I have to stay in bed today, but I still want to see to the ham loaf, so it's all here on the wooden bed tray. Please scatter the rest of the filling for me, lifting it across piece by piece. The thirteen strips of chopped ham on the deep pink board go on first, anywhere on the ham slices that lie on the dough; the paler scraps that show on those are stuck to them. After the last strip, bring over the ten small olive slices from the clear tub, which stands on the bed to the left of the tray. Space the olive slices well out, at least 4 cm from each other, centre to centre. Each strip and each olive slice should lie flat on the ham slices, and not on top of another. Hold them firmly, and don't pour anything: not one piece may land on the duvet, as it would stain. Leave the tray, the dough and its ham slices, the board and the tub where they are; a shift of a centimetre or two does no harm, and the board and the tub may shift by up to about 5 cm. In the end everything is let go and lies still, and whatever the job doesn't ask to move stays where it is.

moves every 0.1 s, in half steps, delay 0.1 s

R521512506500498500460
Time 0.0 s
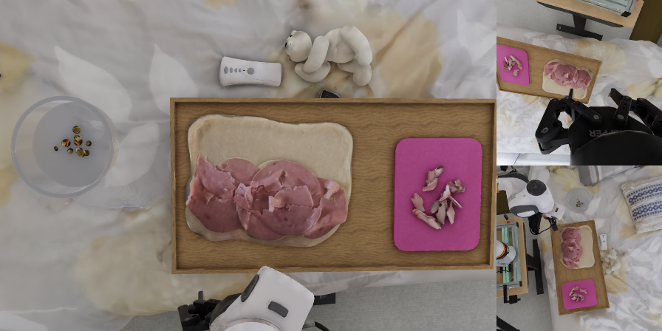C595 R505683197497600504402498478088e525598076

R541526512499498498460
R566540520499496498460
R584548526499496498462
R592554530500496497472
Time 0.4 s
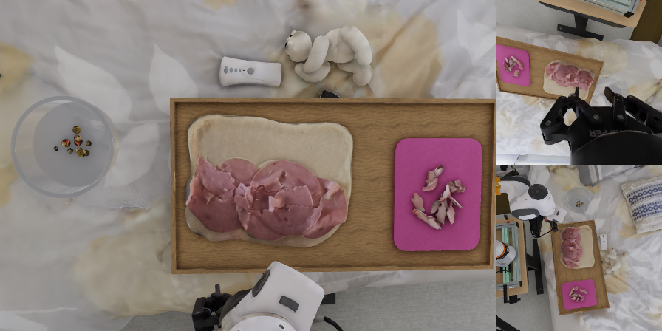C595 R511687198497600503403497478056e525598078

R567540525500496497482
R567538525500496497492
R569540526500494497500
R581544529500494497500
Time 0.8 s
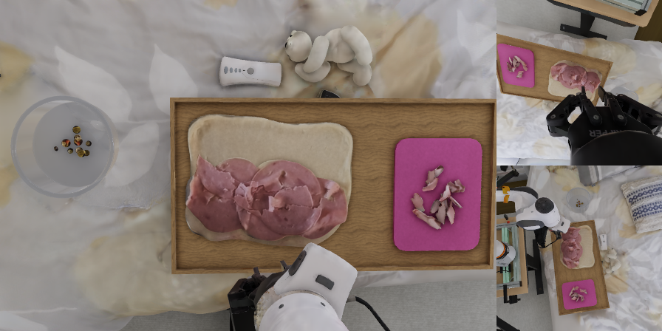C595 R521693201497600503403497477037e525597082

R568536522
R572540524
R573542525500494497500
R584546529500494497500
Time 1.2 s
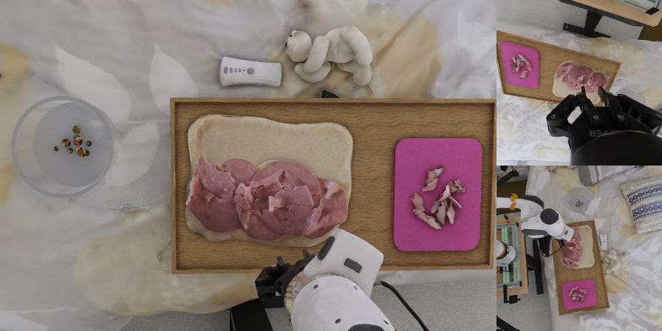C595 R531699204497600502403497476037e526596087

R566536523500494497500
R570536525500496497500
R574538530499494496500
R585542533499494496500
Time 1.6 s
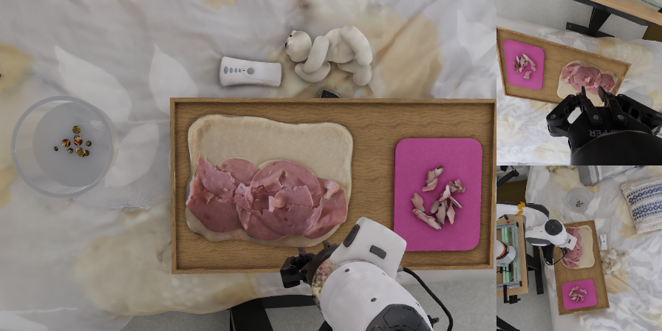C595 R540705206497600502403497475037e527596093

R571532529499496496500
R574536532499496496500
R576538533499494496500
R586542535500494497500
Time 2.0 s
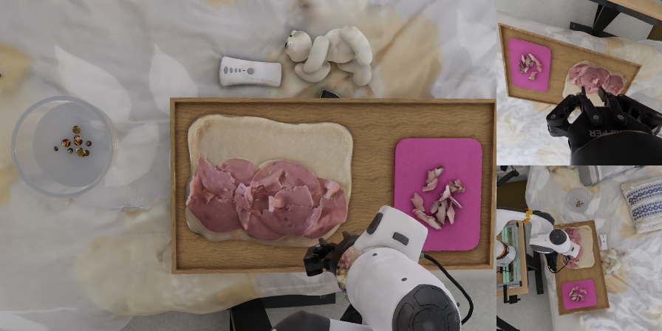C595 R549711208497600502403498474037e528596100

R571532529
R572536531
R575538534500496497500
R580544537
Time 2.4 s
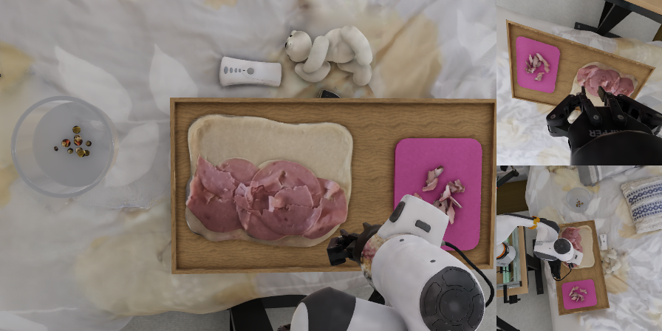C595 R559716211499600501404499472037e529597107

R564534533
R567538533500496500500
R572540537
R582544539
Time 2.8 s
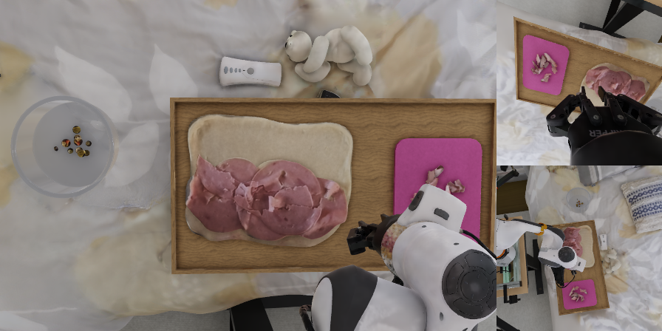C595 R568722213500600501404500471037e531599115

R567534533
R569538533500496500500
R573540535
R582546539
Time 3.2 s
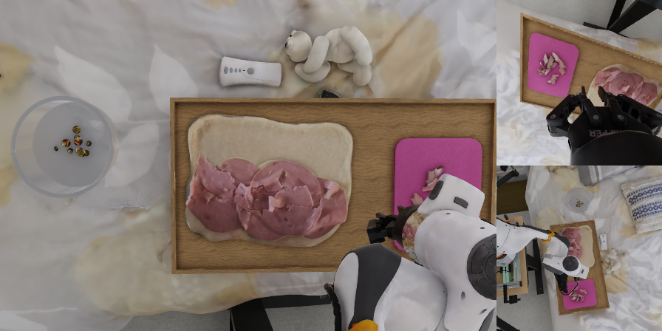C595 R578728216500600500405500470037e533602123

R567536533
R572540534500496500500
R575540537
R580542537
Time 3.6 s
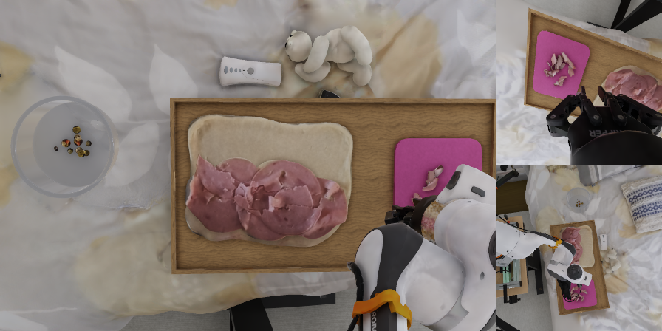C595 R587733219500600499405500469037e536606130

R569536533
R562534531503496500500
R554530531
R548524530
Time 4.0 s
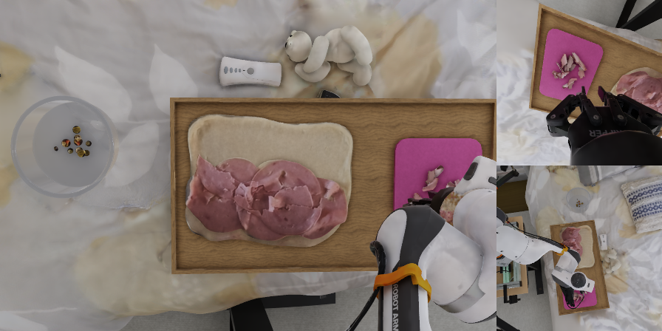C595 R596739221500600499405500468037e539610137

R543520530
R537518526
R530514524503496500500
R526512522
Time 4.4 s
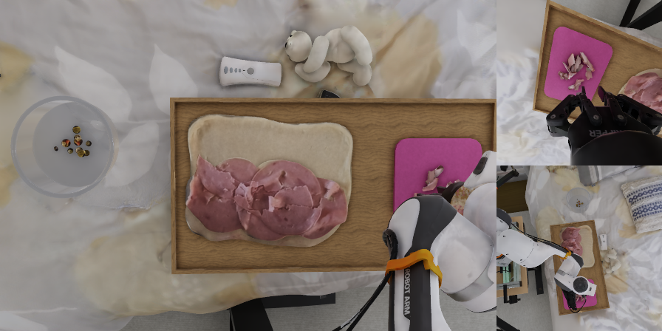C595 R600741222501600499405500468037e541613140

R524512522
R525512521
R525512521
R520508517
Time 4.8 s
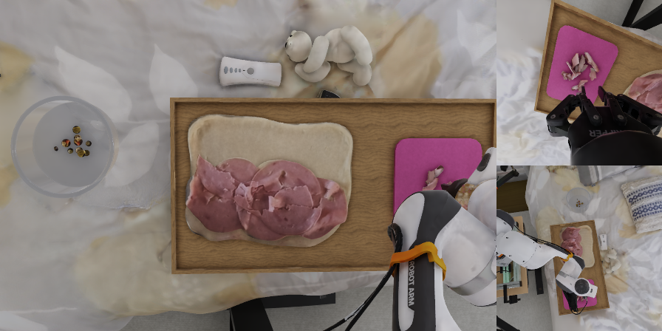C595 R603743223501600499406501467037e542615142

R514504517
R508502516
R506500516
R504500515
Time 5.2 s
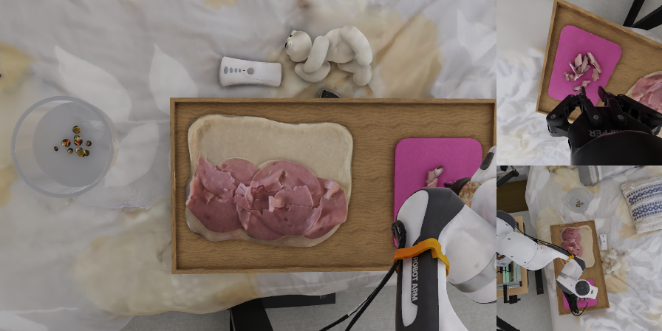C595 R604744224502600498406501467037e543616143

R504500515
R505500512
R504502507
R503502503
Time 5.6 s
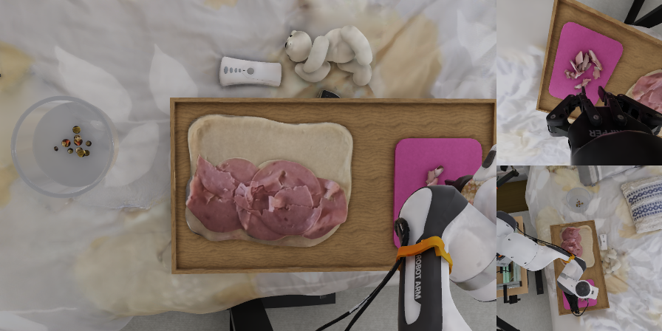C595 R605743225501600500406501467037e543616143

hold
hold
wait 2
R492508484498504501506
R484520469498506501506
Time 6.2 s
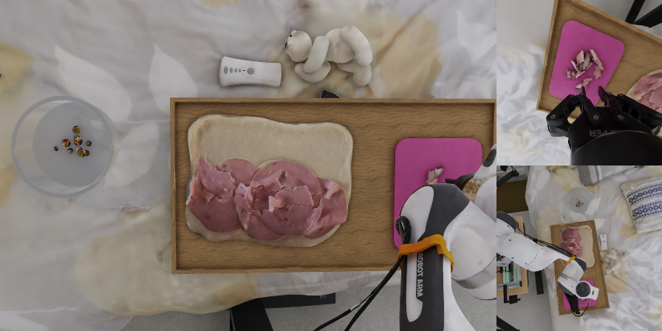C595 R605744226500600500406500466038e544616144

R480532457500510500496
R478536451499510498491
R480528457500510497493
R480522467502510499500
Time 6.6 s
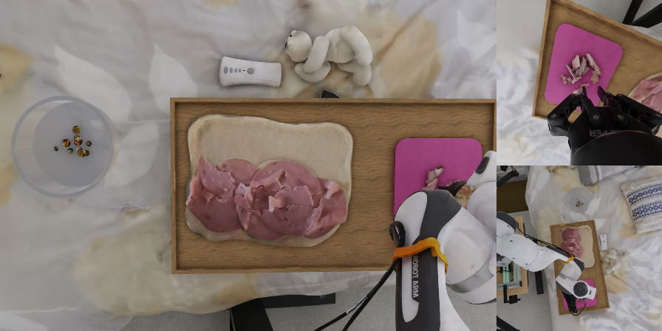C595 R603749221500600499405500469034e544616144

R482518476502510499500
R483516480502510499500
R486514483502508499500
R487516485502508499500
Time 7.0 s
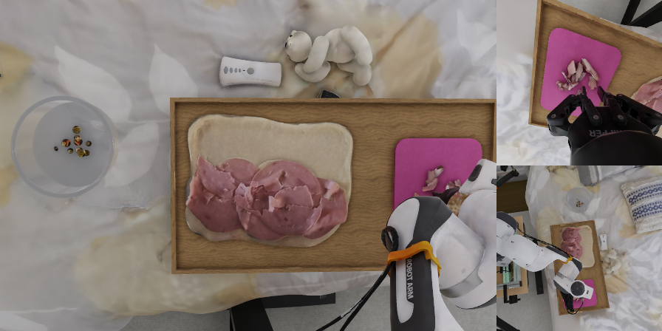C595 R602753218500600499404499471034e544617144

R489516486500506497500
R491518489500506497500
R492518491500506497500
R492514494
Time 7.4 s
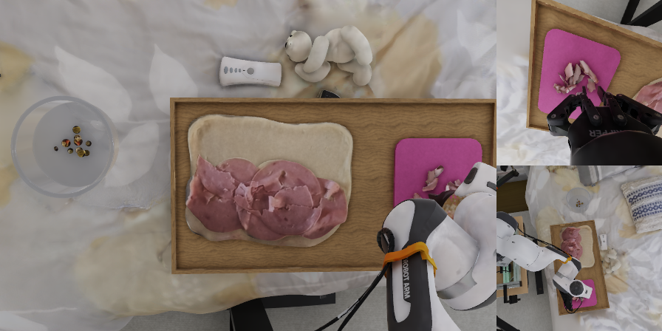C595 R601755217500600499404499472034e544617144

R492510494
R493504495
R495502494
R495500494
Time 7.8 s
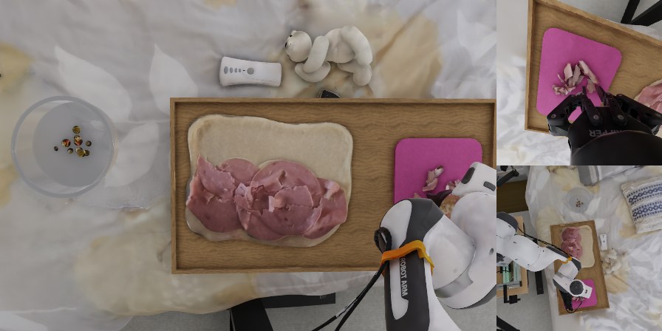C595 R601756217500600499404500472034e544617144

R495500494
R495500494
R493498495
R495496497
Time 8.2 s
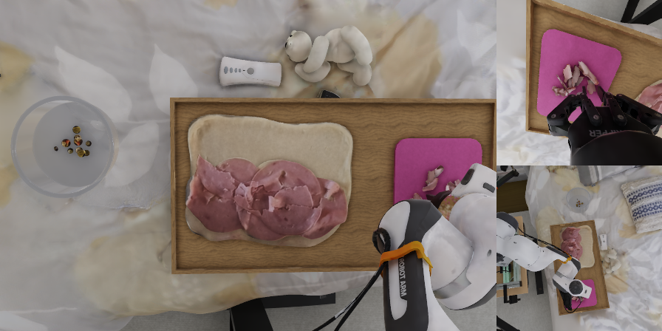C595 R601756217500600500403500474034e544617144

R496494498
R496494498
R499494498
R500494497
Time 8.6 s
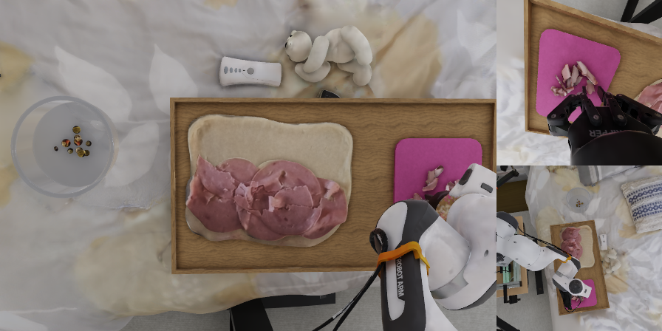C595 R600756217500600500403500474034e543617144

R502496496
R502498496
R503500497
R503502497
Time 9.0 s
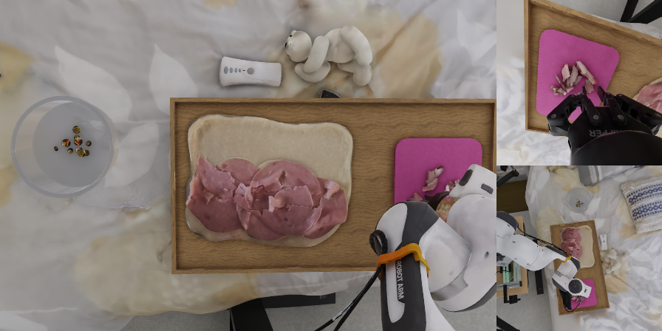C595 R600756217500600500403500474034e543617144

R503502497
R503502497
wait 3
R504506502
R505512503
R505512503
R505516503
R505518503
R505520503
R507520505
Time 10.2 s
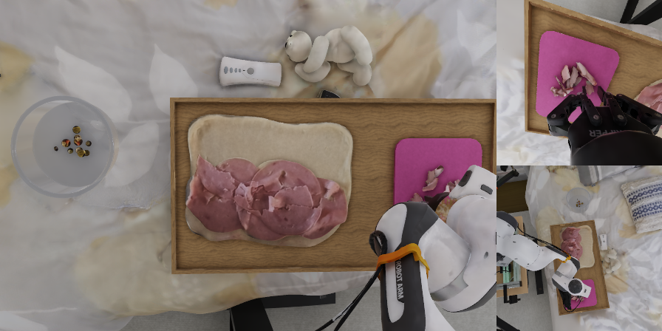C595 R600756216500600499403500474034e543617144

R505516506
R505514506
R506512508
R506510508
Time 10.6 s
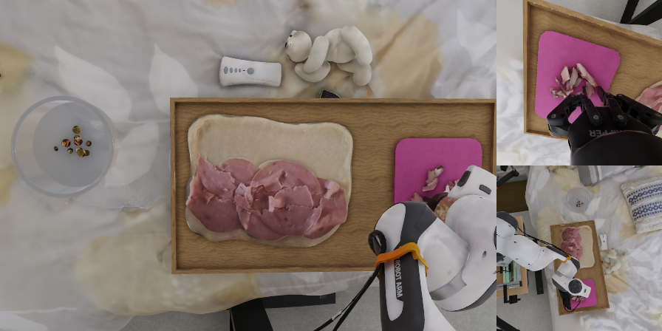C595 R600757216501600499403500474034e543617145

R506510508
R505510506
R504508507
R504504507
R501502507
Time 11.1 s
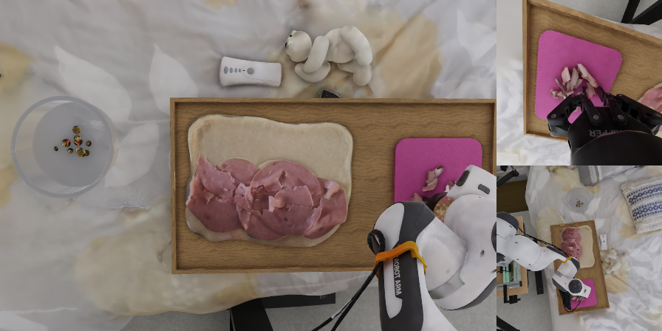C595 R601759216501600499403501474034e544618145

R499500506
hold
hold
hold
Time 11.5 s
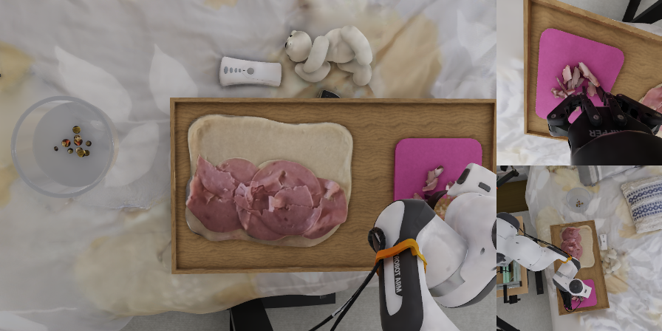C595 R601759217501600499403501474034e544618146

R497500500501500502466
R499498498501500502466
R499498498501500502468
R499500498500500500478
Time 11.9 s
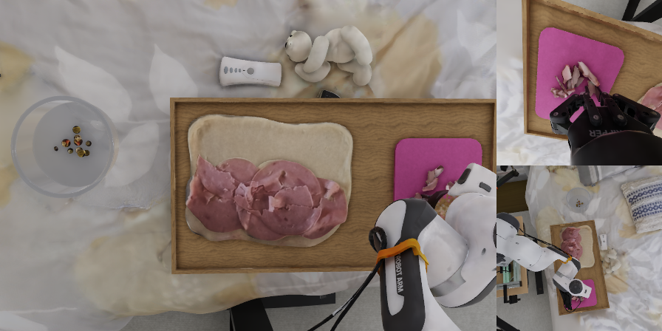C595 R601759217501600500403501474020e544618146

R499500498500500500480
R499500498500500500480
R499500498500500500480
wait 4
R499492498
R499486498
R499472498
R499458498
R499444496
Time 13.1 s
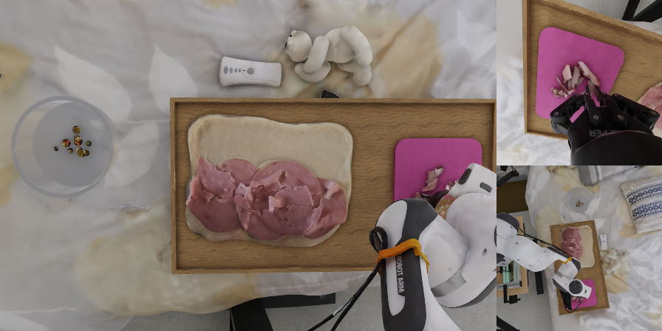C595 R601758218501600501403501474019e544618145

R496436493
R497448487
R497462484
R499478480494500499490
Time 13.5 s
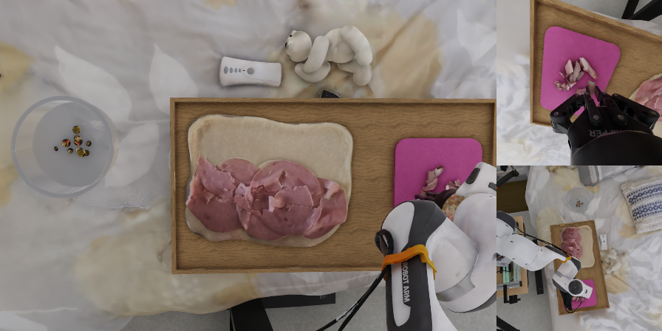C595 R601751219500600503403501474019e543616142

R499488480492500499490
R499490480492500499490
R500490482493500498490
R501488486
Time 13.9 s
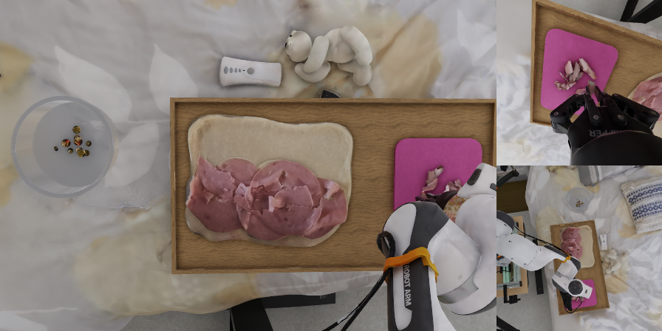C595 R601751218500600501404500473019e543615142

R498490491
R495492497
R494496499
R496500501
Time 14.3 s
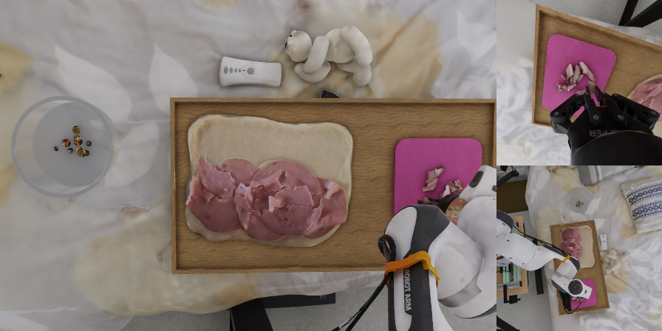C595 R601749217501600500403501474019e543614141

hold
hold
R503502500
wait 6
R477502498500494500490
R452500496500488500490
R424498493500484500490
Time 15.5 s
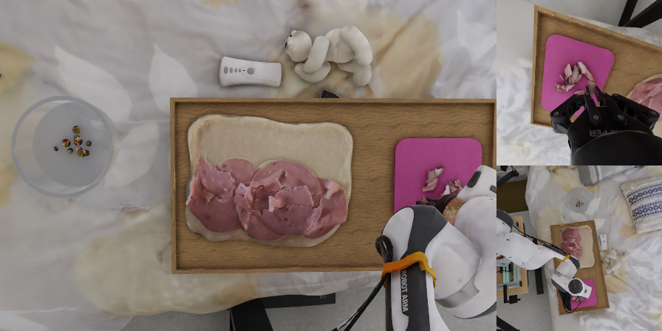C595 R599750216501600499404500473019e541613140

R404494491503484500490
R401492491503484500490
R400490486504486499490
R401490484504488499490
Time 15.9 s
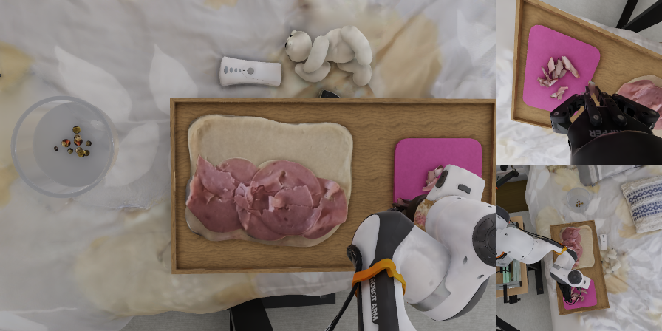C595 R586750215500600497406499465019e537611138

R406490484506488501490
R403490484506488501490
R403490484506488501490
R408490486504490499490
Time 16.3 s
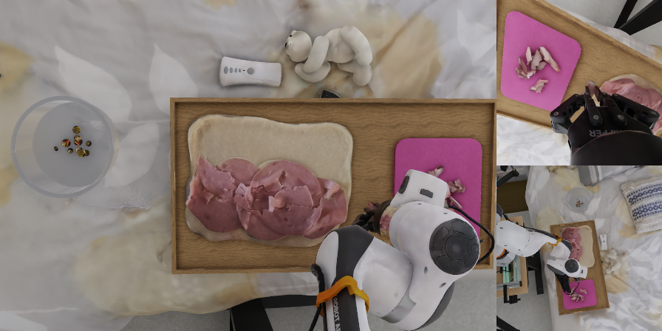C595 R571750213500600498409499458019e533607134

R405490485504490499490
R403488487504488499490
R407490489504488499490
R406490487504488499490
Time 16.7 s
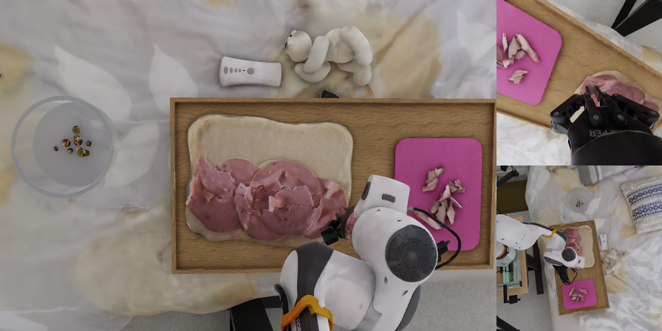C595 R557749211500600498412499453019e530605130

R406490487506488501490
R409490487506490501490
R407490489506490501490
R407490489504488499490
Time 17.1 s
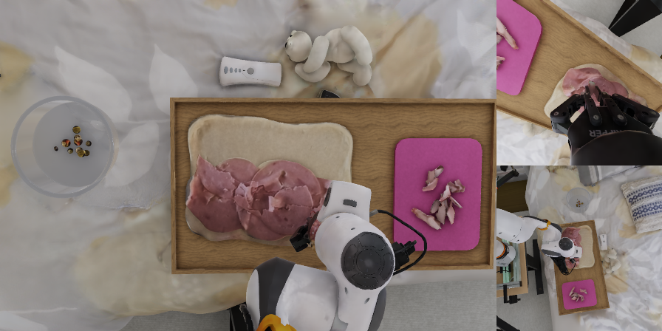C595 R543749209500600498415499447019e527603126

R410490489504488499490
R413498489504488499490
R423504491504490502490
R434508492504492502490
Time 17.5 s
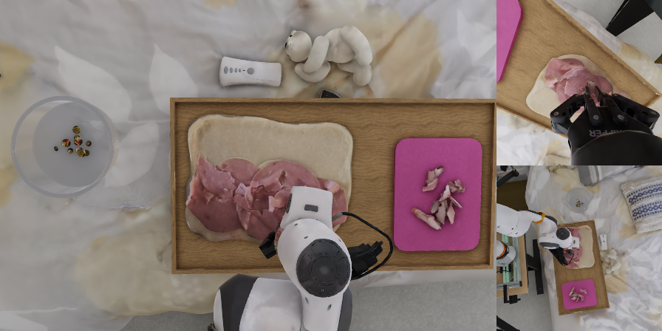C595 R530749207501600498419500442019e524602124

R446510495503494500490
R457508499
R471514503
R484518506
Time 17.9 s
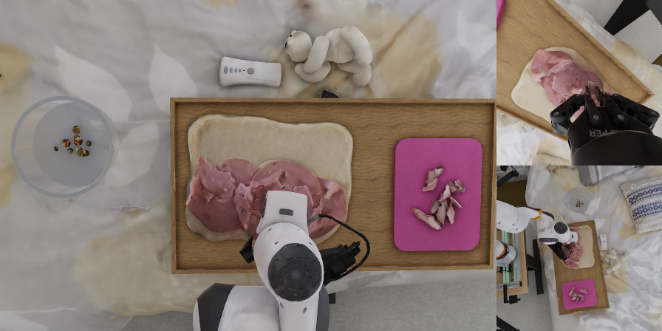C595 R523750206501600498421499439019e522602124

R492522506
R494526508
R494530508
R493530511
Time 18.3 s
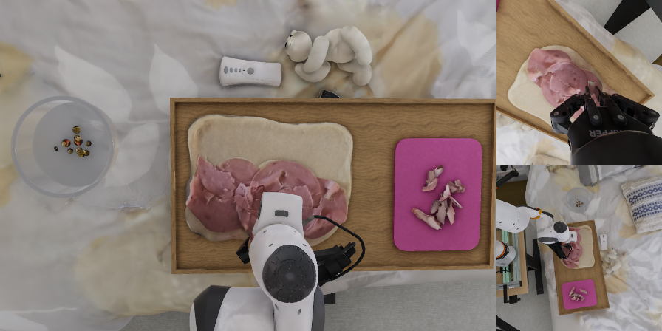C595 R522752205501600498421500439019e522602125

R493528511
R493522511
R493516511
R493512511
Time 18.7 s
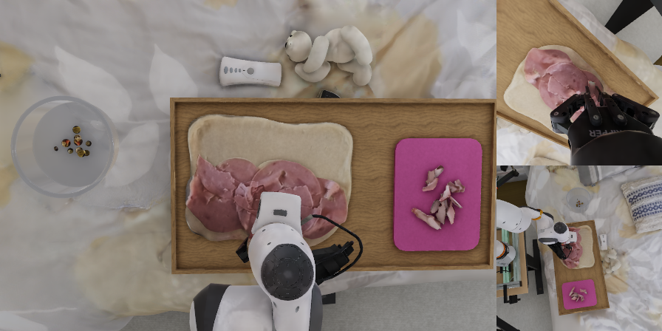C595 R523754205501600498421500439019e522603127

R492508512
R493508511
R496506508
R501504507
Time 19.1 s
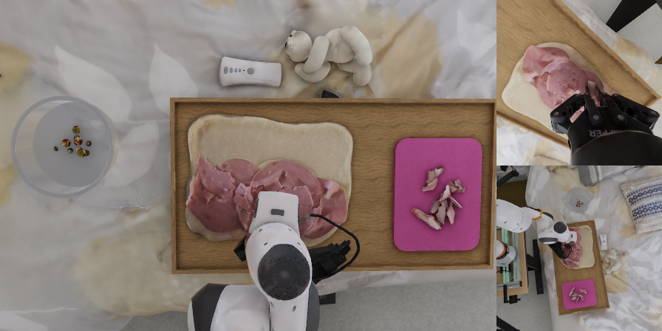C595 R521755206501600499421501439019e521604128

R502500506
R503498503
hold
hold
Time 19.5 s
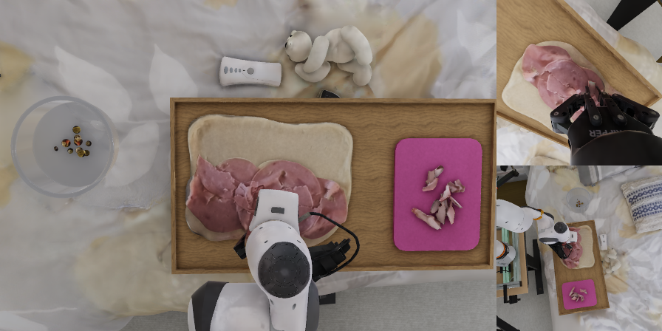C595 R522756207501600500420501440019e521604129

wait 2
R499504498
R499508498
R499512498
R502514499
R500512500
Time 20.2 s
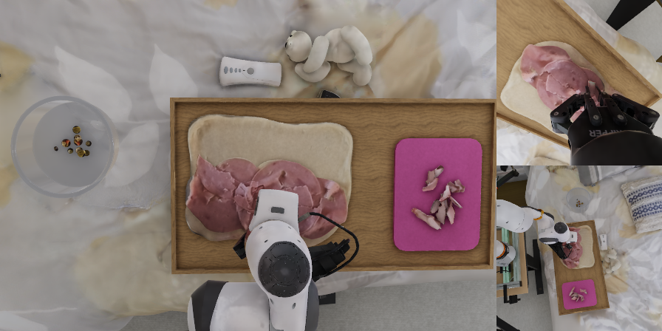C595 R521756206501600499420500440019e521604130

R501510502
R501506502503498500514
R503502503503498500507
R501496502503498500507
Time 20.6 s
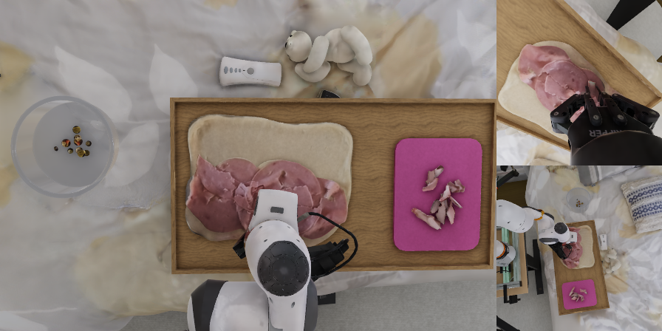C595 R521757206501600499420500440026e521605130

R503490500
R502470499
R502450496
R536430496500490500500
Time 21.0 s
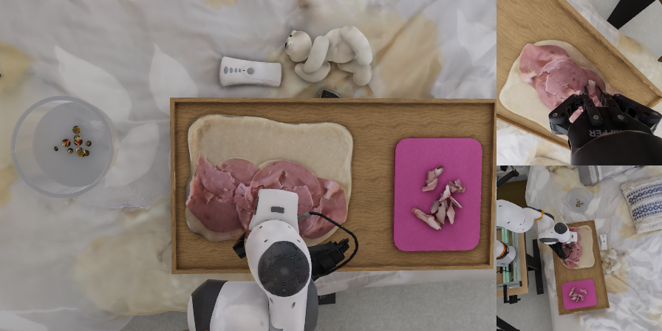C595 R521756207501600501420501440026e522604129

R572416492497482500500
R600430492497478500509
R613450492499478498510
R609472493499478498508
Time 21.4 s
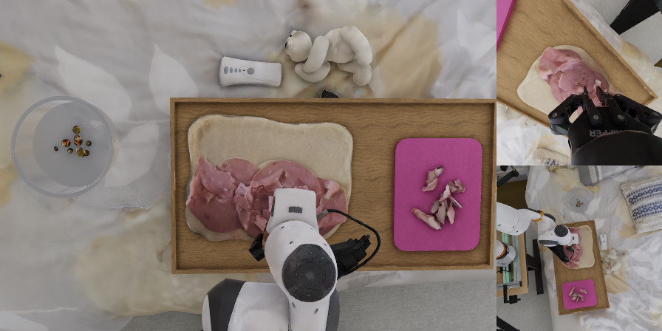C595 R532747209500600502425501434036e525602124

R600486492496478498500
R596492496494478499500
R594494500494480499500
R596496503494480499500
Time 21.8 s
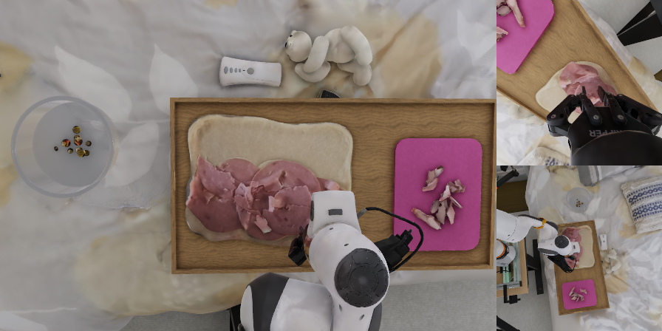C595 R547746209501600502432502427036e528602123

R596500503494480499500
R596500503496480501500
R598500505496480501500
R599500506496480501500
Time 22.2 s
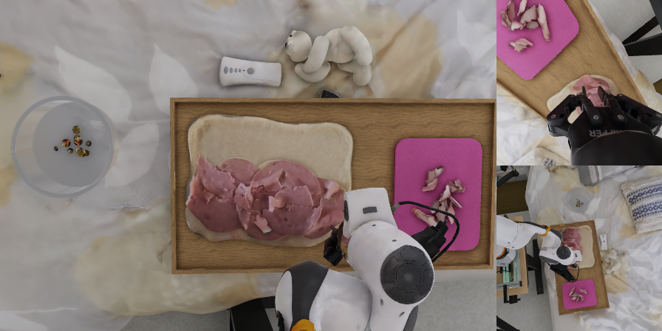C595 R562745209501600502439502421036e532603125

R597500508496482501500
R597500508496482501500
R596500506496480501500
R590500506496482501500
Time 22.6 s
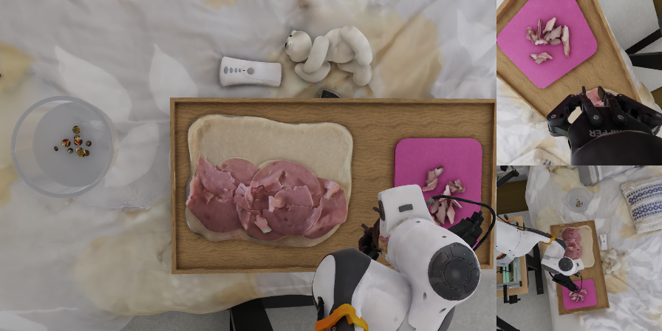C595 R577745211501600502446502416036e535605128

R566500505496486501500
R556500505496488501500
R546500506496488501500
R542500504496490501500
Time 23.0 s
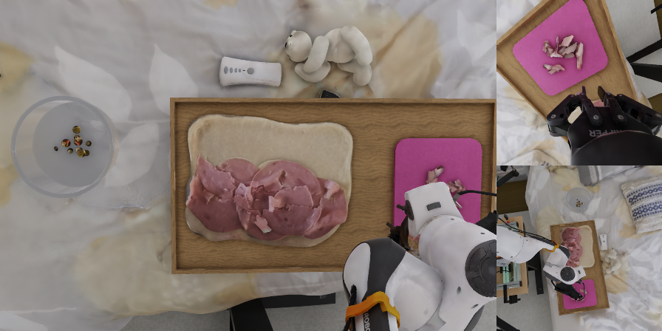C595 R586745212501600502452503412036e539607131

R541498502496490501500
R536498499496492501500
R530498499496494501500
R526498500496494501500
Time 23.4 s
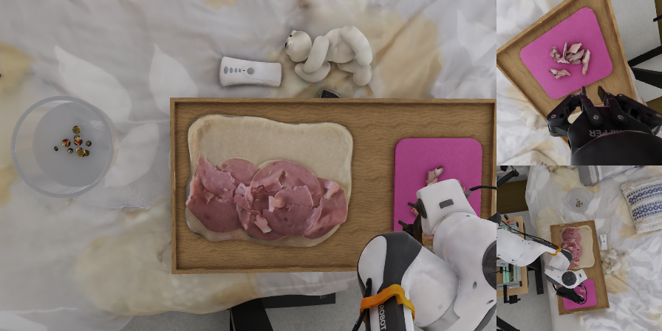C595 R592745212501600502455502411036e541608132

R524498498496494501500
R524496498496494501500
R523496496497496503500
R517496496
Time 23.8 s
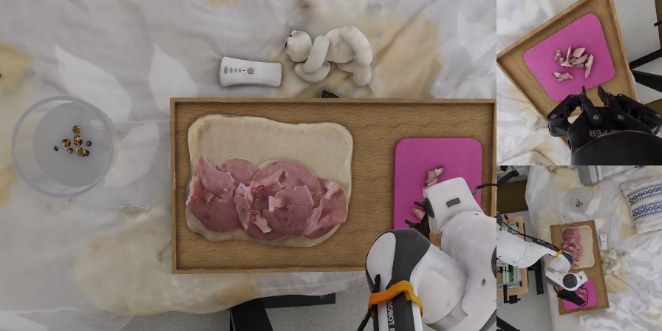C595 R595745213502600502457502410036e542609133

R512496495
R506498495
R502496496
R502498496
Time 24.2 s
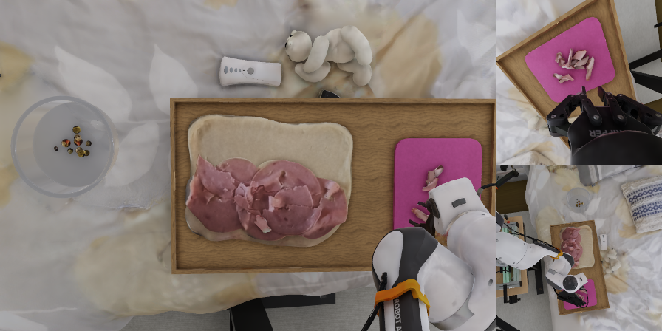C595 R596745212501600501457502410036e542609133

R502498499
hold
hold
hold
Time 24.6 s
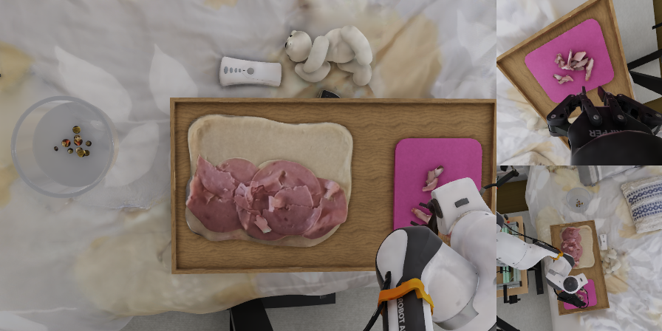C595 R596745212500600501458501409036e542609133

hold
hold
hold
hold
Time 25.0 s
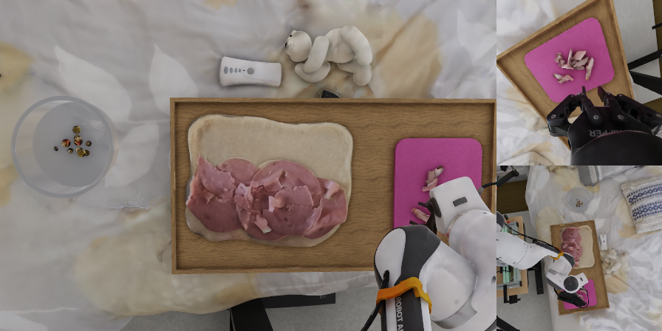C595 R596745212500600501458501409036e542609134

hold
R519512495500500500492
R530522493500500500492
R535526492500500500494
R533532493
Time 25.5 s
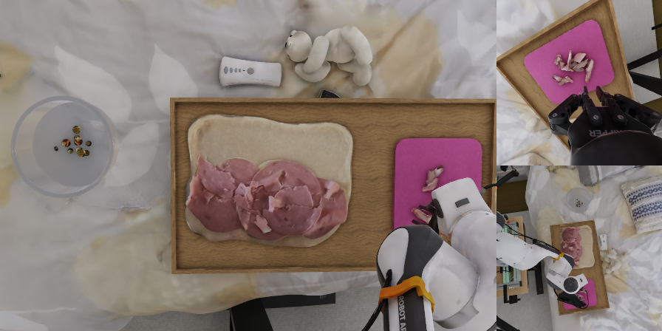C595 R598747211500600500458500409027e543610135

R529534497
R523532499
R520530502
R517526504
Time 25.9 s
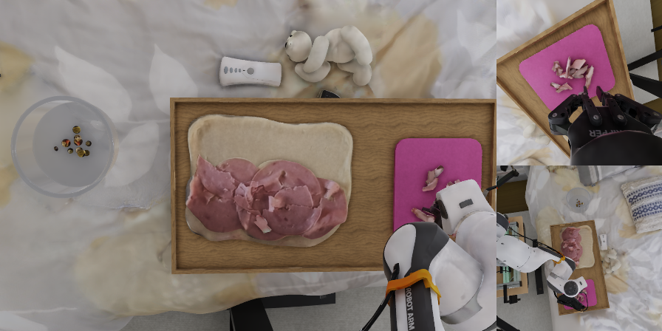C595 R601751210499600499457498410028e544612137

R514520504
R512518505
R509518505
R507518505
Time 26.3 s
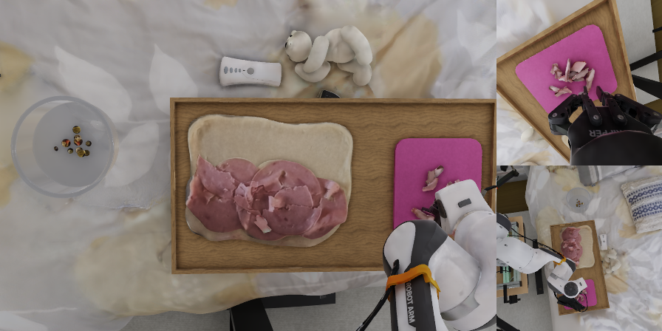C595 R602754209500600498457498410028e545613139

R507514505
R507510505
R505506506
R505504506
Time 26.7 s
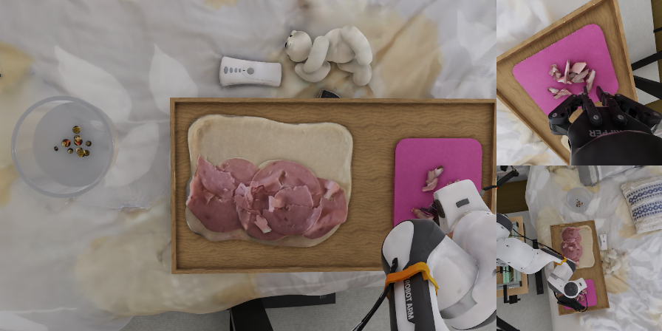C595 R602755209500600499458499409028e546614139

R504502505
hold
hold
hold
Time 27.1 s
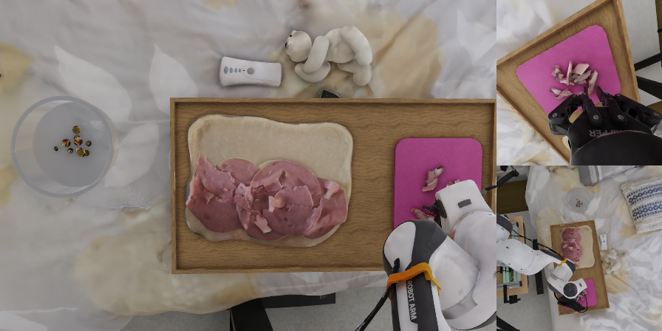C595 R603755210500600500458501409028e547614139

R496500498
R496500498
R497500497
hold
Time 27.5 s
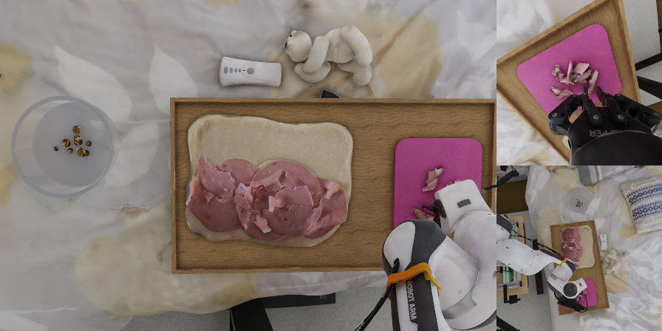C595 R602756210500600501458501409028e547614139

hold
R499504498
R500510500
R500514500
R500516500
R501514502
R501512502
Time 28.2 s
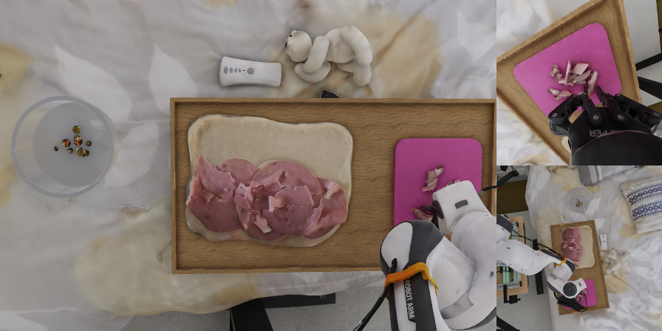C595 R602757210500600500458501409028e547615140

R503508503
R503506503
R503504503
R501502504
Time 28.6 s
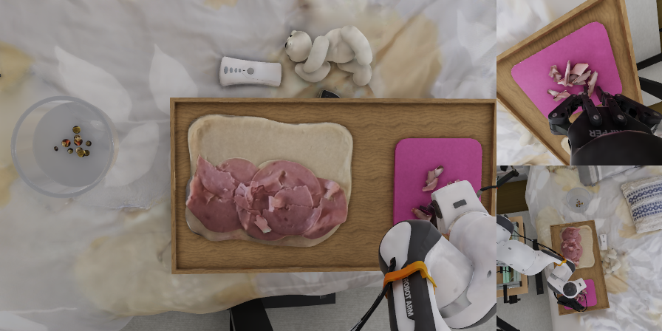C595 R602759210500600501458501409028e547615140

R501502504
R501502504
R503502503
R503502503
R503502503
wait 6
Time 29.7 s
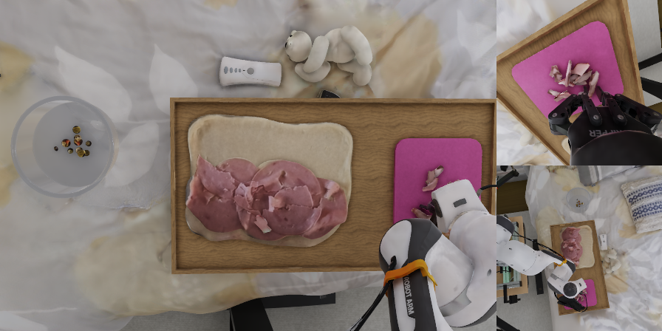C595 R602759210500600501458501409028e547616141

R499500498500500500471
R499500498500500500471
R499498498500500500473
R499498498500500500483
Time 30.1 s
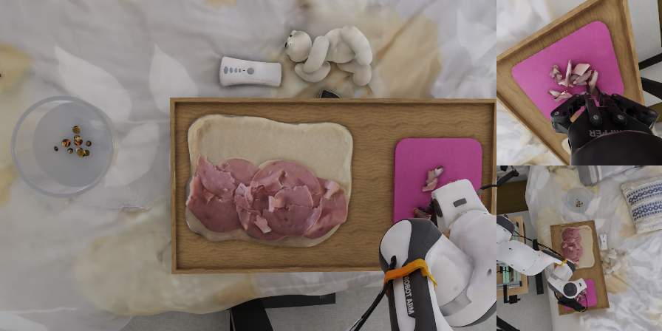C595 R602759210500600501458501409016e547616141

R499500498500500500484
R499500498500500500484
hold
hold
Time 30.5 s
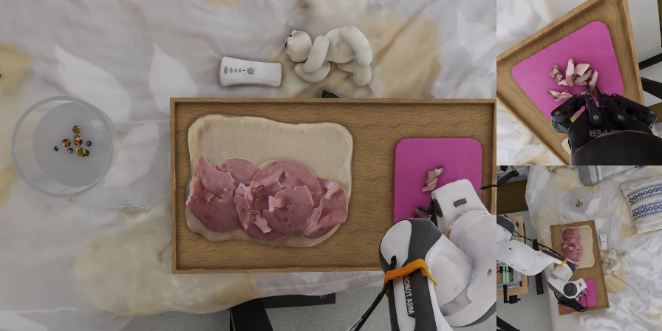C595 R603758210501600501458501409015e547615140

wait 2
R499492498
R499486498
R499472498
R499458498
R499444498
R498436494
R497446490
R497462487
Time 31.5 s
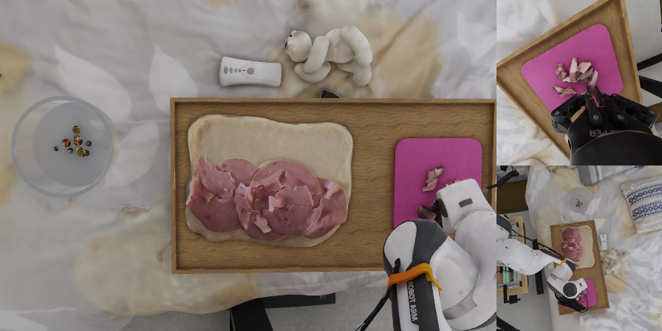C595 R603752212500600503458503409015e547614138

R499476483494500499490
R499486480493500501490
R499490480492500499490
R500490482493500498490
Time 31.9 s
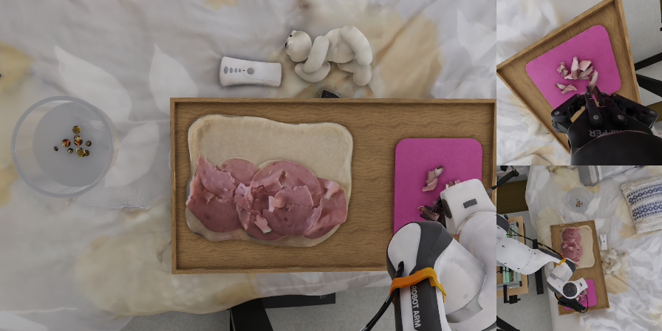C595 R602751212500600502458502409015e546612137

R501488486
R498490491
R496492495
R493496498
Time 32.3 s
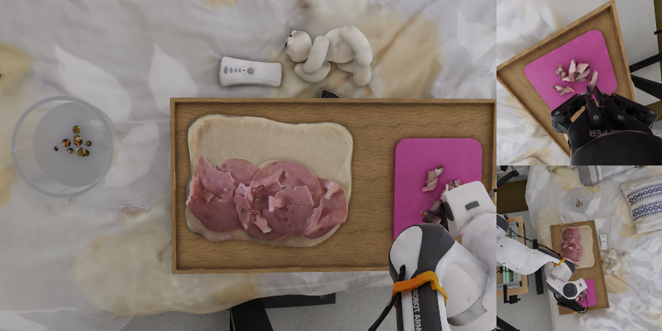C595 R603749210501600500458501409015e546612136

R494500499
hold
hold
hold
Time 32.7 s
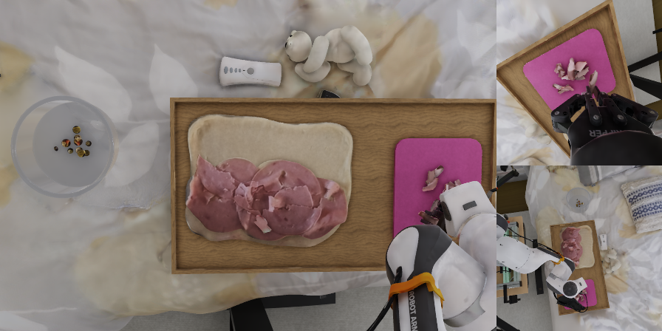C595 R602749210501600500458500409015e545611136

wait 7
R477500506500512500490
R452500508500526500490
R424498511500530500490
R407496510500530500490
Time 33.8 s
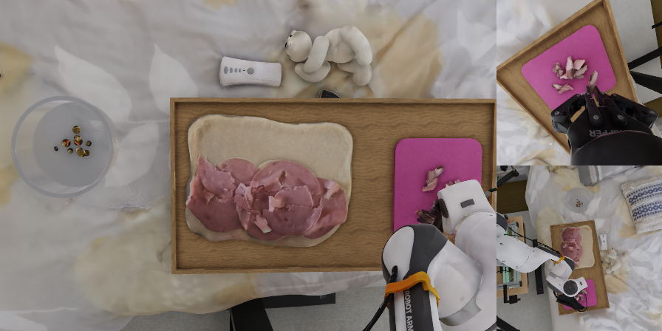C595 R598750211500600499450499414015e543611136

R400492508502530499490
R429492502502522499490
R430490501503522497490
R429490499503524497490
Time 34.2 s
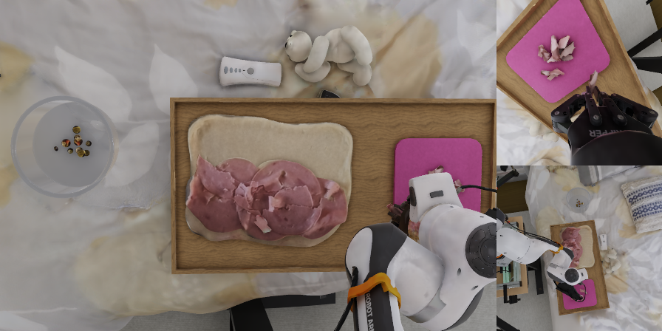C595 R584749213500600499439499420015e538609135

R419492502502526499490
R433494501502520499490
R430492503502522499490
R427492503502524499490
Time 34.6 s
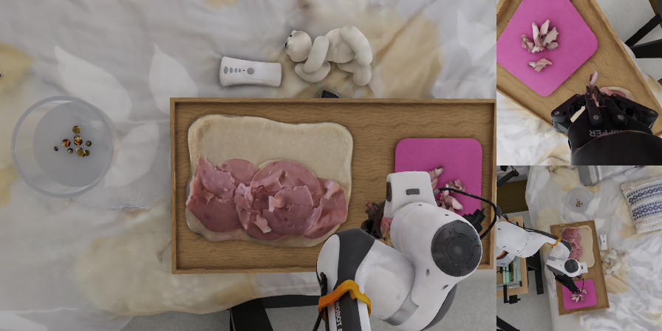C595 R572749214500600499431499428015e534607133

R419492505502526499490
R436494504504520499490
R434500505504520499490
R437506503503520500490
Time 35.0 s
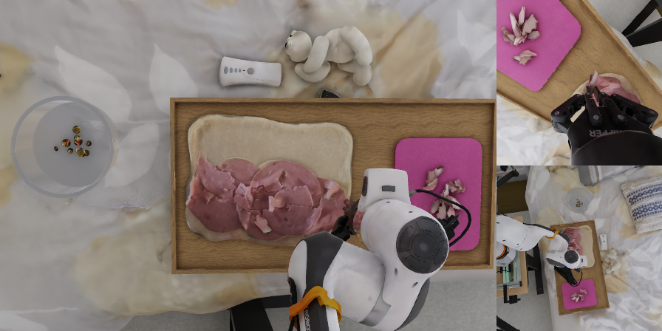C595 R561748215500600499423500436015e531606132

R440510503502520499490
R444512505502518499490
R450510505503516500490
R467516504503510500490
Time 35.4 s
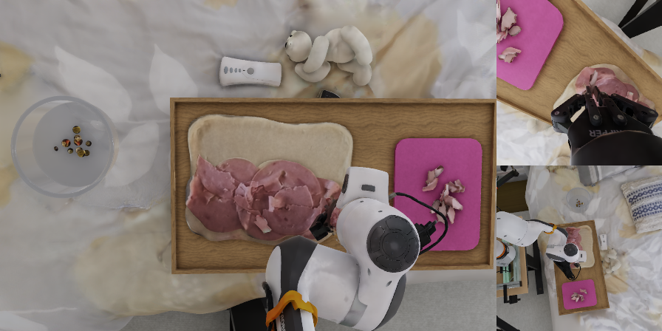C595 R553750216500600499418500443015e529606132

R481520503503506500490
R491524502
R494526505
R495530507
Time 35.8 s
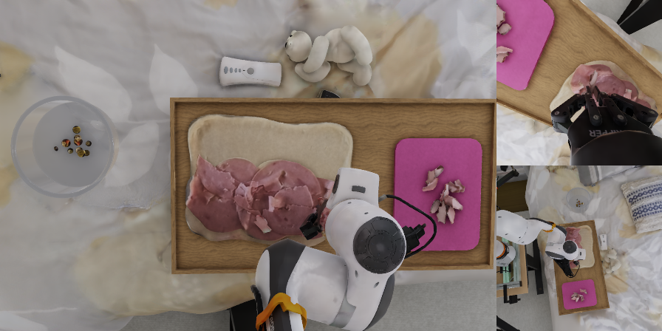C595 R551751215501600499417500445015e528606133

R494532508
R494530508
R495526509
R495520509
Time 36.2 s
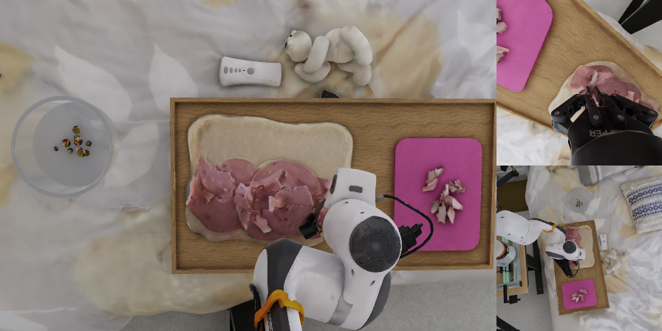C595 R551754215501600499417501444015e528607134

R495514509
R495512509
R495510509
R496510508
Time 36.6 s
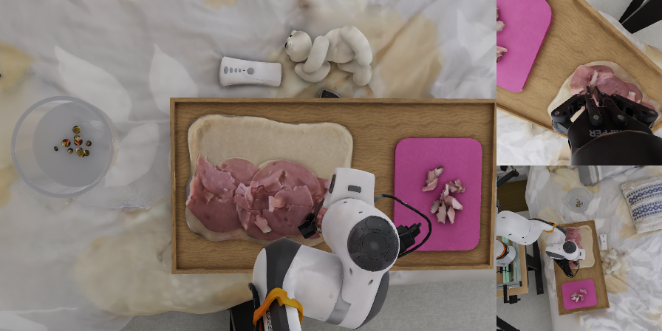C595 R550754215501600500417501445015e528607135

R499508506
R502506506
R504502505
R504498505
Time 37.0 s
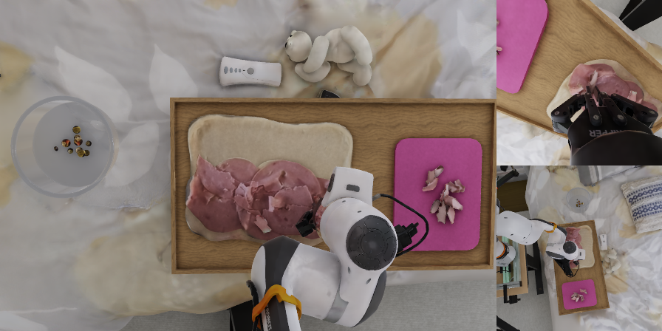C595 R550756216500600500416500446015e528608136

R503498503
hold
hold
hold
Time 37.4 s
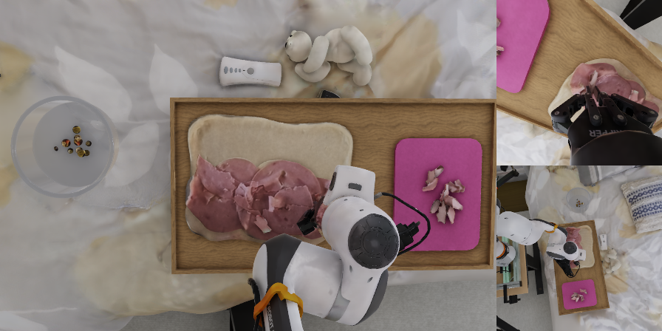C595 R550756216500600500416501446015e528608136

hold
R497504497
R497508497
R497512497
R499512498
R500510500
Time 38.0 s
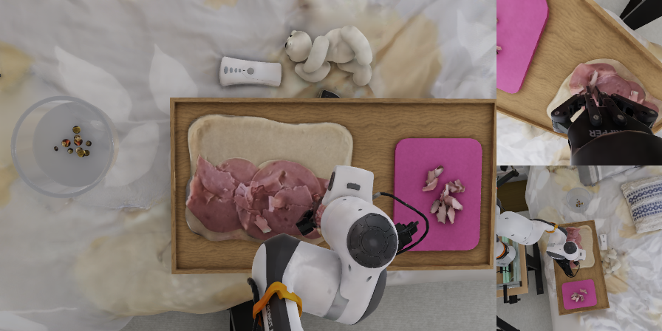C595 R550757216500600500416500446015e528608137

R501508502
R503504503502500499514
R503502503502500499507
R503494503502500499507
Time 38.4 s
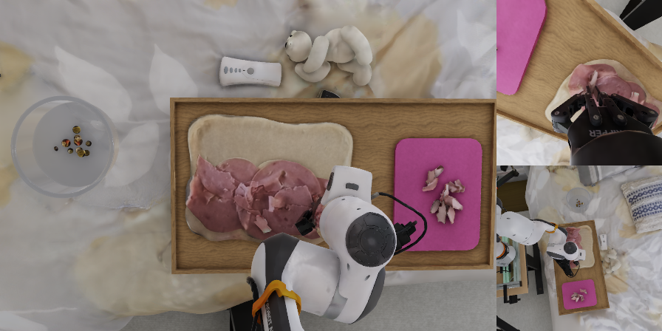C595 R550758216500600499416500446022e528609137

R503488503
R503468500
R503450497
R527438498500510500500
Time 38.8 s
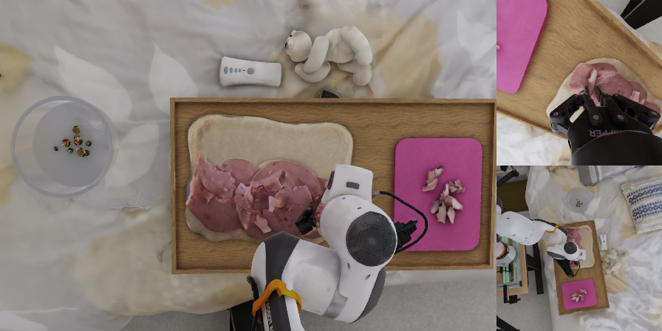C595 R550756217500600501416501446022e528608136

R553430498497522500500
R573430497497530500500
R588448500496534498520
R592466504496534498520
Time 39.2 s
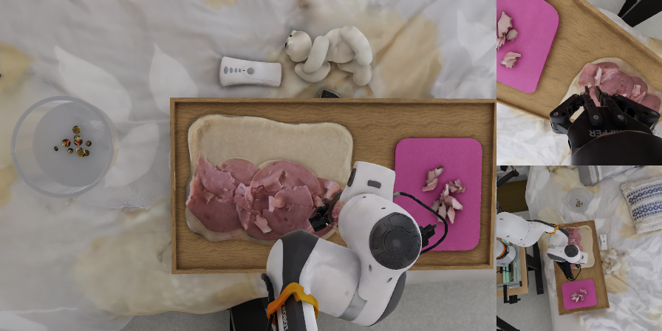C595 R559748219500600502411501455024e530607134

R592480507494534499518
R569490505494526499508
R570498509494528499500
R574502514494530499500
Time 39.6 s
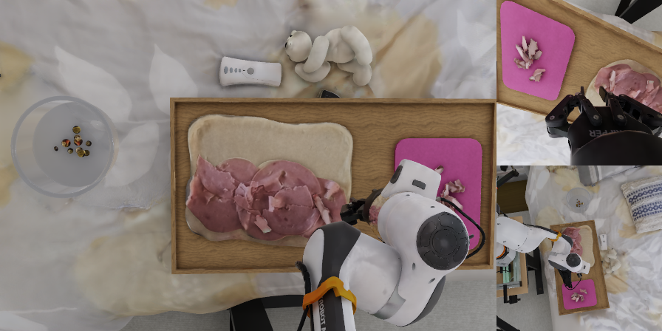C595 R572745221501600502405501467042e533608134

R585502518496534501500
R570502515496528501500
R575500516496528501500
R578500516493530501500
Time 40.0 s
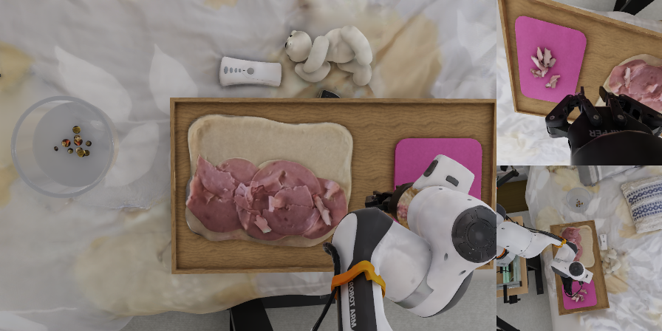C595 R583745223501600502402501480042e536610138

R582498518493532501500
R571498517494528499500
R564500514496526501500
R554500512496522501500
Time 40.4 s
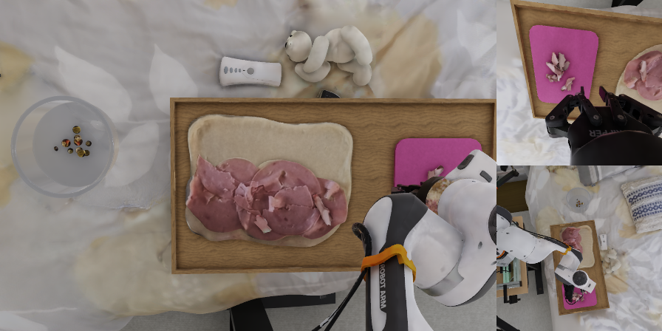C595 R594745226501600502400501493042e539614142

R549498512496520501500
R542498510494518499500
R535496508494516499500
R528496505496516501500
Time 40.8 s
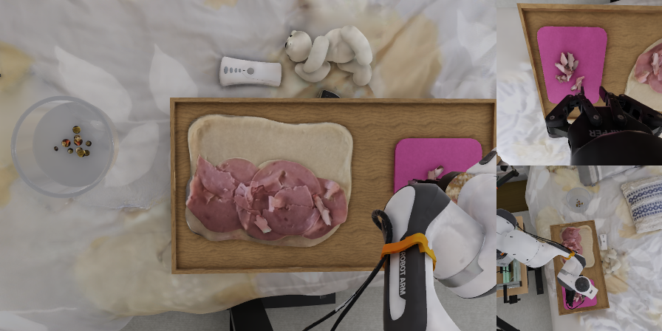C595 R601746227501600502400501500042e541616144

R525496502496514501500
R524496501496512501500
R523496499494512499500
R523496499494512499500
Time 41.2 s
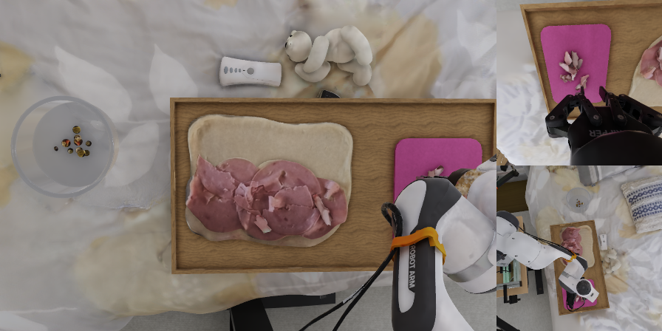C595 R604746228501600502400501504042e543618146

R517494499496510501500
R512494498496508501500
R507494496496506501500
R505494496496506501500
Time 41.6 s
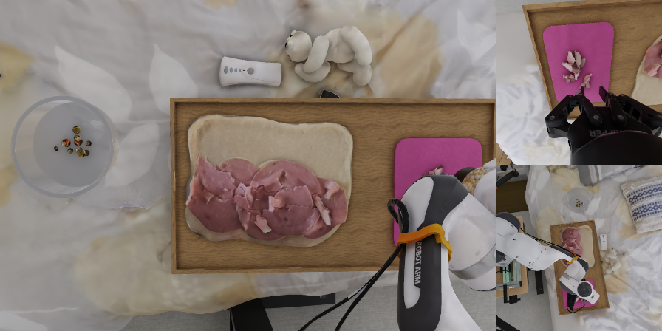C595 R606746229501600502400501506042e543619146

R502494496496506501500
R501494494496506501500
R502496496496504501500
R502496496
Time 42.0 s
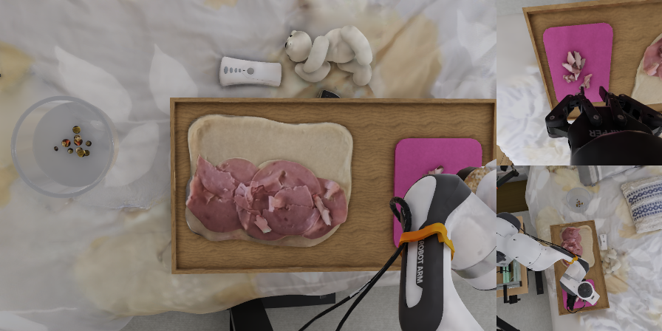C595 R606745229500600501400500508042e543619146

hold
hold
hold
hold
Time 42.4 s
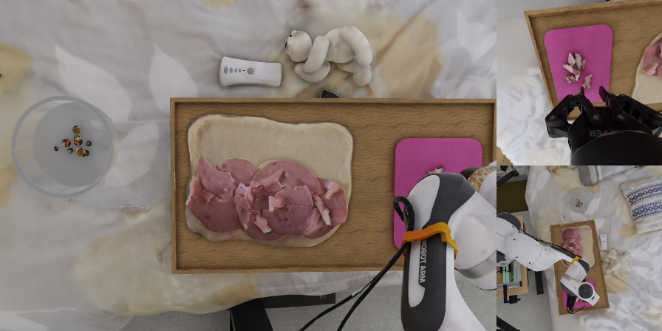C595 R606745228500600500400500509042e543619147

hold
hold
hold
hold
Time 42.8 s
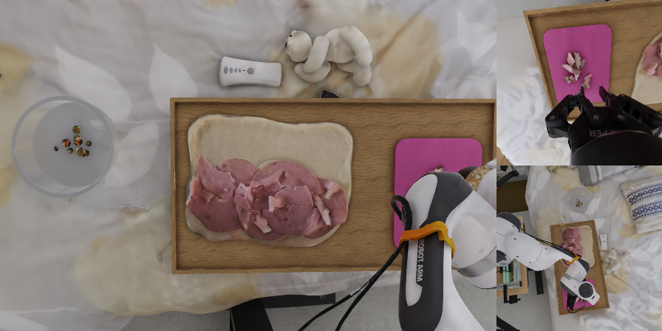C595 R606745228500600500400500509042e543619147

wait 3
R500514490499500498492
R500526482499500498491
R499530480499500498493
R499534480
R501532486
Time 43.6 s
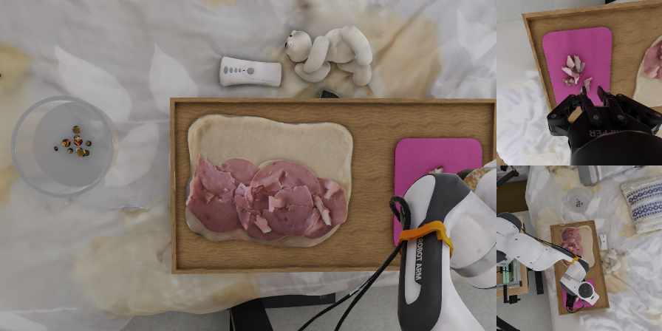C595 R606748226499600498400499509034e543620148

R501528489
R501526492
R501522494506498498500
R499522496506498498500
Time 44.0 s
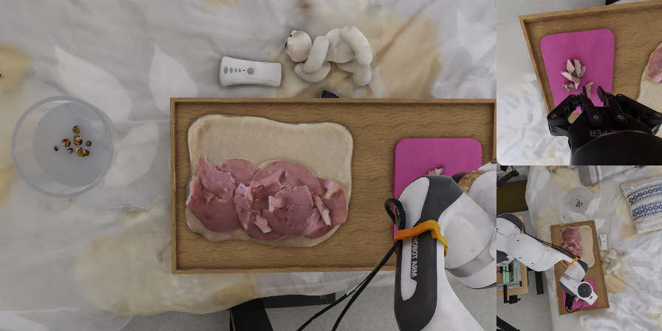C595 R606752224500600497400500509034e543621148

R497522497507498499500
R496520498506498501500
R496516501506498501500
R495510504506498501500
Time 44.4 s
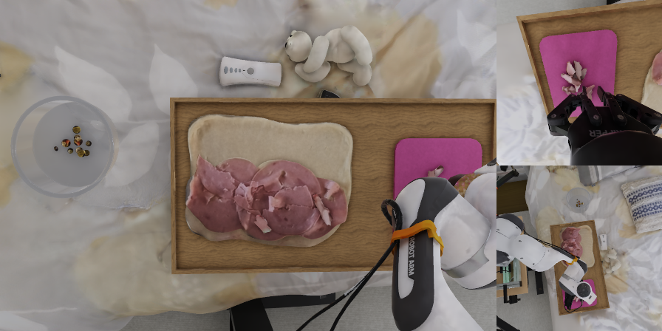C595 R606754223500600496400501509034e544621149

R497508505508498501500
R497506505508498501500
R497506505508498501500
R495504504
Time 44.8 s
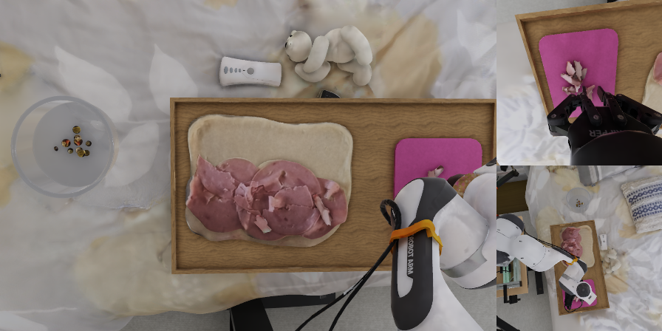C595 R606755224501600498400501509034e544622149

hold
hold
R499496498
R499494498
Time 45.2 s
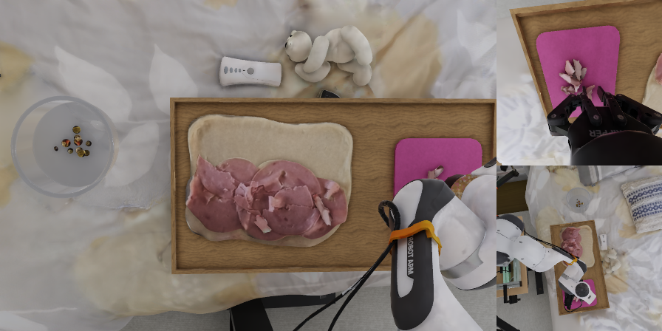C595 R606756224500600500400501509034e544622149

R496494498
R496494498
R496496498
R497496497
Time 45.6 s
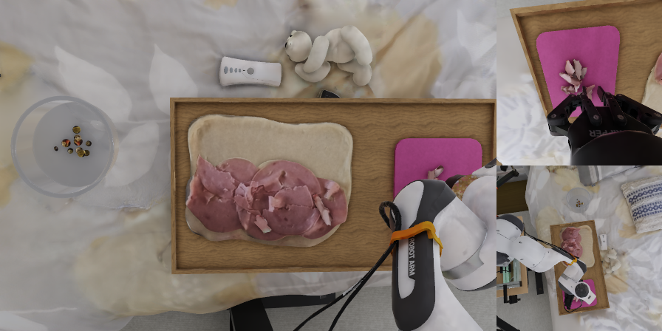C595 R606755224500600500400500508034e544621149

hold
hold
hold
hold
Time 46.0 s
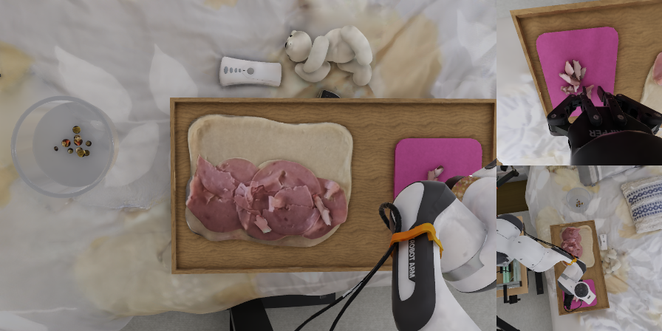C595 R605755224500600500400500508034e544621148

R501508502
R503512503
R504516505
R504520505
R507524505
R507526505
R508526506
R508522506
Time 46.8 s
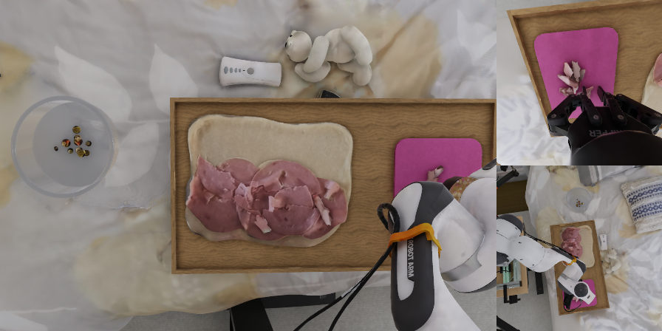C595 R605756223500600500400500509034e544621149

R508518506
R508514509
R508514509
R508514509
R506512508
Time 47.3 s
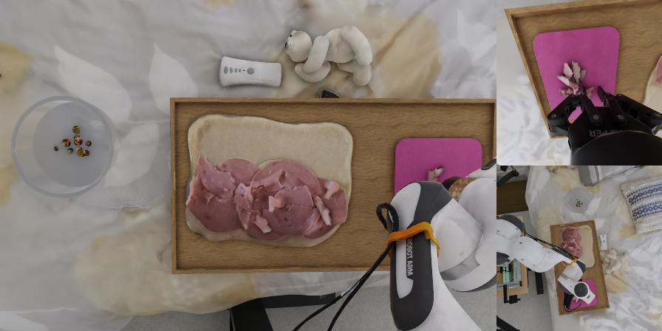C595 R605757223500600500400500509034e545622149

R506510508
R506504508
R505502506
R503498503
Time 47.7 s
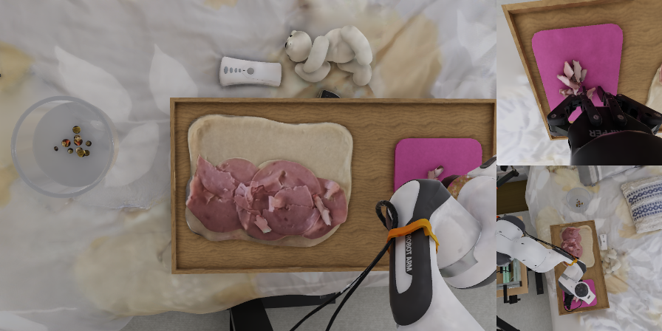C595 R606759224500600500400500509034e545623150

hold
hold
hold
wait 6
R497498497498500501466
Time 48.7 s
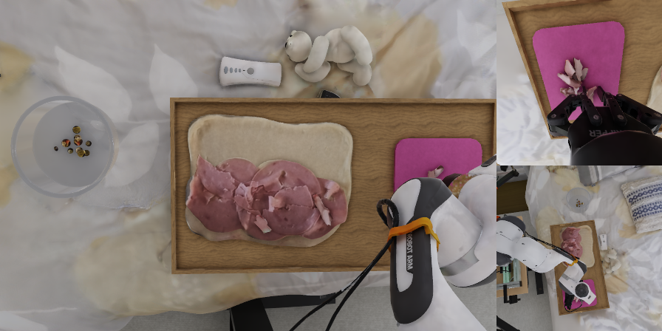C595 R606759225501600500400501509034e545623150

R497498497498500501466
R497498497498500501468
R497500497498500501477
R497500497498500501478
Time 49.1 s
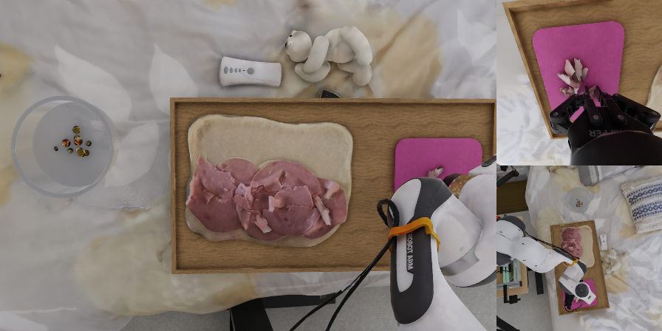C595 R606759225500600500400500509022e545623150

R499500498498500501478
hold
hold
hold
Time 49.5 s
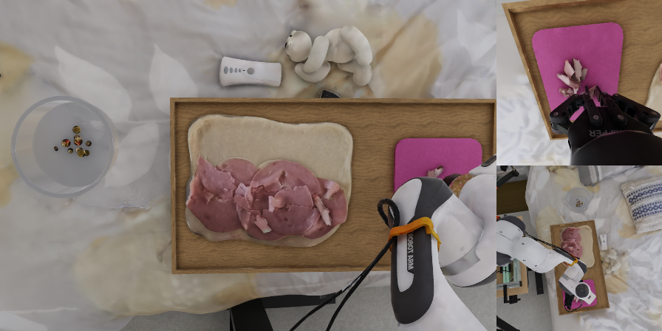C595 R606759224500600500400500509022e545623150

hold
R500492500
R501486502
R501472502
R503458500
R502446499
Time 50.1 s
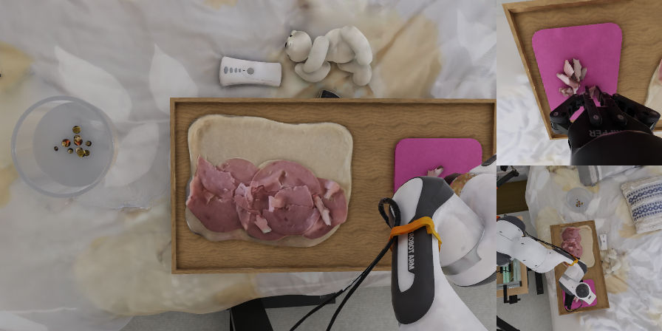C595 R605757225499600499400499508021e545622150

R505440496
R505452493
R506468492
R505482491
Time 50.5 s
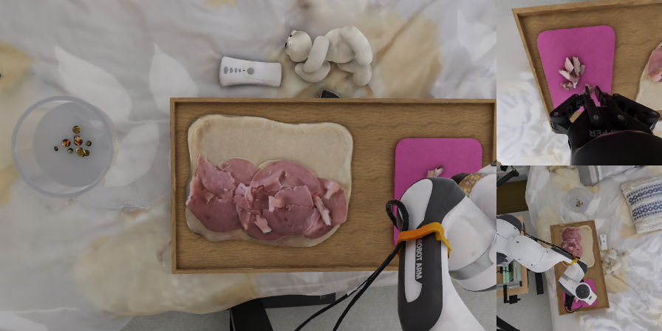C595 R605751226498600501400498508021e545620147

R504492489498500494490
R504494489498500494490
R504494489498500494490
R502494490
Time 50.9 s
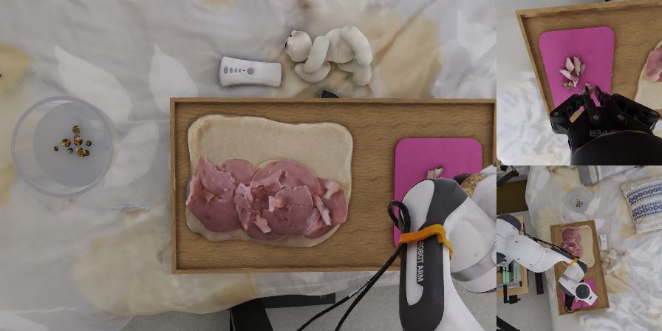C595 R606750225498600500400498508021e544620147

R501494494
R497496497
hold
hold
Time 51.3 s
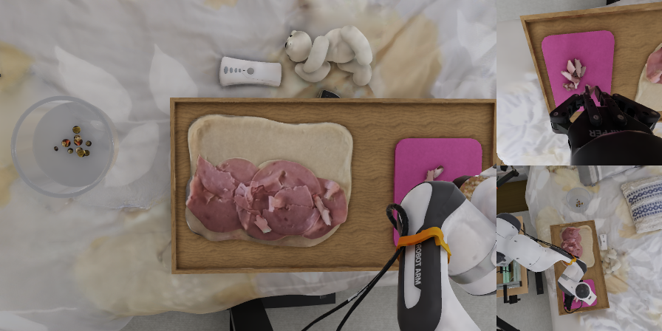C595 R605750224500600499400500508021e544619146

R503502503
R504502502
R504502502
R504502502
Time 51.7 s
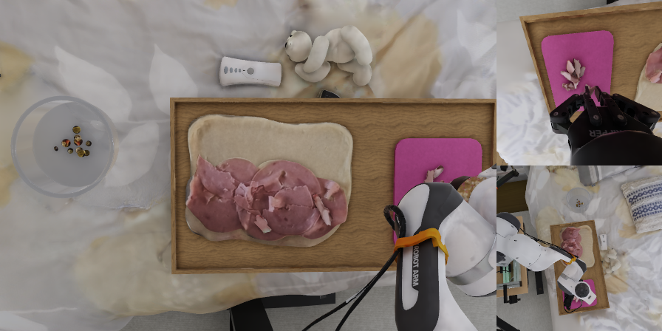C595 R605750224500600500400500508021e543619146

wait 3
R477500501500496500490
R452500498500490500490
R422500497500488500490
R402496495500486500490
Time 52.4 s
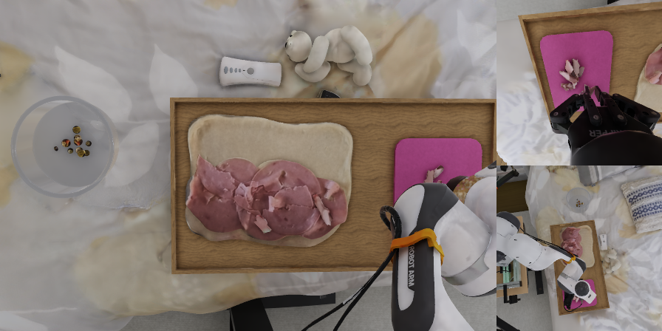C595 R602750224501600499400501505021e542618146

R393492493501488502490
R391490491501490502490
R392488488501490502490
R396488487501490502490
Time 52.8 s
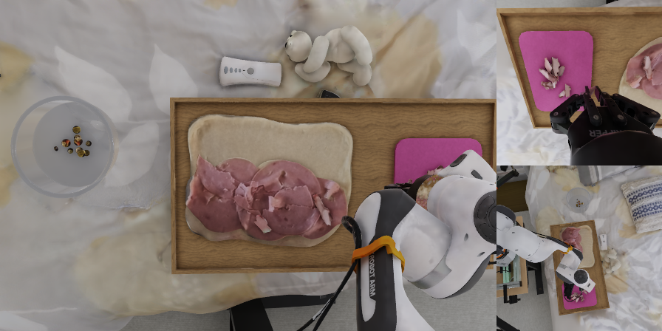C595 R587750224501600499400501499021e536614143

R398490486501490502490
R398490486501490502490
R399490488501490502490
R399490488501490502490
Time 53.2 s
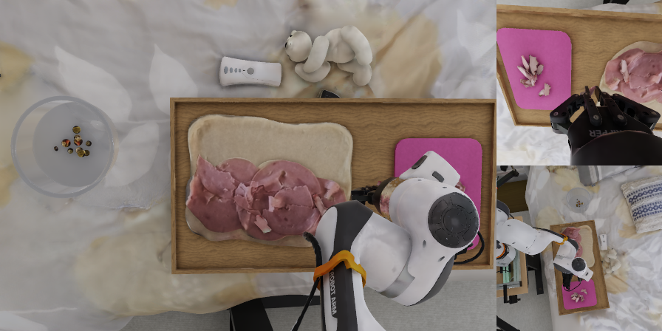C595 R572750223501600499400501493021e532611140

R397490489501490502490
R400490489501490502490
R400490489501490502490
R400490489501490502490
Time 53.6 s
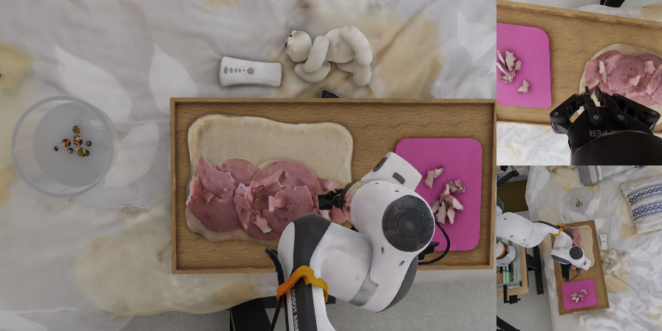C595 R557749222501600499401501488021e528608137

R401490491501490502490
R401490491501490502490
R401492491501490502490
R403492490501490502490
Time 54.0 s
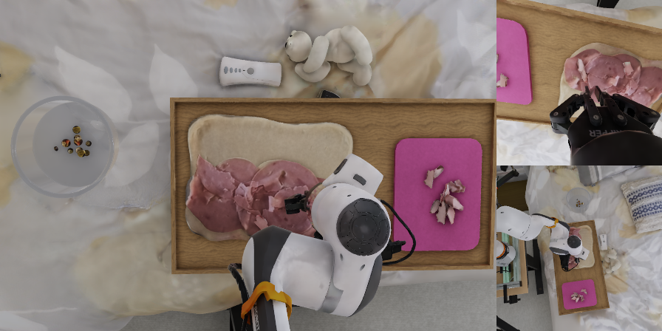C595 R542749221501600499402500482021e524607134

R403492490500490500490
R401492491500490500490
R403492492500490500490
R403492492501490502490
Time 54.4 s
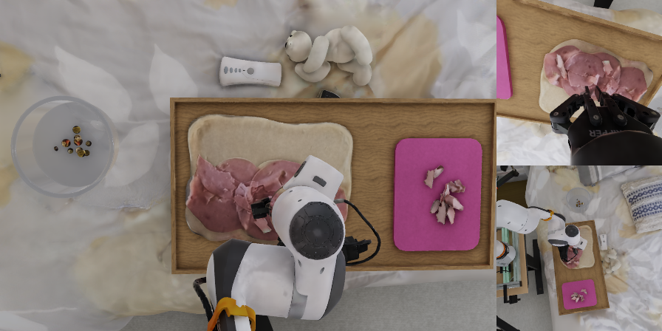C595 R527749220501600499403500476021e521606132

R403492492501490502490
R406492493501490502490
R411498493502492499490
R420504494502492499490
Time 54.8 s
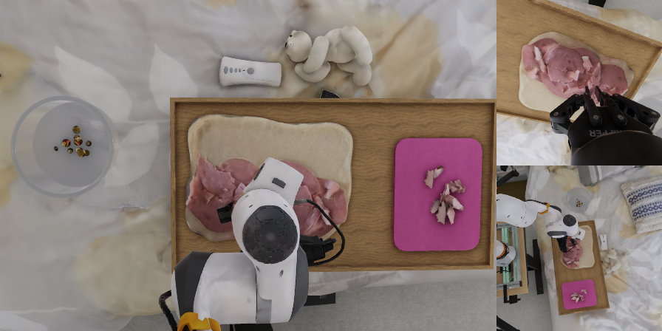C595 R512748219501600499404500471021e518605131

R431510495500494500490
R445512496500494500490
R459512500
R474520503
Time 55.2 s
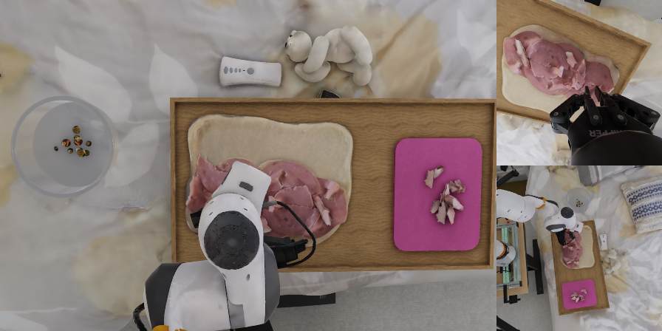C595 R503749218501600500405501468021e515605131

R484526503
R491532505
R491532505
R492532506
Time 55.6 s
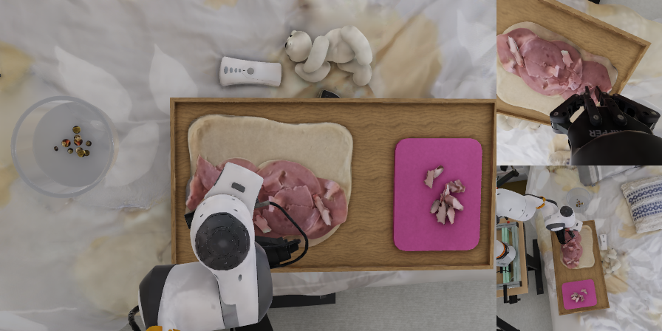C595 R502751218501600500406501467021e514606132

R492530506
R492526506
R492520506
R491514508
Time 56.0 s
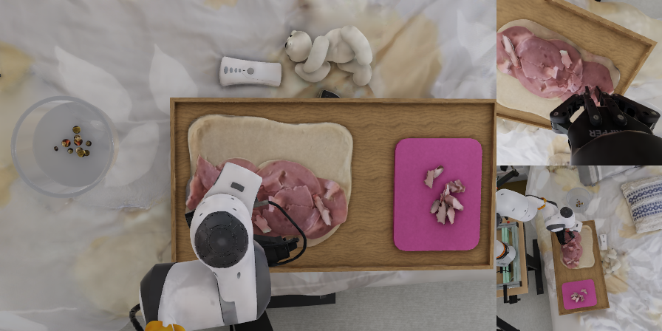C595 R502754217501600500406501467021e514607134

R491510508
R491508508
R492508509
R492508509
R494508508
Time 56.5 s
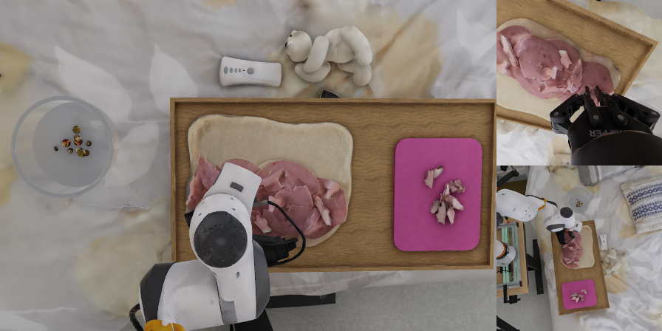C595 R501755217501600500406501467021e513608135

R496506508
R498504507
R501502504
hold
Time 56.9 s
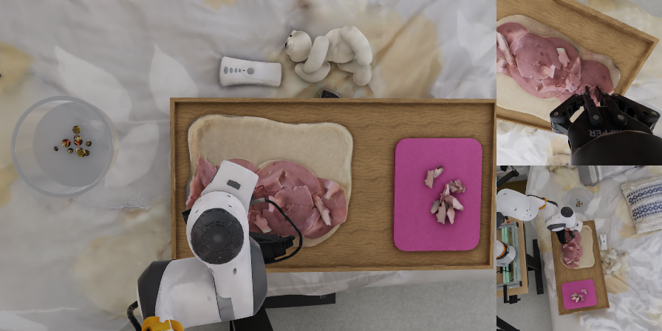C595 R500756218501600500406501467021e513608136

hold
hold
hold
hold
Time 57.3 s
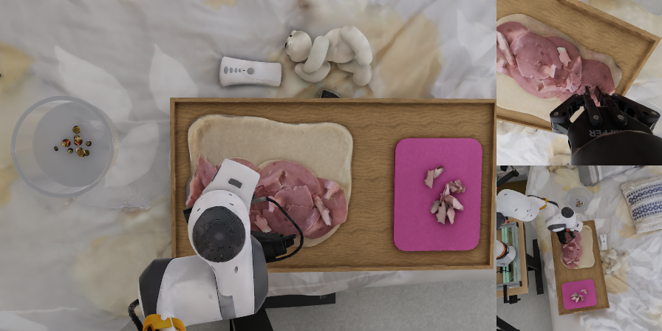C595 R501756219501600500405501468021e513609136

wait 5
R502502499
R500506500
R500510500
R500512500
R502514499
R500514500
R501510502501498502514
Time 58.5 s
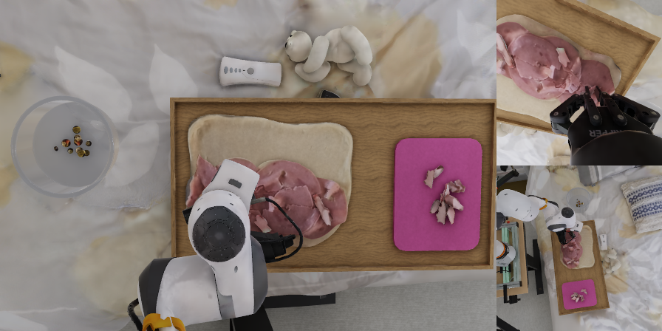C595 R500757218501600499405501468021e513609137

R501508502501498502507
R501500502501498502507
R503494500
R502474499
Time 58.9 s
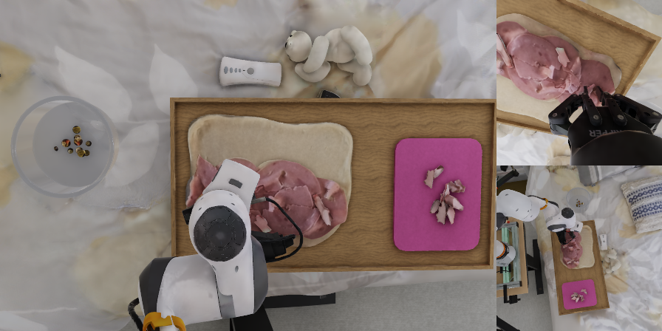C595 R500757218500600499405500468027e513609136

R503454497
R529442497500492500500
R556434490499486498500
R577436486499482498500
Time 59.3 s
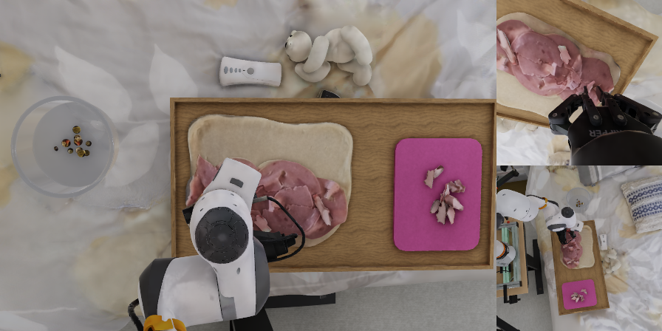C595 R502752220500600501406500466027e515607134

R595452483497482497513
R603468480497480497512
R607482479496480498510
R580490478496484498500
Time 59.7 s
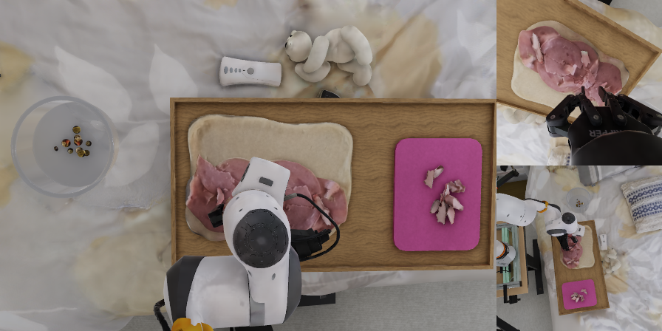C595 R516747220500600502409500458040e519605131

R577492480496484498500
R578492482496482498500
R587490483496482498500
R571490482496486498500
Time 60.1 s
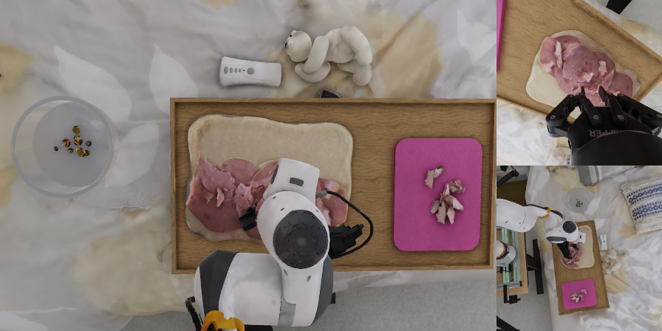C595 R528747220500600501413501451040e523605130

R575490484496486498500
R578488487497484500500
R588488490497482500500
R570488491497486500500
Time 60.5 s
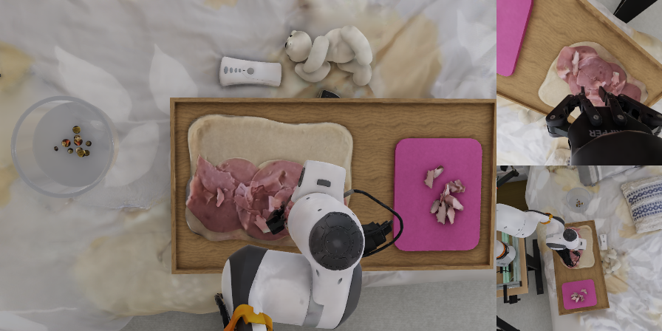C595 R540747219501600502416501445040e526605130

R575490493496486501500
R576490494496484501500
R588492497496482501500
R571494498496486501500
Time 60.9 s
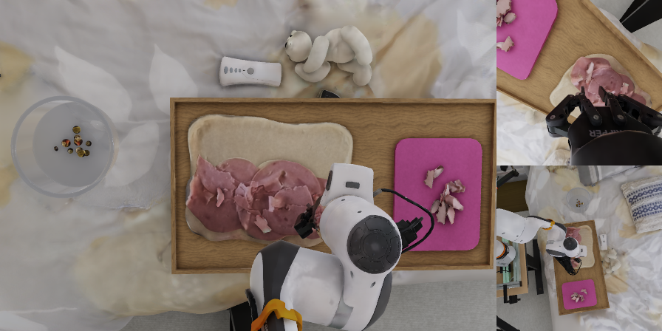C595 R551746218501600502420502440040e529605130

R575498500496486501500
R578500500496484501500
R589502501494482499500
R571502501494486499500
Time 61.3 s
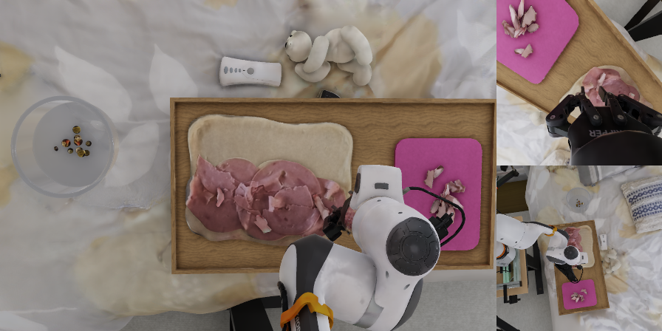C595 R563745218501600502425502434040e532605131

R577504501496486501500
R579502502496484501500
R591502503496482501500
R574502501496486501500
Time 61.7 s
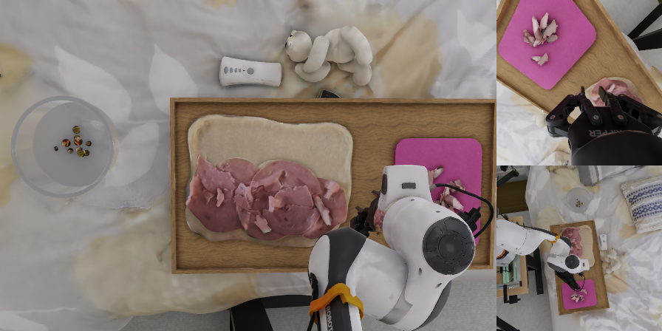C595 R574745218501600502430502429040e535607132

R577502501496486501500
R579502505496484501500
R589502504496482501500
R573502504496486501500
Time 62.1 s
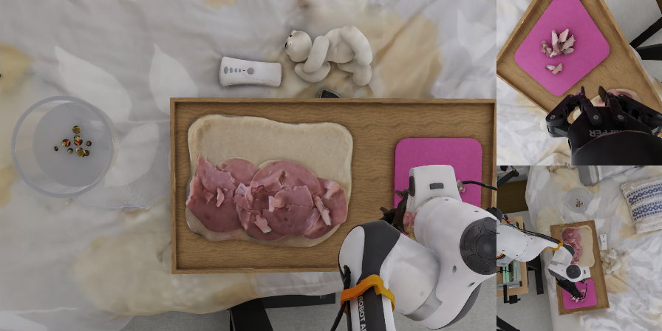C595 R586745218501600502435502424040e539609134

R578502503496486501500
R581502503496484501500
R586502504496482501500
R573502504496486501500
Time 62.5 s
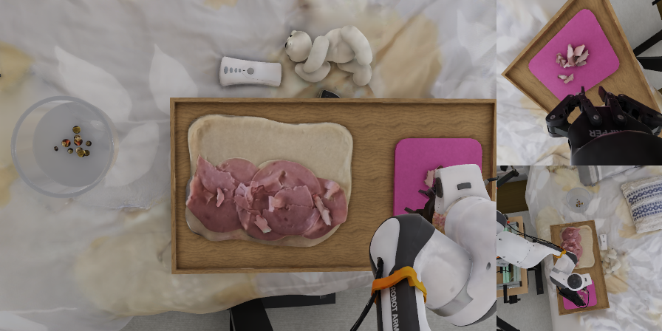C595 R598745218501600502441502419040e543611136

R566502505496488501500
R556502505496488501500
R549502506496490501500
R544502505497490503500
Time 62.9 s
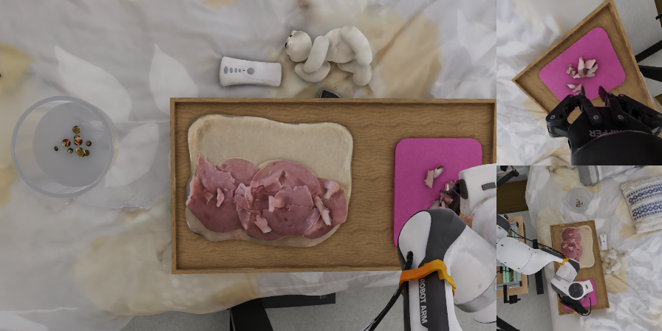C595 R607745218501600501445502416040e547614138

R537500503497492503500
R531500503497494503500
R525500502496494501500
R524500504496494501500
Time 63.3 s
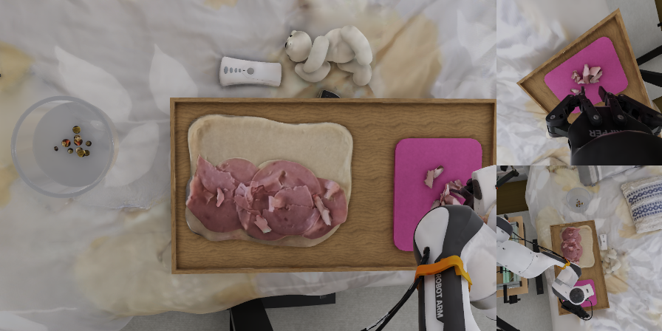C595 R612745218501600502448502415040e549615139

R521500503497494503500
R523500502497494503500
R518500500
R511500501
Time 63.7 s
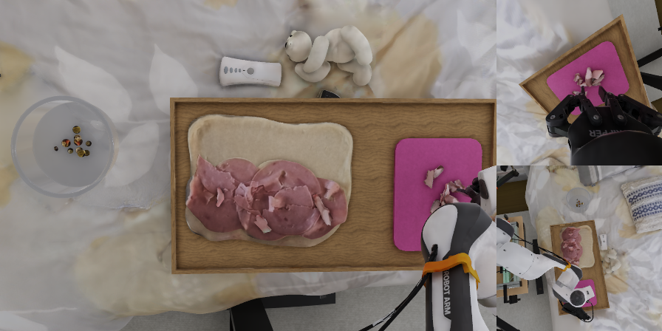C595 R615745219501600501449502414040e550616140

R507500502
hold
hold
hold
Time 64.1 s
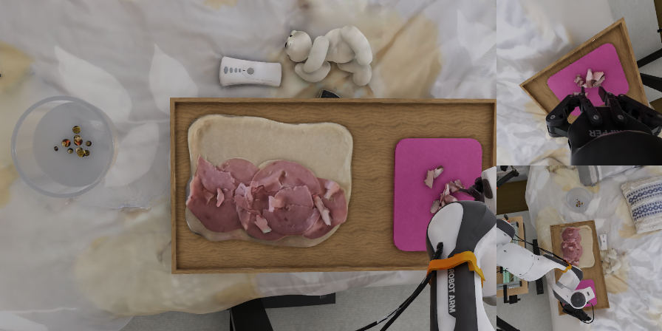C595 R615745219500600501450501413040e551617140

hold
hold
hold
hold
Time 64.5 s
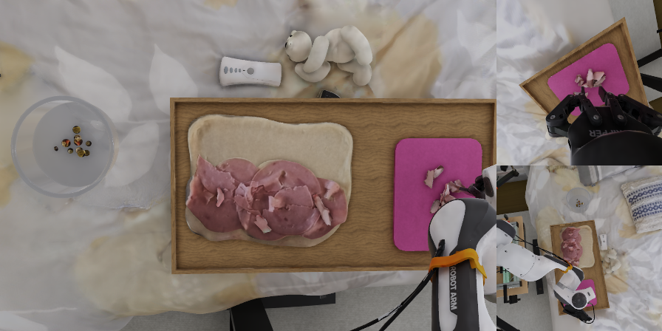C595 R615745219500600500450500413040e551617141

hold
R516506492499490498484
R535514486499480498484
R550522482499474498487
R554526481500472500500
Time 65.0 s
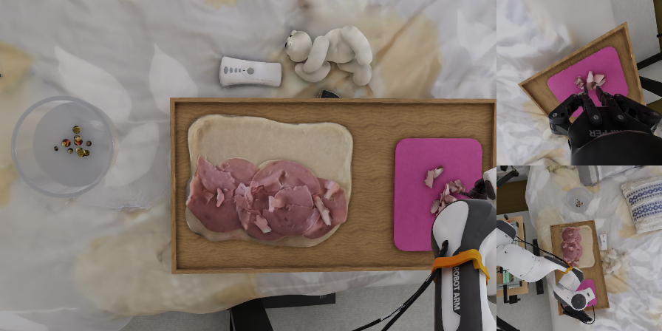C595 R618746217500600500457500410023e553618141

R542524488502478499500
R527526495502480499500
R514526504502482499500
R506526508502482499500
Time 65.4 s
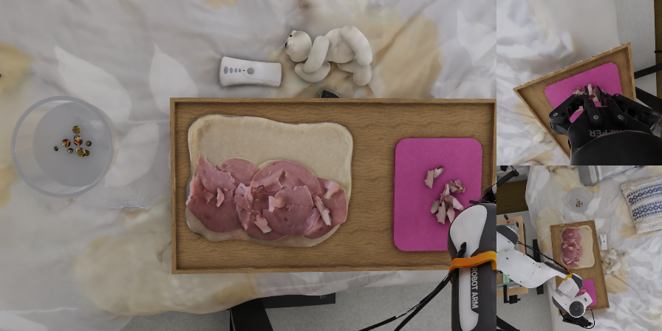C595 R624750214499600499467499406024e556620141

R506524511503484497500
R509522508503486497500
R508522506505492496500
R506522508505496496500
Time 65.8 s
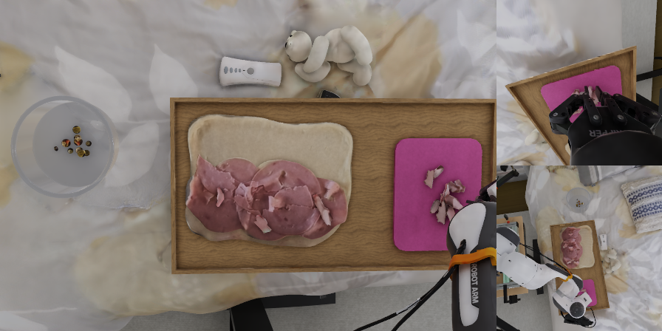C595 R625753213499600499473498404024e557622142

R504520507505498496500
R502514509
R500508510
R500504510
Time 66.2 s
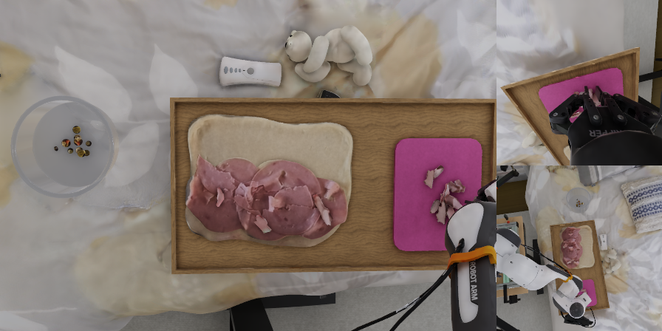C595 R625755213499600499474498404024e558623143

R500502510
R500502510
R499502506
hold
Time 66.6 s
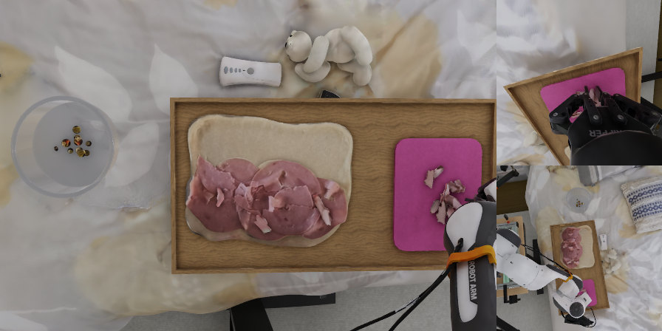C595 R625755215500600500474500403024e558623143

hold
R499500496
R499500496
R499498496
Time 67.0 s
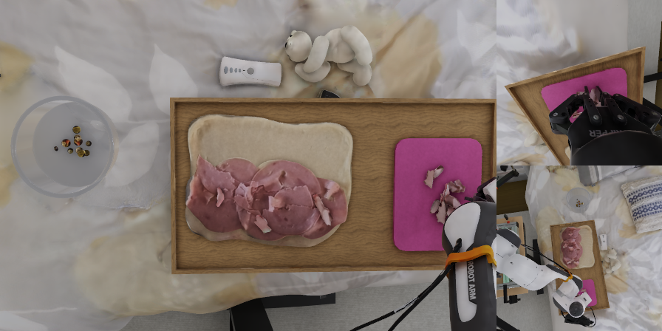C595 R625756215500600501474501403024e559623143

R500498497
R500496497
R500496497
hold
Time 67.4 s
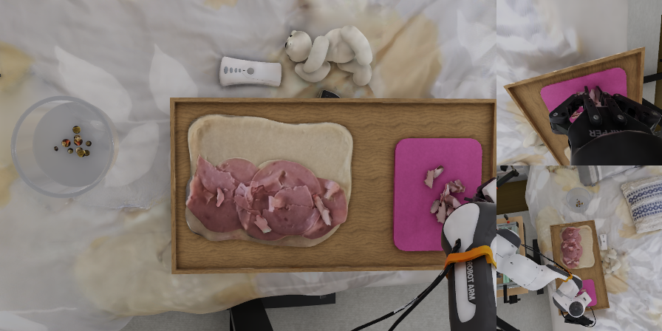C595 R625756215500600501474501403024e559623143

hold
R500502500
R498508501
R498512501
R498516501
R501516502
R503516503
R503514503
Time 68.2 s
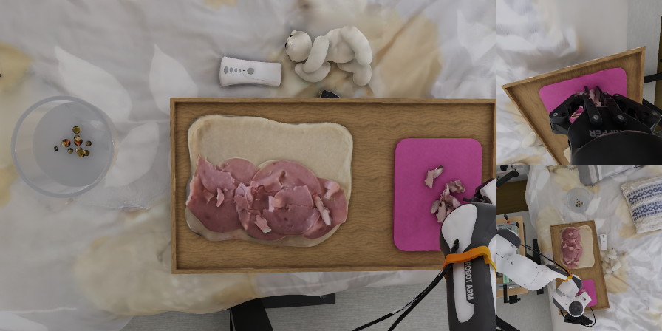C595 R625757214500600501474501403024e559623143

R504514505
R504512505
R504512505
R504510505
R504510505
R504510505
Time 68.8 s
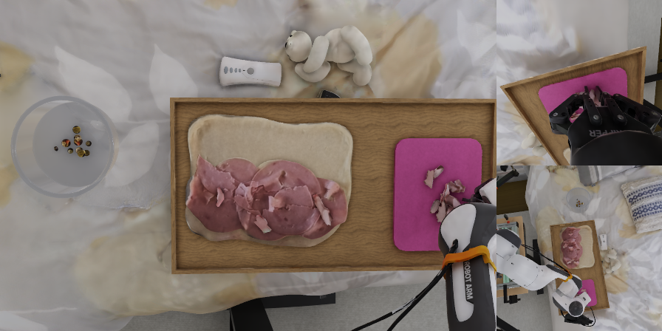C595 R625758214500600501474501403024e559624143

R504506505
R504504505
R504500505
R504498505
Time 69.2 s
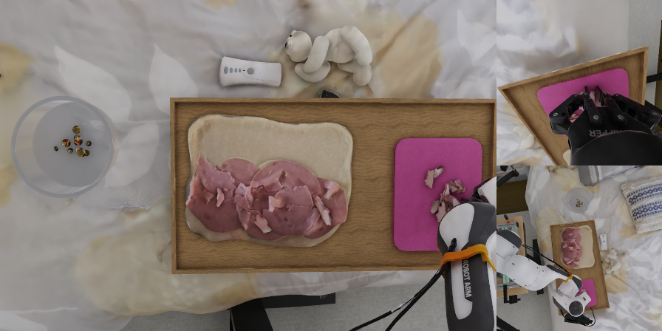C595 R625759214500600501474501403024e559624144

hold
hold
hold
hold
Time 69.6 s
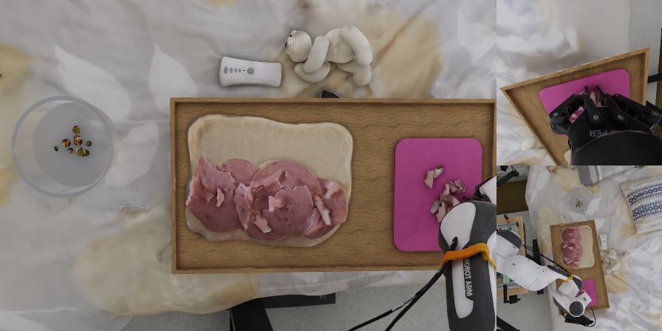C595 R626759215501600501474501403024e559625144

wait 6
R496500498498500501476
R496500498498500501476
R497500500498500501478
R499500498500500500487
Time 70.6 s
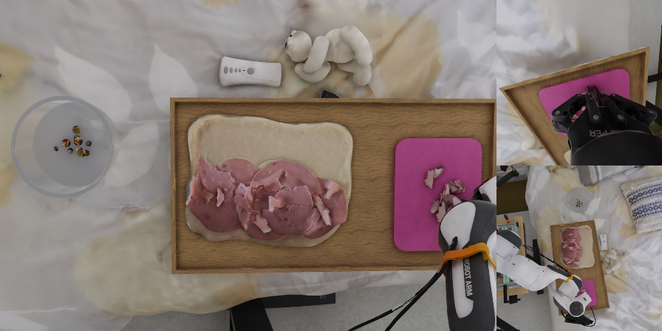C595 R625759215500600500474500403011e559625144

R500500500500500500489
R500500500500500500489
R500500500500500500489
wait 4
R500492500
R500486500
R500472500
R499458498
R497446497
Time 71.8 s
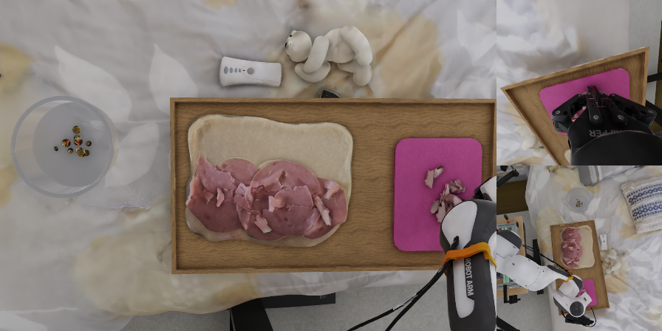C595 R626757215500600500474500403011e559624143

R498438494
R498450491
R497466490
R498480488
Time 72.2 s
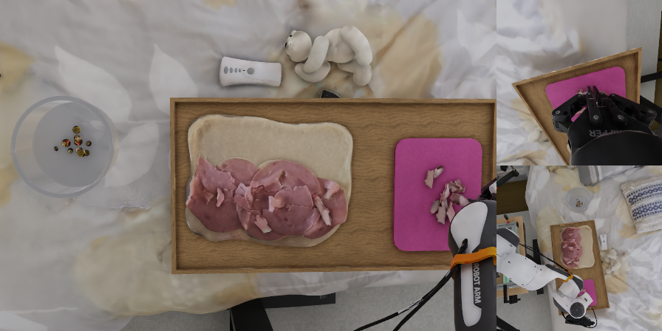C595 R626751216499600501474501403011e558622142

R497490487
R498492486
R498492486
R498492488
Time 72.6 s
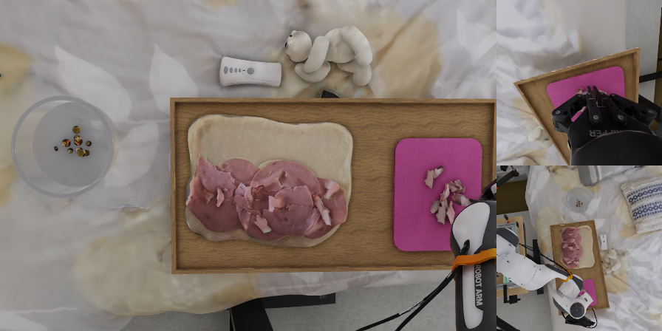C595 R626750216500600501474501403010e558621141

R498492488
R498494491
R498496494
hold
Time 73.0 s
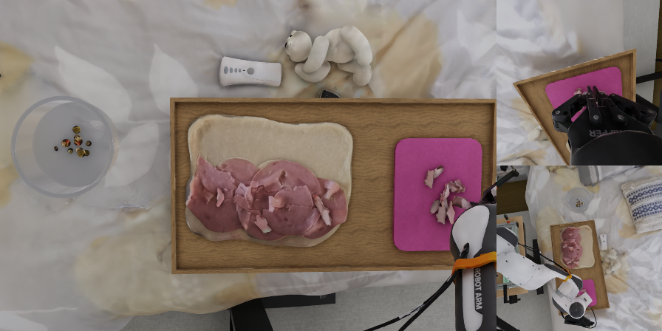C595 R625750215500600500474500403010e557621141

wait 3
R501502504
R501502504
R501502504
hold
hold
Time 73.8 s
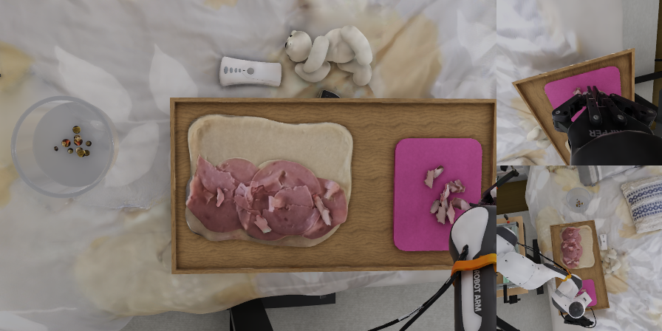C595 R625749214500600500474500403010e557620140

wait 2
R477502501500510500490
R453500500500520500490
R423500499500524500490
R405496495502524499490
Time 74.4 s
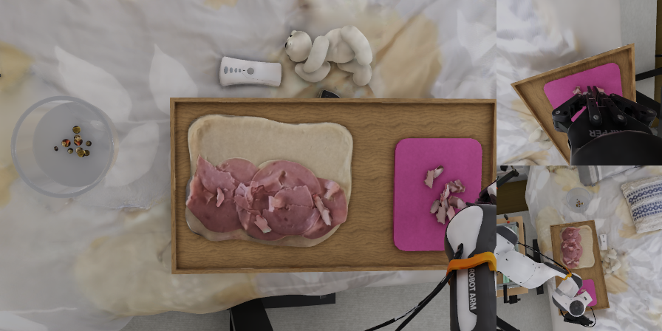C595 R621750215500600499467499406010e555619141

R398490493503522497490
R396488487503522497490
R396486485503522497490
R399486482503522497490
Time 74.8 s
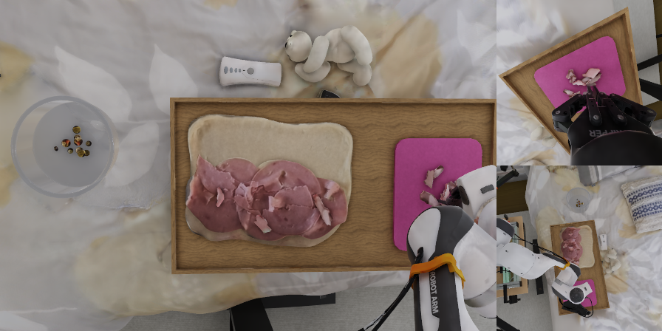C595 R605750215500600499456499410010e549615139

R401486484503522497490
R402488482503522497490
R403488484503522497490
R403488484503522497490
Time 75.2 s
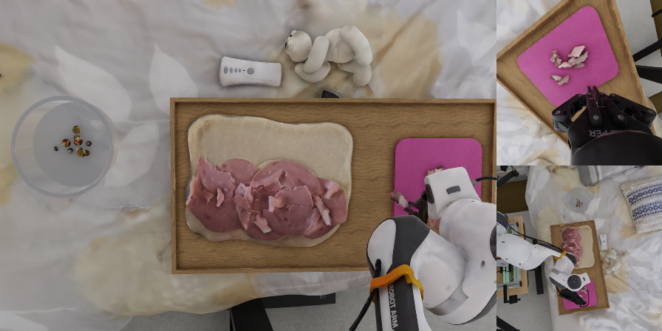C595 R590750214500600498446498416010e542611136

R403488487503522497490
R403488487503522497490
R405488488504522499490
R405488488504522499490
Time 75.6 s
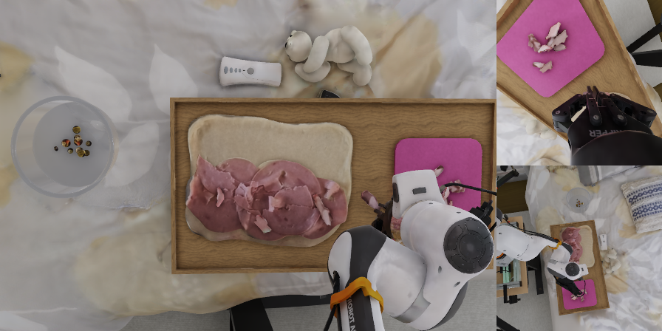C595 R575749214500600498437498422010e537608133

R405488488506522498490
R434490490506516498490
R433490491504516499490
R427490490504518499490
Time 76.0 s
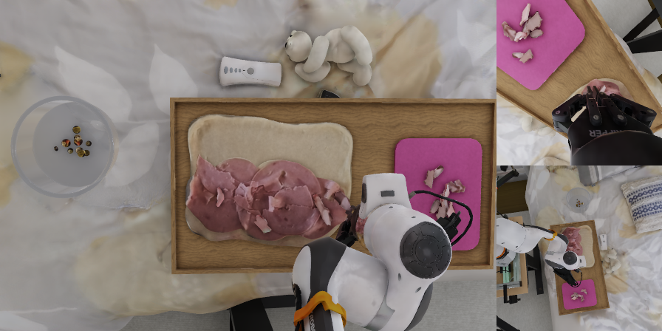C595 R563749213500600498430499429010e532606131

R414490493504520499490
R401490494504520499490
R397490495504520499490
R398490493504522499490
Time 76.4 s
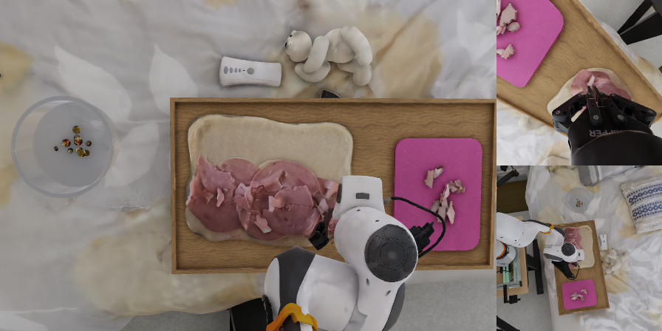C595 R549749212500600498422499437010e529604129

R407496494504522499490
R417502494504520499490
R431506495504516499490
R444508495504514499490
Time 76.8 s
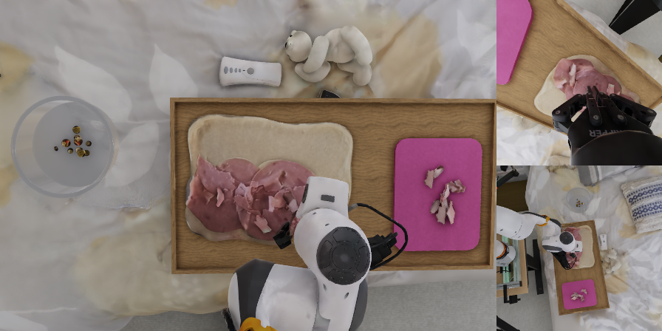C595 R536749211500600498416499446010e526603127

R456506497504510499490
R472512500504506499490
R483516501
R491520502
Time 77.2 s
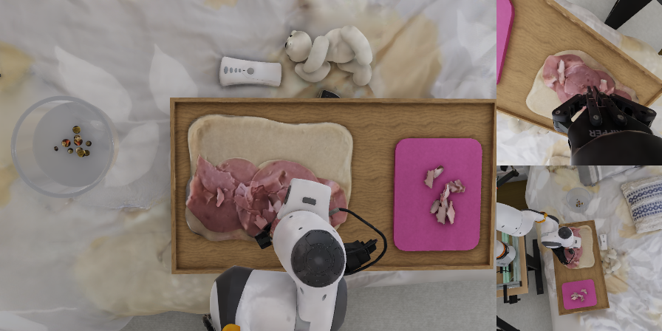C595 R531750210500600499414500449010e524603128

R494524502
R494522505
R495522507
R494524508
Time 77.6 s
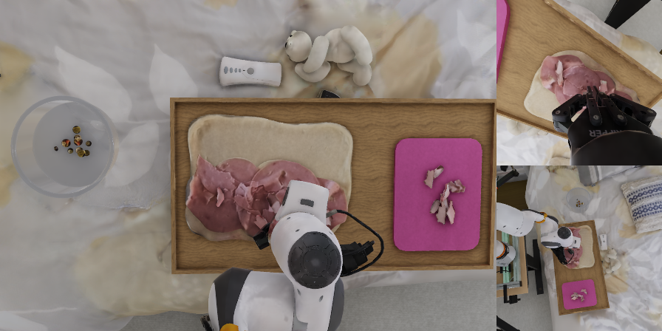C595 R531752210501600499414500450010e524604129

R494524508
R494520508
R494514508
R494510508
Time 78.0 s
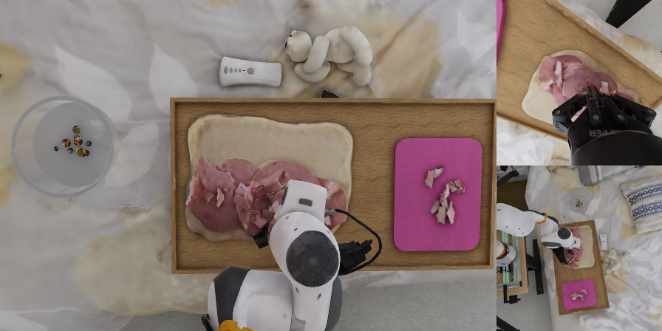C595 R531755210501600499414500450010e524605130

R495506509
R495506509
R495506509
R495506507
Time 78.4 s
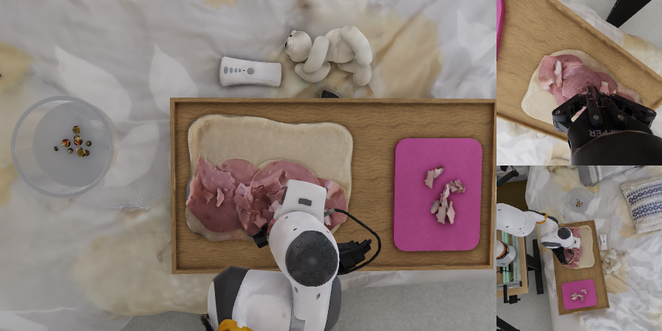C595 R530755210501600499414501449010e524605131

R498506504
R503504503
R504502502
R504498502
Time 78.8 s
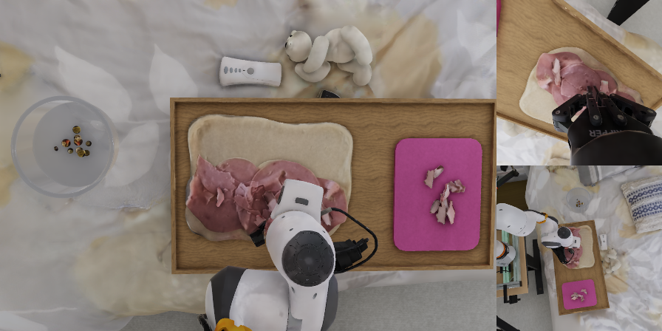C595 R530756211501600500414501449010e524605131

hold
hold
hold
hold
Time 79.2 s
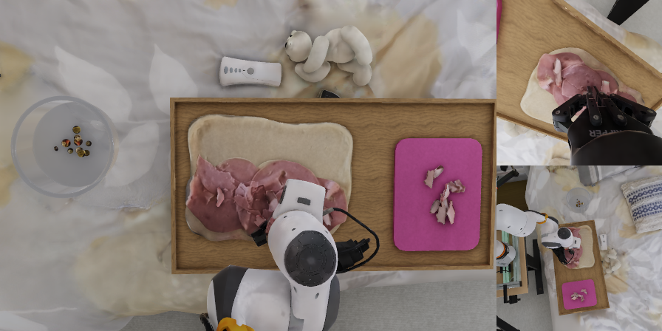C595 R530756211501600500414501450010e524605132

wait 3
R500504500
R500508500
R500512500
R500514500
R500514503
R501512504
R499510506500500500514
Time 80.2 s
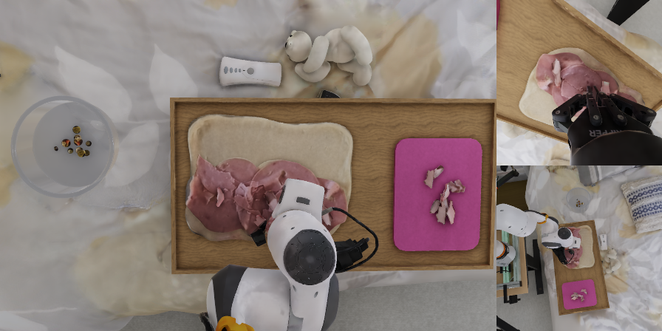C595 R530757211501600500414500450010e524606132

R501506504500500500507
R501500504501500502507
R500492503
R500474500
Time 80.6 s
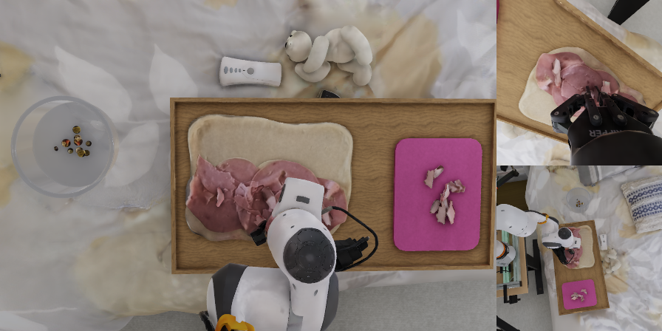C595 R530757211501600500414500450017e524606132

R500454497
R534436500500514500500
R568422501498530501500
R595436502498538501523
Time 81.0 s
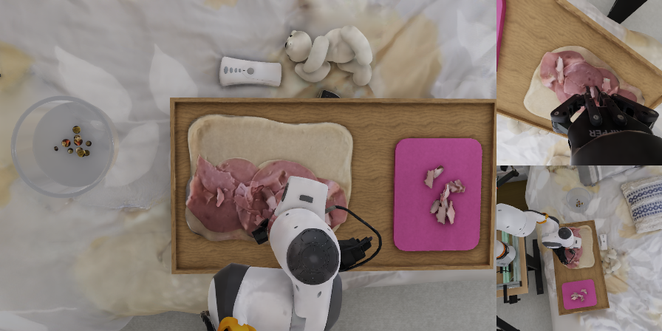C595 R533751213501600501411501454017e525604130

R605456501497540500523
R599478501497538500520
R593492503496536501511
R589498507496536501500
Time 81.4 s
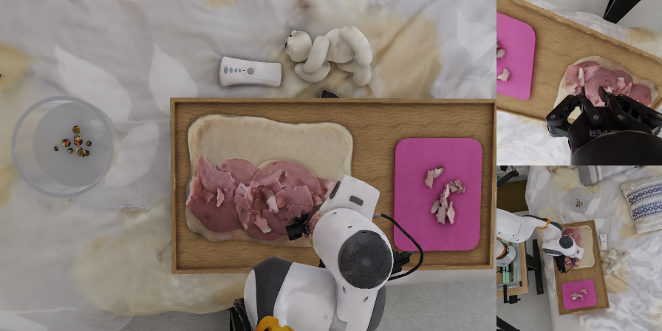C595 R549745214501600502404502471040e528603127

R588502512497536503500
R590504514497536503500
R591506516495536504500
R591506516495536504500
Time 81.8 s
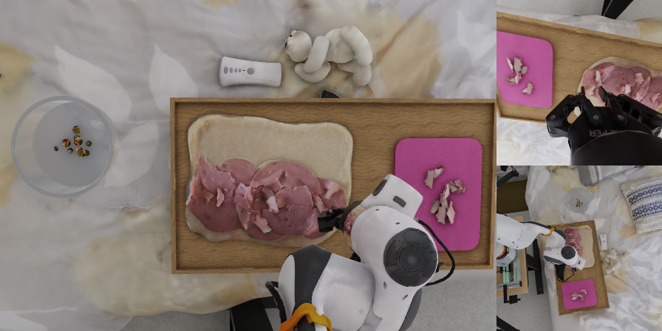C595 R564745216501600502401502488040e532605129

R591506518495538504500
R592504520496538501500
R592504520496536501500
R592506520497536503500
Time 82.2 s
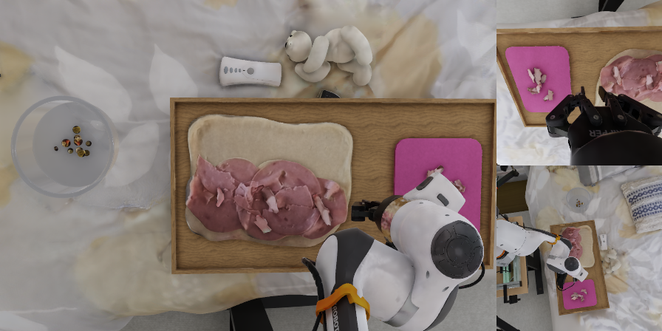C595 R578745218502600501400502505040e535607133

R592506520497536503500
R593506519497536503500
R593506519495538504500
R592504520495538504500
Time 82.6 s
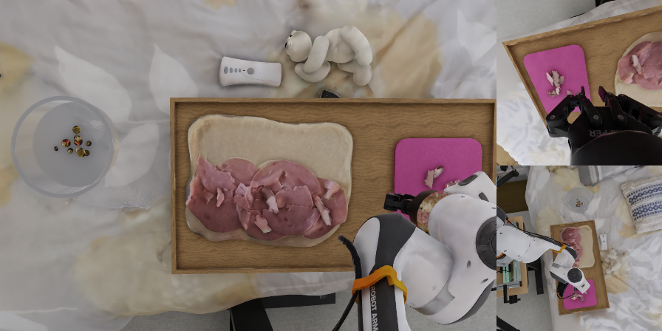C595 R592745220501600501403501523040e539611137

R588504521497534503500
R565506519497526503500
R554506518497522503500
R544506515497520503500
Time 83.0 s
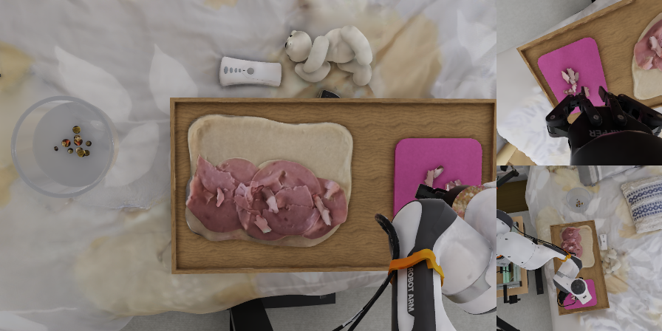C595 R604745222501600501407501536040e543614141

R540504514497520503500
R536502512497518503500
R532502510497516503500
R528500508497512503500
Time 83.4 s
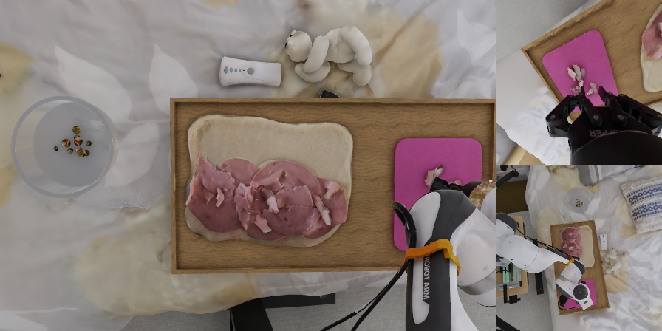C595 R610745223501600500410501543040e545617144

R524500506497512503500
R521500506498510504500
R519500505498510504500
R518500506497510503500
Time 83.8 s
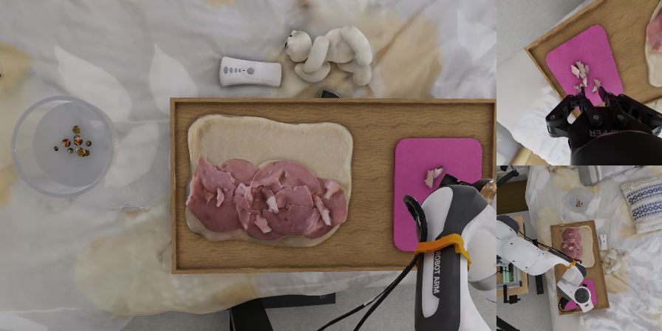C595 R613745224501600500411501546040e546618145

R512502505498508501500
R507502505498506501500
R503502503498506501500
hold
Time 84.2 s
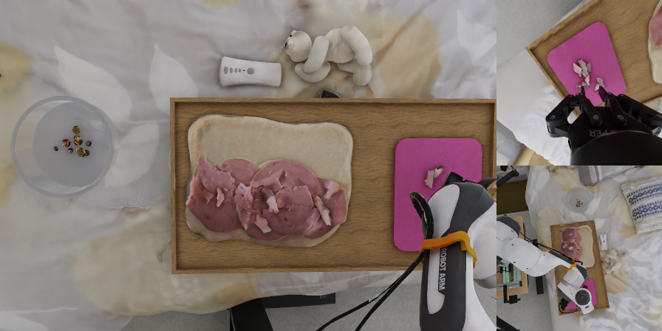C595 R615745224501600500412501548040e547619145

hold
hold
hold
hold
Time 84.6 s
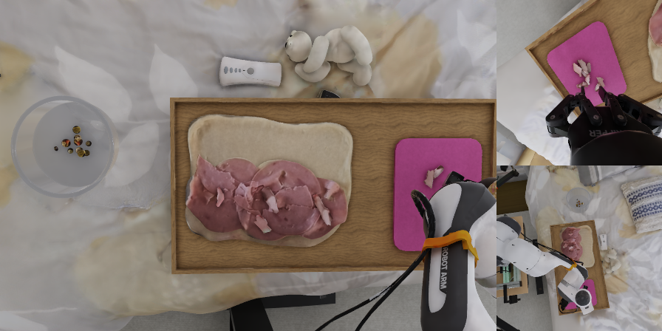C595 R615745224501600500413500549040e547620146

R496500501
R496500501
R496500501
hold
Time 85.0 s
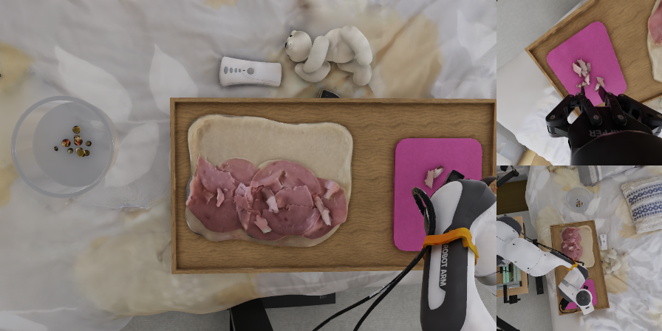C595 R615745224501600500413501550040e547620146

hold
hold
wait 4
R501510489500494503484
R502520483498490501484
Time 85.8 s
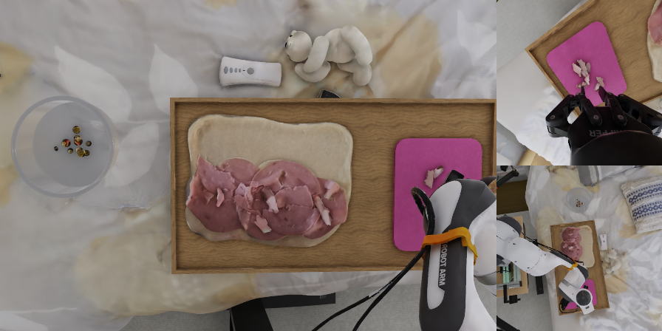C595 R615745224501600499413501550038e546620146

R503520482501490502486
R503526482501488502500
R504526486503488500500
R502524490504488499500
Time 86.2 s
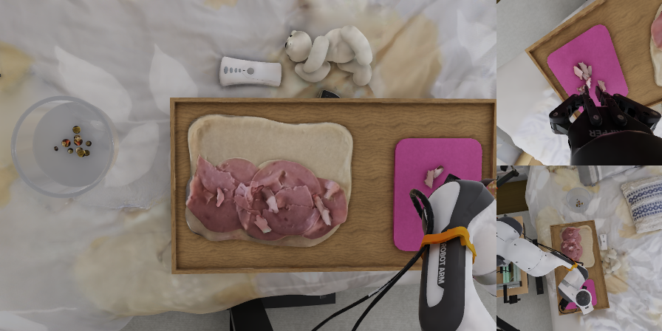C595 R615748222499600497412501547024e547621147

R502524496504488499500
R502518499504490499500
R500518500506492498500
R501520502507494499500
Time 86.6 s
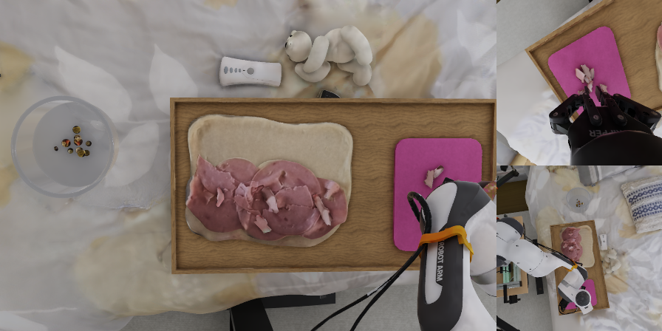C595 R615751221500600497410501544024e547622148

R500520500507496499500
R498516501506496501500
R500512503506496501500
R501508504507496499500
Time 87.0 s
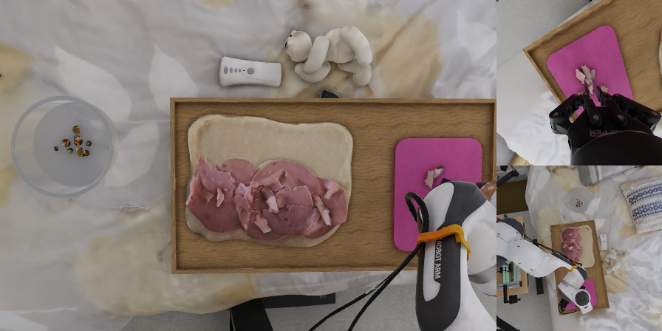C595 R615753220500600497410501544024e547622148

R501504504507496499500
R503504503507496499500
R503504503507496499500
R501504502504496499500
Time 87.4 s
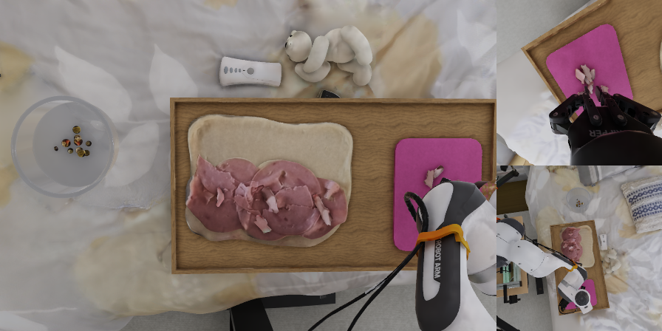C595 R615753221500600498410501543024e548622148

hold
hold
R497496500
R496494498
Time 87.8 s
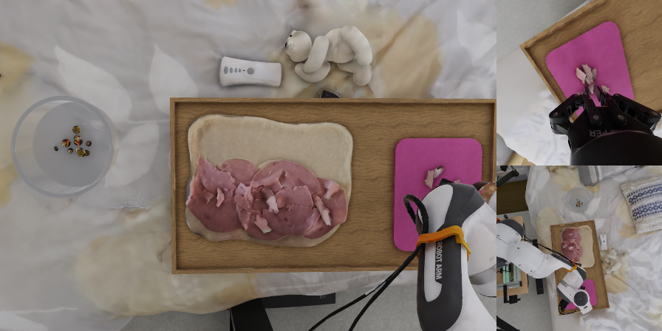C595 R615754221500600499409500542024e549622148

R497494497
R497494497
R497494497
R500502497
R500508497
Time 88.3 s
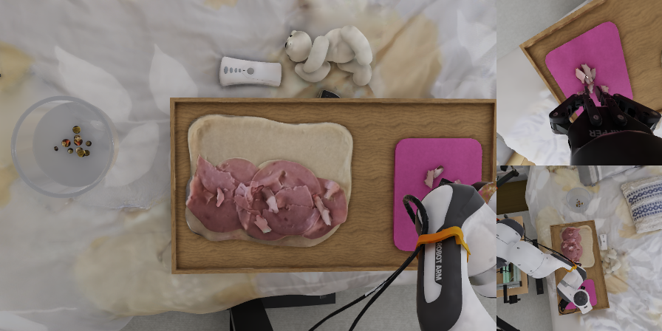C595 R615753221500600500409500542024e548622148

R500514497
R502516499
R501516502
R504514502
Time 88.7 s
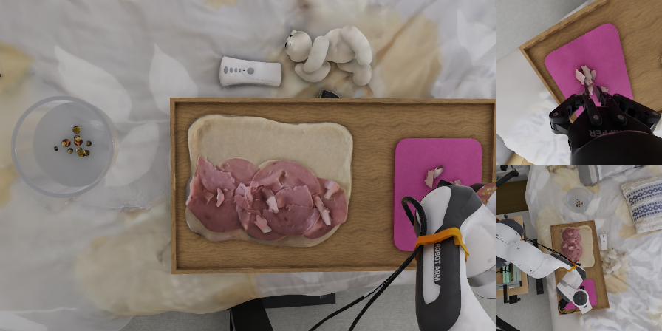C595 R614754221500600499409500542024e548622148

R505512503
R507512505
R507512505
R507512505
R507512505
R507510505
R507506505
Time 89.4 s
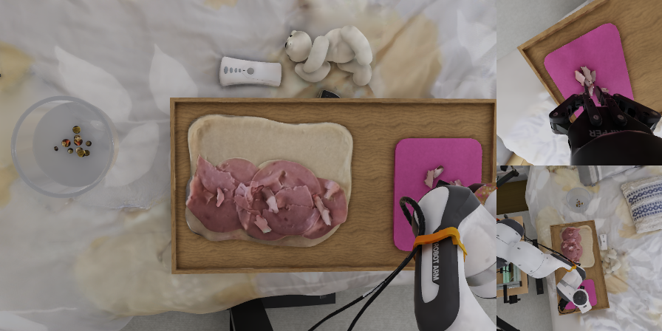C595 R614756220500600499409500542024e549622148

R505502506
R504500507
R501498504
hold
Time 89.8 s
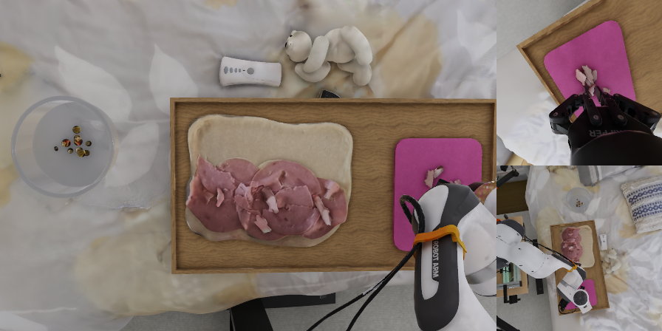C595 R615756221501600499409501542024e549623149

hold
hold
R499500498500500500476
R499500498500500500476
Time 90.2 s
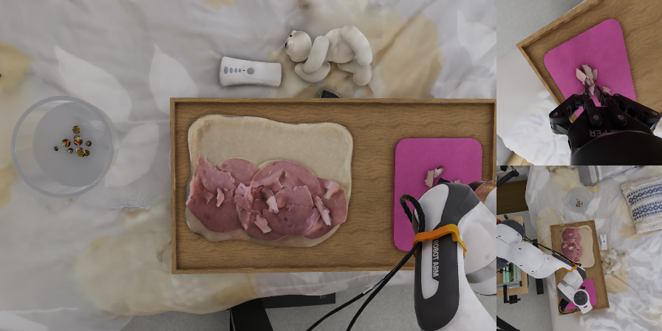C595 R615756221501600500409501542022e549623149

R499500498500500500478
R499500498500500500486
R499500498500500500487
R499500498500500500487
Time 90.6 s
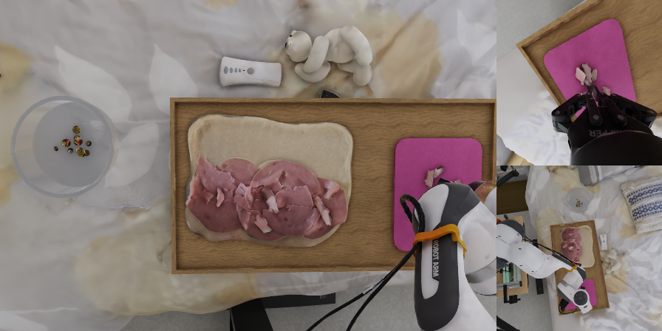C595 R615756221501600500409501542012e549623148

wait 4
R499492498
R499486498
R499472498
R499458498
R497444497
R498436494
R497446490
R497462487
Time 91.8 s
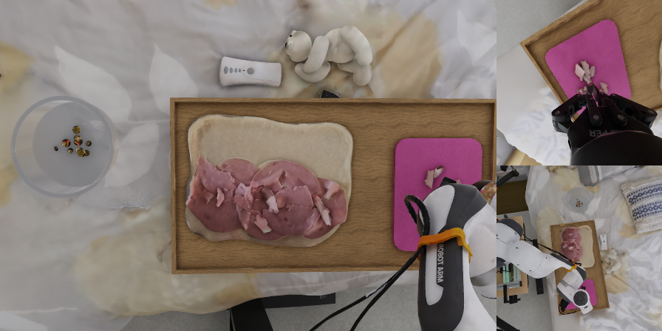C595 R615750223500600502409500542012e548621147

R498476486
R497486484
R499490483494500499490
R499490483494500499490
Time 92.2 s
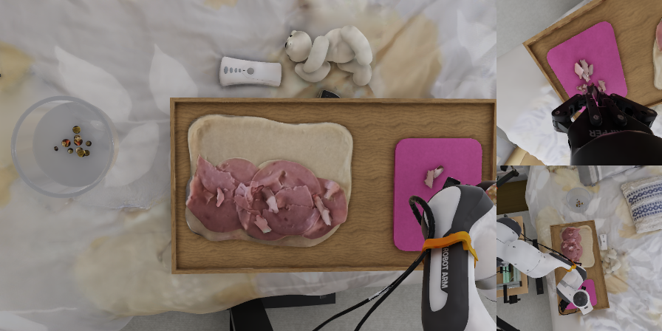C595 R615748223500600502409499542012e548620146

R498488486
R498490491
R496492495
R494496499
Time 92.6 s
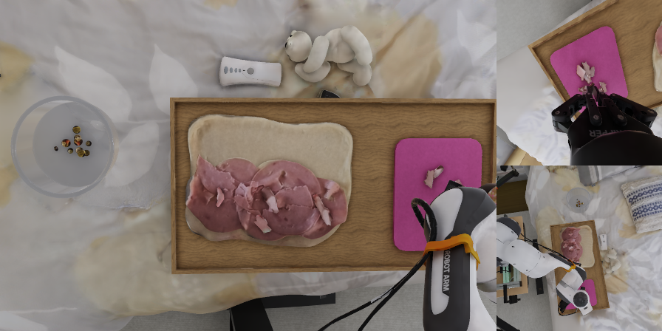C595 R615747221500600500409500541012e548619145

R496500498
hold
hold
hold
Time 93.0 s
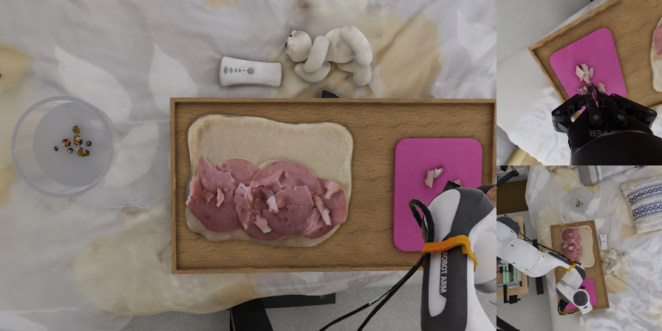C595 R615747221500600499409500542012e547619145

hold
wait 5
R476500502500504500490
R452500501500510500490
R423500499500512500490
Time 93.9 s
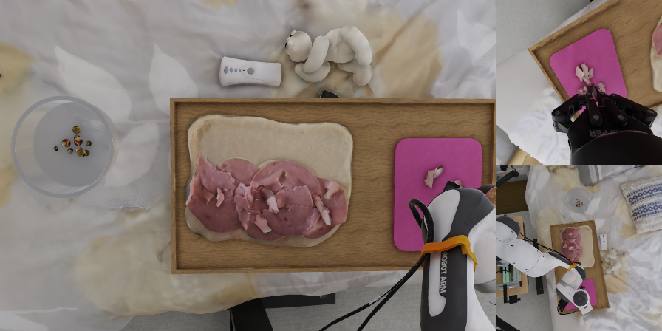C595 R613747221500600499410500544012e546618144

R407498497502512499490
R400496495502510499490
R427496490502508499490
R430496488503508497490
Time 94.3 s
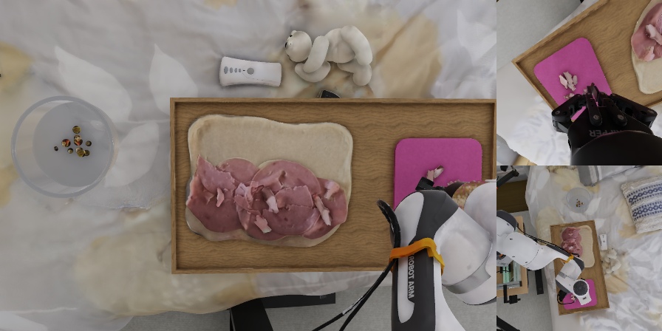C595 R599747221499600498413500549012e541615143

R429496486503510497490
R417496488503510497490
R434496490503508497490
R430496493503508497490
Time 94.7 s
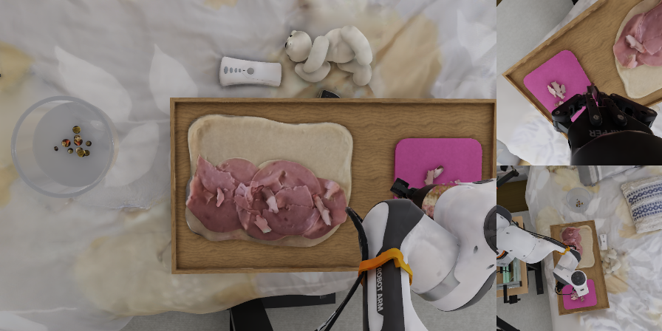C595 R587747220499600499415500552012e537612140

R427496490502508499490
R417496491502510499490
R437496493503508497490
R432496494503508497490
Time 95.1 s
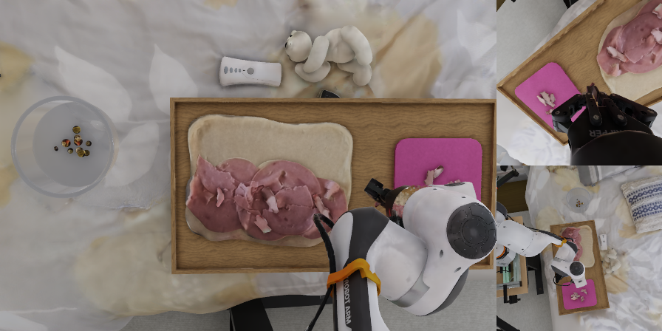C595 R576747220499600498417500556012e533609137

R428496492503508497490
R418496492503510497490
R435496494503508497490
R431496495503508500490
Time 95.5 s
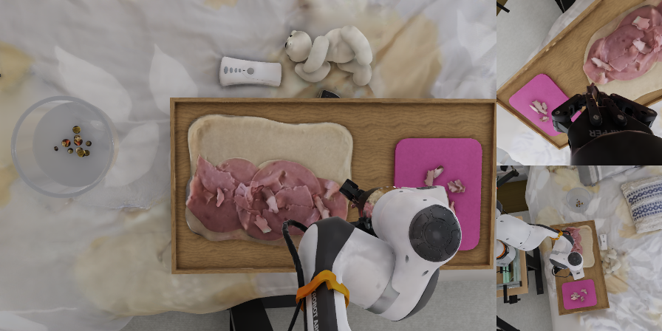C595 R564747219500600498420501559012e529607135

R427496496503508500490
R417496496503510500490
R433496498504508499490
R428496498504508499490
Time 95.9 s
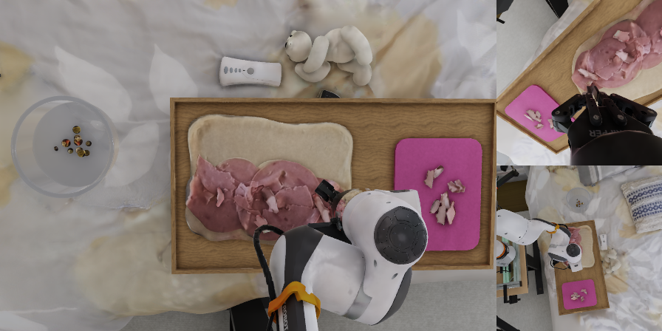C595 R553747218500600498422501563012e526606133

R422498497504508499490
R412498497503510500490
R429498499503508500490
R426496499503508500490
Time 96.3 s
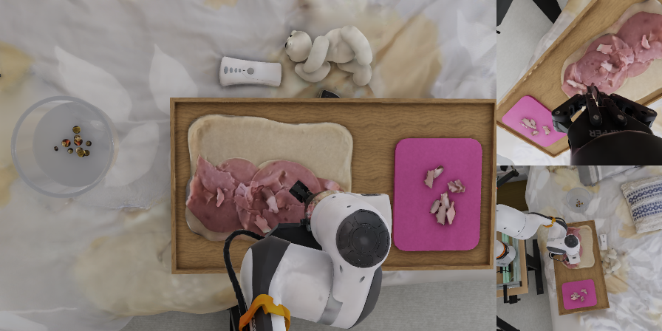C595 R541747217500600498425501566012e523605131

R426496499504508499490
R415496498504510499490
R431498498503508500490
R431504498503508500490
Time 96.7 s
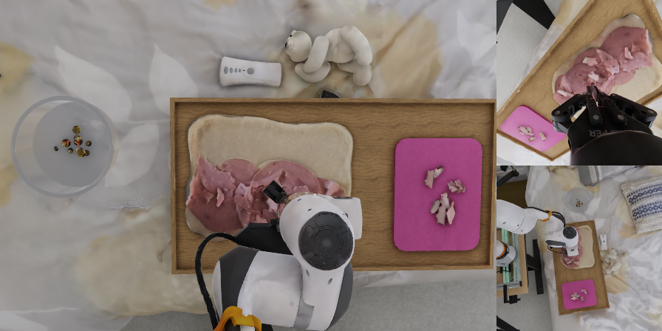C595 R530747217500600498428501569012e521604129

R438510500503508500490
R440514500503508500490
R444516502503506500490
R453516503
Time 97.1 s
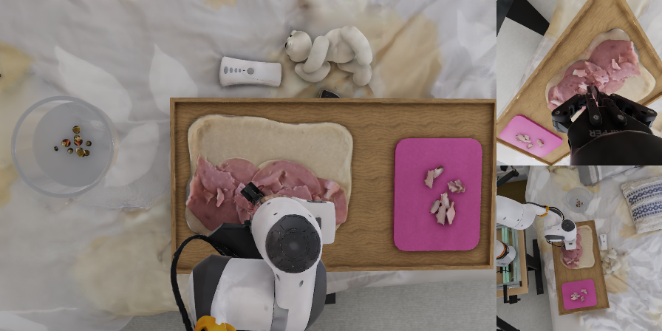C595 R521748216500600499430501572012e519604129

R468522506
R482526507
R492530509
R495534509
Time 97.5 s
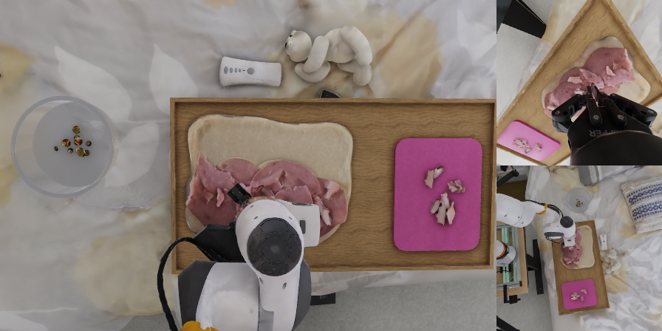C595 R517749215500600499431501572012e517604129

R495534509
R493534511
R493532511
R493526511
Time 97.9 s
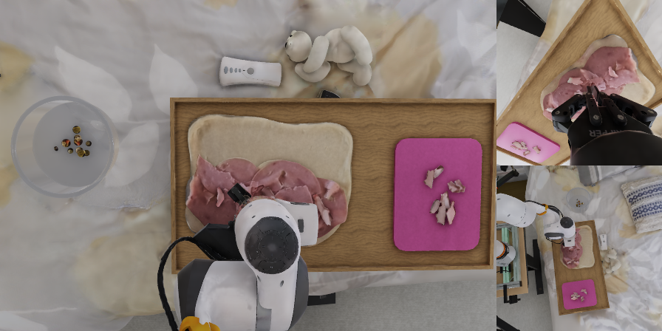C595 R517752215501600499430501572012e517605131

R493520511
R493514511
R492512512
R493510511
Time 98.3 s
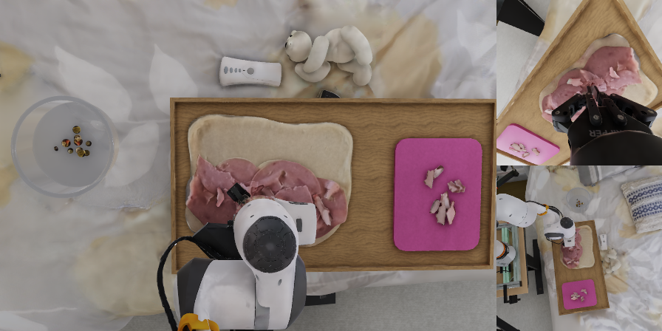C595 R517754215500600499431501572012e516606133

R498508510
R502504509
R504502507
R504498505
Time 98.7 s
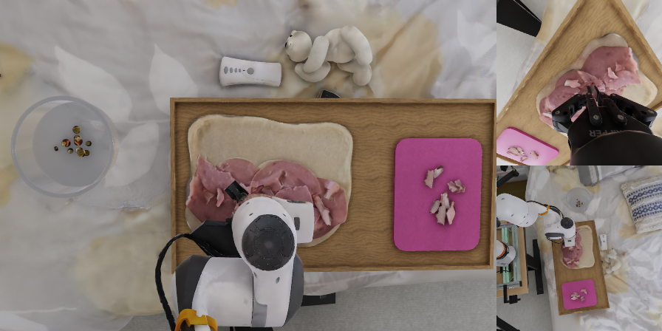C595 R516755216500600500432500573012e516607134

hold
hold
hold
hold
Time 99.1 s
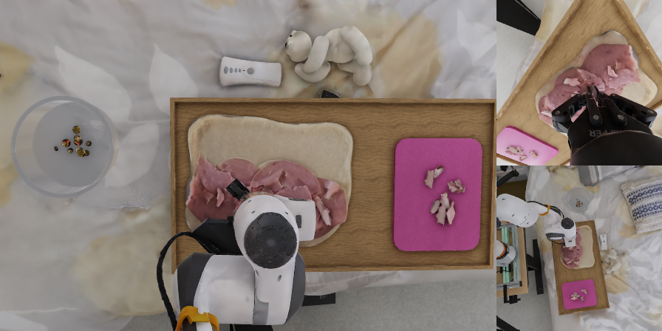C595 R517755217500600500431500573012e516607134

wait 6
R499504496
R499508496
R499512496
R499514496
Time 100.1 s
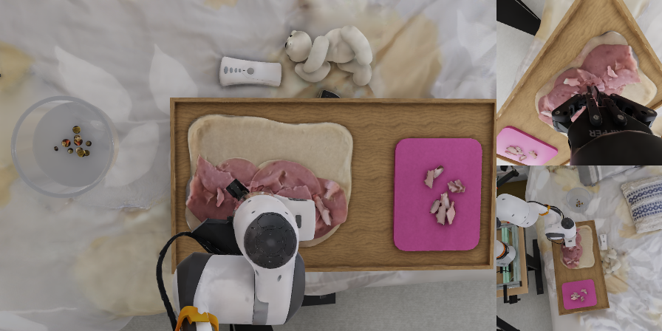C595 R517755217500600500431500573012e516607134

R500514497
R502514499
R502510499502502499514
R503508500502502499507
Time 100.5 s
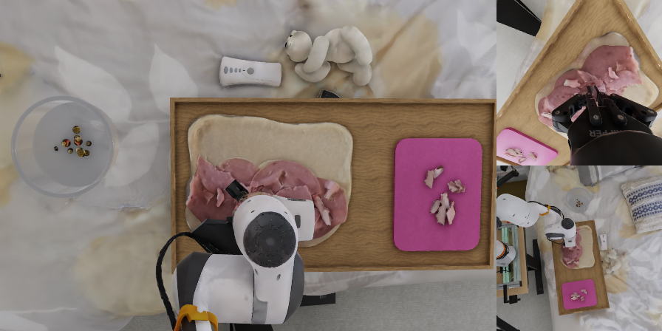C595 R516756216499600499431500573012e516607135

R501500502502502499507
R501494502
R503474500
R504454499
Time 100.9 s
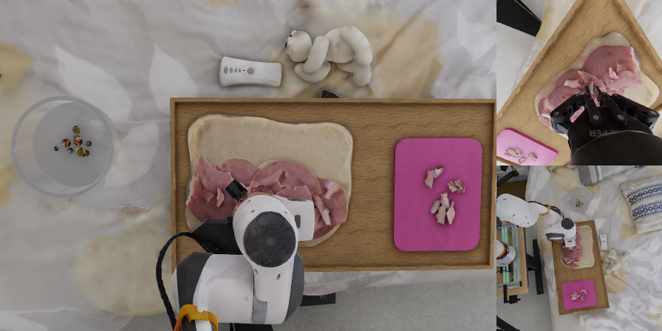C595 R516756216499600499431500573019e516607134

R530444496502508499500
R559438490499514498500
R582440484497520497500
R598456481497522497521
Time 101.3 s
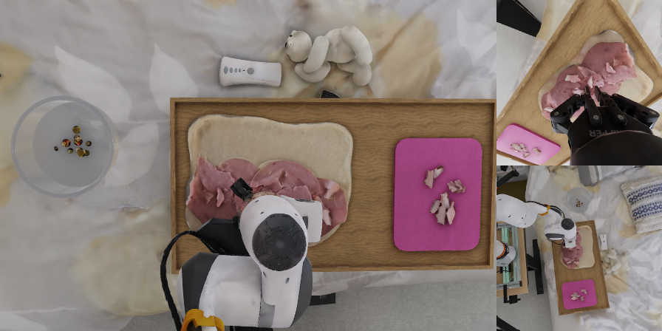C595 R521749218498600500435499576019e518605131

R603470480497524497520
R603484477497524497518
R576490479497516497509
R574492480497516497500
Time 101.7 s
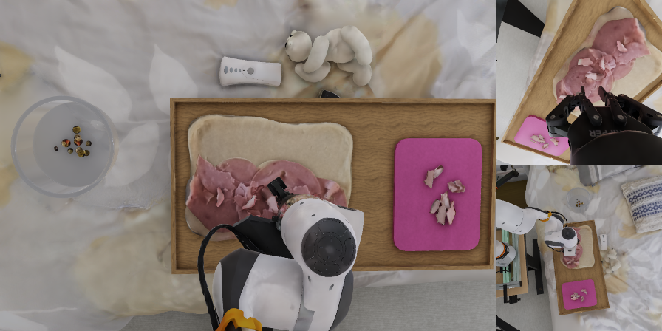C595 R537747217499600501444499583039e522604129

R577492483497516497500
R590492483497518497500
R574492486496514498500
R576492489497516500500
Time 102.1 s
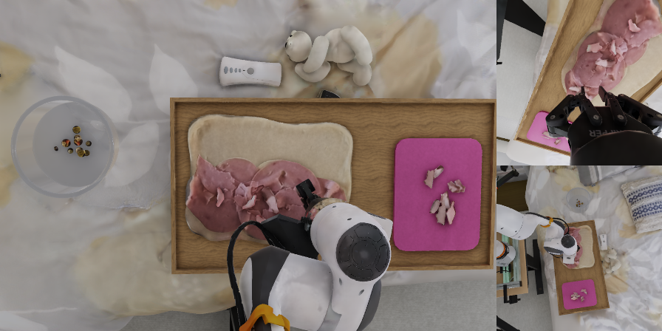C595 R548746215499600501451499587040e525604129

R579494492497516500500
R589494494497518500500
R573496497497514500500
R578500497497514500500
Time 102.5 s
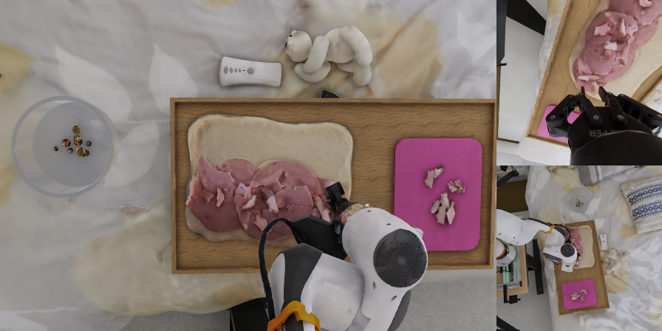C595 R559745214500600501459499591040e528604129

R581502498497516500500
R592502499496518498500
R575502500494514499500
R578502500494516499500
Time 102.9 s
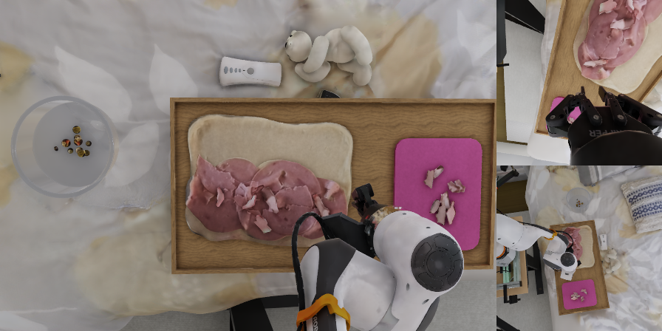C595 R571745213500600501467499594040e530605130

R581504500496516501500
R594504500497518500500
R577504499497514500500
R581504498497516500500
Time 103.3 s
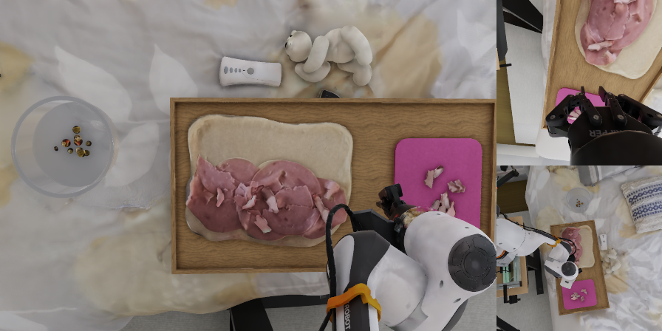C595 R583745212500600501475499597040e533607133

R584502501496516501500
R594502500496518501500
R577502501494514499500
R581502500496516498500
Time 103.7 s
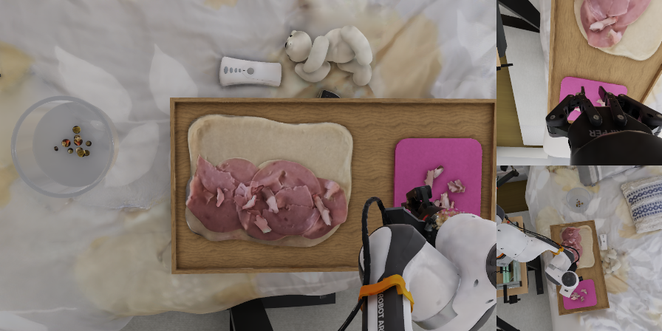C595 R594745212499600501484499599040e536609135

R584502501496516498500
R589502501496518501500
R578502500496516501500
R574502501496514501500
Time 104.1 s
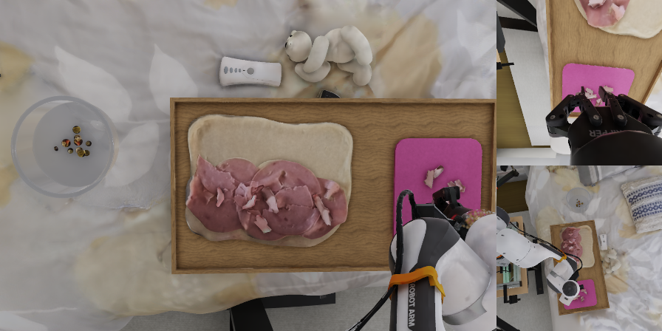C595 R606745211499600501492499600040e539611138

R564504502497512500500
R557502502497510500500
R548502502496508498500
R543502501494506499500
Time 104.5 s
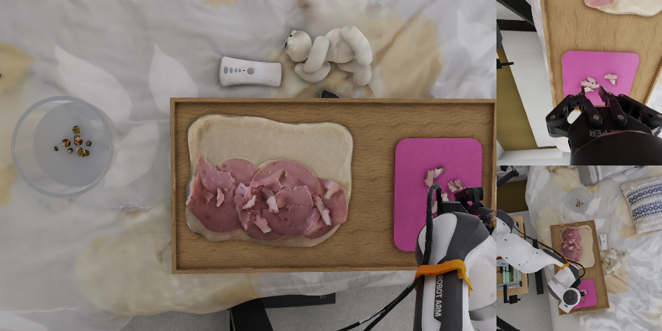C595 R613745211500600502498498600040e542614141

R535500502496506501500
R533500502496506501500
R531500500497506500500
R530500499497506500500
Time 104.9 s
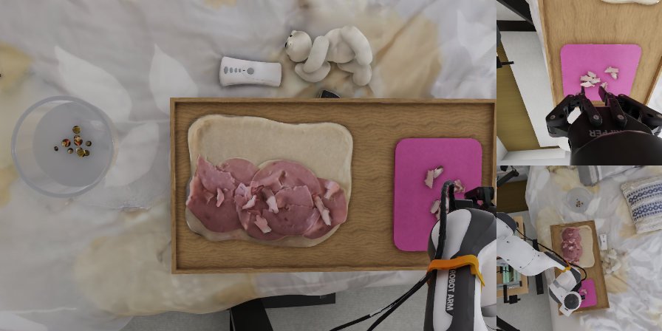C595 R617745211499600501500499600040e544615142

R530500499497506500500
R523500499
R518498500
R513498500
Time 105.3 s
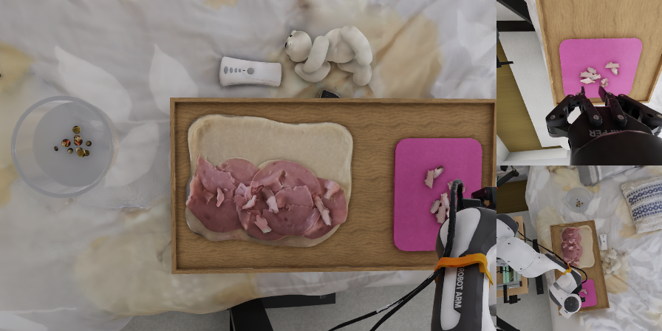C595 R620745211499600501502499600040e545616143

R510498500
R509498498
R509498498
R507500499
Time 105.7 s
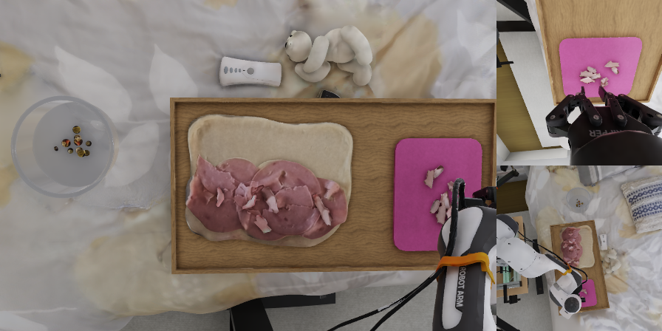C595 R620745211499600501502499600040e545617143

R506500501
hold
hold
hold
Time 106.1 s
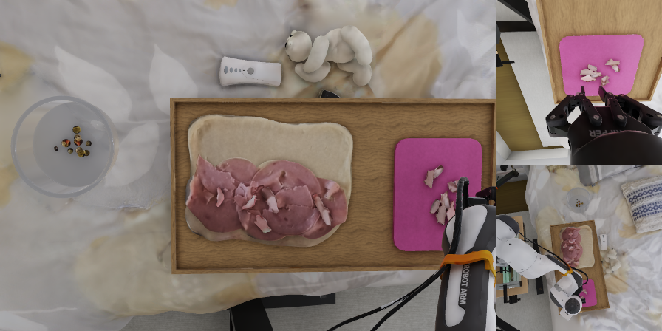C595 R621745211499600500502500600040e545617144

hold
hold
hold
hold
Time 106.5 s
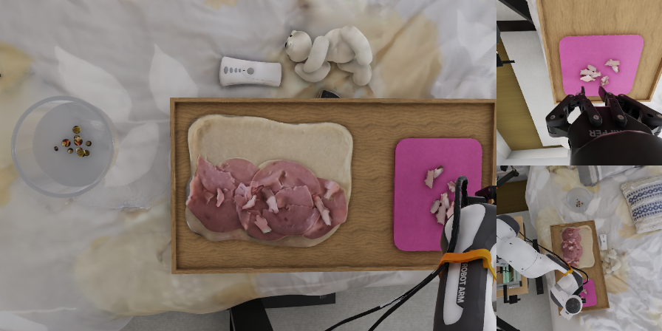C595 R621745211500600500502500600040e545617144

hold
R493516498500508500520
R490528498500516500520
R490530498500514500518
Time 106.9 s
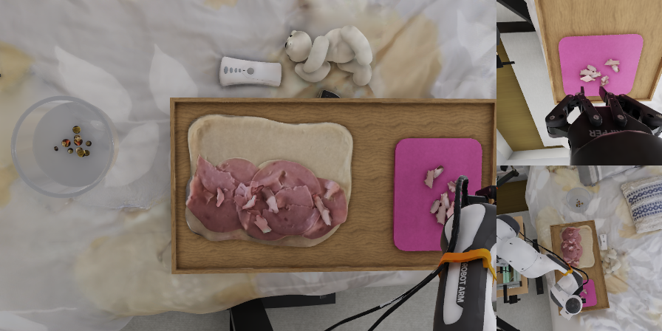C595 R621746211499600500506500600051e545618145

R493534498499514498508
R496532498500514497500
R497528500502514496500
R500526500502512496500
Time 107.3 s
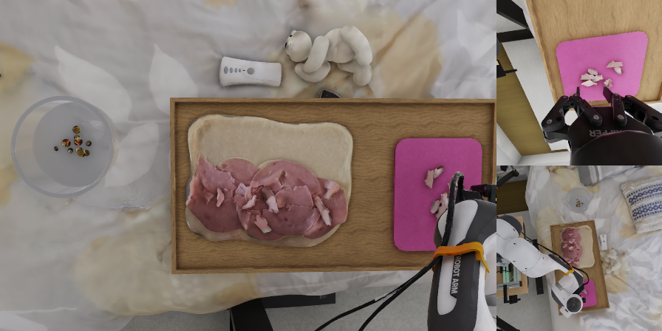C595 R619750211498600498513502599060e545619146

R503522500503510495500
R502520499503506495500
R503520497505502496500
R500520497
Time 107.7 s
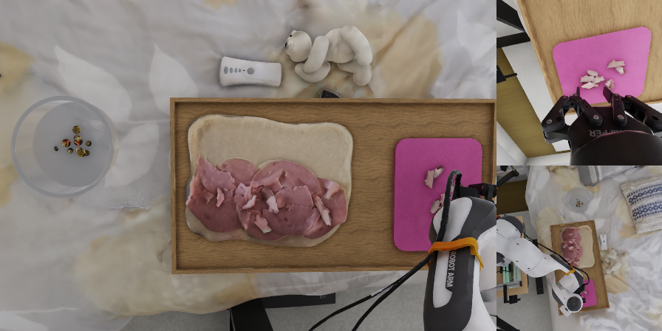C595 R619753211498600498517502599060e545621148

R502516499
R502510499
R501506502
R501504502
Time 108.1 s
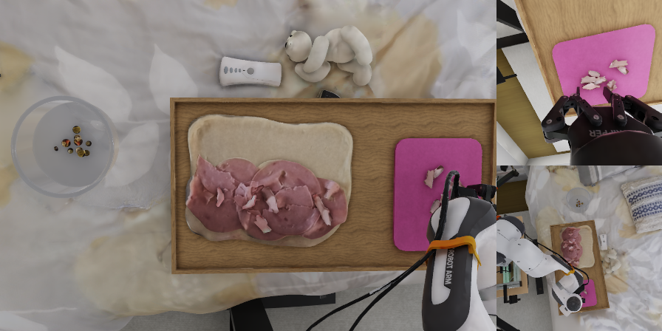C595 R619754210498600498518502598060e545621148

R501504502
R501504502
R498504501
R496502501
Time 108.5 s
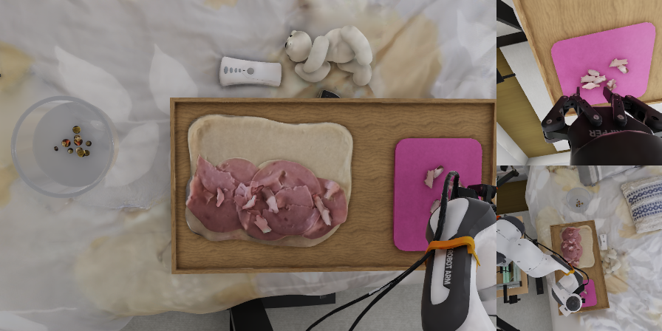C595 R619755210500600499518501598060e545621148

hold
hold
hold
R502496499
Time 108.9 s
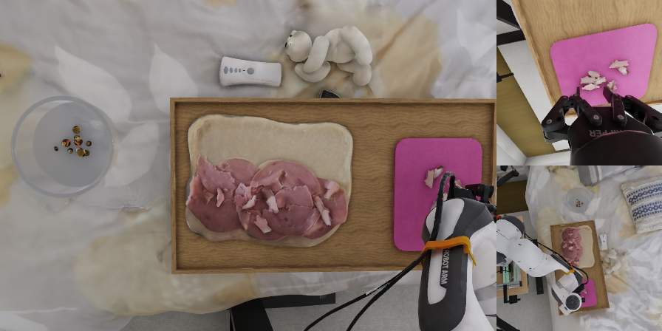C595 R619756211500600500517500599060e545621148

R500496497
R499496498
R500502500
R498510501
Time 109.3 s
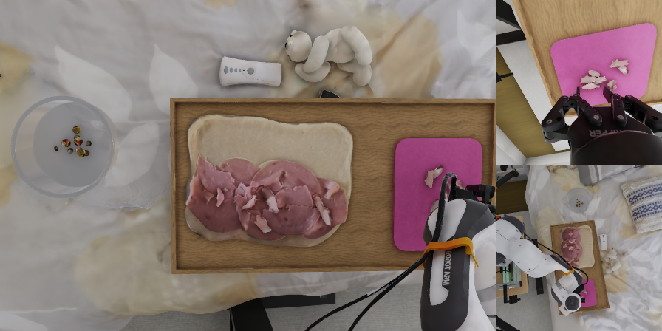C595 R619755211500600500517500599060e545621148

R500514503
R501518502
R503522500
R506524501
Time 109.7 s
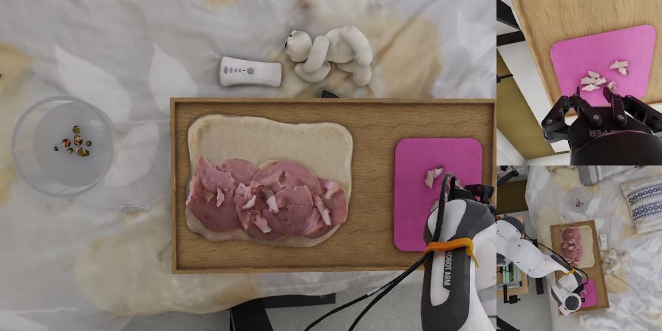C595 R618756211499600501517499599060e545621148

R506524501
R507522502
R507518502
R507516502
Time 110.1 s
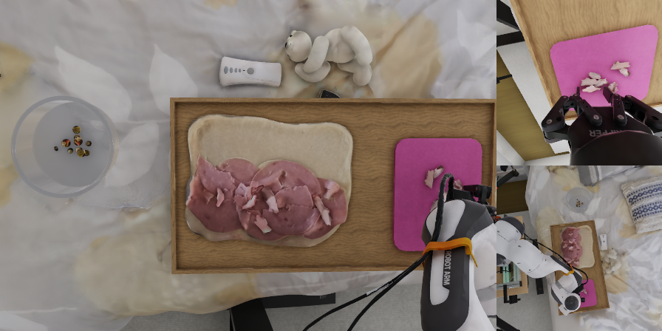C595 R618757210499600501517499599060e546621148

R510516502
R510514502
R508514504
R508510504
R507504505
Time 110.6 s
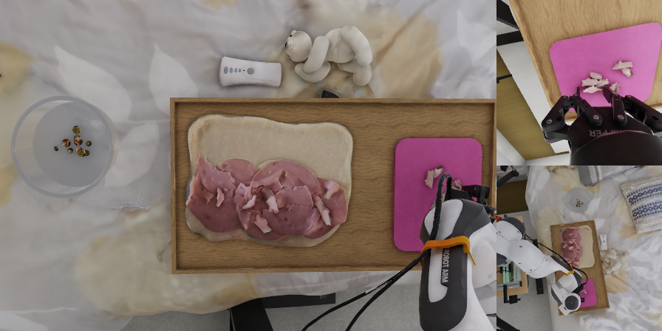C595 R618759210499600500517500599060e546622149

R505500506
R504498505
hold
hold
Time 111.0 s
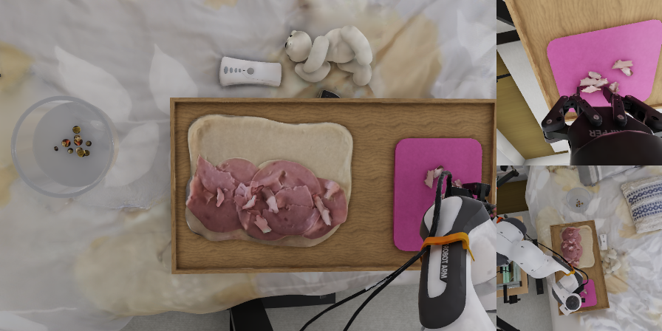C595 R619759211500600500517500599060e546623150

R499498496
R499498496
R499498496
R499498496
R499498496
R497498497
R497500497
R496500498
R496500498498500501460
R496500498498500501460
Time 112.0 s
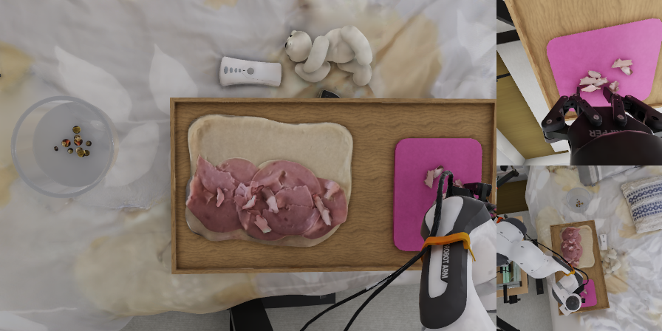C595 R619759211500600500517500599058e546623150

R496498498498500501460
R499498498499502498460
R499498498499502498460
R499498498499500498460
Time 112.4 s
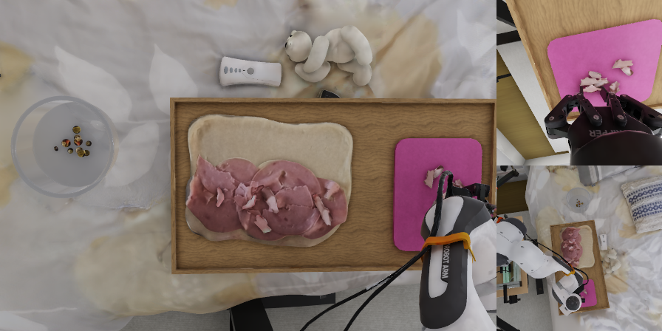C595 R619759211499600500517500599046e546623150

R499498498499500498460
R497498500
R497500500
hold
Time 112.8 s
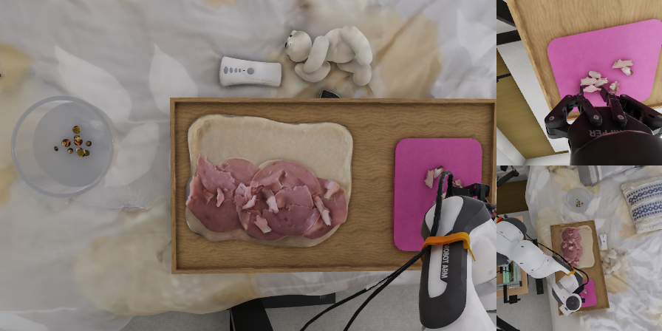C595 R619759211499600500517500599046e546623150

hold
R500494497
R502486496
R500472497
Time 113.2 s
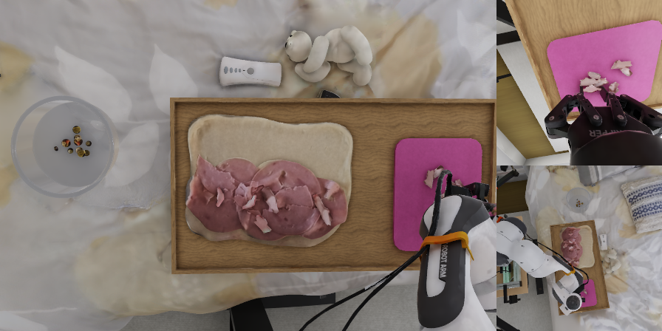C595 R619759211500600500517500599046e545623150

R499460498
R497448500
R497440500
R496452498
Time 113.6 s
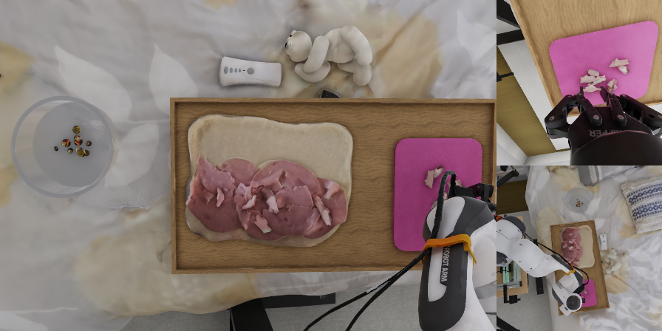C595 R620754211500600499517501599046e545621149

R496468498
R495484497
R495494497
R496496495
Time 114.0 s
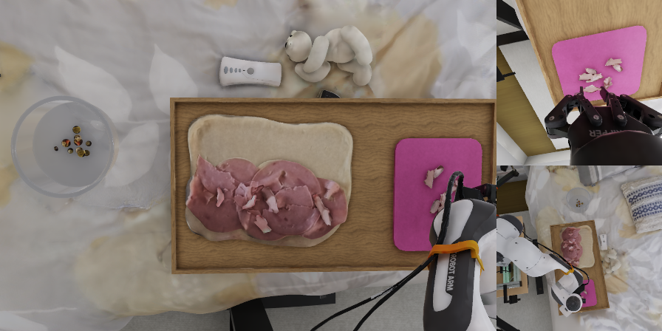C595 R620751211500600500517500599046e544619147

R496496495
R496494498
R496494498
R497494500
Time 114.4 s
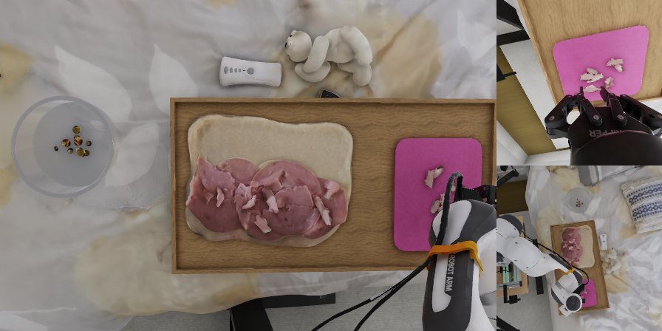C595 R620750211500600499517501599046e544619147

R497496500
hold
hold
hold
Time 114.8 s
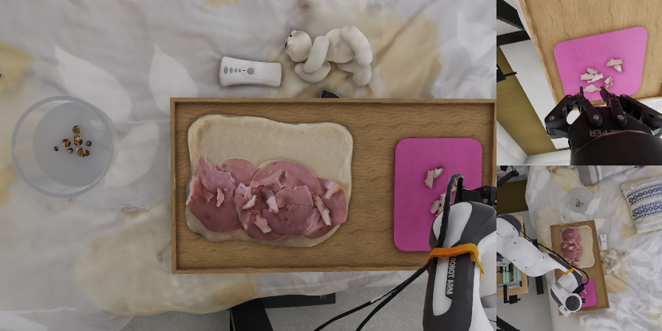C595 R619750210500600499517501599046e544618146

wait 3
R474500503501490502490
R451500504500480500490
R424498503500474500490
R409494503503472500490
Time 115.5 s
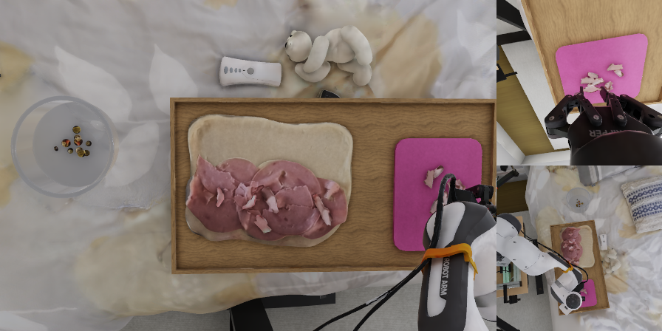C595 R614750211499600498511502599046e542617145

R403492502504472499490
R430492501504478499490
R433492498506478498490
R431492498505476496490
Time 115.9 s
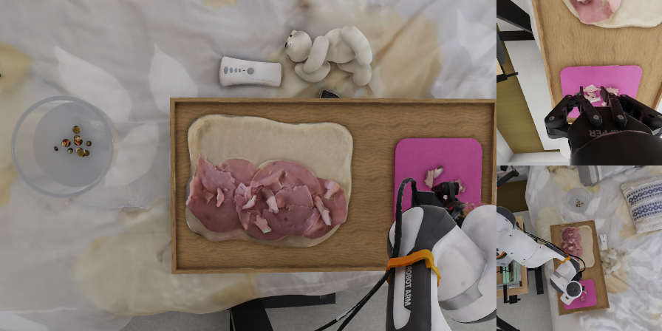C595 R600750212498600498500502600046e538613142

R421494498505474496490
R438494500505480496490
R433494501506480498490
R430494501506480498490
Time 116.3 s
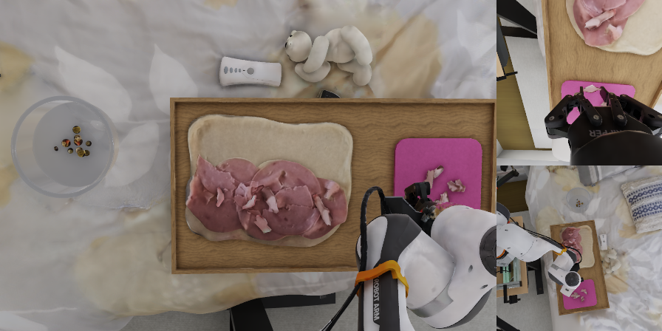C595 R588749212499600498490502599046e534610138

R420494501504478499490
R437494503504482499490
R436494504506482498490
R433494504505480496490
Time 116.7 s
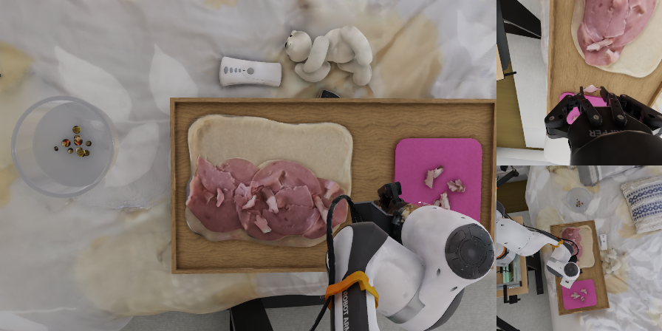C595 R577749212498600498480502598046e531608135

R422494503505478496490
R436496504506484498490
R433496507506484498490
R431494505504482499490
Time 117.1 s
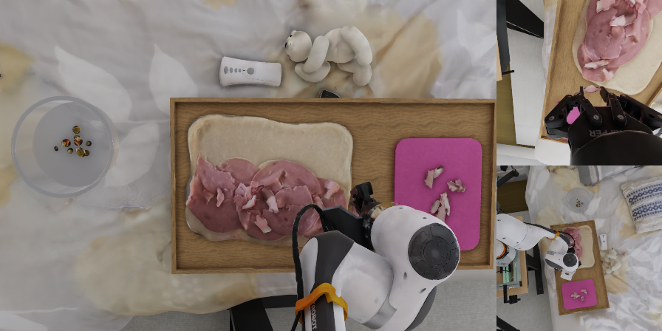C595 R565748212499600498470502595046e528606132

R421494505504480499490
R440494506504486499490
R440504506506486498490
R445510506506486498490
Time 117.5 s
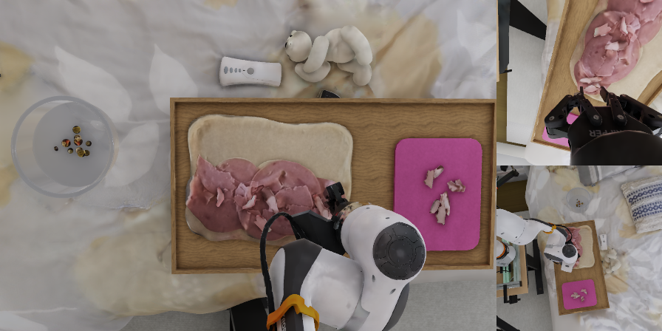C595 R554748212499600498461502592046e526605130

R447516505505486496490
R451516507503486497490
R461514509504490499490
R479518509504494499490
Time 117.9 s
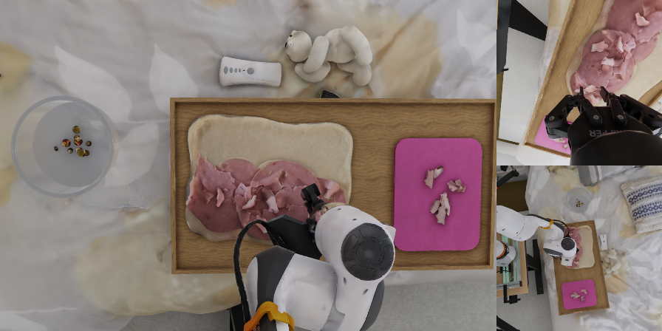C595 R545750212499600497454502589046e524604130

R495522509
R502526509
R505530512
R506528513
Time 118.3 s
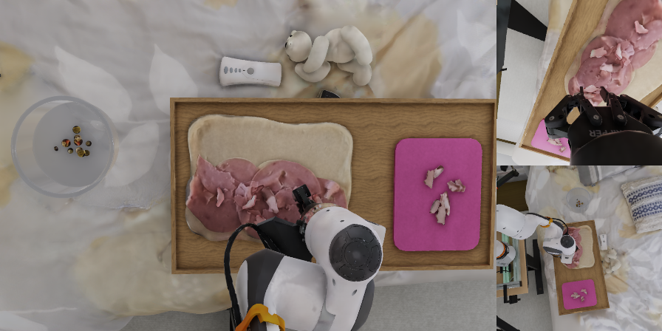C595 R543751211499600498453502588045e524605130

R506530513
R506530513
R506530513
R507526515
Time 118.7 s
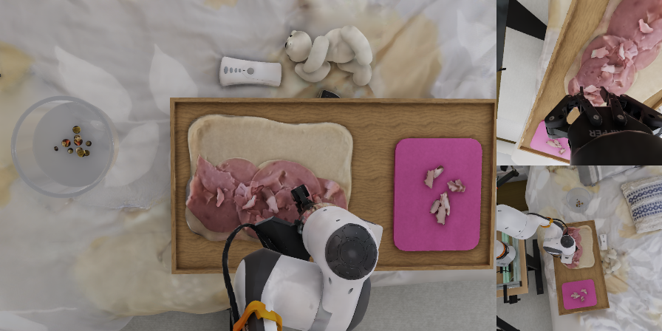C595 R543753211500600498453502588045e523605132

R507522515
R507516515
R507514515
R508512516
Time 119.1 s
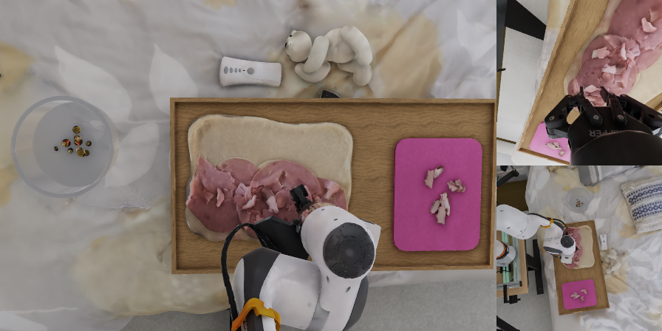C595 R543754212500600498453502588045e523606133

R509512514
R506510511
R505506509
R502502506
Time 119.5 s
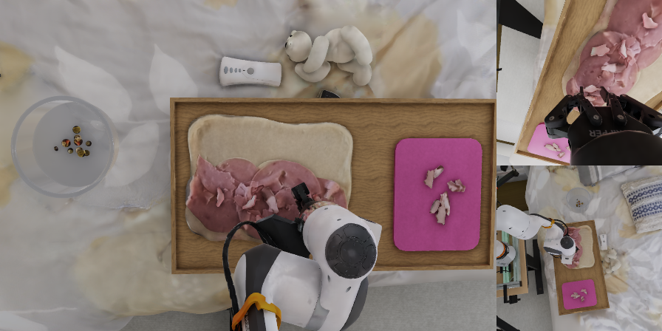C595 R544756213500600499453500588045e523607134

R501498504
hold
hold
hold
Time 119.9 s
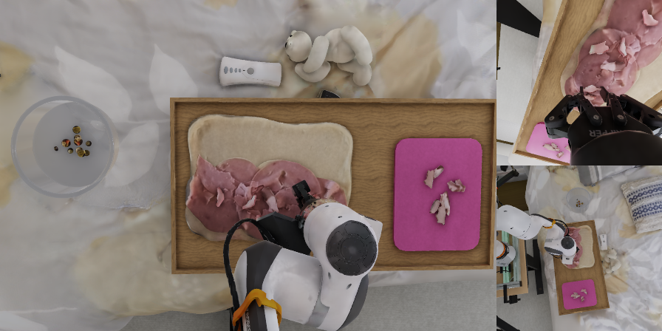C595 R544756214500600500453500588045e523607135

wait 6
R497504497
R497508497
R499510496
R500514497
R500514497
R500514497
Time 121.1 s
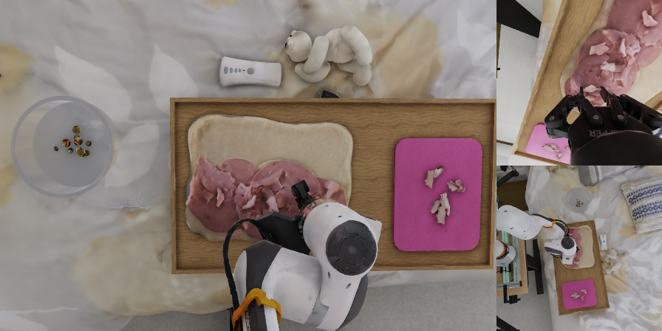C595 R543757213499600499453500588045e523607135

R502510499502500499514
R501508502502500499507
R501500502502500499507
R503494500
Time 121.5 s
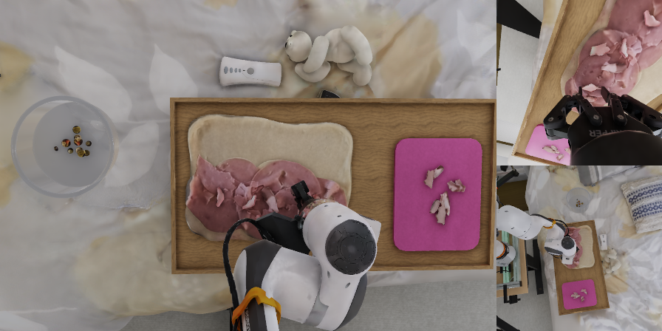C595 R543757213499600499453501588054e523608136

R503474500
R503454497
R532432497502482499500
R563416492499466498500
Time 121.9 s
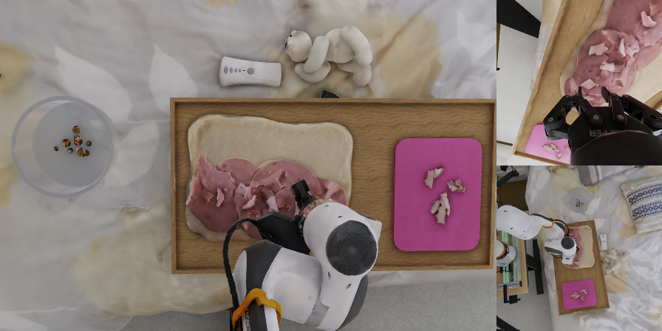C595 R544754214499600500452499587052e524607134

R589430488499458498487
R603450490499458498487
R600472489496460498489
R597488492495460497500
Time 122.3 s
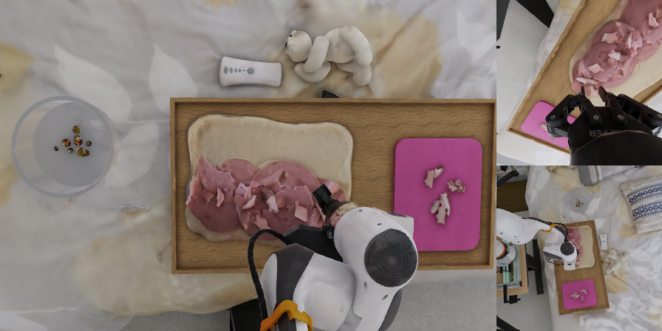C595 R557746214499600502435498576039e528604129

R597494498495460497500
R592498501495462497500
R596502503495460497500
R598504505496460498500
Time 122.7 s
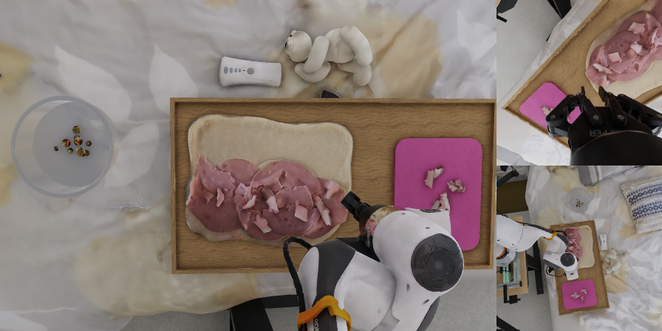C595 R571745213500600502421499562039e532605130

R593504506494462499500
R593504509494462499500
R593504511496462501500
R588504512496462501500
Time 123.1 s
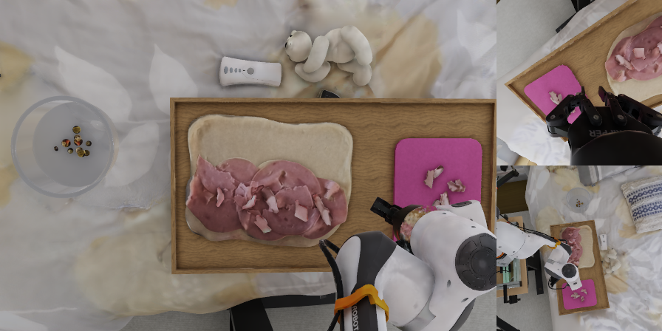C595 R585745213501600501411500545039e536607133

R588504512496462501500
R588504512496462501500
R584504514497464500500
R561504514498474501500
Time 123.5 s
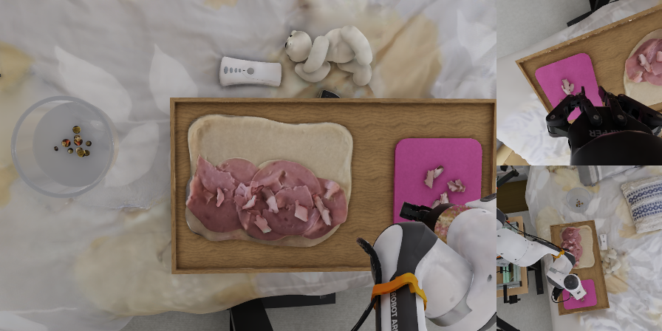C595 R599744214501600501404501527039e540610135

R550504513497478503500
R541504512497480503500
R539502512496482501500
R537502511497484500500
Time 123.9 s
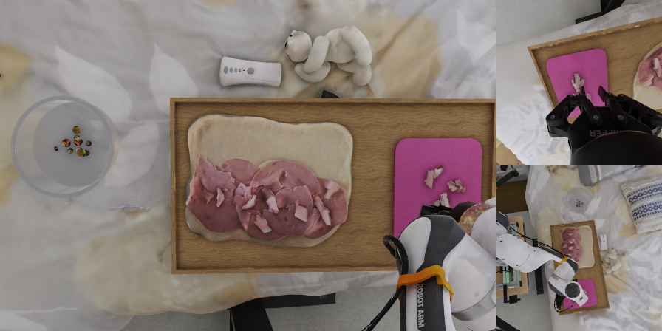C595 R606745214501600501401501516039e544612137

R532502510497488500500
R528502508498490501500
R524502506497490503500
R522500508497490503500
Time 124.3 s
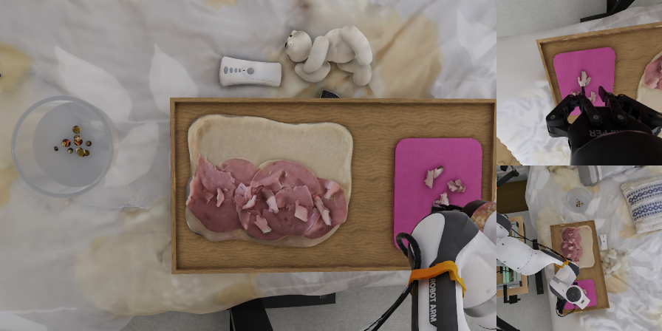C595 R610745215501600501401501511039e546613139

R522500508497492503500
R519500507498492501500
R514502507
R507502505
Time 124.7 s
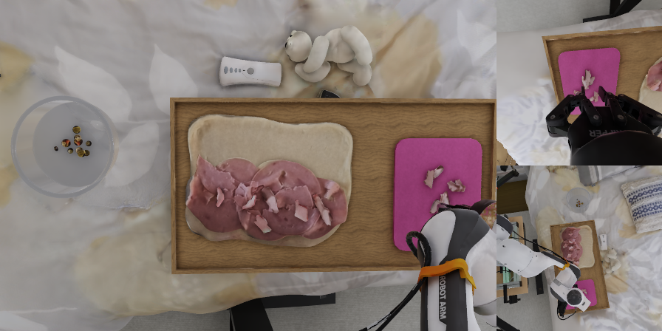C595 R613745215501600501400501507039e547614139

R502502506
R502500506
R502500506
R504500505
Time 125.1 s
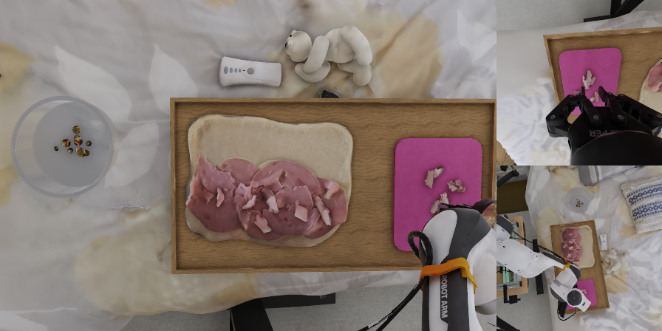C595 R613745215500600500400500506039e547615139

hold
hold
hold
hold
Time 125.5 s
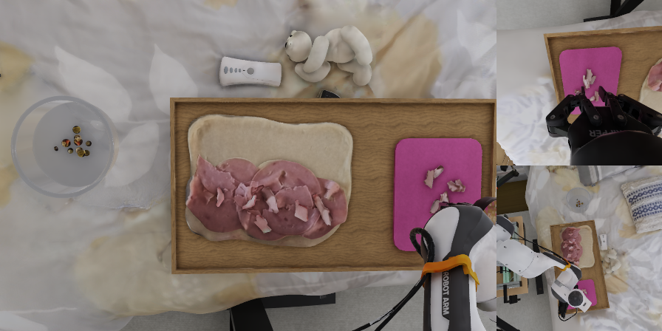C595 R614745216500600500400500506039e547615140

hold
hold
R497506481500498500490
R499514464500496500490
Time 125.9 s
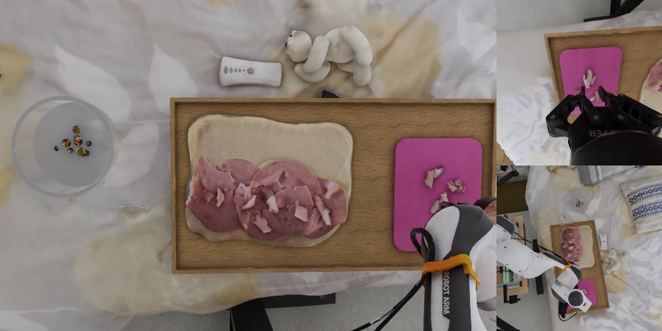C595 R614745216500600500400500505038e548615140

R496524449500494500491
R495526444502494499500
R496520454
R493518467503496497500
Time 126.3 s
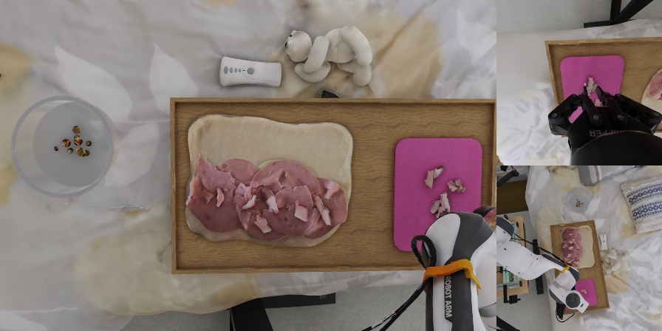C595 R614750209499600498400499503029e549615140

R491514476505496496500
R490514482505496496500
R491514486505496496500
R491514486505496496500
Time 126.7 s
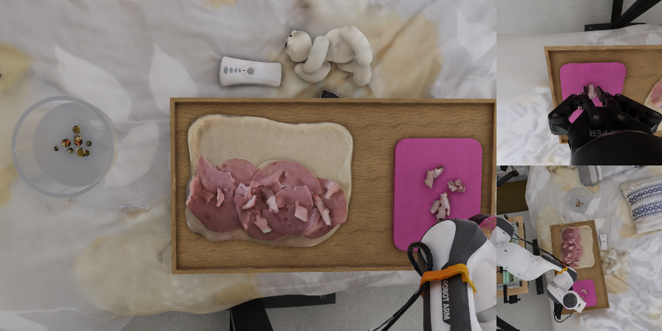C595 R614752206499600498400499501029e549615139

R492516491505498496500
R494518492
R496518495
R497514497
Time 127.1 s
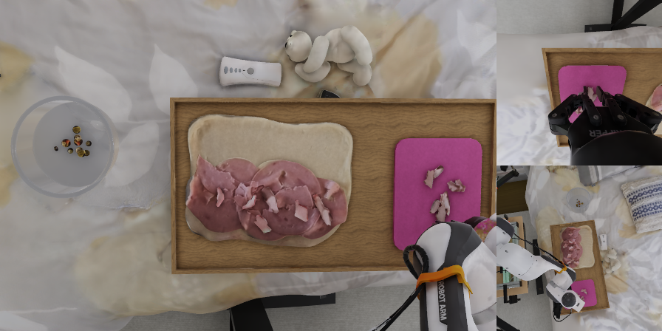C595 R613754205499600498400499500029e549615140

R499510498
R497506500
hold
hold
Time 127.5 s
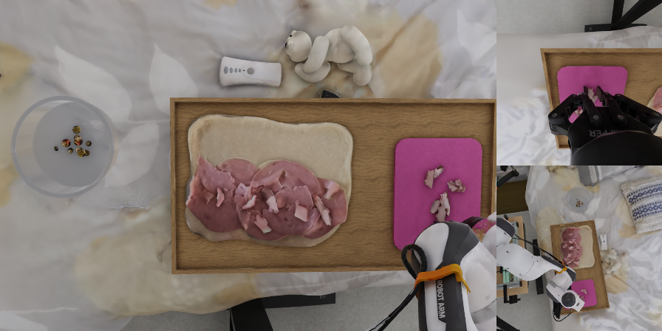C595 R613755205499600498400499500029e549616140

R499508498
R499510498
R499508498
R500510500
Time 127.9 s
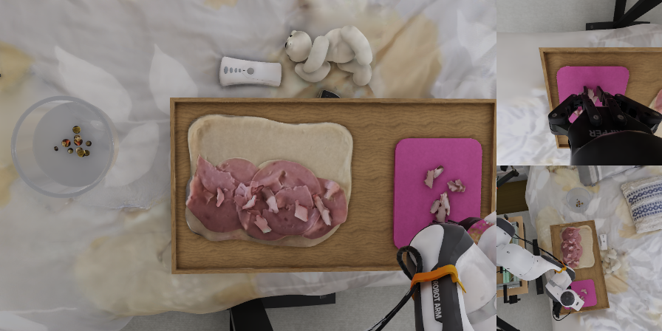C595 R613757205500600499400500500029e549616140

R501512502
R501512502
R501510502
R501508502
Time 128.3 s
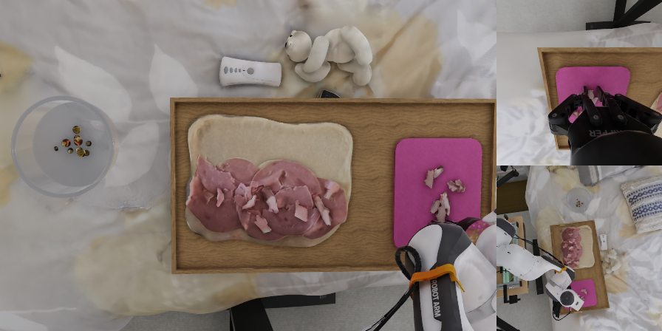C595 R613758205500600499400500500029e550616140

R501504502
hold
hold
hold
R501502502500500500471
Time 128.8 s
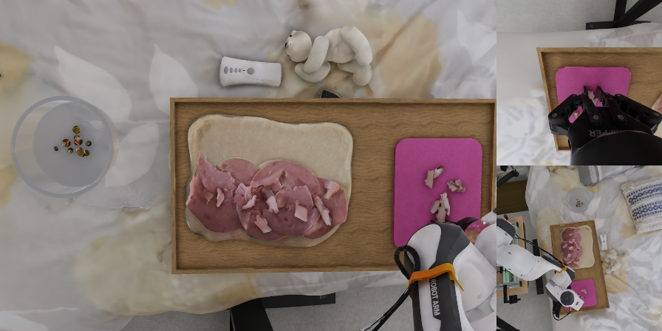C595 R613758205500600499400500500029e550617141

R501502502500500500471
R501502502500500500473
R501500502500500500484
R501500502500500500485
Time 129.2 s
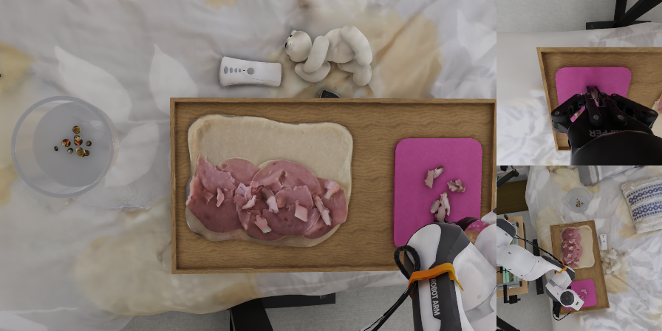C595 R613758205500600500400500500015e550617141

R501500502500500500485
R501500502500500500486
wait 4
R501494502
R501486502
R501472502
R500460500
R497448497
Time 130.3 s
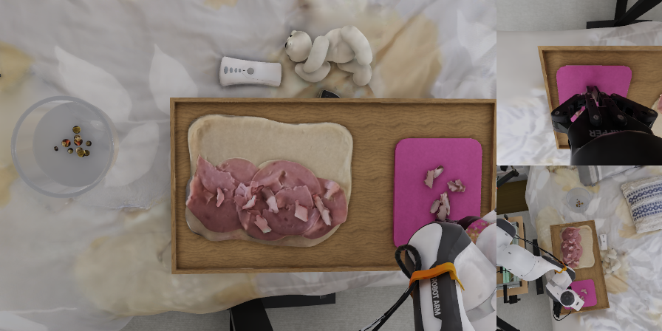C595 R614757206501600501400501500014e550616140

R495438491
R493446485
R493458482
R493472479494500502490
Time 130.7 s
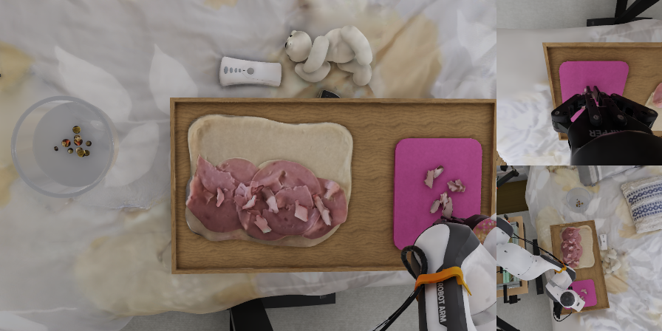C595 R614752208501600503400501500014e549615139

R492482478493500501490
R494486477493500501490
R494486477493500501490
R495486481
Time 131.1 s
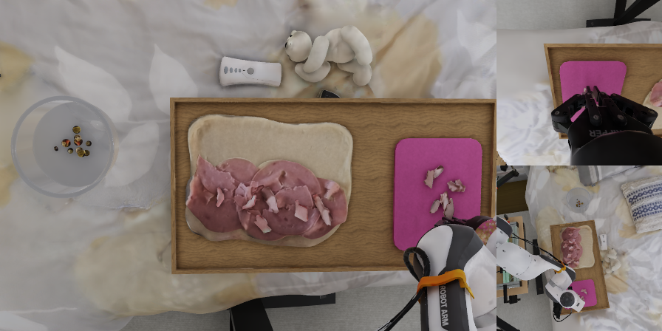C595 R614751207500600501400500499014e549614137

R493488488
R492492494
R492496496
R494500499
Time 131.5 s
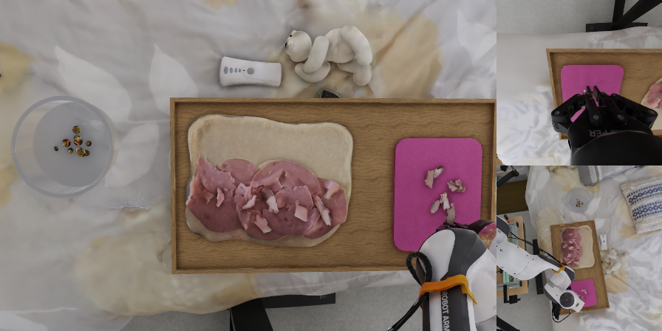C595 R613749205500600500400500500014e548613136

hold
hold
R503502500
R504502502
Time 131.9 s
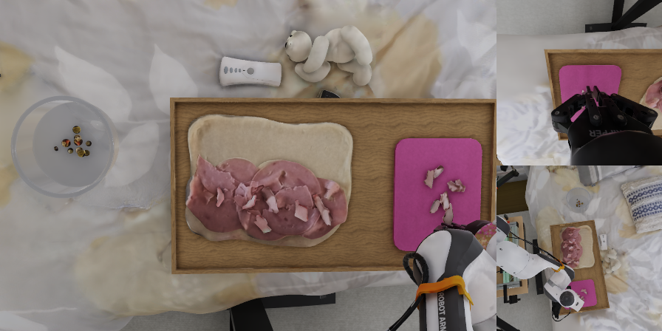C595 R612749205500600499400500500014e547612136

R504502502
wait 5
R477502504502502499490
R453502503502506499490
R424500503502508499490
R403496502502508499490
R395492499502508499490
R421488495502506499490
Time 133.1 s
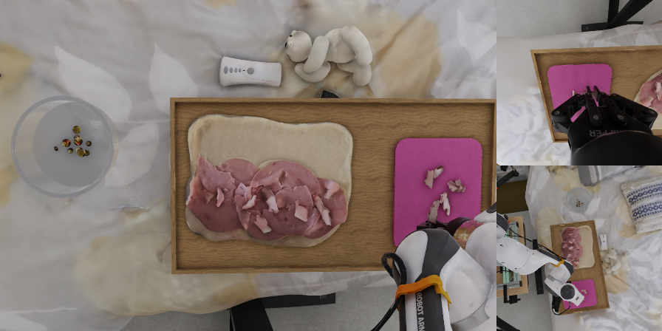C595 R601751206500600498400500504014e544611136

R424488493504506499490
R423488491504506499490
R411490493504508499490
R428490495503506497490
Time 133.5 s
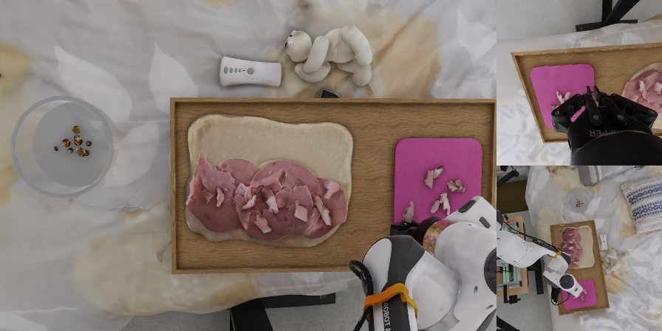C595 R590750206500600498400500507014e539608133

R422490497504506499490
R418490495504506499490
R408492496503508500490
R427492496503506500490
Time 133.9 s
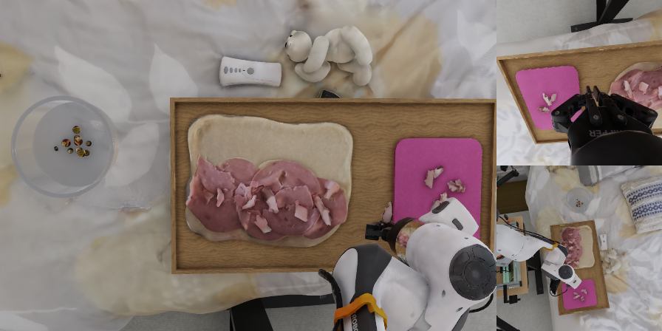C595 R578750206500600498400500510014e536606130

R422492497504506499490
R419490497504506499490
R407492497504508499490
R428492498504506499490
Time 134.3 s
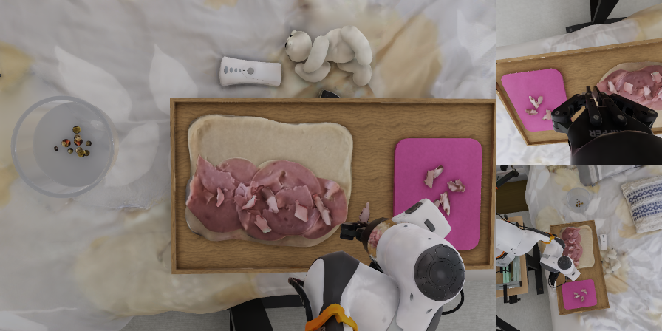C595 R567749206500600498401500513014e532604128

R423490499504506499490
R421490498503506500490
R409490497503508500490
R428492498503506500490
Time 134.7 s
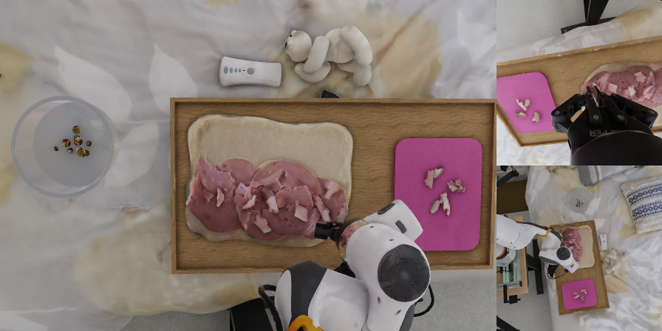C595 R555749206500600498401500516014e530603126

R425492497504506499490
R422492497504506499490
R409492497504506499490
R428492498503504500490
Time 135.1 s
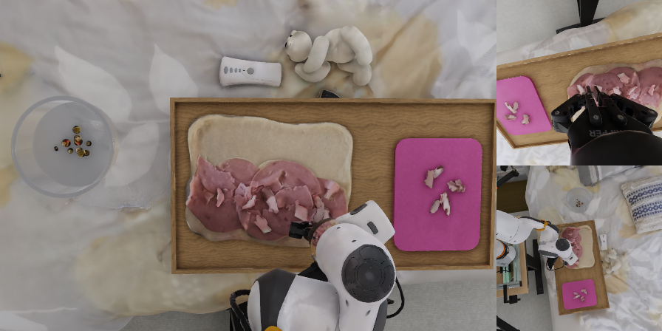C595 R544749206501600498402501518014e527602124

R425492497503506500490
R422492497503508500490
R411494499503508500490
R429494499503506500490
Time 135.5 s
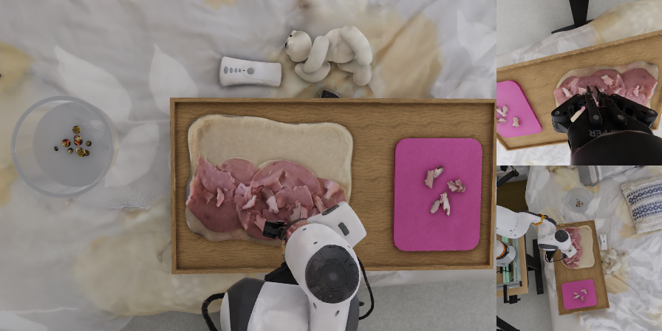C595 R532748206500600498402501521014e524602123

R425494497503506500490
R422494497503506500490
R412494497503506500490
R431494498503506500490
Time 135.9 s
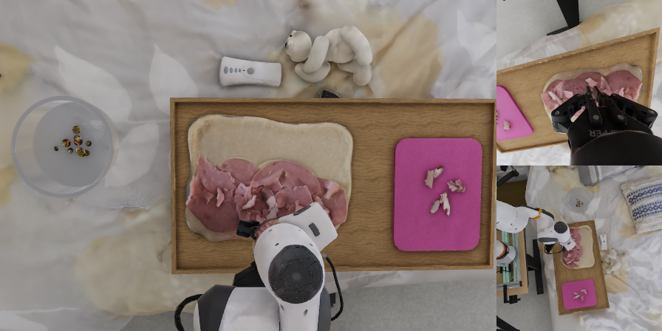C595 R521748206500600498403501524014e522601123

R431500498503506500490
R438506497503506500490
R439510499503506500490
R443512500
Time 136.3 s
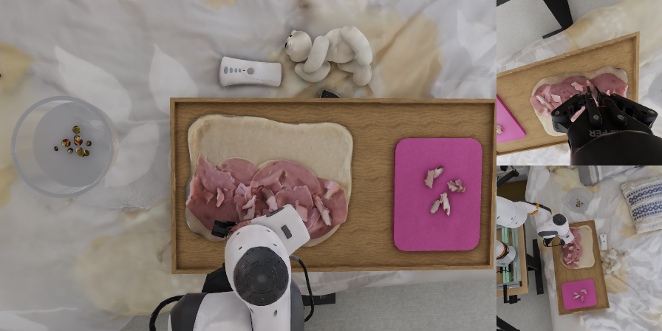C595 R511748206500600498404501526014e520601123

R452516501
R466524502
R480528504
R488530505
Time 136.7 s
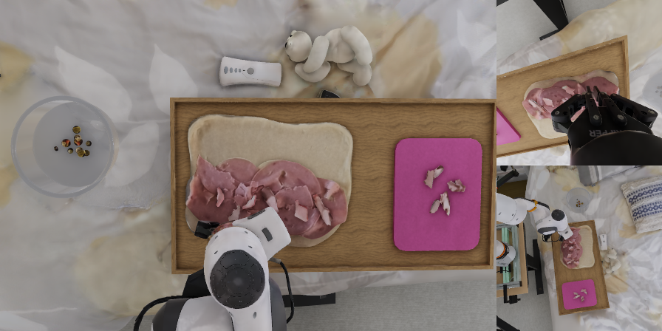C595 R505749205500600499404501527014e518602124

R491530505
R492530506
R492530506
R492528506
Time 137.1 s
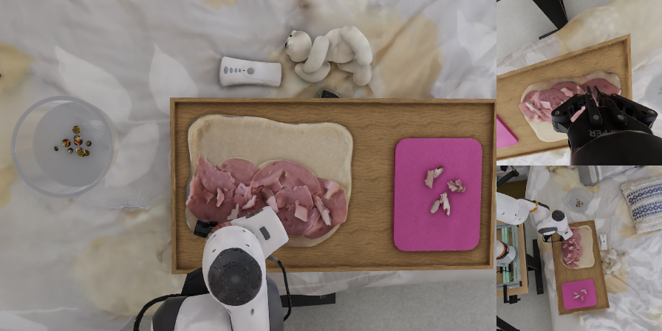C595 R506753205500600499404501527014e517603126

R492520506
R491514508
R491510508
R491508508
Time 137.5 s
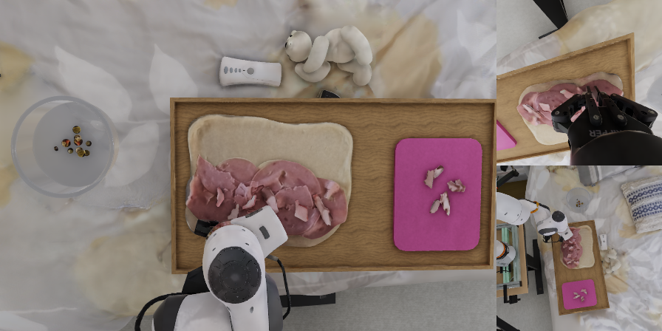C595 R506754205501600499404501527014e517604128

R491506508
R492506506
R495506507
R498504504
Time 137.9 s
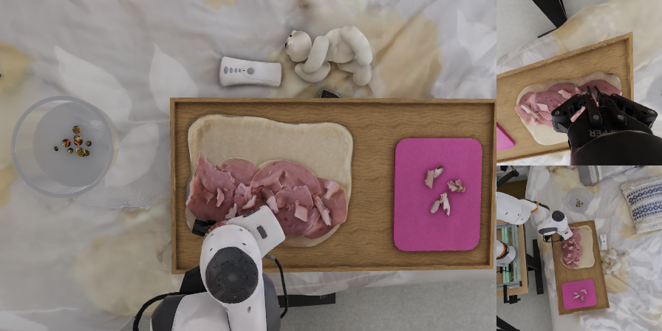C595 R504755205500600499404501527014e517604128

hold
hold
hold
hold
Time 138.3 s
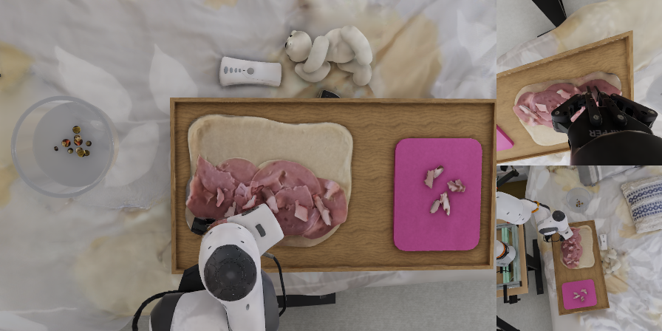C595 R504756206500600499404501527014e516604129

hold
hold
hold
hold
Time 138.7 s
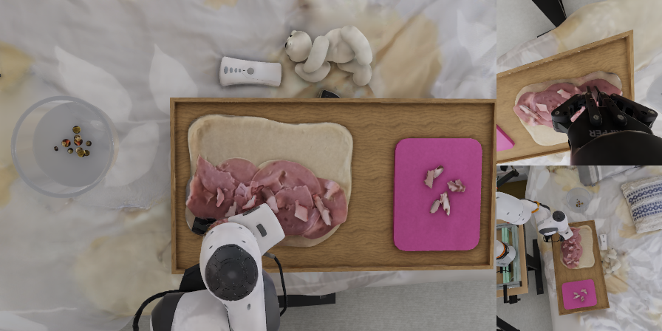C595 R504756206500600499404500528014e517604129

R500502500
R501506502
R503510500
R501514502
R500514500
R500512500
R500508500500500500514
R500504500500500500507
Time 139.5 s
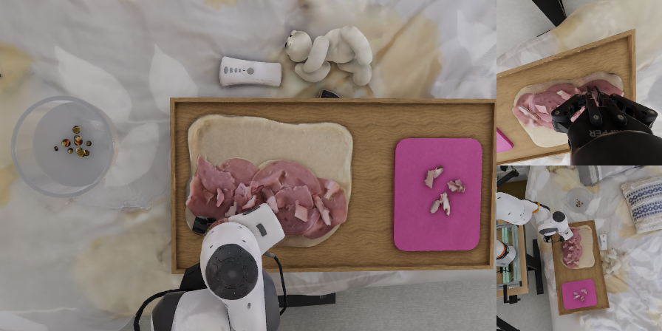C595 R505757206500600499404501528014e516605130

R500496500500500500507
R500490500
R502470499
R502452496
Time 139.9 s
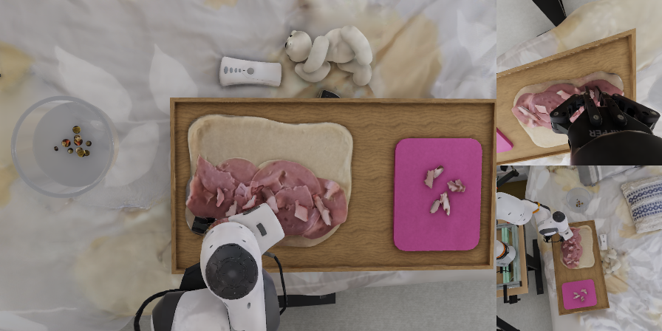C595 R504757206500600500404500528020e517605129

R529438494500504500500
R556432492497510500500
R579432489497512500500
R596448488497514500515
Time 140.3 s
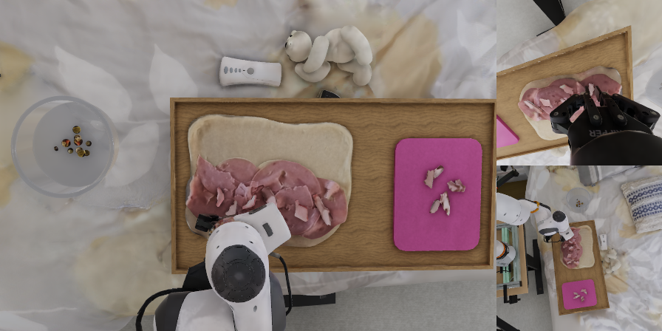C595 R509750208500600501405500532020e519603126

R601466487497512500515
R601480484496510498513
R577488480494506499500
R574492483494506499500
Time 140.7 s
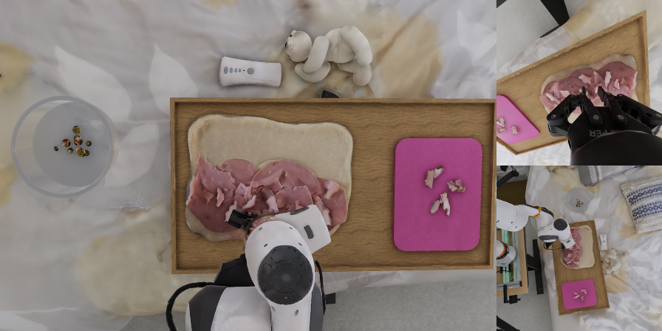C595 R524747209500600502408500539036e522601123

R577490486496506501500
R588490490496508501500
R573490491496506501500
R576490494496506501500
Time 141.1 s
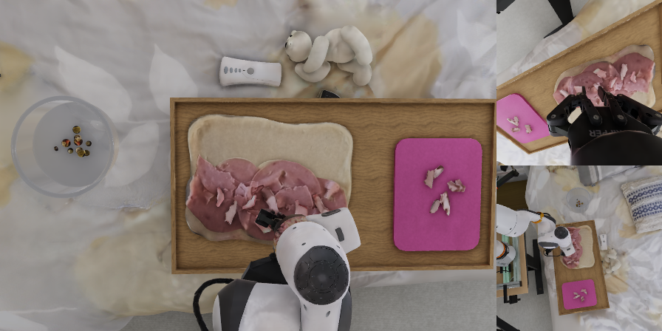C595 R536747209501600502410500544036e525601123

R578492497496508501500
R585494499495508504500
R571496498495506504500
R575498500494506502500
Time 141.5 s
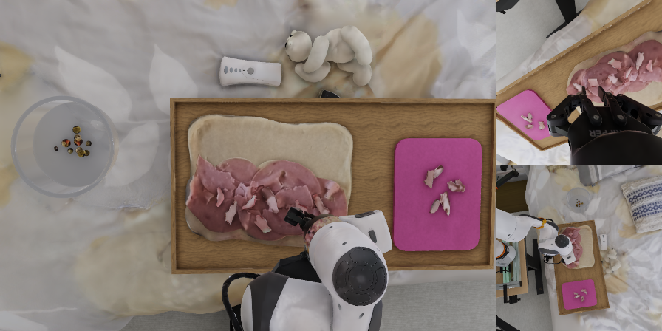C595 R548745209501600502413500549036e528602123

R577500501494508502500
R586500504494510502500
R569500502494506502500
R575500503495506504500
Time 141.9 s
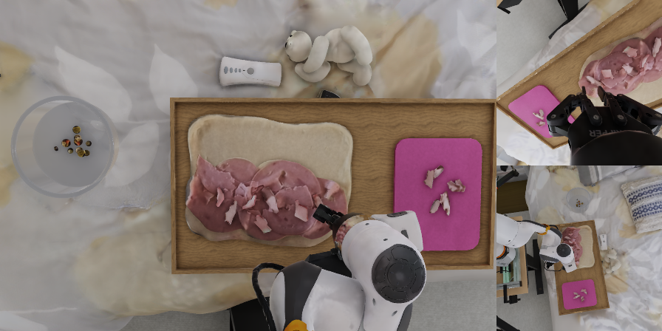C595 R560745210502600502415500553036e530603125

R576500504495508504500
R586500504495510504500
R572500502494508502500
R573500504494506502500
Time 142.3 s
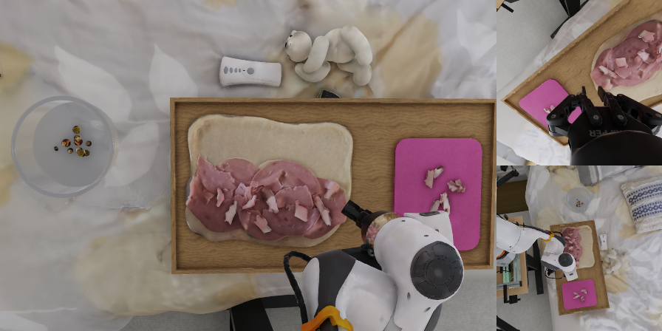C595 R572745211501600501419500558036e533604128

R576500504495508504500
R586500507495508504500
R572500505495506504500
R575500506495506504500
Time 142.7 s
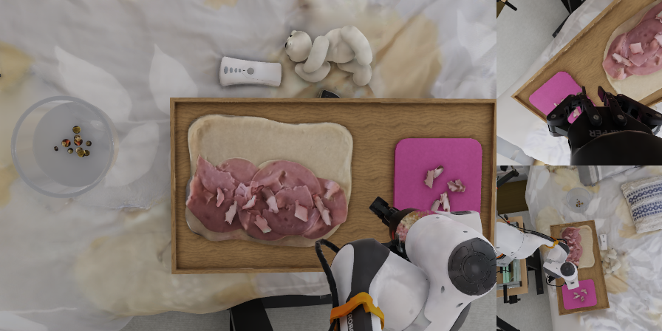C595 R584745212501600501422500562036e536606131

R578500506497508503500
R583500506497508503500
R572500505495506504500
R565500506495506504500
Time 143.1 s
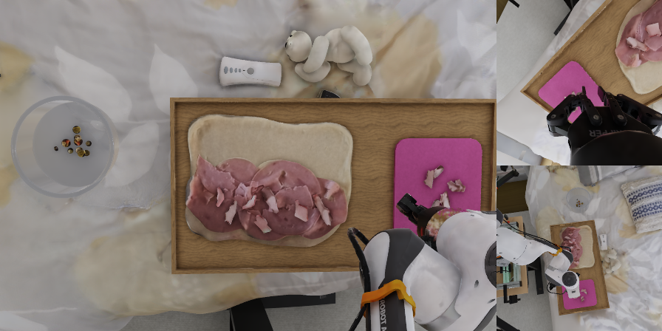C595 R596745212502600501425501566036e539609134

R555500507495506504500
R548498507497504503500
R541498505
R534498503498502504500
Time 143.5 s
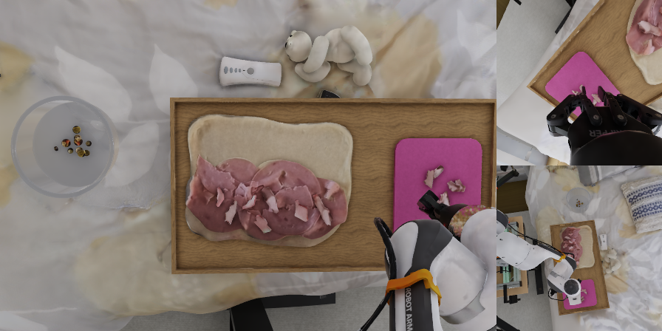C595 R604745213502600501428501569036e542611137

R527496501
R524496501
R521496501495500504500
R520496499
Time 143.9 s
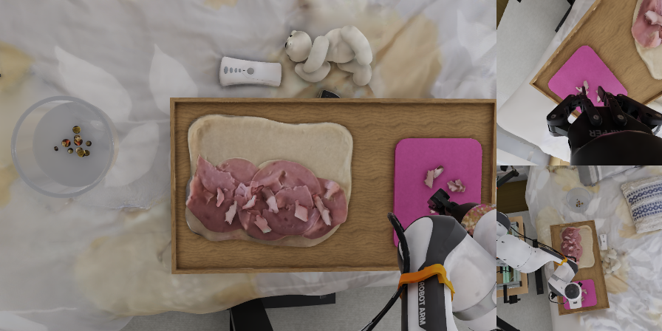C595 R608745214502600501429501570036e544613138

R520496499495500504500
R516496500
R510496500
R504494499
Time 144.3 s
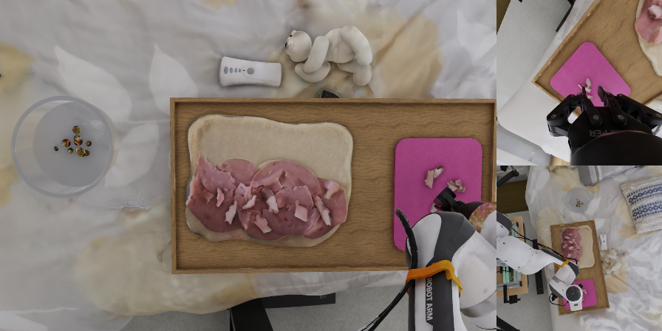C595 R610746214502600500430501571036e545613139

R502494499
R500494497
R500494497
hold
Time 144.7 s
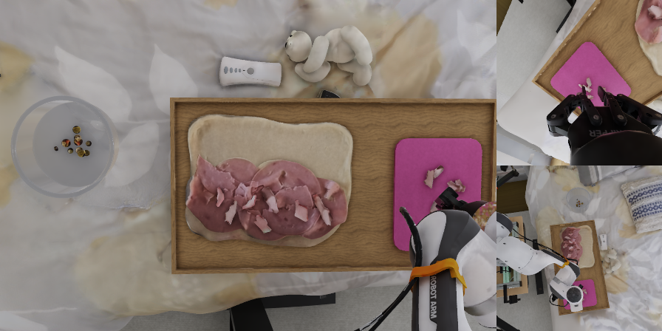C595 R611745214500600499429501571036e545614139

hold
hold
hold
hold
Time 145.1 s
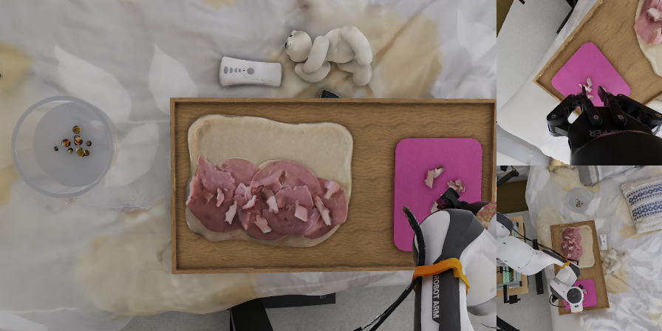C595 R610745214500600499429501570036e545614140

hold
hold
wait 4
R494516492503496500493
R487532485503492500493
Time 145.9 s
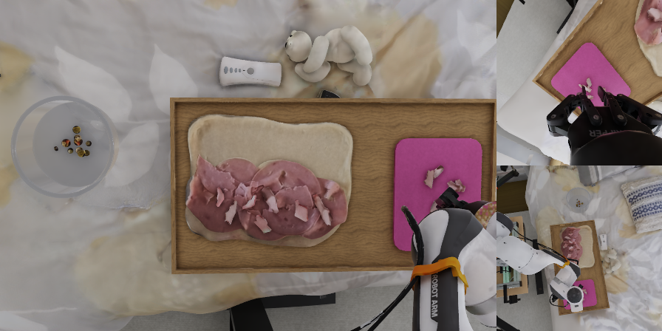C595 R610745214500600499429501570034e544614140

R487532485502492499494
R490540488502490499500
R491540495503488497500
R492540499504488499500
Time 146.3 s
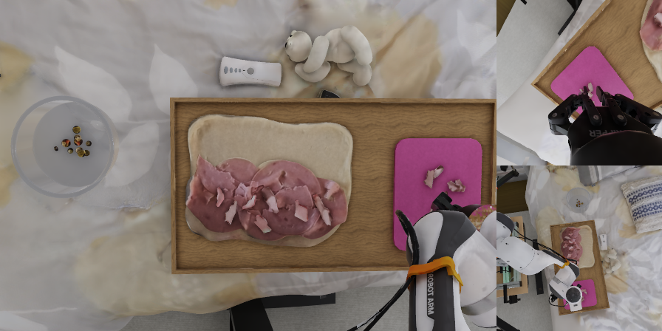C595 R609750211499600497426501567028e545615141

R493530501504492499500
R497528503504494499500
R500524503504496499500
R500522503506498498500
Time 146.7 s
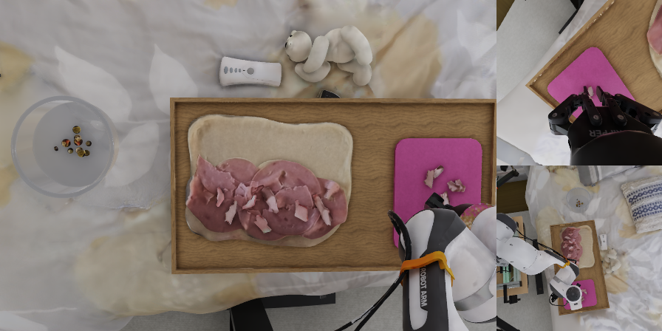C595 R608754211499600497424501565028e545616143

R500522503
R500522503
R500522503
R500518503
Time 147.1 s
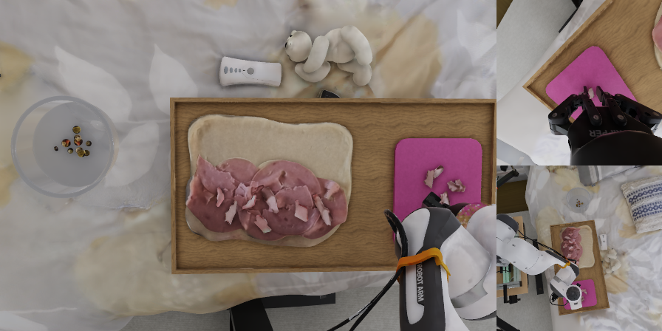C595 R608757211500600497424502565028e545617144

R500514503
R500510503
R501506504
R501504504
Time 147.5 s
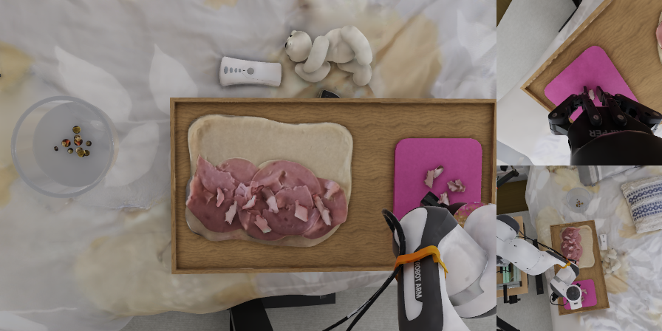C595 R608758211500600497424502565028e546618145

R501504504
hold
hold
hold
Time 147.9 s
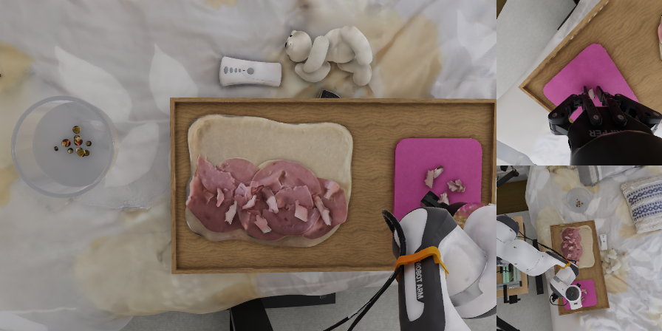C595 R608759211500600499424501564028e547618144

hold
R496498498
R496498498
R496498498
R496498498
R496498498
R496498498498500501471
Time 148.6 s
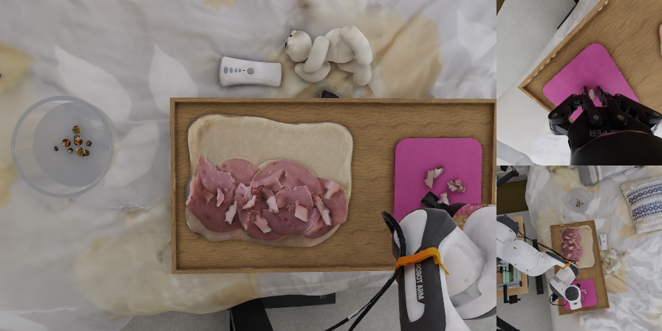C595 R608759211500600500423500564028e547618144

R497498497498500501471
R499498498498500501473
R499498498498500501484
R499498498498500501488
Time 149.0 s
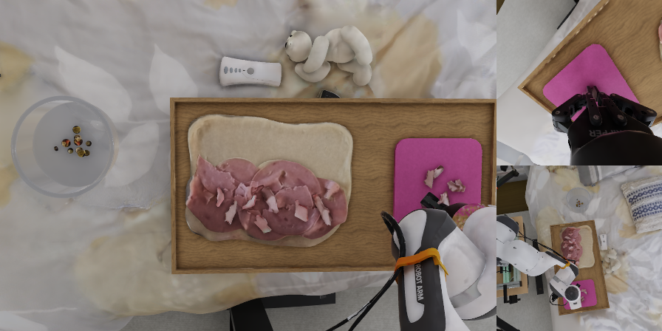C595 R608759211500600500423500564011e547618144

R499498498498500501489
R499498498498500501489
hold
hold
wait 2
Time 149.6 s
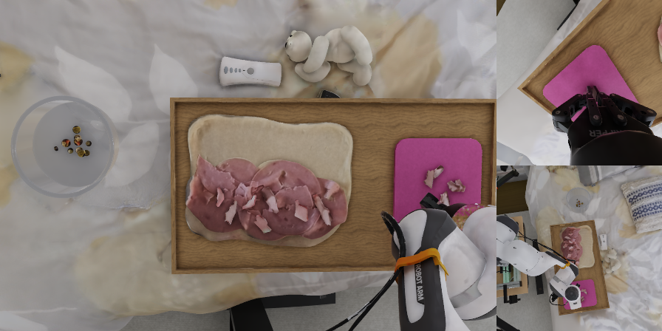C595 R608759211500600499423500564011e547618144

R503492500
R504484502
R504470502
R504460502
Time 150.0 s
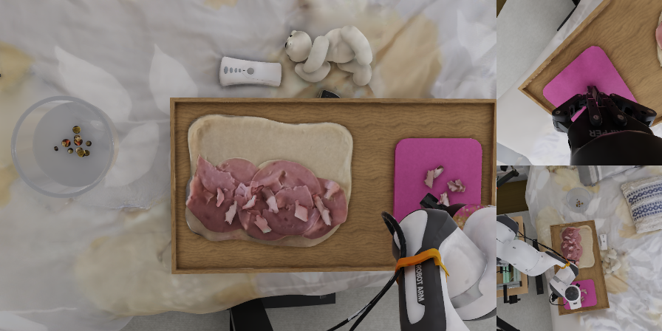C595 R607758211499600499423500564011e546617143

R506450501
R507446499
R509460495
R509476495
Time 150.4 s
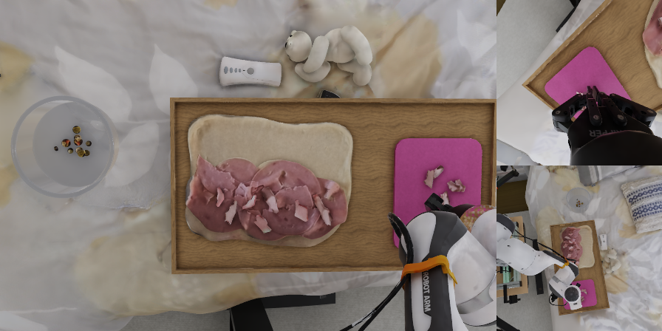C595 R607751212498600501423498564011e546615140

R508490494
R508500494496500495490
R506502492496500495490
R508502494496500495490
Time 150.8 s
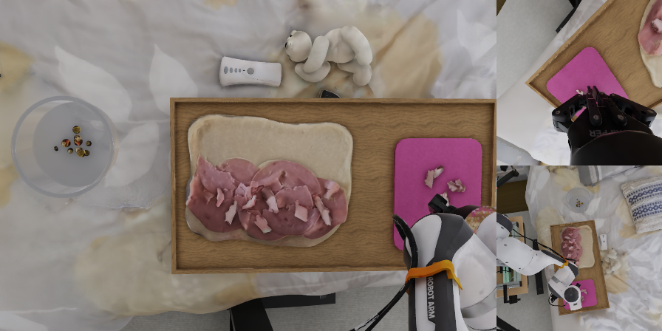C595 R607749212498600501423498564011e545614139

R506502495
R503502497
hold
hold
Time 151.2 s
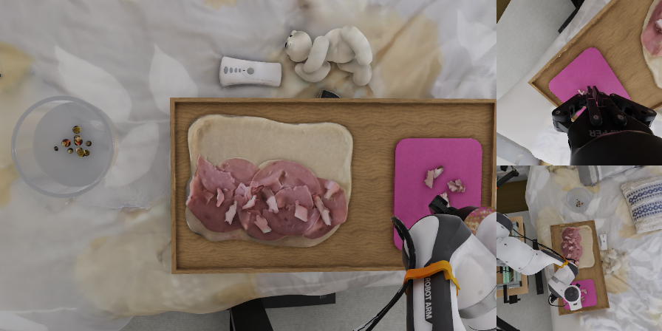C595 R608749211499600499423500564011e545614139

hold
hold
hold
R477502501502496499490
R452500501502492499490
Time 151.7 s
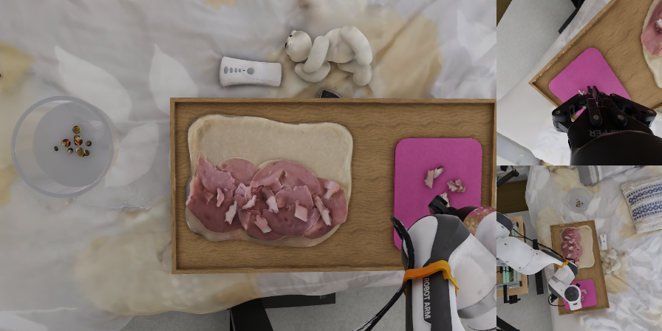C595 R608749211499600499423500564011e544613139

R424498503502490499490
R407494504503490497490
R398488502504490499490
R418486501504492499490
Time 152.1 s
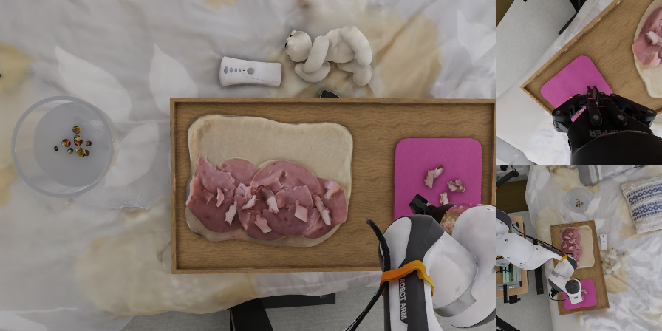C595 R596751212500600497420502560011e541612139

R418484498506494501490
R416484499506494501490
R408486499506492501490
R421488498507494499490
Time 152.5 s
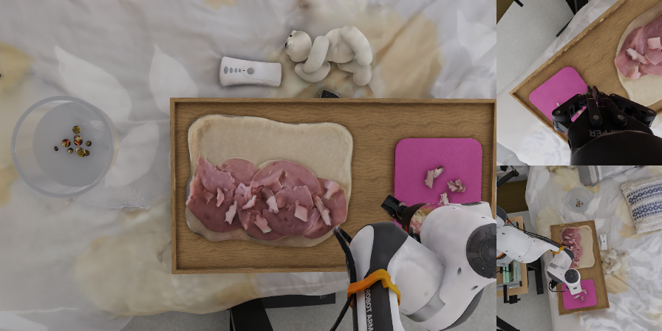C595 R584750211500600497418502557011e537609136

R416488499507494499490
R413488499504492499490
R405486501504492499490
R422486503506494501490
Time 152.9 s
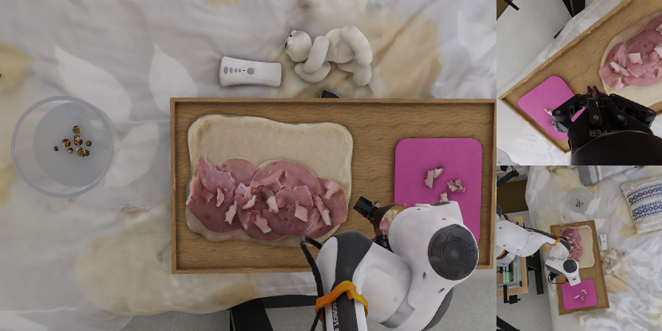C595 R572750211500600497416502554011e533607133

R419486502506494501490
R418488501506492501490
R408488501506492501490
R420488501507494499490
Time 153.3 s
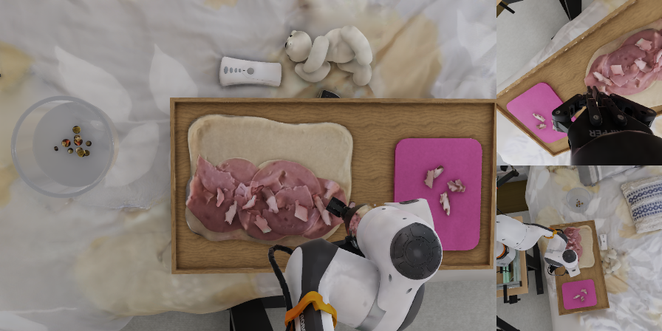C595 R559750211500600497414502551011e530605131

R418488501507494499490
R416488499506492501490
R408488501506492501490
R424488503506494501490
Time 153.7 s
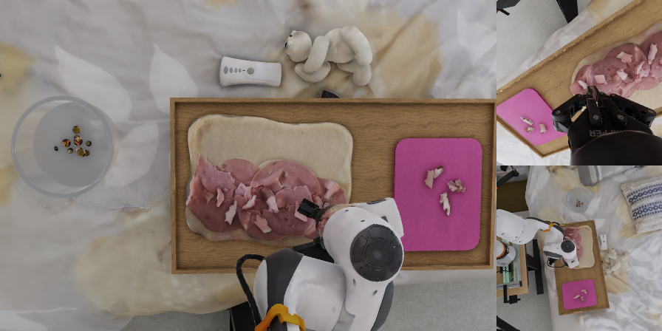C595 R547750211500600497412502548011e527604129

R420488504506494501490
R417488504506492501490
R409488503506492501490
R423488501506494501490
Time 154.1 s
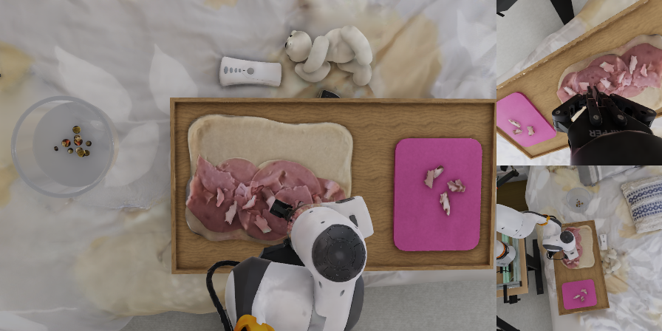C595 R535749212501600497410502544011e524604128

R420488501506494501490
R418488501506494501490
R409488503506492501490
R423488504504494502490
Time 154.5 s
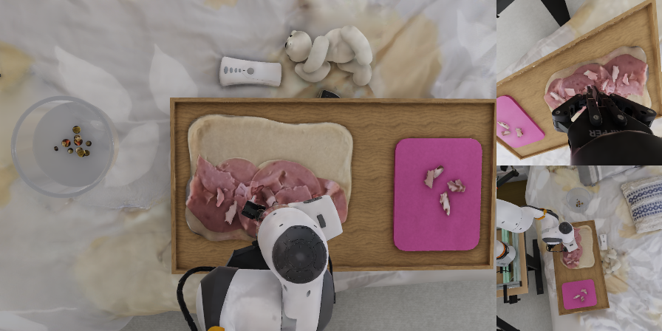C595 R523749211501600497409502541011e521603127

R420490504504492502490
R417490504504492502490
R409490506504492502490
R423488507504494502490
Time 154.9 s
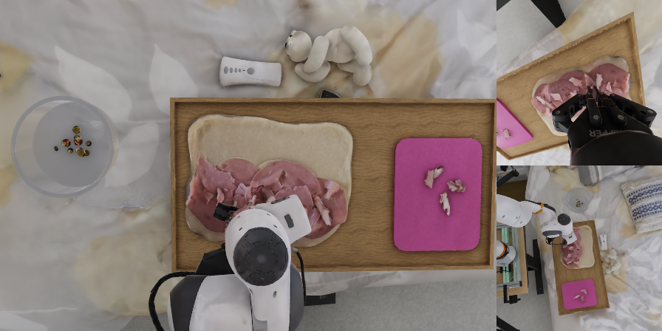C595 R510749211501600498407502538011e518603127

R424496509504494502490
R428502510504494502490
R432506512503494500490
R436510514503494500490
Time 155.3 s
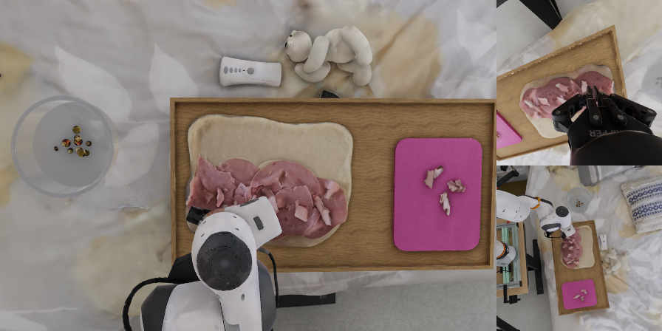C595 R500748210500600498406501535011e516603127

R446512516
R462512516
R476518518
R484522518
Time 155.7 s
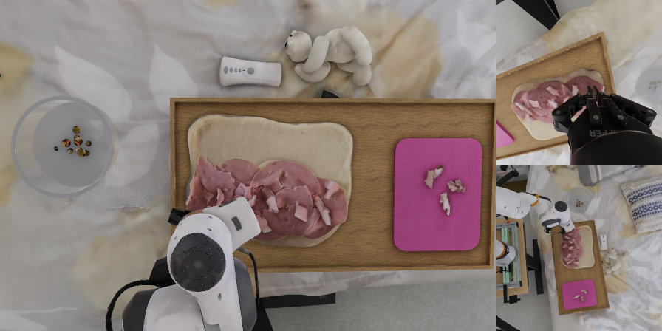C595 R494750210501600498406502533011e514604128

R487524519
R487524519
R486518517
R486518517
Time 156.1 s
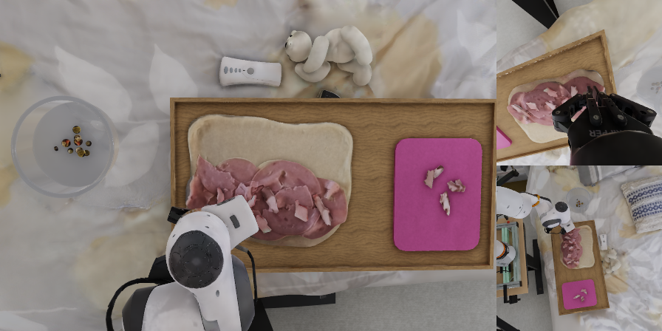C595 R494753210501600498406502534011e513605130

R486518517
R487518516
R487514516
R487510516
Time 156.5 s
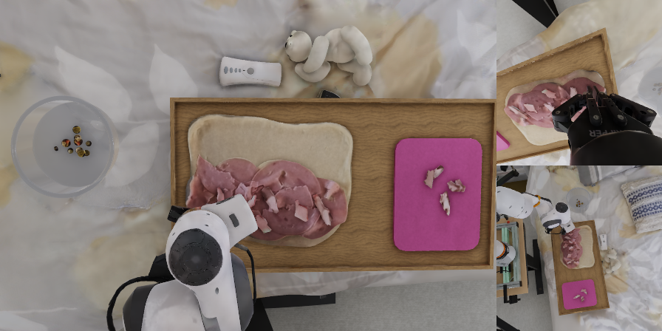C595 R494755210501600498406502533011e513606131

R487506516
R487504516
R490504513
R495504509
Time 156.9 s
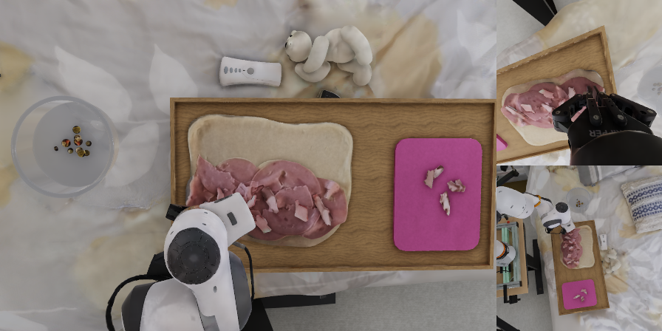C595 R492755211501600499406501533011e512607132

R499502506
hold
R503500500
R504498499
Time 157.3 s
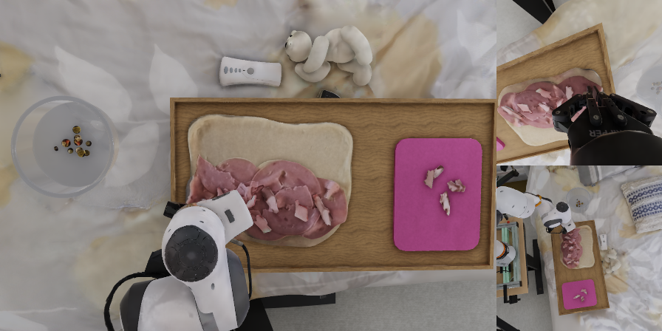C595 R492756212501600499406501533011e512607133

hold
hold
hold
hold
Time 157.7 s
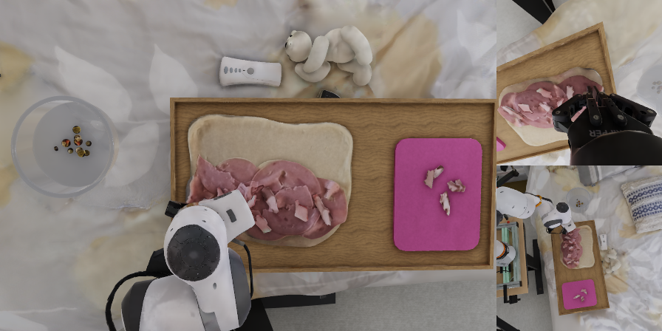C595 R492756212500600499406501533011e512607134

hold
R499502498
R499508498
R499510498
R500514497
R502514499
R502512499
R502508499500498500514
R500506500500498500507
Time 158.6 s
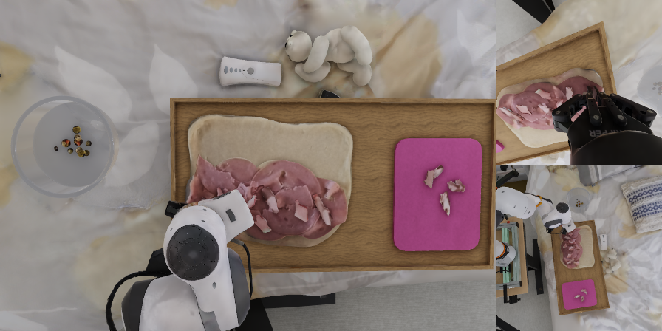C595 R492757212500600499406501533011e512608134

R500498500500498500507
R502492499
R503472497
R502452496
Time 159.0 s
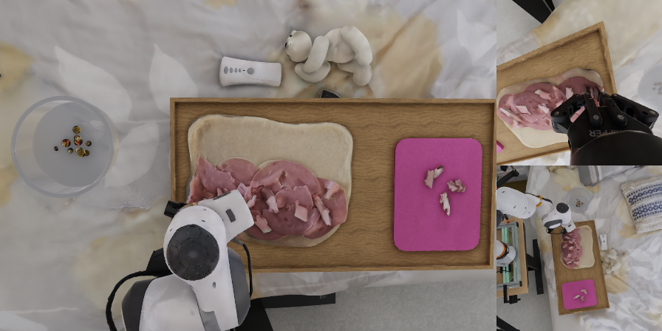C595 R492757212500600499406501533017e512607134

R539432497500496500500
R576418494500492500500
R604432491497490500524
R616452487497490500524
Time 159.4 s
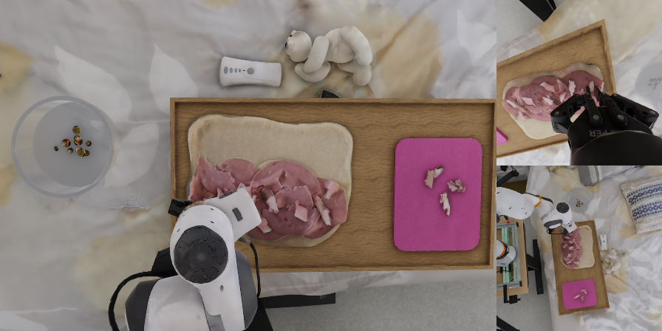C595 R498749215500600501405499531020e515605130

R612472482496490498521
R574486480494492499512
R568490482494492499500
R571490485496492501500
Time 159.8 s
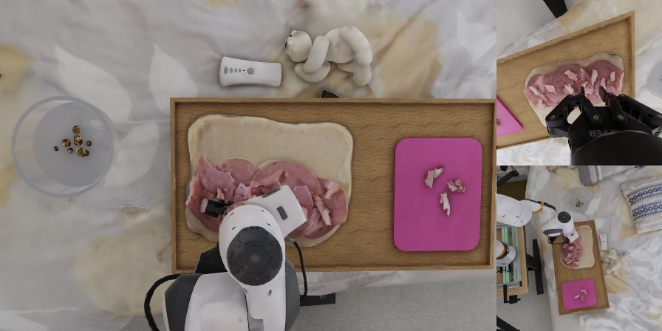C595 R513747215501600501404500528041e520603127

R585488487496492501500
R568488485496494501500
R571488488496494501500
R572488490497492503500
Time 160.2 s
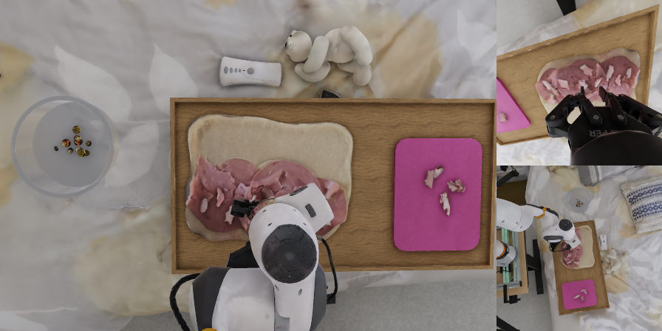C595 R525747216501600501403501525041e523603127

R582488492497492503500
R563488492497494503500
R567488496497494503500
R570488499497494503500
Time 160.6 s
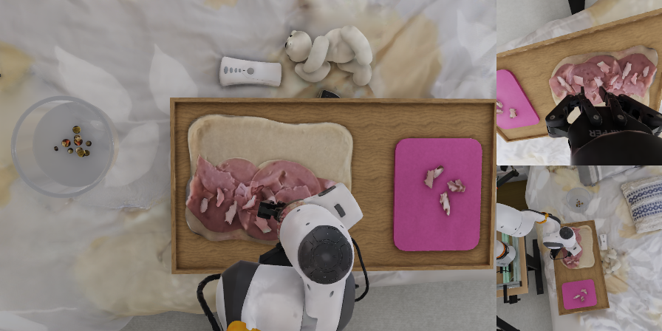C595 R537747215502600501402501521041e525603127

R581488500495492504500
R562490500495494504500
R567494502495494504500
R571498504495494504500
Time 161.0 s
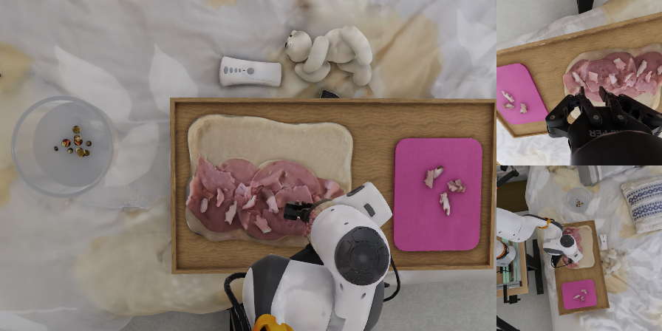C595 R548745215502600502402501518041e528603127

R582500505495492504500
R563500504495494504500
R569500505495494504500
R570500507495494504500
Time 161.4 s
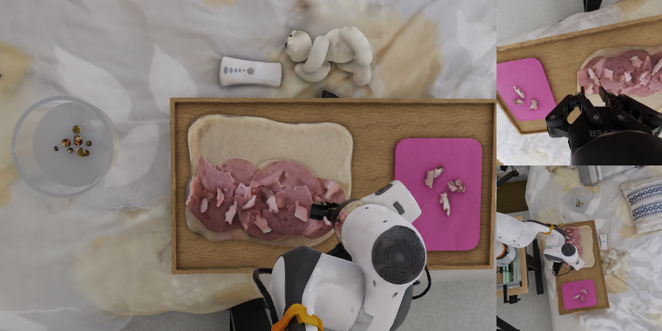C595 R559745216502600502401501515041e531604129

R583498509495492504500
R563498507495494504500
R569498508495494504500
R572500508495494504500
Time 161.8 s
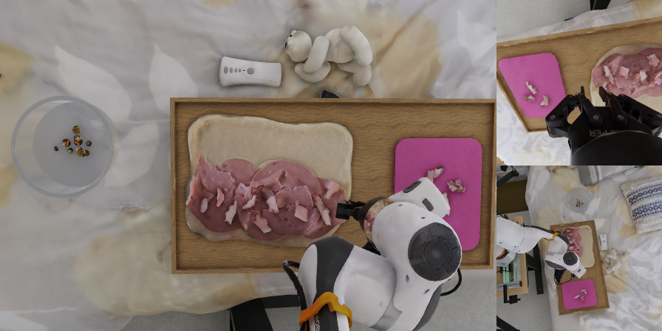C595 R570745216502600501401502512041e534606131

R583500509495492504500
R563500507497494503500
R567500509497494503500
R570500509495494504500
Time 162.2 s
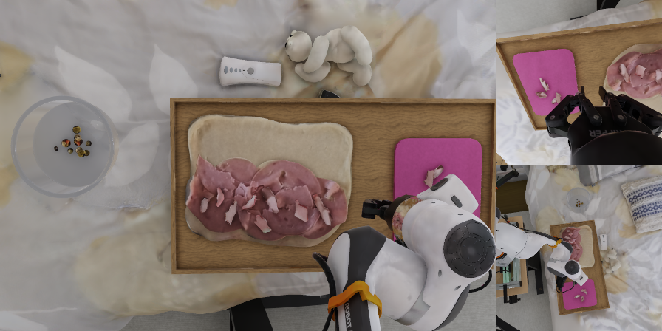C595 R582745217502600501400502509041e537608133

R583498512497492505500
R566498510497494505500
R570498509498494504500
R574498511498494504500
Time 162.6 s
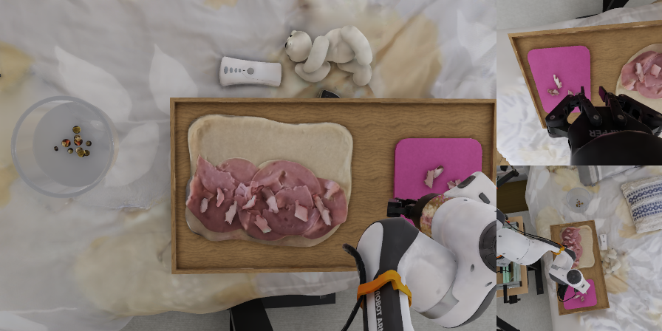C595 R593745218502600501400502506041e541610136

R577498511497492505500
R564498512497494505500
R559498511497494505500
R549500512498496504500
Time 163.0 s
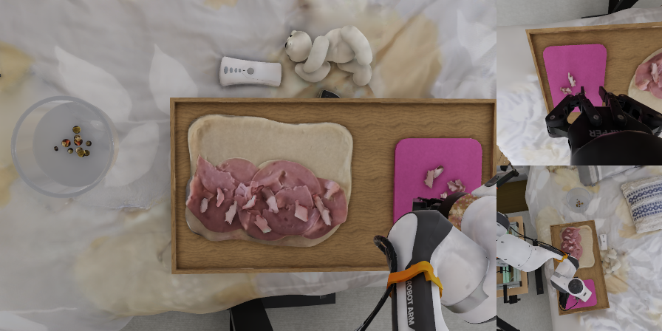C595 R604745218502600501400502503041e545613138

R541498512498496504500
R537498511498496504500
R530496509498496504500
R525496508
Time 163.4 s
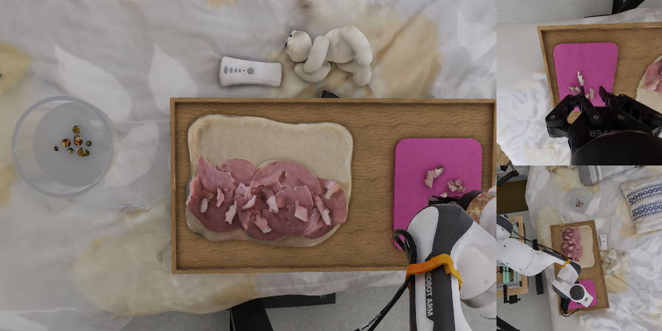C595 R610745219502600501400502502041e547615140

R519496507
R519496507
R518496506498496504500
R518496506498496504500
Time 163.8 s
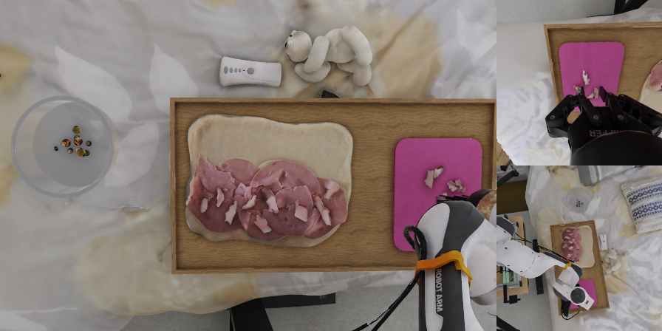C595 R614746219502600501400502501041e549616141

R512496505
R505494506
R502494506
R499494506
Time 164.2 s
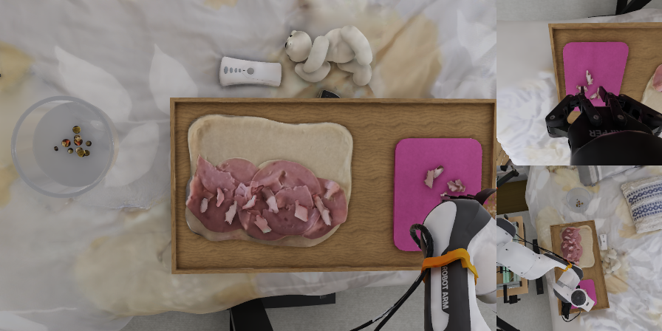C595 R615746219502600500400502500041e550617141

R498494504
R498494504
R500494503
R500496503
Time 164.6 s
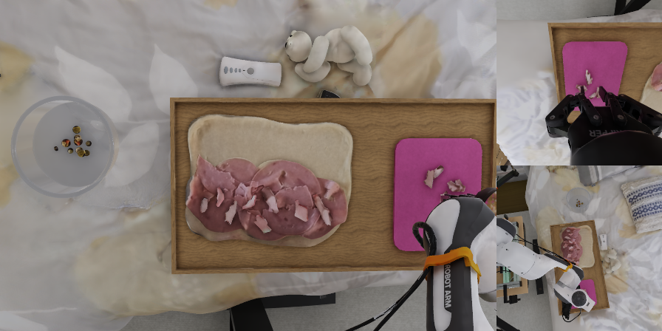C595 R615745220501600500400501500041e550617141

hold
hold
R496502501
hold
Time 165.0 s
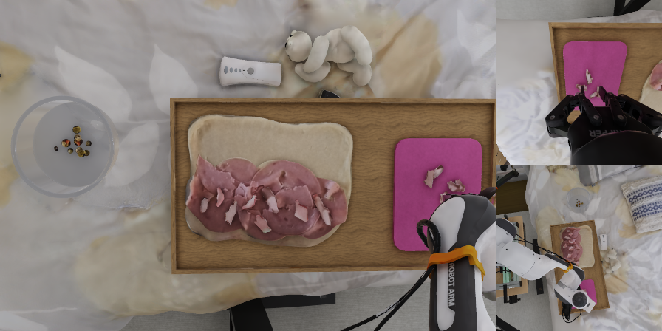C595 R615745220500600500400500499041e550617142

hold
hold
hold
hold
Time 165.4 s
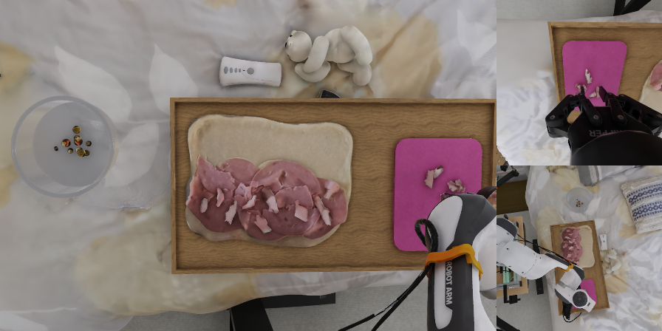C595 R615745220500600500400500499041e549618142

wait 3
R501516489500502500494
R503528479500502500494
R504532476500500500494
R503536479
R504534486
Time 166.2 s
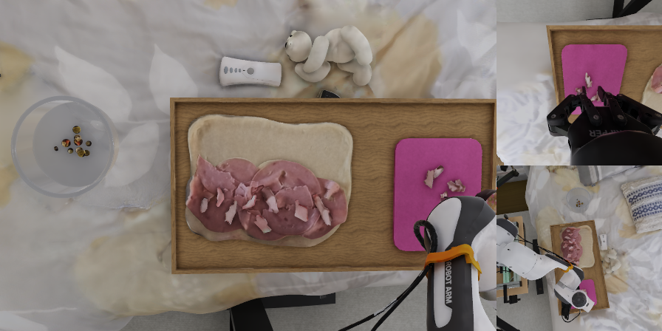C595 R615748217499600498400500500035e550618143

R505532491
R505528493
R505526493
R506518495
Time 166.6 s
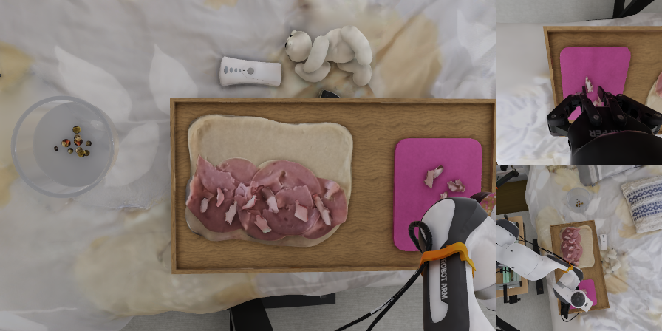C595 R615752216500600498400500500035e550619144

R505518496
R503518497
R503518497
R503516497
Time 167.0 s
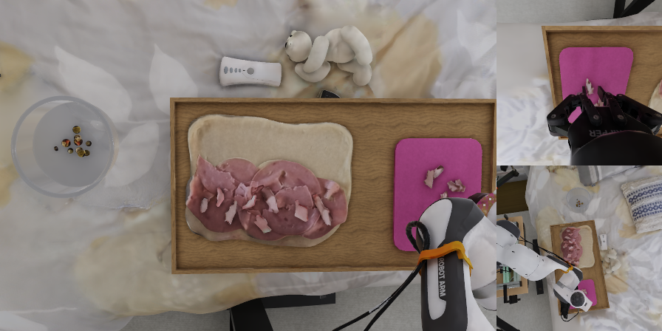C595 R615754216500600498400500500035e551620144

R503512500
R503508500
R503504500
R503504500
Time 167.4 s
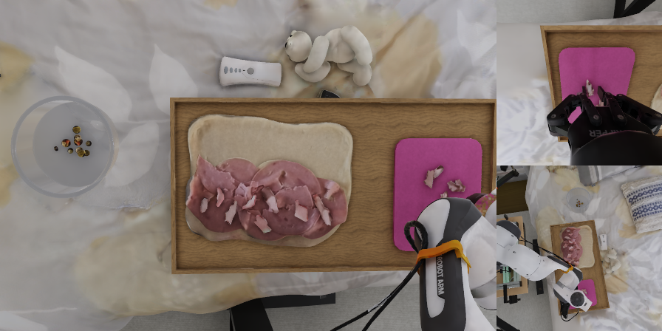C595 R615755215500600497400500500035e551620145

R503504500
hold
hold
hold
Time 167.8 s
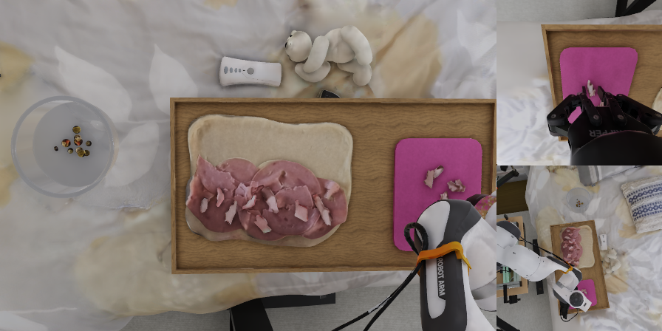C595 R616756215500600499400500500035e551620144

R497498503
R497496503
R498496501
R500496500
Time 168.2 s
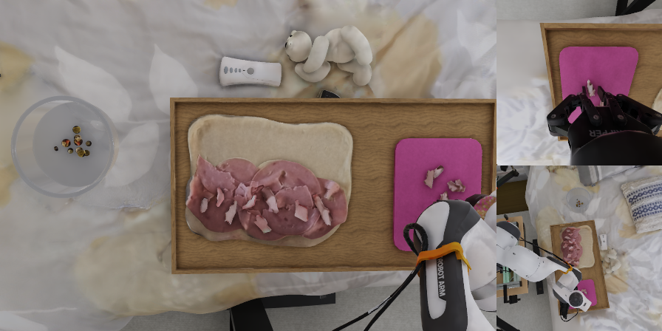C595 R615756216500600500400500499035e552621144

R500496500
R500500500
R501506502
R501510502
R501512502
R501514502
R503516500
R503516500
R503514500
R503514500
R503512503
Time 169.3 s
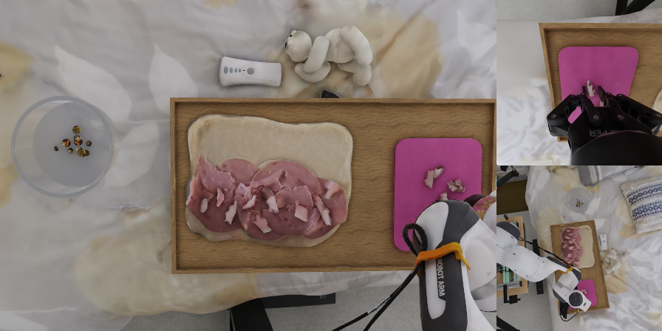C595 R615757215500600500400500500035e552621144

R503512503
R503508503
R503504503
R504500505
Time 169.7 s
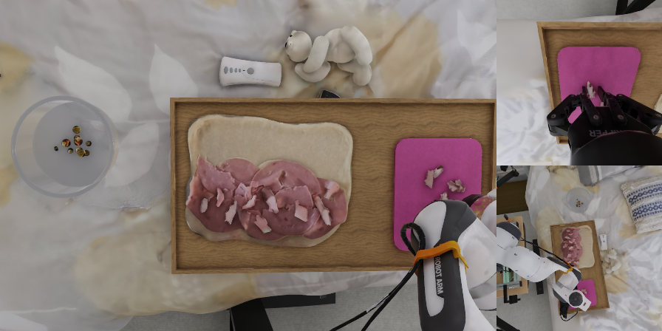C595 R615759215500600499400500499035e552621145

R504498505
R503498503
hold
hold
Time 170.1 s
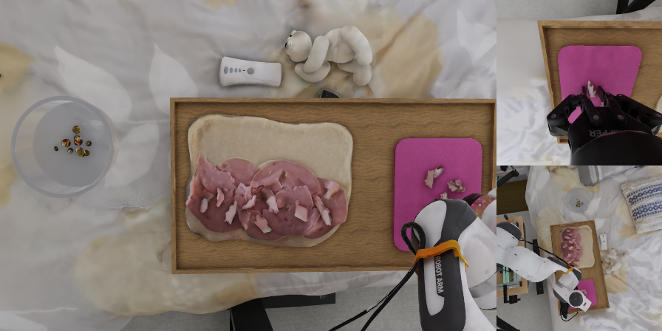C595 R615758216500600500400500499035e552622145

hold
R500500500500500500465
R500500500500500500465
R500498500500500500468
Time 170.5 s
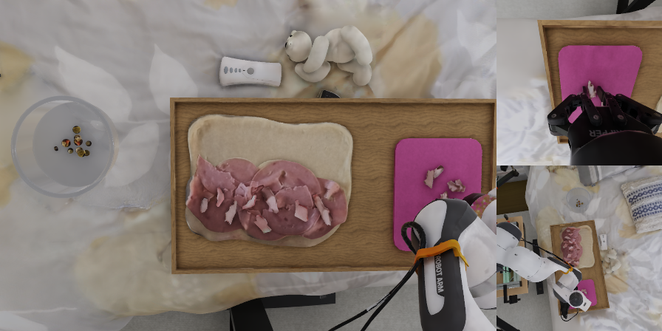C595 R615759216500600500400500499022e552622145

R499498498500500500478
R499500498500500500481
R499500498500500500482
R499500498500500500482
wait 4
R499492498
R499486498
R499472498
R499458498
R499444498
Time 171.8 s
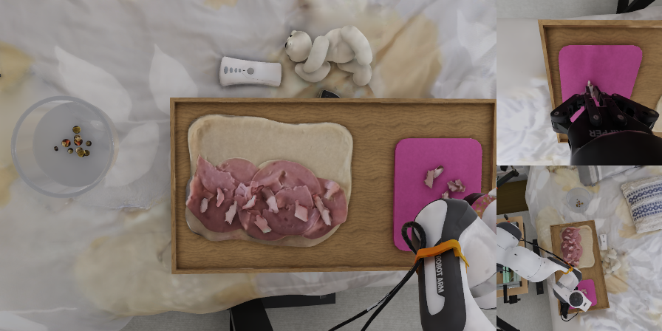C595 R616758216501600500400501499018e552621145

R496436495
R495446491
R497462487
R497478484
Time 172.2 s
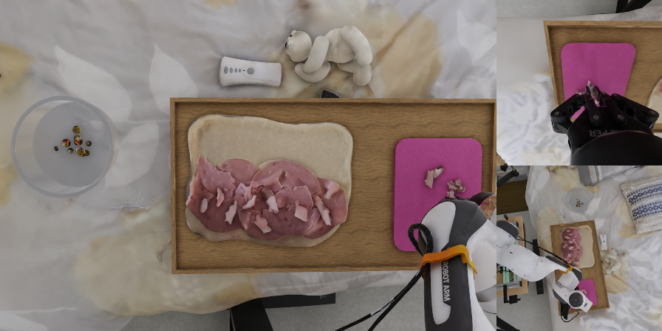C595 R616751218500600502400500499018e551619143

R499488483494500499490
R497490481494500499490
R499490483494500499490
R498490486
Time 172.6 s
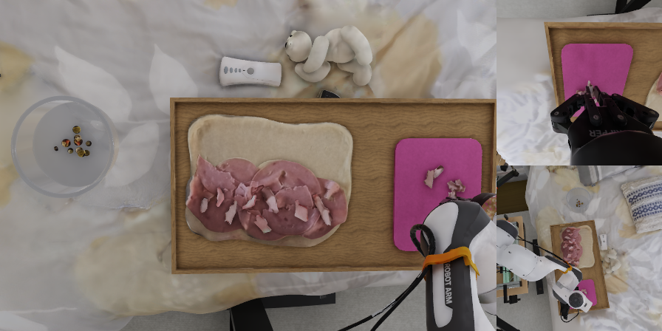C595 R616751217500600501400500499018e551618142

R497490490
R495492494
R495496497
R496498498
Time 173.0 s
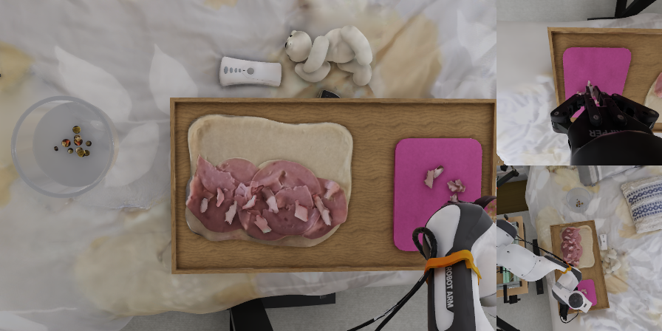C595 R616749216500600500400500499018e551618141

hold
hold
hold
hold
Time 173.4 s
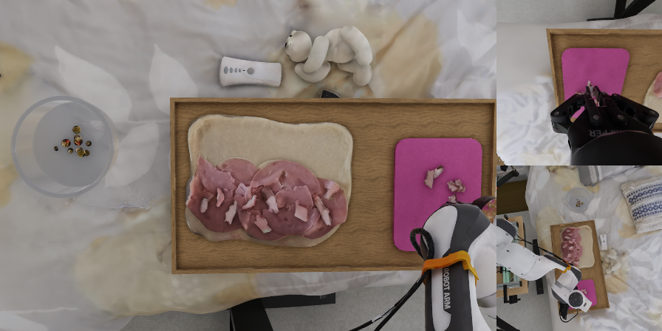C595 R615749215500600500400500499018e550617141

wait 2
R477500506500502500490
R451500510
R425498513500504500490
R408496514
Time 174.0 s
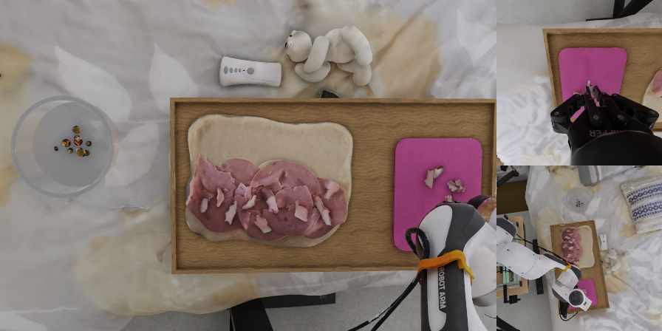C595 R610750216500600499400500501018e548616141

R401494515
R425494510
R427494509503504497490
R425496510504504499490
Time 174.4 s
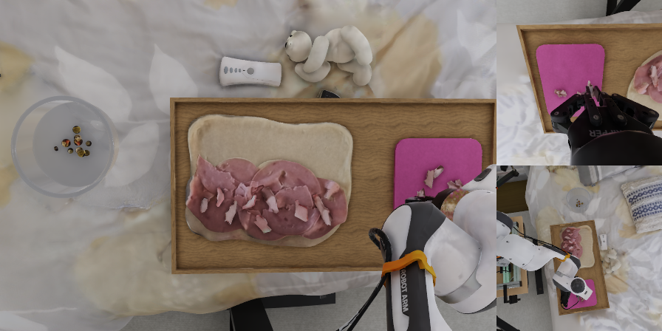C595 R597749218499600498400500502018e543614140

R416496512504504499490
R429496512
R425496513
R421496514506502498490
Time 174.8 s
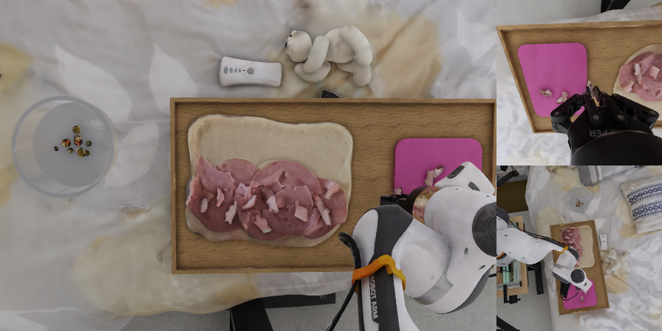C595 R585749219499600497400499503018e539612139

R412496516506504498490
R428496513
R425496513
R423496514
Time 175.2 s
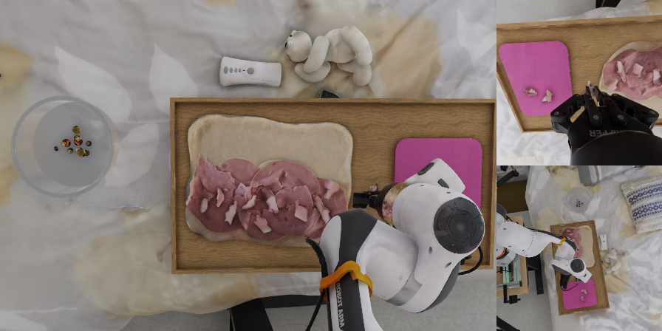C595 R573748221500600498400500505018e535610137

R415496516504502499490
R427496516
R425496516
R423496517504504499490
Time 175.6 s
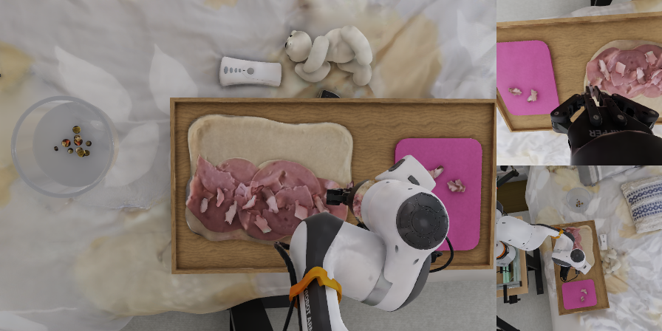C595 R561748222500600497400500506018e531609136

R413496517504504499490
R427496516
R427502516
R435508515
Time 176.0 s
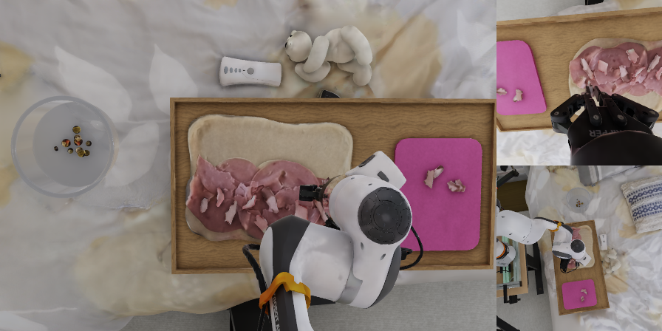C595 R549748224500600497400500507018e528608136

R437512515506502501490
R443514516
R453514516
R470512514
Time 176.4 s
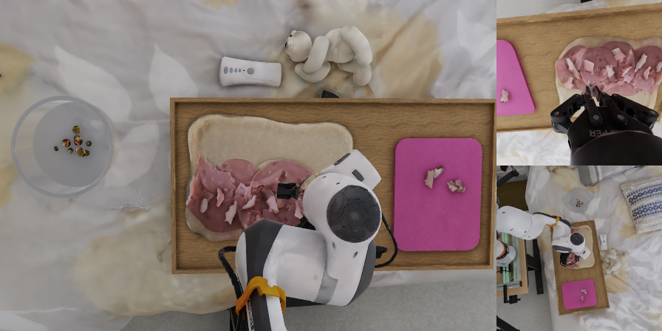C595 R540749225500600498400500508018e526608136

R483518514
R492524512
R495530512
R493534514
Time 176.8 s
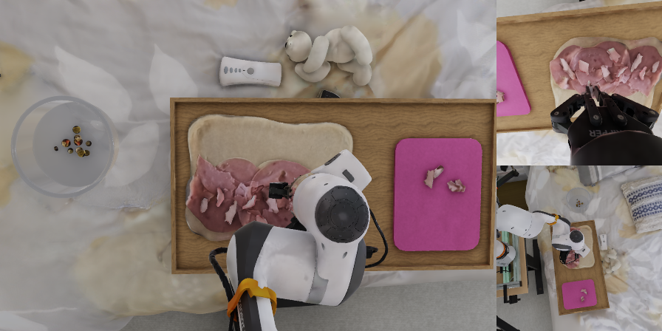C595 R538750224500600498400500508018e525608137

R493534516
R493534516
R496532517
R496526517
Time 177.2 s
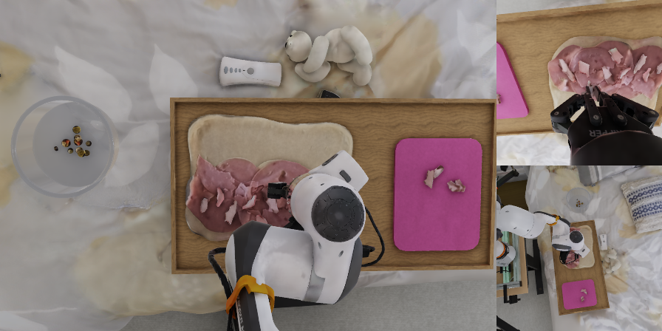C595 R538753224501600498400501508018e525609138

R496520517
R494514518
R494512518
R494510515
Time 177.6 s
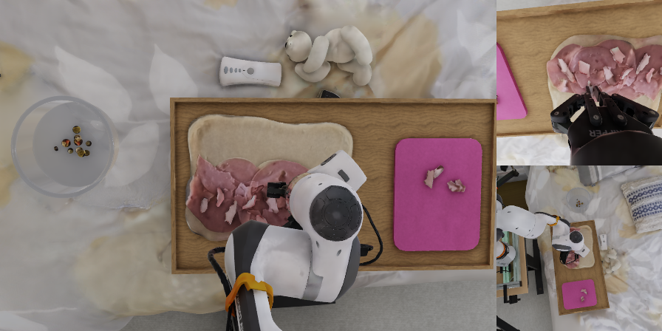C595 R538754225501600499400501507017e525610139

R497508513
R500504510
R504502507
R503500503
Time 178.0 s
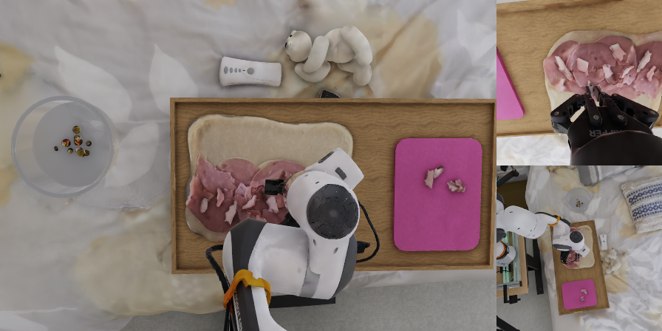C595 R537756226500600500400500508017e525611140

hold
hold
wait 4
R502502499
R500508500
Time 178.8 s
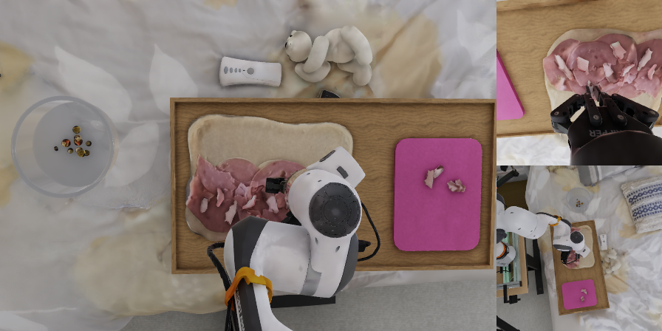C595 R537756227500600500400500508017e525611141

R500510500
R500512500
R500512500
R501510502
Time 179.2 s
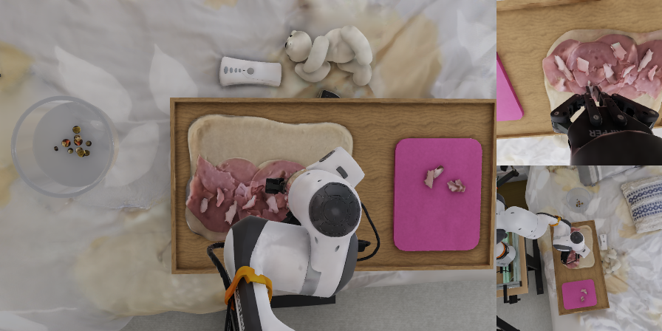C595 R537757226500600499400500508017e525611141

R501508502502500499514
R500504503502502499507
R500496503502502499507
R500490500
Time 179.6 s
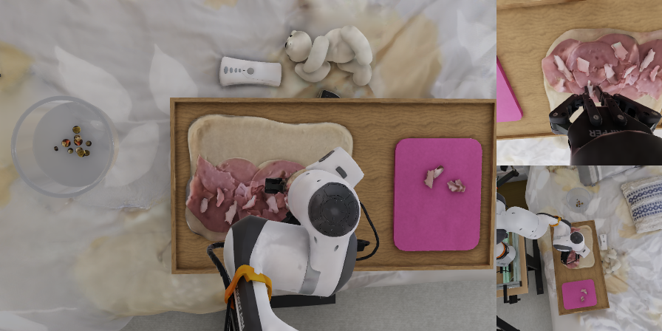C595 R537757226500600500400500508024e525612142

R500470500
R502450499
R527438495
R554430489
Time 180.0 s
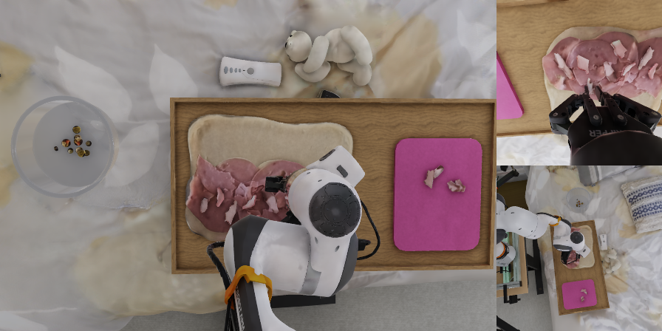C595 R538754228500600501400500508024e526611140

R575432484
R594450485496500498513
R599466485494498499513
R601482487494498499511
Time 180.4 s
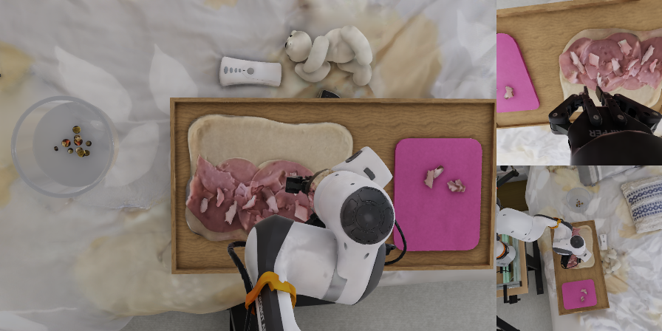C595 R550747228500600502400500509036e528608136

R575490490
R573494494
R576498497
R585500499
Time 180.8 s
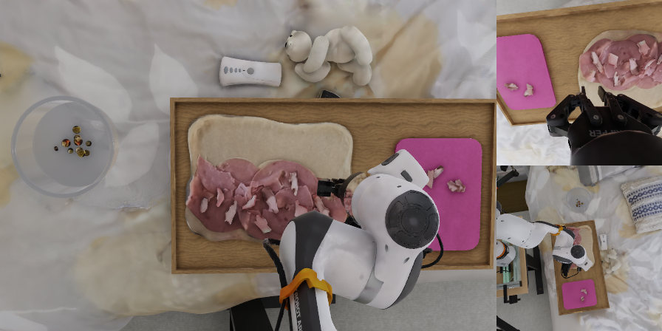C595 R562745227500600502400500509037e532609136

R572502500
R578502500
R581502500
R589500501
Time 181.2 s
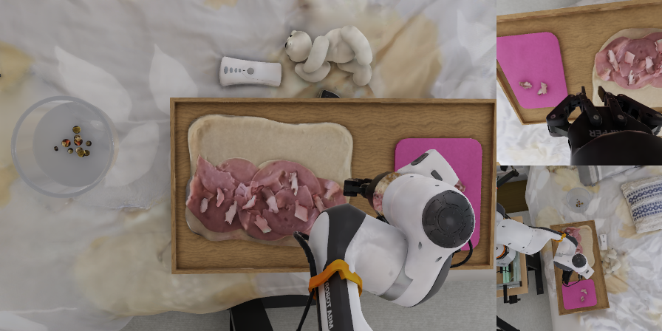C595 R573745227500600502400500509037e535610138

R574500501
R577500501
R579500502
R586500504
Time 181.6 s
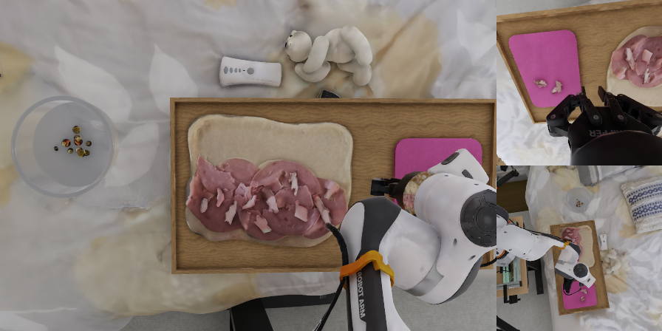C595 R585745227500600502400500509037e539612140

R574500501
R568502501
R558502501
R551500502
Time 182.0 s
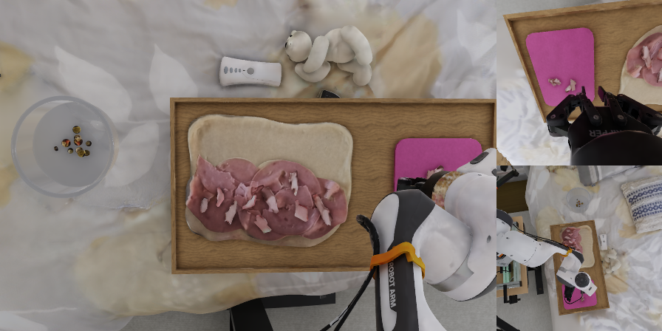C595 R596745227500600502400500509037e543615141

R544500503
R538500502
R531500500
R527498498
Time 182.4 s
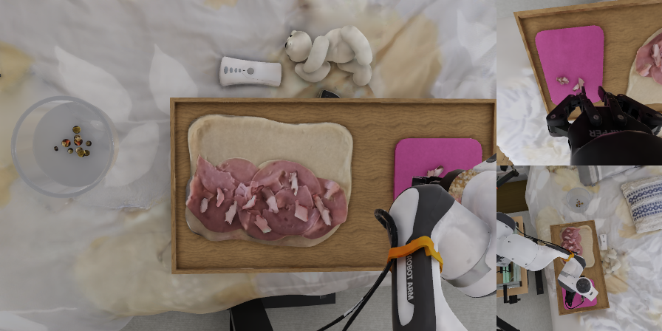C595 R602745228500600501400500509037e545616143

R526498497
R526498497
R526498497
R520498496
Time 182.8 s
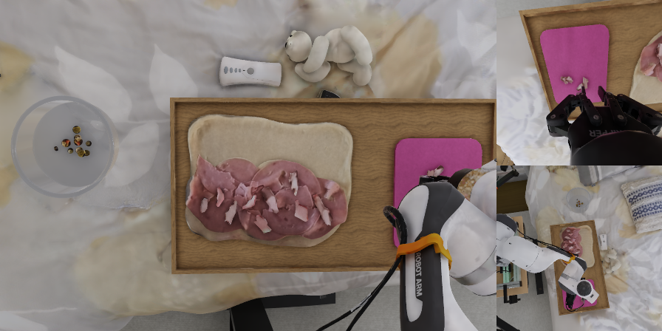C595 R605745228500600501400500509037e546617143

R513498497
R509498498
R506498498
R506498498
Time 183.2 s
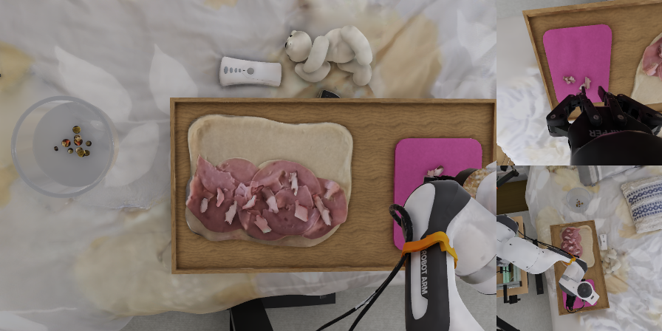C595 R606745228500600501400500509037e547618144

R503500497
hold
hold
hold
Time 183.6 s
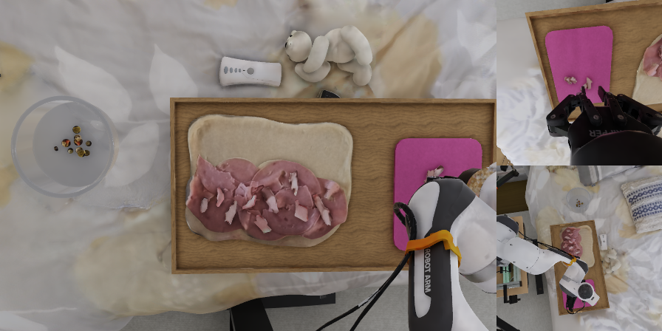C595 R607745228500600500400500509037e547618144

hold
hold
hold
hold
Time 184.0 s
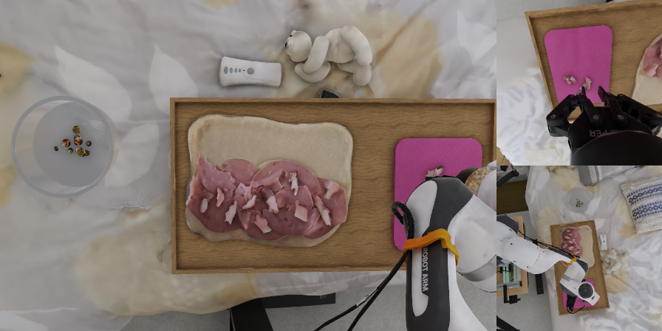C595 R606745228500600499400500508037e547619145

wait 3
R497516490500506500495
R495532481500510500495
R495546481500514500500
R497550484500516497500
R499546493502514496500
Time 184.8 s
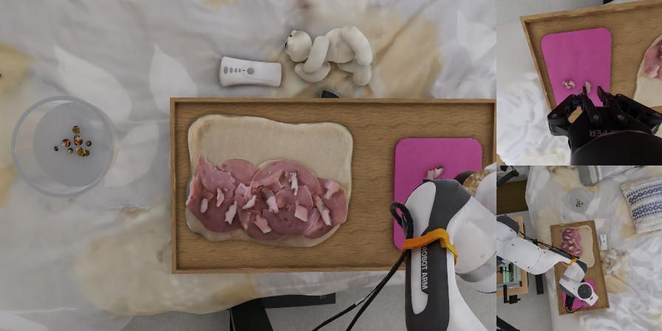C595 R606750225498600498401498513032e547619145

R500532497503510495500
R501526502505508496500
R501520502505506496500
R501520502505504496500
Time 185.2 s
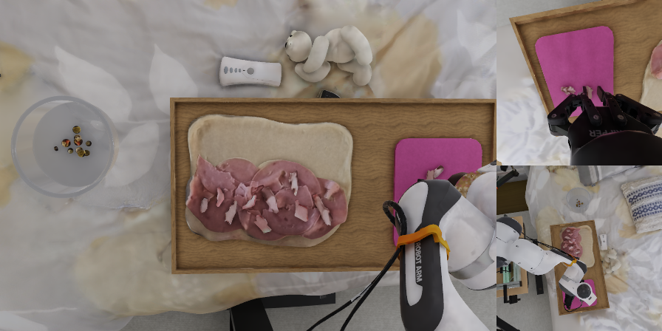C595 R605754225498600498401499516032e548621147

R501520502505504496500
R501520502
R500520503
R500518503
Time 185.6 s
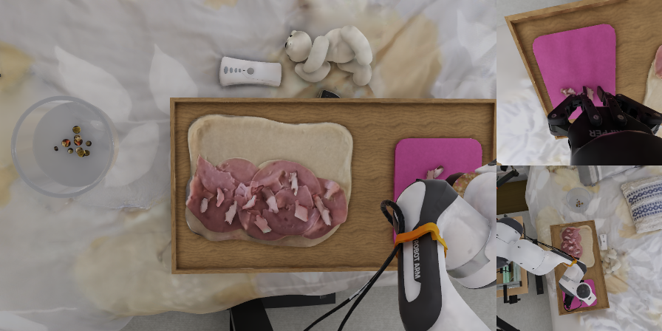C595 R606757224499600498401499516032e548622148

R500514503
R498510504
R499506506
R499504506
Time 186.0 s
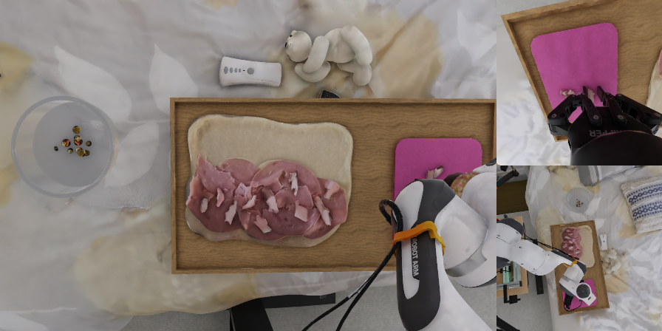C595 R606758224499600498401500517032e548623149

R497504503
R496502501
R496502501
hold
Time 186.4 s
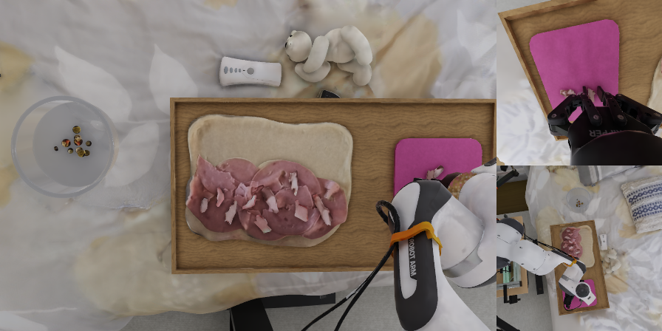C595 R606759225500600500401500517032e548623149

hold
hold
hold
hold
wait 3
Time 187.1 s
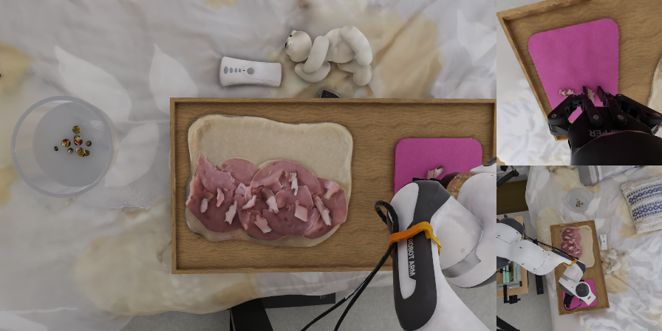C595 R606759225500600500402500518032e548623149

hold
hold
R500496500499498498468
R500496500499498498468
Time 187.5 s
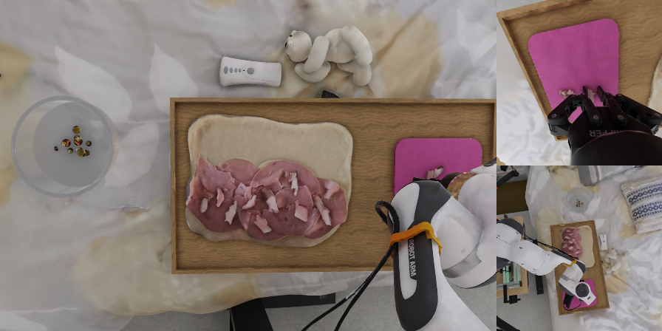C595 R606759225500600500402500518030e548623149

R500498500497498500469
R500498497497498500480
R500500497497498500482
R500500497497498500483
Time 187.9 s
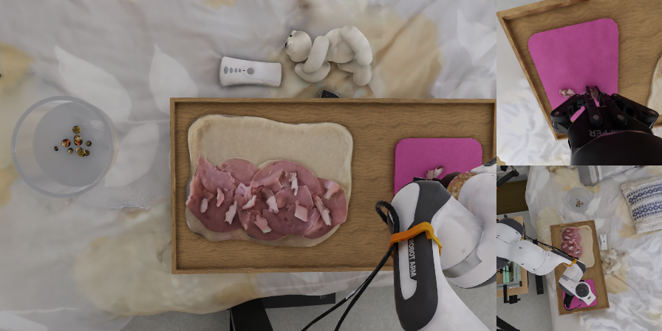C595 R606759225500600500402500517017e548623148

R500500497497500500483
hold
hold
hold
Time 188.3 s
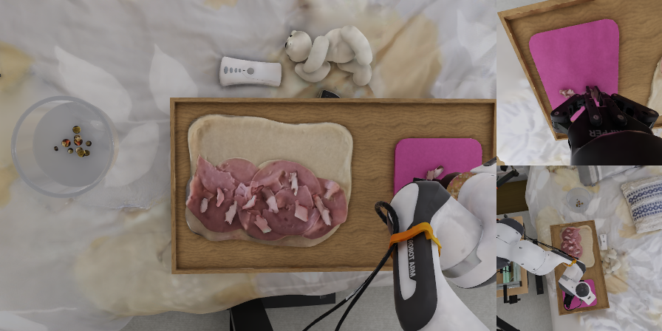C595 R606759225500600500401500517017e548623148

hold
R500492500
R501484502
R501472502
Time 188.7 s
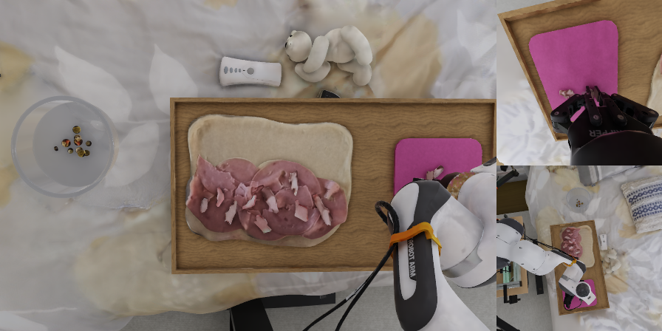C595 R605758225500600499401500517017e548622148

R501460502
R502452499
R500448497
R502462496
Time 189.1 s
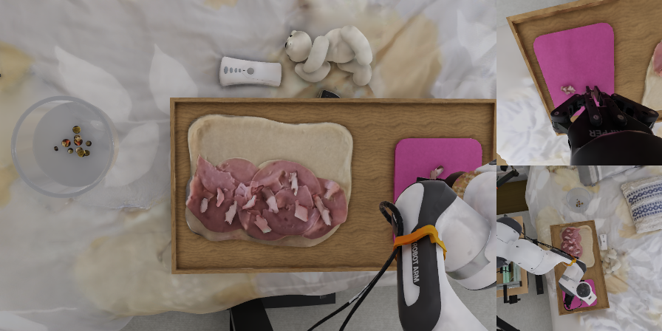C595 R606752226500600499401500517017e547621146

R499478496
R499492496
R498500494
R499504493
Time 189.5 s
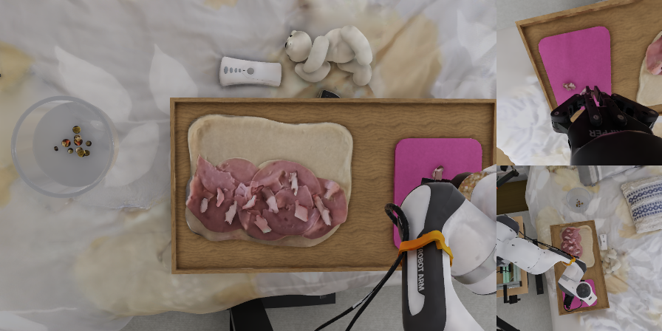C595 R606749226500600499402500517017e547619145

R501504494
R499502496
hold
hold
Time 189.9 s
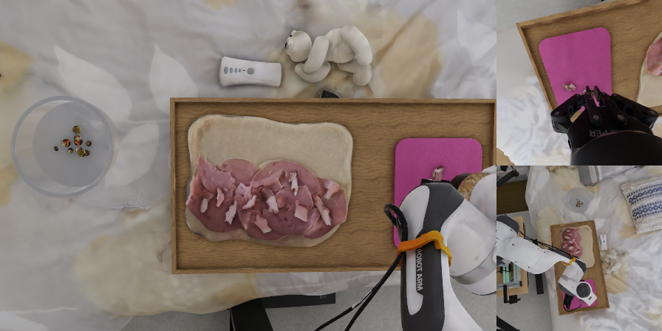C595 R606749225500600499402500517017e546619145

hold
hold
hold
R476500502503504500490
R450498502503510500490
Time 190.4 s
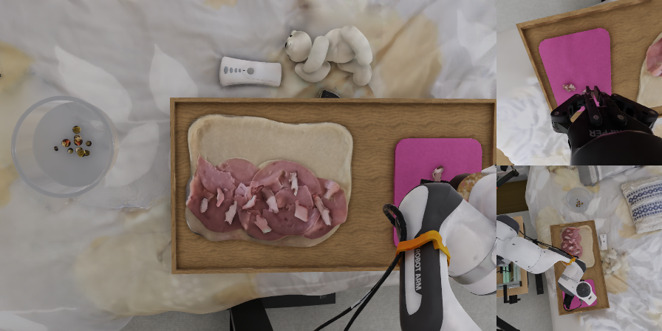C595 R605750225500600498402500518017e545618145

R424496503503512500490
R407494504503512500490
R400492502504512499490
R425492500503508497490
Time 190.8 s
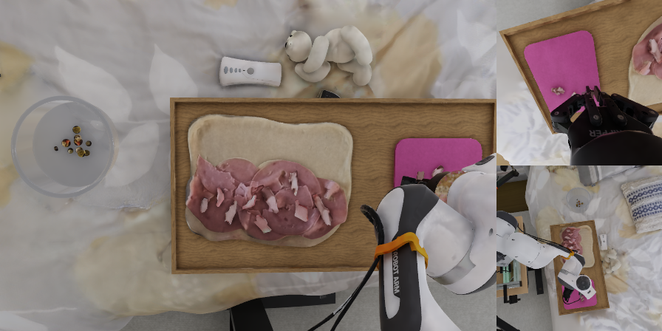C595 R593750226499600498403500524017e542616144

R427492496503508497490
R427492496503508497490
R418492495502510499490
R435494497502508499490
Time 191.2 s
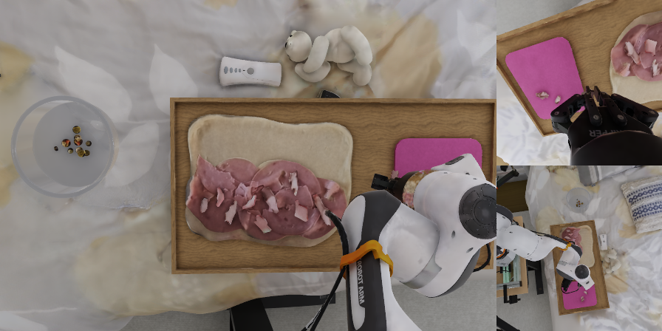C595 R581749226499600498404500528017e537613142

R432492499503508497490
R428492500503508497490
R416492499503510497490
R432494499504508499490
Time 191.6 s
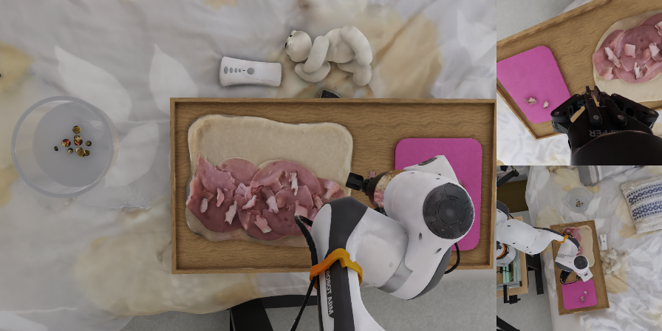C595 R569749226500600498405500532017e533611140

R429492502504508499490
R426492502504508499490
R416492502502510499490
R430494503502508499490
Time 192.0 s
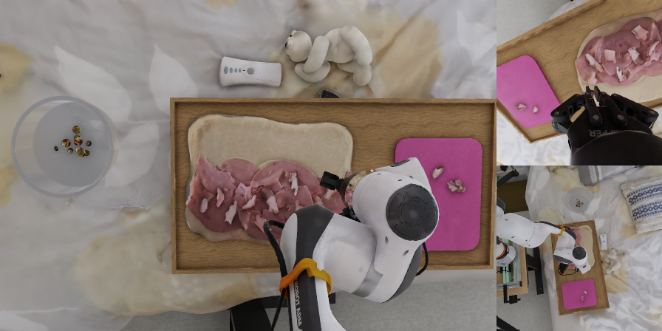C595 R557748225500600498407501537017e529610138

R426494504503508500490
R423494504504508499490
R414494503504510499490
R429494502504508499490
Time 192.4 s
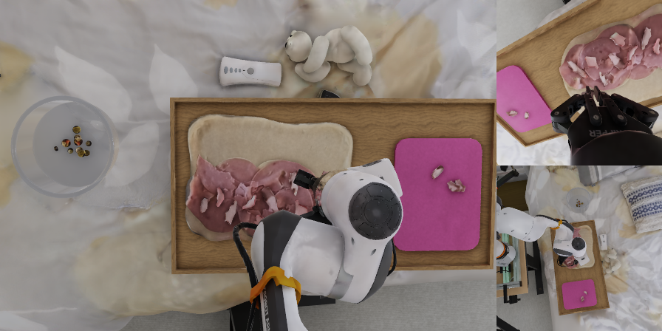C595 R546748226500600498409501541017e525609137

R427500503503508500490
R433506504503506500490
R437510505503506500490
R443510506503506500490
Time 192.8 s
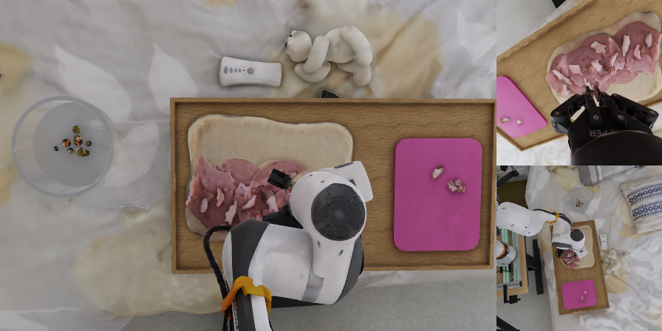C595 R535749225500600498410501544017e522608136

R452510508503506500490
R471508509
R484516508
R492522509
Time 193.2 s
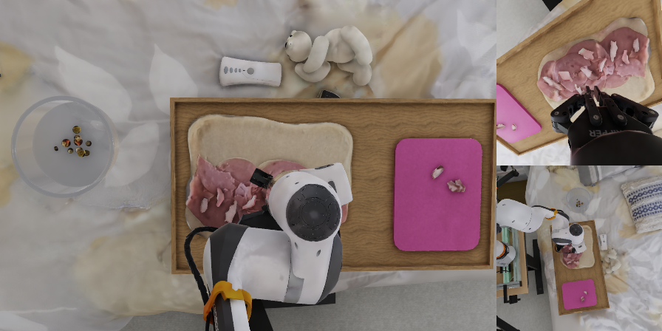C595 R529749225500600498411501547016e521608136

R495526509
R493530511
R493532511
R493532514
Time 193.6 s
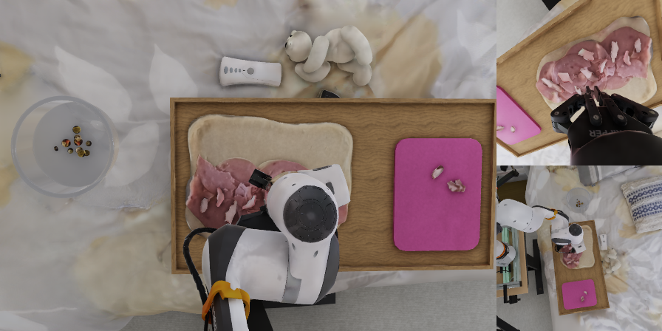C595 R529752225500600498411501547016e520609137

R495530512
R493524514
R493518514
R494512515
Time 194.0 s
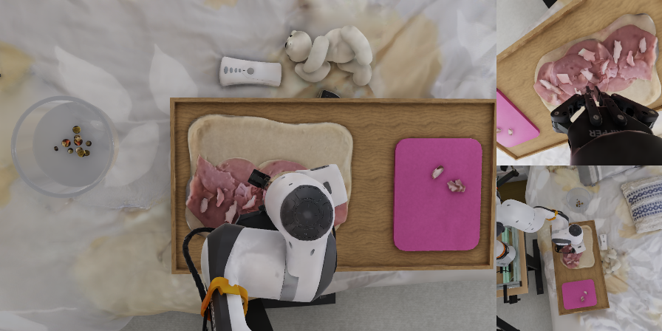C595 R529754224501600498411502546016e520610139

R494510515
R494510515
R495510512
R498508510
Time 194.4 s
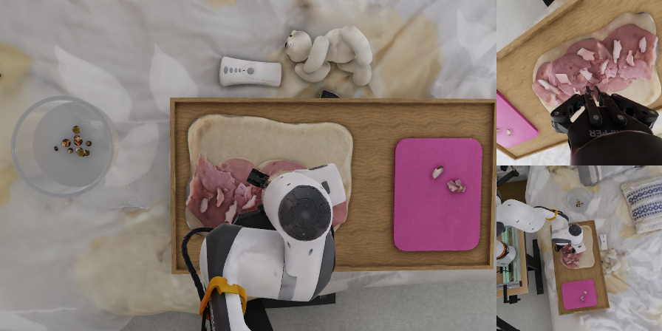C595 R528755225501600499411501546016e520610139

R500504510
R502500506
R501498504
hold
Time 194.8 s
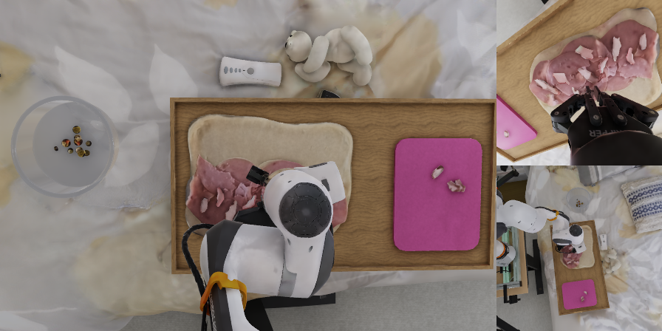C595 R528756226500600499412500547016e520611140

hold
hold
hold
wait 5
R500504497
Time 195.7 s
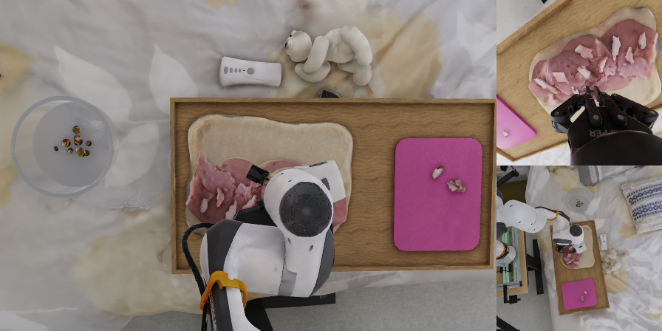C595 R528755227500600500412500547016e520611141

R500508497
R500512497
R500514497
R502514499
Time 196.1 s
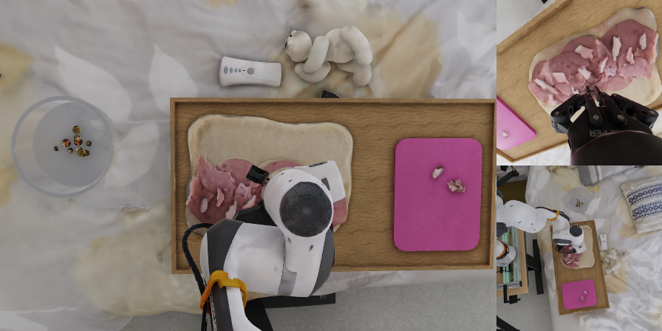C595 R528756226500600499412500547016e520611141

R500512500
R501508502502500499514
R501504504502500499507
R501496504502500499507
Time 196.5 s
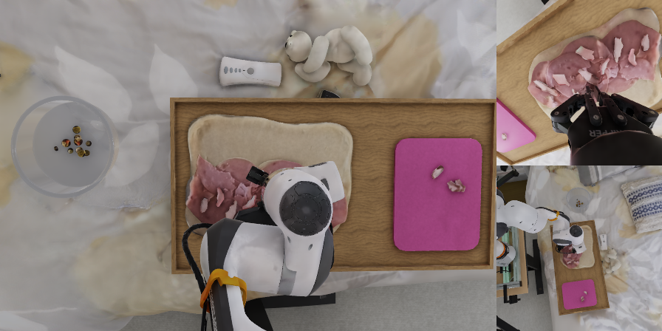C595 R528757226500600498412501547023e520611141

R501490504
R501470502
R503452500
R536432499502504499500
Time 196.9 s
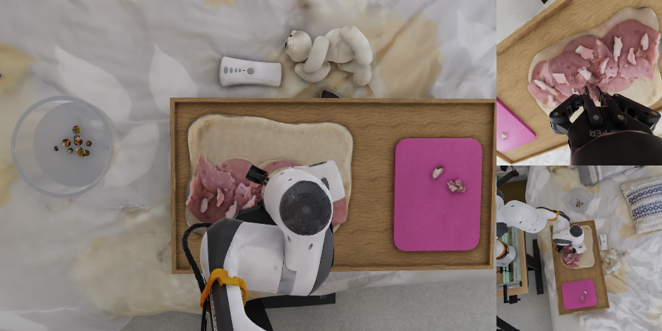C595 R528756227500600499412500547023e521611140

R570420497500508500500
R598434496499510498517
R611454496499510498517
R608474496497510497515
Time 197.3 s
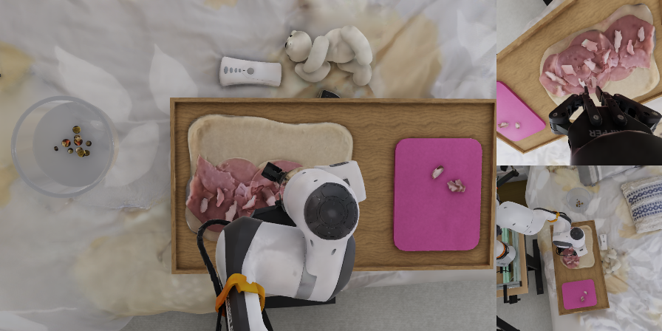C595 R539747228499600501414499551035e523608137

R601488497496508498505
R597492500496508498500
R593496506496508498500
R596500509496510498500
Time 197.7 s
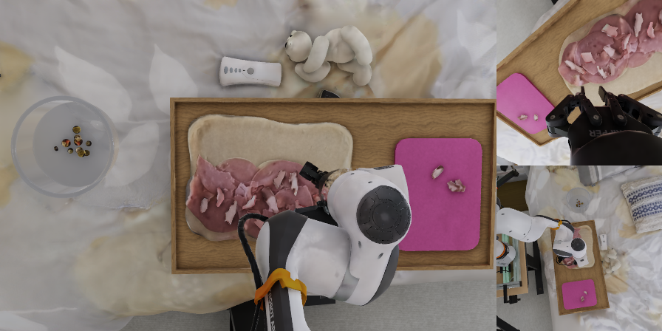C595 R554745228500600501416499555040e528608137

R597502510497510500500
R597504510497510500500
R598502512497510500500
R598502512496510501500
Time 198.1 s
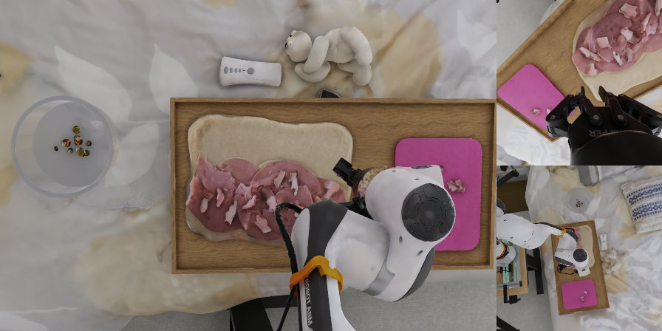C595 R568745229500600501419499559040e531610139

R597502513496508501500
R600502514496508501500
R600502514496510498500
R600502514496510498500
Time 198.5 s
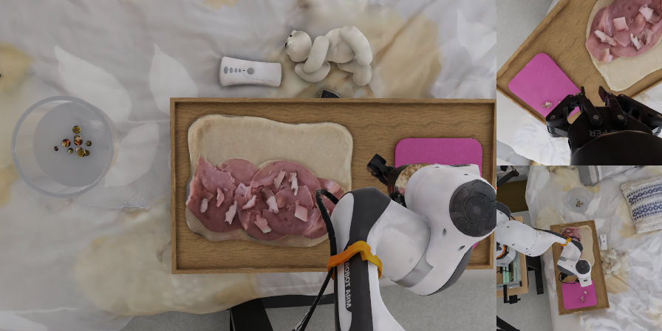C595 R583745230500600501422499563040e536613142

R598502515497510500500
R598502515497510500500
R594502513496508501500
R571502511496506501500
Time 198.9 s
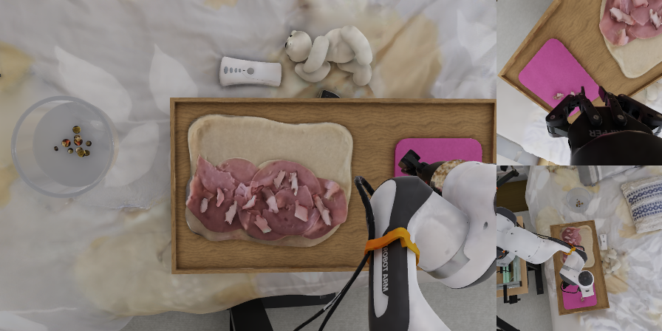C595 R597745231500600501426499567040e540617145

R561502511497506500500
R553502511
R547502510
R545500507496504501500
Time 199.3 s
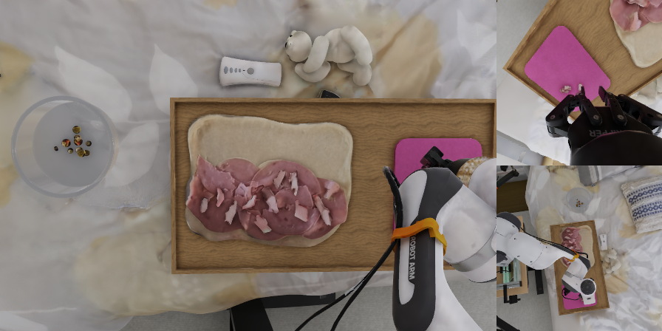C595 R605745233500600501427499568040e544620147

R541500505
R535500505
R531500503496504498500
R528500503
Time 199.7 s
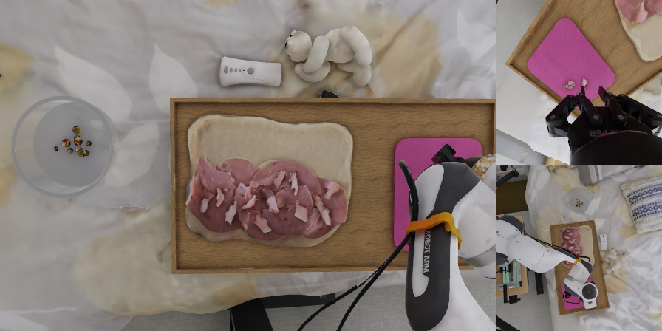C595 R609745233499600501428499569040e546622149

R525498502
R525498502
R521498501
R517498499
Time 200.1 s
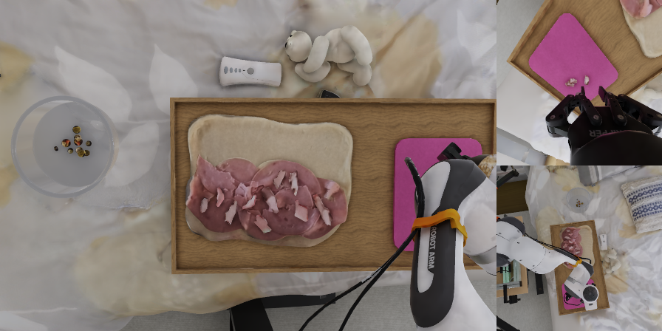C595 R611745234500600501429500570040e546623150

R512498498
R509498498
R507498499
R506500501
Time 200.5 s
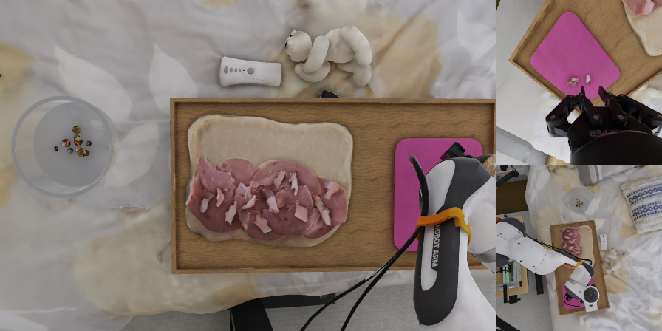C595 R613745234500600500429500570040e547624150

hold
hold
hold
hold
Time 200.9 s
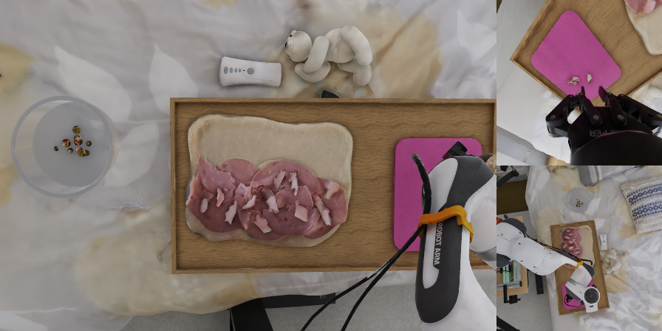C595 R613745234500600499429500570040e547624150

hold
hold
hold
hold
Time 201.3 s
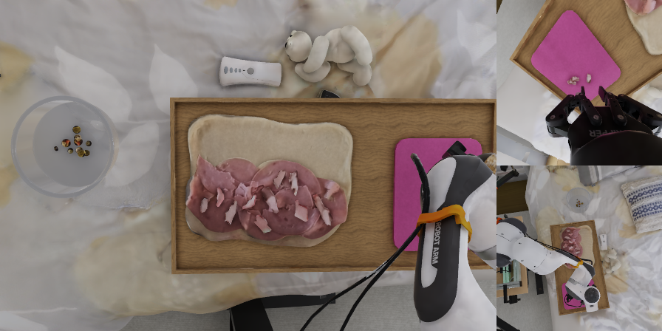C595 R613745234500600499429501570040e547624151

hold
R491516492501502502488
R482532484501502502488
R483530486500502500490
R485538489
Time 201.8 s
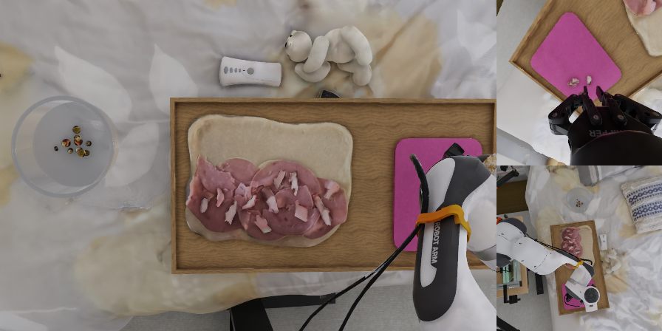C595 R612748232499600498429501571028e547625151

R491538495
R493540498
R496530501
R497526503
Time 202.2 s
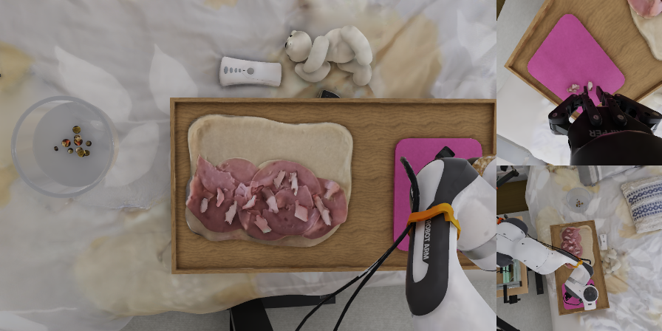C595 R611753231499600497429502571028e547626152

R498522504506500498500
R497522505506500498500
R497522505506500498500
R497522505
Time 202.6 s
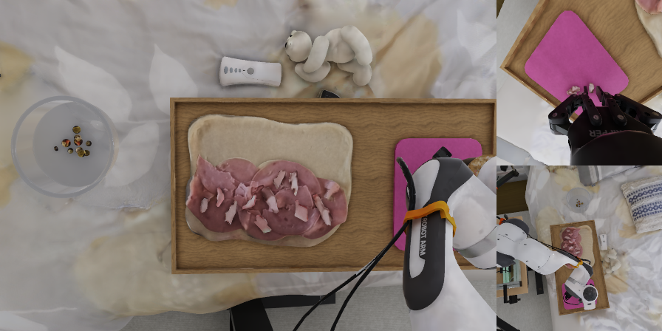C595 R611755231500600497430502571028e547627153

R495522507
R495520507
R495516507
R495512507506498501500
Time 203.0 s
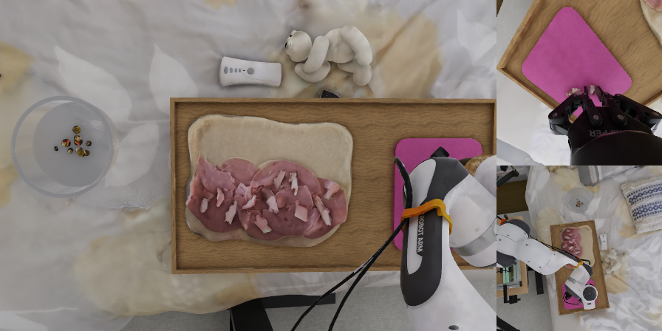C595 R611758231500600497430502571028e547628154

R495508507506498501500
R495504507506498501500
R498504507507498499500
R498504507507498499500
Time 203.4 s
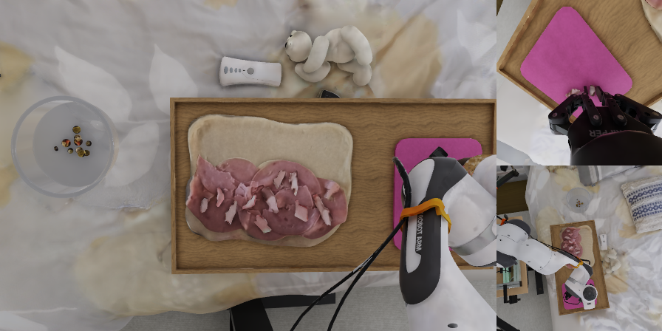C595 R611758231500600497430502571028e547628154

R498504504
hold
hold
R500498497
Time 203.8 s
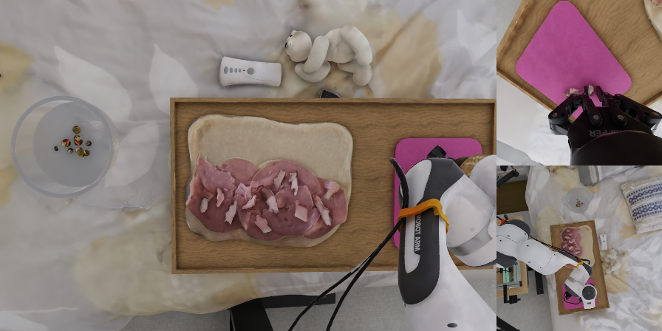C595 R611759232500600500429500571028e547628154

R497498497
R496498495
R496498495
R496498495
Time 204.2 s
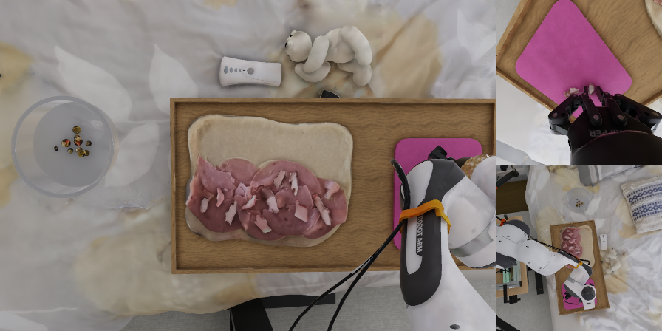C595 R611759232500600500429500571028e548628154

R497498497
hold
hold
hold
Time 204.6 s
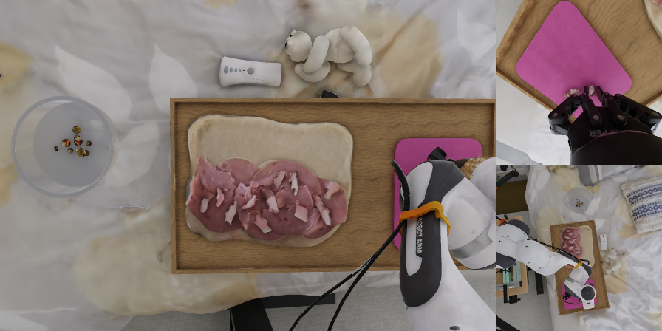C595 R610759231500600500429500571028e548628153

R498498501498500501472
R498498501498500501472
R498498501498500501474
R498498501498500501484
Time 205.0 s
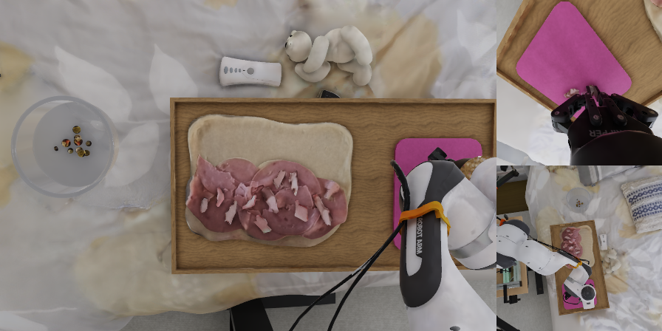C595 R610759231500600500429500571012e548628153

R500498500498500501488
R500498500498500501489
R500498500498500501489
hold
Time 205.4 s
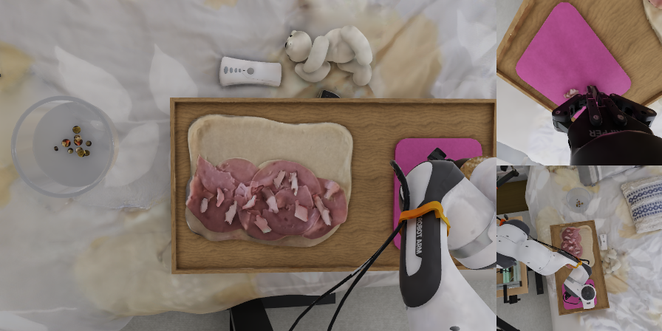C595 R610759231500600500429500571011e548628153

hold
R504498502
R504500502
R504494502
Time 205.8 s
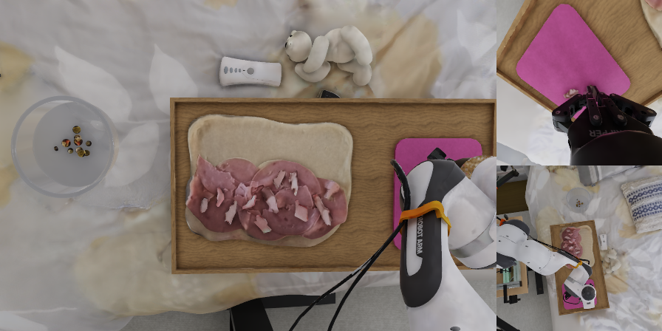C595 R610758231499600500429500571011e548628153

R503488500
R503474500
R502462499
R502452496
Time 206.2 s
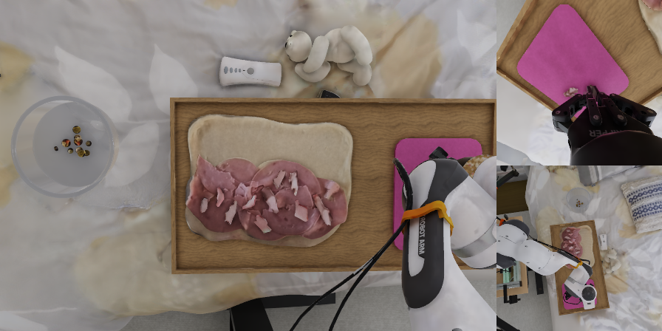C595 R610756232499600500429499571011e548627153

R503448495
R504462492
R505478491
R504494489496500495490
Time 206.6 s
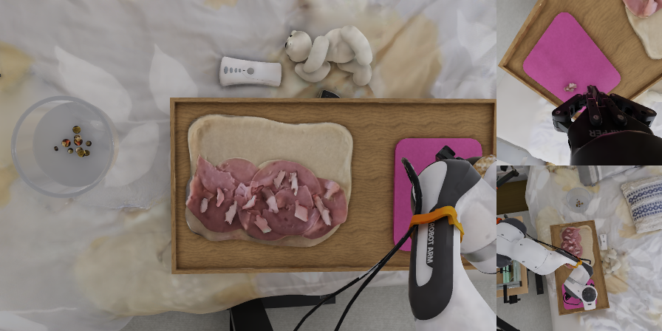C595 R610749233497600501429497571011e547624151

R504502489496500495490
R504504489495500494490
R504504489495500494490
R502504490496500495490
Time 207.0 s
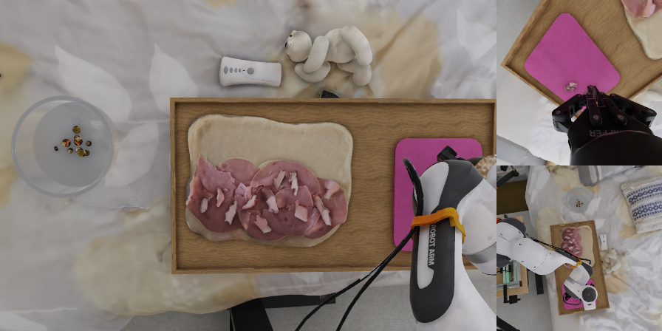C595 R610749232498600500429499570011e547624150

R501502494
R499502498
hold
hold
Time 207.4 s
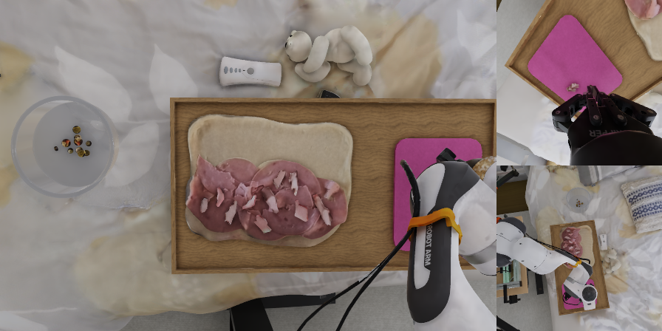C595 R610749231499600499429500570011e546624150

hold
hold
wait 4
R477500501502504499490
R450500500502508499490
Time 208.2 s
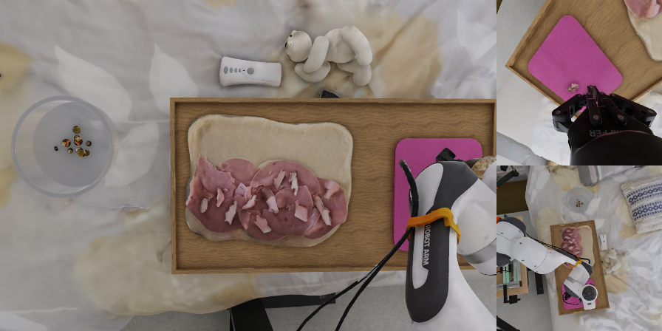C595 R610750231500600499429501571011e545623150

R422498500500510500490
R402494498500508500490
R397488495500508500490
R426488492502506499490
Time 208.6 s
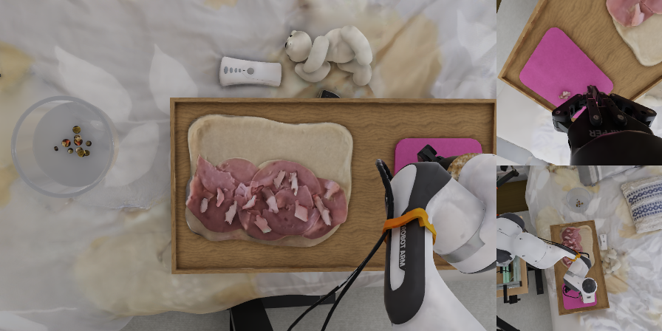C595 R598751233500600499433501574011e541621150

R427488488503506500490
R426488486501508502490
R416490486500508500490
R431490489500506500490
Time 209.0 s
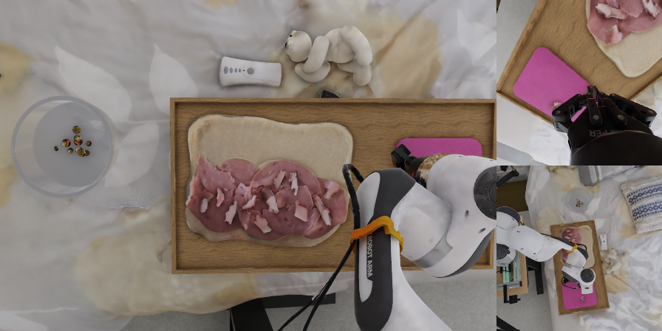C595 R586750232500600499435501576011e536618148

R426490492502506499490
R423490491502508499490
R413490492500508500490
R431490492500506500490
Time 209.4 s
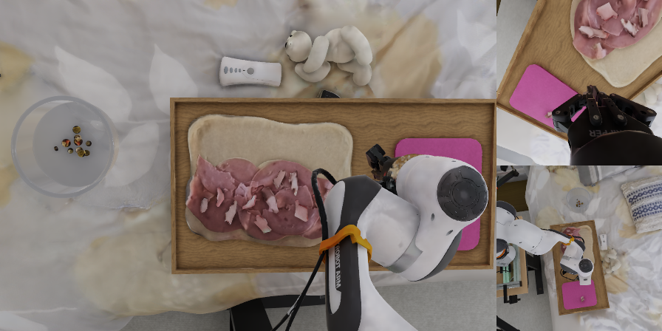C595 R574750232500600499438501578011e532615145

R430490493501506502490
R427490493503508500490
R416490492502508499490
R432490494500506500490
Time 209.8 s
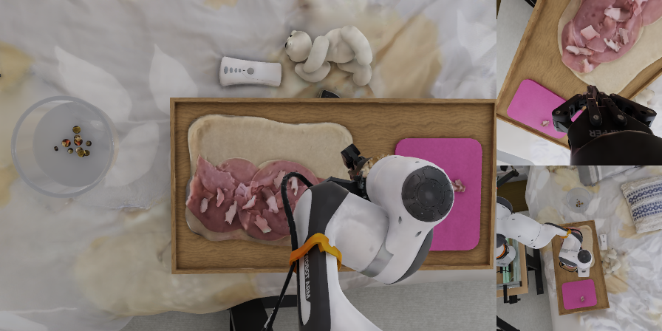C595 R563749232500600499440501580011e528613144

R427490493500506500490
R425490494501508502490
R415492495501508502490
R431492495501506502490
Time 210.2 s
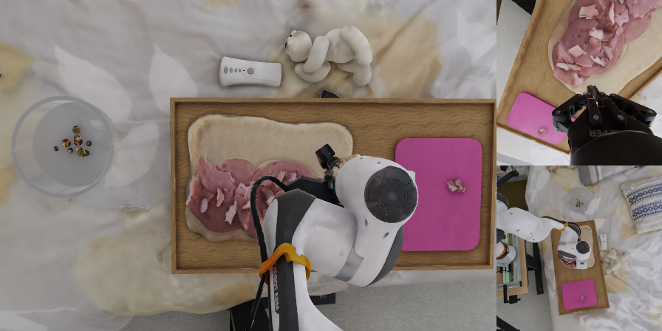C595 R551749231500600499443501582011e524612142

R427492496503506500490
R422492497503508500490
R411492496500508500490
R427492496
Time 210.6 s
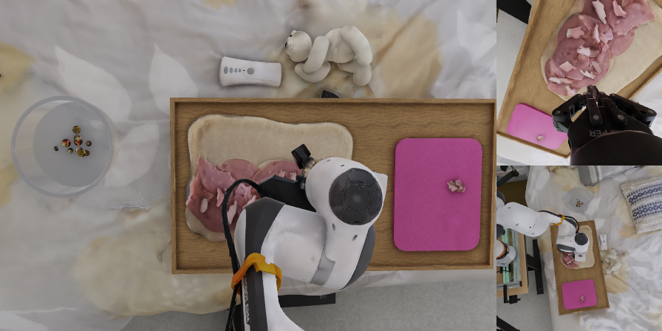C595 R540749231500600499446501584011e521611140

R423490499501506502490
R421490498501506502490
R411490496501508502490
R429492496501506502490
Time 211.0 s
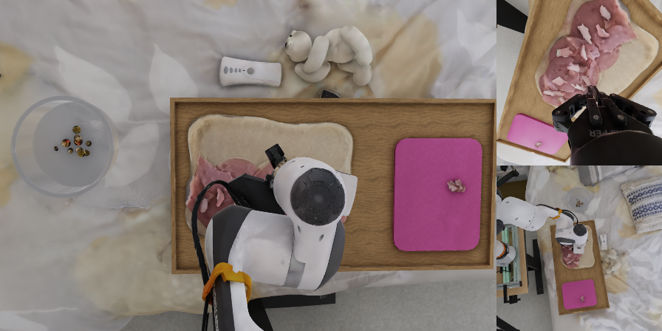C595 R528748231500600499448501586011e517610139

R429500496501506502490
R435506497501506502490
R439508499500506500490
R442510499
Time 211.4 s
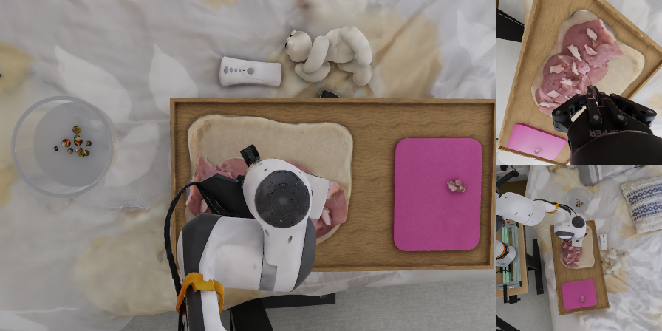C595 R518749230500600499451501587011e514610138

R450510502500504500490
R467518504
R481524505
R492530506
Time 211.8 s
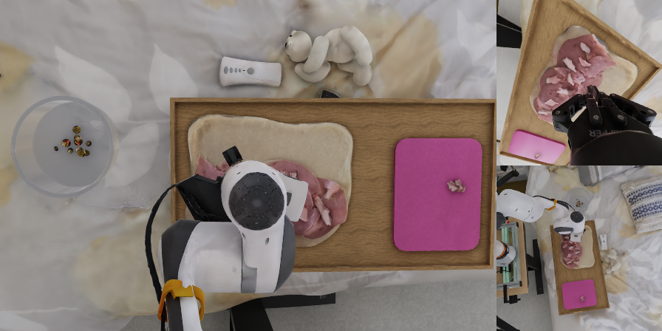C595 R512750230500600499452501588011e512610138

R495532507
R495530507
R492530506
R491526508
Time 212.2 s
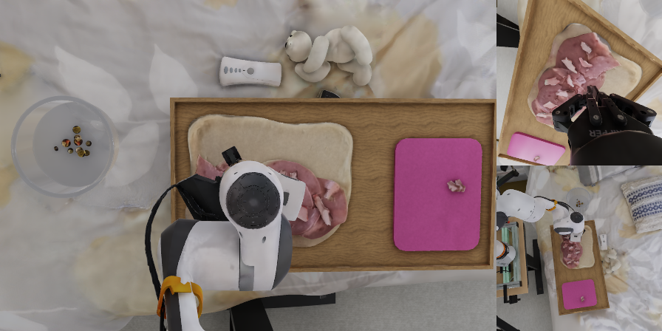C595 R512753230501600499452501588011e512611140

R491520508
R491514508
R492510509
R492508509
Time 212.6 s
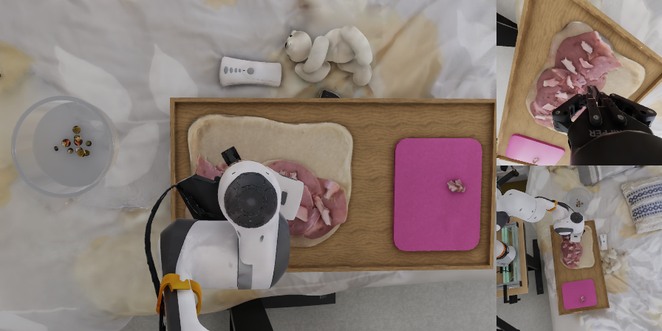C595 R512755229502600499452501587011e511612141

R494508508
R496506508
R499504508
R501502507
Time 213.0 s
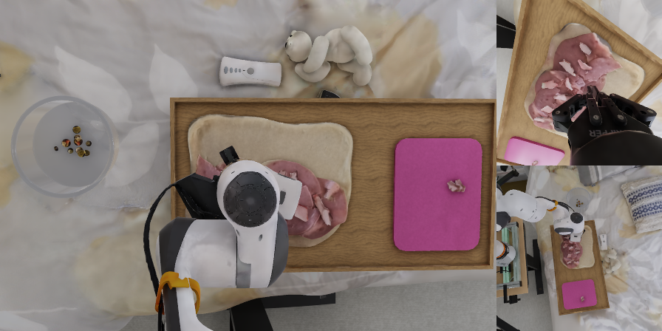C595 R511755230500600499453501588011e511613142

hold
hold
hold
hold
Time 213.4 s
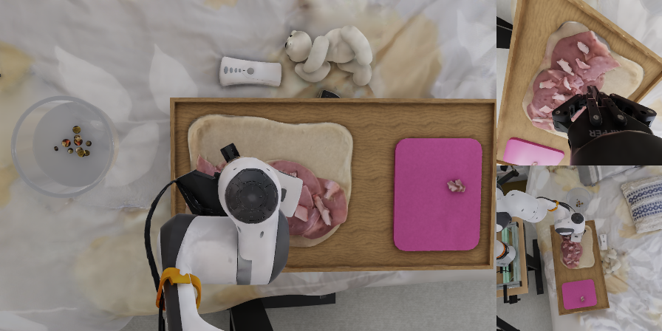C595 R511756231500600500453500588011e511613142

hold
hold
hold
hold
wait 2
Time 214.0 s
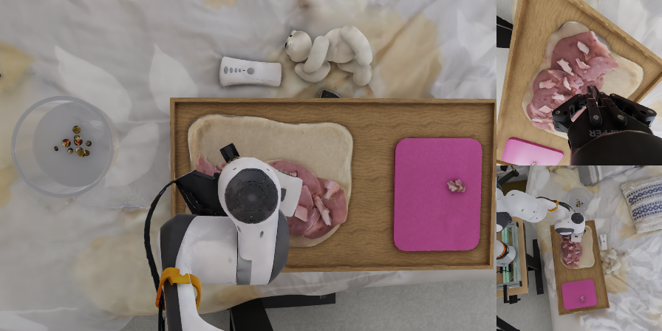C595 R511756231500600500452500588011e511613142

R500502497
R500506497
R500510497
R500512497
R502514499
R500512500
R501508502501502502514
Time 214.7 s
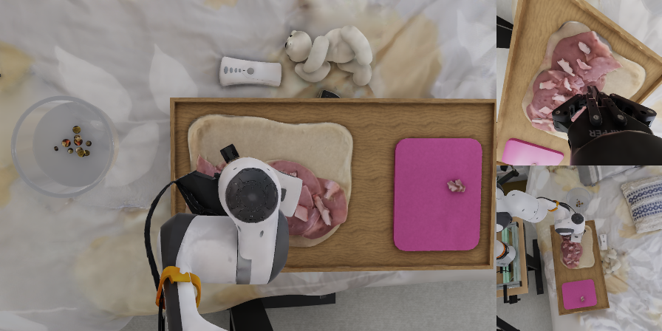C595 R511757230500600499452501588011e511613143

R500504503503502500507
R501496504503500500507
R500490503
R501470502
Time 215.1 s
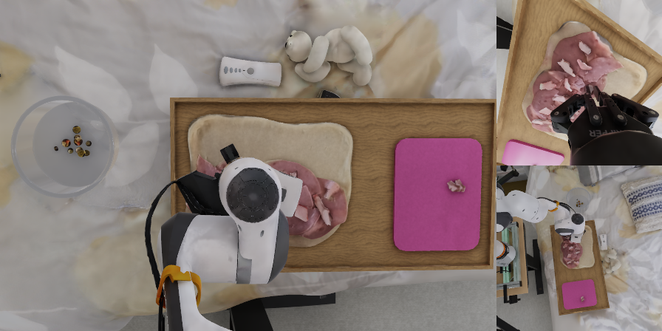C595 R511757230500600499453501588017e511613143

R503452500
R537432495502504499500
R572420487499508498500
R601434481499508498526
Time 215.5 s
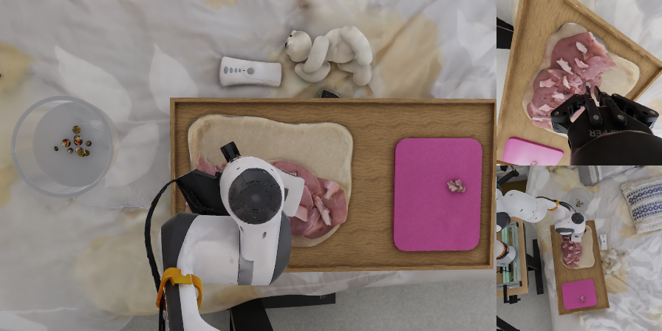C595 R513751232499600500454499589017e513612141

R614454478499508498526
R612476475497508497524
R605490473497506497514
R598494474497506497505
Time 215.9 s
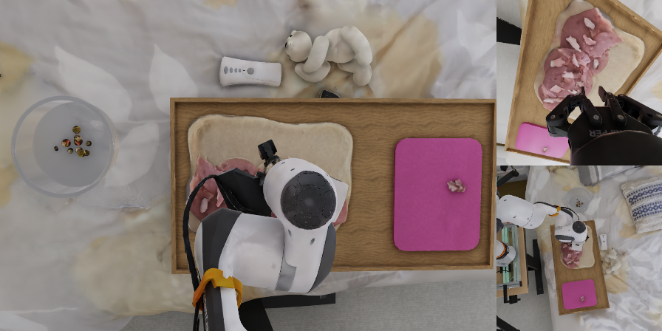C595 R531746231499600501459499591044e518609138

R595494476497506497500
R596492478497506497500
R596492480497506500500
R597494482497508500500
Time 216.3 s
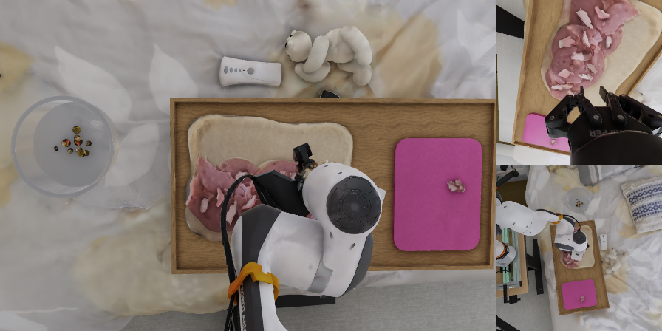C595 R545746230500600501462499592044e522609138

R597494485497508500500
R596494490497508500500
R593496493497508500500
R596498496497508500500
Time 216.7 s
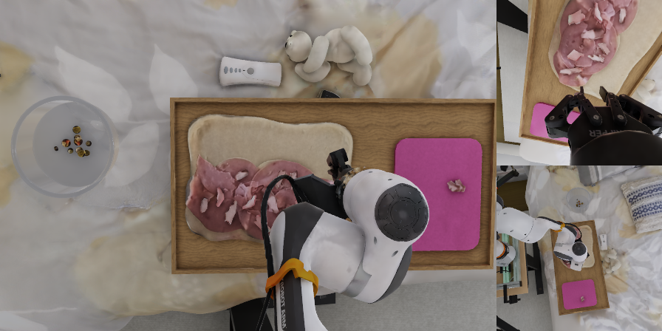C595 R560745227500600501466499594044e526609138

R597500498497508500500
R598502496497508500500
R600504498497508500500
R600504498497508500500
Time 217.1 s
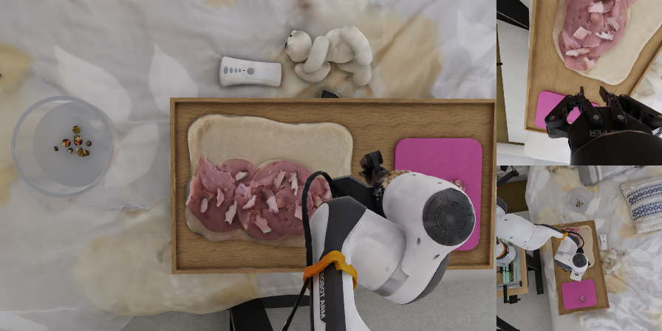C595 R575745227499600501470499595044e531611140

R598504499497508500500
R598502499496508498500
R601502499496508498500
R601502499497508500500
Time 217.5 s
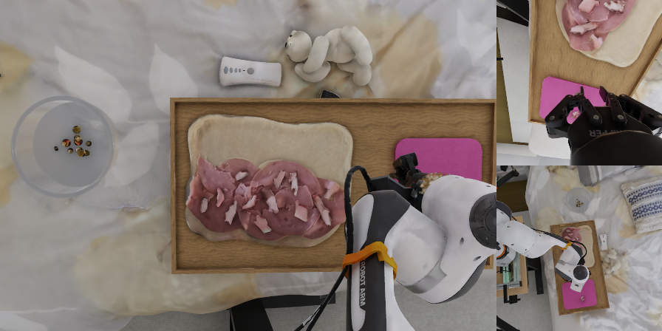C595 R589745226500600501474499597044e535613142

R601502499497508500500
R601504499496508501500
R597504500496508501500
R572504502496506498500
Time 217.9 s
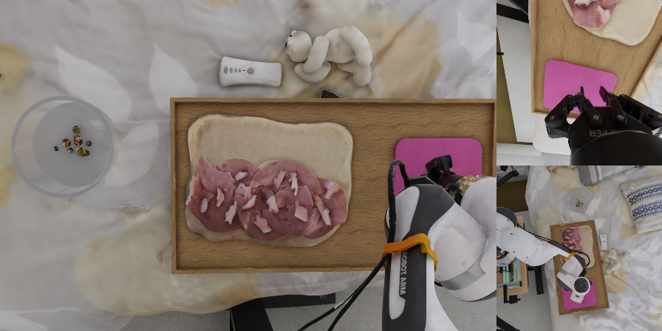C595 R604744225499600501478499598044e540616145

R562504503
R552504503496504498500
R547502503
R545500501
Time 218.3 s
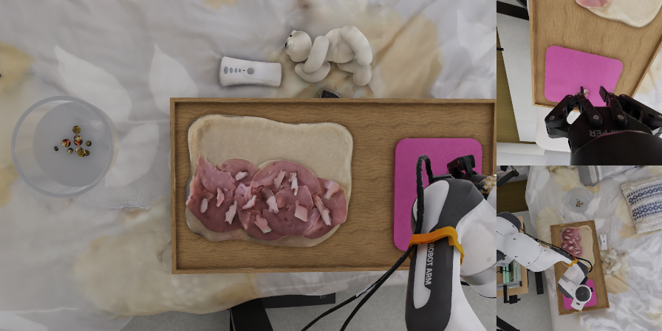C595 R611745225500600501480499598044e543619147

R541500500
R536500499497504500500
R530500499
R528500500
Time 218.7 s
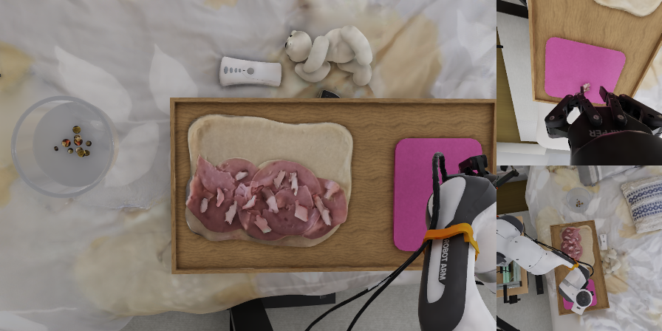C595 R616745225500600501481499598044e545621148

R526500500
R526500500
R520500499
R514500498
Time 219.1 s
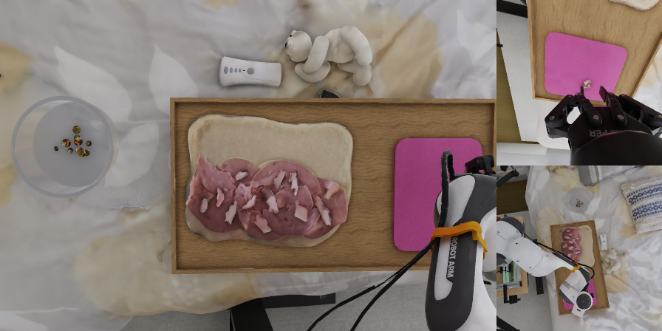C595 R619745225500600501482499598044e546622148

R512500498
R509500498
R509498498
R509498498
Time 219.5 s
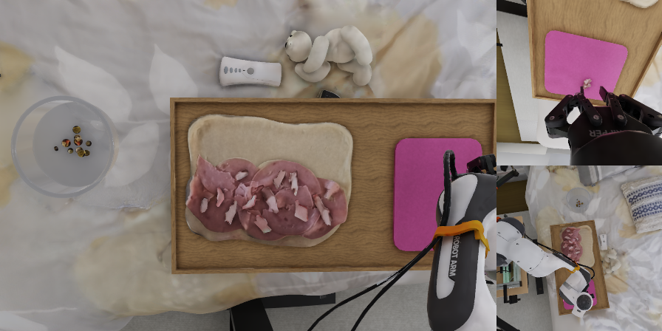C595 R619745225499600501482499598044e547622149

R507498499
R504500499
hold
hold
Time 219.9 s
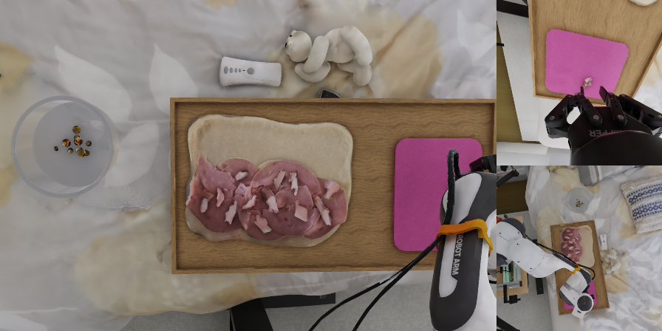C595 R620745225499600500482500598044e547623149

hold
hold
hold
hold
hold
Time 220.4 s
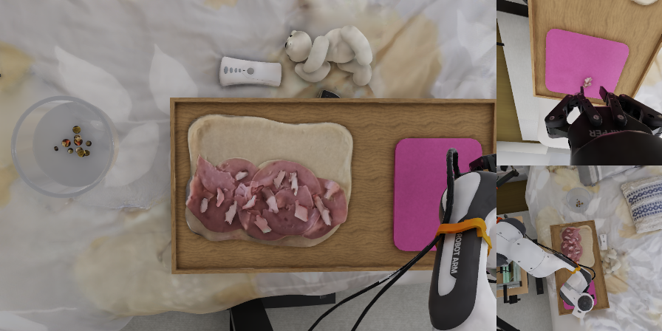C595 R620745225500600500482500598044e547623149

hold
hold
R490514498500502500493
R480528498500502500493
R480530498500502500494
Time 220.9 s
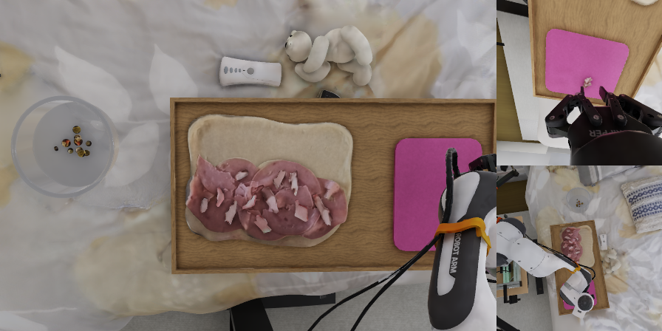C595 R620746225499600499482501598037e546623150

R482534500
R487532500
R493530501
R494528502
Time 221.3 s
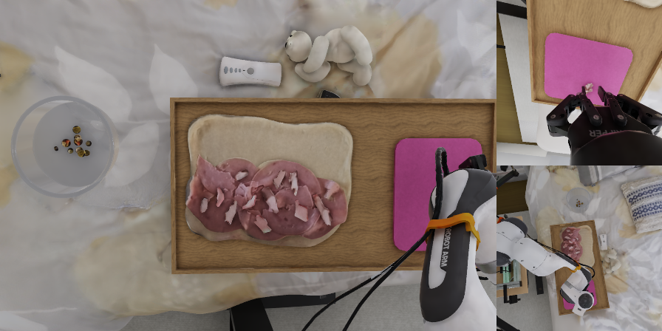C595 R617750224499600497481502598037e546624151

R494524502
R494522502
R495522504
R494520505
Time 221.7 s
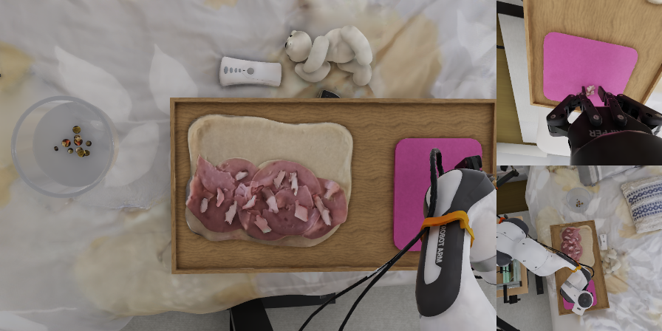C595 R617753223499600497482503598037e546626152

R494516505
R495512507
R497508505
R497506505506500498500
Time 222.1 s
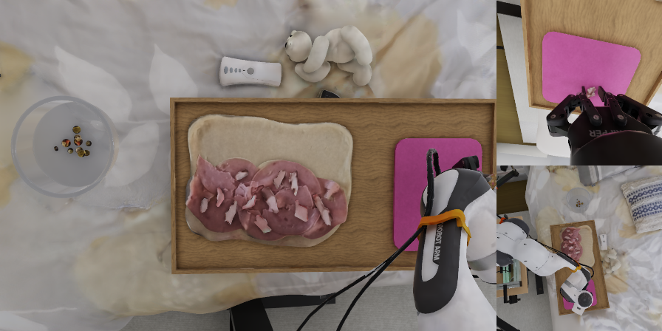C595 R617755223499600497482503598037e546626153

R497504505506500498500
R497504505
R495504504
R496500501
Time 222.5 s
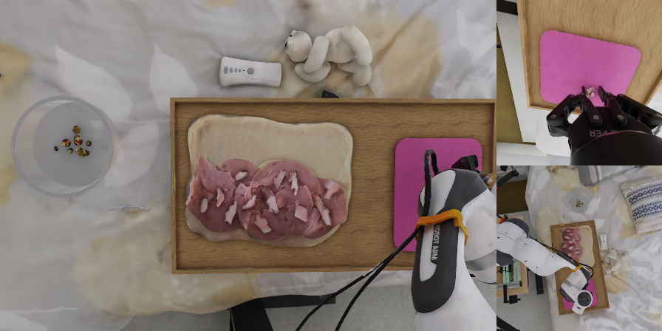C595 R617756224500600498482502598037e546626153

hold
R499494498
R500492497
R499492498
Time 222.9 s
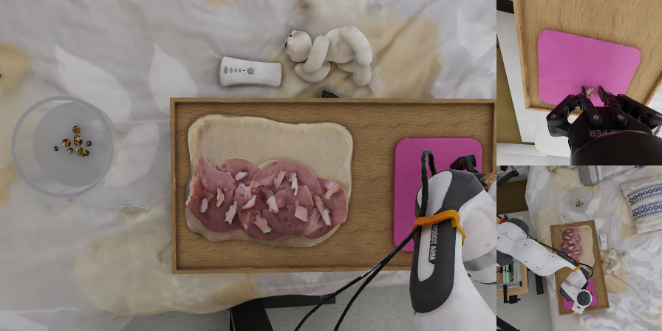C595 R617756224500600499482501598037e546626152

R499494498
R497498500
hold
hold
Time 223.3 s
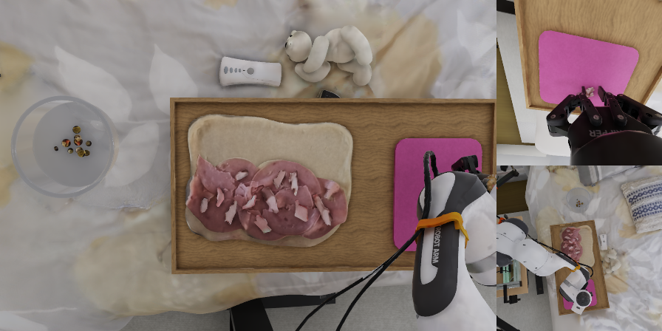C595 R616755224500600500482500598037e546625152

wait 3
R503506500
R503512500
R503514500
R504518502
R505520503
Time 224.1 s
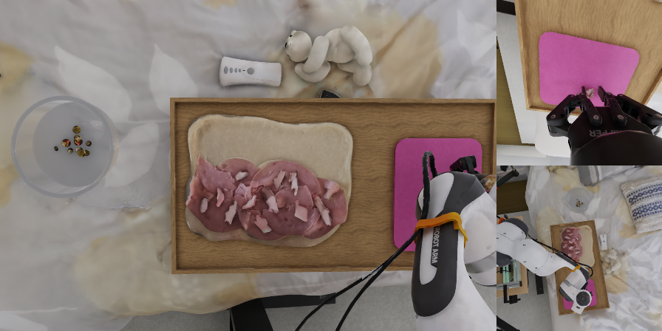C595 R616756224500600500482500598037e546625152

R507520502
R508522504
R509518505
R508516506
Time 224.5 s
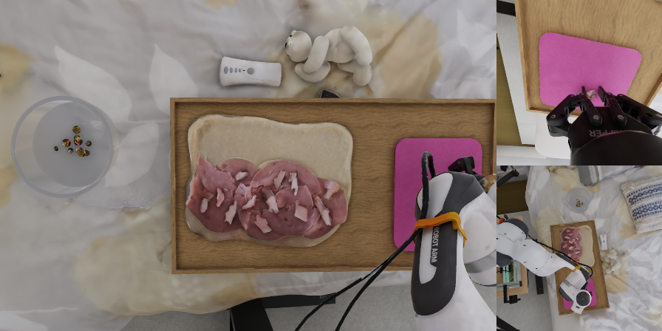C595 R616757223499600499482501598037e547626152

R509514508
R509512508
R509512508
R509512508
R509512508
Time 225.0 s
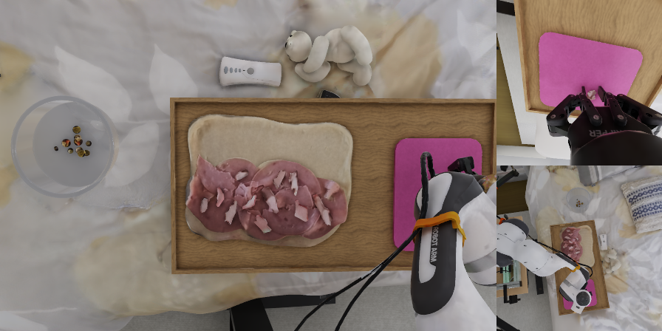C595 R616757223500600499482501598037e547626152

R506508508
R506504508
R504500507
R504498505
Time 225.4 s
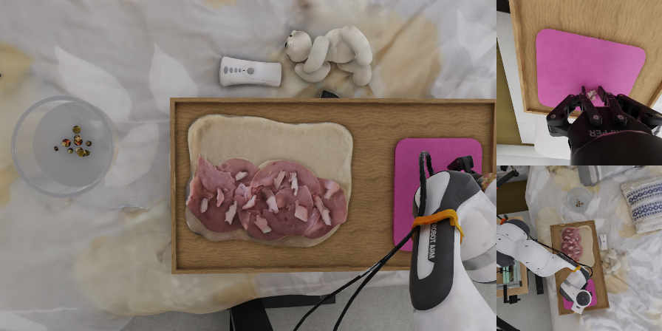C595 R617759224500600499482501598037e547627153

hold
hold
hold
R496500498
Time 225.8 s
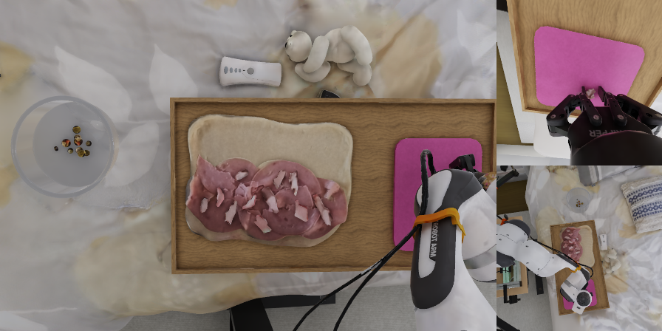C595 R617759225500600500482500598037e547628153

R496500498
R496500498
R497500497
R497500497
R497500497
R497500497498502501463
R497500497498502501463
R497500497498502501465
R499498498498500501476
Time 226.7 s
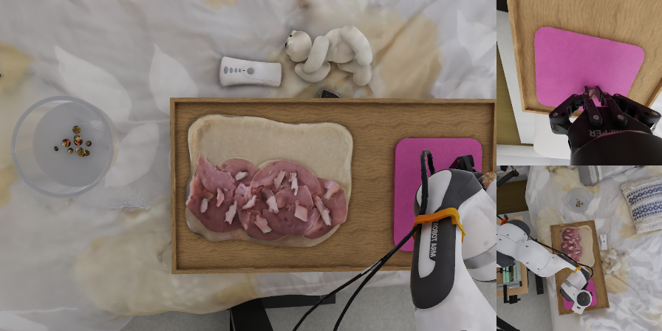C595 R617759224500600500482500598021e547628153

R499498498500500500478
R499498498500500500479
R499498498500500500479
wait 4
R499492498
R499484498
R499470498
R500456500
R502446499
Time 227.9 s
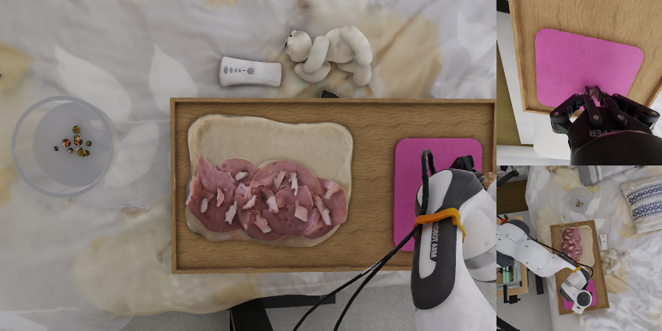C595 R616757225499600500482500598021e547627153

R503438497
R503452495
R502468493
R501484492
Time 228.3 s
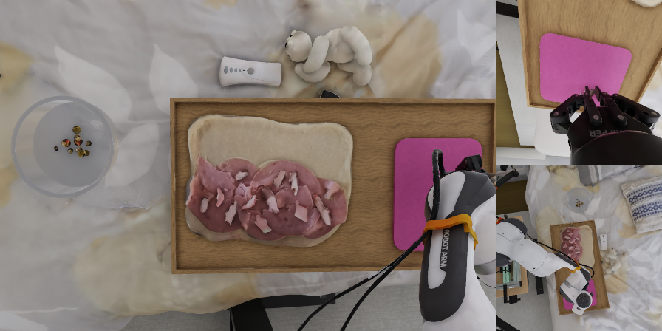C595 R616750225498600502483498598021e547624150

R502494490496500495490
R502496490496500495490
R502496490496500495490
R501496492
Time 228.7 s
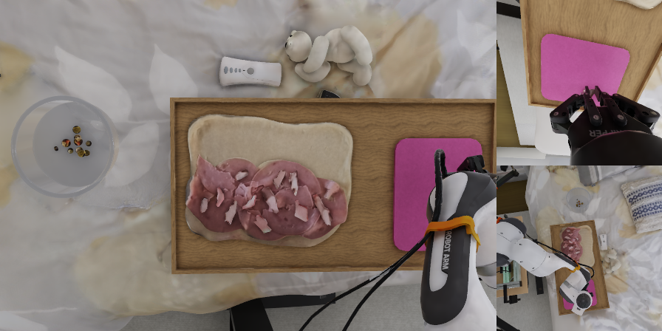C595 R617750225498600501482499598021e546624150

R499496493
R497496497
R499496498
hold
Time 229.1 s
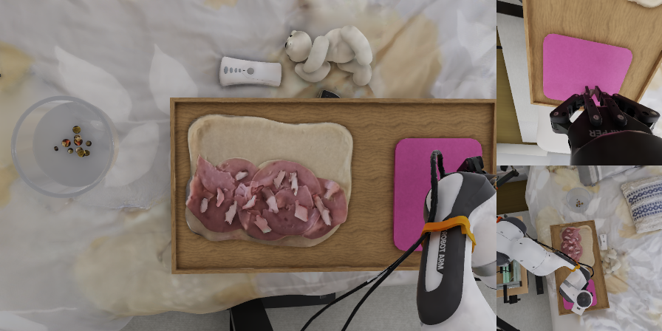C595 R616750224500600499483500598021e546623150

hold
hold
hold
hold
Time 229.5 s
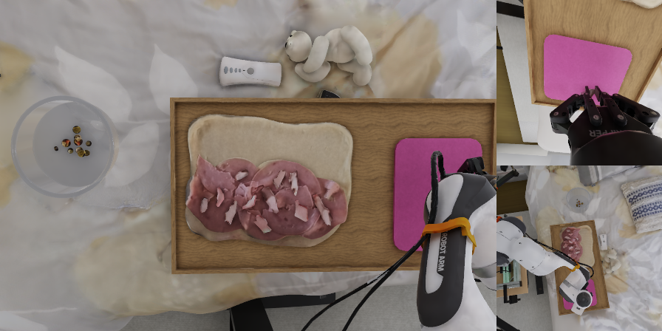C595 R616749224500600499482501598021e545622150

hold
R476500502500492500490
R451500504500484500490
R423500504500480500490
R404498507503478500490
R397496507503480500490
R423496501503484500490
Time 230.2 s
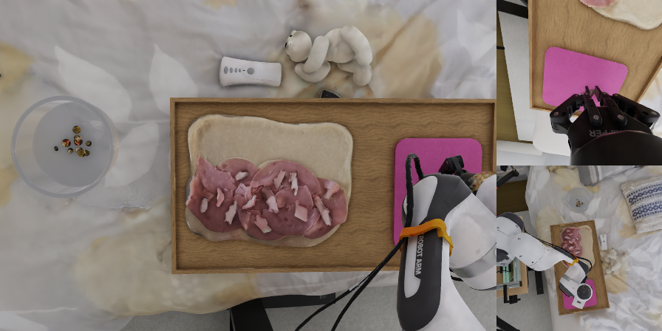C595 R604750225500600498474502597021e541620148

R426494502503486500490
R425496500504486499490
R413496502504484499490
R429496502504488499490
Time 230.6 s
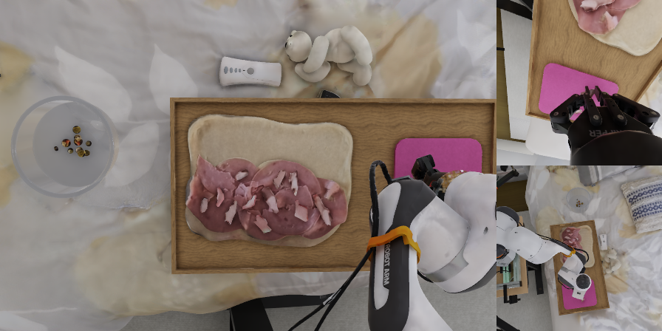C595 R593749225500600498467502594021e537616146

R424496503503488500490
R422496503503488500490
R413496505503486500490
R431496505504490499490
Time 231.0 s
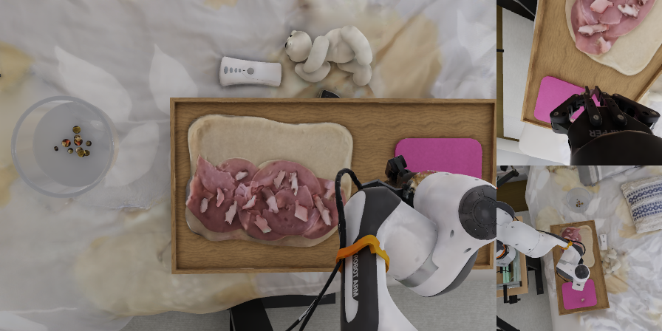C595 R581749225499600498460502592021e533614143

R427496506504490499490
R424494506504488499490
R414494506504486499490
R430494506504490499490
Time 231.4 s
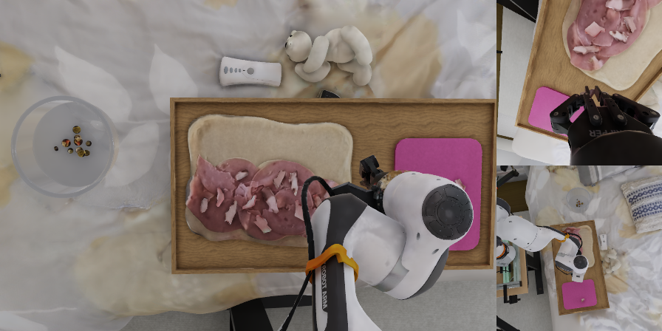C595 R569749225500600498455502589021e529612141

R427496506503490500490
R424496506503488500490
R415496508503486500490
R434496508504490499490
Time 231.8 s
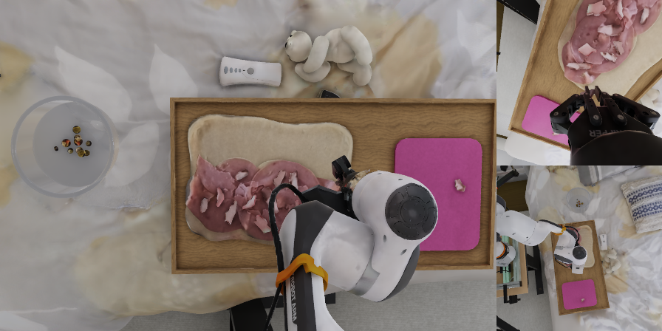C595 R557749225499600498449502586021e526610139

R428496508504490499490
R425496507504488499490
R414496509503486500490
R431496508503490500490
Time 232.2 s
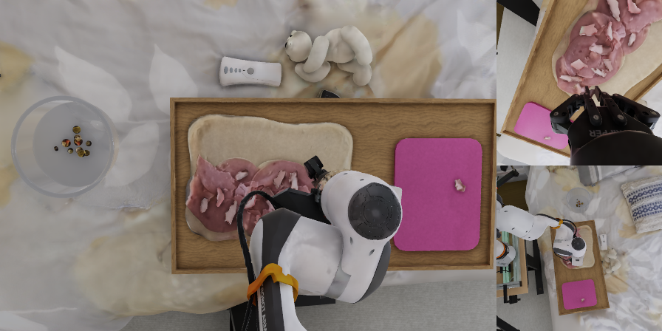C595 R546748226500600498443501582021e523609138

R430496509503490500490
R427496509504488499490
R414496509504486499490
R431496508504490499490
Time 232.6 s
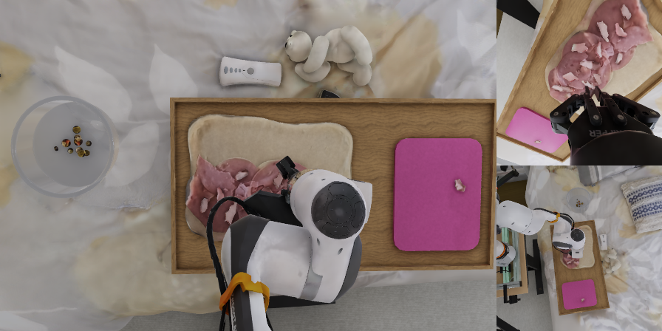C595 R534748226500600498438501579021e520608136

R427496509503490500490
R424496509503488500490
R415496511503486500490
R432496509503490500490
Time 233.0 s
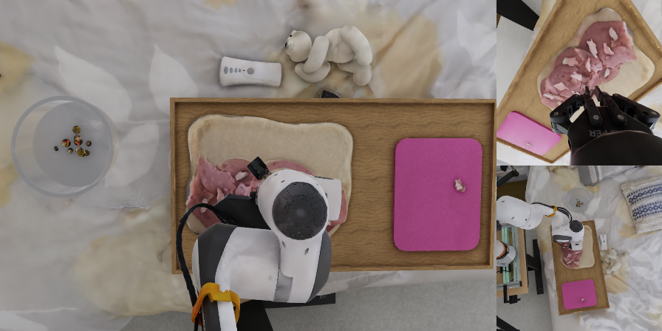C595 R522748226500600498433501574021e518608136

R428496510503490500490
R424496511503490500490
R412496513503488500490
R431496513503490500490
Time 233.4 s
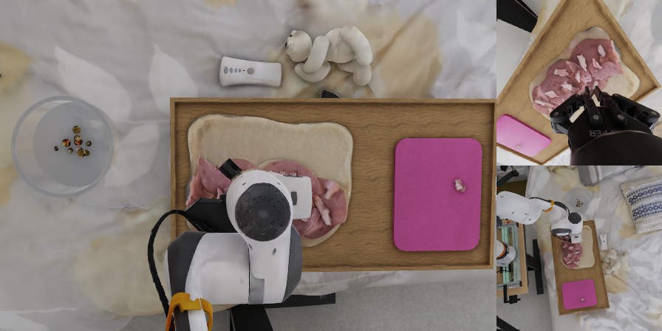C595 R511748226500600498429501570021e515608135

R430504516503490500490
R437510518503490500490
R438514520503490500490
R443518522503490500490
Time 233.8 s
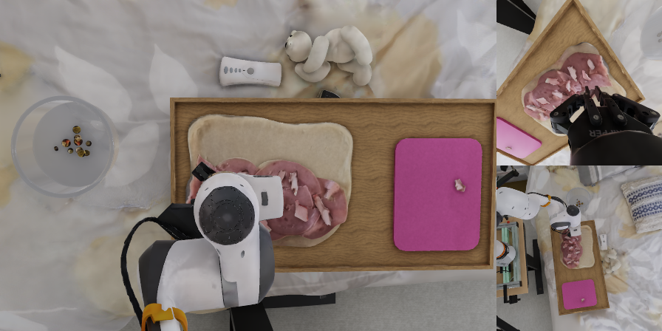C595 R501748225500600499425501566021e512608135

R450520524503492500490
R466518525
R480526527
R489530527
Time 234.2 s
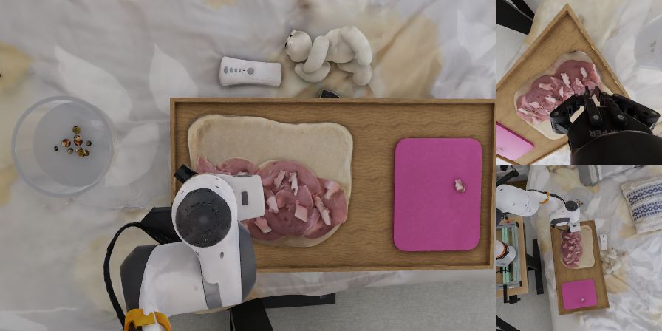C595 R495749225500600499423501563021e511608135

R490532526
R489534525
R489534525
R489532525
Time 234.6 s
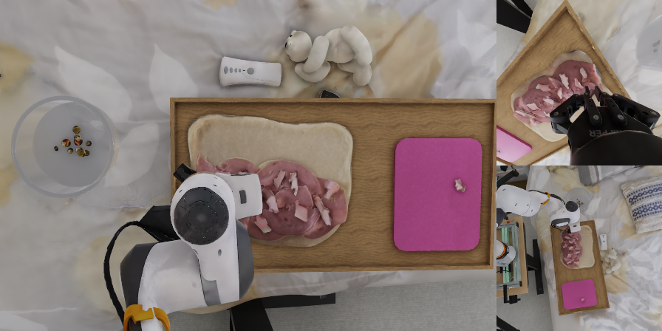C595 R495752225500600499422501563020e510610137

R489530525
R491524523
R491518523
R491514523
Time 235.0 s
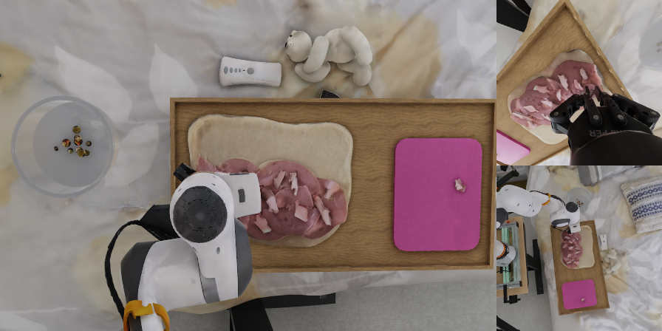C595 R495754225501600499422501563020e509611138

R491512523
R491512523
R491512520
R494510515
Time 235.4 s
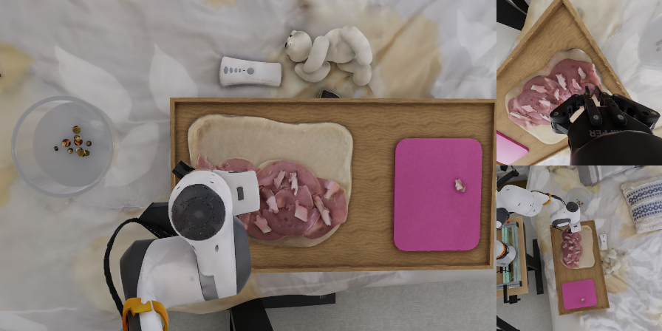C595 R494755227501600500422501563020e509612140

R498506510
R501502504
hold
R500496497
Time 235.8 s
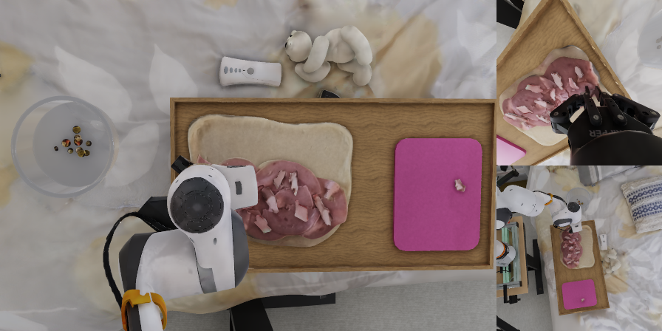C595 R494756229500600500423500564020e508613141

R499496496
R499496496
R499496496
R499496496
R502496496
R502496496
R502496496
R502500496
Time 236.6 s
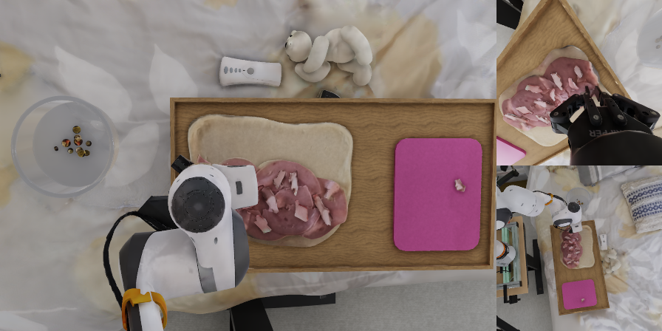C595 R494756228500600500423500564020e508613141

R502506496
R502508496
R502512496
R502512496
R503512497
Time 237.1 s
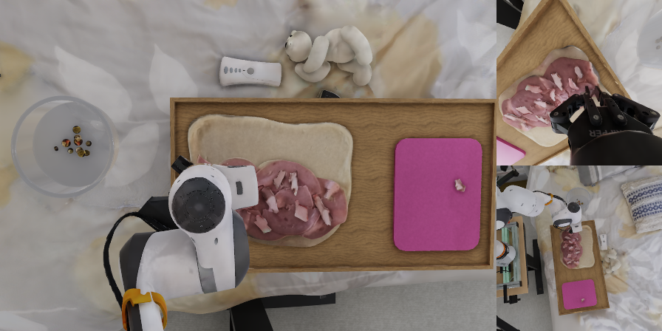C595 R494756228500600500423500563020e508613141

R502512499499500498514
R502510499499500498507
R502504499500500500507
R502498499500500500507
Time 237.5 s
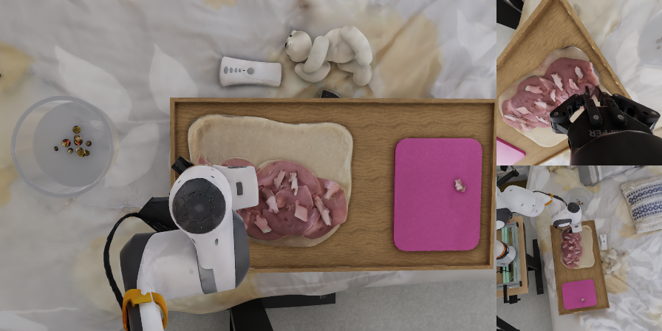C595 R494756228500600500423500563028e509613141

R503478497
R503458497
R530444496499492498500
R558438491497484500500
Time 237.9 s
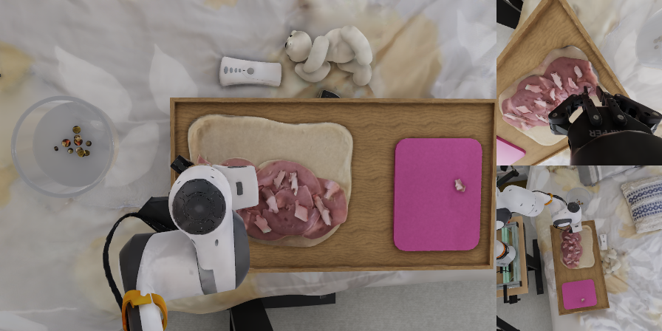C595 R494753229499600501422499563028e510612140

R581440485496478498500
R600456482496476498512
R606472480496474495512
R606486480496474495510
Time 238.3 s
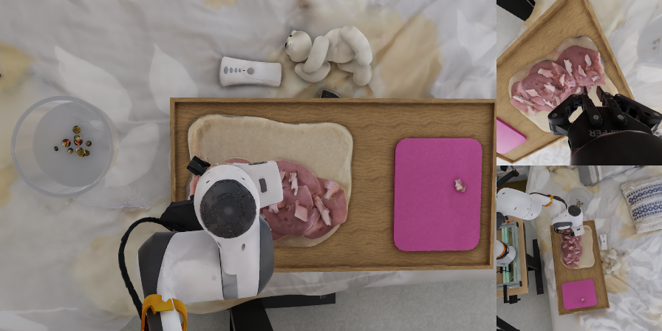C595 R505746230498600502416498554039e514609136

R578494482496480495500
R578496485496478495500
R581494488496476495500
R593494487496474495500
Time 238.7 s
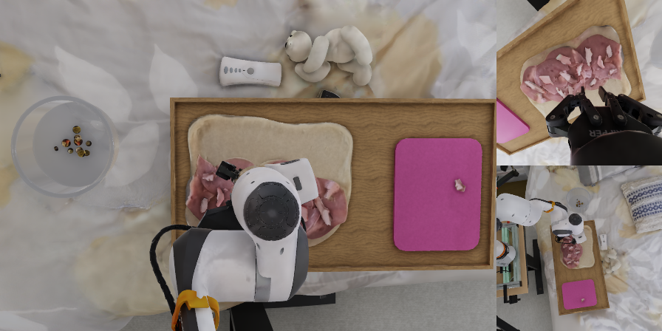C595 R517747229499600501410498544040e518608135

R579492489496480495500
R582492489497480497500
R584492488497478497500
R592492489497474497500
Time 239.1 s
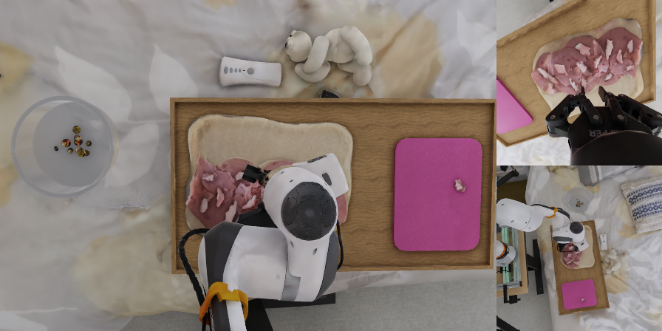C595 R529746229499600501406499535040e522608136

R575492490496480498500
R578492490496480498500
R580492493496478498500
R590492496496476498500
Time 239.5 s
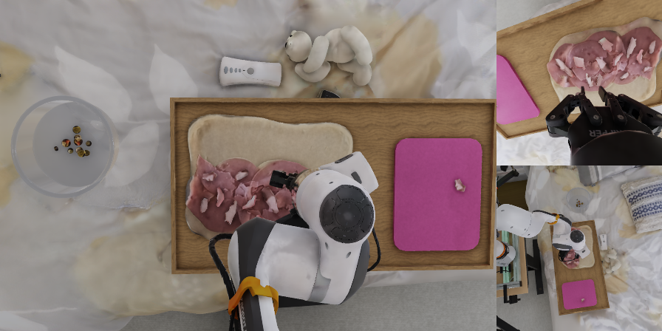C595 R541746228499600501403499524040e526608136

R574492498496482498500
R577494499496482498500
R581496500496478498500
R589498501494476499500
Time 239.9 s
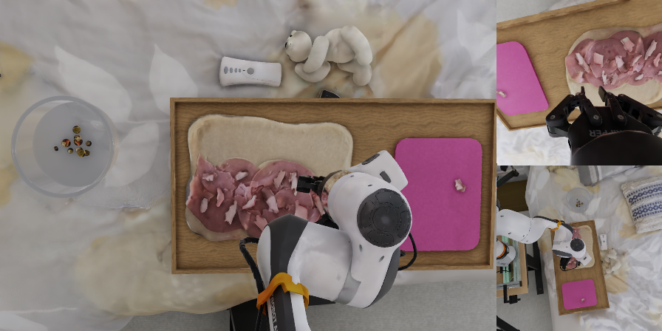C595 R553745227500600502401500514040e529608135

R575502503494482499500
R579504505494482499500
R582506505494478499500
R590506506494476499500
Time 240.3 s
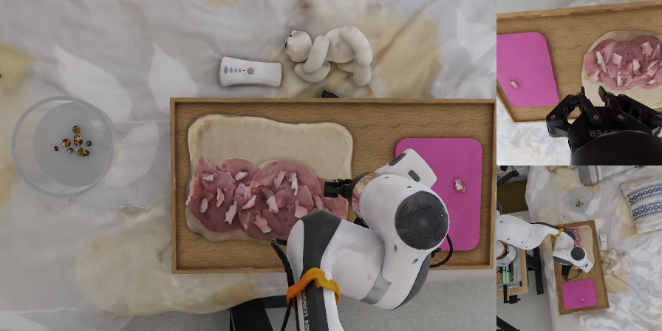C595 R565744227500600502400500503040e533609136

R573506507494482499500
R579506507494482499500
R582506508494480499500
R593506509496476501500
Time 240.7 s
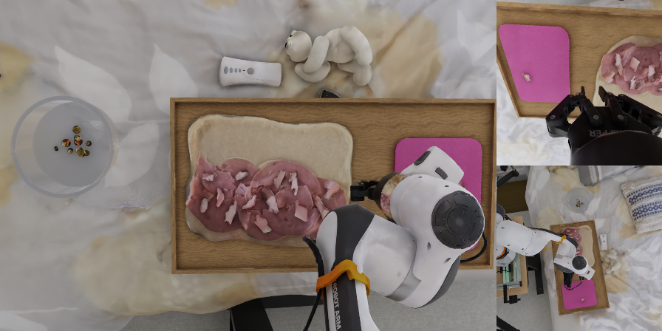C595 R576744227501600502400501493040e537610137

R576506507496482501500
R579508507496482501500
R582508508496478501500
R590508508496476501500
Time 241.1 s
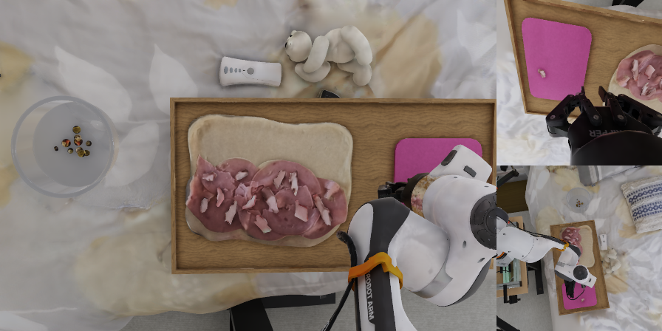C595 R588744227501600502402501483040e541612139

R573506510496482501500
R576508510496482501500
R580508512496478501500
R583506512496476501500
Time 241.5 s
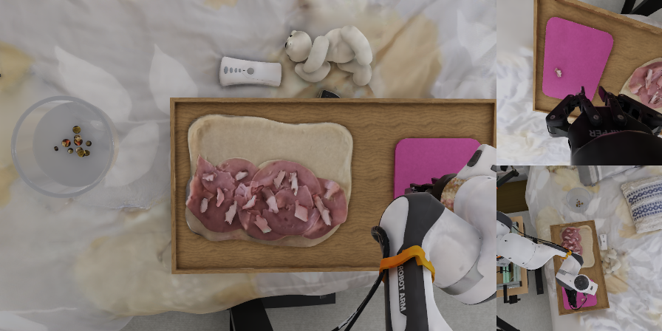C595 R600744226501600502404502472040e545615141

R571506511496482501500
R564508512496484501500
R554508512494486502500
R547508513495486504500
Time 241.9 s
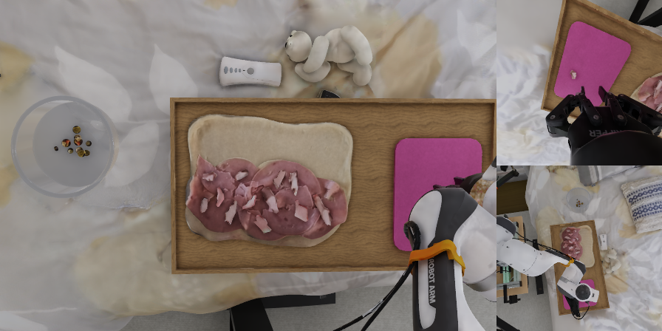C595 R611744226502600501407502464040e549618142

R544508513497488503500
R539506512497490503500
R532506510497492503500
R526506510497494503500
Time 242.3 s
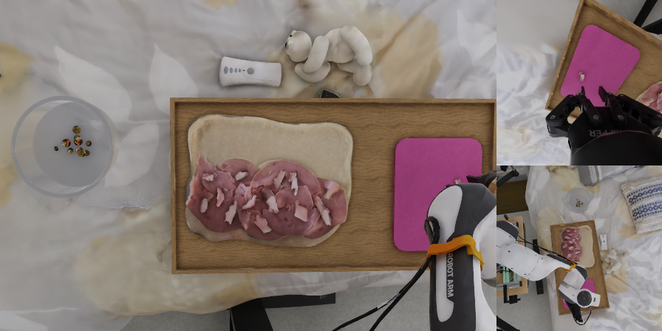C595 R616744227501600501409502459040e552620143

R523506509497494503500
R522506508497494503500
R522506508496494501500
R516506507
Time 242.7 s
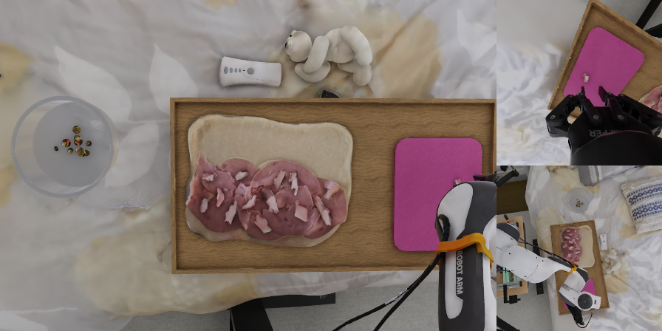C595 R619744227501600501410502456040e554621144

R512506508
R508506506
R505504506
R504504505
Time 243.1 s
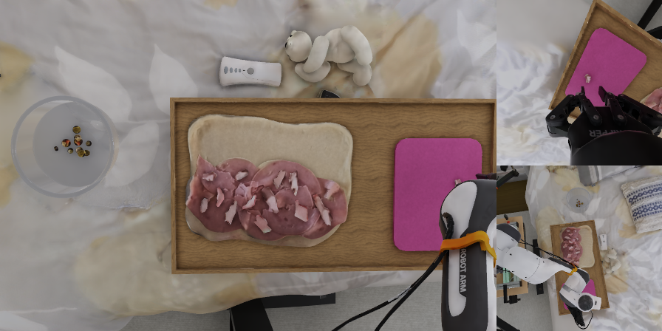C595 R620744227501600501410502455040e554622144

R504504505
R505504503
R505504503
R504502502
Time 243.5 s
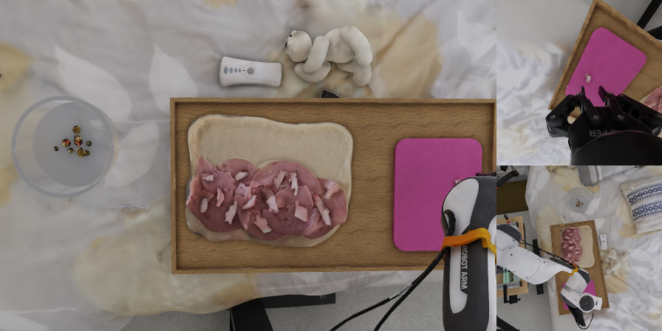C595 R620745228500600500411500455040e555623145

hold
hold
hold
R502498496
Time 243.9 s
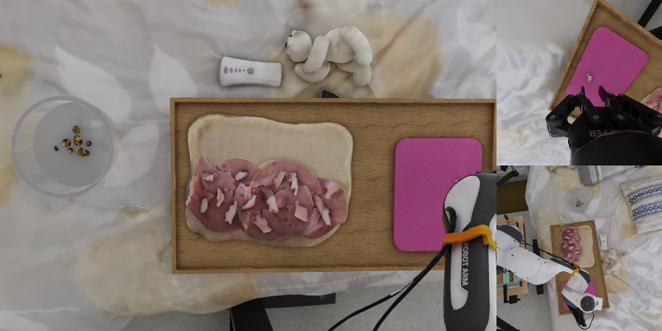C595 R621745228500600500411500455040e555623145

hold
hold
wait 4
R505514491501502502493
R510528484500504500493
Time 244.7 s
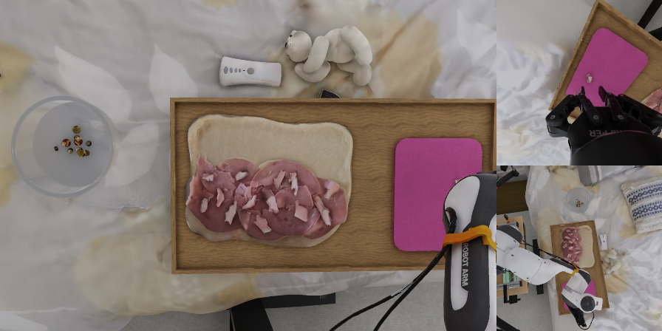C595 R621745228501600499411500455038e555624145

R512532483500504500495
R508538488
R506538495
R503536500504502499500
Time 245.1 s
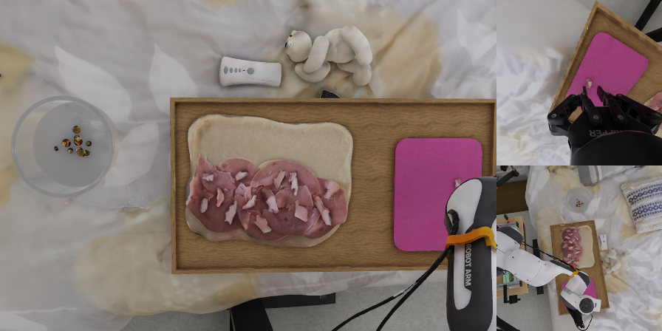C595 R622749225500600498410499456033e556625146

R503534500
R504530502506504498500
R503522503506502498500
R501522504506502498500
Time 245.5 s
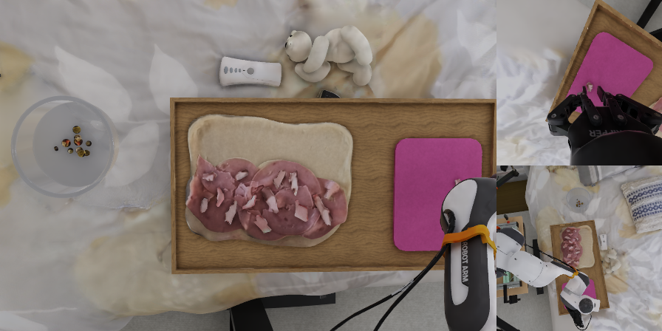C595 R623753224500600497410499457033e557626147

R499522506506502498500
R499522506
R499520506
R501516504
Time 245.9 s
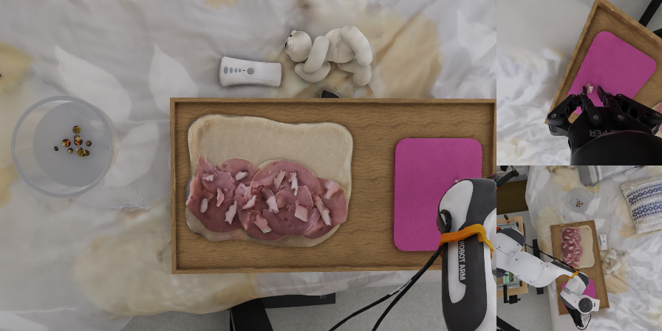C595 R622754224500600498410499457033e557626147

R502510506
R502508506
R501508507
R501508507
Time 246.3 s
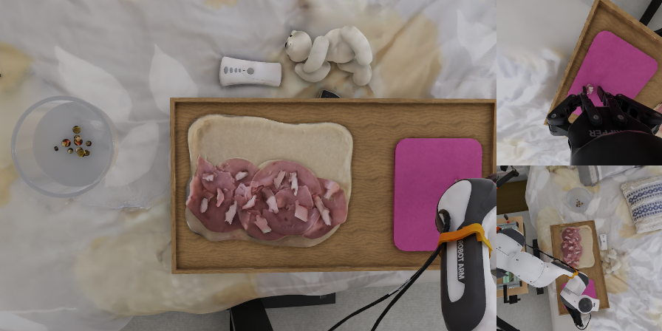C595 R623755224500600498410499457033e558627147

R499508506
R498506504
hold
hold
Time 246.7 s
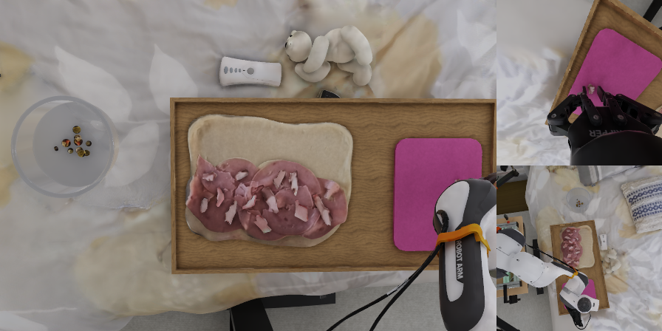C595 R623756225501600500409501458033e558627147

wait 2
R500504500
R501510502
R501512502
R501514502
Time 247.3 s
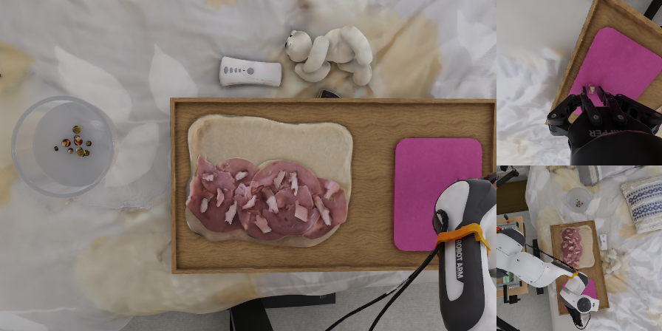C595 R623757225501600500409501458033e558627147

R501512502
R501510502
R501506502
R501504502
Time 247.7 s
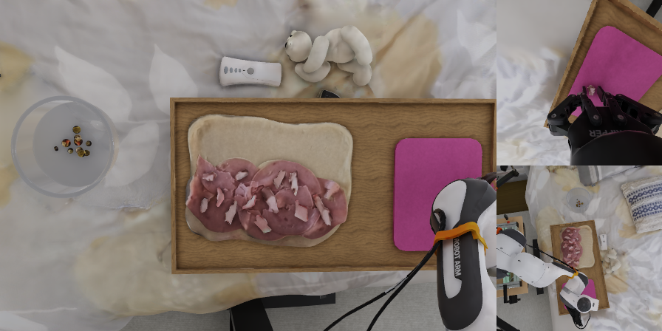C595 R623758225501600500409501458033e558628148

hold
hold
hold
R501500502500498500467
R501500502500500500467
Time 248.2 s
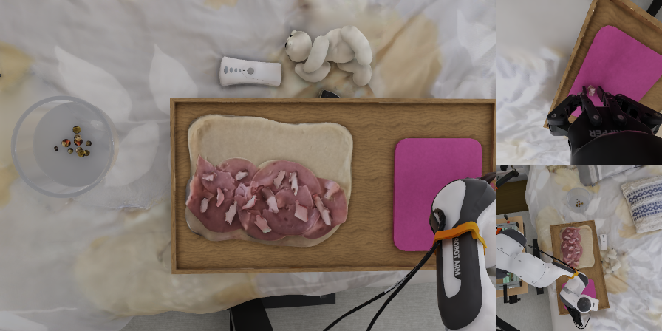C595 R622759225501600500409501458031e558628148

R503500503500500500469
R501500502500500500479
R501500502500500500483
R503500503500500500483
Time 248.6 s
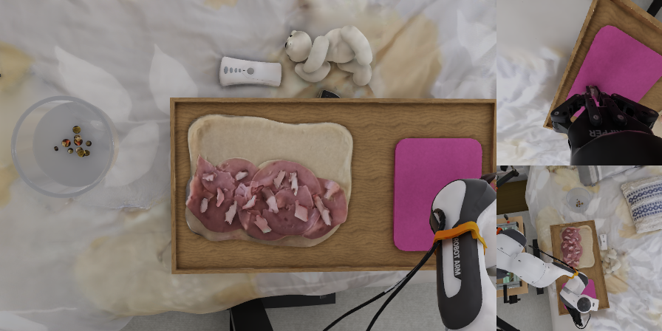C595 R623759225501600500409501458016e558628148

R503500503500500500484
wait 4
R499492498
R499484498
R499472498
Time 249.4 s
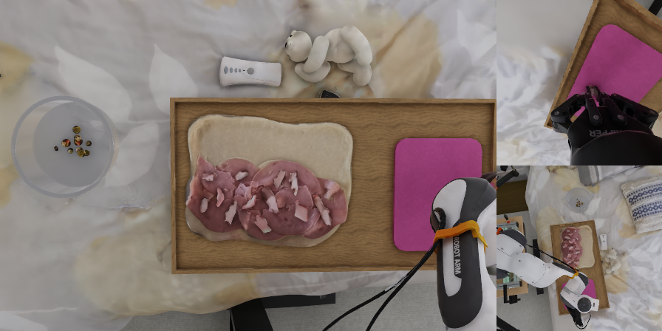C595 R623758225501600500409501457016e558628148

R497458497
R496448493
R493438488
R492448484
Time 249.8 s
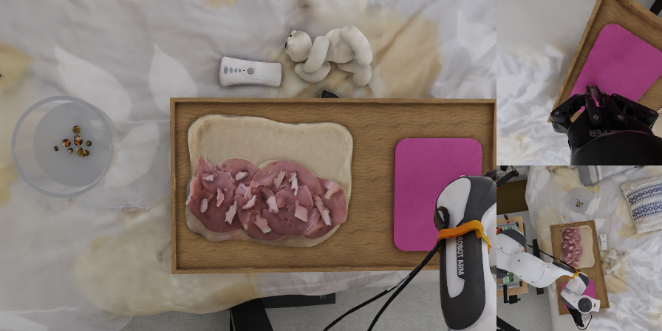C595 R624754227501600502410502457016e558627148

R490462482
R491476479
R491486479494500502490
R493490479
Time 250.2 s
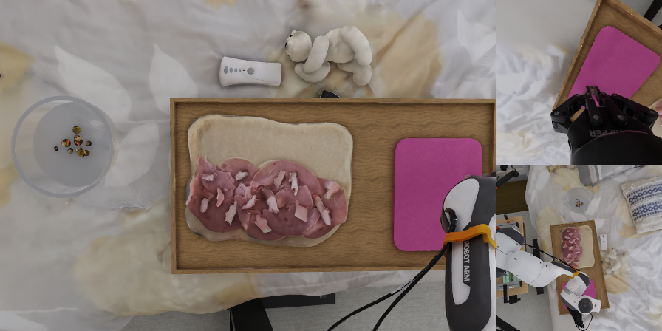C595 R623750227500600501410501457016e557625146

R496492483
R498494488
R499496493
R499498496
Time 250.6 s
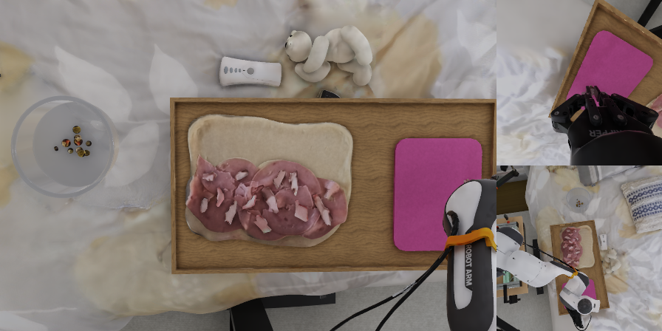C595 R623749225500600500409500458016e557624145

hold
hold
hold
hold
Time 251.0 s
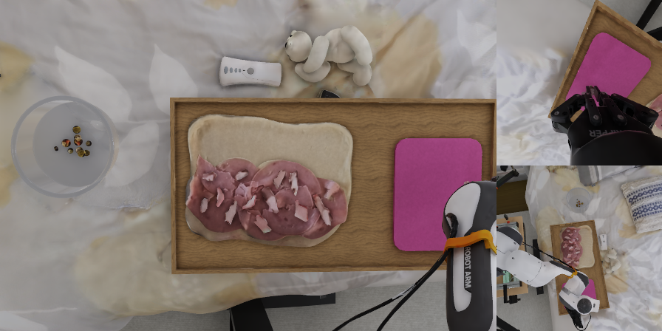C595 R622749225500600500410500457016e556624145

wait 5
R476500502500504500490
R452500501500508500490
R425500500500508500490
R408496499502508499490
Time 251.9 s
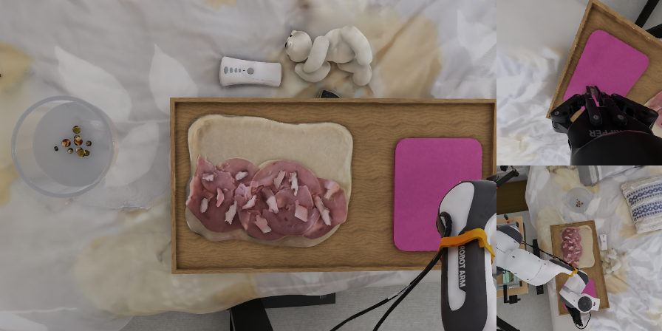C595 R618750225499600499408499460016e554623145

R401494496503508497490
R427492493503506497490
R427492490503506497490
R426492489503506497490
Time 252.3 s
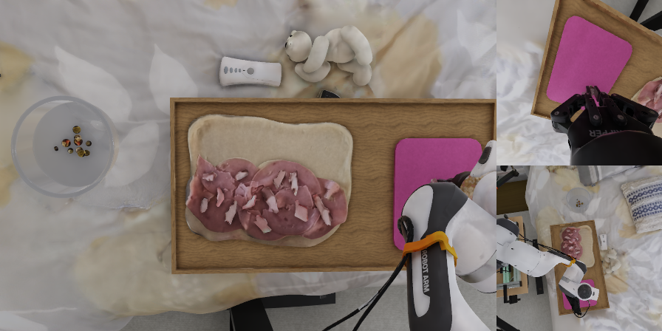C595 R604750225499600498407499463016e548619144

R417494491503506497490
R432494494503504497490
R428494495503504497490
R425494494503506497490
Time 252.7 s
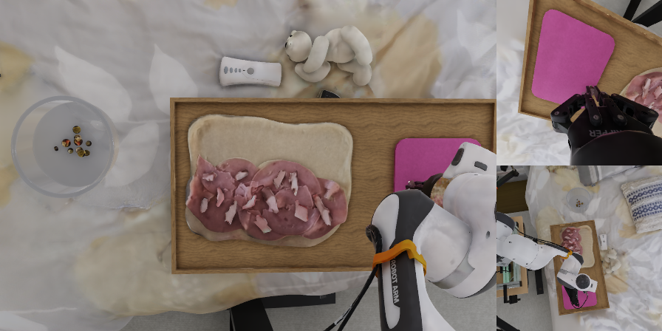C595 R592749225499600498406499465016e544615142

R415494495504508499490
R432494497506506498490
R427494496506504498490
R424494496504506499490
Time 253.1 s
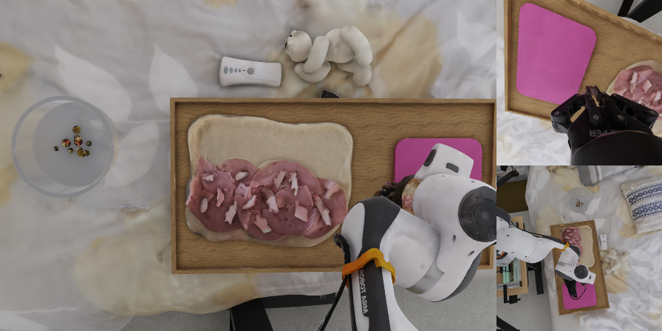C595 R581749224500600498405499468016e539612140

R412494495504506499490
R429494499504504499490
R425492500504504499490
R422492500504506499490
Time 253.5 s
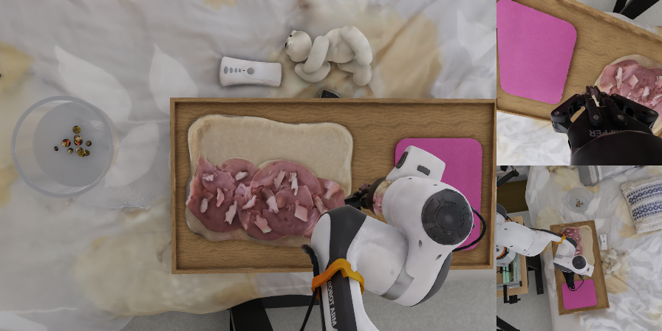C595 R569749223500600498404499471016e535610138

R412492500504506499490
R428494500504504499490
R425494500504504499490
R422494500504506499490
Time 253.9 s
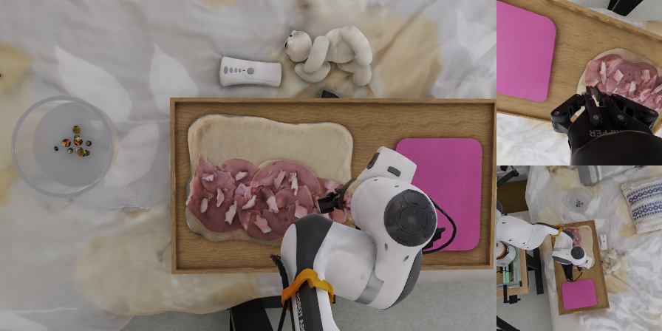C595 R557749223500600498404499473016e531608136

R412494500504508499490
R429494502504506499490
R424494503506504501490
R423494501506506501490
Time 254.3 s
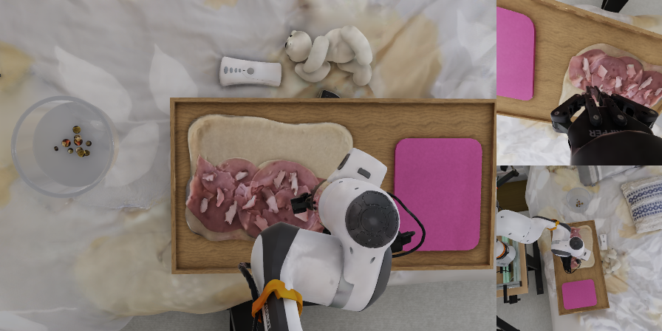C595 R545748222500600497403500476016e528607135

R413494502506506501490
R429494502504504499490
R424494503504504499490
R422494503504506499490
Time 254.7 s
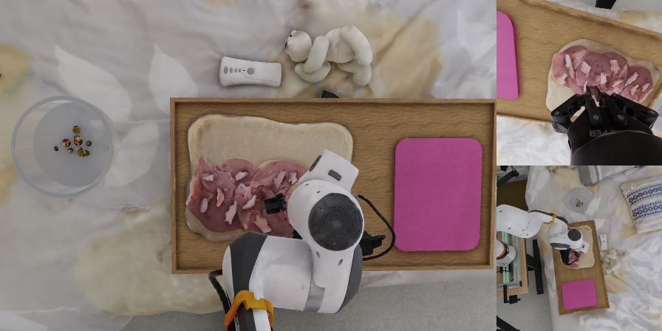C595 R534748222501600498402500479016e525606133

R412494503506506501490
R429496502506504501490
R429502502504504502490
R437508503503506500490
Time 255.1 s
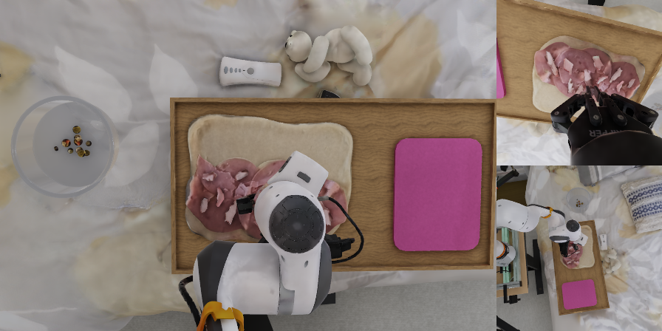C595 R522748222501600498402500482016e522606133

R439510504503506500490
R443512506504504499490
R450514508
R466514510
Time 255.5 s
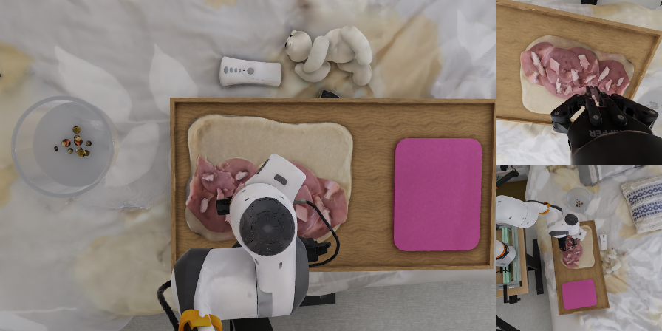C595 R513748221501600498401501484016e520606133

R479522509
R489528512
R493532511
R492532512
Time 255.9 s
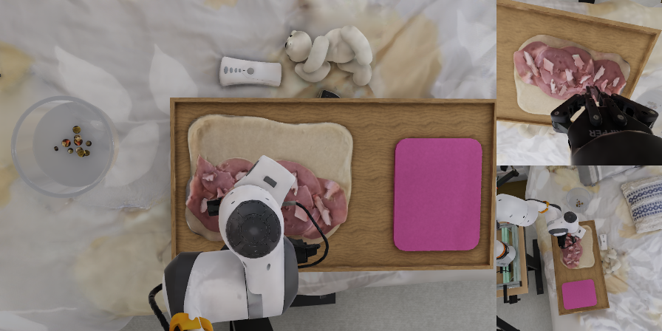C595 R512750220501600498401501484016e519607134

R492532512
R492530512
R493528514
R492522515
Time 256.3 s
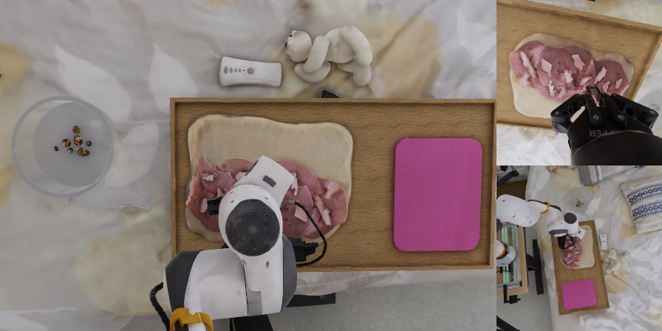C595 R512753220501600498401501484016e518608135

R492516515
R492512515
R492510515
R492510515
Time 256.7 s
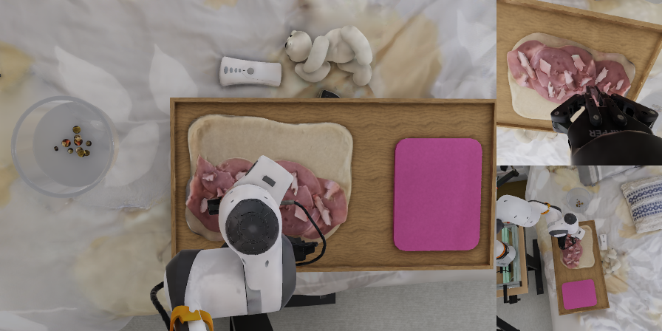C595 R511754220501600499401501484016e518608136

R493510514
R496508511
R501504507
R504500505
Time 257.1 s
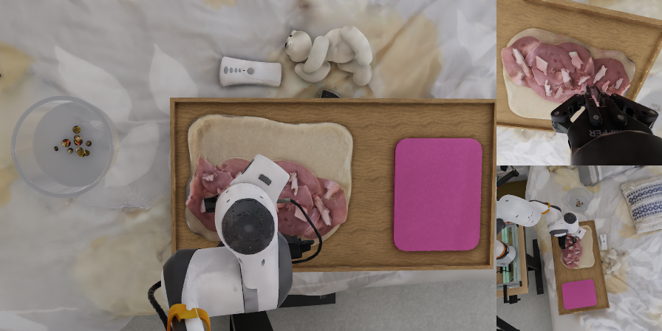C595 R510756222501600500401501484016e518609137

R505498503
R504498502
hold
hold
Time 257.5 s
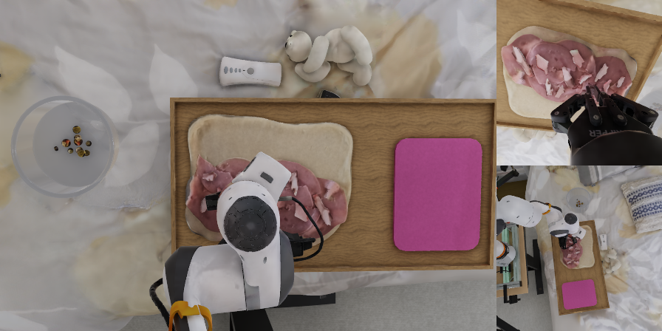C595 R511755222501600500401501485016e518609138

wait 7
R500504497
R500508497
R500512497
R500514497
R500512500
R500508503
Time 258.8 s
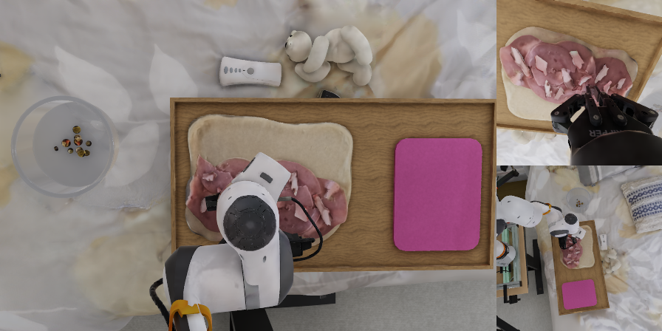C595 R511757221501600499401501484016e518610139

R499504506501500502514
R499502506501500502507
R499496506501500502507
R499490506
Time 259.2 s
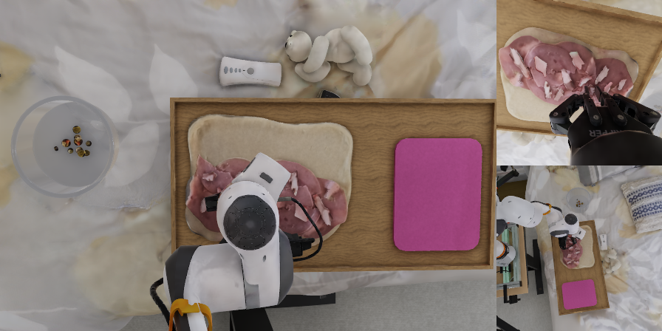C595 R511757221501600499401501485022e518610139

R497470503
R497452500
R471440503501498502500
R447432505498494501500
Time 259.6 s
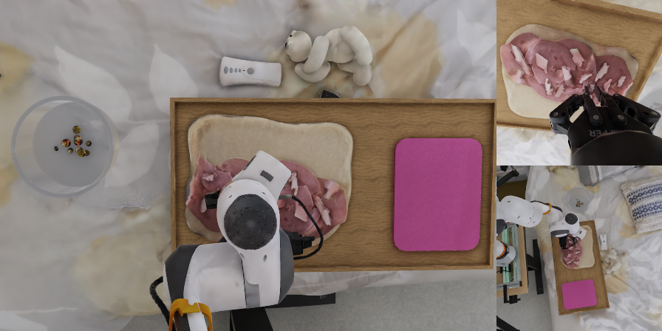C595 R510754224501600501401501484022e518609138

R429434505497492500500
R415452508497492500513
R408470511496494498513
R407486513496494498511
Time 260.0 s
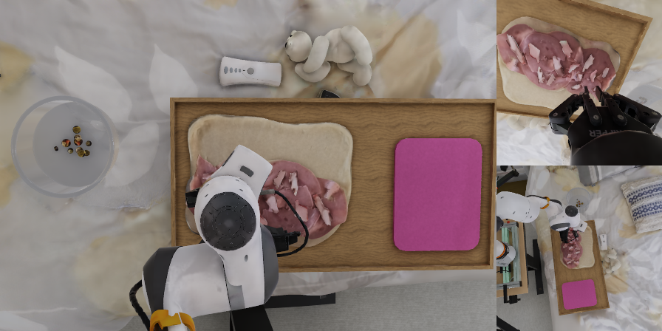C595 R499747226499600502402500479034e516608135

R431494511496496498500
R432502515495496497500
R429506520495496497500
R417506525495496497500
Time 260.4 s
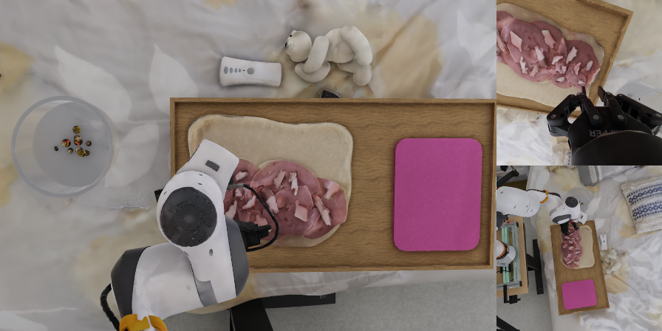C595 R487746229499600502403500476036e513609137

R430504519495496497500
R426504520495496497500
R423504523496496495500
R415504526497494497500
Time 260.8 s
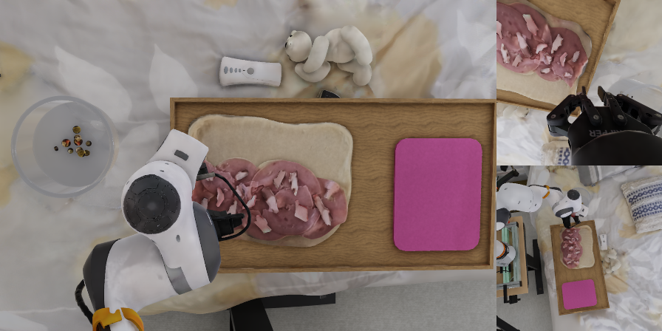C595 R476746232499600501404499473036e509612140

R429504520497496497500
R426504520495496497500
R424504521495496497500
R414502527496494495500
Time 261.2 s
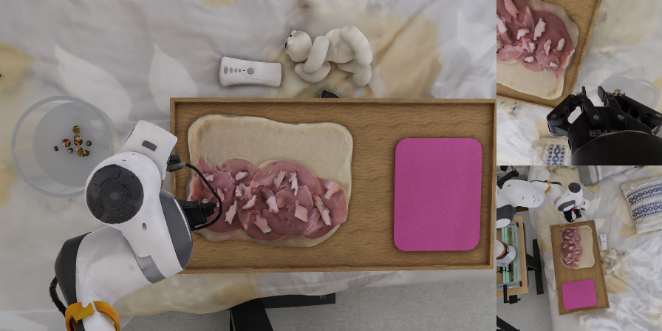C595 R465747235499600501405499469036e506615144

R430502522496496495500
R425504523496496495500
R421506524496494495500
R412504526496494495500
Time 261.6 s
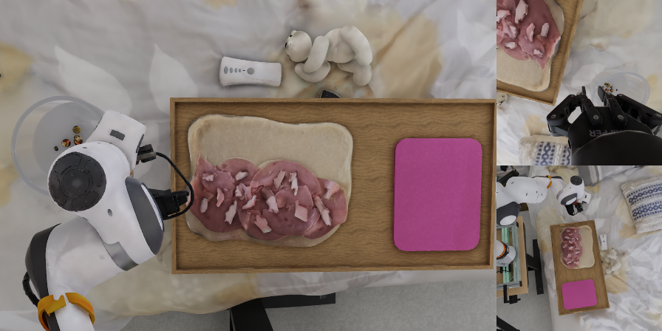C595 R454747239499600501406499466036e501620147

R429504520496496495500
R424504521496496495500
R420504525496494495500
R414504527498494494500
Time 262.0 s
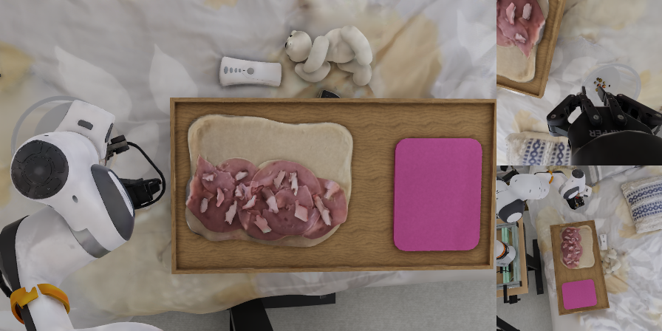C595 R442747242498600501407499463036e497625150

R425504523499496496500
R431506521499496496500
R442504517496496495500
R449502517496498495500
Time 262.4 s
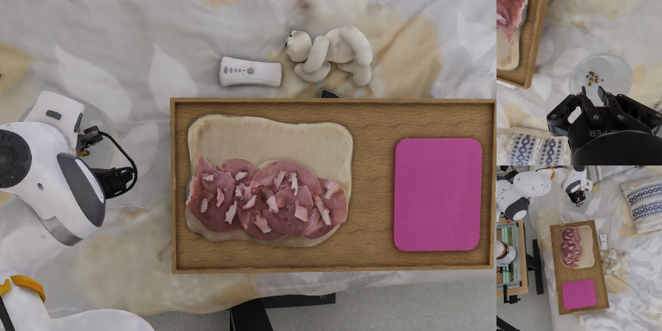C595 R432748245498600501408499460036e493631153

R455500514
R459500510499498496500
R464500507
R468500503
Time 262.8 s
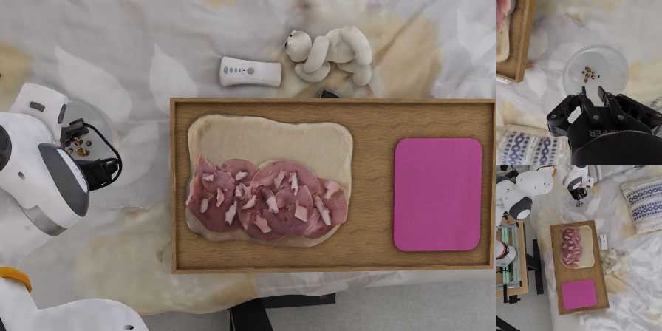C595 R427748248498600501409499459036e490635155

R470500501498498494500
R473498502498498494500
R473498502
R476498499
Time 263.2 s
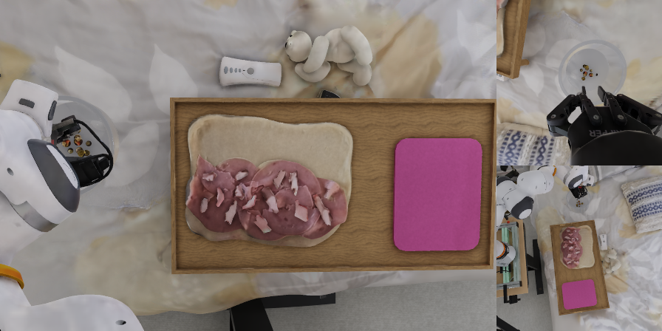C595 R424748249499600501409499458036e488637156

R482498497
R486498496
R489498493
R491496492
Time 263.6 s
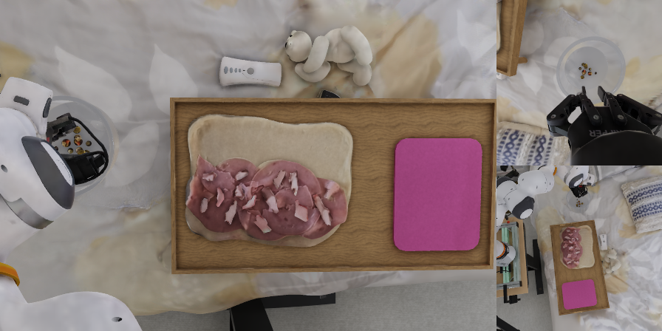C595 R423748249499600500410499457036e487639156

R492498494
R495498497
hold
R504500502
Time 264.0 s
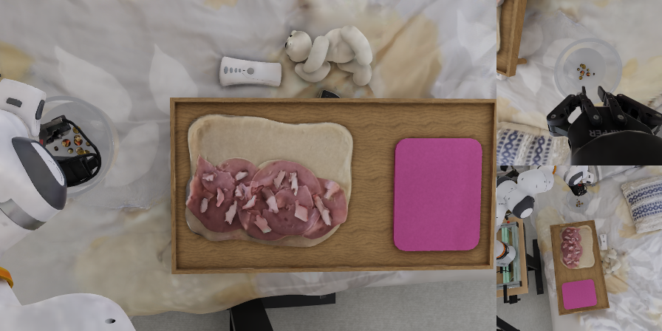C595 R421748248500600500409500457036e487639156

R507502502
R505500503
R503500500
hold
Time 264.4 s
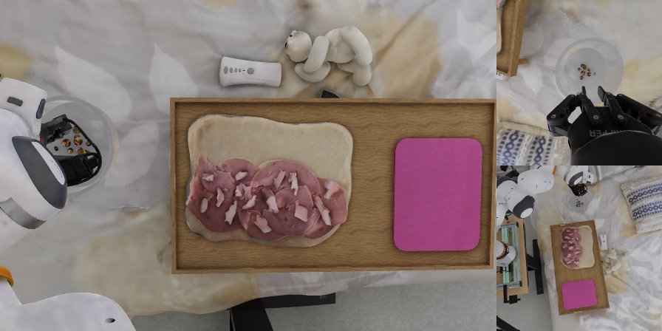C595 R422748249501600500409501458036e486640156

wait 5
R504522505501516502495
R506544508501534502495
R507564512501546502500
R503578516503552503500
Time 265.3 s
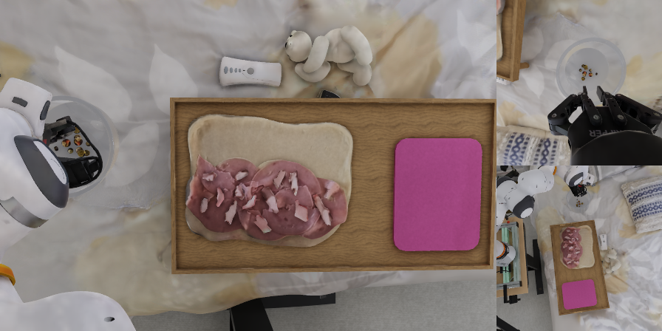C595 R424752249503600500405502469031e486641157

R500582518504556505500
R497580521505558506500
R494578518505542506500
R493570516504524507500
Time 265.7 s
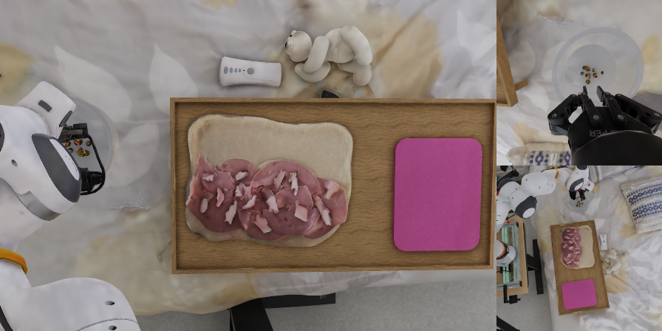C595 R426764251503600501400503494031e484647158

R490554513502512506500
R489546512501508507500
R489538509502506506500
R488534507502504506500
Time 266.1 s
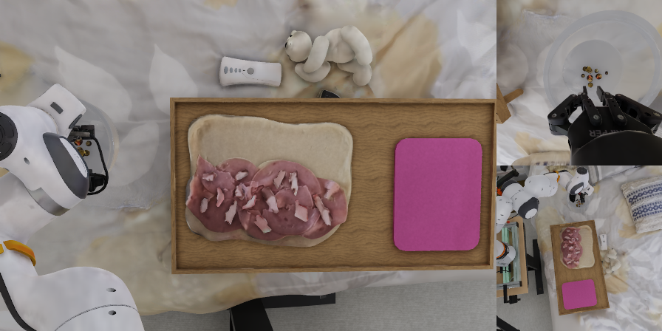C595 R426771251503600501400503498031e482651160

R489530506502504506500
R489528506502504506500
R489522506502504506500
R489522506502504506500
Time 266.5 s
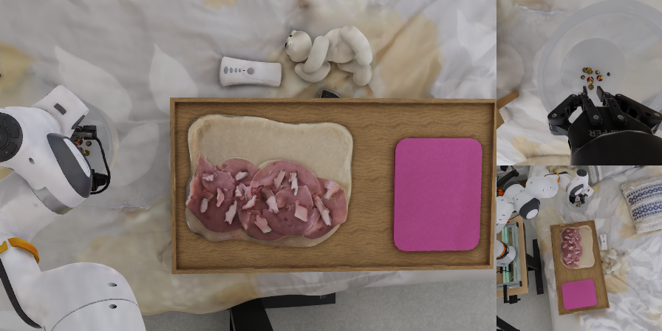C595 R426775251503600501400503498031e482654160

R489522506501504504500
R491522505501504504500
R491518508501504504500
R491512508502504506500
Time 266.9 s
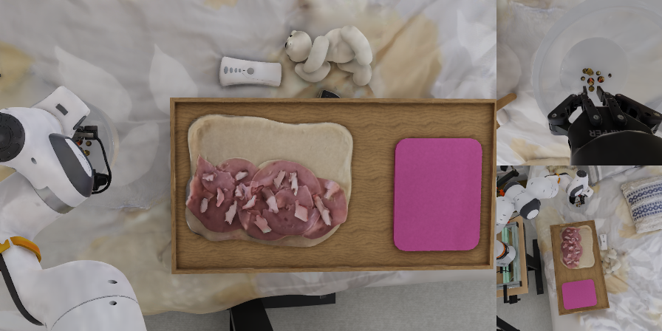C595 R426777251503600501400503498031e482655161

R491508508502504506500
R491506505501504507500
R491506505499504506500
R491506505499504506500
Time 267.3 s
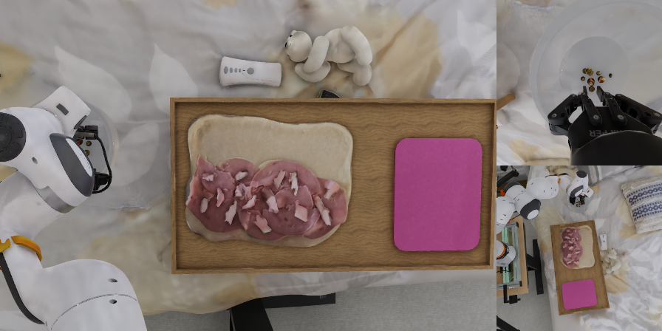C595 R426777251502600501400502499031e482656161

R494506505
R495504504
R497502503
hold
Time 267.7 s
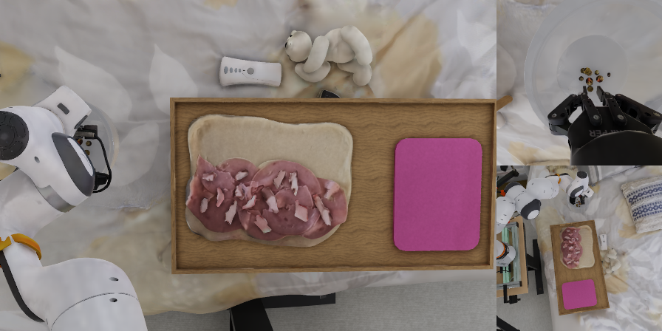C595 R425778251501600501400501500031e481656161

hold
hold
R501508502
R501514502
R503514503
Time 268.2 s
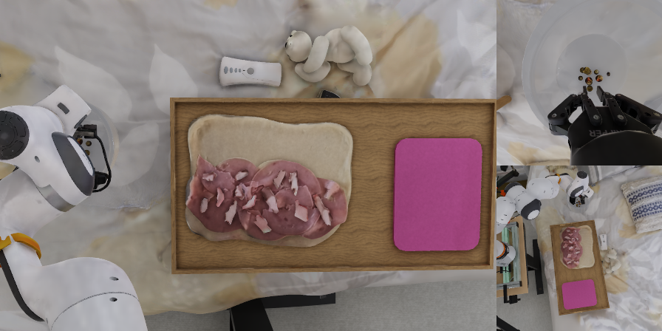C595 R425779252501600501400501500031e481657161

R503516503
R501514504
R500514503
R500514503
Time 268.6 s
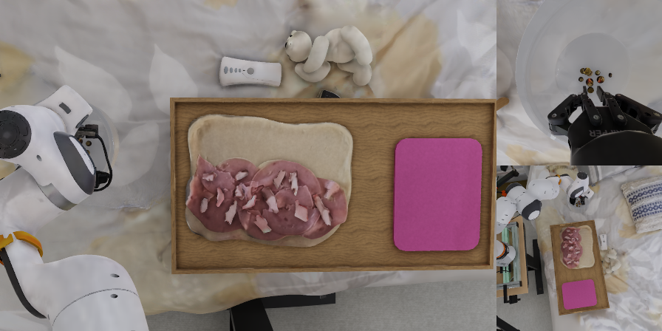C595 R425781252501600501400501500031e481659161

R500514503
R500512503
R501510502
R502510499
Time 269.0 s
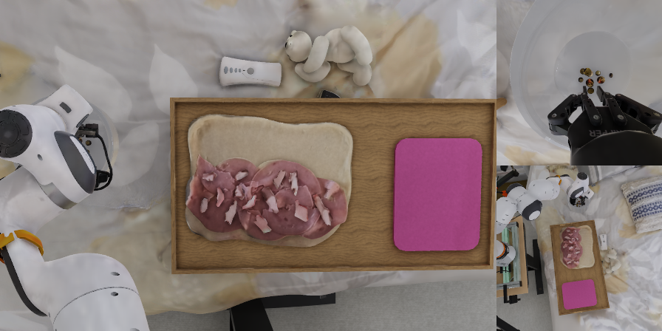C595 R425782252501600501400501500031e481660162

R502510499
R502510499
R502510499
R502510499
R502510499
R502510499
R503510497
R503510497
R503510497
R503510497
R503510497
R503502497
R503492497
R503494497
R503494497
R503494497
R503494497
R503494497
R503494497
R503494497
R502494496
R500494497
R499494496
R499494496
R499494496
R499494496
R499494496500500500469
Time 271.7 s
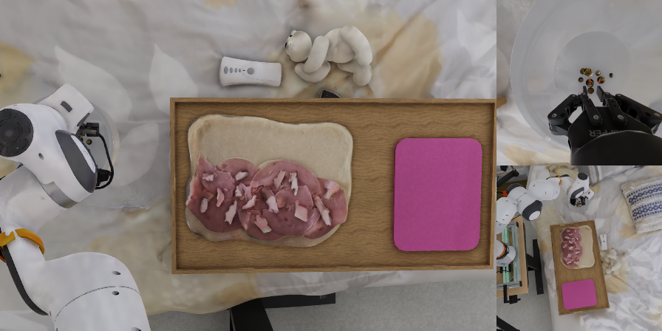C595 R425782253501600501400501500031e481660162

R499494496500500500469
R499494496500500500471
R500496497500500500482
R500496500500500500485
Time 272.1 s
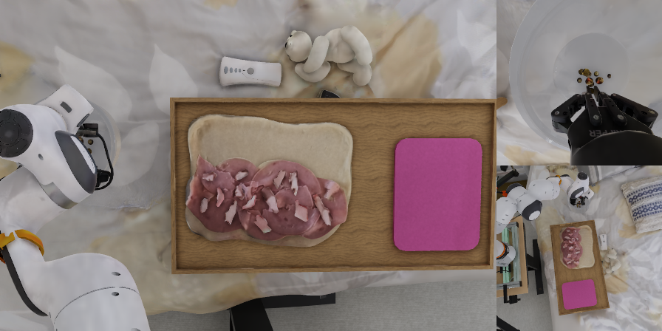C595 R425781252501600501400501500014e481659162

R498496501501500502486
R498496501501500502486
hold
hold
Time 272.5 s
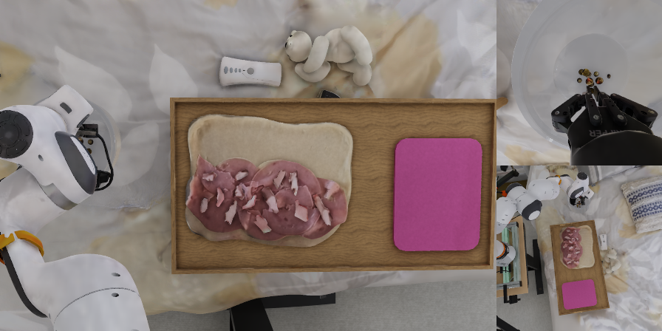C595 R425781252500600501400500500014e481659162

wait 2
R500496500
R500492500
R500482500
R500476500
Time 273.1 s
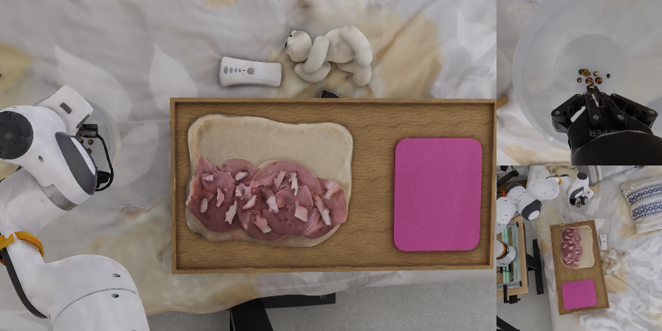C595 R425780252500600502400500500014e482657161

R500468500
R502462499
R503460495
R505458493
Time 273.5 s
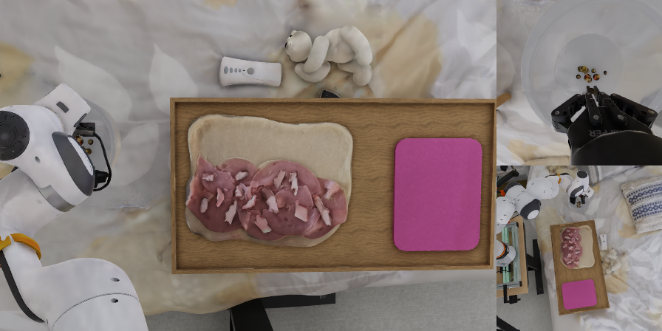C595 R424775253499600503400499500014e482655161

R505470491
R507482489
R507492489495500497490
R507500489495500497490
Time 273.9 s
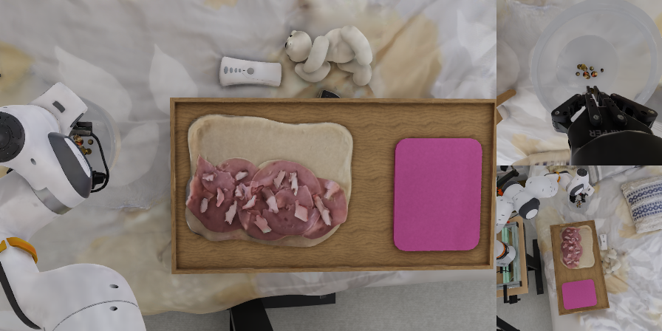C595 R424771253499600504400499500014e482652160

R506500492495500497490
R505500493
R503498495
hold
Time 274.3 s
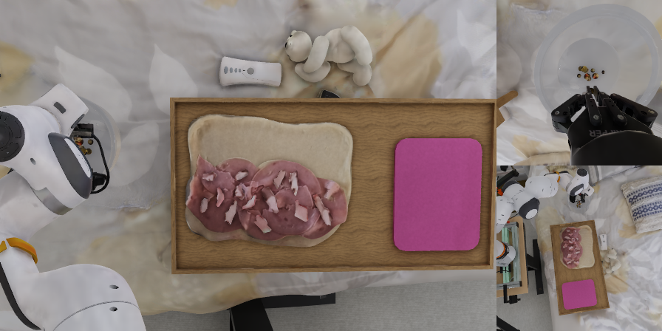C595 R425772252500600502400500500014e482652160

hold
R498498504
R498500504
R498502504
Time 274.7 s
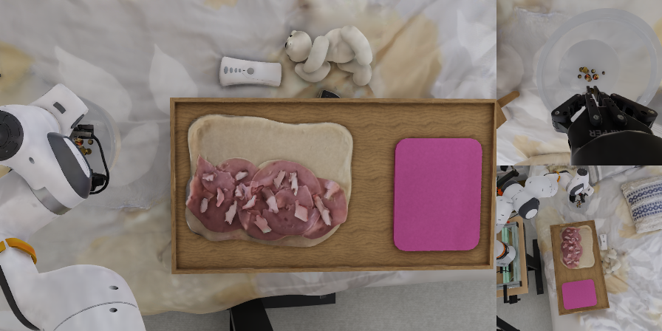C595 R425771252500600501400500500014e482652160

R498502504
R498504504
R497504503
R498504501
R498504501
R498480501
R498454501
R500408500500496500490
R503368497500494500490
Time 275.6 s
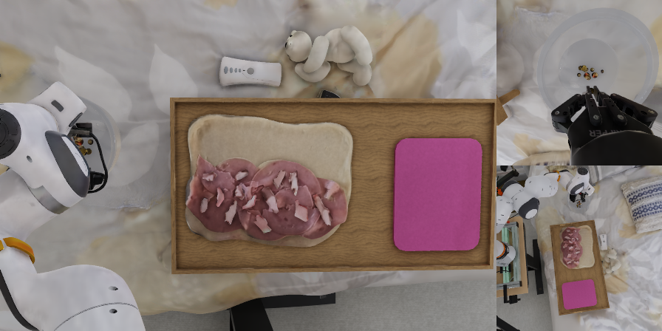C595 R425767253500600502400500500014e483649159

R539364478499492498490
R576376460499490498490
R603422443499490498490
R616462433497492500490
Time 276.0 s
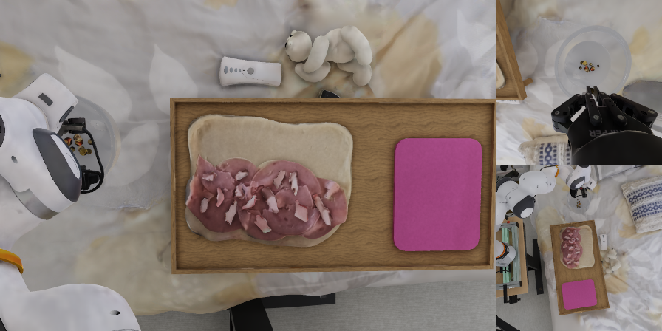C595 R430749253500600502400500495014e487639156

R613486430499492498490
R584496441
R578498441501494502490
R578494443504494502490
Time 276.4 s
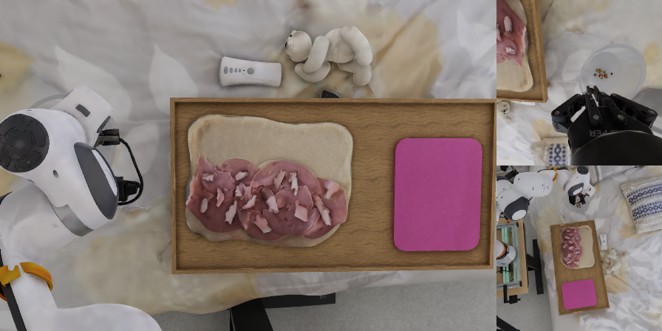C595 R444748247501600499400501491014e494628152

R588492443504494502490
R574490452504496502490
R578488450504494502490
R582488448504494502490
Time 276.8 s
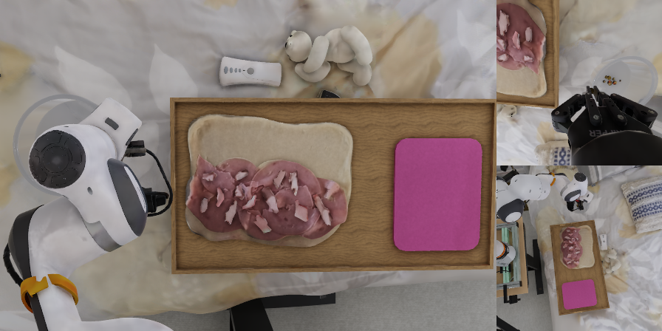C595 R455749242501600499401501488014e499622149

R589490444504494502490
R574490452504496502490
R577488452505496503490
R580488449505494503490
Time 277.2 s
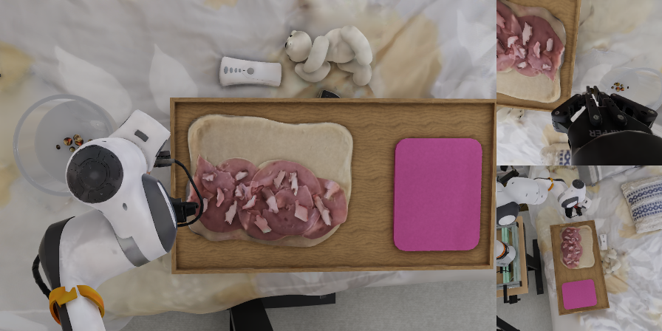C595 R466748237501600498401501486014e503617145

R587490446505494503490
R573490453504496502490
R575490453504496502490
R577490452506494501490
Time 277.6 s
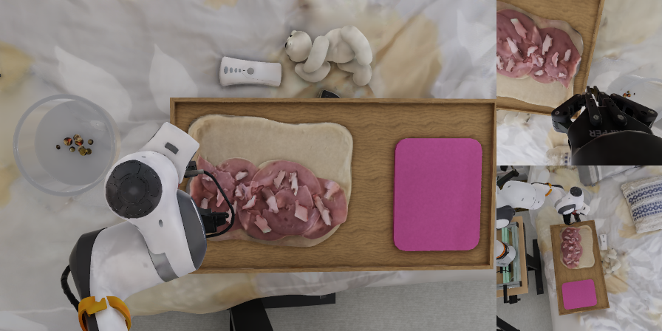C595 R477748232501600498402501483014e508613142

R587490448507494502490
R574490454507496502490
R579490455506496501490
R583490452506496501490
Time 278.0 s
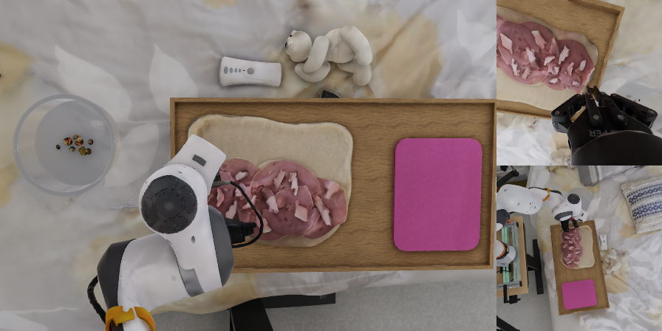C595 R488748227501600498402500480014e512610138

R590490449506494501490
R574490457506496501490
R575490456506496501490
R579490455507496502490
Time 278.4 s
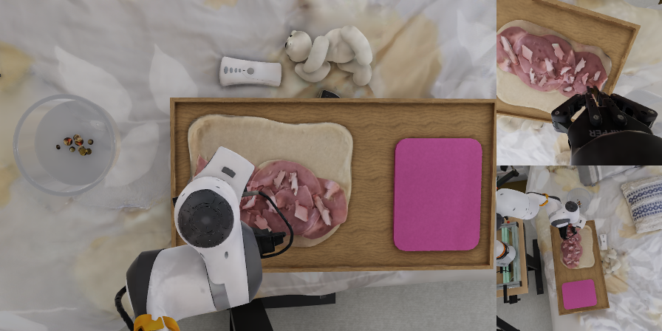C595 R499748222501600497403500477014e516607134

R587490451507494502490
R574492457507496502490
R575490456506496501490
R577490455506496501490
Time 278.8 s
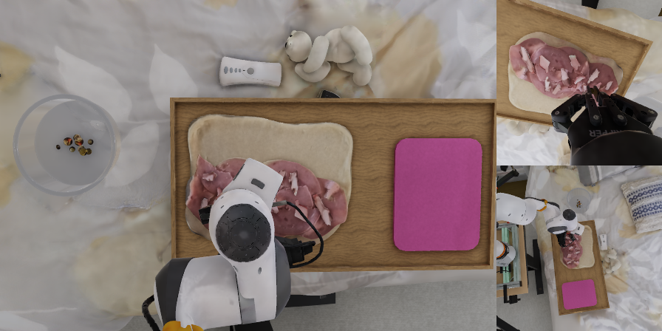C595 R510748217501600497403500474014e519605131

R587492451506494501490
R572492458507496499490
R569498458507496499490
R563504460507496499490
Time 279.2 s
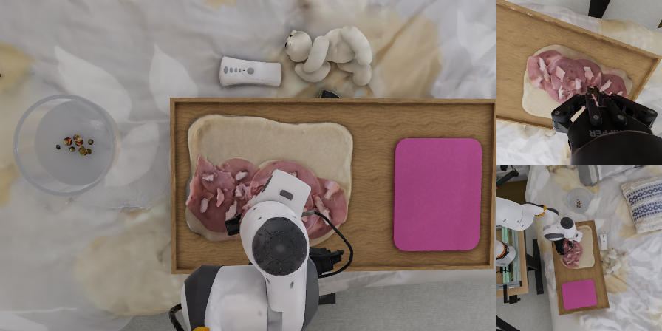C595 R521748213501600497404500471014e522604128

R559508461507496499490
R557508466506496501490
R550506469506498501490
R533500478507498499490
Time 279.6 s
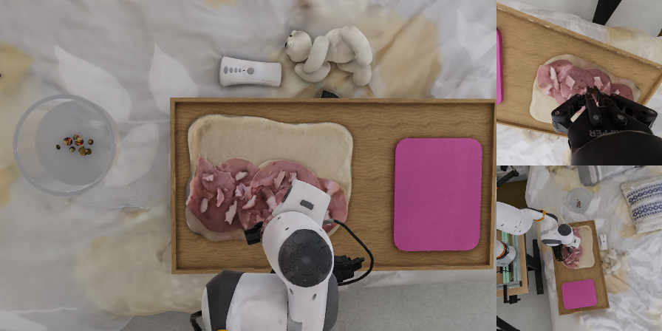C595 R529750209501600496405499469014e524603127

R520506483507500499490
R510510487507500499490
R507514486507500499490
R508518488506502501490
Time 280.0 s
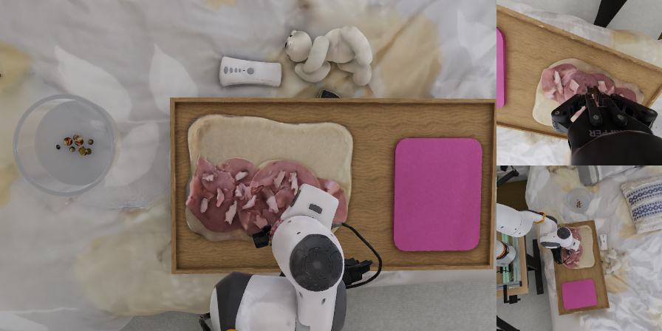C595 R531751207501600497405500468014e525603127

R508522491506502501490
R508524494506502501490
R509524495507502499490
R509520495
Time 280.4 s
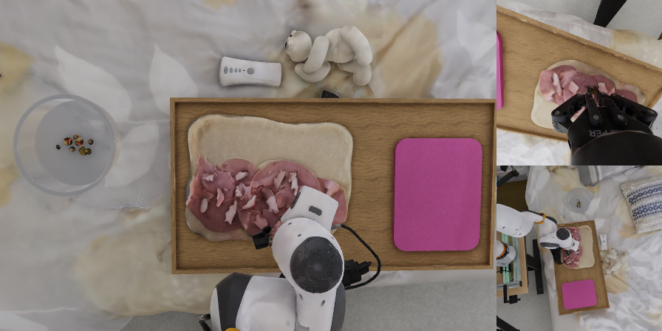C595 R531754207500600497405499469014e525604128

R509514495
R509508495
R507504496
R506504495
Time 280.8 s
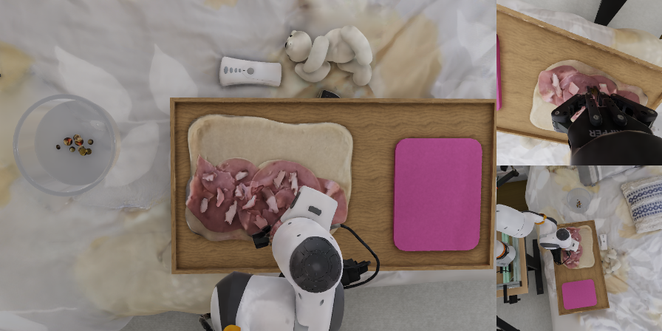C595 R531755207500600498405500469014e525604129

R506504495
R505502493
R505500496
R502496499
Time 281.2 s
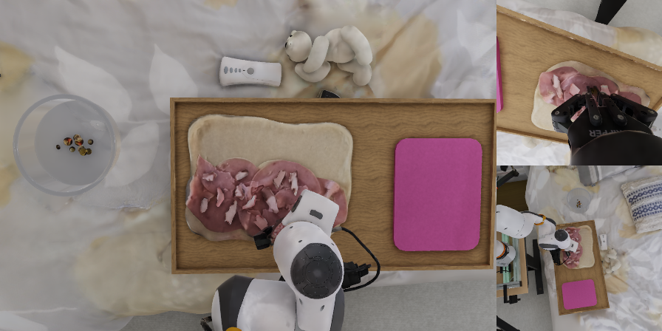C595 R532756206500600500405500469014e525604129

R500496500
R497496500
R497496500
R497496500
R497496500
R497496500
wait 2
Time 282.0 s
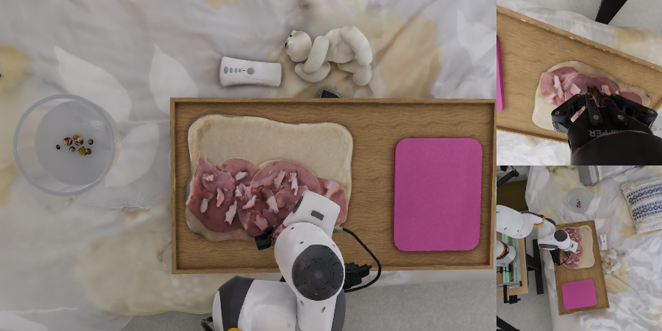C595 R532755207501600501405501469014e525604129

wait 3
R497504500
R497510500
R498512501
R500514500
R500514503
R501516504
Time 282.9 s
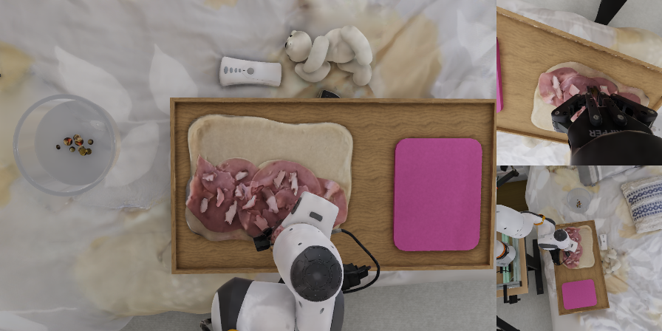C595 R532756206500600500405500469014e525604129

R501514507500500500514
R501514507500500500507
R501508507500500500507
R501502507
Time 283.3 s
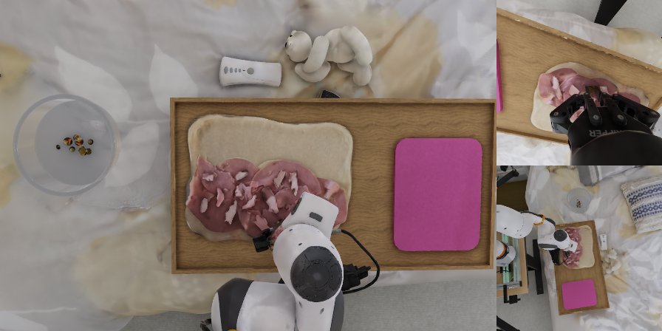C595 R532756206500600500405500469020e525604128

R499482506
R498462504
R473450512499494498500
R450444518497490500500
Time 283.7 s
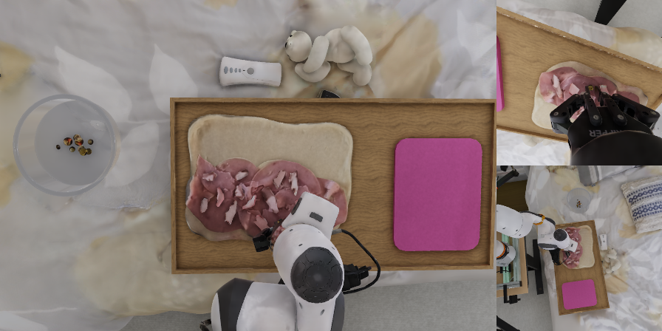C595 R531753206500600501405500469020e524603126

R434448524497488500500
R423466530499488498518
R417486535497488497518
R414500537497490497516
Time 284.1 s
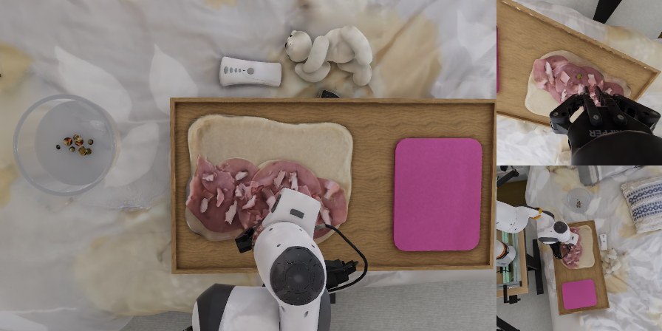C595 R520746210499600502408500461032e522601123

R437508531495492497506
R438514535495492497500
R437518540495492497500
R426520546496492495500
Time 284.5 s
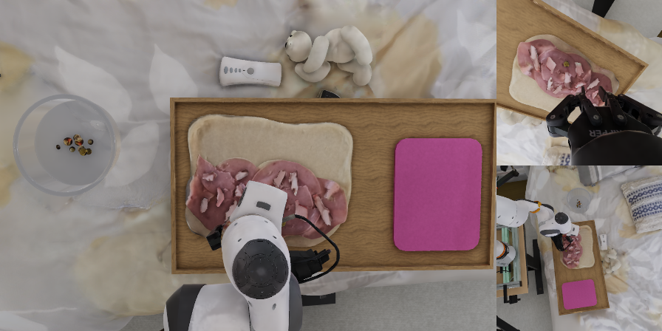C595 R509745213498600502410499456039e520602124

R441520539496494495500
R435522541495494494500
R431522542495492494500
R422520547496490495500
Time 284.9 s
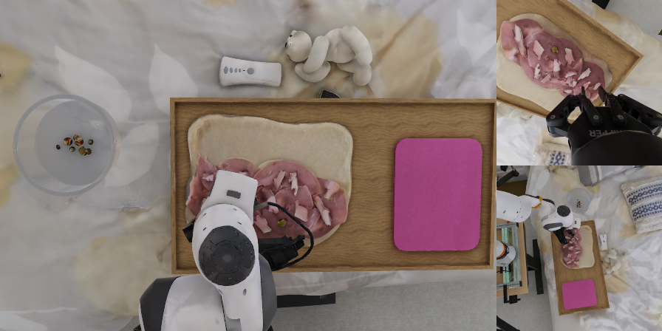C595 R498746217499600502413500451039e517604128

R438520541496494495500
R436520542496494495500
R433520545496492495500
R423520548496490495500
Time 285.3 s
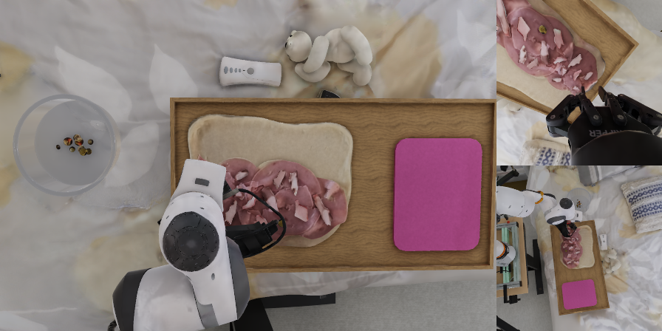C595 R487746221498600502416499446039e514606132

R438520541496494495500
R435522541496494495500
R432524543495492494500
R420524548496490493500
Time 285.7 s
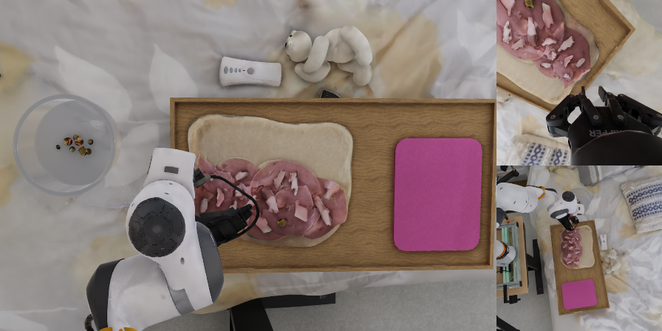C595 R477747225498600501419499442039e510609136

R436522542498494494500
R432524543498494494500
R431524545496494495500
R422522550496492495500
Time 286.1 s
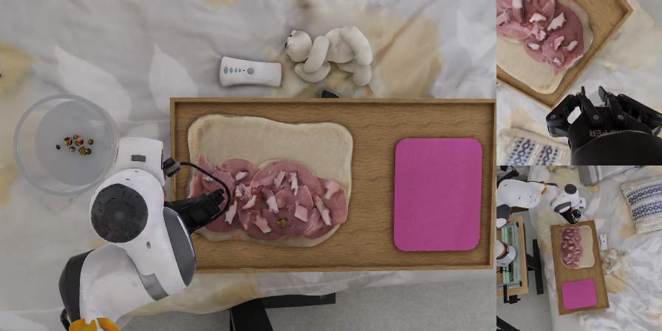C595 R466748229498600501422499437039e506613141

R438522544498494494500
R435524546498494494500
R430526547498492494500
R420524551498492494500
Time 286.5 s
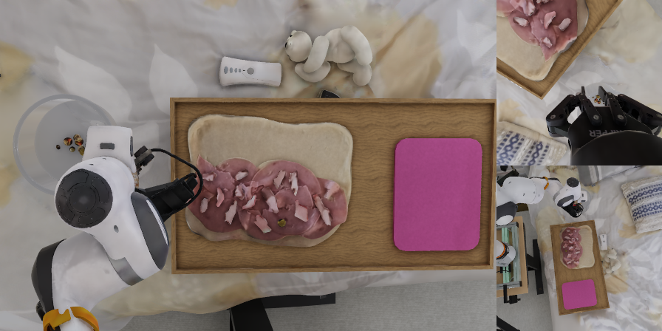C595 R455748233498600501426499433039e502617145

R436524545499494496500
R433524545499494496500
R430526547498494494500
R426524551498492494500
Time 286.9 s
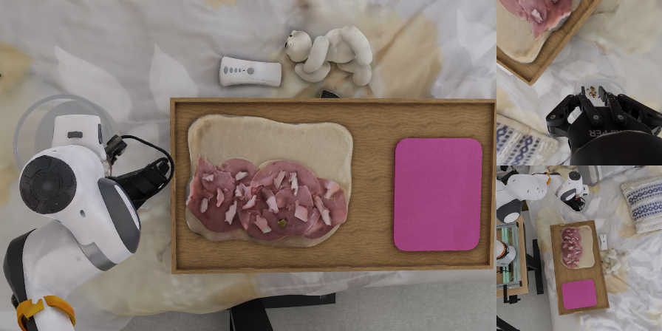C595 R444749237498600500430499429039e498622148

R437524547499494496500
R443526544499496496500
R454526541499496496500
R459524539498498494500
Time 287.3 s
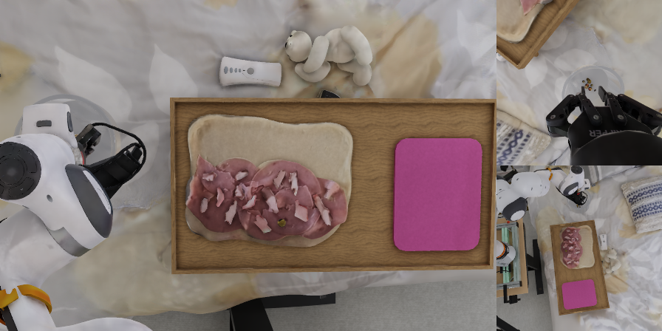C595 R434749241498600500433499426039e494628152

R465522537501498494500
R471522534
R477522529501498494500
R483522527
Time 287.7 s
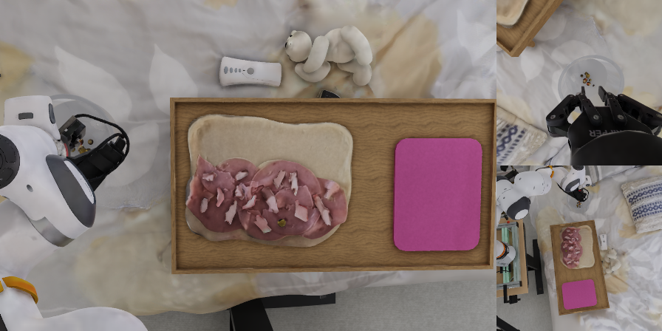C595 R429750243498600501435499424039e491632154

R485520526
R486520524499500496500
R486520524
R492520522
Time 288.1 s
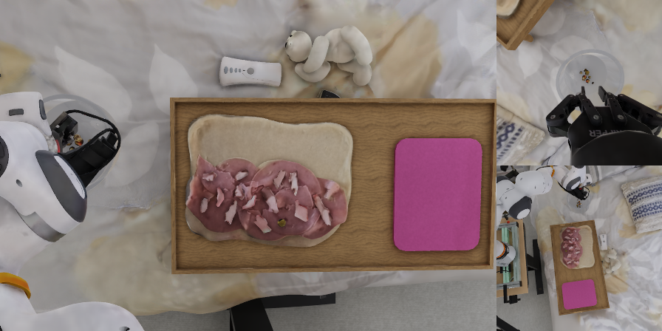C595 R426750245498600500436499423039e490634155

R497518521
R501518517
R503518516
R504518515
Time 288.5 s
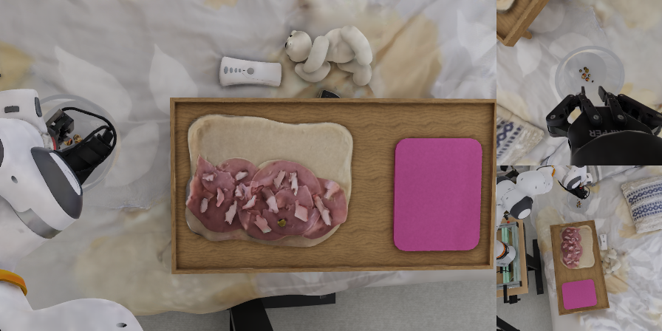C595 R425750245498600500436499423039e489636155

R506518513
R503516513
R503512510
R501506507
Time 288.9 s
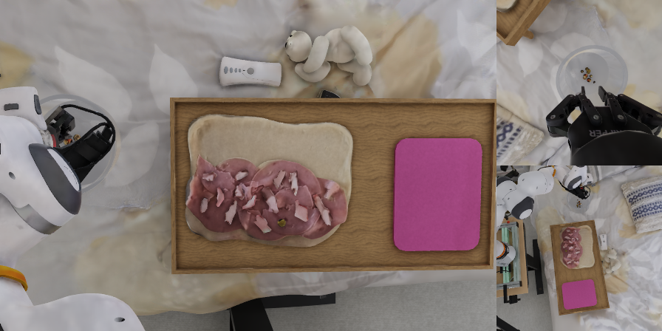C595 R425752247501600500436501423039e489638156

R503500503
R501496502
R502496499
R500496497
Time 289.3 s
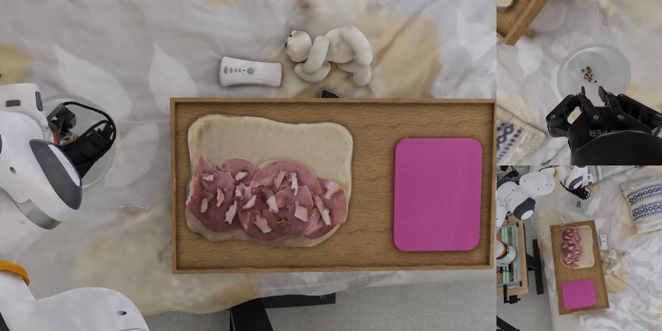C595 R425753248500600500435500424039e489639157

R502498496
R502498496
R502498496
R502498496
R502498496
R502498496
R510518484499514498492
R517538473499528498492
R522556464500540500493
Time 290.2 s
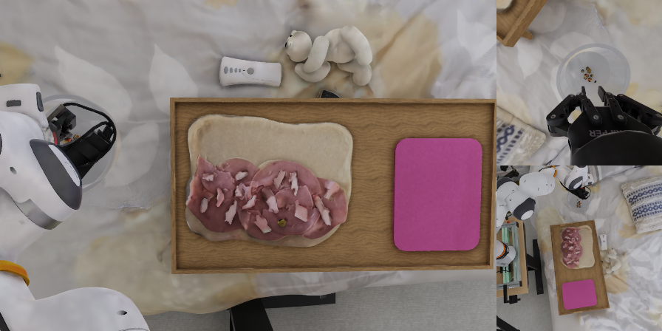C595 R426754246501600499431500427030e489639157

R523566462503546500500
R521570469504534502500
R516570476504522502500
R508548488504512502500
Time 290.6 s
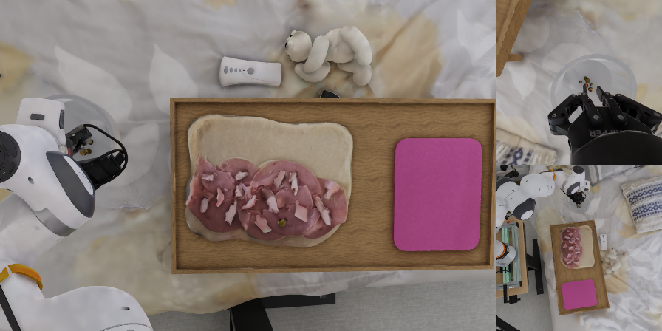C595 R429765240502600498420500440030e489639157

R503548497504506502500
R498546504505504503500
R496546508505502503500
R495544509505502503500
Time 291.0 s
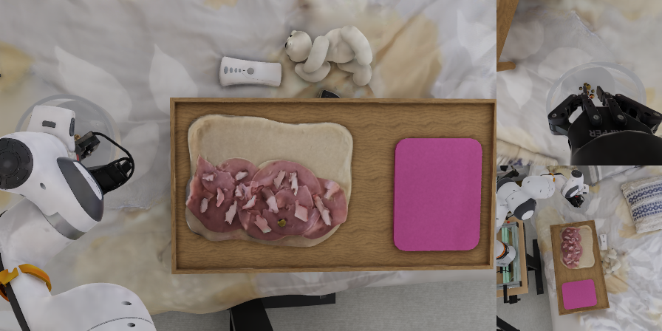C595 R430770239501600498419500442030e488641158

R495540509
R495534512
R493530514
R494526515
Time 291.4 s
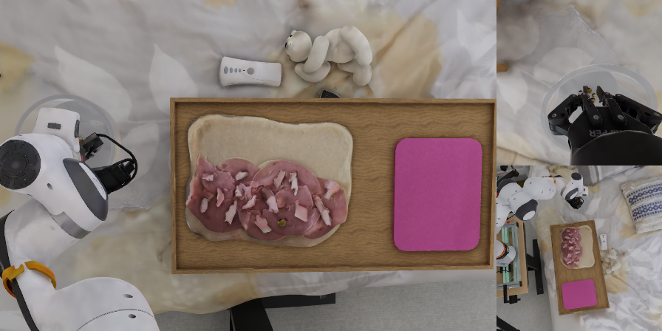C595 R430775238501600498419499442030e488643159

R493524516
R493524516
R491522518
R491520518
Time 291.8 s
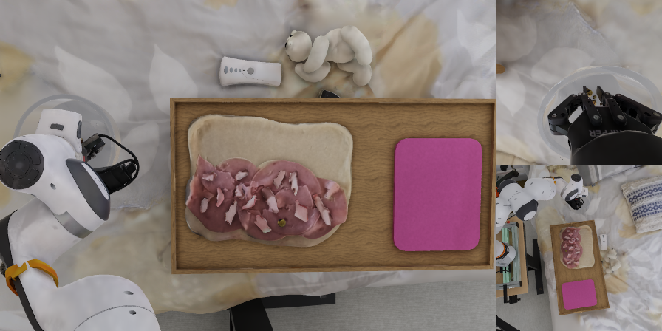C595 R431777238501600497419499442030e488644159

R491516518506502501500
R493514519506502501500
R493512519506502501500
R491510518506502501500
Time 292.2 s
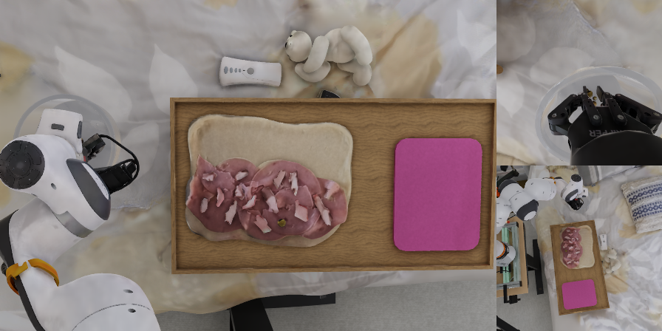C595 R430778238501600498419500442030e487645160

R491510518
R492510515
R492508509
R497504505
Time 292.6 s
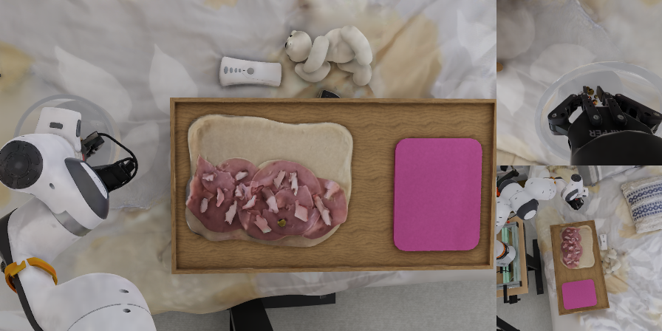C595 R430779240501600500418501442030e486646159

hold
hold
hold
hold
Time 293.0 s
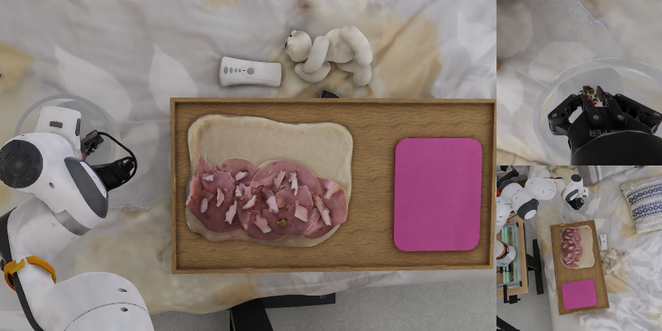C595 R429779240501600500418501443030e485647159

hold
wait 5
R500498497498500501470
R500498497498500501470
R500498497498498501472
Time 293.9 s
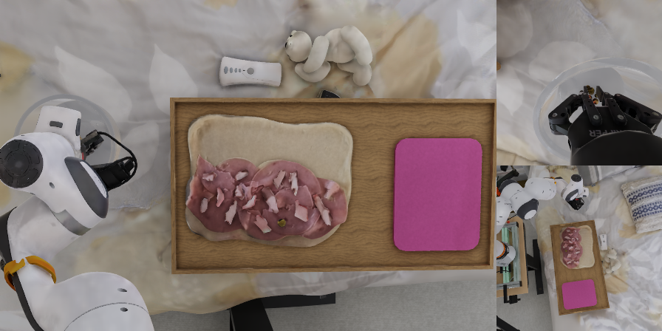C595 R429779240501600500418501443017e485647159

R502498496498498501482
R502498496498500501485
R502498496500500500486
R500498497500500500486
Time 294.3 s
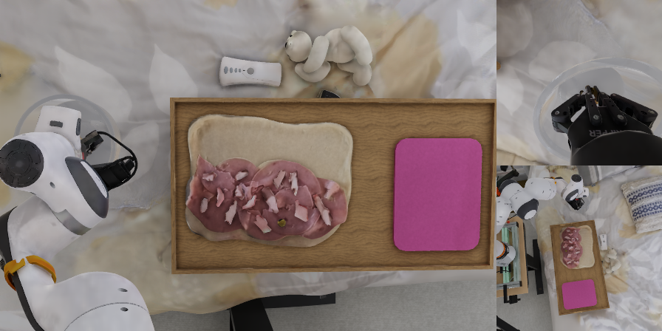C595 R429779240501600500418501443014e485647159

hold
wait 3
R502494499
R503488500
R503480500
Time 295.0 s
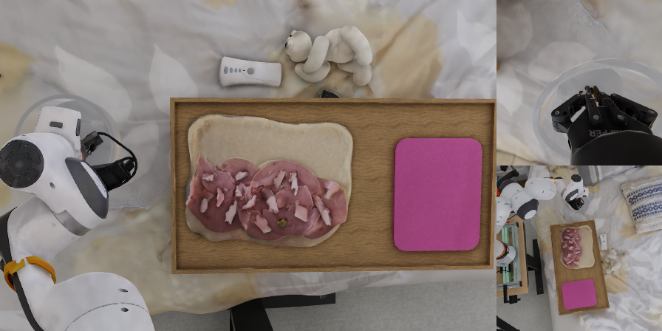C595 R429779240501600500418500443014e485646159

R503474500
R502468499
R503462497
R503460495
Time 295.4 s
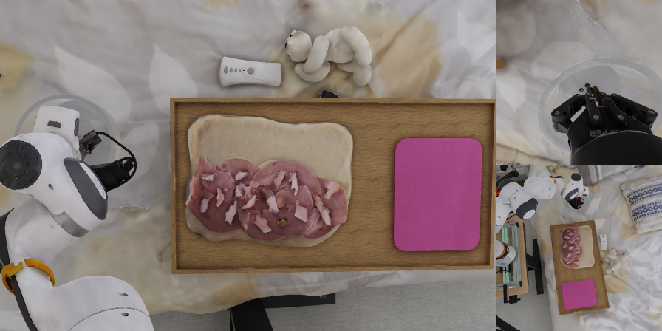C595 R429775241500600501418500443014e486644158

R505458493
R506470492
R506482492
R506494492
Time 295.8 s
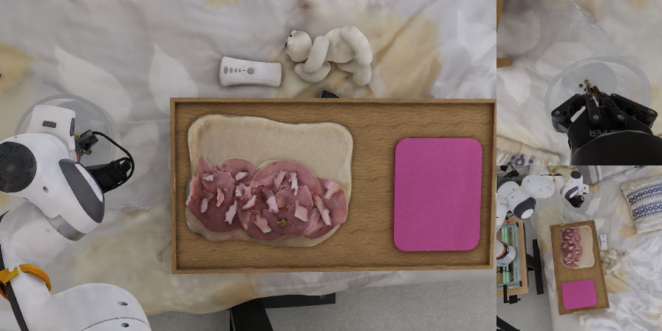C595 R429770241500600502418501442014e487641157

R505500493
R505500496
R502500499
hold
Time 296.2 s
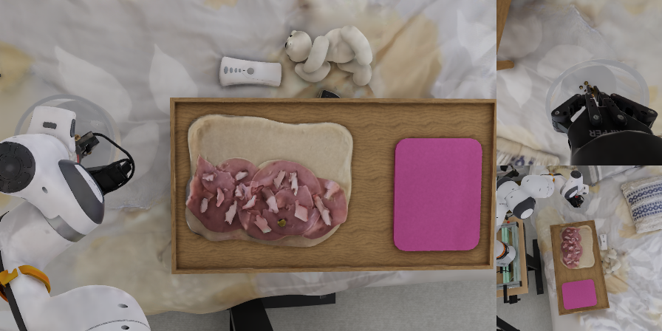C595 R430770240501600500418501442014e487640157

hold
hold
R498498504
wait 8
R500478500
R500454500
R502408499500494500490
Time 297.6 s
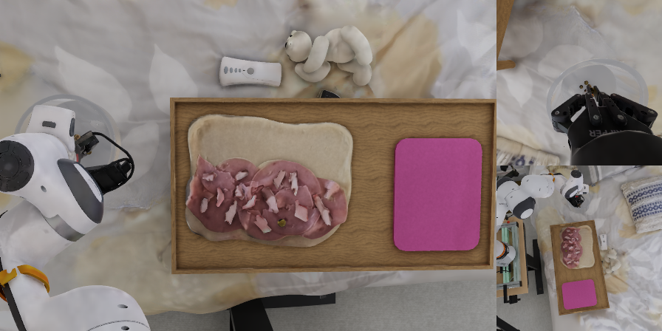C595 R429768240501600500418501443014e488639156

R506372498500490500490
R534378490500486500490
R564402483500486500490
R585436474498486501490
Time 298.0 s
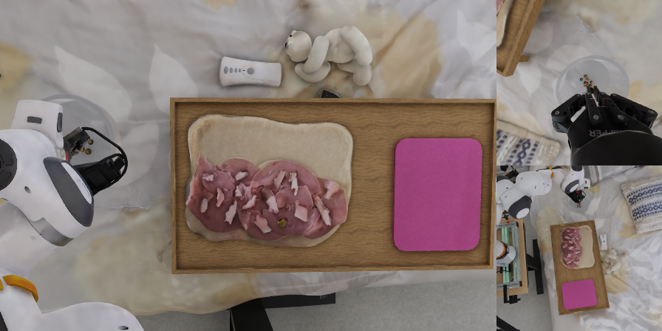C595 R431751242501600501421501438014e491632153

R600472467497488500490
R603490464498488501490
R603498464498488501490
R571500470503490503490
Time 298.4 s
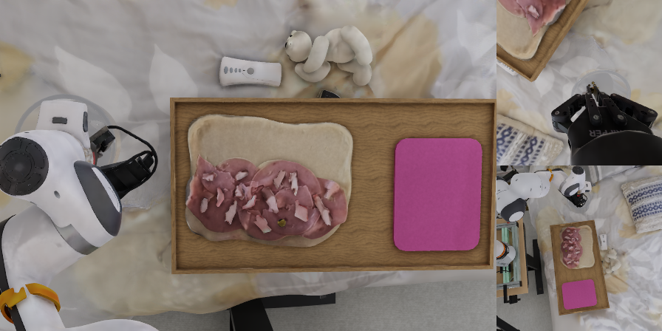C595 R446747240502600498425501434014e498624150

R569498471504490505490
R571496473504490505490
R584496472504488505490
R567494478504492505490
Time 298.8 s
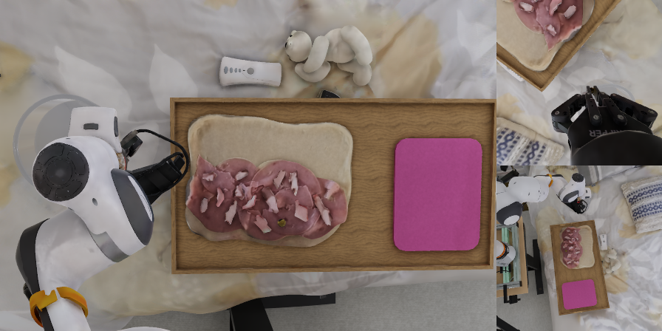C595 R457748237502600498429500430014e503620148

R572494477504492505490
R575494477504490505490
R583496475505488503490
R566496479505490503490
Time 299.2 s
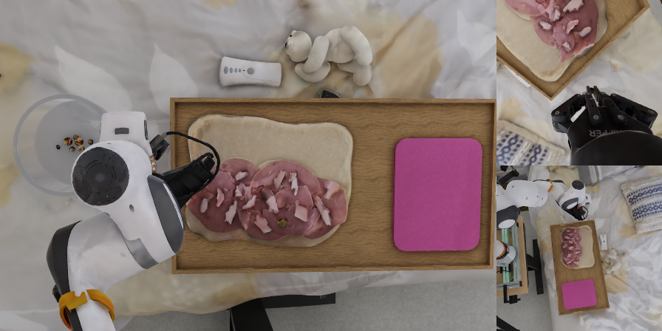C595 R469748235502600498432500427014e507617146

R570496478505492503490
R573494478505490503490
R585494477505488503490
R567494481507492505490
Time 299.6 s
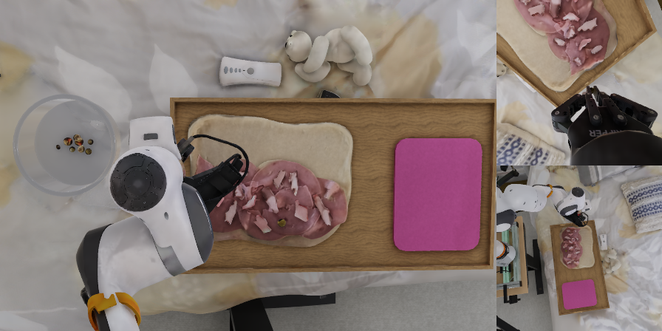C595 R480748233503600497436500423014e512614143

R570494481507492505490
R574496480505490503490
R584496479505490503490
R567496484505492503490
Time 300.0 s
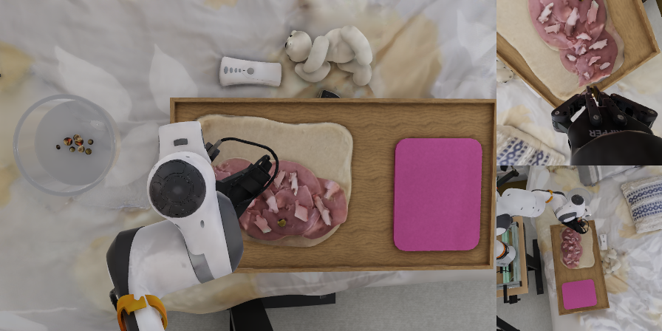C595 R492748231502600497439499420014e516612141

R573494484505492503490
R577494483507490502490
R587496483507490502490
R570496484507492502490
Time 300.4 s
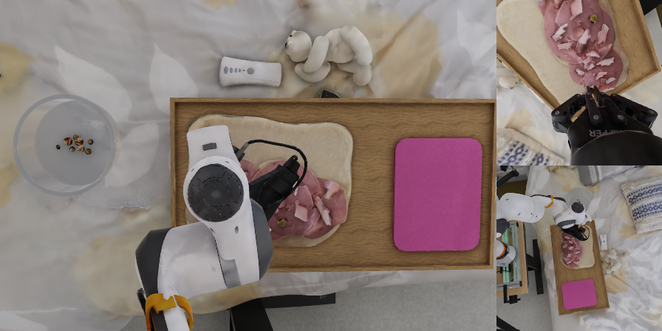C595 R503748230502600497443498418014e520610139

R570502484507492502490
R563508485507492502490
R561510486507492502490
R555512488507494502490
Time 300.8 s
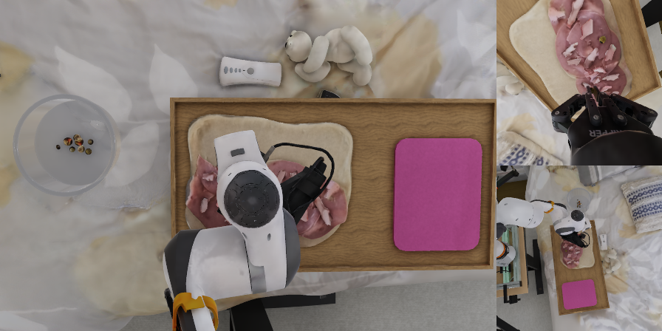C595 R513749228501600497447498415014e523609138

R549508490507494502490
R532512494507496502490
R520516496507498502490
R509520498507500502490
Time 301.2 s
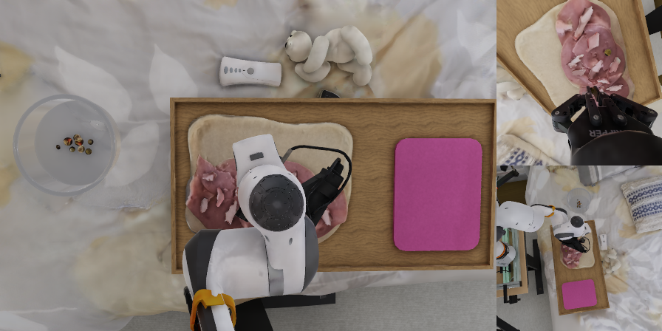C595 R519751227501600497449498414014e524609138

R507522499507500502490
R507526502506500501490
R507528505506500501490
R507528505506500501490
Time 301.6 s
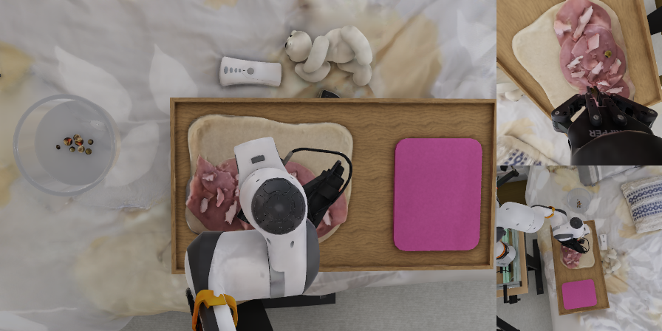C595 R519753226501600497449498414014e525610139

R506522508506500501490
R506516508506500501490
R506512508507500499490
R508508509507500499490
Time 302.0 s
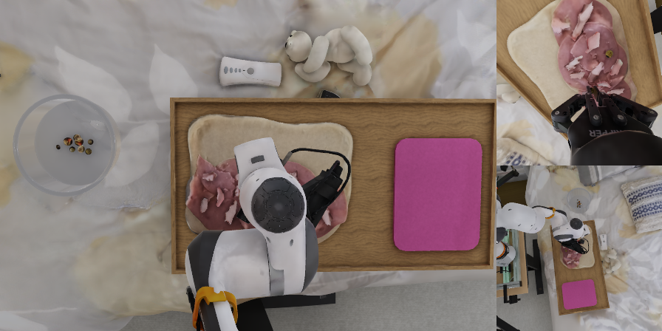C595 R519754225500600497449498414014e525610140

R506508508507500499490
R508508506507500499490
R505508503
R503506500
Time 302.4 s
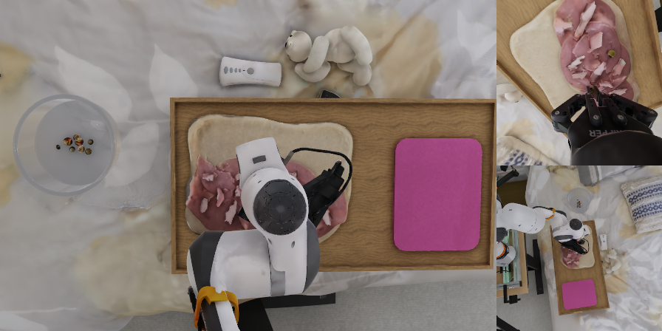C595 R520755227500600500449500414014e525610140

hold
hold
hold
hold
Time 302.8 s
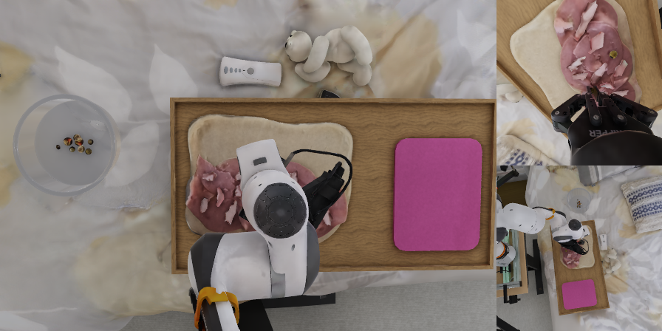C595 R519756226501600501449501414014e525611140

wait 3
R501504502
R500508503
R500510503
R500514503
R500514503
R500514503
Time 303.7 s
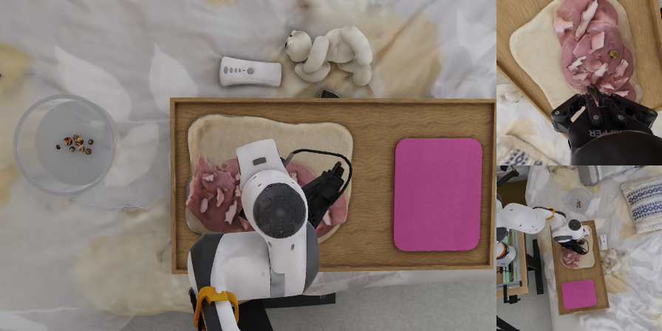C595 R520756226501600501449501414014e524611141

R500510503498500501514
R500506503498500501507
R500498503500500500507
R500492503500500500506
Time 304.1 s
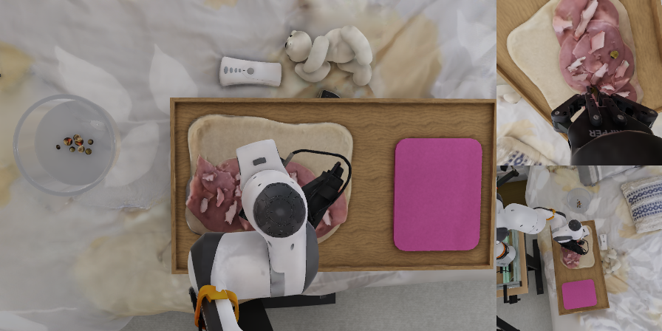C595 R520757226501600500449501414021e524611141

R500472503
R498452501
R471440503498492501500
R444436502497486500500
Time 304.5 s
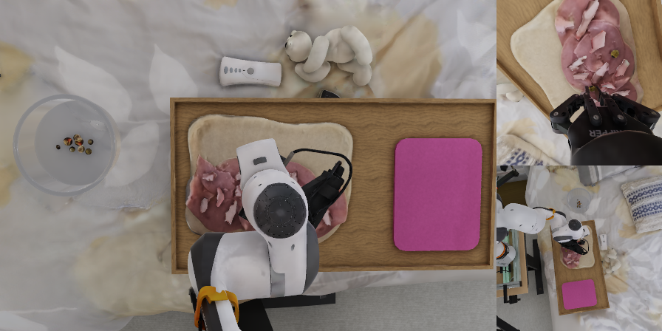C595 R520754228501600502450502414021e524610140

R420438501496480501500
R405458501496476501512
R402476504496476501512
R403490505494476499510
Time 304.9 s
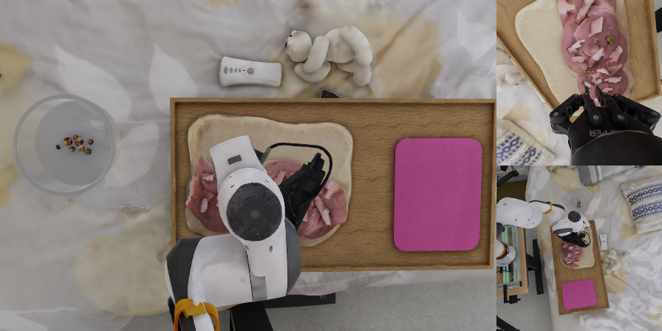C595 R507748229500600503459502409032e521608137

R429496505494482499500
R431502511495480497500
R428506513495480497500
R418508516495476497500
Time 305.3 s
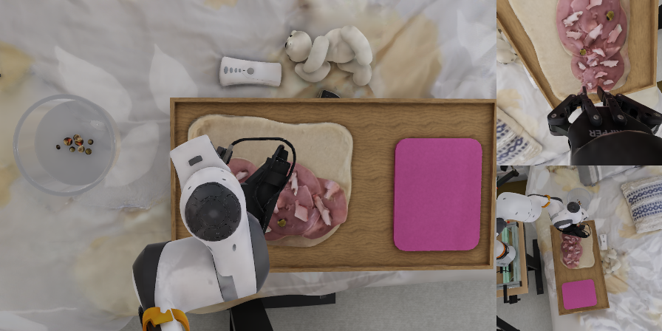C595 R494747229499600502468502405032e518609138

R432508515495480497500
R429508518495480497500
R427508519496478495500
R417506522496476495500
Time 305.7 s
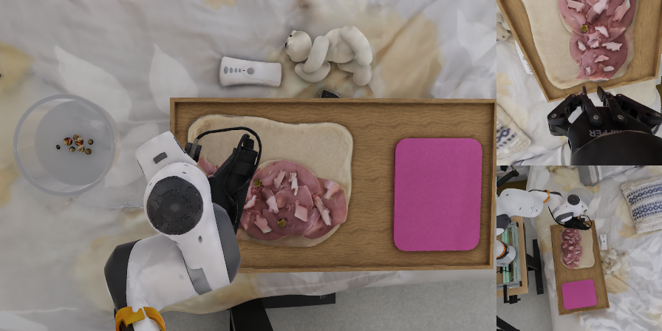C595 R482748231499600502477502403032e515611141

R432506518496480495500
R429506518495480497500
R426508520496480495500
R417508522496476495500
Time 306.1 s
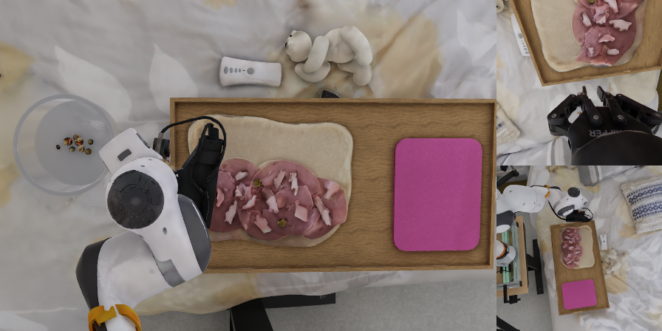C595 R470749233499600502487502401032e511614144

R431506521496480495500
R427506519496480495500
R425506523496480495500
R417506525497476497500
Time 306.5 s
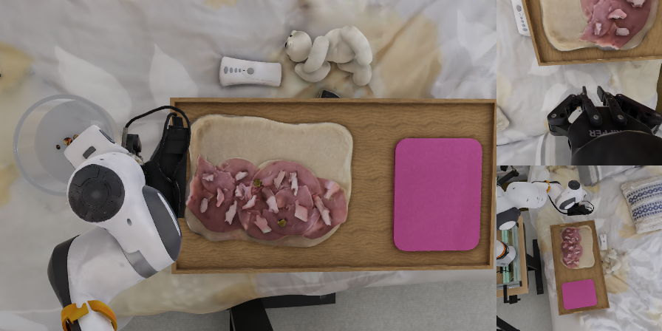C595 R458749234499600502497502400032e507618147

R431506521497480497500
R429508520496480495500
R425508523496480495500
R415506526496478495500
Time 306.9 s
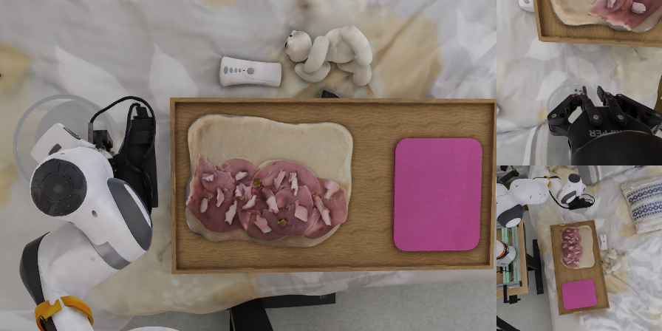C595 R447750236499600501507502400032e503622150

R430506525497482497500
R427506524497480497500
R425508526499480496500
R419506528499478496500
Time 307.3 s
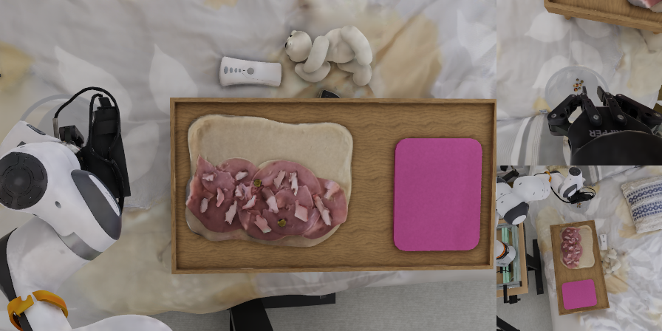C595 R435751238498600501517502401032e498627153

R430506525499482496500
R437506524497484497500
R447504523496486495500
R455502524498486494500
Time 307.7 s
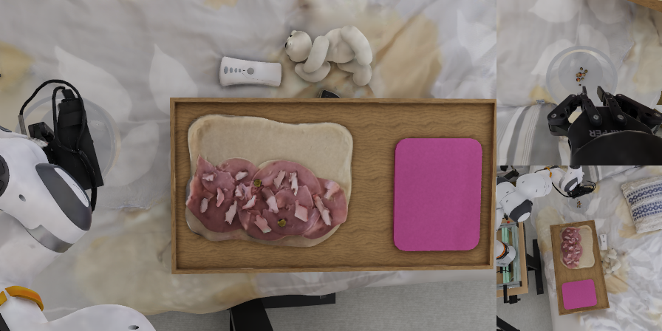C595 R424752239498600501526501403032e494633155

R461502525499488496500
R467502520499490496500
R474500519497492497500
R480500517497494497500
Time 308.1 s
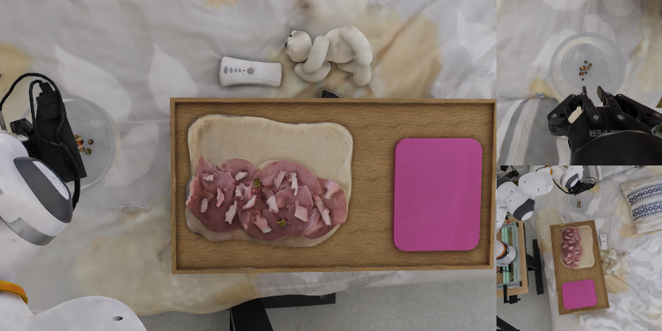C595 R418753240499600501531501405032e490637157

R483498517499496496500
R484498516499496496500
R483498514499494496500
R487498513
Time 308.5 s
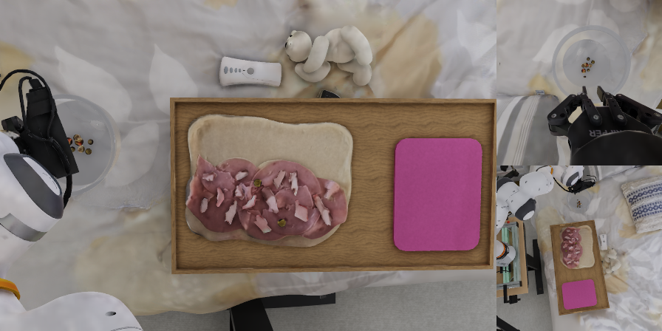C595 R415753241499600501533501406032e489640158

R493498511
R500496510
R503496510
R505494509
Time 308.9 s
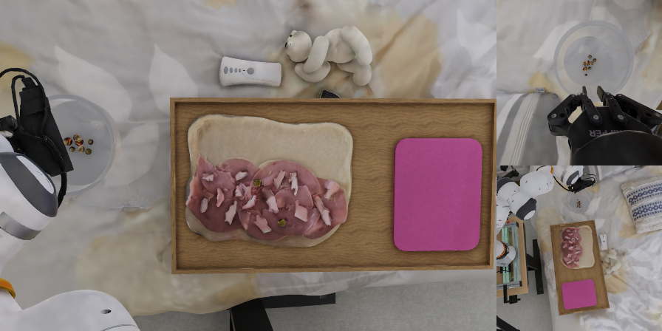C595 R414753242499600501534501406032e488641158

R505494509
R504496507
R502498506
R503502503
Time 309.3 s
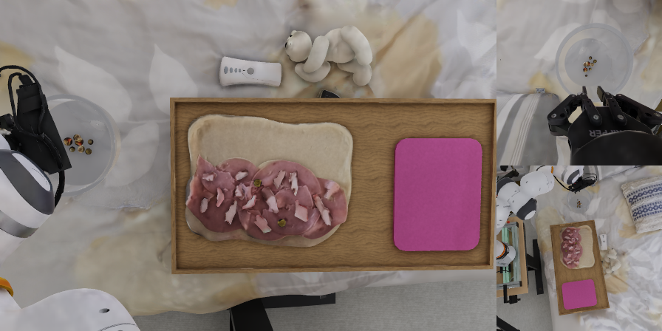C595 R414752242501600501535500406032e488642158

hold
hold
hold
hold
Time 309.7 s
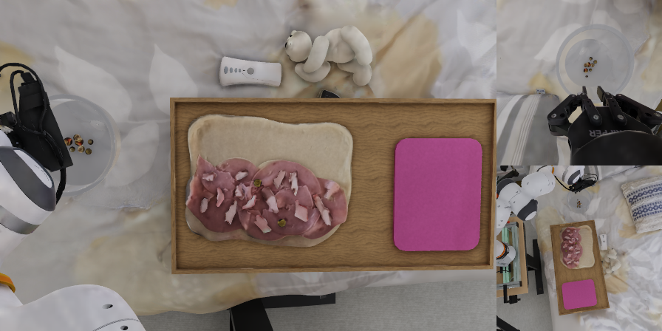C595 R414753243500600500535500406032e488643159

hold
hold
hold
hold
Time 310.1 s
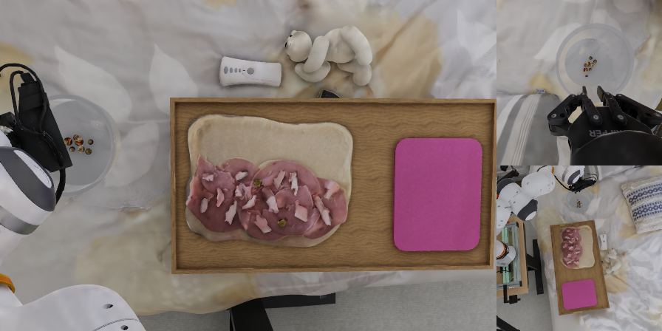C595 R414753243500600500535500406032e488643159

hold
R504522502502498509491
R507546505501496517491
R508568506500496526493
R508582506500494531500
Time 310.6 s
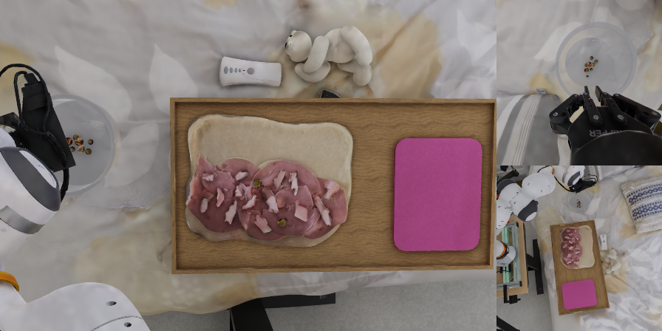C595 R415757244496600501535502406023e490644160

R507584502500494526500
R502576499500494518500
R495558494500496513500
R489544493500496510500
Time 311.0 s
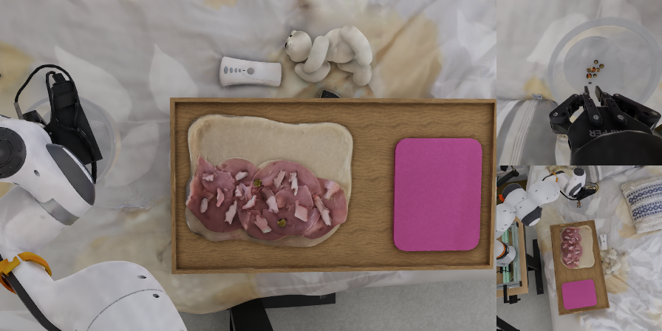C595 R417769244489599501535505407023e493648164

R488536495501496507500
R492532496501496507500
R492528499502496506500
R493526501502496506500
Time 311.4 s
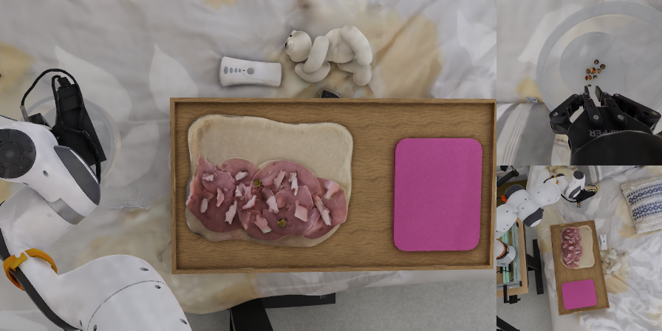C595 R417773243487599500535505407023e493650165

R494524502502496506500
R495522504502496506500
R497524505
R495522507
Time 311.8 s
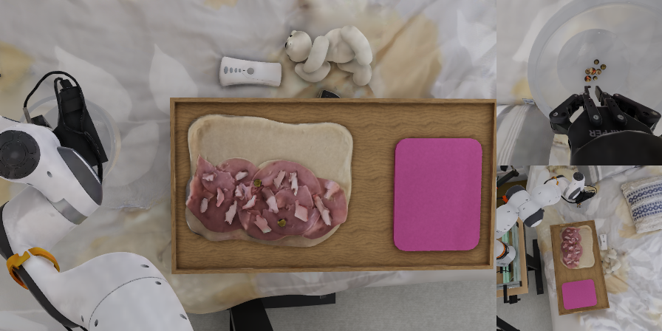C595 R416776242487599500536504407023e493652165

R496518508
R498512510
R496508511
R497506513
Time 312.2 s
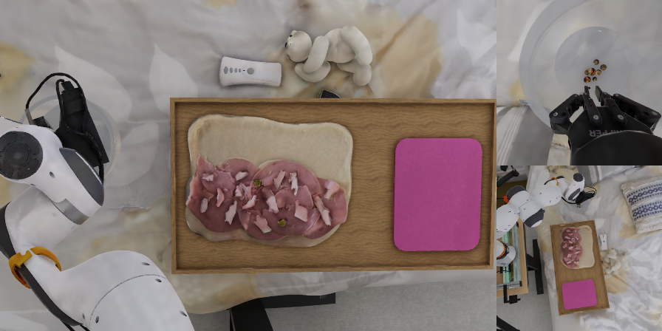C595 R416778242487599499536504407023e493653166

R497504513
R498506510
R499506508
R499506506
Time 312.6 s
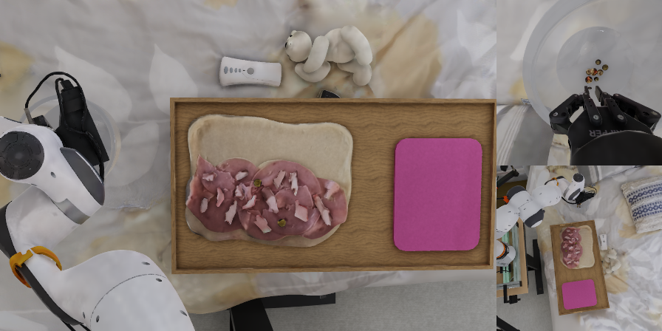C595 R416778243485599501537506407023e493653166

hold
hold
hold
hold
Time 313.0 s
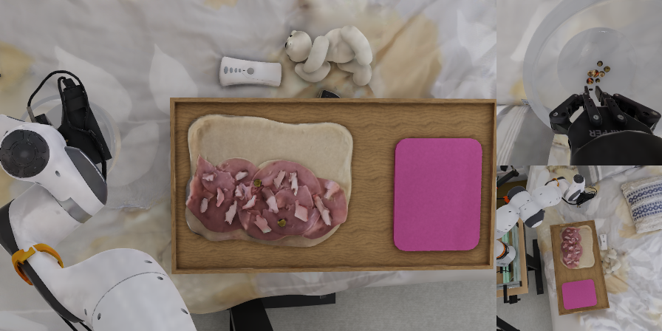C595 R416779243484599501537506407023e493654166

hold
hold
hold
hold
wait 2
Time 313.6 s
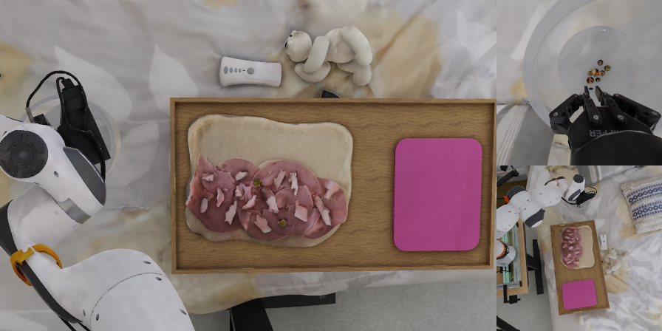C595 R416779243484599501537507407023e493654166

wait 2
R500502500
R500508500
R500510500
R497514500
R497512500
R496512501
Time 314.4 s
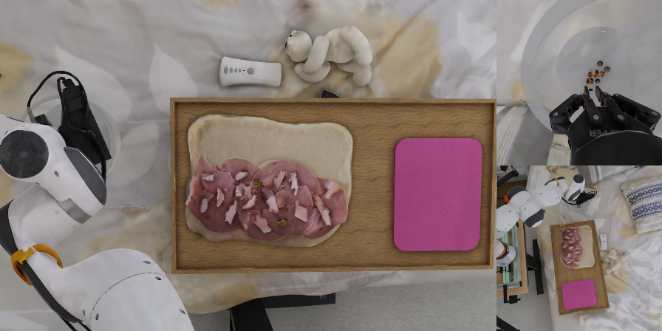C595 R416780243485599501537506407023e492654166

R497508503
R497506503
R497504503
R497504503
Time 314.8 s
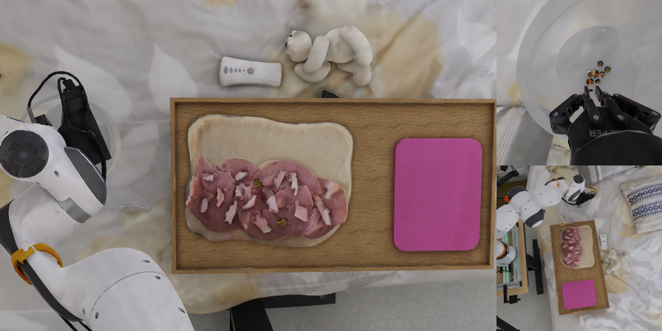C595 R416780243485599501537506407023e492655166

R497504503
R498504501
hold
hold
R500500500500502500476
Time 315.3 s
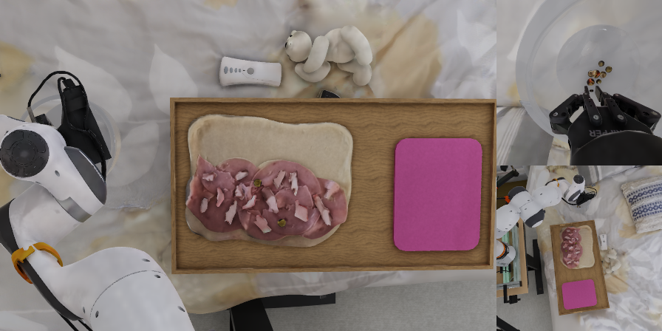C595 R416781243485599501537506407023e492655166

R500500500500502500476
R500500500500502500478
R500500500499502498489
R500500500499500498491
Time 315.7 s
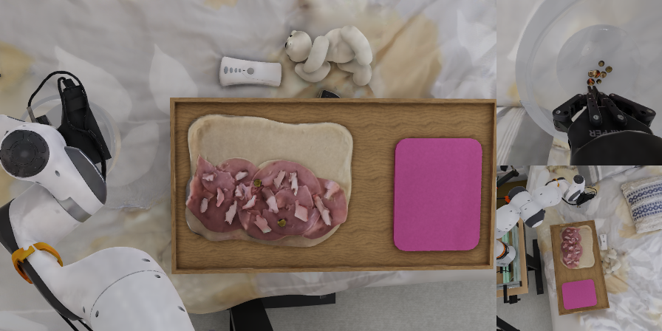C595 R416781244485599501537506407008e492655166

R500500500499500498492
R502500499499500498492
hold
hold
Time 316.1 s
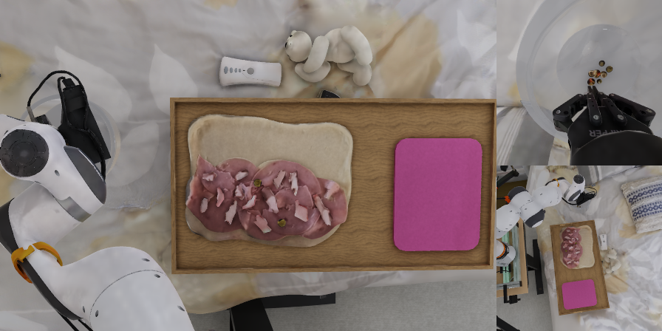C595 R415781244484599501536507407008e492656166

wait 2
R503494497
R503490497
R502480499
R502472499
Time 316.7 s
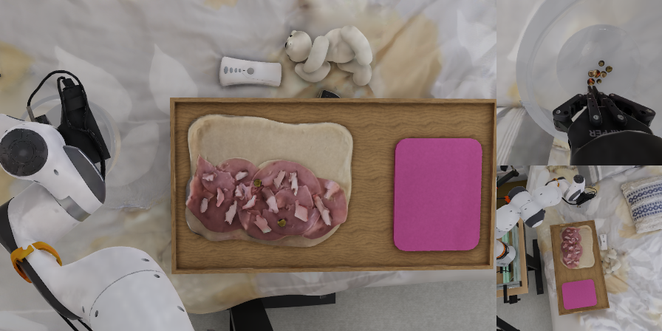C595 R415781244485599500537506407008e492655166

R503462497
R503452495
R504446492
R504442489
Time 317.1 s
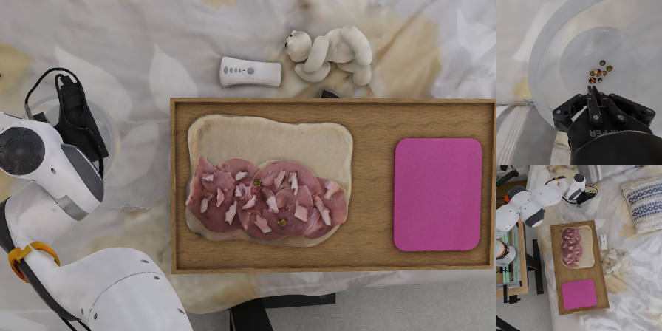C595 R415777245485599501536507407008e492654166

R504454486
R504466483
R505478481
R505484478
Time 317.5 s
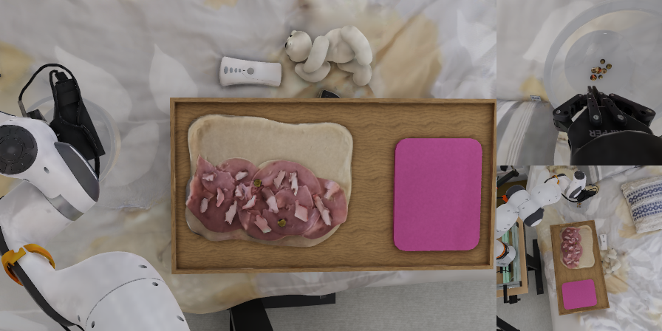C595 R415773246486599502537507407008e492652165

R505486478
R505486481
R504486483
R505488488
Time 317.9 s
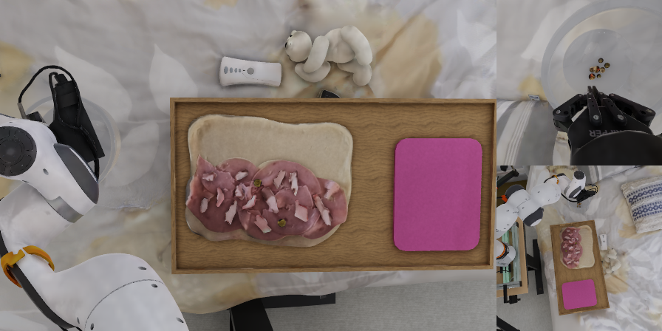C595 R415772244486599501537506407008e493651165

R506492492
R506498498
hold
R500504503
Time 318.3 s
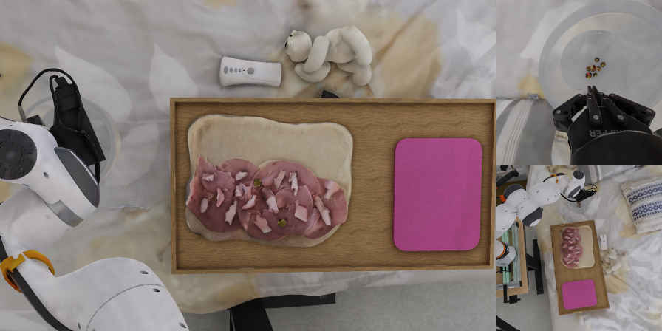C595 R416771243486599500536505407008e493649164

R497504503
R494502502
R495502504
R495502504
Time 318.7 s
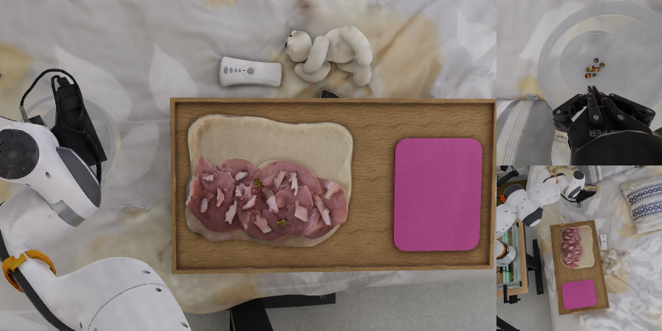C595 R416771243485599500536505407008e494648164

R497502505
R497502505
R497502505
R497478505
R497452505
R498408504501506507492
R503370500499514511492
R542366481496520514492
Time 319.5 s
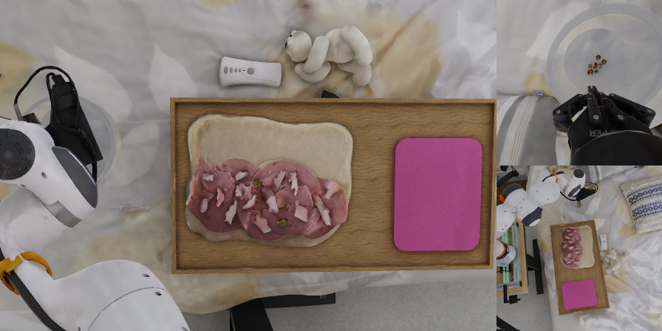C595 R413762245481598502534508406008e496644163

R580380459493522514492
R606424443492522512492
R615462435495520512492
R614488431496516511492
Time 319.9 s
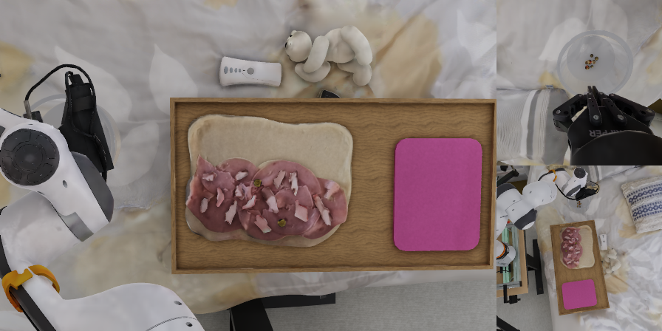C595 R423747243473596502522508403008e505632159

R584498441498510507492
R578498443498508507492
R576494447499510508492
R585490445499512511492
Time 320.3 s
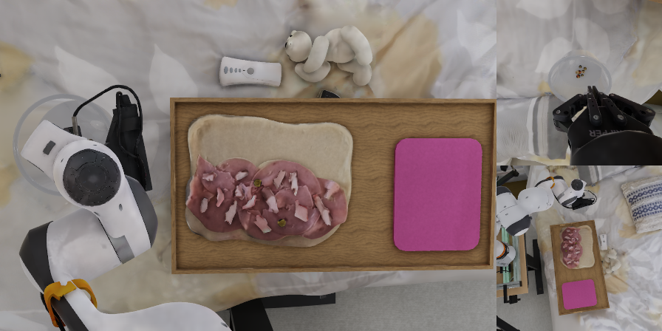C595 R435748236468595502515507401008e515624155

R572490456501508507492
R578490456501508507492
R579490455501510507492
R587490451499512508492
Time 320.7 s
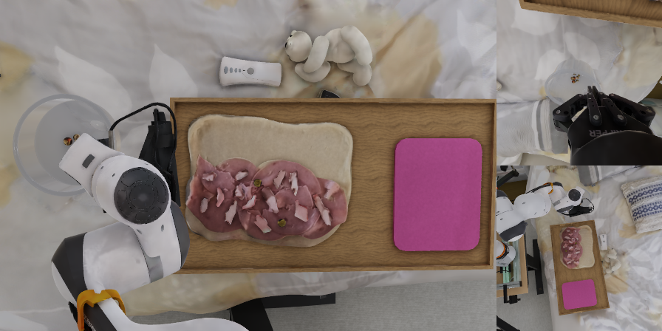C595 R446748232463593503508506401008e522619151

R571490460499508506492
R575490459501508507492
R576490457501510507492
R585492453500512510492
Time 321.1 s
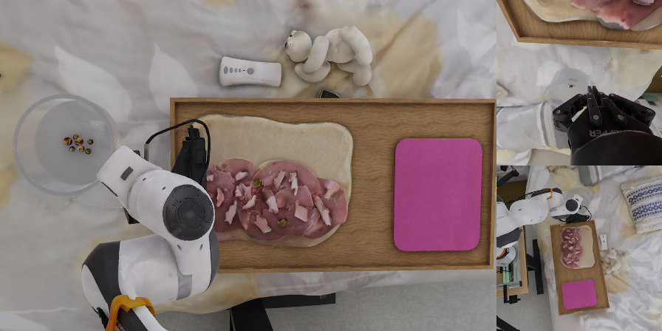C595 R456747227458591504502505400008e529616147

R570494463501508507492
R575494461502508506492
R576492460501510507492
R584492457499512508492
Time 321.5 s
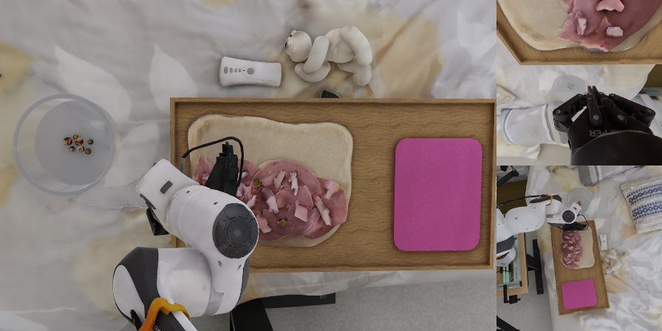C595 R467747222454588506495504400007e537613142

R567494465501508504492
R573494466501508504492
R573494463501510507492
R582494458502512509492
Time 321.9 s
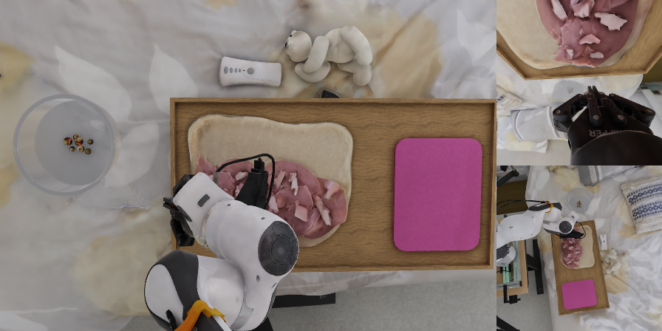C595 R478747217450586507489502401007e544611137

R567494468501508504492
R567502468501508504492
R560504469499508506492
R554504468499508506492
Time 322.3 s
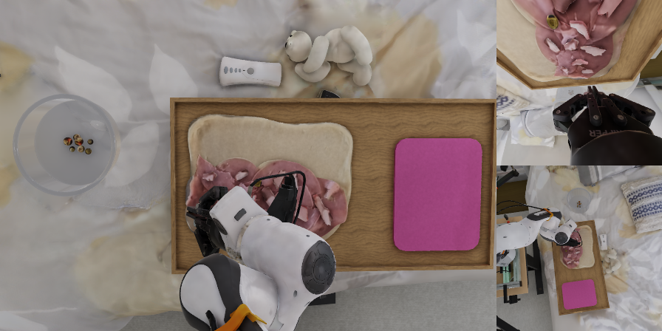C595 R489747213447584510483501402007e550610131

R551504471499506506492
R542504476499504506492
R524500482
R511506488
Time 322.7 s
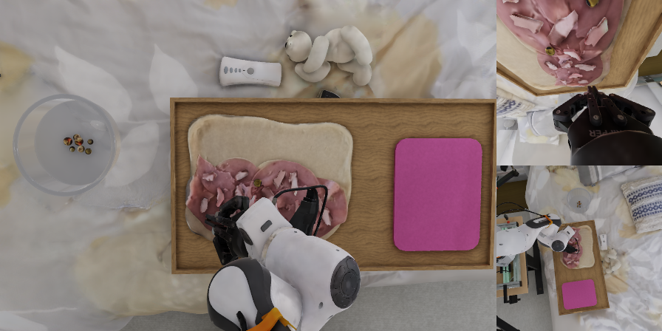C595 R497749210446583512478500402007e553610128

R501510492
R498514494
R500518497
R502522499
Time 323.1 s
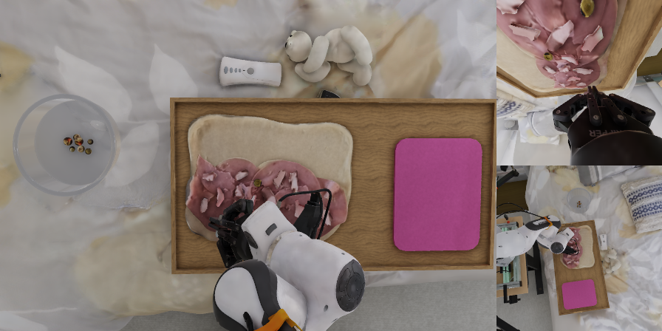C595 R497750208445583512478500402007e555611128

R501526502
R498526504
R497520505
R497514505
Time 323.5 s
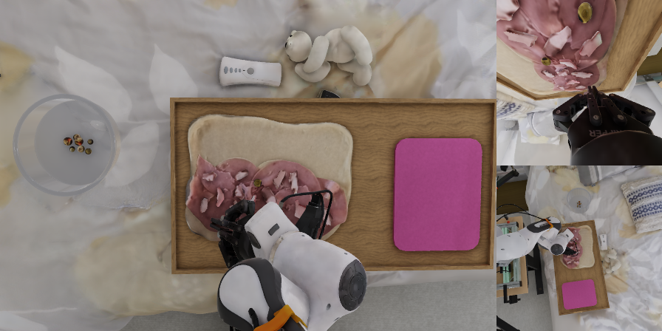C595 R497752208444582512478499402007e556612129

R498510507
R499508508
R501508507
R499506508
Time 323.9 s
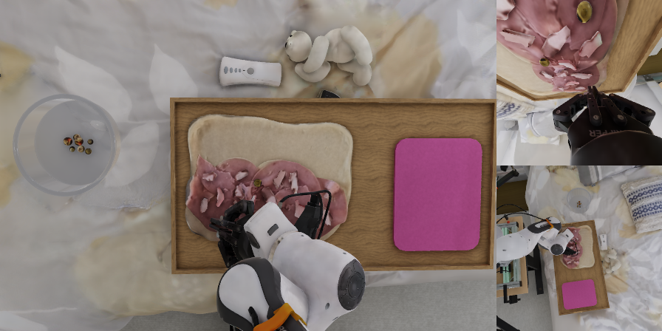C595 R497753208444582512478499402007e557613130

R498504507
R499502506
hold
hold
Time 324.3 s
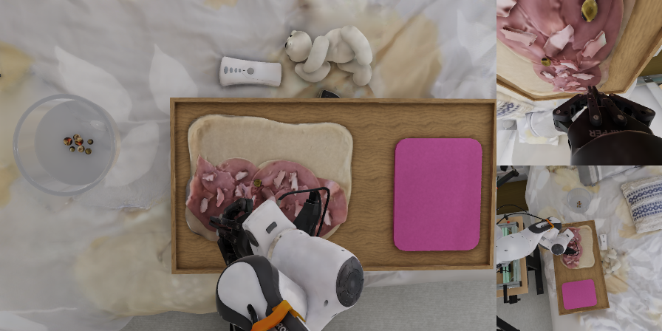C595 R497754208444582512479500402007e557613130

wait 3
R500504500
R500508500
R500512500
R500512500
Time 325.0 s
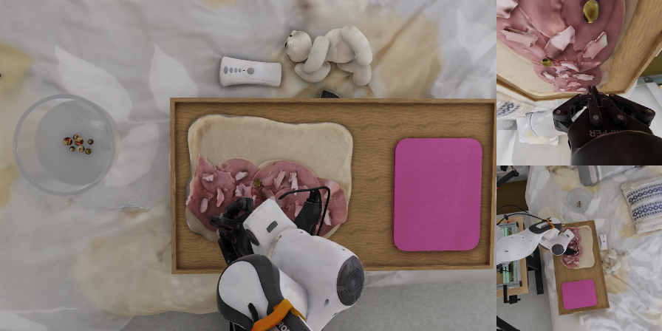C595 R497754209444582512479500402007e557614131

R498510501
R498508501
R498504501501500502514
R498502501501500502507
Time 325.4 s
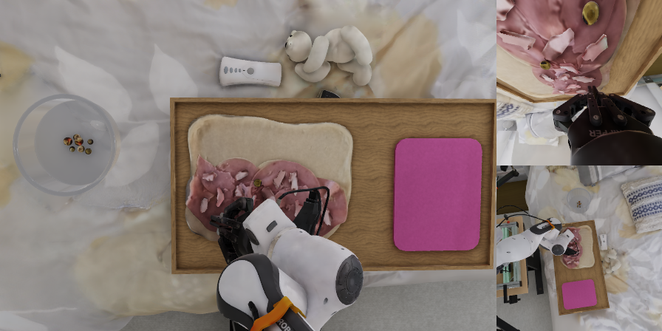C595 R497756208444582512479500402008e558615132

R498494501500500500507
R500488500
R499468498
R497448497
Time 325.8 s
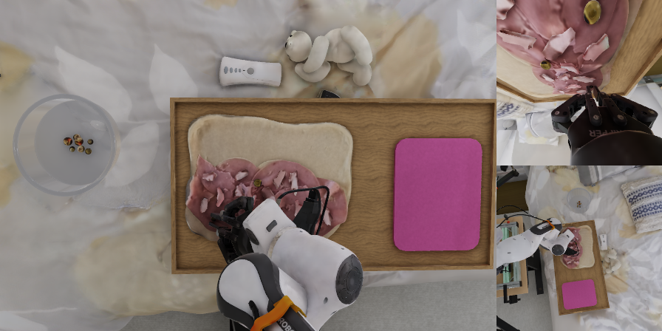C595 R497755209444582512480501402014e558615132

R474442506498502494500
R453442513494506487500
R437452515490506482500
R423466520491506479525
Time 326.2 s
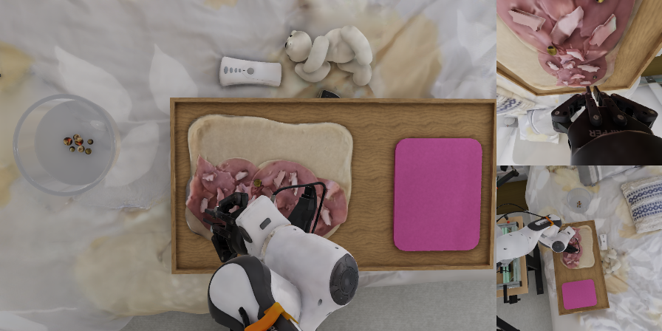C595 R492749213446583513479502402014e553612131

R417480525489506478525
R422492531490508475523
R451496525493508479513
R452496530495508481500
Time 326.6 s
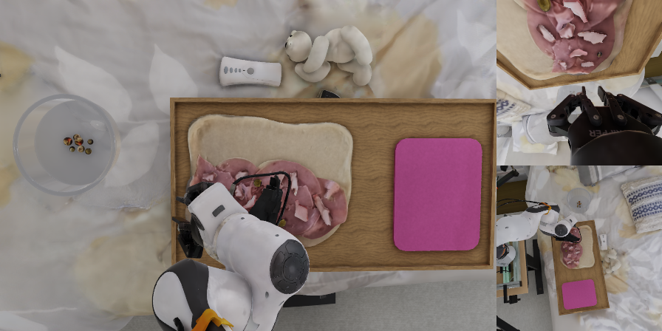C595 R477748216454588510479500402040e540610136

R450498534495510481500
R441498541495510481500
R450496531496508485500
R442494530494508487500
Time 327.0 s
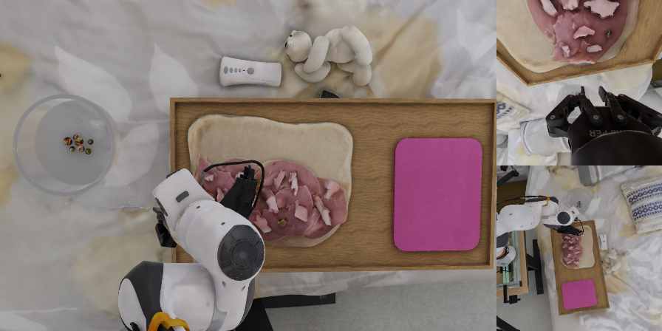C595 R469749221463592509477501403040e530611140

R439498533493510485500
R429502540492510484500
R443502529491508489500
R437504531490508488500
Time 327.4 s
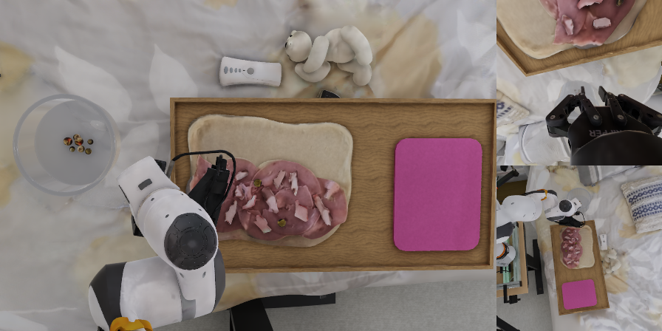C595 R459749226470595510475502403040e521613143

R437506534489508486500
R428506542489510483500
R442504533491508486500
R436506535491510486500
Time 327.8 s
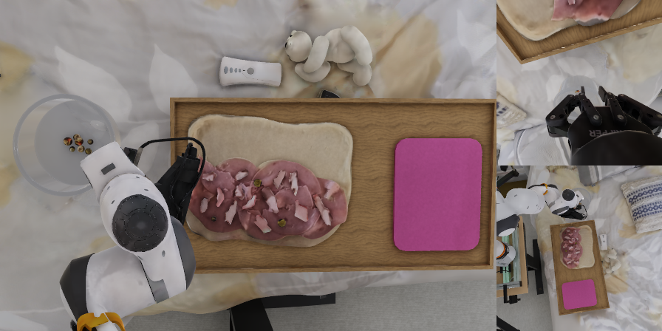C595 R449749231477597508474501404040e513616147

R435506538490510485500
R426506546490510482500
R441504536493508488500
R435504538493510485500
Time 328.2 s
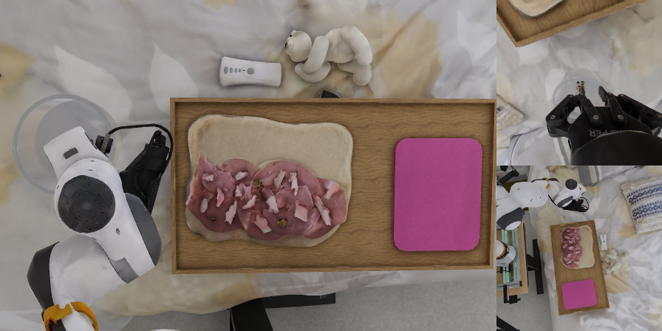C595 R439750235483598506472501404040e506621150

R435506541492510484500
R431504545492510484500
R438502538494510487500
R444502536494510487500
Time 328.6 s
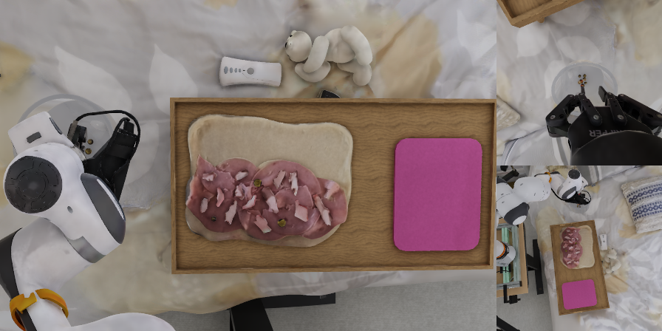C595 R430751240490599504471501404040e498628154

R454502533493510488500
R460500530494510489500
R465498529495508491500
R471498524495508491500
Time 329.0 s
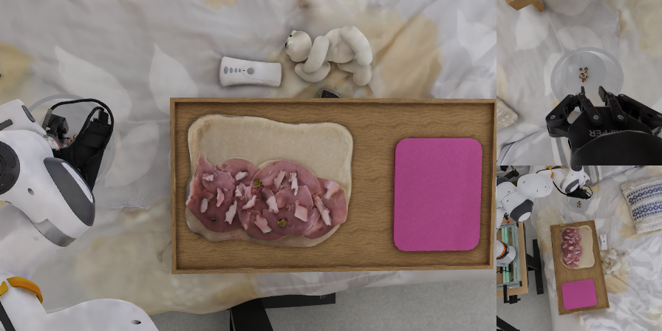C595 R423753243495600502470501405040e493634156

R475496520496508493500
R478494518496508493500
R482494515496508493500
R483492514495508494500
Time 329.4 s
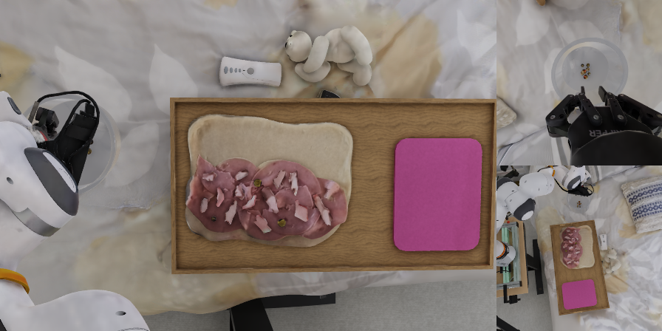C595 R420753246498600502469501405040e489639157

R482492513495508494500
R488492510496508495500
R494492508497508497500
R498492504497508497500
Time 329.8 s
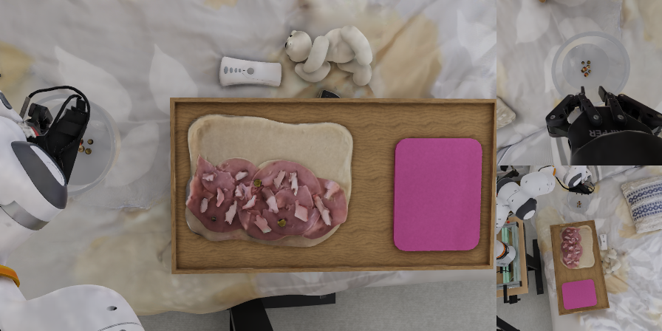C595 R418754247499600501469501405040e487642158

R501490502497508497500
R503488500497508497500
R502488499497508497500
R502490499497506497500
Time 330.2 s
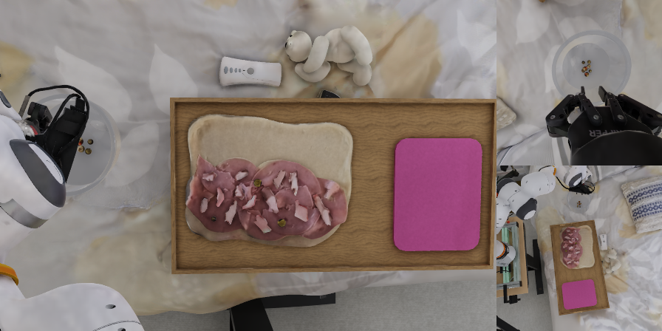C595 R418753247500600501467501406040e487643158

R500494500
hold
hold
hold
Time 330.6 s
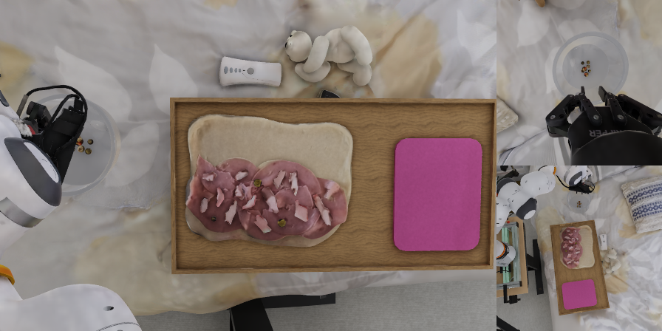C595 R418752247501600500466500406040e487643158

hold
hold
hold
hold
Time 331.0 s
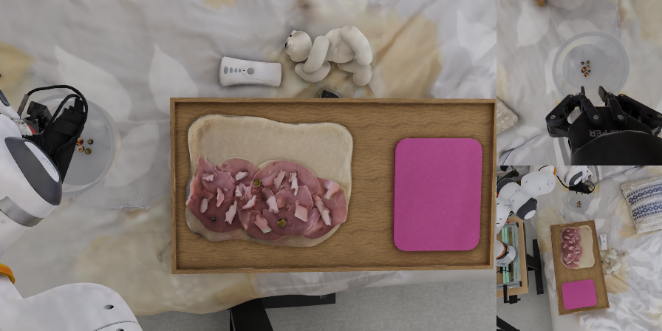C595 R418753247501600500465500406040e486644159

hold
R503522500501500502492
R506548501501500502492
R506570501501500502494
R505586503
R503588503
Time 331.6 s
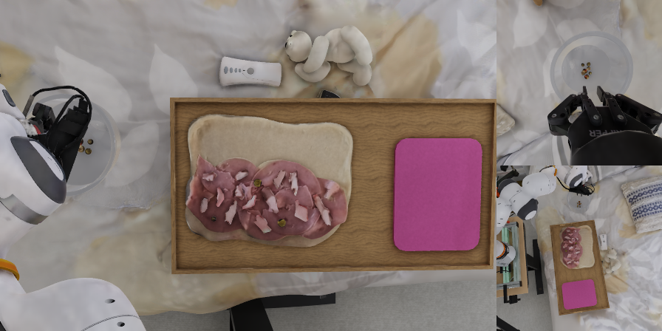C595 R419760247502600499465500406031e486647160

R501580504
R497558505
R495546507
R494534508
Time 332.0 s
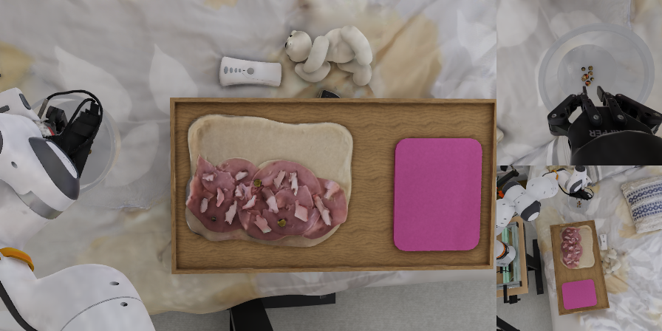C595 R420771246502600498465499406032e485652162

R494530508
R494528508
R494526508
R494522508
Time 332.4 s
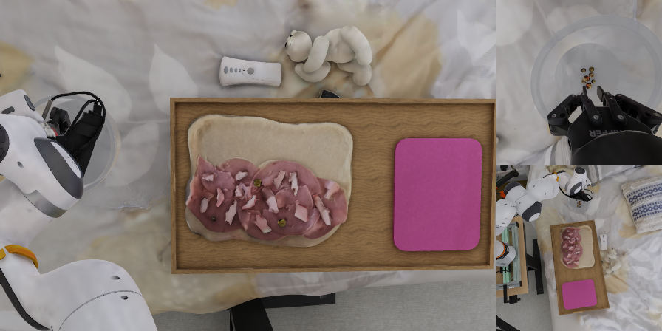C595 R420775246502600499466499406032e485654162

R494520508
R494520508
R494520508
R494514508
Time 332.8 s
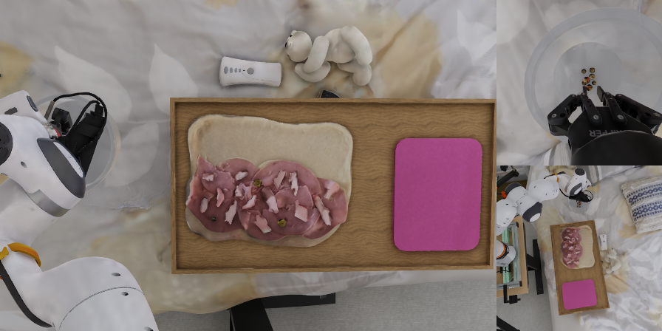C595 R421778246502600499466499406032e484656163

R494510508
R494504508
R495502509
R495502509
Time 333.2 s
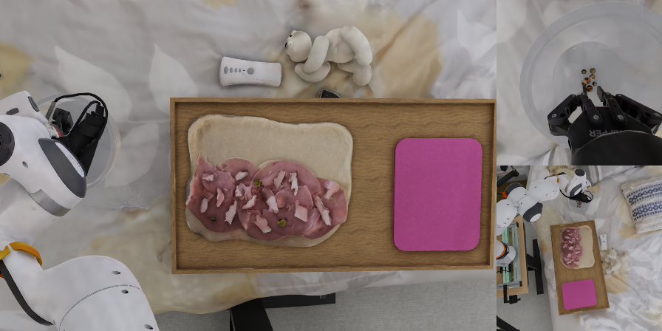C595 R420779246502600499466500406032e484657163

R495502507
R497502503
hold
hold
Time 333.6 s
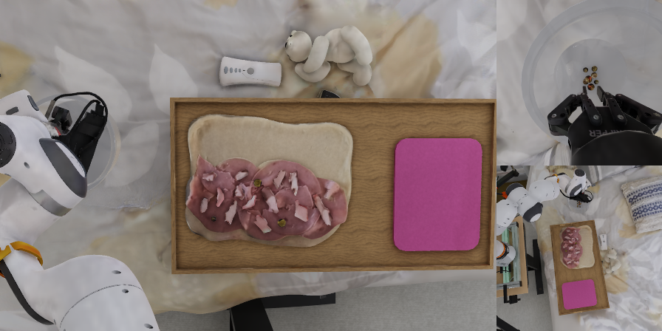C595 R420779247500600500466501406032e484657163

hold
R502504499
R500510500
R500512500
R500514500
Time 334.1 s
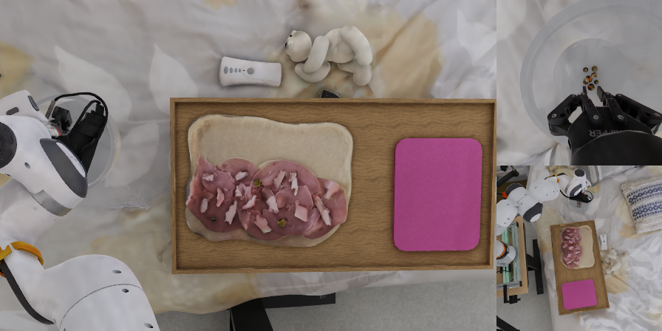C595 R420780247500600500466501406032e484657163

R500512500
R500508503
R500504503
hold
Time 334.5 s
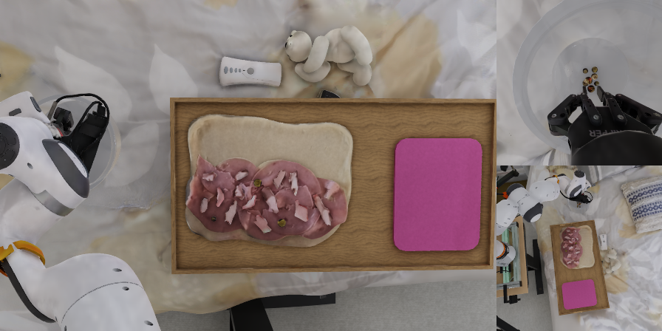C595 R420781246500600500465500406032e484658163

hold
hold
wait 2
R500500500499498498468
R500500500499498498468
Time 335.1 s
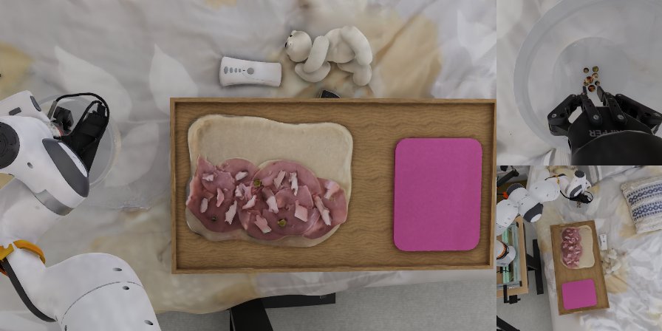C595 R420781247500600501465501406030e484659163

R500500500499500498470
R502500499499500498480
R503500497499500498484
R503500495497500500485
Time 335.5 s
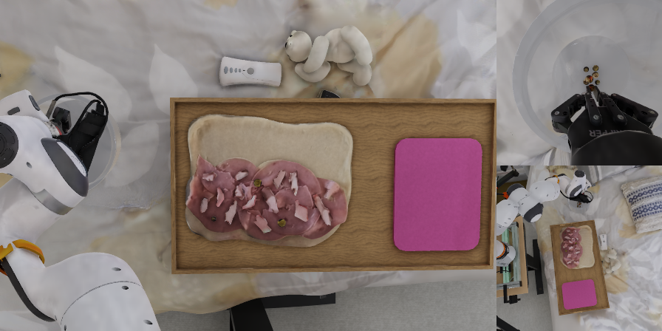C595 R419781247500600501466501406015e484659163

R503500495497500500485
R503500497
hold
hold
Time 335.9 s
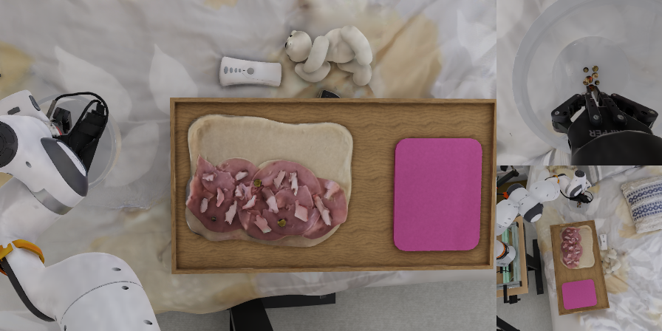C595 R420781247501600500466501406015e484659163

hold
R500496500
R500490500
R499482498
R499472498
R499462498
R500452497
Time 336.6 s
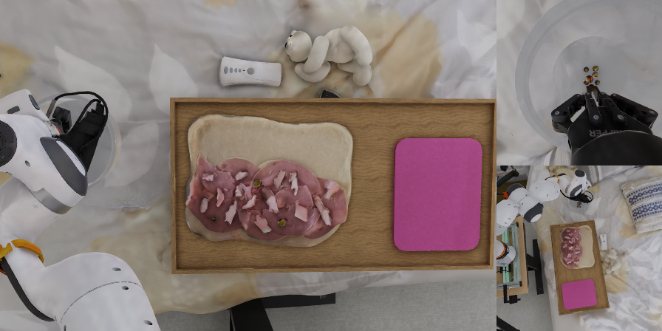C595 R420780248501600501466501406015e484658163

R501444494
R501442492
R501454489
R503468485
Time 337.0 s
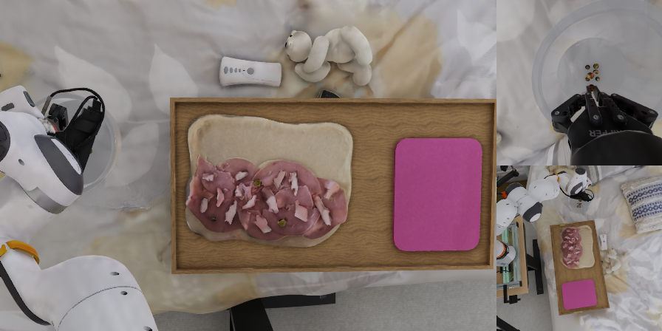C595 R419774249501600501465502406015e484656163

R503480482
R502486480
R502486480
R502486480
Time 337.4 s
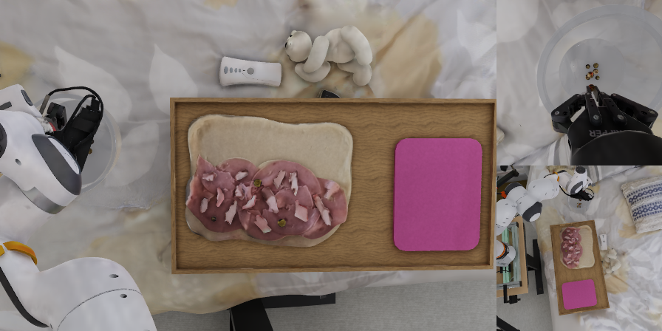C595 R420774249502600501466502406015e484655162

R502486483
R501488486
R501492492
hold
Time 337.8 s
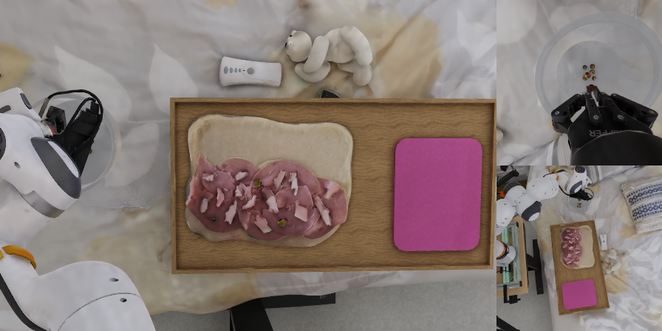C595 R420772247501600500465500406015e485653162

hold
R498504504
R497506505
R495504507
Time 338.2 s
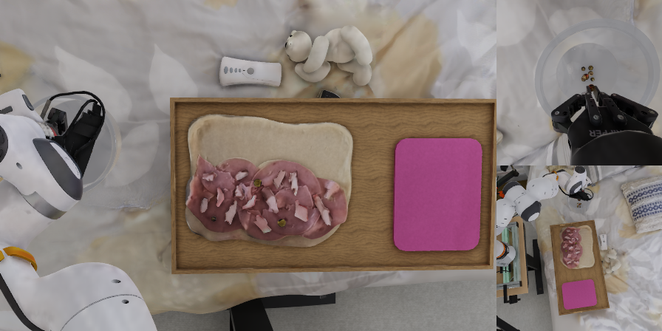C595 R420771246501600499465500406015e486652162

R495504507
R495504507
R495504504
R495504504
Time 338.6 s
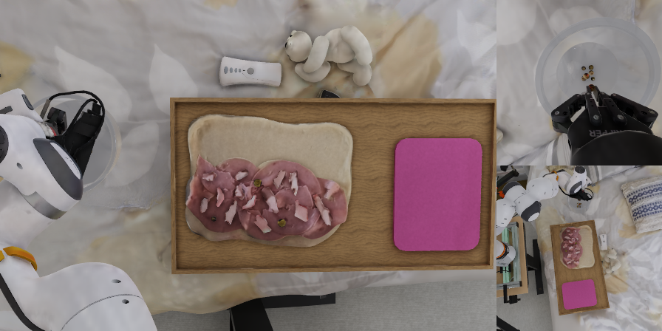C595 R420771246500600500466500406015e486651162

R497504503
R497506503
R497480503
R497454503
R498410501
R503370500
R537360485
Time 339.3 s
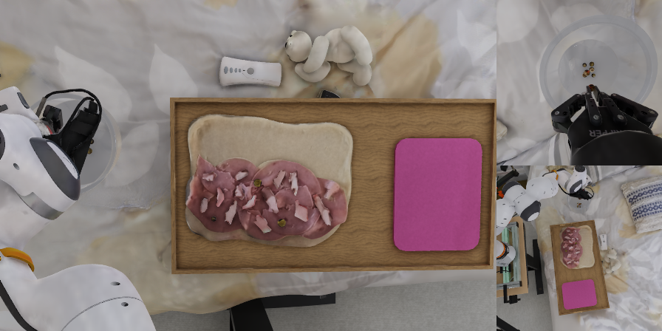C595 R418764248499600502466501406015e487648161

R570364468
R599406454495500494490
R616446443495500494490
R618476436495500494490
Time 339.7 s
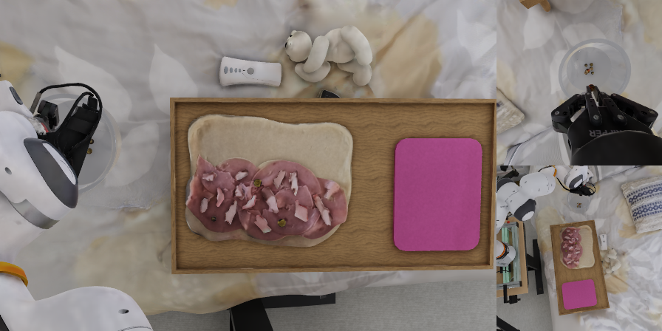C595 R426749248499600502466501406015e492637157

R614490437
R609492438
R606488440
R608484442
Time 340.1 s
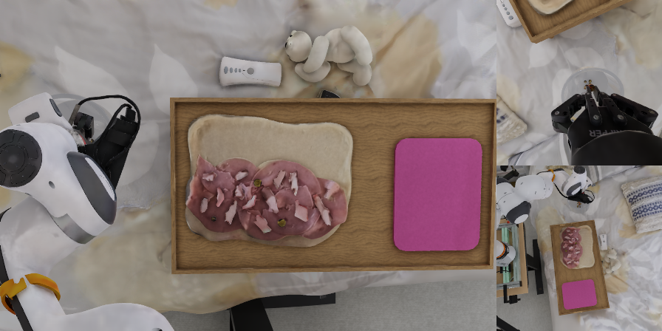C595 R442750242500600500466500406015e499627153

R606482443
R606480443
R605482444
R605482444
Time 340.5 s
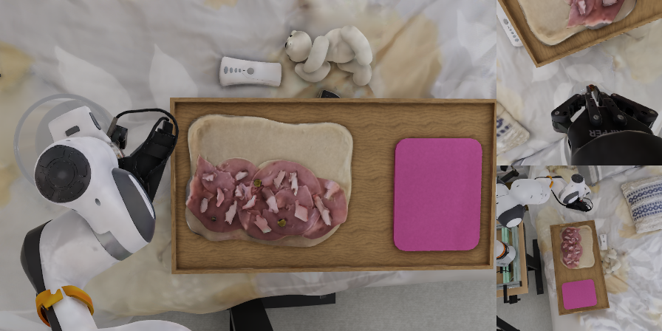C595 R456749237500600500466500406015e505620149

R603482446
R604482447
R603482449
R604484450
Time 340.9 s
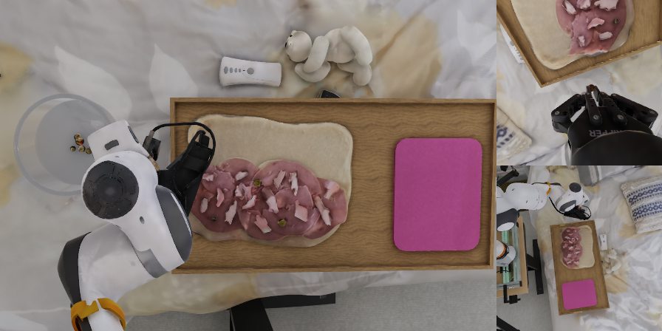C595 R470749232500600500466500406015e511615145

R598490452
R589496454
R576500460
R564500465
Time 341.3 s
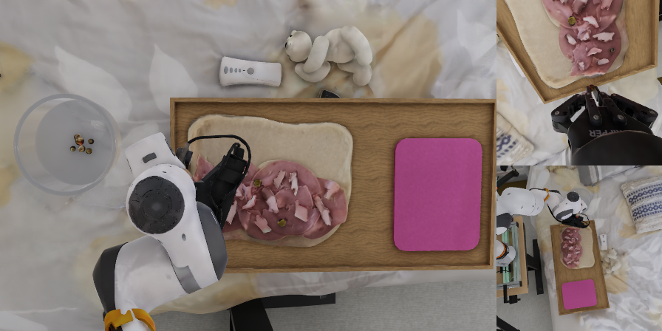C595 R483750227500600500466500406015e515612141

R551498471
R536502478
R526506484
R518508487
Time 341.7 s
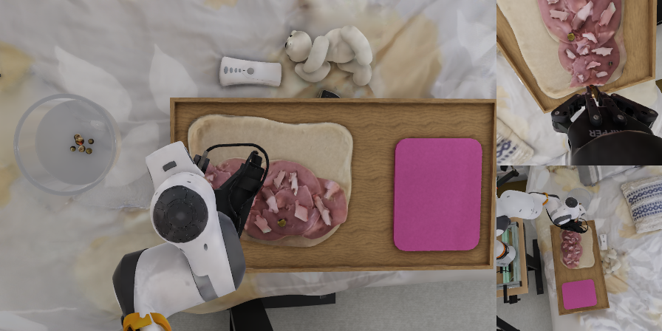C595 R488752225500600500466500406015e517611140

R515510490
R512514493
R512516495
R510518497
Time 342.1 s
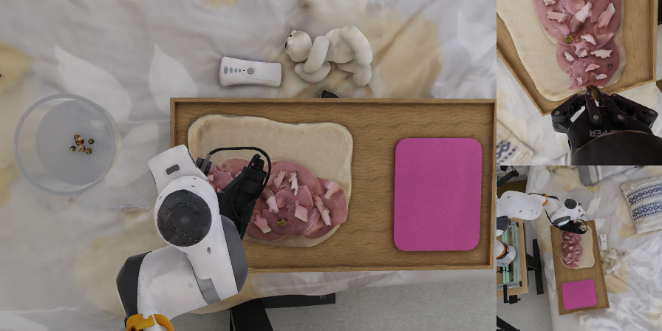C595 R488754224500600500466500406015e517611140

R512514498
R510508500
R510504500
R510502500
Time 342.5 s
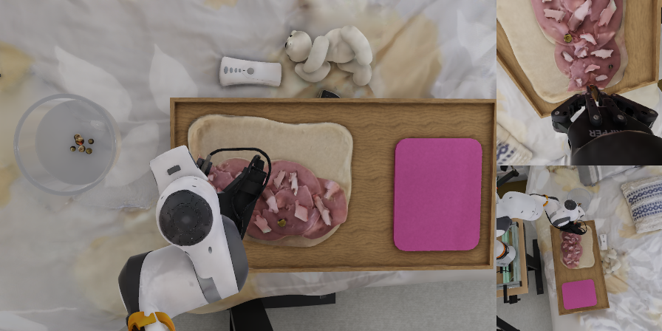C595 R488755224500600500466500406015e517611141

R510500500
R510502500
R510500500
R507500499
hold
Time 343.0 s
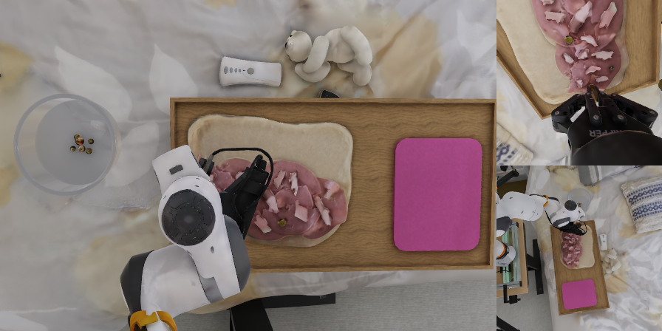C595 R490755224500600500465500406015e517611141

hold
hold
hold
hold
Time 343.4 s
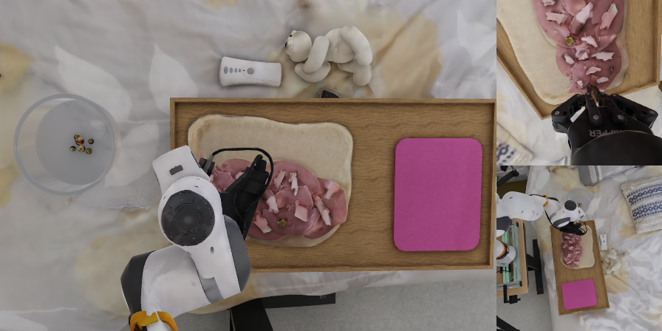C595 R490756224500600500466500406015e517611141

hold
R500502500
R498508501
R498510501
R498514501
R498514501
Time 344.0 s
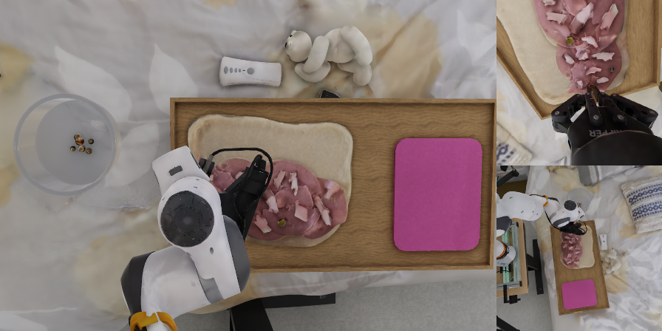C595 R490756224501600500467501406015e516611141

R498514501
R497512503500502500514
R497508503500504500507
R497500503500504500507
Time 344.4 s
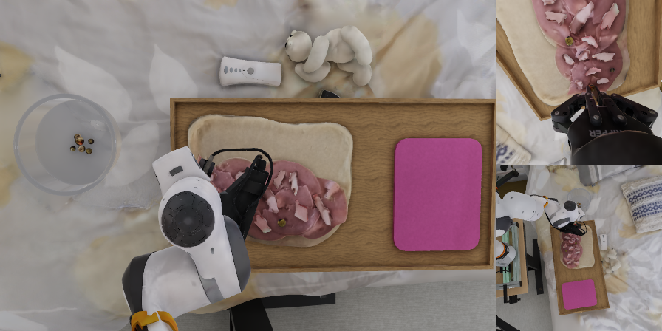C595 R490757224501600501467501406021e516612141

R497494503
R497474500
R497454500
R471444506498492501500
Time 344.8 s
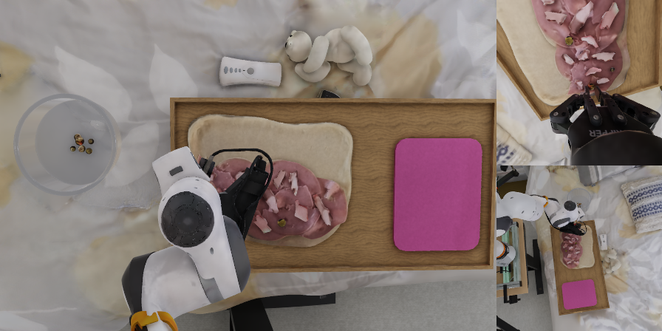C595 R490756224501600501466502406021e516611141

R444440508497484500500
R421444508496476501500
R407462513494472499511
R403480515494470499511
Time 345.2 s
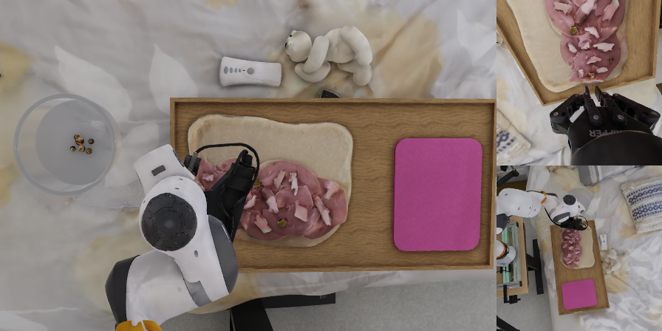C595 R481748226500600503474503403023e514610139

R406496521494470499509
R426506520494476499500
R425514526493476501500
R422516528493474501500
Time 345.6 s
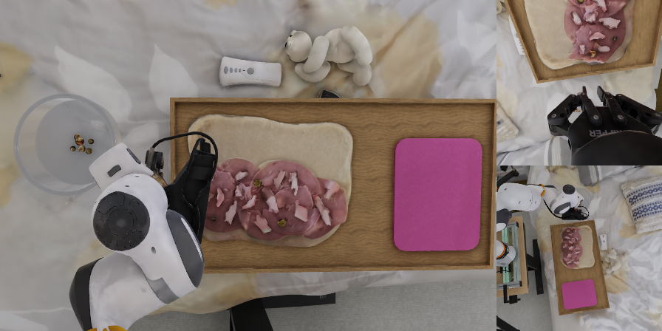C595 R468747228500600503487503401032e511612141

R412514532493472501500
R424512527493476498500
R419512528493476498500
R415512529494474499500
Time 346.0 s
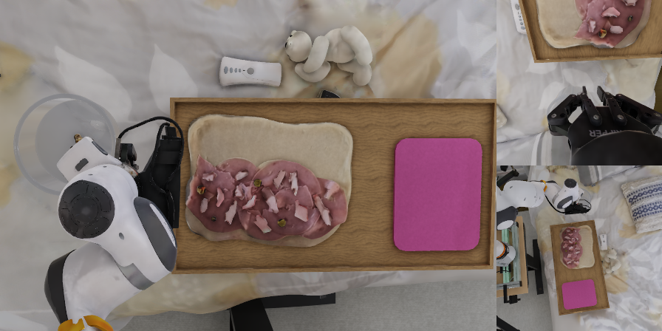C595 R457749231501600503499503400032e507616145

R407510533494472499500
R424510527493478501500
R421510530493478501500
R416510531494476499500
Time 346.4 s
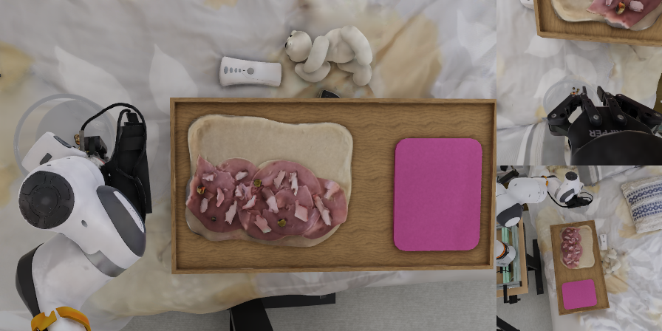C595 R445750234500600503510503401032e503621149

R410510533494472499500
R421510527494476499500
R428510526493480501500
R440510524493482501500
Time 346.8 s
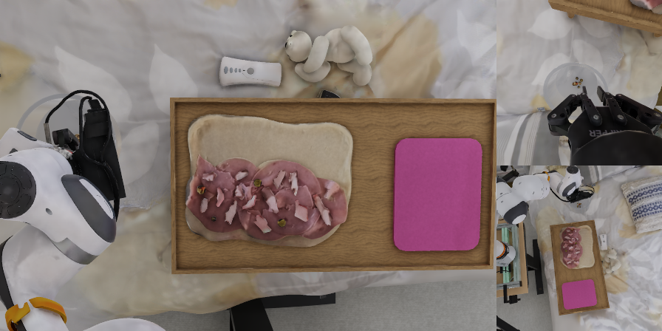C595 R434751237500600503522503402032e498627153

R447508523494484499500
R453506521494486499500
R458504519494488499500
R465502514493490501500
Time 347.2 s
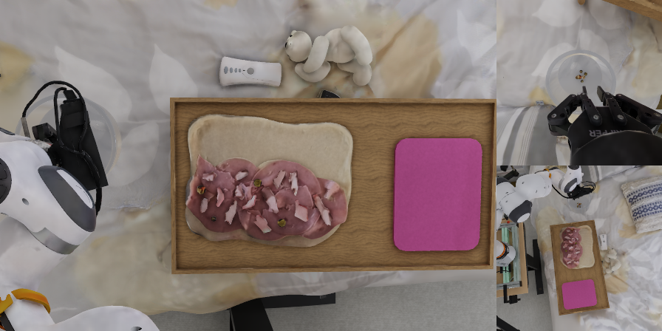C595 R427752239501600503528503404032e495632155

R469500513493490501500
R473500512493490501500
R475500510494492499500
R475500510494492499500
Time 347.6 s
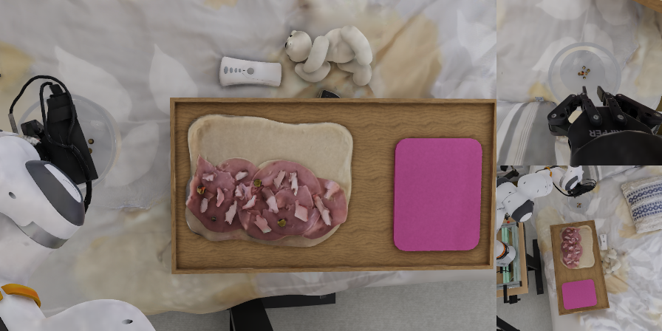C595 R424752240500600503532503405032e493634156

R478500508494494499500
R484500506493496501500
R491500505493496501500
R495498504494496502500
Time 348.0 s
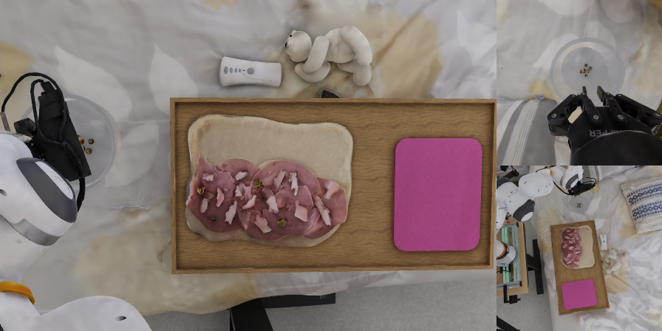C595 R421753241501600503533502406032e492636157

R495498504496498501500
R496496501
R496498501
hold
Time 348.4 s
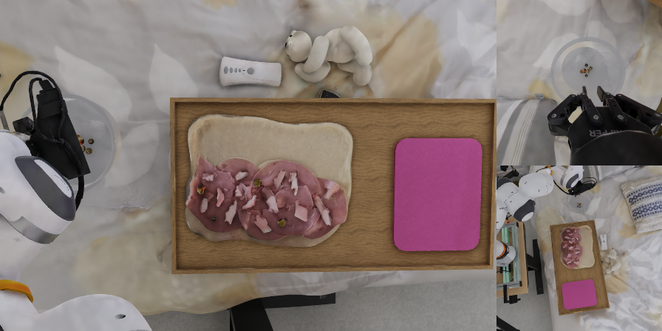C595 R421752241501600502534502406032e492637157

hold
hold
hold
hold
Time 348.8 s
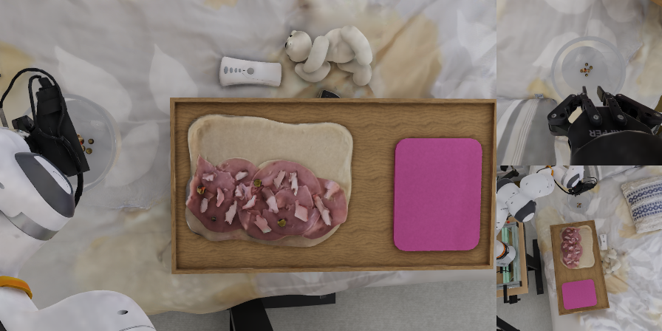C595 R421753242500600501534501406032e492638158

hold
hold
hold
hold
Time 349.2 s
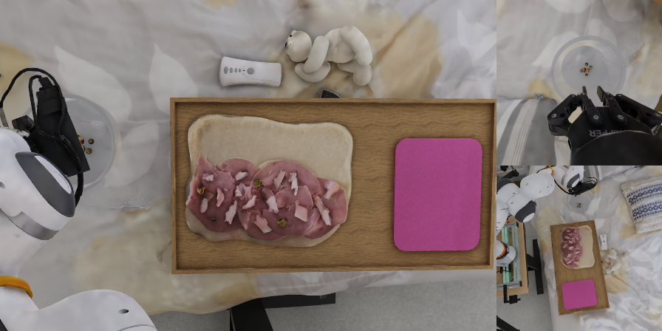C595 R421753241500600501534501406032e492638158

hold
R504522502500500500491
R505546503500500500491
R505570506500500500493
R505584512
R504588517
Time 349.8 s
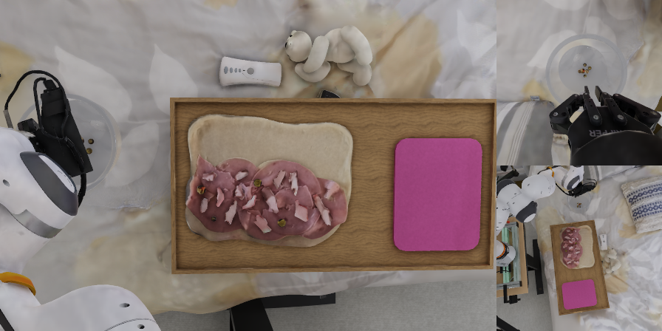C595 R422759240501600498534498406023e492641160

R501582520
R500564518
R497550518
R497540518506500501500
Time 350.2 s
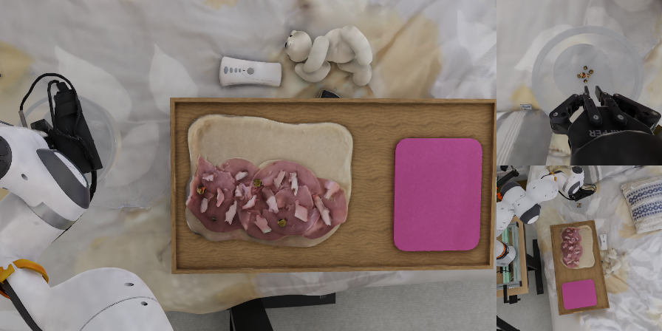C595 R422770240500600498534498406023e491647162

R497534518506500501500
R498530517507498499500
R497528515507498499500
R497526515508498501500
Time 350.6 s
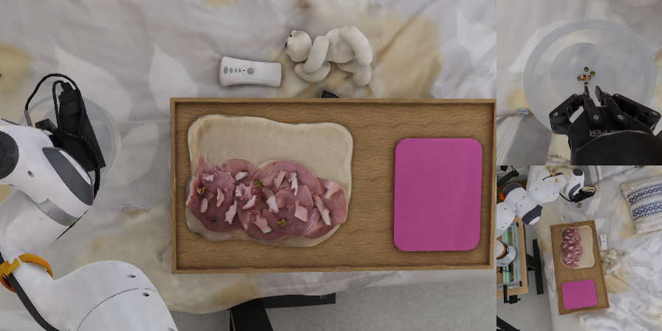C595 R423774240501600497534497406023e491649163

R496524514508498501500
R497524515507500499500
R497524513507500499500
R497518515507500499500
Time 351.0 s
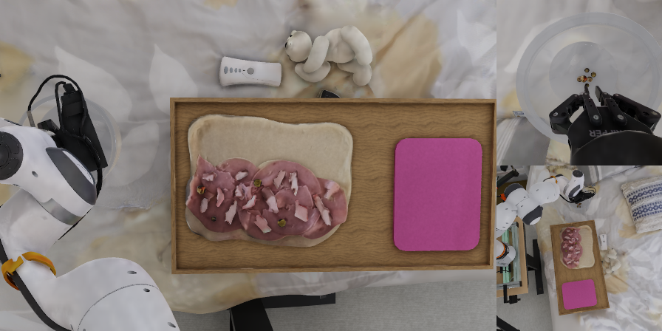C595 R423777240500600497534497406023e491651164

R496512514507498499500
R494508515507498499500
R494506515507498499500
R496506514507498499500
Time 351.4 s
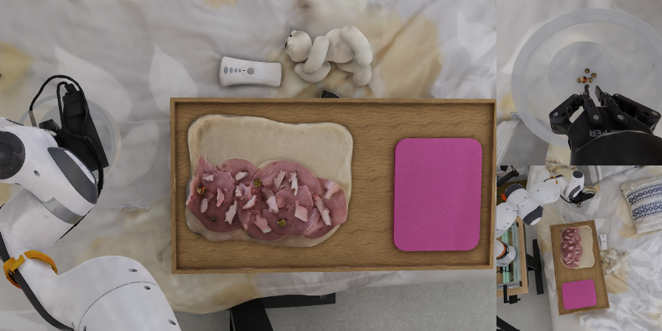C595 R423778240500600497534497406023e490652164

R496506514507500499500
R496506511507500499500
R498504507
R498502504
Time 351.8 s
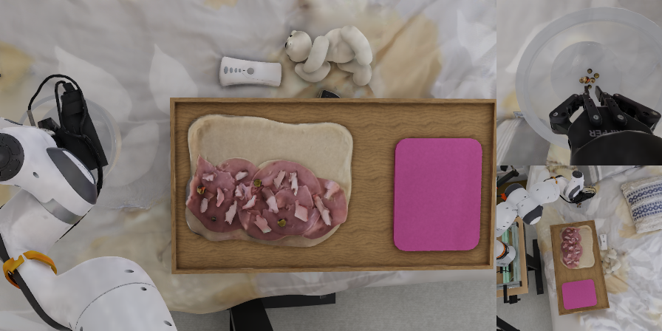C595 R422779241500600500535500406023e489652164

hold
hold
hold
hold
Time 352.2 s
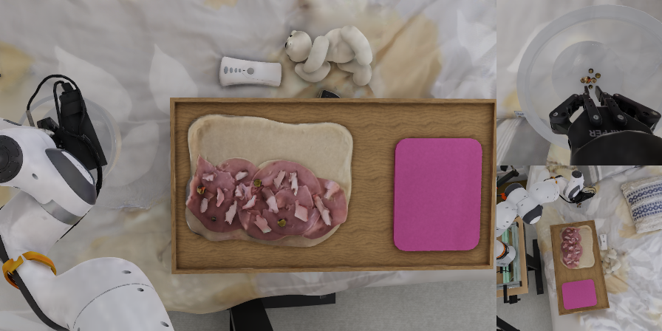C595 R422779242500600501535501406023e489652164

hold
R502504499
R500510500
R500512500
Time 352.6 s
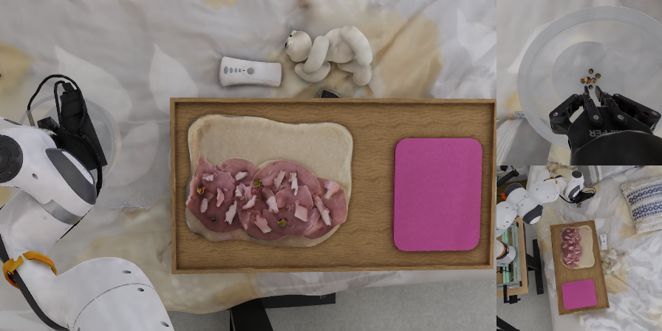C595 R422779242500600501534501406023e489652164

R500514500
R500512500
R500510503
R500506503
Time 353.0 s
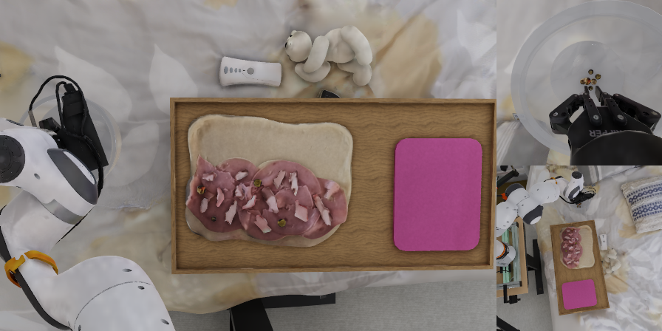C595 R422781242500600501534501406023e489653164

hold
hold
hold
hold
R500502500500500500476
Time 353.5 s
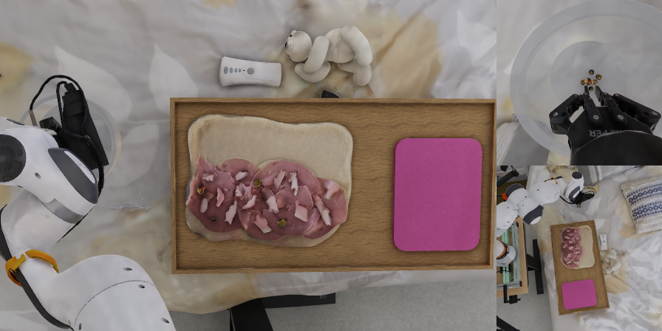C595 R422781242500600501534501406023e489654164

R500500500500500500476
R499500498500500500478
R500500500500500500489
R500500500500500500490
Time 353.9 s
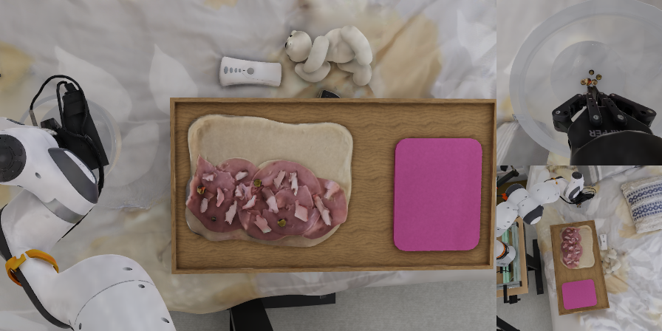C595 R422781242500600501534501406009e489654164

R500500500500500500490
R500500500500500500491
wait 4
R500494500
R500490500
R499480498
R500474497
R502462496
R502454493
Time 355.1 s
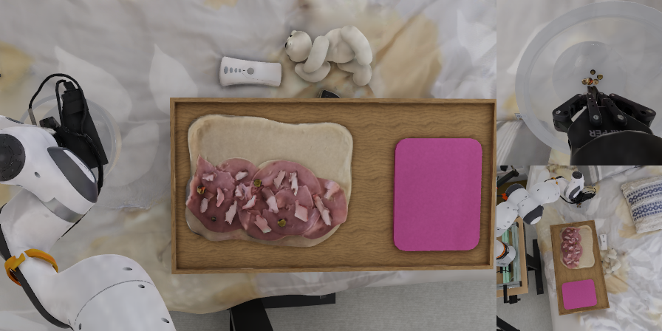C595 R422780243500600502534502406009e489653164

R502446490
R506442485
R506454479493498498491
R510468474493498498491
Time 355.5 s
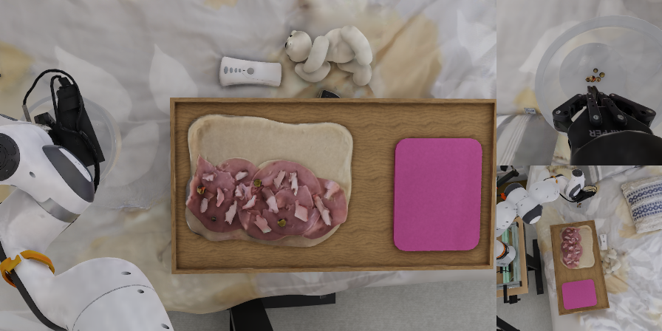C595 R421774245499600504534504406009e489651163

R510478471493498498491
R511486473493500498491
R511486473493500498491
R511486473493500498491
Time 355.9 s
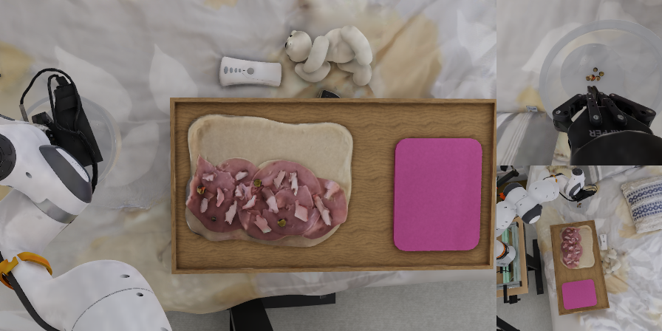C595 R421774245500600504534503406009e489650163

R509484477493500498491
R506486482494500499491
R504490489
R503498495
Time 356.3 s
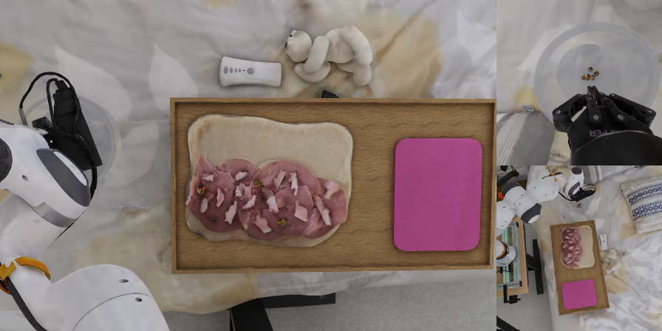C595 R422771242501600501535501406009e490648162

hold
R500504500
R497504503
R495502504
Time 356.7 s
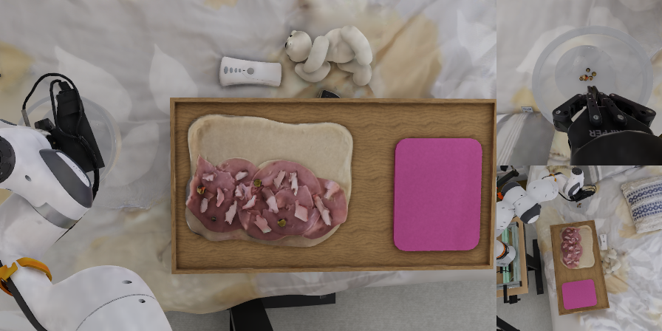C595 R423771241501600500534500406009e490647162

R495502504
R495502504
R497502505
R497502505
R497502505
R497478505
R497452505
R498410504500506500491
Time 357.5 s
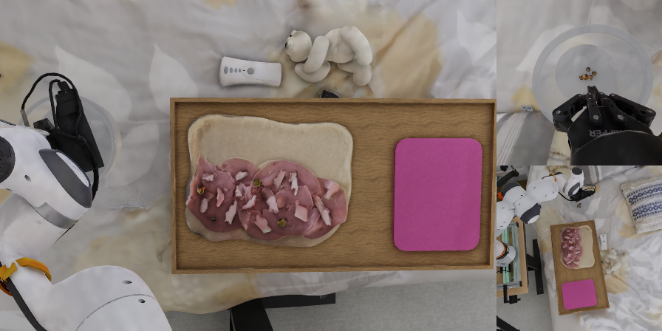C595 R422770242500600501534501406009e491646162

R503374500500514500491
R534366485499520498491
R567374471499526498491
R595418455499526496491
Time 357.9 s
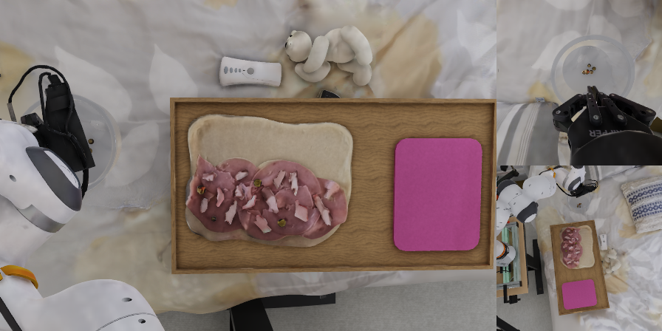C595 R422753244498600501528502404009e493638158

R612458444498524494491
R614486440499522496491
R606498440500522497491
R603500443502522499491
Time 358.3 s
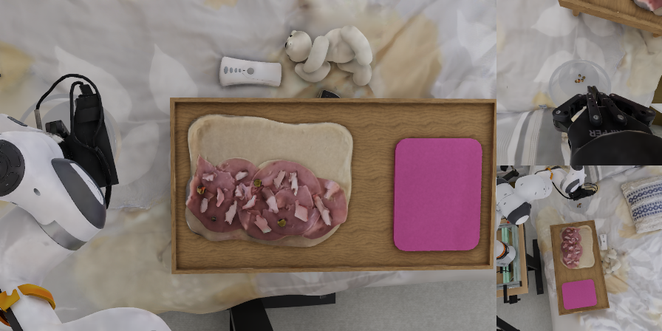C595 R437748238500600499519499402009e500627153

R602496447503522500491
R603492449504522499491
R604490450504522499491
R604488450504522499491
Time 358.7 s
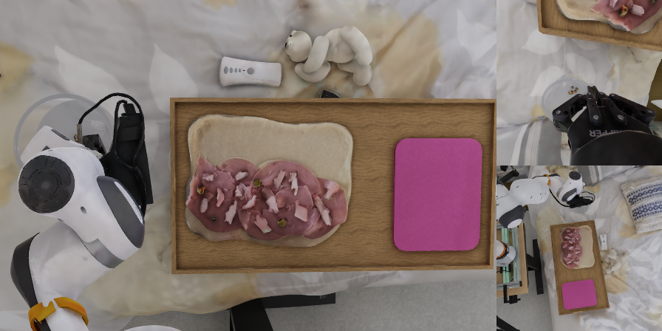C595 R451749232500600498511498401009e506620149

R603488451504522499491
R604488453504522499491
R604490453506522498491
R602490454506520498491
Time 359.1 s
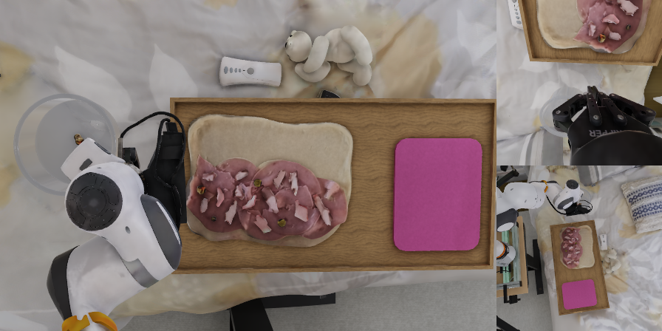C595 R465748227500600498502498400009e511614143

R601490453504520499491
R599490454504520499491
R601490455504520499491
R601490455506518501491
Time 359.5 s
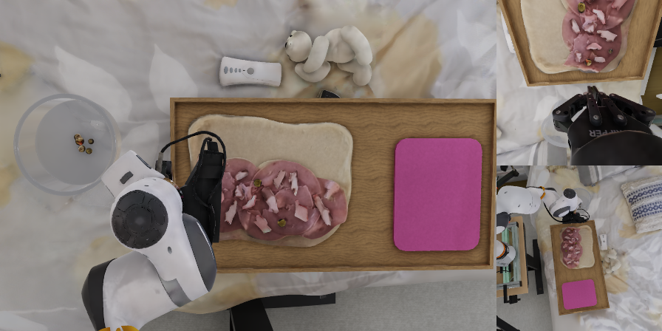C595 R479748221500600498492498400009e515609138

R599490457506518501491
R601488455506518501491
R601488455504518499491
R599488457504516499491
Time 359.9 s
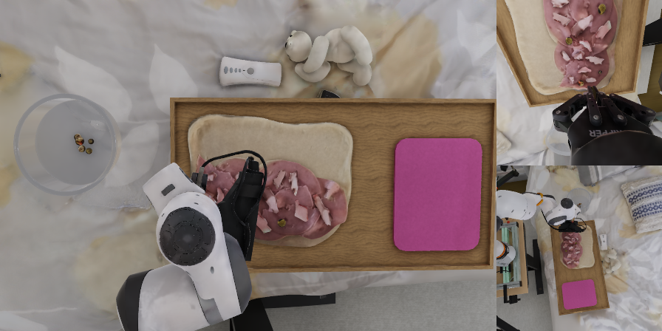C595 R493748216500600498483498401009e519606132

R592496460506516498491
R583502465507514499491
R570506468506512501491
R558508473504510499491
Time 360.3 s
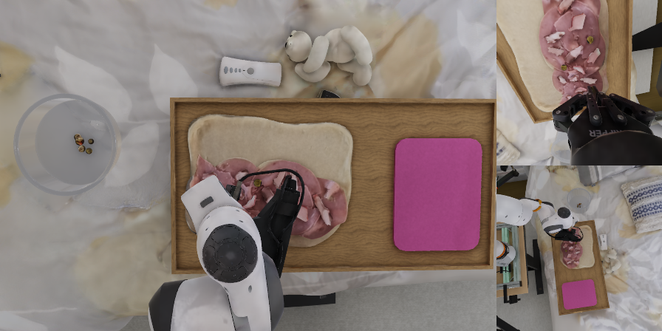C595 R506749211500600498476499403009e521604128

R547504479504510499491
R531508487504506499491
R521512491504504499491
R513514494
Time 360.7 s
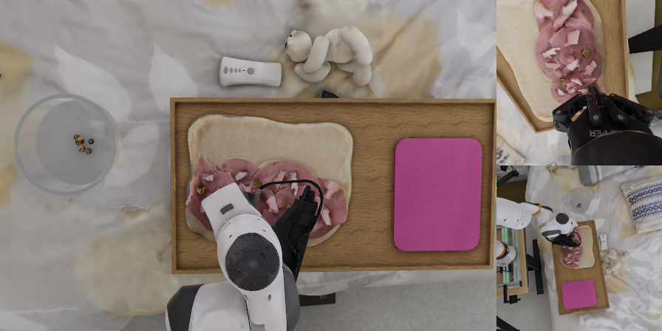C595 R511751208500600498473498404009e523603128

R512518498
R511520501
R510524502
R508524504
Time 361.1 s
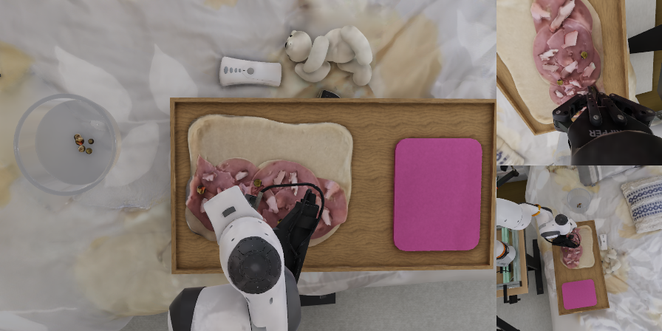C595 R511753208500600499473499404009e523604128

R508520504
R509514505
R509510505
R511506507
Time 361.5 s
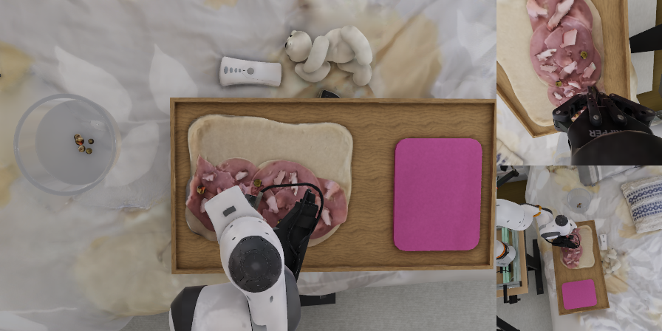C595 R511755207500600498472498404009e523604130

R509506505
R509506505
R508506504
R504506502
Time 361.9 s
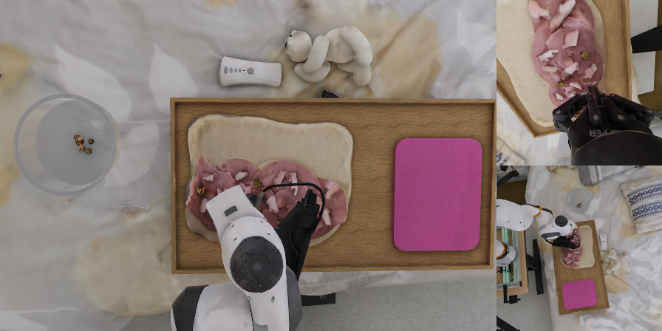C595 R512755208500600500473500404009e523604130

hold
hold
hold
hold
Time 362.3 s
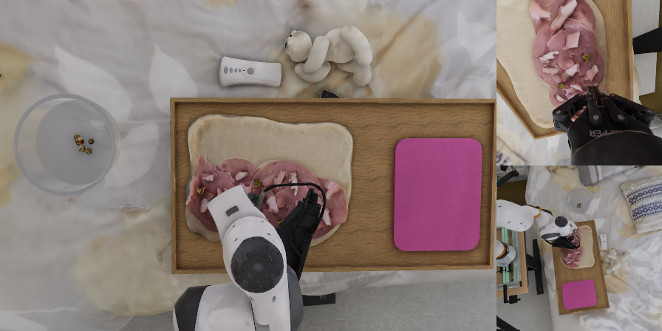C595 R512756208501600500473500404009e523605130

hold
hold
hold
R501502502
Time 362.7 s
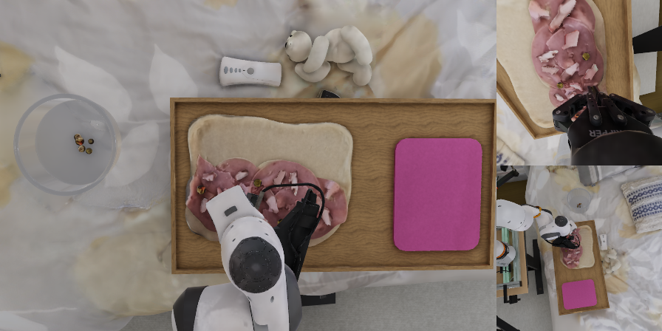C595 R512756208501600500472500404009e523605131

R501506502
R500510500
R498512501
R498512501
R498510501
R498508501500500500514
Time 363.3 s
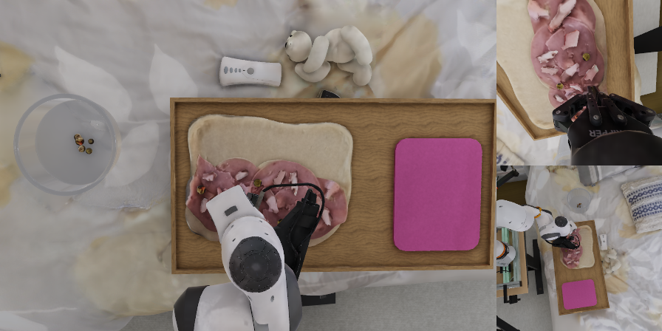C595 R512757208501600500472500404009e523605131

R498504501500500500507
R498496501500500500507
R500490500500500500506
R500470500
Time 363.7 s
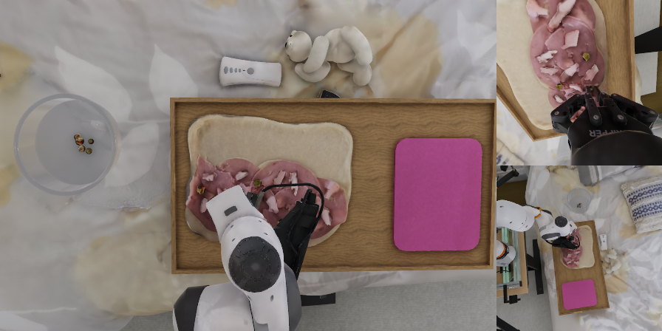C595 R512757208501600500472500404016e523605131

R499450498
R474440509500506500500
R447436515498512501500
R426438520497516503500
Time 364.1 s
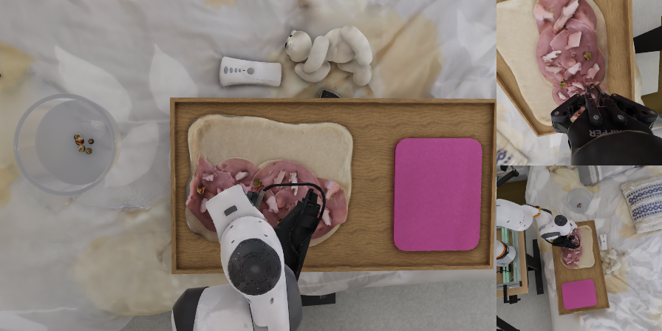C595 R511752210502600502470503405016e522604129

R410458526495518504524
R404476528494518502524
R403492531494520502522
R424500527493516504512
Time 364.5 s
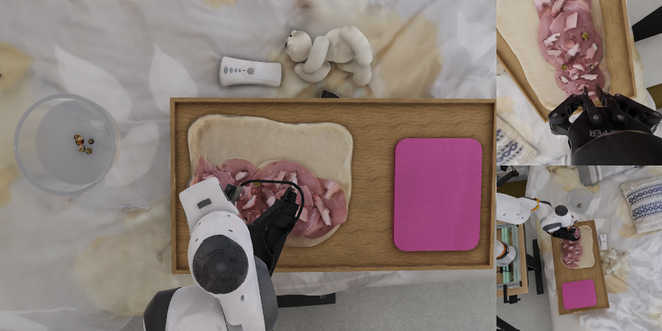C595 R498747215501600504462504408037e519604128

R425508531493516504500
R424510537493516501500
R415512542493518501500
R427510534493514501500
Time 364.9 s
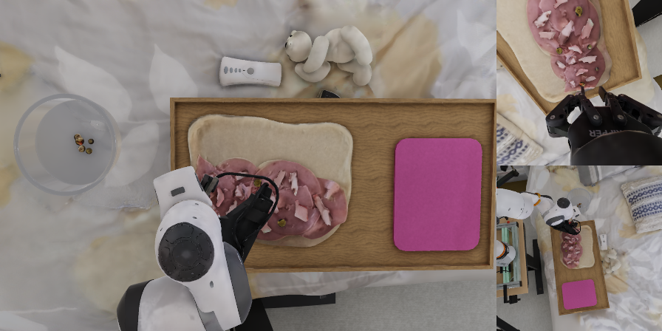C595 R487747219501600503454503411040e516606132

R426510536493514501500
R424510537493516501500
R415508542494516499500
R430506535493512498500
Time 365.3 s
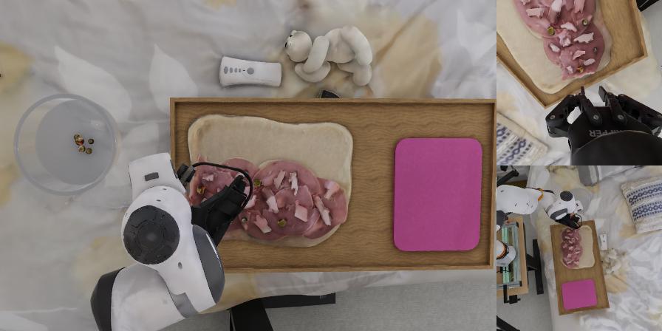C595 R476748224500600503447503415040e512609137

R426508536493514498500
R424508540493516498500
R418508545494518499500
R433508538494514499500
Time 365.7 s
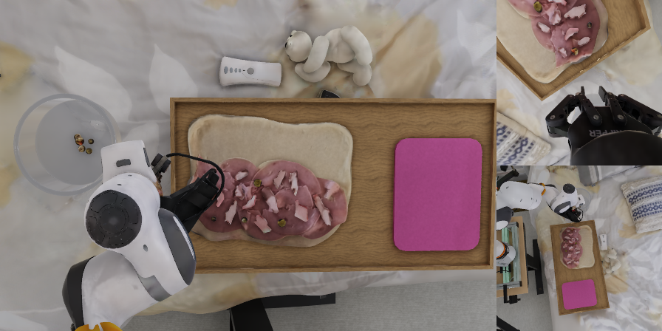C595 R464749229500600503441502419040e508613142

R431510539493514498500
R428510542493514498500
R419510546495516497500
R434508539495514497500
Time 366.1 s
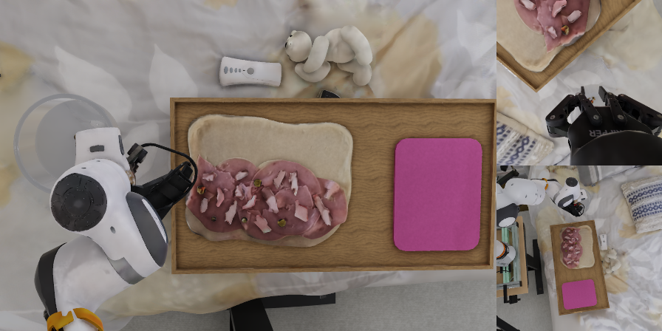C595 R453750234499600502435501424040e503618146

R429510540495514497500
R426510543495516497500
R422508547496516498500
R434508539496514498500
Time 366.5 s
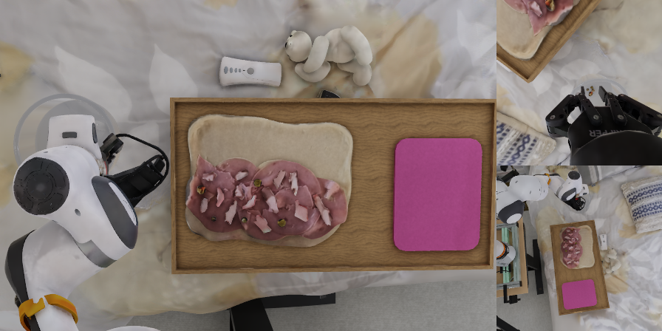C595 R442751238500600502430502429040e498624150

R440508537493512498500
R450508534493512498500
R454506533493510498500
R461504528494508499500
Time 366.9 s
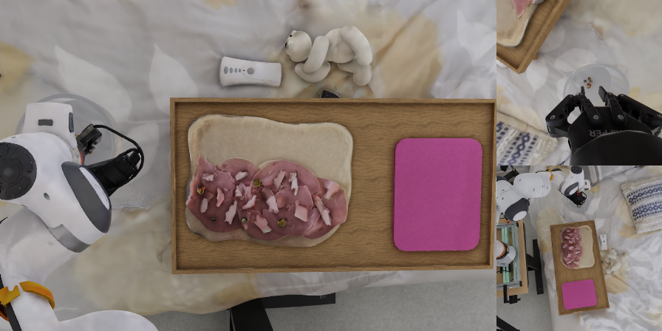C595 R434752243500600502426501433040e494630153

R467504522494508499500
R473502517494506499500
R476500515494506499500
R479500512494506499500
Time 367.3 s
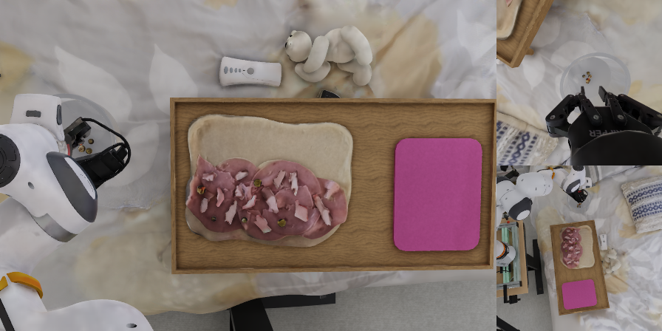C595 R429752245500600502424501435040e491634155

R478500511494506499500
R479500509493504498500
R484498508493504498500
R489498506494502499500
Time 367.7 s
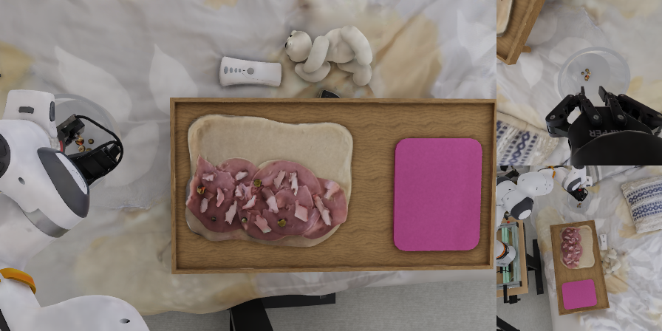C595 R427753246500600502423501437040e490636156

R494498505
R498498501494502499500
R498498501494502499500
R499498498494502499500
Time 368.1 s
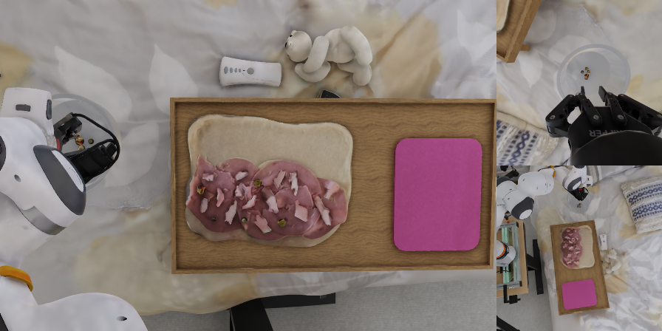C595 R426753247500600502422502437040e489637156

hold
R496498498
R496500498
R496500498
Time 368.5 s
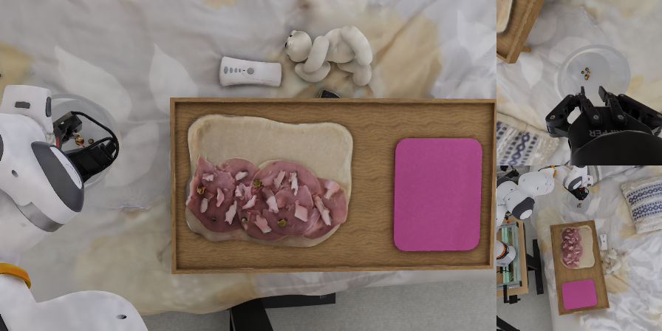C595 R426752247501600500422501438040e489638157

hold
hold
hold
hold
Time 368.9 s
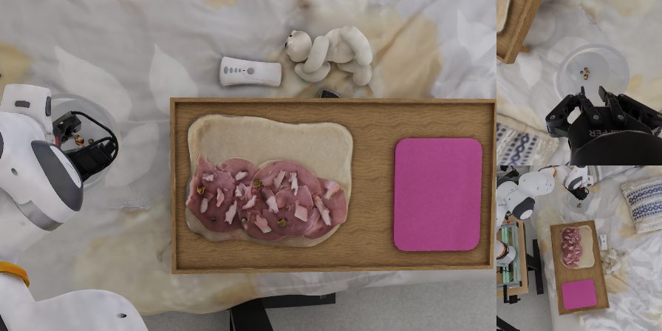C595 R426753247500600500422500438040e489638157

hold
R509516490499500498482
R516534482497500497482
R523550471495500497485
R527560467493502495495
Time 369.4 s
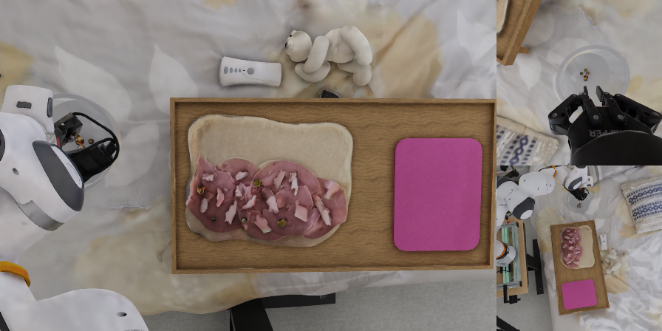C595 R427756245502600498422500438022e489639157

R528564469496502495500
R525564471496502495500
R519564479
R514560486
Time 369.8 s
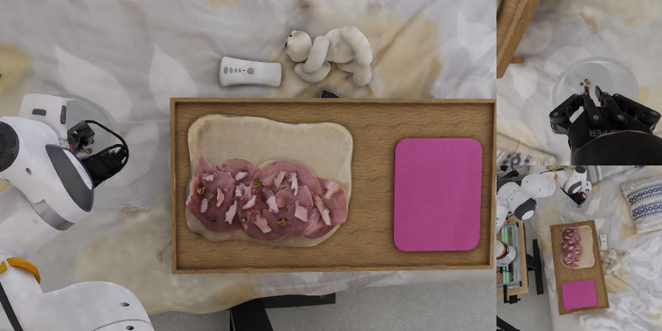C595 R431765241505600493421500438023e488642158

R509548492
R505542496
R503534497506502501500
R503530500506502501500
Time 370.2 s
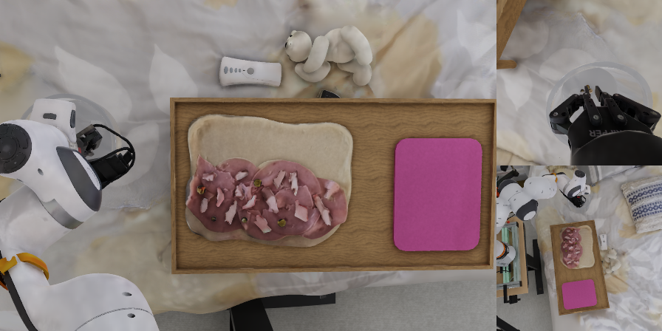C595 R432772239505600493421499438023e488644160

R501526502506502501500
R501524502506502501500
R500520503507502502500
R500518503507502502500
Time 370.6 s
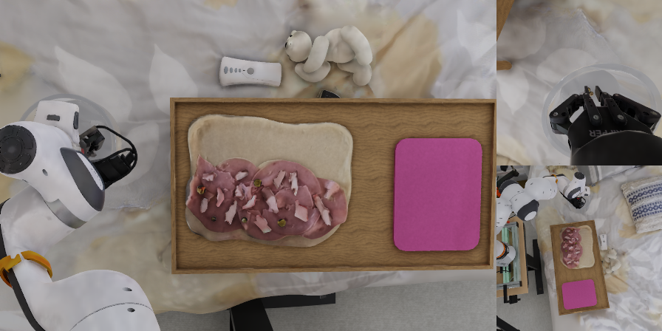C595 R432776239505600493421499438023e487646160

R501520502506502501500
R501520502
R501514502
R501510504506502501500
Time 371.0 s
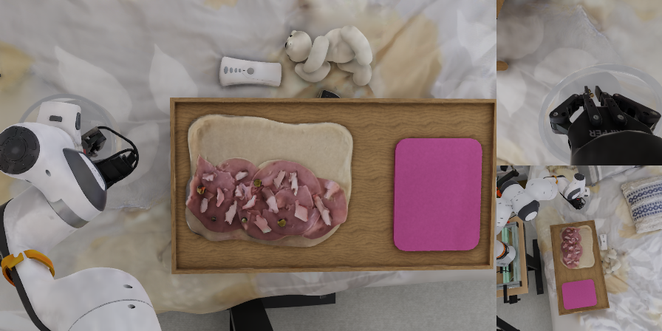C595 R432778238505600492421499438023e487647160

R499506506506502501500
R499502506506502501500
R498502507506502501500
R498502507506502501500
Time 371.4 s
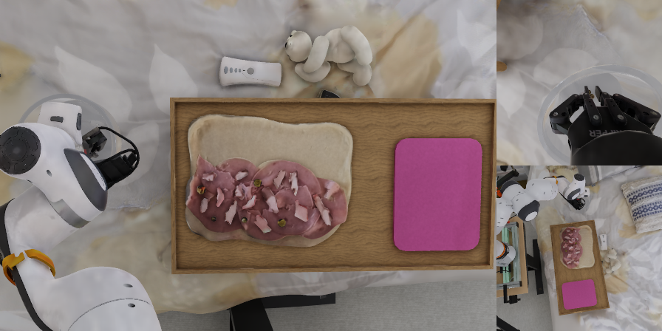C595 R432778239505600493421499438023e487647161

R501504504
R501504502
R504502499
R504500499
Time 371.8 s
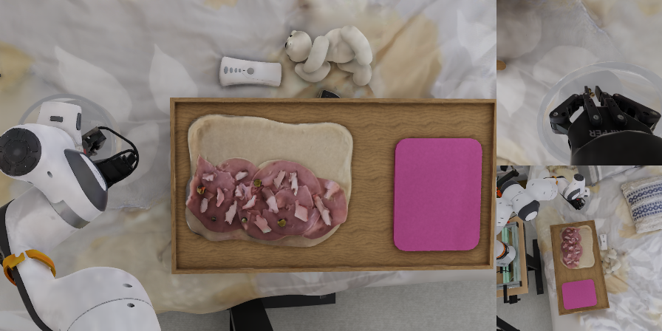C595 R432779239504600494421500439023e487648161

R504498499
R504498499
hold
hold
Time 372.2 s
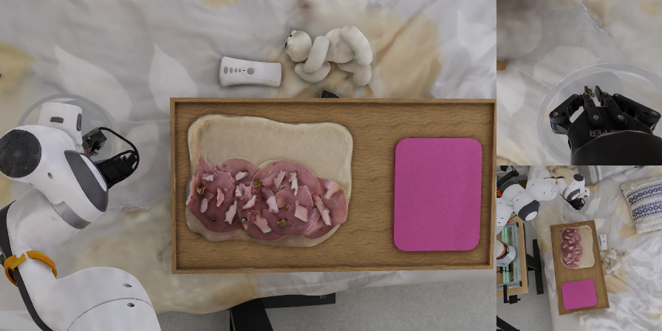C595 R432779239505600495421500439023e487648161

R502496499
R502496499
R500500500
R500506500
R500508500
R500512500
R498512501
R498512501
R497512503
R497510503
R498510504
R498510504
R498510504
R497510503
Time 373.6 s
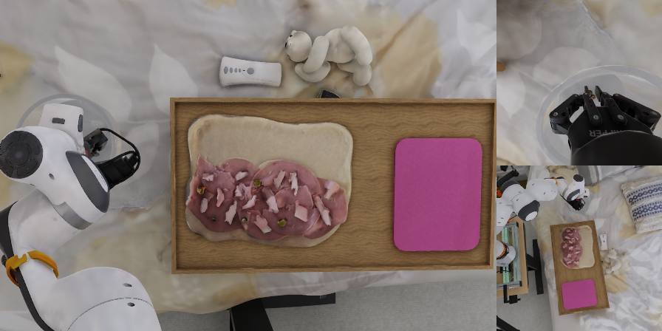C595 R433780239505600495421501439023e487648161

R495506504
R497504505
R497500505
R497498505
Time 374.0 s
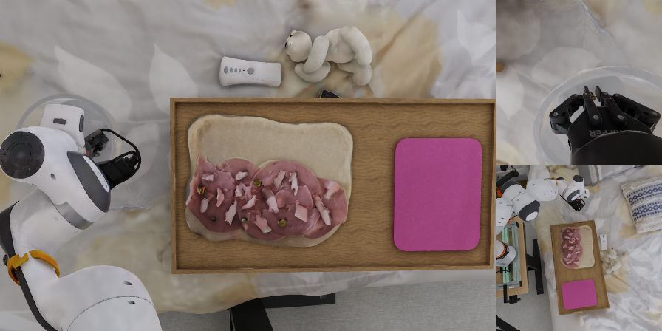C595 R433781239505600495421500439023e486648161

R497498503
hold
hold
hold
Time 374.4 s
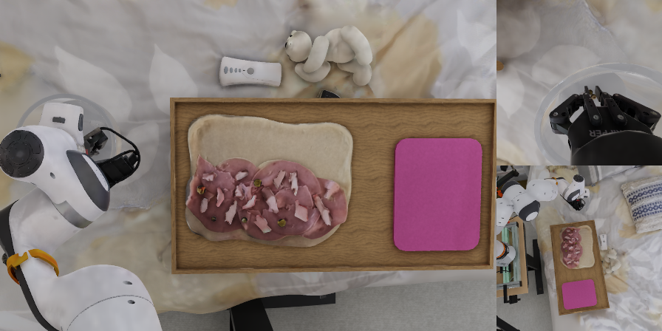C595 R432781239504600495421501439023e486649161

R500500497500500500477
R500500497500500500477
R500500497500500500479
R500500497500500500488
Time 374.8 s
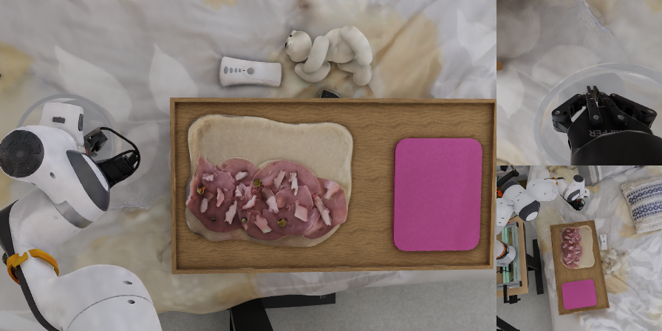C595 R432781239504600495421501439011e486649161

R502500499500500500489
R502500499500500500489
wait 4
R502494499
R502490499
R502480499
R502472499
R502460499
R503450497
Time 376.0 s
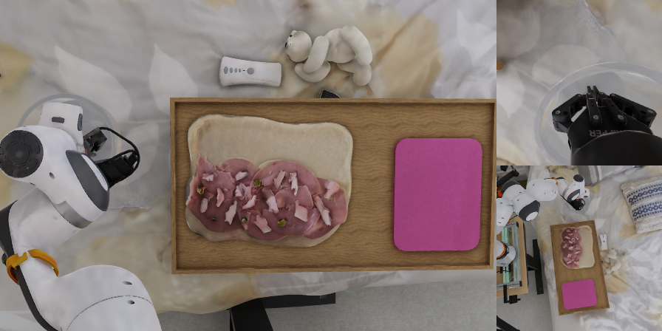C595 R432780240504600496421501439010e486648161

R503444495
R507442489
R507454484
R507468481
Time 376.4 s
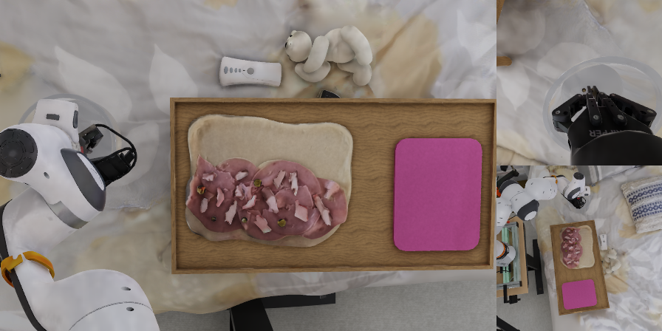C595 R431774242504600497421501439010e487646160

R507480481
R507486481
R506486482
R506486482
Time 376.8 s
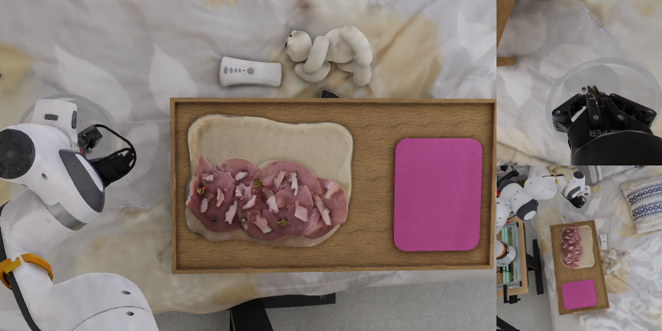C595 R432773241504600497421501439010e487644159

R504486486
R504488489
R502492493
R499498496
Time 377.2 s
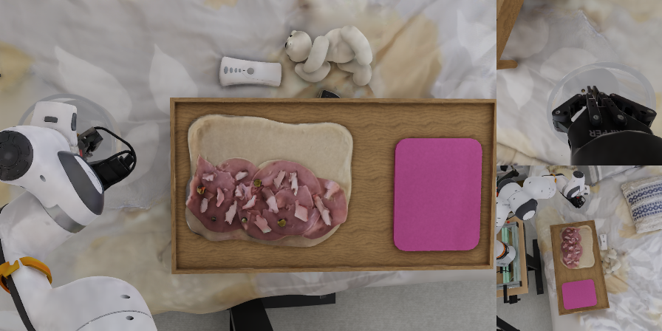C595 R432771239505600496421501439010e487643159

hold
hold
hold
R498502504
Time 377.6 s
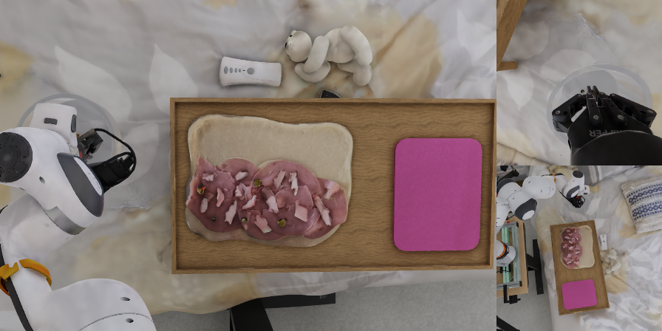C595 R432771239505600495421501439010e488642158

R498502504
R497502503
R497502503
R497502503
R497502503
R497502503
R498502504
R498478504
R498452504
R500408503500496500490
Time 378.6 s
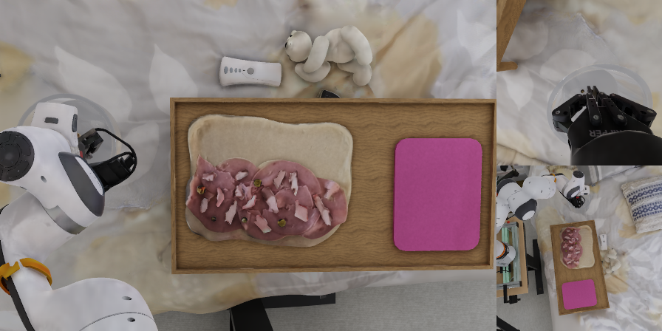C595 R432770239504600495420501439010e488641158

R503370497500492500490
R537364485500490500490
R572374471500488500490
R601418455498488501490
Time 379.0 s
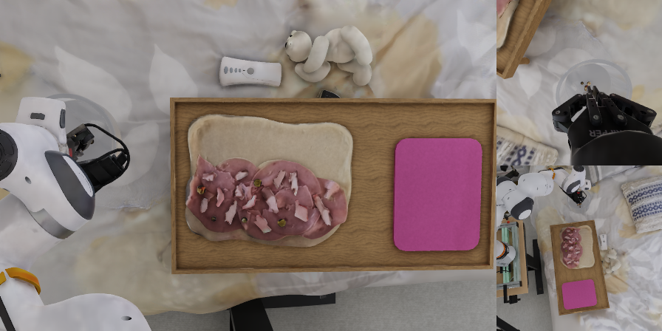C595 R433753241504600497422501437010e492633154

R614458447498490501490
R615484444498490501490
R579496455501492502490
R574498457503492500490
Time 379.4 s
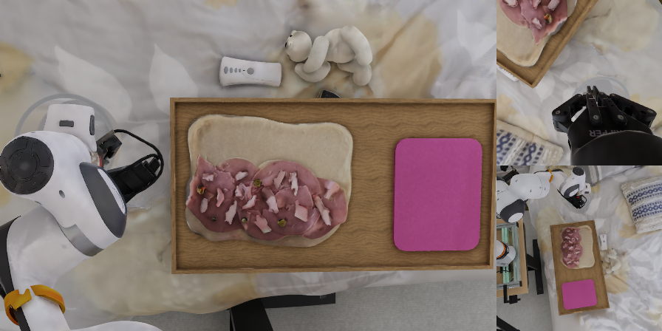C595 R449748236504600495425500434010e499623149

R572494458504490502490
R585492458504490502490
R570490468504492502490
R577488467505492503490
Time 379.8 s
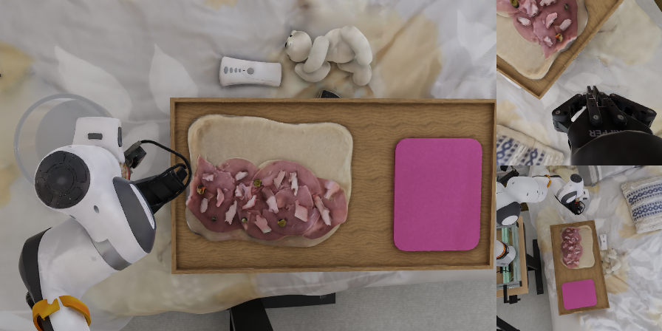C595 R459749232504600495427500432010e504618146

R578488466505492503490
R587490461505490503490
R570490468504492502490
R574490467504492502490
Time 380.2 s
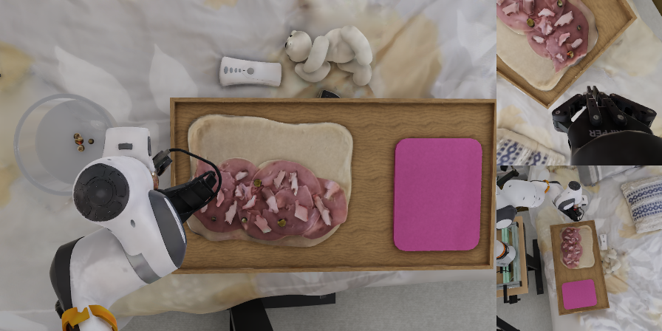C595 R470748228504600495429499430010e508614143

R577490467505492503490
R587490464505492503490
R569490471505494503490
R574490470507494502490
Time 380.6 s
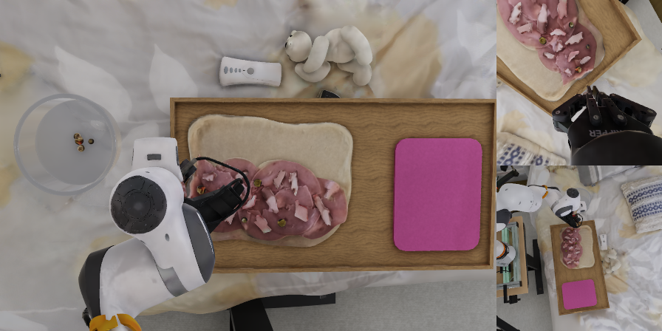C595 R481748224503600495431499428010e512611139

R578490469507492502490
R590490464507490502490
R572490471504492502490
R575488471506492501490
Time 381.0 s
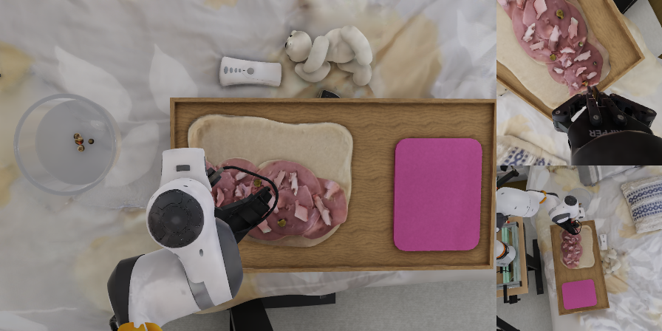C595 R492749220503600496433499426010e516608135

R578488472506492501490
R588490468507492502490
R569490474507494502490
R574490473507494502490
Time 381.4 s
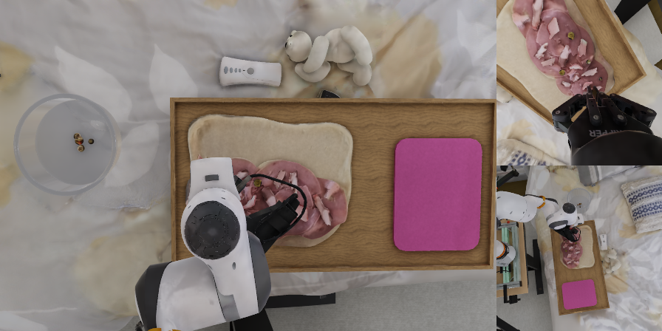C595 R503748217502600496435499424010e519606132

R577490470507492502490
R587490467507490502490
R569490474506492501490
R572490474506494501490
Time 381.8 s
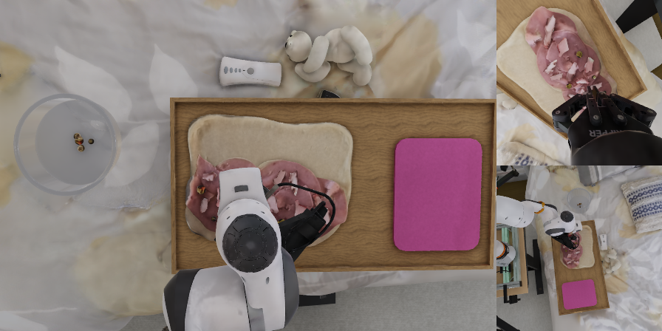C595 R514748213502600497437499422010e522604129

R575490474506492501490
R587492470507492502490
R569492477507494502490
R572492474507494502490
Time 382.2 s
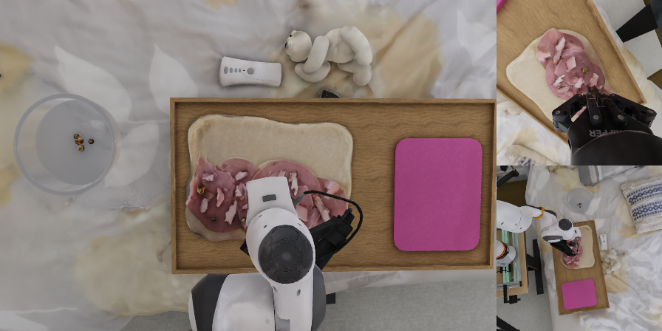C595 R525748210501600497439498421010e524603126

R576490473506492501490
R587490470506490501490
R569490477506492501490
R566498476508492501490
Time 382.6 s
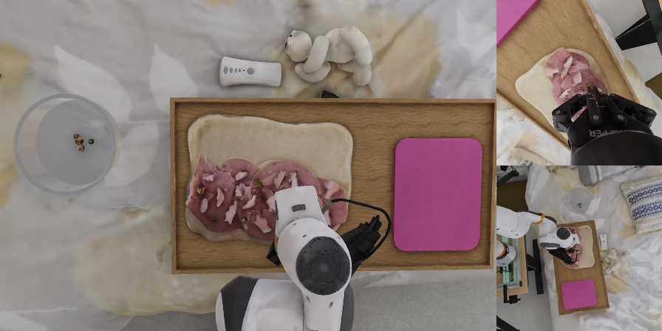C595 R536748206501600497441498419010e527602124

R560504479508492501490
R557508478506494501490
R556508480506494501490
R548506486506494501490
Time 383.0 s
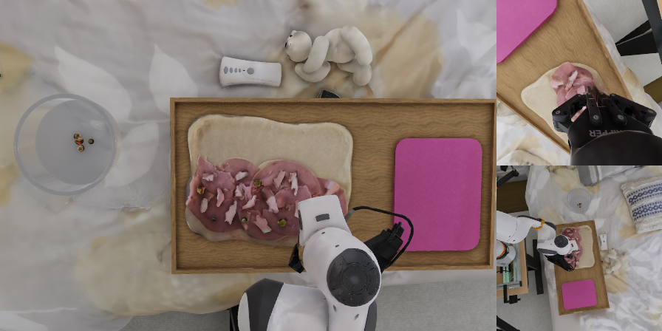C595 R544749203500600497443498418010e529602123

R532512492506496501490
R520518496506496501490
R513522500504498499490
R510526502
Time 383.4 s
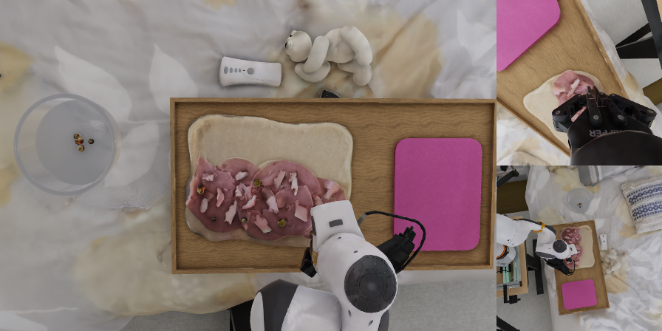C595 R547751201500600498444498417010e530602123

R510526502
R510526502
R511524504
R509518505
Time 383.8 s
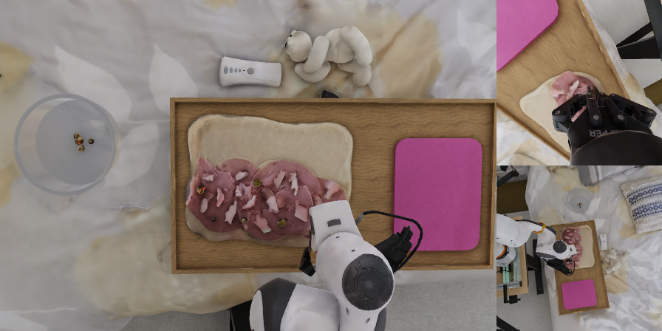C595 R547754201500600498444498417010e530603125

R509512505
R509508505506498498490
R511504507506498498490
R509504505
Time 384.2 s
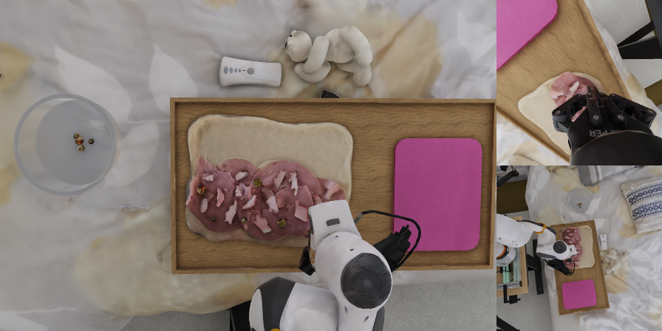C595 R548755201500600499444499417010e531603126

R508504501
R504504499
hold
hold
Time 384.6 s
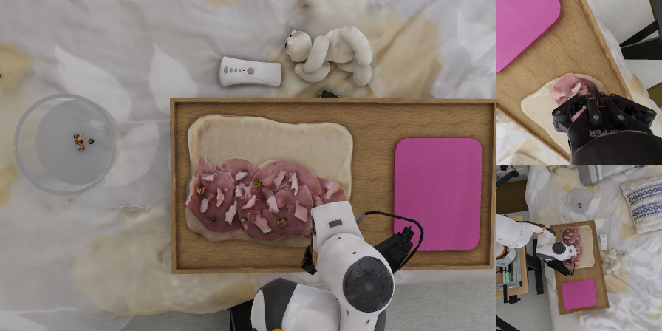C595 R549755201501600500445500417010e531603127

hold
hold
hold
hold
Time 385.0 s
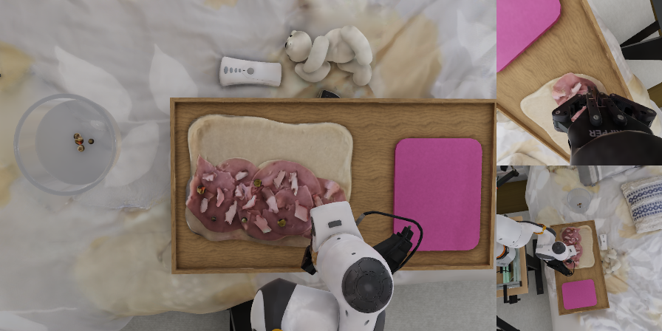C595 R549756202501600500445501417010e531603127

hold
R501502502
R500508503
R500510503
R500514503
R500512503
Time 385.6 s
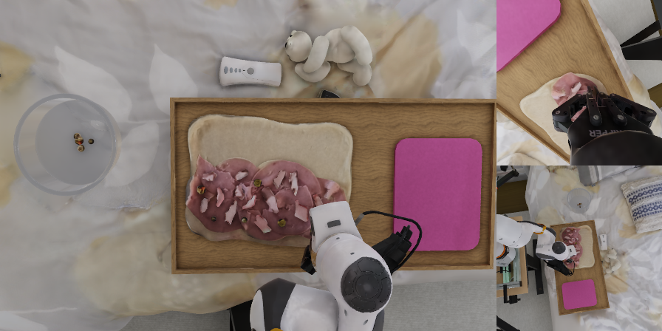C595 R549756202501600500445501416010e531604127

R500510503
R501506504500500500514
R501502504500500500507
R501494504500500500507
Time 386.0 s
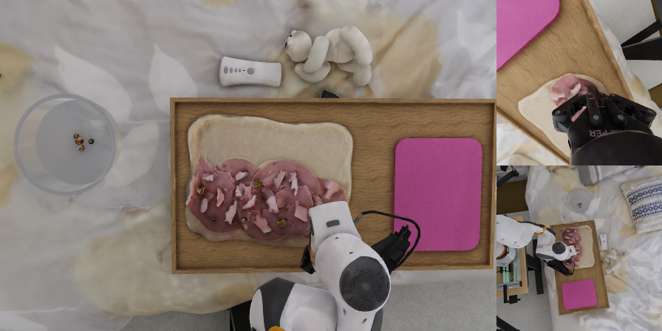C595 R549757201501600500445501416018e531604128

R500488503
R500468503
R498448501
R472438507498494501500
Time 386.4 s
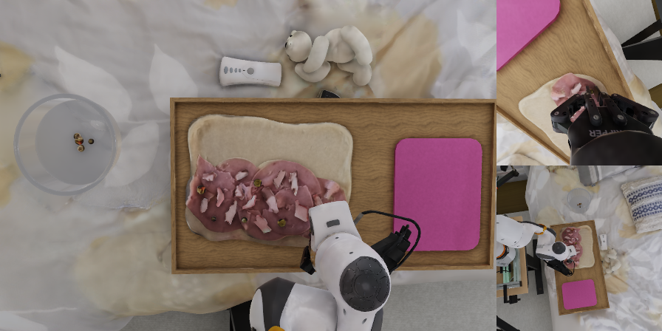C595 R549756202501600501445502416017e530604127

R446432513498490501500
R430436516497486500500
R416454521496484501516
R409472521496484501516
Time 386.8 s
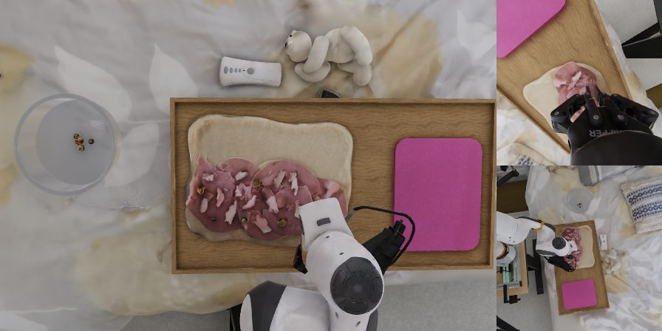C595 R541749205501600502451502413019e528602123

R407486525494486499514
R432492518494492499500
R433496522494492499500
R432502525494490499500
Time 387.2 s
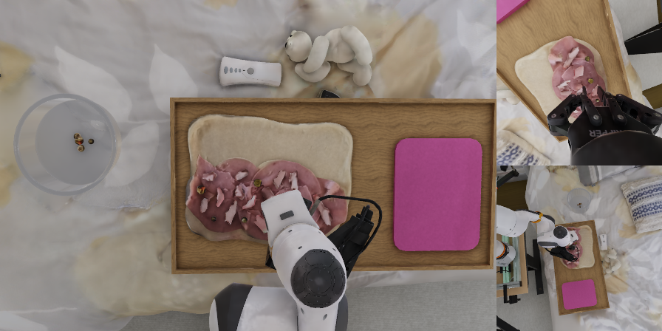C595 R528747209500600503458502409033e525601123

R422504531493488498500
R438504525493490498500
R432506528495490497500
R429506530495490497500
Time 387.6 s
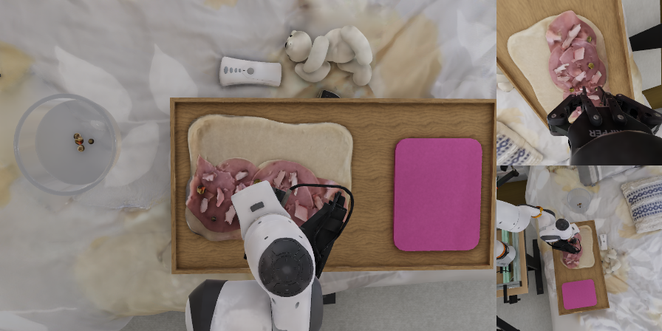C595 R517747213499600503464502407033e523603126

R419506534495488497500
R436504527495492497500
R435504528493490498500
R432504531495490497500
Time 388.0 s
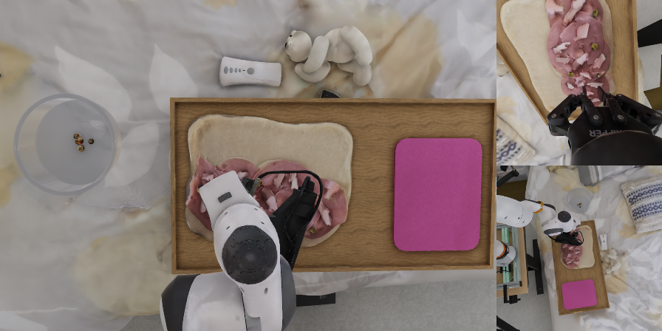C595 R506748217499600503471502404033e520604129

R423504535495488497500
R438504528495490497500
R433504529495490497500
R430504532495490497500
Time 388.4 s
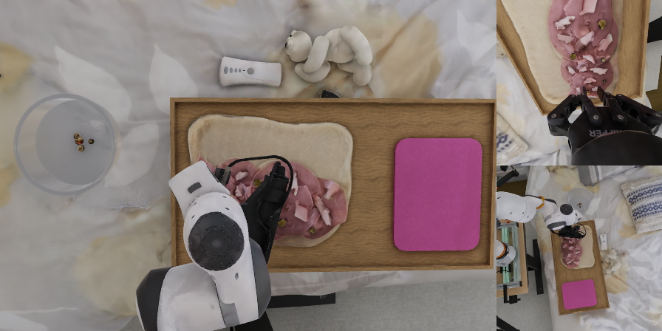C595 R496749221499600503478502403033e518606133

R420504535495488497500
R436504530495492497500
R432504531495490497500
R429504533495490497500
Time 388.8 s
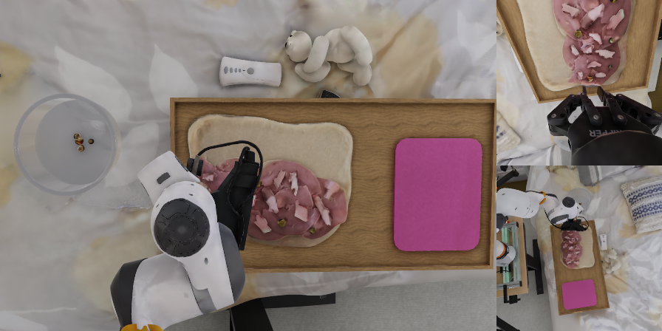C595 R485749224499600502484502401033e515609137

R420504538496488495500
R437504531496492495500
R433504532496490495500
R430504535495490497500
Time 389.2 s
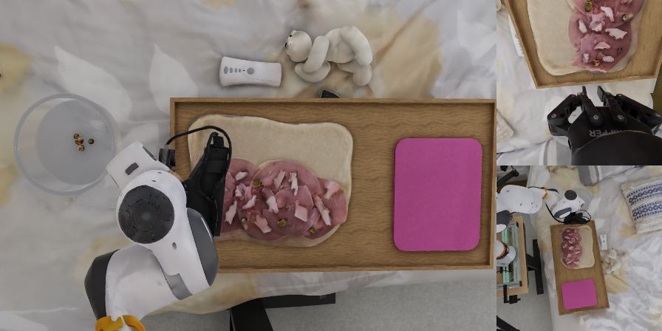C595 R474750228499600502491502400033e511612141

R420504538495488497500
R436502532496492495500
R434504534496490495500
R430504537496490495500
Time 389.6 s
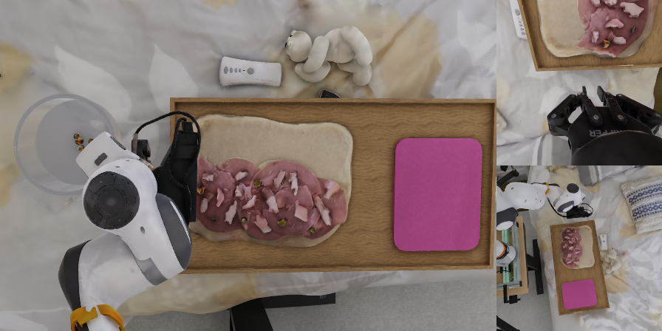C595 R463751232499600502498502400033e508616146

R420504541496488495500
R437502534497492497500
R433502535497490497500
R430502537497490497500
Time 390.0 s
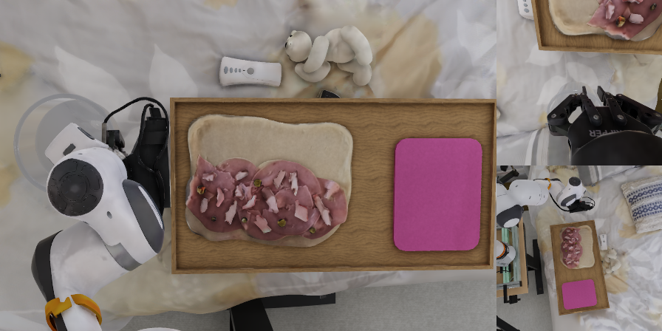C595 R452752236499600502505502400033e504621149

R424502540496488495500
R436500535496490495500
R443502534496492495500
R453502531497492497500
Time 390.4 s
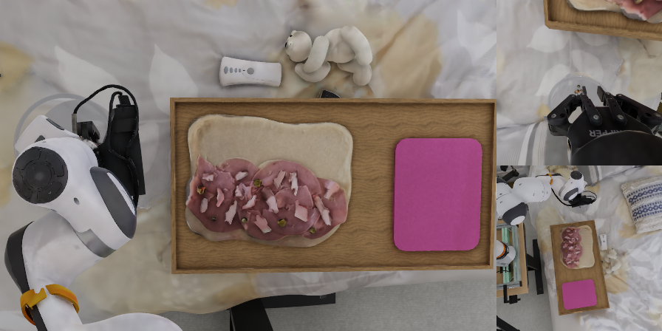C595 R442752240499600502511502401033e500626153

R460500530497492497500
R465498527497494497500
R471496524497494497500
R475496520497494497500
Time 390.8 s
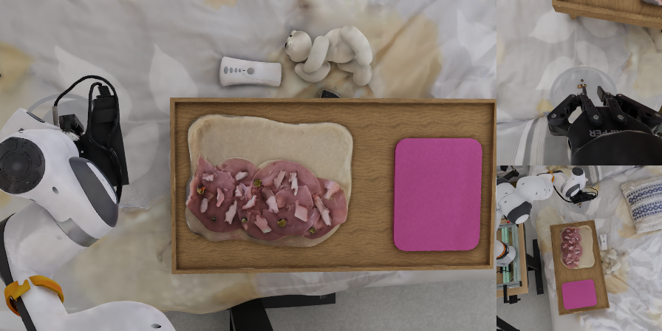C595 R436753243499600502514502401033e497630155

R480494519497496497500
R483494517497496497500
R484494516497496497500
R484494516497496497500
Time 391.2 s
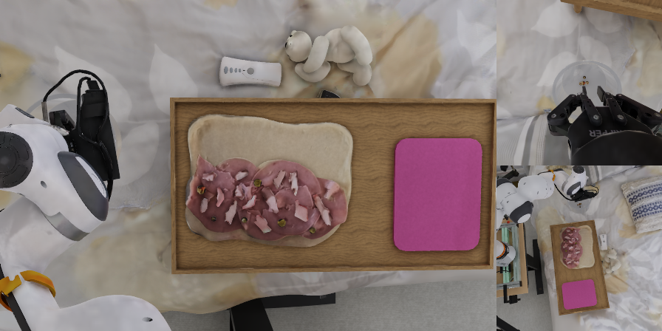C595 R432753244499600502516502401033e495633156

R489494512
R493494511
R499492508
R502492509
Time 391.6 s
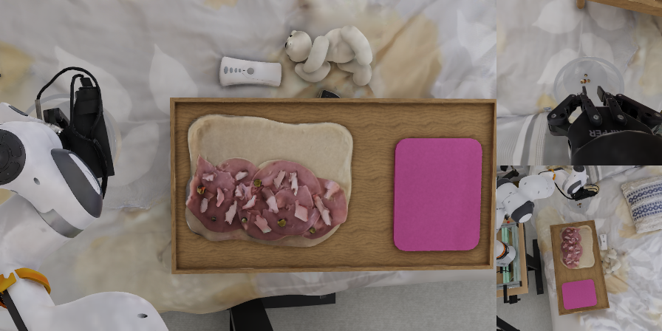C595 R431753245499600502517502401033e494634157

R504492507
R504492507
R502492506
R501496504
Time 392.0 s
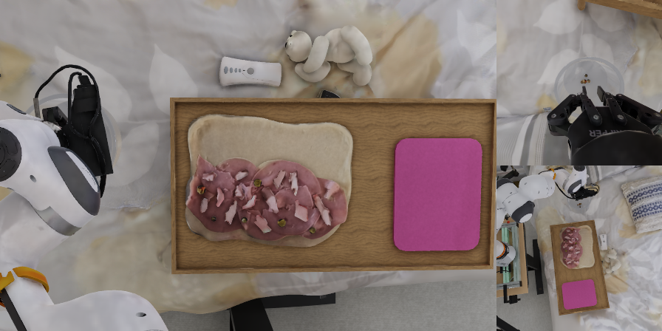C595 R431753245501600501518501402033e494635157

R503498503
hold
hold
hold
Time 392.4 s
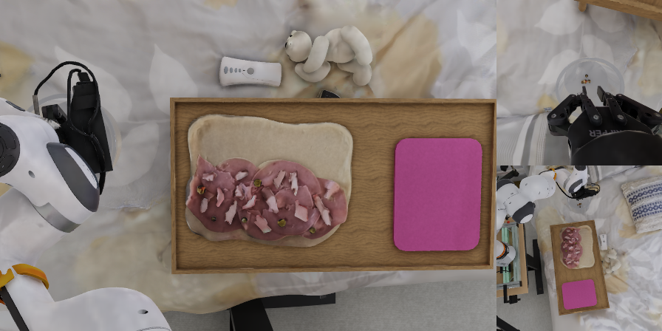C595 R431752246500600501518501402033e495635158

hold
hold
hold
hold
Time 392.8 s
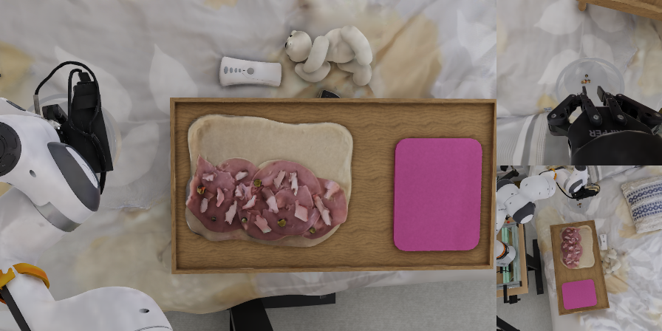C595 R431752246500600501517500402033e495636158

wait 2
R504524502500500500493
R507548505500500500493
R509570508500500500495
R510584512
R507586518
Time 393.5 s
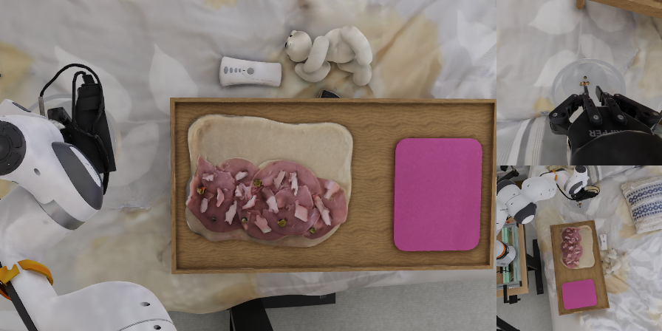C595 R432759245501600499518498402026e494639160

R505580519
R503562519
R498550517
R498540517
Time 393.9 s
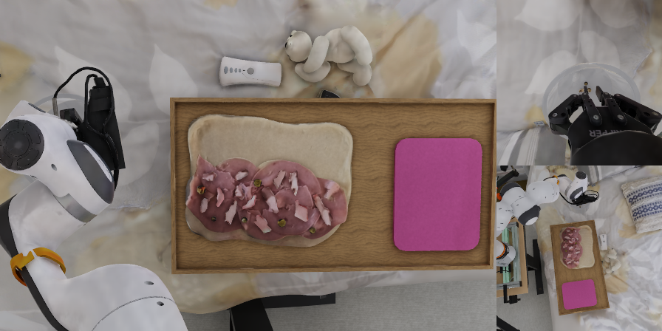C595 R433770245501600498517498402027e494644162

R498534517
R500530516
R500528516
R499524514
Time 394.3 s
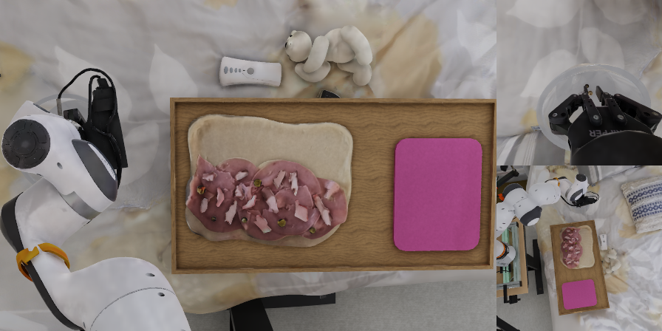C595 R433774245501600498517498402027e493647164

R499524514
R499522514
R499522514
R500516516506500501500
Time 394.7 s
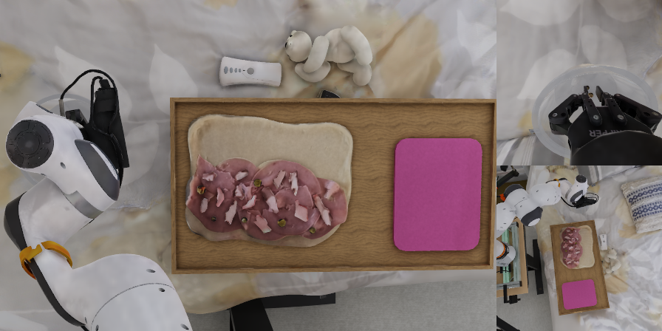C595 R433777244500600498517498402027e493649164

R500512516506500501500
R500508516506500501500
R499506514506500501500
R499504514506500501500
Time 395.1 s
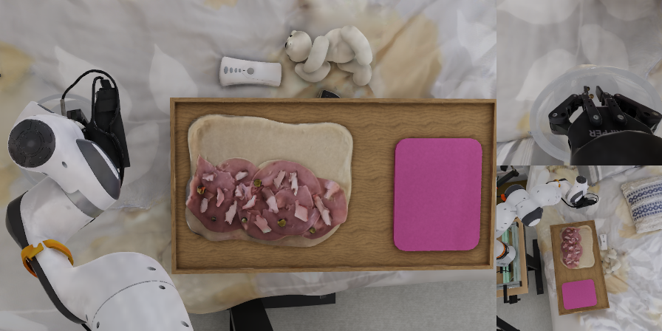C595 R433778245500600498517498401027e493649164

R499504511
R498504507
R497502503
hold
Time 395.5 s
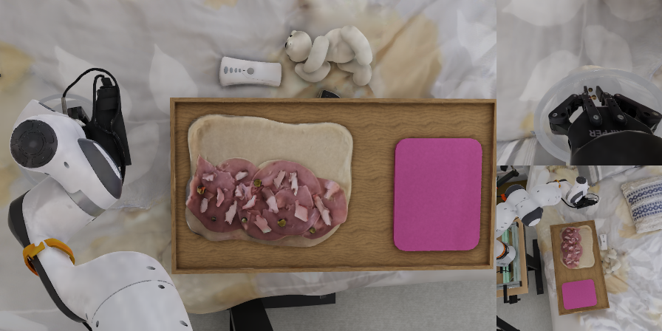C595 R434779246500600500517500401027e493650164

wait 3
R500504500
R500510500
R500512500
R497514500
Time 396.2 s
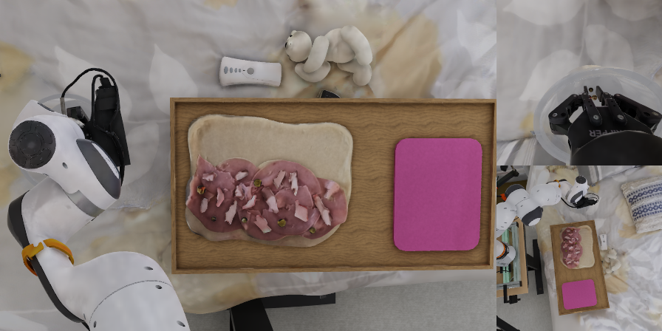C595 R434779247501600500517500402027e492650164

R497512500
R497508500
R497506500
hold
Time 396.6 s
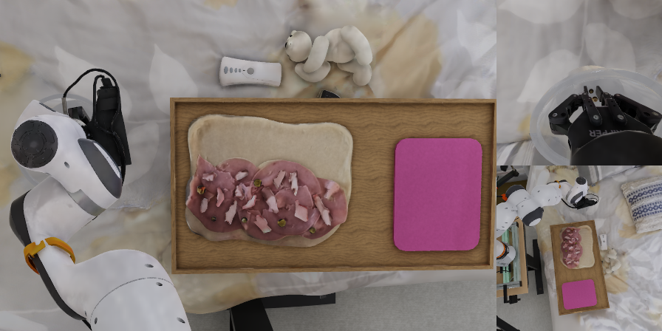C595 R434781247500600500517500401027e492651165

hold
hold
hold
R497500500500500500473
R498500501500500500473
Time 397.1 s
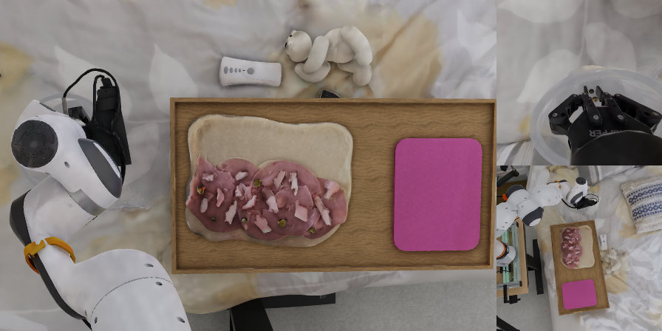C595 R433781247500600500517500402024e492652165

R500500500500500500475
R500500500500500500486
R500500500500500500490
R500500500500500500490
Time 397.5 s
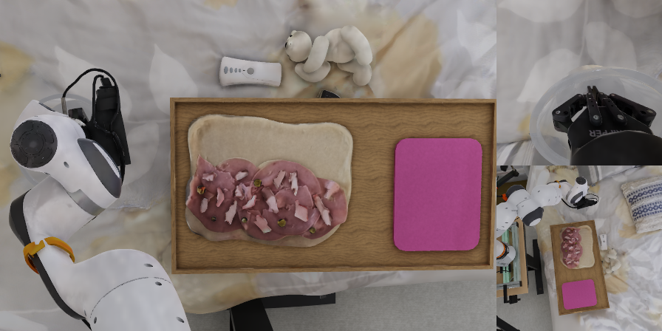C595 R433781247500600500517500402009e492652165

R500500500500500500491
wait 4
R500494500
R500490500
R500480500
R500472497
R502462496
R504454492
R504446489
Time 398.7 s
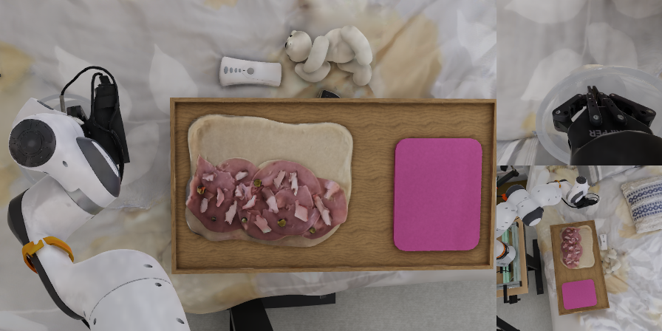C595 R433779249500600502517502402009e492651164

R506444485
R508454478
R510466474493500498491
R510478471493498498491
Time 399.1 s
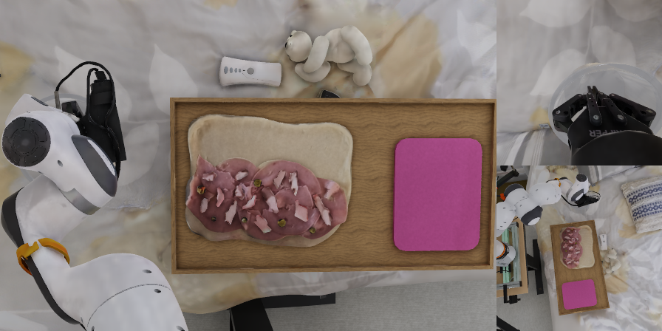C595 R432773250499600503517503401009e492649164

R510484471493498498491
R511486473493498498491
R511486473493498498491
R509484477
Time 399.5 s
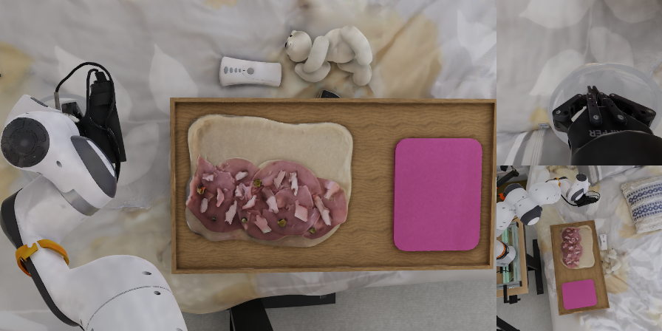C595 R433773249500600502517502401009e492647163

R506486482
R505490491
R503498497
R503502500
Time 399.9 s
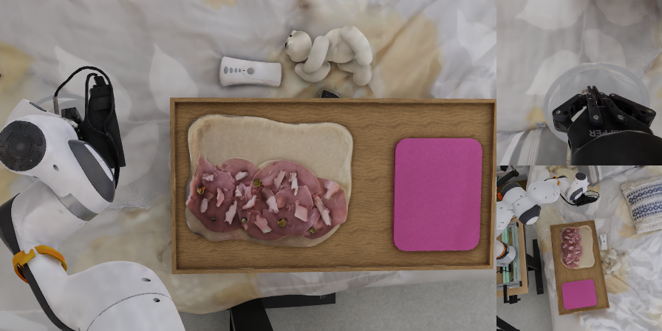C595 R433771246501600500517500402009e493645162

R501506504
R498506504
R497504505
R495504504
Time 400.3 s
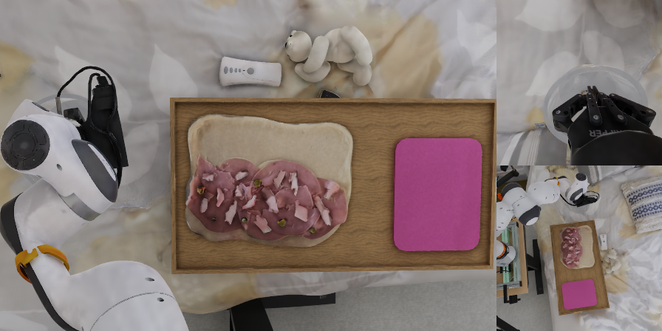C595 R434771246501600500518500402009e493645162

R495504504
R495504504
R497504505
R497504505
R497478505
R497454505
R498408504502508499491
R504368499500514500491
R541360490499520498491
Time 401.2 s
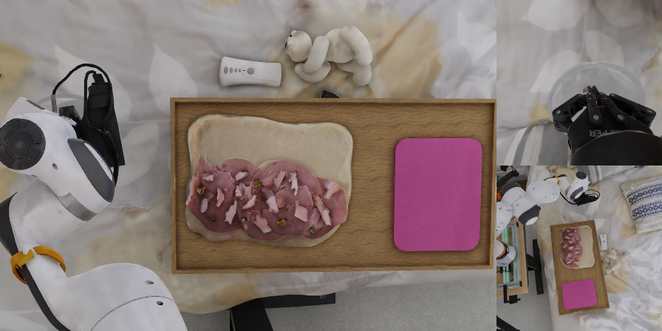C595 R432764248499600501516501401009e495641161

R577368477499526498491
R607414466499524496491
R620454457499524496491
R619482453497522497491
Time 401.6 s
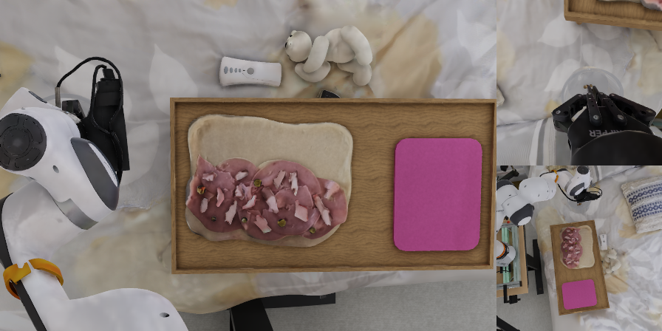C595 R443748248499600500507500400009e500631156

R586494460500518497491
R582496464502516499491
R583494468504516499491
R594490469504518499491
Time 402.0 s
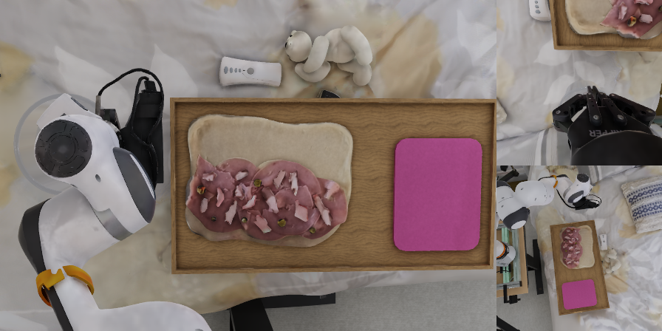C595 R455749244500600499501499400009e506624153

R579488473504516499491
R583486475504516499491
R586486473504518499491
R596486472504518499491
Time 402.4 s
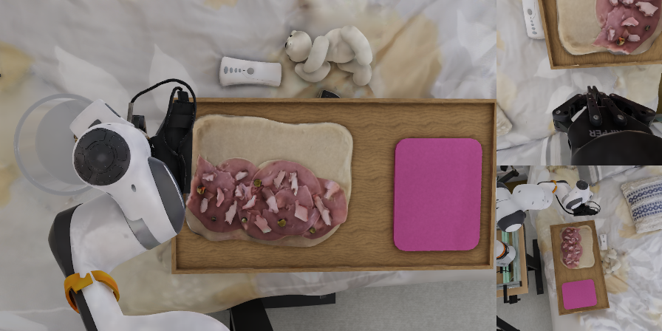C595 R467749242500600498494498400009e510620151

R579486476504514499491
R583486475504514499491
R585488474504514499491
R596488472504516499491
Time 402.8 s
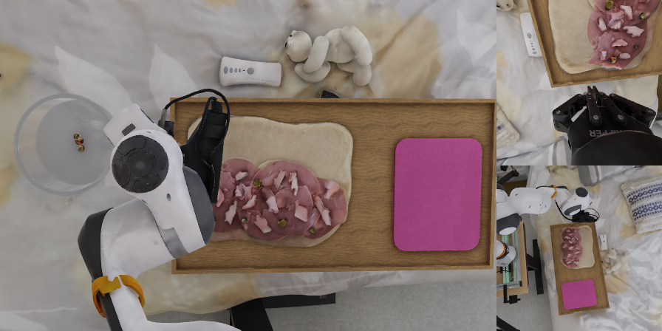C595 R478749239500600498487498401009e514617148

R579488476504512499491
R582488476504512499491
R583486475504512499491
R592488473504514499491
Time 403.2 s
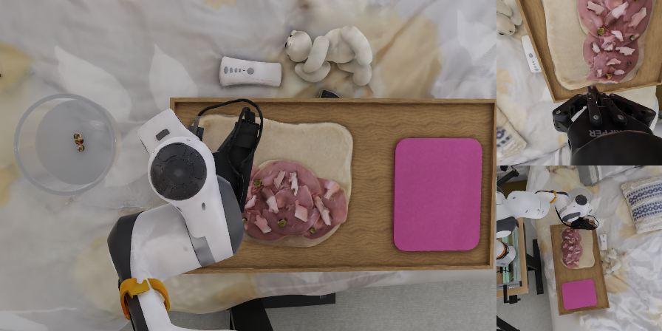C595 R490749237501600498481498402009e517614145

R576488476506512501491
R579488476506512501491
R583488475506512501491
R595488473504514499491
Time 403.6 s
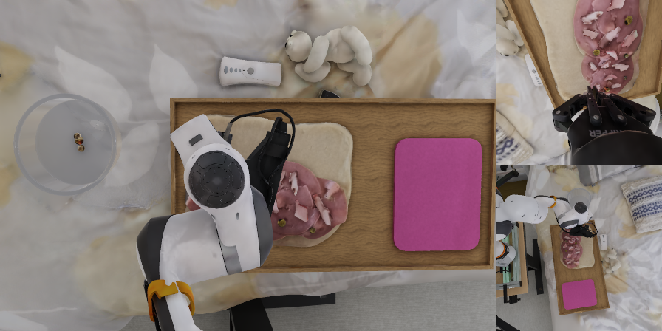C595 R502749235500600499475499403009e521612143

R577488477504512499491
R579486476504512499491
R579488476504512499491
R590488474504514499491
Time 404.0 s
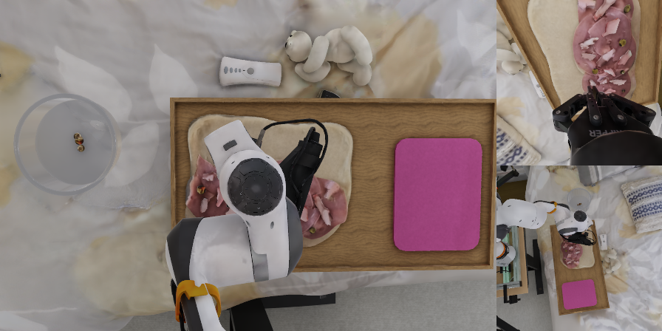C595 R513749232501600498469499405009e524611140

R573488478504512499491
R579488479506512501491
R580488478506514501491
R590488474504514499491
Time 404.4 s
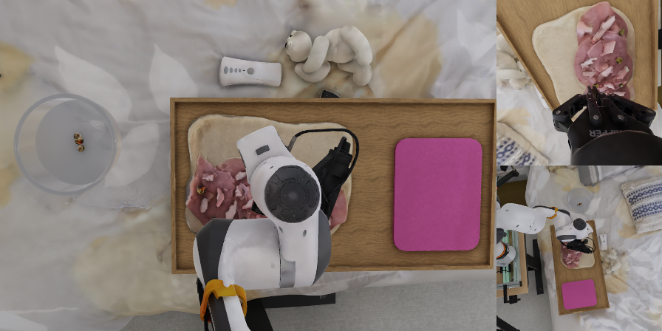C595 R525749230500600499463499407009e527610139

R573488478504512499491
R571496480504512499491
R564502480504512499491
R564506480504512499491
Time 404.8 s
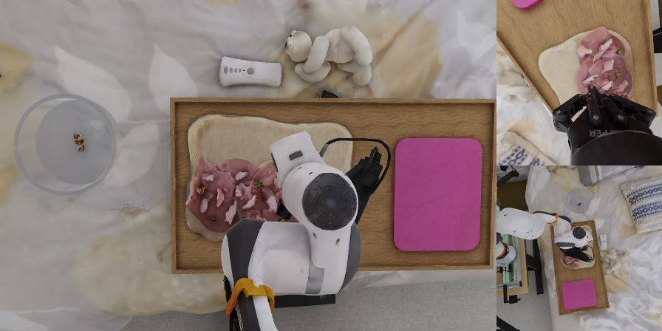C595 R536749228501600498458499409009e529609137

R558506483504510499491
R551506486503508500491
R534502490503506500491
R522508495
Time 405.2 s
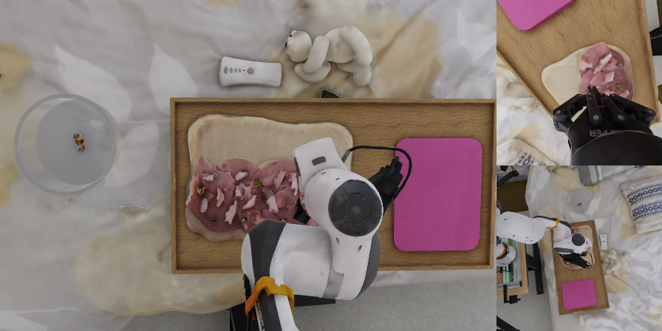C595 R544750226500600498454499411009e531609137

R513516497
R509520498
R510524500
R510524500
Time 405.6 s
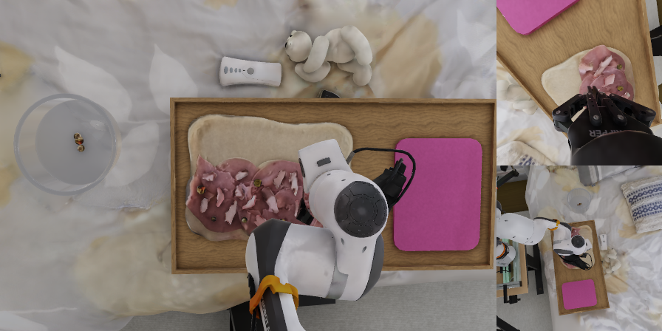C595 R544752225500600498454498411009e532610138

R511524501
R511522501
R511514501
R511508501
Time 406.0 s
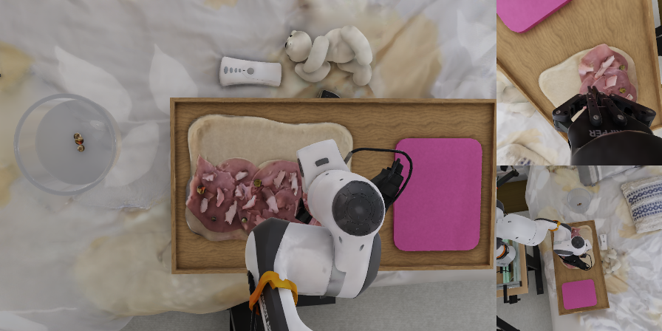C595 R544755225500600498454498411009e532611139

R510504502
R510502502
R510502502
R508502501
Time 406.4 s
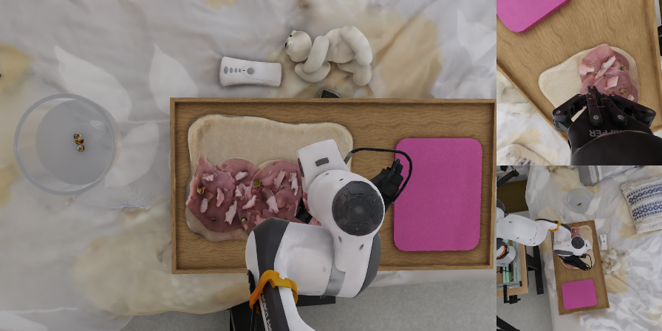C595 R545755226500600499454499411009e532611140

R504502499
hold
hold
hold
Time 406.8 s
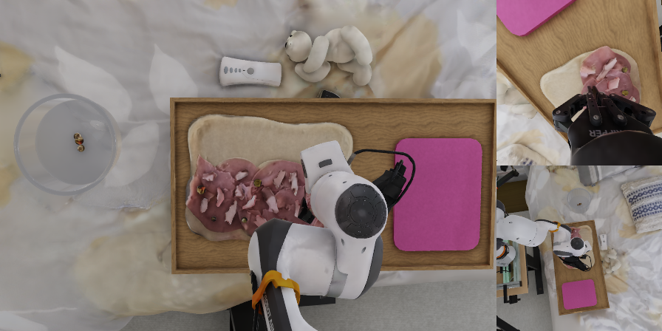C595 R546755225500600500453500412009e532611140

hold
R498504501
R497508503
R498512501
R498512501
R501512502
R501508502
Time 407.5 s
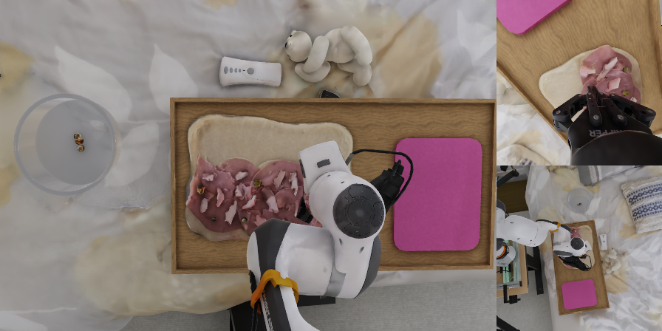C595 R545757225500600500453500412009e532612141

R501504502500500500514
R500502503502500499507
R500494503502500499507
R500488500500500500506
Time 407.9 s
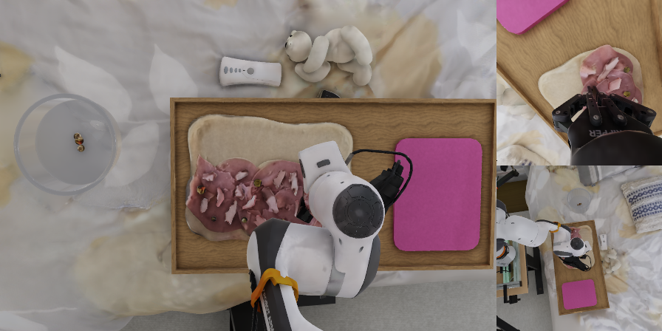C595 R545757226500600500453500412016e532612141

R499470498
R499450496
R470438499500506500500
R443434498497512500500
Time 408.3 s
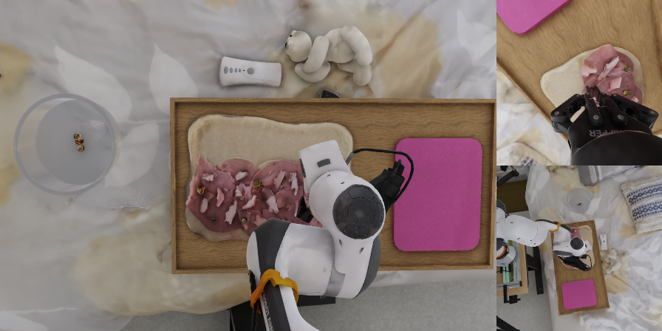C595 R545754227501600502453502412016e531611140

R419436497497518500500
R405454495496522501523
R401472496496524501523
R402486495494524499521
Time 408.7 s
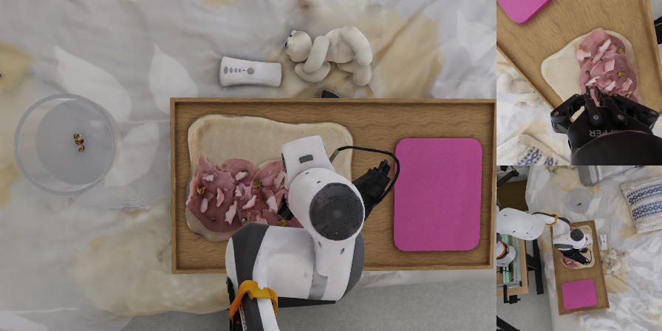C595 R533748229500600503447502415028e527608137

R424492493494520499511
R424494496494520499500
R425496500494522499500
R416498505494524499500
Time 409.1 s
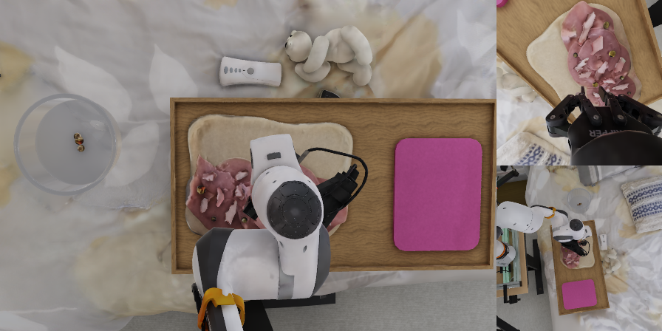C595 R520748230500600502439502421040e523608137

R430498506494520499500
R425500510494520499500
R422502513493520498500
R413504515493522498500
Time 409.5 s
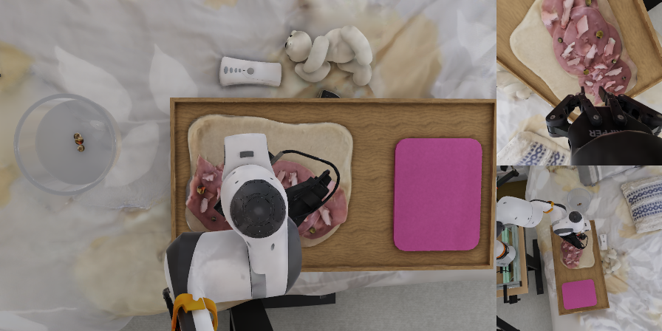C595 R508748231499600503432501426040e520609138

R426504514493518498500
R425506516495518497500
R425506516495520497500
R416506518495522497500
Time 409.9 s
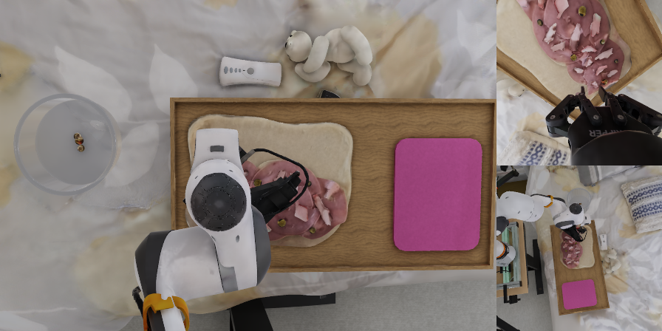C595 R496749233499600502427501432040e516611140

R431504513495518497500
R427504516495518497500
R425504516495520497500
R417504519495522497500
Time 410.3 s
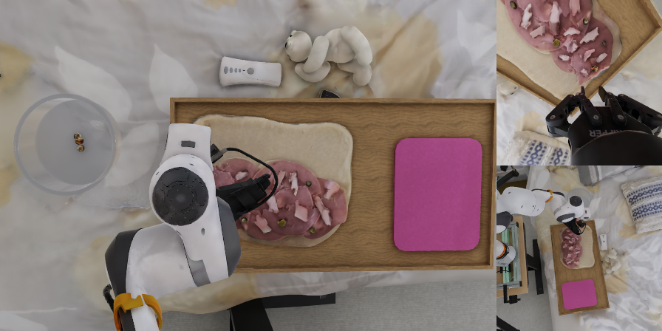C595 R484749234498600502421500438040e511613142

R430504516493518495500
R427504516493520495500
R424504519495520494500
R417504519496522495500
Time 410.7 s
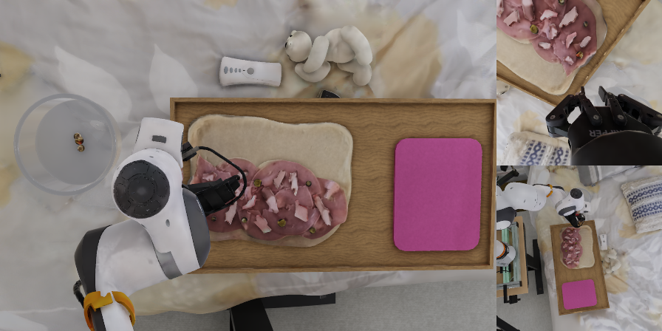C595 R471750236498600502416499445040e507616144

R432504518496518495500
R432506518495518494500
R429506520495520494500
R420506522495522494500
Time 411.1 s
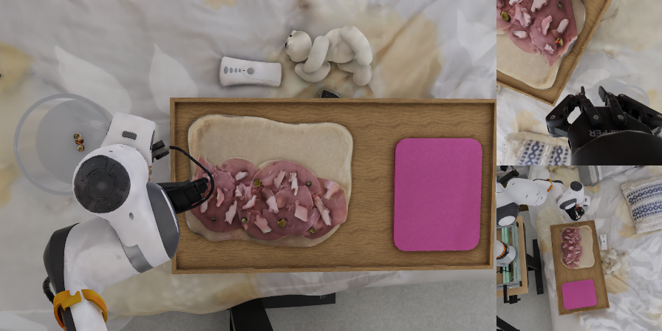C595 R459750238498600501412499452040e502619147

R434506521495520494500
R431506521496520493500
R430506522496522493500
R424506524496522493500
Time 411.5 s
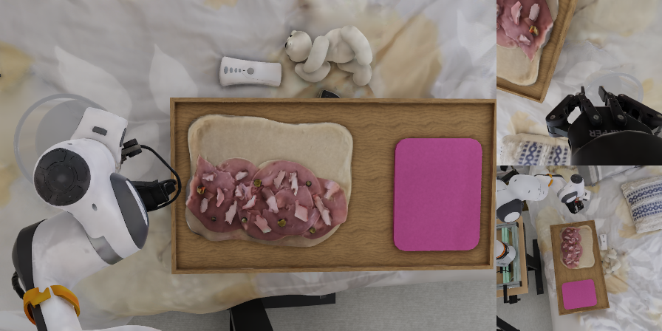C595 R447751239498600501408498460040e497623149

R438504523496518493500
R444504523498518494500
R457504523498516494500
R464504522496516493500
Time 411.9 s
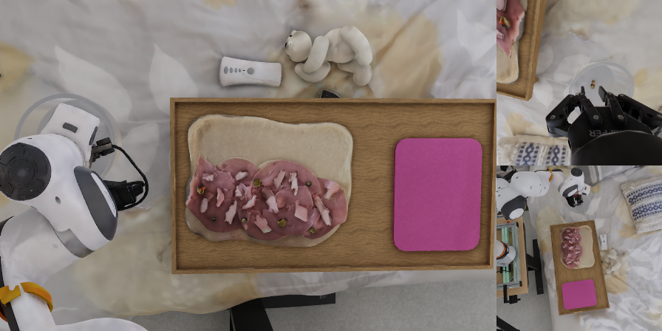C595 R436752241497600501406498466040e492628151

R470502520496514493500
R474502516496514493500
R480500514498512494500
R485500513498510494500
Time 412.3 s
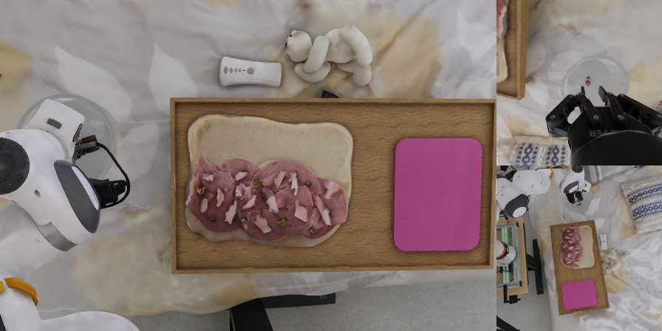C595 R430752242497600501405498470040e489631152

R489500512496510493500
R491498510496510493500
R491498510496510493500
R495498509498510494500
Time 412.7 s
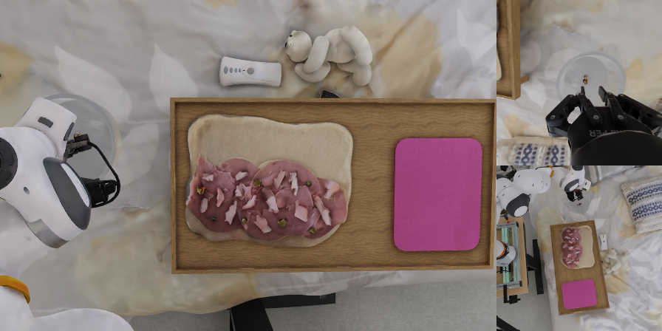C595 R427753243498600501404498472040e487633152

R499498508498508494500
R506498508498506494500
R509498505496506493500
R509498505496506493500
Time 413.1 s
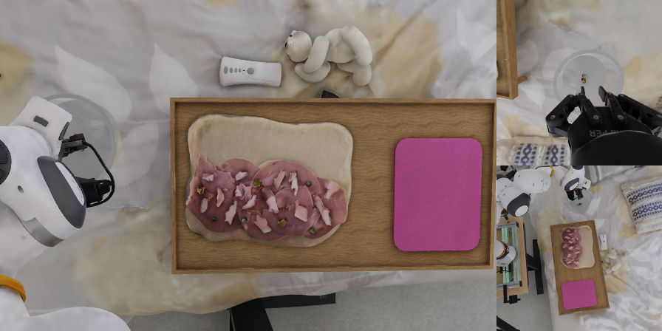C595 R426753243498600501404498473040e487634153

R509498505496506493500
R508498506498504494500
R507498505
R505500503
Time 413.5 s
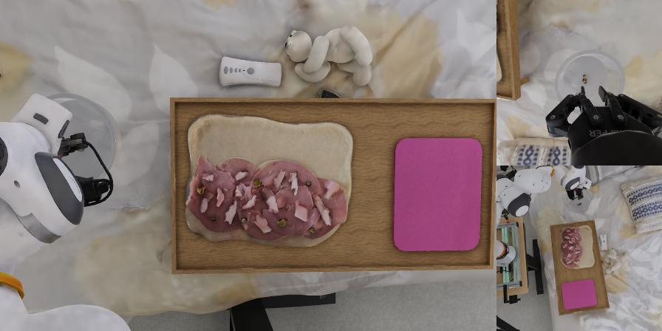C595 R426752244500600499403500475040e486635153

hold
hold
hold
hold
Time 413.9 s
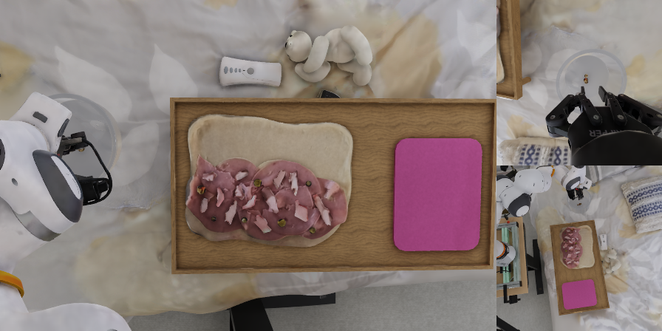C595 R427753244501600499403501476040e486636153

hold
R501522494501500502489
R504546489501498502489
R504568486501498502491
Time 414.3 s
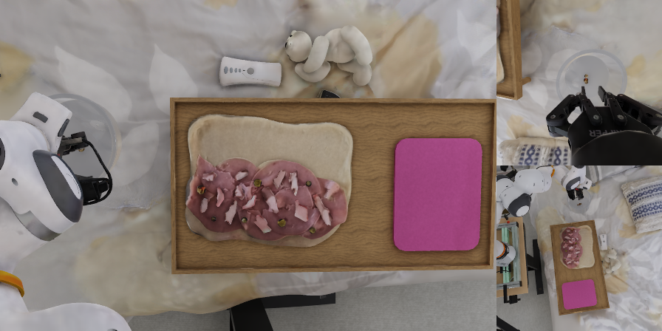C595 R427754244501600499403501476028e486637154

R504582486
R501586489
R501582492
R499558496
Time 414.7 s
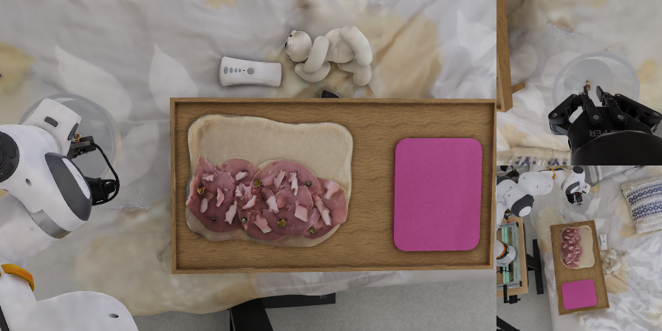C595 R428766241502600498403501475028e485641156

R497548500
R497540503
R495538504
R495532507
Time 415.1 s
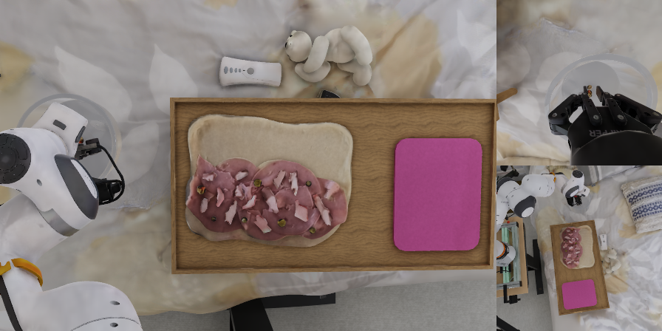C595 R429773240502600498403501475028e484644157

R495530507
R495526509
R493524511
R493520511
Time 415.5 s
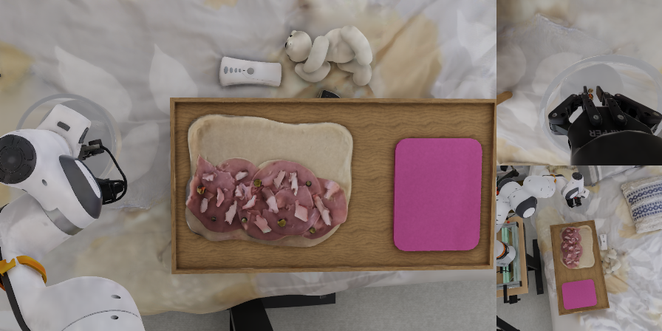C595 R429777240502600498403501475028e483647158

R493520511
R493518511
R495516509
R495512509
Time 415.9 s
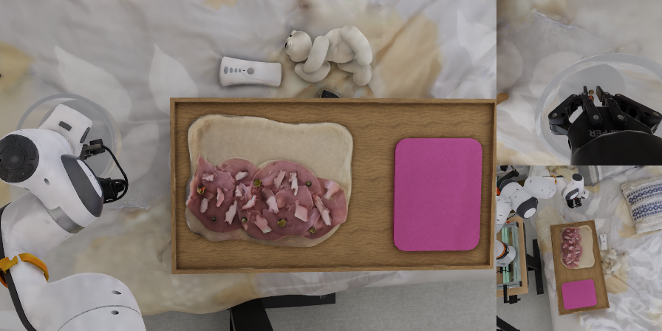C595 R429780240502600498403501475028e483648159

R495508509
R495506509
R495504509
R496502508
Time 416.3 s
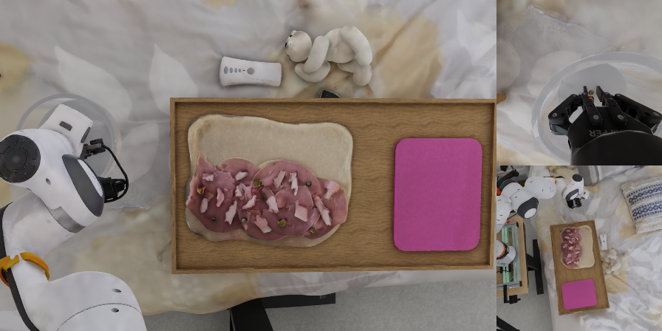C595 R428781241501600499403501475028e483649159

R498502504
hold
hold
hold
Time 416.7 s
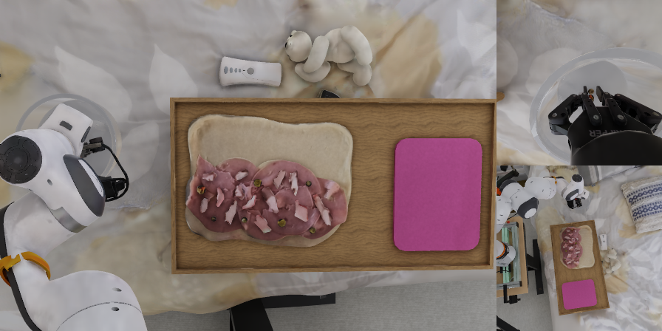C595 R428781242500600500403500475028e483649159

R502500499500498500471
R502500499500498500471
R502500499500498500473
R502500499500498500484
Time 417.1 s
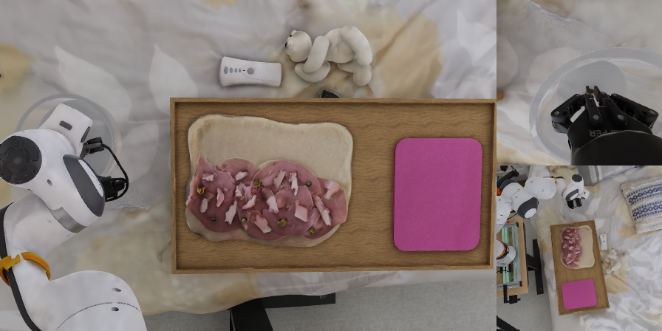C595 R428781242500600500403500475013e483649159

R502500499500498500487
R502500499500498500487
R500500497500498500487
hold
hold
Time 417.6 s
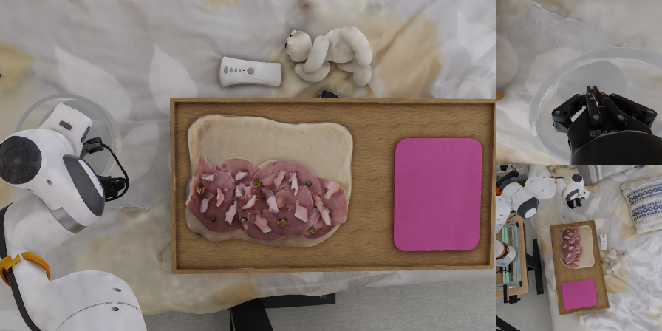C595 R428781242500600500403500474012e483649159

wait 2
R502494499
R502490499
R502480499
R502472499
R502460499
R502450496
R505444493
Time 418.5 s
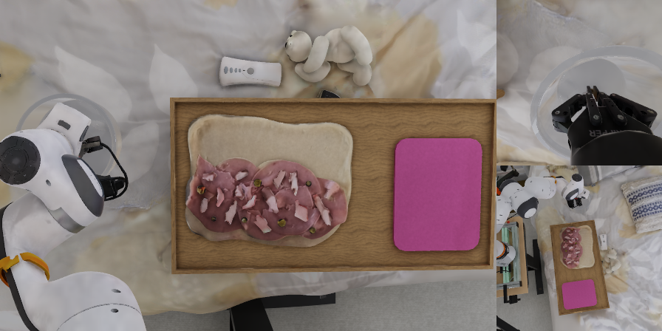C595 R427779243500600501404500474012e483648159

R507442489
R508456485
R510468484495500497490
R512480483495500497490
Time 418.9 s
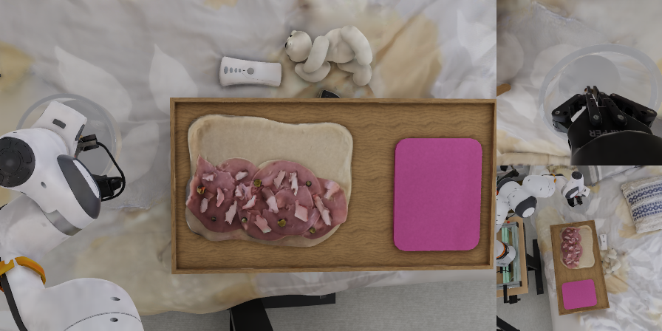C595 R427773243499600502404500474012e483645158

R510486484495500497490
R508486485495502497490
R507486486495502497490
R507484489
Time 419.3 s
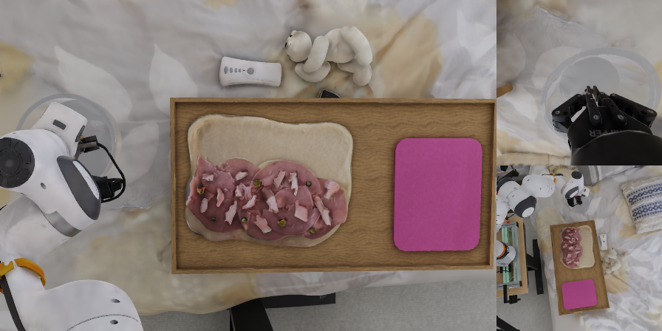C595 R427773242500600501404500474012e484644157

R504488492
R503492495
hold
hold
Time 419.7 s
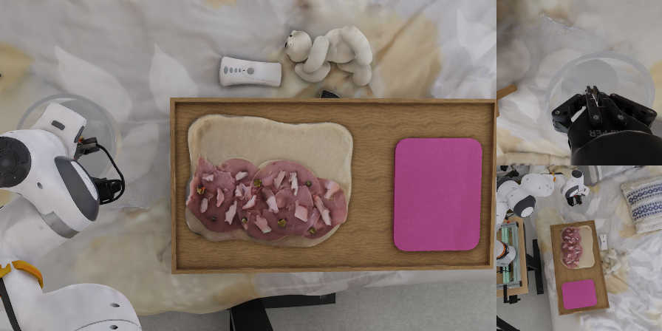C595 R428771241501600500404501474012e484643157

R497504500
R498504501
R497502503
R497502503
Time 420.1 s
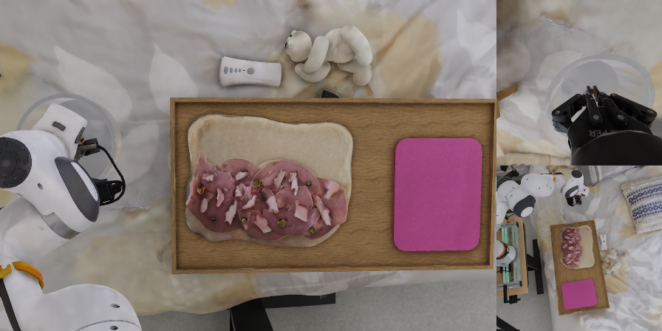C595 R428771241501600500403501474012e484642157

R497502503
R497502503
R497502503
R497502503
R497478503
R497452503
R498404501500498500490
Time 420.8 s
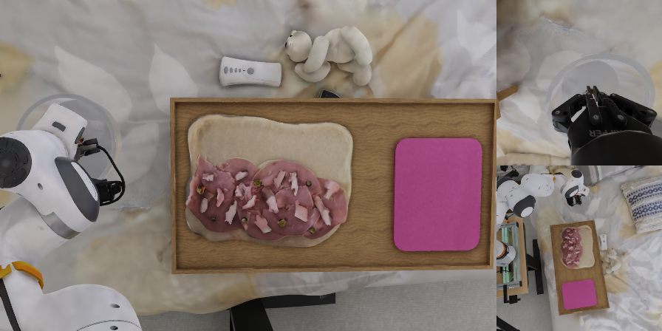C595 R428770241501600500403501474012e485641156

R502364499498496501490
R541362490498494501490
R580376478498492501490
R608424467497492500490
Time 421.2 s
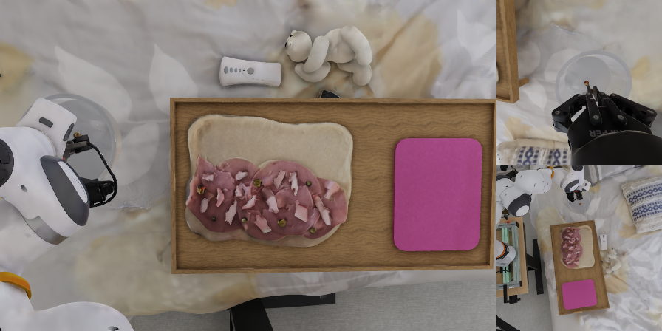C595 R430752243501600502404501474012e488633152

R621464462496492501490
R620490460496492501490
R588500468497492503490
R579500470501492504490
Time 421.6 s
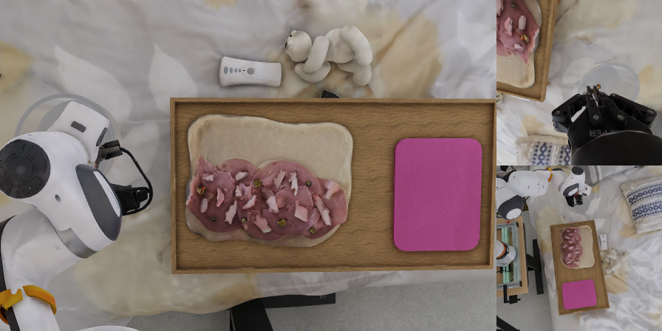C595 R447748239503600499404502472012e495623148

R579496473502490506490
R586494473502490506490
R575492477502492506490
R579490479502492506490
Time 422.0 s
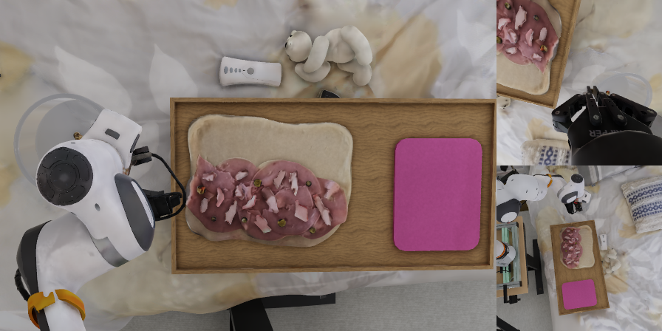C595 R459748237503600499404502471012e500619146

R580490478502492506490
R587492477502492506490
R573492481504492505490
R576492481504492505490
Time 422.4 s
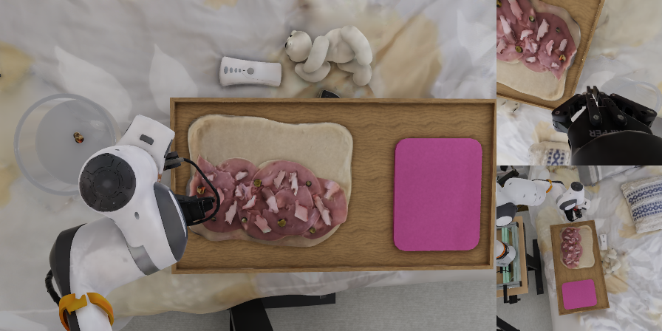C595 R472748234502600498405502469012e505615143

R577492480504492505490
R586492478504490505490
R571492482504492505490
R574492483504492505490
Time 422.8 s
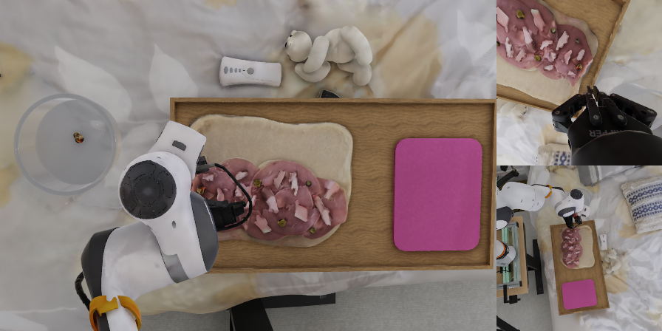C595 R484748232502600498405502468012e509613141

R576492481504492505490
R586492481504490505490
R570492484504492505490
R575492484504492505490
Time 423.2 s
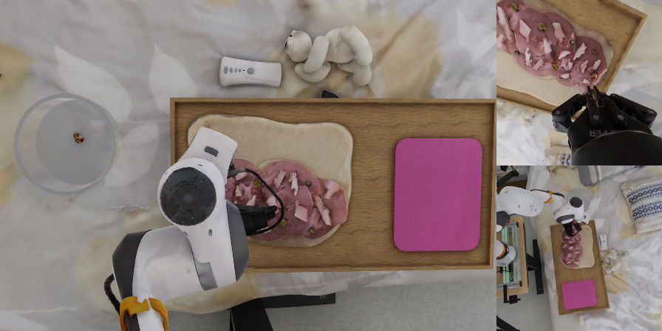C595 R496748230502600498406501466012e513610139

R577492483504492505490
R584492482505490503490
R569492487505492503490
R574492486505492503490
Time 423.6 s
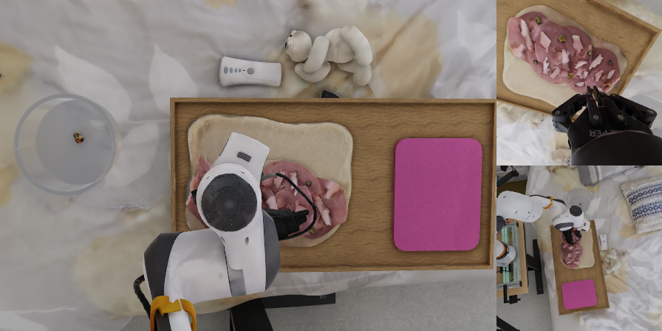C595 R508748227502600497406501465012e517609137

R577492486505492503490
R585494484505490503490
R571494488505492503490
R572494487505492503490
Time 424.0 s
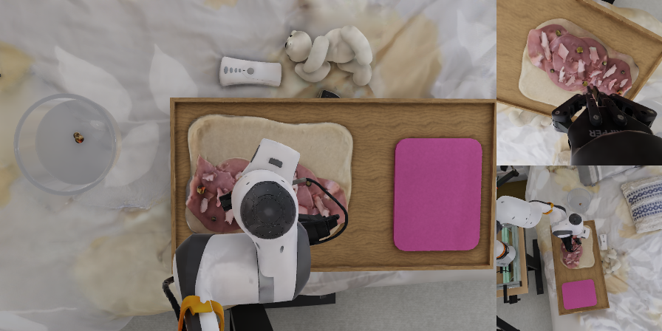C595 R520748225502600497407501463012e521607135

R575494487505492503490
R584494485505490503490
R571494488505492503490
R574492488505492503490
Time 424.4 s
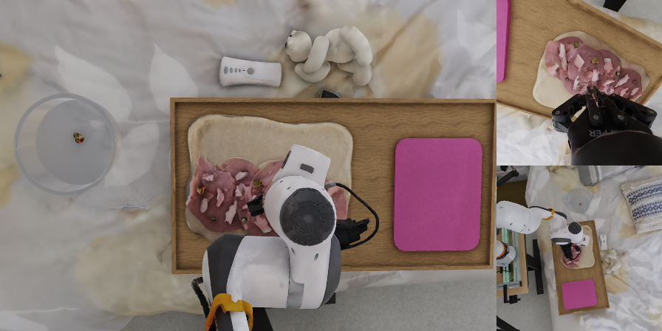C595 R532748223502600497408500462012e524607134

R576492489505492503490
R586494488507490502490
R572494490507492502490
R572502490506492501490
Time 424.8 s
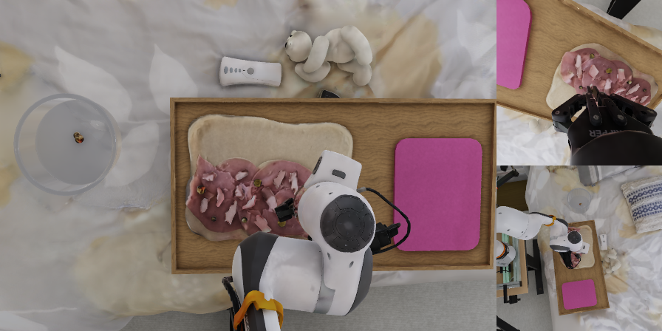C595 R544748220501600497408500461012e527606133

R565506490506492501490
R560510494506490501490
R556512495505492503490
R548514499505492503490
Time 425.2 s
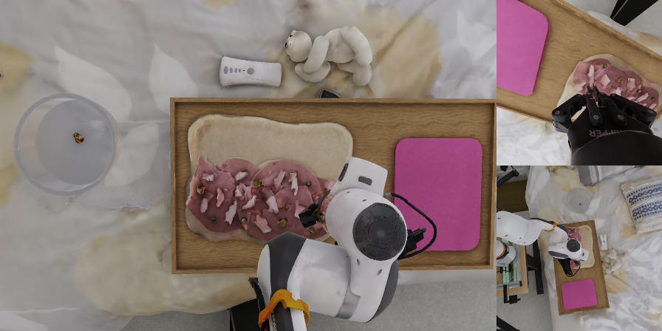C595 R553748218501600497409500459012e530606133

R534512503506494501490
R522520508506494501490
R510526509506494501490
R508530509506494501490
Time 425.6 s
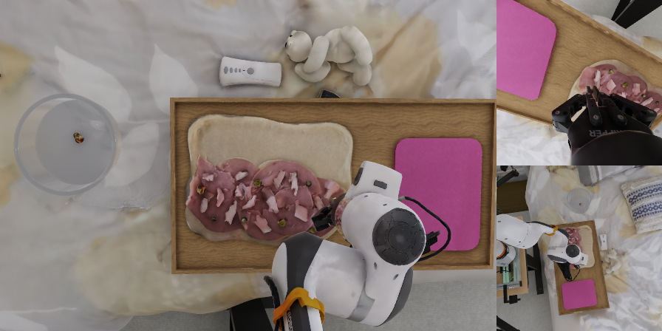C595 R557749217501600498409500459012e531607133

R508530509504494502490
R508530509503494500490
R507528512506494501490
R507526515506494501490
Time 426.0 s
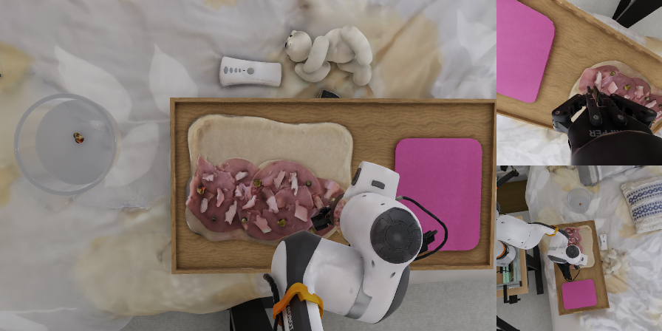C595 R557753217501600498409500458012e532608135

R506520513506494501490
R506514513506496501490
R506510513506496501490
R506506513506496501490
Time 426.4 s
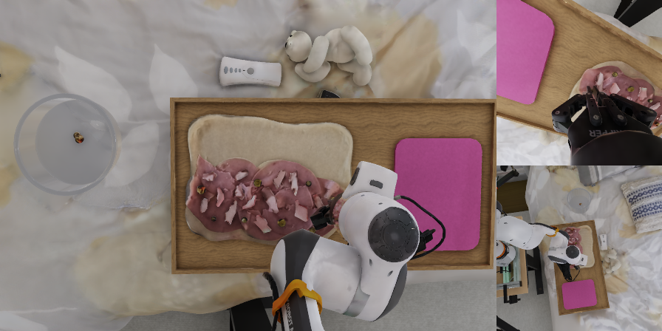C595 R557755217501600498409500458012e532609136

R505506512504496502490
R505506512504496502490
R503506510
R500506510
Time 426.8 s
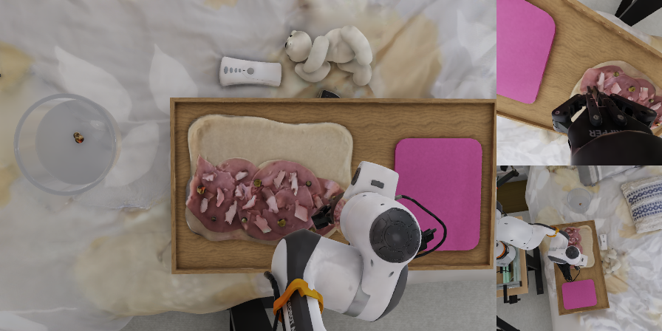C595 R558755217501600499409500457012e532609137

R499504508
R498502507
R498500504
hold
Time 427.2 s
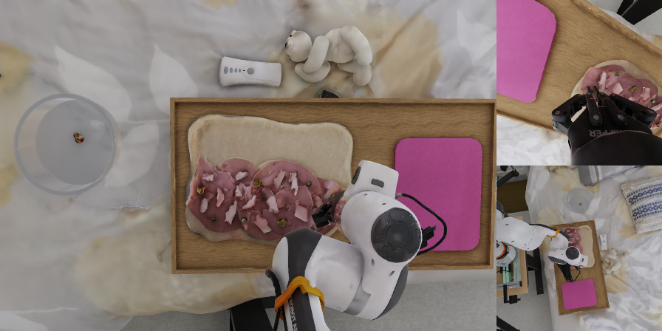C595 R558756218500600500410500457012e533609137

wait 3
R502504499
R503508500
R503510500
R501512502
R501512502
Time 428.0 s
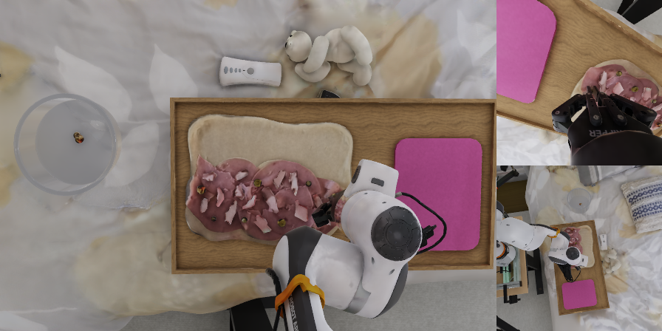C595 R558756218500600499410500457012e533610138

R500510503
R500506503502500499514
R500502503502500499507
R500494500502500499507
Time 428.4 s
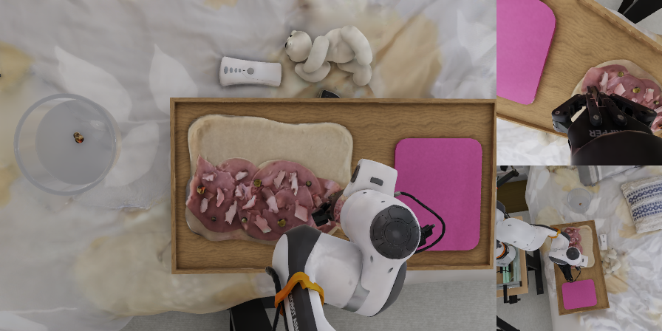C595 R558758218500600500410500457019e533610139

R500486500
R499468498
R497448497
R470438499
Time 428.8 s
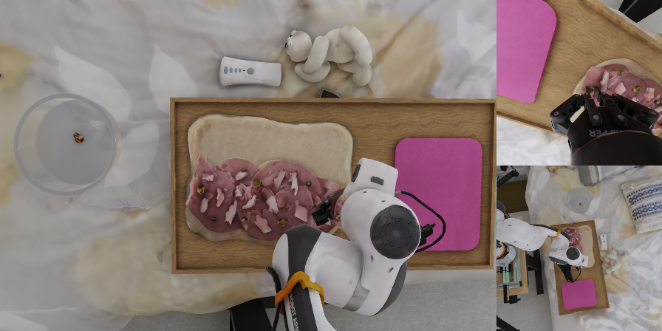C595 R558756220500600501410501457019e533610138

R442432499497498500500
R425436497
R408454499496500498521
R403472500496500498521
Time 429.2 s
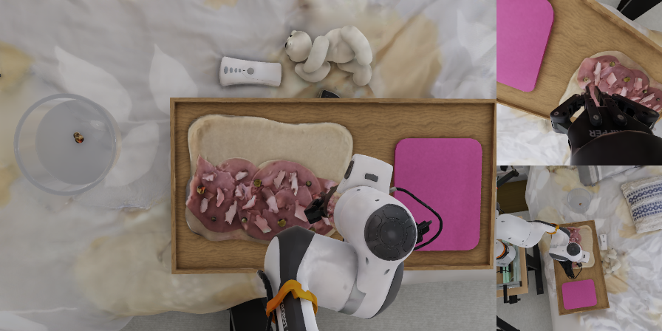C595 R550749223499600502411500455021e530607135

R402486498495500497519
R433492491495500497509
R434494492495502494500
R434496495495502494500
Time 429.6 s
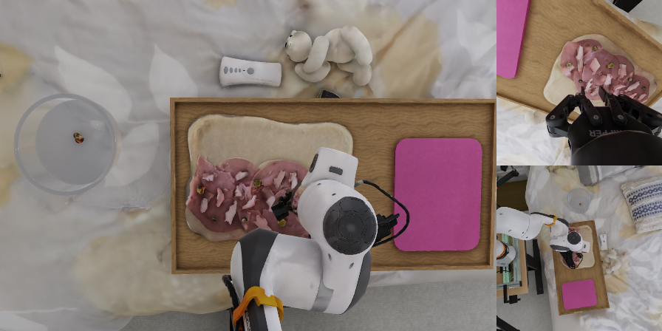C595 R536748225498600502411499454040e527607134

R420498501495502494500
R436498498496500495500
R433500504496500495500
R431502508495502494500
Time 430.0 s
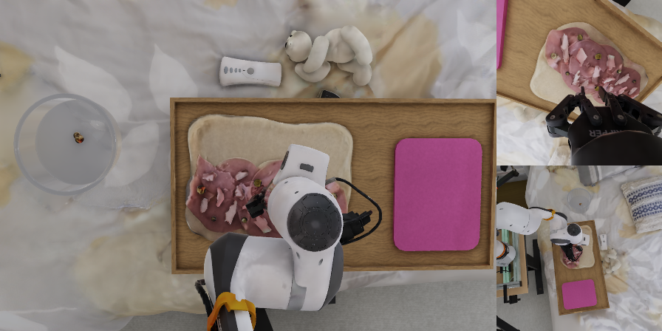C595 R525748226498600502411499454040e524607134

R422502513495502494500
R440504509495502494500
R435504510495500494500
R434504511495500494500
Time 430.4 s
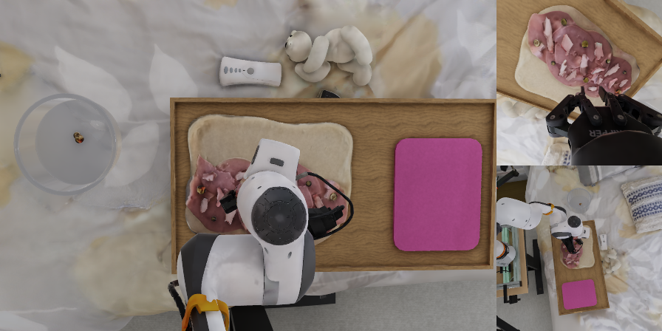C595 R514748228498600502412499453040e521608136

R423504514495502494500
R441504510495502494500
R436504511495502494500
R433506514496500493500
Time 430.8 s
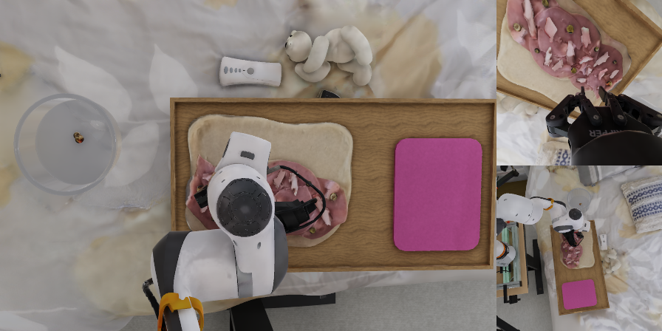C595 R503748231497600502412498453040e518609138

R422506515496500493500
R441504510496502493500
R436504511496502493500
R435504512496502493500
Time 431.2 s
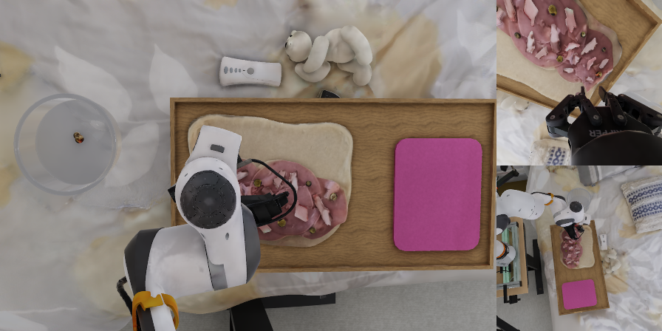C595 R491749233497600502412498453040e514611141

R423504517496500493500
R442504512495500491500
R438506513495500491500
R435506515496502493500
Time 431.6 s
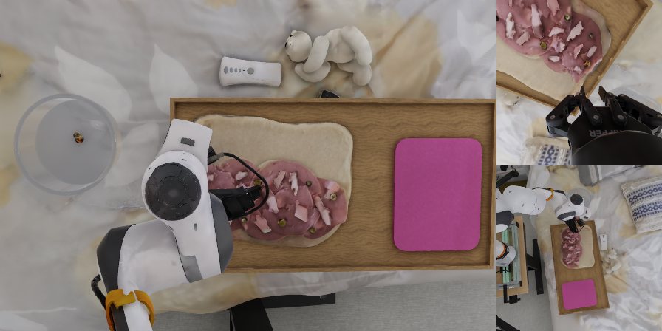C595 R480749235497600501412498452040e510614143

R423506520496502493500
R442506514498502491500
R437506515498500491500
R433506516497500490500
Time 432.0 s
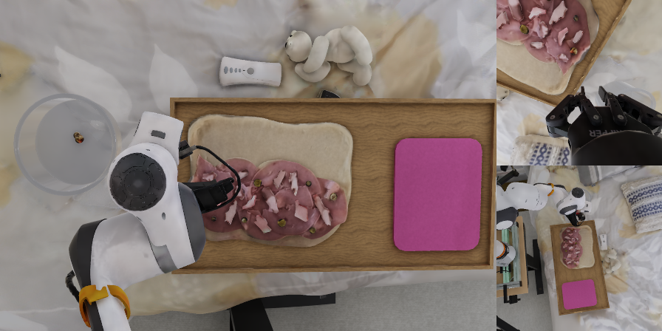C595 R469750238496600501413497451040e507617146

R423506520497502490500
R442504514498502491500
R439506517498502491500
R434506518498502491500
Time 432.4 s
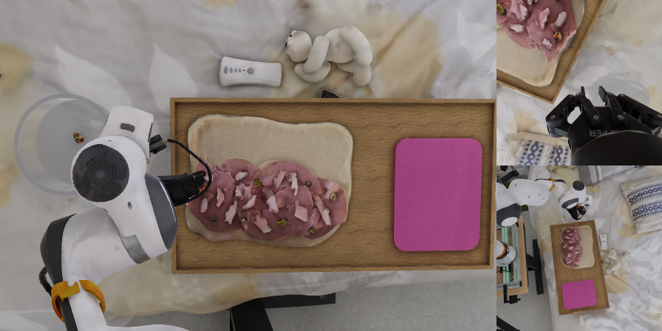C595 R458751240496600500413497451040e502621149

R424506521500500490500
R442504517500500490500
R437506518500500490500
R433506519500502490500
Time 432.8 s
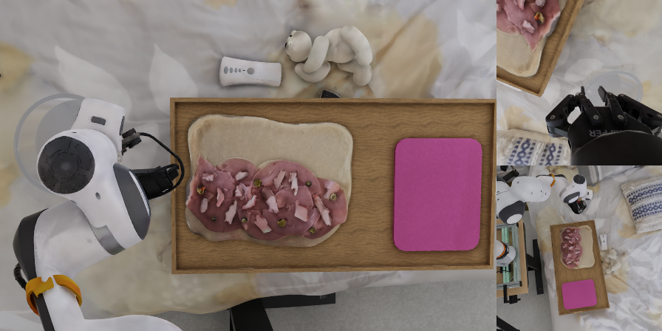C595 R447751242496600500413497450040e498625151

R428506523500502490500
R440506519500502490500
R447506518500502490500
R456506516500502490500
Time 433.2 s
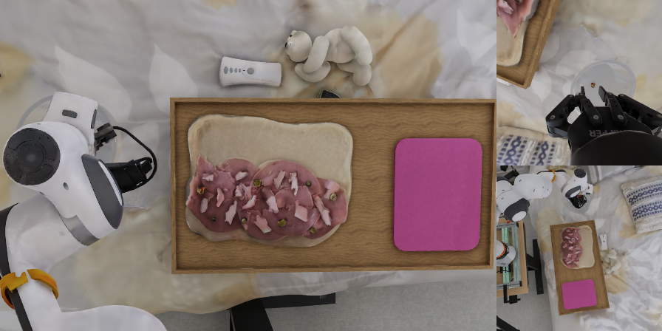C595 R437752244496600500413496450040e494630153

R462504516501502489500
R467502514501502489500
R472502510501502489500
R478502508501502489500
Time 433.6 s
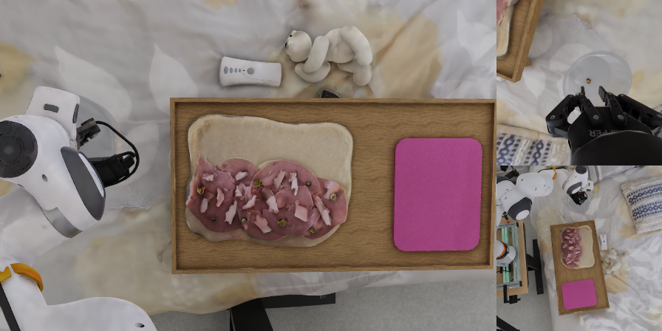C595 R431752246496600500414496450040e491634155

R482500507501502489500
R485500507501502489500
R485500507501502489500
R484500506501502489500
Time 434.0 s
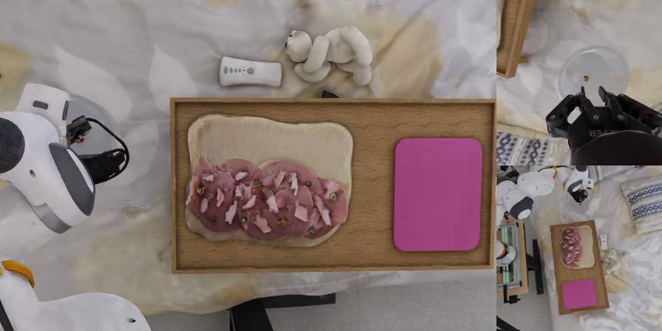C595 R427752247496600499414496450040e489636156

R490500503501502489500
R496500501501502489500
R500498500501502489500
R504498499501502489500
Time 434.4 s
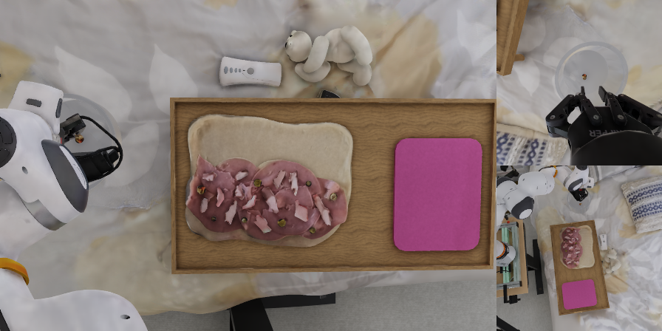C595 R426753248497600499414497450040e488638156

R503496500501502492500
hold
R504500502
R507502502
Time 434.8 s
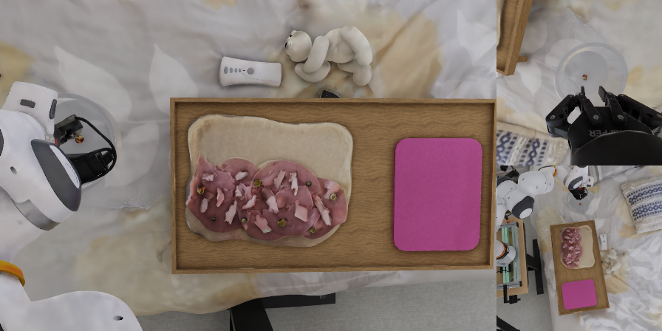C595 R425752248500600499413500451040e487639156

R506502501
hold
hold
hold
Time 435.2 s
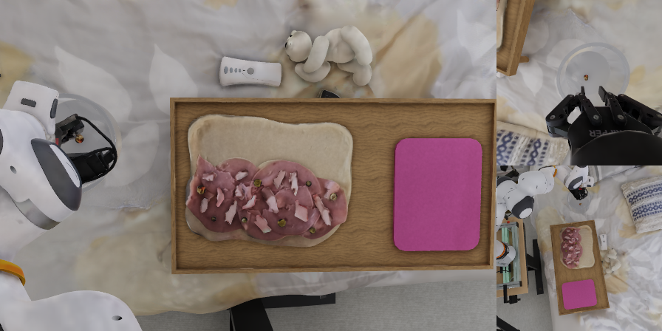C595 R426753248501600500413501451040e487639156

hold
R503522497500490500492
R506546495500482500492
R509568492501474502493
R508582494501470502500
R506586495501478504500
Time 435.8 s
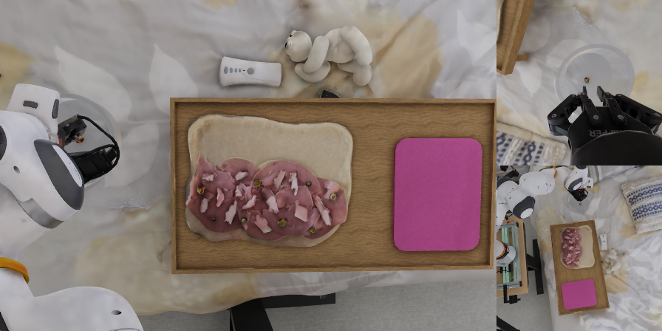C595 R427760247503600499418502443032e486642157

R504582499501486504500
R501558502502492506500
R499548506502494506500
R499540508502494506500
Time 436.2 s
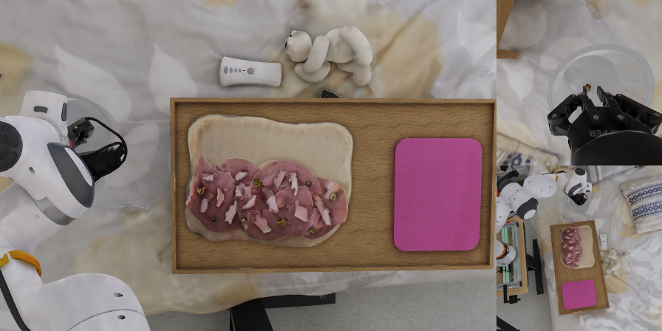C595 R428771245503600498420502440032e485647159

R499538511502494506500
R497534513502496506500
R497530513502496506500
R496526514504496505500
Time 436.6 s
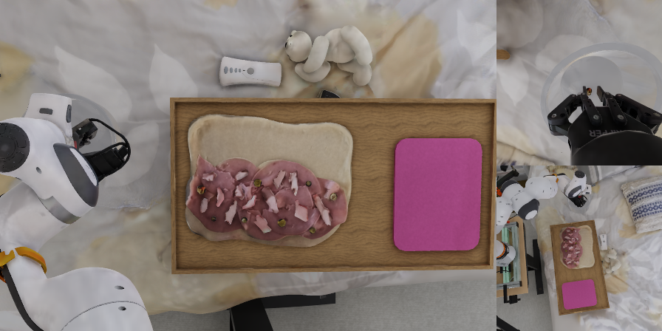C595 R428776244503600498420501440032e485649160

R496524514505496506500
R496520514505496506500
R497520513502496506500
R496518511502496506500
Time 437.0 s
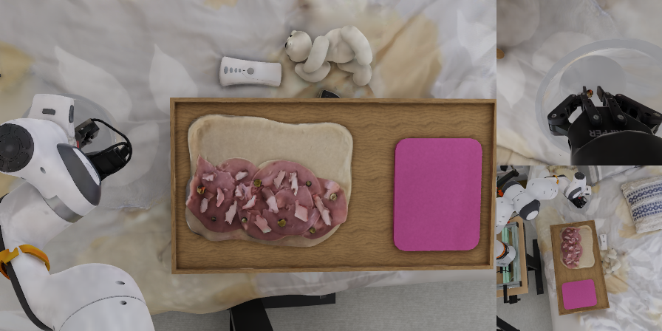C595 R428779245503600499420502439032e484651161

R497516513502496506500
R496512514502496506500
R496508514502496506500
R496506514502498506500
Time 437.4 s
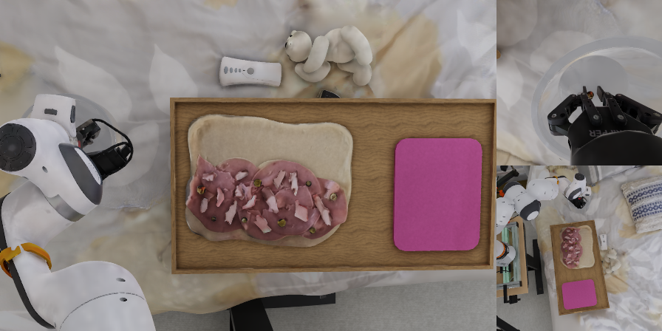C595 R428781245503600499421501439032e484653161

R496504511502498506500
R496504511502498506500
R496502508
R498502504
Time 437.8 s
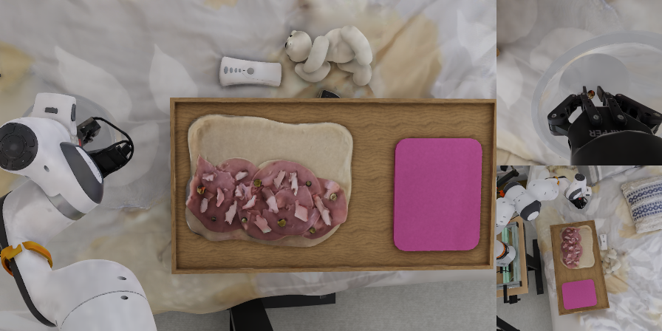C595 R428781246502600500421501439032e484653162

R496502501
R495500497
R493500495
R495498497
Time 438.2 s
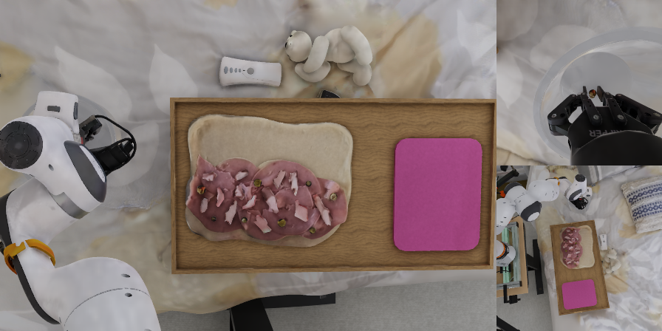C595 R428781247501600500421500439032e485653162

hold
hold
hold
hold
R502500499500500500468
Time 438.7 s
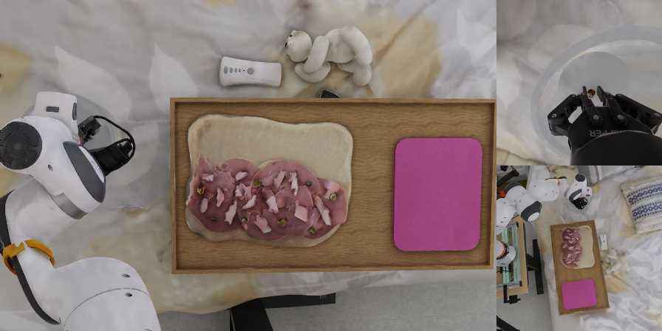C595 R428781246500600500421500438032e485653162

R502500499500500500468
R500500497500500500471
R500500497500500500481
R500500497500500500483
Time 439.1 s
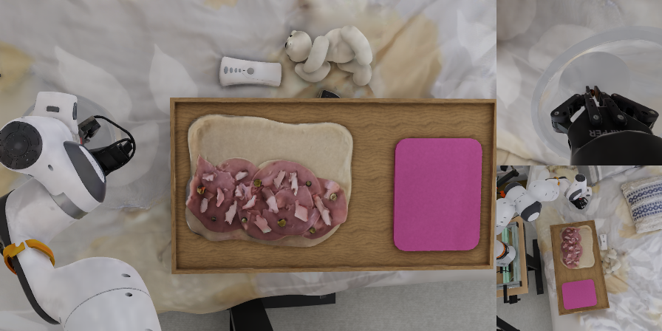C595 R428781246500600500421500439016e485653162

R500500497500500500484
R500500497500500500484
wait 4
R502494499
R502488499
R502480499
R502472499
R502460499
R502452496
R505448493
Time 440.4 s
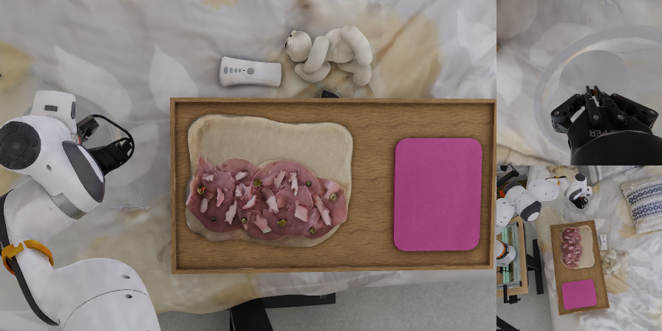C595 R427778248499600501421500438016e485652162

R508446488
R511458485
R512470483495500497490
R512482483495500497490
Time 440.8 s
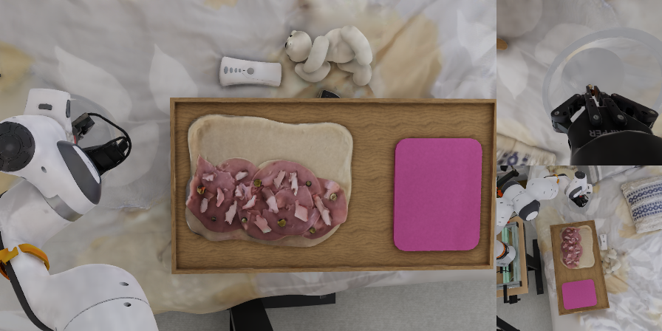C595 R427773248499600502421501438016e486649161

R510488484495500497490
R510490484495500497490
R510488487495500497490
R508488488
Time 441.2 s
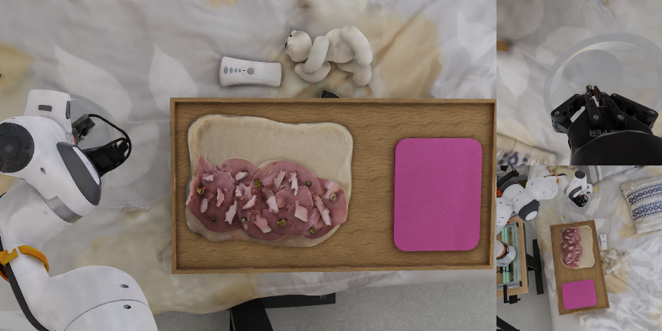C595 R427773247500600501421501438016e486648160

R505488493
R503492495
R500498497
hold
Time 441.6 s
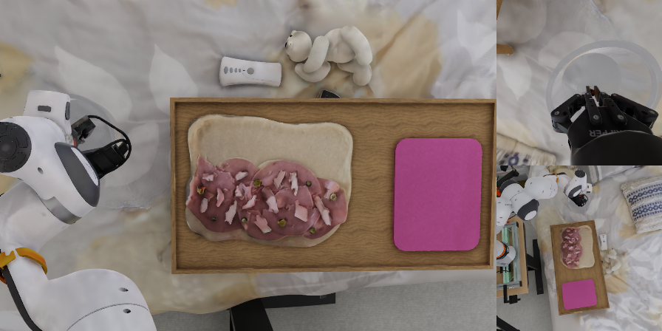C595 R428771246501600500421501438016e486647160

R500504500
R500504503
R500502503
R498502504
R498502504
R498502504
R498502504
R497502503
R497476503
R497452503
R500406503500492500490
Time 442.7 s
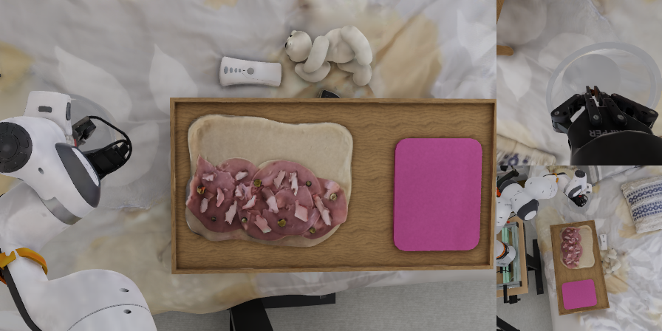C595 R428770246500600500421500438016e487645159

R503368500500484500490
R538364489499478498490
R576376479499474498490
R603422467499476498490
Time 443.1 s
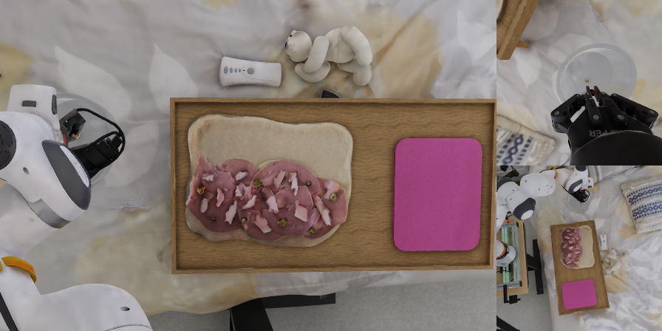C595 R429752248500600501428500431016e491637156

R616462461497478497490
R615488457499480498490
R582500464502486499490
R574500467503486500490
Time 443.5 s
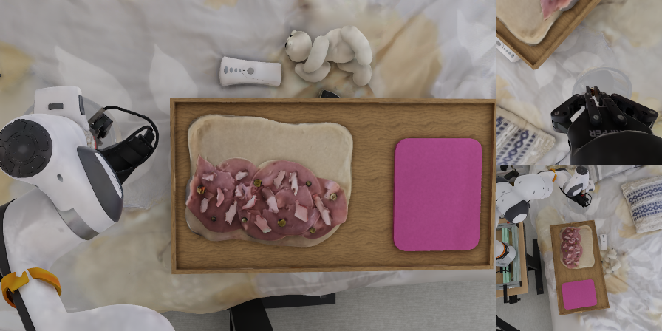C595 R446748244501600498435499424016e498627153

R575498469503484500490
R585494471504482502490
R570492478506488501490
R575490477506488501490
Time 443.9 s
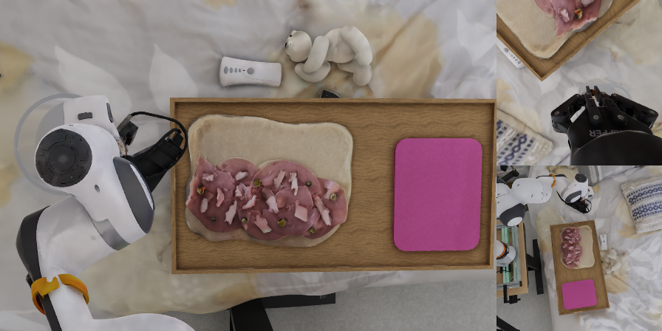C595 R457748241501600498441499419016e503622150

R578490475506486501490
R586492473504484502490
R570492478504486502490
R574492480504486502490
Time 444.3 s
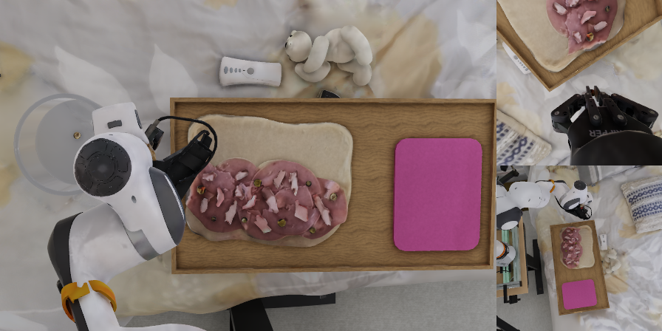C595 R469748238501600498447499415016e508618148

R576492479506486501490
R585492477506484501490
R566492479506488501490
R571492480504488502490
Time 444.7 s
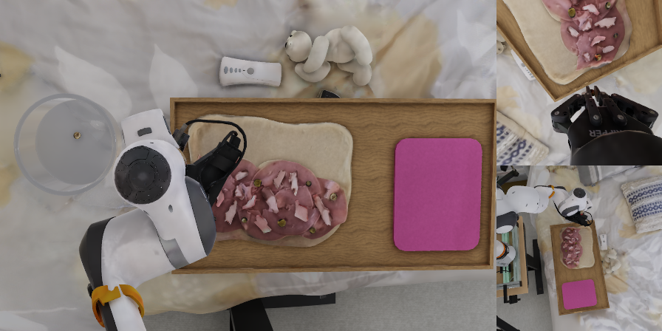C595 R480748236501600498453499411016e513615145

R574490480504486502490
R583492478504484502490
R566492482506488501490
R564498483506488501490
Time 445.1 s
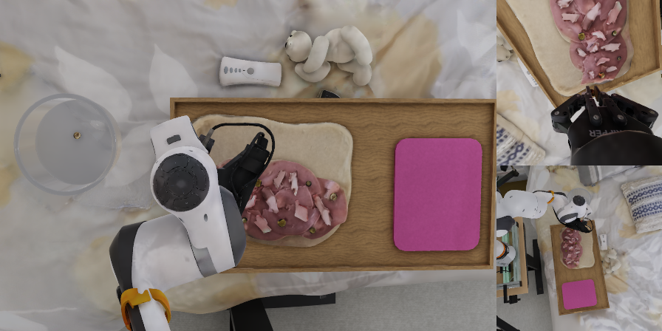C595 R492748233501600498460498408016e517613143

R558504483506488501490
R557508484506486501490
R555508488506488501490
R548506492506490501490
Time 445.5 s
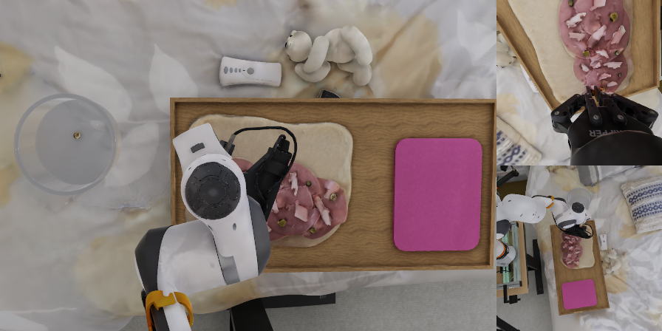C595 R500750231501600498466498406016e520611141

R530500496506494501490
R517504499506496501490
R508508501
R504512502
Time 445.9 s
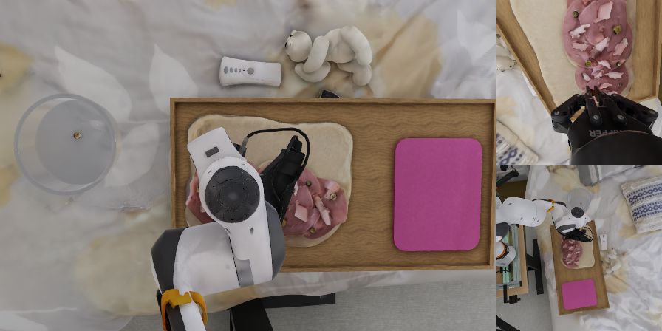C595 R504751230501600498469498405016e521611141

R505516503
R505518506
R505522509
R506524511
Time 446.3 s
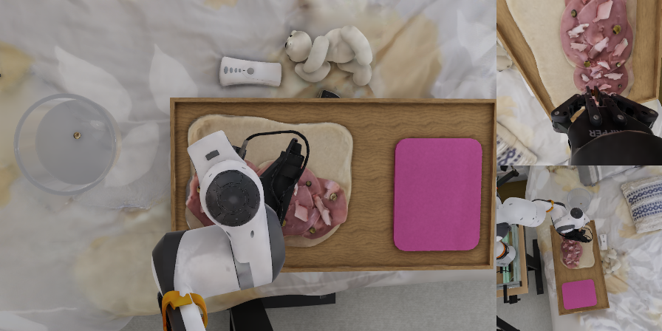C595 R504753229500600498469498405016e521611141

R506520511
R507516512
R507510512
R507508512
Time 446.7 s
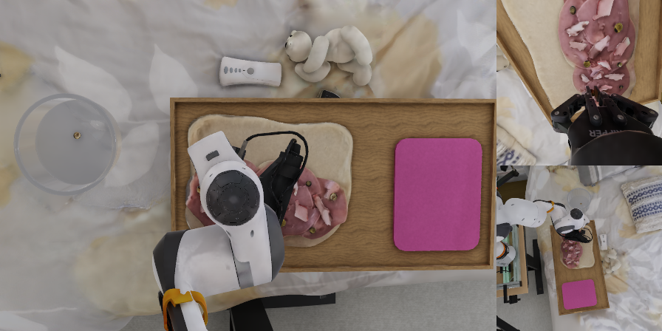C595 R504755228500600498469498405016e522612142

R507506512
R507506512
R508506509
R508506506
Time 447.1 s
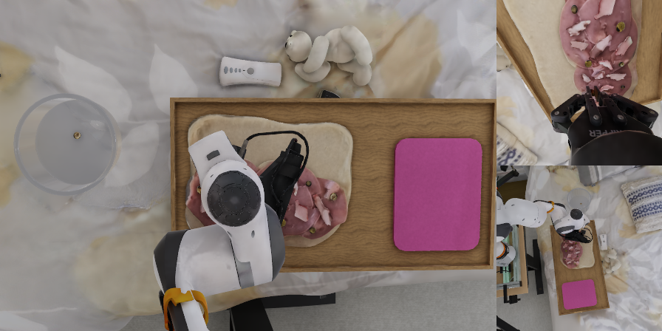C595 R504755230500600500468500405016e522612143

R505504503
hold
hold
hold
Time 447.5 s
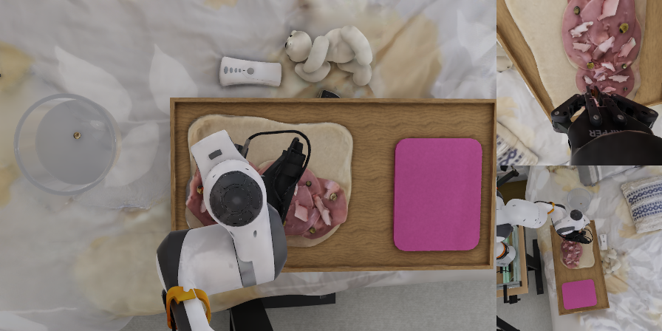C595 R505756230500600500469500405016e522613143

hold
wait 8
R498502501
R500506503
R500510503
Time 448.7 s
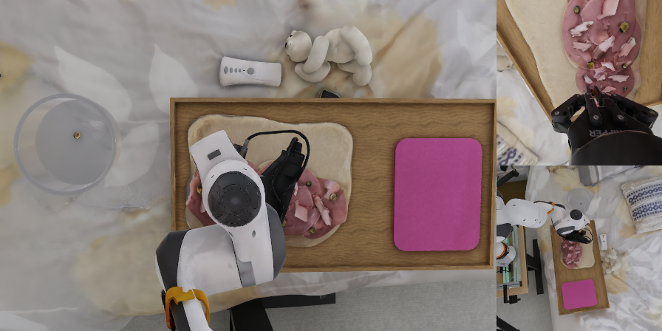C595 R505756230501600500469500405016e522613143

R500512503
R500514503
R500514503
R500512503500502500514
R500510503500502500507
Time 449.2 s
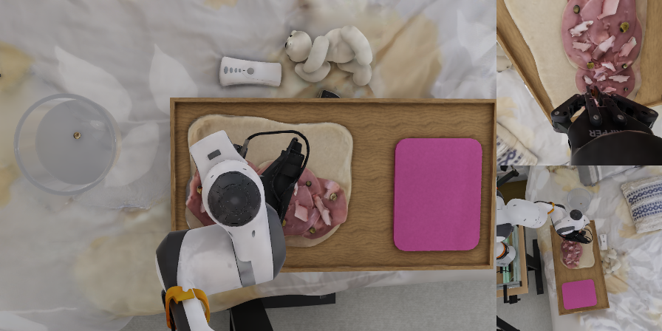C595 R505756230501600500469500405016e521613144

R498502501500500500507
R498494501
R498474501
R497454500
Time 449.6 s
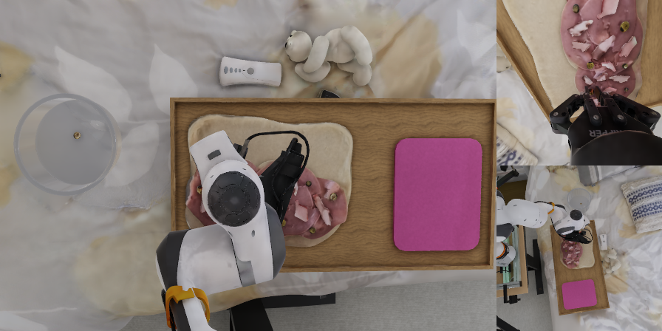C595 R505757230501600500469501405022e521613143

R471442506500508500500
R444438505498516501500
R423440504496520501500
R407458507494522502518
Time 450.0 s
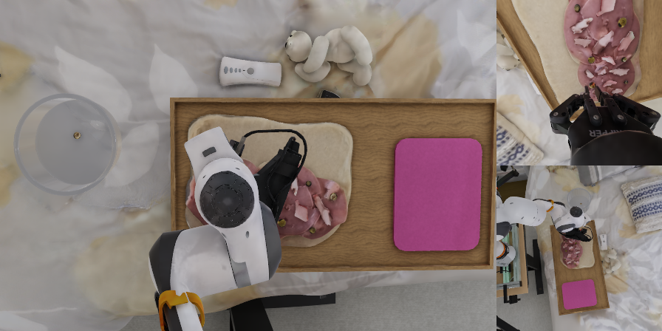C595 R500750233501600503463503407022e519612142

R401476509494522502517
R401490512494524502515
R425500510494518502506
R426508514493518504500
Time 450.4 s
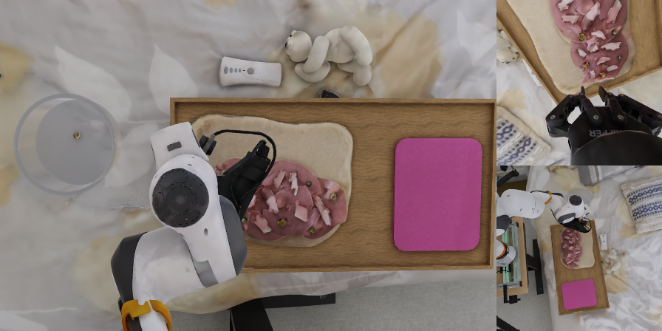C595 R485747235501600503454504411040e515612142

R424512519491520502500
R413512523493524501500
R426510520493518501500
R421510521493518501500
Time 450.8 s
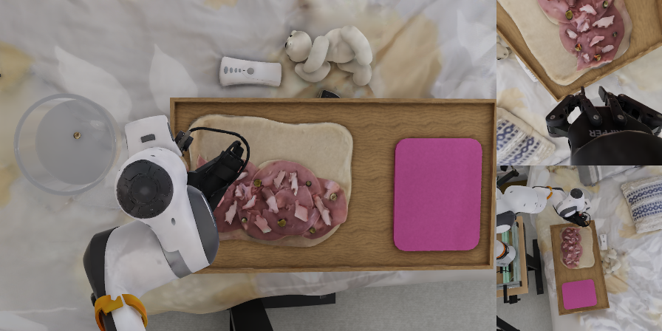C595 R474748237501600503446503416040e511615145

R423508523493520501500
R415508526494522499500
R431506521494518499500
R427508522494518499500
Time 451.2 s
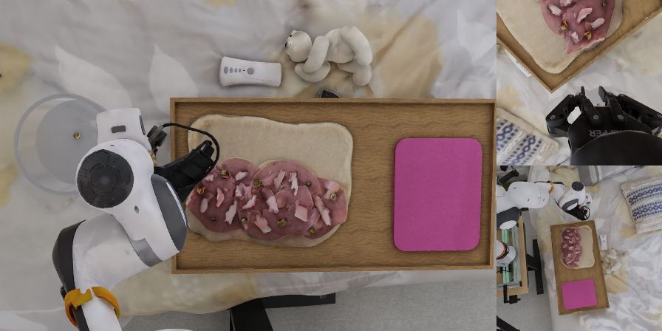C595 R462749240500600503438502422040e506619148

R425510523494520499500
R416510528494522499500
R431508523494518499500
R430508525494518499500
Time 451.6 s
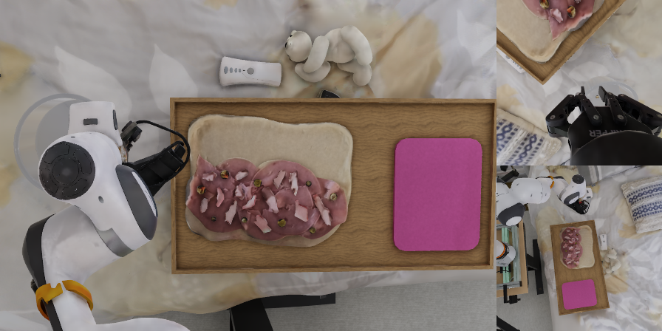C595 R450750243500600503431502428040e500624151

R425510526494520499500
R419508528494522499500
R430508525494518499500
R435508522493516501500
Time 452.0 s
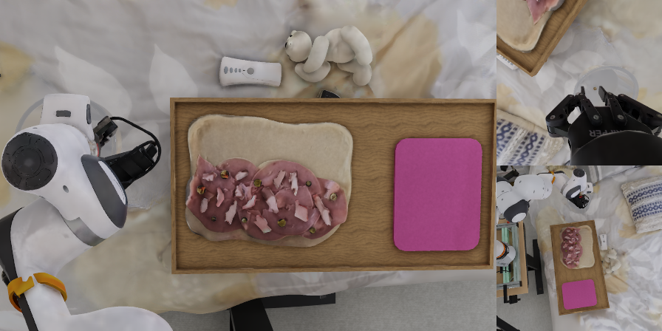C595 R439751246500600503424502434040e495629153

R446508519493514501500
R453506518493514501500
R457504515493512501500
R463504512493512501500
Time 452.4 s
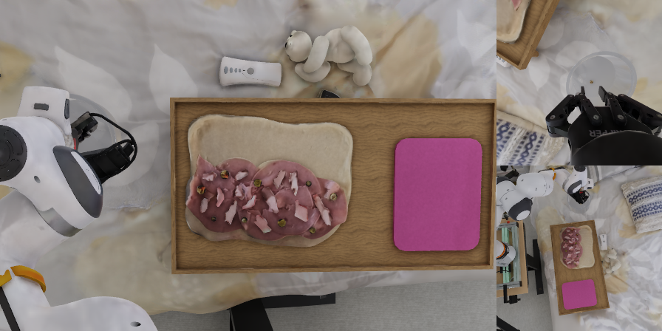C595 R432752248501600503421502439040e491634155

R471502509493510501500
R474502506493508501500
R478502505493508501500
R478500505493506501500
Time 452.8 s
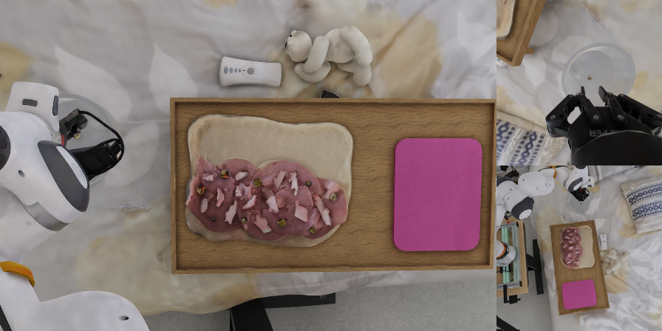C595 R428752250501600503419503442040e488638156

R478500502493506501500
R483500501493506501500
R489500499493504501500
R493500498493504501500
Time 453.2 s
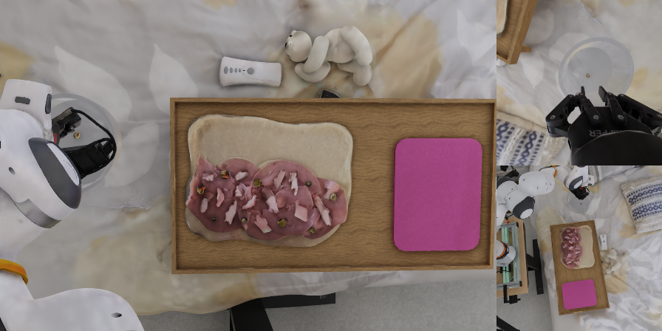C595 R425753251501600503418503443040e487640157

R497498497491504502500
R499498496491504502500
R499498496491502502500
R499498498494502502500
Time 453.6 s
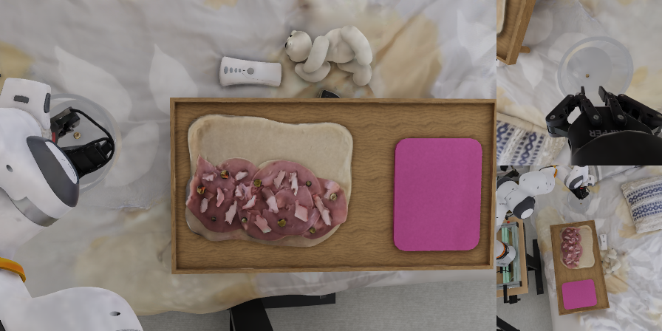C595 R425753250501600502417502445040e487641157

hold
hold
hold
hold
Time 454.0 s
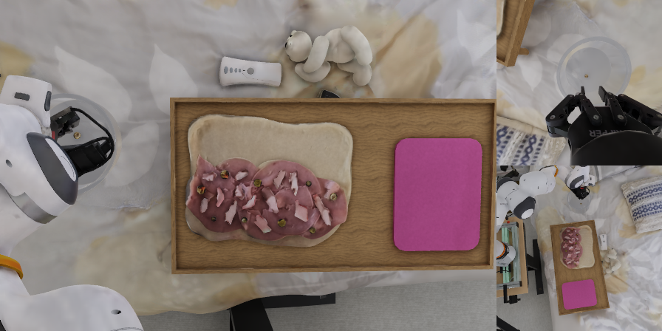C595 R425752250501600500416500445040e487641157

hold
hold
hold
R503522497500498500488
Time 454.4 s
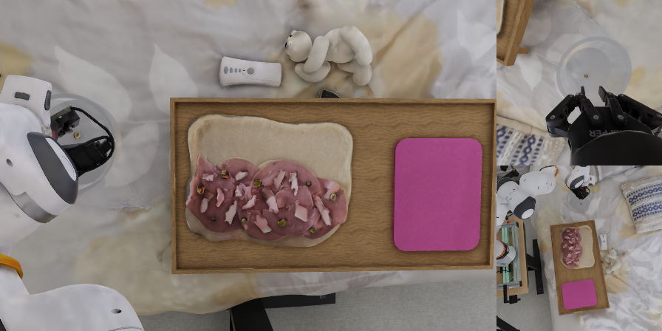C595 R425753250500600500417500445040e487642158

R503546495500496500488
R505568493500496500490
R503582495
R502586499
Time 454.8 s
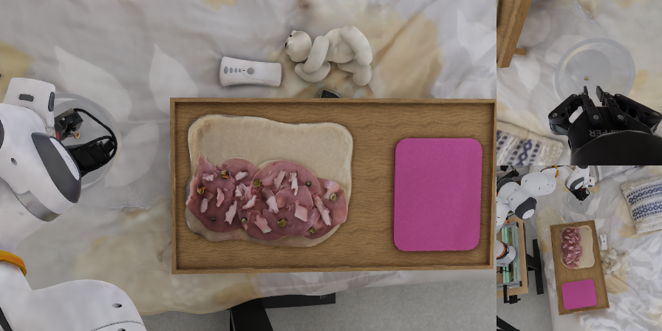C595 R426760249501600498418500443028e486644159

R501584502
R499558506
R498550507
R496540511506498501500
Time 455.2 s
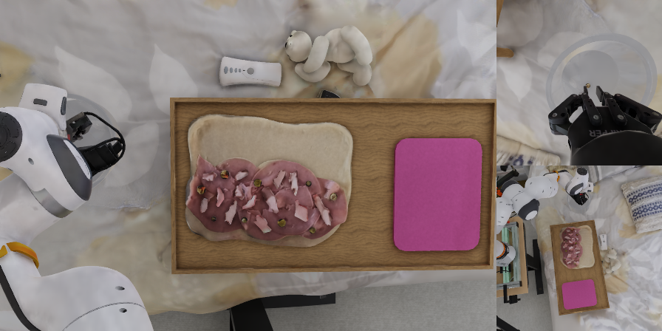C595 R426771247501600497418500443028e485650161

R495538512506498501500
R495534512507498502500
R495532512507498502500
R495528512507498502500
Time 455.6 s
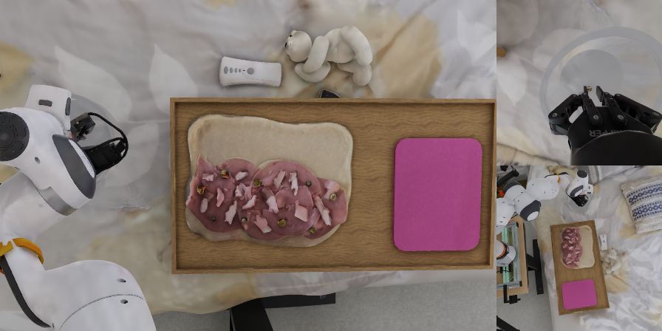C595 R426776247501600497418499443028e484653162

R495524512506498501500
R495520512
R495518512506500501500
R496518511506500501500
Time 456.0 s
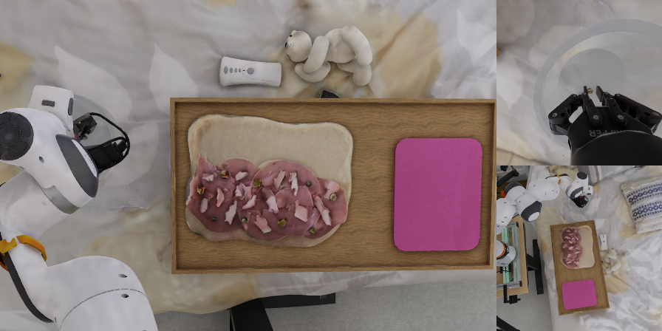C595 R426779248501600497418499443028e484655162

R495516509506500501500
R495514509506500501500
R493508511507500502500
R493506511507500502500
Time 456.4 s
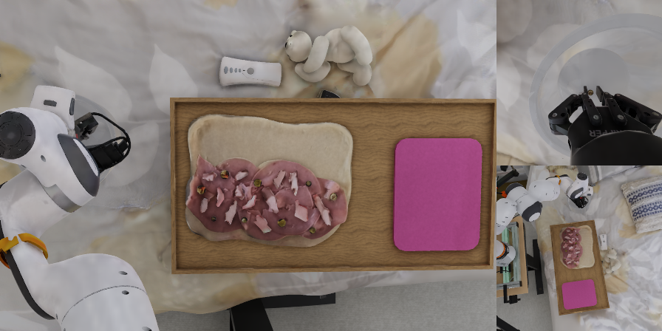C595 R426781248501600497418499443028e484656162

R495504509507500502500
R495502509506500501500
R496502508
R498502507
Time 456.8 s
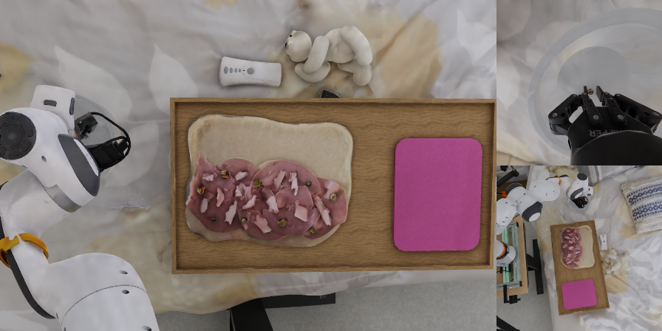C595 R426781248500600498418499443028e484657163

R498502504
hold
hold
hold
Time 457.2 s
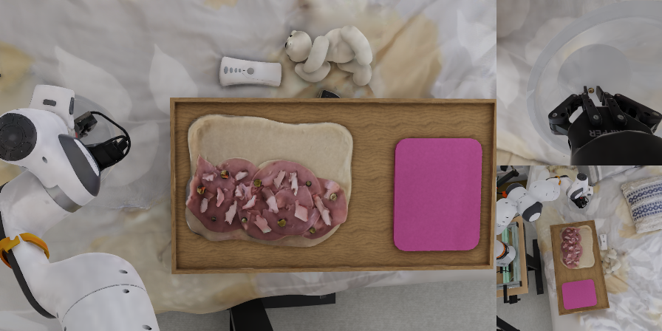C595 R426781249500600499418500442028e484657163

hold
R499500498502500499472
R499500498500500500472
R500500497500500500474
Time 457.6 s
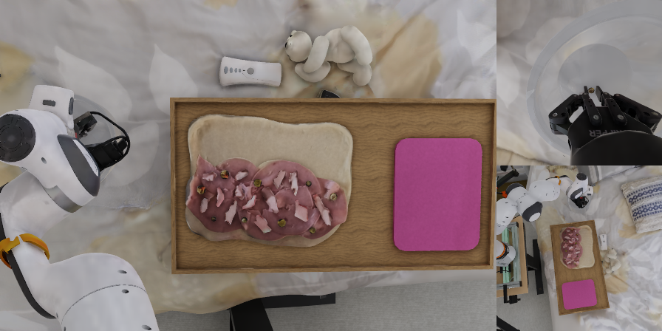C595 R426781249501600500418500442015e484657163

R502500499500500500484
R502500499500500500487
R502500499500500500487
R502500499500500500487
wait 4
R502494499
R502490499
R502480499
R502472499
R503460497
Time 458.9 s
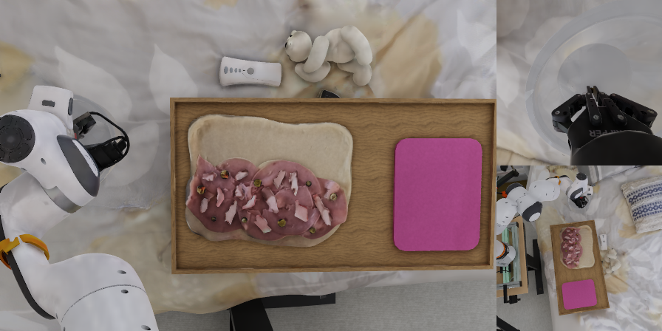C595 R425781249500600500418500442012e484656162

R505452496
R505446493
R507444489
R510458487
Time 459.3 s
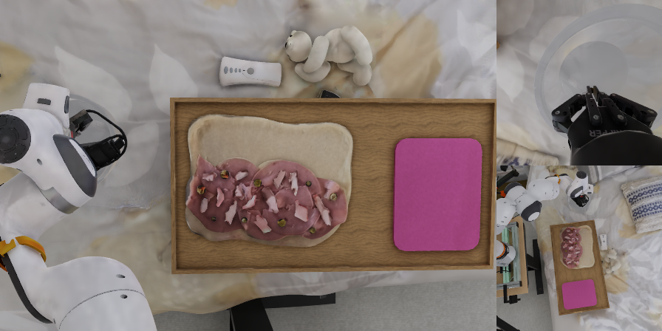C595 R424775251499600502418501442012e484654162

R510470484495500497490
R512482483495500497490
R510488484495500497490
R510488484495500497490
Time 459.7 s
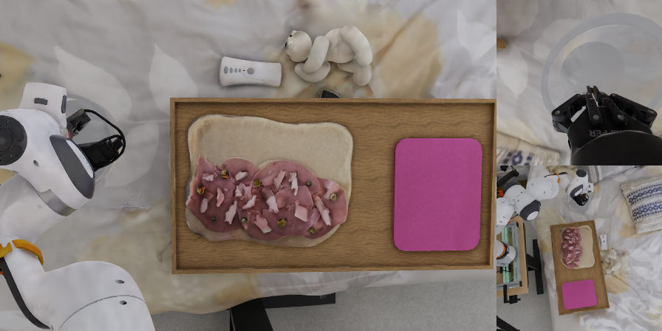C595 R425773251499600502418501442012e484652161

R510488487495500497490
R507486489
R505488493
R502494496
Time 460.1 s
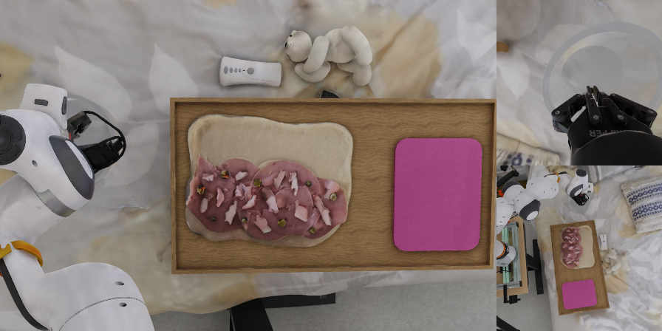C595 R426772249501600500418501442012e485651161

hold
hold
R499504498
hold
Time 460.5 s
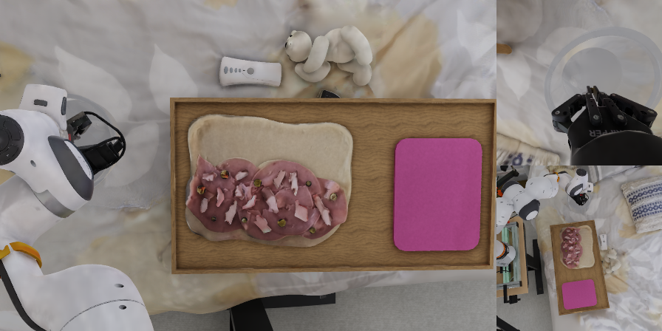C595 R426772249501600500418501442012e485649160

hold
R497500503
R497500503
R497500503
R497500503
R497500503
R497476503
R497450503
R498406501500490503490
R500370497498480501490
R534368482497470500490
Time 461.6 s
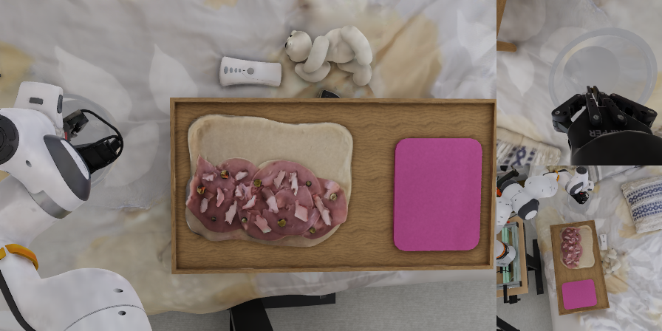C595 R425763250501600501420501440012e486645159

R569378471497464500490
R599424460497464500490
R612464454496466498490
R613490451497468500490
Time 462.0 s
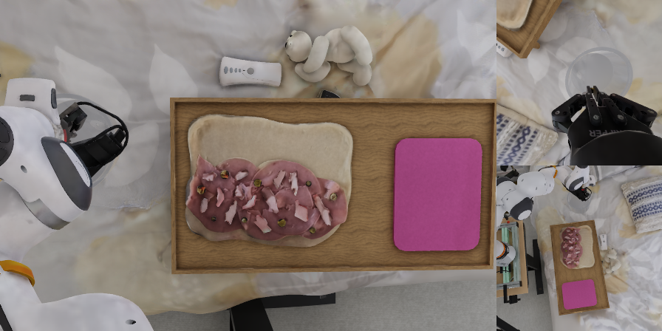C595 R435747248501600500429501429012e492633155

R577502462500476500490
R572502464501476502490
R573500466501474502490
R583496465503472503490
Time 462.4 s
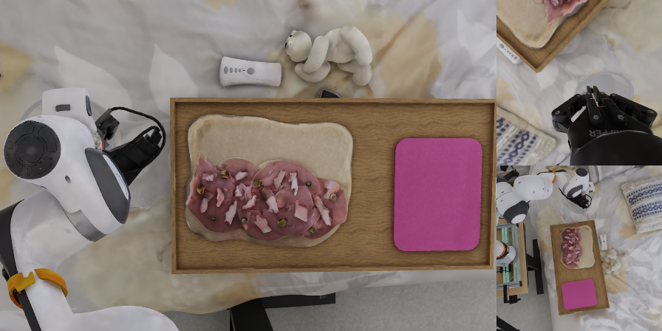C595 R447748244501600498437500423012e499626152

R568494475504478502490
R572492474504476502490
R575492471504474502490
R584494469504472502490
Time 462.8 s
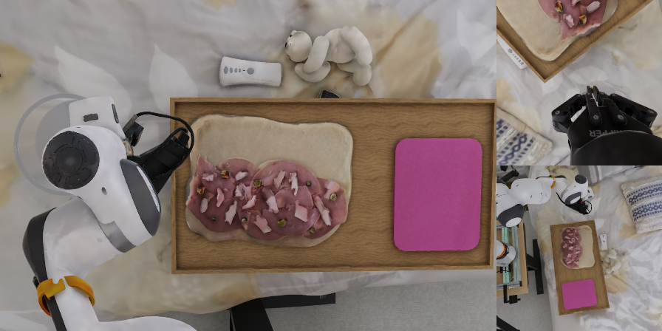C595 R459748240501600498444499417012e504621150

R566494476504478502490
R570494475504478502490
R572494474504474502490
R581494472504472502490
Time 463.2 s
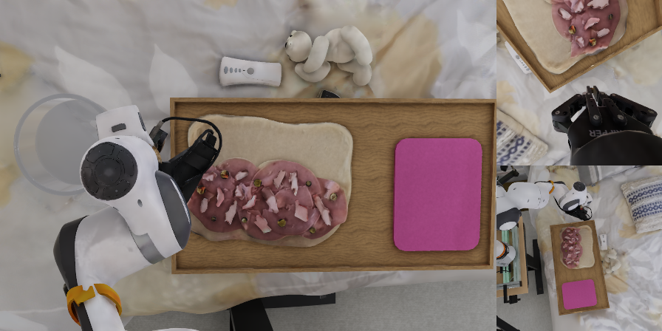C595 R470748237502600498452499412012e509617147

R563494479504478502490
R569492479504478502490
R572492477505474503490
R580492475505472503490
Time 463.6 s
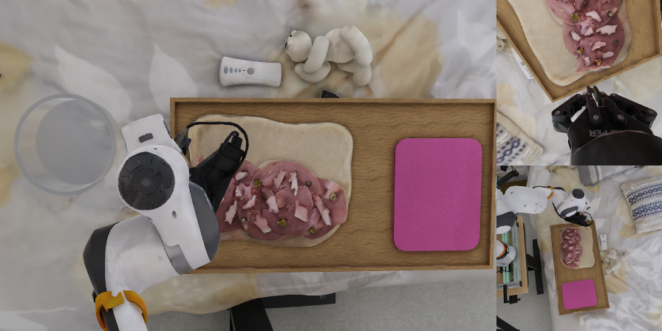C595 R481748234502600498461499408012e514614144

R564494480505478503490
R566492479504478502490
R567492478504476502490
R576492476505472503490
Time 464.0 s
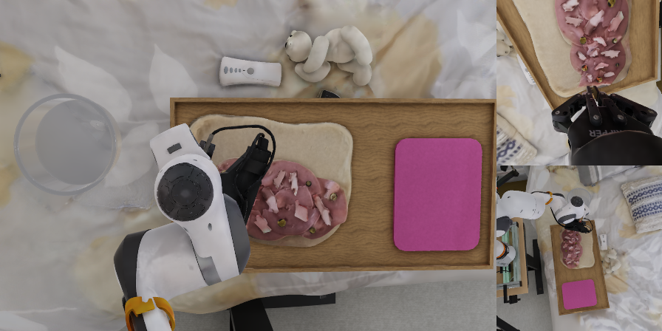C595 R493748230502600498469499405012e518611141

R561492483505478503490
R566492482505478503490
R569492479505476503490
R577494477505474503490
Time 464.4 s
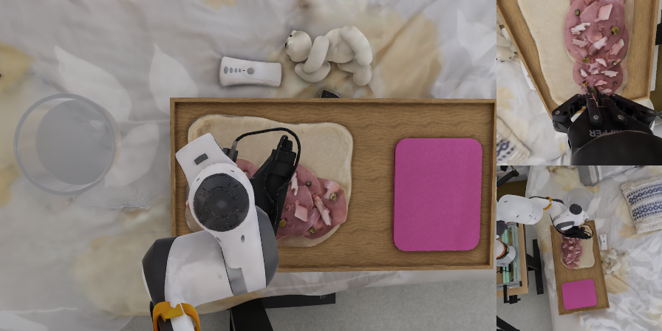C595 R504748227502600498479499402012e521609138

R558494483505478503490
R561492483504478505490
R566492482504476505490
R577492480504474505490
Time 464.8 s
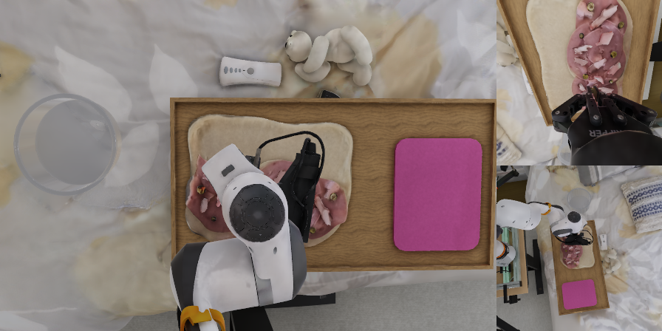C595 R515748224502600498489498401012e525607135

R558492486505480503490
R558500486505482503490
R552506488505480503490
R552510488505480503490
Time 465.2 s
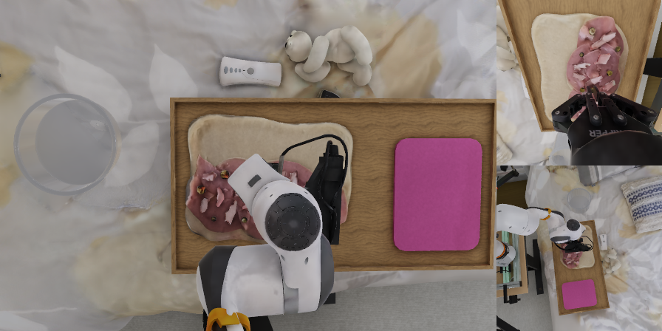C595 R525748221502600498498498400012e528606133

R550510492505482503490
R545508494505484503490
R528512500505488503490
R515516503505492503490
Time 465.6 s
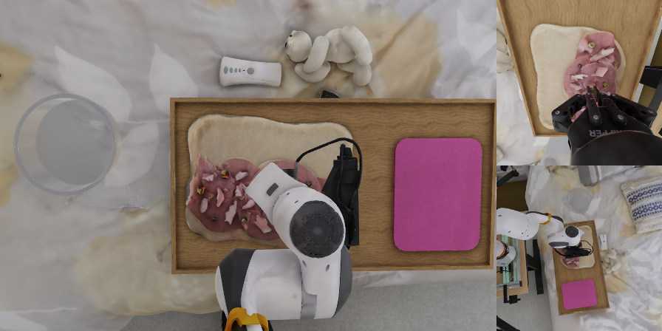C595 R533750218501600498504498400012e530606132

R506518508505494503490
R505522509505496503490
R505526512505496503490
R505528512504496502490
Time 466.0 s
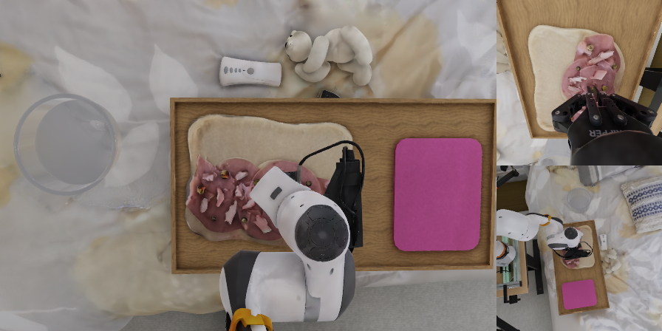C595 R533752217501600498505498400012e530606133

R503528513504496502490
R504522515504496502490
R504516515506496501490
R506510516506496501490
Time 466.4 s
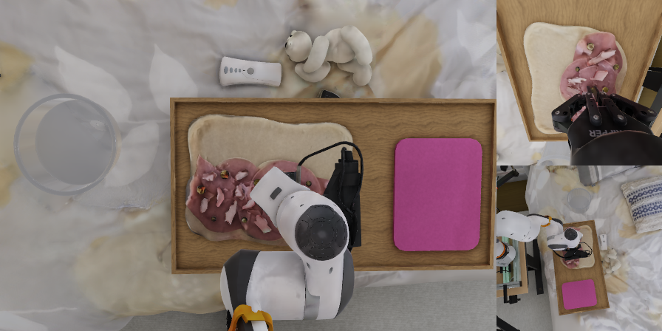C595 R533754217501600498505498400012e531607134

R506508516506496501490
R504506515506496501490
R504506515506496501490
R503506510
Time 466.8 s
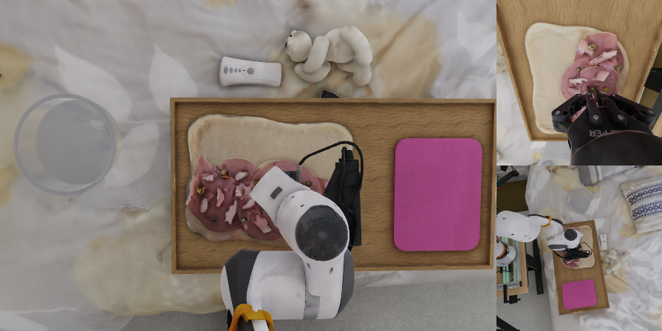C595 R533755218501600500505500400012e531608135

R502506506
R501504504
hold
hold
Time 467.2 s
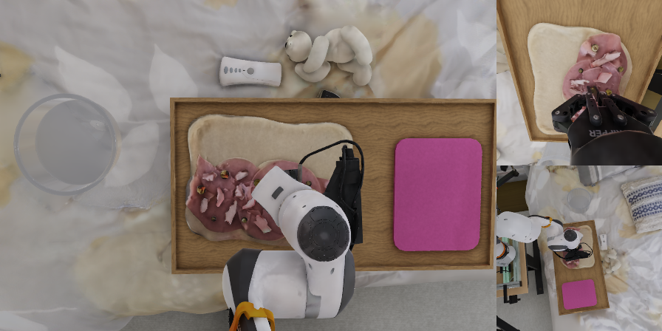C595 R534756219500600501506501400012e531608136

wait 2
R500502503
R498508504
R498510504
R498514504
R500512503
R501510504
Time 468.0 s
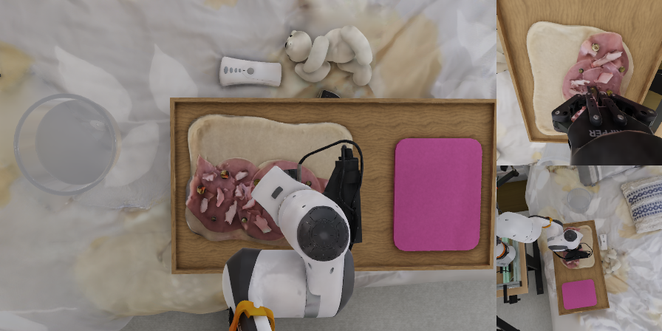C595 R533757219500600501506501400012e531609136

R501506504499500498514
R499502506499500498507
R499494506499500498507
R500488503
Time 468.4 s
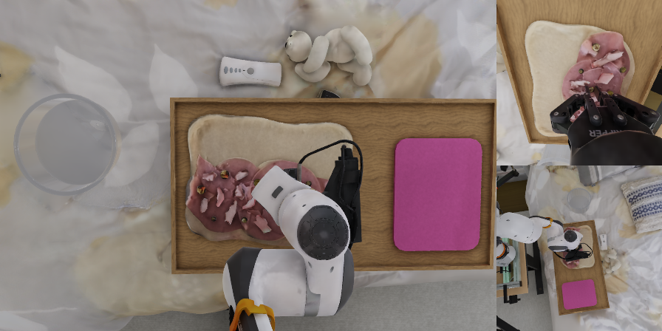C595 R533757219500600501506501400019e531609137

R500470500
R499452496
R496444493497516500500
R492442491497532500500
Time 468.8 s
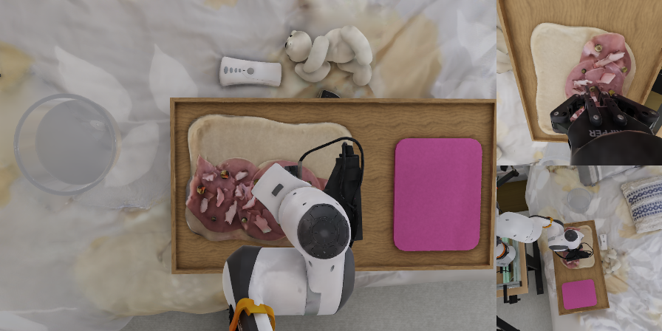C595 R534754221501600502506502400019e531608136

R487446490496546501531
R482454491496552501531
R479460494496554501528
R479462497496556501519
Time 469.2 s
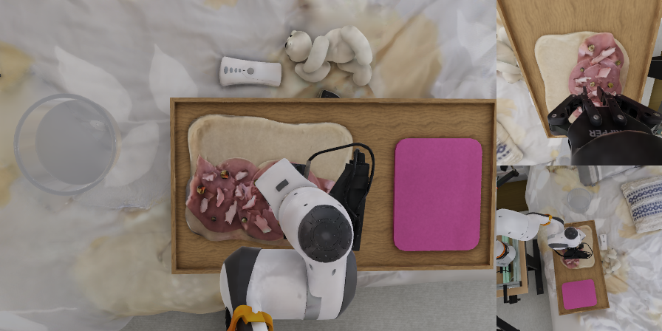C595 R533749222501600503484503401040e529606132

R479466499496558501509
R477466501494558502500
R476470502494558502500
R475470505496558501500
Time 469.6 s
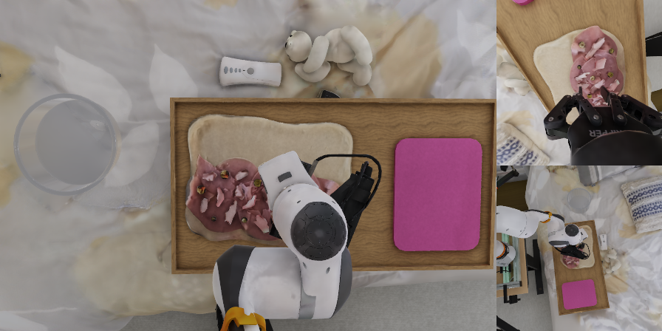C595 R530745224501600502458502409050e528605131

R475472505496558501500
R474474506496558501500
R473476505494558502500
R474476506494558502500
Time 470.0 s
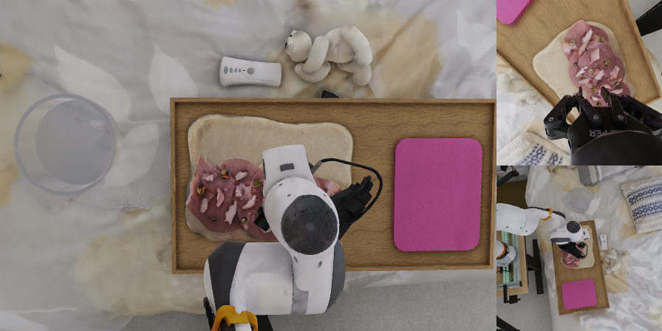C595 R527743226501600502435503424050e526605131

R474478506494558502500
R475478508496558501500
R475480508496558501500
R474482506494558502500
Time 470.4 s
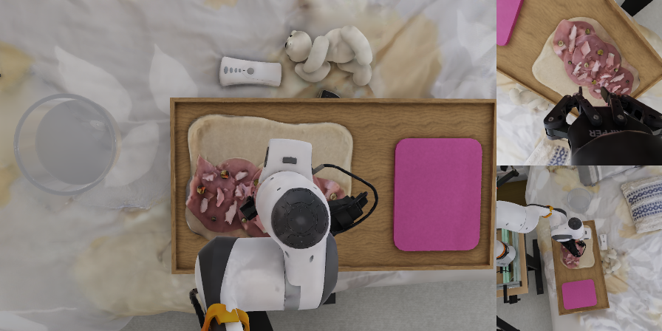C595 R523741229501600503417502444050e525605132

R472482507494558502500
R474484509494558502500
R476486509494556502500
R478488508494550502500
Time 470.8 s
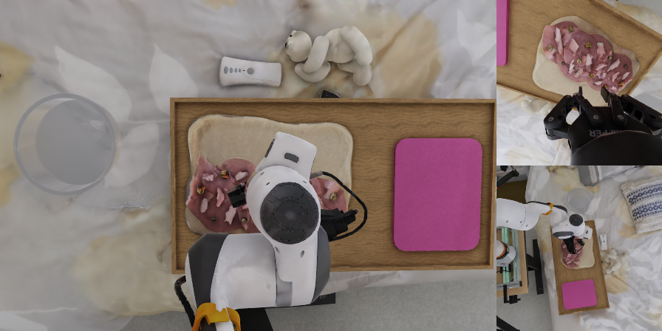C595 R520738231501600503405502468050e523605132

R481490505493544501500
R481492505493540501500
R483494504493538501500
R483494504494538502500
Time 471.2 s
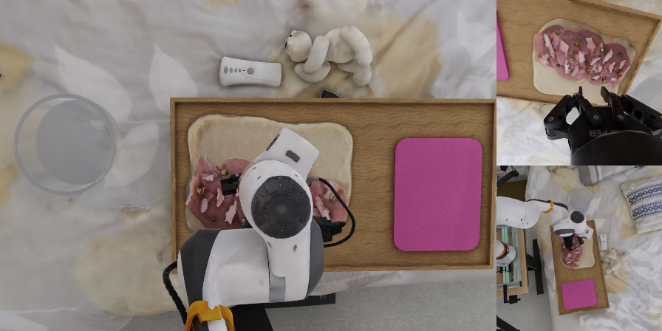C595 R518737233501600503401501486050e522606132

R486496502494530502500
R490496498493522501500
R493498495493514501500
R495498494493510501500
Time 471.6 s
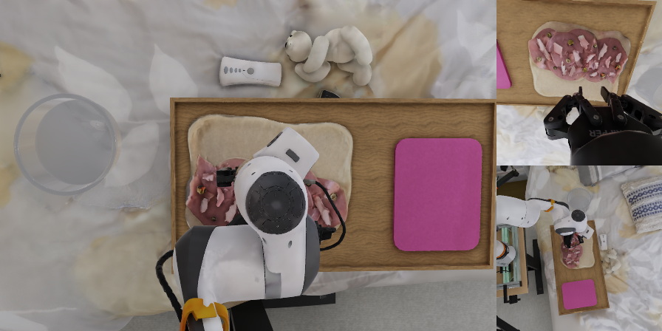C595 R516736234501600503400501497050e522606133

R496500493493508501500
R496500493493506501500
R495498494496504501500
R496498498
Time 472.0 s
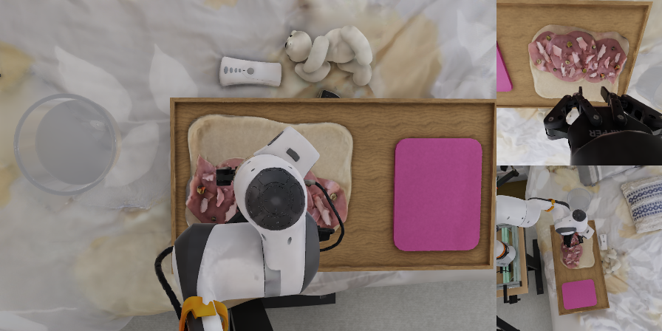C595 R516736234501600500400501499050e522606133

R497500497
hold
hold
hold
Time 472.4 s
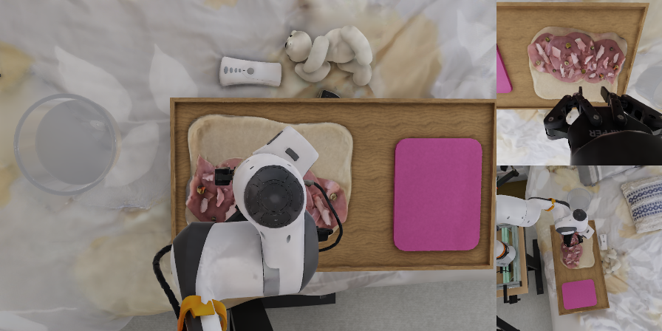C595 R516736233500600500400500500050e522606133

hold
hold
hold
hold
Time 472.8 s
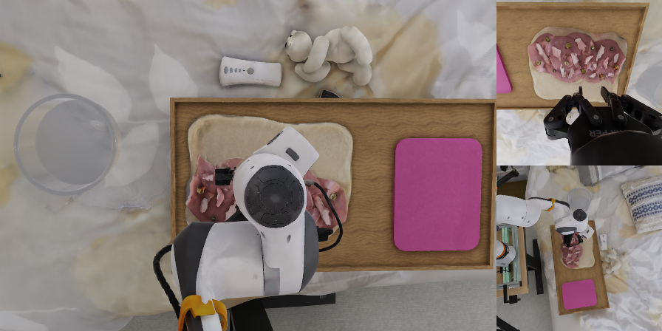C595 R516736233500600500400500500050e522606133

hold
hold
hold
hold
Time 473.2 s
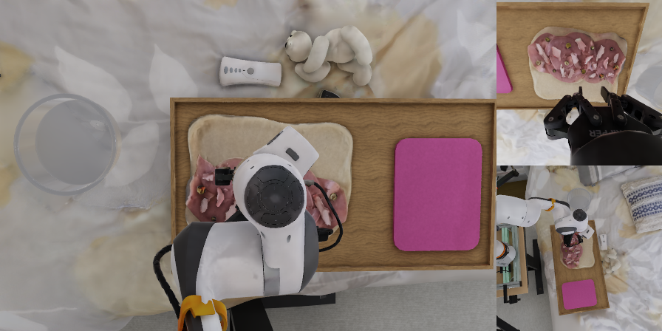C595 R516736233500600500400500500050e522606133

hold
hold
hold
hold
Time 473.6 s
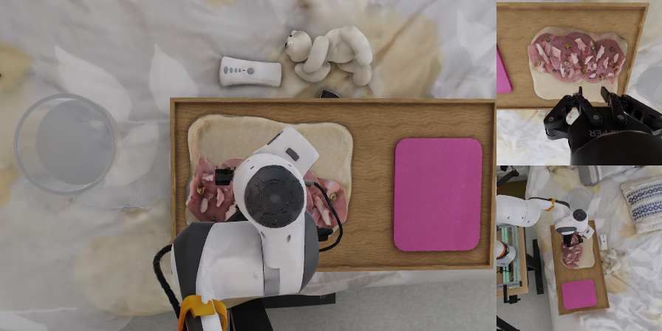C595 R516736233500600500400500500050e522606133

done
